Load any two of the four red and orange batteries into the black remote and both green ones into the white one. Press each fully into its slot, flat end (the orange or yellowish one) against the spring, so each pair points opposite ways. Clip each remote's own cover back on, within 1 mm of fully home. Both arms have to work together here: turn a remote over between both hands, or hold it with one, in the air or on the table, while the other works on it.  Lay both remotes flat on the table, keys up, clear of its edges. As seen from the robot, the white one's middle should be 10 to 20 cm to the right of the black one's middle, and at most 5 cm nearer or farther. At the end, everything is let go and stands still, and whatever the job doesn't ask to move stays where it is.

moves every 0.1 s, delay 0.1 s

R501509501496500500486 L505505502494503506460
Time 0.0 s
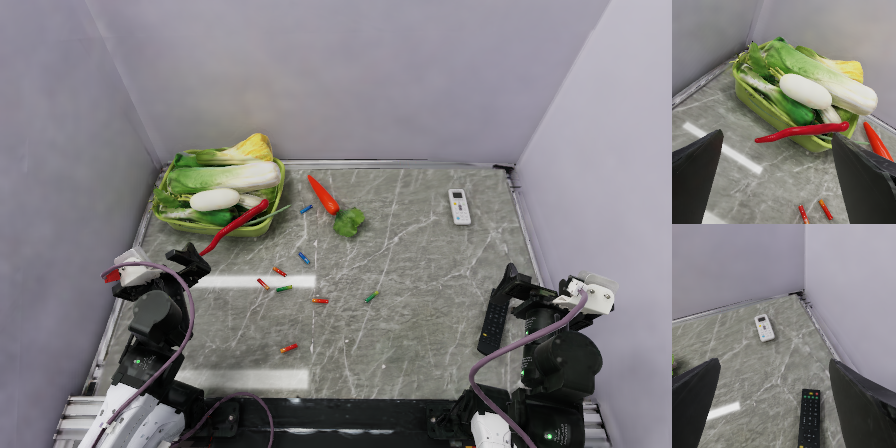C556 R586652327531495595595508470090 L412675349459499591585463538090

R503518502492501501486 L510511505488506512460
R507542506483502502489 L521524510474513526460
R509562509475502503500 L531532514463520538472
R511581512467502505500 L539536517456529547477
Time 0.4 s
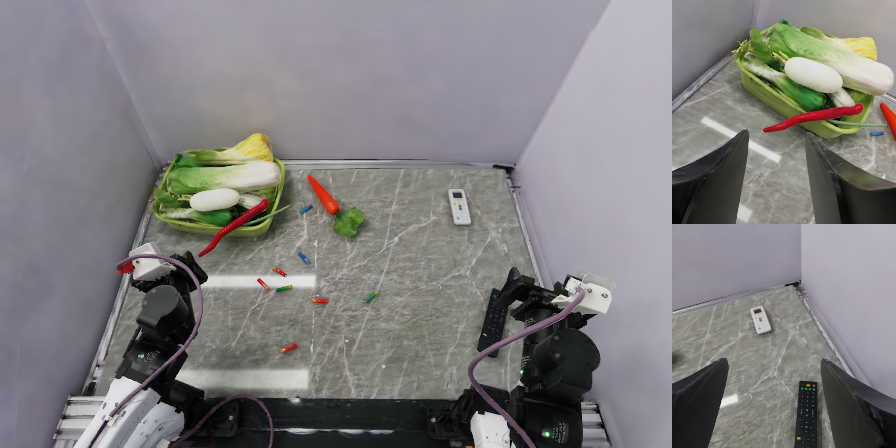C556 R587657327532502595594507467077 L415681351464508593590480537041

R511589512462501506500 L541536517454534551490
R511591511462500507500 L540538516455539552500
R511590509463500507500 L541538515455543551500
R511587507464500508500 L542538515457548548500
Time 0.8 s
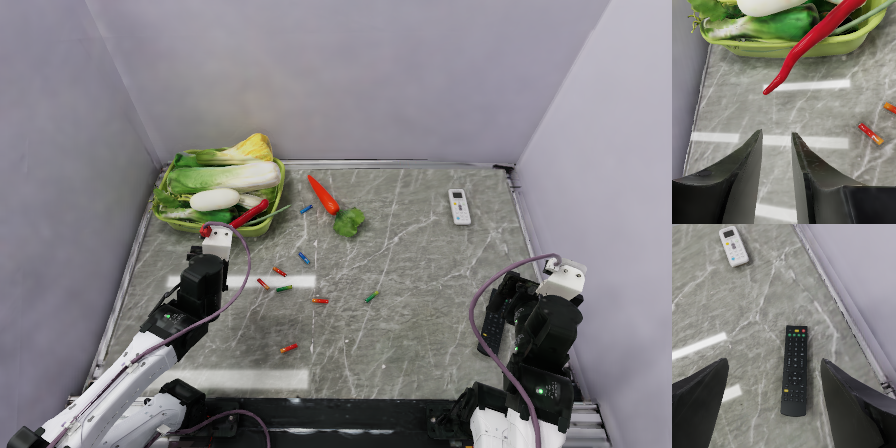C556 R591684332533539586593503463076 L428697357482542589593537502024

R511584507466499509500 L543536515458552545500
R512578507468499510500 L544538515458557541500
R512575508471500510500 L545539515458560538500
R510554510480499507500 L546540515457563533500
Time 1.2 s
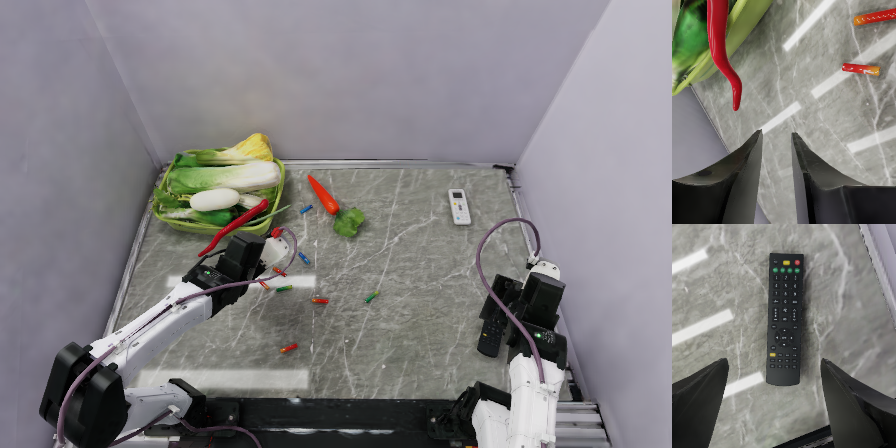C556 R594712333526574561592500461076 L441712362494574567556558441024

R508536511489499504500 L547540514457565528500
R507514510 L546541512456567522500
R507499510503499498500 L545541509455567517500
R505496508503498498500 L536532502461557511500
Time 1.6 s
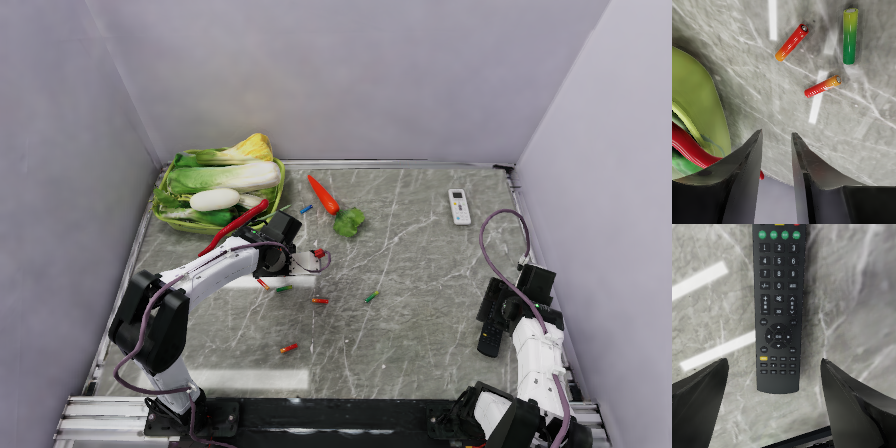C556 R595726334520586547592500460076 L455727370499595532496532405024

R503497505502498498500 L528523496468546507500
R503497504 L515509487478530503500
R503497504 L508498486486519501500
R503497504 L504493487492511500500
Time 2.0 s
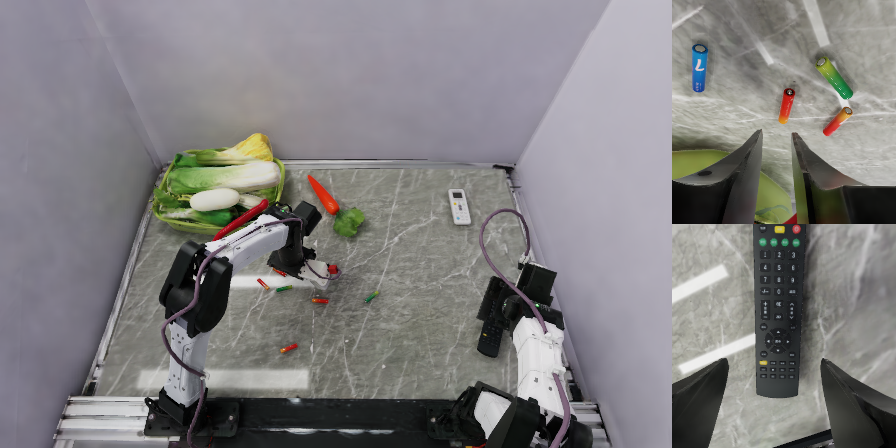C556 R596726335521586548592500461076 L463736372498600505457504410024

R502498503 L503493491494507500500
R501498502 L504493493496505499500
L504493495497504499500
L504494495498503499500
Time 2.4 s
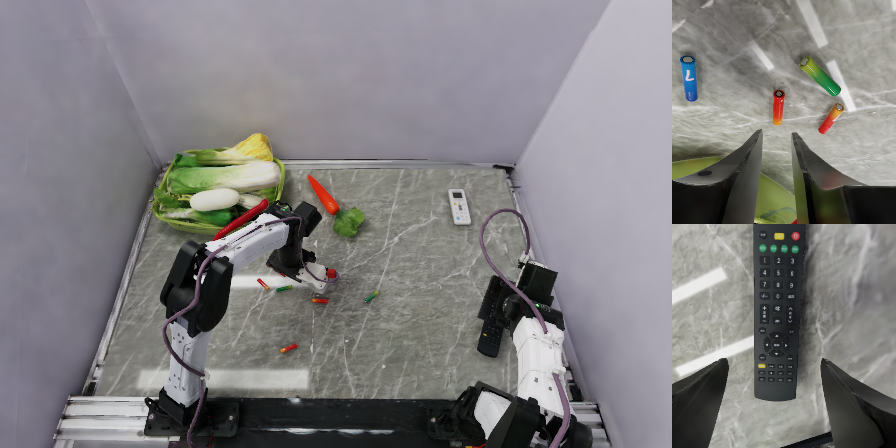C556 R596725335521585549592499462076 L463736370497600501451500413024

L502496496
L501497498
L500497500
L500497502
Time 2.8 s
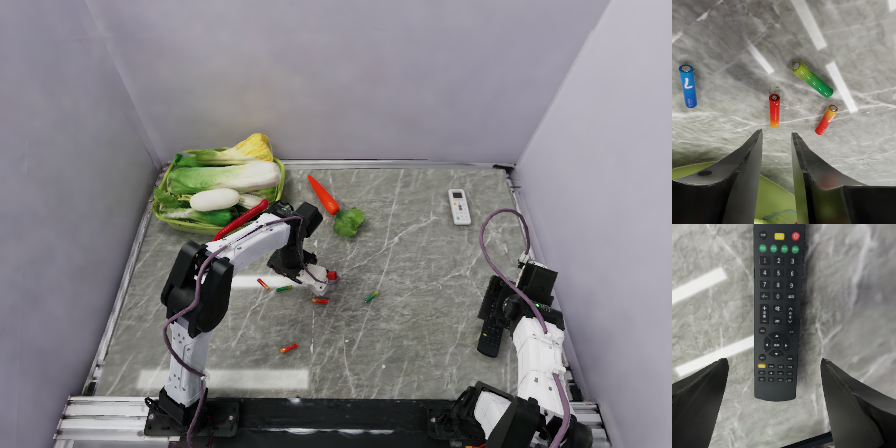C556 R596725335521585549593499462076 L463735369498600499449498414024

L500497502
L500497502
L500498502
L500498502
L500498501
L500498501
L500498501
L500498501
L500498501
L500498502
L500498501
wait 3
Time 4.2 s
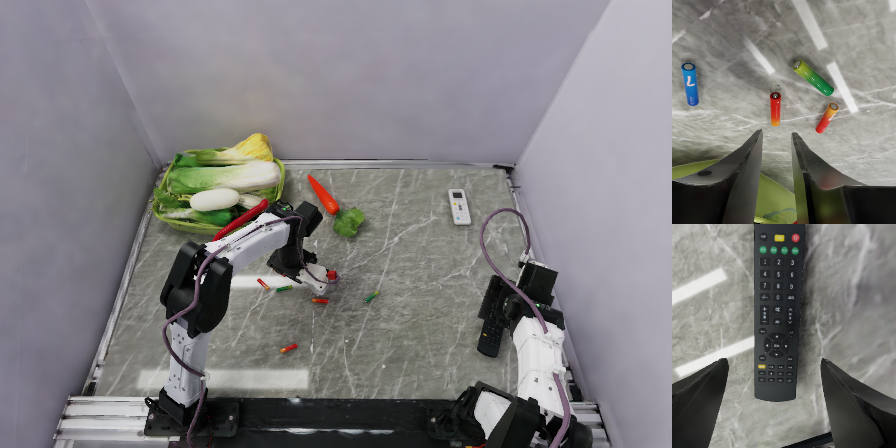C556 R597725336521585549593499462076 L464735369498600499449499414024

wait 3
R500507500501501500500 L499505501
R500513501 L498510501
R500527502502503500500 L497519502
R499541500502504500500 L496528502499499501500
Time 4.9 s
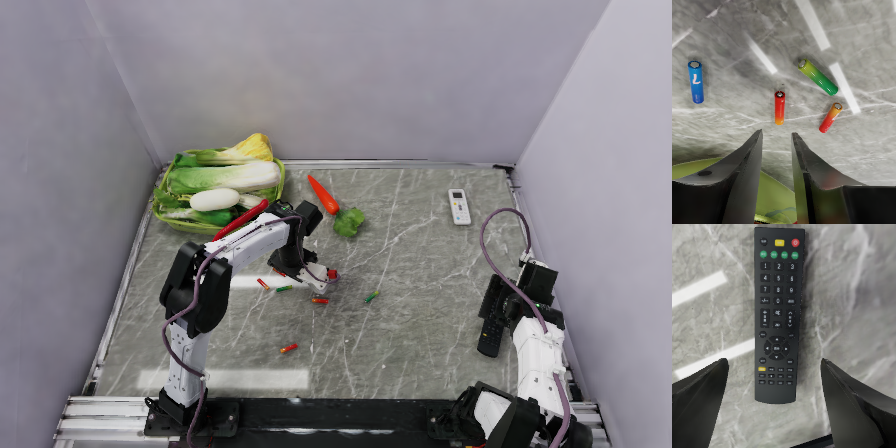C556 R597725336522584550592499462076 L464735370499600501449501414024

R498546498501504501500 L494531500497499502500
R500540501502504500500 L494532499497499502500
R502526505504503498500 L493536497496499503500
R503518505504502498500 L493541495495499503500
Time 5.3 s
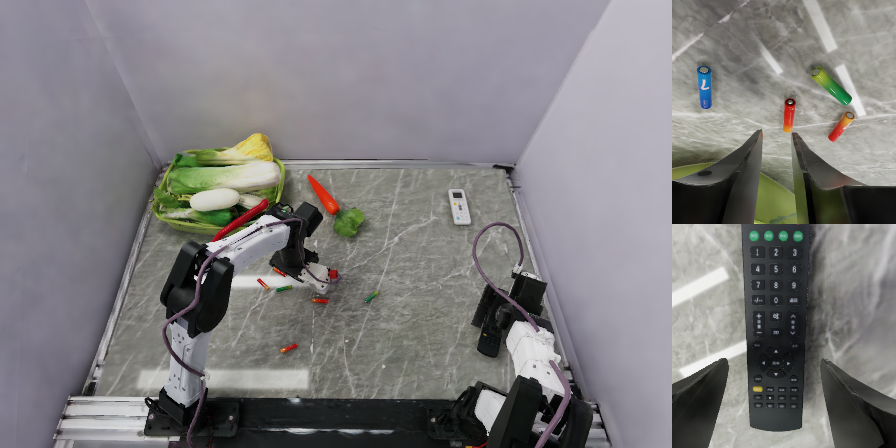C556 R596738335521585548591501460076 L465737372501600504449504414024

R502511503503502498500 L493536494495499503500
R501508501 L493530495495499503500
R500508497 L493522495496499503500
R499508495 L493519495496500503500
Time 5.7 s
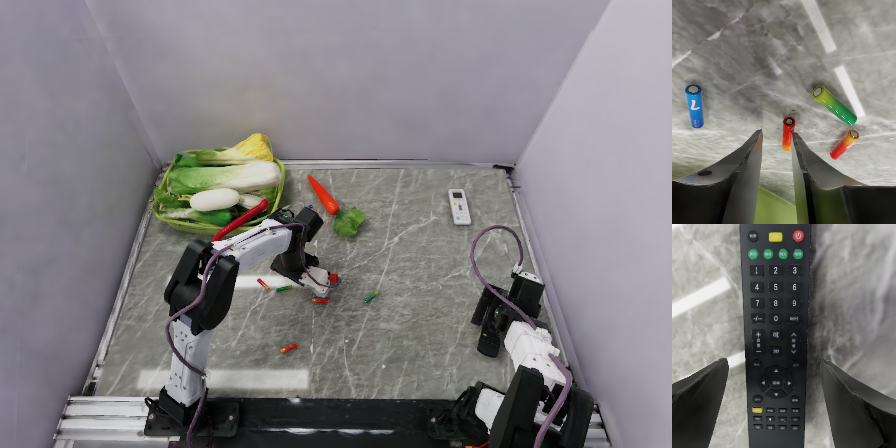C556 R597739338522583552591501459076 L465742372501600504449503414024

R498509493 L492519493495500503500
R498509493 L492520493495500503500
R498508493 L492518493495499503500
R499505496 L494514494496500502500
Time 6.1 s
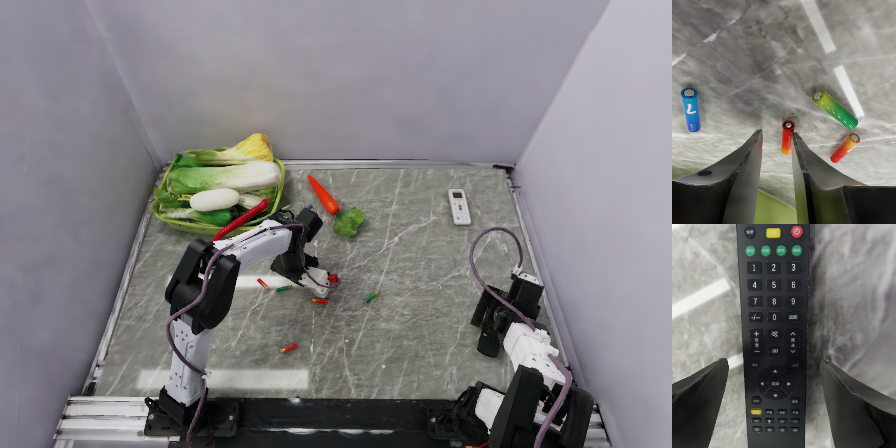C556 R597740337523583551591501458076 L464744372500600503450502414024

L497509496497500502500
L498506497
L498505497
L498505497
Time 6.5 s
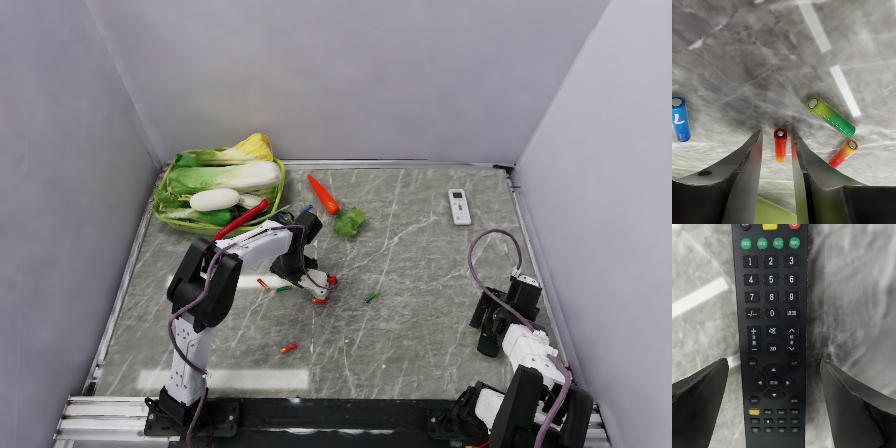C556 R597741336524583551591500458076 L464745371499600501450501413024

L498505497
L498505497498500501476
L498505497498500501476
L499505498499500501486
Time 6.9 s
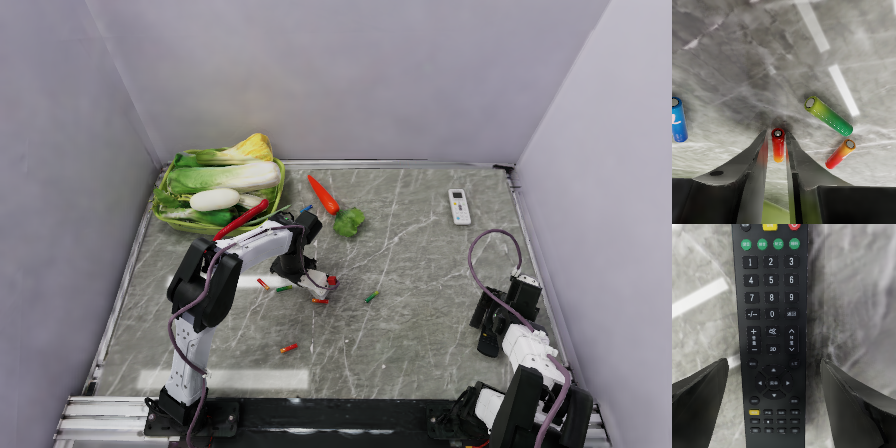C556 R597741336524583551591500458076 L463746371499600501450500413012

L500505499499500500492
L500505499499500500492
L500505499499500500492
L500505499
L500505499
L501492501500500500492
L502479502501500499492
L504475502501496499492
L506471502501492499492
L515470503502476498492
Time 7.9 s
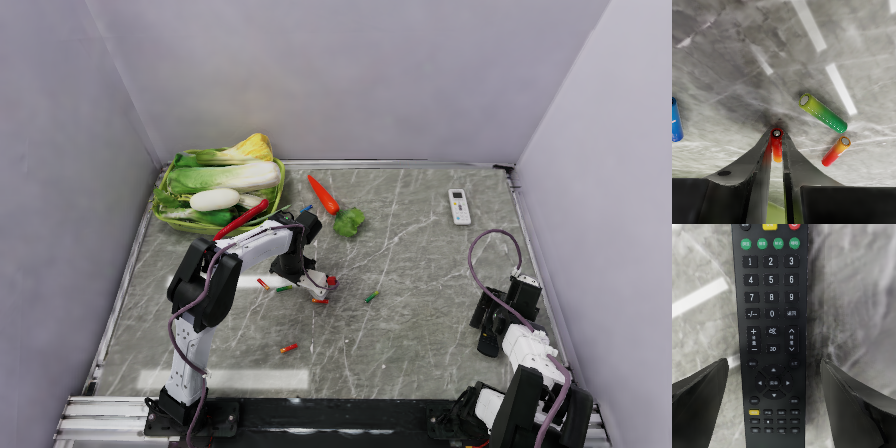C556 R597741336524583551591500458076 L463744370498600499451498413009

L522473501501462498492
L529480499500446498492
L534488493498437499492
L536491488498431499492
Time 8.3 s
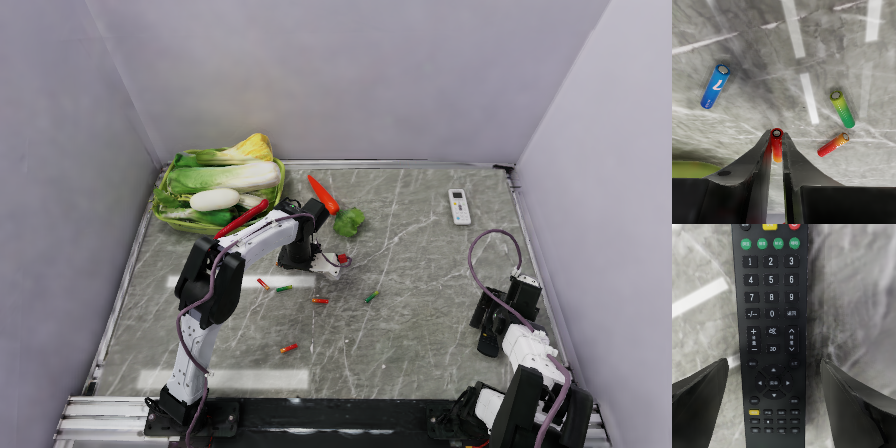C556 R597741336524583551591500458076 L468740374499600502483502401009

L535490487498427499492
L535487487498425499492
L536486489499424498492
L537487489499424498492
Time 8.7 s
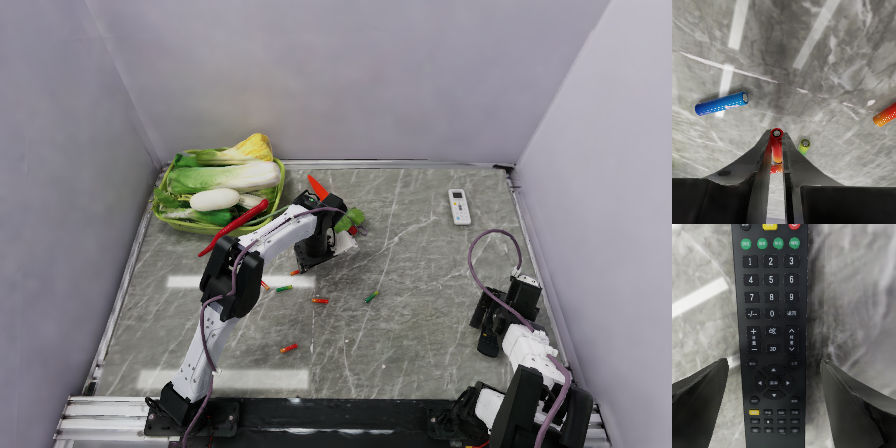C556 R597741336524583551591500458076 L478741373499600500547501412009

L538487488498424498492
L540487489498424499492
L542487490499425499492
L541487490499425499492
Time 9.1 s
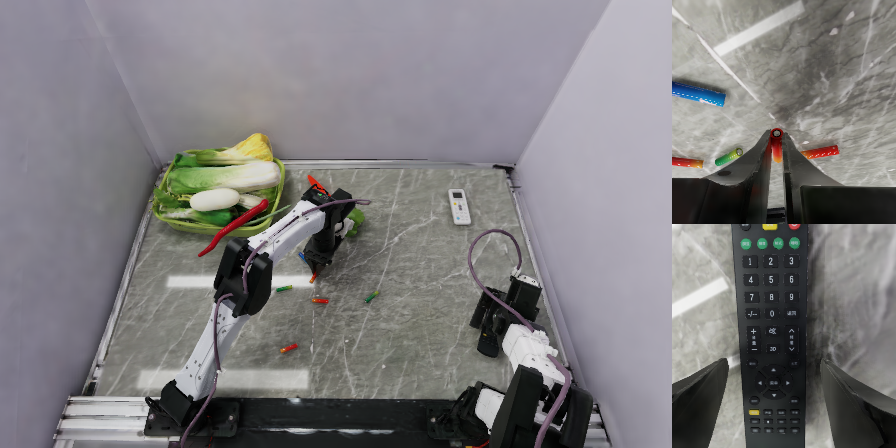C556 R597741336524583551591500458076 L487741373499600499593501463009

L541487490499425499492
L538492492500433499492
L534498496500441499492
L525502497501458499492
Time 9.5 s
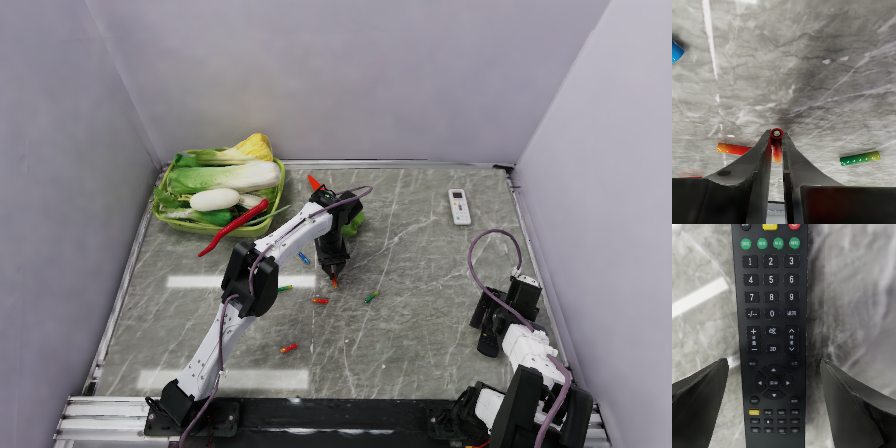C556 R597741336524583551591500458076 L496741370498600498596502528009

L518507498501473499492
L511507499501485499492
L510502501502492498492
L510500501502496498492
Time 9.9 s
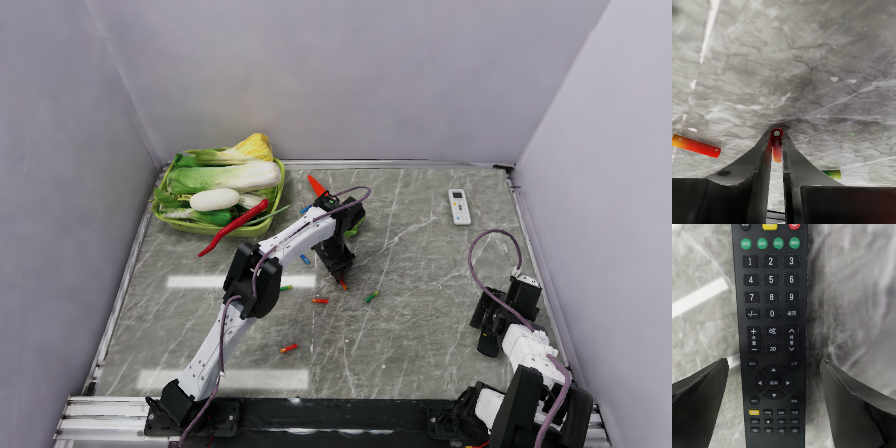C556 R597741336524583551591500458076 L499745369498600497585503553009

L508500500502498498492
L507499499
L506498498
L506498497
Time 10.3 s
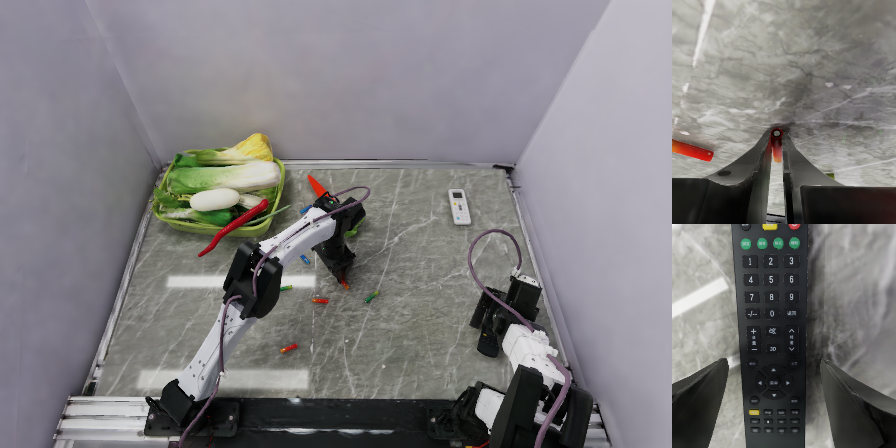C556 R597741336524583551591500458076 L499746370499600497583502555009

L505498497
L506498497
L506498497
L505498497
L505498497
R500500500500500500460 L503499498500500500540
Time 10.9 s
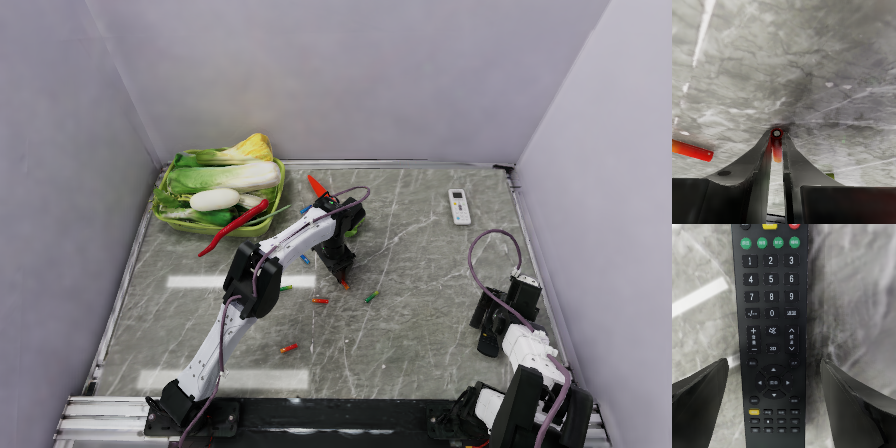C556 R597741336524583550591500458076 L499746370499600498583502555009

R500500500500500500460 L501500499500500500540
R500500500500500500472 L502499500500500500540
R500500500500500500490 L502500501501500500540
R500500500500500500489 L503500500501500500537
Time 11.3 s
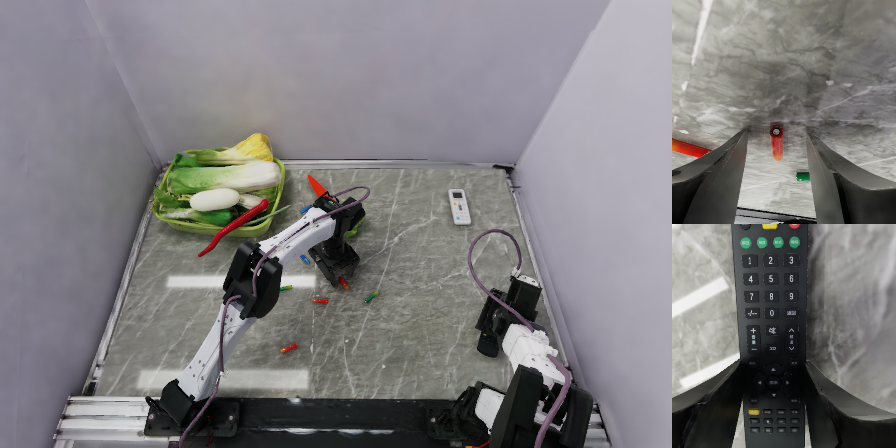C556 R597741336524583551591500458047 L499746369500600497583502555056

R500500500500500500489 L503500501501500500524
R500491500 L502490501
R500482500 L502480501
R498462503501497499490 L503470501
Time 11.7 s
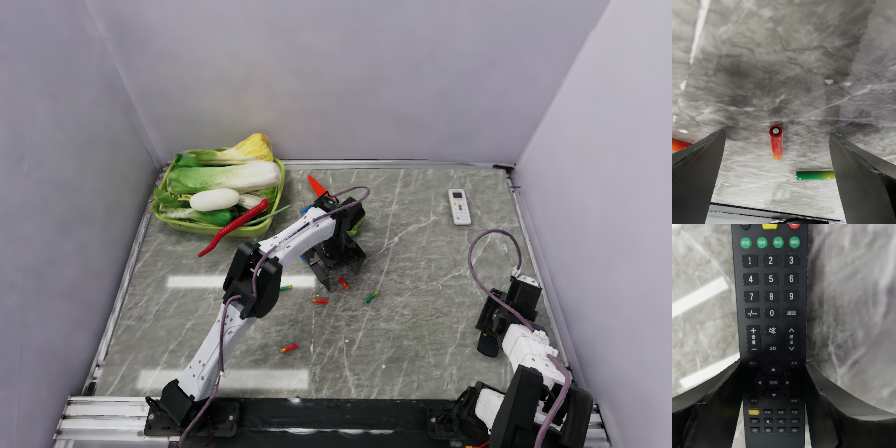C556 R597741336523583550591500458047 L500745369500600496583502555086

R497443509502495498490 L503461500
R487440528509482496490 L506446503503496493500
R476448540513470493490 L508437505503493488500
R458468547516457491490 L509433513503488475500
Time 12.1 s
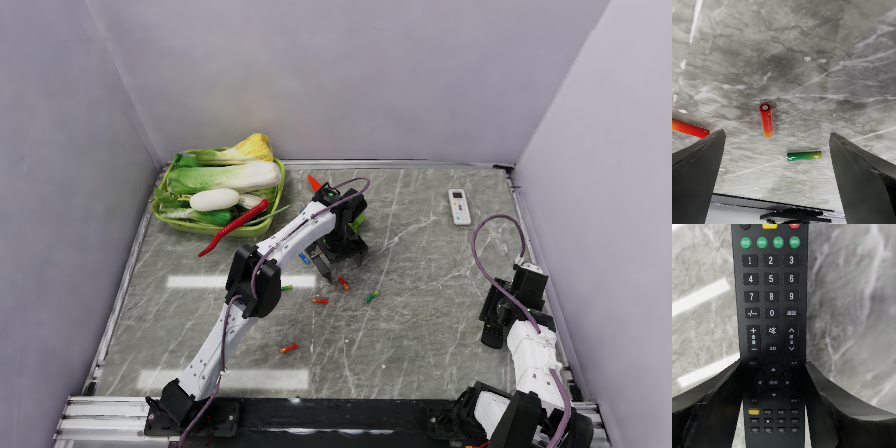C556 R595728339521581555593500465047 L501739371502600498583500556086

R447476554519448489490 L511421523507484462500
R440472561527444487490 L505414526510482452500
R435469562533442486490 L504408527515482446500
R429464555538443486490 L502407517519486443500
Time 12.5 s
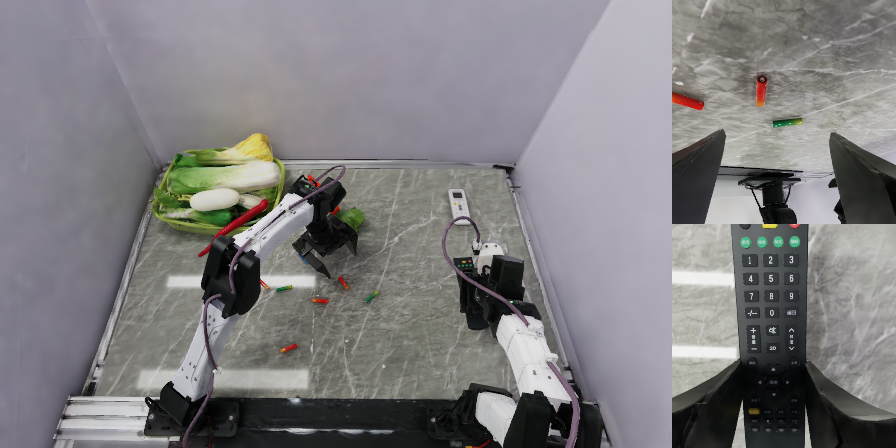C556 R578725351495574567599495512047 L498728373526596497570483569086

R425461548540444486490 L501410506522491442500
R421456538543445487490 L493414488523496444500
R419452531545447489490 L487414476526500445500
R418449518547449491490 L481418460528505449500
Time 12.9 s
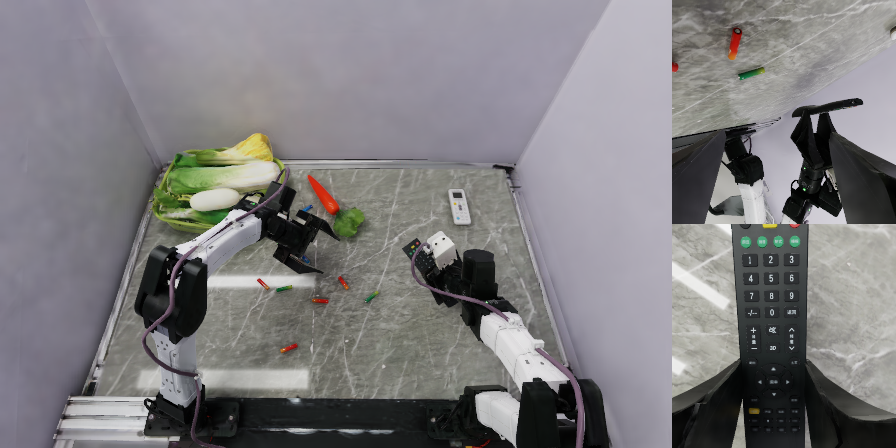C556 R555721361462556573577475559047 L491715370565575512542451576086

R417447510548450492490 L476423450530507452500
R419445497550452494490 L478433445530510459500
R420444489551453496490 L481442442529512465500
R425444479551456499490 L497452459525512475500
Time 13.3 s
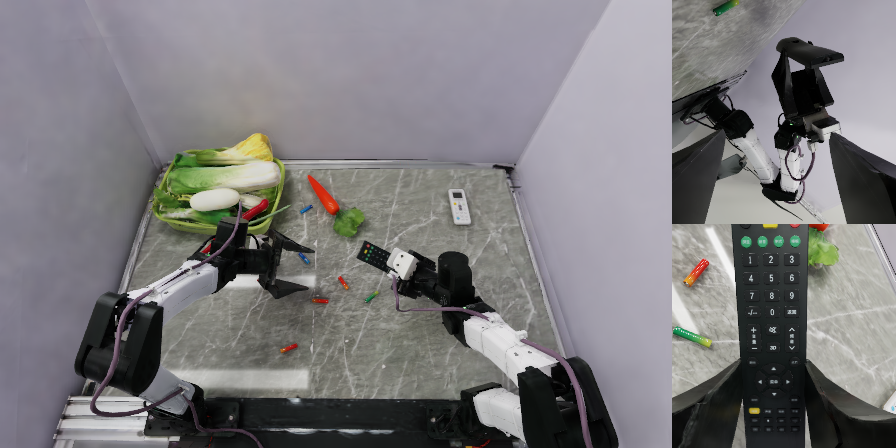C556 R531713361431536562539447575047 L481705354588543523517429568086

R429444472551458501490 L510461474521511482500
R445449474544466503490 L529470492517508488500
R460455478537474504490 L541479499513506491500
R478463489527485505490 L548488504509504494500
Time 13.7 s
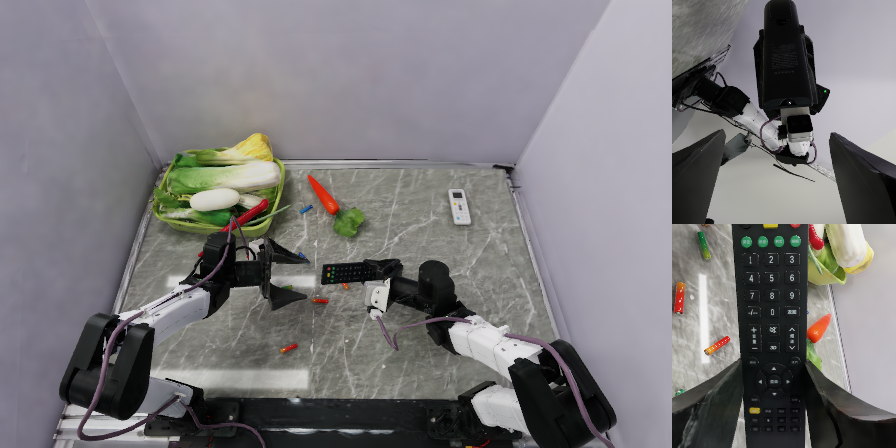C556 R511705353410519539510422562047 L483699347594526521509419558086

R489472496519492504490 L547492511508501496500
R495479499513496504490 L537486516509498496500
R497481501510497503490 L530479518511498495500
R497481501510498504490 L518475514511498495500
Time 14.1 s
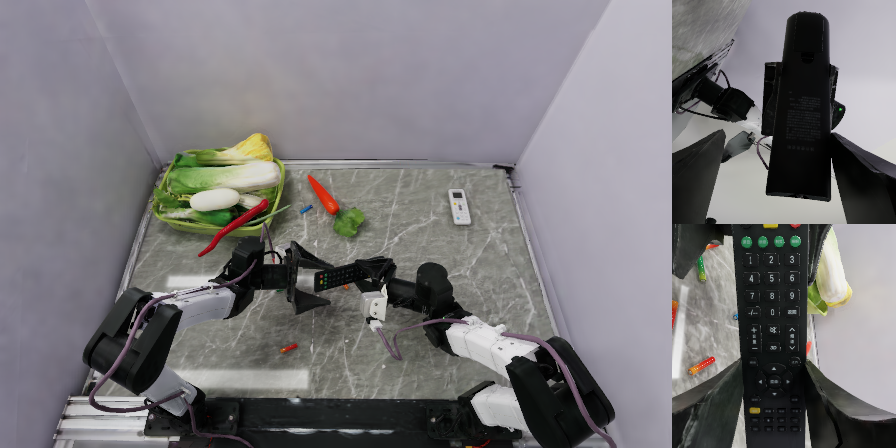C556 R507701351407514533506415553047 L496704347595526517512420559087

R497483502509498503490 L511475511510498495500
R498485502507499503490 L507474508510499495500
R499488502505499502490 L506475506509500495500
R499491502503500502490 L506476504509500496500
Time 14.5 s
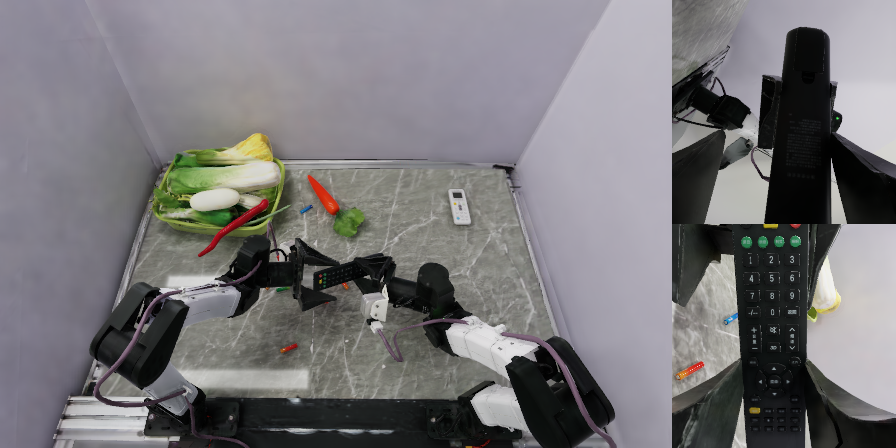C556 R507699351406511532506412548047 L498704349595525519510419558087

R500493502 L506477504508500496500
R500496502 L505478503508500496500
L503482502507500497500
L501487501505500498500
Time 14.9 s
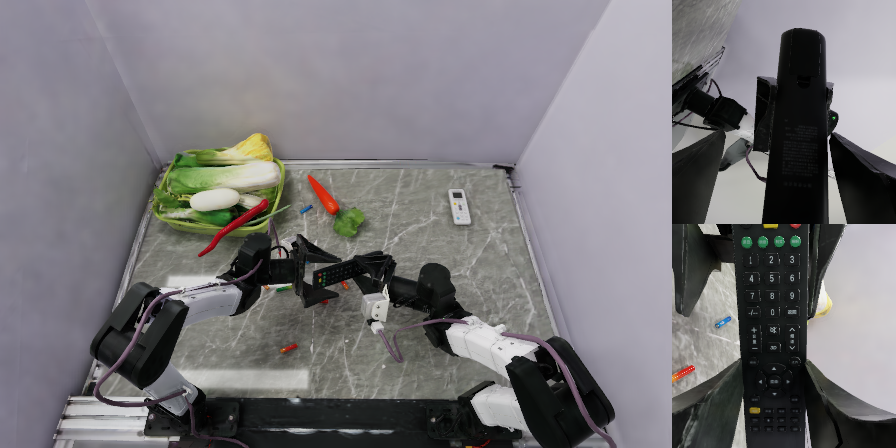C556 R506697351406508532507411545047 L499701350595522520508417554087

L500491500503500498500
L500494499
L500497499
hold
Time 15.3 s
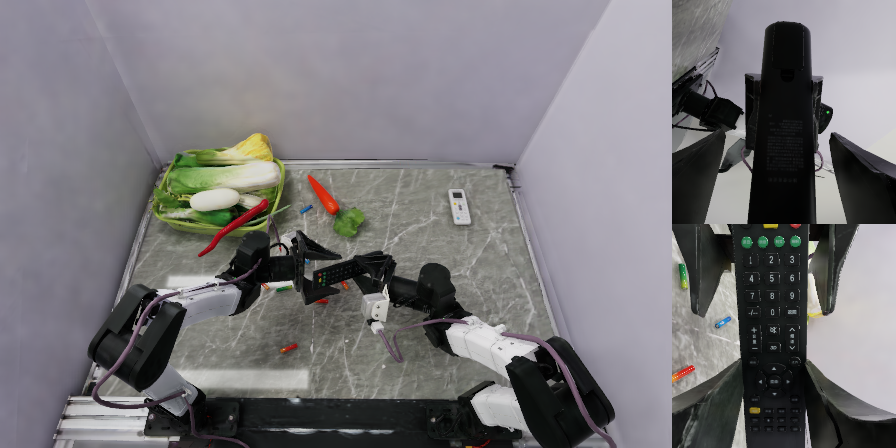C556 R506697351406508532507411545047 L500698350596519521506414551087

hold
L500502499
L500502499
L500502499
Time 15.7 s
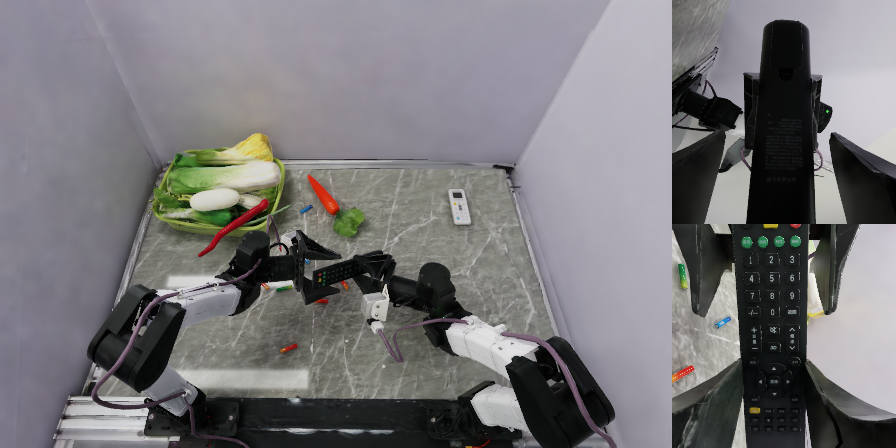C556 R506697351406508532507411545047 L500697350596519521506414551087

L500502499
L500502499
L500502499
L500502499
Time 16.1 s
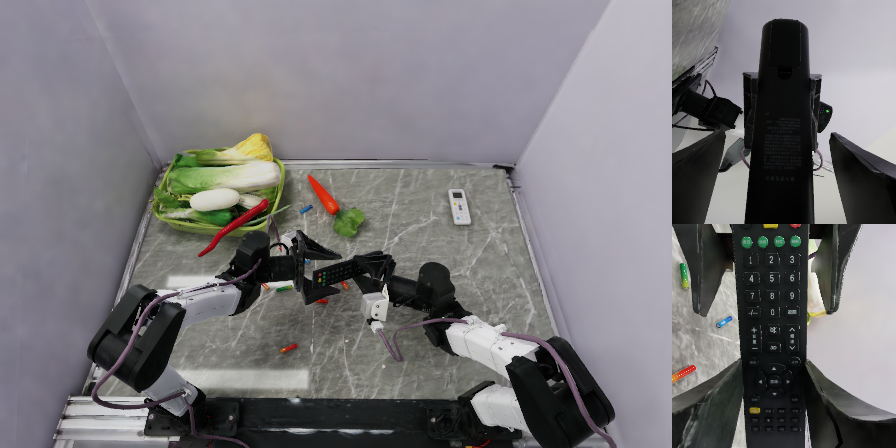C556 R506697351406509532507411546047 L500697350596519521506414551087

L500502499
L499502500
L499502500
L499502500
L500500498
L501498497
L501496495
L502494494
L501496496
L500500498
L499503500497499502500
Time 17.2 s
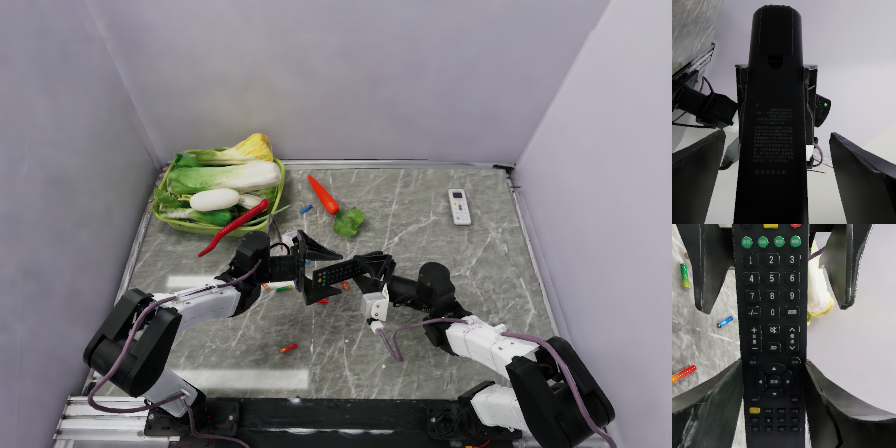C556 R506697351406509532507412546047 L500695348596518520506413550087

L499504500497499502500
L499504500498499502500
L499502500
hold
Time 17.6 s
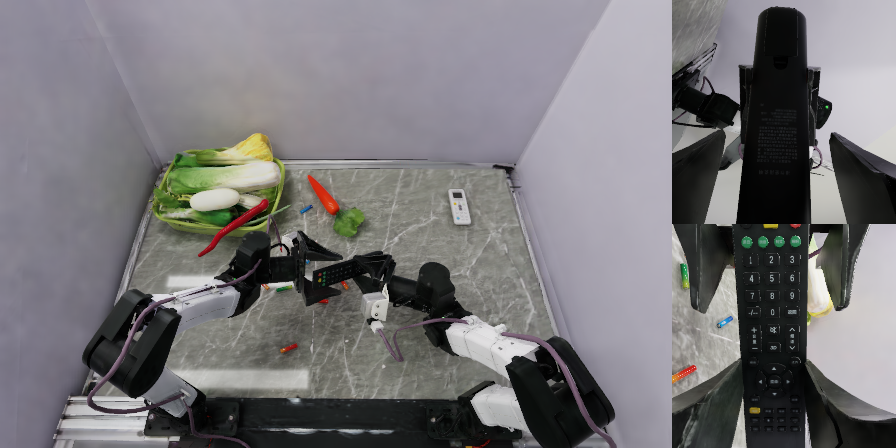C556 R506697351406509532507412546047 L500695348596519520506414551087

hold
hold
hold
hold
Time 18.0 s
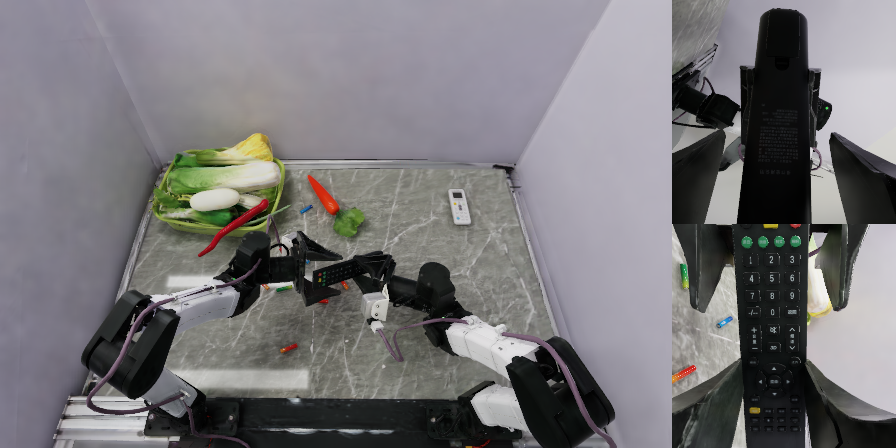C556 R506697351406509532507412546047 L500696348596520521507415552087

L500500500500501500460
L500500500500501500460
L500500500500501500461
L500500500501501500487
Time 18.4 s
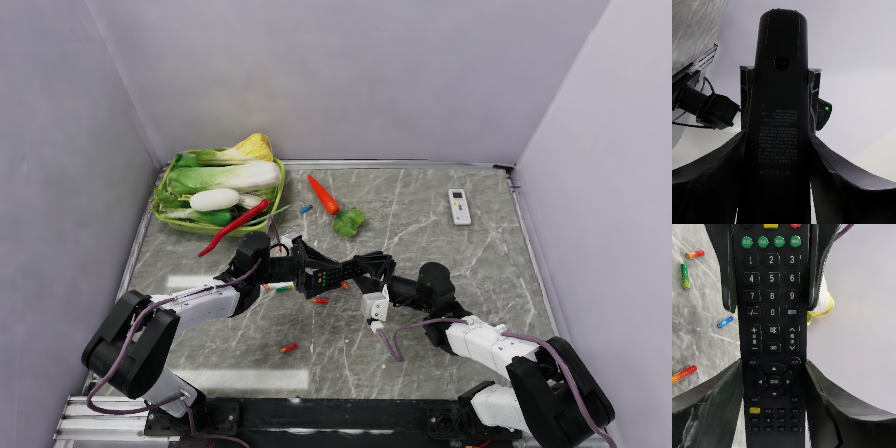C556 R506697351406509532507412546047 L500696348596520521507415552048

L500500500501501500488
L500500500501501500489
L500500500501501500489
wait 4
R500500500501500500526
R500500500501500500526
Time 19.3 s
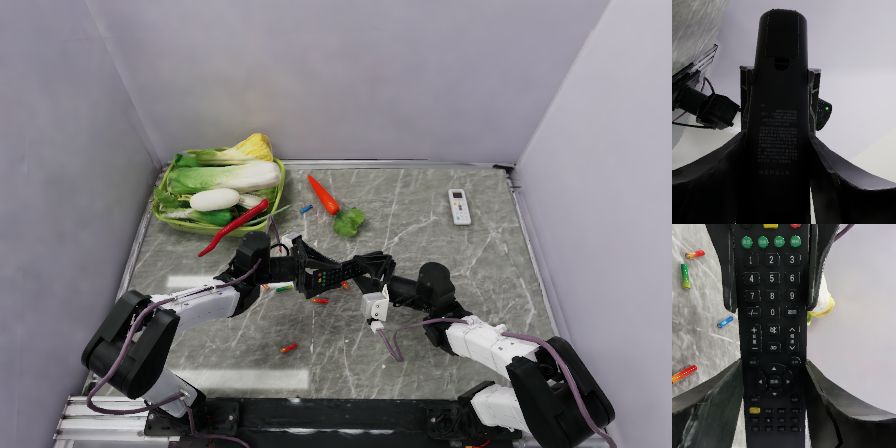C556 R506697351406509532507412546049 L500696348596520521507415552048

R500500500501500500522
R500502500 L501498501
R501503500 L501498502
R501504500 L501498502
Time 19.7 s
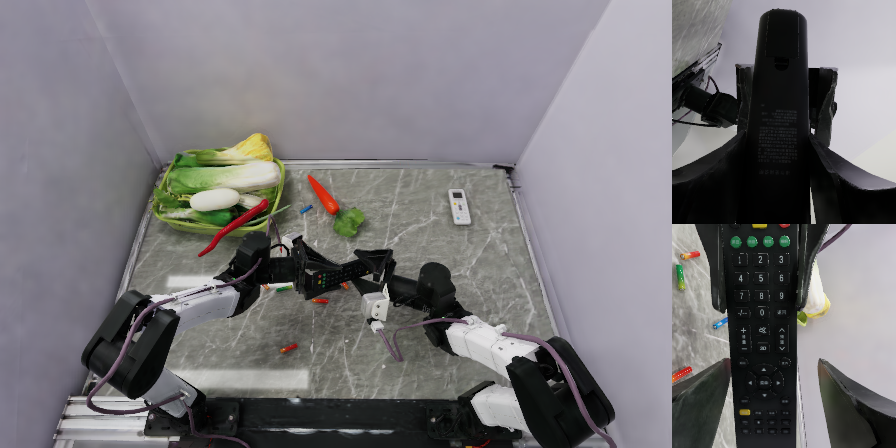C556 R506696351406508532508411545072 L500696348596520519508414550048

R501504500 L501498503
R510503496 L500498502
R520502492 L500499502
R545500483
R565505473497499498500
R572509473490500498500 L505510497505499503490
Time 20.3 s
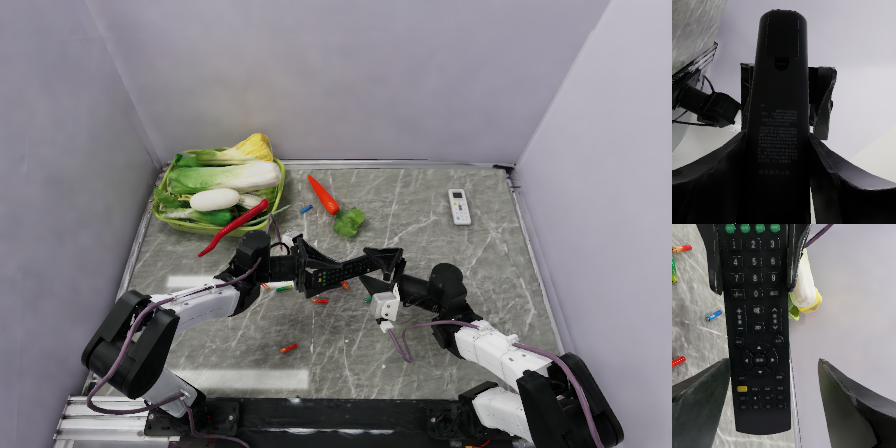C556 R515692351407505535511410542072 L500695348596519520507414550048

R565515472482498499500 L509517494511499506490
R541535483459501503500 L520534486529500513490
R523546495440505508500 L528548479544501519490
R508546506427513514500 L528561474557501525490
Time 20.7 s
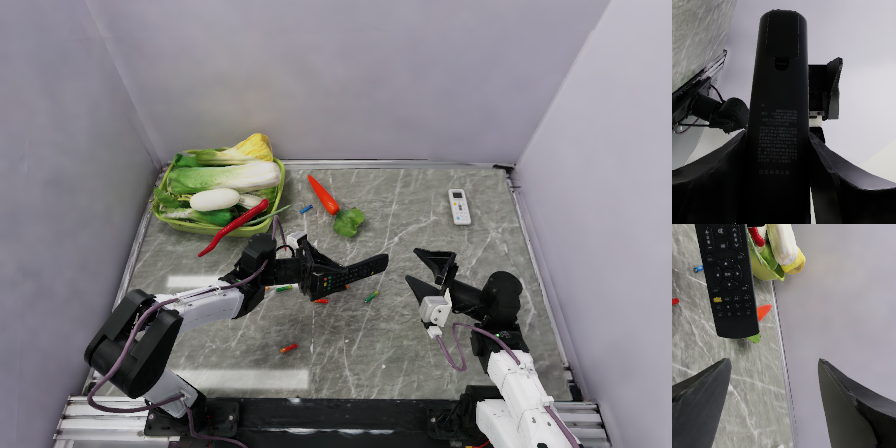C556 R538690348411509545518416551072 L506700344595522521514407535048

R506546510420521516500 L525566475565501529490
R508548509417529515500 L515561481571501532490
R508549505415534514500 L509555486574502533490
R508544500417539513500 L500547490575503534490
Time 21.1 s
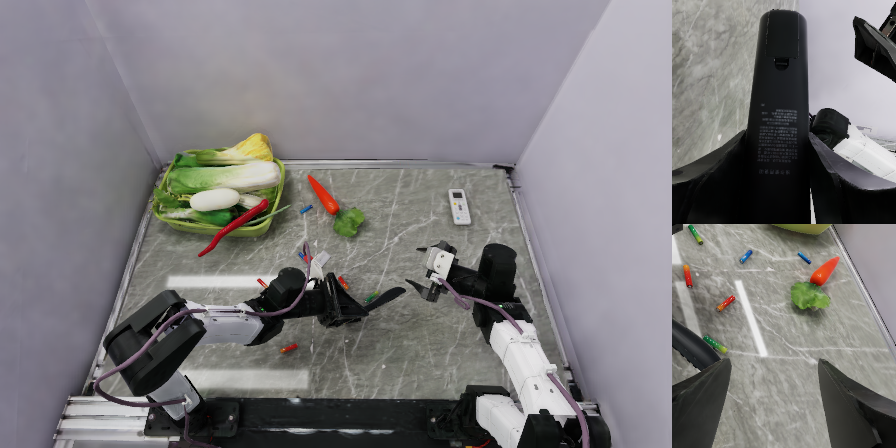C556 R540697355417526550539462584072 L514717333591532527537408486048

R509543496418544511500 L493543492574503535490
R509541490420548508500 L486537496570503535490
R510539487422552506500 L481531499567502534490
R511535484426556502500 L481527505553500526490
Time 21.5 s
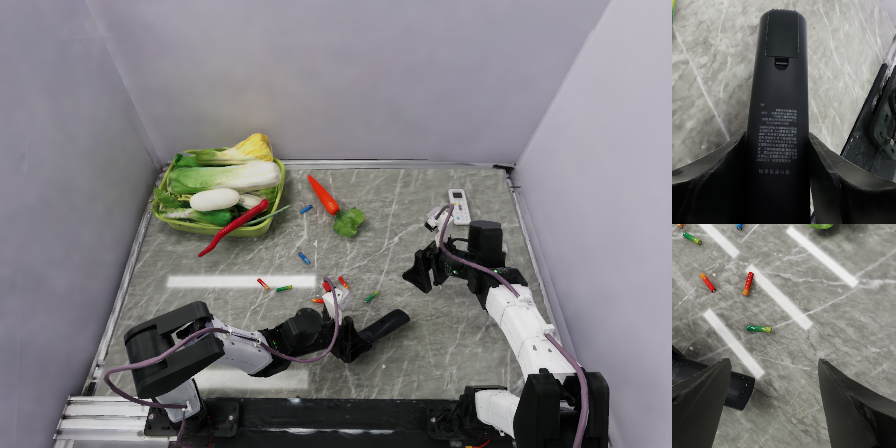C556 R542705359433554551571524567072 L515731323584538539554450432048

R513533482429559498500 L482524510541498519490
R515529481433563493500 L485517514527496511490
R517526480437565489500 L489509513518496504490
R519524478443568483500 L491503510511496501490
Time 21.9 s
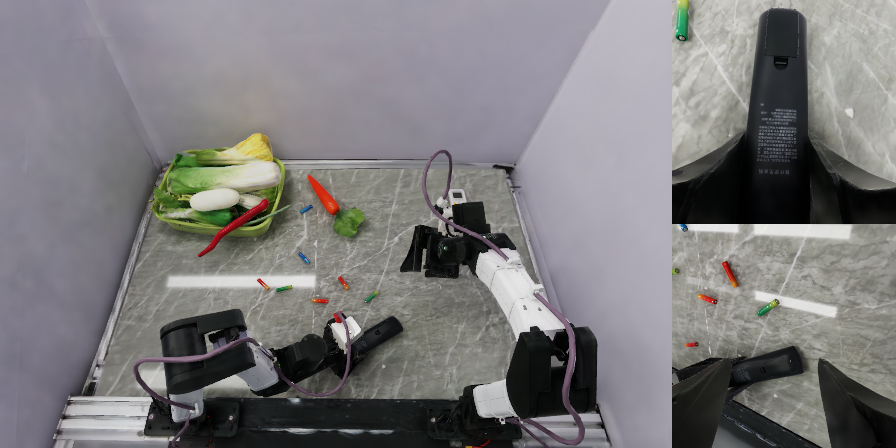C556 R545711360458582539589546499072 L513741323579537549556487418048

R520522476447568478500 L491506506507497502490
R506525467457558477500 L491508503504497503490
R493528460465548478500 L490510502502498504490
R471535445475532483500 L490512501500498507490
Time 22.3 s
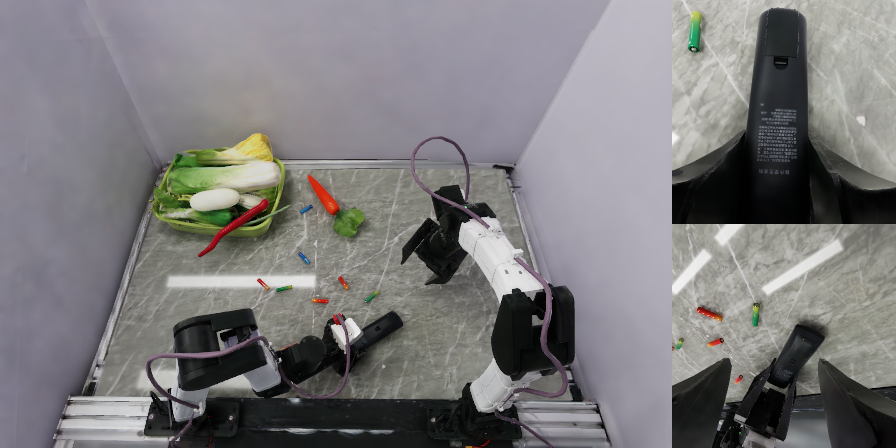C556 R546715359487598516574520436072 L513741325579533552557491418048

R456537439483521488500 L490515501498498509490
R457543438488514492500 L490515500498498509490
R463543443492511494500 L489515500498498509490
R481532465496510496500 L488515499498498509490
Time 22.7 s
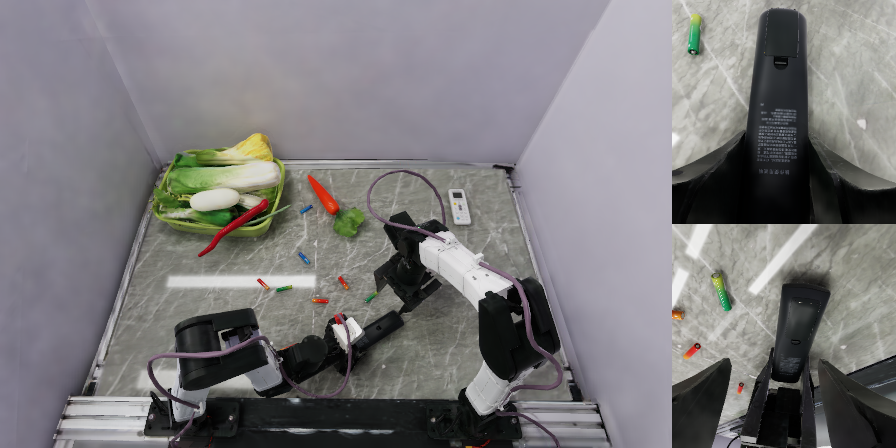C556 R531726342498600501565502424072 L514741325579533552557491419048

R492523481499509497500 L487515499498498509490
R502513492500507498500 L487515499498498509490
R507510492498505497500 L487515498498498508490
R510507490497503496500 L487515498498498508490
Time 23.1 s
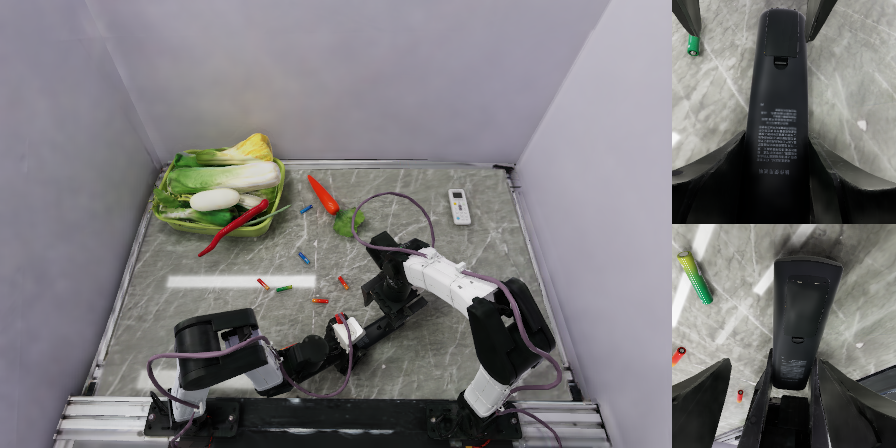C556 R525732338498600502560503420072 L514741325578534552557492419048

R511506488496503496500 L487514498498498508490
R511506487496502495500 L488514499498498507490
R512506487495502495500 L489514499499499506490
R511505488496501495500 L490513498499499505490
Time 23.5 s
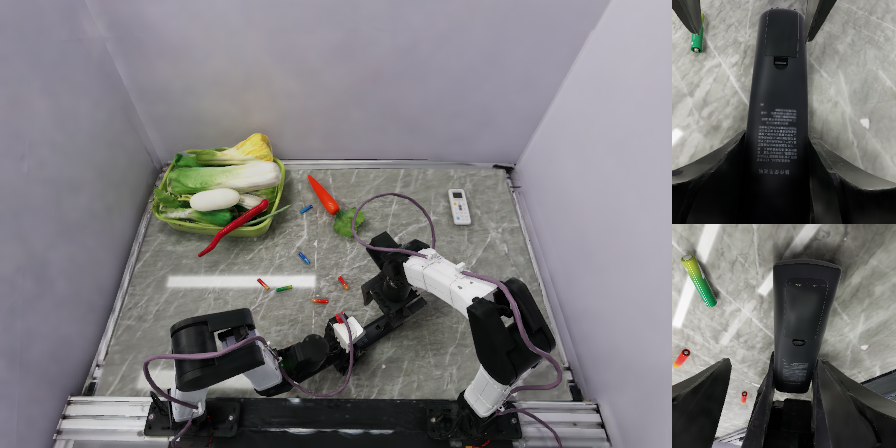C556 R525733338498600502559503419072 L513741326577535553558493419047

R508502491497501497500 L491512498499499505490
R506501493497500498500 L492512498499500505490
R504500495 L491512499499499505490
R502499498 L491512498499499505490
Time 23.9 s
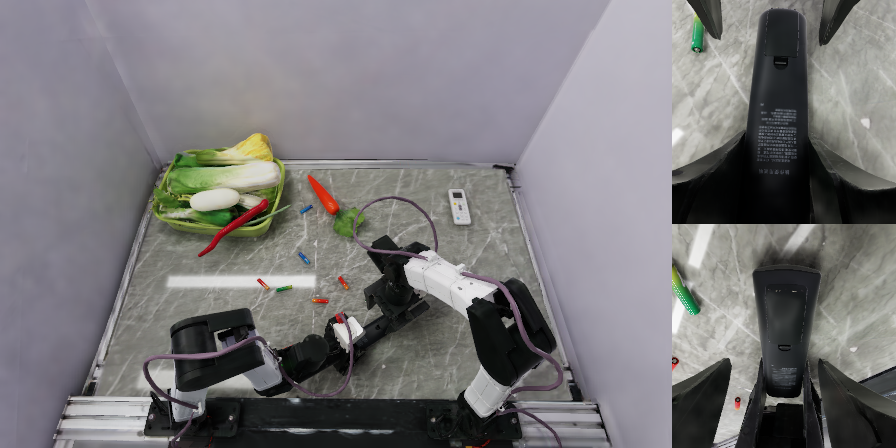C556 R527734336501600500558500419072 L513741326577535553558493419047

L492512497499500504490
L492512498499500504490
L491512498499499504490
L492512497499500504490
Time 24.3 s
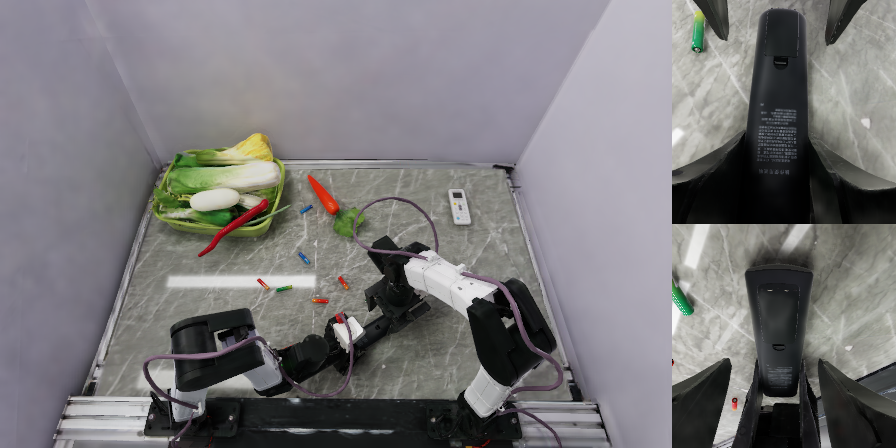C556 R527733336501600499558498419072 L513741326577535553558493419047

L492512497499500505490
R498500501 L492512498499500504490
L493511498498500504490
L493511497498500504490
L494511497498500504490
L494511497498500504490
L494511497498500504490
L494511497498500504490
L494511497498500504490
R500502501500500501463 L494511497498500504490
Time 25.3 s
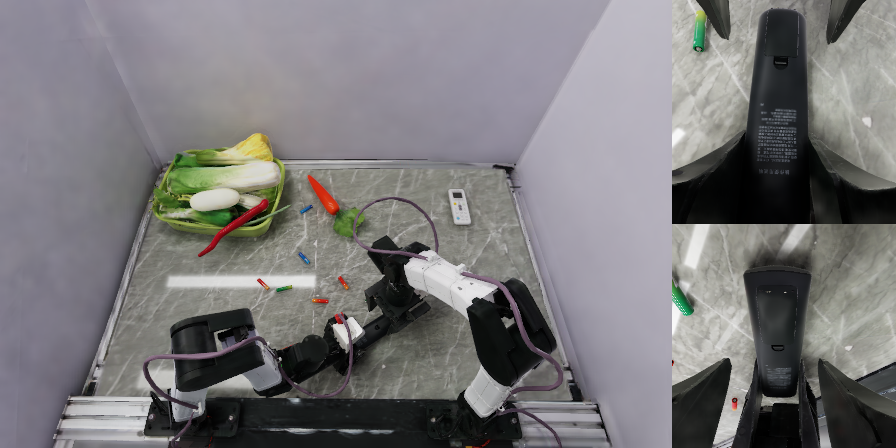C556 R527733336501600499558498419072 L513741326577535553559493419047

R501505501500501501463 L494511497498500504490
R503507501500501502474 L494511497498500504490
R504510500499502502500 L494511497498500504490
R506512499498502502500 L493511498498500504490
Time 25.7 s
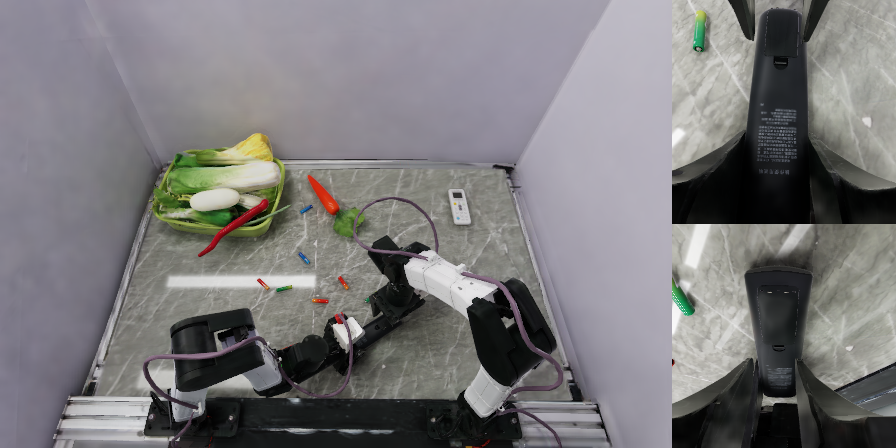C556 R527734336501600499558499418036 L513741326577535553559493419047

R506513498498501502500 L493511498498500504490
R504513498 L494511497498500504490
R503513498 L494511497498500504490
R502513498 L494511497498500504490
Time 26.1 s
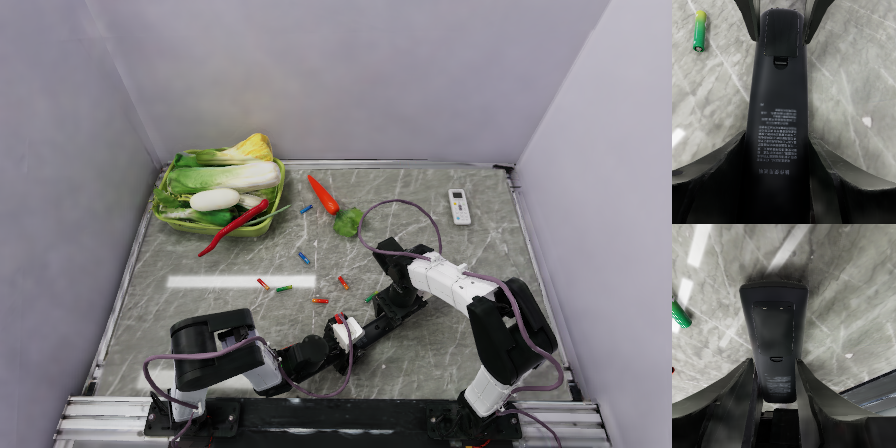C556 R528736336499600498557499418036 L513741326577535553559493419047

R502514498 L494511497498500504490
R503513497 L494511497498500504490
R503512496 L494511497498500504490
R503510496497501499500 L494511497498500504490
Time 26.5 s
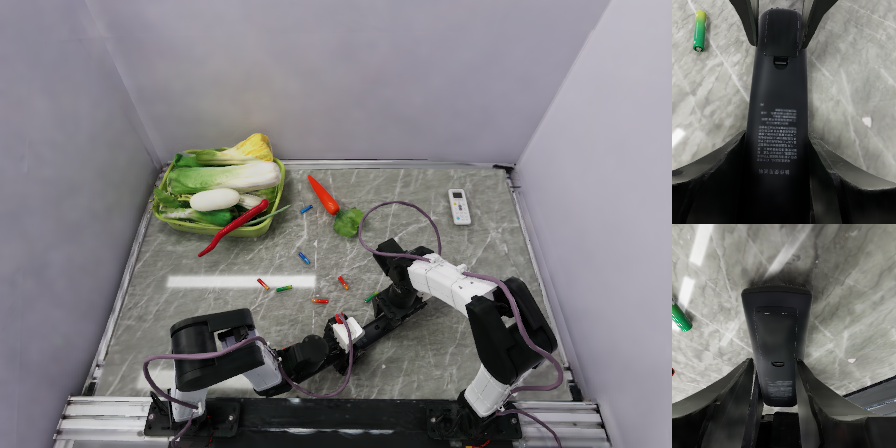C556 R528737336498600500557501418036 L513741326577535553559493419047

R503509496497501499500 L494511497498500504490
R503509496497501499500 L494511497498500504490
R503509496497501499500 L493511497498500504490
R503508496 L494511497498500504490
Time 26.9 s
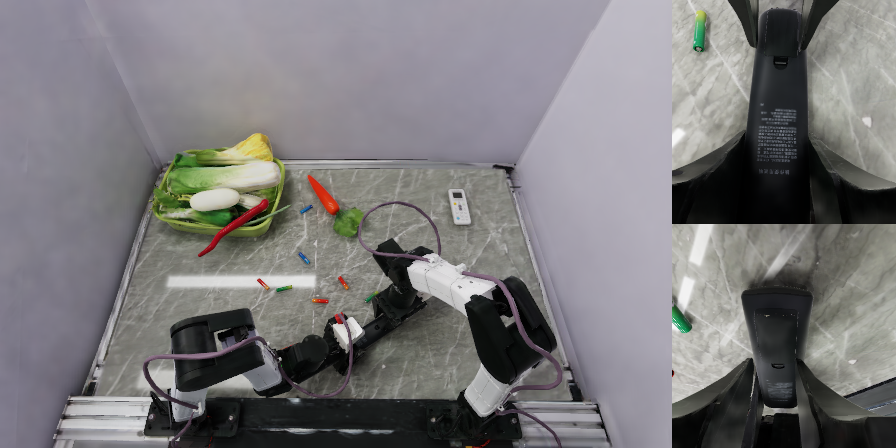C556 R528738336498600499557500418036 L513741326577535553559493419047

R502505497 L494511497498500504490
R501502499 L494511497498500504490
L494511498498500504490
L494511498498500504490
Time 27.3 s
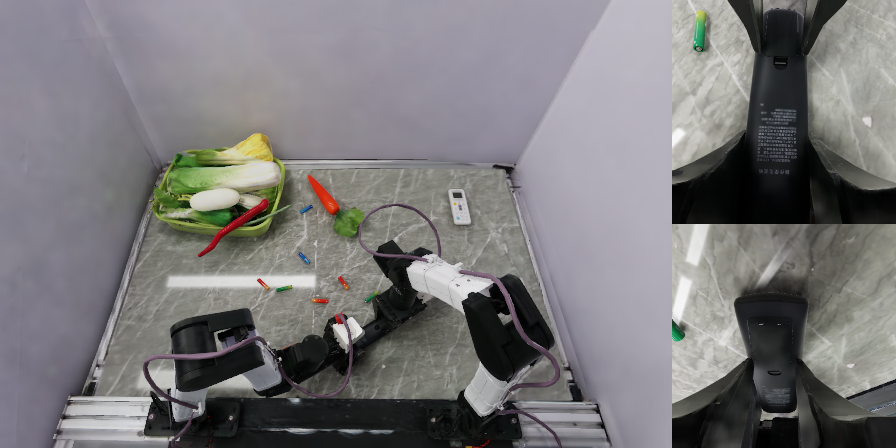C556 R529739336498600498557499418036 L513741326577535553558494419047

R501501499 L494511497498500504490
R501501499 L494511497498500504490
L494511497498500504490
R501501500500500500483 L494511497498500504490
R500501500500500500483 L494511497498500504490
R500500500500500500487 L494511497498500504490
R501501499500499499494 L494511497497500503490
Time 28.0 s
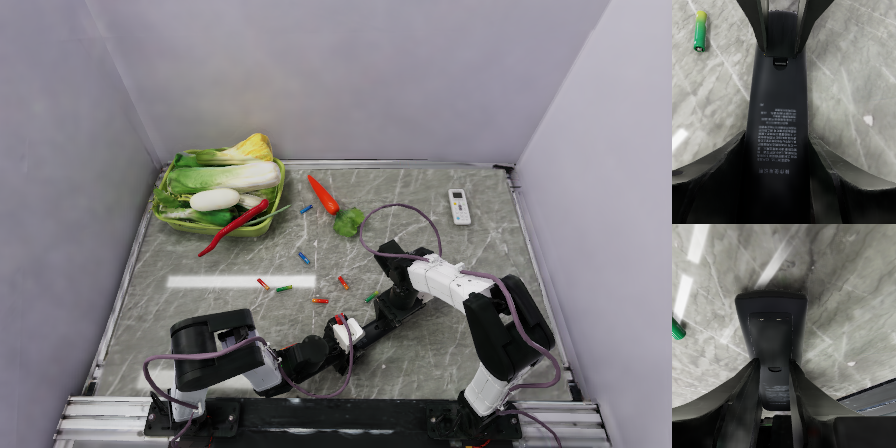C556 R528739336497600497556499417025 L513741326577535553558495419047

R501495500500499498494 L495511497497500503490
R502489500500500499494 L495510497497500503490
R501477501500500499504 L495511497497500503490
R502465501 L495510497497500503490
R511467486503500496500 L495511497497500503490
R520473471506500494500 L495511497497500503490
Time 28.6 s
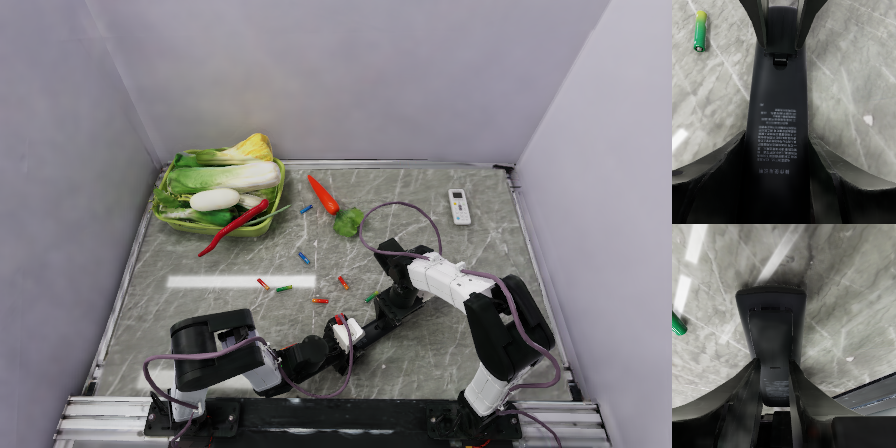C556 R529737336498600496556498417025 L513741326577535553558495419047

R529490456509499492500 L495511497497500503490
R534506448509500490500 L495510497497500503490
R523521465507500492500 L495511497497500503490
R511529488507502495500 L495511497497500503490
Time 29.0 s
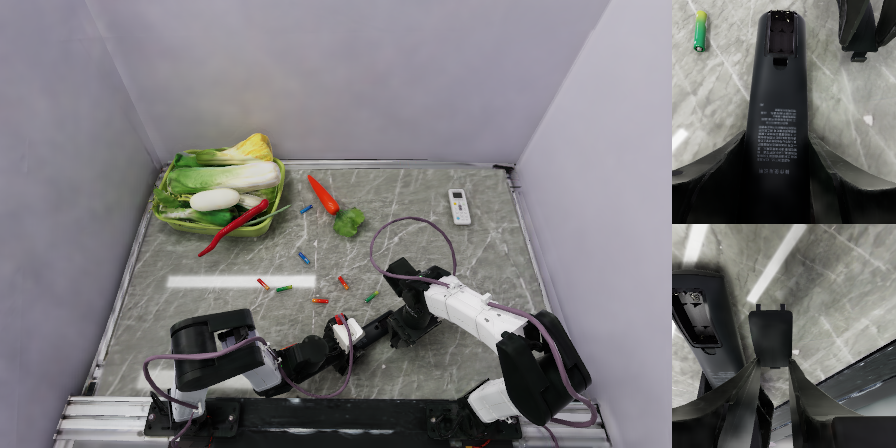C556 R537735320505600499558497418025 L513741326577535553558495419047

R500522508507502498500 L495511497497500503490
R495514514508502500500 L495511497497500503490
R493506514508501501500 L495511497497500503490
R494503512507500501500 L495511497497500503490
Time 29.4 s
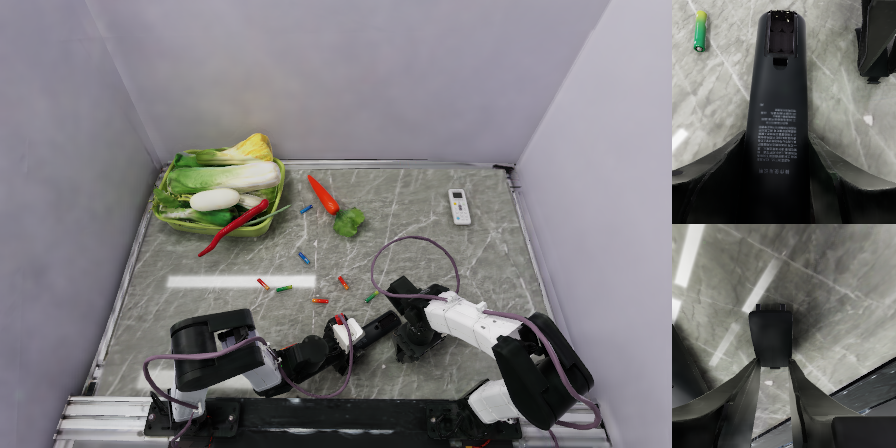C556 R540743317508600501556496417025 L513741326577535553558495419047

R496501509505500501500 L495510497497500503490
R497500507504500500500 L495510497497500503490
R498499505503500500500 L495511497497500503490
R498499505503500499500 L495511497497500503490
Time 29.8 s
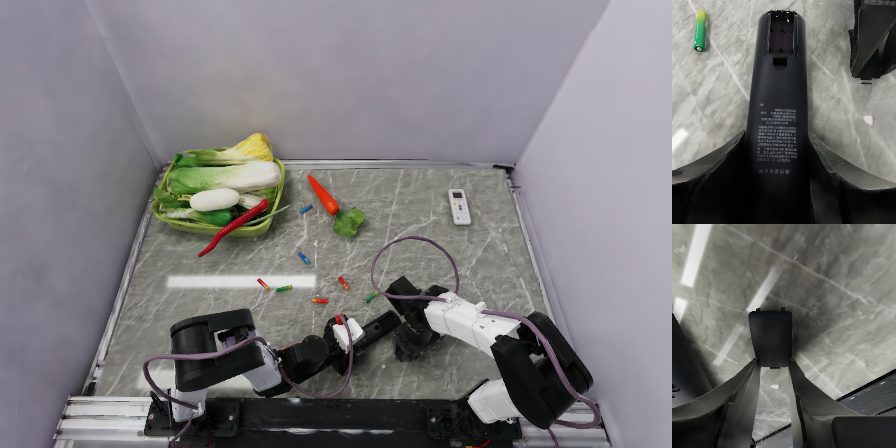C556 R539744318508600502556498417025 L513741326577535553558495419047

R498499505503500499500 L495510497497500503490
R498499505503500499500 L495511497497500503490
R498499505503500500500 L495511497497500503490
R498499505 L495511497497500503490
R499499504 L495510497497500503490
L495510497497500503490
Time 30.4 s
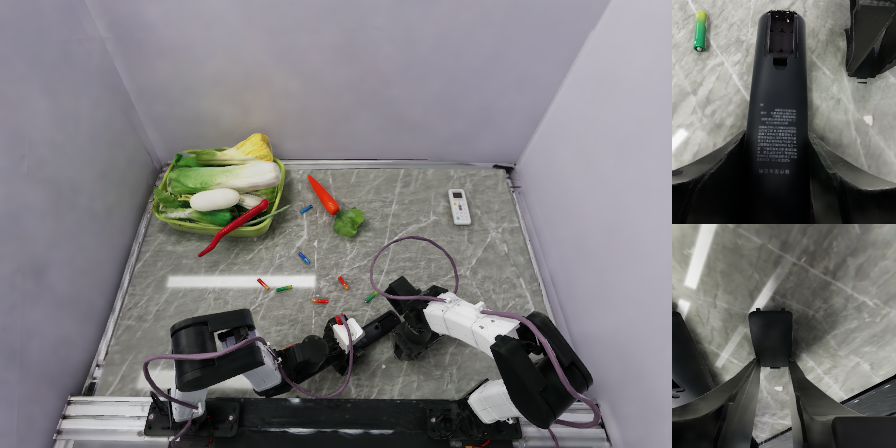C556 R539744319508600504556499417025 L513741326577535553558495419047

L495511497497500503490
L495511497497500503490
L495511497497500503490
L495511497497500503490
L495511497497500503490
L495511497497500503490
L495510497497500503490
L495510497497500503490
L495511497497500503490
L495511497497500503490
L495511497497500503490
L495511497497500503490
L495510497497500503490
L495511497497500503490
L495511497497500503490
R499499500500500500514 L495511497497500503490
R499499500500500500514 L495510497497500503490
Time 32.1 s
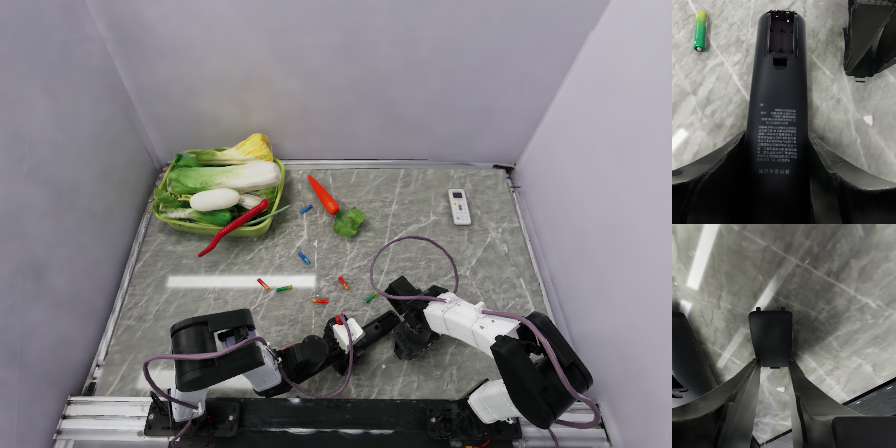C556 R539744320508600505556500417026 L513741326577535553558495419047

R499499500500500500512 L495510497497500503490
L495511497497500503490
L495511497497500503490
L495511497497500503490
L495510497497500503490
L495511497497500503490
L495511497497500503490
R499486501 L495510497497500503490
R499473501 L495510497497500503490
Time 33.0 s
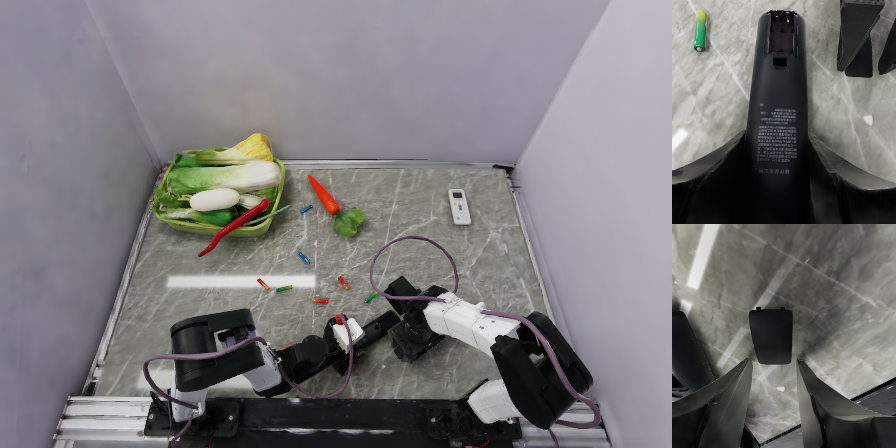C556 R539744320508600505556500417038 L513741326577535553558495419047

R494469507500493500500 L495511497497500503490
R491473511498487499500 L495511497497500503490
R481478524494470497500 L495510497497500503490
R472480536492455495500 L495510497497500503490
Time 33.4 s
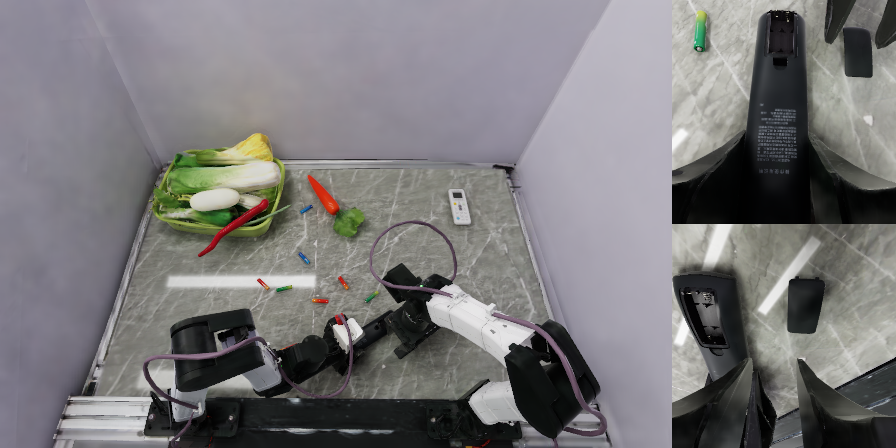C556 R535733325505599510560505420038 L513741326577535553558495419047

R461487549491441495500 L495510497497500503490
R457493554491433497500 L495510497497500503490
R457501553491428497500 L495510497497500503490
R458506552491425496500 L495511497497500503490
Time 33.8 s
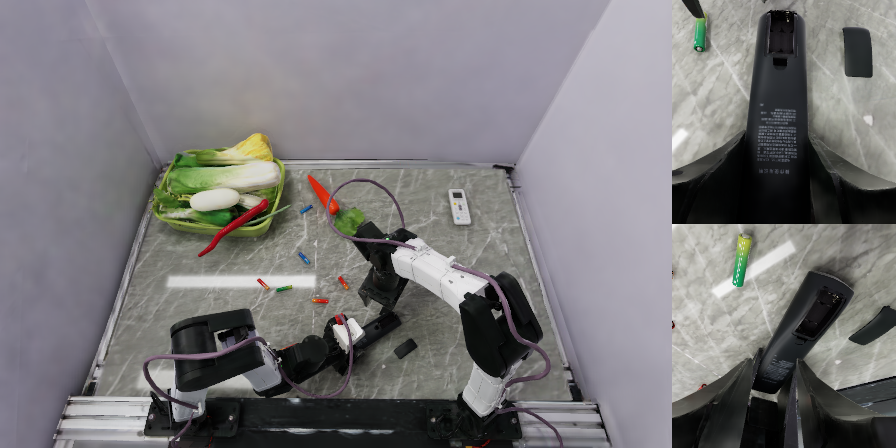C556 R520728345503600509590501457038 L513741326577535553558495419047

R461515549492426496500 L495511497497500503490
R463522547492428497500 L495510497497500503490
R476526532492441496500 L495511497497500503490
R487526520492453496500 L495511497497500503490
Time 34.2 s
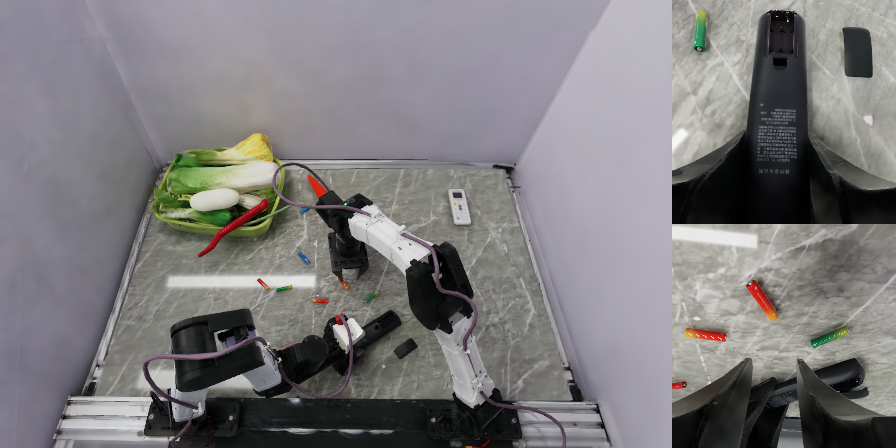C556 R504731366499600509598499520038 L513741326577535553558495419047

R500518504492470496500 L495510497497500503490
R504509498494481498500 L495510497497500503490
R504505495495489499500 L495510497497500503490
R503506495496493500500 L495511497497500503490
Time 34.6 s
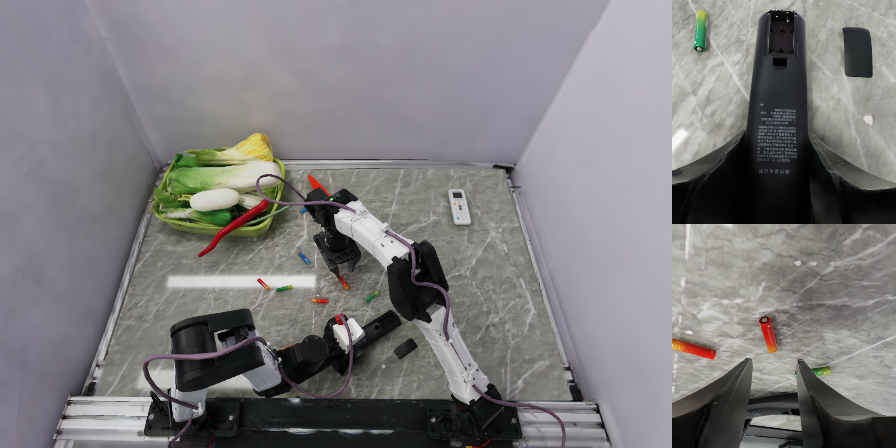C556 R502735370500600504588498547038 L513741326577535553558495419047

R502506496497495500500 L495511497497500503490
R501506497497496500500 L495510497497500503490
R501506497497497500500 L495510497497500503490
R501506498 L495511497497500503490
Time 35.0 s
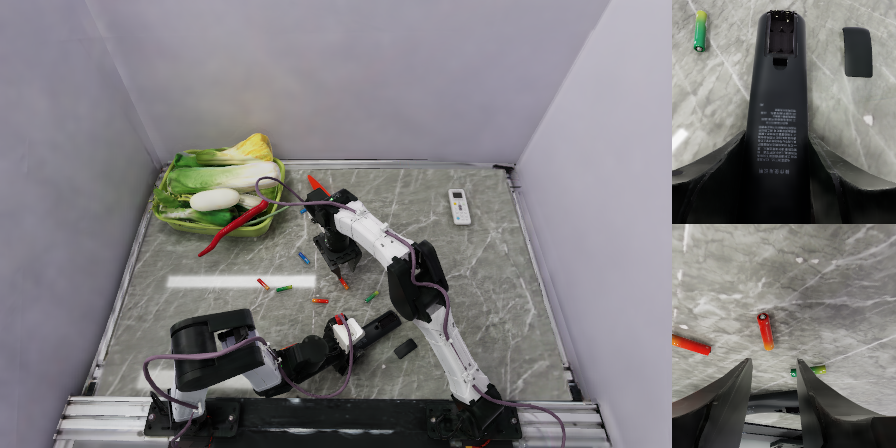C556 R502735370500600503586498550038 L513741326577535553558495419047

R501505498 L495510497497500503490
R501505499 L495511497497500503490
R501504500 L495511497497500503490
L495511497497500503490
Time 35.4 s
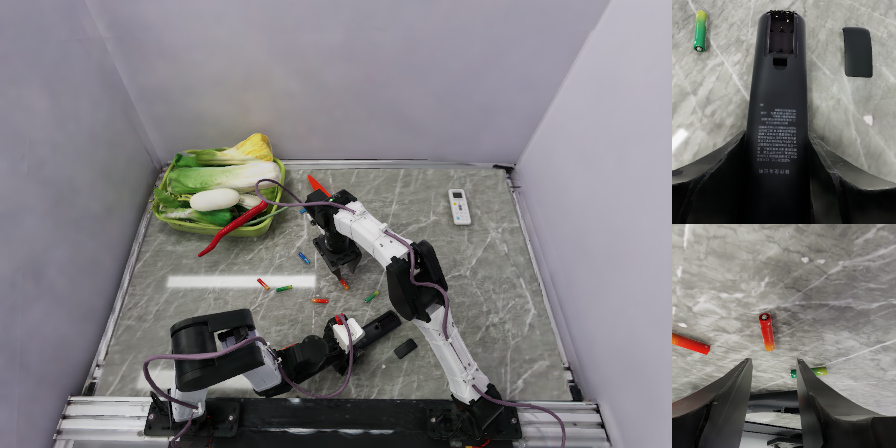C556 R502736369500600501585499552038 L513741326577535553558495419047

L495511497497500503490
L495511497497500503490
R500498501 L495510497497500503490
R500498501 L495510497497500503490
R500498501 L495510497497500503490
R500498501 L495511497497500503490
R500498501 L495510497497500503490
R499499501 L495511497497500503490
L495511497497500503490
L495510497497500503490
L495510497497500503490
L495511497497500503490
R497505501501499501487 L495511497497500503490
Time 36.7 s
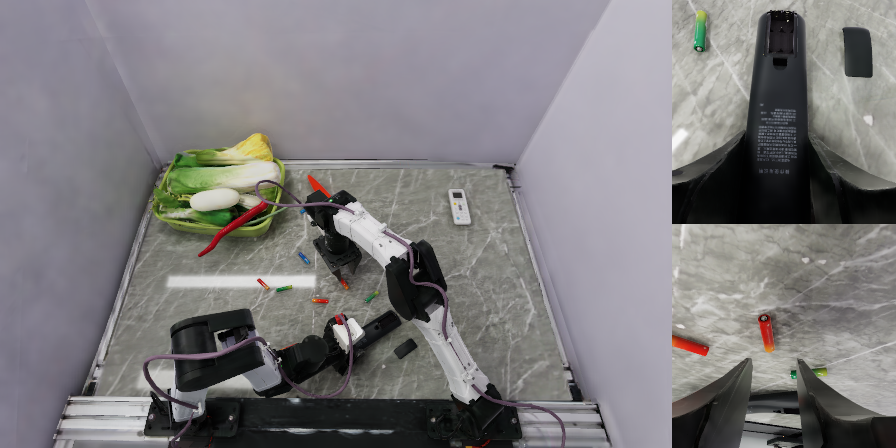C556 R502737369501600501585499552038 L513741326577535553558495419047

R494511502500498501487 L495510497497500503490
R492516502500497501490 L495510497497500503490
R490522502499497501500 L495510497497500503490
R491524502500497501500 L495511497497500503490
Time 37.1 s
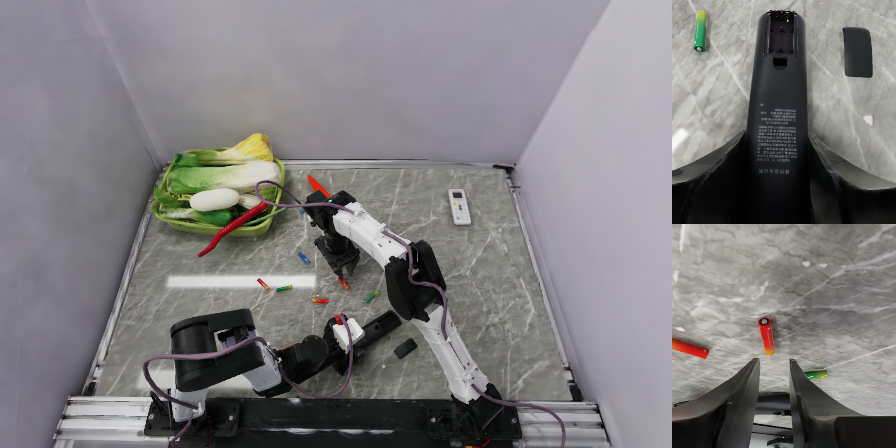C556 R502738369501600500585499552026 L513741326577535553558495419047

R491522502501497501500 L495510497497500503490
R493515502501497502500 L495511497497500503490
R495511500501497501500 L495510497497500503490
R497510498 L495510497497500503490
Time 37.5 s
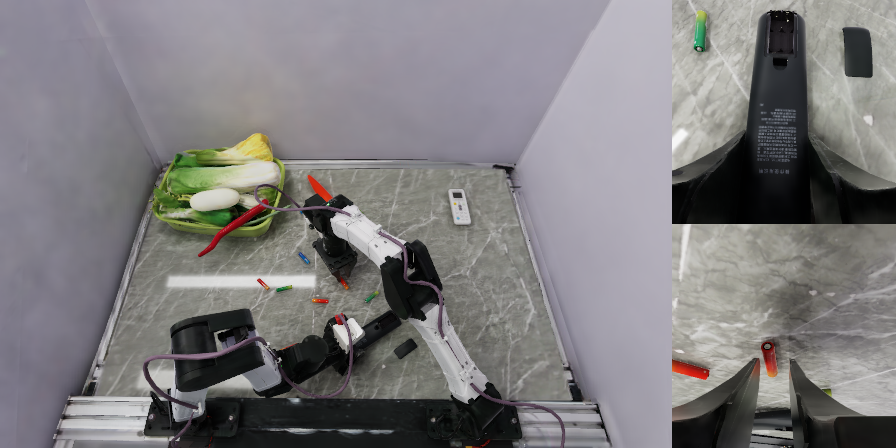C556 R500742370500600501585500552026 L513741326577535553558495419047

R499510496 L495510497497500503490
R499510496 L495511497497500503490
R499510496 L495511497497500503490
R499508496 L495510497497500503490
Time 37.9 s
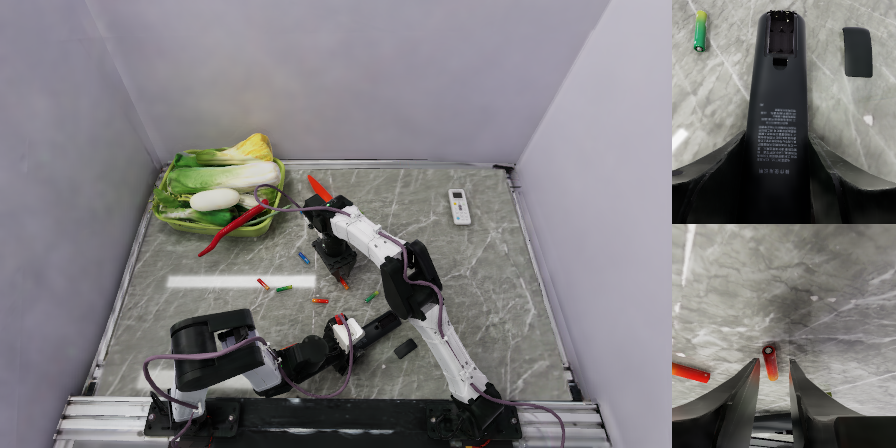C556 R500743371499600501585500553026 L513741326577535553558495419047

R499506497 L495510497497500503490
R500504498 L495511497497500503490
L495511497497500503490
L495510497497500503490
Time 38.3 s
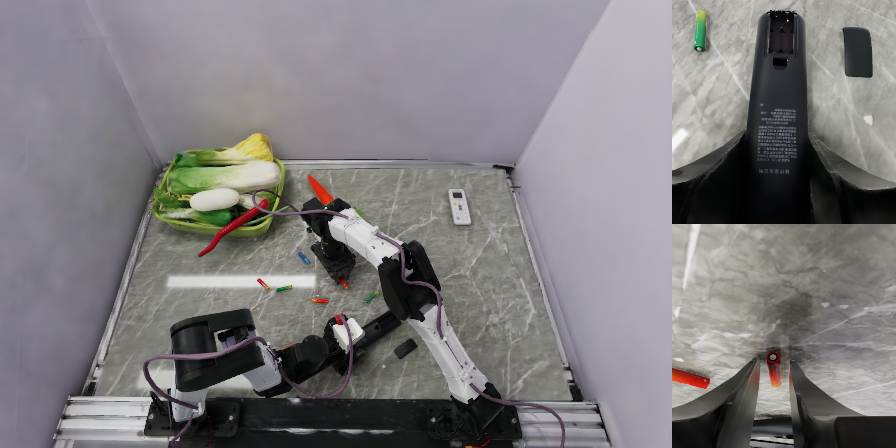C556 R500745370500600500584500554026 L513741326577535553558495419047

L495511497497500503490
L495511497497500503490
R501499500500501500475 L495510497497500503490
R501499500500501500475 L495511497497500503490
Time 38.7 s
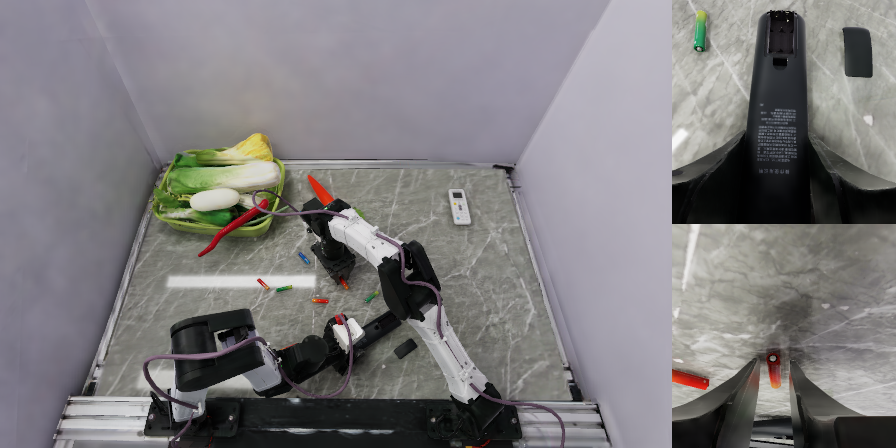C556 R500745370500600500584500555021 L513741326577535553558495419047

R501499500500501500485 L495511497497500503490
R501499500500501500492 L495510497497500503490
R501499500500501500492 L495510497497500503490
R501499500500501500492 L495511497497500503490
L495511497497500503490
L495511497497500503490
R500486500 L495511497497500503490
R500472500500500500492 L495510497497500503490
R502468498500503500492 L495511497497500503490
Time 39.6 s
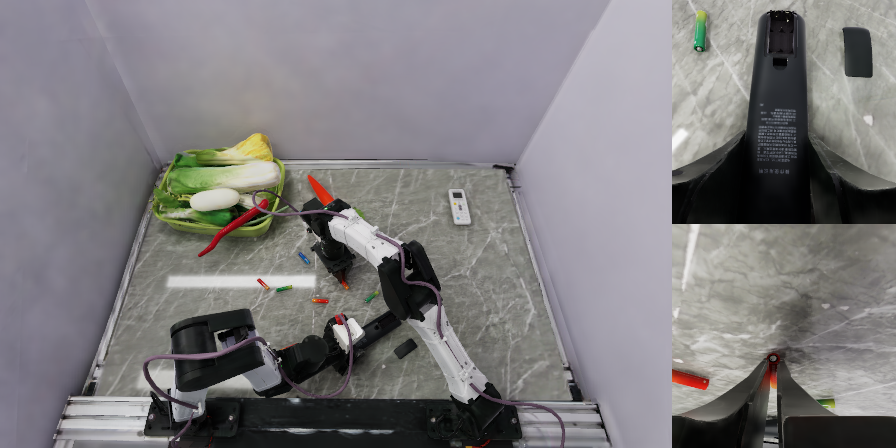C556 R500745369500600500584500555009 L513741326577535553558495419047

R503465498502506500492 L495510497497500503490
R516470488504521498492 L495511497497500503490
R527467479506534496492 L495510497497500503490
R539466473511550496492 L495510497497500503490
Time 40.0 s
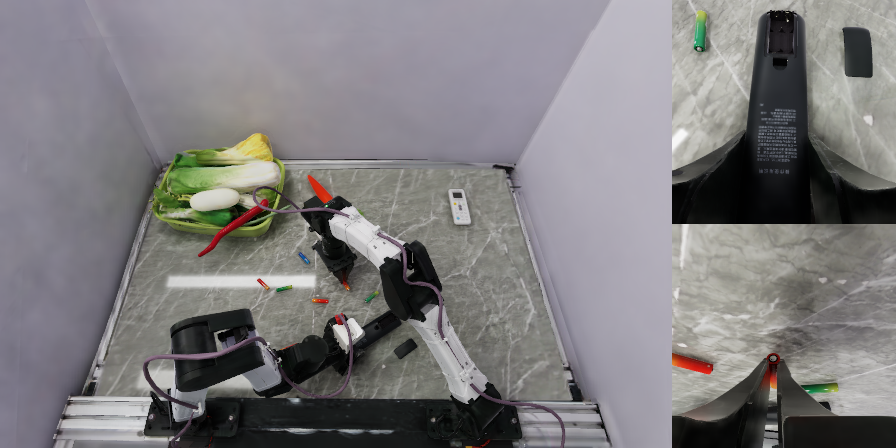C556 R502742365503600497588499548009 L513741326577535553558495419047

R540465479519561496492 L495510497497500503490
R542472483525568497492 L495511497497500503490
R542480486527572497492 L495511497497500503490
R542486486528572498492 L495511497497500503490
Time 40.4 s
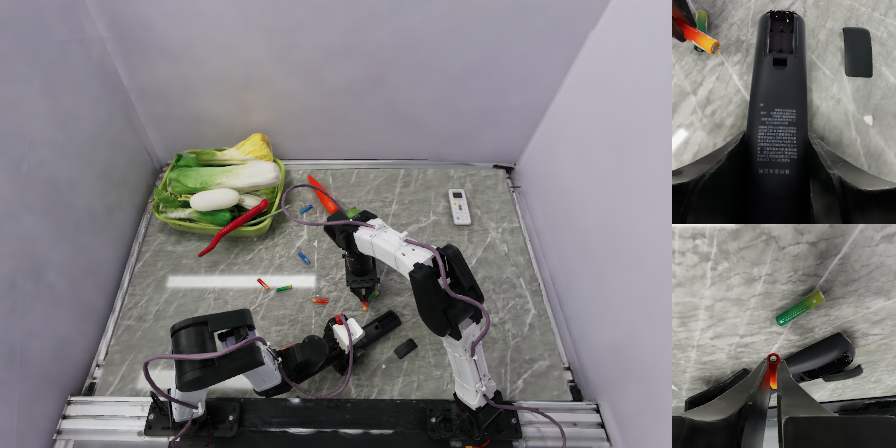C556 R518735350512599501599488498009 L513741326577535553558495419047

R542488487530573499492 L495510497497500503490
R537490492529565499492 L495510497497500503490
R531492497527557500492 L495510497497500503490
R519498507521540500492 L495511497497500503490
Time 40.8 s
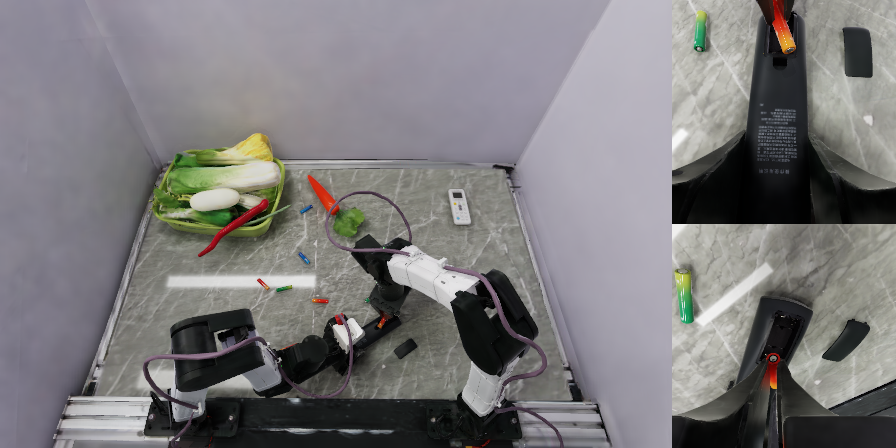C556 R531734339521597510578489438009 L513741326577535553558495419047

R511504511516527500492 L495510497497500503490
R505504514511515499492 L495511497497500503490
R503502514509509499492 L495510497497500503490
R502499512507505499492 L495510497497500503490
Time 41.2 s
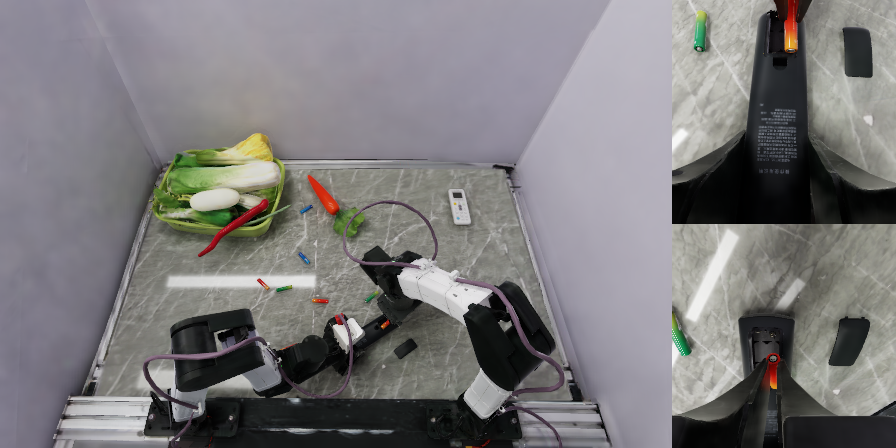C556 R534736338524596515559497420009 L513741326577535553558495419047

R503498510506504498492 L495511497497500503490
R504497509504503498492 L495511497497500503490
R504496508504502497492 L495510497497500503490
R504496508504502497492 L495510497497500503490
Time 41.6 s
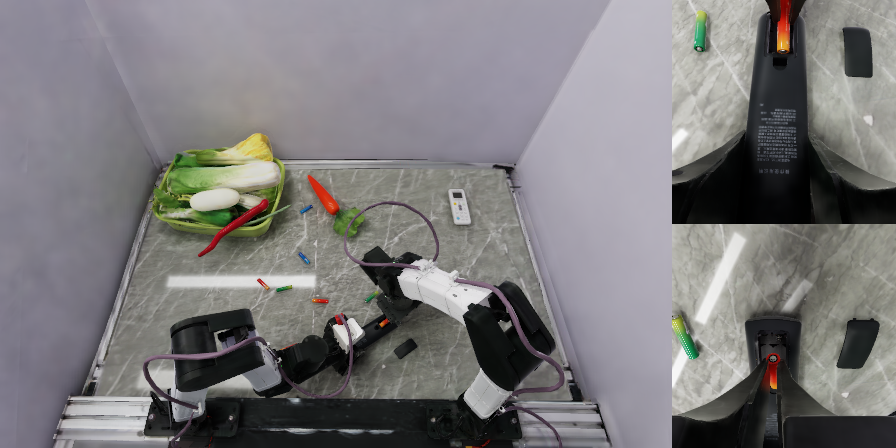C556 R534737339524596516558500418009 L513741326577535553558495419047

R504496507504502497492 L495511497497500503490
R504496507503501498492 L495511497497500503490
R502496505 L495511497497500503490
R501497505 L495510497497500503490
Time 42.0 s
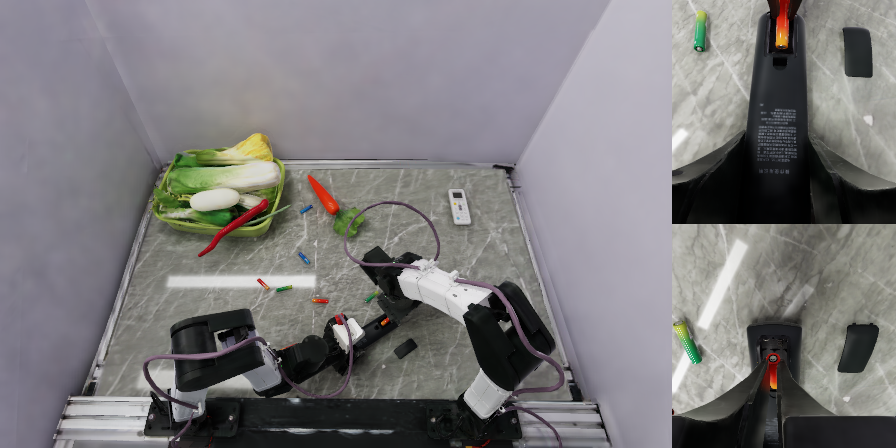C556 R535736340526595518557500418009 L513741326577535553558495419047

R500497504 L495511497497500503490
R499497503 L495511497497500503490
R498497503 L495511497497500503490
R497497502 L495511497497500503490
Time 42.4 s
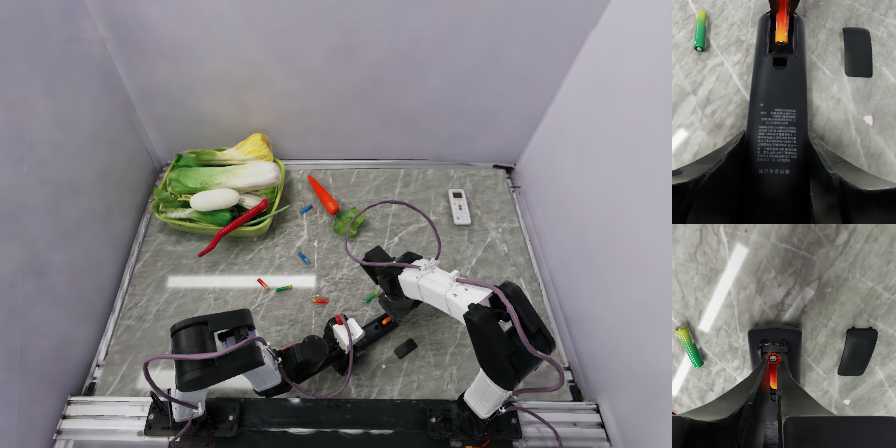C556 R536736340527595519556500417009 L513741326577535553558495419047

R498498502 L495511497497500503490
L495510497497500503490
L495510497497500503490
L495511497497500503490
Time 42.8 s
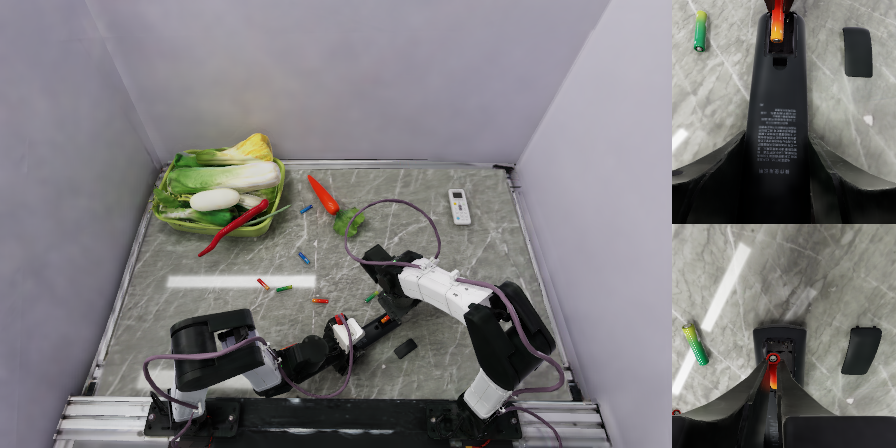C556 R535736341526594519556501417009 L513741326577535553558495419047

R502501500501500499492 L495511497497500503490
R505502501501500498492 L495510497497500503490
R505504501 L495510497497500503490
R504507500 L495511497497500503490
R502509500 L495511497497500503490
R501510499 L495510497497500503490
R500511496 L495510497497500503490
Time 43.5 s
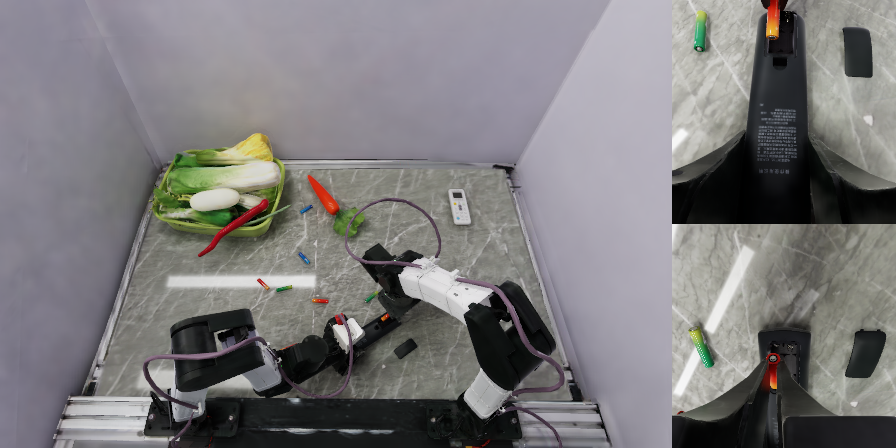C556 R535736343526594521556503417009 L513741326577535553558495419047

R499511494499499497492 L495511497497500503490
R499510494498499497492 L495511497497500503490
R501510494498499497492 L495511497497500503490
R501510494498500497492 L495510497497500503490
R501510494498500497492 L495511497497500503490
R501510494498500497492 L495511497497500503490
R501510494498500497492 L495511497497500503490
R501510494498500498492 L495510497497500503490
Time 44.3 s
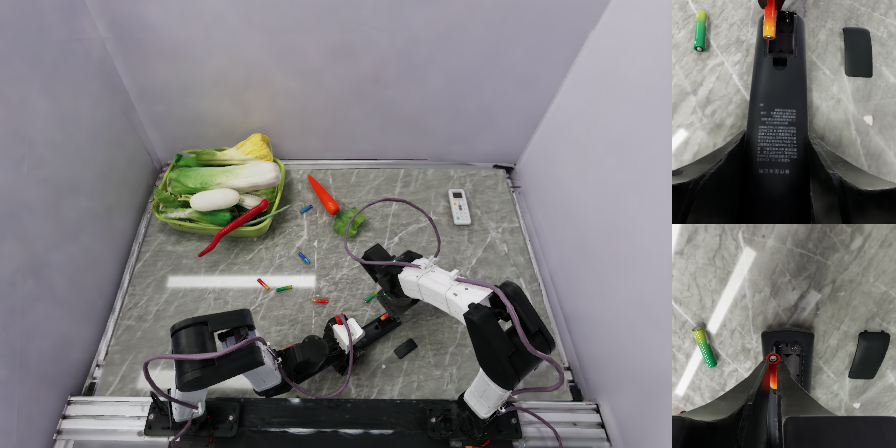C556 R535736343526594522556504417009 L513741326577535553558495419047

R501510494498500498492 L495511497497500503490
R501510494498500498492 L495511497497500503490
R501502496 L495511497497500503490
R500493499499500500492 L495510497497500503490
R505493497498500499492 L495511497497500503490
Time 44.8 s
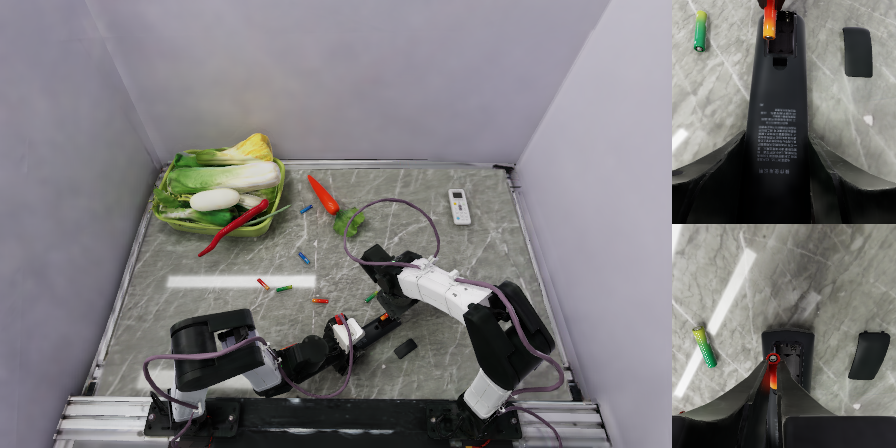C556 R535736343527594522556504417009 L513741326577535553558495419047

R508493497 L495511497497500503490
R508495496 L495510497497500503490
R506497496 L495510497497500503490
R506497496 L495511497497500503490
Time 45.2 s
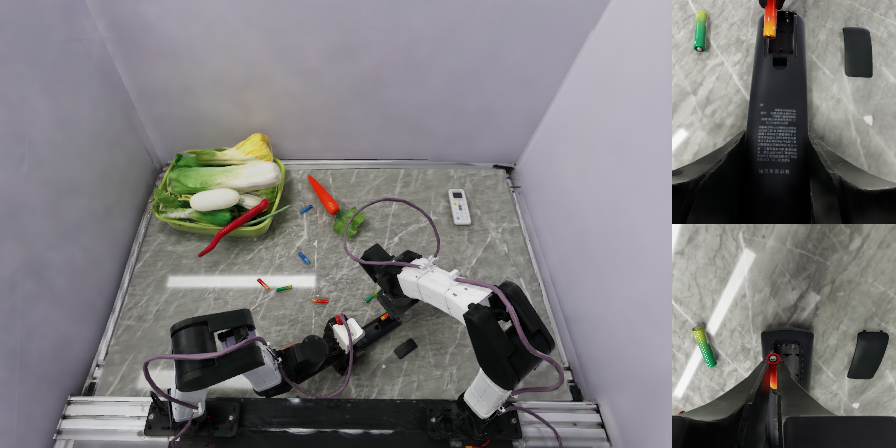C556 R535735343527594522556503417009 L513741326577535553558495419047

R506497496 L495511497497500503490
R506497496 L495510497497500503490
R506497496 L495511497497500503490
R506497496 L495511497497500503490
R505497496 L495511497497500503490
R504497496 L495511497497500503490
R502498496 L495511497497500503490
R501500497 L495510497497500503490
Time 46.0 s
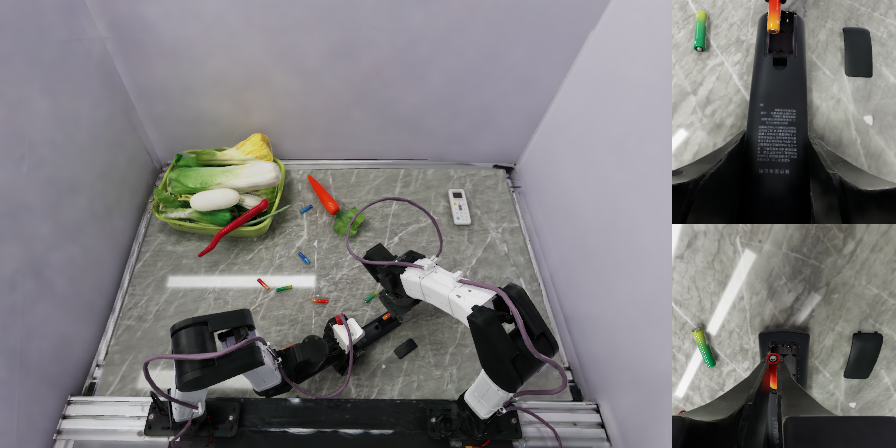C556 R536734343527594522556503417009 L513741326577535553558495419047

R500501498 L495511497497500503490
L495511497497500503490
L495510497497500503490
L495510497497500503490
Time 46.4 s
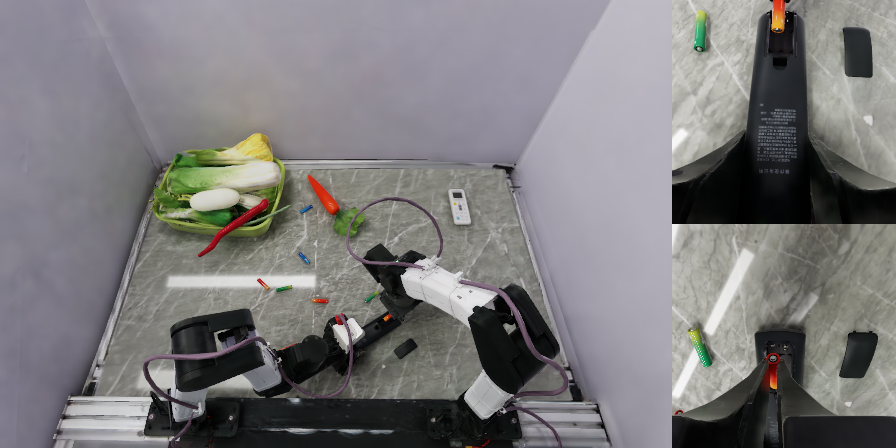C556 R536734342527594522557503418009 L513741326577535553558495419047

R500504499499500499492 L495511497497500503490
R500507498 L495511497497500503490
R500509498 L495511497497500503490
R499511498 L495511497497500503490
R497511501 L495510497497500503490
R495511503 L495511497497500503490
R493511502 L495510497497500503490
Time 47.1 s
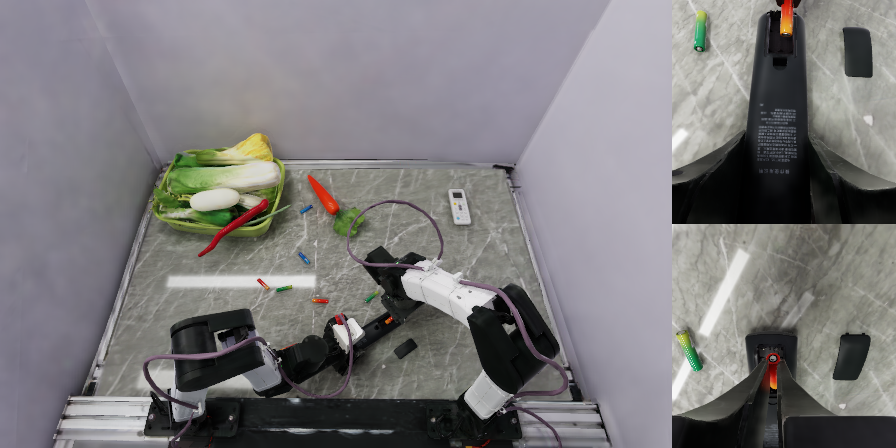C556 R537736341529594520557500418009 L513741326577535553558495419047

R491509501 L495511497497500503490
R492507501 L495511497497500503490
R492506501 L495511497497500503490
R493506502 L495510497497500503490
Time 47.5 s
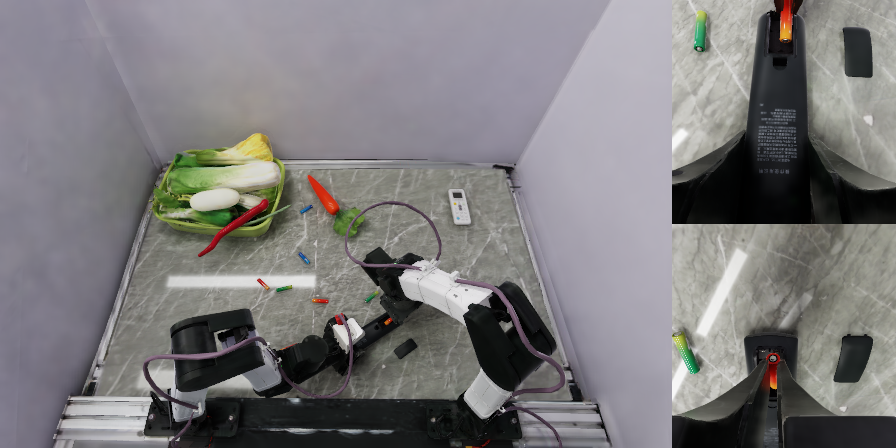C556 R537737340529594520557500418009 L513741326577535553558495419047

R494506502 L495510497497500503490
R494505503 L495510497497500503490
R494505503 L495510497497500503490
R494504502 L495511497497500503490
R495502503 L495511497497500503490
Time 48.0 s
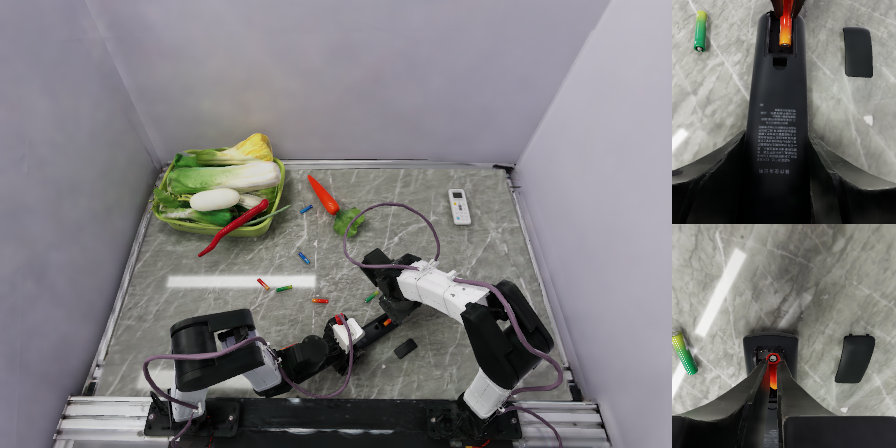C556 R536738340529594519557499418009 L512741326577535553558495419047

R496500504 L495511497497500503490
R496500504 L495510497497500503490
R496500504 L495510497497500503490
R498496502 L495511497497500503490
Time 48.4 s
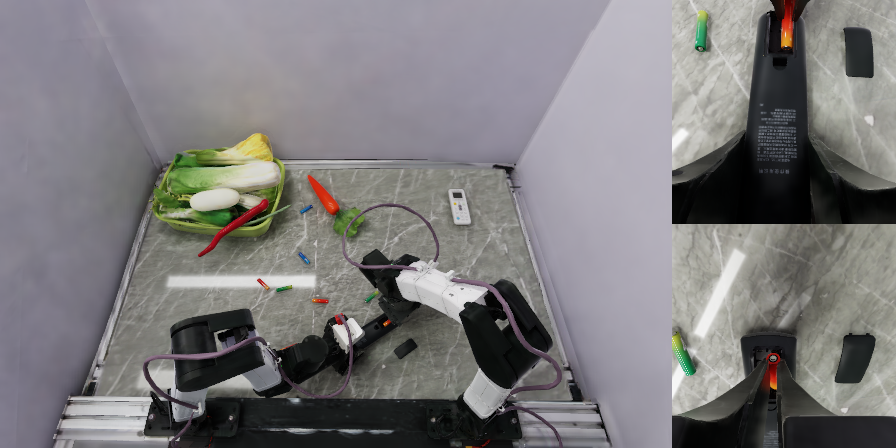C556 R536738340530594519557499418009 L512741326577535553559495419047

R500492500500500500492 L495510496497500503490
R501487504501500500492 L495510496497500503490
R503483507502500501492 L495511496497500503490
R502485508 L495510497497500503490
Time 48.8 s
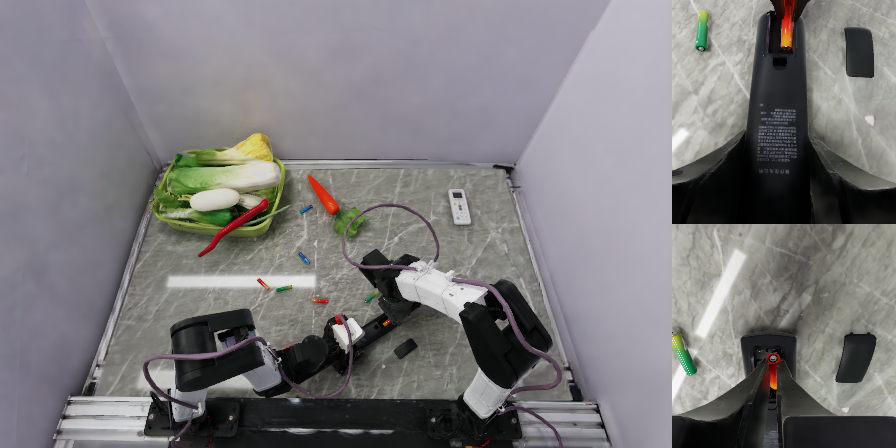C556 R536738340529594519557499418009 L512741326577535554559495419047

R503488506 L496510497497500503490
R503490503 L496510496497500503490
R503490503 L496510496497500503490
R503490503 L496510496497500503490
R503490503 L495510497497500503490
R504490503 L495510497497500503490
R503490503 L495510497497500503490
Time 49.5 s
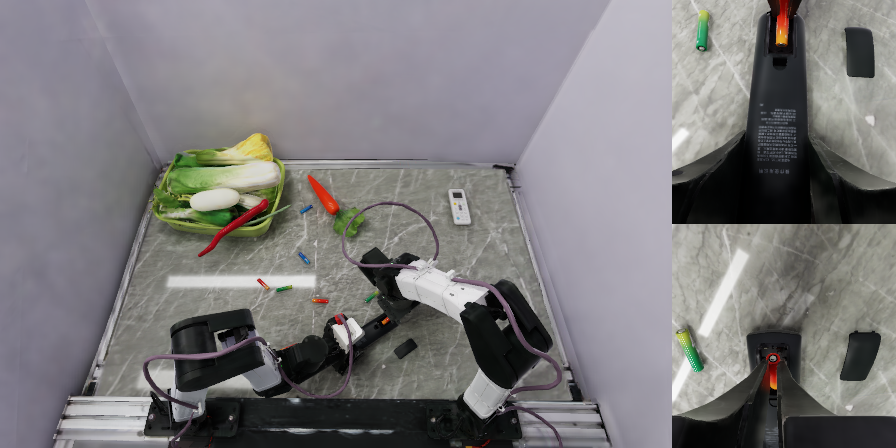C556 R536737341529594520556500417009 L512741326577535554559495419047

R503491503 L496510497497500503490
R502495501 L496510496497500503490
R502498499 L496511496497500503490
R503501498 L496510496497500503490
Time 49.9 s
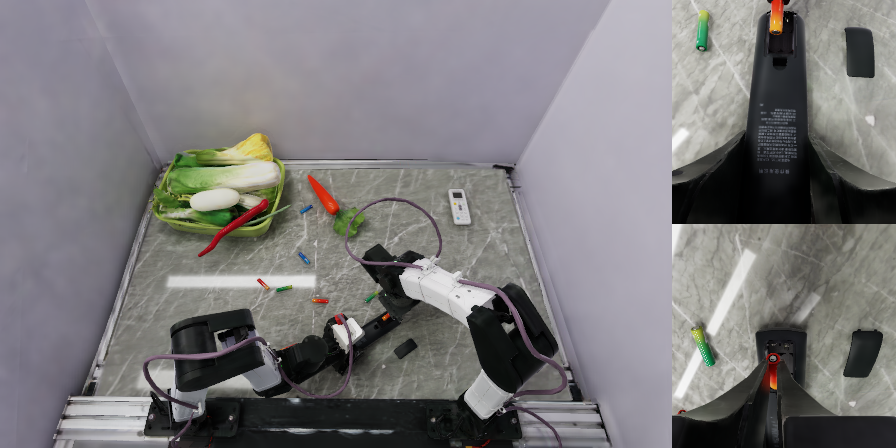C556 R536734342527594522556503417009 L512741326577535554559495419047

R502501498 L495510497497500503490
L495510497497500503490
L495511497497500503490
L496510496497500503490
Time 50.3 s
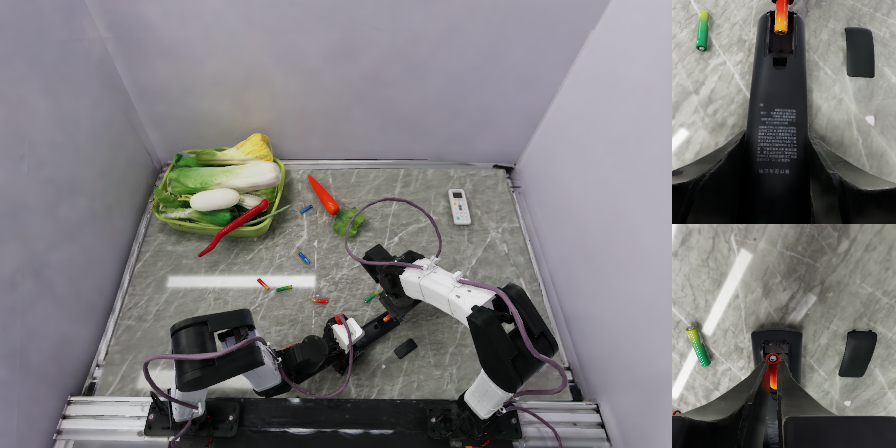C556 R536734342528594521557502418009 L512741326577535554559495419047

L496510496497500503490
R500504501 L496510497497500503490
R499506501 L495510497497500503490
R499509501 L495510497497500503490
R498511501 L496511496497500503490
R498513501 L496510496497500503490
R497514500 L496510497497500503490
R496514499 L495510497497500503490
R494512497 L495510497497500503490
R495510497 L496511496497500503490
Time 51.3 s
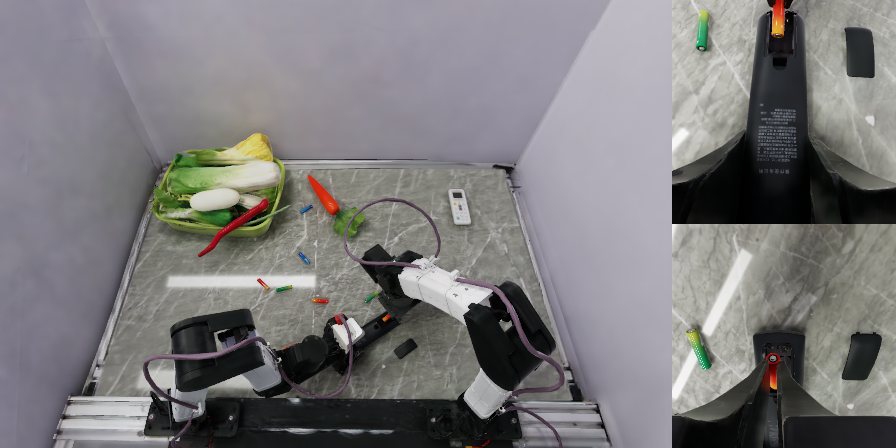C556 R536736342528594521557501418009 L512741326577535554559495419047

R496509498 L496511496497500503490
R496508498 L495511497497500503490
R497508498 L495510497497500503490
R497508498 L495510497497500503490
R497508499 L496511496497500503490
R497508498 L496510496497500503490
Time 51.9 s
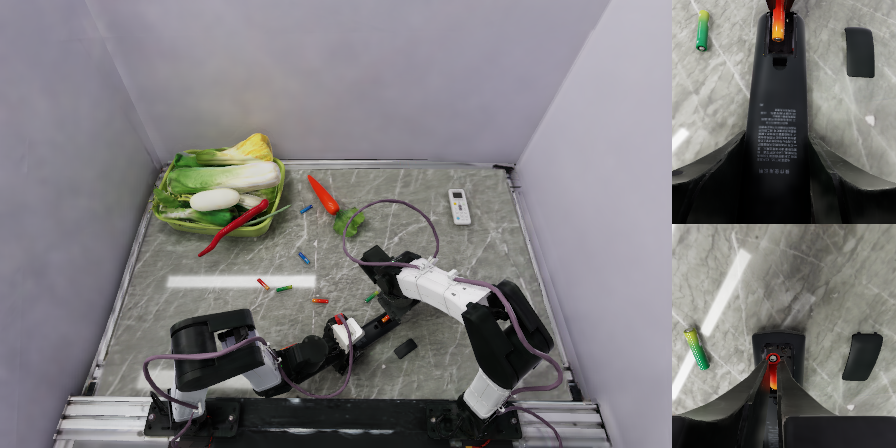C556 R535736342528594521557501418009 L512741326577535554559495419047

R499506499 L496510496497500503490
R500504499 L495510497497500503490
R502502498 L495510497497500503490
R502502498 L495511497497500503490
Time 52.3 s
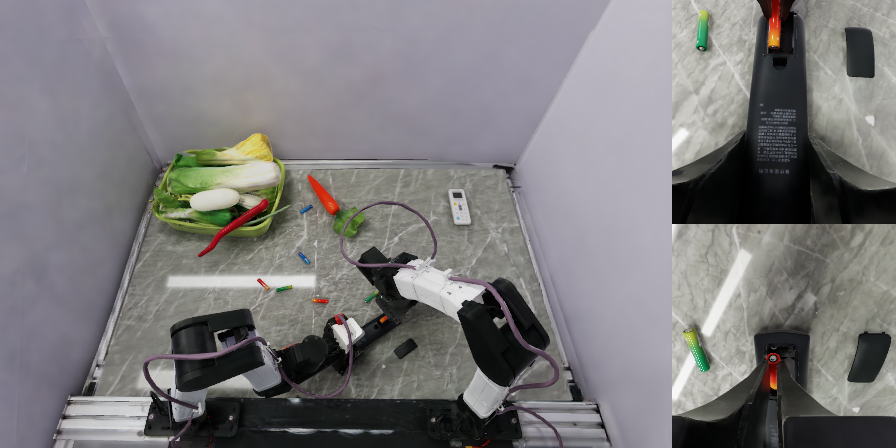C556 R534738342528594521557501418009 L512741326577535554559495419047

R502501498 L496511496497500503490
L496511497497500503490
L496510497497500503490
L495510497497500503490
L496510496497500503490
R501500499500500500514 L496511496497500503490
R500499500 L496510496497500503490
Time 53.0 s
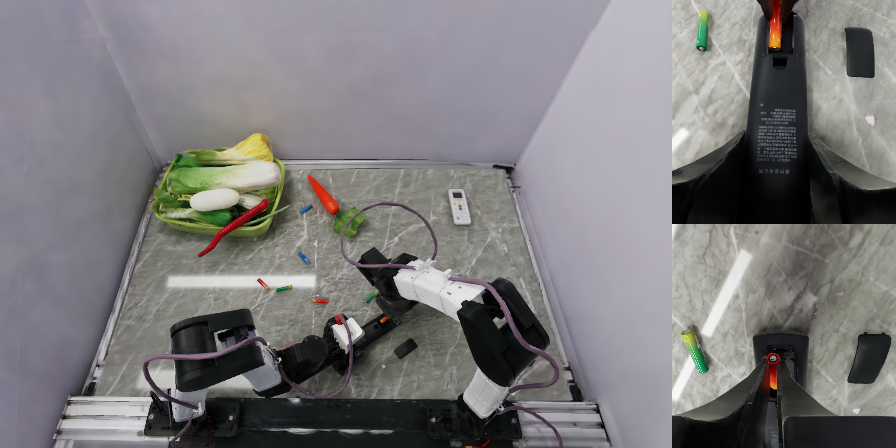C556 R534738342528594521556501417009 L512741326577535554559495419047

L495511497497500503490
R498499502501500501492 L495510497497500503490
R498499501501500501491 L495510497497500503490
R498499501501500501492 L496510496497500503490
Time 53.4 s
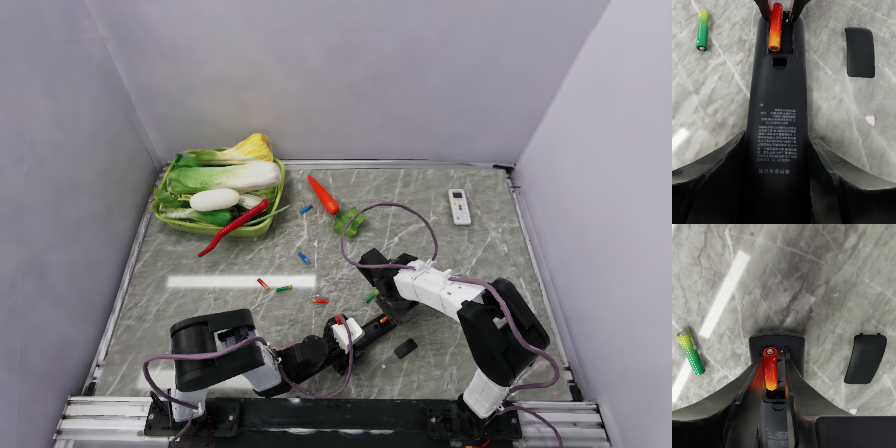C556 R535738342529593521556501417017 L512741326577535554559495419047

R499494500 L496511496497500503490
R499489500 L496511496497500503490
R501490501495500508500 L495510497497500503490
R503491502490499515500 L495510497497500503490
R504492506479498532500 L495510497497500503490
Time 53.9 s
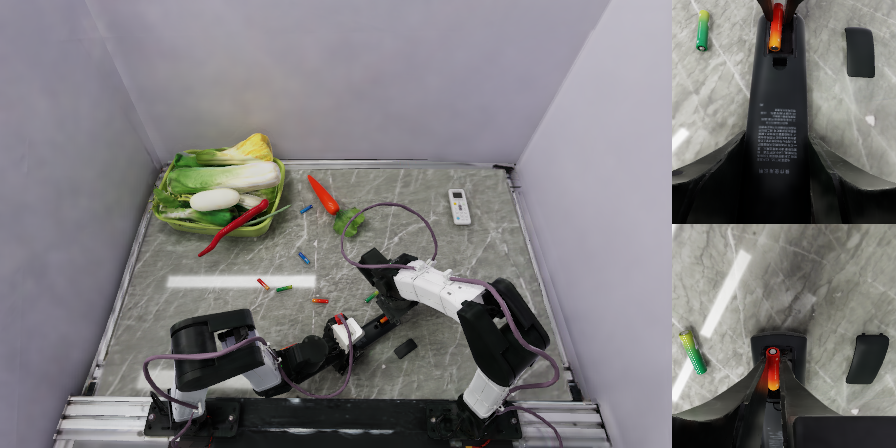C556 R535738342528594520556501417012 L512741326577535554559495419047

R506493508470497546500 L496510497497500503490
R501494507468495552500 L496511496497500503490
R493495506469491554500 L496510496497500503490
R483495499479489542500 L496510496497500503490
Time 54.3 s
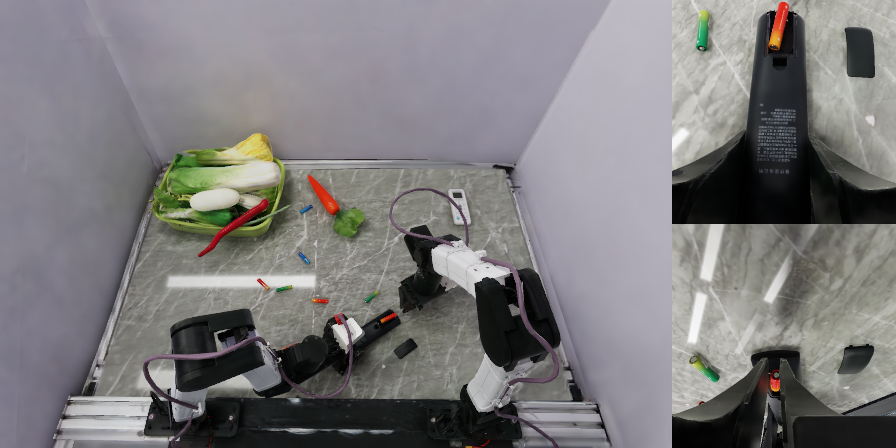C556 R544740346495600494548497412012 L512741326577535554559495419047

R480491495487489531500 L495510497497500503490
R481486495495492521500 L495511497497500503490
R485484500499495514500 L495511497497500503490
R490487502500497510500 L496510496497500503490
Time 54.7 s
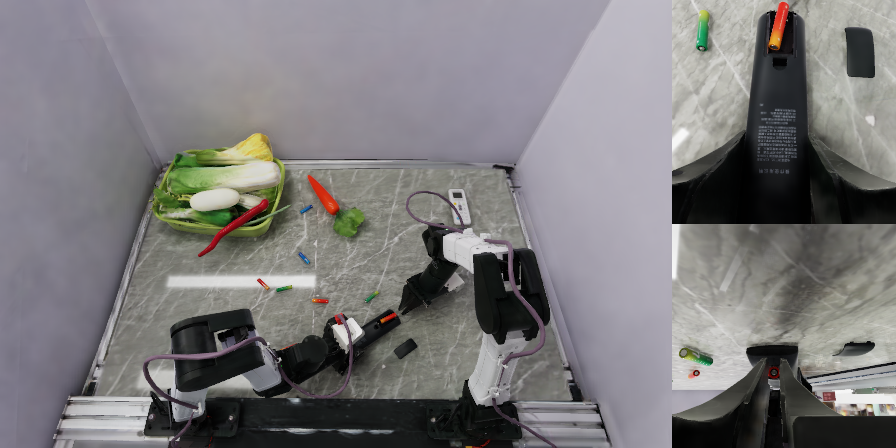C556 R542741345472594479555498416012 L512741326577535554559495419047

R492489503500498508500 L496510497497500503490
R493490503500499507500 L496510496497500503490
R493490503499499507500 L495510497497500503490
R494491503500499506500 L496510497497500503490
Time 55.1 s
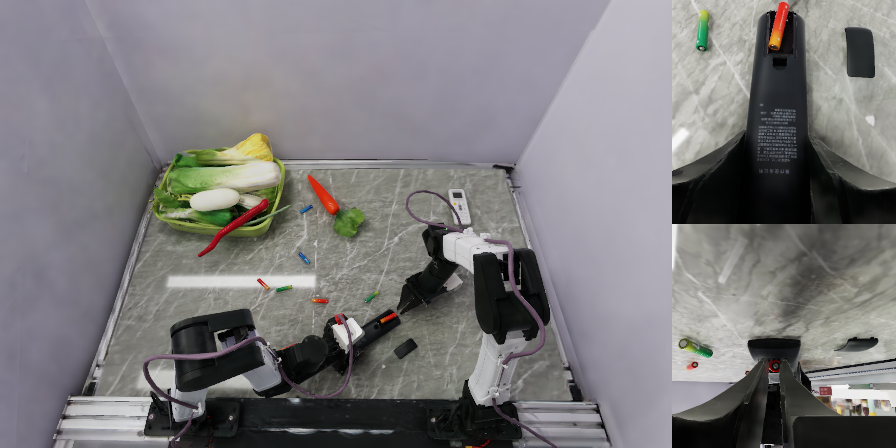C556 R540740344469593479556500417012 L512741326577535554559495419047

R496494502499499504500 L495510497497500503490
R498498500 L496511496497500503490
L496510496497500503490
L496510496497500503490
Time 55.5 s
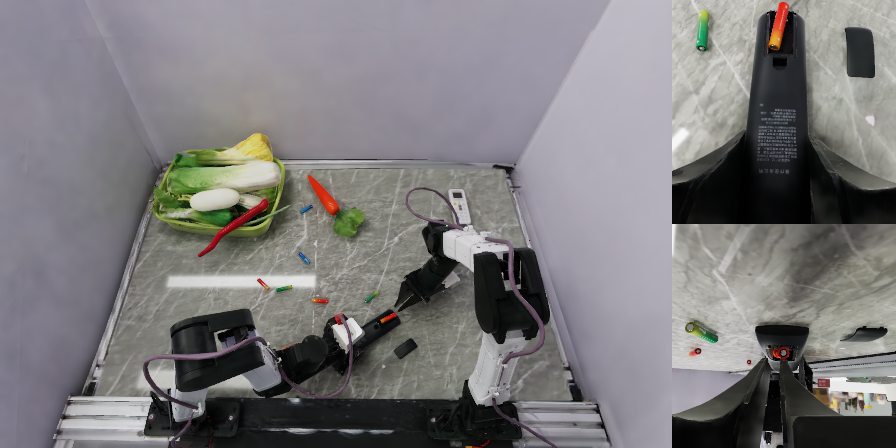C556 R539738345465591478557502418012 L512741326577535554559495419047

L495511497497500503490
R502501501 L495510497497500503490
R502501501 L495510497497500503490
L496510497497500503490
L496510496497500503490
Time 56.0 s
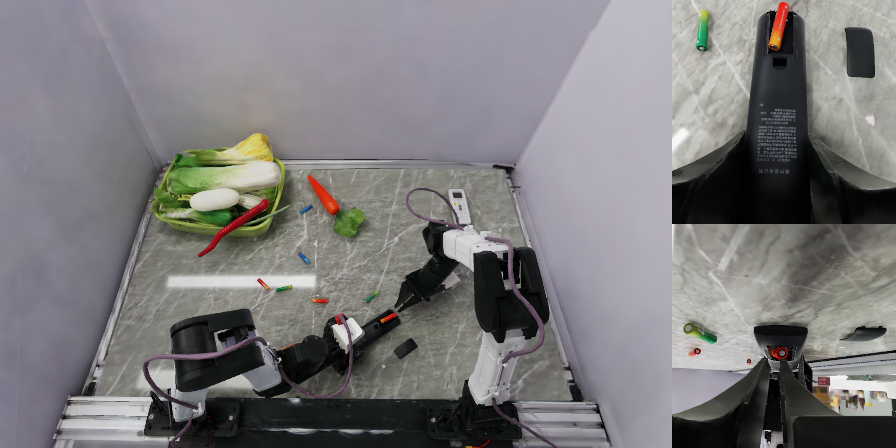C556 R539738345465591477557502418012 L512741326577535554559495419047

L496510496497500503490
L496510496497500503490
R500499500502501498506 L495511497497500503490
R499497499503502496506 L495510497497500503490
R496494495508506486505 L495510497497500503490
R493492491513511476500 L496510497497500503490
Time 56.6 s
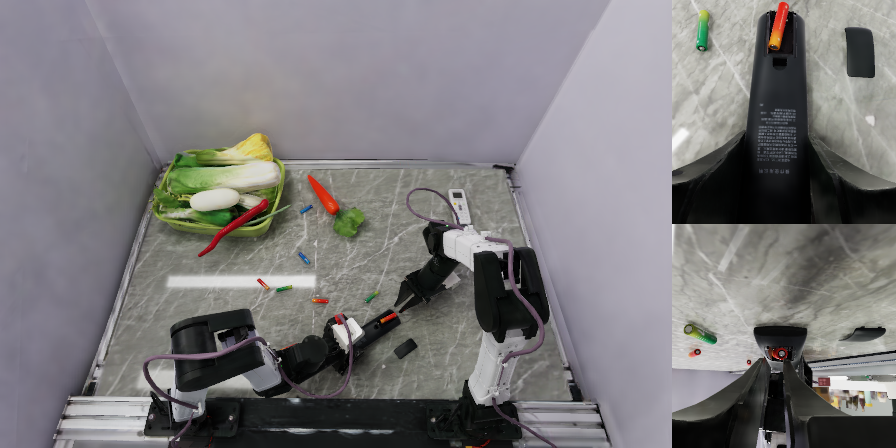C556 R539738345466591478556501417017 L512741326577535554559495419047

R489492489518514470500 L496511496497500503490
R489494492521517467500 L496510496497500503490
R497502500517517474500 L496510497497500503490
R505508504512516481500 L495510497497500503490
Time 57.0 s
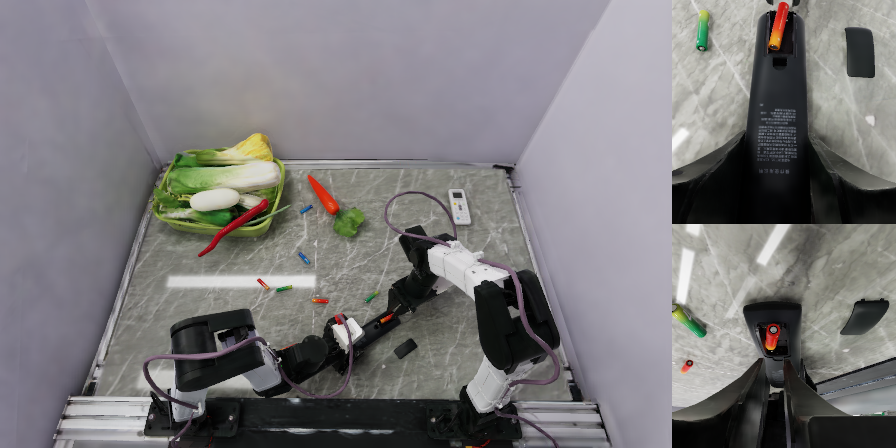C556 R534735339488599492553499415017 L512741326577535554559495419047

R509508507508513489500 L495510497497500503490
R509506507506509493500 L496511496497500503490
R506503505505506496500 L496511496497500503490
R504502504504504497500 L496510497497500503490
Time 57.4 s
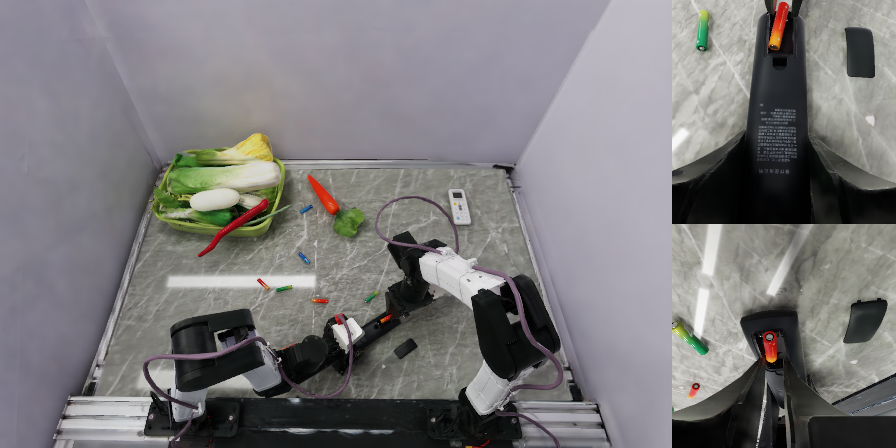C556 R534736340498600496545497410017 L512741326577535554559495419047

R504502502504503497500 L495510497497500503490
R503502502504502498500 L495510497497500503490
R503501502503502498500 L496511496497500503490
R501499502503501499500 L496510496497500503490
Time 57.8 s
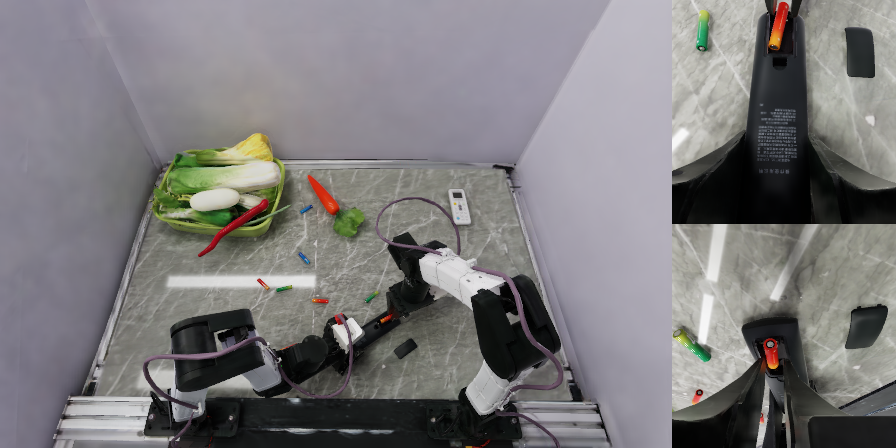C556 R535737340501600498542498409017 L512741326577535554559495419047

R500497502 L496510496497500503490
R499497501 L495510497497500503490
L495510497497500503490
L495511497497500503490
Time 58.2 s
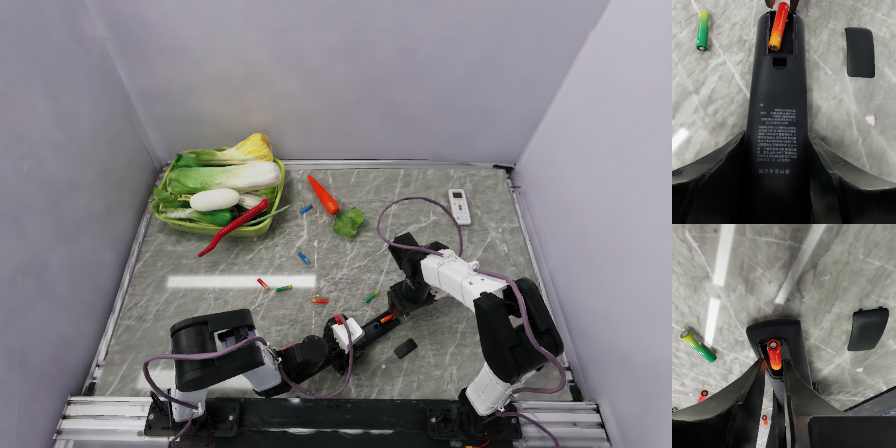C556 R536737341501600501541500409017 L512741326577535554559495419047

R499501498 L496511496497500503490
R500501498 L496510497497500503490
L495510497497500503490
L495510497497500503490
L496510496497500503490
R500504499 L496510496497500503490
R500506500 L496511496497500503490
R499509500 L495511497497500503490
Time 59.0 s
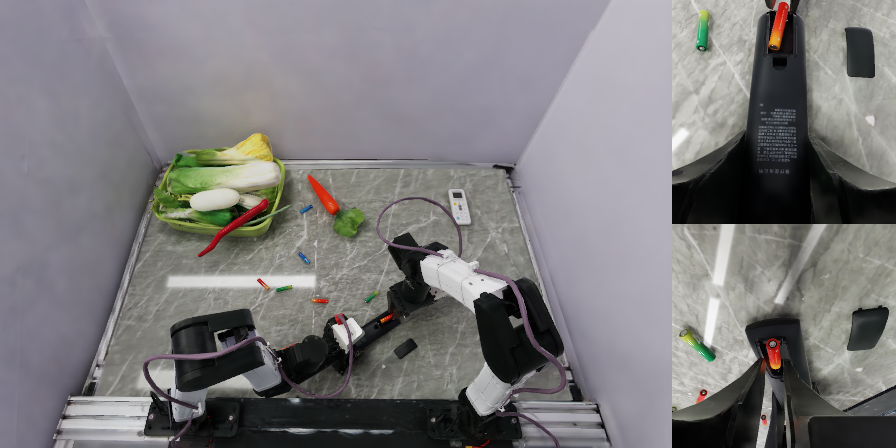C556 R536737340501600500541500409017 L512741326577535554559495419047

R499510501 L495511497497500503490
R499509501 L495510497497500503490
R499508500 L496510496497500503490
R499507500 L496510496497500503490
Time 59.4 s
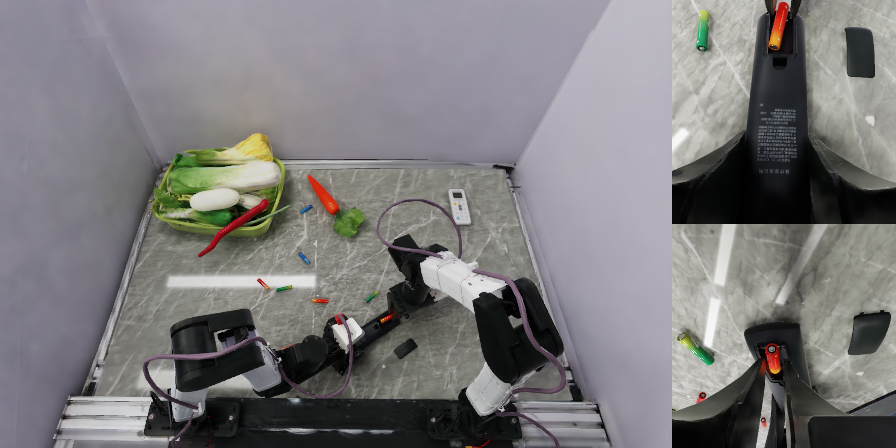C556 R536738341501600501541501409017 L512741326577535554559495419047

R499506500 L496510496497500503490
R500506499 L495510497497500503490
R500506499 L495510497497500503490
R500505499 L495510497497500503490
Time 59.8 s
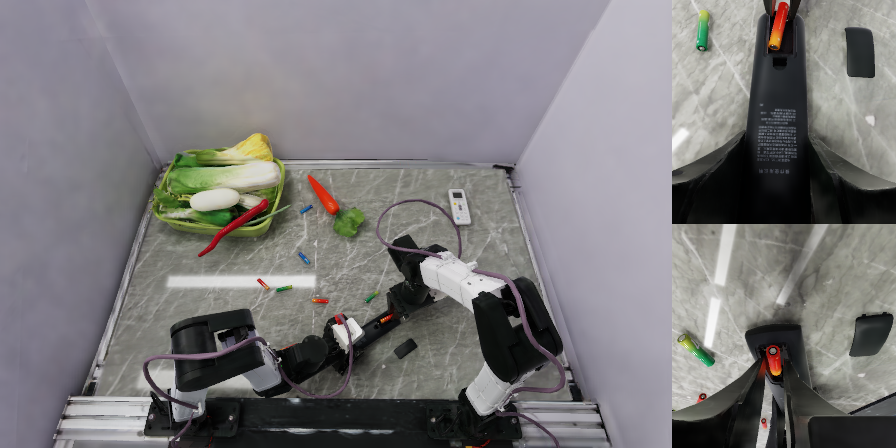C556 R536739341501600501542501409017 L512741326577535554559495419047

R500503500 L496511497497500503490
L496511496497500503490
L496510496497500503490
L496510497497500503490
R499500500501500500483 L495511497497500503490
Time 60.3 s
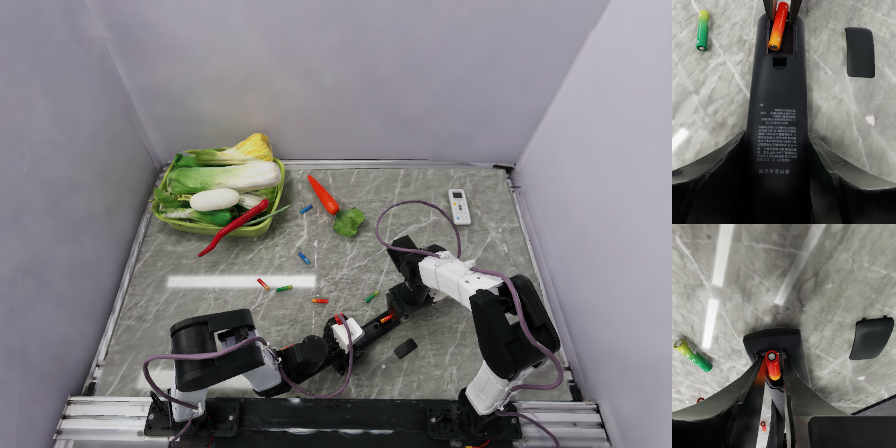C556 R536740341501600500541500409017 L512741326577535554559495419047

R499500500501500500483 L495510497497500503490
R499500500501500500490 L496510496497500503490
R500500499500500500492 L496511496497500503490
R500500499500500500492 L496511496497500503490
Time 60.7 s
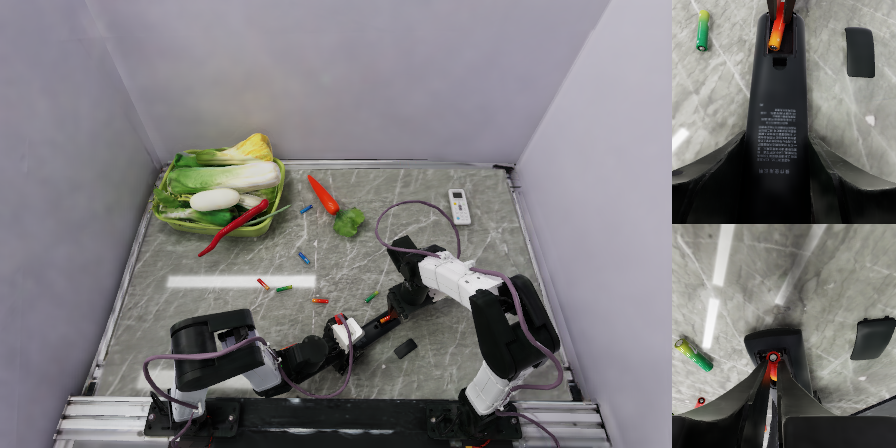C556 R535740341501600501542500409009 L512741326577535554559495419047

R500500499500499500492 L495510497497500503490
L495511497497500503490
L495511497497500503490
R500494499 L496510496497500503490
R500488499 L496510496497500503490
R501485501502496497492 L496510497497500503490
R502483504504493495492 L495510497497500503490
R504481507507488492492 L495511497497500503490
R507479509509485489492 L496510497497500503490
R507481510509487491492 L496510497497500503490
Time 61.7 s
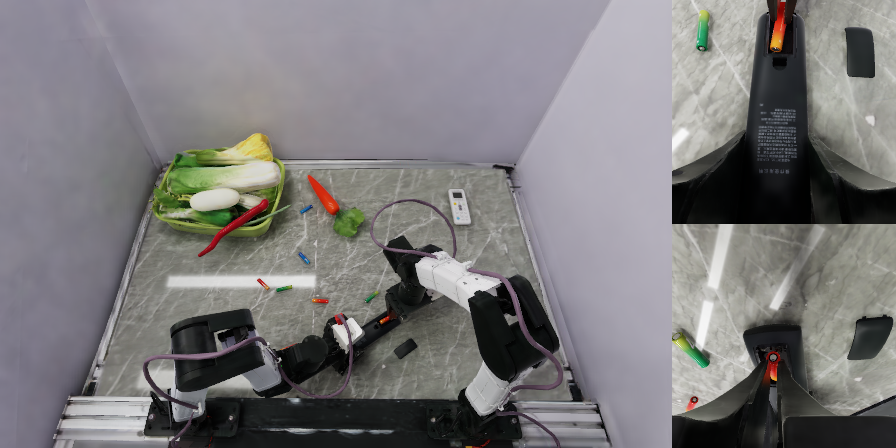C556 R535739340505600503547500412009 L512741326577535554559495419047

R507484510508490493492 L496510496497500503490
R505486510506494496492 L496510496497500503490
R504487509505497497492 L496510496497500503490
R502487508504498498492 L495510497497500503490
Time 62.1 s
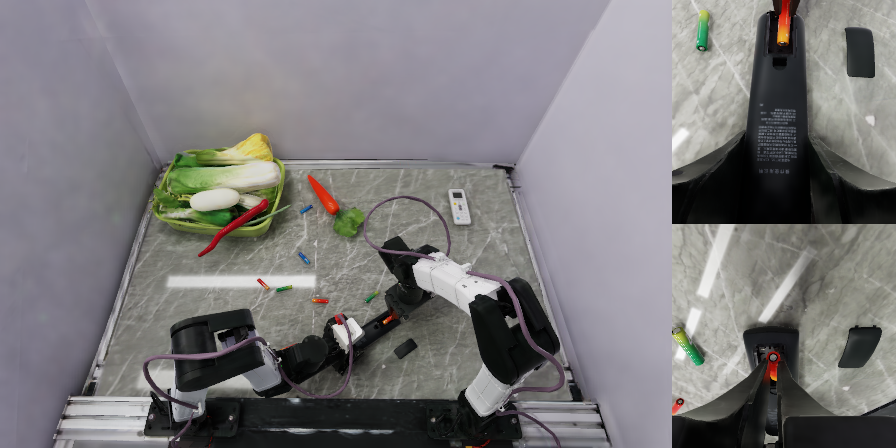C556 R536738341511599507555500416009 L512741326577535554559495419047

R501487508504498499492 L495510497497500503490
R501487508504498500492 L495510497497500503490
R500488508503499500492 L496510496497500503490
R500490506 L496511496497500503490
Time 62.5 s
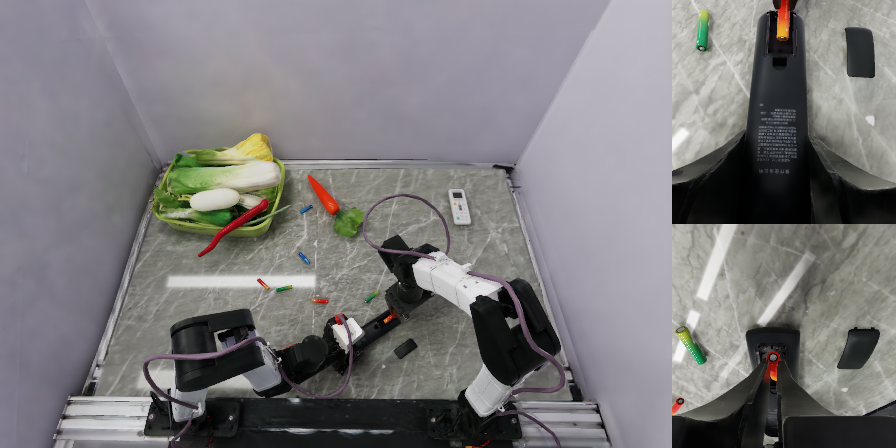C556 R536736342512599509556501417009 L512741326577535554559495419047

R501495503 L496510496497500503490
R502500500 L495510497497500503490
R502502498 L495510497497500503490
R501501499 L495511497497500503490
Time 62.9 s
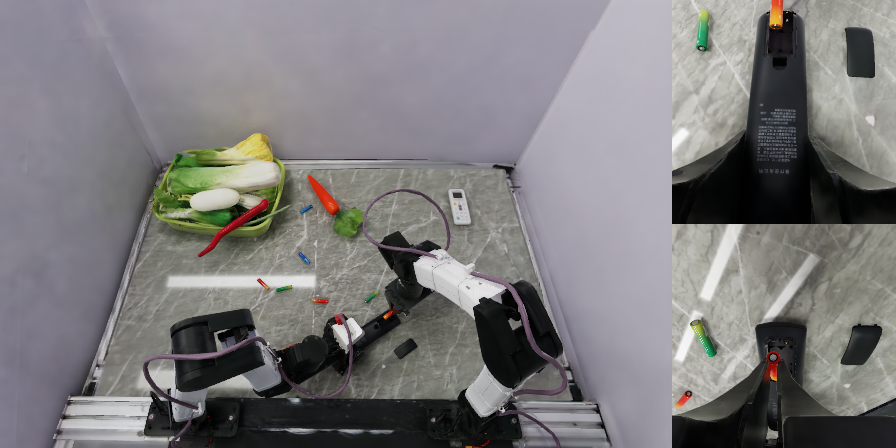C556 R536734343512599511557502418009 L512741326577535554559495419047

L496510497497500503490
L496511497497500503490
L496510496497500503490
L496510496497500503490
R499505498 L496510496497500503490
R498508496500500499492 L495511497497500503490
R498510496 L495510497497500503490
R499513496 L495511497497500503490
R497513498 L496510497497500503490
R496513500 L496510496497500503490
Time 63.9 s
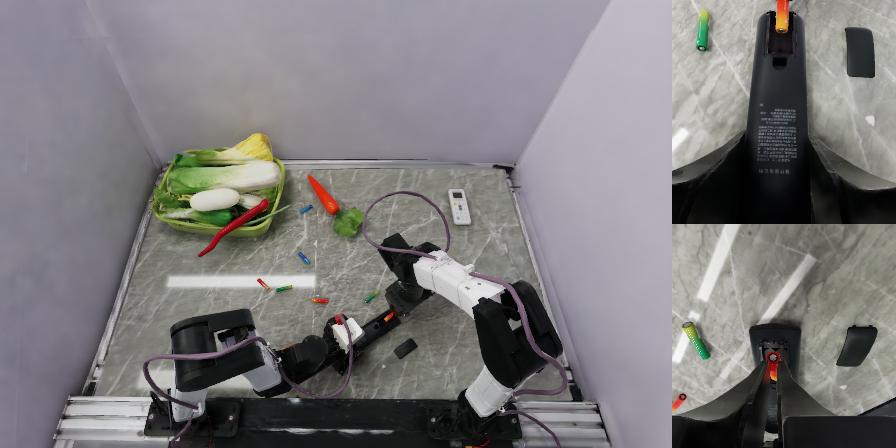C556 R537735342513599510557501418009 L512741326577535554559495419047

R494512499 L496511496497500503490
R493512497 L496510497497500503490
R494512496 L495510497497500503490
R497512497 L495510497497500503490
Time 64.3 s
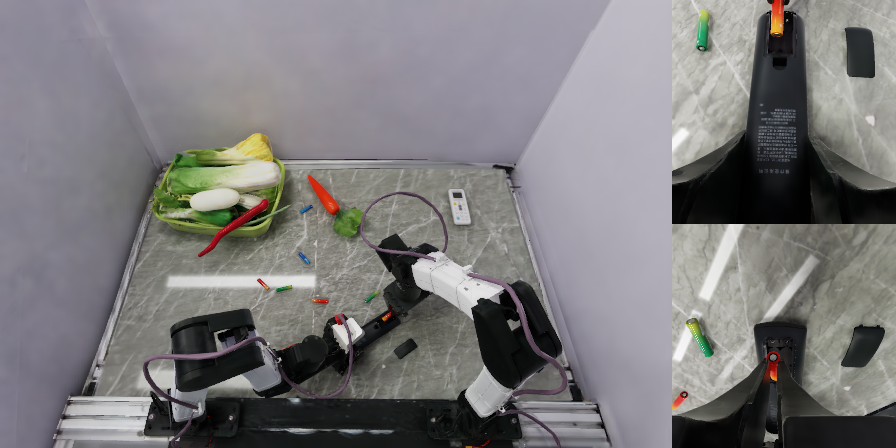C556 R535735342512599512558503419009 L512741326577535554559495419047

R499511498499503498492 L496511496497500503490
R499511498499503498492 L496510496497500503490
R499511498499502498492 L496510497497500503490
R499511498 L495510497497500503490
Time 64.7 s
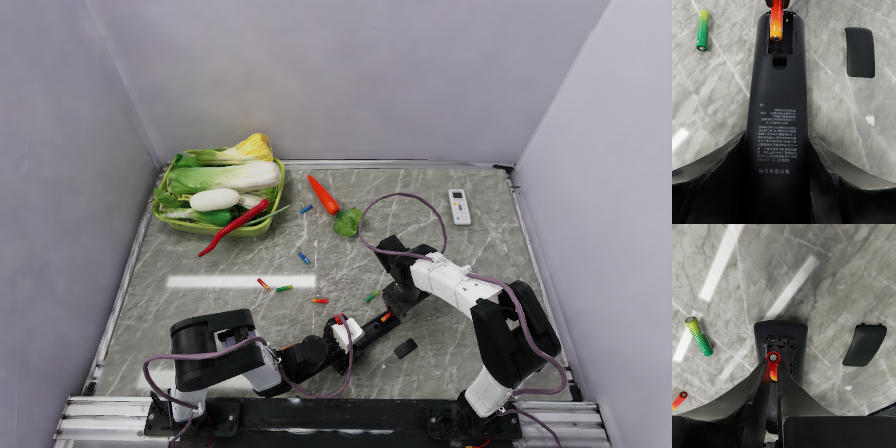C556 R535736342512599512558502418009 L512741326577535554559495419047

R500510498 L495510497497500503490
R500506499 L496510496497500503490
R500502499 L496511496497500503490
L496510497497500503490
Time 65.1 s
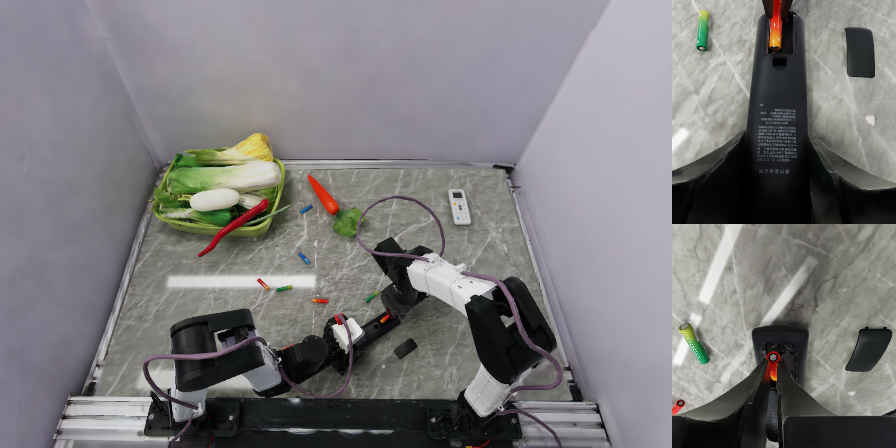C556 R534738342514598511557501418009 L512741326577535554559495419047

L495511497497500503490
L495510497497500503490
L496510496497500503490
L496510496497500503490
L496510497497500503490
L495510497497500503490
R500500499500500500514 L495511497497500503490
R500499500 L496511496497500503490
L496511496497500503490
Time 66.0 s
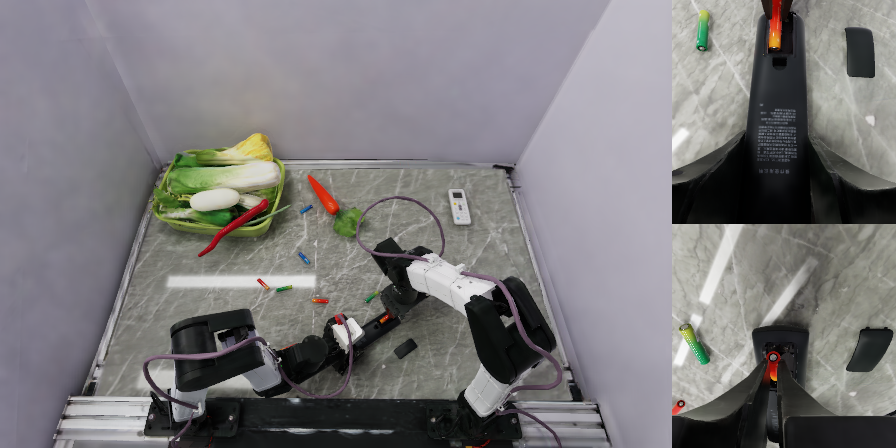C556 R534738342514598511557501418015 L512741326577535554559495419047

R499498502501500501491 L496510497497500503490
R498498503501500501490 L495510497497500503490
R498497503501500501493 L495510497497500503490
R499493503 L496510496497500503490
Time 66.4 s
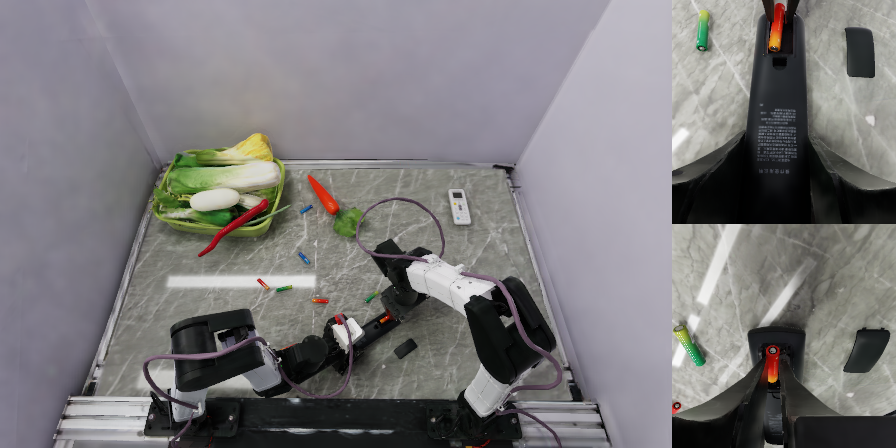C556 R535739341514598511557501418013 L512741326577535554559495419047

R499488502 L496510496497500503490
R502489505494500511500 L496511497497500503490
R505490508487500521500 L495511497497500503490
R509493511476499537500 L495510497497500503490
R510496512469497548500 L496510496497500503490
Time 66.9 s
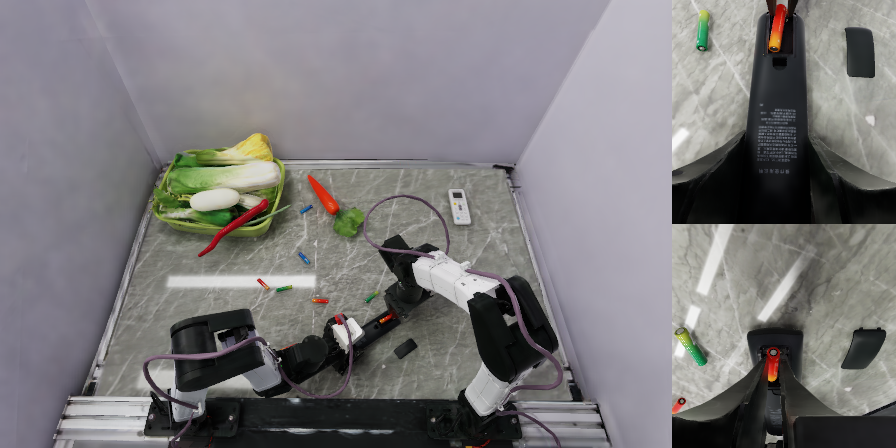C556 R537738343506600504554500416013 L512741326577535554559495419047

R500500505473493543500 L496510496497500503490
R491499497482491534500 L496511497497500503490
R483490492492491523500 L495511497497500503490
R482484495498493516500 L495510497497500503490
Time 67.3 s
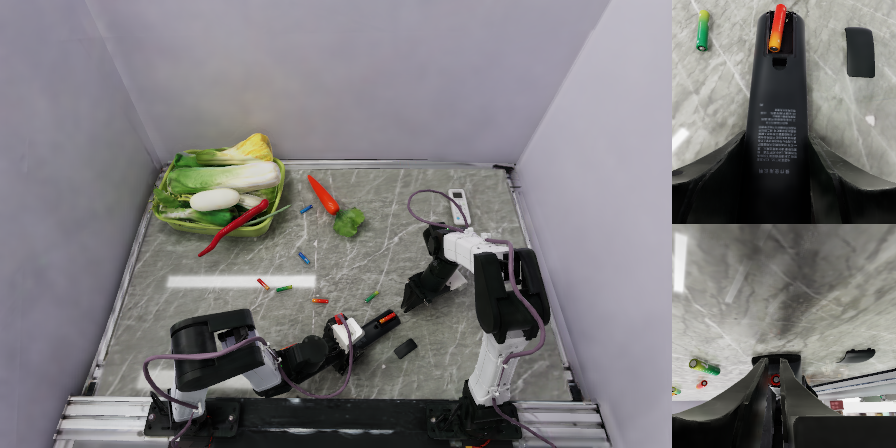C556 R543742346475595480552496415013 L512741326577535554559495419047

R488486500500496511500 L496510497497500503490
R491489501500497508500 L496510496497500503490
R492490501500498507500 L496510496497500503490
R493490501500499506500 L496511496497500503490
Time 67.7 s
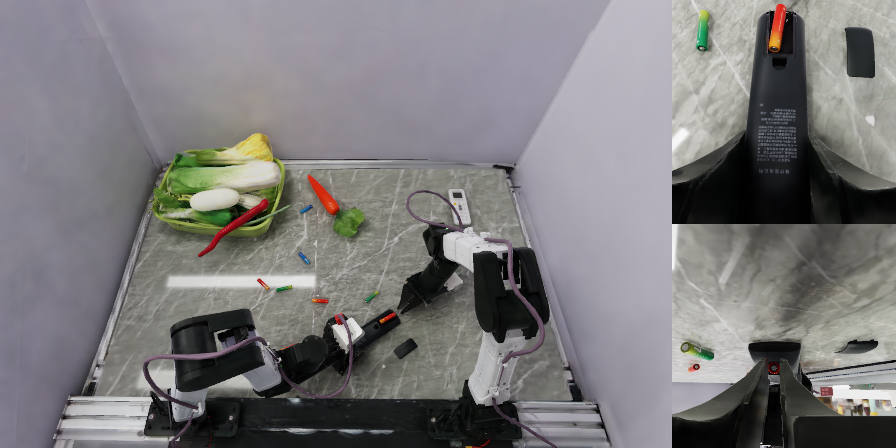C556 R541741345469593479556499417013 L512741326577535554559495419047

R494492502500499505500 L495510497497500503490
R496494501500500503500 L495510497497500503490
R498496501 L495511497497500503490
L496510497497500503490
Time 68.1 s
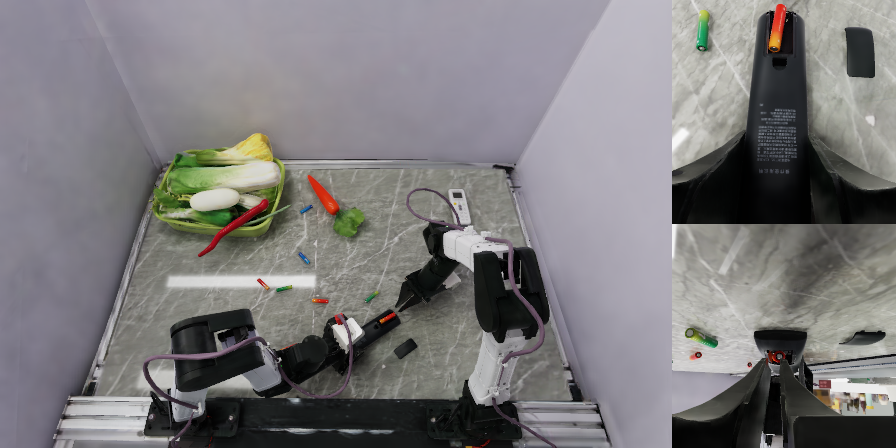C556 R539739345465591478557502418013 L512741326577535554559495419047

L496511497497500503490
L496510496497500503490
L496510496497501503490
R500498500501501498506 L496510496497500503490
R500496499502501496506 L495510497497500503490
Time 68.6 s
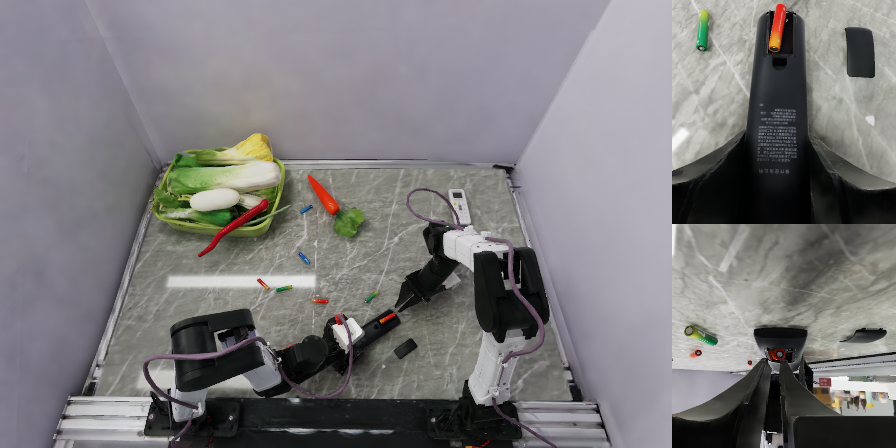C556 R539739345465591478556502417013 L512741326577535554559495419047

R497494496508504486505 L496510496497501503490
R494492493514507477500 L495511497497500503490
R492494491518511470500 L496510496497500503490
R495499493520514467500 L496511496497500503490
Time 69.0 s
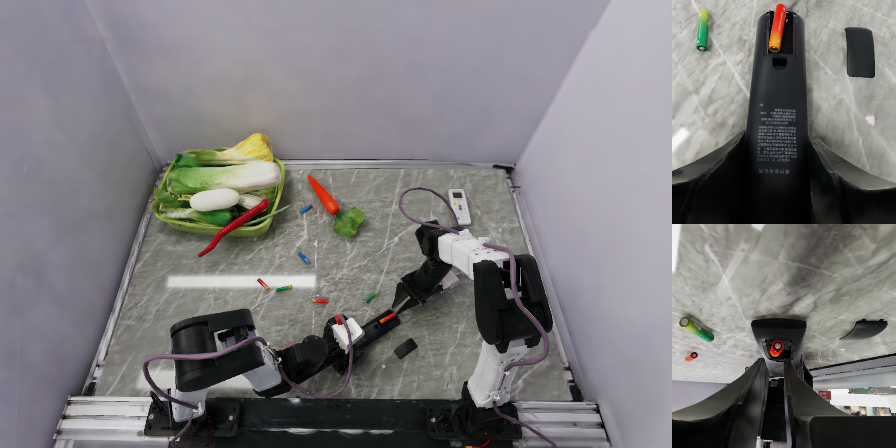C556 R536736343474595484557502418018 L512741326577535554559495419047

R502508501515515473500 L496511496497500503490
R509514505510514480500 L495510497497500503490
R513514508506512487500 L495510497497500503490
R513511508505509491500 L495510497497500503490
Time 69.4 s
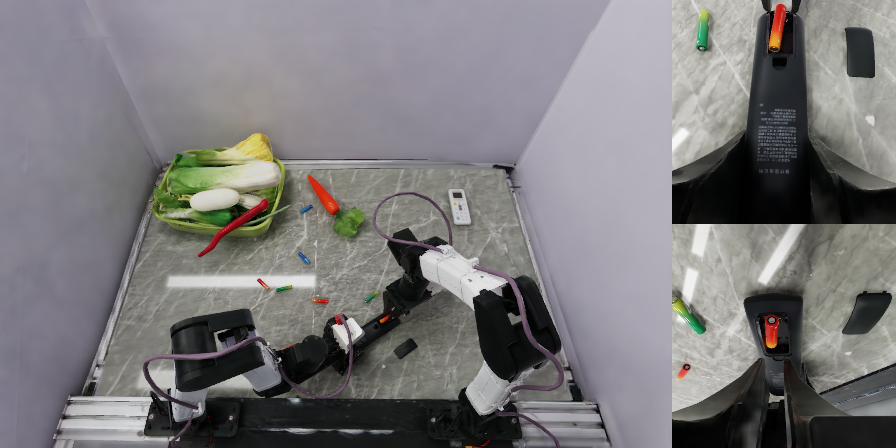C556 R533734339494600496553500415018 L512741326577535554559495419047

R510509506504506494500 L496510496497500503490
R508509505503505495500 L496511496497501503490
R508508504503504496500 L496510496497500503490
R506507503502503496500 L496510497497500503490
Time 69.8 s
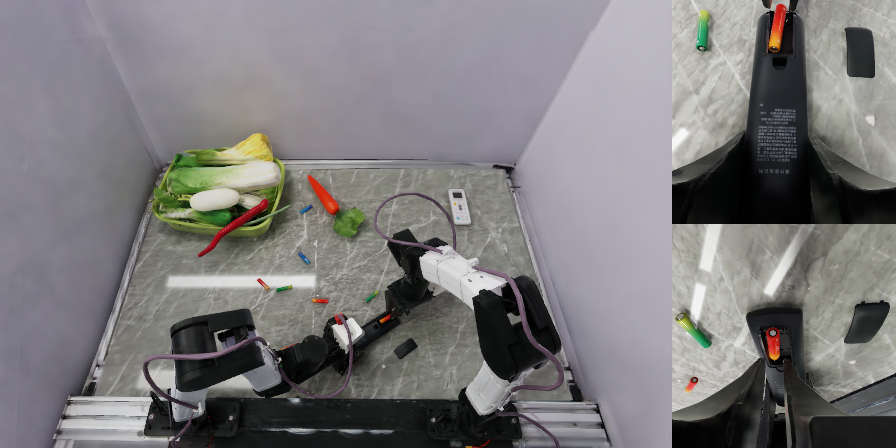C556 R534736340498600498549499413018 L512741326577535554559495419047

R504504503502502498500 L496510496497500503490
R501502502 L495511497497500503490
L496510497497500503490
L496510497497500503490
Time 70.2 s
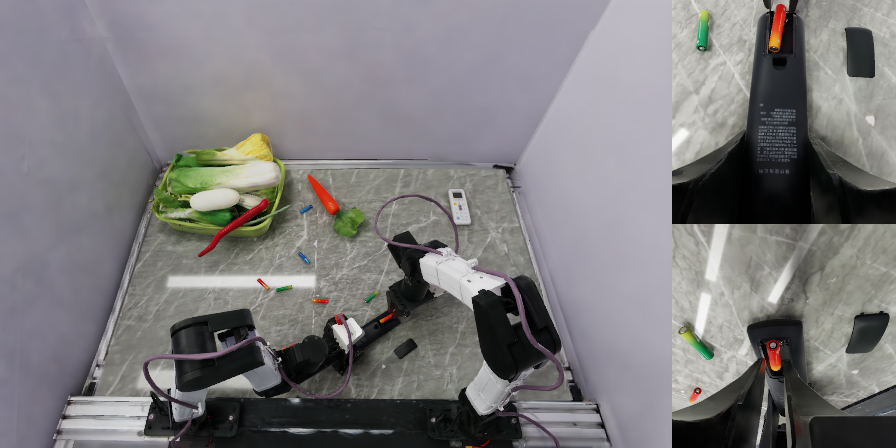C556 R536737341501600500547500412018 L512741326577535554559495419047

L496510496497500503490
L496510496497500503490
R500502500 L496511497497500503490
R500505500 L495511497497500503490
R501507501 L495510497497500503490
R501510501500500500500 L496510496497500503490
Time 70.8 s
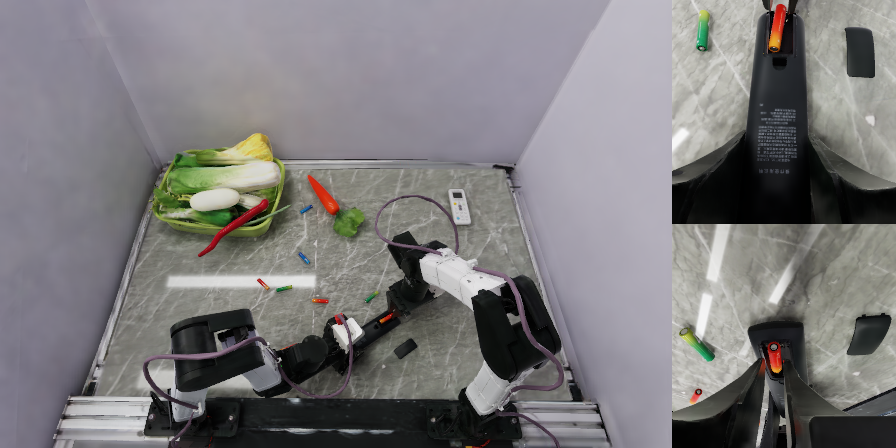C556 R536737341501600501547500412018 L512741326577535554559495419047

R501508501 L496510496497500503490
R501507500 L496510497497500503490
R501505500 L495510497497500503490
R502505500 L495510497497500503490
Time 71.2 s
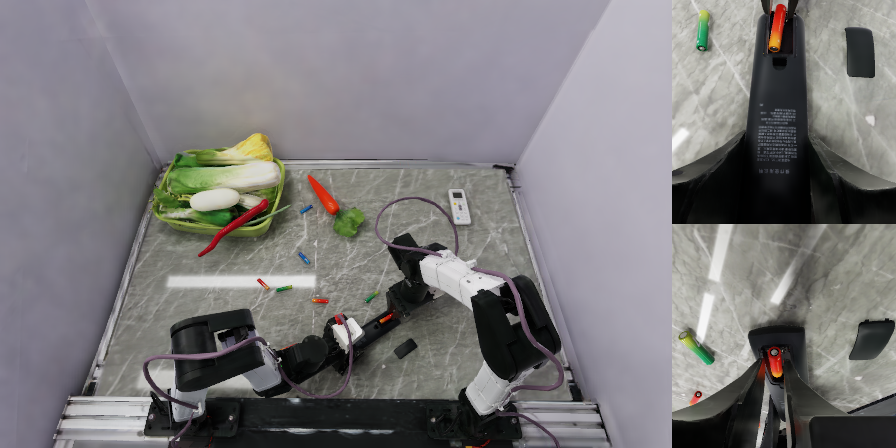C556 R535738342500600502547502412018 L512741326577535554559495419047

R502505500 L496511496497500503490
R502505499 L496511496497500503490
R502504499 L496510497497500503490
R501502499 L495511497497500503490
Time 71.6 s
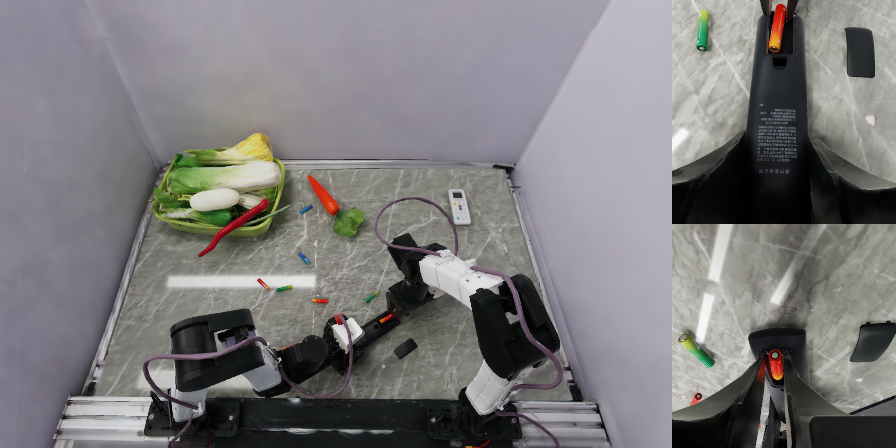C556 R536739342500600501547501411018 L512741326577535554559495419047

L495510497497500503490
L496511496497500503490
L496510496497500503490
R500500500500500500483 L496510497497500503490
R500500500500500500483 L495510497497500503490
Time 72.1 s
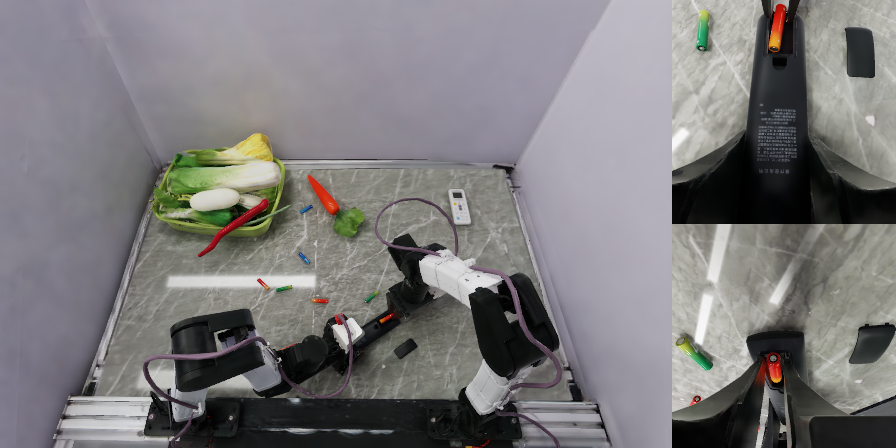C556 R536740341501600501546500411014 L512741326577535554559495419047

R500500500500500500490 L495510497497500503490
R500500500500500500492 L496510496497500503490
R500500500500500500492 L496510496497500503490
R500500500500500500492 L496510497497500503490
L495511497497500503490
L495511497497500503490
R500494500 L496510496497500503490
R500488500 L496510496497500503490
R501485501502497497493 L496510496497500503490
R500483503505495495493 L495511497497500503490
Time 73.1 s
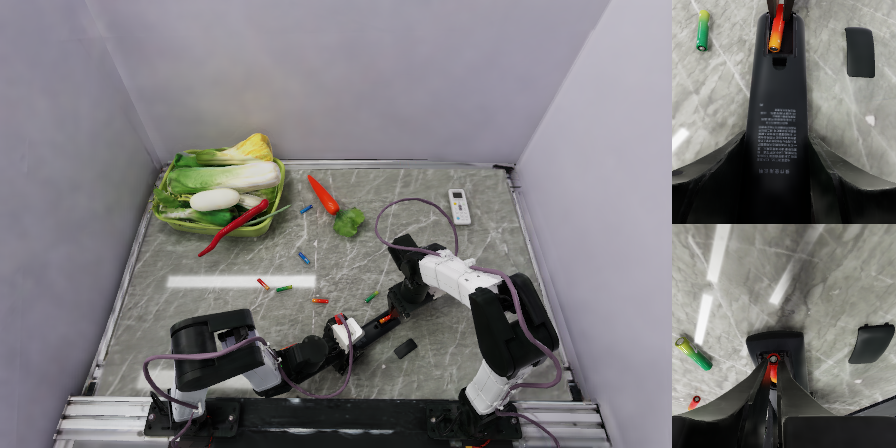C556 R536740341501600501546500411009 L512741326577535554559495419047

R501481504507491492492 L495510497497500503490
R501480505510489490492 L495510497497500503490
R500482504509489492492 L496510496497500503490
R500485504507491494492 L496511496497500503490
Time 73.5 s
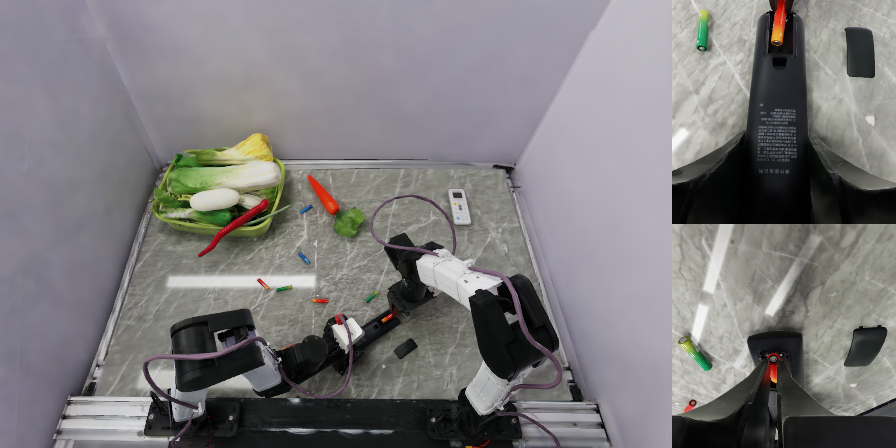C556 R537738342508600504550500414009 L512741326577535554559495419047

R499487504505494497492 L496510497497500503490
R498488504504496498492 L495510497497500503490
R496488504504496500492 L495510497497500503490
R495488504504496500492 L496511496497500503490
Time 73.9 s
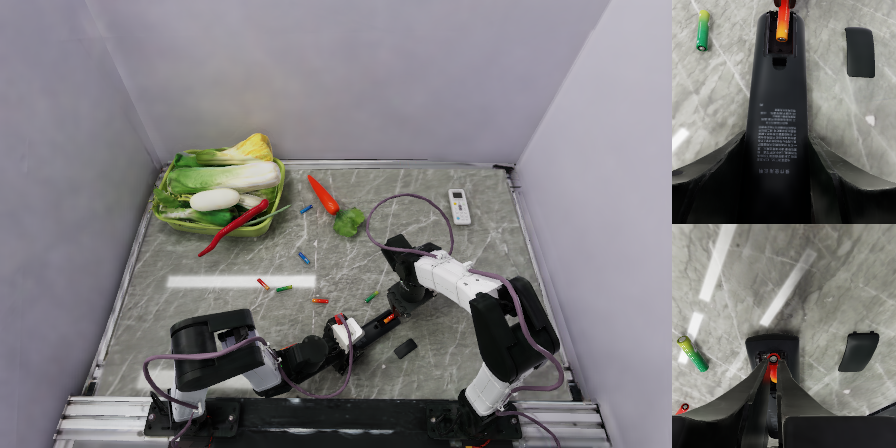C556 R538738342512599507553499415009 L512741326577535554559495419047

R495488504504496501492 L496511496497500503490
R495488503503497501492 L496510496497500503490
R497491503503498501492 L495511497497500503490
R499495501 L495510497497500503490
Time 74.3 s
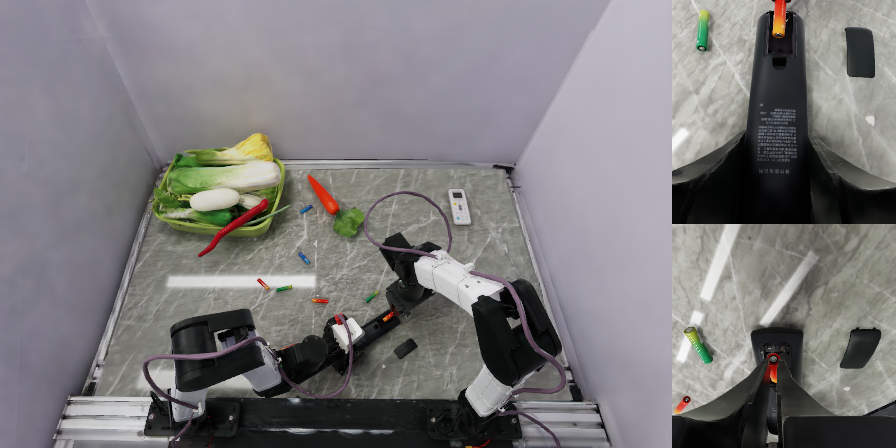C556 R537735343511599510556502417009 L512741326577535554559495419047

L495510497497500503490
R501502499 L496510497497500503490
R500502499 L496510497497500503490
R500502499 L496510496497500503490
R500502499 L496511496497501503490
R500502499 L496511496497500503490
R500502499 L496510497497500503490
L496510496497501503490
L495511497497500503490
L496510496497500503490
L496510496497501503490
L496510496497500503490
L495511497497500503490
R501502499 L496510496497501503490
R501502499 L495510497497500503490
R501502499 L496511496497500503490
R501502498 L496511496497501503490
R500504498498500501492 L496510496497501503490
R499506497497499503492 L495511497497500503490
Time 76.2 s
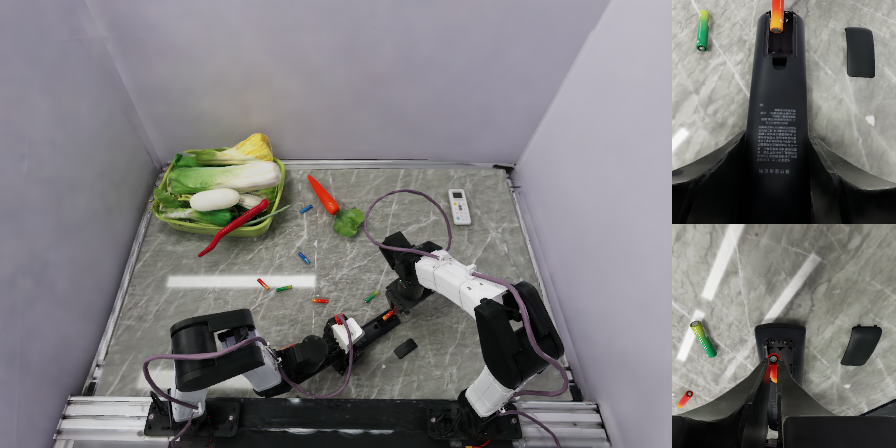C556 R537734343511599511556503417009 L512741326577535554559495419047

R498508498497499503492 L496510496497501503490
R497510498497499503492 L496511496497501503490
R495509500498499503492 L496511496497501503490
R494509502 L496510496497501503490
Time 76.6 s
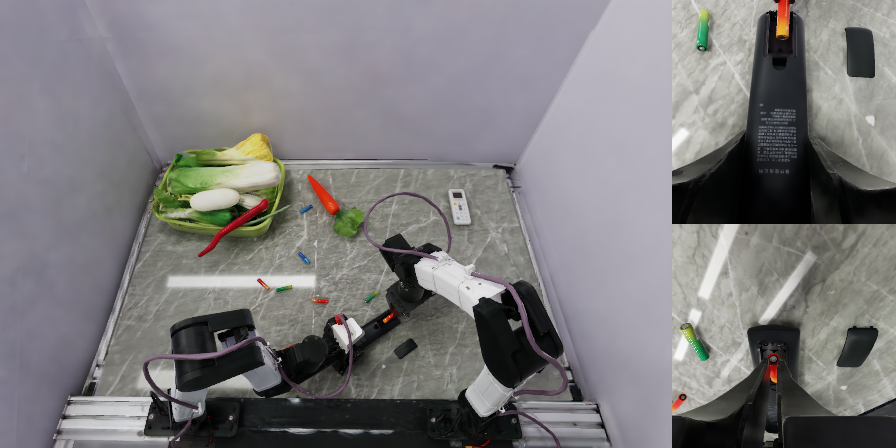C556 R537736342511599509557501418009 L512741326577535554559495419047

R493506502 L496511496497501503490
R491505501 L496510496497501503490
R492503500 L496510496497501503490
R493503500 L496510496497501503490
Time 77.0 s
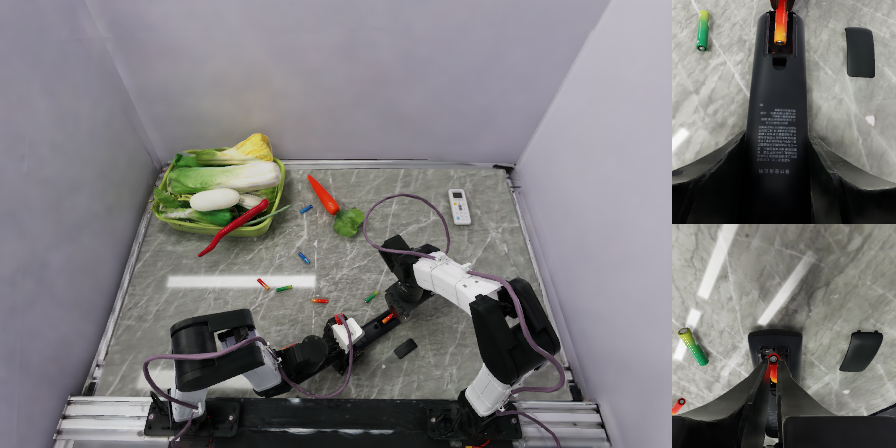C556 R536737342511599509557501418009 L512741326577535554559495419047

R493502500 L496510496497501503490
R493502500 L496510496497501503490
R493502500 L496510496497501503490
R493502500 L496511496497501503490
R494502500 L496511496497501503490
R496501501 L496510496497501503490
L496510496497501503490
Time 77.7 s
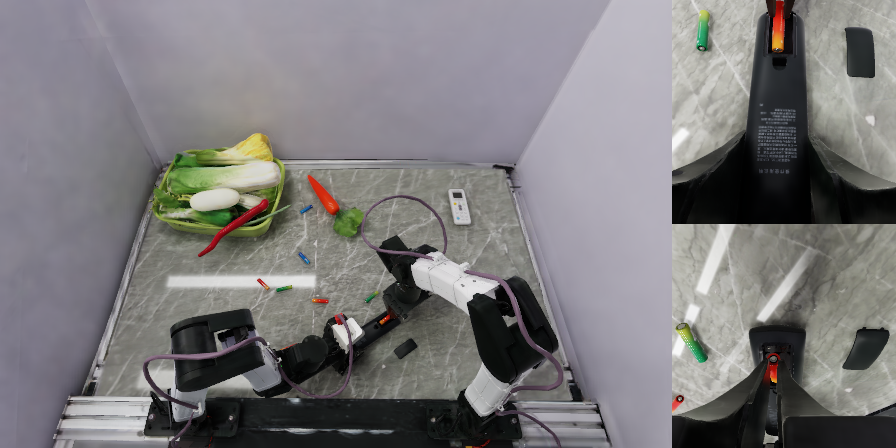C556 R535738342509599508557501418009 L512741326577535554559495419047

L496511496497501503490
L496511496497501503490
R499499502 L496510496497501503490
R499498503 L496510496497500503490
R499498503 L496511496497500503490
R499498502 L496510496497501503490
R499498502 L496510497497500503490
R499498502 L496511497497500503490
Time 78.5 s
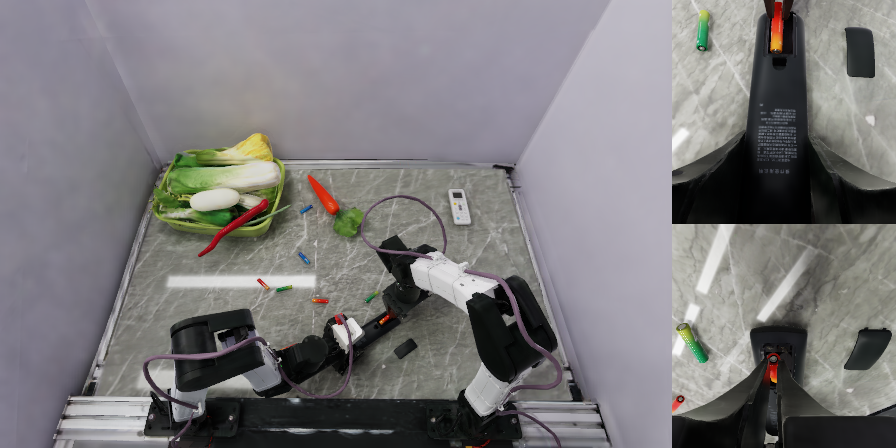C556 R535738342509599508557501418009 L512741326577535554559495419047

R499498502 L496511496497501503490
R499498502 L496510496497500503490
R500498501 L496510496497500503490
R500498501 L496511496497501503490
L495510497497500503490
L496510497497500503490
R500499500500500500514 L496511496497501503490
L496511496497500503490
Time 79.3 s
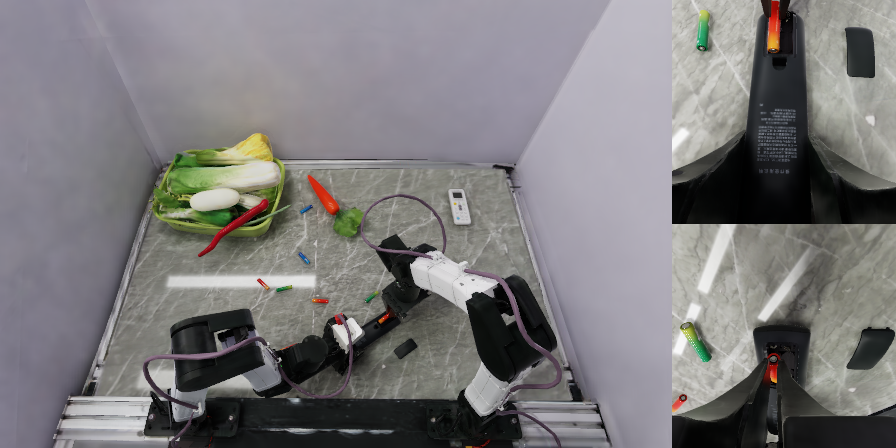C556 R534738342509599508557502418009 L512741326577535554559495419047

L496510496497500503490
R501500500500500500491 L496510496497501503490
R502501500500500499490 L495510497497500503490
R502501500500500499493 L496510497497500503490
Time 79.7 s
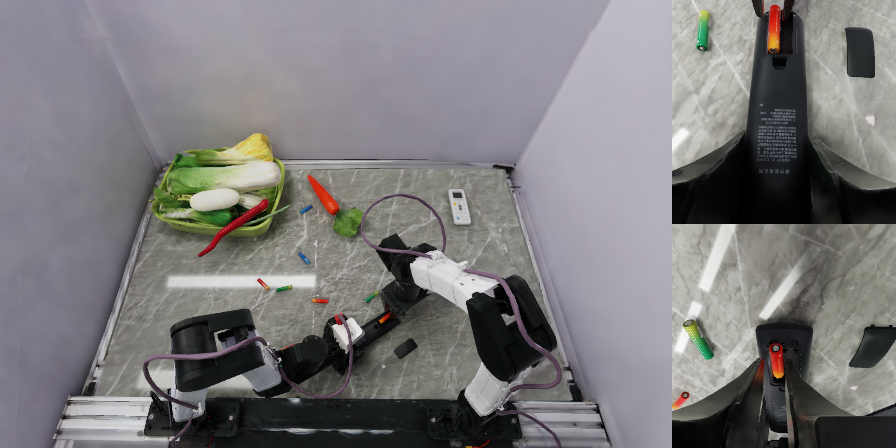C556 R534738342508599508557502418016 L512741326577535554559495419047

R501496499 L496511496497501503490
R501491499 L496510496497501503490
R504492501494499508500 L496510496497500503490
R508495503488499517500 L496510496497501503490
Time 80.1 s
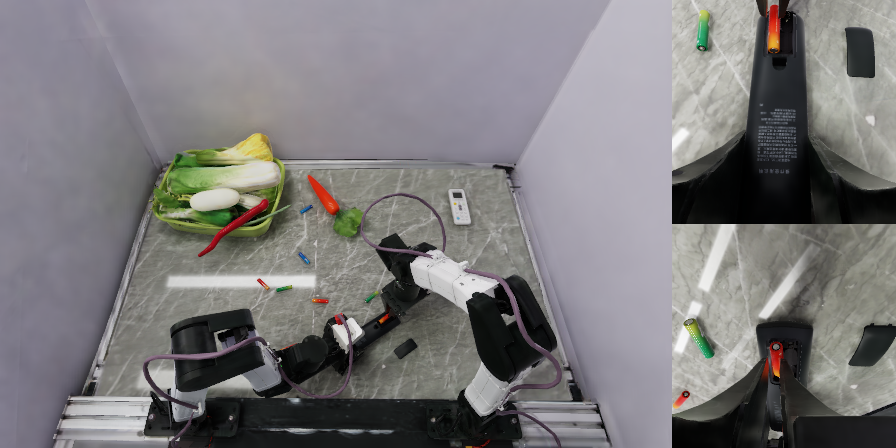C556 R533737343507599508557502418013 L512741326577535554559495419047

R513500504478498531500 L496510496497501503490
R514505504470496541500 L496511497497500503490
R505507498475493536500 L496510496497501503490
R496505491483491528500 L496510496497501503490
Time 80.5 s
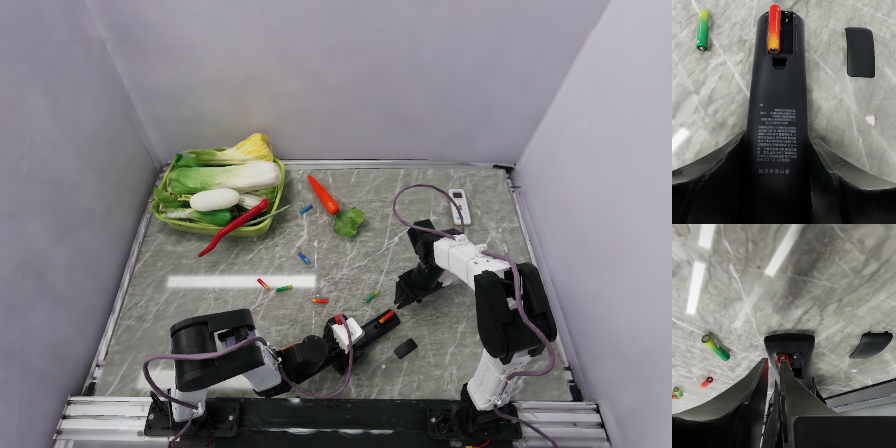C556 R540738348482598490550500414013 L512741326577535554559495419047

R488496485493490518500 L496511496497501503490
R487491488497491512500 L496510496497501503490
R492493492498494507500 L496510496497501503490
R495495493498496504500 L496510496497501503490
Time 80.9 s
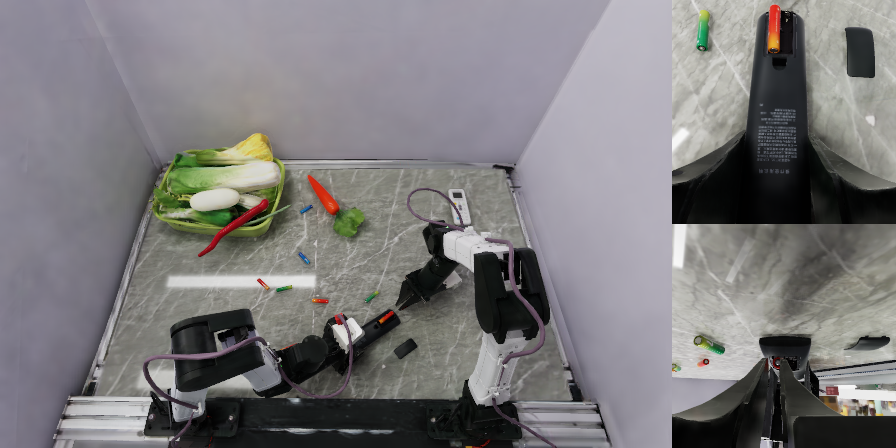C556 R540740347467592481554502416013 L512741326577535554559495419047

R496497494498496503500 L496511496497501503490
R497498493498497503500 L496510496497501503490
R497498494499497502500 L496511496497501503490
R497499496 L496510496497501503490
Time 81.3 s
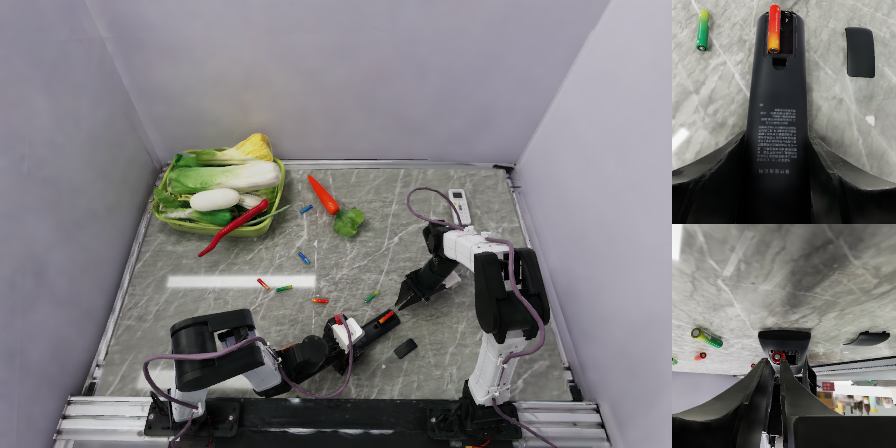C556 R539739346465592480556503417013 L512741326577535554559495419047

R498500497 L496510496497501503490
R499501498 L496510496497501503490
L496510496497501503490
L496510496497501503490
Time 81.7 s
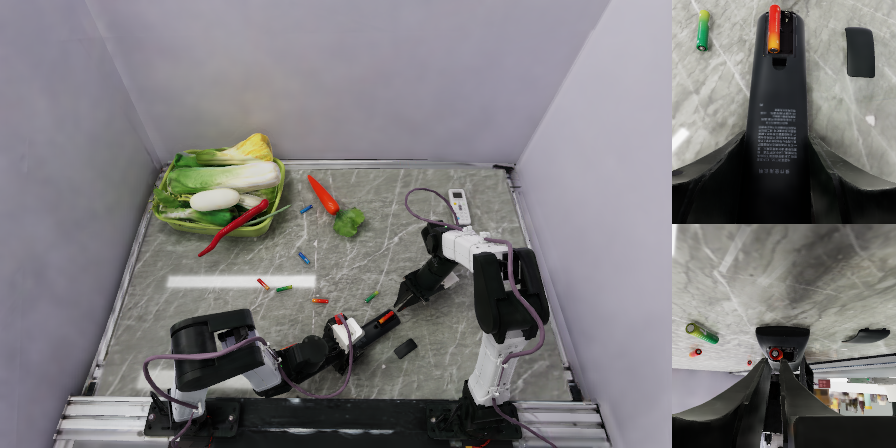C556 R538738345465591479557503418013 L512741326577535554559495419047

L496510496497501503490
L496510496497501503490
L496511496497501503490
L496510496497501503490
L496510496497501503490
R500504499499501500495 L496510496497501503490
R499508499499501500495 L496510496497501503490
R499508499 L496511496497501503490
R499507499 L496511496497501503490
R496504497 L496511496497501503490
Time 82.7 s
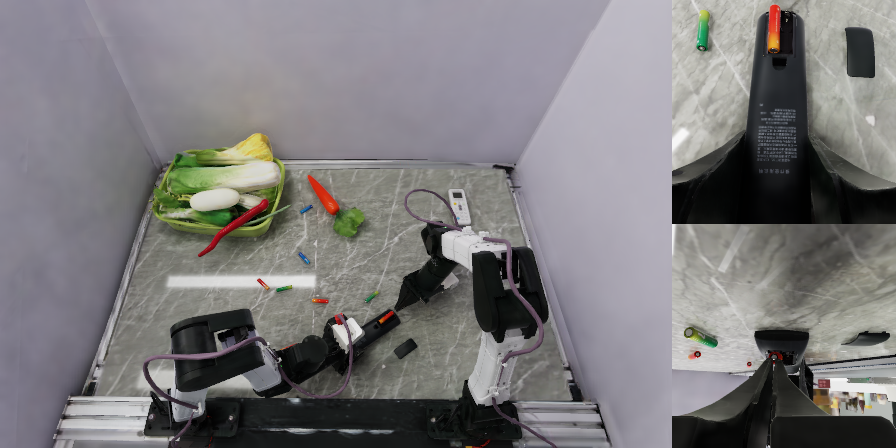C556 R538739345465591478557502418005 L512741326577535554559495419047

R493502495499500501500 L496510496497501503490
R491501493498500502500 L496510496497501503490
R490500494498501502500 L496510496497501503490
R490500494498502502500 L496511496497501503490
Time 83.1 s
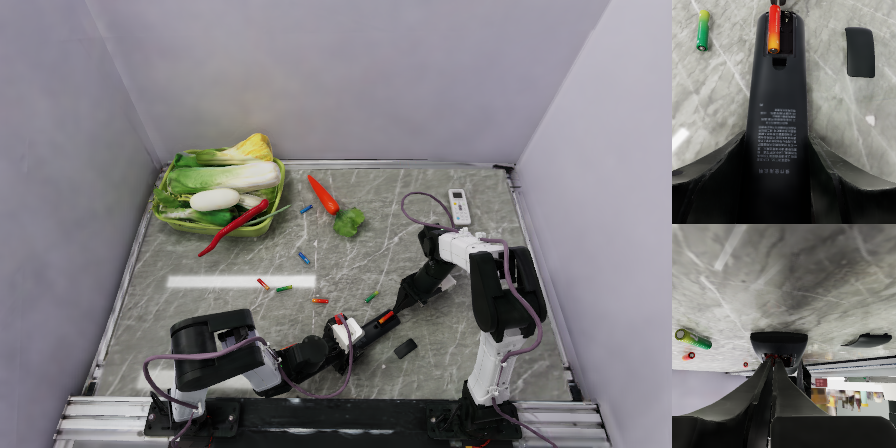C556 R537740344465591477558502419005 L512741326577535554559495419047

R488500492497502502500 L496511496497501503490
R486499490497501503500 L496511496497501503490
R485498488496501503500 L496510496497501503490
R486497488496501503500 L497511496497501503490
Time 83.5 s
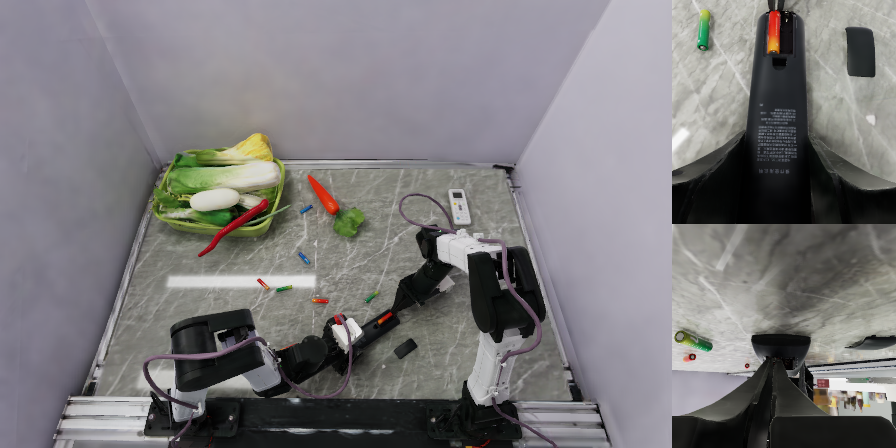C556 R536741344465591478558502418005 L512741326576535554559495419047

R488496488495501503500 L497510496497501503490
R490498490497500502500 L497510496497501503490
R493501491498500500500 L498510496497501503490
R495504492499500499500 L498510496497501503490
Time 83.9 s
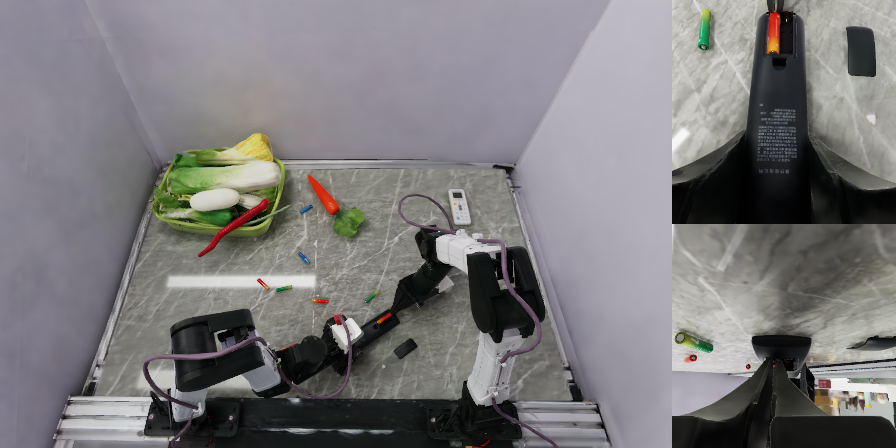C556 R535741344465591478557502418005 L512741326576535554559495419047

R498506493501500497500 L498510496497501503490
R498506493 L498510496497501503490
R498506493 L498510496497501503490
R498506493499499497500 L498510496497501503490
R497506493499499497500 L497510496497501503490
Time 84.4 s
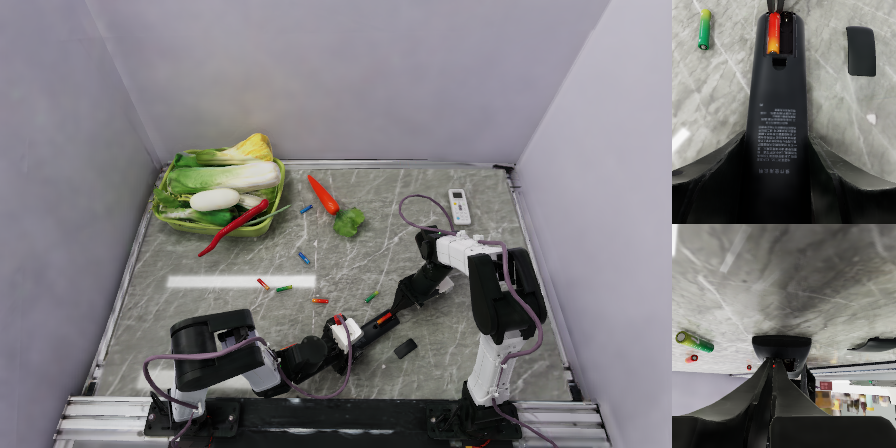C556 R535741344465591479557503418005 L512741326576535554559495419047

R497506493499499497500 L498510497497501503490
R498506493499499497500 L498510497497501503490
R498506493499499497500 L498510496497501503490
R498506493 L498510496497501503490
R496505493 L498510496497501503490
R495503492499499498500 L498510496497501503490
R493502491 L498510496497501503490
R492500491499500499500 L498510496497501503490
R491499490 L497510497497501503490
R489498489499500501500 L497510497497501503490
R490499489 L498510496497501503490
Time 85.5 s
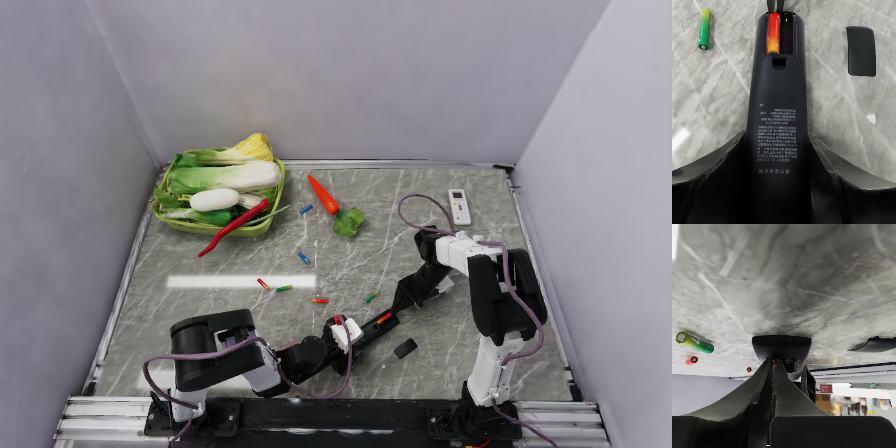C556 R535741344466592480557503418005 L512741326576535554559495419047

R490500490498499502500 L498510496496501503490
R491502490497499502500 L498510496496501503490
R491503490497499502500 L498510496496501503490
R491503490497499502500 L498510496496501503490
R491503490497499502500 L498510496496501503490
R491503490497499502500 L498510496496501503490
R491503490497499502500 L498510496496501503490
R491503490497499502500 L498510496496501503490
R491503490497499502500 L498510496496501503490
R491503490497499502500 L498510496496501503490
R491503490497499502500 L498510496496501503490
R491502490497499502500 L498510496496501503490
R491501490497499502500 L498510496496501503490
R490500490497499502500 L498510496496501503490
R490499490497499502500 L498510496496501503490
R490499489497499502500 L498510496496501503490
R489498489497499502500 L498510496496501503490
R490499490497499502500 L498510496496501503490
R490500490497499502500 L498510496496501503490
R491502490497499502500 L498510496496501503490
R491503490497499502500 L498510496496501503490
R491503490497499502500 L498510496496501503490
R491503490497499502500 L498510496496501503490
R491503490497499502500 L498510496496501503490
R491503490497499502500 L498510496496501503490
R491503490497499502500 L498510496496501503490
R491503490497499502500 L498510496496501503490
R491503490497499502500 L498510496496501503490
R491503490497499502500 L498510496496501503490
R493497492498499502500 L498510496496501503490
R495491495499500501500 L498510496496501503490
R498486497 L498510496496501503490
R500480499500500500500 L498510496496501503490
R506480503499500501500 L498510496496501503490
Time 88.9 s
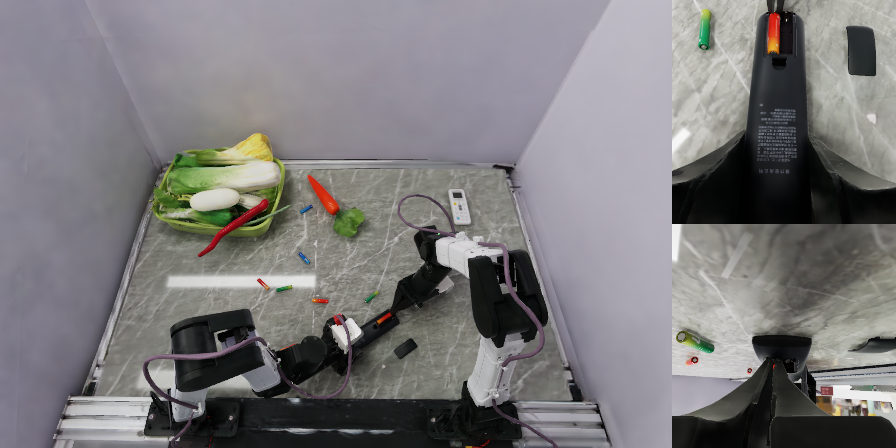C556 R535741344467592481556503417005 L512741326576535554559496419047

R511481506497499502500 L498510496496501503490
R510486509 L498510496496501503490
R508493508 L498510496496501503490
R505500502 L498510496496501503490
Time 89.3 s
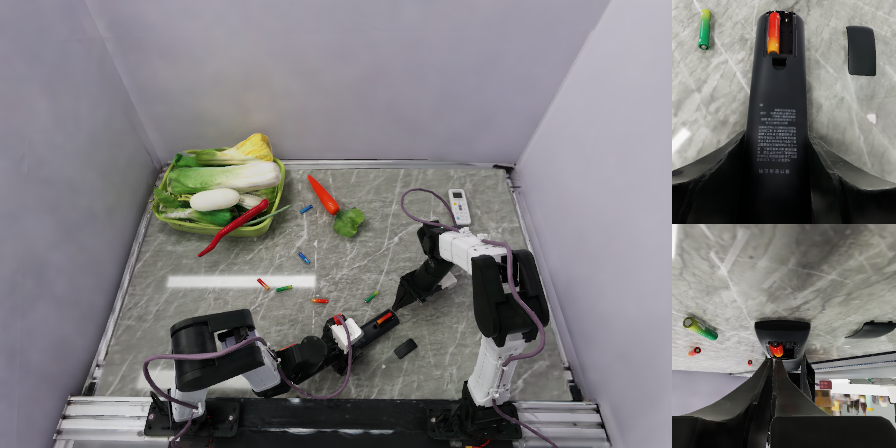C556 R537737345466592479557502418005 L512741326576535554559496419047

R503503500 L498510496496501503490
R502501501 L498510496496501503490
R502500501 L498510496496501503490
R502499502 L498510496496501503490
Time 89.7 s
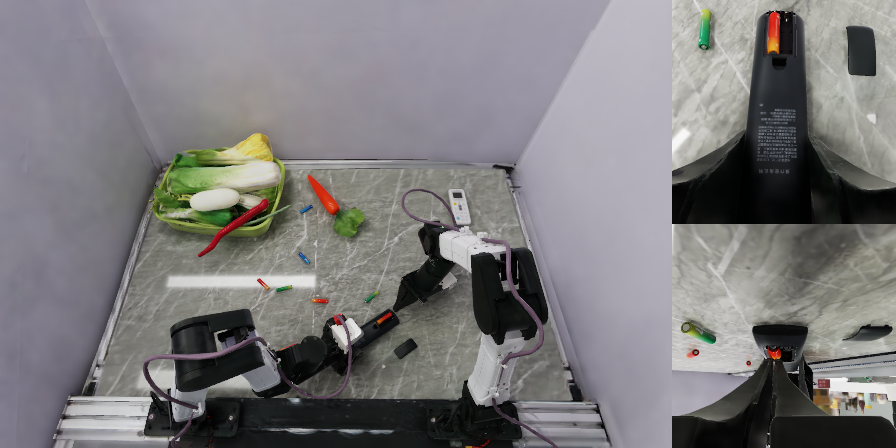C556 R537738344466591478557501418005 L512741326576535554559496419047

R502499502 L498510496496501503490
R502499502 L498510496496501503490
R502499502 L498510496496501503490
R502499502 L498510496496501503490
R502499502 L498510496496501503490
R501499501 L498510496496501503490
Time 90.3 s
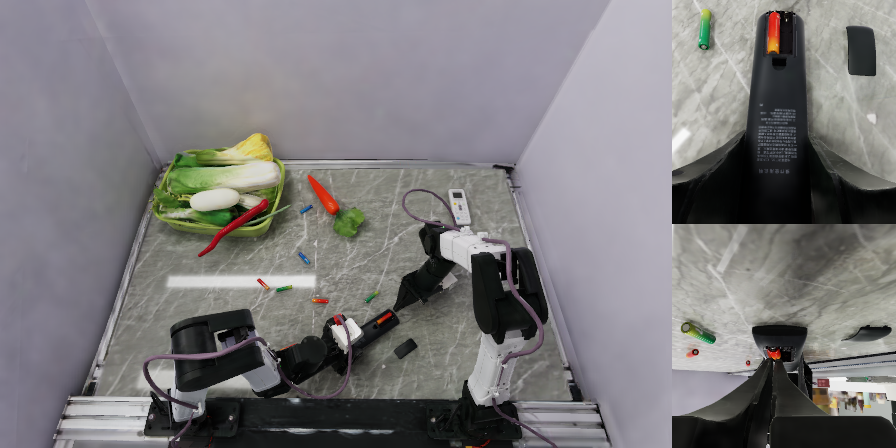C556 R538738344465591478557502418005 L512741326576535554559496419047

R501499501 L498510496496501503490
L498510496496501503490
L498510496496501503490
R496500499 L498510496496501503490
R493501496500501500500 L498510496496501503490
R493501496 L498510496496501503490
R494501497 L498510496496501503490
R494503497 L498510496496501503490
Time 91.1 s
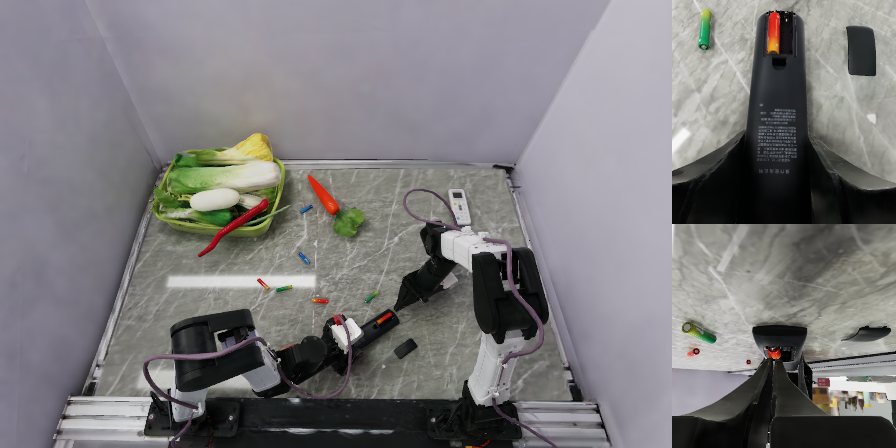C556 R538738345465591478557502418005 L512741326576535554559496419047

R494505497 L498510496496501503490
R494508496 L498510496496501503490
R494511495 L498510496496501503490
R493511493 L498510496496501503490
R492510492 L498510496496501503490
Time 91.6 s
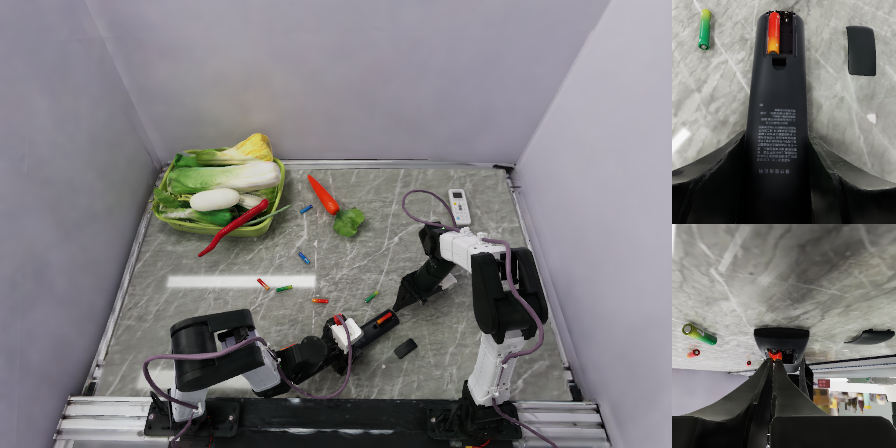C556 R537739345465591478557503418005 L512741326576535554559496419047

R491508492 L498510496496501503490
R490507491 L498510496496501503490
R489505491 L498510496496501503490
R488504491 L498510496496501503490
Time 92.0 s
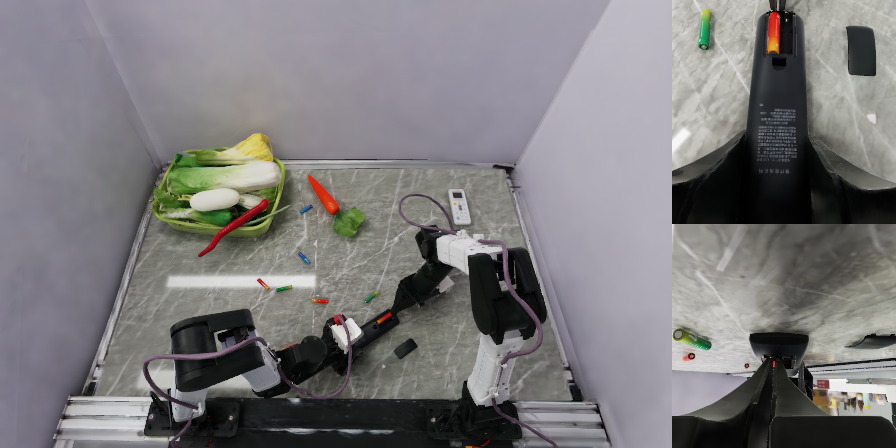C556 R535741343465591478558502418005 L512741326576535554559496419047

R490504492 L498510496496501503490
R492504493 L498510496496501503490
R493505493 L498510496496501503490
R494506493 L498510496496501503490
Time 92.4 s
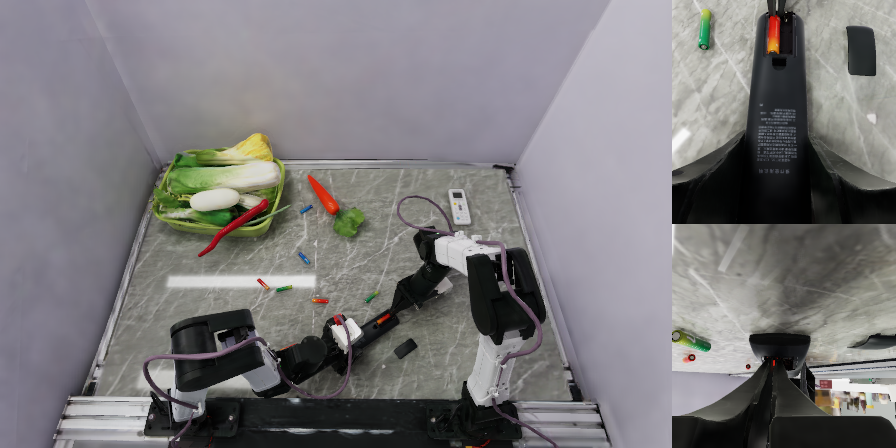C556 R535741343465591478557502418005 L512741326576535554559496419047

R494506493 L498510496496501503490
R494506493 L498510496496501503490
R494505492 L498510496496501503490
R494505492 L498510496496501503490
R494505492 L498510496496501503490
R494505492 L498510496496501503490
R494505492 L498510496496501503490
R494505492 L498510496496501503490
R496489495 L498510496496501503490
R499473498 L498510496496501503490
R489474501506487501500 L498510496496501503490
R480476504513473502500 L498510496496501503490
R466485505521454504500 L498510496496501503490
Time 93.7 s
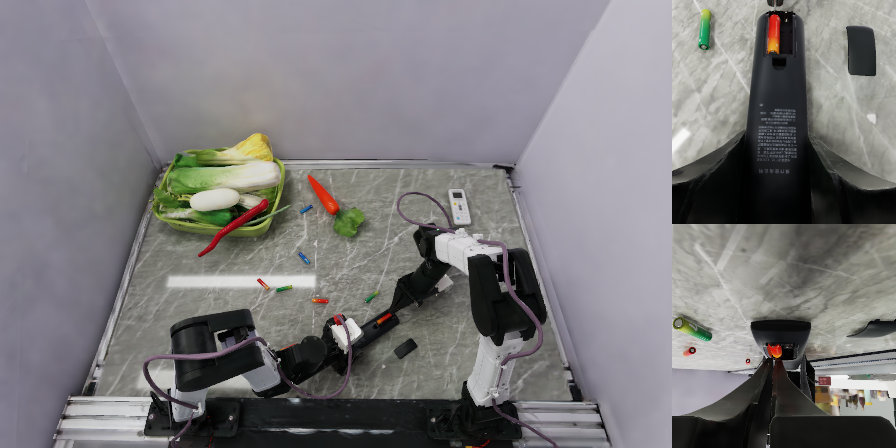C556 R534737344465591477560503420005 L512741326576535554559496419047

R460493504525440504500 L498510496496501503490
R458500505527432503500 L498510496496501503490
R461506506528428502500 L498510496496501503490
R464507507528426501500 L498510496496501503490
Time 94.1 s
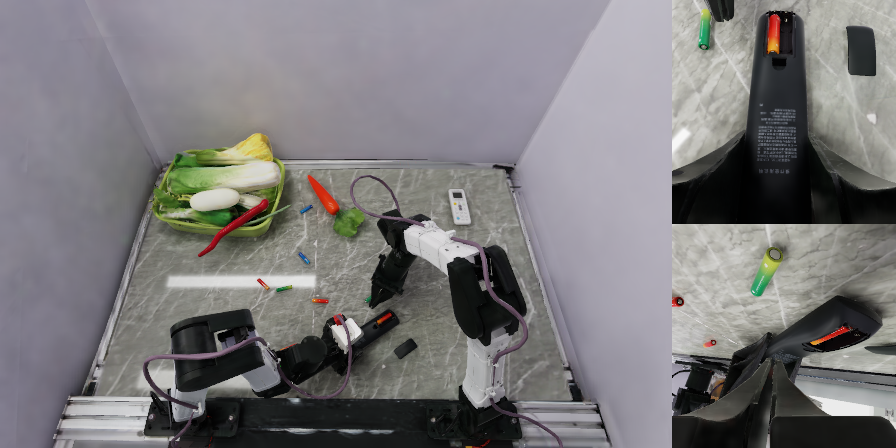C556 R519734346470594482591522466005 L512741326576535554559496419047

R464505509528425501500 L498510496496501503490
R463504512528425501500 L498510496496501503490
R463504513528424501500 L498510496496501503490
R463504514528424501500 L498510496496501503490
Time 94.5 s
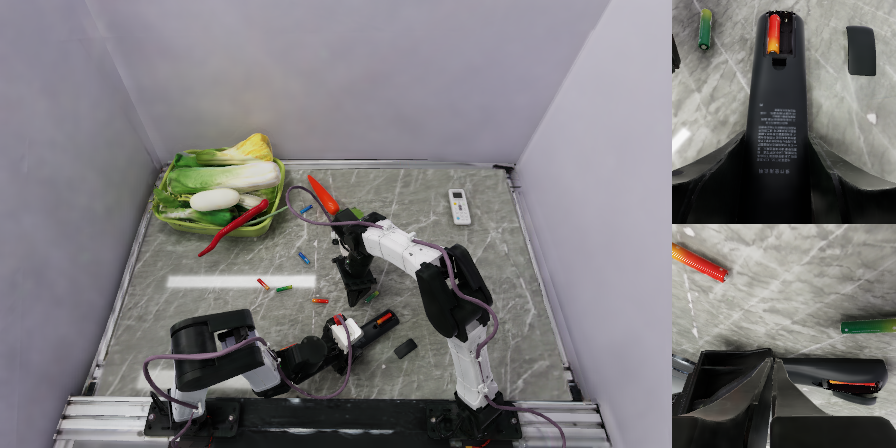C556 R505735348478597488588525540005 L512741326576535554559496419047

R462503515528423500500 L498510496496501503490
R465502516526430500500 L498510496496501503490
R468501516524438500500 L498510496496501503490
R480501514517458499500 L498510496496501503490
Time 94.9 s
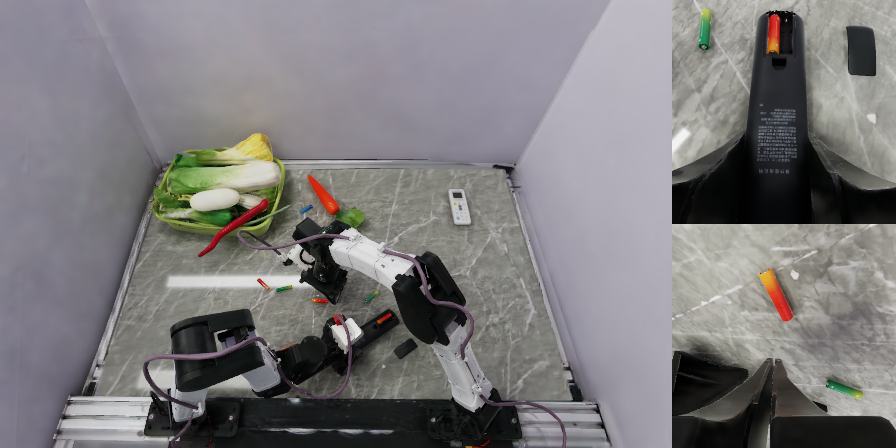C556 R492736349482598495538512592005 L512741326576535554559496419047

R488500514512475500500 L498510496496501503490
R493499513509488500500 L498510496496501503490
R494498510507493501500 L498510496496501503490
R494498509506496501500 L498510496496501503490
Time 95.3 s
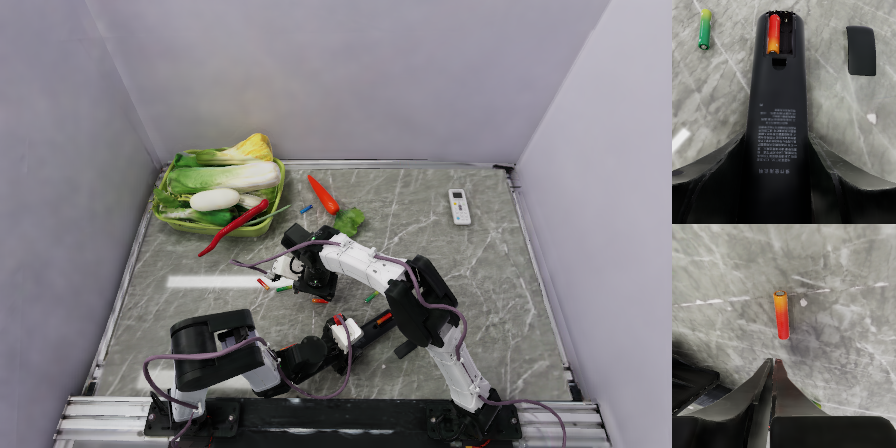C556 R490736351483599497512505599005 L512741326576535554559496419047

R494498508505498501500 L498510496496501503490
R494498507505499501500 L498510496496501503490
R494498505504500502500 L498510496496501503490
R495500502 L498510496496501503490
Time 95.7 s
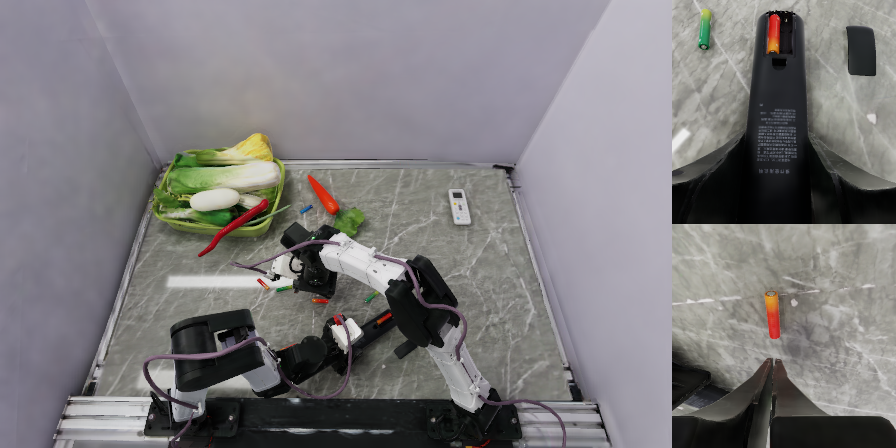C556 R490736353484599500510501600005 L512741326576535554559496419047

R497500500 L498510496496501503490
R499500498 L498510496496501503490
R500500497 L498510496496501503490
R501500497 L498510496496501503490
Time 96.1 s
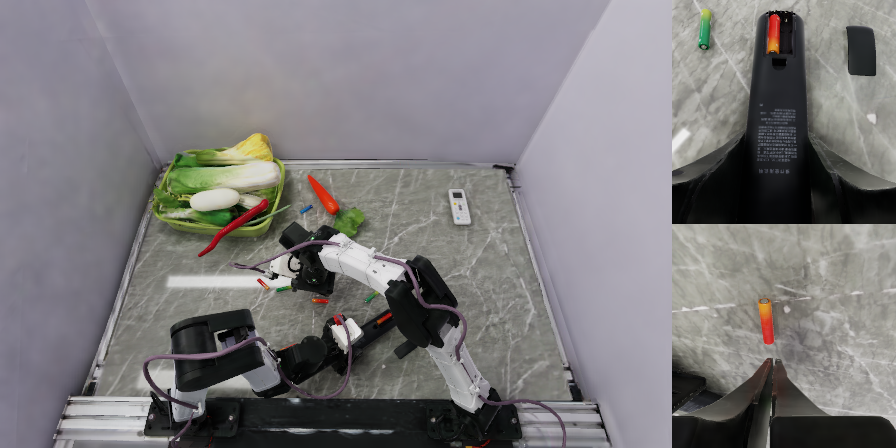C556 R488736354482598503509499600005 L512741326576535554559496419047

R502500497 L498510496496501503490
R502500498 L498510496496501503490
R502501498 L498510496496501503490
R502501498 L498510496496501503490
R502500498 L498510496496501503490
R502500498 L498510496496501503490
L498510496496501503490
L498510496496501503490
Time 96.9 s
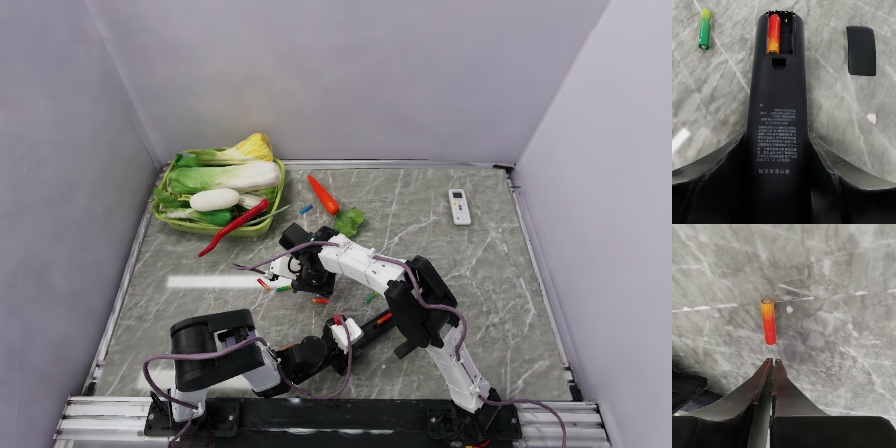C556 R489736353483598502509500600005 L512741326576535554559496419047

R500498500 L498510496496501503490
R499497501 L498510496496501503490
R499497501 L498510496496501503490
R498502500500500501520 L498510496496501503490
R497508499500499501520 L498510496496501503490
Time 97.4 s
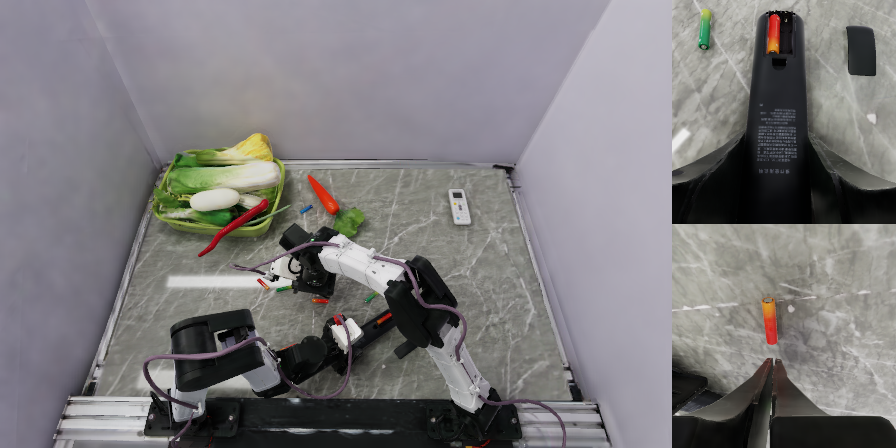C556 R489737353483599502509500600007 L512741326576535554559496419047

R495512498500499502515 L498510496496501503490
R494516497 L498510496496501503490
R494518498 L498510496496501503490
R494519499 L498510496496501503490
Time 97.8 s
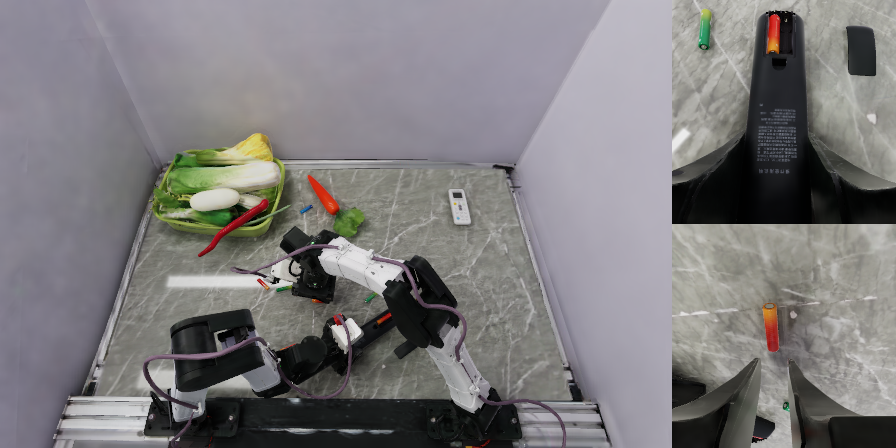C556 R489739352483598502509499600024 L512741326576535554559496419047

R496516500 L498510496496501503490
R497513500 L498510496496501503490
R497511500 L498510496496501503490
R498510499 L498510496496501503490
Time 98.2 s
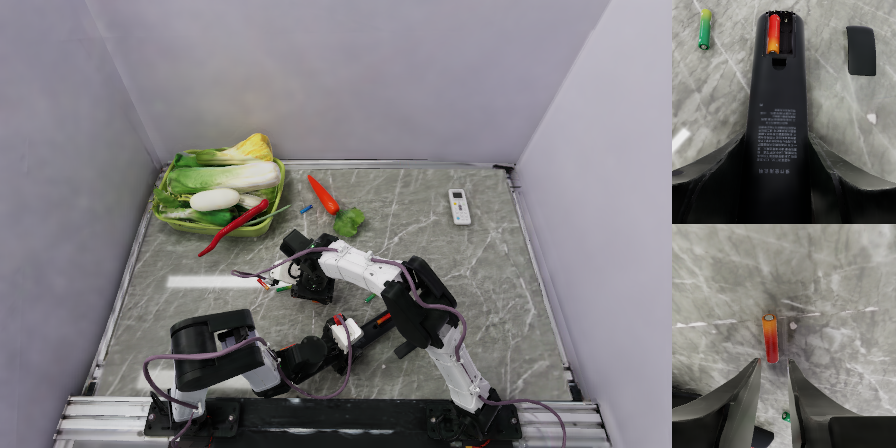C556 R488741353481598503508498600024 L512741326576535554559496419047

R499510498 L498510496496501503490
R500510498 L498510496496501503490
R500509498 L498510496496501503490
R500506498 L498510496496501503490
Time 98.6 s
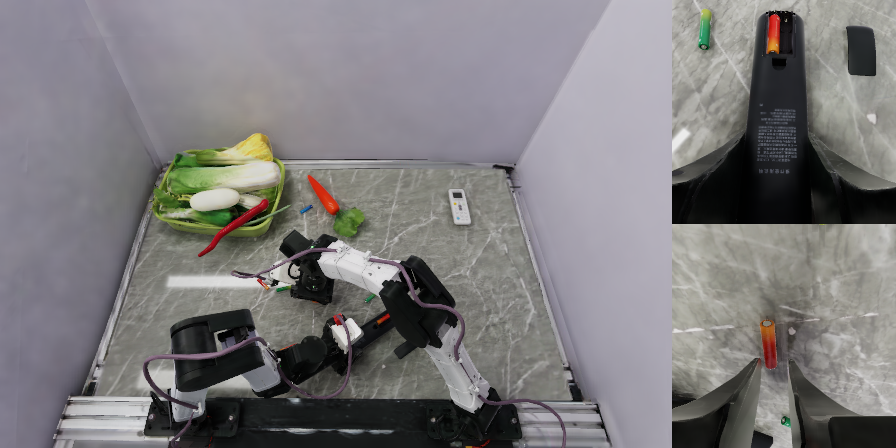C556 R487743353481598503508498600024 L512741326576535554559496419047

R499502498 L498510496496501503490
R499499499 L498510496496501503490
L498510496496501503490
L498510496496501503490
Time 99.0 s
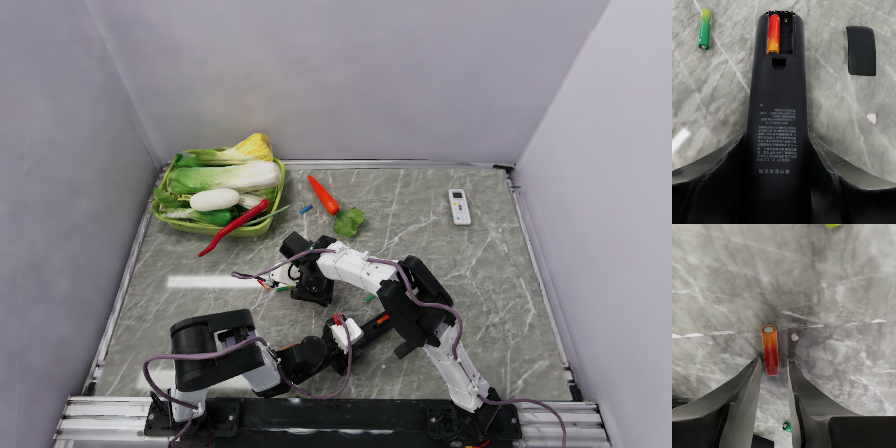C556 R487744352482598502508500600024 L512741326576535554559496419047

L498510496496501503490
R500499500500499500476 L498510496496501503490
R500499500500499500476 L498510496496501503490
R500499500500499500486 L498510496496501503490
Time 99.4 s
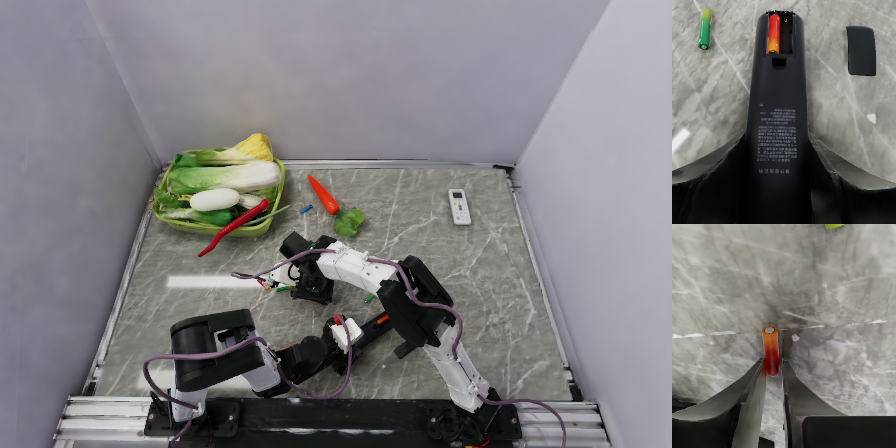C556 R487744352481598502508500600012 L512741326576535554559496419047

R500499500500499500493 L498510496496501503490
R500499500500499500493 L498510496496501503490
R500499500500499500493 L498510496496501503490
L498510496496501503490
L498510496496501503490
R500486500 L498510496496501503490
R500473501500501500493 L498510496496501503490
R502468500500504500493 L498510496496501503490
R502465501500508501493 L498510496496501503490
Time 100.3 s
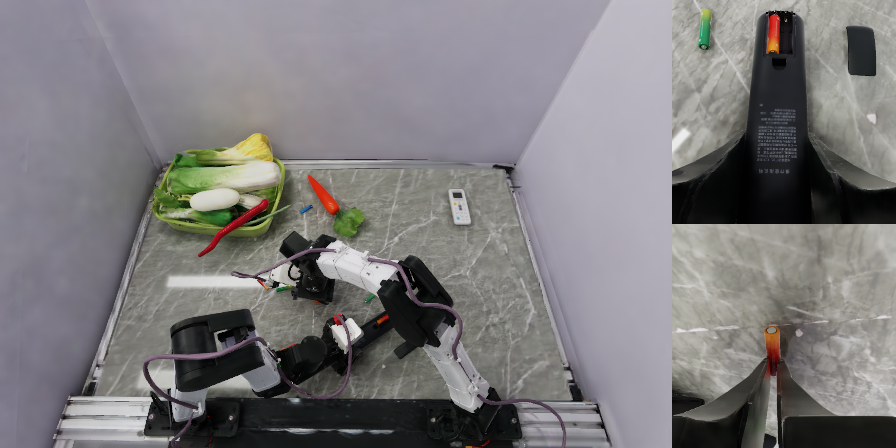C556 R488742352482598500508501600009 L512741326576535554559496419047

R513468496495523501492 L498510496496501503490
R521467493492538501492 L498510496496501503490
R529468491488554502492 L498510496496501503490
R537473490486566501492 L498510496496501503490
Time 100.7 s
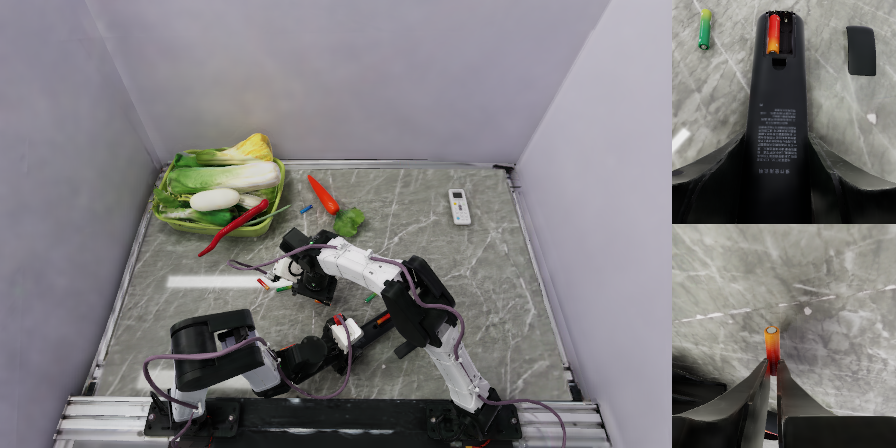C556 R490738349484599498526506596009 L512741326576535554559496419047

R543481487482573500492 L498510496496501503490
R541486485481576499492 L498510496496501503490
R537488484481577499492 L498510496496501503490
R533487485482577499492 L498510496496501503490
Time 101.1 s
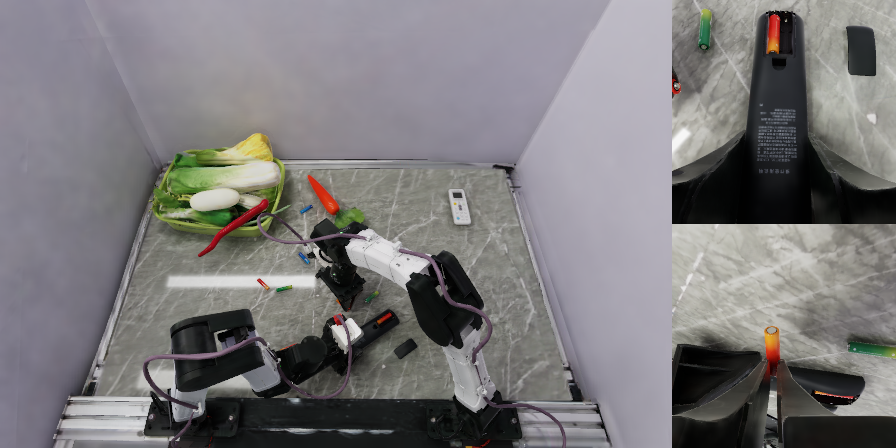C556 R504735345484598492579518559009 L512741326576535554559496419047

R530486488483577499492 L498510496496501503490
R529486491484577498492 L498510496496501503490
R529487492483577497492 L498510496496501503490
R529489492482577496492 L498510496496501503490
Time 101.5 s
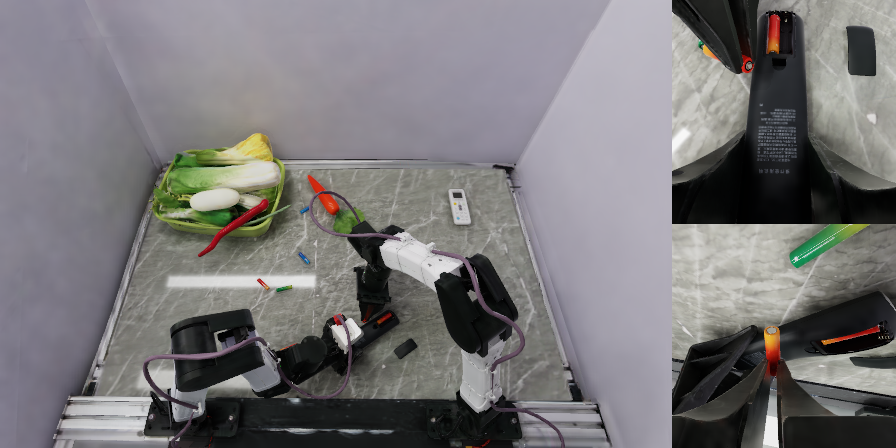C556 R516734338481597486598517489009 L512741326576535554559496419047

R526493494484569497492 L498510496496501503490
R522496496486560497492 L498510496496501503490
R512502500491542498492 L498510496496501503490
R505506503495528499492 L498510496496501503490
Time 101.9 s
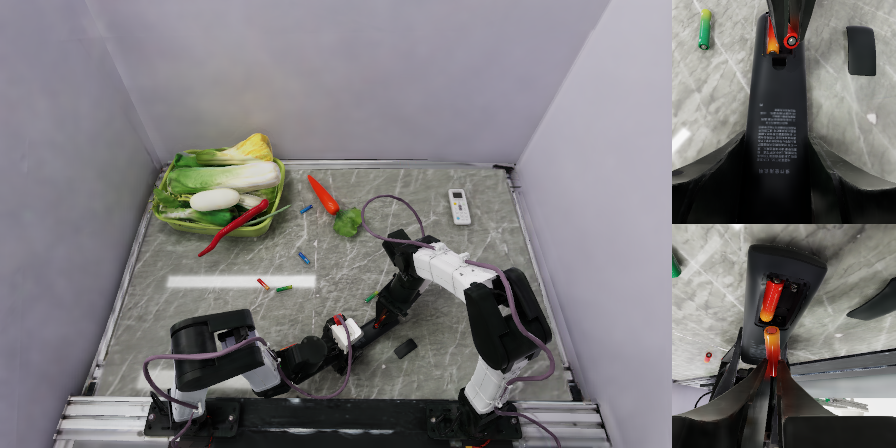C556 R525733333477596483572506431009 L512741326576535554559496419047

R501507505498516500492 L498510496496501503490
R501506505500510500492 L498510496496501503490
R502503505500507500492 L498510496496501503490
R503502504500505500492 L498510496496501503490
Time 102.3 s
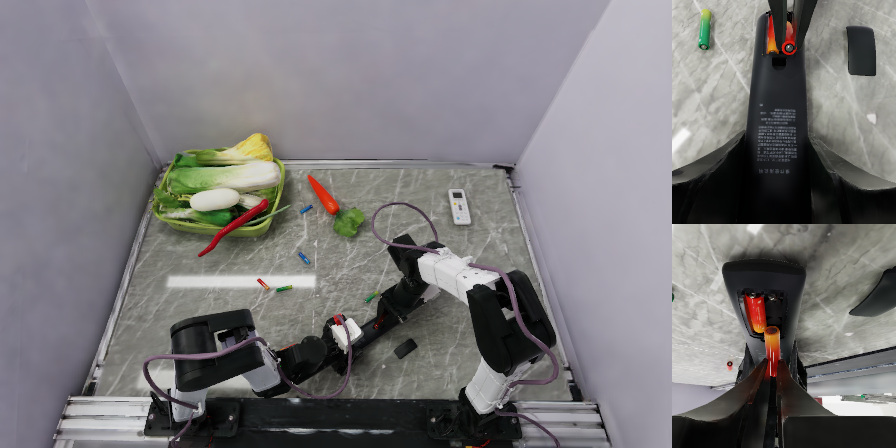C556 R525736334475595484561503421009 L512741326576535554559496419047

R504501503499504500492 L498510496496501503490
R504501502499504500492 L498510496496501503490
R504501502499504499492 L498510496496501503490
R504501501499504499492 L498510496496501503490
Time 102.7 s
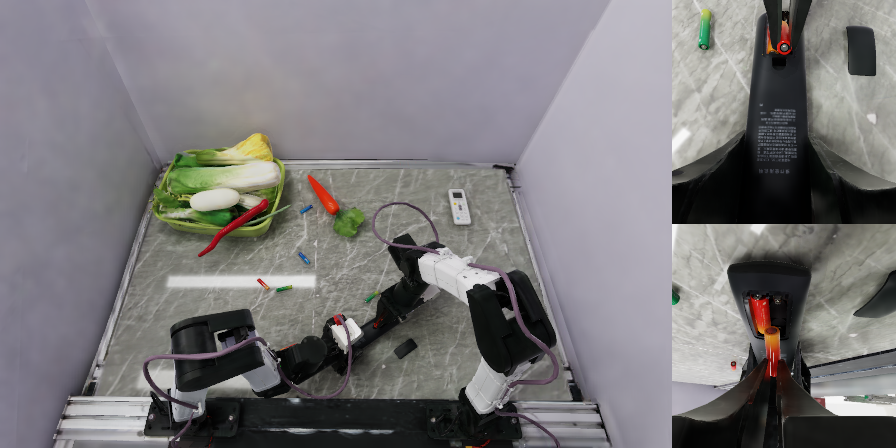C556 R525736334474595485560504420009 L512741326576535554559496419047

R504501501499503499492 L498510496496501503490
R503501500 L498510496496501503490
R502501500 L498510496496501503490
L498510496496501503490
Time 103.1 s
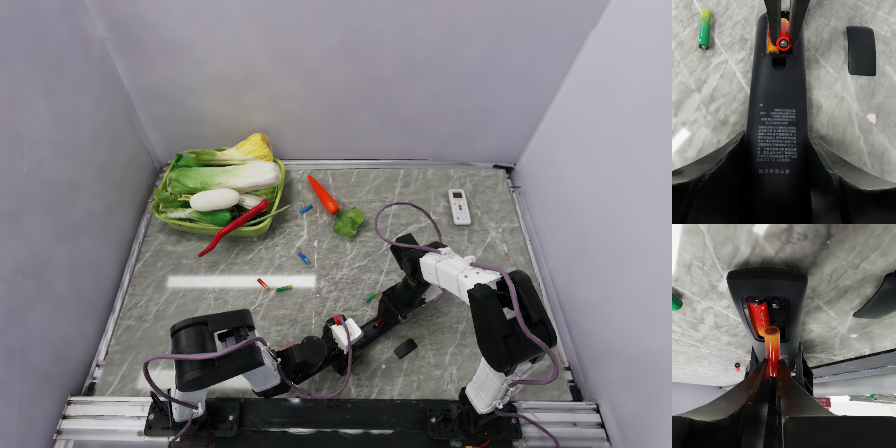C556 R526736335474595485558503419009 L512741326576535554559496419047

L498510496496501503490
L498510496496501503490
L498510496496501503490
R506502503502499499492 L498510496496501503490
R511505506503499498492 L498510496496501503490
R510507506503499498492 L498510496496501503490
R507508505502498498492 L498510496496501503490
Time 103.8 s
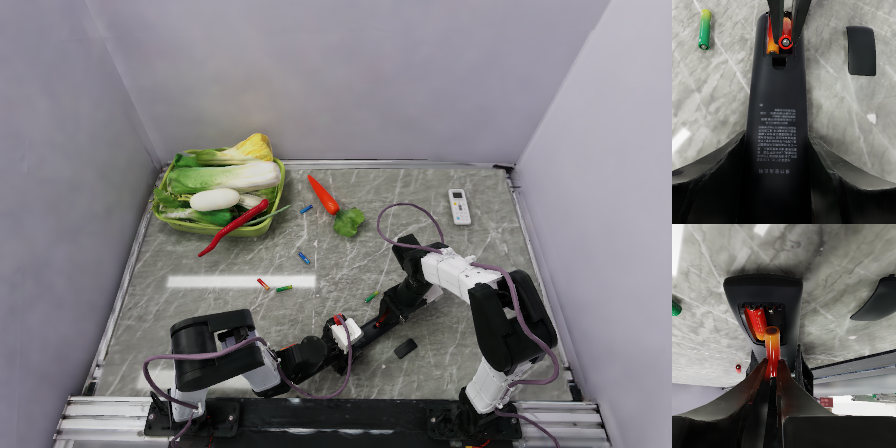C556 R527736335474595485557503418009 L512741326576535554559496419047

R504508502502497498492 L498510496496501503490
R503509501501497499492 L498510496496501503490
R505509501501497499492 L498510496496501503490
R507508502501497499492 L498510496496501503490
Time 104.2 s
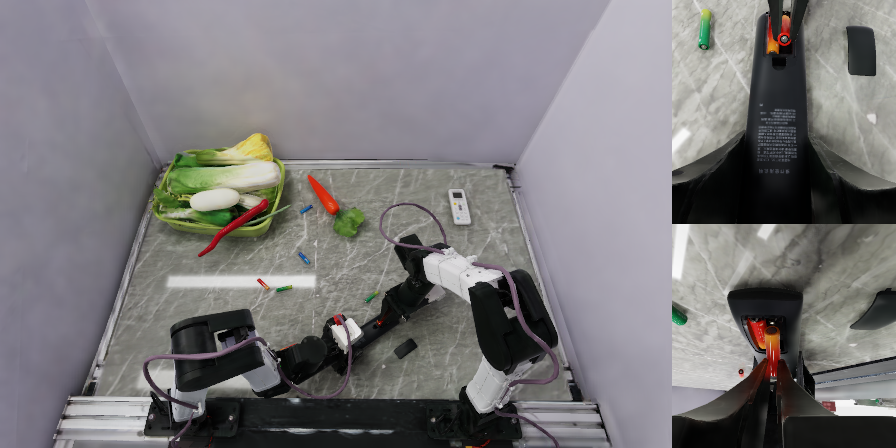C556 R528738336474596487556503417009 L512741326576535554559496419047

R506506502501497499492 L498510496496501503490
R504504502501497499492 L498510496496501503490
R503504500501496499492 L498510496496501503490
R503504499500496499492 L498510496496501503490
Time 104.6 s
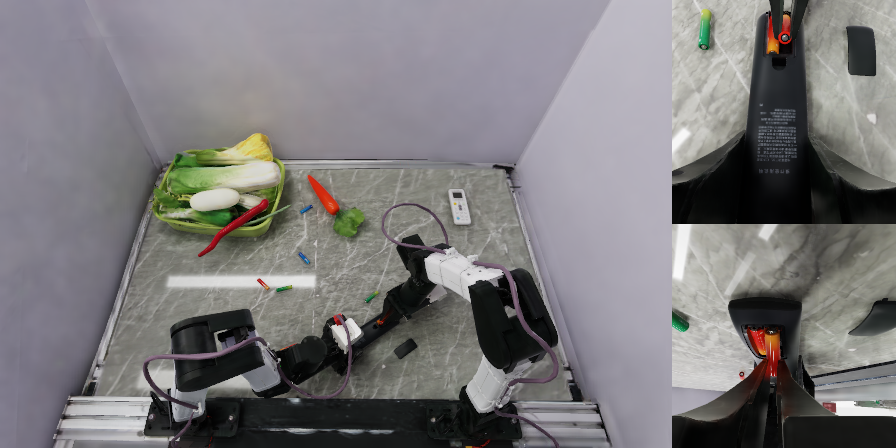C556 R529738336474596487556504417009 L512741326576535554559496419047

R503504499500496499492 L498510496496501503490
R502504500500497499492 L498510496496501503490
R502503500 L498510496496501503490
R501502501 L498510496496501503490
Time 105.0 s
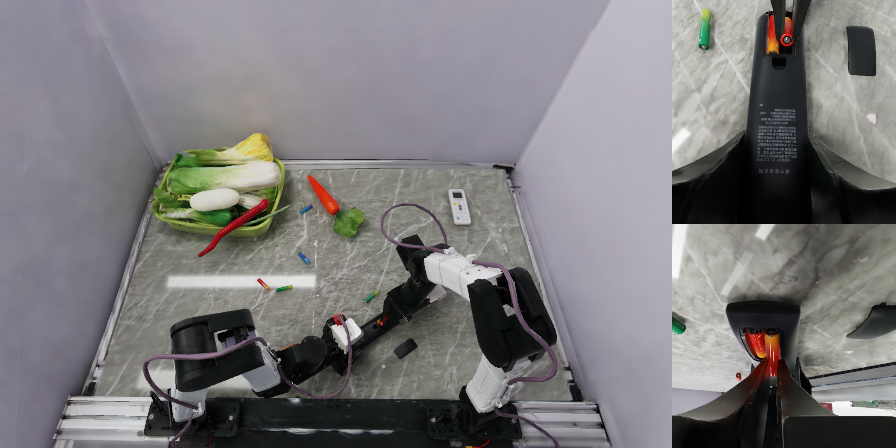C556 R529739336474596486557504418009 L512741326576535554559496419047

R501501501 L498510496496501503490
R501501501 L498510496496501503490
R501501501 L498510496496501503490
R501501501 L498510496496501503490
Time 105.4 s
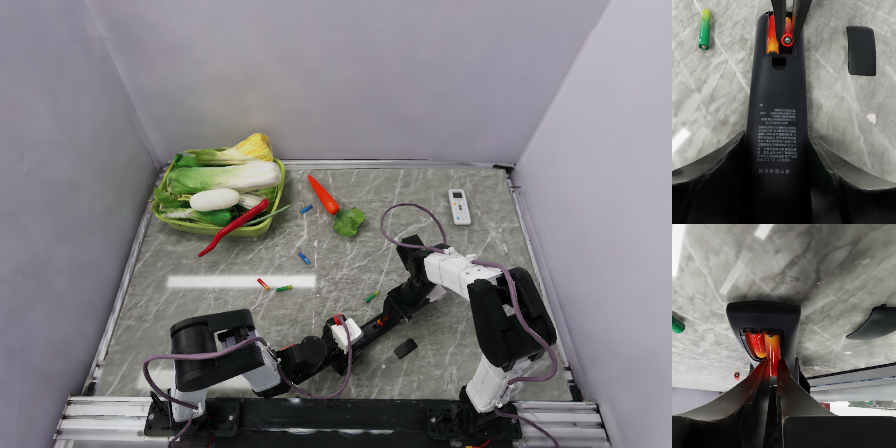C556 R529739336474596486558504419009 L512741326576535554559496419047

R501501501 L498510496496501503490
R501501501 L498510496496501503490
R501501501 L498510496496501503490
R501501501 L498510496496501503490
L498510496496501503490
R501500501500500499514 L498510496496501503490
R500500500 L498510496496501503490
L498510496496501503490
R500499499500500500492 L498510496496501503490
R499498499500500501490 L498510496496501503490
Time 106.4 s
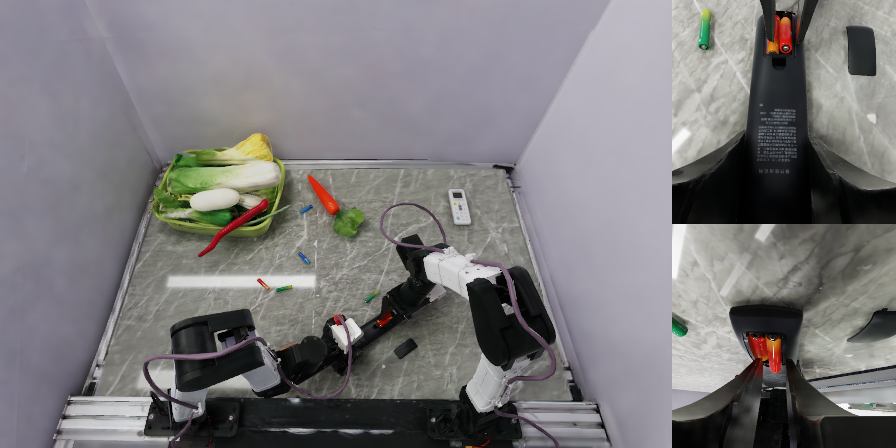C556 R530739337475596487558504419021 L512741326576535554559496419047

R499498499500500501492 L498510496496501503490
R498493500 L498510496496501503490
R498488500 L498510496496501503490
R493488498499500504500 L498510496496501503490
R489488496497501507500 L498510496496501503490
R482488491494501511500 L498510496496501503490
R476489487491501514500 L498510496496501503490
R476491487491501514500 L498510496496501503490
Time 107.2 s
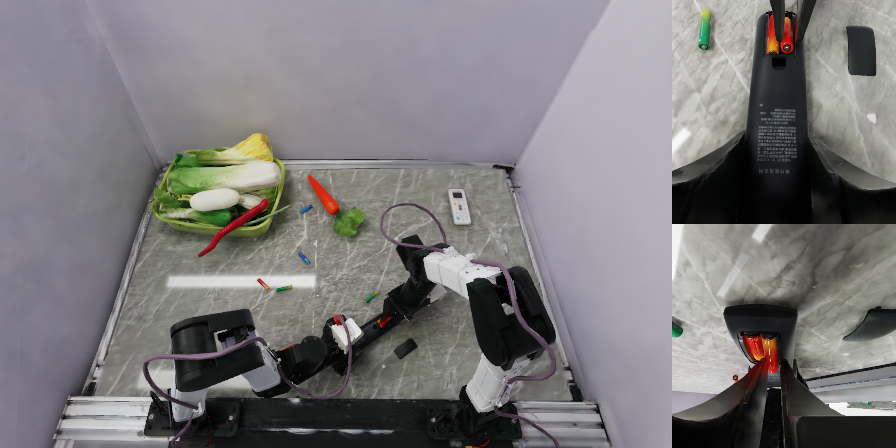C556 R529739336474596485558503419013 L512741326576535554559496419047

R480495489492502511500 L498510496496501503490
R485495492494501508500 L498510496496501503490
R487494494496501507500 L498510496496501503490
R489494494497501506500 L498510496496501503490
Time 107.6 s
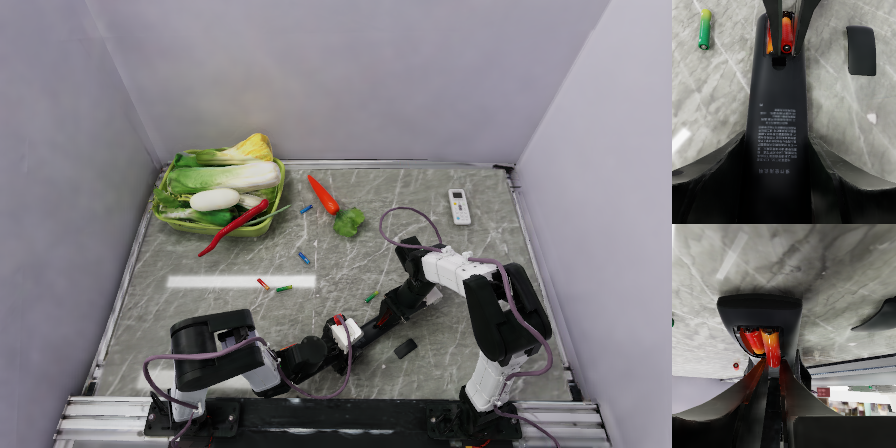C556 R527739334468593480558503419012 L512741326576535554559496419047

R489493495497501506500 L498510496496501503490
R490493495497501505500 L498510496496501503490
R490493494497501505500 L498510496496501503490
R492494495498501504500 L498510496496501503490
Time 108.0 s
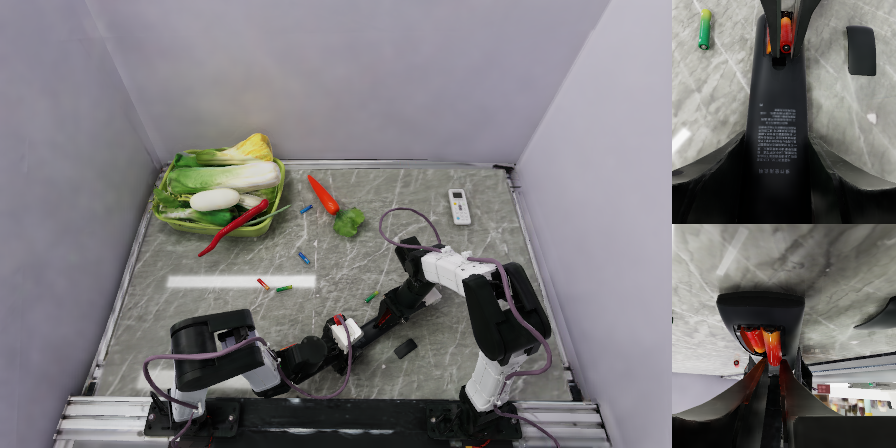C556 R526739334466592480558503418012 L512741326576535554559496419047

R494496496498501503500 L498510496496501503490
R497497498 L498510496496501503490
R499498498 L498510496496501503490
L498510496496501503490
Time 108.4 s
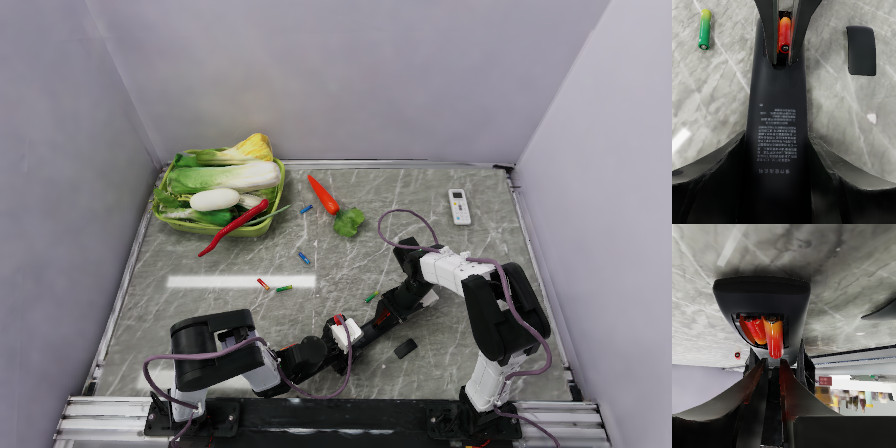C556 R524738333463590478557503418012 L512741326576535554559496419047

L498510496496501503490
L498510496496501503490
L498510496496501503490
L498510496496501503490
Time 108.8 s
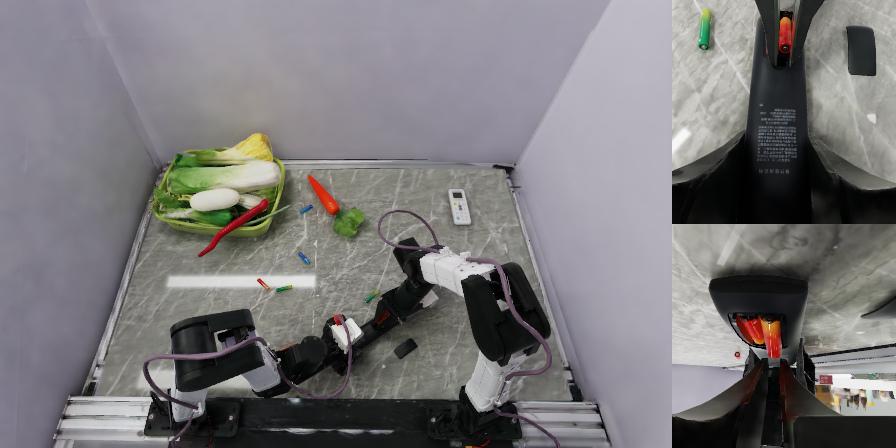C556 R524738333463590478557503418012 L512741326576535554559496419047

L498510496496501503490
R501502501501500500495 L498510496496501503490
R501505501500499500495 L498510496496501503490
R501505502 L498510496496501503490
R501504503 L498510496496501503490
R503505504501500499500 L498510496496501503490
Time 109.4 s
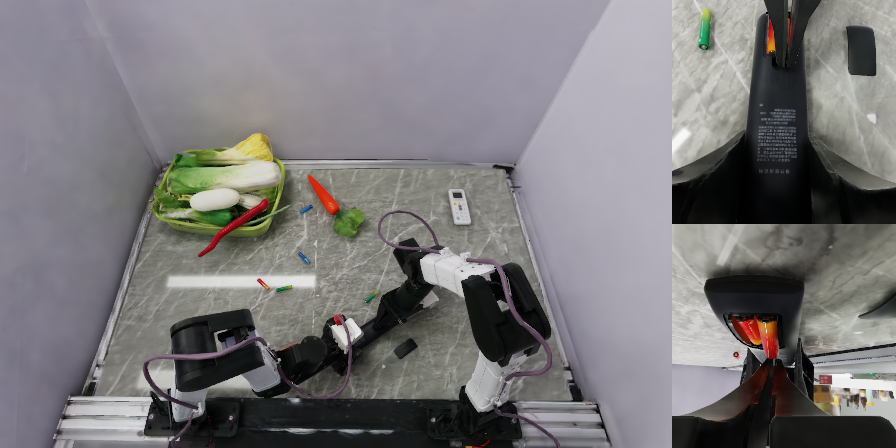C556 R524738332463590478557503418005 L512741326576535554559496419047

R506505506 L498510496496501503490
R509505508 L498510496496501503490
R511505509502500498500 L498510496496501503490
R513506510502499498500 L498510496496501503490
R514506510502499497500 L498510496496501503490
R514506510503499497500 L498510496496501503490
R515506511503499497500 L498510496496501503490
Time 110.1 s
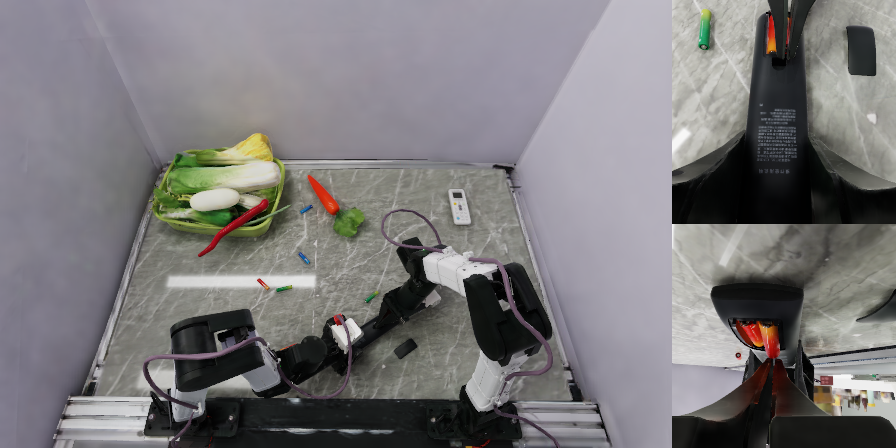C556 R525738333463590479556504417005 L512741326576535554559496419047

R513506510502499497500 L498510496496501503490
R511506509502499497500 L498510496496501503490
R510508508501498497500 L498510496496501503490
R510511508501498496500 L498510496496501503490
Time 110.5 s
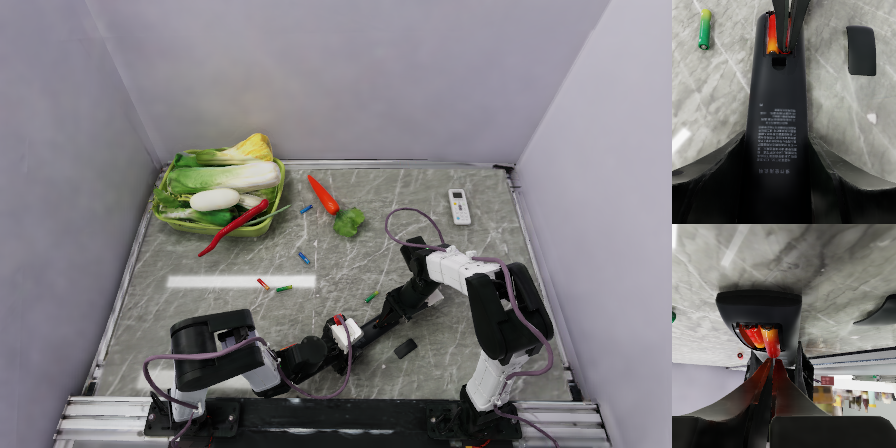C556 R527738334462590479556504417005 L512741326576535554559496419047

R511513508500498496500 L498510496496501503490
R511516509500498496500 L498510496496501503490
R511515508500498496500 L498510496496501503490
R510514508500498496500 L498510496496501503490
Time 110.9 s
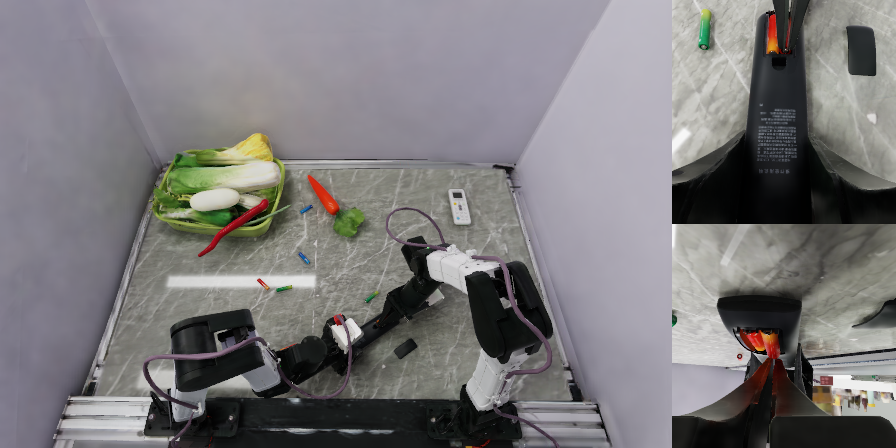C556 R527739335462590479556504417005 L512741326576535554559496419047

R509511507501498496500 L498510496496501503490
R508511507501498496500 L498510496496501503490
R508511507501498496500 L498510496496501503490
R508511507501498496500 L498510496496501503490
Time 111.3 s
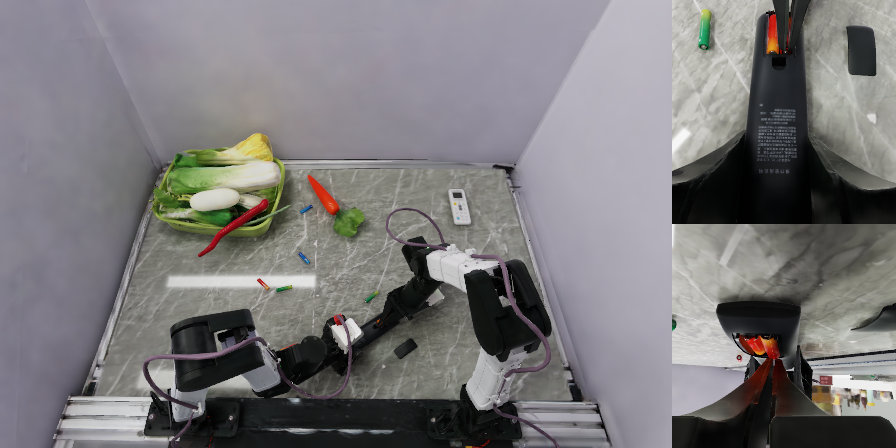C556 R528739335462590478556504418005 L512741326576535554559496419047

R508510507501499496500 L498510496496501503490
R508509505501499496500 L498510496496501503490
R508509505502499496500 L498510496496501503490
R508509505502499496500 L498510496496501503490
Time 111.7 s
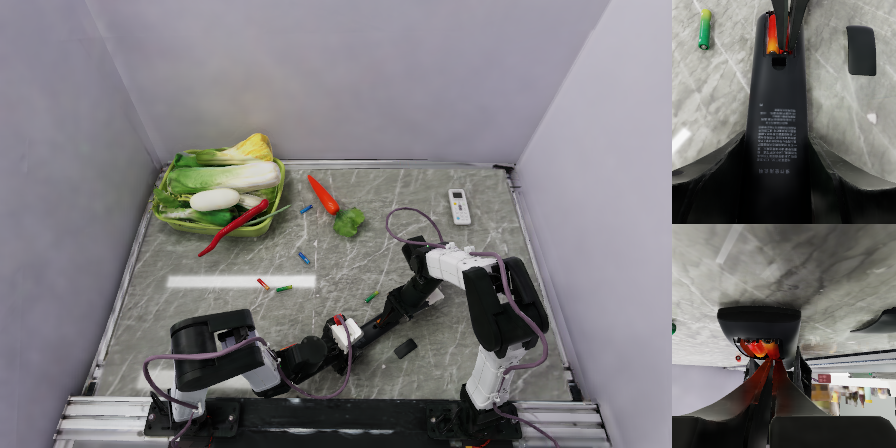C556 R528740335462590477557503418005 L512741326576535554559496419047

R508509504502499496500 L498510496496501503490
R507509504502500496500 L498510496496501503490
R505508502501500496500 L498510496496501503490
R503507500501500497500 L498510496496501503490
R501506498 L498510496496501503490
R499505496 L498510496496501503490
R497504495501500499500 L498510496496501503490
R496503494 L498510496496501503490
R497504494 L498510496496501503490
R499506495 L498510496496501503490
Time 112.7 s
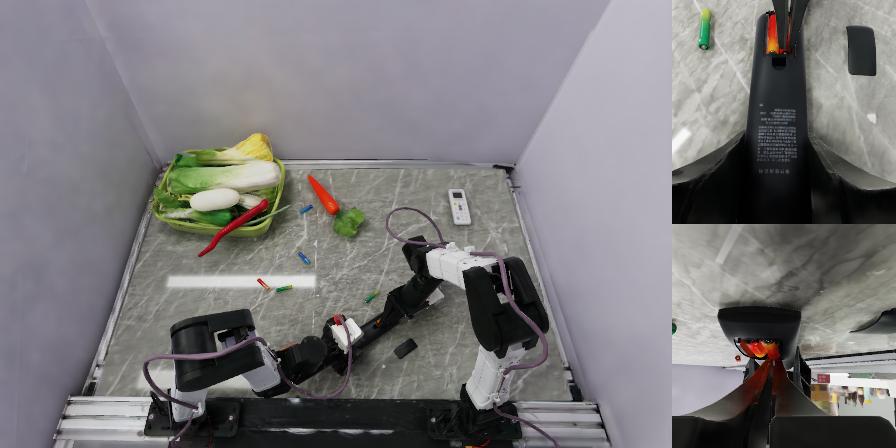C556 R528740335462590477557503418005 L512741326576535554559496419047

R500507496 L498510496496501503490
R501508496 L498510496496501503490
R501508496 L498510496496501503490
R501508496 L498510496496501503490
R501508496 L498510496496501503490
R501508496 L498510496496501503490
R501508496 L498510496496501503490
R501508496 L498510496496501503490
R501507496 L498510496496501503490
R501508496 L498510496496501503490
R500507496 L498510496496501503490
R499506495 L498510496496501503490
R498505495 L498510496496501503490
R498505494 L498510496496501503490
R497504494 L498510496496501503490
R496503494 L498510496496501503490
R497504494 L498510496496501503490
R499506495 L498510496496501503490
R500507496 L498510496496501503490
R501508496 L498510496496501503490
R501508496 L498510496496501503490
R501508496 L498510496496501503490
R501508496 L498510496496501503490
R501507496 L498510496496501503490
R501507496 L498510496496501503490
R501508496 L498510496496501503490
R501508496 L498510496496501503490
R501508496 L498510496496501503490
R501501497 L498510496496501503490
R500493498 L498510496496501503490
R500487499500500500500 L498510496496501503490
R500480500 L498510496496501503490
R491481495 L498510496496501503490
R482481488500500500500 L498510496496501503490
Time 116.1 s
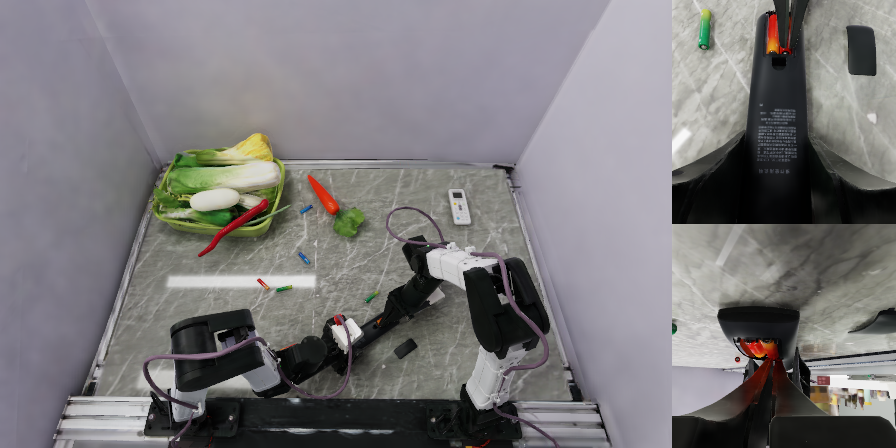C556 R529740335464590477557503418005 L512741326576535554559496419047

R482485489 L498510496496501503490
R485489490 L498510496496501503490
R492494494499503502500 L498510496496501503490
R494496496499503502500 L498510496496501503490
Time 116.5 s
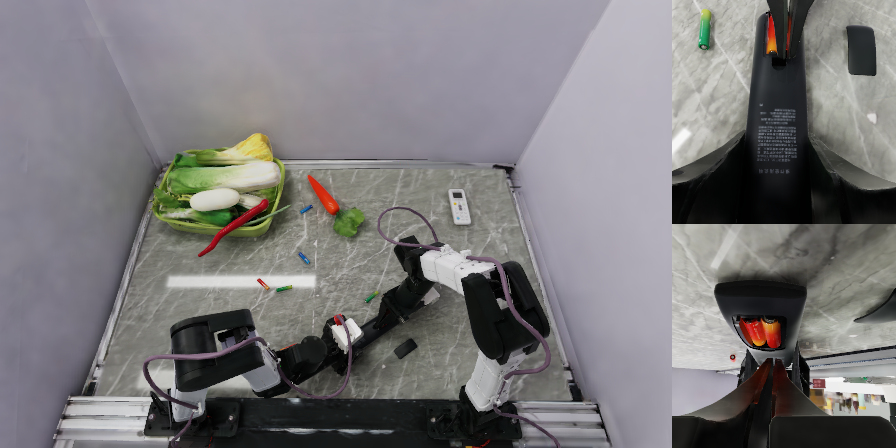C556 R525738333466591478560503420005 L512741326576535554559496419047

R495496496499503502500 L498510496496501503490
R495495496499503503500 L498510496496501503490
R495494496499502503500 L498510496496501503490
R495494495499502503500 L498510496496501503490
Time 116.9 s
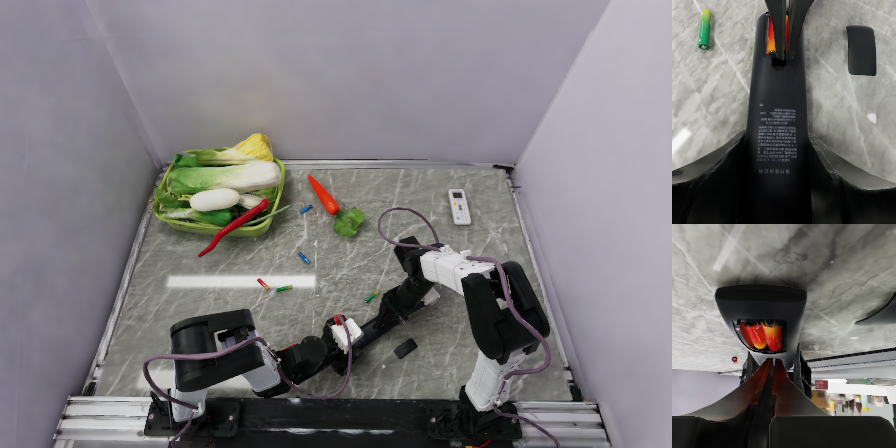C556 R525739333466591478559503419005 L512741326576535554559496419047

R495493496499502503500 L498510496496501503490
R495493496499502503500 L498510496496501503490
R495493496499502503500 L498510496496501503490
R495493497500501503500 L498510496496501503490
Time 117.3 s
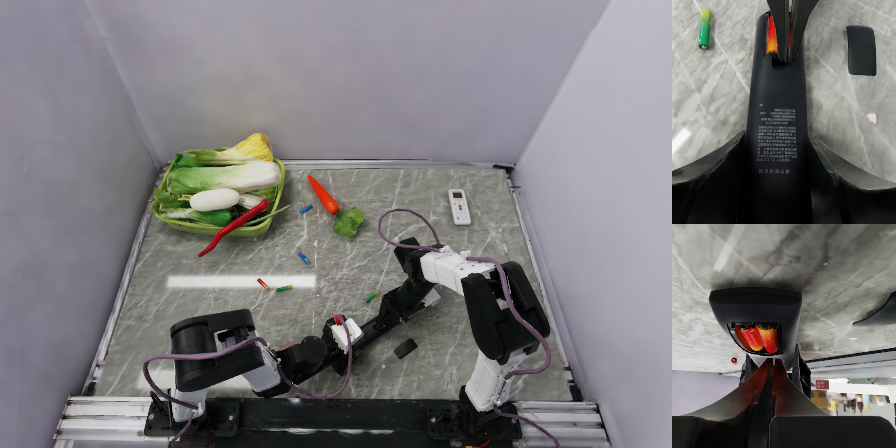C556 R525739333466591478558502419005 L512741326576535554559496419047

R495494498 L498510496496501503490
R496496499 L498510496496501503490
R497499499 L498510496496501503490
L498510496496501503490
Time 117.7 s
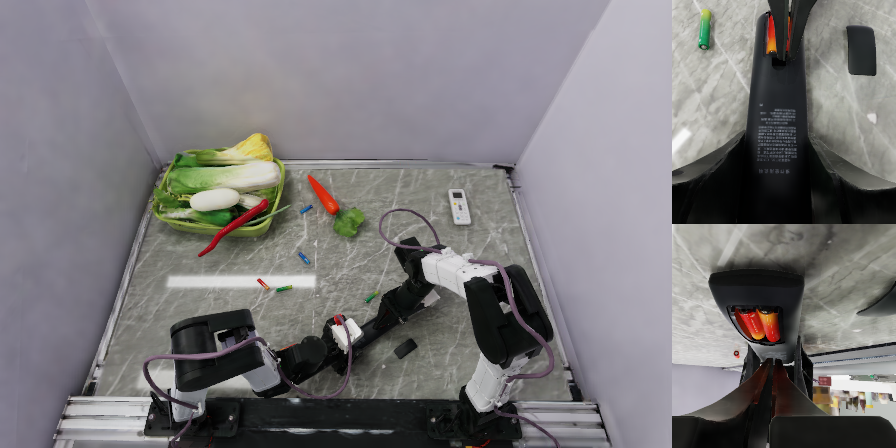C556 R524737333464591479557504418005 L512741326576535554559496419047

L498510496496501503490
L498510496496501503490
L498510496496501503490
R501505501 L498510496496501503490
R500510502 L498510496496501503490
R500510502 L498510496496501503490
R501509500 L498510496496501503490
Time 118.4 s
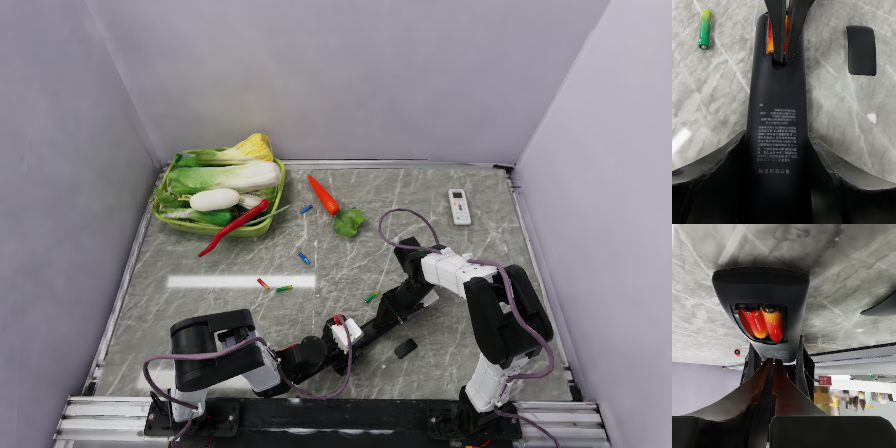C556 R524737333463590479557505418005 L512741326576535554559496419047

R505509500 L498510496496501503490
R508508501498500498500 L498510496496501503490
R510508503499500497500 L498510496496501503490
R512508504499500497500 L498510496496501503490
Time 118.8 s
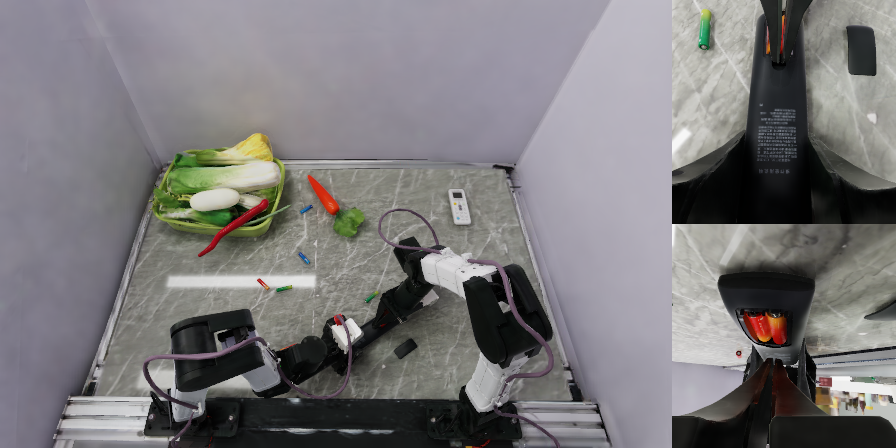C556 R524738333463591480557505418005 L512741326576535554559496419047

R515508506500500497500 L498510496496501503490
R517508507500500496500 L498510496496501503490
R517508507500499496500 L498510496496501503490
R517508506500499495500 L498510496496501503490
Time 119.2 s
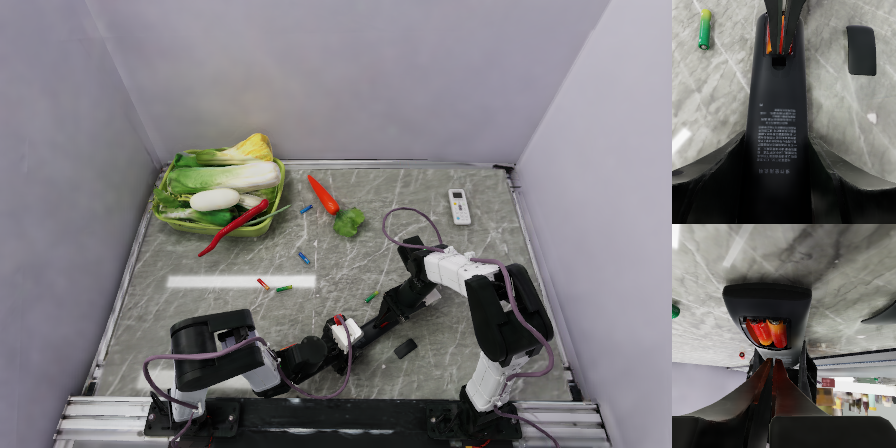C556 R526738335462591481556506417005 L512741326576535554559496419047

R514508505500498496500 L498510496496501503490
R511506504500498496500 L498510496496501503490
R510508503499498497500 L498510496496501503490
R510511503499498497500 L498510496496501503490
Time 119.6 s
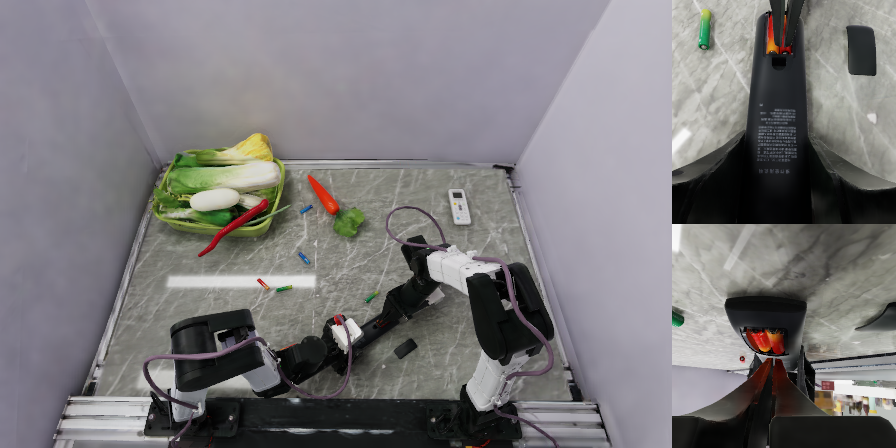C556 R527739336463591482556506417005 L512741326576535554559496419047

R510513503498498497500 L498510496496501503490
R510514503498498497500 L498510496496501503490
R508512504499498497500 L498510496496501503490
R508511504499498497500 L498510496496501503490
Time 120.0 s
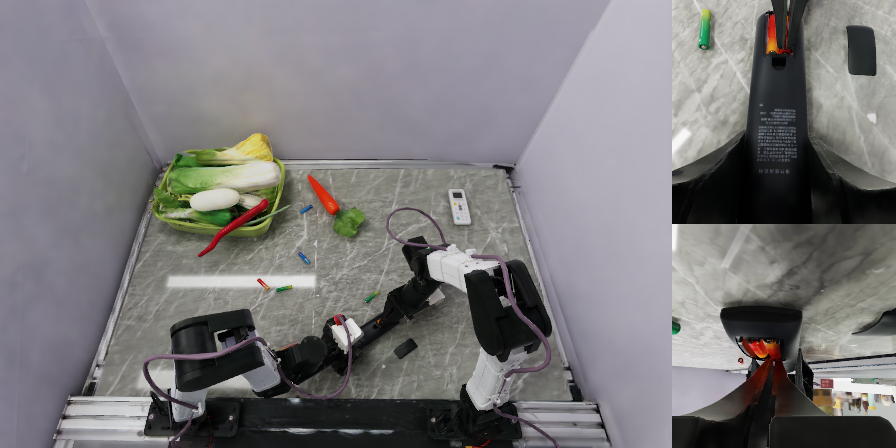C556 R528740335463591480556504417005 L512741326576535554559496419047

R508510504500498496500 L498510496496501503490
R508510504500498496500 L498510496496501503490
R508510504500498496500 L498510496496501503490
R508510504500498496500 L498510496496501503490
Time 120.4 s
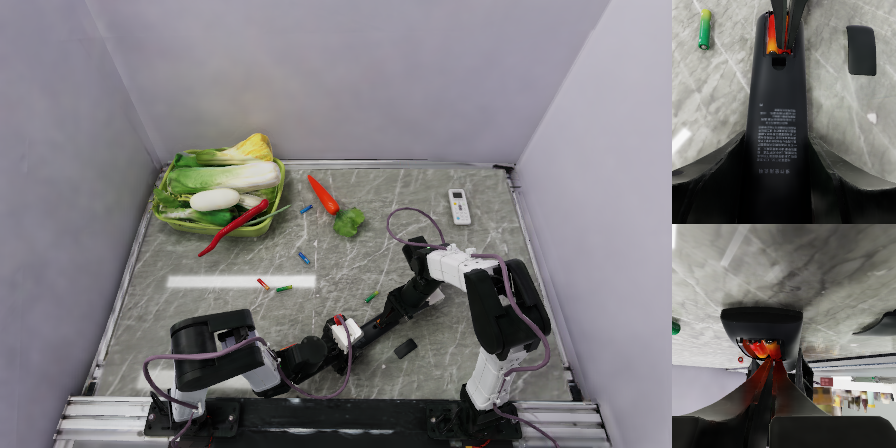C556 R528740335462590479556504417005 L512741326576535554559496419047

R508510503500498496500 L498510496496501503490
R508510503501499496500 L498510496496501503490
R508510503501499496500 L498510496496501503490
R506509501501499496500 L498510496496501503490
R504507498500499497500 L498510496496501503490
R502506496 L498510496496501503490
R500505494499499498500 L498510496496501503490
R498504493 L498510496496501503490
R497503491499500499500 L498510496496501503490
R498504492 L498510496496501503490
R500506493 L498510496496501503490
R501507493 L498510496496501503490
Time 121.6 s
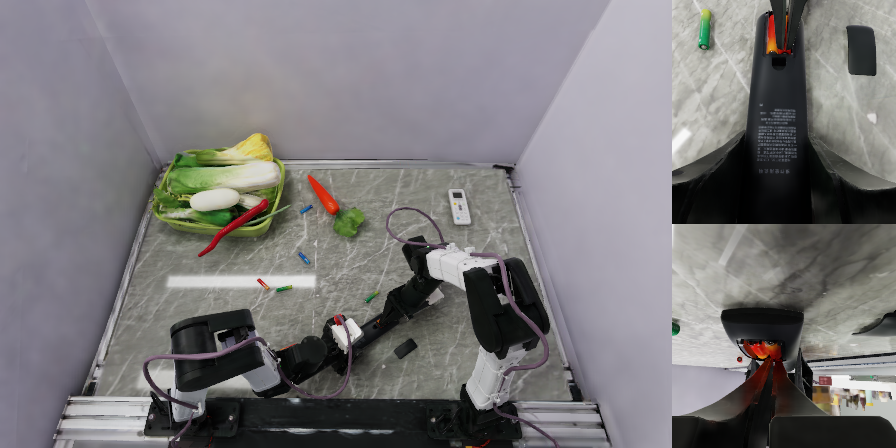C556 R528740335462590478557504418005 L512741326576535554559496419047

R502508494 L498510496496501503490
R502507494 L498510496496501503490
R502507494 L498510496496501503490
R502507494 L498510496496501503490
R502507494 L498510496496501503490
R502507494 L498510496496501503490
R502507494 L498510496496501503490
R502507494 L498510496496501503490
R502507494 L498510496496501503490
R501507493 L498510496496501503490
R500506493 L498510496496501503490
R500505493 L498510496496501503490
R499504492 L498510496496501503490
R498504492 L498510496496501503490
R497503491 L498510496496500503490
R499504492 L498510496496501503490
R500505493 L498510496496501503490
R501506493 L498510496496500503490
R502508494 L498510496496501503490
R502507494 L498510496496501503490
R502507494 L498510497496500503490
R502507494 L498510496496501503490
R502507494 L498510496496501503490
R502507494 L498510496496501503490
R502507494 L498510496496501503490
R502507494 L498510496496501503490
R502507494 L498510496496501503490
R501500495 L498510496496501503490
R501493497 L498510496496501503490
R501487498500500500500 L498510496496501503490
R500480501 L498510496496501503490
R492480494 L498510496496501503490
R485482487499500499500 L498510496496501503490
R485487487 L498510496496501503490
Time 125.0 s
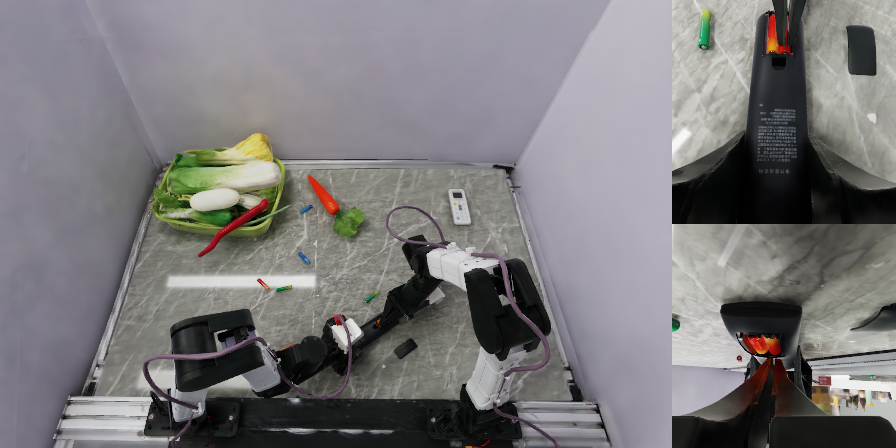C556 R527739335463590478557504418005 L512741326576535554559496419047

R489493490 L498510496496501503490
R497497494 L498510496496501503490
R500499496 L498510496496501503490
R500499497 L498510496496501503490
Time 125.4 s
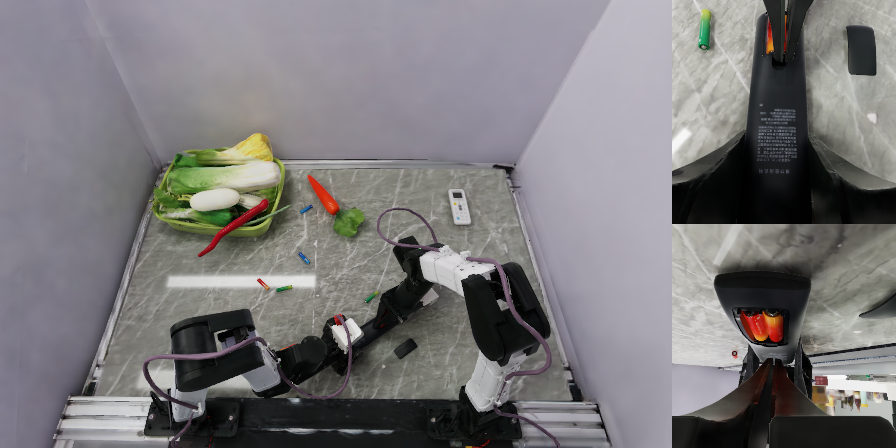C556 R524737333464591478559503419005 L512741326576535554559496419047

R500499498 L498510496496501503490
R500498498 L498510496496501503490
R500498498 L498510496496501503490
R500498498 L498510496496501503490
R500498498 L498510496496501503490
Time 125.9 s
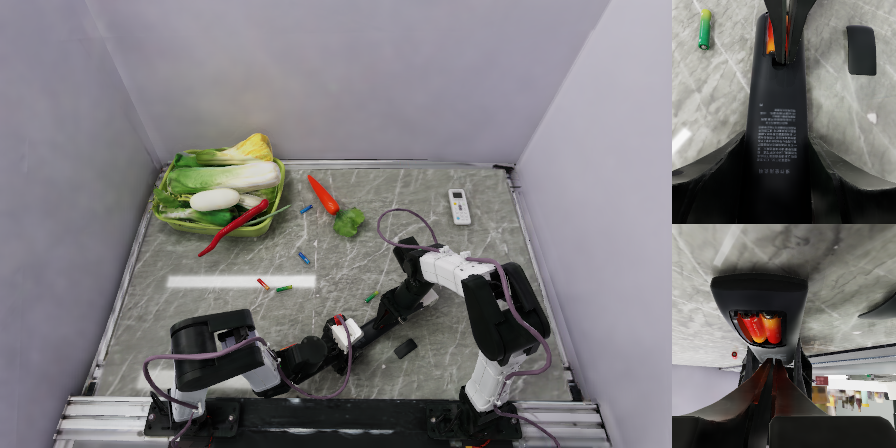C556 R524738333464591477559503419005 L512741326576535554559496419047

R500498498 L498510496496501503490
R500497499 L498510496496501503490
R499497500 L498510496496501503490
R499496501 L498510496496501503490
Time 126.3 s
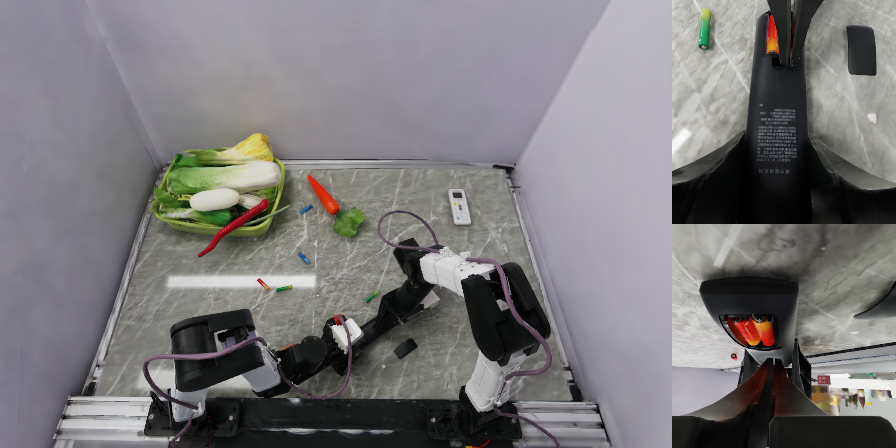C556 R524738332464590477557501418005 L512741326576535554559496419047

R499497501 L498510496496501503490
R499498500 L498510496496501503490
L498510496496501503490
L498510496496500503490
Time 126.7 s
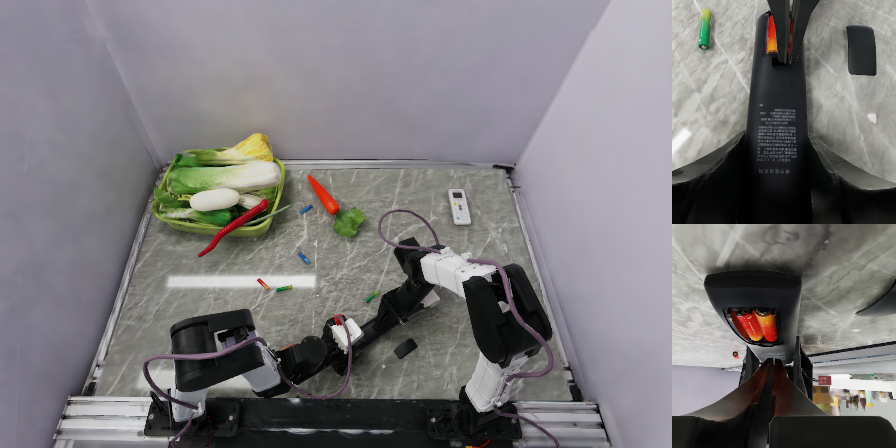C556 R524737332464591478557502418005 L512741326576535554559496419047

L498510496496501503490
R505491495502500496500 L498510496496501503490
R510483490504500490500 L498510497496500503490
R528488473515501473500 L498510496496501503490
R545499457523501458500 L498510496496501503490
R547515456522503458500 L498510496496501503490
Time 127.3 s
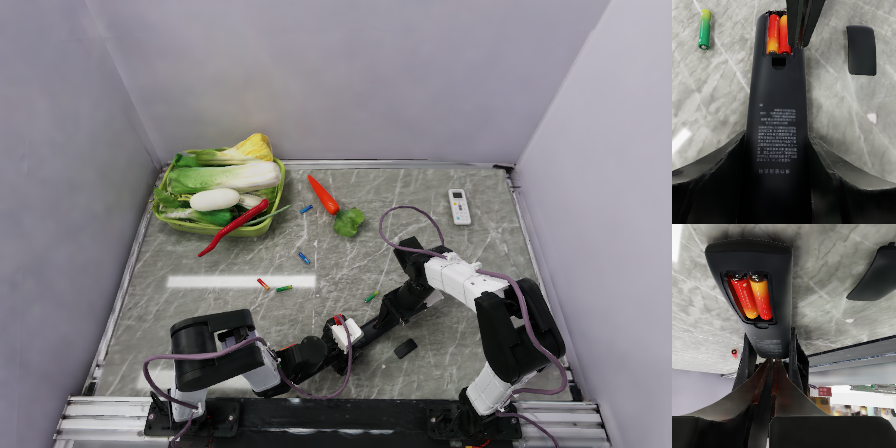C556 R526733328473595487558505419005 L512741326576535554559496419047

R543523473519506465500 L498510496496501503490
R532522496512508476500 L498510496496501503490
R522517506507507484500 L498510496496501503490
R511508510505504491500 L498510496496501503490
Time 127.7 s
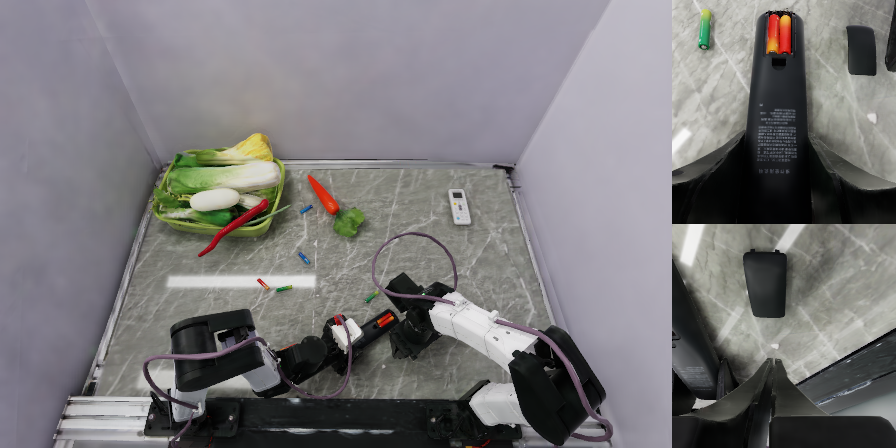C556 R536736316501600501558500418005 L512741326576535554559496419047

R506506508504501494500 L498510496496501503490
R505505506503500495500 L498510496496500503490
R505505505502500495500 L498510496496501503490
R504505503501500496500 L498510496496501503490
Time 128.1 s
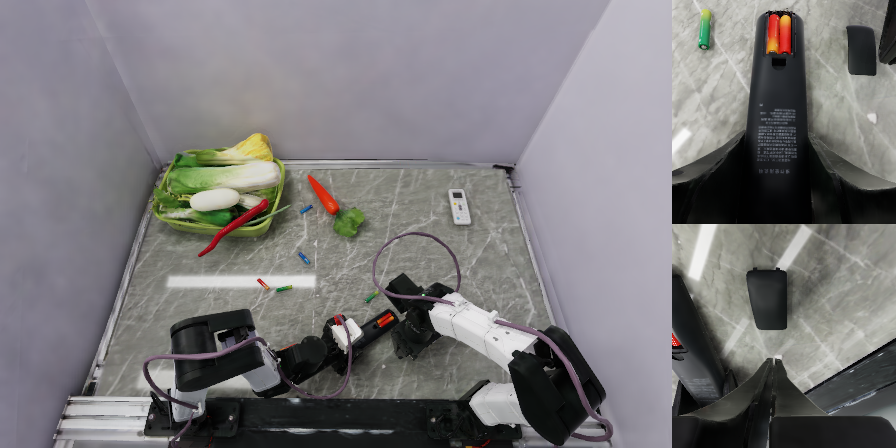C556 R537737318505600504556501417005 L512741326576535554559496419047

R503504502500500497500 L498510497496500503490
R501502501 L498510496496501503490
L498510496496501503490
L498510496496501503490
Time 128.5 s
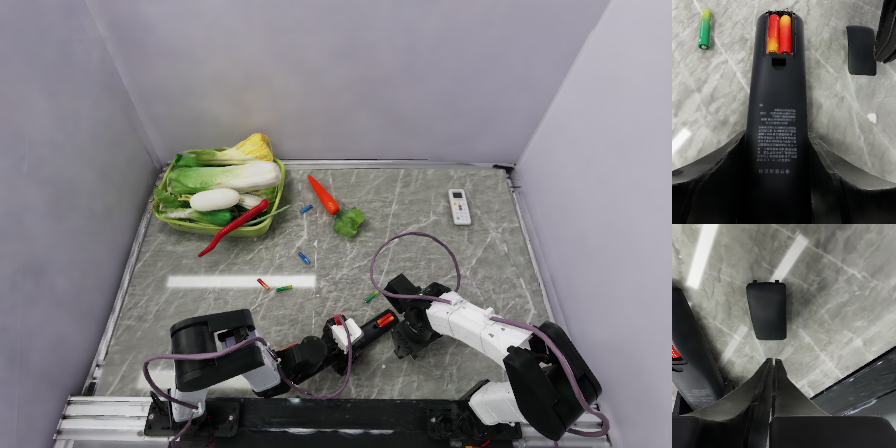C556 R538738318508600505555499417005 L512741326576535554559496419047

L498510496496501503490
R499503501500499500533 L498510496496501503490
R499508502501499500533 L498510496496501503490
R499512503501499500524 L498510496496501503490
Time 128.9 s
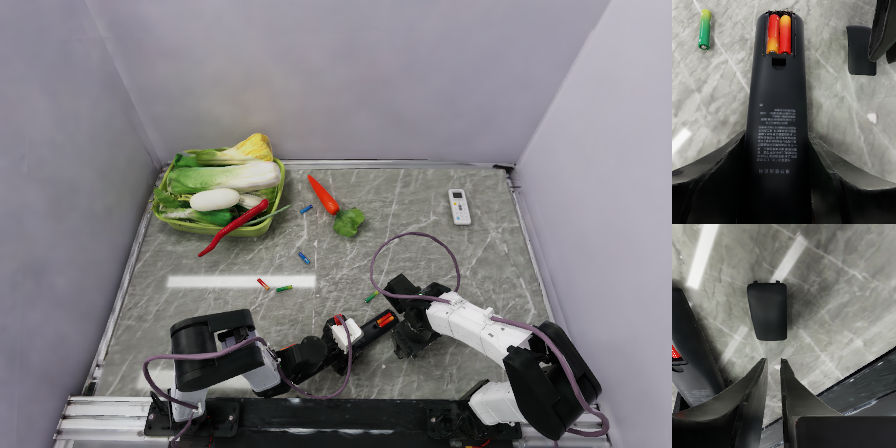C556 R538738318508600505556499417025 L512741326576535554559496419047

R500514503 L498510496496501503490
R500514502 L498510496496501503490
R500512502 L498510496496501503490
R500511501 L498510496496501503490
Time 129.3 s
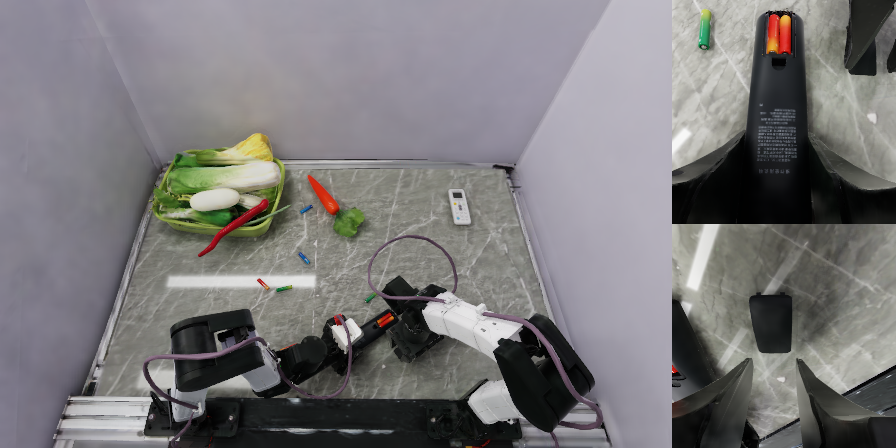C556 R538742319509599505556499417037 L512741326576535554559496419047

R501510500 L498510496496501503490
R501508500 L498510496496501503490
R501505500 L498510496496501503490
R501503500 L498510496496501503490
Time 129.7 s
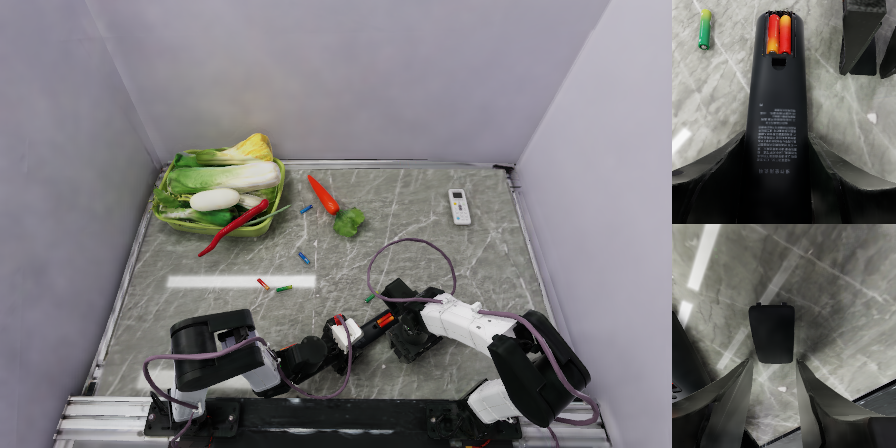C556 R538744319508599506556500417037 L512741326576535554559496419047

R501503500 L498510496496501503490
R501503500 L498510496496501503490
R501503500 L498510496496501503490
R501503500 L498510496496501503490
R501503500 L498510496496501503490
R501503500500499500483 L498510496496501503490
R501503500500499500483 L498510496496501503490
R501503500500499501488 L498510496496501503490
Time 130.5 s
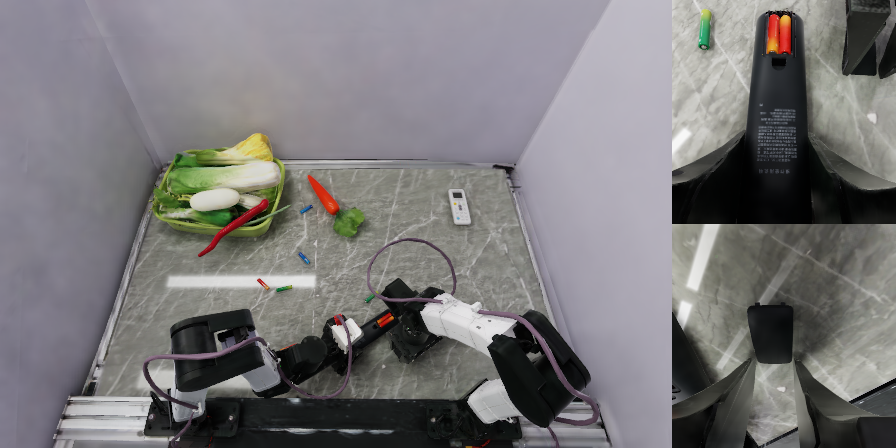C556 R538744319509599505556499417029 L512741326576535554559496419047

R500503501 L498510496496501503490
R500503501 L498510496496501503490
R500503501 L498510496496501503490
R500503501501500501506 L498510496496501503490
R500503501 L498510496496501503490
R499490501 L498510496496501503490
R499477501 L498510496496500503490
R497469505500500501500 L498510496496501503490
R493461510500500503500 L498510496496501503490
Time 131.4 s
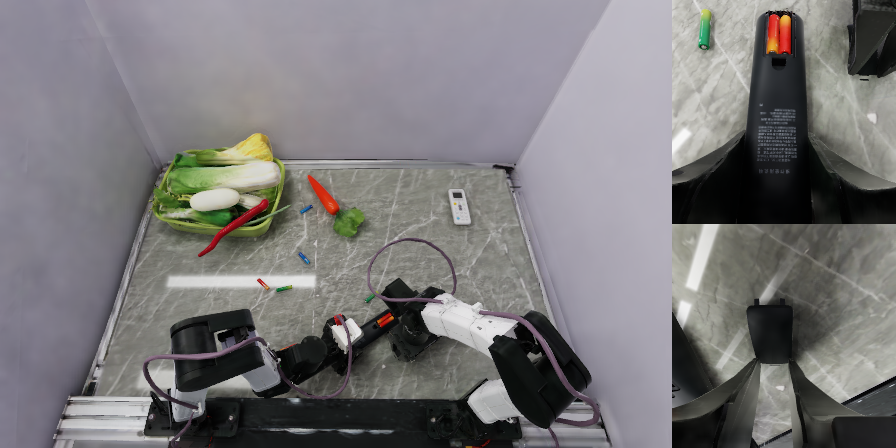C556 R538743319508600505556500417025 L512741326576535554559496419047

R481466527496498507500 L498510497496500503490
R473474539491497510500 L498510496496501503490
R470484542488496512500 L498510496496501503490
R471491536488495512500 L498510496496501503490
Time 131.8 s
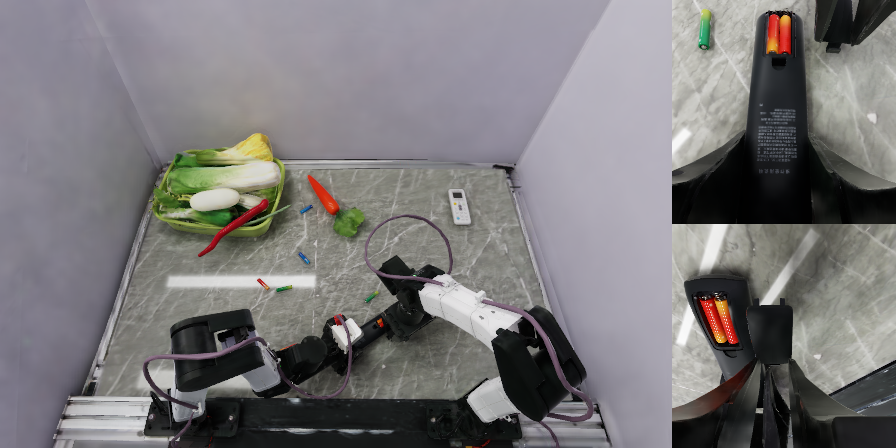C556 R532734330503600505555503417025 L512741326576535554559496419047

R481500515491494510500 L498510496496501503490
R488506502494495508500 L498510496496501503490
R494505495496496505500 L498510496496501503490
R496502496497498504500 L498510496496501503490
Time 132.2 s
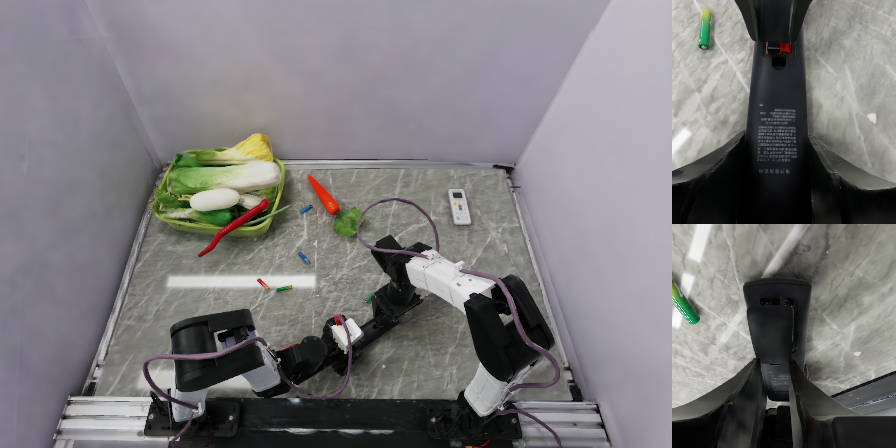C556 R527736337497600498557500418025 L512741326576535554559496419047

R498500497497498504500 L498510496496501503490
R498499497497498503500 L498510496496501503490
R499499496497498503500 L498510496496501503490
R499499497497499503500 L498510496496501503490
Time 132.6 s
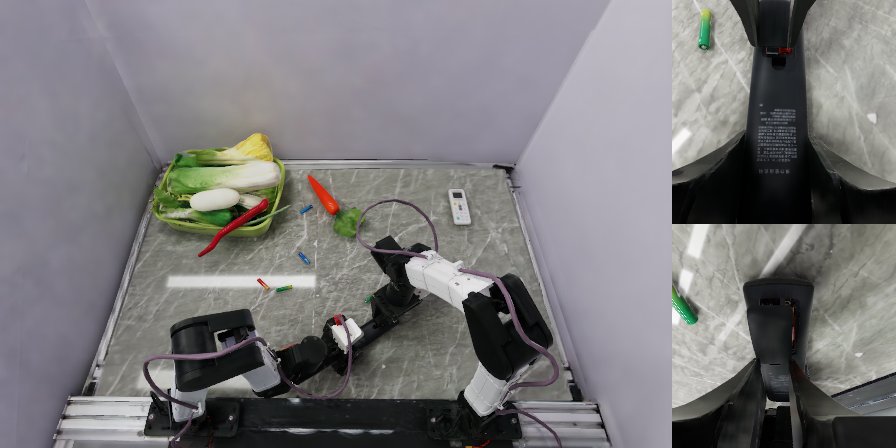C556 R526737337496600497558500418025 L512741326576535554559496419047

R500498497498499502500 L498510496496501503490
R500498498 L498510496496501503490
L498510496496501503490
L498510496496501503490
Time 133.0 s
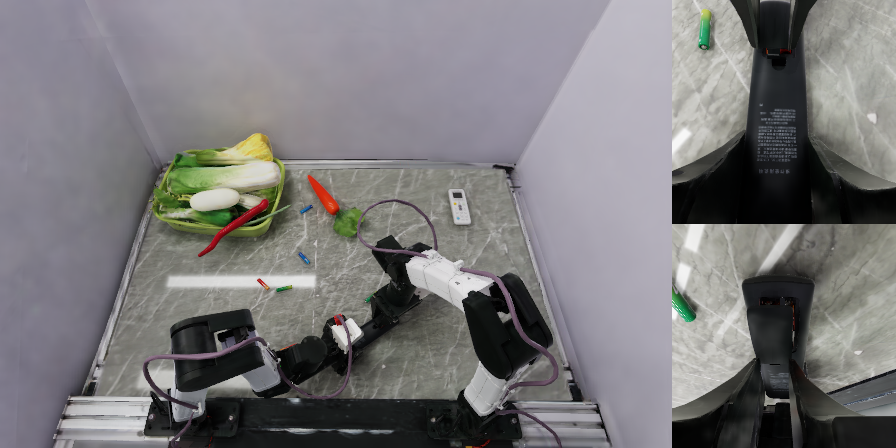C556 R526737337494600496559500419025 L512741326576535554559496419047

L498510496496501503490
L498510496496501503490
L498510496496501503490
R501502499 L498510496496501503490
R502504497 L498510496496501503490
R502506497 L498510496496501503490
R501507497 L498510496496501503490
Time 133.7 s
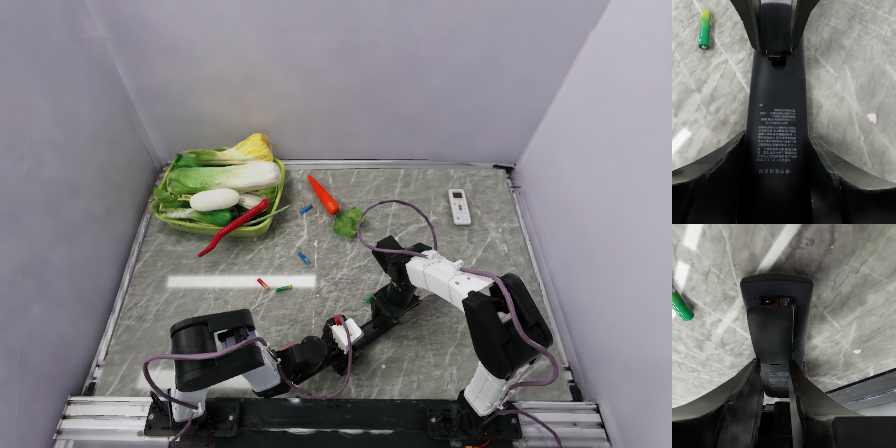C556 R526737336494600495559500419025 L512741326576535554559496419047

R500507499 L498510496496501503490
R500508499 L498510496496501503490
R500507498 L498510496496501503490
R501506498 L498510496496501503490
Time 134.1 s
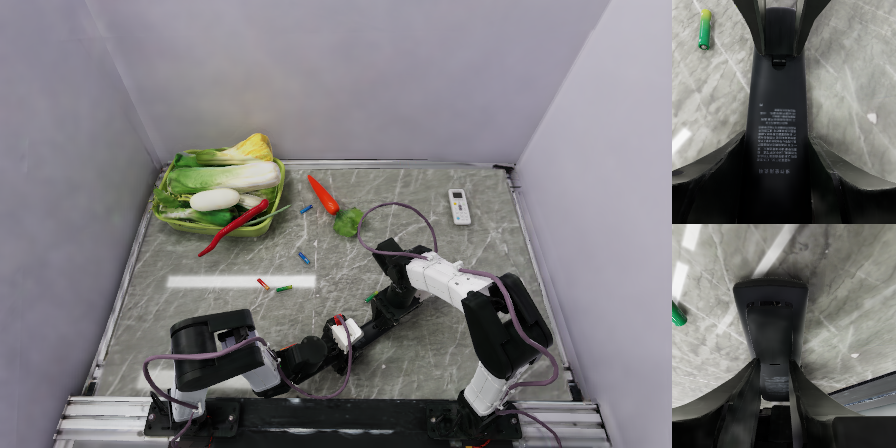C556 R526738336494600495559500419025 L512741326576535554559496419047

R501505497 L498510496496501503490
R501504497 L498510496496501503490
R500504497 L498510496496501503490
R500504497 L498510496496501503490
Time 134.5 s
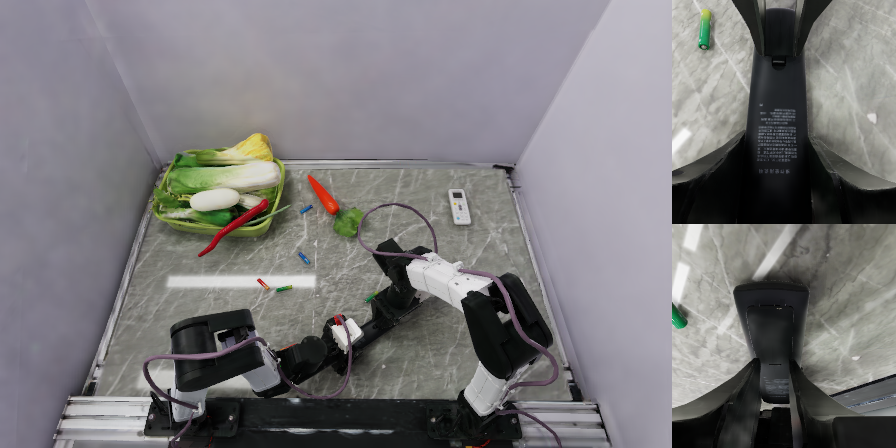C556 R526739336493600496559500419025 L512741326576535554559496419047

R500503498 L498510496496501503490
L498510496496501503490
L498510496496501503490
R501501499 L498510496496501503490
R501501499 L498510496496501503490
R501501499 L498510496496501503490
R501501499 L498510496496501503490
L498510496496501503490
L498510496496501503490
L498510496496501503490
L498510496496501503490
R500501499500500500514 L498510496496501503490
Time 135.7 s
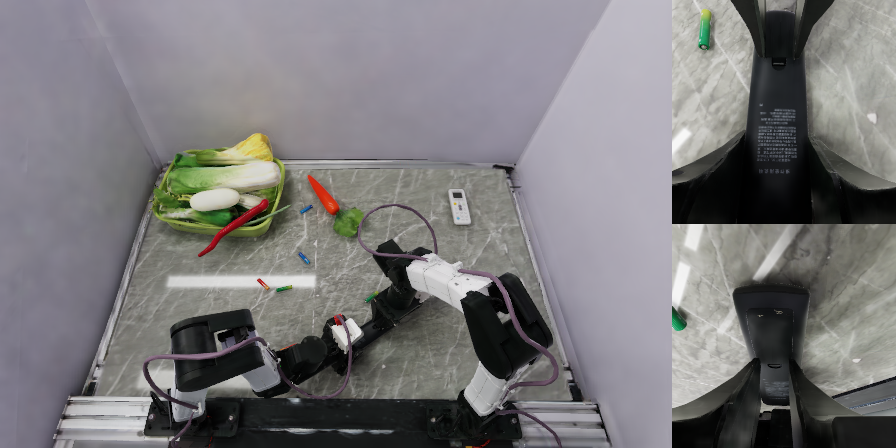C556 R526739336493600496559501419025 L512741326576535554559496419047

R500500500500500500514 L498510496496501503490
R500500500500500500512 L498510496496501503490
R500498501 L498510496496501503490
R499491502 L498510496496501503490
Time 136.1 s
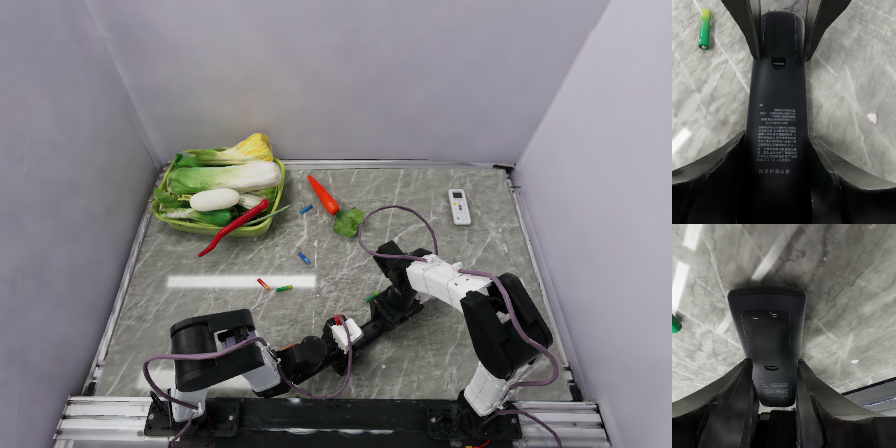C556 R526740335493600495559500419038 L512741326576535554559496419047

R499484502 L498510496496501503490
R510484511501500499500 L498510496496501503490
R521483519501500498500 L498510496496501503490
R519485520 L498510496496501503490
R513487516503499499500 L498510496496501503490
R504491508503497499500 L498510496496501503490
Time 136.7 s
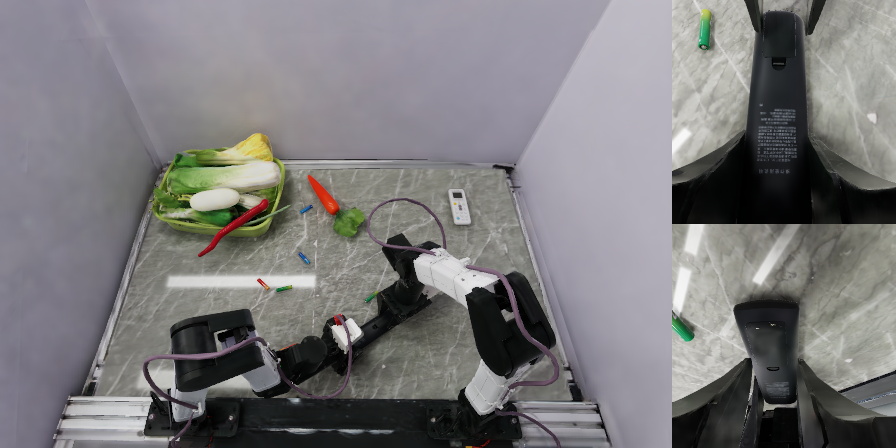C556 R531737338494600494556498417038 L512741326576535554559496419047

R499492505503496500500 L498510496496501503490
R498492506503497500500 L498510496496501503490
R498492506503497500500 L498510496496501503490
R498492506503498500500 L498510496496501503490
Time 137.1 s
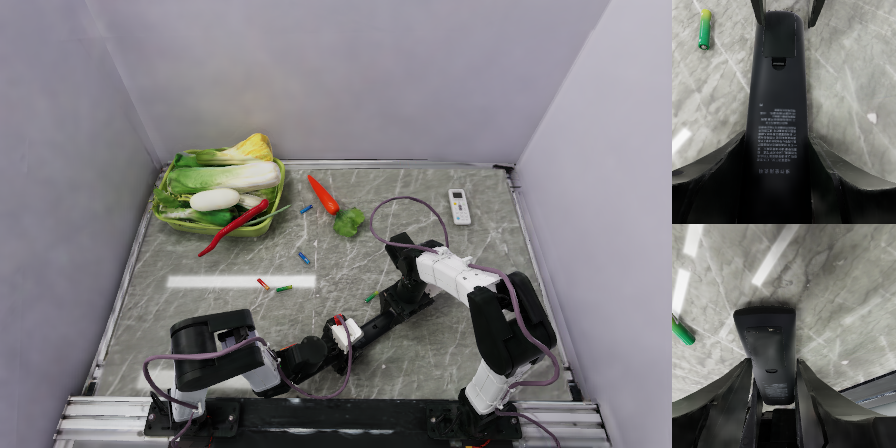C556 R532737338495600494556498417038 L512741326576535554559496419047

R498494505503498500500 L498510496496501503490
R499496502 L498510496496501503490
R499497501 L498510496496501503490
R499497501 L498510496496501503490
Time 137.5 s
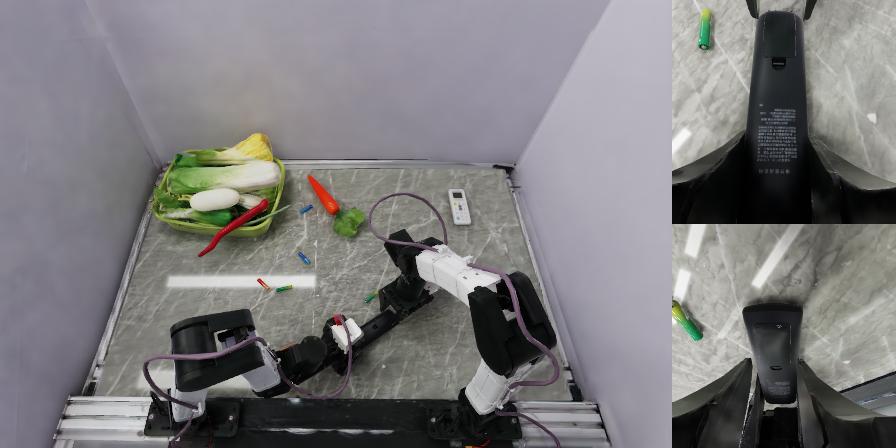C556 R532736339495600496558499418038 L512741326576535554559496419047

R499497501 L498510496496501503490
R499497501 L498510496496501503490
R499498501 L498510496496501503490
L498510496496501503490
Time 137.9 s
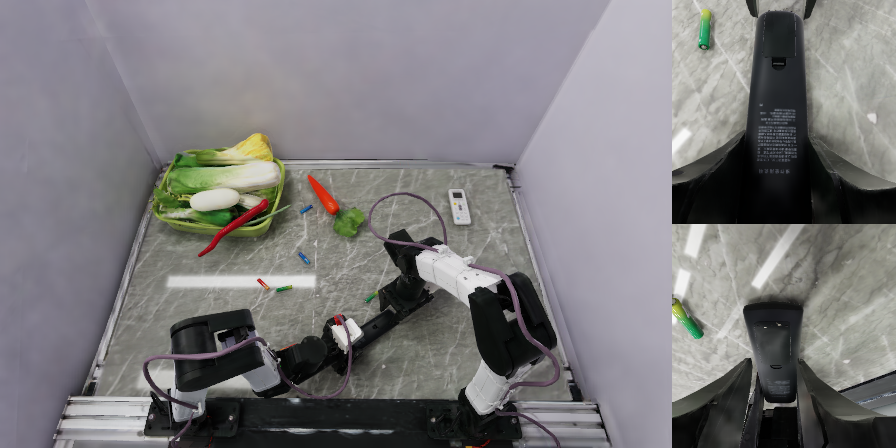C556 R532736340495600496558500419038 L512741326576535554559496419047

L498510496496501503490
L498510496496501503490
L498510496496501503490
R502493502500500500540 L498510496496501503490
R504486505500500500540 L498510496496501503490
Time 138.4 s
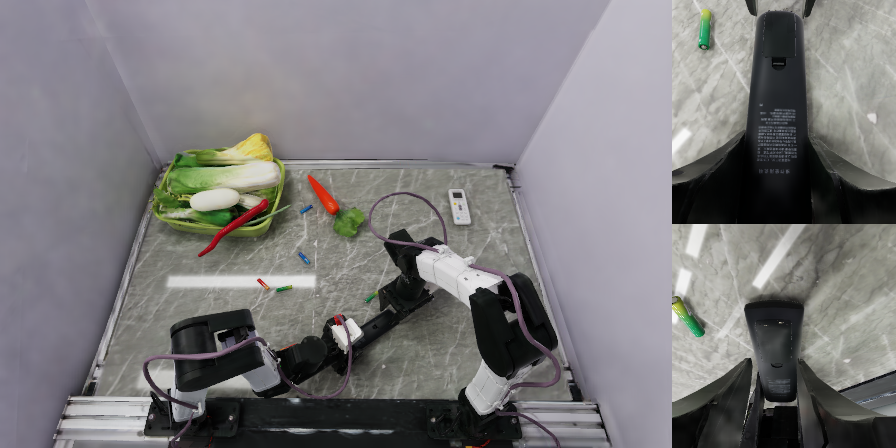C556 R532735340495600497558500419044 L512741326576535554559496419047

R517472516499501500534 L498510496496501503490
R530462526499501500508 L498510496496501503490
R543460531500498501505 L498510496496501503490
R550463528500494503500 L498510496496501503490
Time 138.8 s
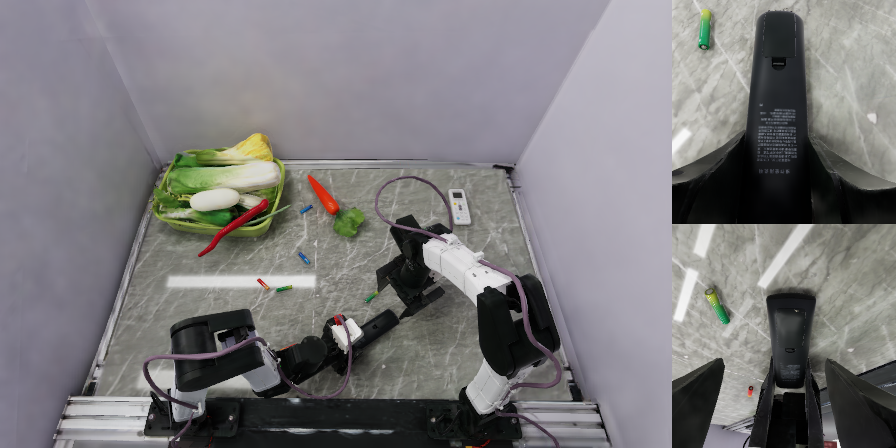C556 R535726347494600500557504418083 L512741326576535554559496419047

R536476513506478508500 L499502497495500502490
R518484504514465514500 L499495497494500501490
R498491497525451518500 L502481502483498493490
R486492497535443522500 L506468507474496484490
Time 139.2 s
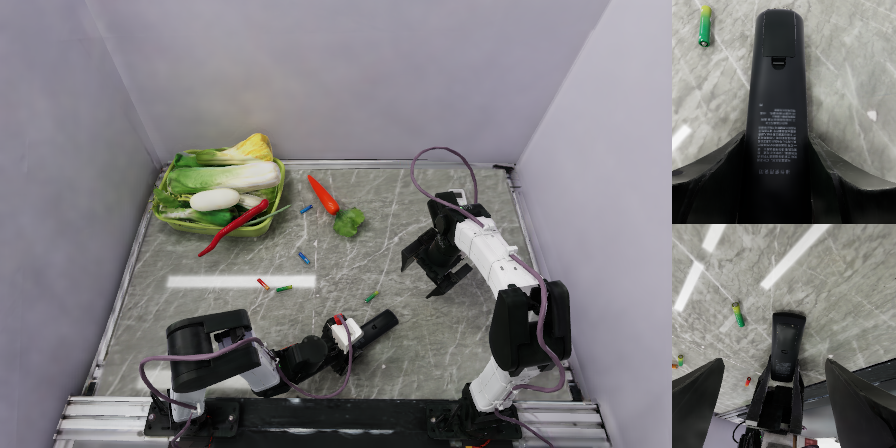C556 R548717353488599507568513428084 L511741325575538554559495420047

R483491504544439520500 L511455516459492471490
R483490511550439518500 L519445521449490460490
R483489515556440514500 L522430524442489451490
R483487515560441511500 L522418524440489446490
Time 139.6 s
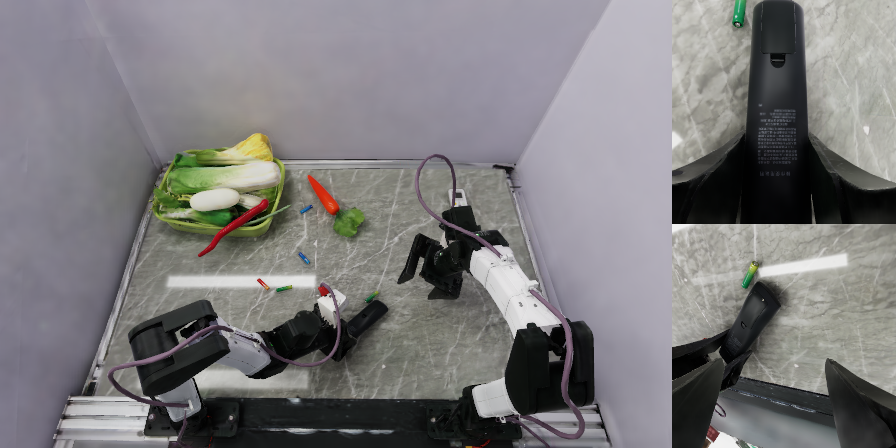C556 R544714350462589528589543483084 L506738331574547548567458439047

R484483515564443507500 L515405524439491445490
R485479515567445504500 L509393525439492444490
R485475513570448501500 L501383526442494445490
R485473510572450499500 L495376525445496446490
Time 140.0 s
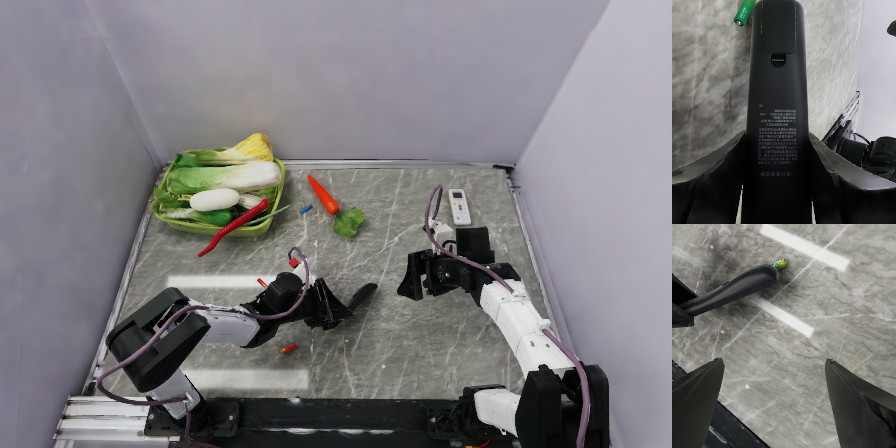C556 R541711350440566544578537551084 L503727341580547538550414501047

R485470505574453496500 L495388517459501454490
R485467501576456495500 L497401510471504461490
R485465494578459493500 L503422502487507472490
R485465489579461492500 L508434498499508479490
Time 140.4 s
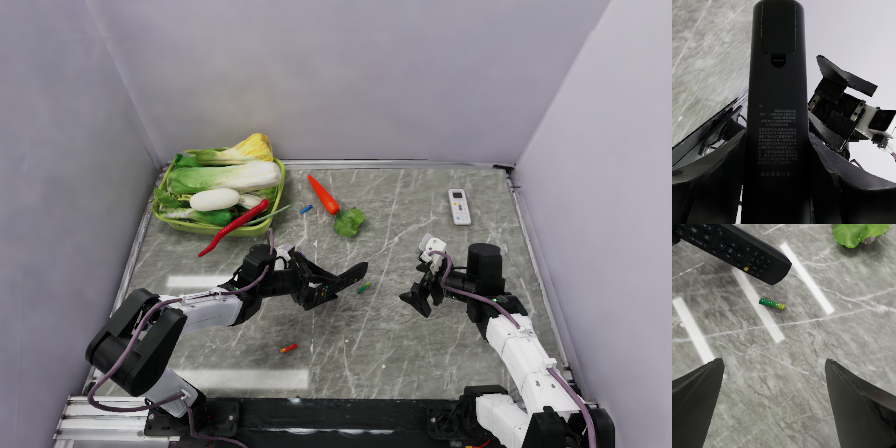C556 R538705349422540549548487587084 L498711348588536530517416552047

R484466484576465491500 L510440499508508483490
R482468481573468491500 L510441501513507484490
R473476487557475493500 L509441503516507485490
R464483495543481495500 L509442504518507486490
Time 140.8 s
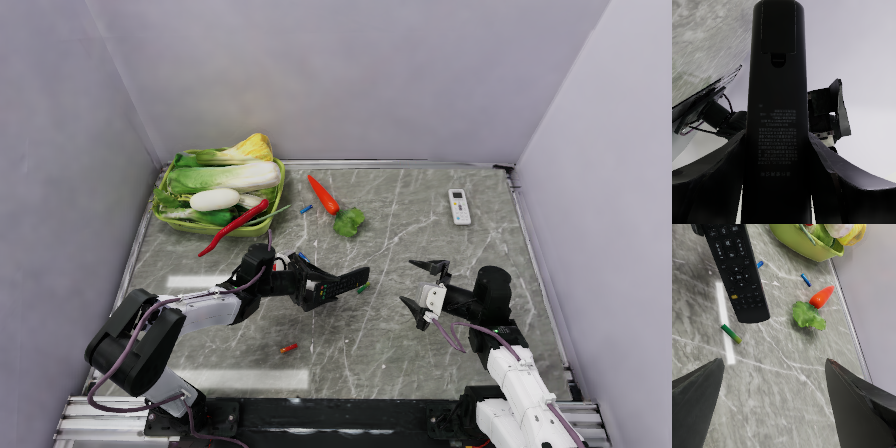C556 R535698345411517542519429568084 L498709347590535525513423562047

R453491505527487497500 L508446504518506487490
R448500514516494499500 L505459503516504490490
R451504522509500500500 L503476502511502493490
R454499527508504502500 L501489502507501496490
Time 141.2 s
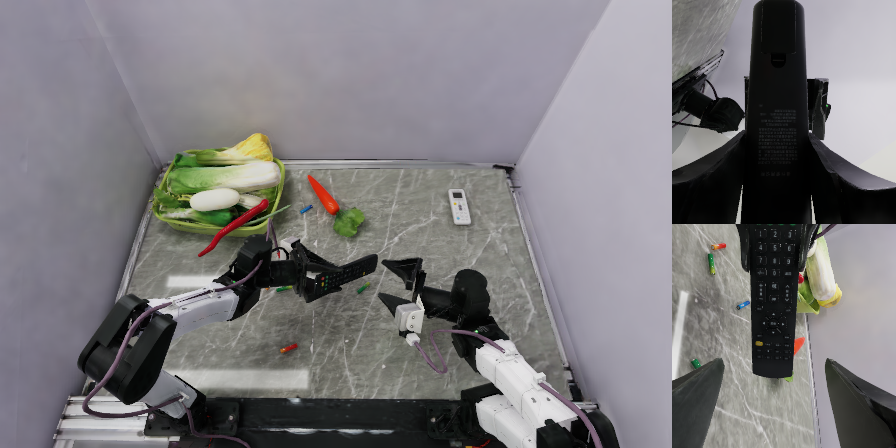C556 R519697343405513528504414552084 L500697347594524523508416553047

R466490527508506503500 L501495503505500498490
R474481525509506505500 L500498504503499499490
R487482518507505505500 L500500504
R494487512504503505500 L501502501
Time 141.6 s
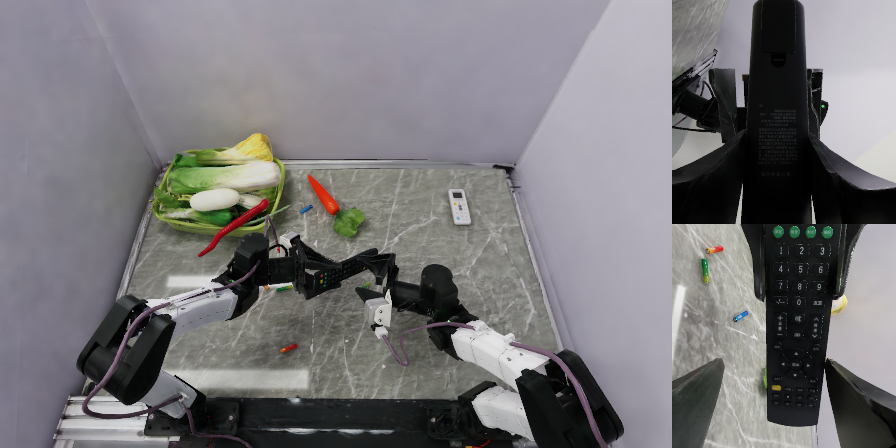C556 R508699349406514530503413548084 L500694348595520524506413549047

R498491507503502504500 L501503500
R498493505502501504500 L501504500
R498494504501501504500 L501504500
R498495503501500503500 L501504500
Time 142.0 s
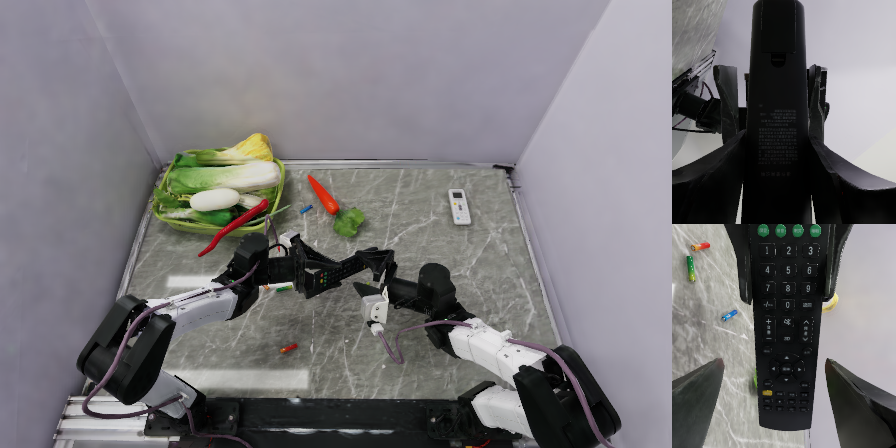C556 R507698350406512533505411546084 L500694348595519524505413549047

R498496502 L501504500
R498496501 L501504500
R499496501 L501504500
R499497500 L501504501
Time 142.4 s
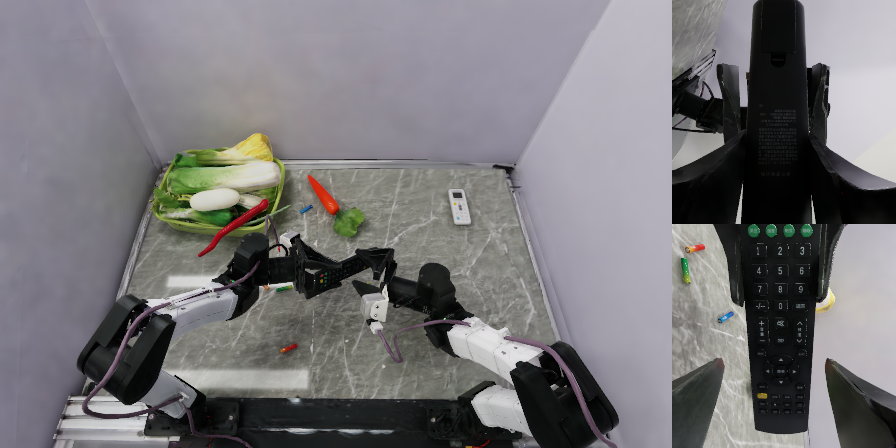C556 R507697351406510534507411546084 L500694348595519524505413549047

L500503501
L500502501
hold
hold
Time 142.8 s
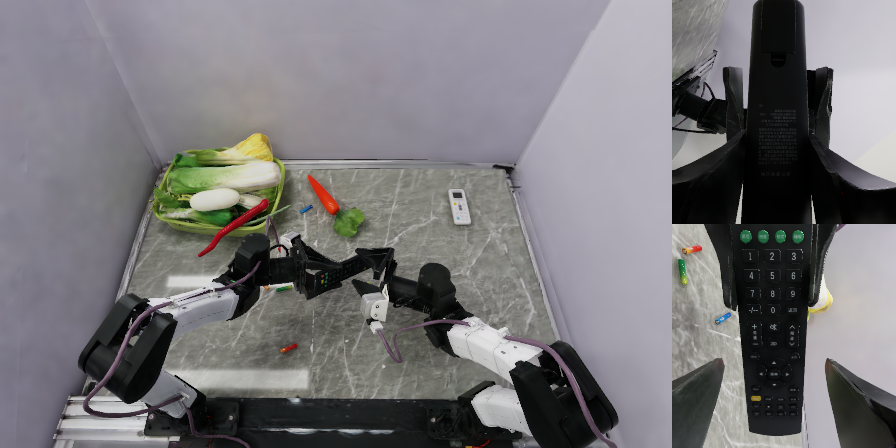C556 R507697351406510534507411545084 L500695348595520524506413549047

hold
hold
hold
hold
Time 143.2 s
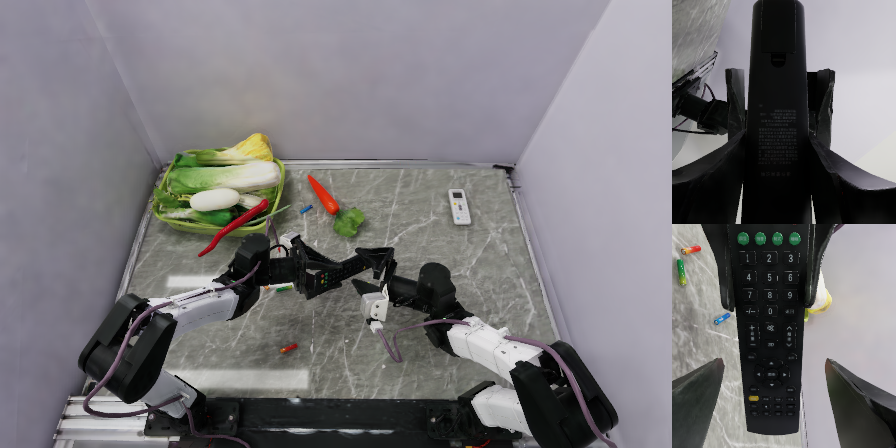C556 R507696351406509534507411545084 L500695348595520524506413549047

R499502501
R498502502
R497502503
R496503503
R497502502
R498501501
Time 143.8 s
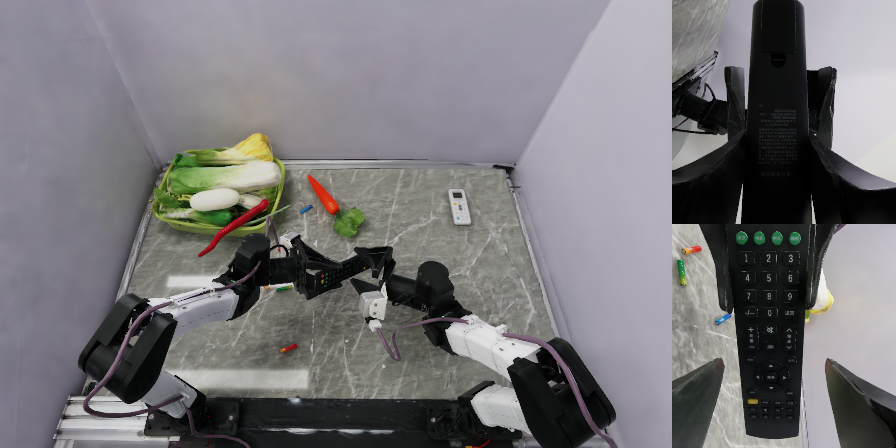C556 R506697352406510533507411546084 L500695348595520524506413549047

hold
hold
hold
R499499501501500501460
R499500501501501500460
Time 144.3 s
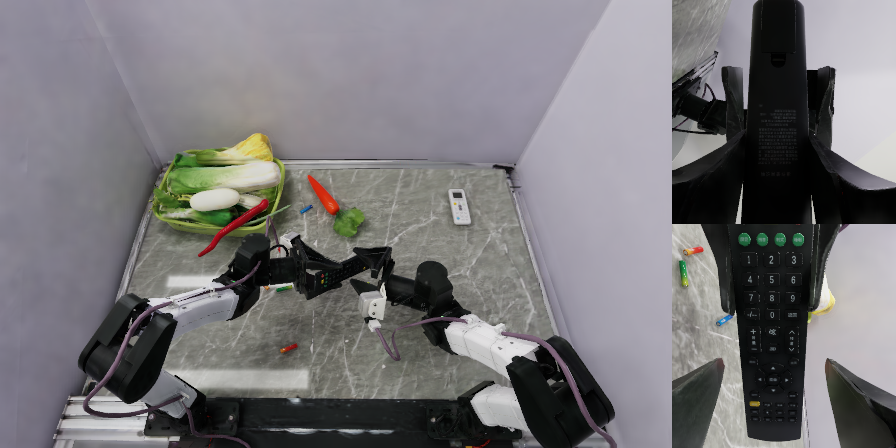C556 R506697352406510533507411546078 L500695348595520524506413549047

R500500501501501500463
R500499500500501500488
R500499500500500500489
R500499500500500500489
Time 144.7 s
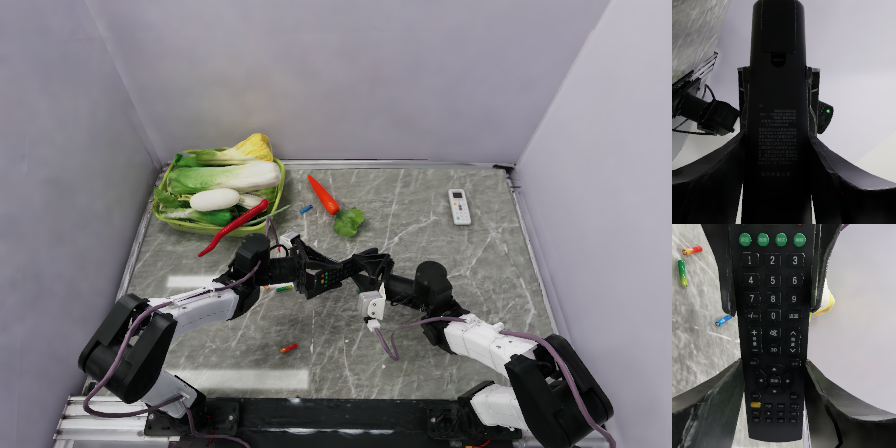C556 R506697352406510533507411546048 L500695348595520524506413549047

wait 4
L500500499500500499529
L500500499500500499529
L500500499500500500524
hold
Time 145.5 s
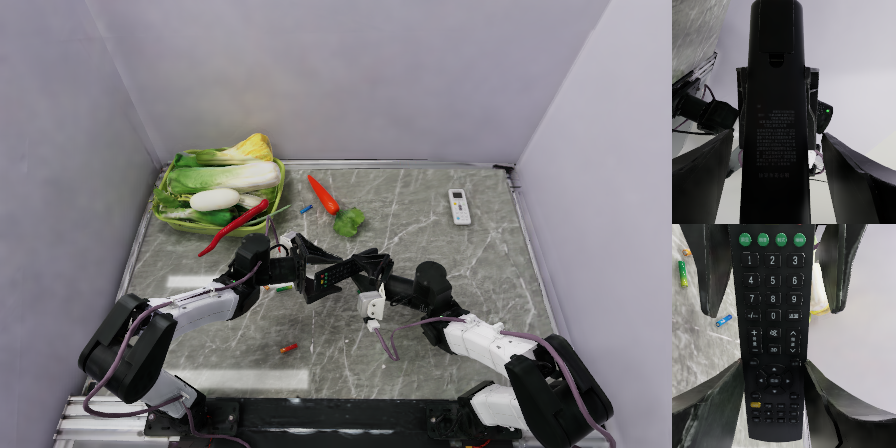C556 R505697352406510533507411546048 L500695348595520524506413549074

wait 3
L490499497
L480497494
L458494489500500501500
L440495484501500502500
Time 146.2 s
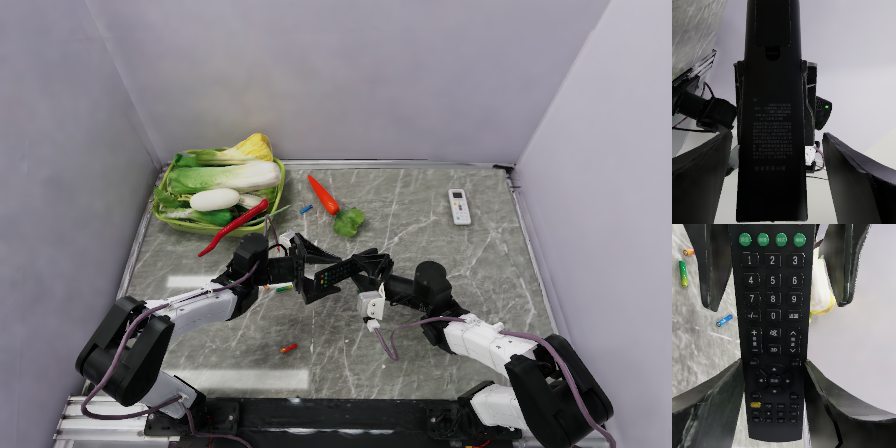C556 R505698352406510533506412546048 L498693348595519524505412548075

L439507487507501511500
L449521489512503520500
R506505506494504500490 L466542495517508532500
R511510511488509500490 L476552502522511541500
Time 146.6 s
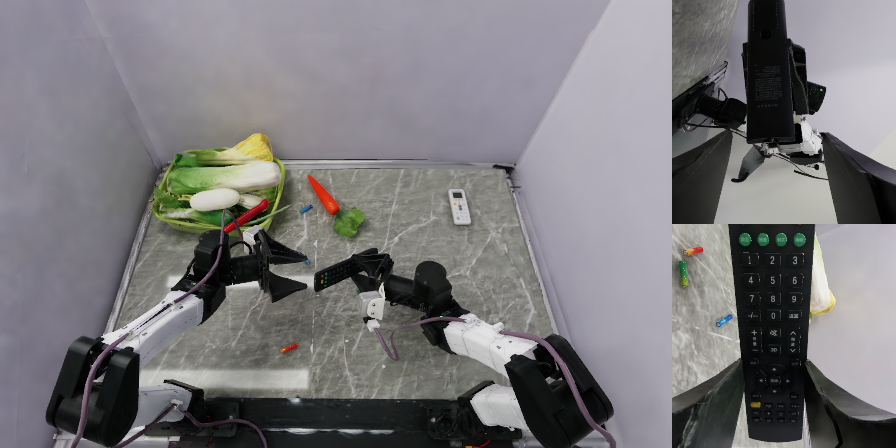C556 R505698352406510533506412546048 L481691347592524530511408538075

R525524522472520500490 L479556508526517548500
R539537532458530499490 L477563512527520553500
R553547534447540500490 L473569511526527557500
R561555530441546501490 L472569508524534560500
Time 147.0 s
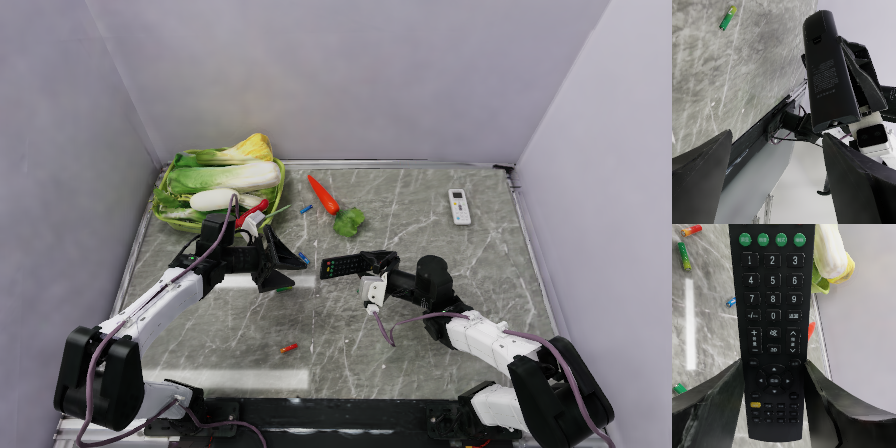C556 R512702358413519545516424563048 L477701352582550529550414508075

R568559516438551502490 L469567507522542560500
R572560504438554503490 L466564507519548561500
R575556491440558504490 L462561506514555559500
R576552480442561504490 L460557506510559557500
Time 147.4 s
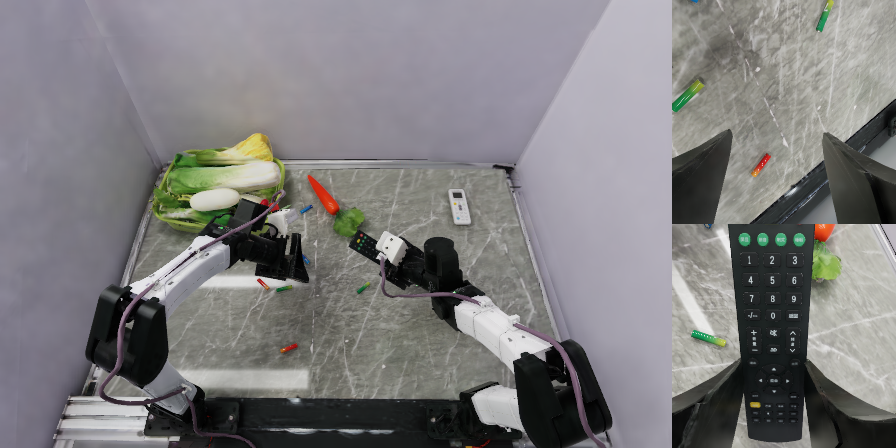C556 R530713367439546564553464576047 L474717357556580519580453463075

R577545468446564503490 L459551505505562553500
R577538460449566501490 L458546504500564550500
R572535452454565499490 L462534501497554541500
R568532447457563497490 L466524499495543533500
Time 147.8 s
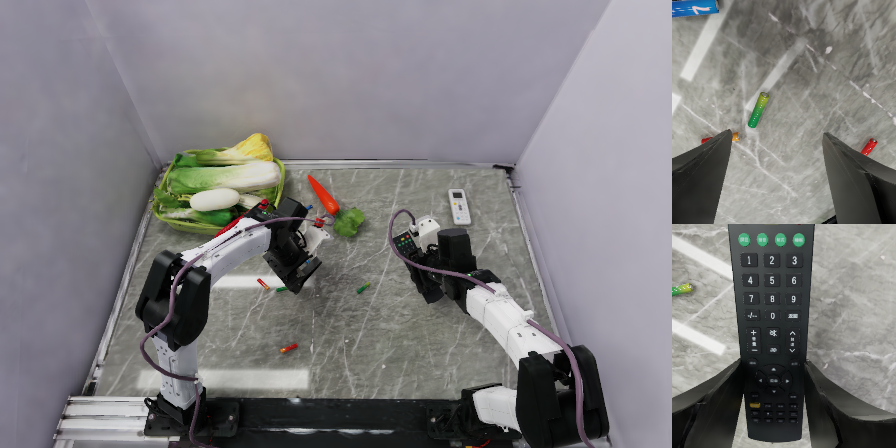C556 R552720362474574562591497541047 L469732362521598506557492418075

R551541452466549497490 L471512496495527522500
R538549459474537496490 L476504496495516515500
R522548470483522497490 L482501495496508510500
R512546476488513497490 L486502494496504508500
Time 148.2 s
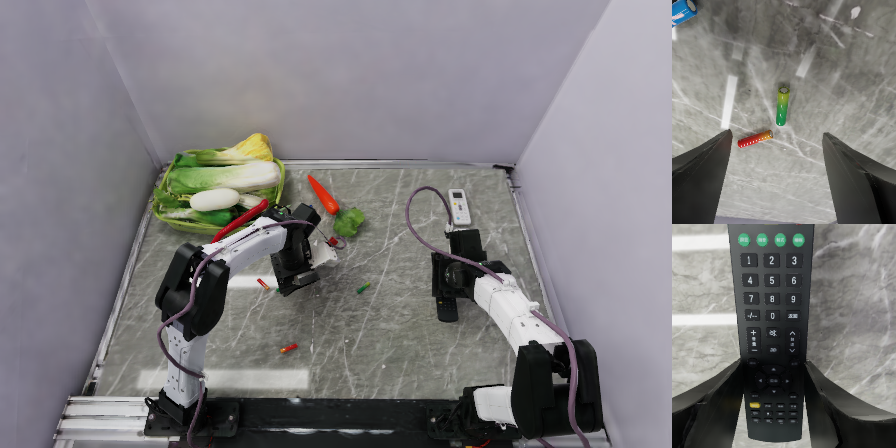C556 R565728353500589545600502496047 L465736363505600502533501406075

R508536484492507498490 L487504493495502507500
R506528492496504498490 L488504493495501507500
R506524494497503498490 L490503493495501506500
R506525492496503498490 L493502495497500504500
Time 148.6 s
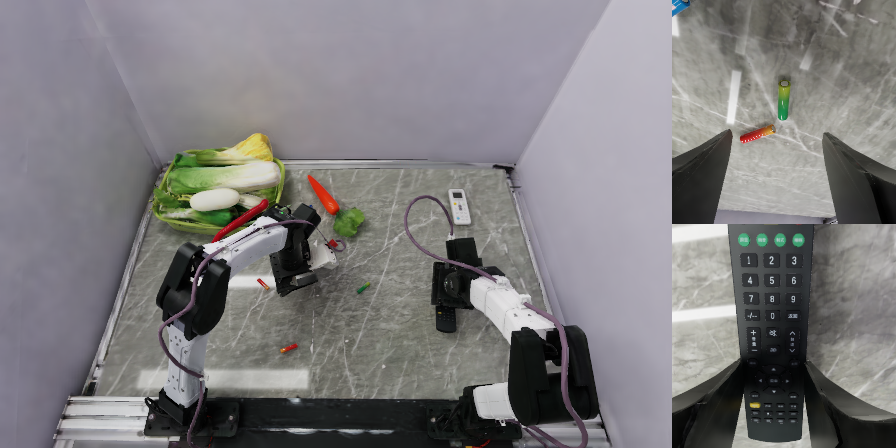C556 R567735350503591540599502490047 L463737362501600500530500405075

R506522490495502498490 L496500497
R506519489495502498490 L498499499
R506516488495502498490
R506515488495502498490
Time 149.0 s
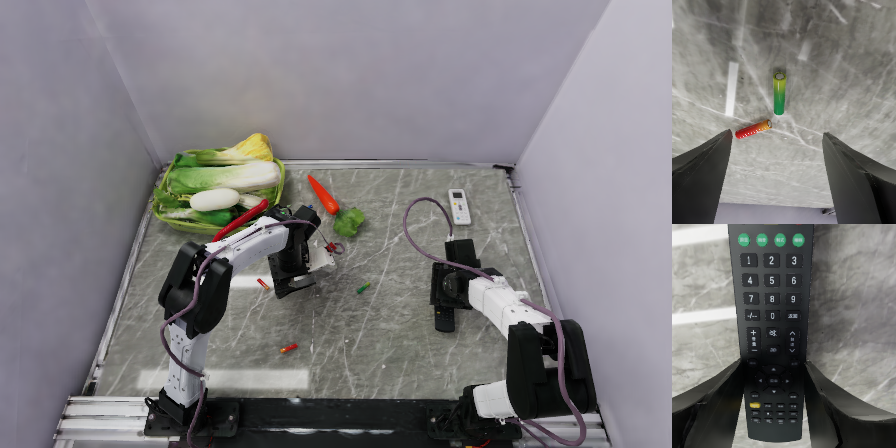C556 R566737351503591541599502490047 L462737361498600498530499405075

R506516487495502498490
R506516486495502498490
R506514487495502498490
R504509492497501498490
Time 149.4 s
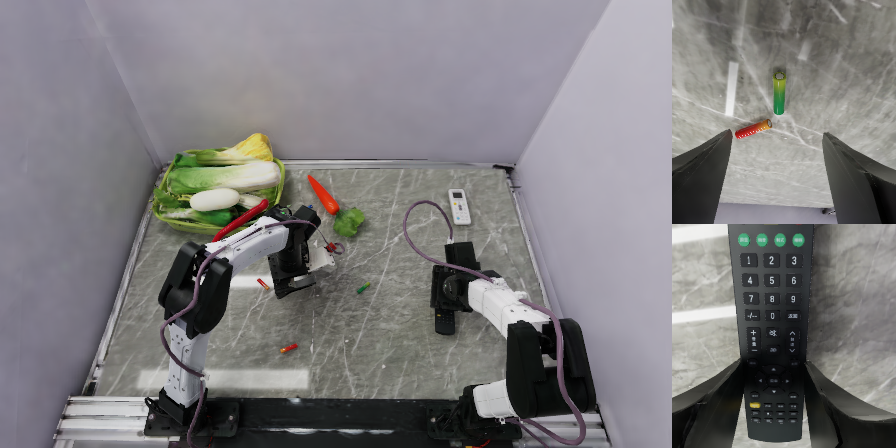C556 R567740349504592539599501489047 L462737361498600498530499405075

R502503498
R501501499
hold
hold
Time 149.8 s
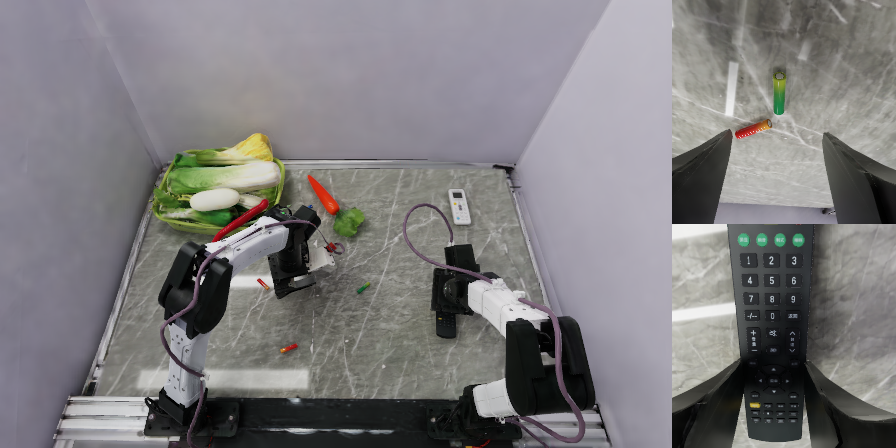C556 R568741348505592538599499488047 L462737361498600498530499405075

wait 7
R500502499
R500503499
R500504499
R500504499
R500503499
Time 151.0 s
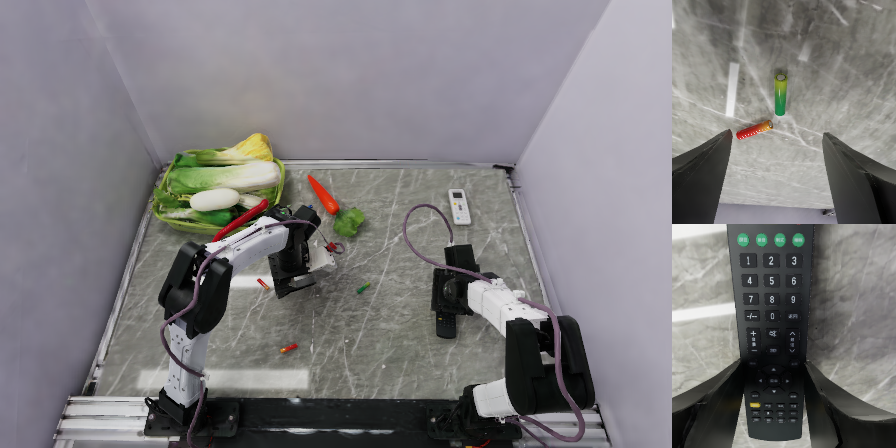C556 R568741348505592538599499488047 L462737361498600499530499405075

R500503499
R500503499
R500503499
R500503499
R500503498
R500503499
R500502499
R500501499499500500529 L499507499500500500460
R500500500500500500529 L498513499500499500460
R500499500500500500524 L498519499500499500461
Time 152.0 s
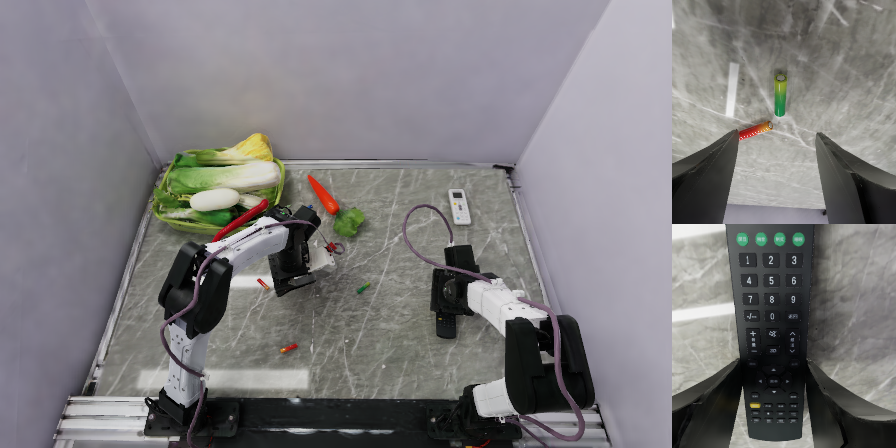C556 R568742348505593537599499488062 L462738361498600498530499405050

R499496502 L499521501500499500487
R499485504 L500523502501499499492
R500475504 L500527502
R500466502 L500523502
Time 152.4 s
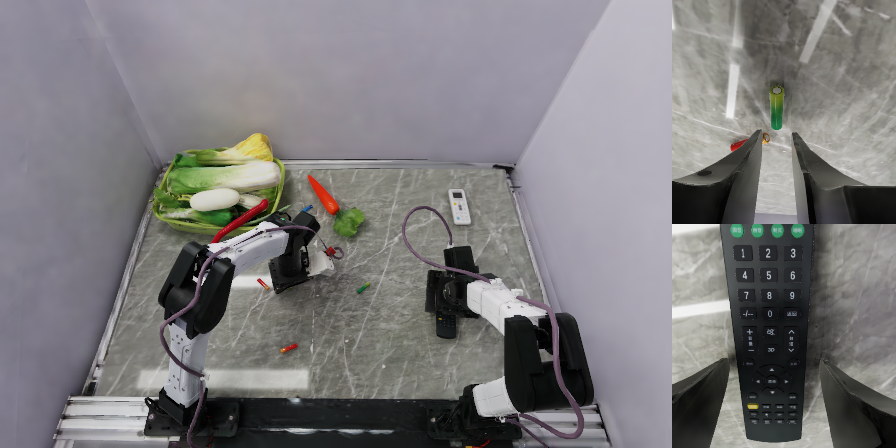C556 R568743346506593535599499488075 L461742360499600499530500405025

R499457504503500501500 L500518502
R500448513505500501500 L500514502
R502445518504499501500 L498513500497499502500
R508456538504498501500 L497513499497499502500
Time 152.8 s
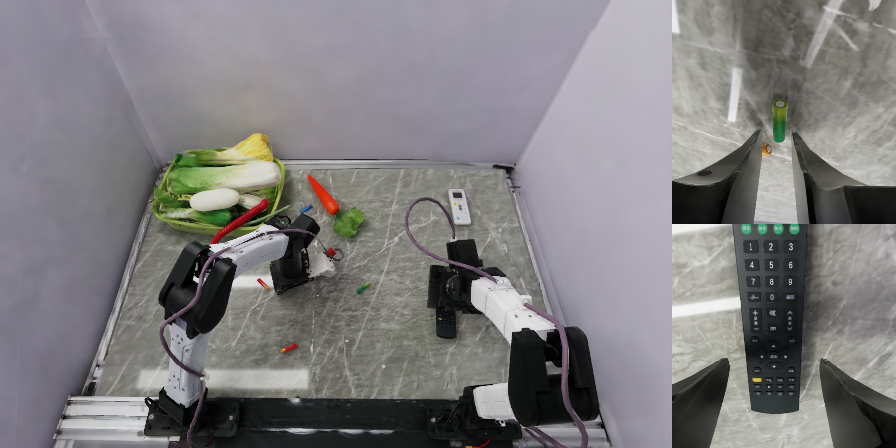C556 R568734347506593536599499488075 L462744361500600502530501405025

R514467555505497502500 L497513498496499502500
R518483570505495502500 L498510499497499502500
R518492577505492502500 L498506500
R516491585509491502500 L498506500
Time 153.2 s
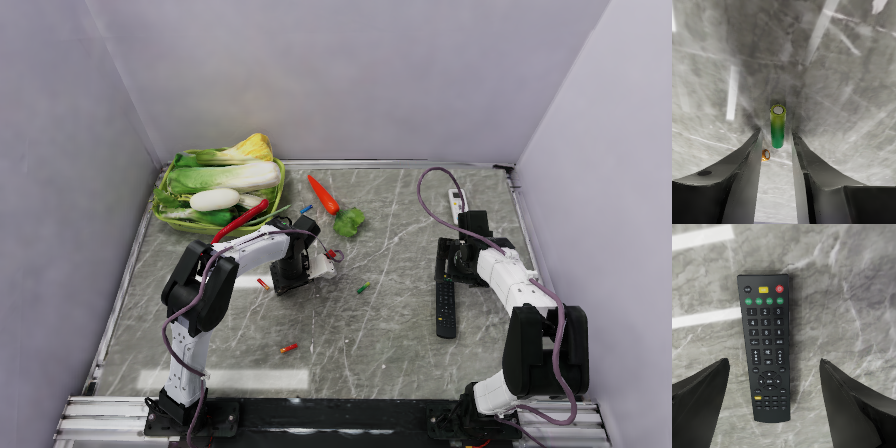C556 R574728363506592538599499485075 L461746361499600500530500405025

R516486592513490502500 L498506500
R516483595515490501500 L498506500
R517482595515490501500 L499506500
R517483595514490500500 L499506500
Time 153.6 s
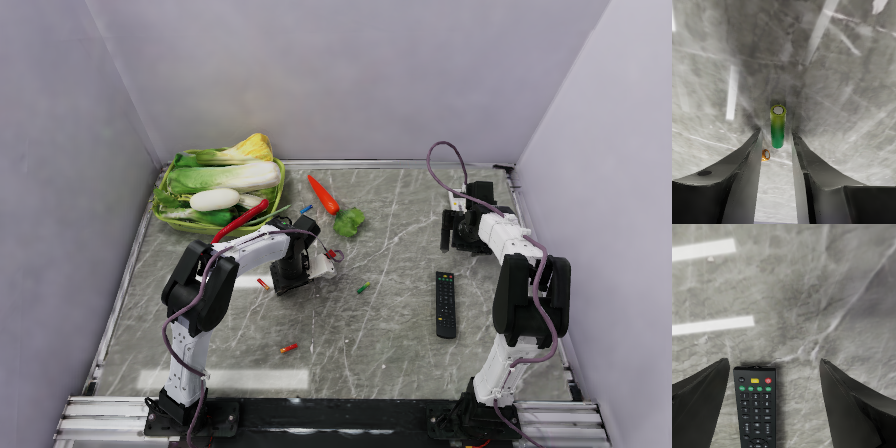C556 R580730388504591542599500490075 L461746361499600500530500405025

R518483593513491500500 L499506500
R518484587512491499500 L499506500
R517485580510491499500 L499506500
R513486560507492499500 L499506500
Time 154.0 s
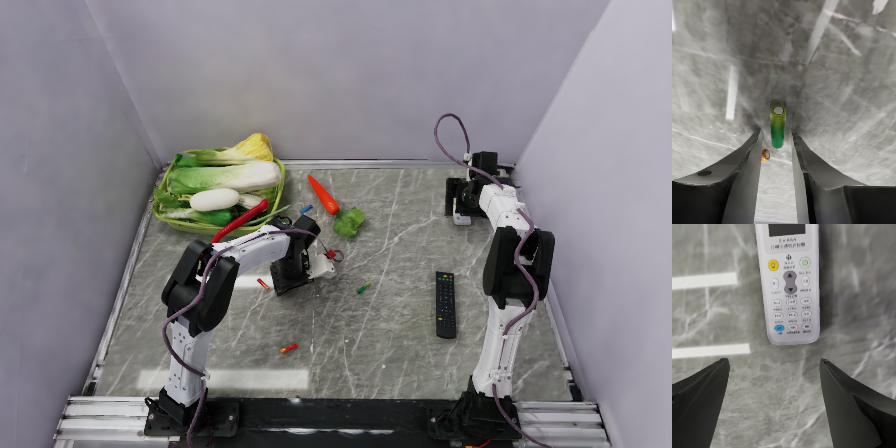C556 R587730417503585553600500494075 L461746361499600500530500405025

R509486543505493500500 L499506500
R503487518502494501500 L499506500
R500484506501495501500 L499506500
R499483500502496501500 L499506500
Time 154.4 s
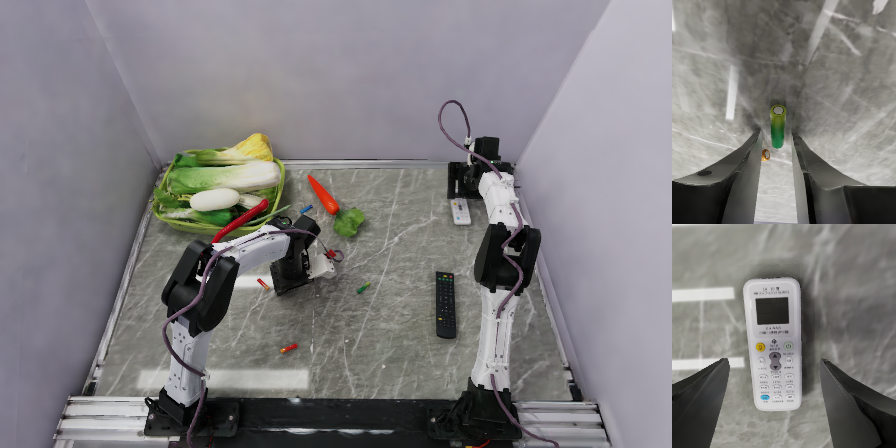C556 R591731431503583556600499497075 L461746361499600500530500405025

R499481502503496501500 L499506500
R499481504504496501500 L499506500
R500481505504496501500 L499506500
R500481505504497500500 L499506500
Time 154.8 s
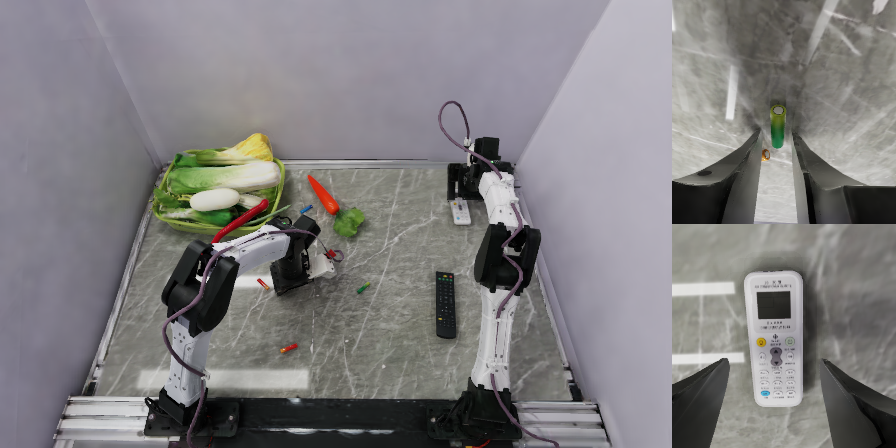C556 R590732430501584555600499499075 L461746361499600500530500405025

R501482505504498500500 L499506500
R500488503503499500500 L499506500
R499492501 L499506500
R499492501 L499506500
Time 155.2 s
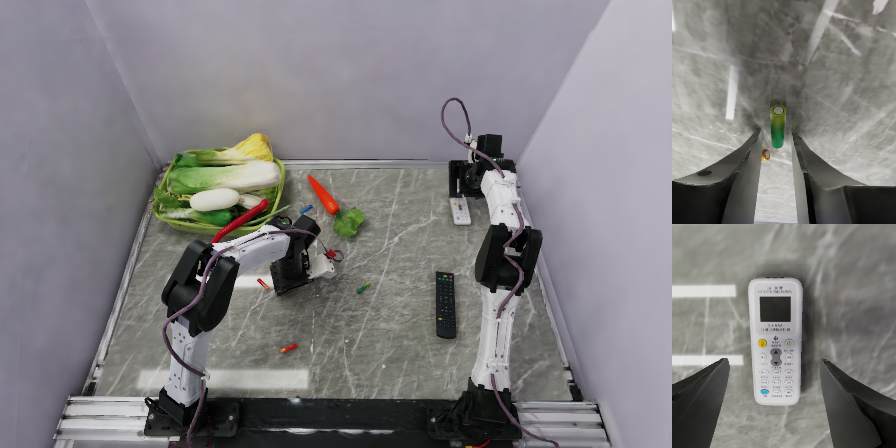C556 R590729431500582557600500501075 L461746361499600500530500405025

R500492501 L499506500
R500493501 L499506500
R500493500 L499506500
R500493501 L499506500
R500493500 L499506500
R500496500 L499506500
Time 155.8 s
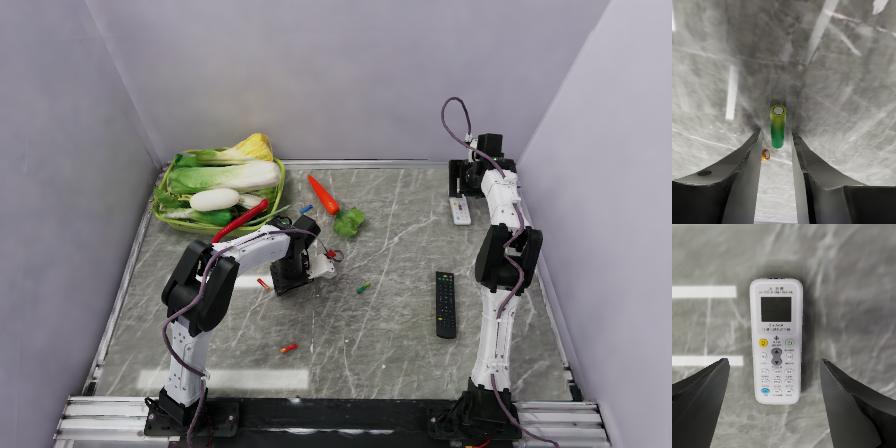C556 R590728431500582557600500501075 L461746361499600500530500405025

L499506500
R500503500 L499506500
R500505499 L499506500
R500505499 L499506500
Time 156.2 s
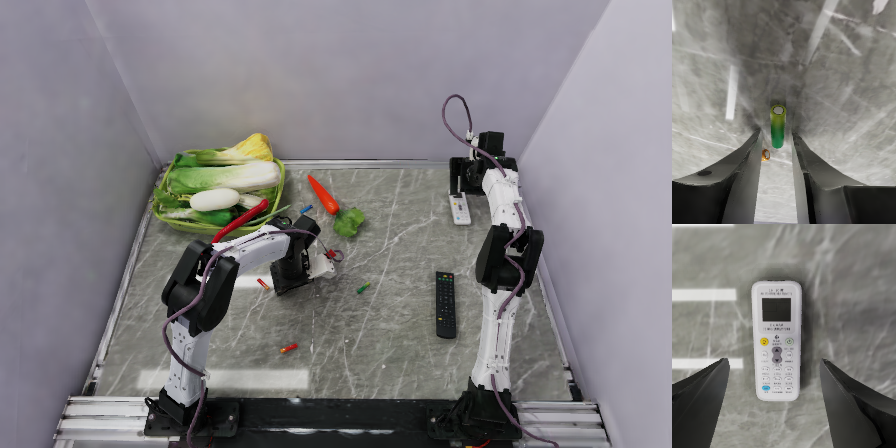C556 R590726431500581558600500501075 L461746361499600500530500405025

R500505499 L499506500
R500505499 L499506500
R500504500 L499506500
R500503500 L499506500
R500502501 L499506500
L499506500
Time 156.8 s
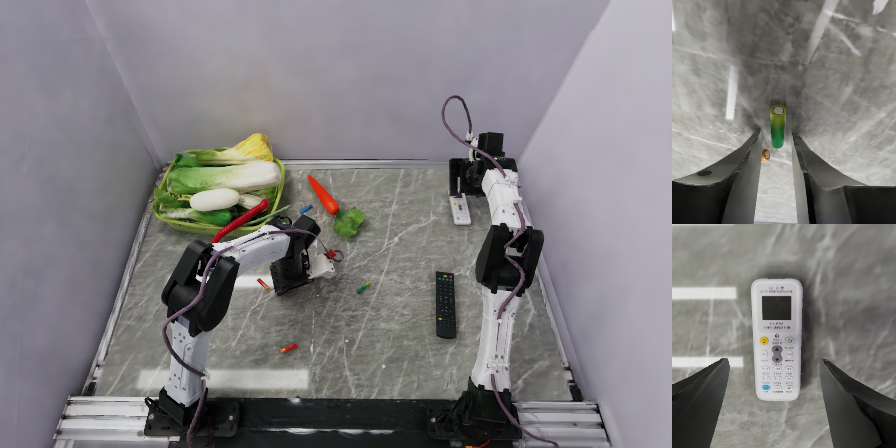C556 R590727431500582558600500501075 L461746361499600500531500405025

L499506500
L499506500
R500507500 L499506500499500501476
R500513499 L499506500499500501476
R499525497 L499506500499500500486
R499529498 L499506500499500500492
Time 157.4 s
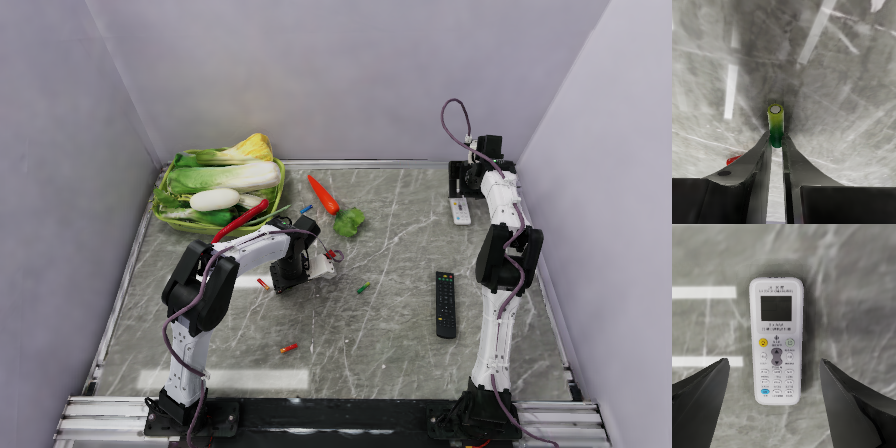C556 R590731430499582557600500501075 L461746360499600499531499405009

R500525501 L500493501500500500492
R500517506505500499500 L500480501501500500492
R501507509506500499500 L503476501501504500492
R501503509505500499500 L506473500501508500492
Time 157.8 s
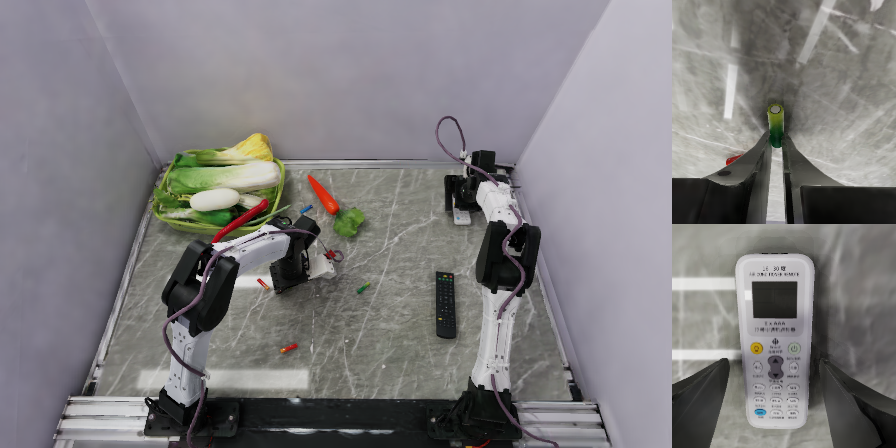C556 R590742428499584554600500501075 L461745360498600498531499405009

R501497508504500499500 L519472496501524499492
R500496506503500500500 L530473492501539499492
R500498503 L545476486502558499492
R500499502 L553478484502569498492
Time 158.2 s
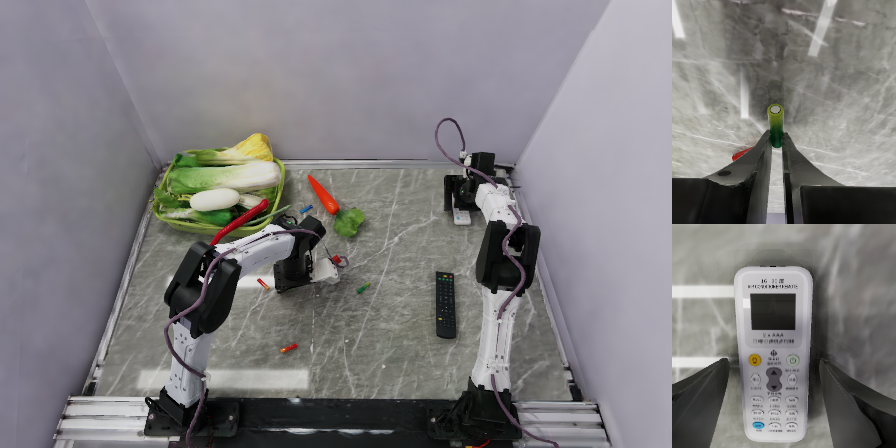C556 R590742429500582557600500501075 L465743358496600497512498401009

L555480485502575497492
L553481486502576497492
L544487490502566497492
L538493492501557497492
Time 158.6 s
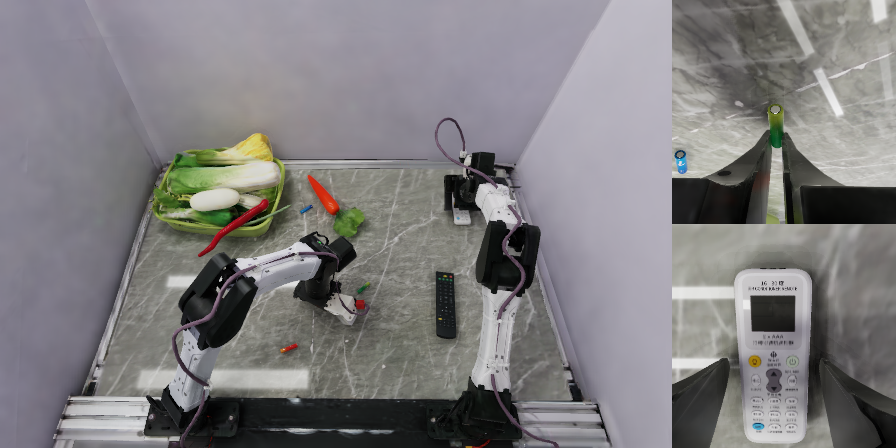C556 R590742430500582558600500501075 L480743351495600498447496415009

L525497497502539497492
L516501499502525497492
L508503499501514498492
L505503498501509499492
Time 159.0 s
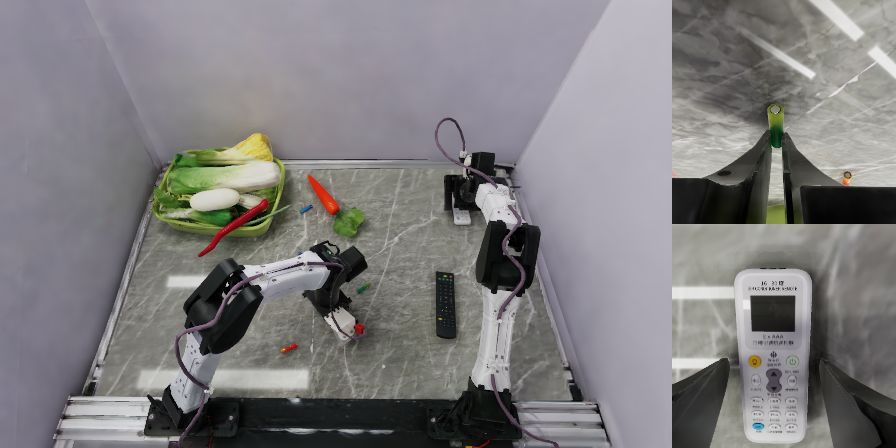C556 R590742430500582558600500501075 L487744350497600500421497439009

L505503498500506499492
L504504497500505499492
L503503496500504500492
L502502495499504500492
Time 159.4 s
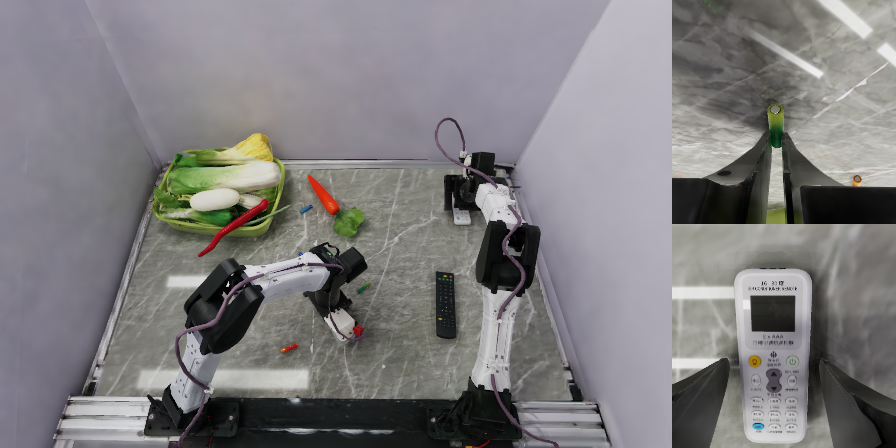C556 R590742430500582558600500501075 L488745351498600501419499442009

L502500495499504500492
L502500495499504500492
L501500495499503500492
L501500495499503500492
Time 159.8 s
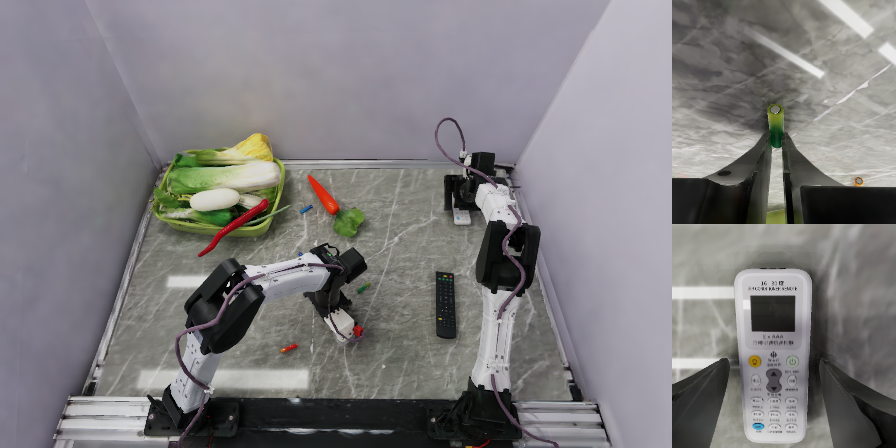C556 R590742430500582558600500501075 L488745351498600501418499442009

L501499495
L502499496
L501499496
L501499496
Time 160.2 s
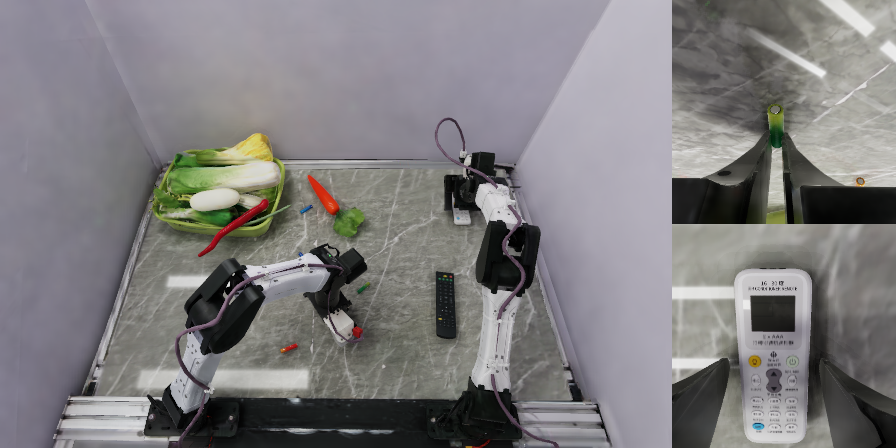C556 R590742430500582558600500501075 L488746351498600501417499444009

L501499496
L500499496
R500499500500500500461 L500499498499500500540
R500499500500500500461 L499500500500499500540
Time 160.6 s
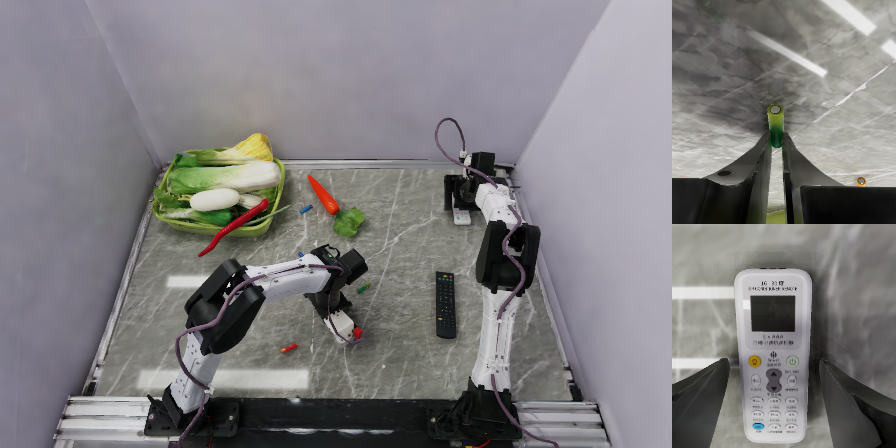C556 R590742430500582558600500501070 L488746350498600501417499444011

R500499500500500500472 L499500501500499500540
R500499500500500500488 L498499502500498500540
R500500500500500500488 L499500503500498499537
R500500500500500500488 L500500503500498499523
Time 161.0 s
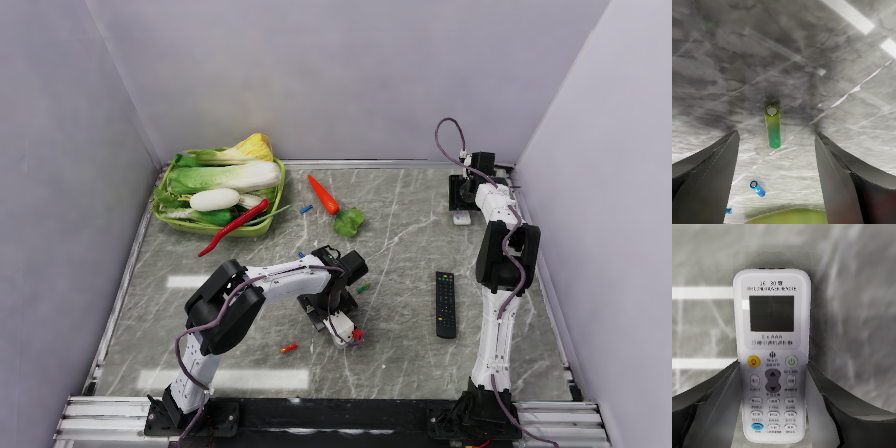C556 R590742430500582558600500501049 L488746350497600501417498445073

R500491500 L500490503
R500482500 L500480504
R497462500501498499490 L500470503
R493445499501497499490 L501461503
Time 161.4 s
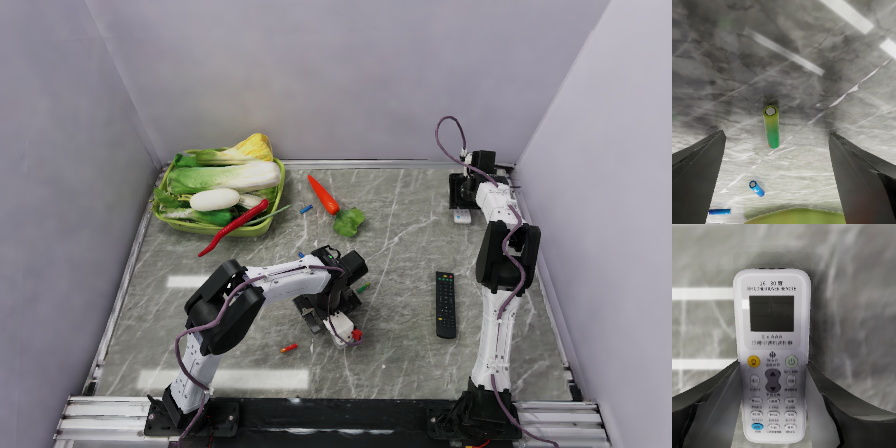C556 R590740430500581558600500501049 L487745349496600500417497445085

R475440497505489498490 L502450505501490494500
R458439496509481497490 L502442505501481490500
R436447490513471495490 L500452505499462482500
R418456488516463494490 L498464506497446477500
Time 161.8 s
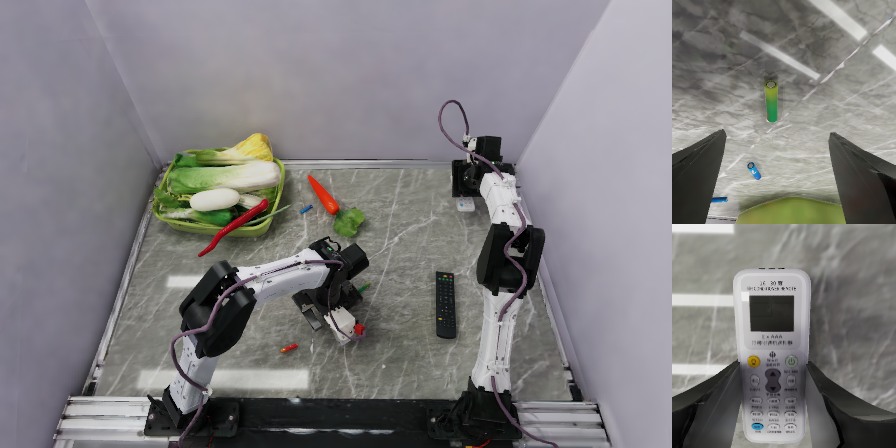C556 R587725431498578562600498506049 L488736348499600498420498439085

R410465484520458493490 L497478506492433472500
R412468484523457493490 L500487505488427469500
R419468478527458493490 L508488504484426467500
R424464476530460493490 L516482507482426464500
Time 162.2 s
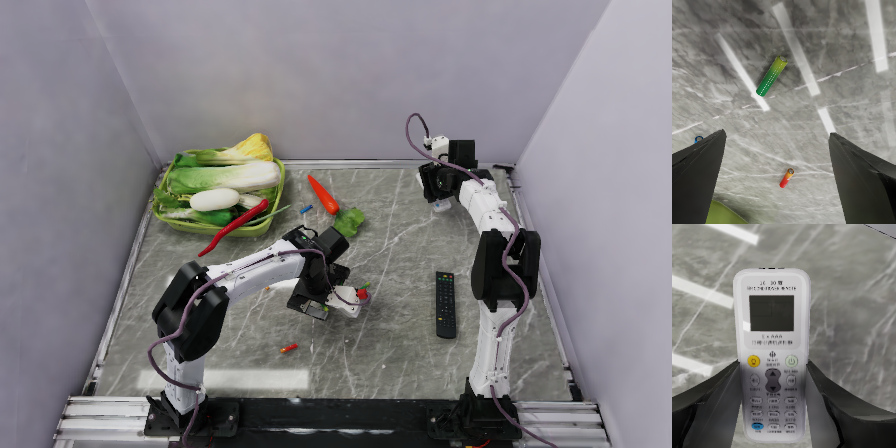C556 R562717424477570567591490541049 L484732348521598496467503405085

R427462469532460494490 L522473509479427461500
R427460465534461494490 L524467511476429459500
R430462457535461495490 L524459512471433457500
R433466451535462495490 L524453513469437456500
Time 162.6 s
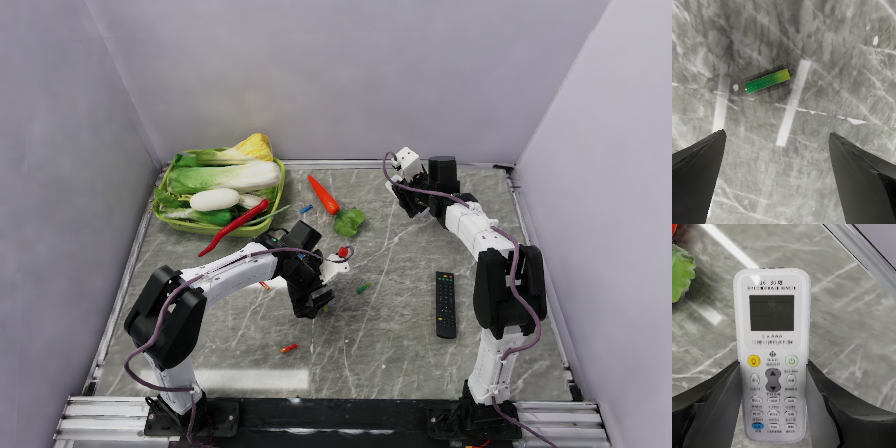C556 R541710413456556570571474566049 L484731347548588500534482408085

R439470445535463495490 L522446513465442455500
R443471441536464496490 L519441512463447454500
R449474435536465496490 L514434511462453454500
R453476431536466497490 L508431510461459454500
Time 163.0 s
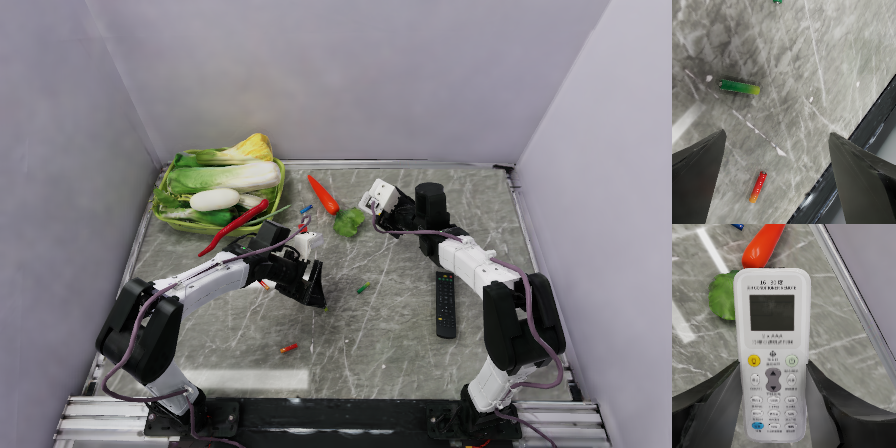C556 R524704395435540565545452575049 L486723347572568509564439454085

R458479427537467498490 L502427507459465455500
R463481424537468499490 L496426505459470455500
R470485422536470500490 L490427500459477457500
R475487423536471501490 L486429497460482459500
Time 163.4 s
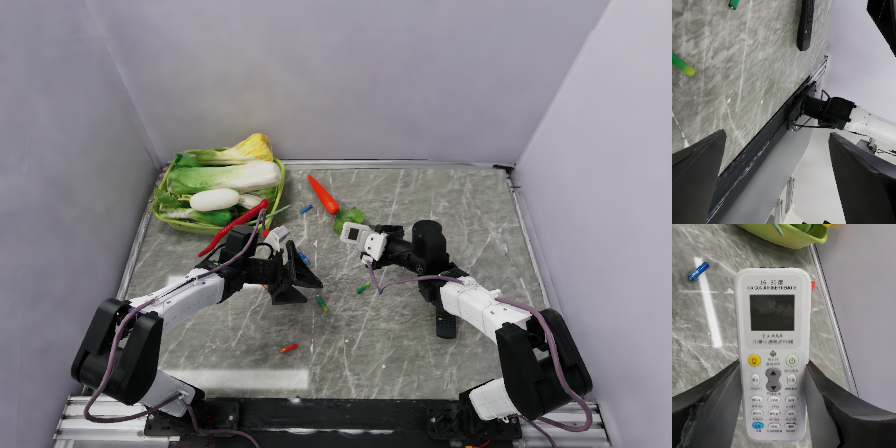C556 R513700372418525552522430568049 L484710346588545517543411511085

R481489437530477501490 L495439499468488466500
R486491451525481501490 L504449501475493472500
R490493471517488501490 L523464508486497481500
R494498483511492500490 L536476512495499488500
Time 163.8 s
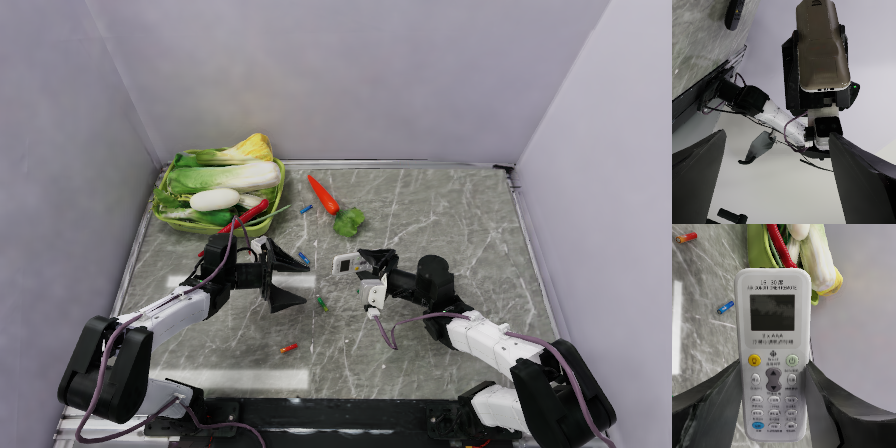C556 R508697355409513539510415552049 L482699344595525519513413548085

R496503490506495500490 L545486516500499492500
R497506491504496499490 L545491523503496495500
R497508491503497499490 L536484528506494495500
R497510491502497498490 L527479529509493495500
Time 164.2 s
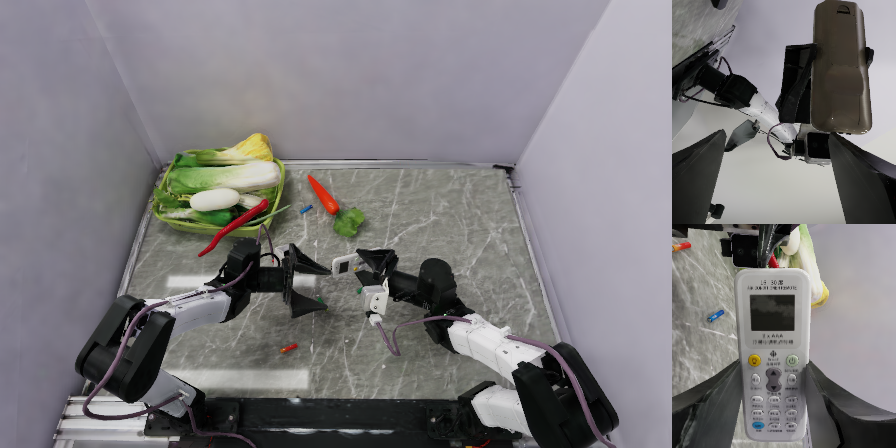C556 R508695354408510538510412547049 L495701342597523512512418556085

R493505488502494499490 L519479526509492496500
R490501488502492500490 L513480525508492496500
R489499488502492501490 L509482524507491497500
R490498489501492501490 L505486526505490498500
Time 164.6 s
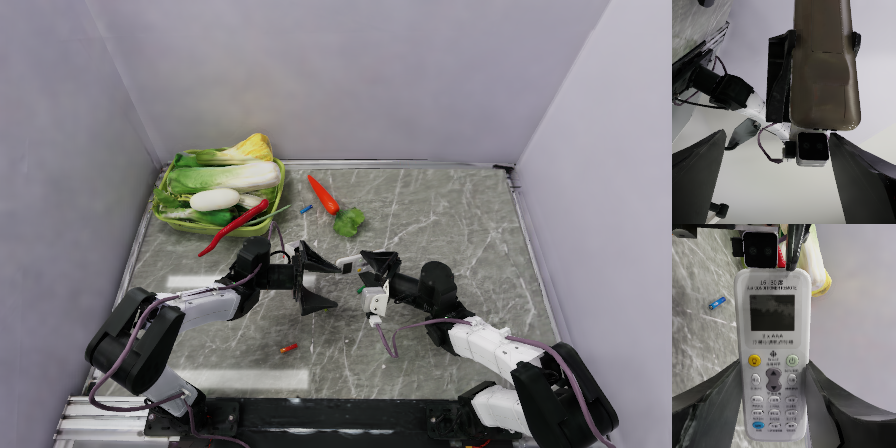C556 R510697355409511541510412546049 L499699342598519510511416553085

R491499489501493501490 L504488526504490499500
R491498489501493501490 L503488526504490499500
R492498490501493501490 L503490525503490499500
R495498494501496501490 L501495521502492500500
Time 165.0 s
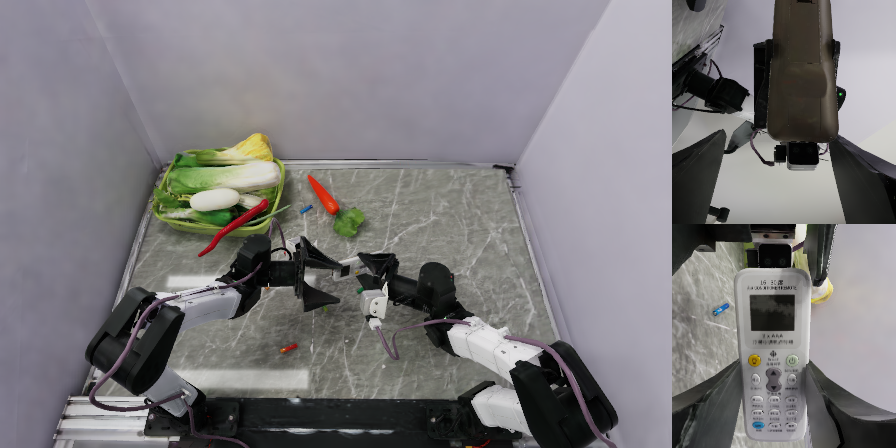C556 R507697351407510534507411546049 L500697345597518514509415551085

R507502508499505499490 L500494511502496499500
R510506513498508498490 L500491505503499498500
R510507513497508498490 L500492500503501498500
R509506512497508498490 L500494498503502498500
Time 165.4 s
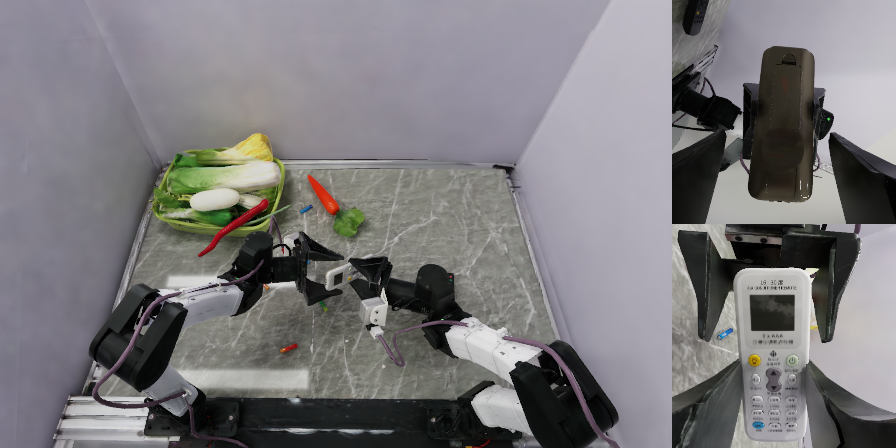C556 R504695348404508528505410544049 L501697350596520520506415553085

R508506510497507498490 L500495497503502499500
R505506506497504499490 L500496497502502499500
R502503503 L499497497
L499497497
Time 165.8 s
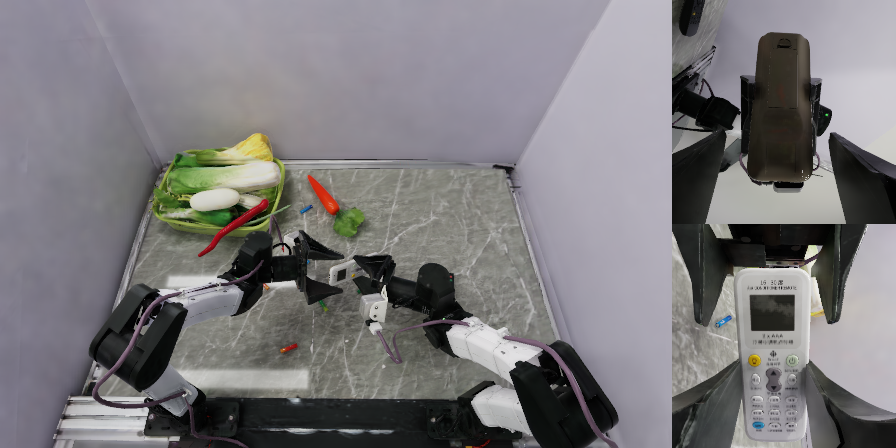C556 R506696351406510533507411545049 L501697350596519521505414551085

L499497497
L500498498
L500498498
hold
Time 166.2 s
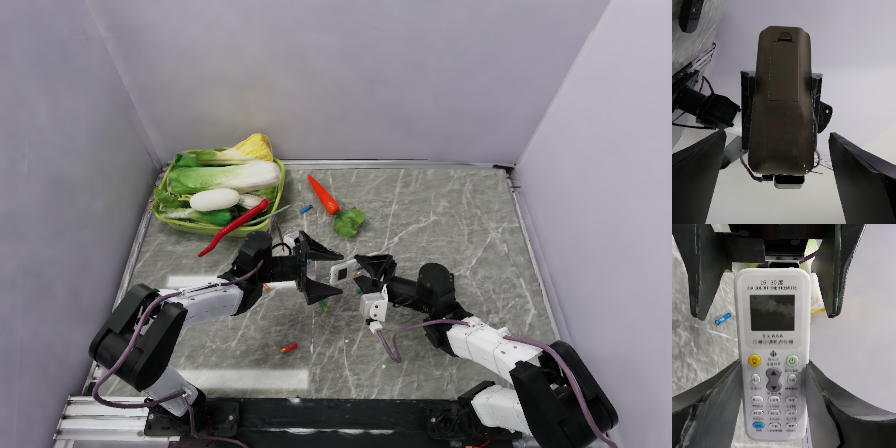C556 R507697351406510534507411545049 L501697349596518519506414551085

hold
hold
hold
hold
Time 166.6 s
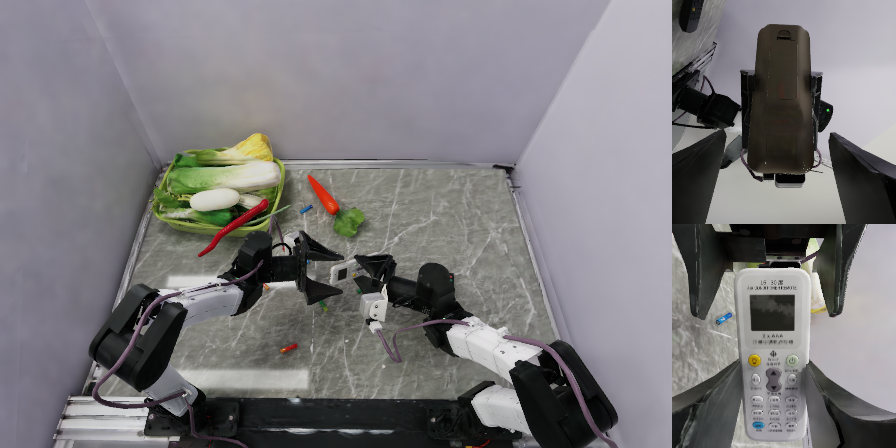C556 R507697351406510534507411546049 L501696349596518519506414551085

hold
hold
hold
hold
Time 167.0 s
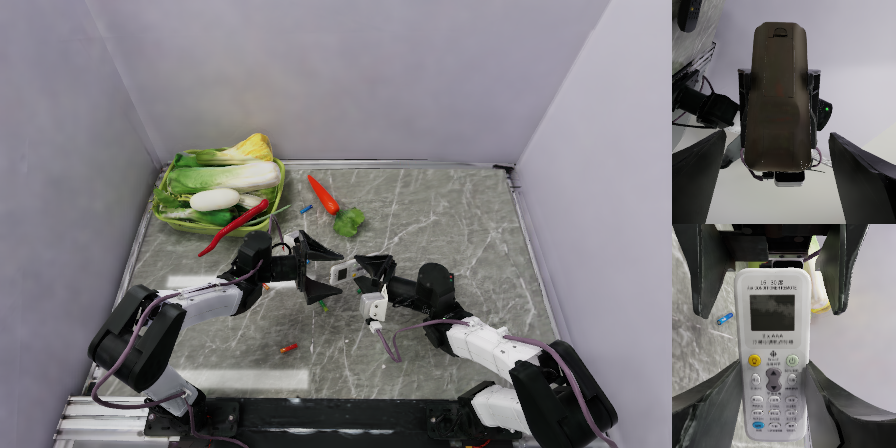C556 R507697351406510534507412546049 L501696349597518519506414550085

L500501500500500500460
L500501500500500500460
L500501501500500500461
L500501500499500500487
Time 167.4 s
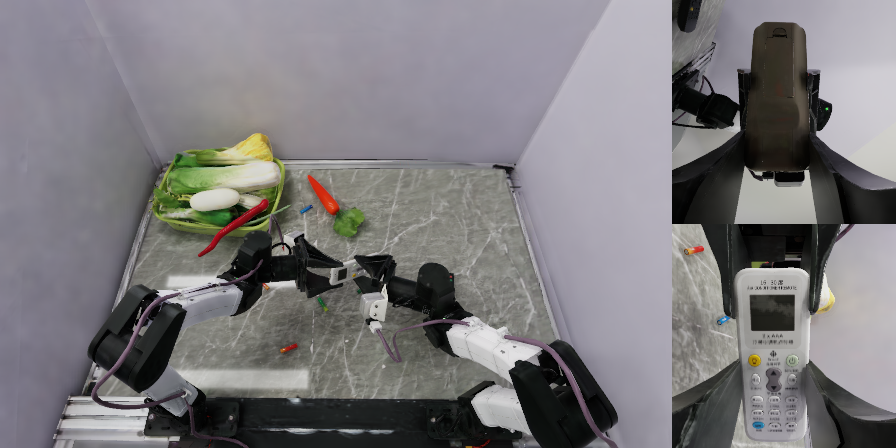C556 R507697351406510534507412546049 L501696349597518519506414550049

L500501500500500500488
L500501500500500500488
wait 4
R500499500501500500525
R500499500501500500525
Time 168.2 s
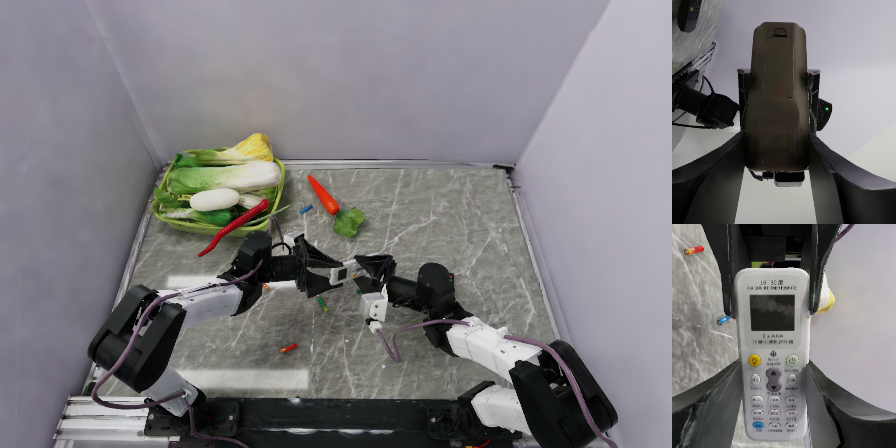C556 R507697351406510534507412546050 L501696349597518519506414550049

R500499500501500500521
hold
hold
R501502500
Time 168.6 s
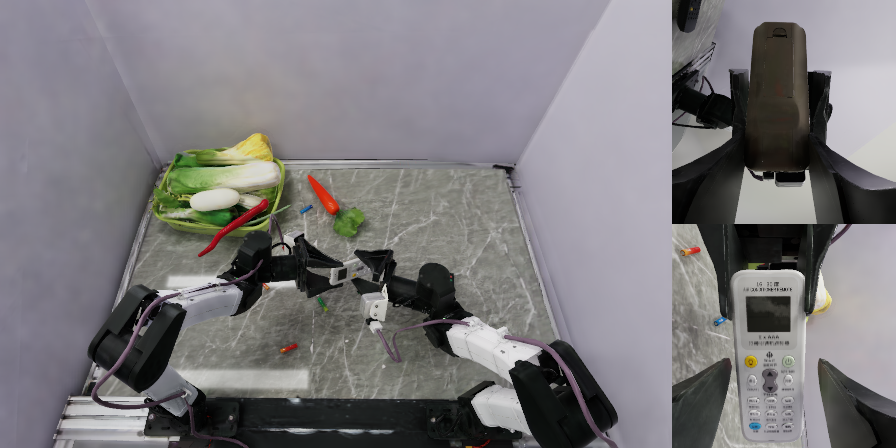C556 R507696351406509534508411545072 L501696349597517519506414550049

R500502500
R510501497
R519500493
R542498484
R562499475
R569505471493500499500 L503508496505500503490
R566508470487499499500 L507515492511500506490
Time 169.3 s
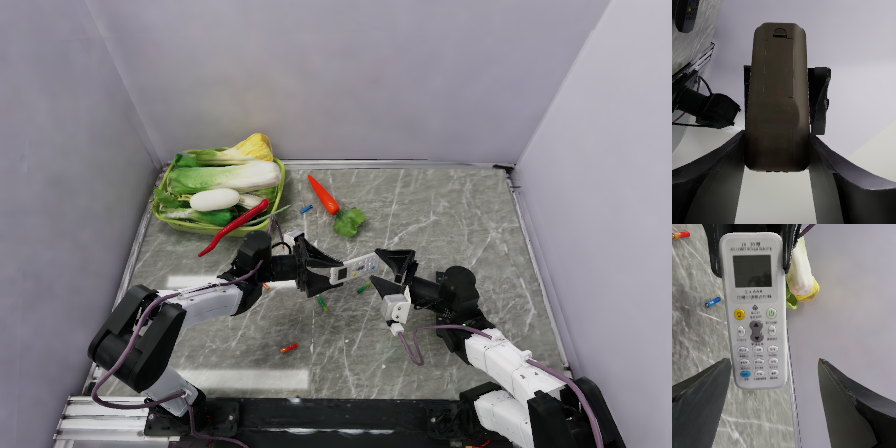C556 R521691350408506539512409541072 L501695349597517520505413549049

R543525480466501502500 L514530483527500513490
R525538491447504506500 L520545475540499520490
R508540503433511511500 L519555470553500526490
R503539510424518514500 L515556472562500529490
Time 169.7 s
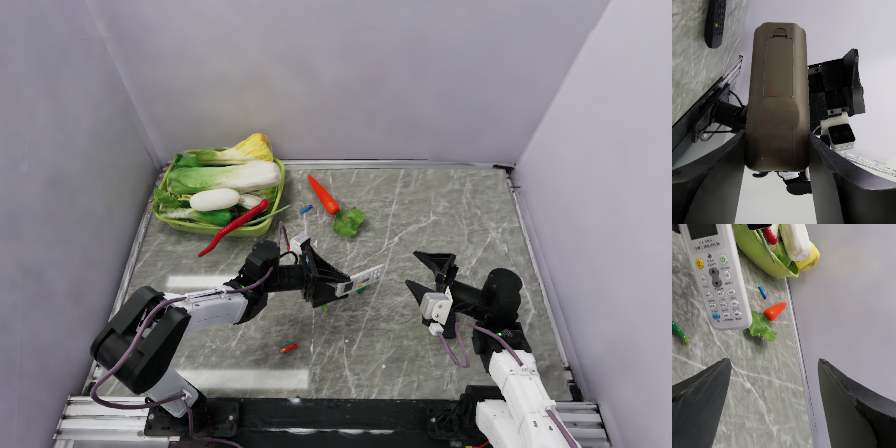C556 R537690348411511544517419556072 L505704342595523521517405528049

R504540509420527514500 L505551480568501531490
R504539507419532512500 L498545485572501533490
R505538503420537510500 L490537491573503534490
R505534500422541509500 L484532494573504536490
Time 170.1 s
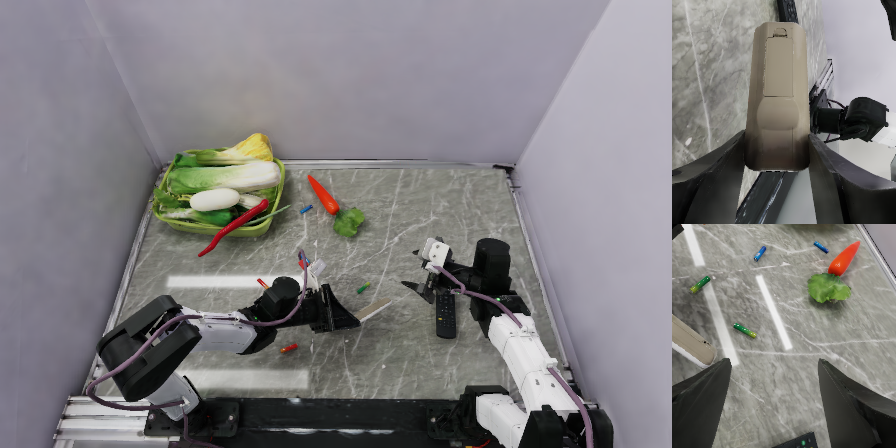C556 R538698354418532547541475588072 L509722330589536529544415470049

R506534496423545506500 L478527500568505535490
R506533493425548504500 L474524503564504535490
R506530491428552500500 L476522508550502527490
R507527489431555497500 L481522511538500520490
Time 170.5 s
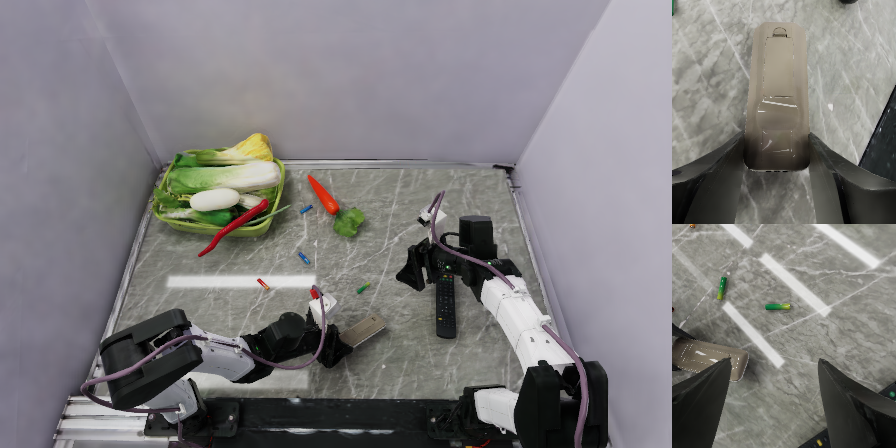C556 R538705358433558546571533562072 L504733323581541541556465425049

R508525488435559493500 L487519514524497511490
R510524487438562488500 L491516512515496506490
R513523487443565483500 L496506508509496501490
R515521486447567478500 L497504506506497500490
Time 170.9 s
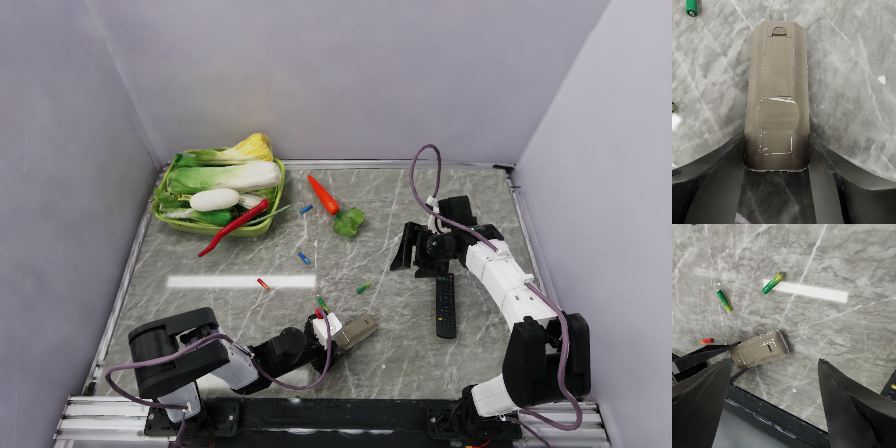C556 R538711360457584532588548494072 L501740325577541549557491418049

R511521482455563474500 L497505503503497500490
R506521478462559472500 L497507502501497501490
R487525465472544476500 L496509502499497504490
R471527456480531481500 L496511501497497506490
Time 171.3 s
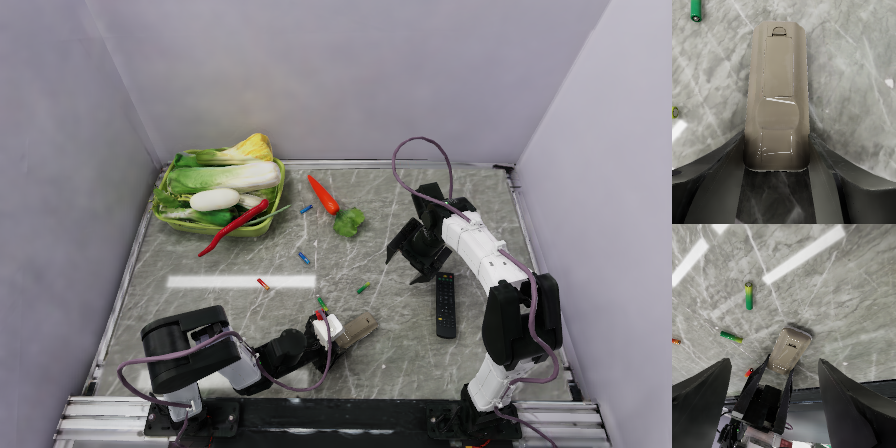C556 R537716360485598511573518434072 L501741326577539551557493418049

R459529446488519487500 L496510501497497506490
R454533440491513490500 L496510501497497506490
R463537443493510492500 L494510500497497506490
R470534453497509494500 L494510500498497505490
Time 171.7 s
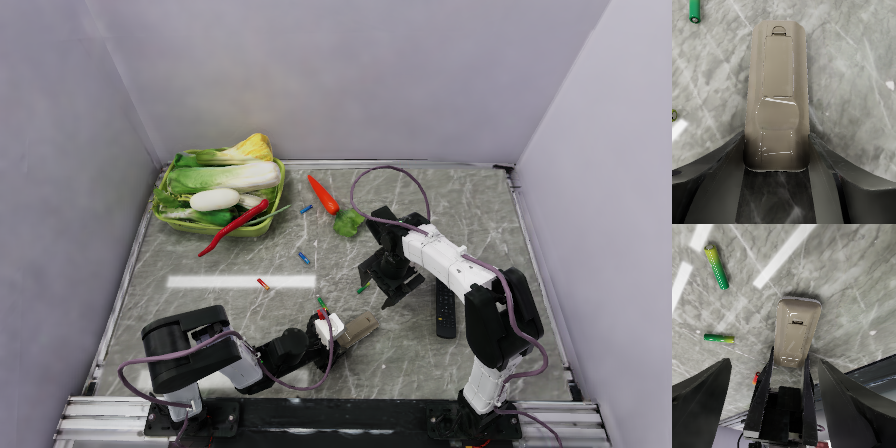C556 R521724345496600500564503424072 L502741326577540551557493418049

R486528472499509495500 L493510499498497505490
R497522484500508495500 L493510499498497505490
R505514494500507495500 L493510499498497505490
R509511495499504495500 L493509500497498505490
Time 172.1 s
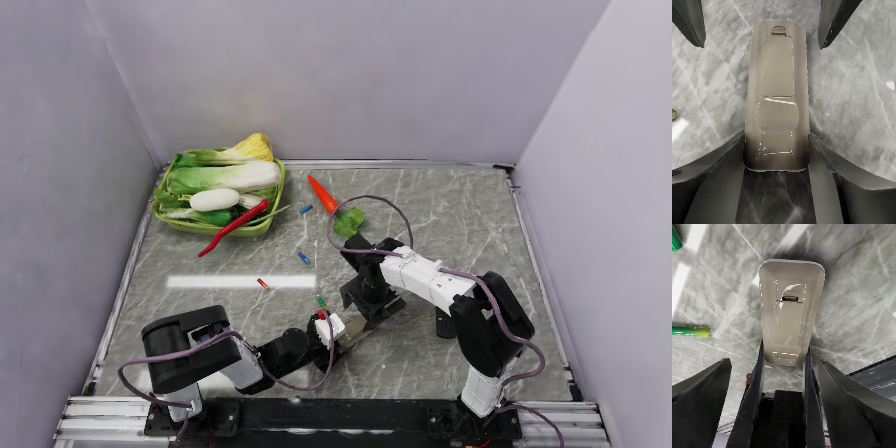C556 R512731337496600500561502421072 L502741326576540551558494418049

R512509493498503494500 L493509500498498504490
R514509491497502493500 L493508500498498504490
R515509490497502493500 L494508499498499503490
R515509490497501493500 L494508499498499503490
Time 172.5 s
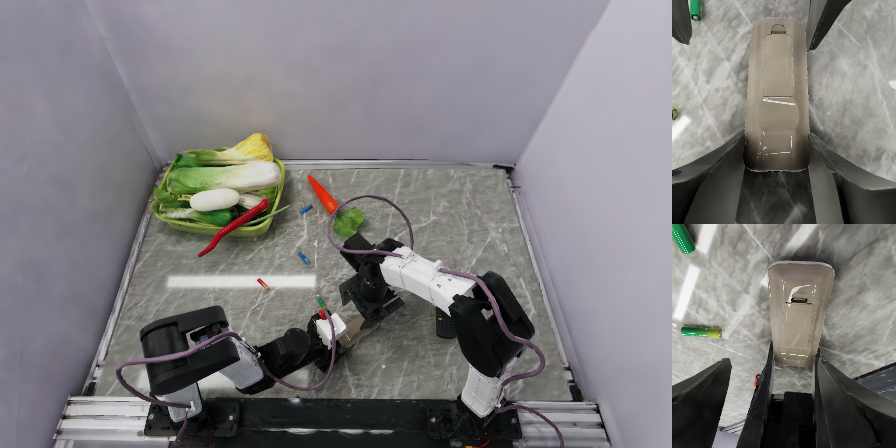C556 R511731338495600501559504419072 L502741327575541551558495419049

R513508490497501493500 L495507499498499503490
R509504494498500495500 L496507498
R505502496498500497500 L496506498
R504502496 L496506498
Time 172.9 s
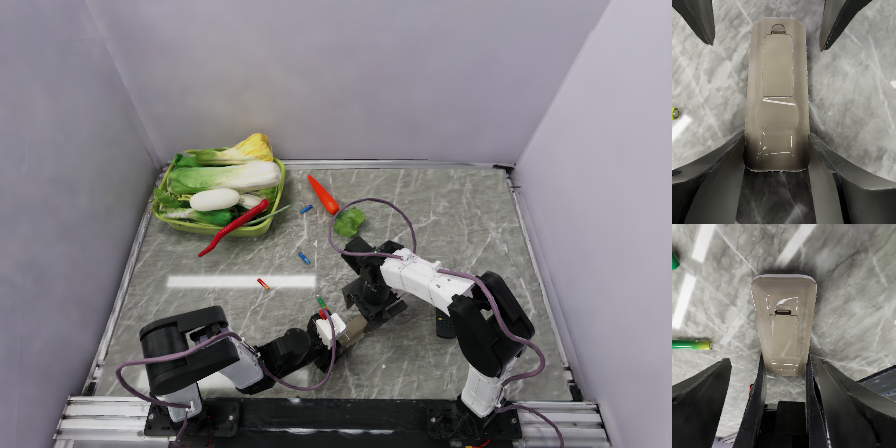C556 R514733337499600501558501419072 L502741327575541552559495419049

R502501496 L496506498
R501501497 L497506498
L497506498
L497506498
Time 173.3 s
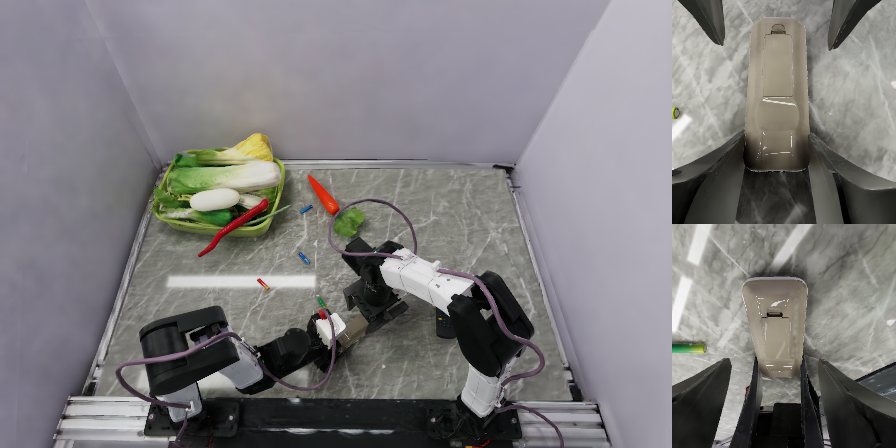C556 R514733336501600499558499419072 L502741327575541552559495419049

L497506498
R499503499500500501460 L497506498
R499506499499499501460 L496506499
R498509500499499502470 L496506499
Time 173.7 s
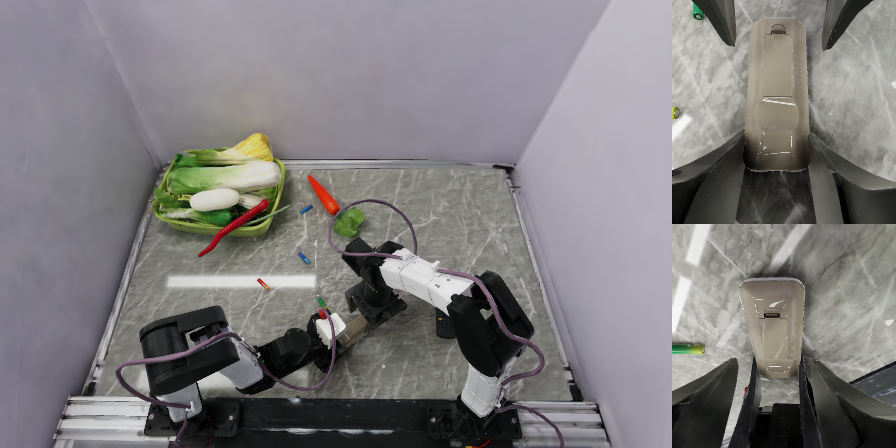C556 R515734335501600499558498419048 L502741327575541552559495419049

R496509502500499503500 L497506498
R495509503500499504500 L497506497
R494508504500499505500 L497506498
R493507505500499505500 L497506498
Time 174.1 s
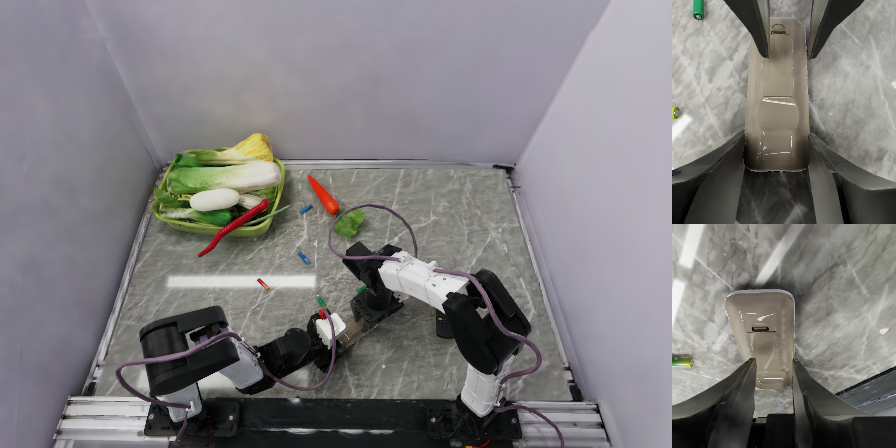C556 R516737334503600497558496419031 L502741327575541552559495419049

R493506504501499505500 L497506498
R494506504501498505500 L497506497
R494505504501499505500 L497506498
R495504504501499504500 L497506498
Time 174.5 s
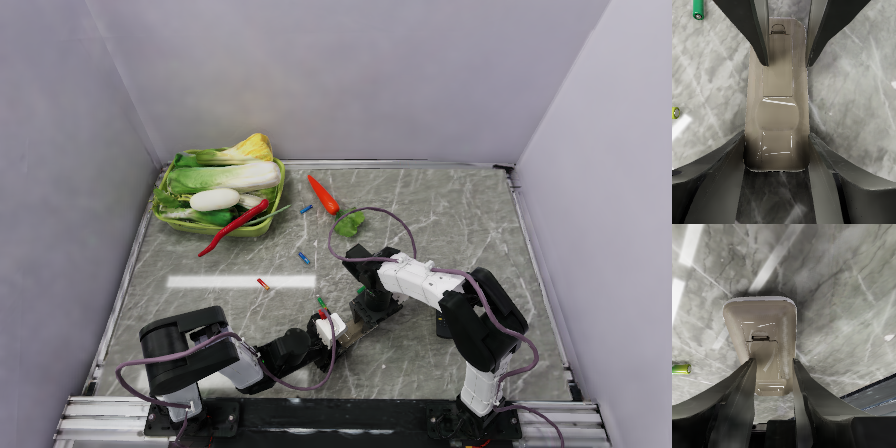C556 R515739334502600496558496419031 L502741327575541552559495419049

R495504502500499504500 L497506498
R495504502500499504500 L497506498
R496504503500499504500 L497506498
R496504503500499504500 L497506498
R496504503500499504500 L497506499
R495504502500499504500 L496506499
R495504502500498504500 L497506498
R495504502500498504500 L497506498
R496500503500499504500 L497506498
R496496503500499504500 L497506498
R496493502500499504500 L497506497
R495490502500499504500 L497506498
R494490503501498504500 L497506498
R494490504501499504500 L497506498
R494490504501499504500 L497506498
R495490504501499504500 L497506498
R495490504501499504500 L497506498
R495490504501499504500 L497506497
R495491504501499504500 L497506498
R495491504501499504500 L497506498
R495492505502499503500 L497506498
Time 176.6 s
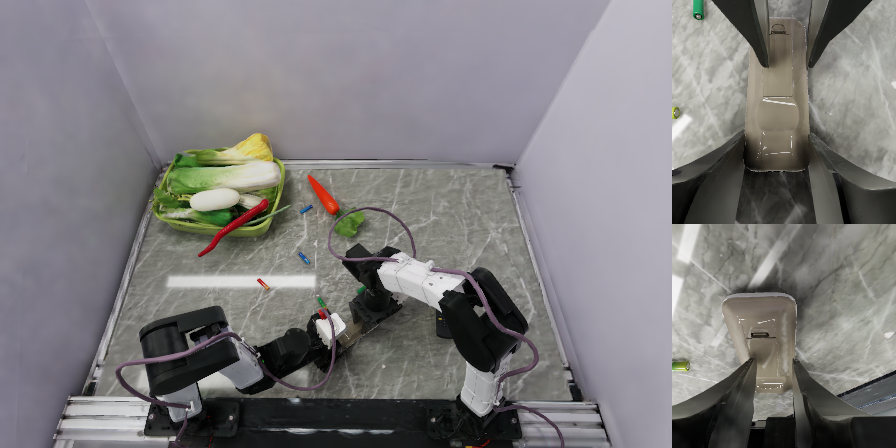C556 R515738334501600495559496419031 L502741327575541552559495419049

R497493504502499502500 L497506498
R499496503 L497506498
R500499502 L497506498
L497506497
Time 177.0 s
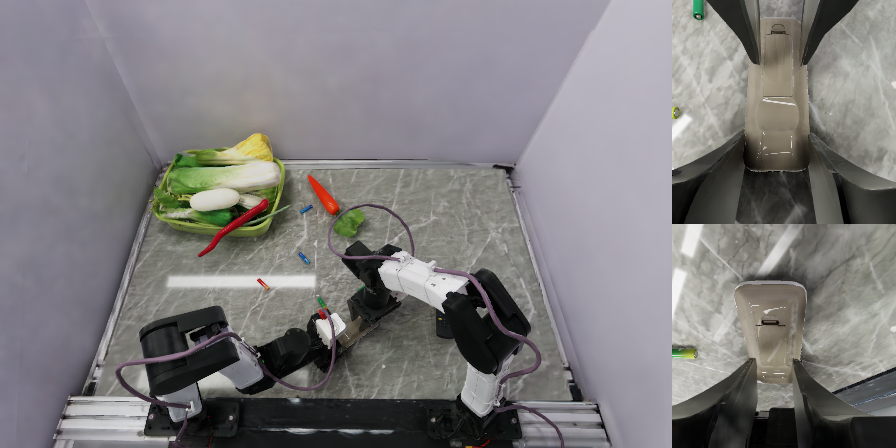C556 R513736335498600497560499420031 L502741327575541552559495419049

L497506498
L497506498
L497506498
L497506497
L497506498
L497506498
L497506498
L497506498
L497506498
L497506498
L497506498
L497506498
R501504501 L497506498
R502506502 L497506497
R502508502 L497506498
R501511501 L497506498
R500512500 L497506498
R501513499 L497506498
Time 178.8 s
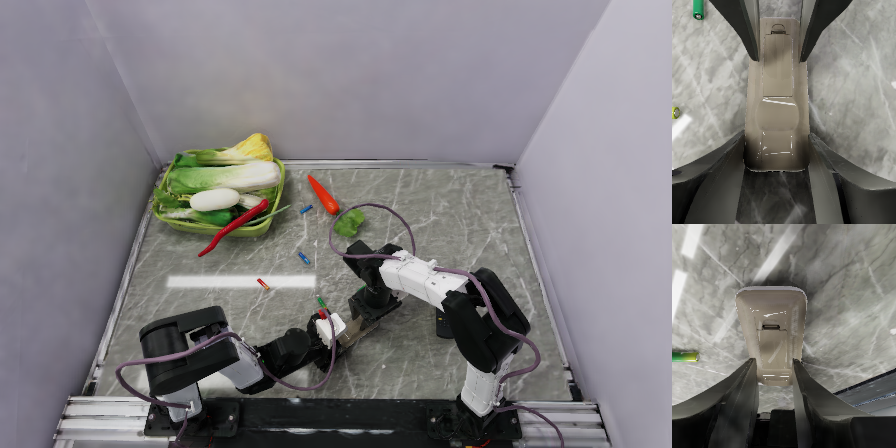C556 R514737335499600497559498419031 L502741327575541552559495420049

R501512498 L497506498
R502511497 L497506498
R503510496 L497506498
R504510495 L497506498
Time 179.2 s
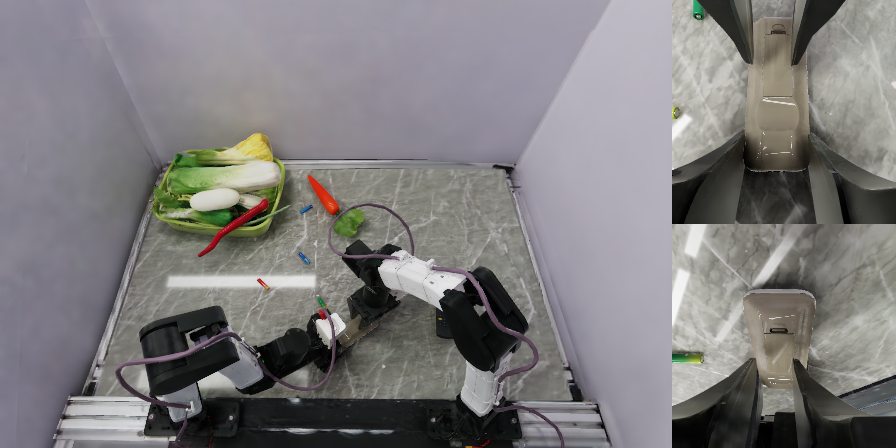C556 R513738336498600498559499419031 L502741327575541552559495420049

R504509494 L497506497
R504508495 L497506497
R502505497 L497506498
L497506498
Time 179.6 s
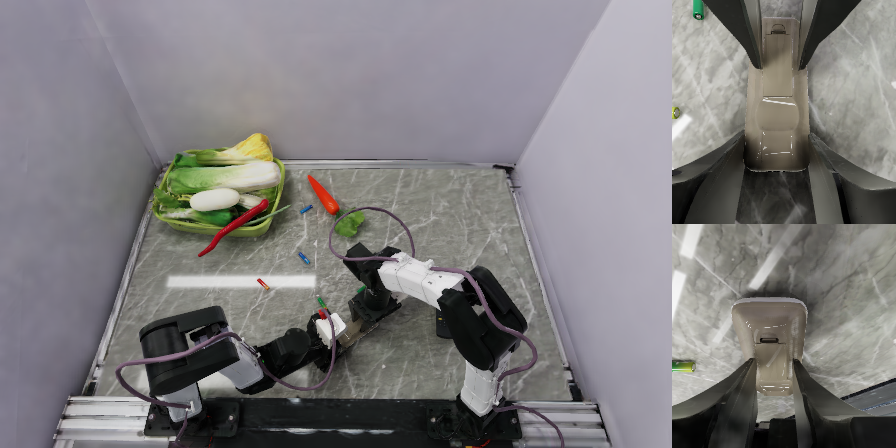C556 R514740335499600496559498420031 L502741327575541552559495420049

L497506498
L497506498
L497506498
L497506498
L497506498
L497506498
R501500500500501500486 L497506498
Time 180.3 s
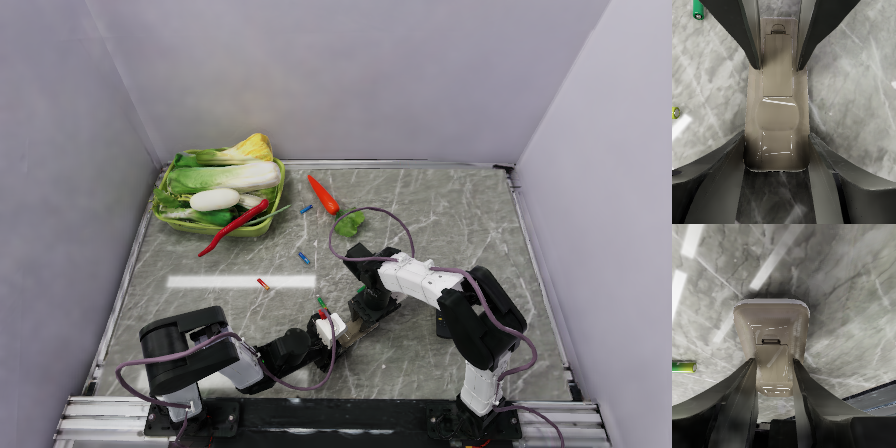C556 R514740335498600497559498420031 L502741327575541552559495420049

R500501500500501500486 L497506497
R500501500500501500487 L497506498
R501502500499501499493 L497506497
R501497500499501499494 L497506497
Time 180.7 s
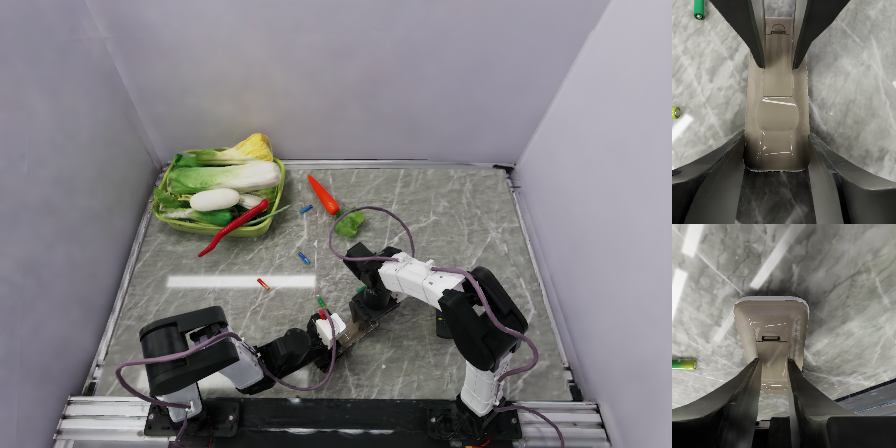C556 R514739335498600497560499420023 L501741327574541552559495420049

R502491500500501499494 L497506497
R501479501500501500494 L497506497
R501467502500501500505 L497506497
R511469488501501499500 L497506497
R521473472502501499500 L497506497
R531488458504501499500 L498505497
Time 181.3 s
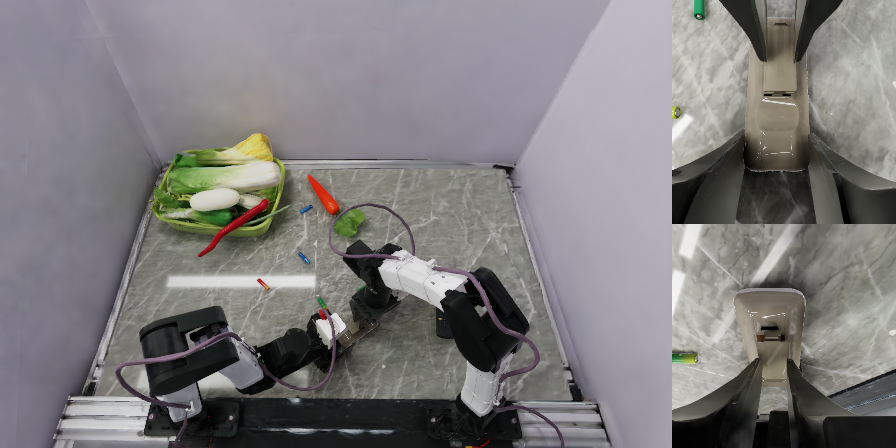C556 R515736334499600497560498420022 L501741327574541552559495420049

R536501450504501499500 L497506497
R521516467504501500500 L497506497
R505525488505502502500 L497505498
R492520507505503504500 L497506497
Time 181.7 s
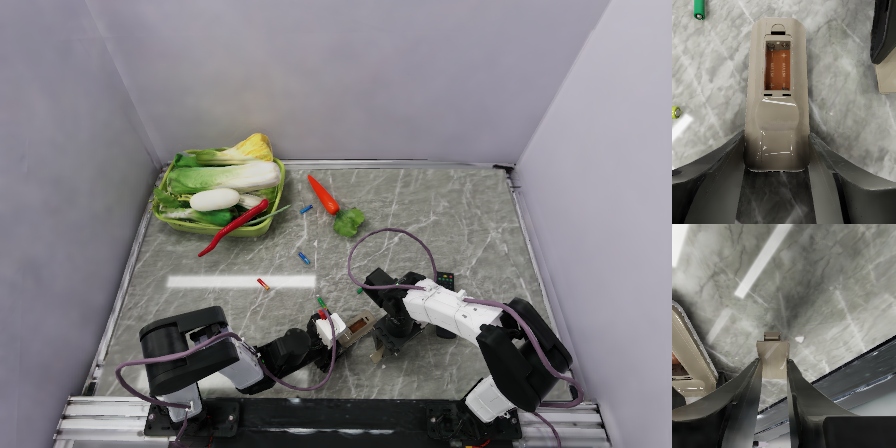C556 R528739318505600495561494421022 L501741327574541552559495420049

R488513511505503505500 L497506497
R488506511505503505500 L497506497
R490503508504503504500 L497506497
R492501506503503503500 L497506497
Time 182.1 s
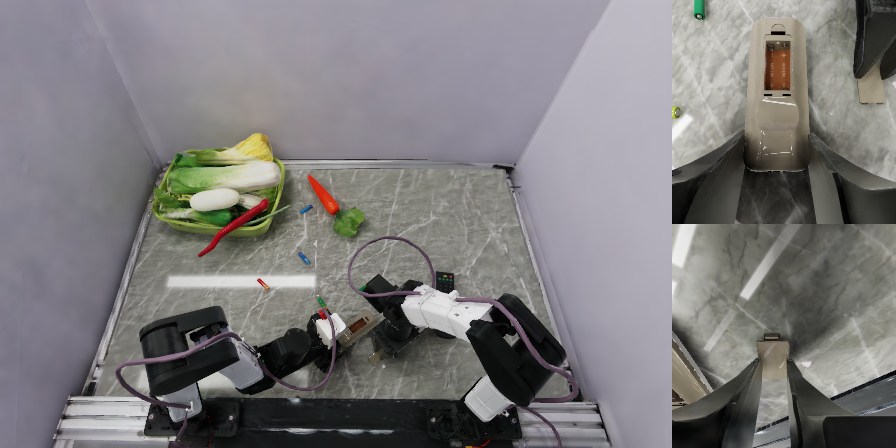C556 R527744319503600499561497421022 L501741327574541552559495420049

R493499505502503502500 L497506497
R495499503502502502500 L497506497
R495499503501502502500 L497506497
R495499503501502502500 L497506497
R495499503501502501500 L497506497
R495499503501502501500 L497506497
R495499503501502501500 L498506497
R495499503501502501514 L498505497
R495499503501502502512 L498506497
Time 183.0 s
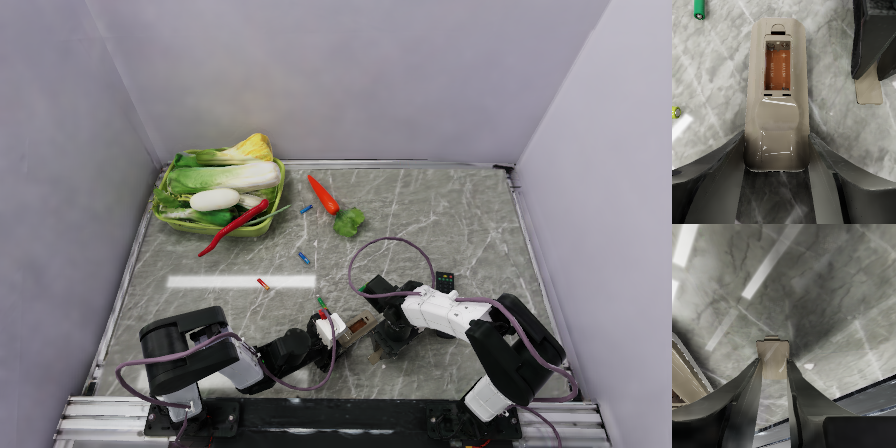C556 R527745319502600499561498421023 L501741327574541552559495420049

R495499503501502502509 L497506498
R495499503 L497506498
R495499503 L497506497
R495499503 L497506497
R495499503 L498506497
R496499503 L497506497
R496486503 L497506497
R496473503 L497506497
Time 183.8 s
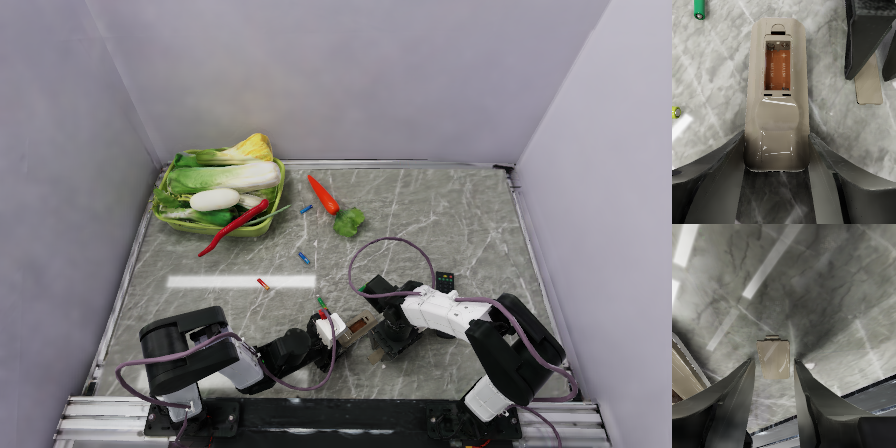C556 R526745319502600499560498420034 L501741327574541552559495420049

R495467508502501501500 L497506497
R494462514503500501500 L498506497
R493460528505498499500 L497506497
R496461539505497496500 L497506497
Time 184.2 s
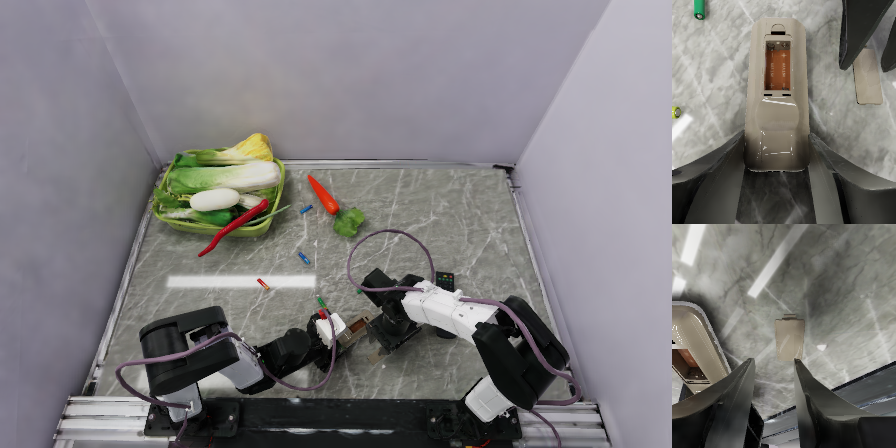C556 R524739322501600501560501420034 L501741327574541552559495420049

R496469554506494493500 L497506497
R498480563505493490500 L497506497
R501499561504491488500 L497506497
R502509558504491488500 L497506497
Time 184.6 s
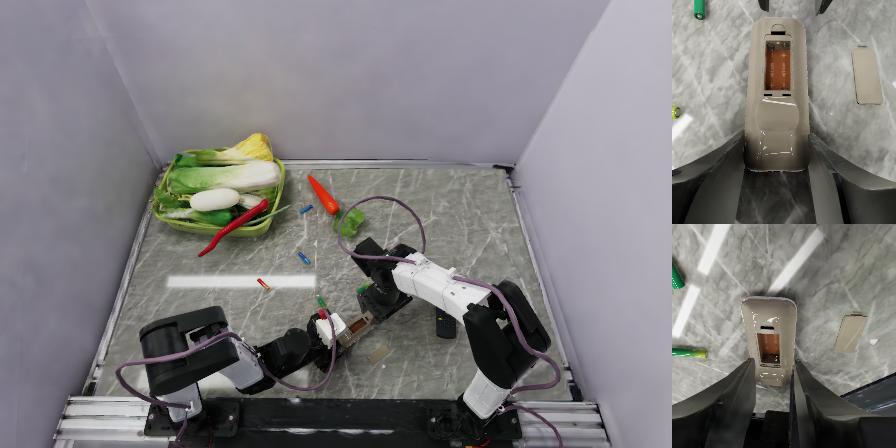C556 R520732340504600508561504421034 L501741327574541552559495420049

R504512542503491490500 L498506497
R505510532503493493500 L497506497
R504501520503495496500 L498505497
R502494515504496499500 L497506497
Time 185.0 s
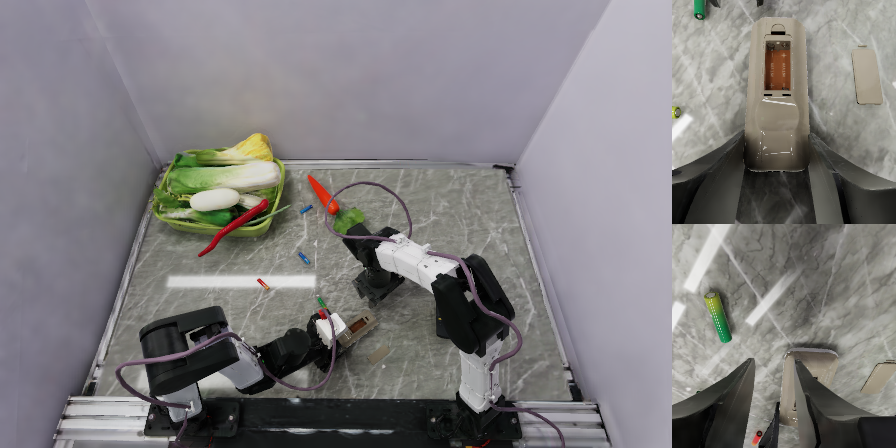C556 R520738351514599509566497425034 L501741327574541552559495420049

R501490512504497500500 L497506497
R501489510503498501500 L497506497
R501489510503498501500 L497506497
R501489509503498501500 L497506497
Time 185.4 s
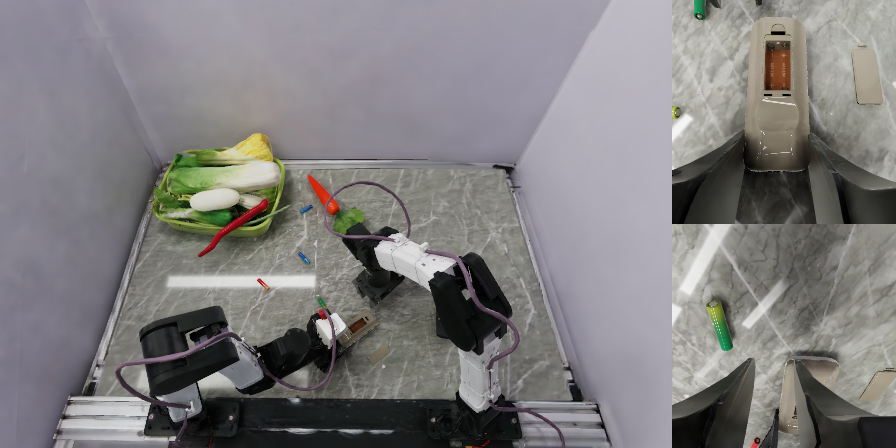C556 R521739352515598510567497426034 L501741327574541552559495420049

R500490508503499500500 L497506497
R500492505 L497506497
R500494502 L497506497
R500496500 L497506497
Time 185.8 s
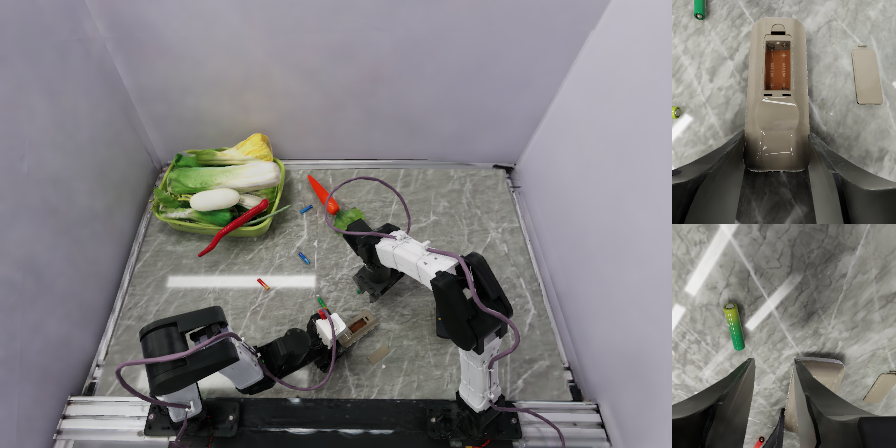C556 R520737354514598512568499426034 L501741327574541552559495420049

R500497499 L497506497
R500497499 L497506497
R500497499 L497506497
R500497499 L498506497
R500497499 L497506497
R500498499 L497506497
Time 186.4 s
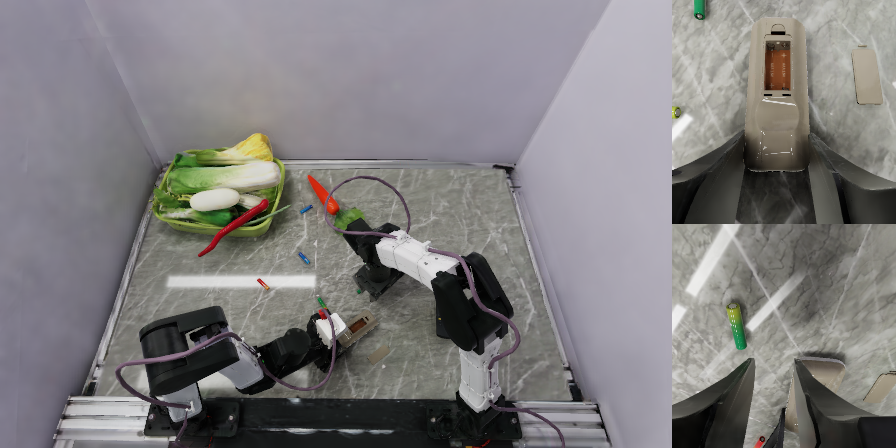C556 R520737355514598513568500426034 L501741327574541552559495420049

L497506497
L497506497
L497506497
L497506497
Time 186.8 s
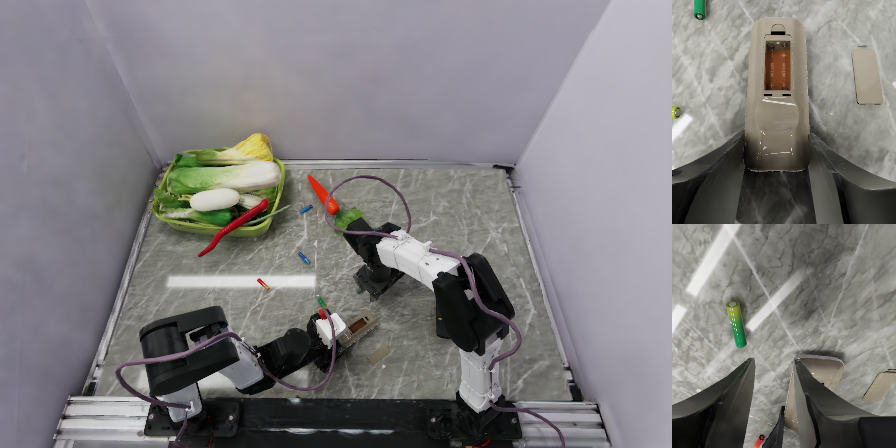C556 R521736355514598513568500426034 L501741327574541552559495420049

R494500506 L497506497
R489500513 L497506497
R484500519 L497506497
R483507519 L497506497
R492515509496501498500 L497506497
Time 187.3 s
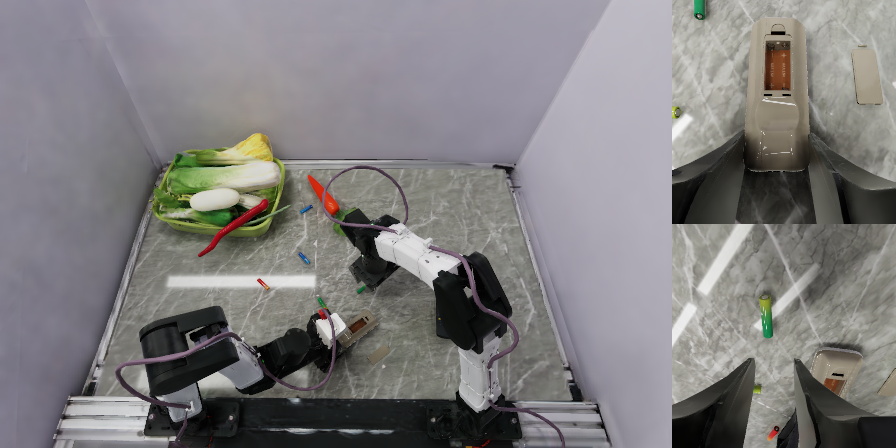C556 R517732360511598517568505427034 L501741327574541552559495420049

R498517500495500497500 L497506497
R502515495495500497500 L497506497
R501513496496500498500 L497506497
R500513497496501498500 L497506497
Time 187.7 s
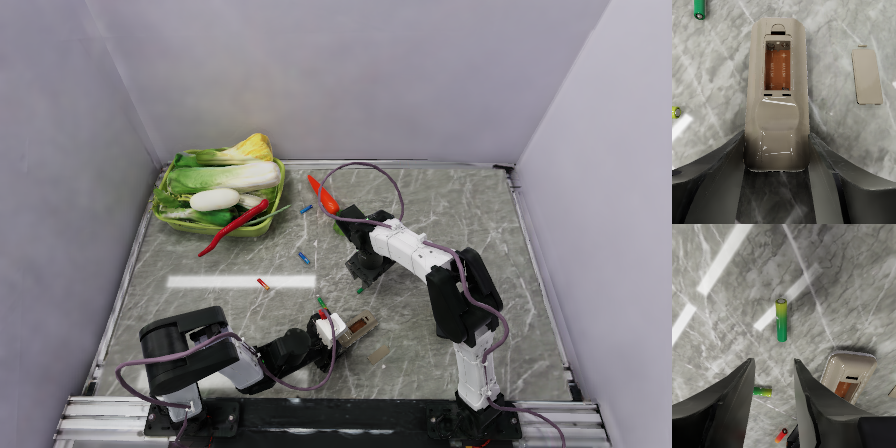C556 R516733362512598516568503426034 L501741327574541552559495420049

R500513497497501499500 L497506497
R500512498497500499500 L497506497
R500508498 L497506497
R499504499 L497506497
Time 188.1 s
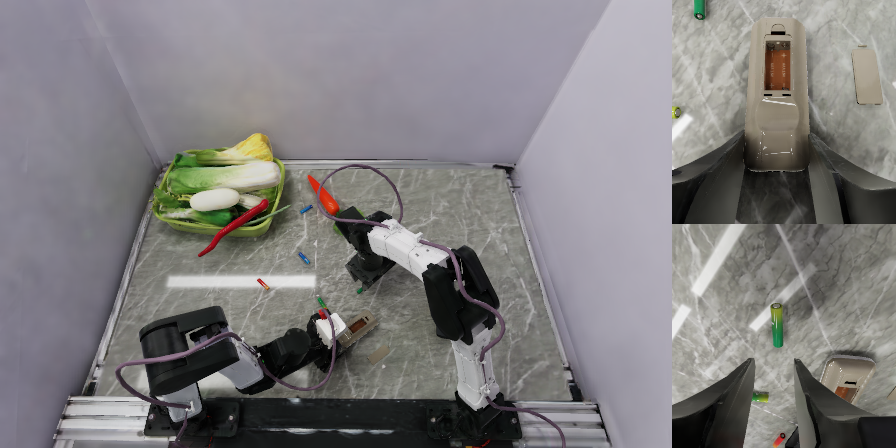C556 R516735361514598513568500426034 L501741327574541552559495420049

R499502499 L498506497
L498506497
L497506497
L497506497
L497506497
R499501498 L497506497
L497506497
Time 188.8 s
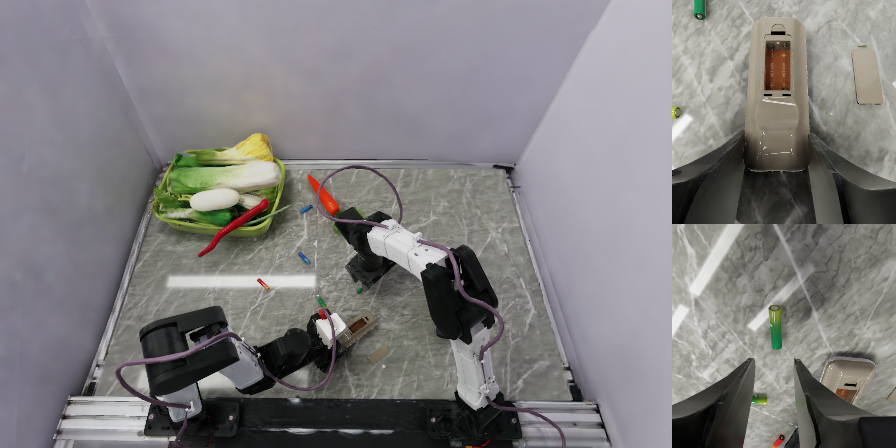C556 R516736361514598513568500426034 L501741327574541552559495420049

L497506497
L497506497
R500506498500500500491 L498506497
R499512498500500500491 L498506497
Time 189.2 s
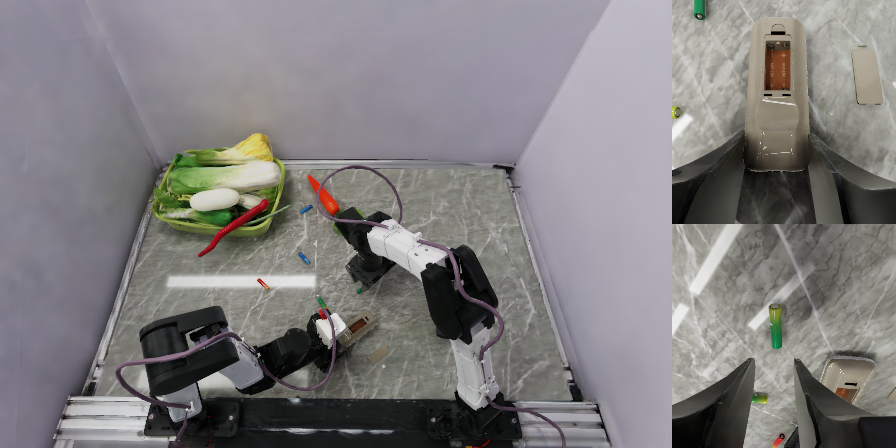C556 R516736361514598512568500426033 L501741327574541552559495420049

R499517498500500500493 L497506497
R497519500 L497506497
R496520501 L497506497
R496519502 L497506497
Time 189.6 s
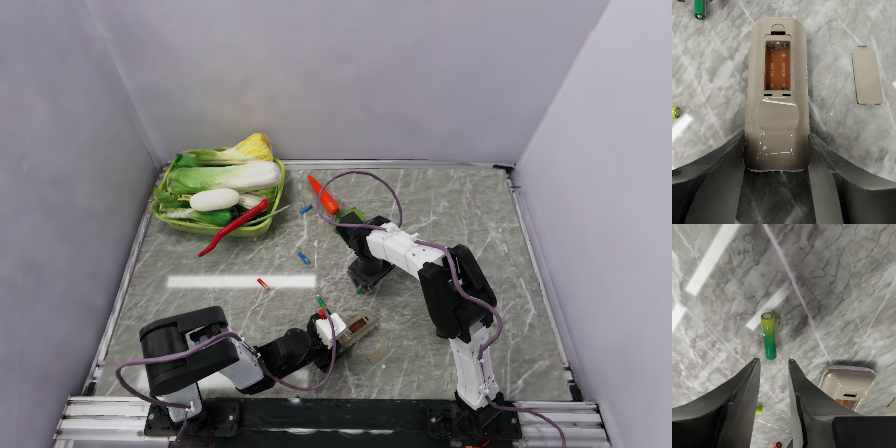C556 R516740360514598511568499426025 L501741327574541552559495420049

R496513502 L497506497
R496508502 L497506497
R496503502 L497506497
R497502501 L497506497
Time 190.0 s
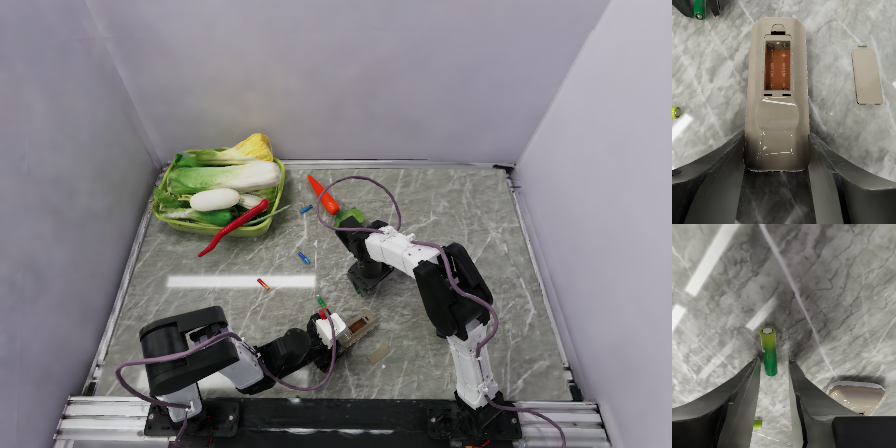C556 R516744361514598512568499426025 L501741327574541552559495420049

R498502500 L497506497
R498502499 L497506497
R498502499 L497506497
L497506497
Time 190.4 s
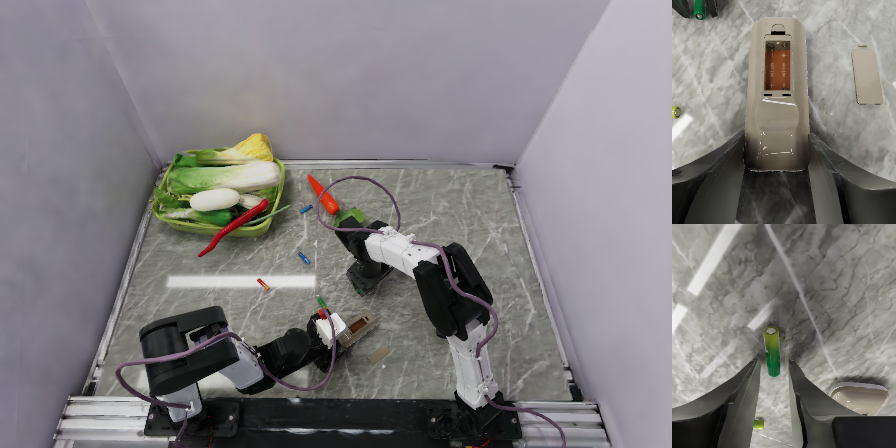C556 R516744361514598512568500427025 L501741327574541552559495420049

L498506497
L498506497
R499501500500500500476 L497506497
R499501500500500500476 L497506497
R499501500500500500486 L497506497
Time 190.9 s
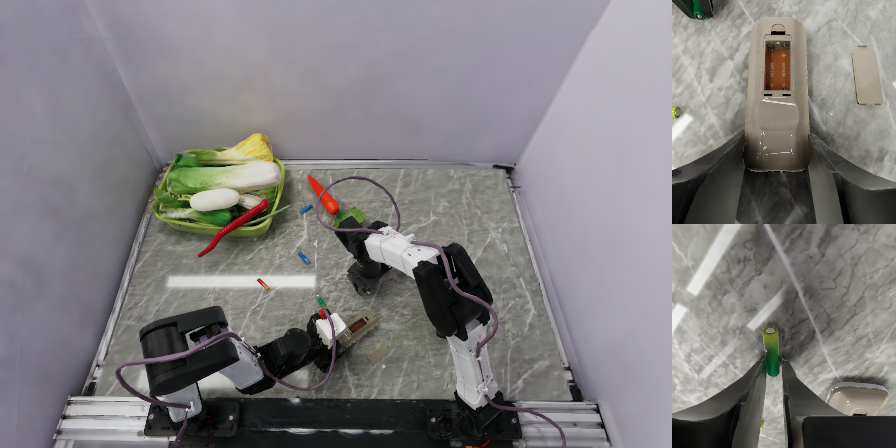C556 R516744361514598512568500427012 L501741327574541552559495420049

R499501500500500500492 L498506497
R499501500500500500492 L497506497
R499501500500500500492 L497506497
L497506497
L498506497
R500487500 L497506497
R501473501 L497506497
R500467495499501502492 L497506497
R498462491498501505492 L497506497
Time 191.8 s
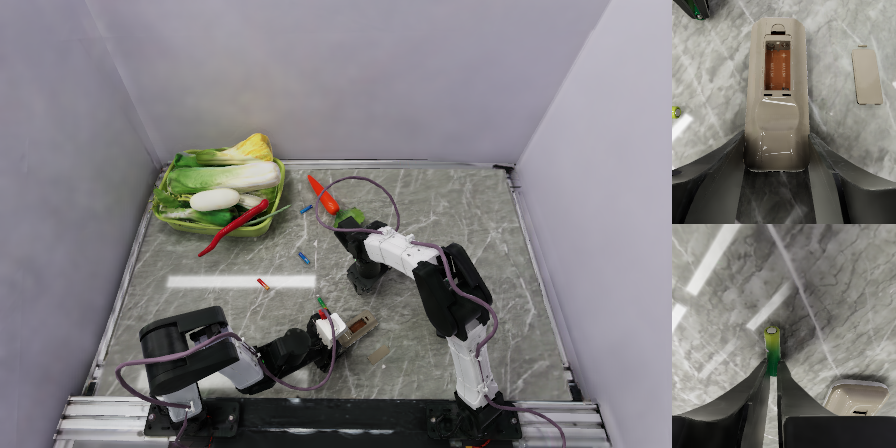C556 R515743360514598512568499427009 L501741327574541552559495420049

R493462466491504514492 L498506497
R487459444486506522492 L498506497
R485464428481507527492 L497506497
R481471424478508529492 L497506497
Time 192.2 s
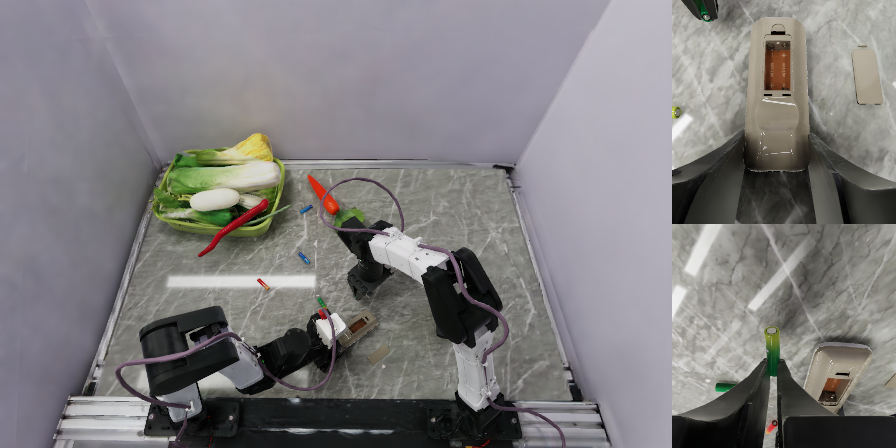C556 R514738351504600502565500424009 L501741327574541552559495420049

R482483446483507524492 L497506497
R484493466488505518492 L497506497
R486495488495503512492 L497506497
R489494497500502509492 L497506497
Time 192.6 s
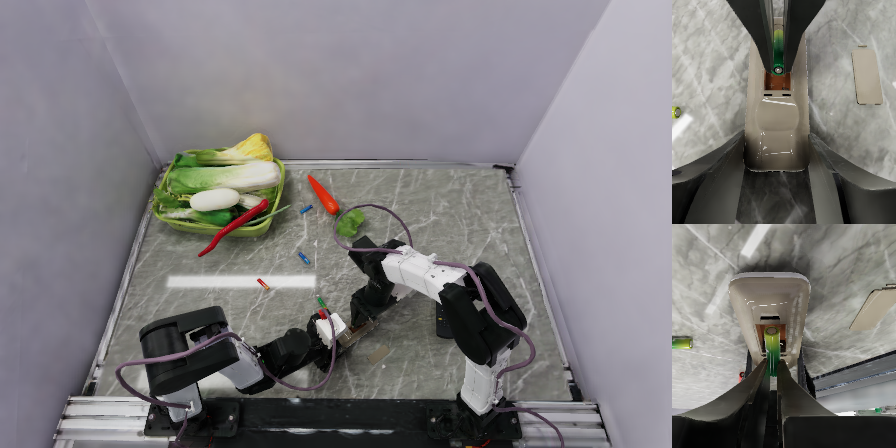C556 R511737333486598484561496421009 L501741327574541552559495420049

R492492501501501506492 L497506497
R496492500501501504492 L497506497
R497491500501500504492 L498506497
R498491499501500503492 L497506497
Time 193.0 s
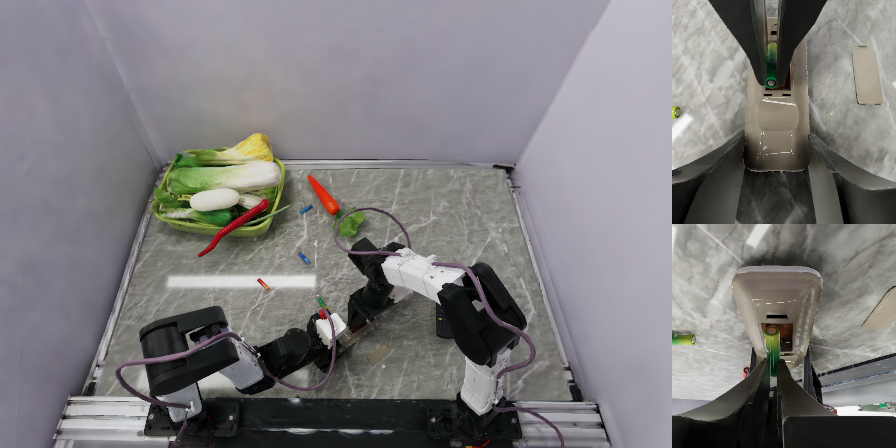C556 R509737333482597485560499420009 L501741327574541552559495420049

R499491499 L497506497
R499491499 L498506497
R500491499 L497506497
R500491499 L497506497
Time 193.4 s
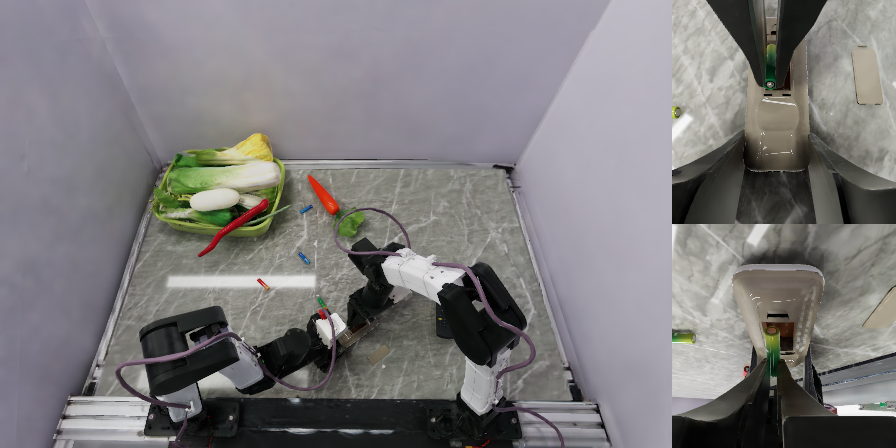C556 R509737333481597485560499420009 L501741327574541552559495420049

R500493500 L497506497
R500496501 L497506497
L497506497
R501502500 L497506497
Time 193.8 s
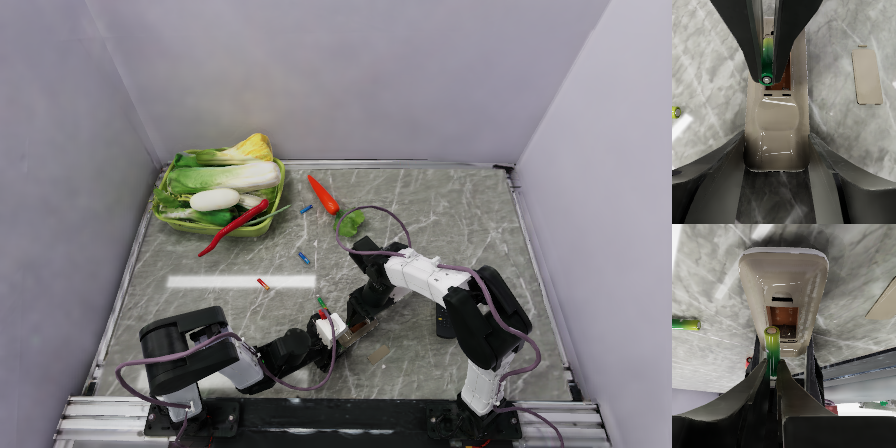C556 R508735333479597487560502420009 L501741327574541552559495420049

R501502500 L497506497
R501502500 L498506497
R501502500 L497506497
L498506497
L498506497
L497506497
L497506497
L497506497
L497506497
L497506497
L497506497
R502504499498501500492 L498506497
R502507498497502500492 L497506497
R502510498497501500492 L497506497
R501511498 L497506497
R500510501 L497506497
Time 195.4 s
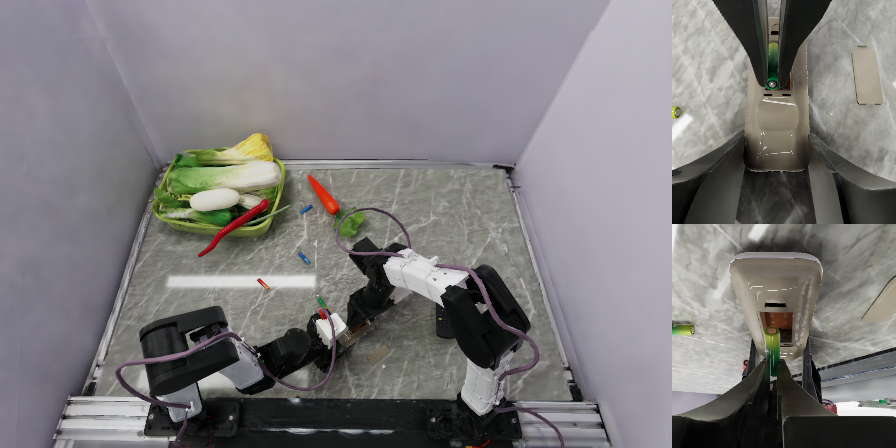C556 R509736332480597484560500420009 L501741327574541552559495420049

R500508503 L497506497
R501505506 L497506497
R502504507 L497506497
R502503506 L497506497
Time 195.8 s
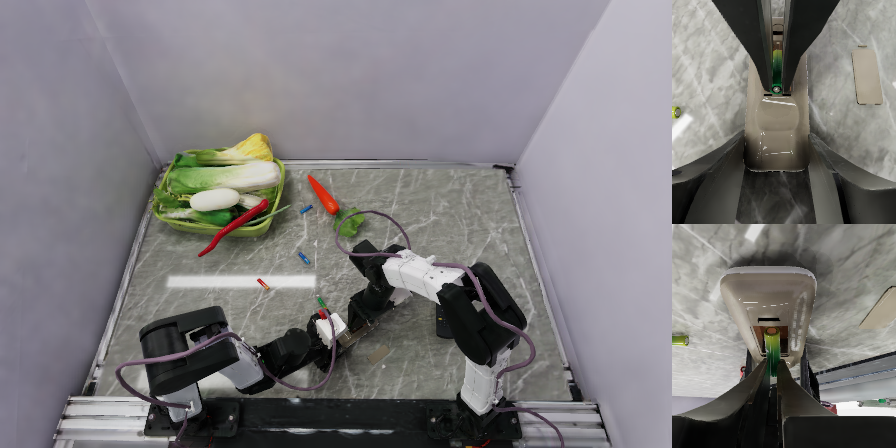C556 R509738332480596483560498420009 L501741327574541552559495420049

R502503505 L498506497
R502503505 L497506497
R502503505 L497506497
R502503505 L497506497
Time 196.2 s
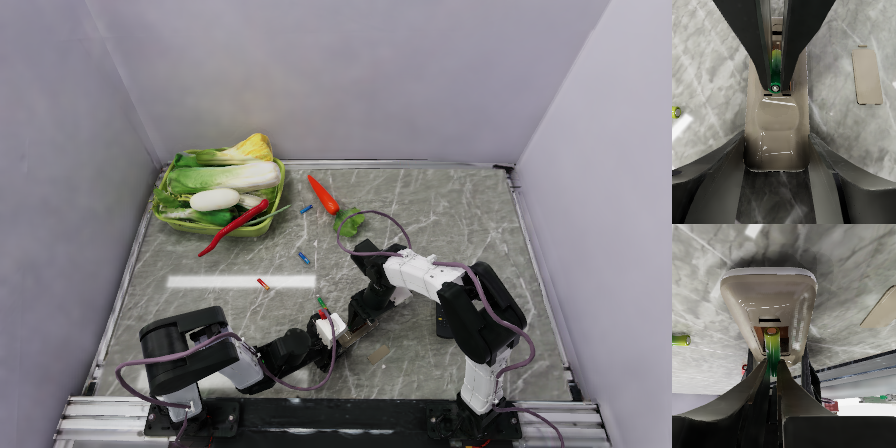C556 R509738332478596482559498419009 L501741327574541552559495420049

R502503504 L497506497
R502503503 L498506497
R502502500 L498506497
L498506497
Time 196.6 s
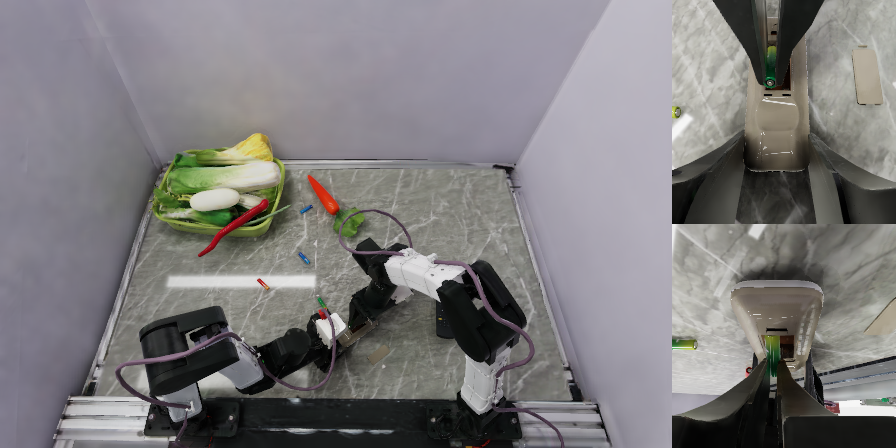C556 R510739334478596483559500419009 L501741327574541553559495420049

R500499498 L497506497
L497506497
L497506497
L497506497
R500500499500500500514 L498506497
R500500500 L498506497
L498506497
R499498501500500501491 L497506497
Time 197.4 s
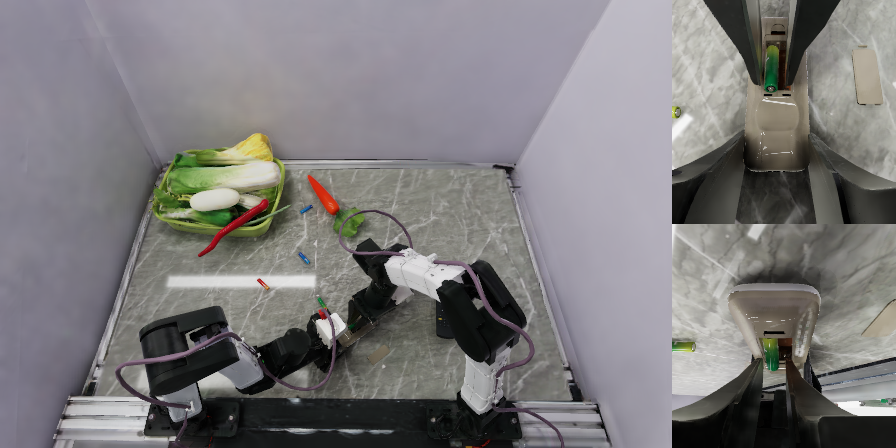C556 R510739334479596483559499419021 L501741327574541553559495420049

R498498501500500501490 L497506497
R498498501500500501492 L497506497
R498493501 L498506497
R498488501 L498506497
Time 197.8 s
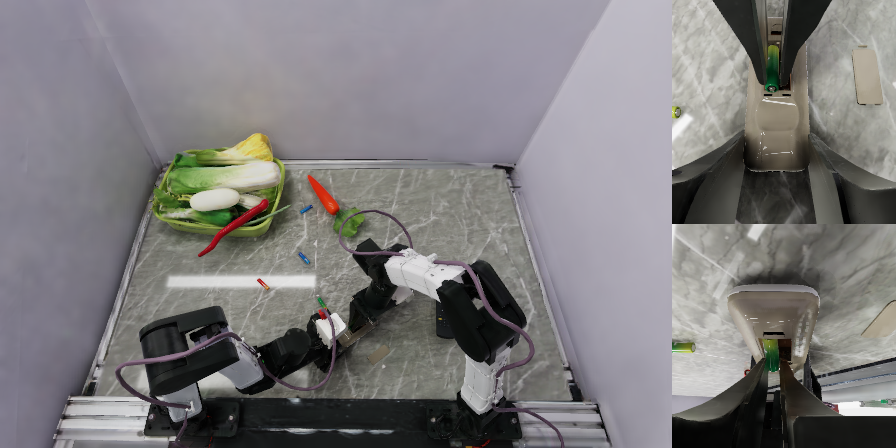C556 R510739334479596483559499419012 L501741327574541553559495420049

R494488499499500503500 L498506497
R490487496497500506500 L498506497
R484488492495500510500 L497506497
R478488488493500513500 L497506497
R480492489494500512500 L497506497
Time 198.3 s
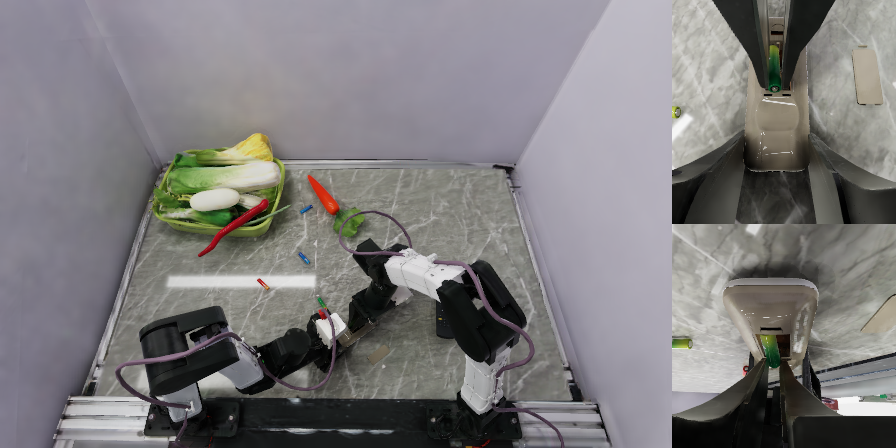C556 R509739333476595481559499419012 L501741327574541553559495420049

R484496491495500509500 L497506497
R489498493496500506500 L498506497
R492498495497500504500 L498506497
R494499495497500503500 L498506497
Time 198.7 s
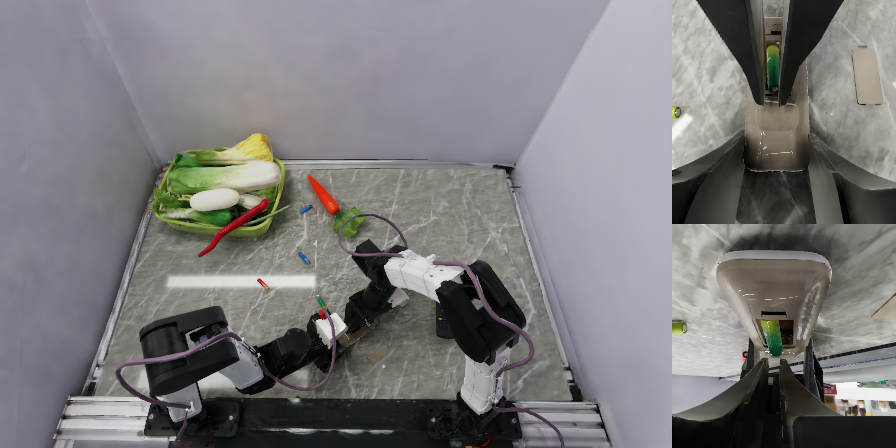C556 R506738331470593478560501420012 L501741327574541553559495420049

R495499495497500502500 L497506497
R495499495497500502500 L498506497
R496500496 L497506497
R497501497 L498506497
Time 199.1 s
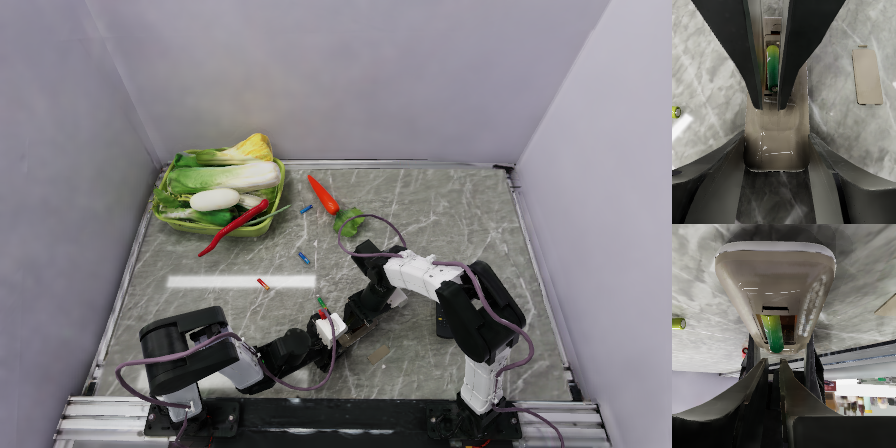C556 R505737330468592477560501420012 L501741327574541553559495420049

L498506497
L498506497
L497506497
L497506497
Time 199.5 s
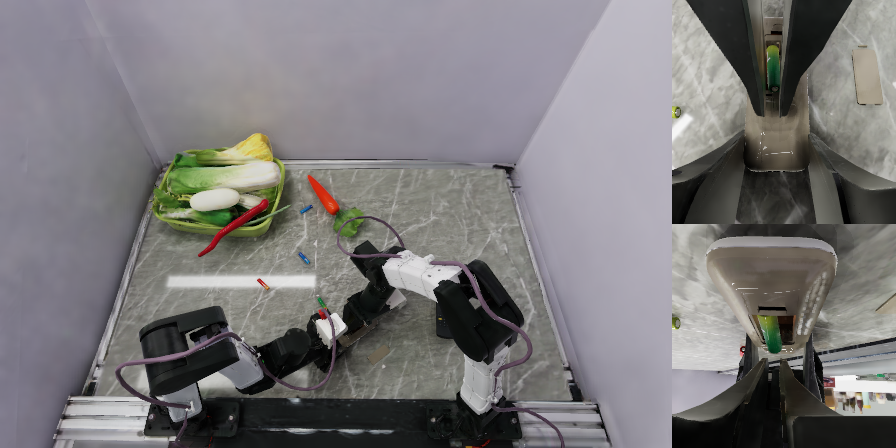C556 R504737330468591476560500420012 L501741327574541553559495420049

R501498501502500498507 L497506497
R502496502503500497506 L497506497
R506494505510497488505 L498506497
R511492510518495480500 L498506497
R514492514524493475500 L498506497
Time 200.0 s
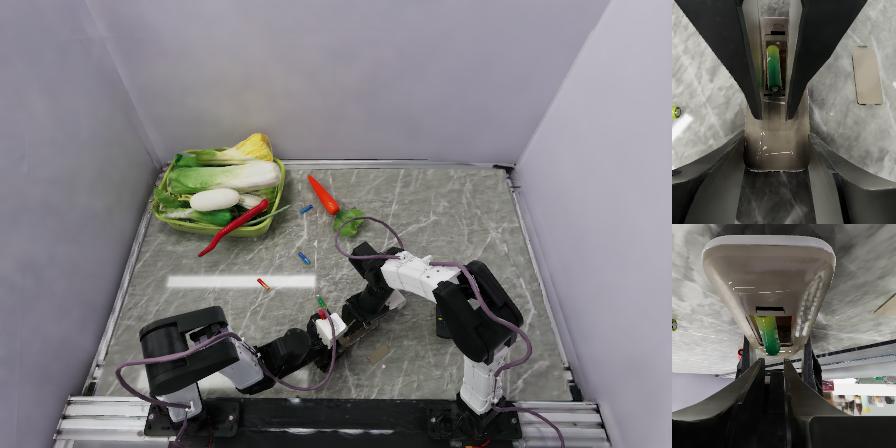C556 R505738329472593477562499421018 L501741327574541553559495420049

R517491518527493473500 L498506497
R518492518523496478500 L497506497
R516492518517499484500 L497506497
R513491516512501490500 L497506497
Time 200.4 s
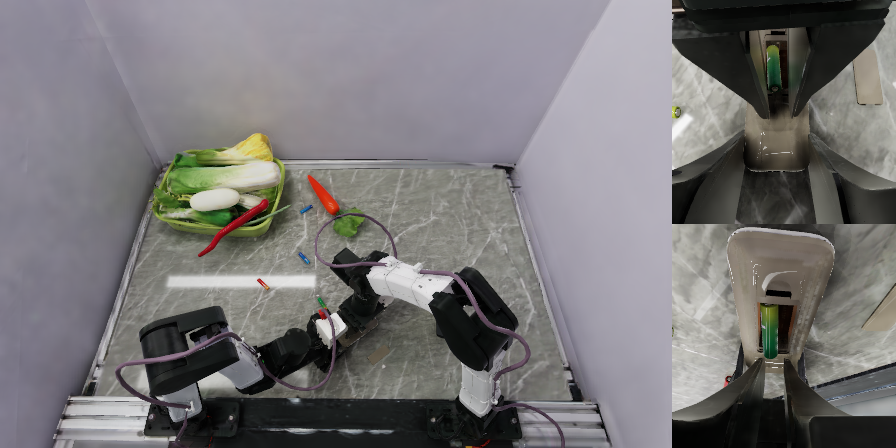C556 R506739330493599492568499427018 L501741327574541553559495420049

R511490515509501494500 L497506497
R510490514509501495500 L498506497
R509490513508501496500 L498506497
R508490512507501496500 L498506497
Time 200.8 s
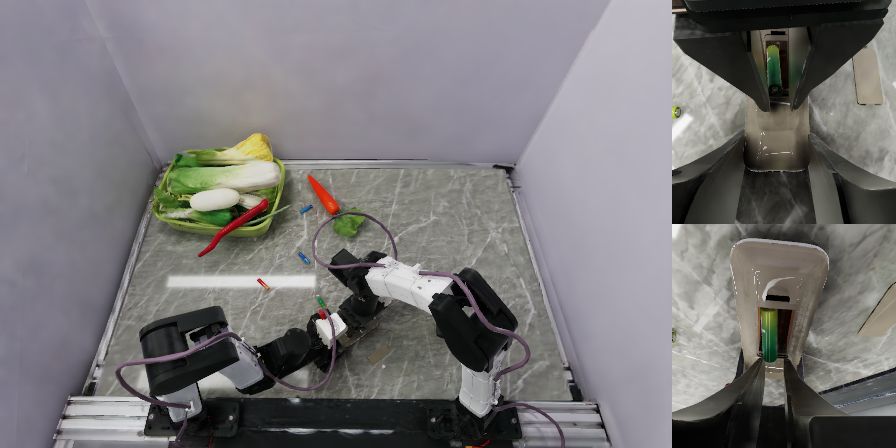C556 R507739331497600495568498427018 L501741327574541553559495420049

R506490510506501497500 L497506497
R503491508504501499500 L497506497
R500494505 L498506497
R499498502 L498506497
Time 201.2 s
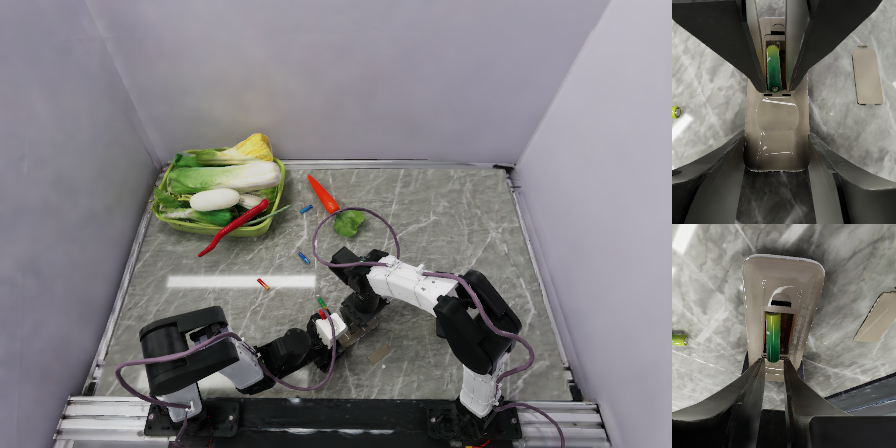C556 R509737333501600501568500427018 L501741327574541553559495420049

L498506497
L497506497
L497506497
R500504500 L497506497
R501506500 L498506497
R501509500 L498506497
R502512501 L498506497
R502512500 L497506497
R503512499 L498506497
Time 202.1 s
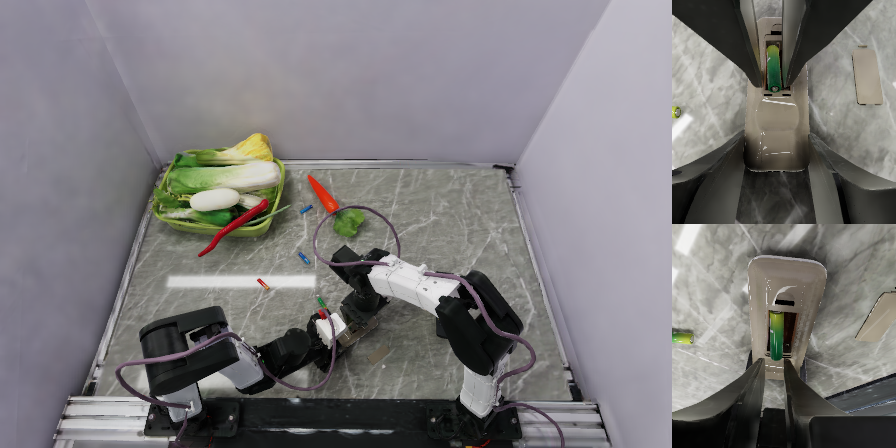C556 R509736334501600502568501426018 L501741327574541553559495420049

R503512497 L498506497
R504512496 L498506497
R504512495 L497506497
R504512495498499498500 L498506497
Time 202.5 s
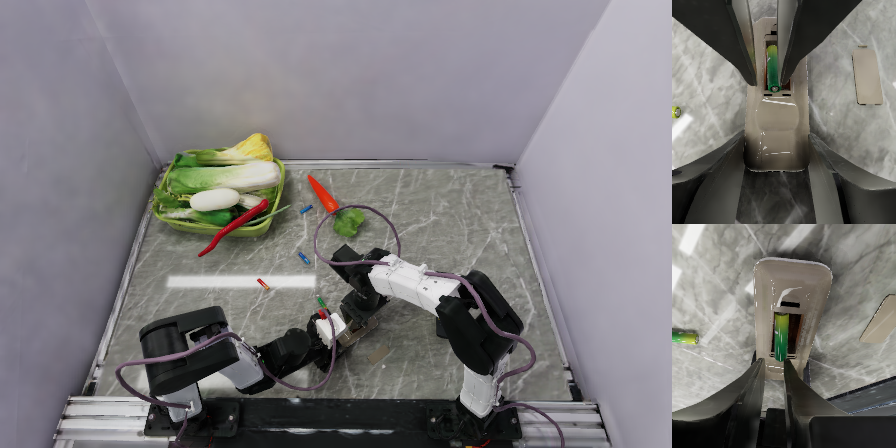C556 R509736334500600503567502426018 L501741327574541553559495420049

R503510496 L498505497
R502507497 L498506497
R501505498 L497506497
R501503498 L497506497
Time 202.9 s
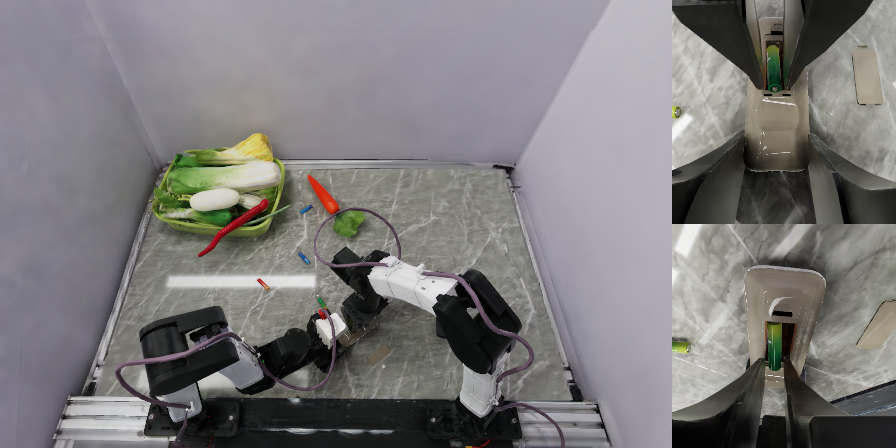C556 R510739334501600501567500426018 L501741327574541553559495420049

L497506497
L498506497
L498506497
R500500499499500500483 L498506497
R500500499499500500483 L497506497
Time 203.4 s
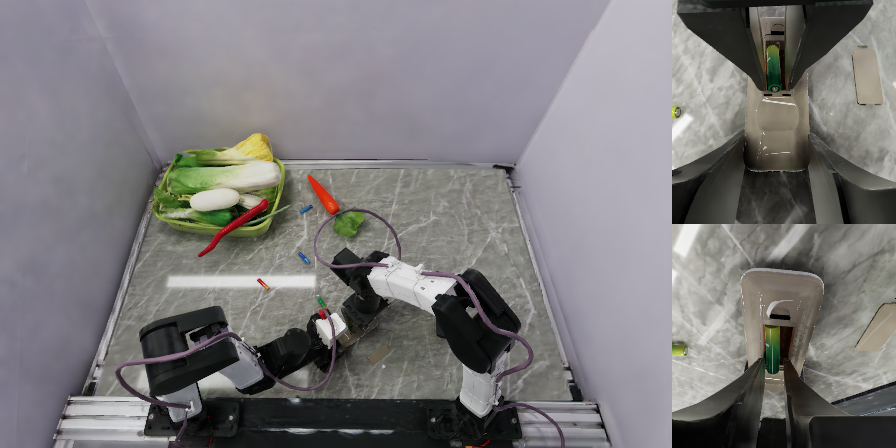C556 R510739334501600501567500426014 L501741327574541553559495420049

R500500499499500500490 L497506497
R500500499500500500492 L498506497
R500500499500500500492 L497506497
R500500499500500500492 L497506497
L498506497
L498506497
R500494499 L498506497
R500488500 L498506497
R500485499498502502492 L497506497
R499483499496504505492 L498506497
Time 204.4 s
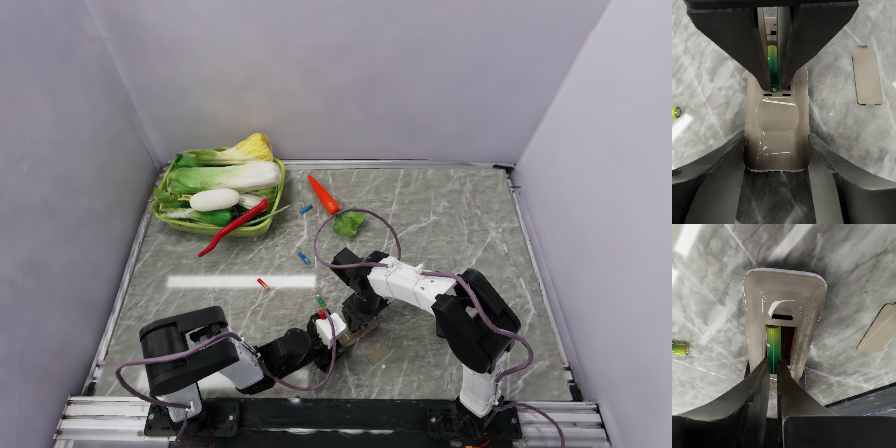C556 R510739333501600501567500426009 L501741327574541553559495420049

R497480499493507509492 L498506497
R496478499491510512492 L498506497
R496479499493509511492 L497506497
R495482499496507509492 L497506497
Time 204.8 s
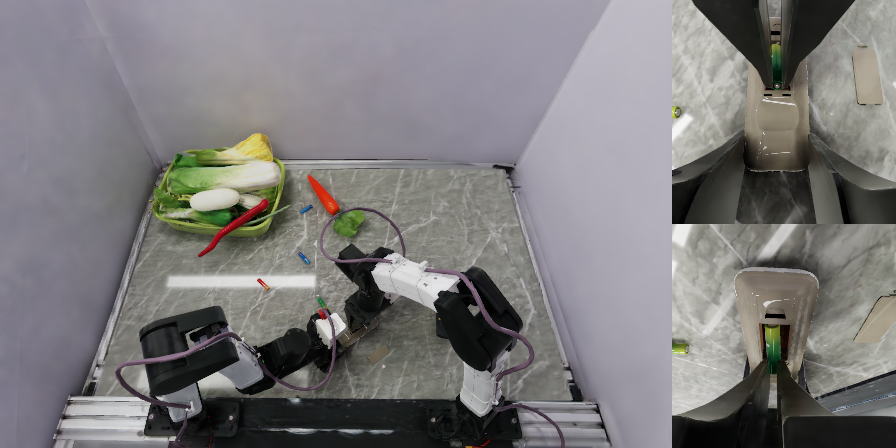C556 R510738333496600494564498423009 L501741327574541553560495420049

R494484499499505506492 L498506497
R496486499500504505492 L497506497
R497488500500503503492 L497506497
R498488501501503503492 L498506497
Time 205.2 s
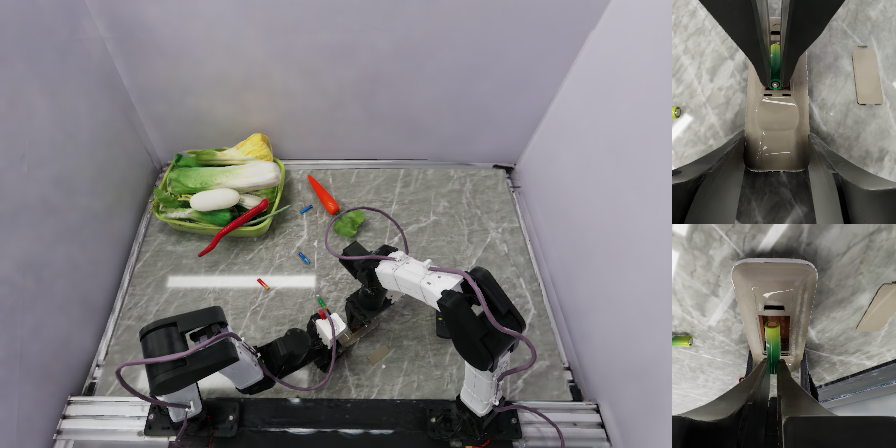C556 R509737333492599492562498421009 L501741327574541553560495420049

R498489502501503502492 L498506497
R499492502 L498506497
R500497501 L497506497
L497506497
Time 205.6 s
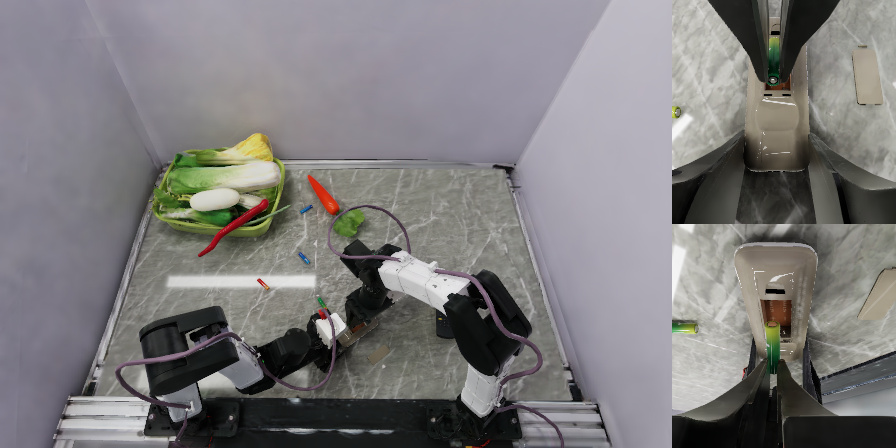C556 R509734333489599493560500420009 L501741327574541553560495420049

L498506497
L498506497
L497506497
L498506497
L498506497
L498506497
L498506497
L498506497
L497506497
L497506497
L498506497
R499504501 L497506497
R500509500499500501492 L498506497
R500512501 L497506497
R500514501 L498506497
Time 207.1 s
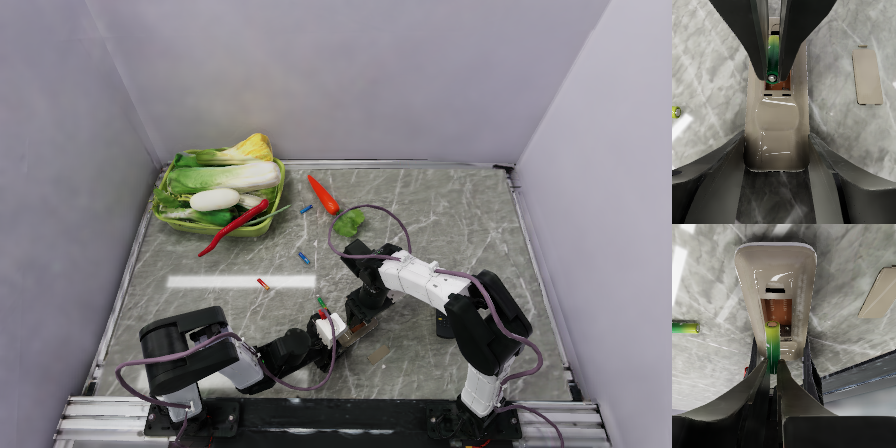C556 R509734333489599493559501419009 L501741327574541553560495420049

R501516499 L498505497
R501515498 L498506497
R503514499 L497506497
R506513499 L498506497
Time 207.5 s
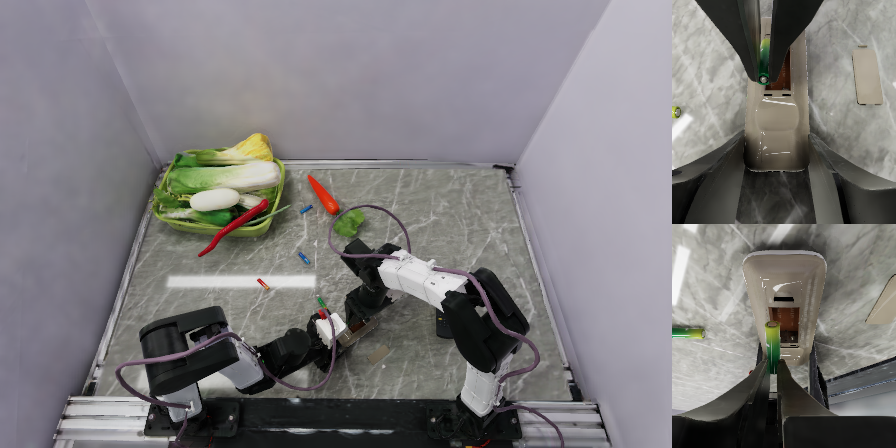C556 R508735334488599493558501419009 L501741327574541553560495420049

R506512498 L498506497
R506511496 L498506497
R504511494 L497506497
R504511494498498499492 L497506497
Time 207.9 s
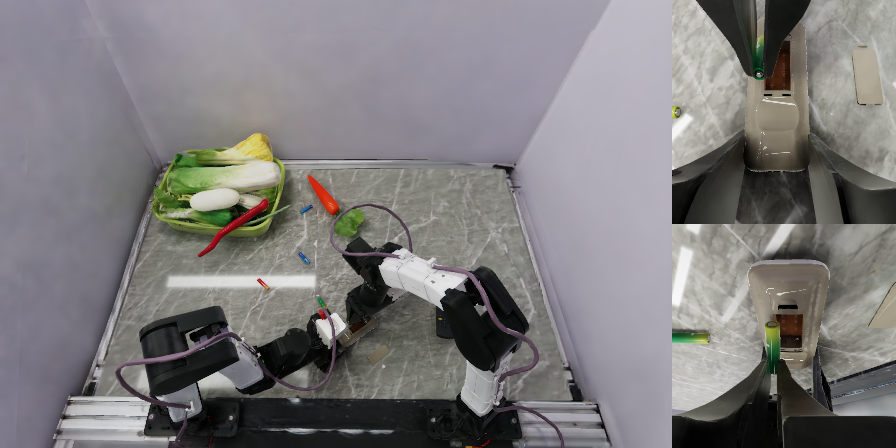C556 R509736336488599493557501418009 L501741327574541553560495420049

R504511494 L498506497
R504511494498498499492 L498506497
R504510494 L497506497
R504510494 L497506497
R504510494499498498492 L497506497
R504510494499498498492 L498506497
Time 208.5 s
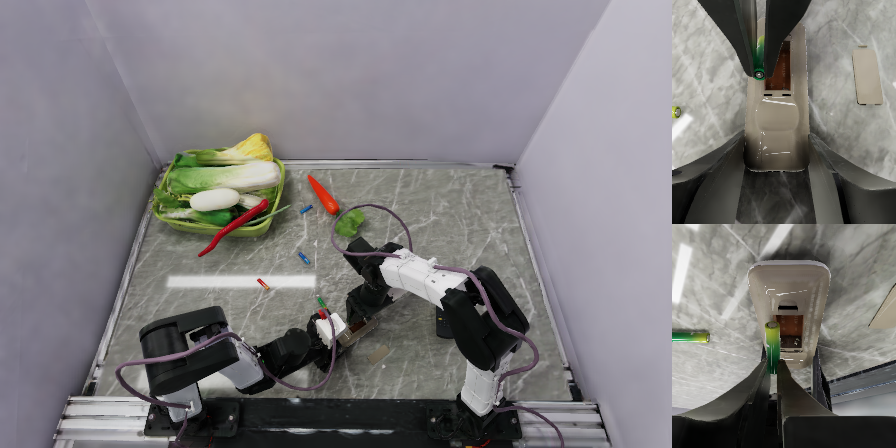C556 R509736335487599493558502418009 L501741327574541553560495420049

R502501496499499499492 L497506497
R501493499500500499492 L498506497
R501492494499499498492 L497506497
R500491490 L498506497
R500493490 L498506497
R500494493 L497506497
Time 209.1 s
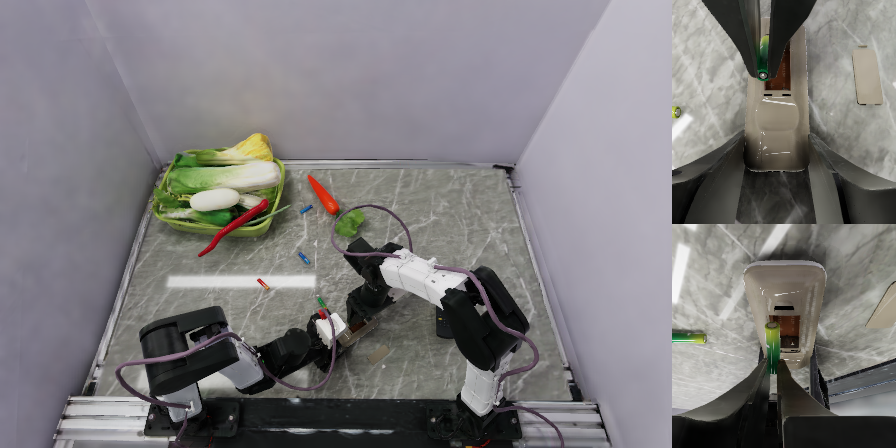C556 R509736335487599492558501418009 L501741327574541553560495420049

R499494494 L498506497
R500494495 L497506497
R500494495 L497506497
R500494495 L498506497
R500494495 L498506497
R500494495 L498506497
R501495497 L498506497
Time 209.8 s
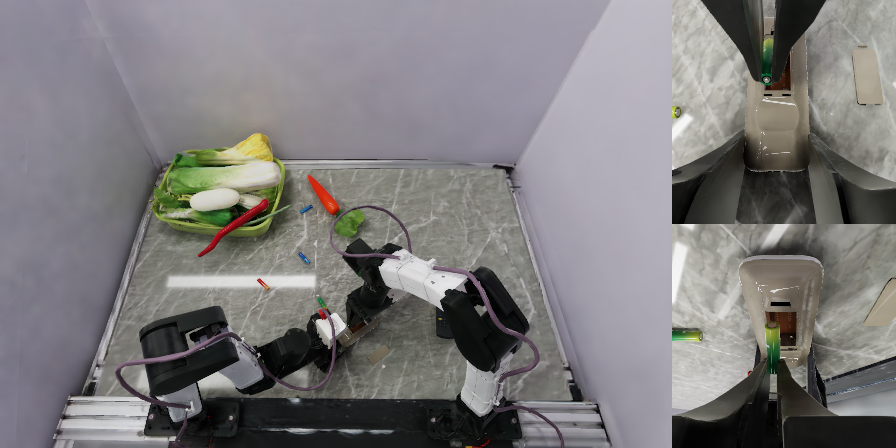C556 R509735334487599492559501419009 L501741327574541553560495420049

R502497499 L497506497
R502501500 L497506497
R502502500 L498506497
R501502501 L497506497
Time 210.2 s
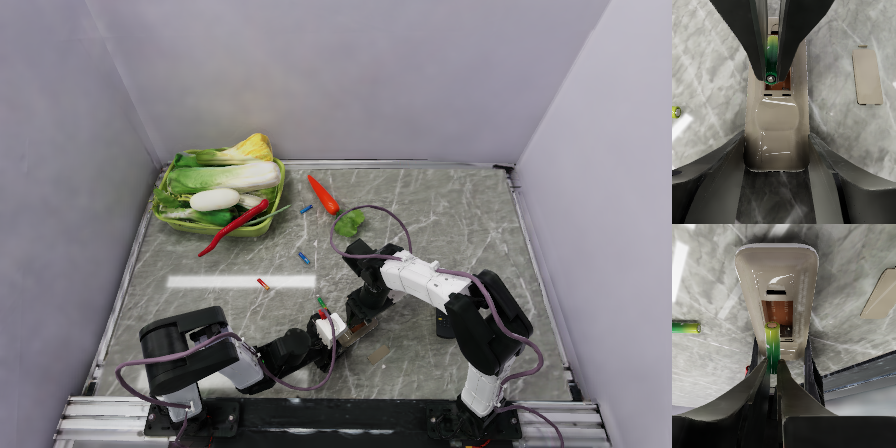C556 R509734333487599492559501419009 L501741327574541553560495420049

L497506497
L497506497
L498506497
R500504500499499500492 L498506497
R500508499498499501492 L498506497
R499510499 L497506497
R499512500 L498506497
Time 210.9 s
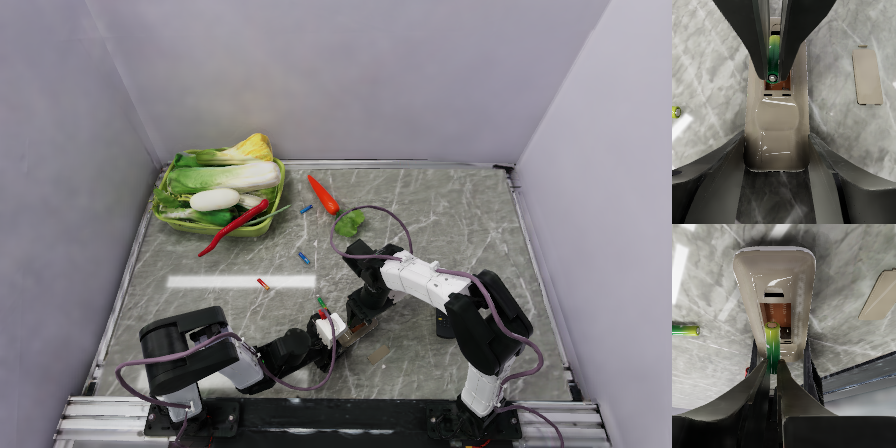C556 R509734333488599492558500419009 L501741327574541553560495420049

R497512502 L498506497
R497512503 L498506497
R499512504 L497506497
R501510505 L497506497
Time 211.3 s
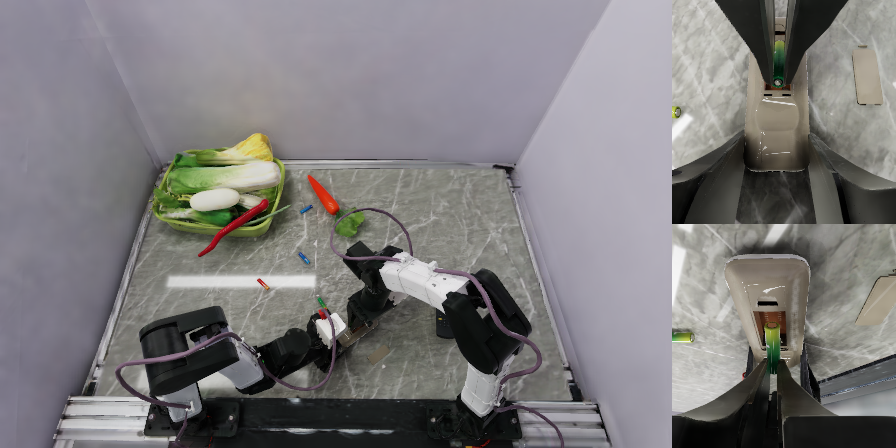C556 R510736332489599491558499419009 L501741327574541553560495420049

R500508504 L497506497
R500507504 L498506497
R499507503 L498506497
R499507503 L497506497
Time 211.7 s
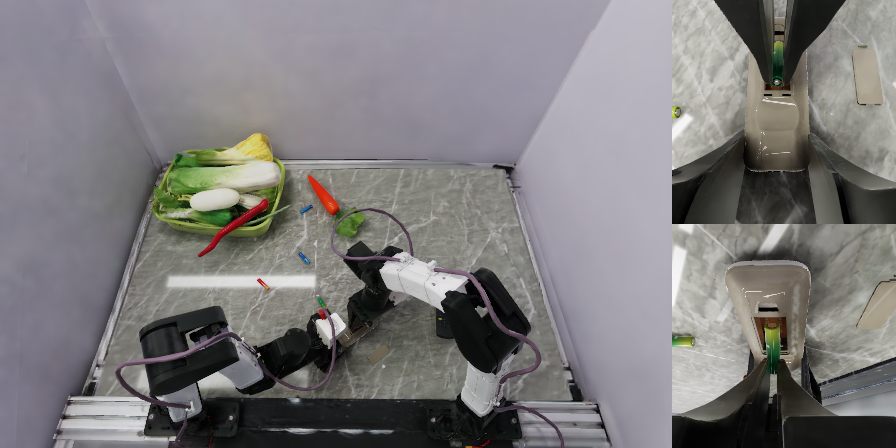C556 R510737333489599491558499418009 L501741327574541553560495420049

R499507502 L497506497
R499507502 L498506497
R499506502 L498506497
R499503501 L498506497
L498506497
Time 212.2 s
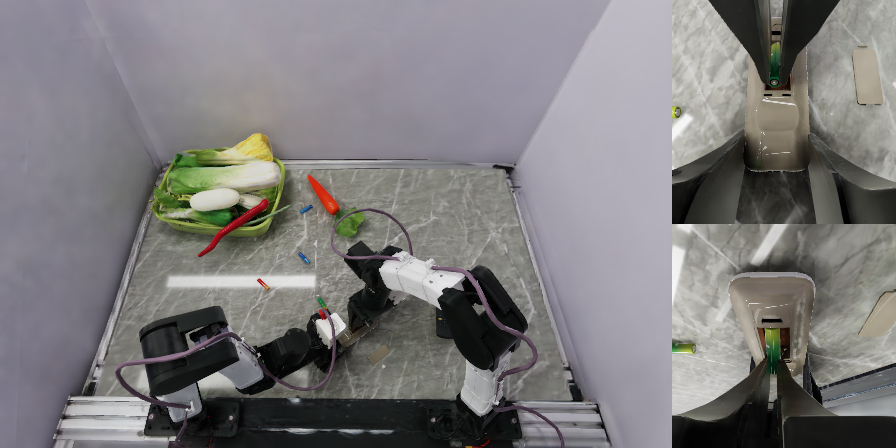C556 R510738334489599491559499419009 L501741327574541553560495420048

L497506497
L497506497
L497506497
L497506497
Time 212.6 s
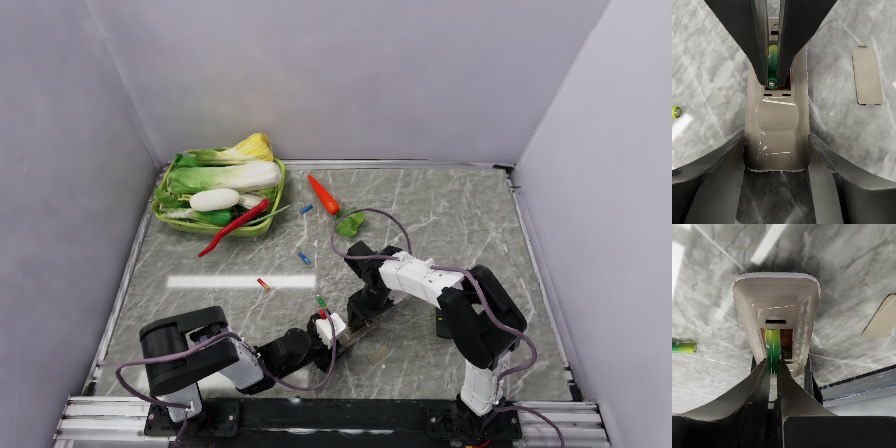C556 R510738334488599491559500419009 L501741327574541553560495420048

R500499500 L498506497
L498506497
L497506497
R499499502 L497506497
R499499502 L498506497
R499499502 L498506497
R499499502 L498506497
R499499502 L497506497
R499499502 L497506497
R499499502 L498506497
R499499502 L498506497
R499499502 L497506497
R499499501 L497506497
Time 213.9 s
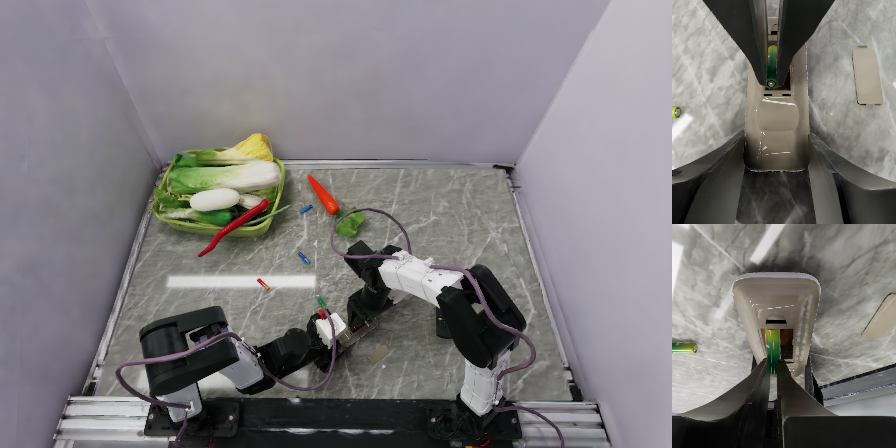C556 R510739334488599490559499419009 L501741327574541553560495420048

L498506497
L498506497
L497506497
L497506497
L498506497
L497506497
L498506497
L497506497
R500499500500500500514 L497506497
L498506497
L498506497
R500499500500500500491 L498506497
R500499500500500500490 L498506497
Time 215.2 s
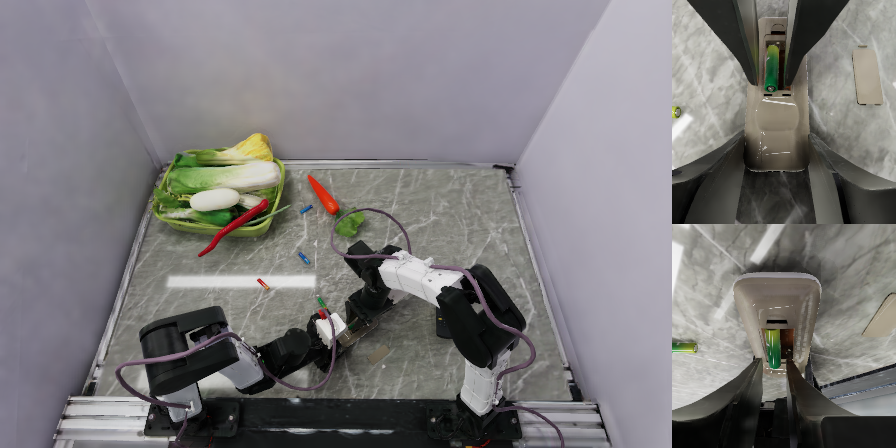C556 R510738334488599490559499419021 L501741327574541553560495420048

R500499500500500500492 L498506497
R500494500 L498506497
R500489500 L497506497
R496490497497500504500 L498506497
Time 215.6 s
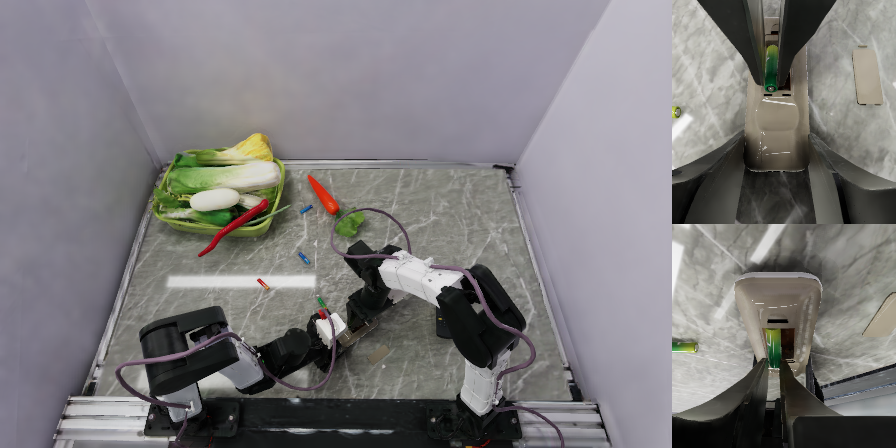C556 R509738334487599490559500419012 L501741327574541553560495420048

R494492492494499508500 L498506497
R489495486489499515500 L498506497
R485498483485499520500 L498506497
R488502485487499517500 L497506497
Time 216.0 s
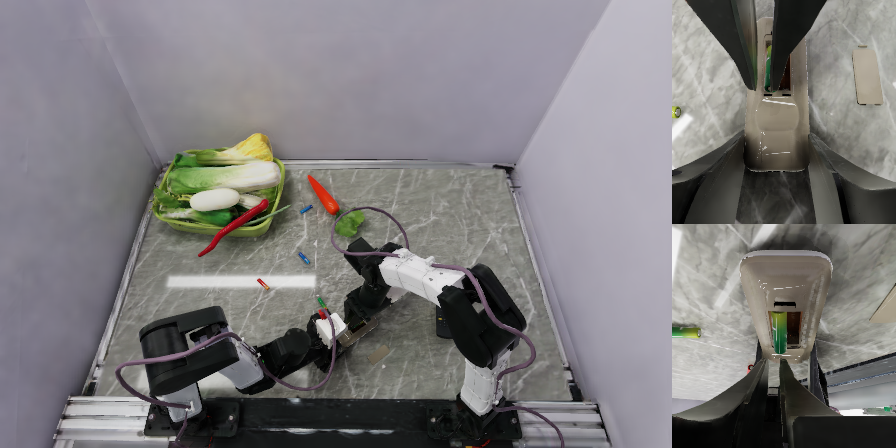C556 R507736333480597486559500419012 L501741327574541553560495420048

R492506486490498512500 L497506497
R496508489493498507500 L497506497
R499507491495499504500 L498506497
R502507492496499502500 L498506497
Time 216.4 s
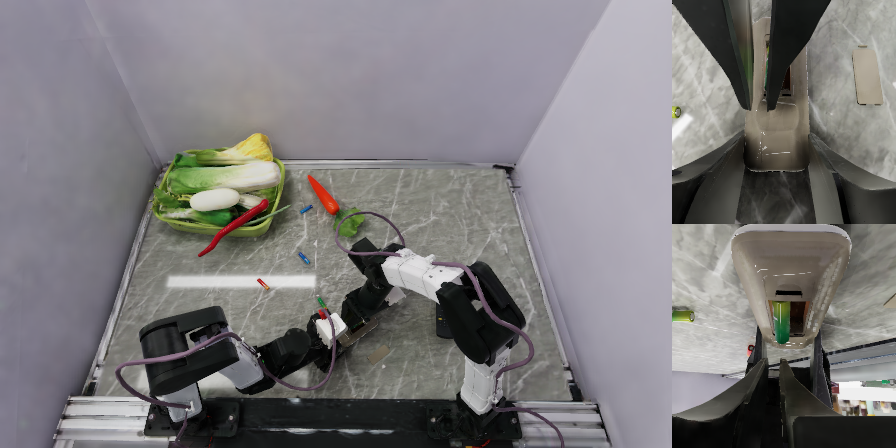C556 R504736332469593479559502419012 L501741327574541553560495420048

R503507492497499501500 L498506497
R504507492497499500500 L498506497
R505507492497499500500 L498506497
R504506493497500500500 L497506497
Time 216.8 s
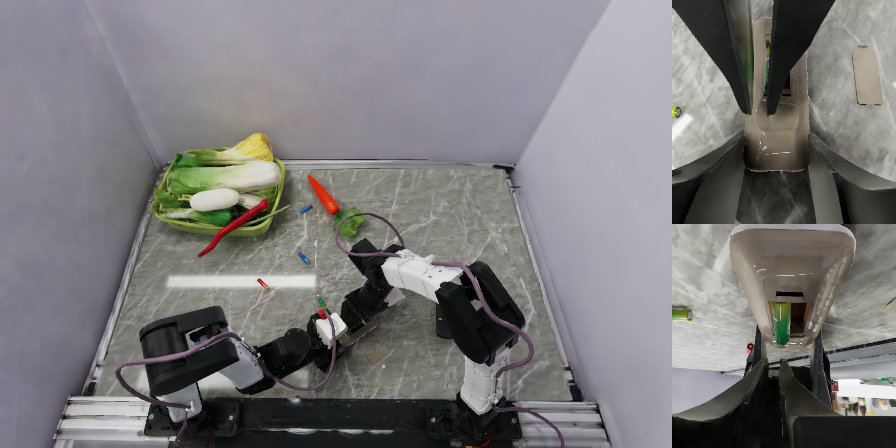C556 R504736331468592478560502420012 L501741327574541553560495420048

R502503496 L497506497
L498506497
L498506497
L497506497
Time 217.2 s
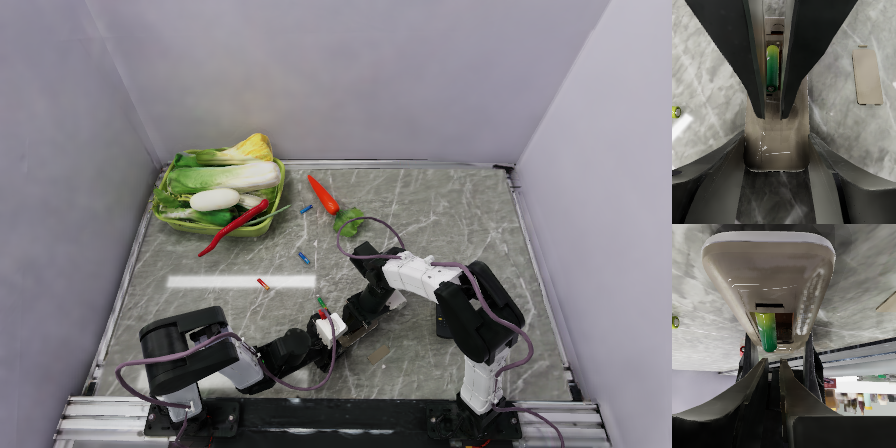C556 R504737329468592476560500420012 L501741327574541553560495420048

L497506497
L498506497
R501503501500500500495 L498506497
R501506502500500500495 L498506497
R501505501 L498506497
R501504500 L497506497
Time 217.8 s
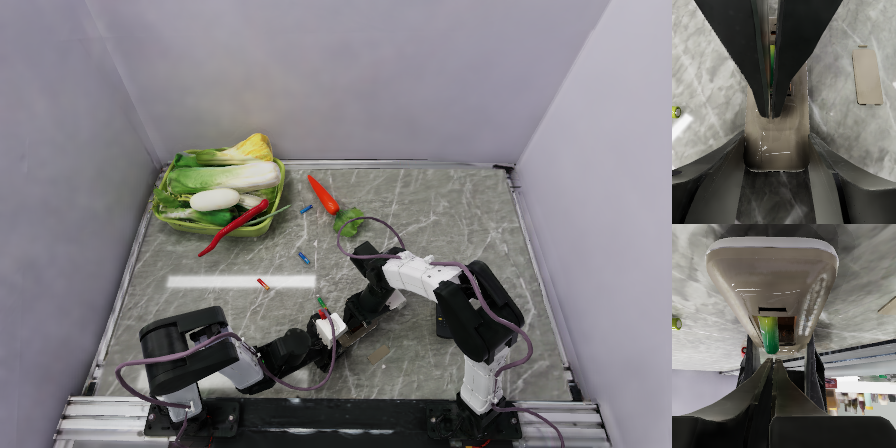C556 R504738330468592476559500420005 L501741327574541553560495420048

R503501502 L497506497
R505500504501500500500 L498506497
R508501506502500499500 L498506497
R509501506 L498506497
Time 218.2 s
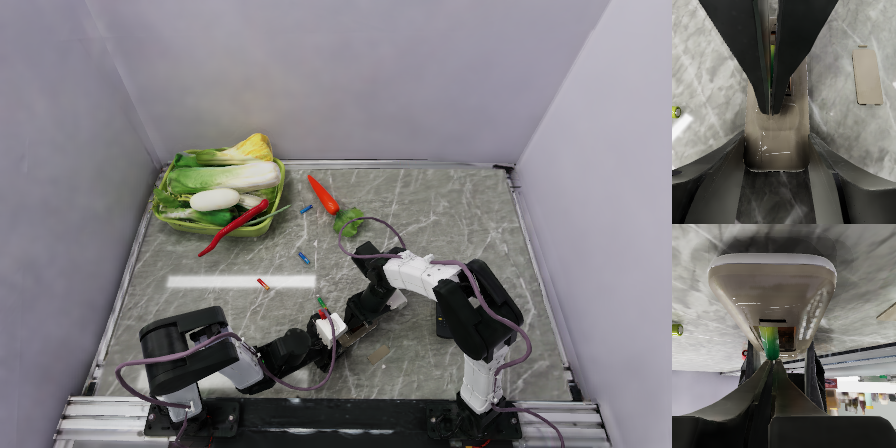C556 R505739331467591476559500419005 L501741327574541553560495420048

R511502507502500497500 L497506497
R513502508503500496500 L497506497
R514503509503501496500 L498506497
R514503510504501495500 L498506497
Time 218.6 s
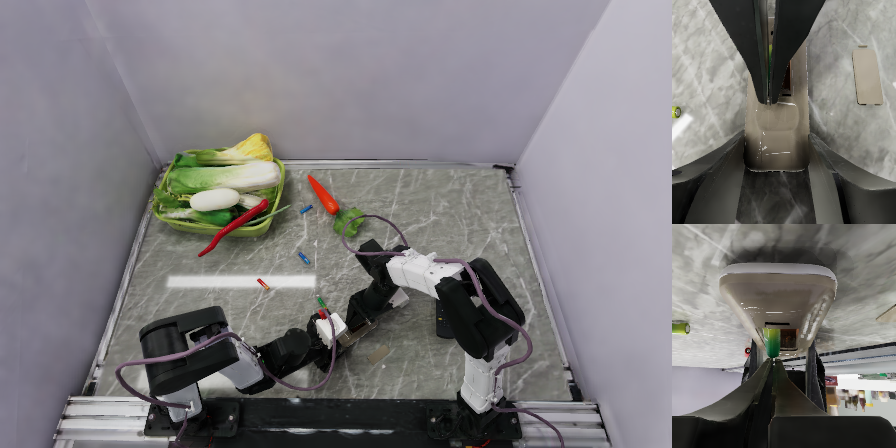C556 R506738332465591476559501419005 L501741327574541553560495420048

R512503508503500495500 L498506497
R509503506503500495500 L498506497
R508506505503499495500 L498506497
R508509505502499495500 L498506497
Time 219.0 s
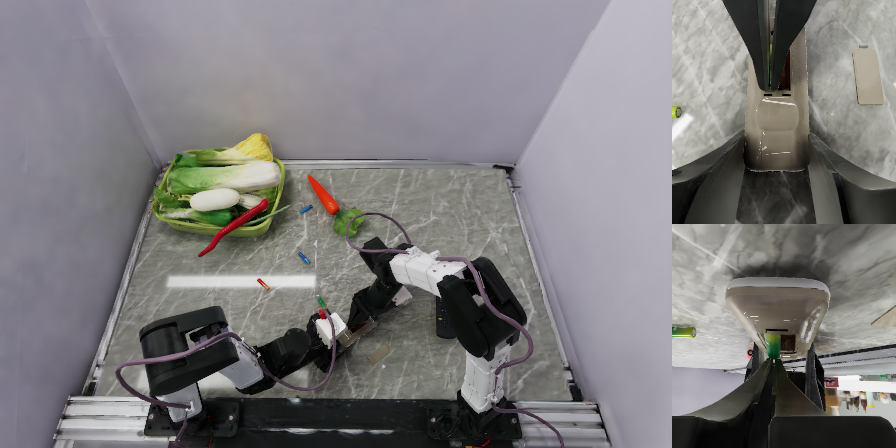C556 R508738333465591477559502419005 L501741327574541553560495420048

R508512505502499495500 L498505497
R509515505501499495500 L498506497
R507513505501499495500 L498506497
R508513504502499494500 L498505497
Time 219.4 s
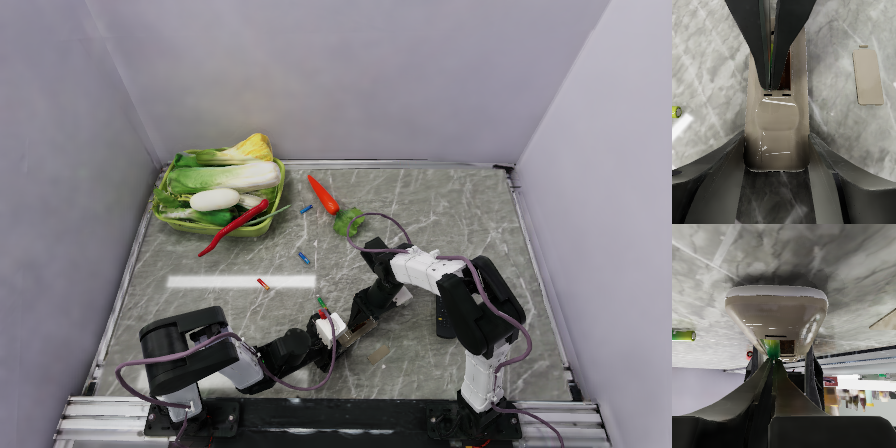C556 R508739333465590476559501419005 L501741327574541553560495420048

R508512503502499494500 L498505497
R507510503503499494500 L498506497
R507510503503499494500 L498506497
R507510503503499494500 L498506497
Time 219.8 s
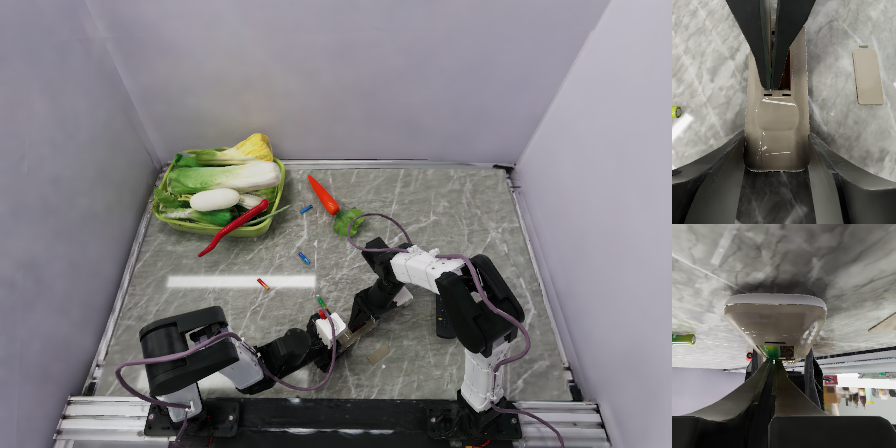C556 R509740333465590475559501419005 L501741327574541553560495420048

R507510503502499494500 L498506497
R507509503502499494500 L498506497
R506508502502499495500 L498506497
R505507502502500495500 L498506497
R503490502501500497500 L498506497
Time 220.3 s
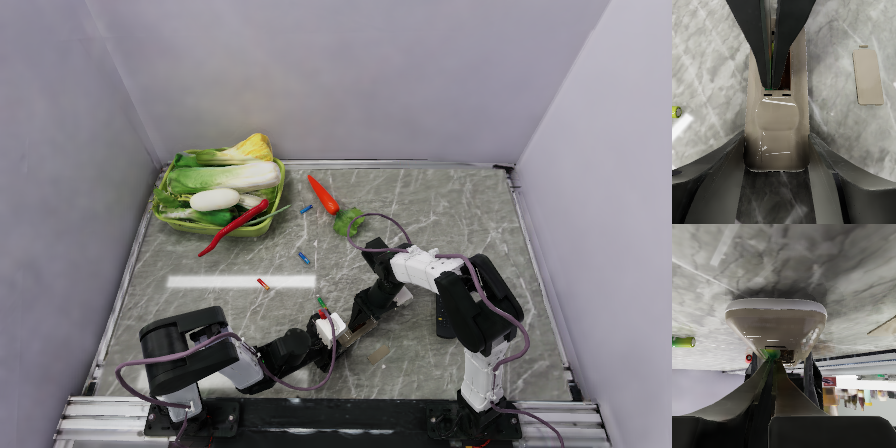C556 R509740334465591475559501419005 L501741327574541553560495420048

R502473500500500499500 L498506497
R494463507506489498500 L498506497
R486453511511477499500 L498506497
R473453519518458501500 L498506497
R467463518521444499500 L498506497
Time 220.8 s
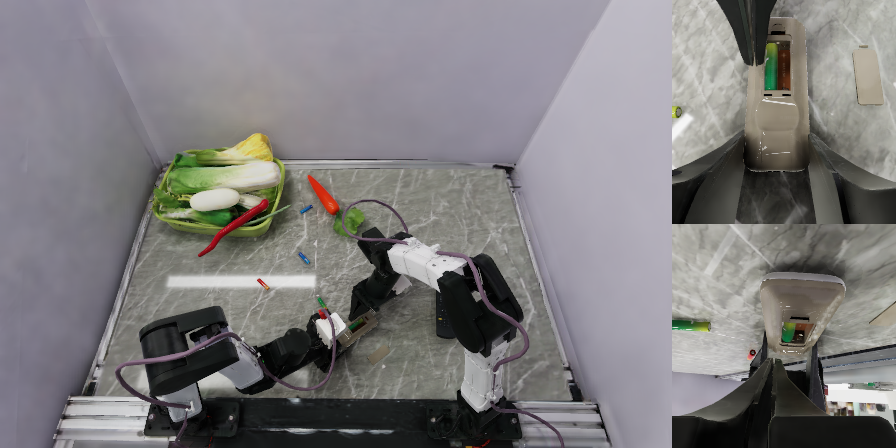C556 R508733339471594481567505426005 L501741327574541553560495420048

R467480514520435495500 L498505497
R472490512519431492500 L498506497
R476498514518430490500 L498506497
R478504516518429490500 L498506497
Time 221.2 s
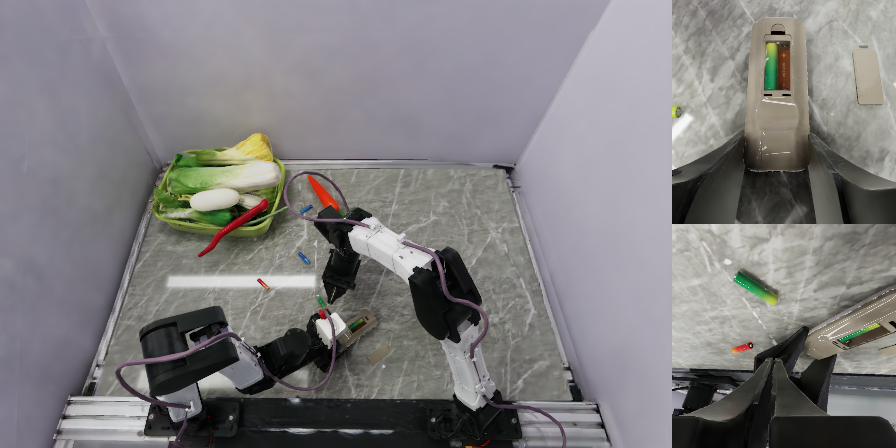C556 R494729348484598490597513479005 L501741327574541553560495420048

R482515514515438490500 L498506497
R487525511512446491500 L498505497
R495515506507464493500 L498506497
R499502504504479497500 L498506497
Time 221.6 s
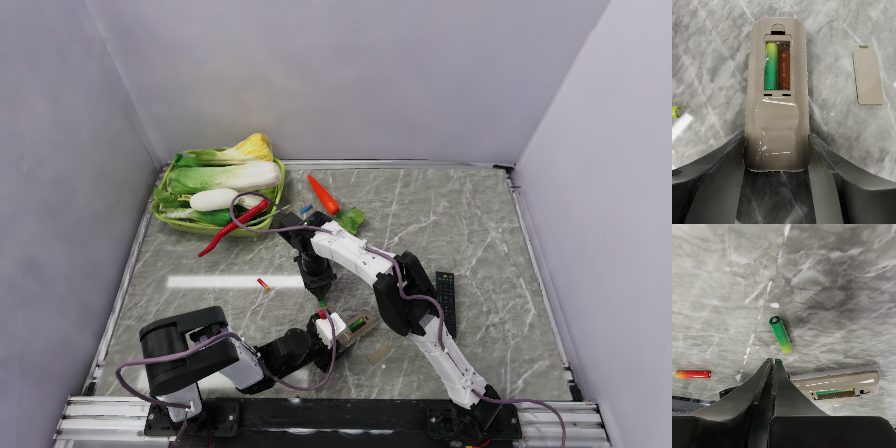C556 R487738353499600499592502538005 L501741327574541553560495420048

R497488504503489501500 L498506497
R495481503502495504500 L498505497
R493481502502497505500 L498506497
R493481500501498505500 L498506497
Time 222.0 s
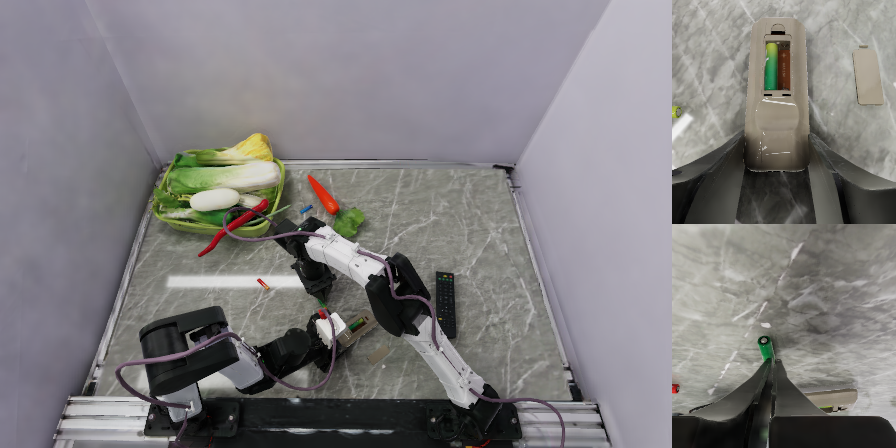C556 R488742354503600500587497550005 L501741327574541553560495420048

R493483500501499504500 L498506497
R494484499501500504500 L498506497
R495486499500500504500 L498505497
R496490497 L498506497
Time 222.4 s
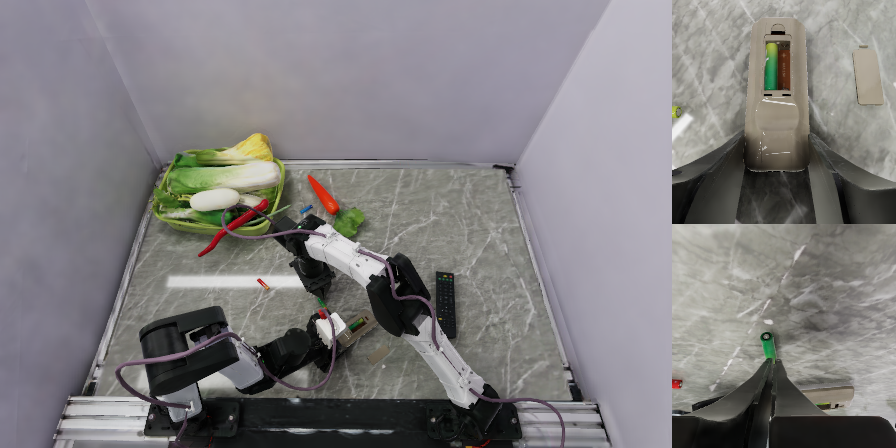C556 R487739355502600501586498551005 L501741327574541553560495420048

R497492497 L498506497
R498495498 L498506497
R499498499 L498506497
L498506497
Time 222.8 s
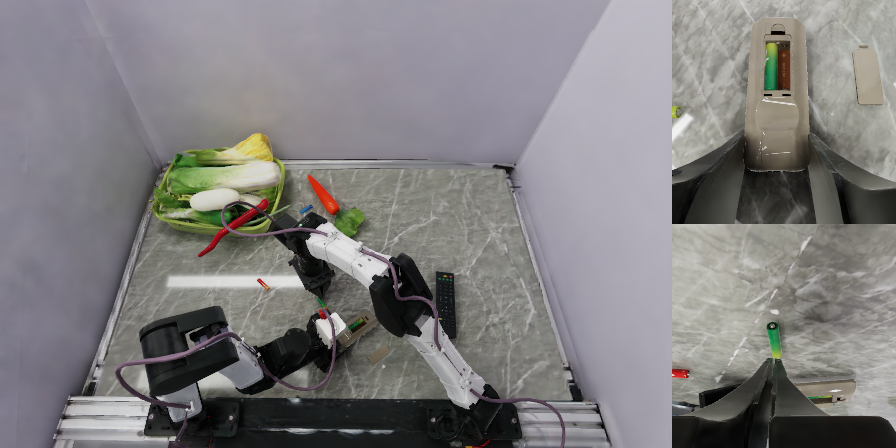C556 R486737354499600501586500551005 L501741327574541553560495420048

R500503500 L498506497
R500503500 L498506497
R500503500 L498506497
R500503500 L498506497
R500503500 L498506497
R500503500 L498506497
R500503500 L498506497
R500503500 L498506497
R500503500 L498506497
R500503499 L498506497
R500503499 L498506497
R499508500500499499520 L498506497
R499513500500497499520 L498506497
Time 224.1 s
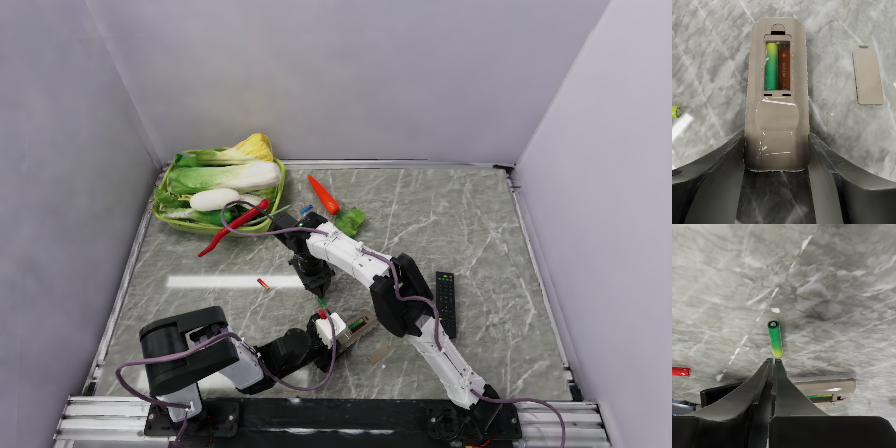C556 R486736354499600501586500551007 L501741327574541553560495420048

R499518499500496500515 L498506497
R499524499499495499500 L498505497
R500528500499496499500 L498506497
R500528500499497499500 L498505497
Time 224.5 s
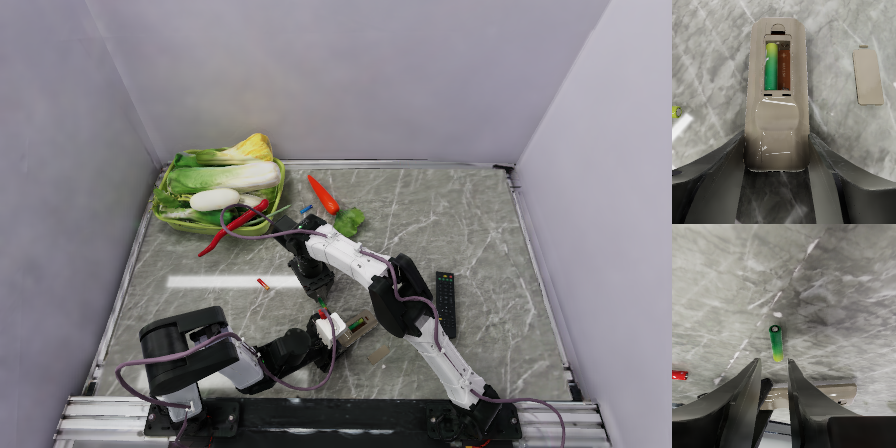C556 R486738354499600502585500553024 L501741327574541553560495420048

R501525500 L498506497
R502522499 L498506497
R502518499 L498506497
R502516499 L498506497
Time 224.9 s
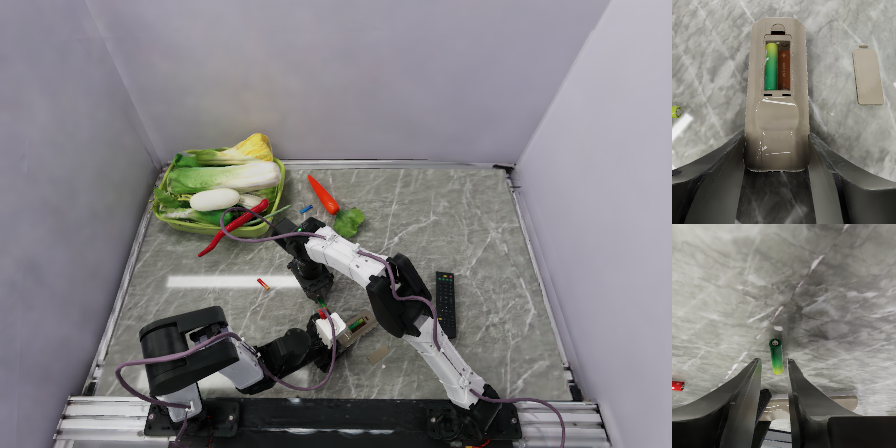C556 R485741354498600502584500554024 L501741327574541553560495420048

R503515498 L498506497
R503515498 L498506497
R503514498 L498506497
R502510498 L498506497
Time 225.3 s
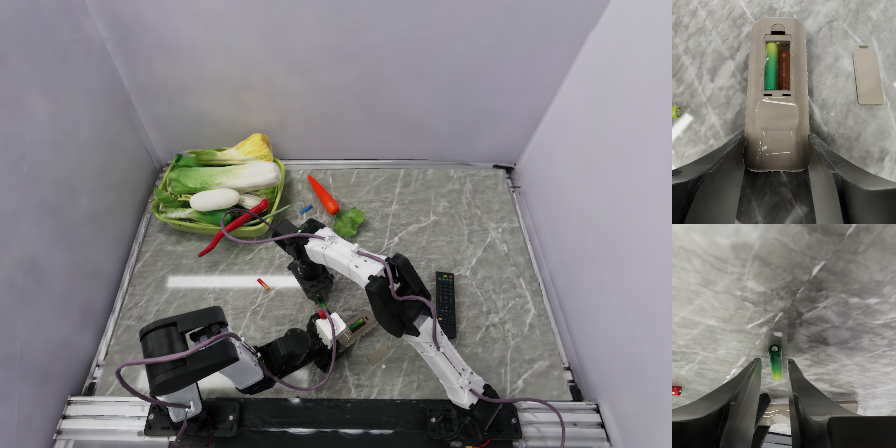C556 R486743354499600501584500554024 L501741327574541553560495420048

R501504499 L498506497
L498506497
L498506497
R500500500500500501477 L498506497
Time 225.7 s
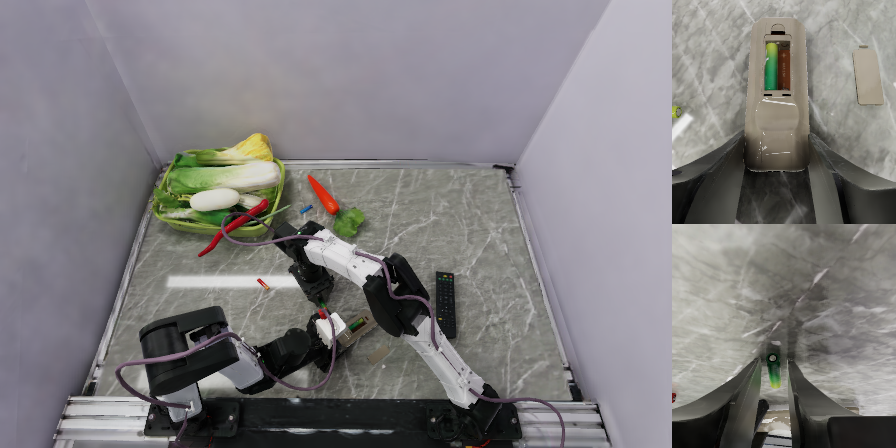C556 R486745354500600500584500555024 L501741327574541553560495420048

R500500500500500501477 L498505497
R500500500500500501486 L498506497
R499500500500500501492 L498506497
R499500500500500501492 L498506497
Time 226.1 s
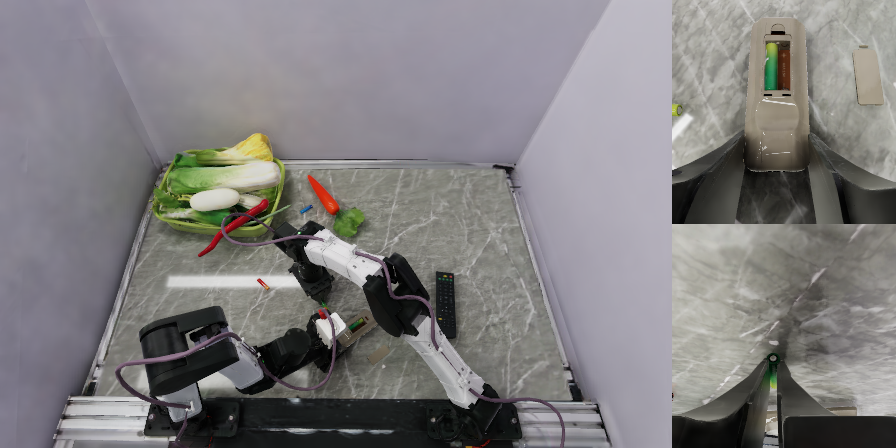C556 R486745354500600501583499555009 L501741327574541553560495420048

R499500500500501501492 L498506497
L498506497
L498506497
R499486500 L498505497
R499472500 L498506497
R502467498500504500492 L498506497
R503464498501508500492 L498506497
R515466492503522497492 L498506497
R524464487506536496492 L498506497
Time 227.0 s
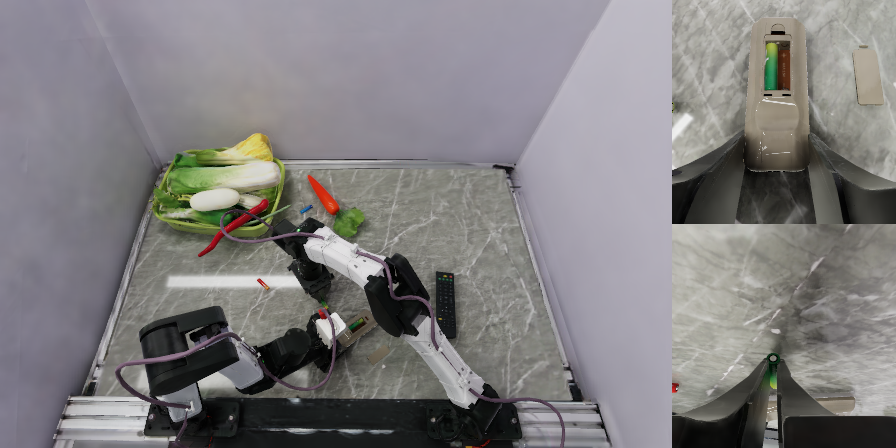C556 R487742354501600500584499554009 L501741327574541553560495420048

R535464483511551495492 L498506497
R538463486517561496492 L498506497
R537467490523567497492 L498506497
R535473494526570498492 L498506497
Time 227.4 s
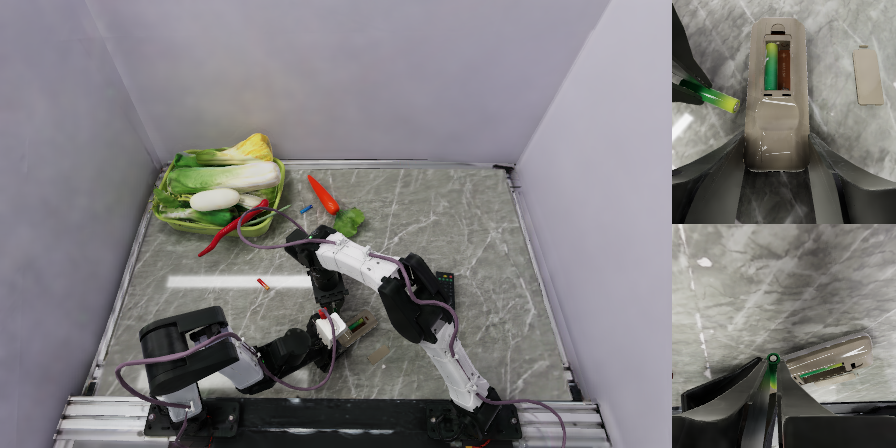C556 R498738343512599499598488517009 L501741327574541553560495420048

R536478496529572499492 L498506497
R537481497530572500492 L498506497
R533485499529565501492 L498506497
R528487503528557502492 L498506497
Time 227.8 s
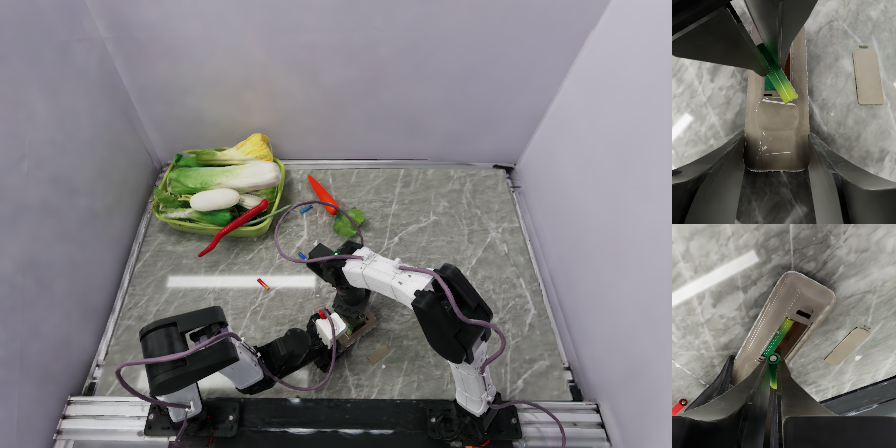C556 R511735336521597509588485455009 L501741327574541553560495420048

R517493507523541502492 L498506497
R509499509517528502492 L498506497
R503499511513517502492 L498505497
R502498512510510501492 L498506497
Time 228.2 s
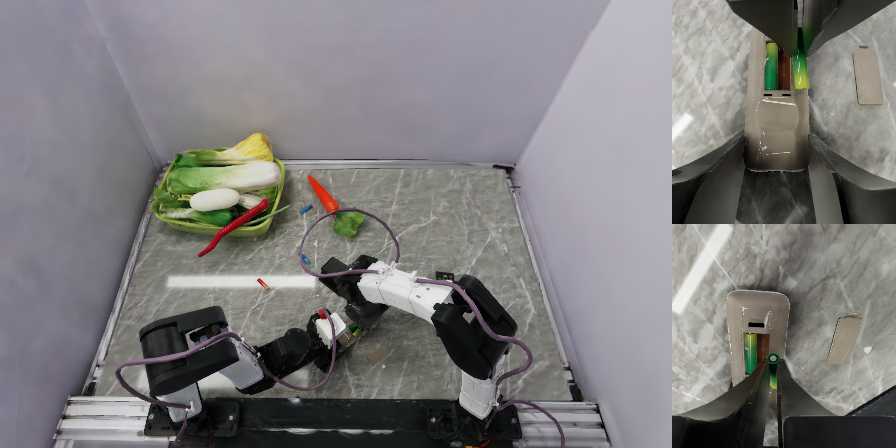C556 R516736334526595515566494425009 L501741327574541553560495420048

R502494510508507501492 L498506497
R502494510508505500492 L498506497
R502493510508505500492 L498506497
R502494510507505500492 L498506497
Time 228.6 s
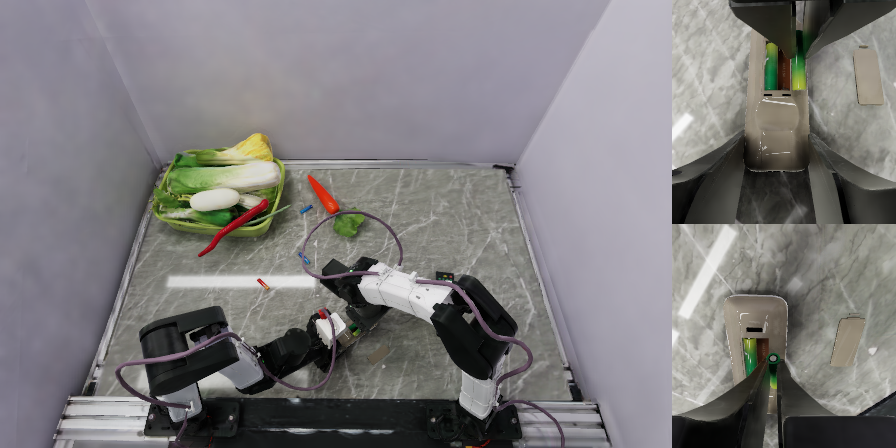C556 R517736334527595515563495423009 L501741327574541553560495420048

R502493510507505500492 L498506497
R502493510507504500492 L498506497
R502494510507504500492 L498506496
R502494509506503500492 L499505496
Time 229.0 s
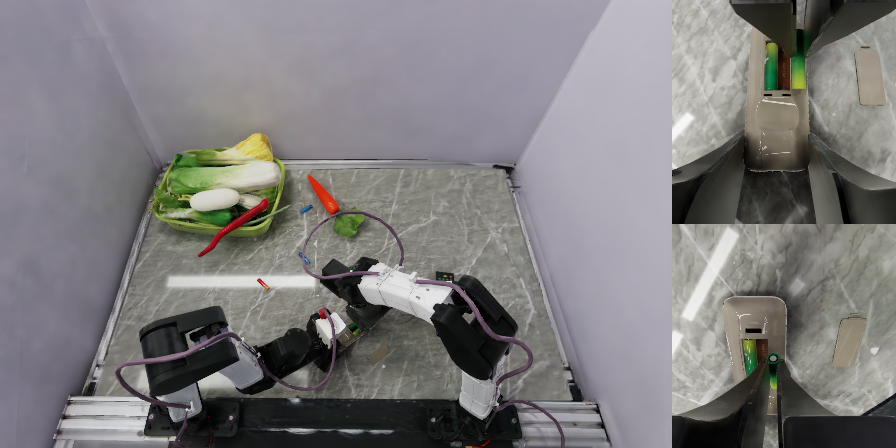C556 R517736334527595516562496421009 L501741327574541553560495420048

R501495507505502500492 L499505495498502501490
R500496504 L499506495498502501490
R501498498 L499506495498503501490
R502498495497498500492 L499505495498503501490
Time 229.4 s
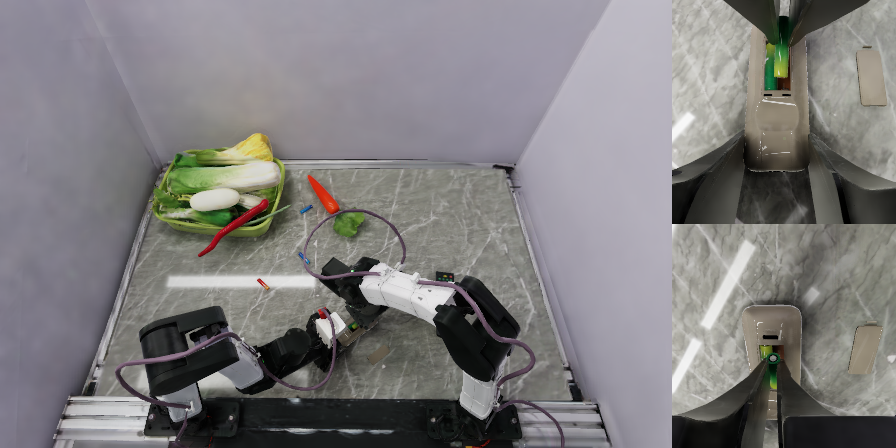C556 R516735338527593523559503419009 L501741327573542554561495421048

R502499495497498500492 L499506495498503501490
R502499495497498500492 L499506495498503501490
R502500494497499499492 L499505495498503501490
R502501494496499499492 L499506495498503501490
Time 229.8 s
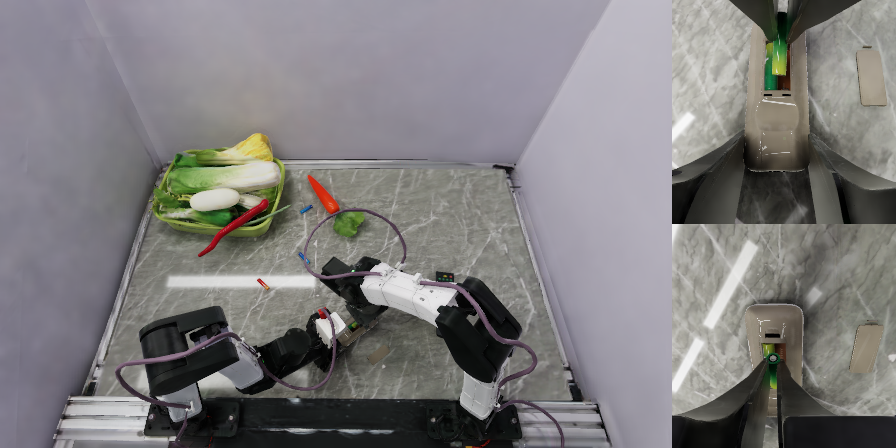C556 R516734338527593524559504419009 L501741327573542554561495421048

R502502495497499499492 L499506495498503501490
R501502496497499500492 L499506495498503501490
R500501497 L499505495498503501490
R500501498 L499505495498502501490
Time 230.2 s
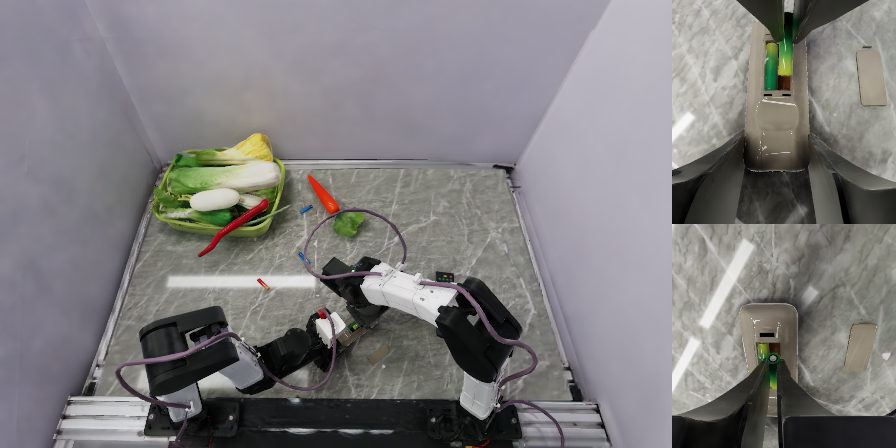C556 R517734337527594522560502420009 L501741327573542554561495421048

L499506495498503501490
L499506495498503501490
L499505495498502501490
L499505495498503501490
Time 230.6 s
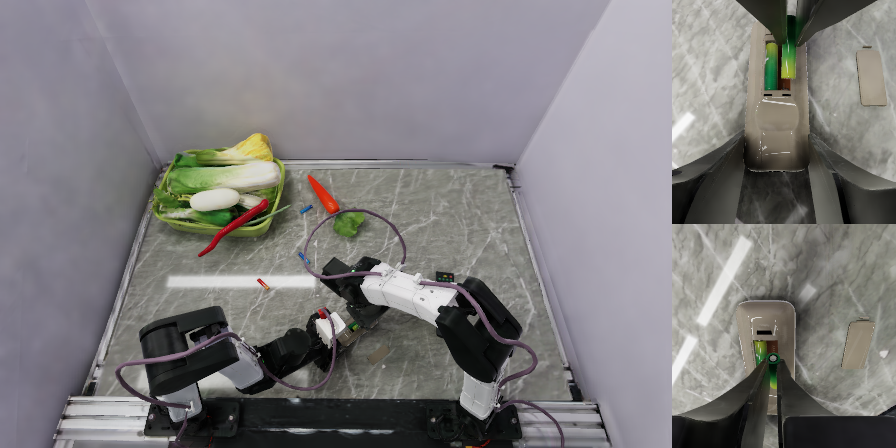C556 R517734336527594521560501420009 L501741327573542554561495421048

R501503503500499500492 L499505495498503501490
R502506506499497500492 L499506495498503501490
R501508505 L499506495498503501490
R500510505 L499505495498503501490
R498511504 L499506495498503501490
R497512503 L499506495498503501490
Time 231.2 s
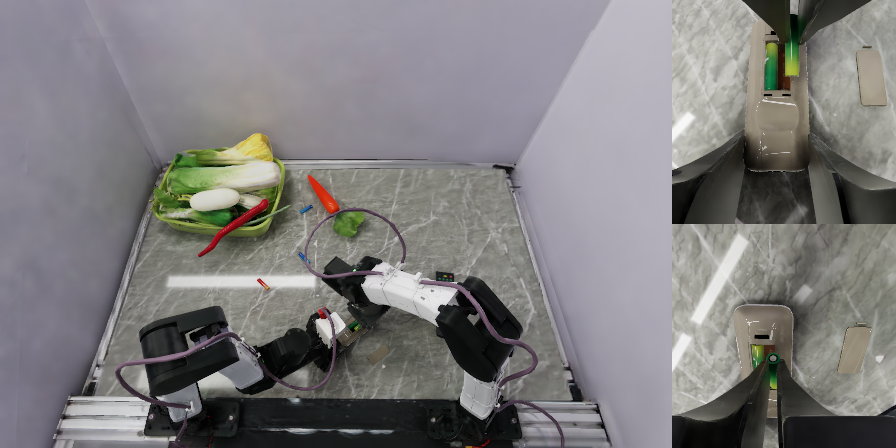C556 R518735336526594521562500422009 L501741327573542554561495421048

R495510502 L499506495498503501490
R493510500 L499506495498503501490
R494510500 L499505495498503501490
R495510501 L499505495498502501490
R495510501 L498505496
R495510501 L498505496
R495510501 L499505495498502501490
R496510501 L499505495498502501490
R496509501 L499505495498502501490
R496509501 L499505495498502501490
R498501500 L499505495498502501490
R499493500 L499505495498502501490
R500493503 L499505495498502501490
R499492507 L499505495498502501490
R499494507 L499506495498503501490
R499495506 L499505495498502501490
R498495505 L499506495498502501490
R498495506 L499505495498502501490
R498495506 L499505495498502501490
R498495506 L499505495498502501490
R498495505 L499505495498502501490
R498495505 L499506495498502501490
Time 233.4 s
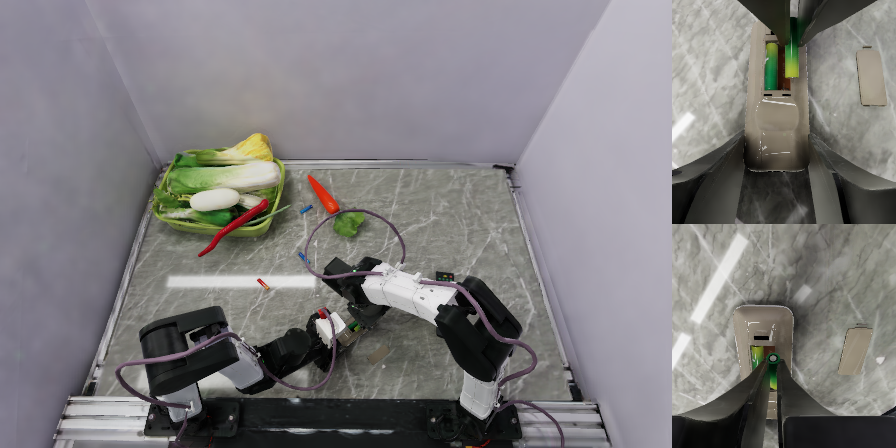C556 R517736336526594521563500422009 L501741327573542554561496421048

R500496504 L499505495498502501490
R501498502 L499505495498502501490
L499505495498502501490
L499505495498502501490
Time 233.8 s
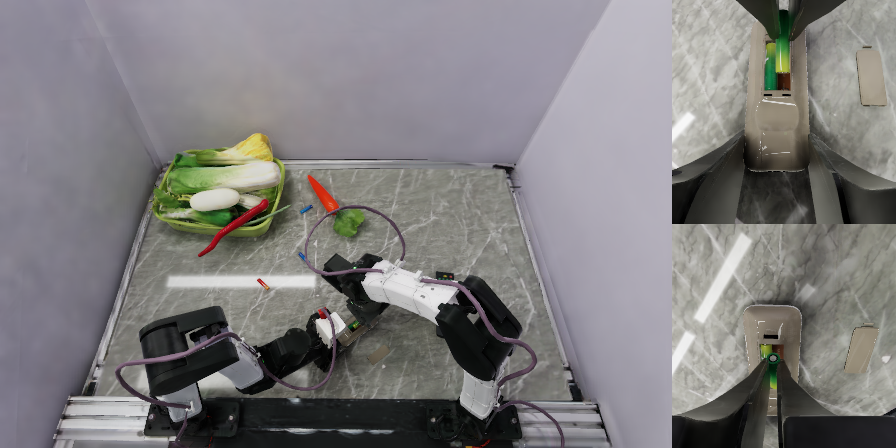C556 R517734338525594521562501422009 L501741327573542554561496421048

L499505495498502501490
L499505495498502501490
L499505495498502501490
R499503501 L499505495498502501490
R499506501500501501492 L499505495498502501490
R498508501 L499505495498502501490
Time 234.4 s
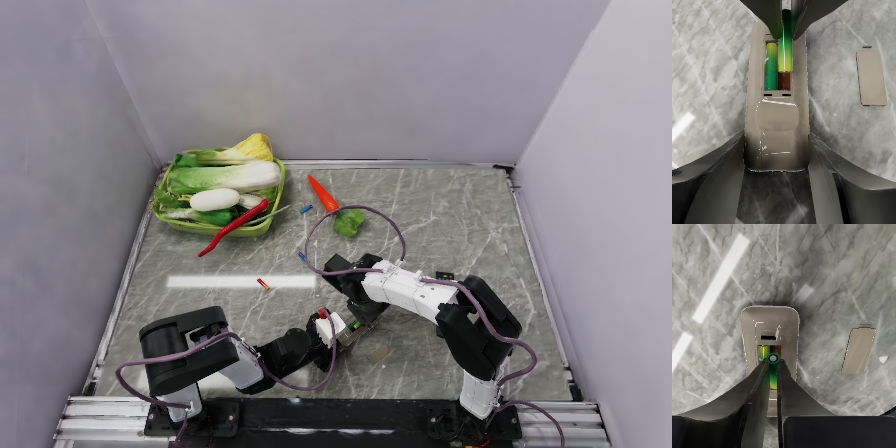C556 R517735338526594521562500422009 L501741327573542554561496421048

R498509501 L499505495498502501490
R498509501 L499505495498502501490
R498510500 L499505495498502501490
R498509497 L499505495498502501490
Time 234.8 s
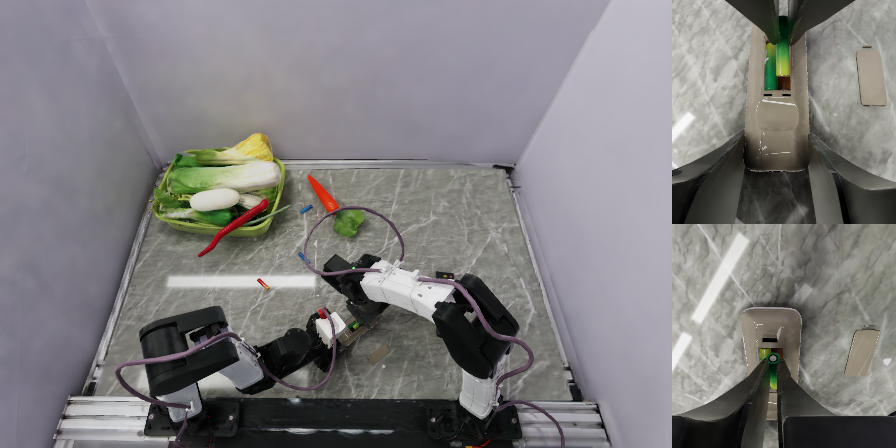C556 R517736338526594520562500422009 L501741327573542554561496421048

R497509495 L499505495498502501490
R498508494 L499505495498502501490
R499507495 L499505495498502501490
R499506495 L499505495498502501490
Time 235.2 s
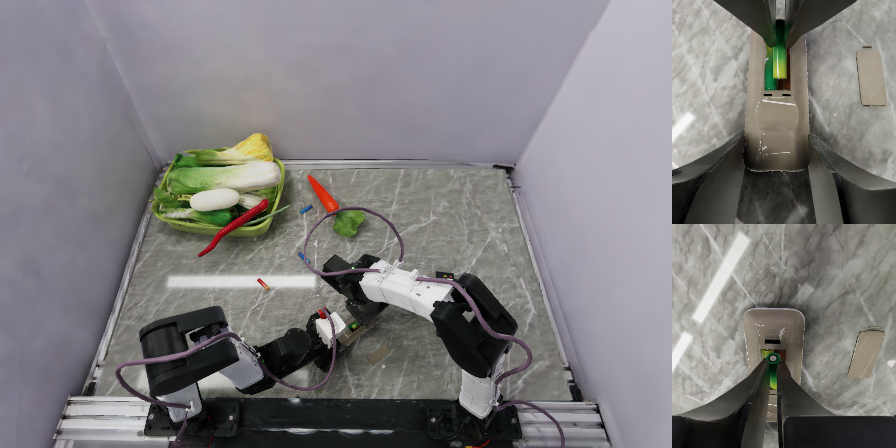C556 R516737338526594521562500422009 L501741327573542554561496421048

R499506496 L499505495498502501490
R499506496 L499505495498502501490
R499505496 L499505495498502501490
R498504498 L499506495498502501490
R499502499 L499505495498502501490
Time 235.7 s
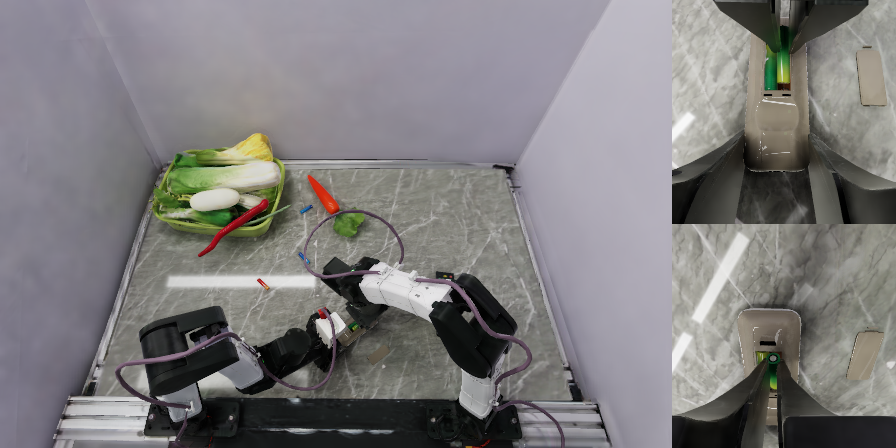C556 R516738337526594520562500421009 L501741327573542554561496421048

L499505495498502501490
L499505495498502501490
R500500499500500500514 L499505495498502501490
R501500500 L499505495498502501490
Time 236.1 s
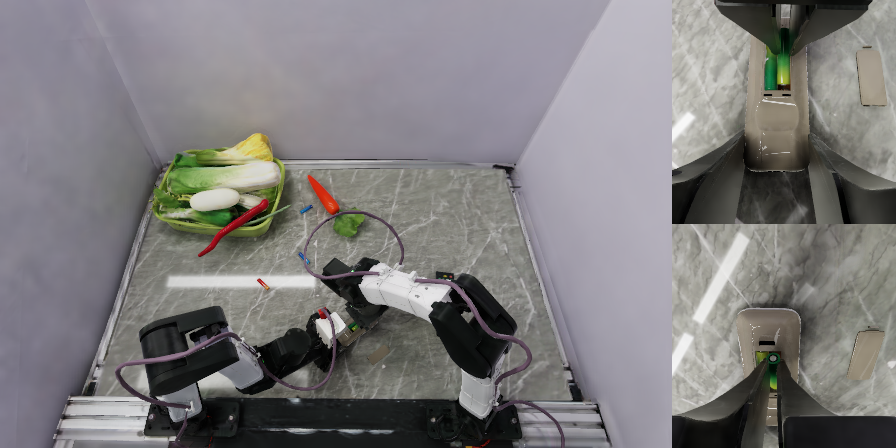C556 R516738337526594520561500421009 L501741327573542554561496421048

L499505495498502501490
R502500497498499499492 L499505495498502501490
R503500496498499499491 L499505495498502501490
R502500497498499499492 L499505495498502501490
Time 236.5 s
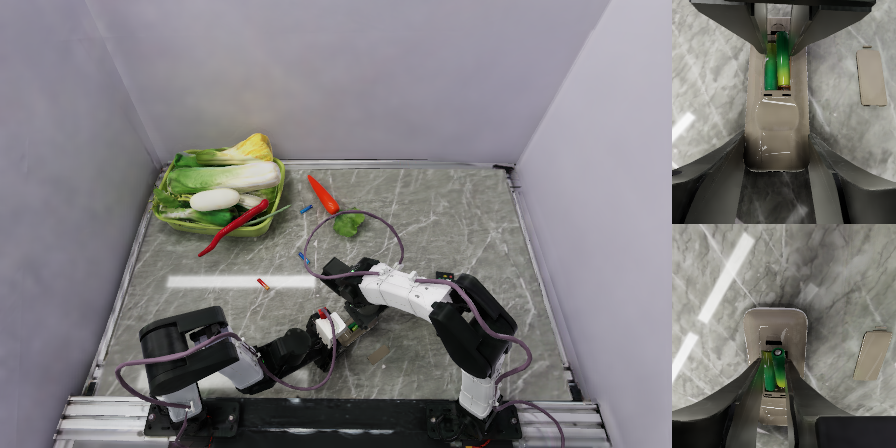C556 R516738338525594521561502421017 L501741327573542554561496421048

R501495499 L499505495498502501490
R501490499 L499505495498502501490
R502490500494499507500 L499505495498502501490
R503491502489500513500 L499505495498502501490
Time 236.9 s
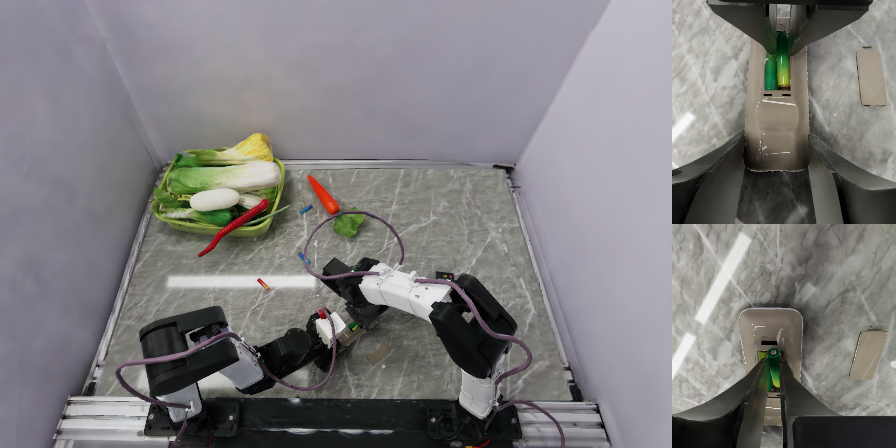C556 R516738337525595520561501421012 L501741327573542554561496421048

R506491504478499528500 L499505495498502501490
R509490508470499541500 L499505495498502501490
R506490508469497546500 L499505495498502501490
R501489504471494547500 L499505495498502501490
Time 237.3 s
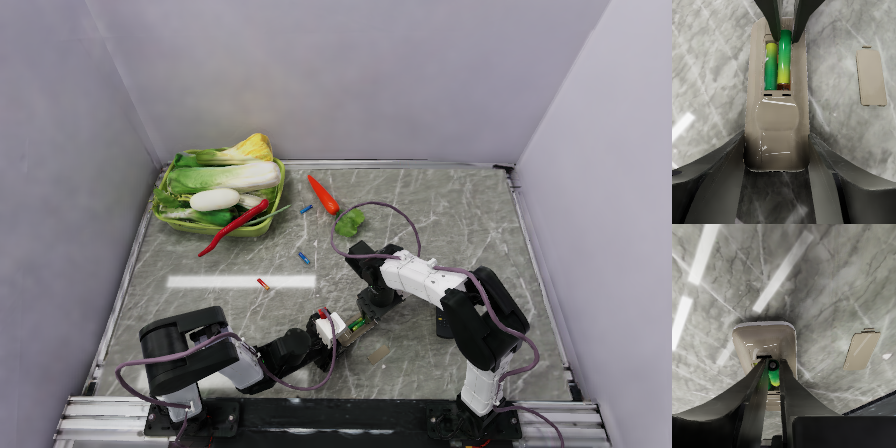C556 R521739339503600498556497417012 L501741327573542554561496421048

R490492498481491536500 L499505495498502501490
R486496494488490525500 L499505495498502501490
R486492497496492516500 L499505495498502501490
R490490502500495511500 L499505495498502501490
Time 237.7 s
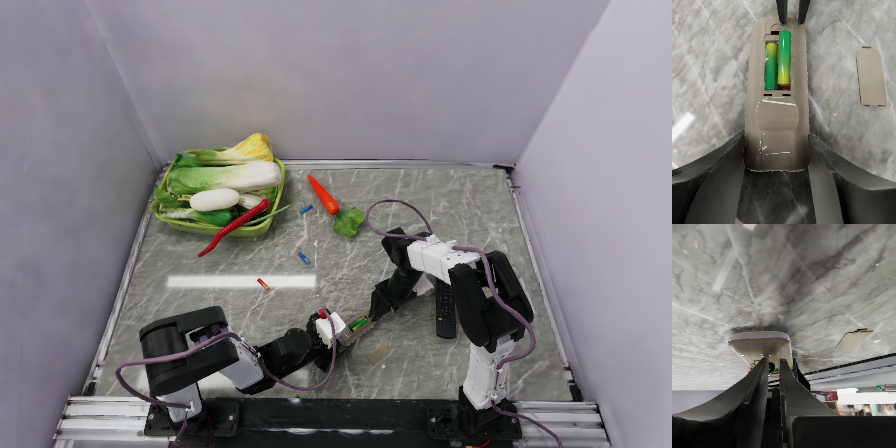C556 R522740339474594477558496418012 L501741327573542554561496421048

R494491505502497507500 L499505495498502501490
R496493506502498505500 L499505495498502501490
R497494506502498504500 L499505495498502501490
R497494506502498504500 L499505495498502501490
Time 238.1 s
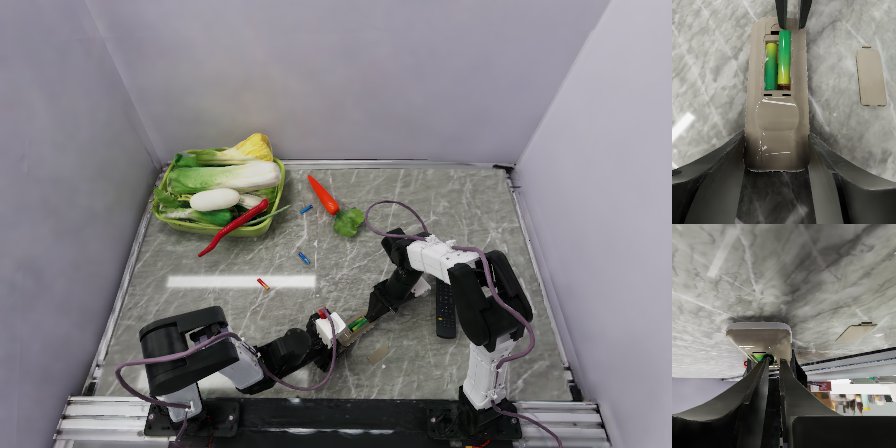C556 R521739338470592475560498420012 L501741327573542554561496421048

R497494506502499503500 L499505495498502501490
R498495506502499502500 L499505495498502501490
R498496506 L499506495498502501490
R500497504 L499505495498502501490
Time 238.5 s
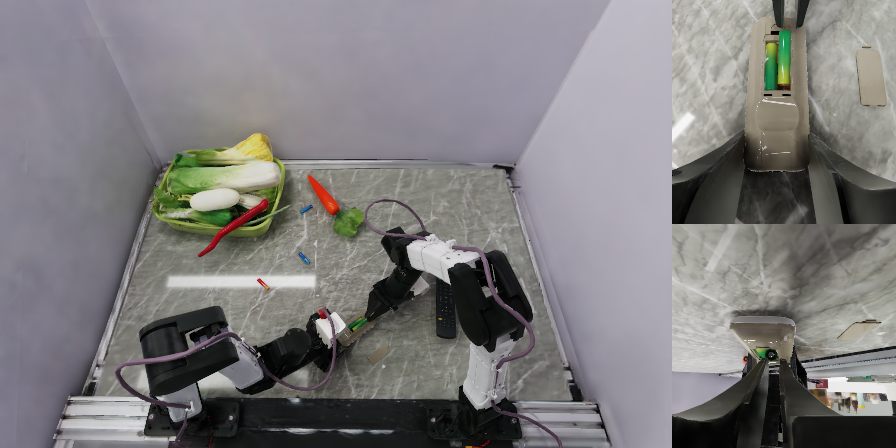C556 R520738339468592476561500421012 L501741327573542554561496421048

R501499502 L499505495498502501490
L499505495498502501490
L499505495498502501490
L499505495498502501490
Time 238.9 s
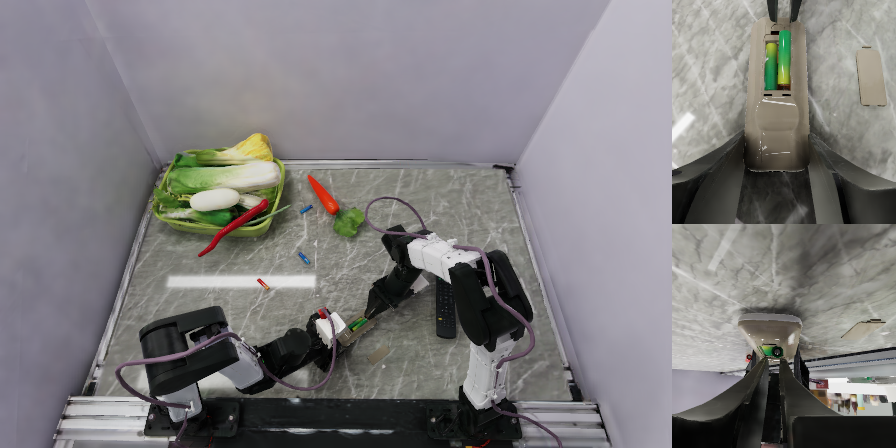C556 R520737340468592477561502421012 L501741327573542554561496421048

L499505495498502501490
R499501496500501500495 L499505495498502501490
R498502494499501500495 L499505495498502501490
R498503494 L499505495498502501490
R498502494 L499505495498502501490
R499504494 L499505495498502501490
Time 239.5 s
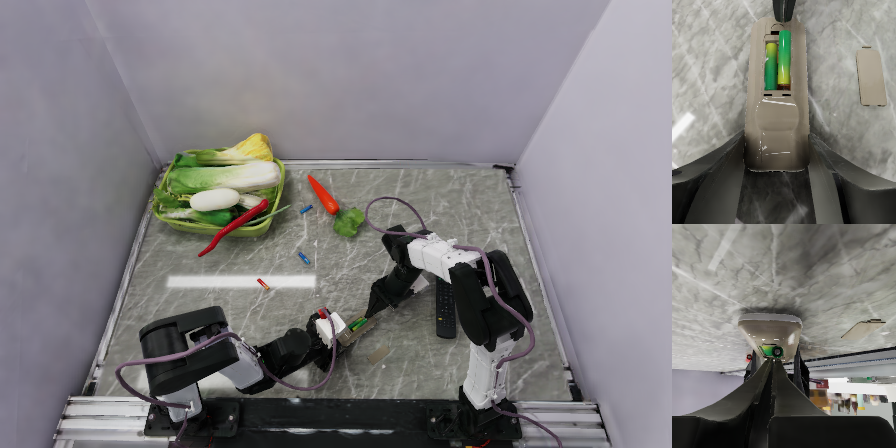C556 R520737340467592477561502421004 L501741327573542554561496421048

R498506494 L499505495498502501490
R498508494 L499505495498502501490
R497509493 L499506495498502501490
R495509491 L499505495498502501490
R493509490 L499505495498502501490
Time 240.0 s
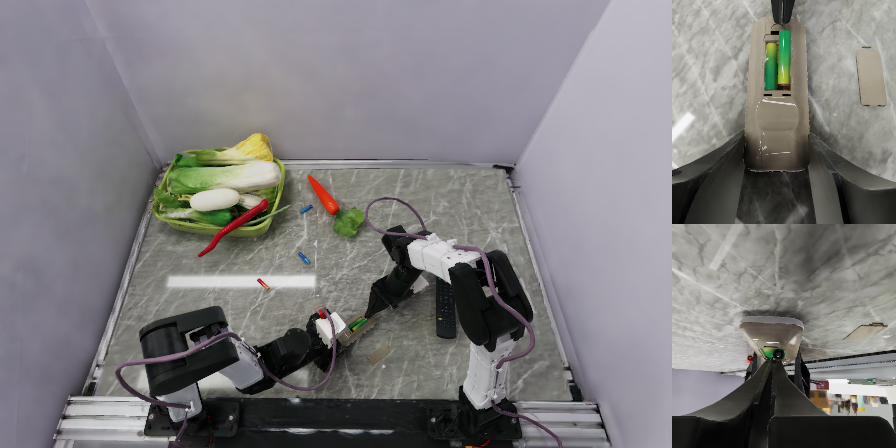C556 R520738340467592477561503421004 L501741327573542554561496421048

R491508488 L499505495498502501490
R490507488 L499505495498502501490
R490506487 L499505495498502501490
R490506486 L499505495498502501490
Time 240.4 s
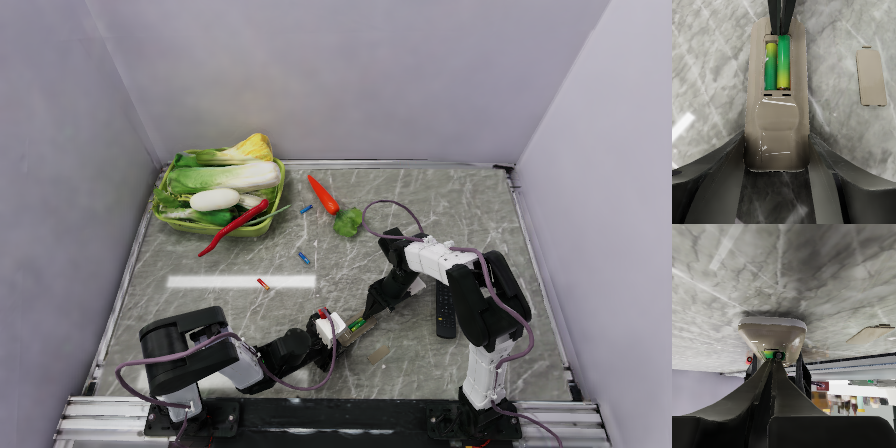C556 R518739339467592478561503421004 L501741327573542554561496421048

R493506487 L499505495498502501490
R495507489 L499505495498502501490
R498507490 L499505495498502501490
R498507491 L499505495498502501490
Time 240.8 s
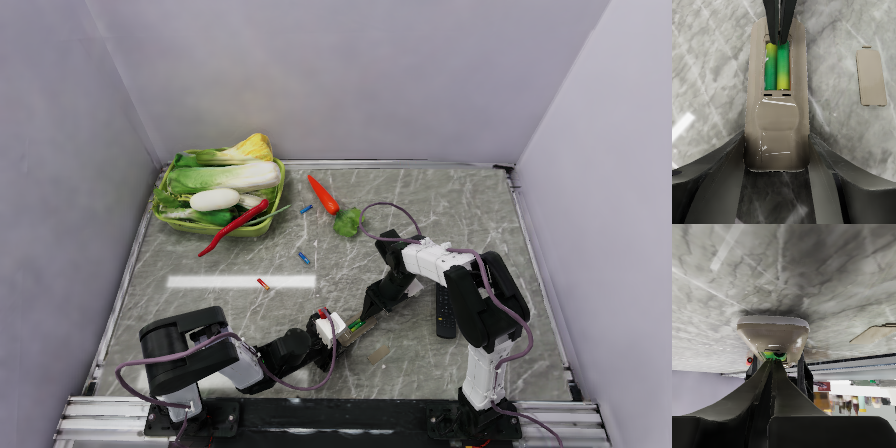C556 R516739338467592478561503421004 L501741327573542554561496421048

R499507490 L499506495498502501490
R499507490 L499505495498502501490
R499507490 L499505495498502501490
R499507490 L499505495498502501490
R499507490 L499505495498502501490
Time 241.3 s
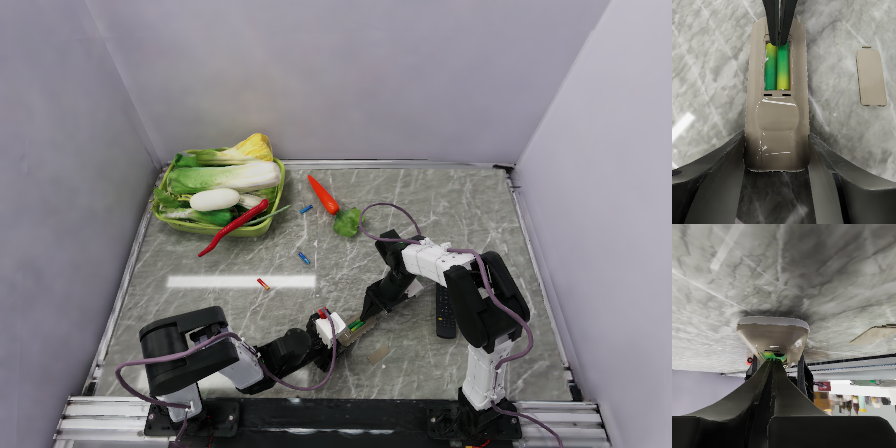C556 R516740338466592478561503421004 L501741327573542554561496421048

R499505492 L499505495498502501490
R500503496 L499506495498502501490
R501503498 L499505495498502501490
R502503498 L499505495498502501490
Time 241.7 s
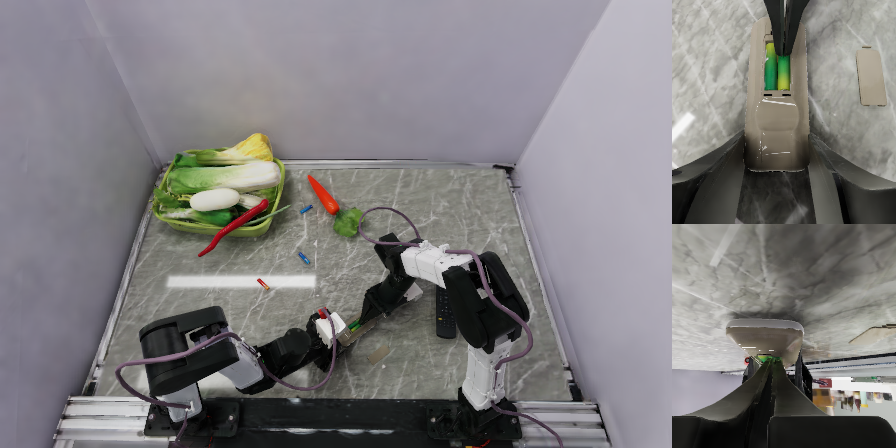C556 R515740337466591476560502420004 L501741327573542554561496421048

R501487499 L499505495498502501490
R500471499500499500500 L499505495498502501490
R508474488504499492500 L499505495498502501490
R516478477509499485500 L499505495498502501490
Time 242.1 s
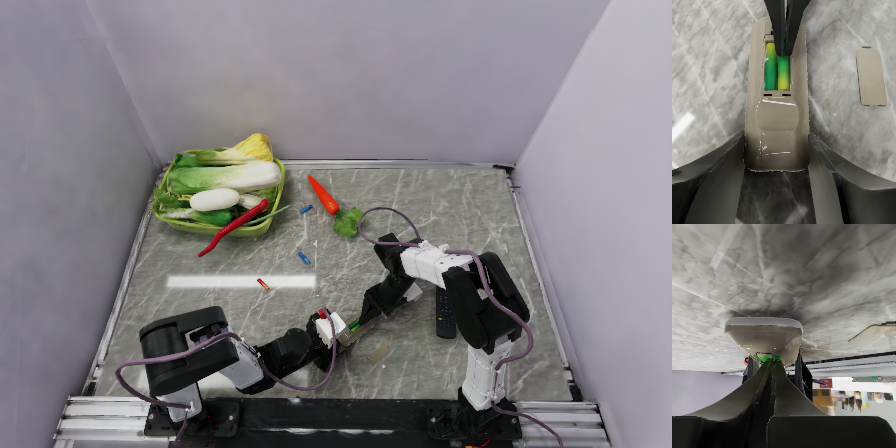C556 R516739336467591475560500420004 L501741327573542554561496421048

R527487464518500476500 L499505495498502501490
R538497453524501469500 L499505495498502501490
R534506466521503473500 L499505495498502501490
R526510487519505480500 L499505495498502501490
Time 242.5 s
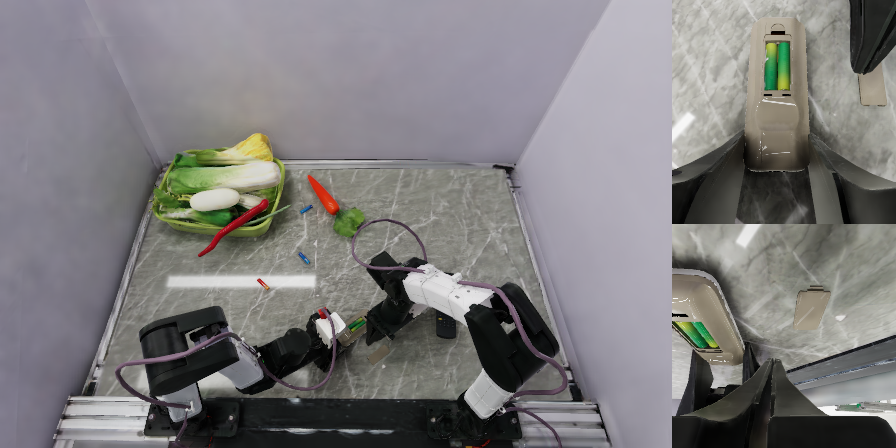C556 R521736320486598487565499424004 L501741327573542554561496421048

R516508507512507488500 L499505495498502501490
R512506512508506493500 L499505495498502501490
R505499513506504497500 L499505495498502501490
R502498511505502499500 L499505495498502501490
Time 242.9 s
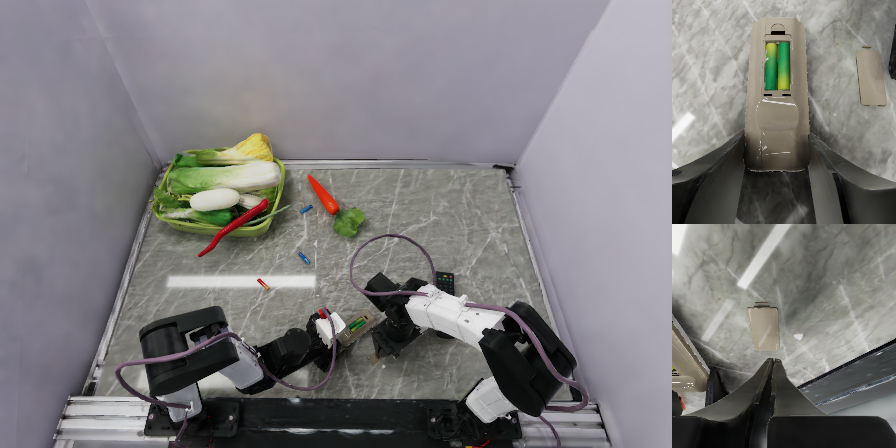C556 R526739317499600496562497421004 L501741327573542554561496421048

R502497509504501499500 L499505495498502501490
R502497508504501499500 L499505495498502501490
R502497507503501499500 L499505495498502501490
R501497506 L499505495498502501490
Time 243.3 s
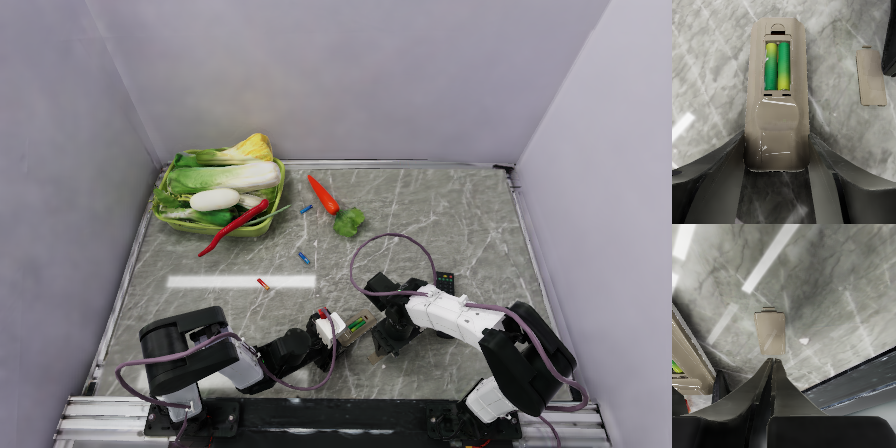C556 R526739318500600498561499421004 L501741327573542554561496421048

R499496504 L499505495498502501490
R498496503 L499505495498502501490
R498496503 L499505495498502501490
R498497503 L499505495498502501490
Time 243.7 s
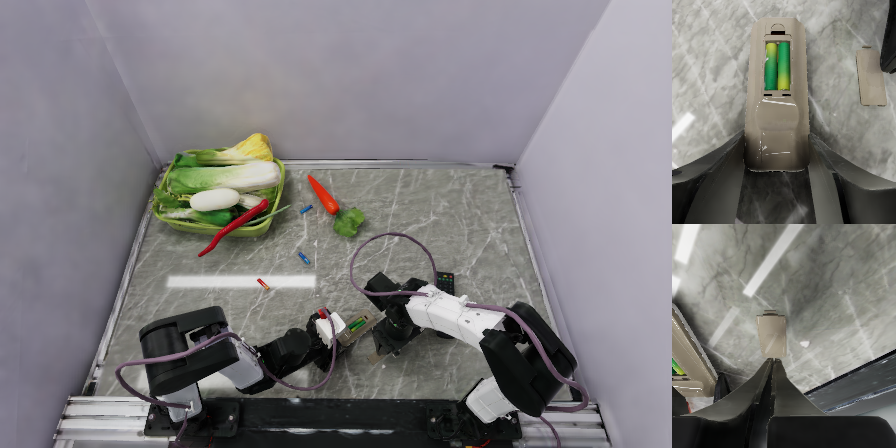C556 R526739318501600500561499421004 L501741327573542554561496421048

R498498502 L499505495498502501490
R498498502 L499505495498502501490
R498498502 L499505495498502501490
L499505495498502501490
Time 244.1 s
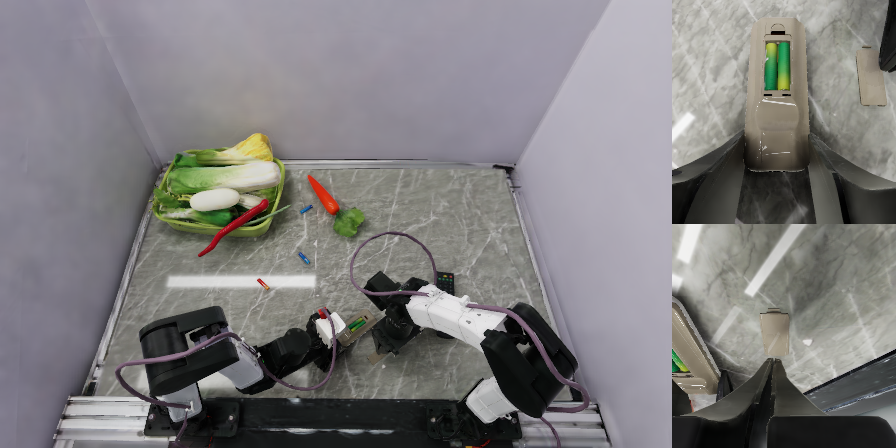C556 R526739319500600500561500421004 L501741327573542554561496421048

L499505495498502501490
R501501498 L499505495498502501490
R501501498 L499506495498502501490
R501501498 L499505495498502501490
R501501498 L499505495498502501490
R501501498 L499505495498502501490
R501501499 L499505495498502501490
R501501498 L499505495498502501490
R501501499 L499505495498502501490
R502505499499500500529 L499505495498502501490
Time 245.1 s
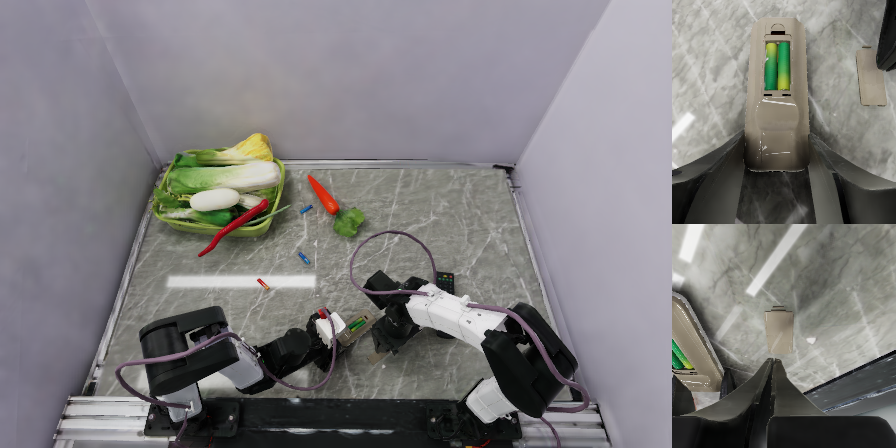C556 R526738319500600501561501421004 L501741327573542554561496421048

R503508499500500500529 L499505495498502501490
R503512499500500499521 L499505495498502501490
R503515498 L499505495498502501490
R503517499 L499505495498502501490
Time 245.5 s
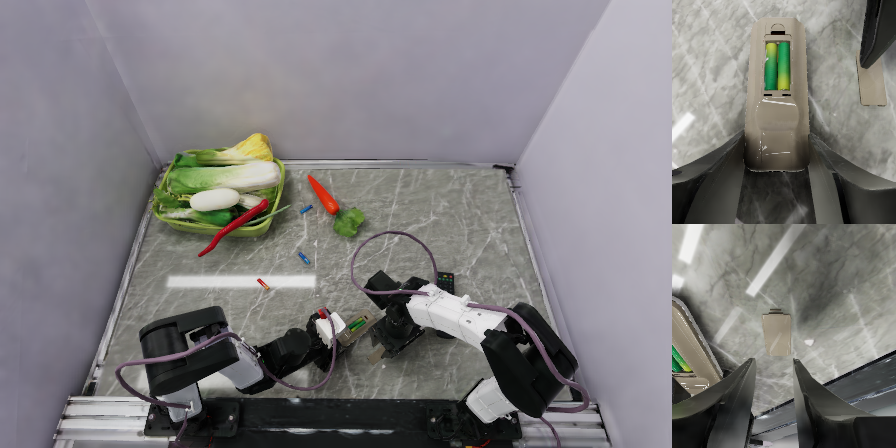C556 R526739319500600500560500420032 L501741327573542554561496421048

R502518499 L499505495498502501490
R502518499 L499505495498502501490
R502517500 L499505495498502501490
R502514500 L499505495498502501490
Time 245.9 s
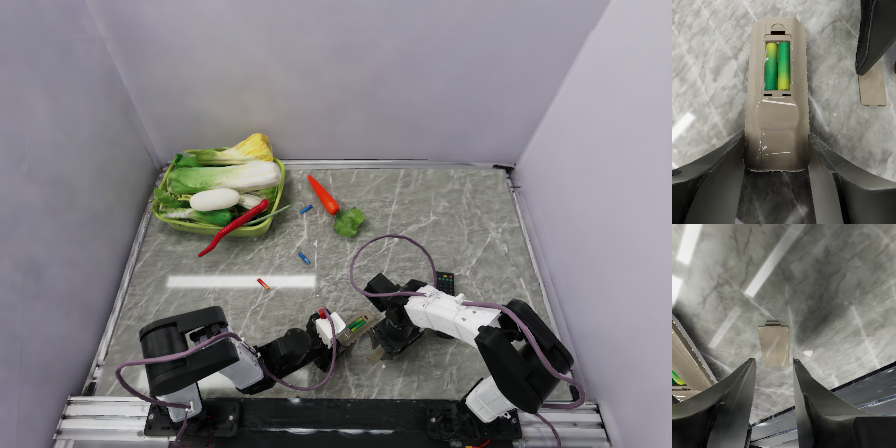C556 R526742319501600500560500420032 L501741327573542554561496421048

R502511500 L499505495498502501490
R502509499 L499505495498502501490
R503508499 L499505495498502501490
R504508498 L499505495498502501490
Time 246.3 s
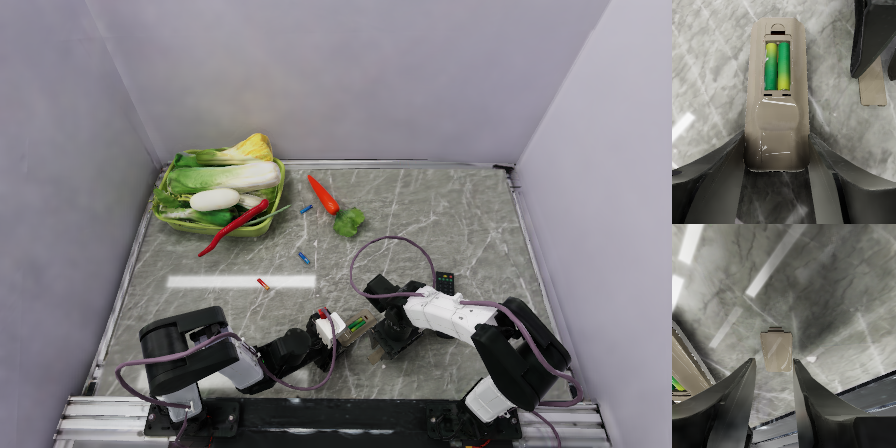C556 R526743319500600501560500420032 L501741327573542554561496421048

R504507498 L499505495498502501490
R502504499 L499505495498502501490
L499505495498502501490
L499505495498502501490
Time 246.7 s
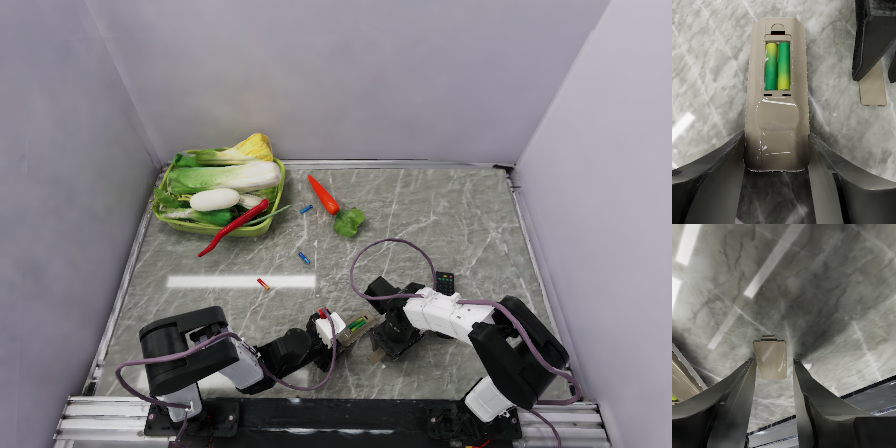C556 R527745319501600500560499420032 L501741327573542554561496421048

L499505495498502501490
R500501501500500500487 L499505495498502501490
R500501501500500500487 L499505495498502501490
R500501501501500500490 L499505495498502501490
L499505495498502501490
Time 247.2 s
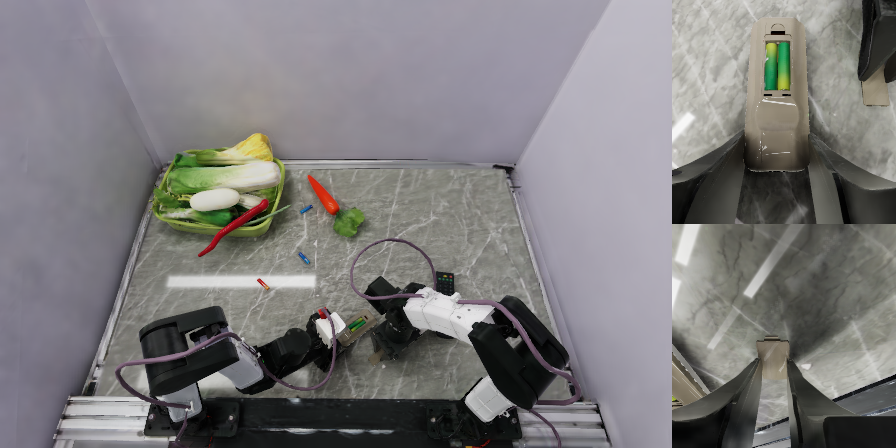C556 R527745319501600499560499420022 L501741327573542554561496421048

L499505495498502501490
L499505495498502501490
L499505495498502501490
L499505495498502501490
R500489501 L499505495498502501490
R500478500 L499505495498502501490
R497469504 L499505495498502501490
R492460509500500501500 L499505495498502501490
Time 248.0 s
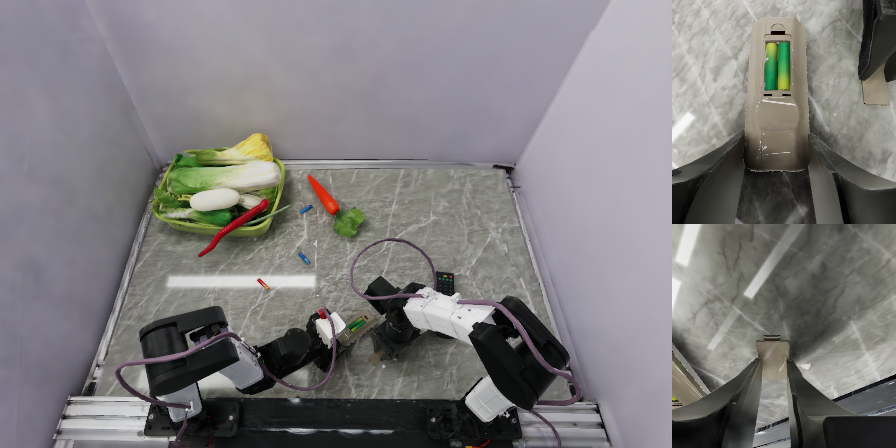C556 R527744319502600500560499420022 L501741327573542554561496421048

R476461527500500503500 L499505495498502501490
R465468541498499503500 L499505495498502501490
R464480542496499502500 L499505495498502501490
R468489535495498502500 L499505495498502501490
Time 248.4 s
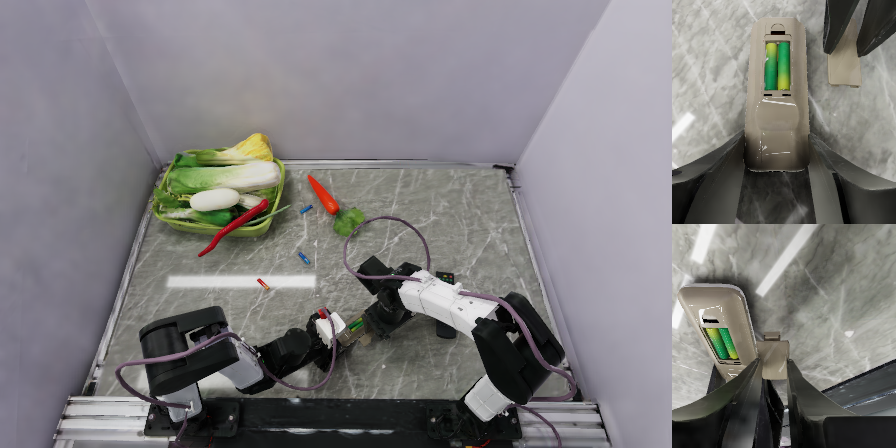C556 R519735330499600504559504420022 L501741327573542554561496421048

R483499514495498501500 L499505495498502501490
R491504501496498502500 L499505495498502501490
R496503495496498502500 L499505495498502501490
R496500495497498502500 L499505495498502501490
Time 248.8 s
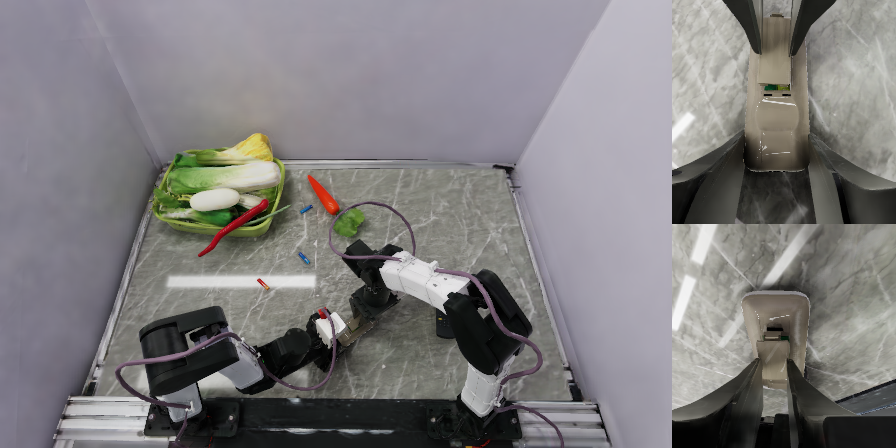C556 R514737337500600502559502419022 L501741327573542554561496421048

R497498494497498502500 L499505495498502501490
R497497494497498502500 L499505495498502501490
R497497494497498502500 L499505495498502501490
R498497494497498502500 L499505495498502501490
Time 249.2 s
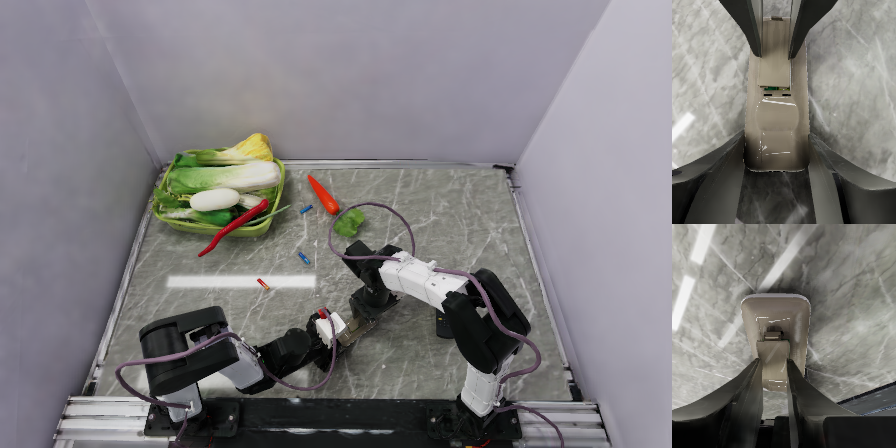C556 R514737337499600501559501419022 L501741327573542554561496421048

R498497494497498502500 L499505495498502501490
R499497495498499501500 L499505495498502501490
R499497497 L499505495498502501490
R500497499 L499505495498502501490
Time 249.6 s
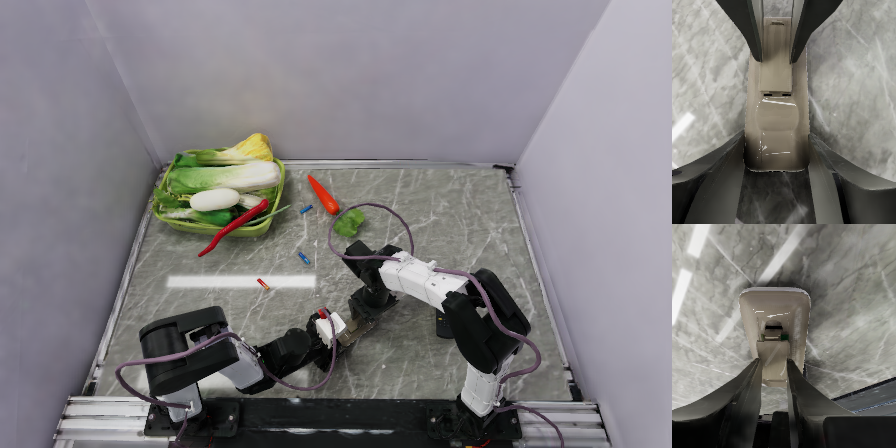C556 R513737336497600500560501420022 L501741327573542554561496421048

R500498499 L499505495498502501490
R500498499 L499505495498502501490
R500498500 L499505495498502501490
R500498500 L499505495498502501490
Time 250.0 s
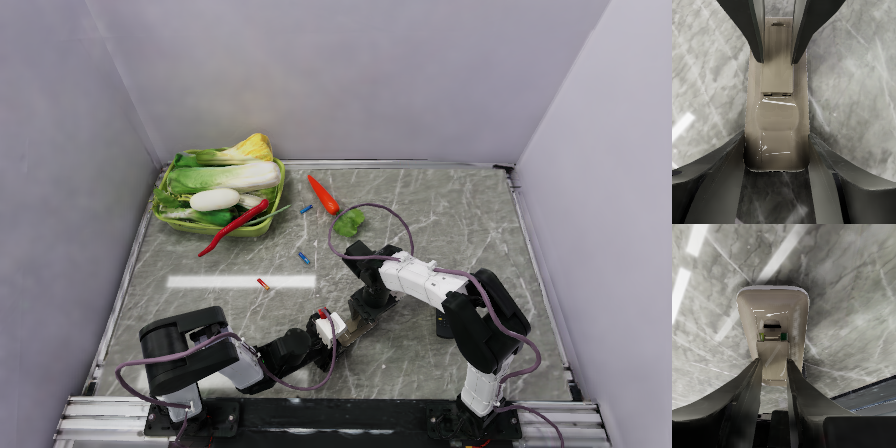C556 R513737336497600499560501420022 L501741327573542554561496421048

R500498501 L499505495498502501490
R499498502 L499505495498502501490
R499498502 L499505495498502501490
R499498502 L499505495498502501490
R499498502 L499505495498502501490
R499498502 L499505495498502501490
R499498502 L499505495498502501490
R499498502 L499505495498502501490
R499498502 L499505495498502501490
R499498502 L499505495498502501490
R499498502 L499505495498502501490
R499501501 L499505495498502501490
R499504500500499501500 L499505495498502501490
R500506500 L499505495498502501490
R500508500 L499505495498502501490
R500510498 L499505495498502501490
R501512497 L499505495498502501490
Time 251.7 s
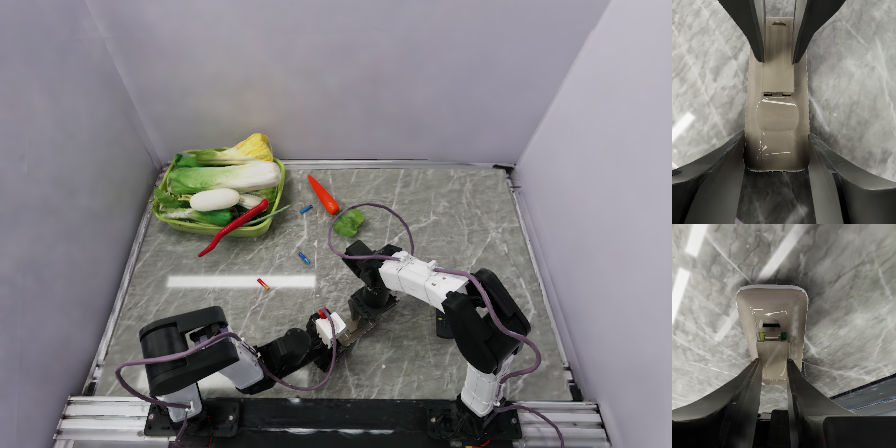C556 R513737336498600499560501420022 L501741327573542554561496421048

R502512496 L499505495498502501490
R503512495 L499505495498502501490
R503511494 L499505495498502501490
R503511494 L499505495498502501490
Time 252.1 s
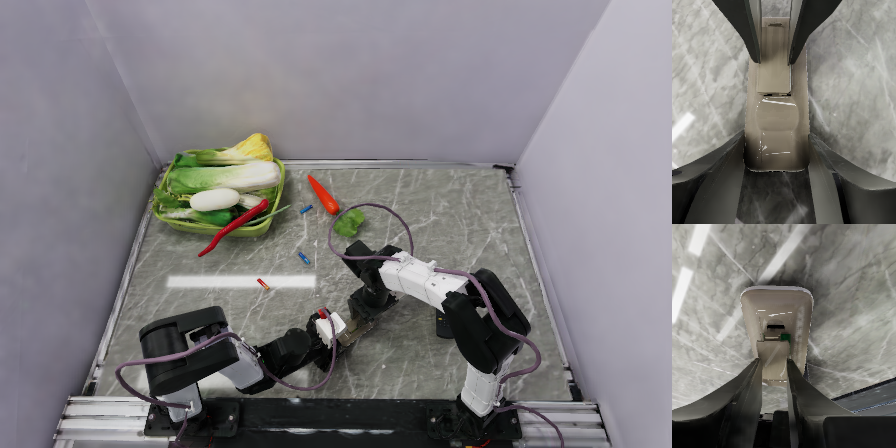C556 R513737337497600500560502420022 L501741327573542554561496421048

R503511495 L499505495498502501490
R503509495 L499505495498502501490
R501506497 L499505495498502501490
R501506497 L499505495498502501490
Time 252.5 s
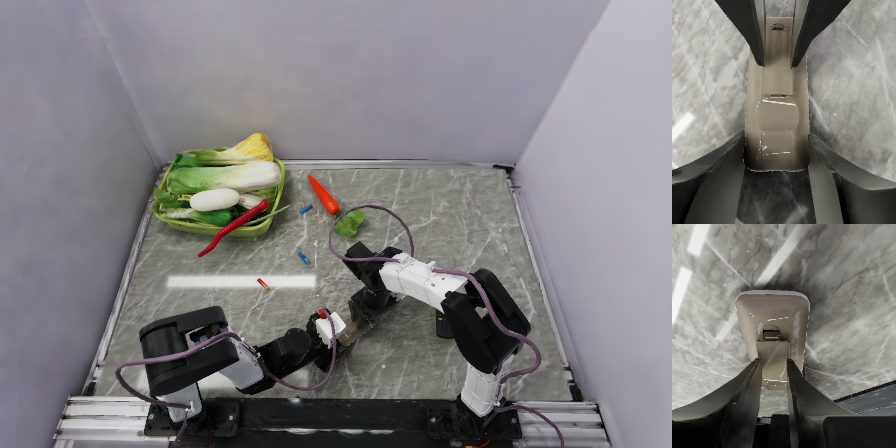C556 R513738336497600500560502420022 L501741327573542554561496421048

R501505497 L499505495498502501490
R502504497 L499505495498502501490
R501503497 L499505495498502501490
R501502498 L499505495498502501490
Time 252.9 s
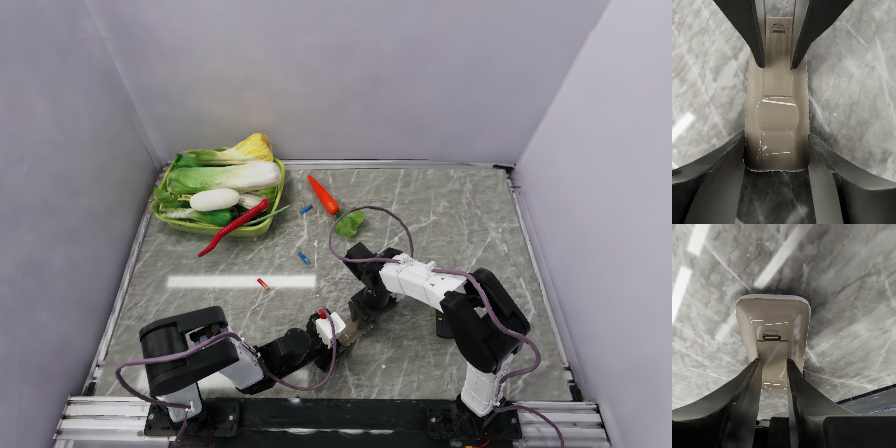C556 R513739336497600500561502421022 L501741327573542554561496421048

R501502498 L499505495498502501490
R501502499 L499505495498502501490
R501501499500500499512 L499505495498502501490
R500500500500500500512 L499505495498502501490
R501500500500500500509 L499505495498502501490
R500497501 L499505495498502501490
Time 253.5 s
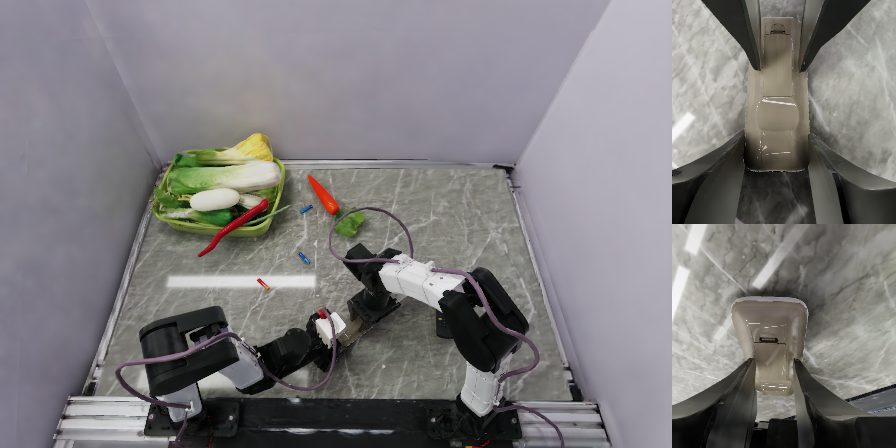C556 R513740336497600499561501421033 L501741327573542554561496421048

R499490501 L499505495498502501490
R499484501 L499505495498502501490
R500482502 L499505495498502501490
R501480503501500500500 L499505495498502501490
R501480503 L499505495498502501490
R500481503 L499505495498502501490
R498482504 L499505495498502501490
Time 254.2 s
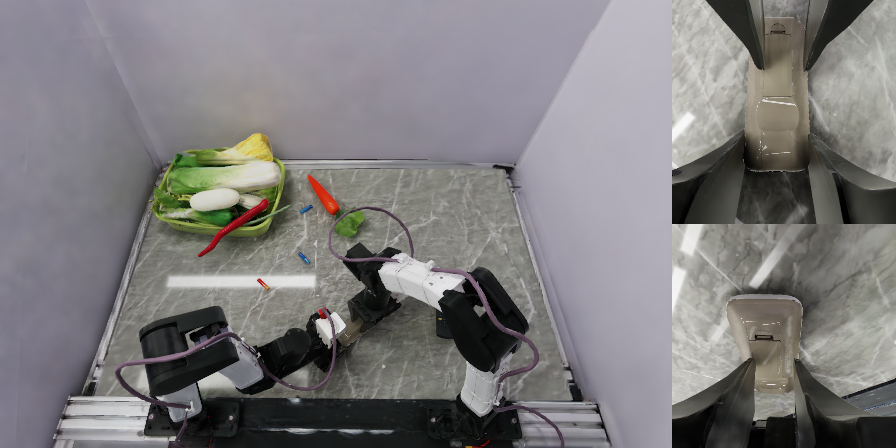C556 R514739335498600497561499421033 L501741327573542554561496421048

R498483504 L499505495498502501490
R498483504 L499505496498502501490
R498484505 L498505496
R497487506503500502500 L498505496
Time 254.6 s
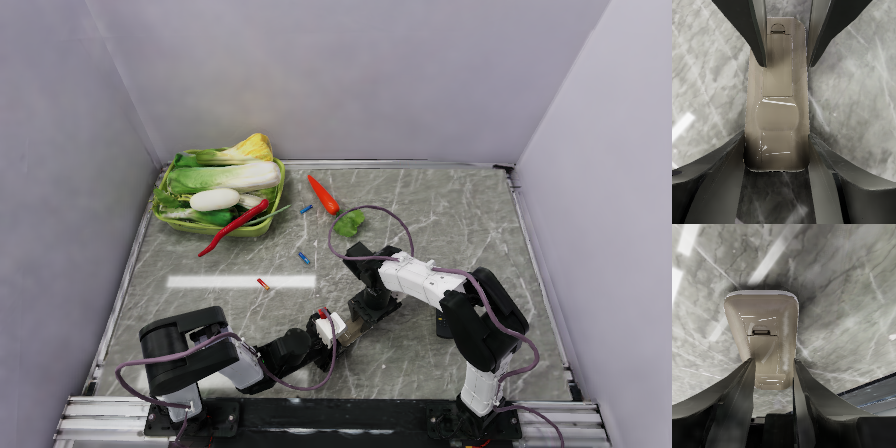C556 R514738335499600496561498421033 L501741327573542554561496421048

R497492506503500502500 L498505496
R499497504 L498505496
R500501502 L498505496
R500502502 L498505496
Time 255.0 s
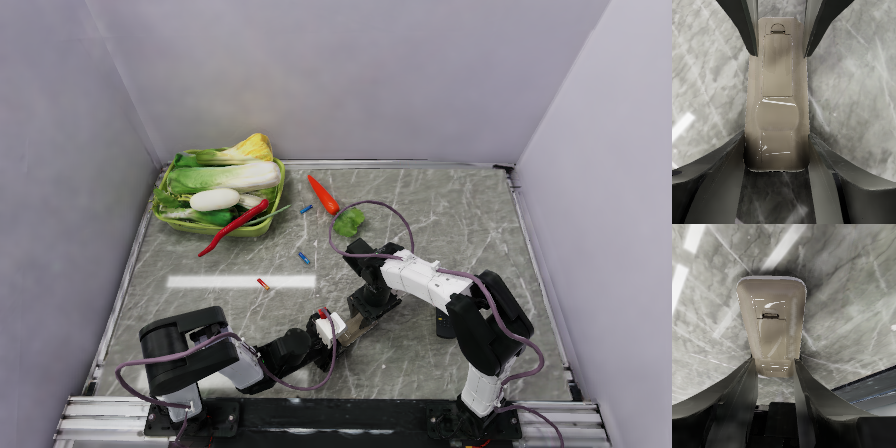C556 R513734336497600499561501421033 L501741327573542554561496421048

R500502502 L498505496
R500502502 L498505496
R500502502 L499505496
R500502501 L498505496
L498505496
R501502500 L498505496
R501502500 L498505496
L498505496
R501502499 L498505496
R501502499 L498505496
R501502499 L498505496
R502502499 L498505496
R501502499 L498505496
R501502498 L498505496
R504494502499500499540 L498505496
R506487505499500499540 L498505496
R519475520499500499540 L498505496
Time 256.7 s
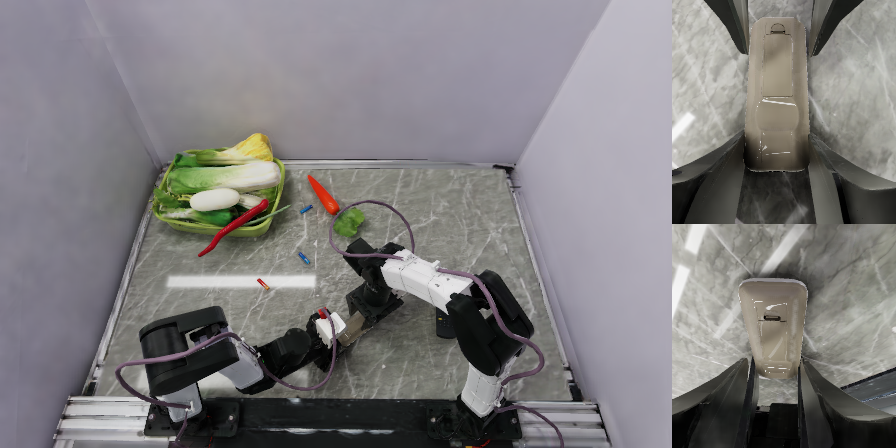C556 R514735336497600499561501421058 L501741327573542554561496421048

R530463534500500500514 L498505496
R546457545500499500509 L498505496
R559458545 L498505496
R555465532501487503500 L498505496
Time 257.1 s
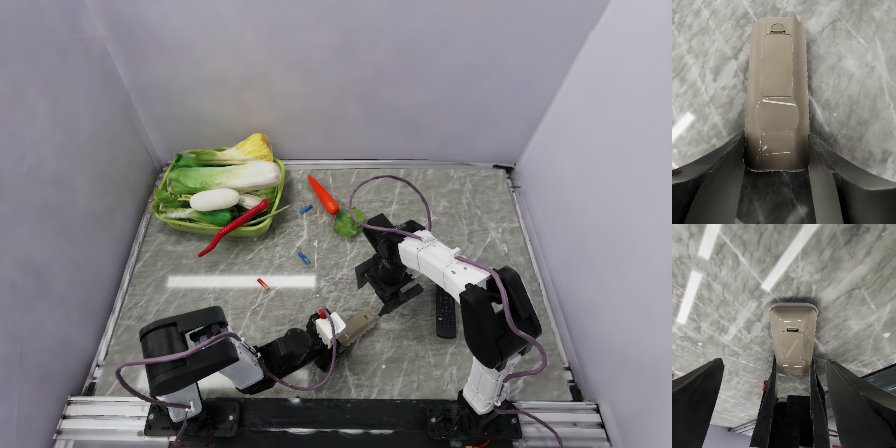C556 R524726349496600501557504418084 L501741327573542554561496421048

R546471520504478508500 L498505496
R522479505515460515500 L499497496497501500490
R501477498525447523500 L500489497496501499490
R487475495537438525500 L506476500485499490490
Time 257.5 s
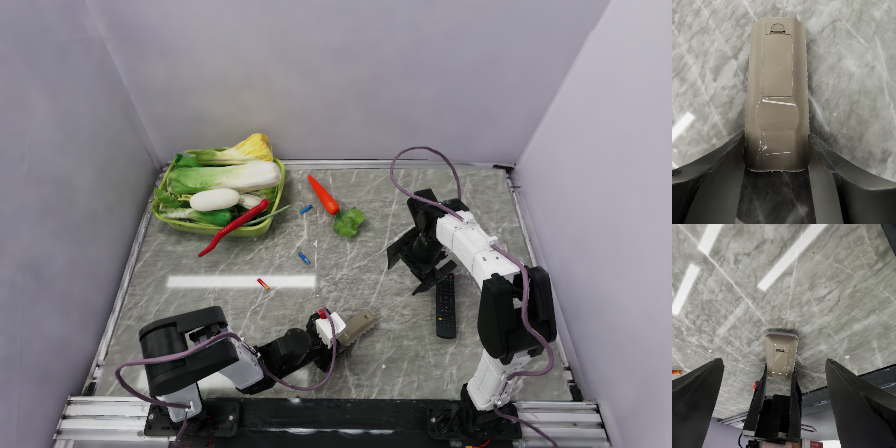C556 R541720356490599505569510428084 L501741327573542553561495421048

R481473501547434526500 L514463505475496481490
R482475508554434522500 L524451513461492467490
R484476512559435518500 L534442518452489456490
R485473513565437513500 L535429523446488449490
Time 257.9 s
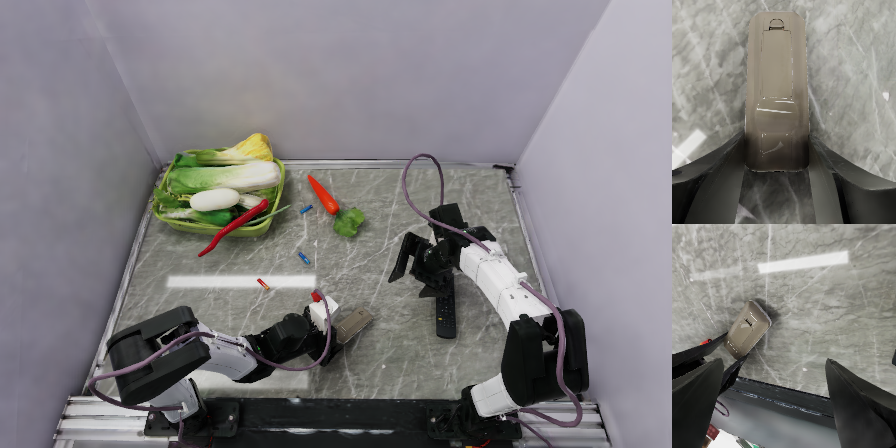C556 R540716351462589526589543485084 L499739329573550547566468432048

R484470513569439510500 L535418524443489445490
R485466511573442506500 L529406527442492444490
R485462511576445503500 L522398529442494444490
R485460507579448500500 L511396529443497448490
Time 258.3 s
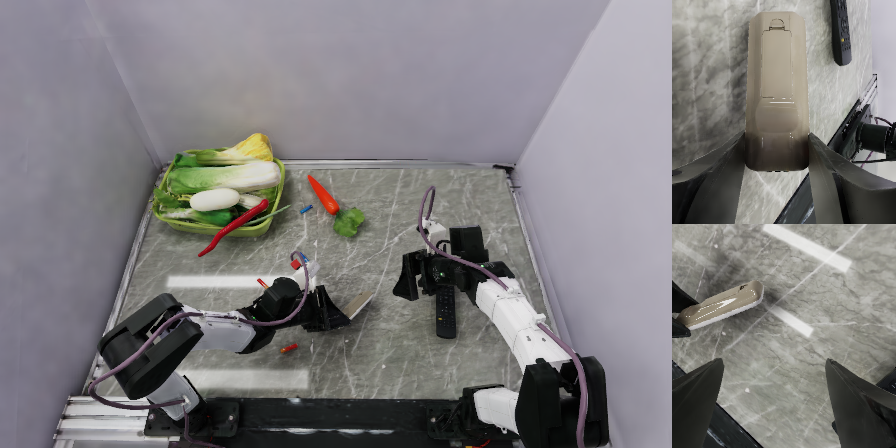C556 R539713350438566543576537554084 L503727337582545536553416485048

R485457503581451498500 L501397529444500452490
R485456497583454495500 L498409521457504460490
R485453491584457493500 L497421515469506467490
R484454485584460491500 L501440504485508476490
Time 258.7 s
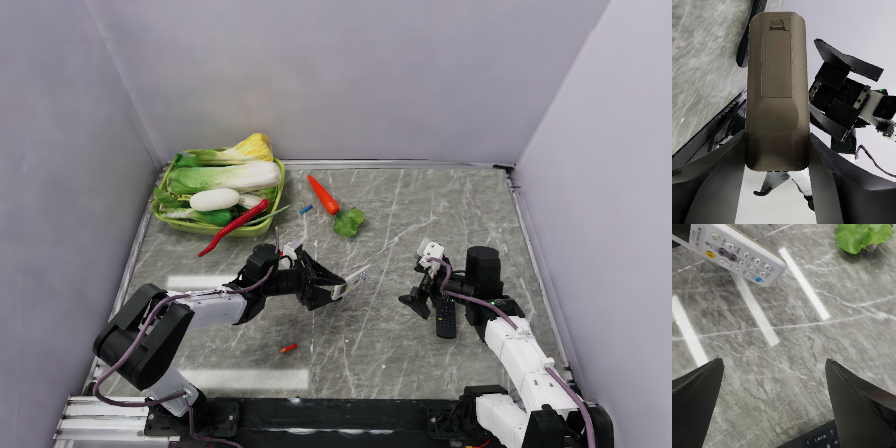C556 R538707349421538548545483588084 L500709348592531526517412544048

R483455480582463490500 L505452500497508483490
R473462485568470492500 L507458500507507487490
R464469491554476494500 L507460502512505489490
R451477503536484497500 L506461503515505489490
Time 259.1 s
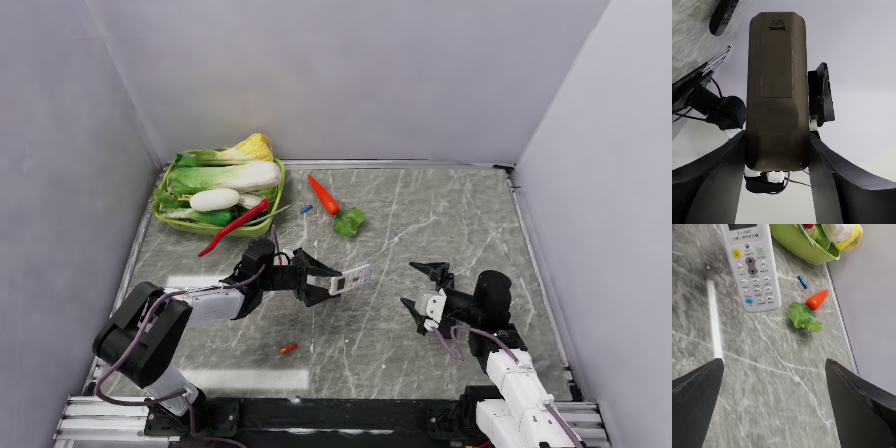C556 R534699344411516542516425564084 L500705347594527519510422562048

R442485510522489499500 L506462504516505490490
R443490519513496501500 L506464504516504491490
R446489526510501502500 L504470504515502492490
R458479527511503504500 L502479502513501494490
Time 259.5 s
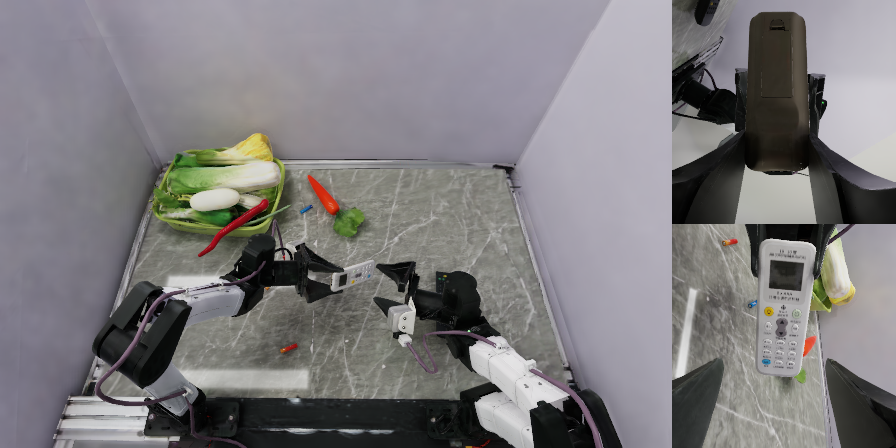C556 R517703344406516529502416554084 L501700348596522516509420559048

R466469525512504506500 L501485501510500495490
R480469518510503507500 L500488501508500497490
R486472512507501506500 L501491498506501498490
R489476507505499506500 L503494495504502498490
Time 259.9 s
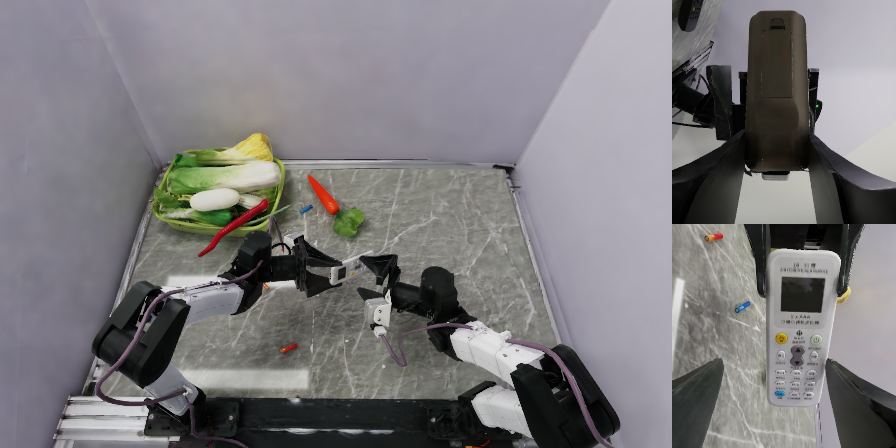C556 R510702350407515534504413549084 L501697350597517519505416554048

R490479505504499505500 L502496497503501499490
R490481503504498505500 L500498500
R490482502503498505500
R492484502503498504500 L498501501
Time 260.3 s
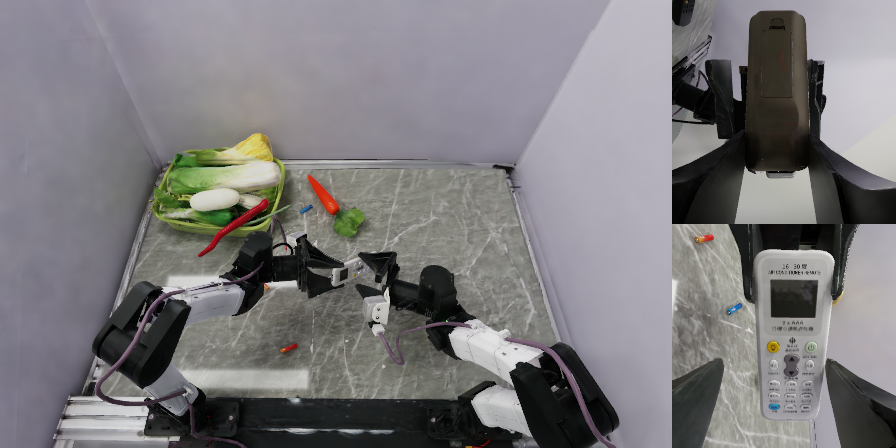C556 R509700351407513534505412547084 L502696349597515517504414551048

R495489501502498503500 L499502501
R498495500 L499502501
L499503501
L499503501
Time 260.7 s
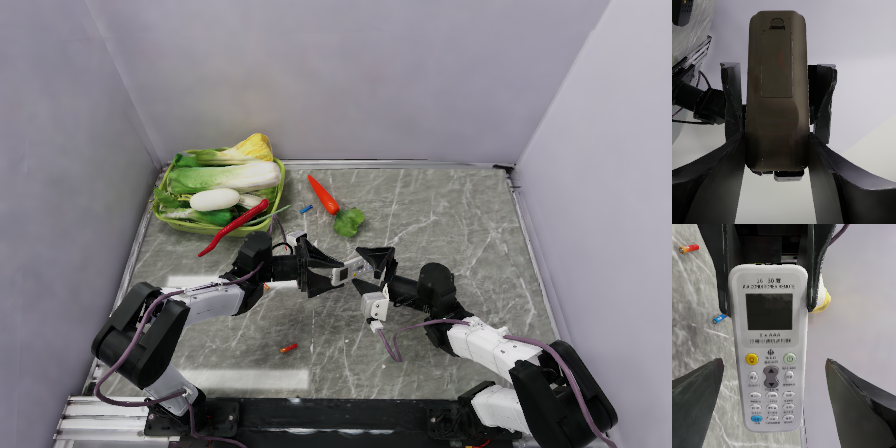C556 R507696352406509534508411545084 L502695348597515517504413550048

R500501499 L499503501
R500501499 L499503501
L499503501
L499503501
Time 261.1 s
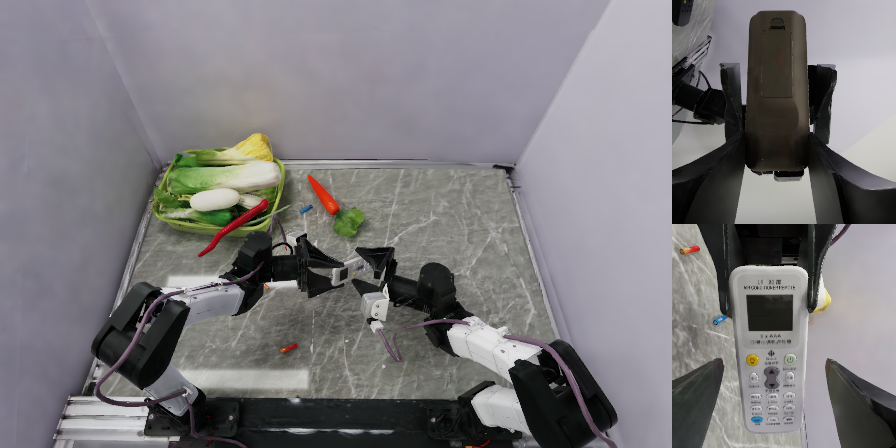C556 R507696351406509534508411545084 L502695348597515517504413550048

L499503501
L499502501
hold
hold
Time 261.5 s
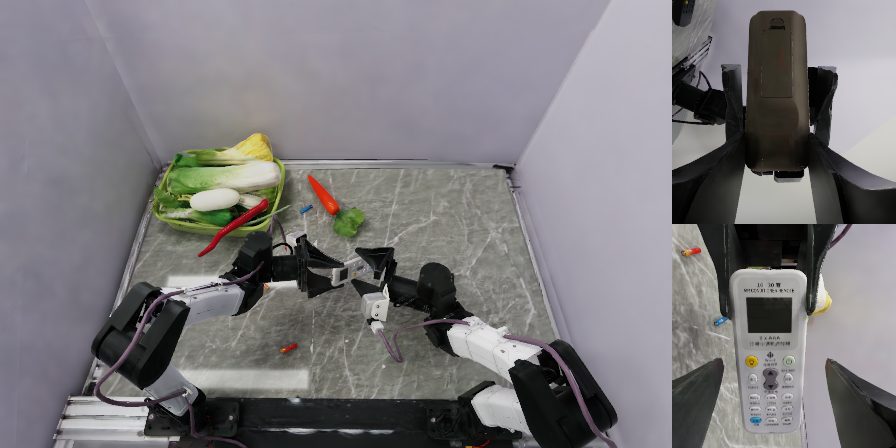C556 R507696351406509533507411545084 L502695348597515517505414551048

hold
hold
R500502500
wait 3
R500501500500501500460
R500501500500501500460
R500501500500501500463
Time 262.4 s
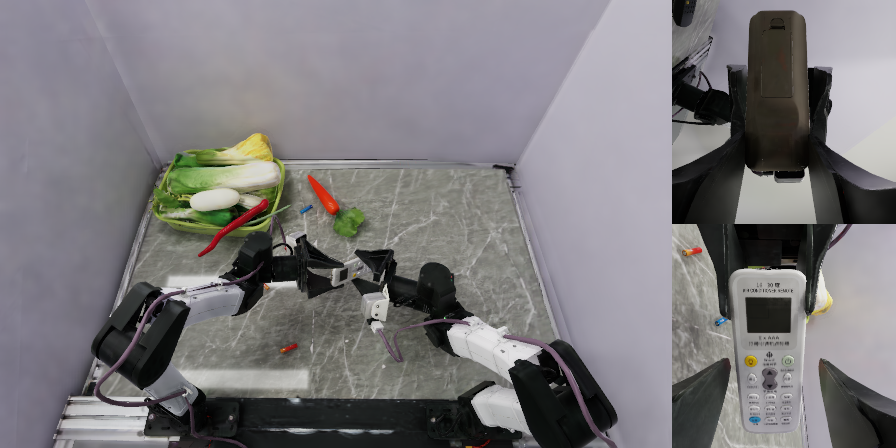C556 R507697351406509533507411546061 L502696348597515517505414551048

R501499501501501500487
R501499501501501500488
R501499500501501500488
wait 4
L500501499500500500528
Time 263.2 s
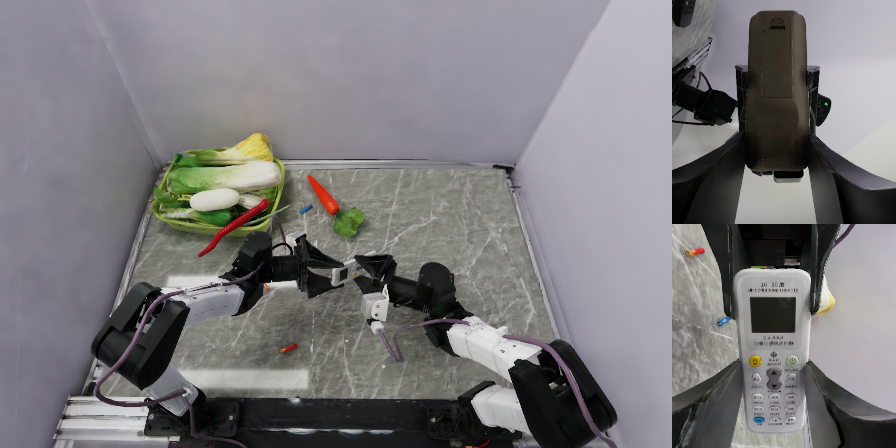C556 R507697351406510533507412546049 L502695349597515518505414550048

L500501499500500500528
L500501499500500500523
R499499498
R499499497
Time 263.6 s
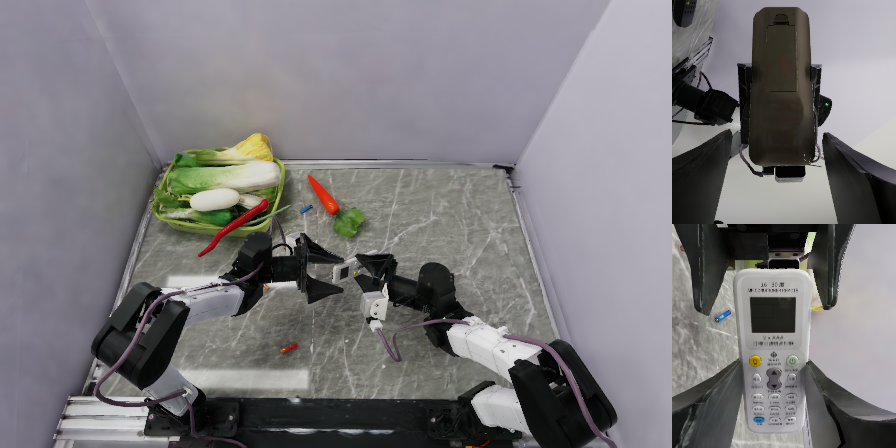C556 R507697352407510535508411546049 L501696348597516517505414551075

R499499497
R499499497
R499500497 L491498499
R499501498 L482496497
R499501498 L461493492
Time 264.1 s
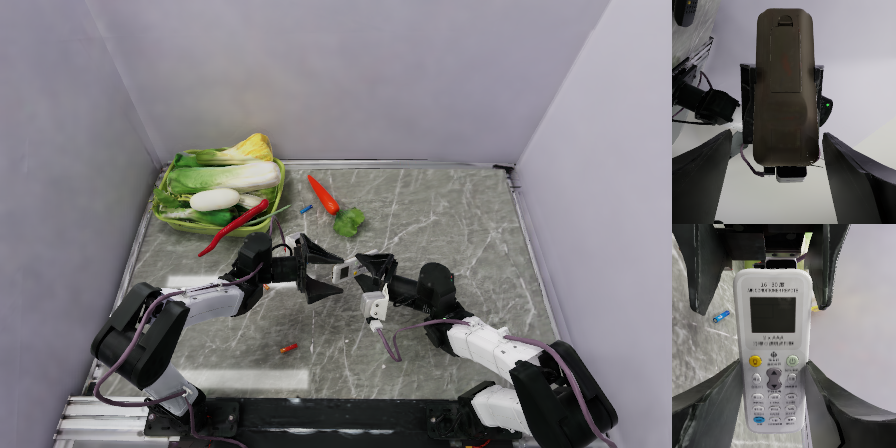C556 R507697352407509535508411545049 L501696348597516518505414551075

R499501498 L444490487
R499501498 L447492485
L458495484498504500500
R506504506496503500490 L480502485496506501500
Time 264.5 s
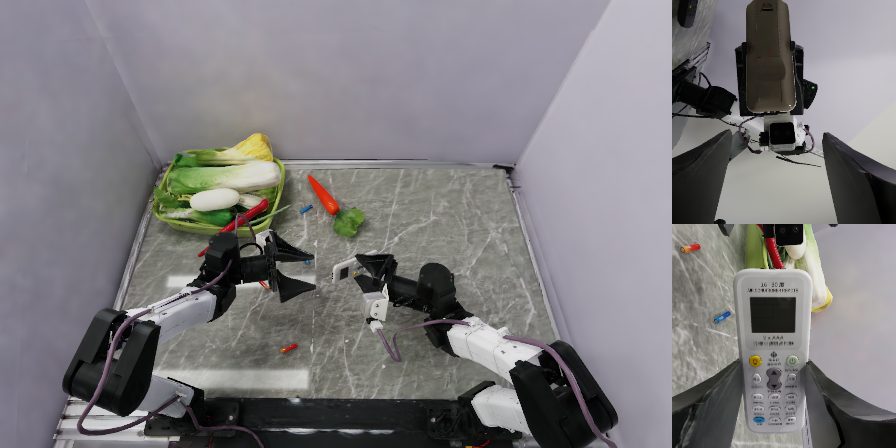C556 R507697352407510534508411546049 L484691348596513524501412547075

R513507514493507499490 L493508487494507501500
R531516530484516499490 L499508491494506501500
R547524545475525498490 L499506494496504501500
R563529553468533499490 L499505496496503500500
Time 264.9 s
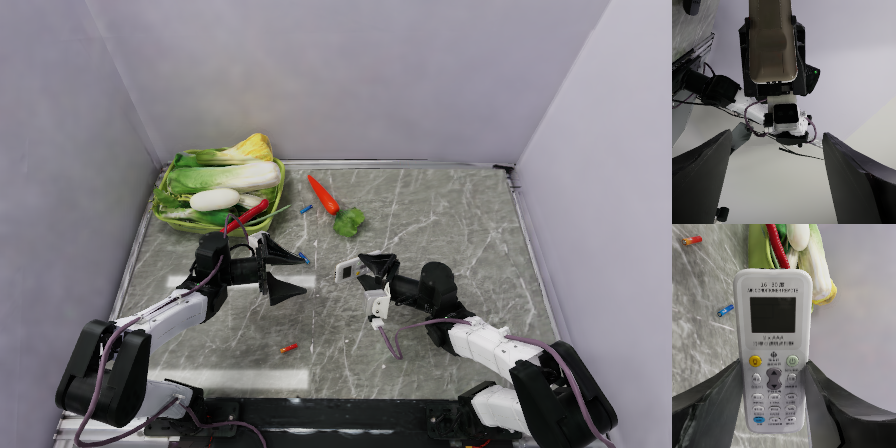C556 R511699354409513539509414550049 L481691345597514520503412548075

R569531554464538500490 L499504497497502500500
R575534547462540502490 L499503499497502500500
R580538539460542503490 L500503500
R586539528460543505490 L500503500
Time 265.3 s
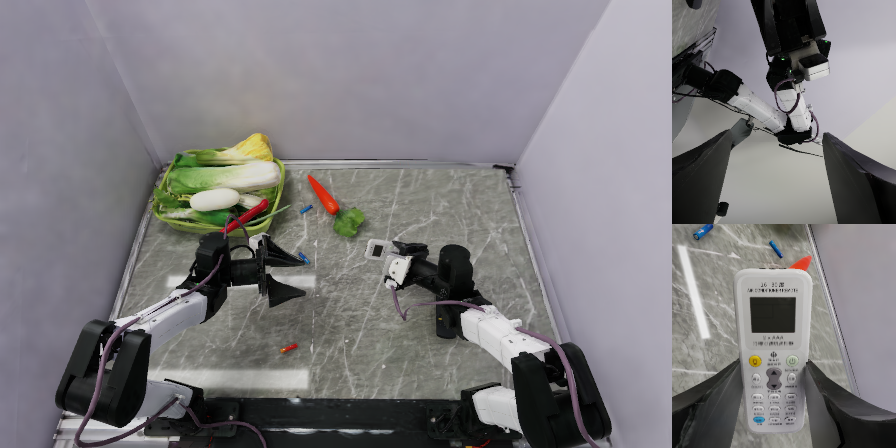C556 R531706368426527562530431566049 L481692344597515518504413549075

R589537519460545506490 L501502501
R590535507461546508490 L501501502
R590534499462547509490 L501500502
R589532486463549511490 L500499502
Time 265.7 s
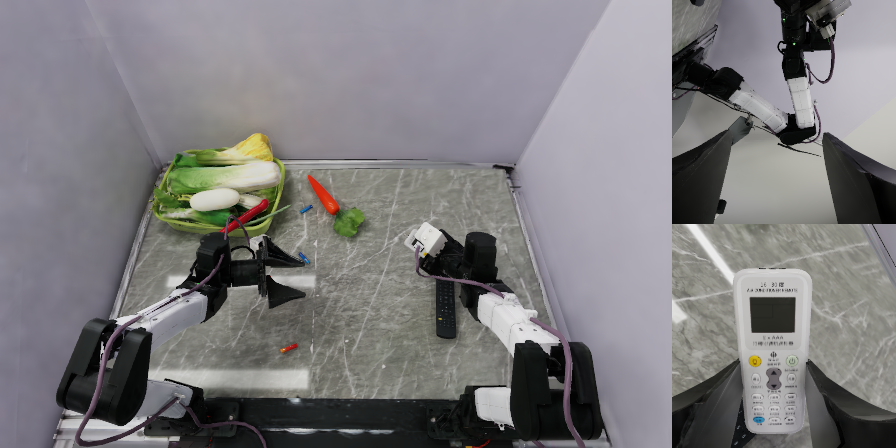C556 R558715374454548575562456566049 L481693344597515517505414551075

R589530478463550512490 L500498501
R585526465464551513490 L500497501
R582523458465552513490 L500497501
R573522449467551513490 L500498501
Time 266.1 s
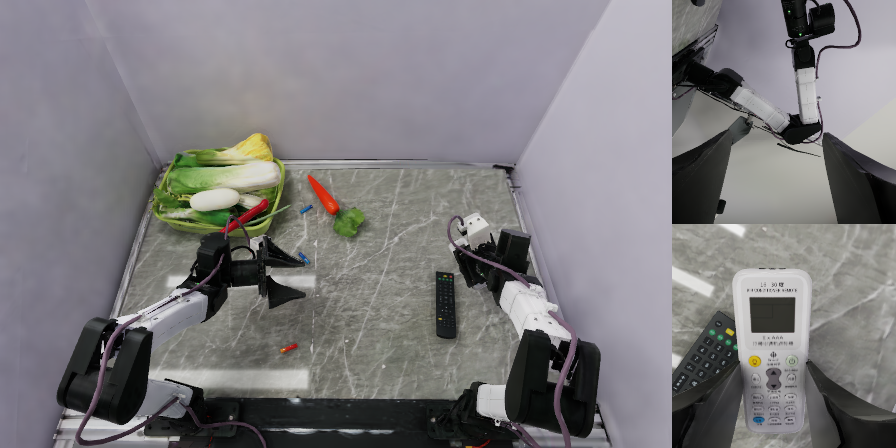C556 R584722369483568572590481539049 L481693344597516517505414551075

R566523445468550513490 L500498501
R547532453474539510490 L500497501
R531540464480529508490 L500497501
R515538478487517505490 L500498501
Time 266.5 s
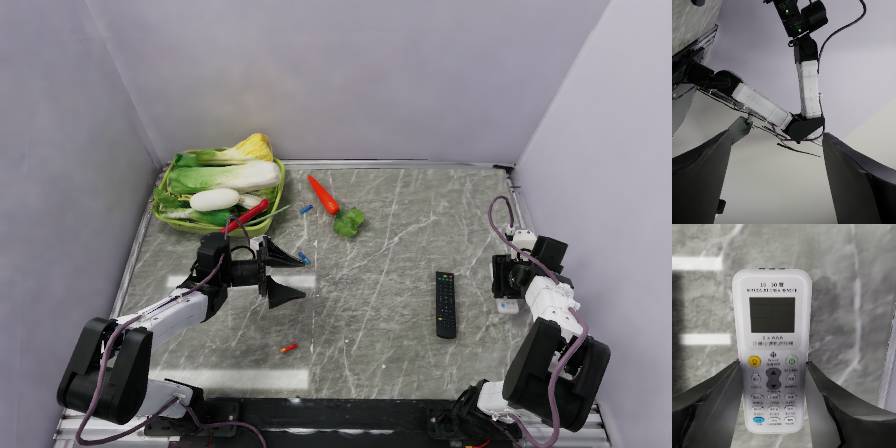C556 R603729355503583555600497499049 L481693344597516517505414551075

R506535486492511503490
R505526492496507502490
R507518497499506500490
R508514500499505500490
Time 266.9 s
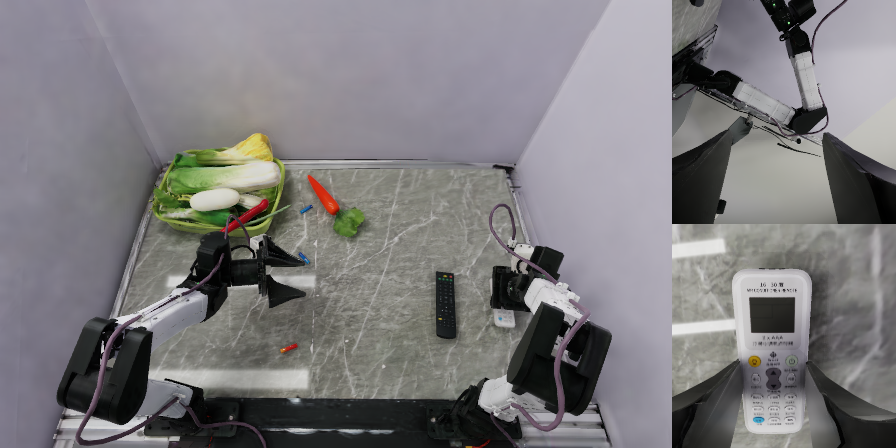C556 R604738351504588548600500492049 L481692344597515517505414551075

R507514499499505500490
R506512498498505500490
R506510496498505500490
R506507496498505500490
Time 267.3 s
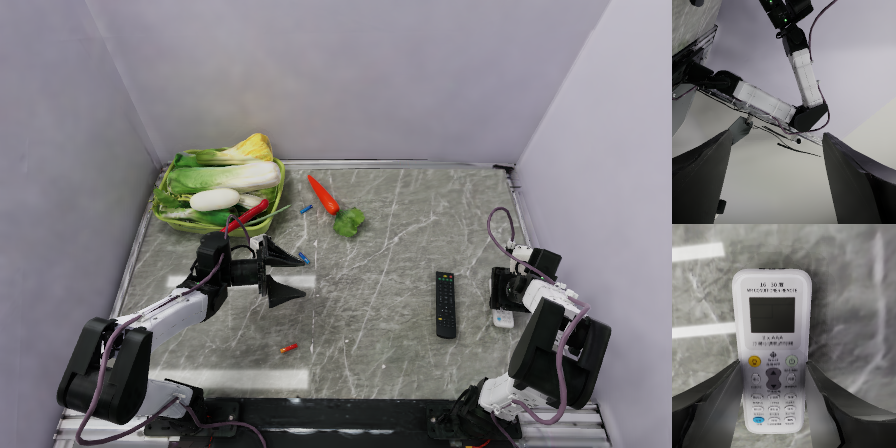C556 R604741352504587549600500492049 L481692344597515517505414551075

R505506496498505501490
R505506495497505501490
R505507494497505501490
R504506495497504501490
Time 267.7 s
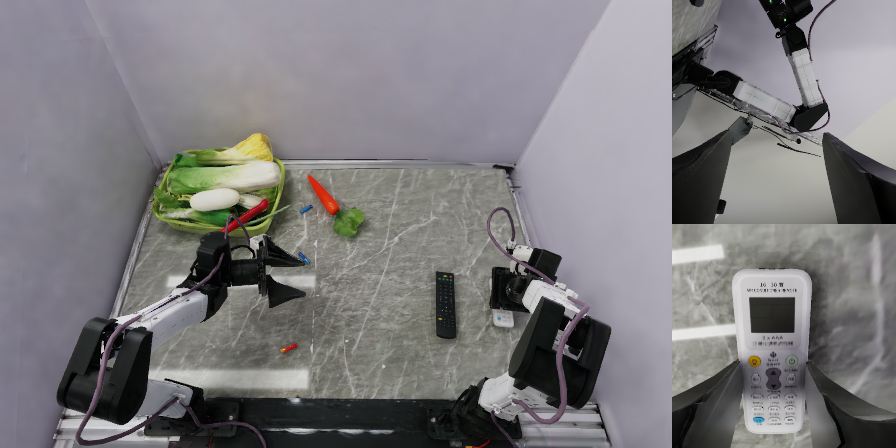C556 R605741352505587549600500490049 L481692344597515517505414551075

R503504496498503500490
R502504496
R501503496
R501503496
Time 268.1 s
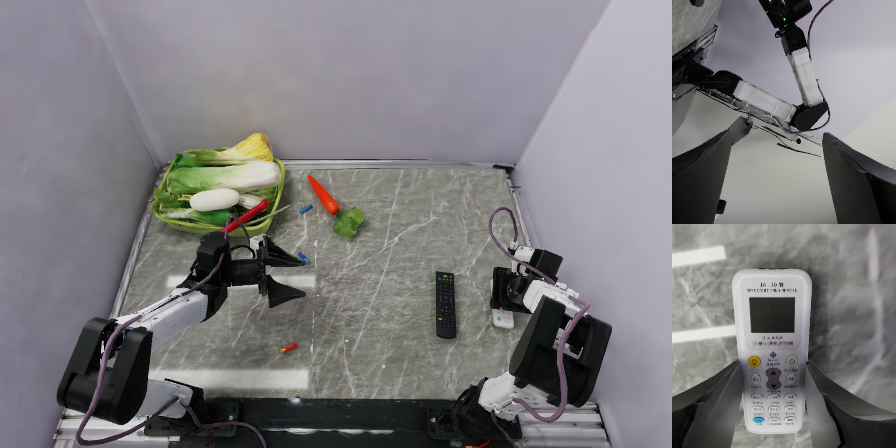C556 R605742352505587549599501488049 L481692344597515517505414551075

R501502498499500500528
R500500499500500500528
R500500499500500500523
R498496502
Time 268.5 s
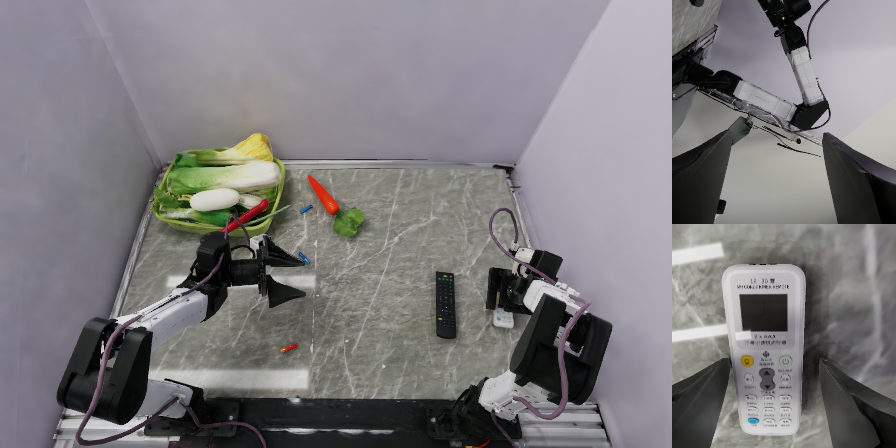C556 R606743351507588547599500486075 L481692344597515517505414551075

R497486503
R496475503
R496468501
R498459503503498500500
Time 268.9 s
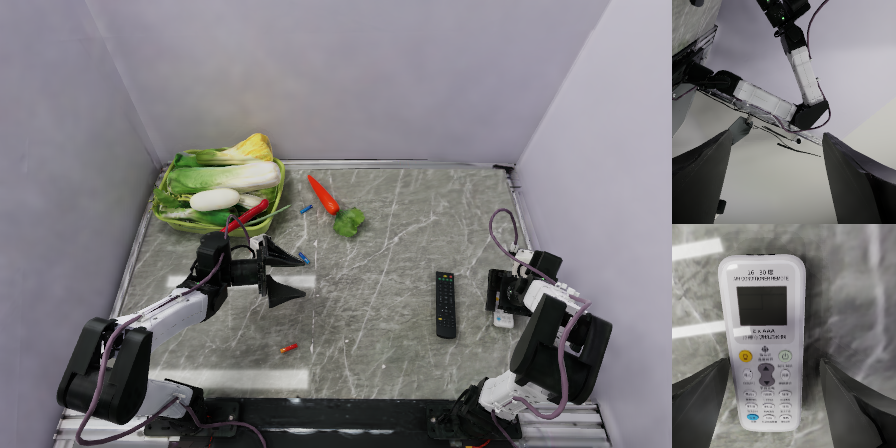C556 R605743350506589545599500486075 L481692344597515517505414551075

R495443502504498499500
R490432498503498500500
R478425496
R467423495
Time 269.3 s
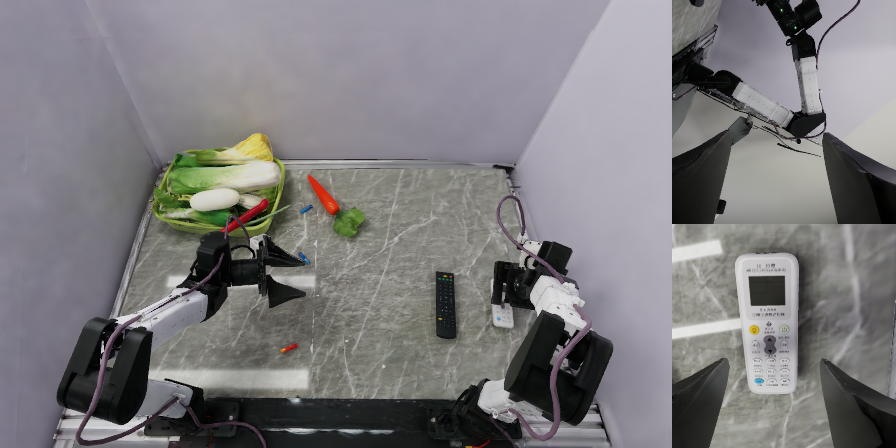C556 R606729350508588546599499485075 L481692344597515517505414551075

R464439494500498502500
R466455492498498503500
R478475491497500503500
R486484492498500503500
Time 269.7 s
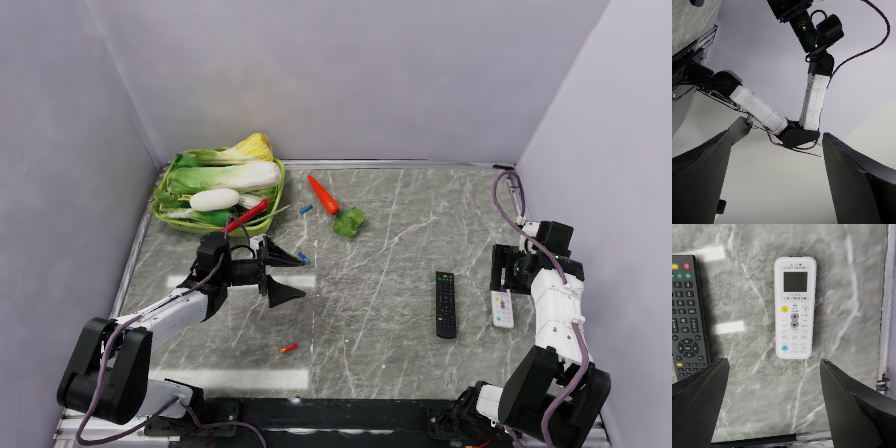C556 R599713350508588547599498487075 L481692344597515517505414551075

R490487496
R492486500503499501500
R493485503504498500500
R493485504504498500500
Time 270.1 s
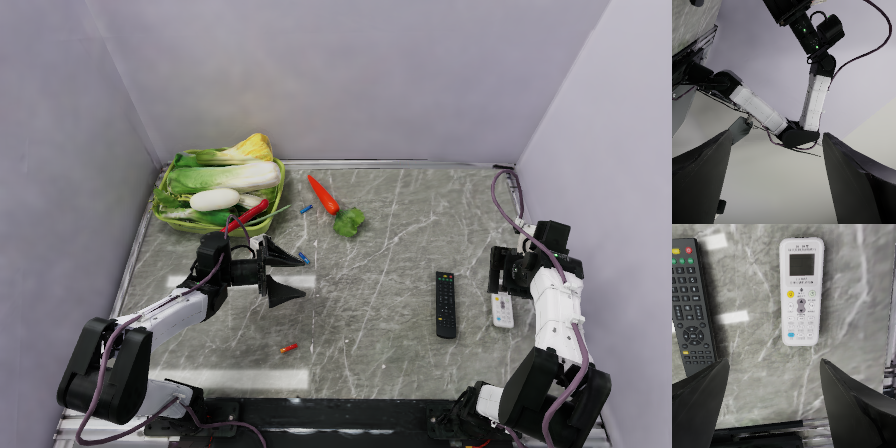C556 R597713347507590543599500485075 L481692344597515517505414551075

R494485504504498500500
R496488504504498500500
R498494502
hold
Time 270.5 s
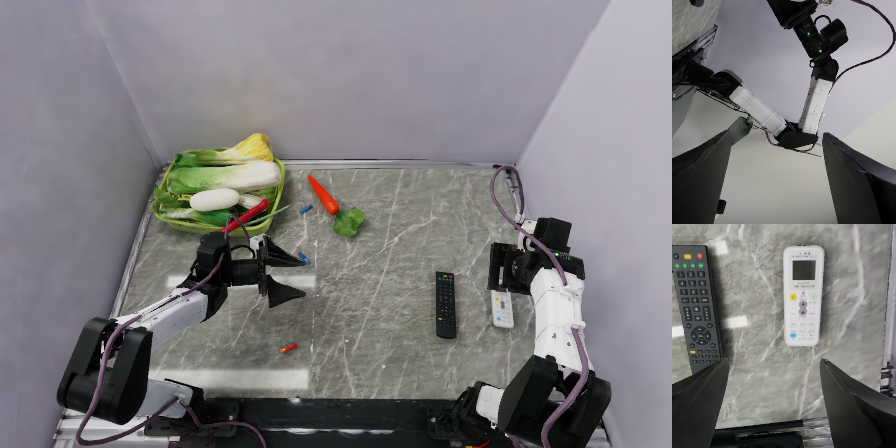C556 R596709348508588547599499486075 L481692344597515517505414551075

R498502500
R499502501
R499502501
R499502501
R499502501
hold
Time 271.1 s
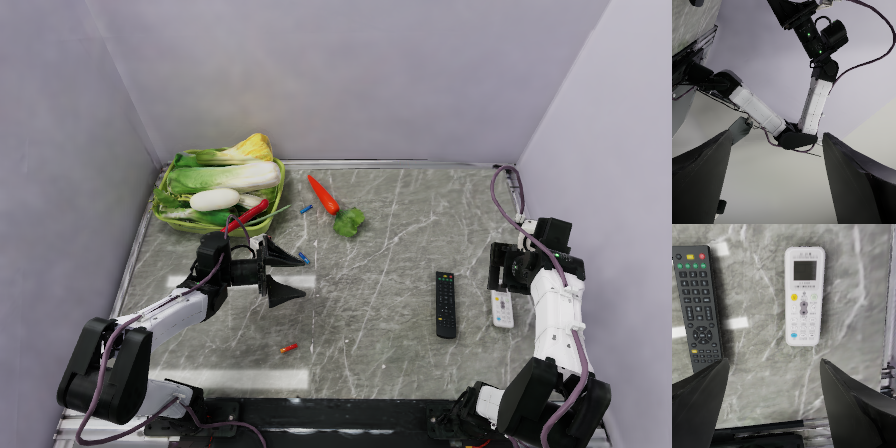C556 R596709348507588547599499486075 L481692344597515517505414551075

hold
hold
hold
hold
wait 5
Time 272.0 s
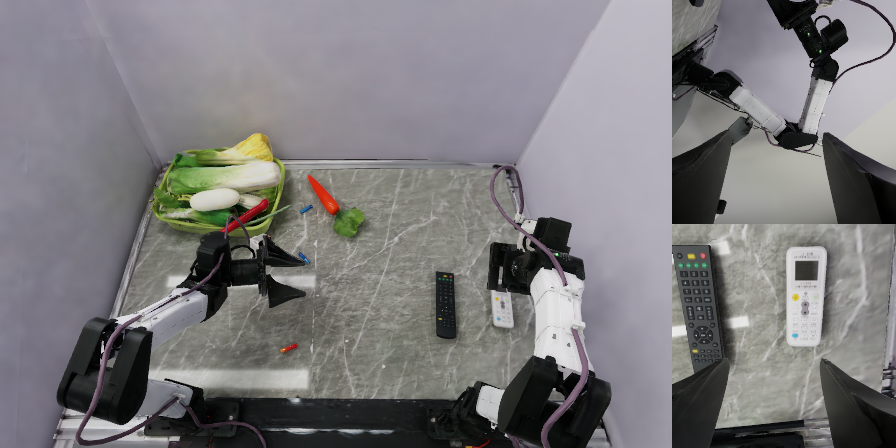C556 R596709348506588547599500487075 L481692344597515517505414551075

hold
hold
hold
hold
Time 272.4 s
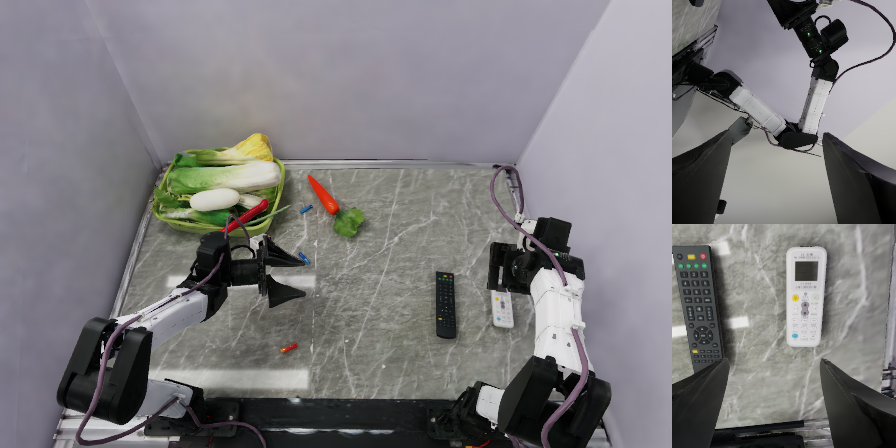C556 R596709349507588547599500487075 L481692344597515517505414551075

hold
hold
hold
hold
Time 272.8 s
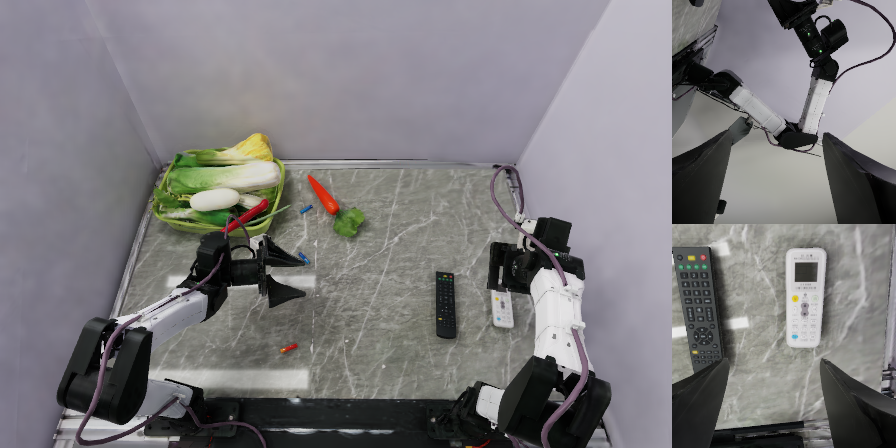C556 R596709349507588547599500487075 L481692344597515517505414551075

hold
hold
hold
hold
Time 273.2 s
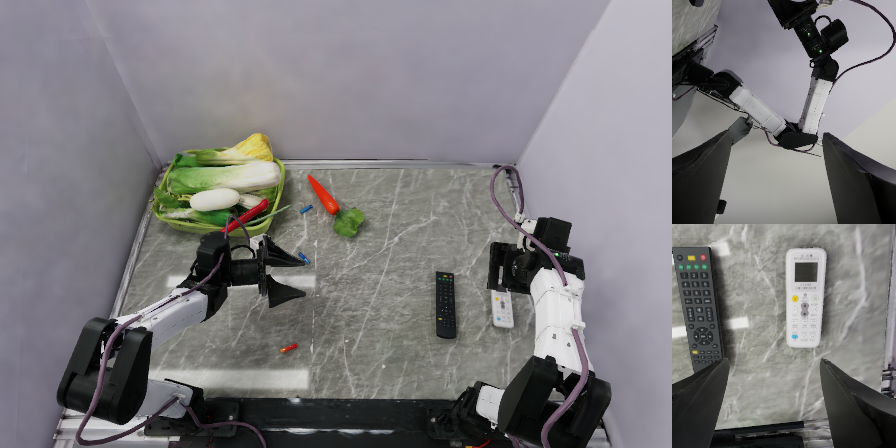C556 R596709349507588547599500487075 L481692344597515517505414551075

done
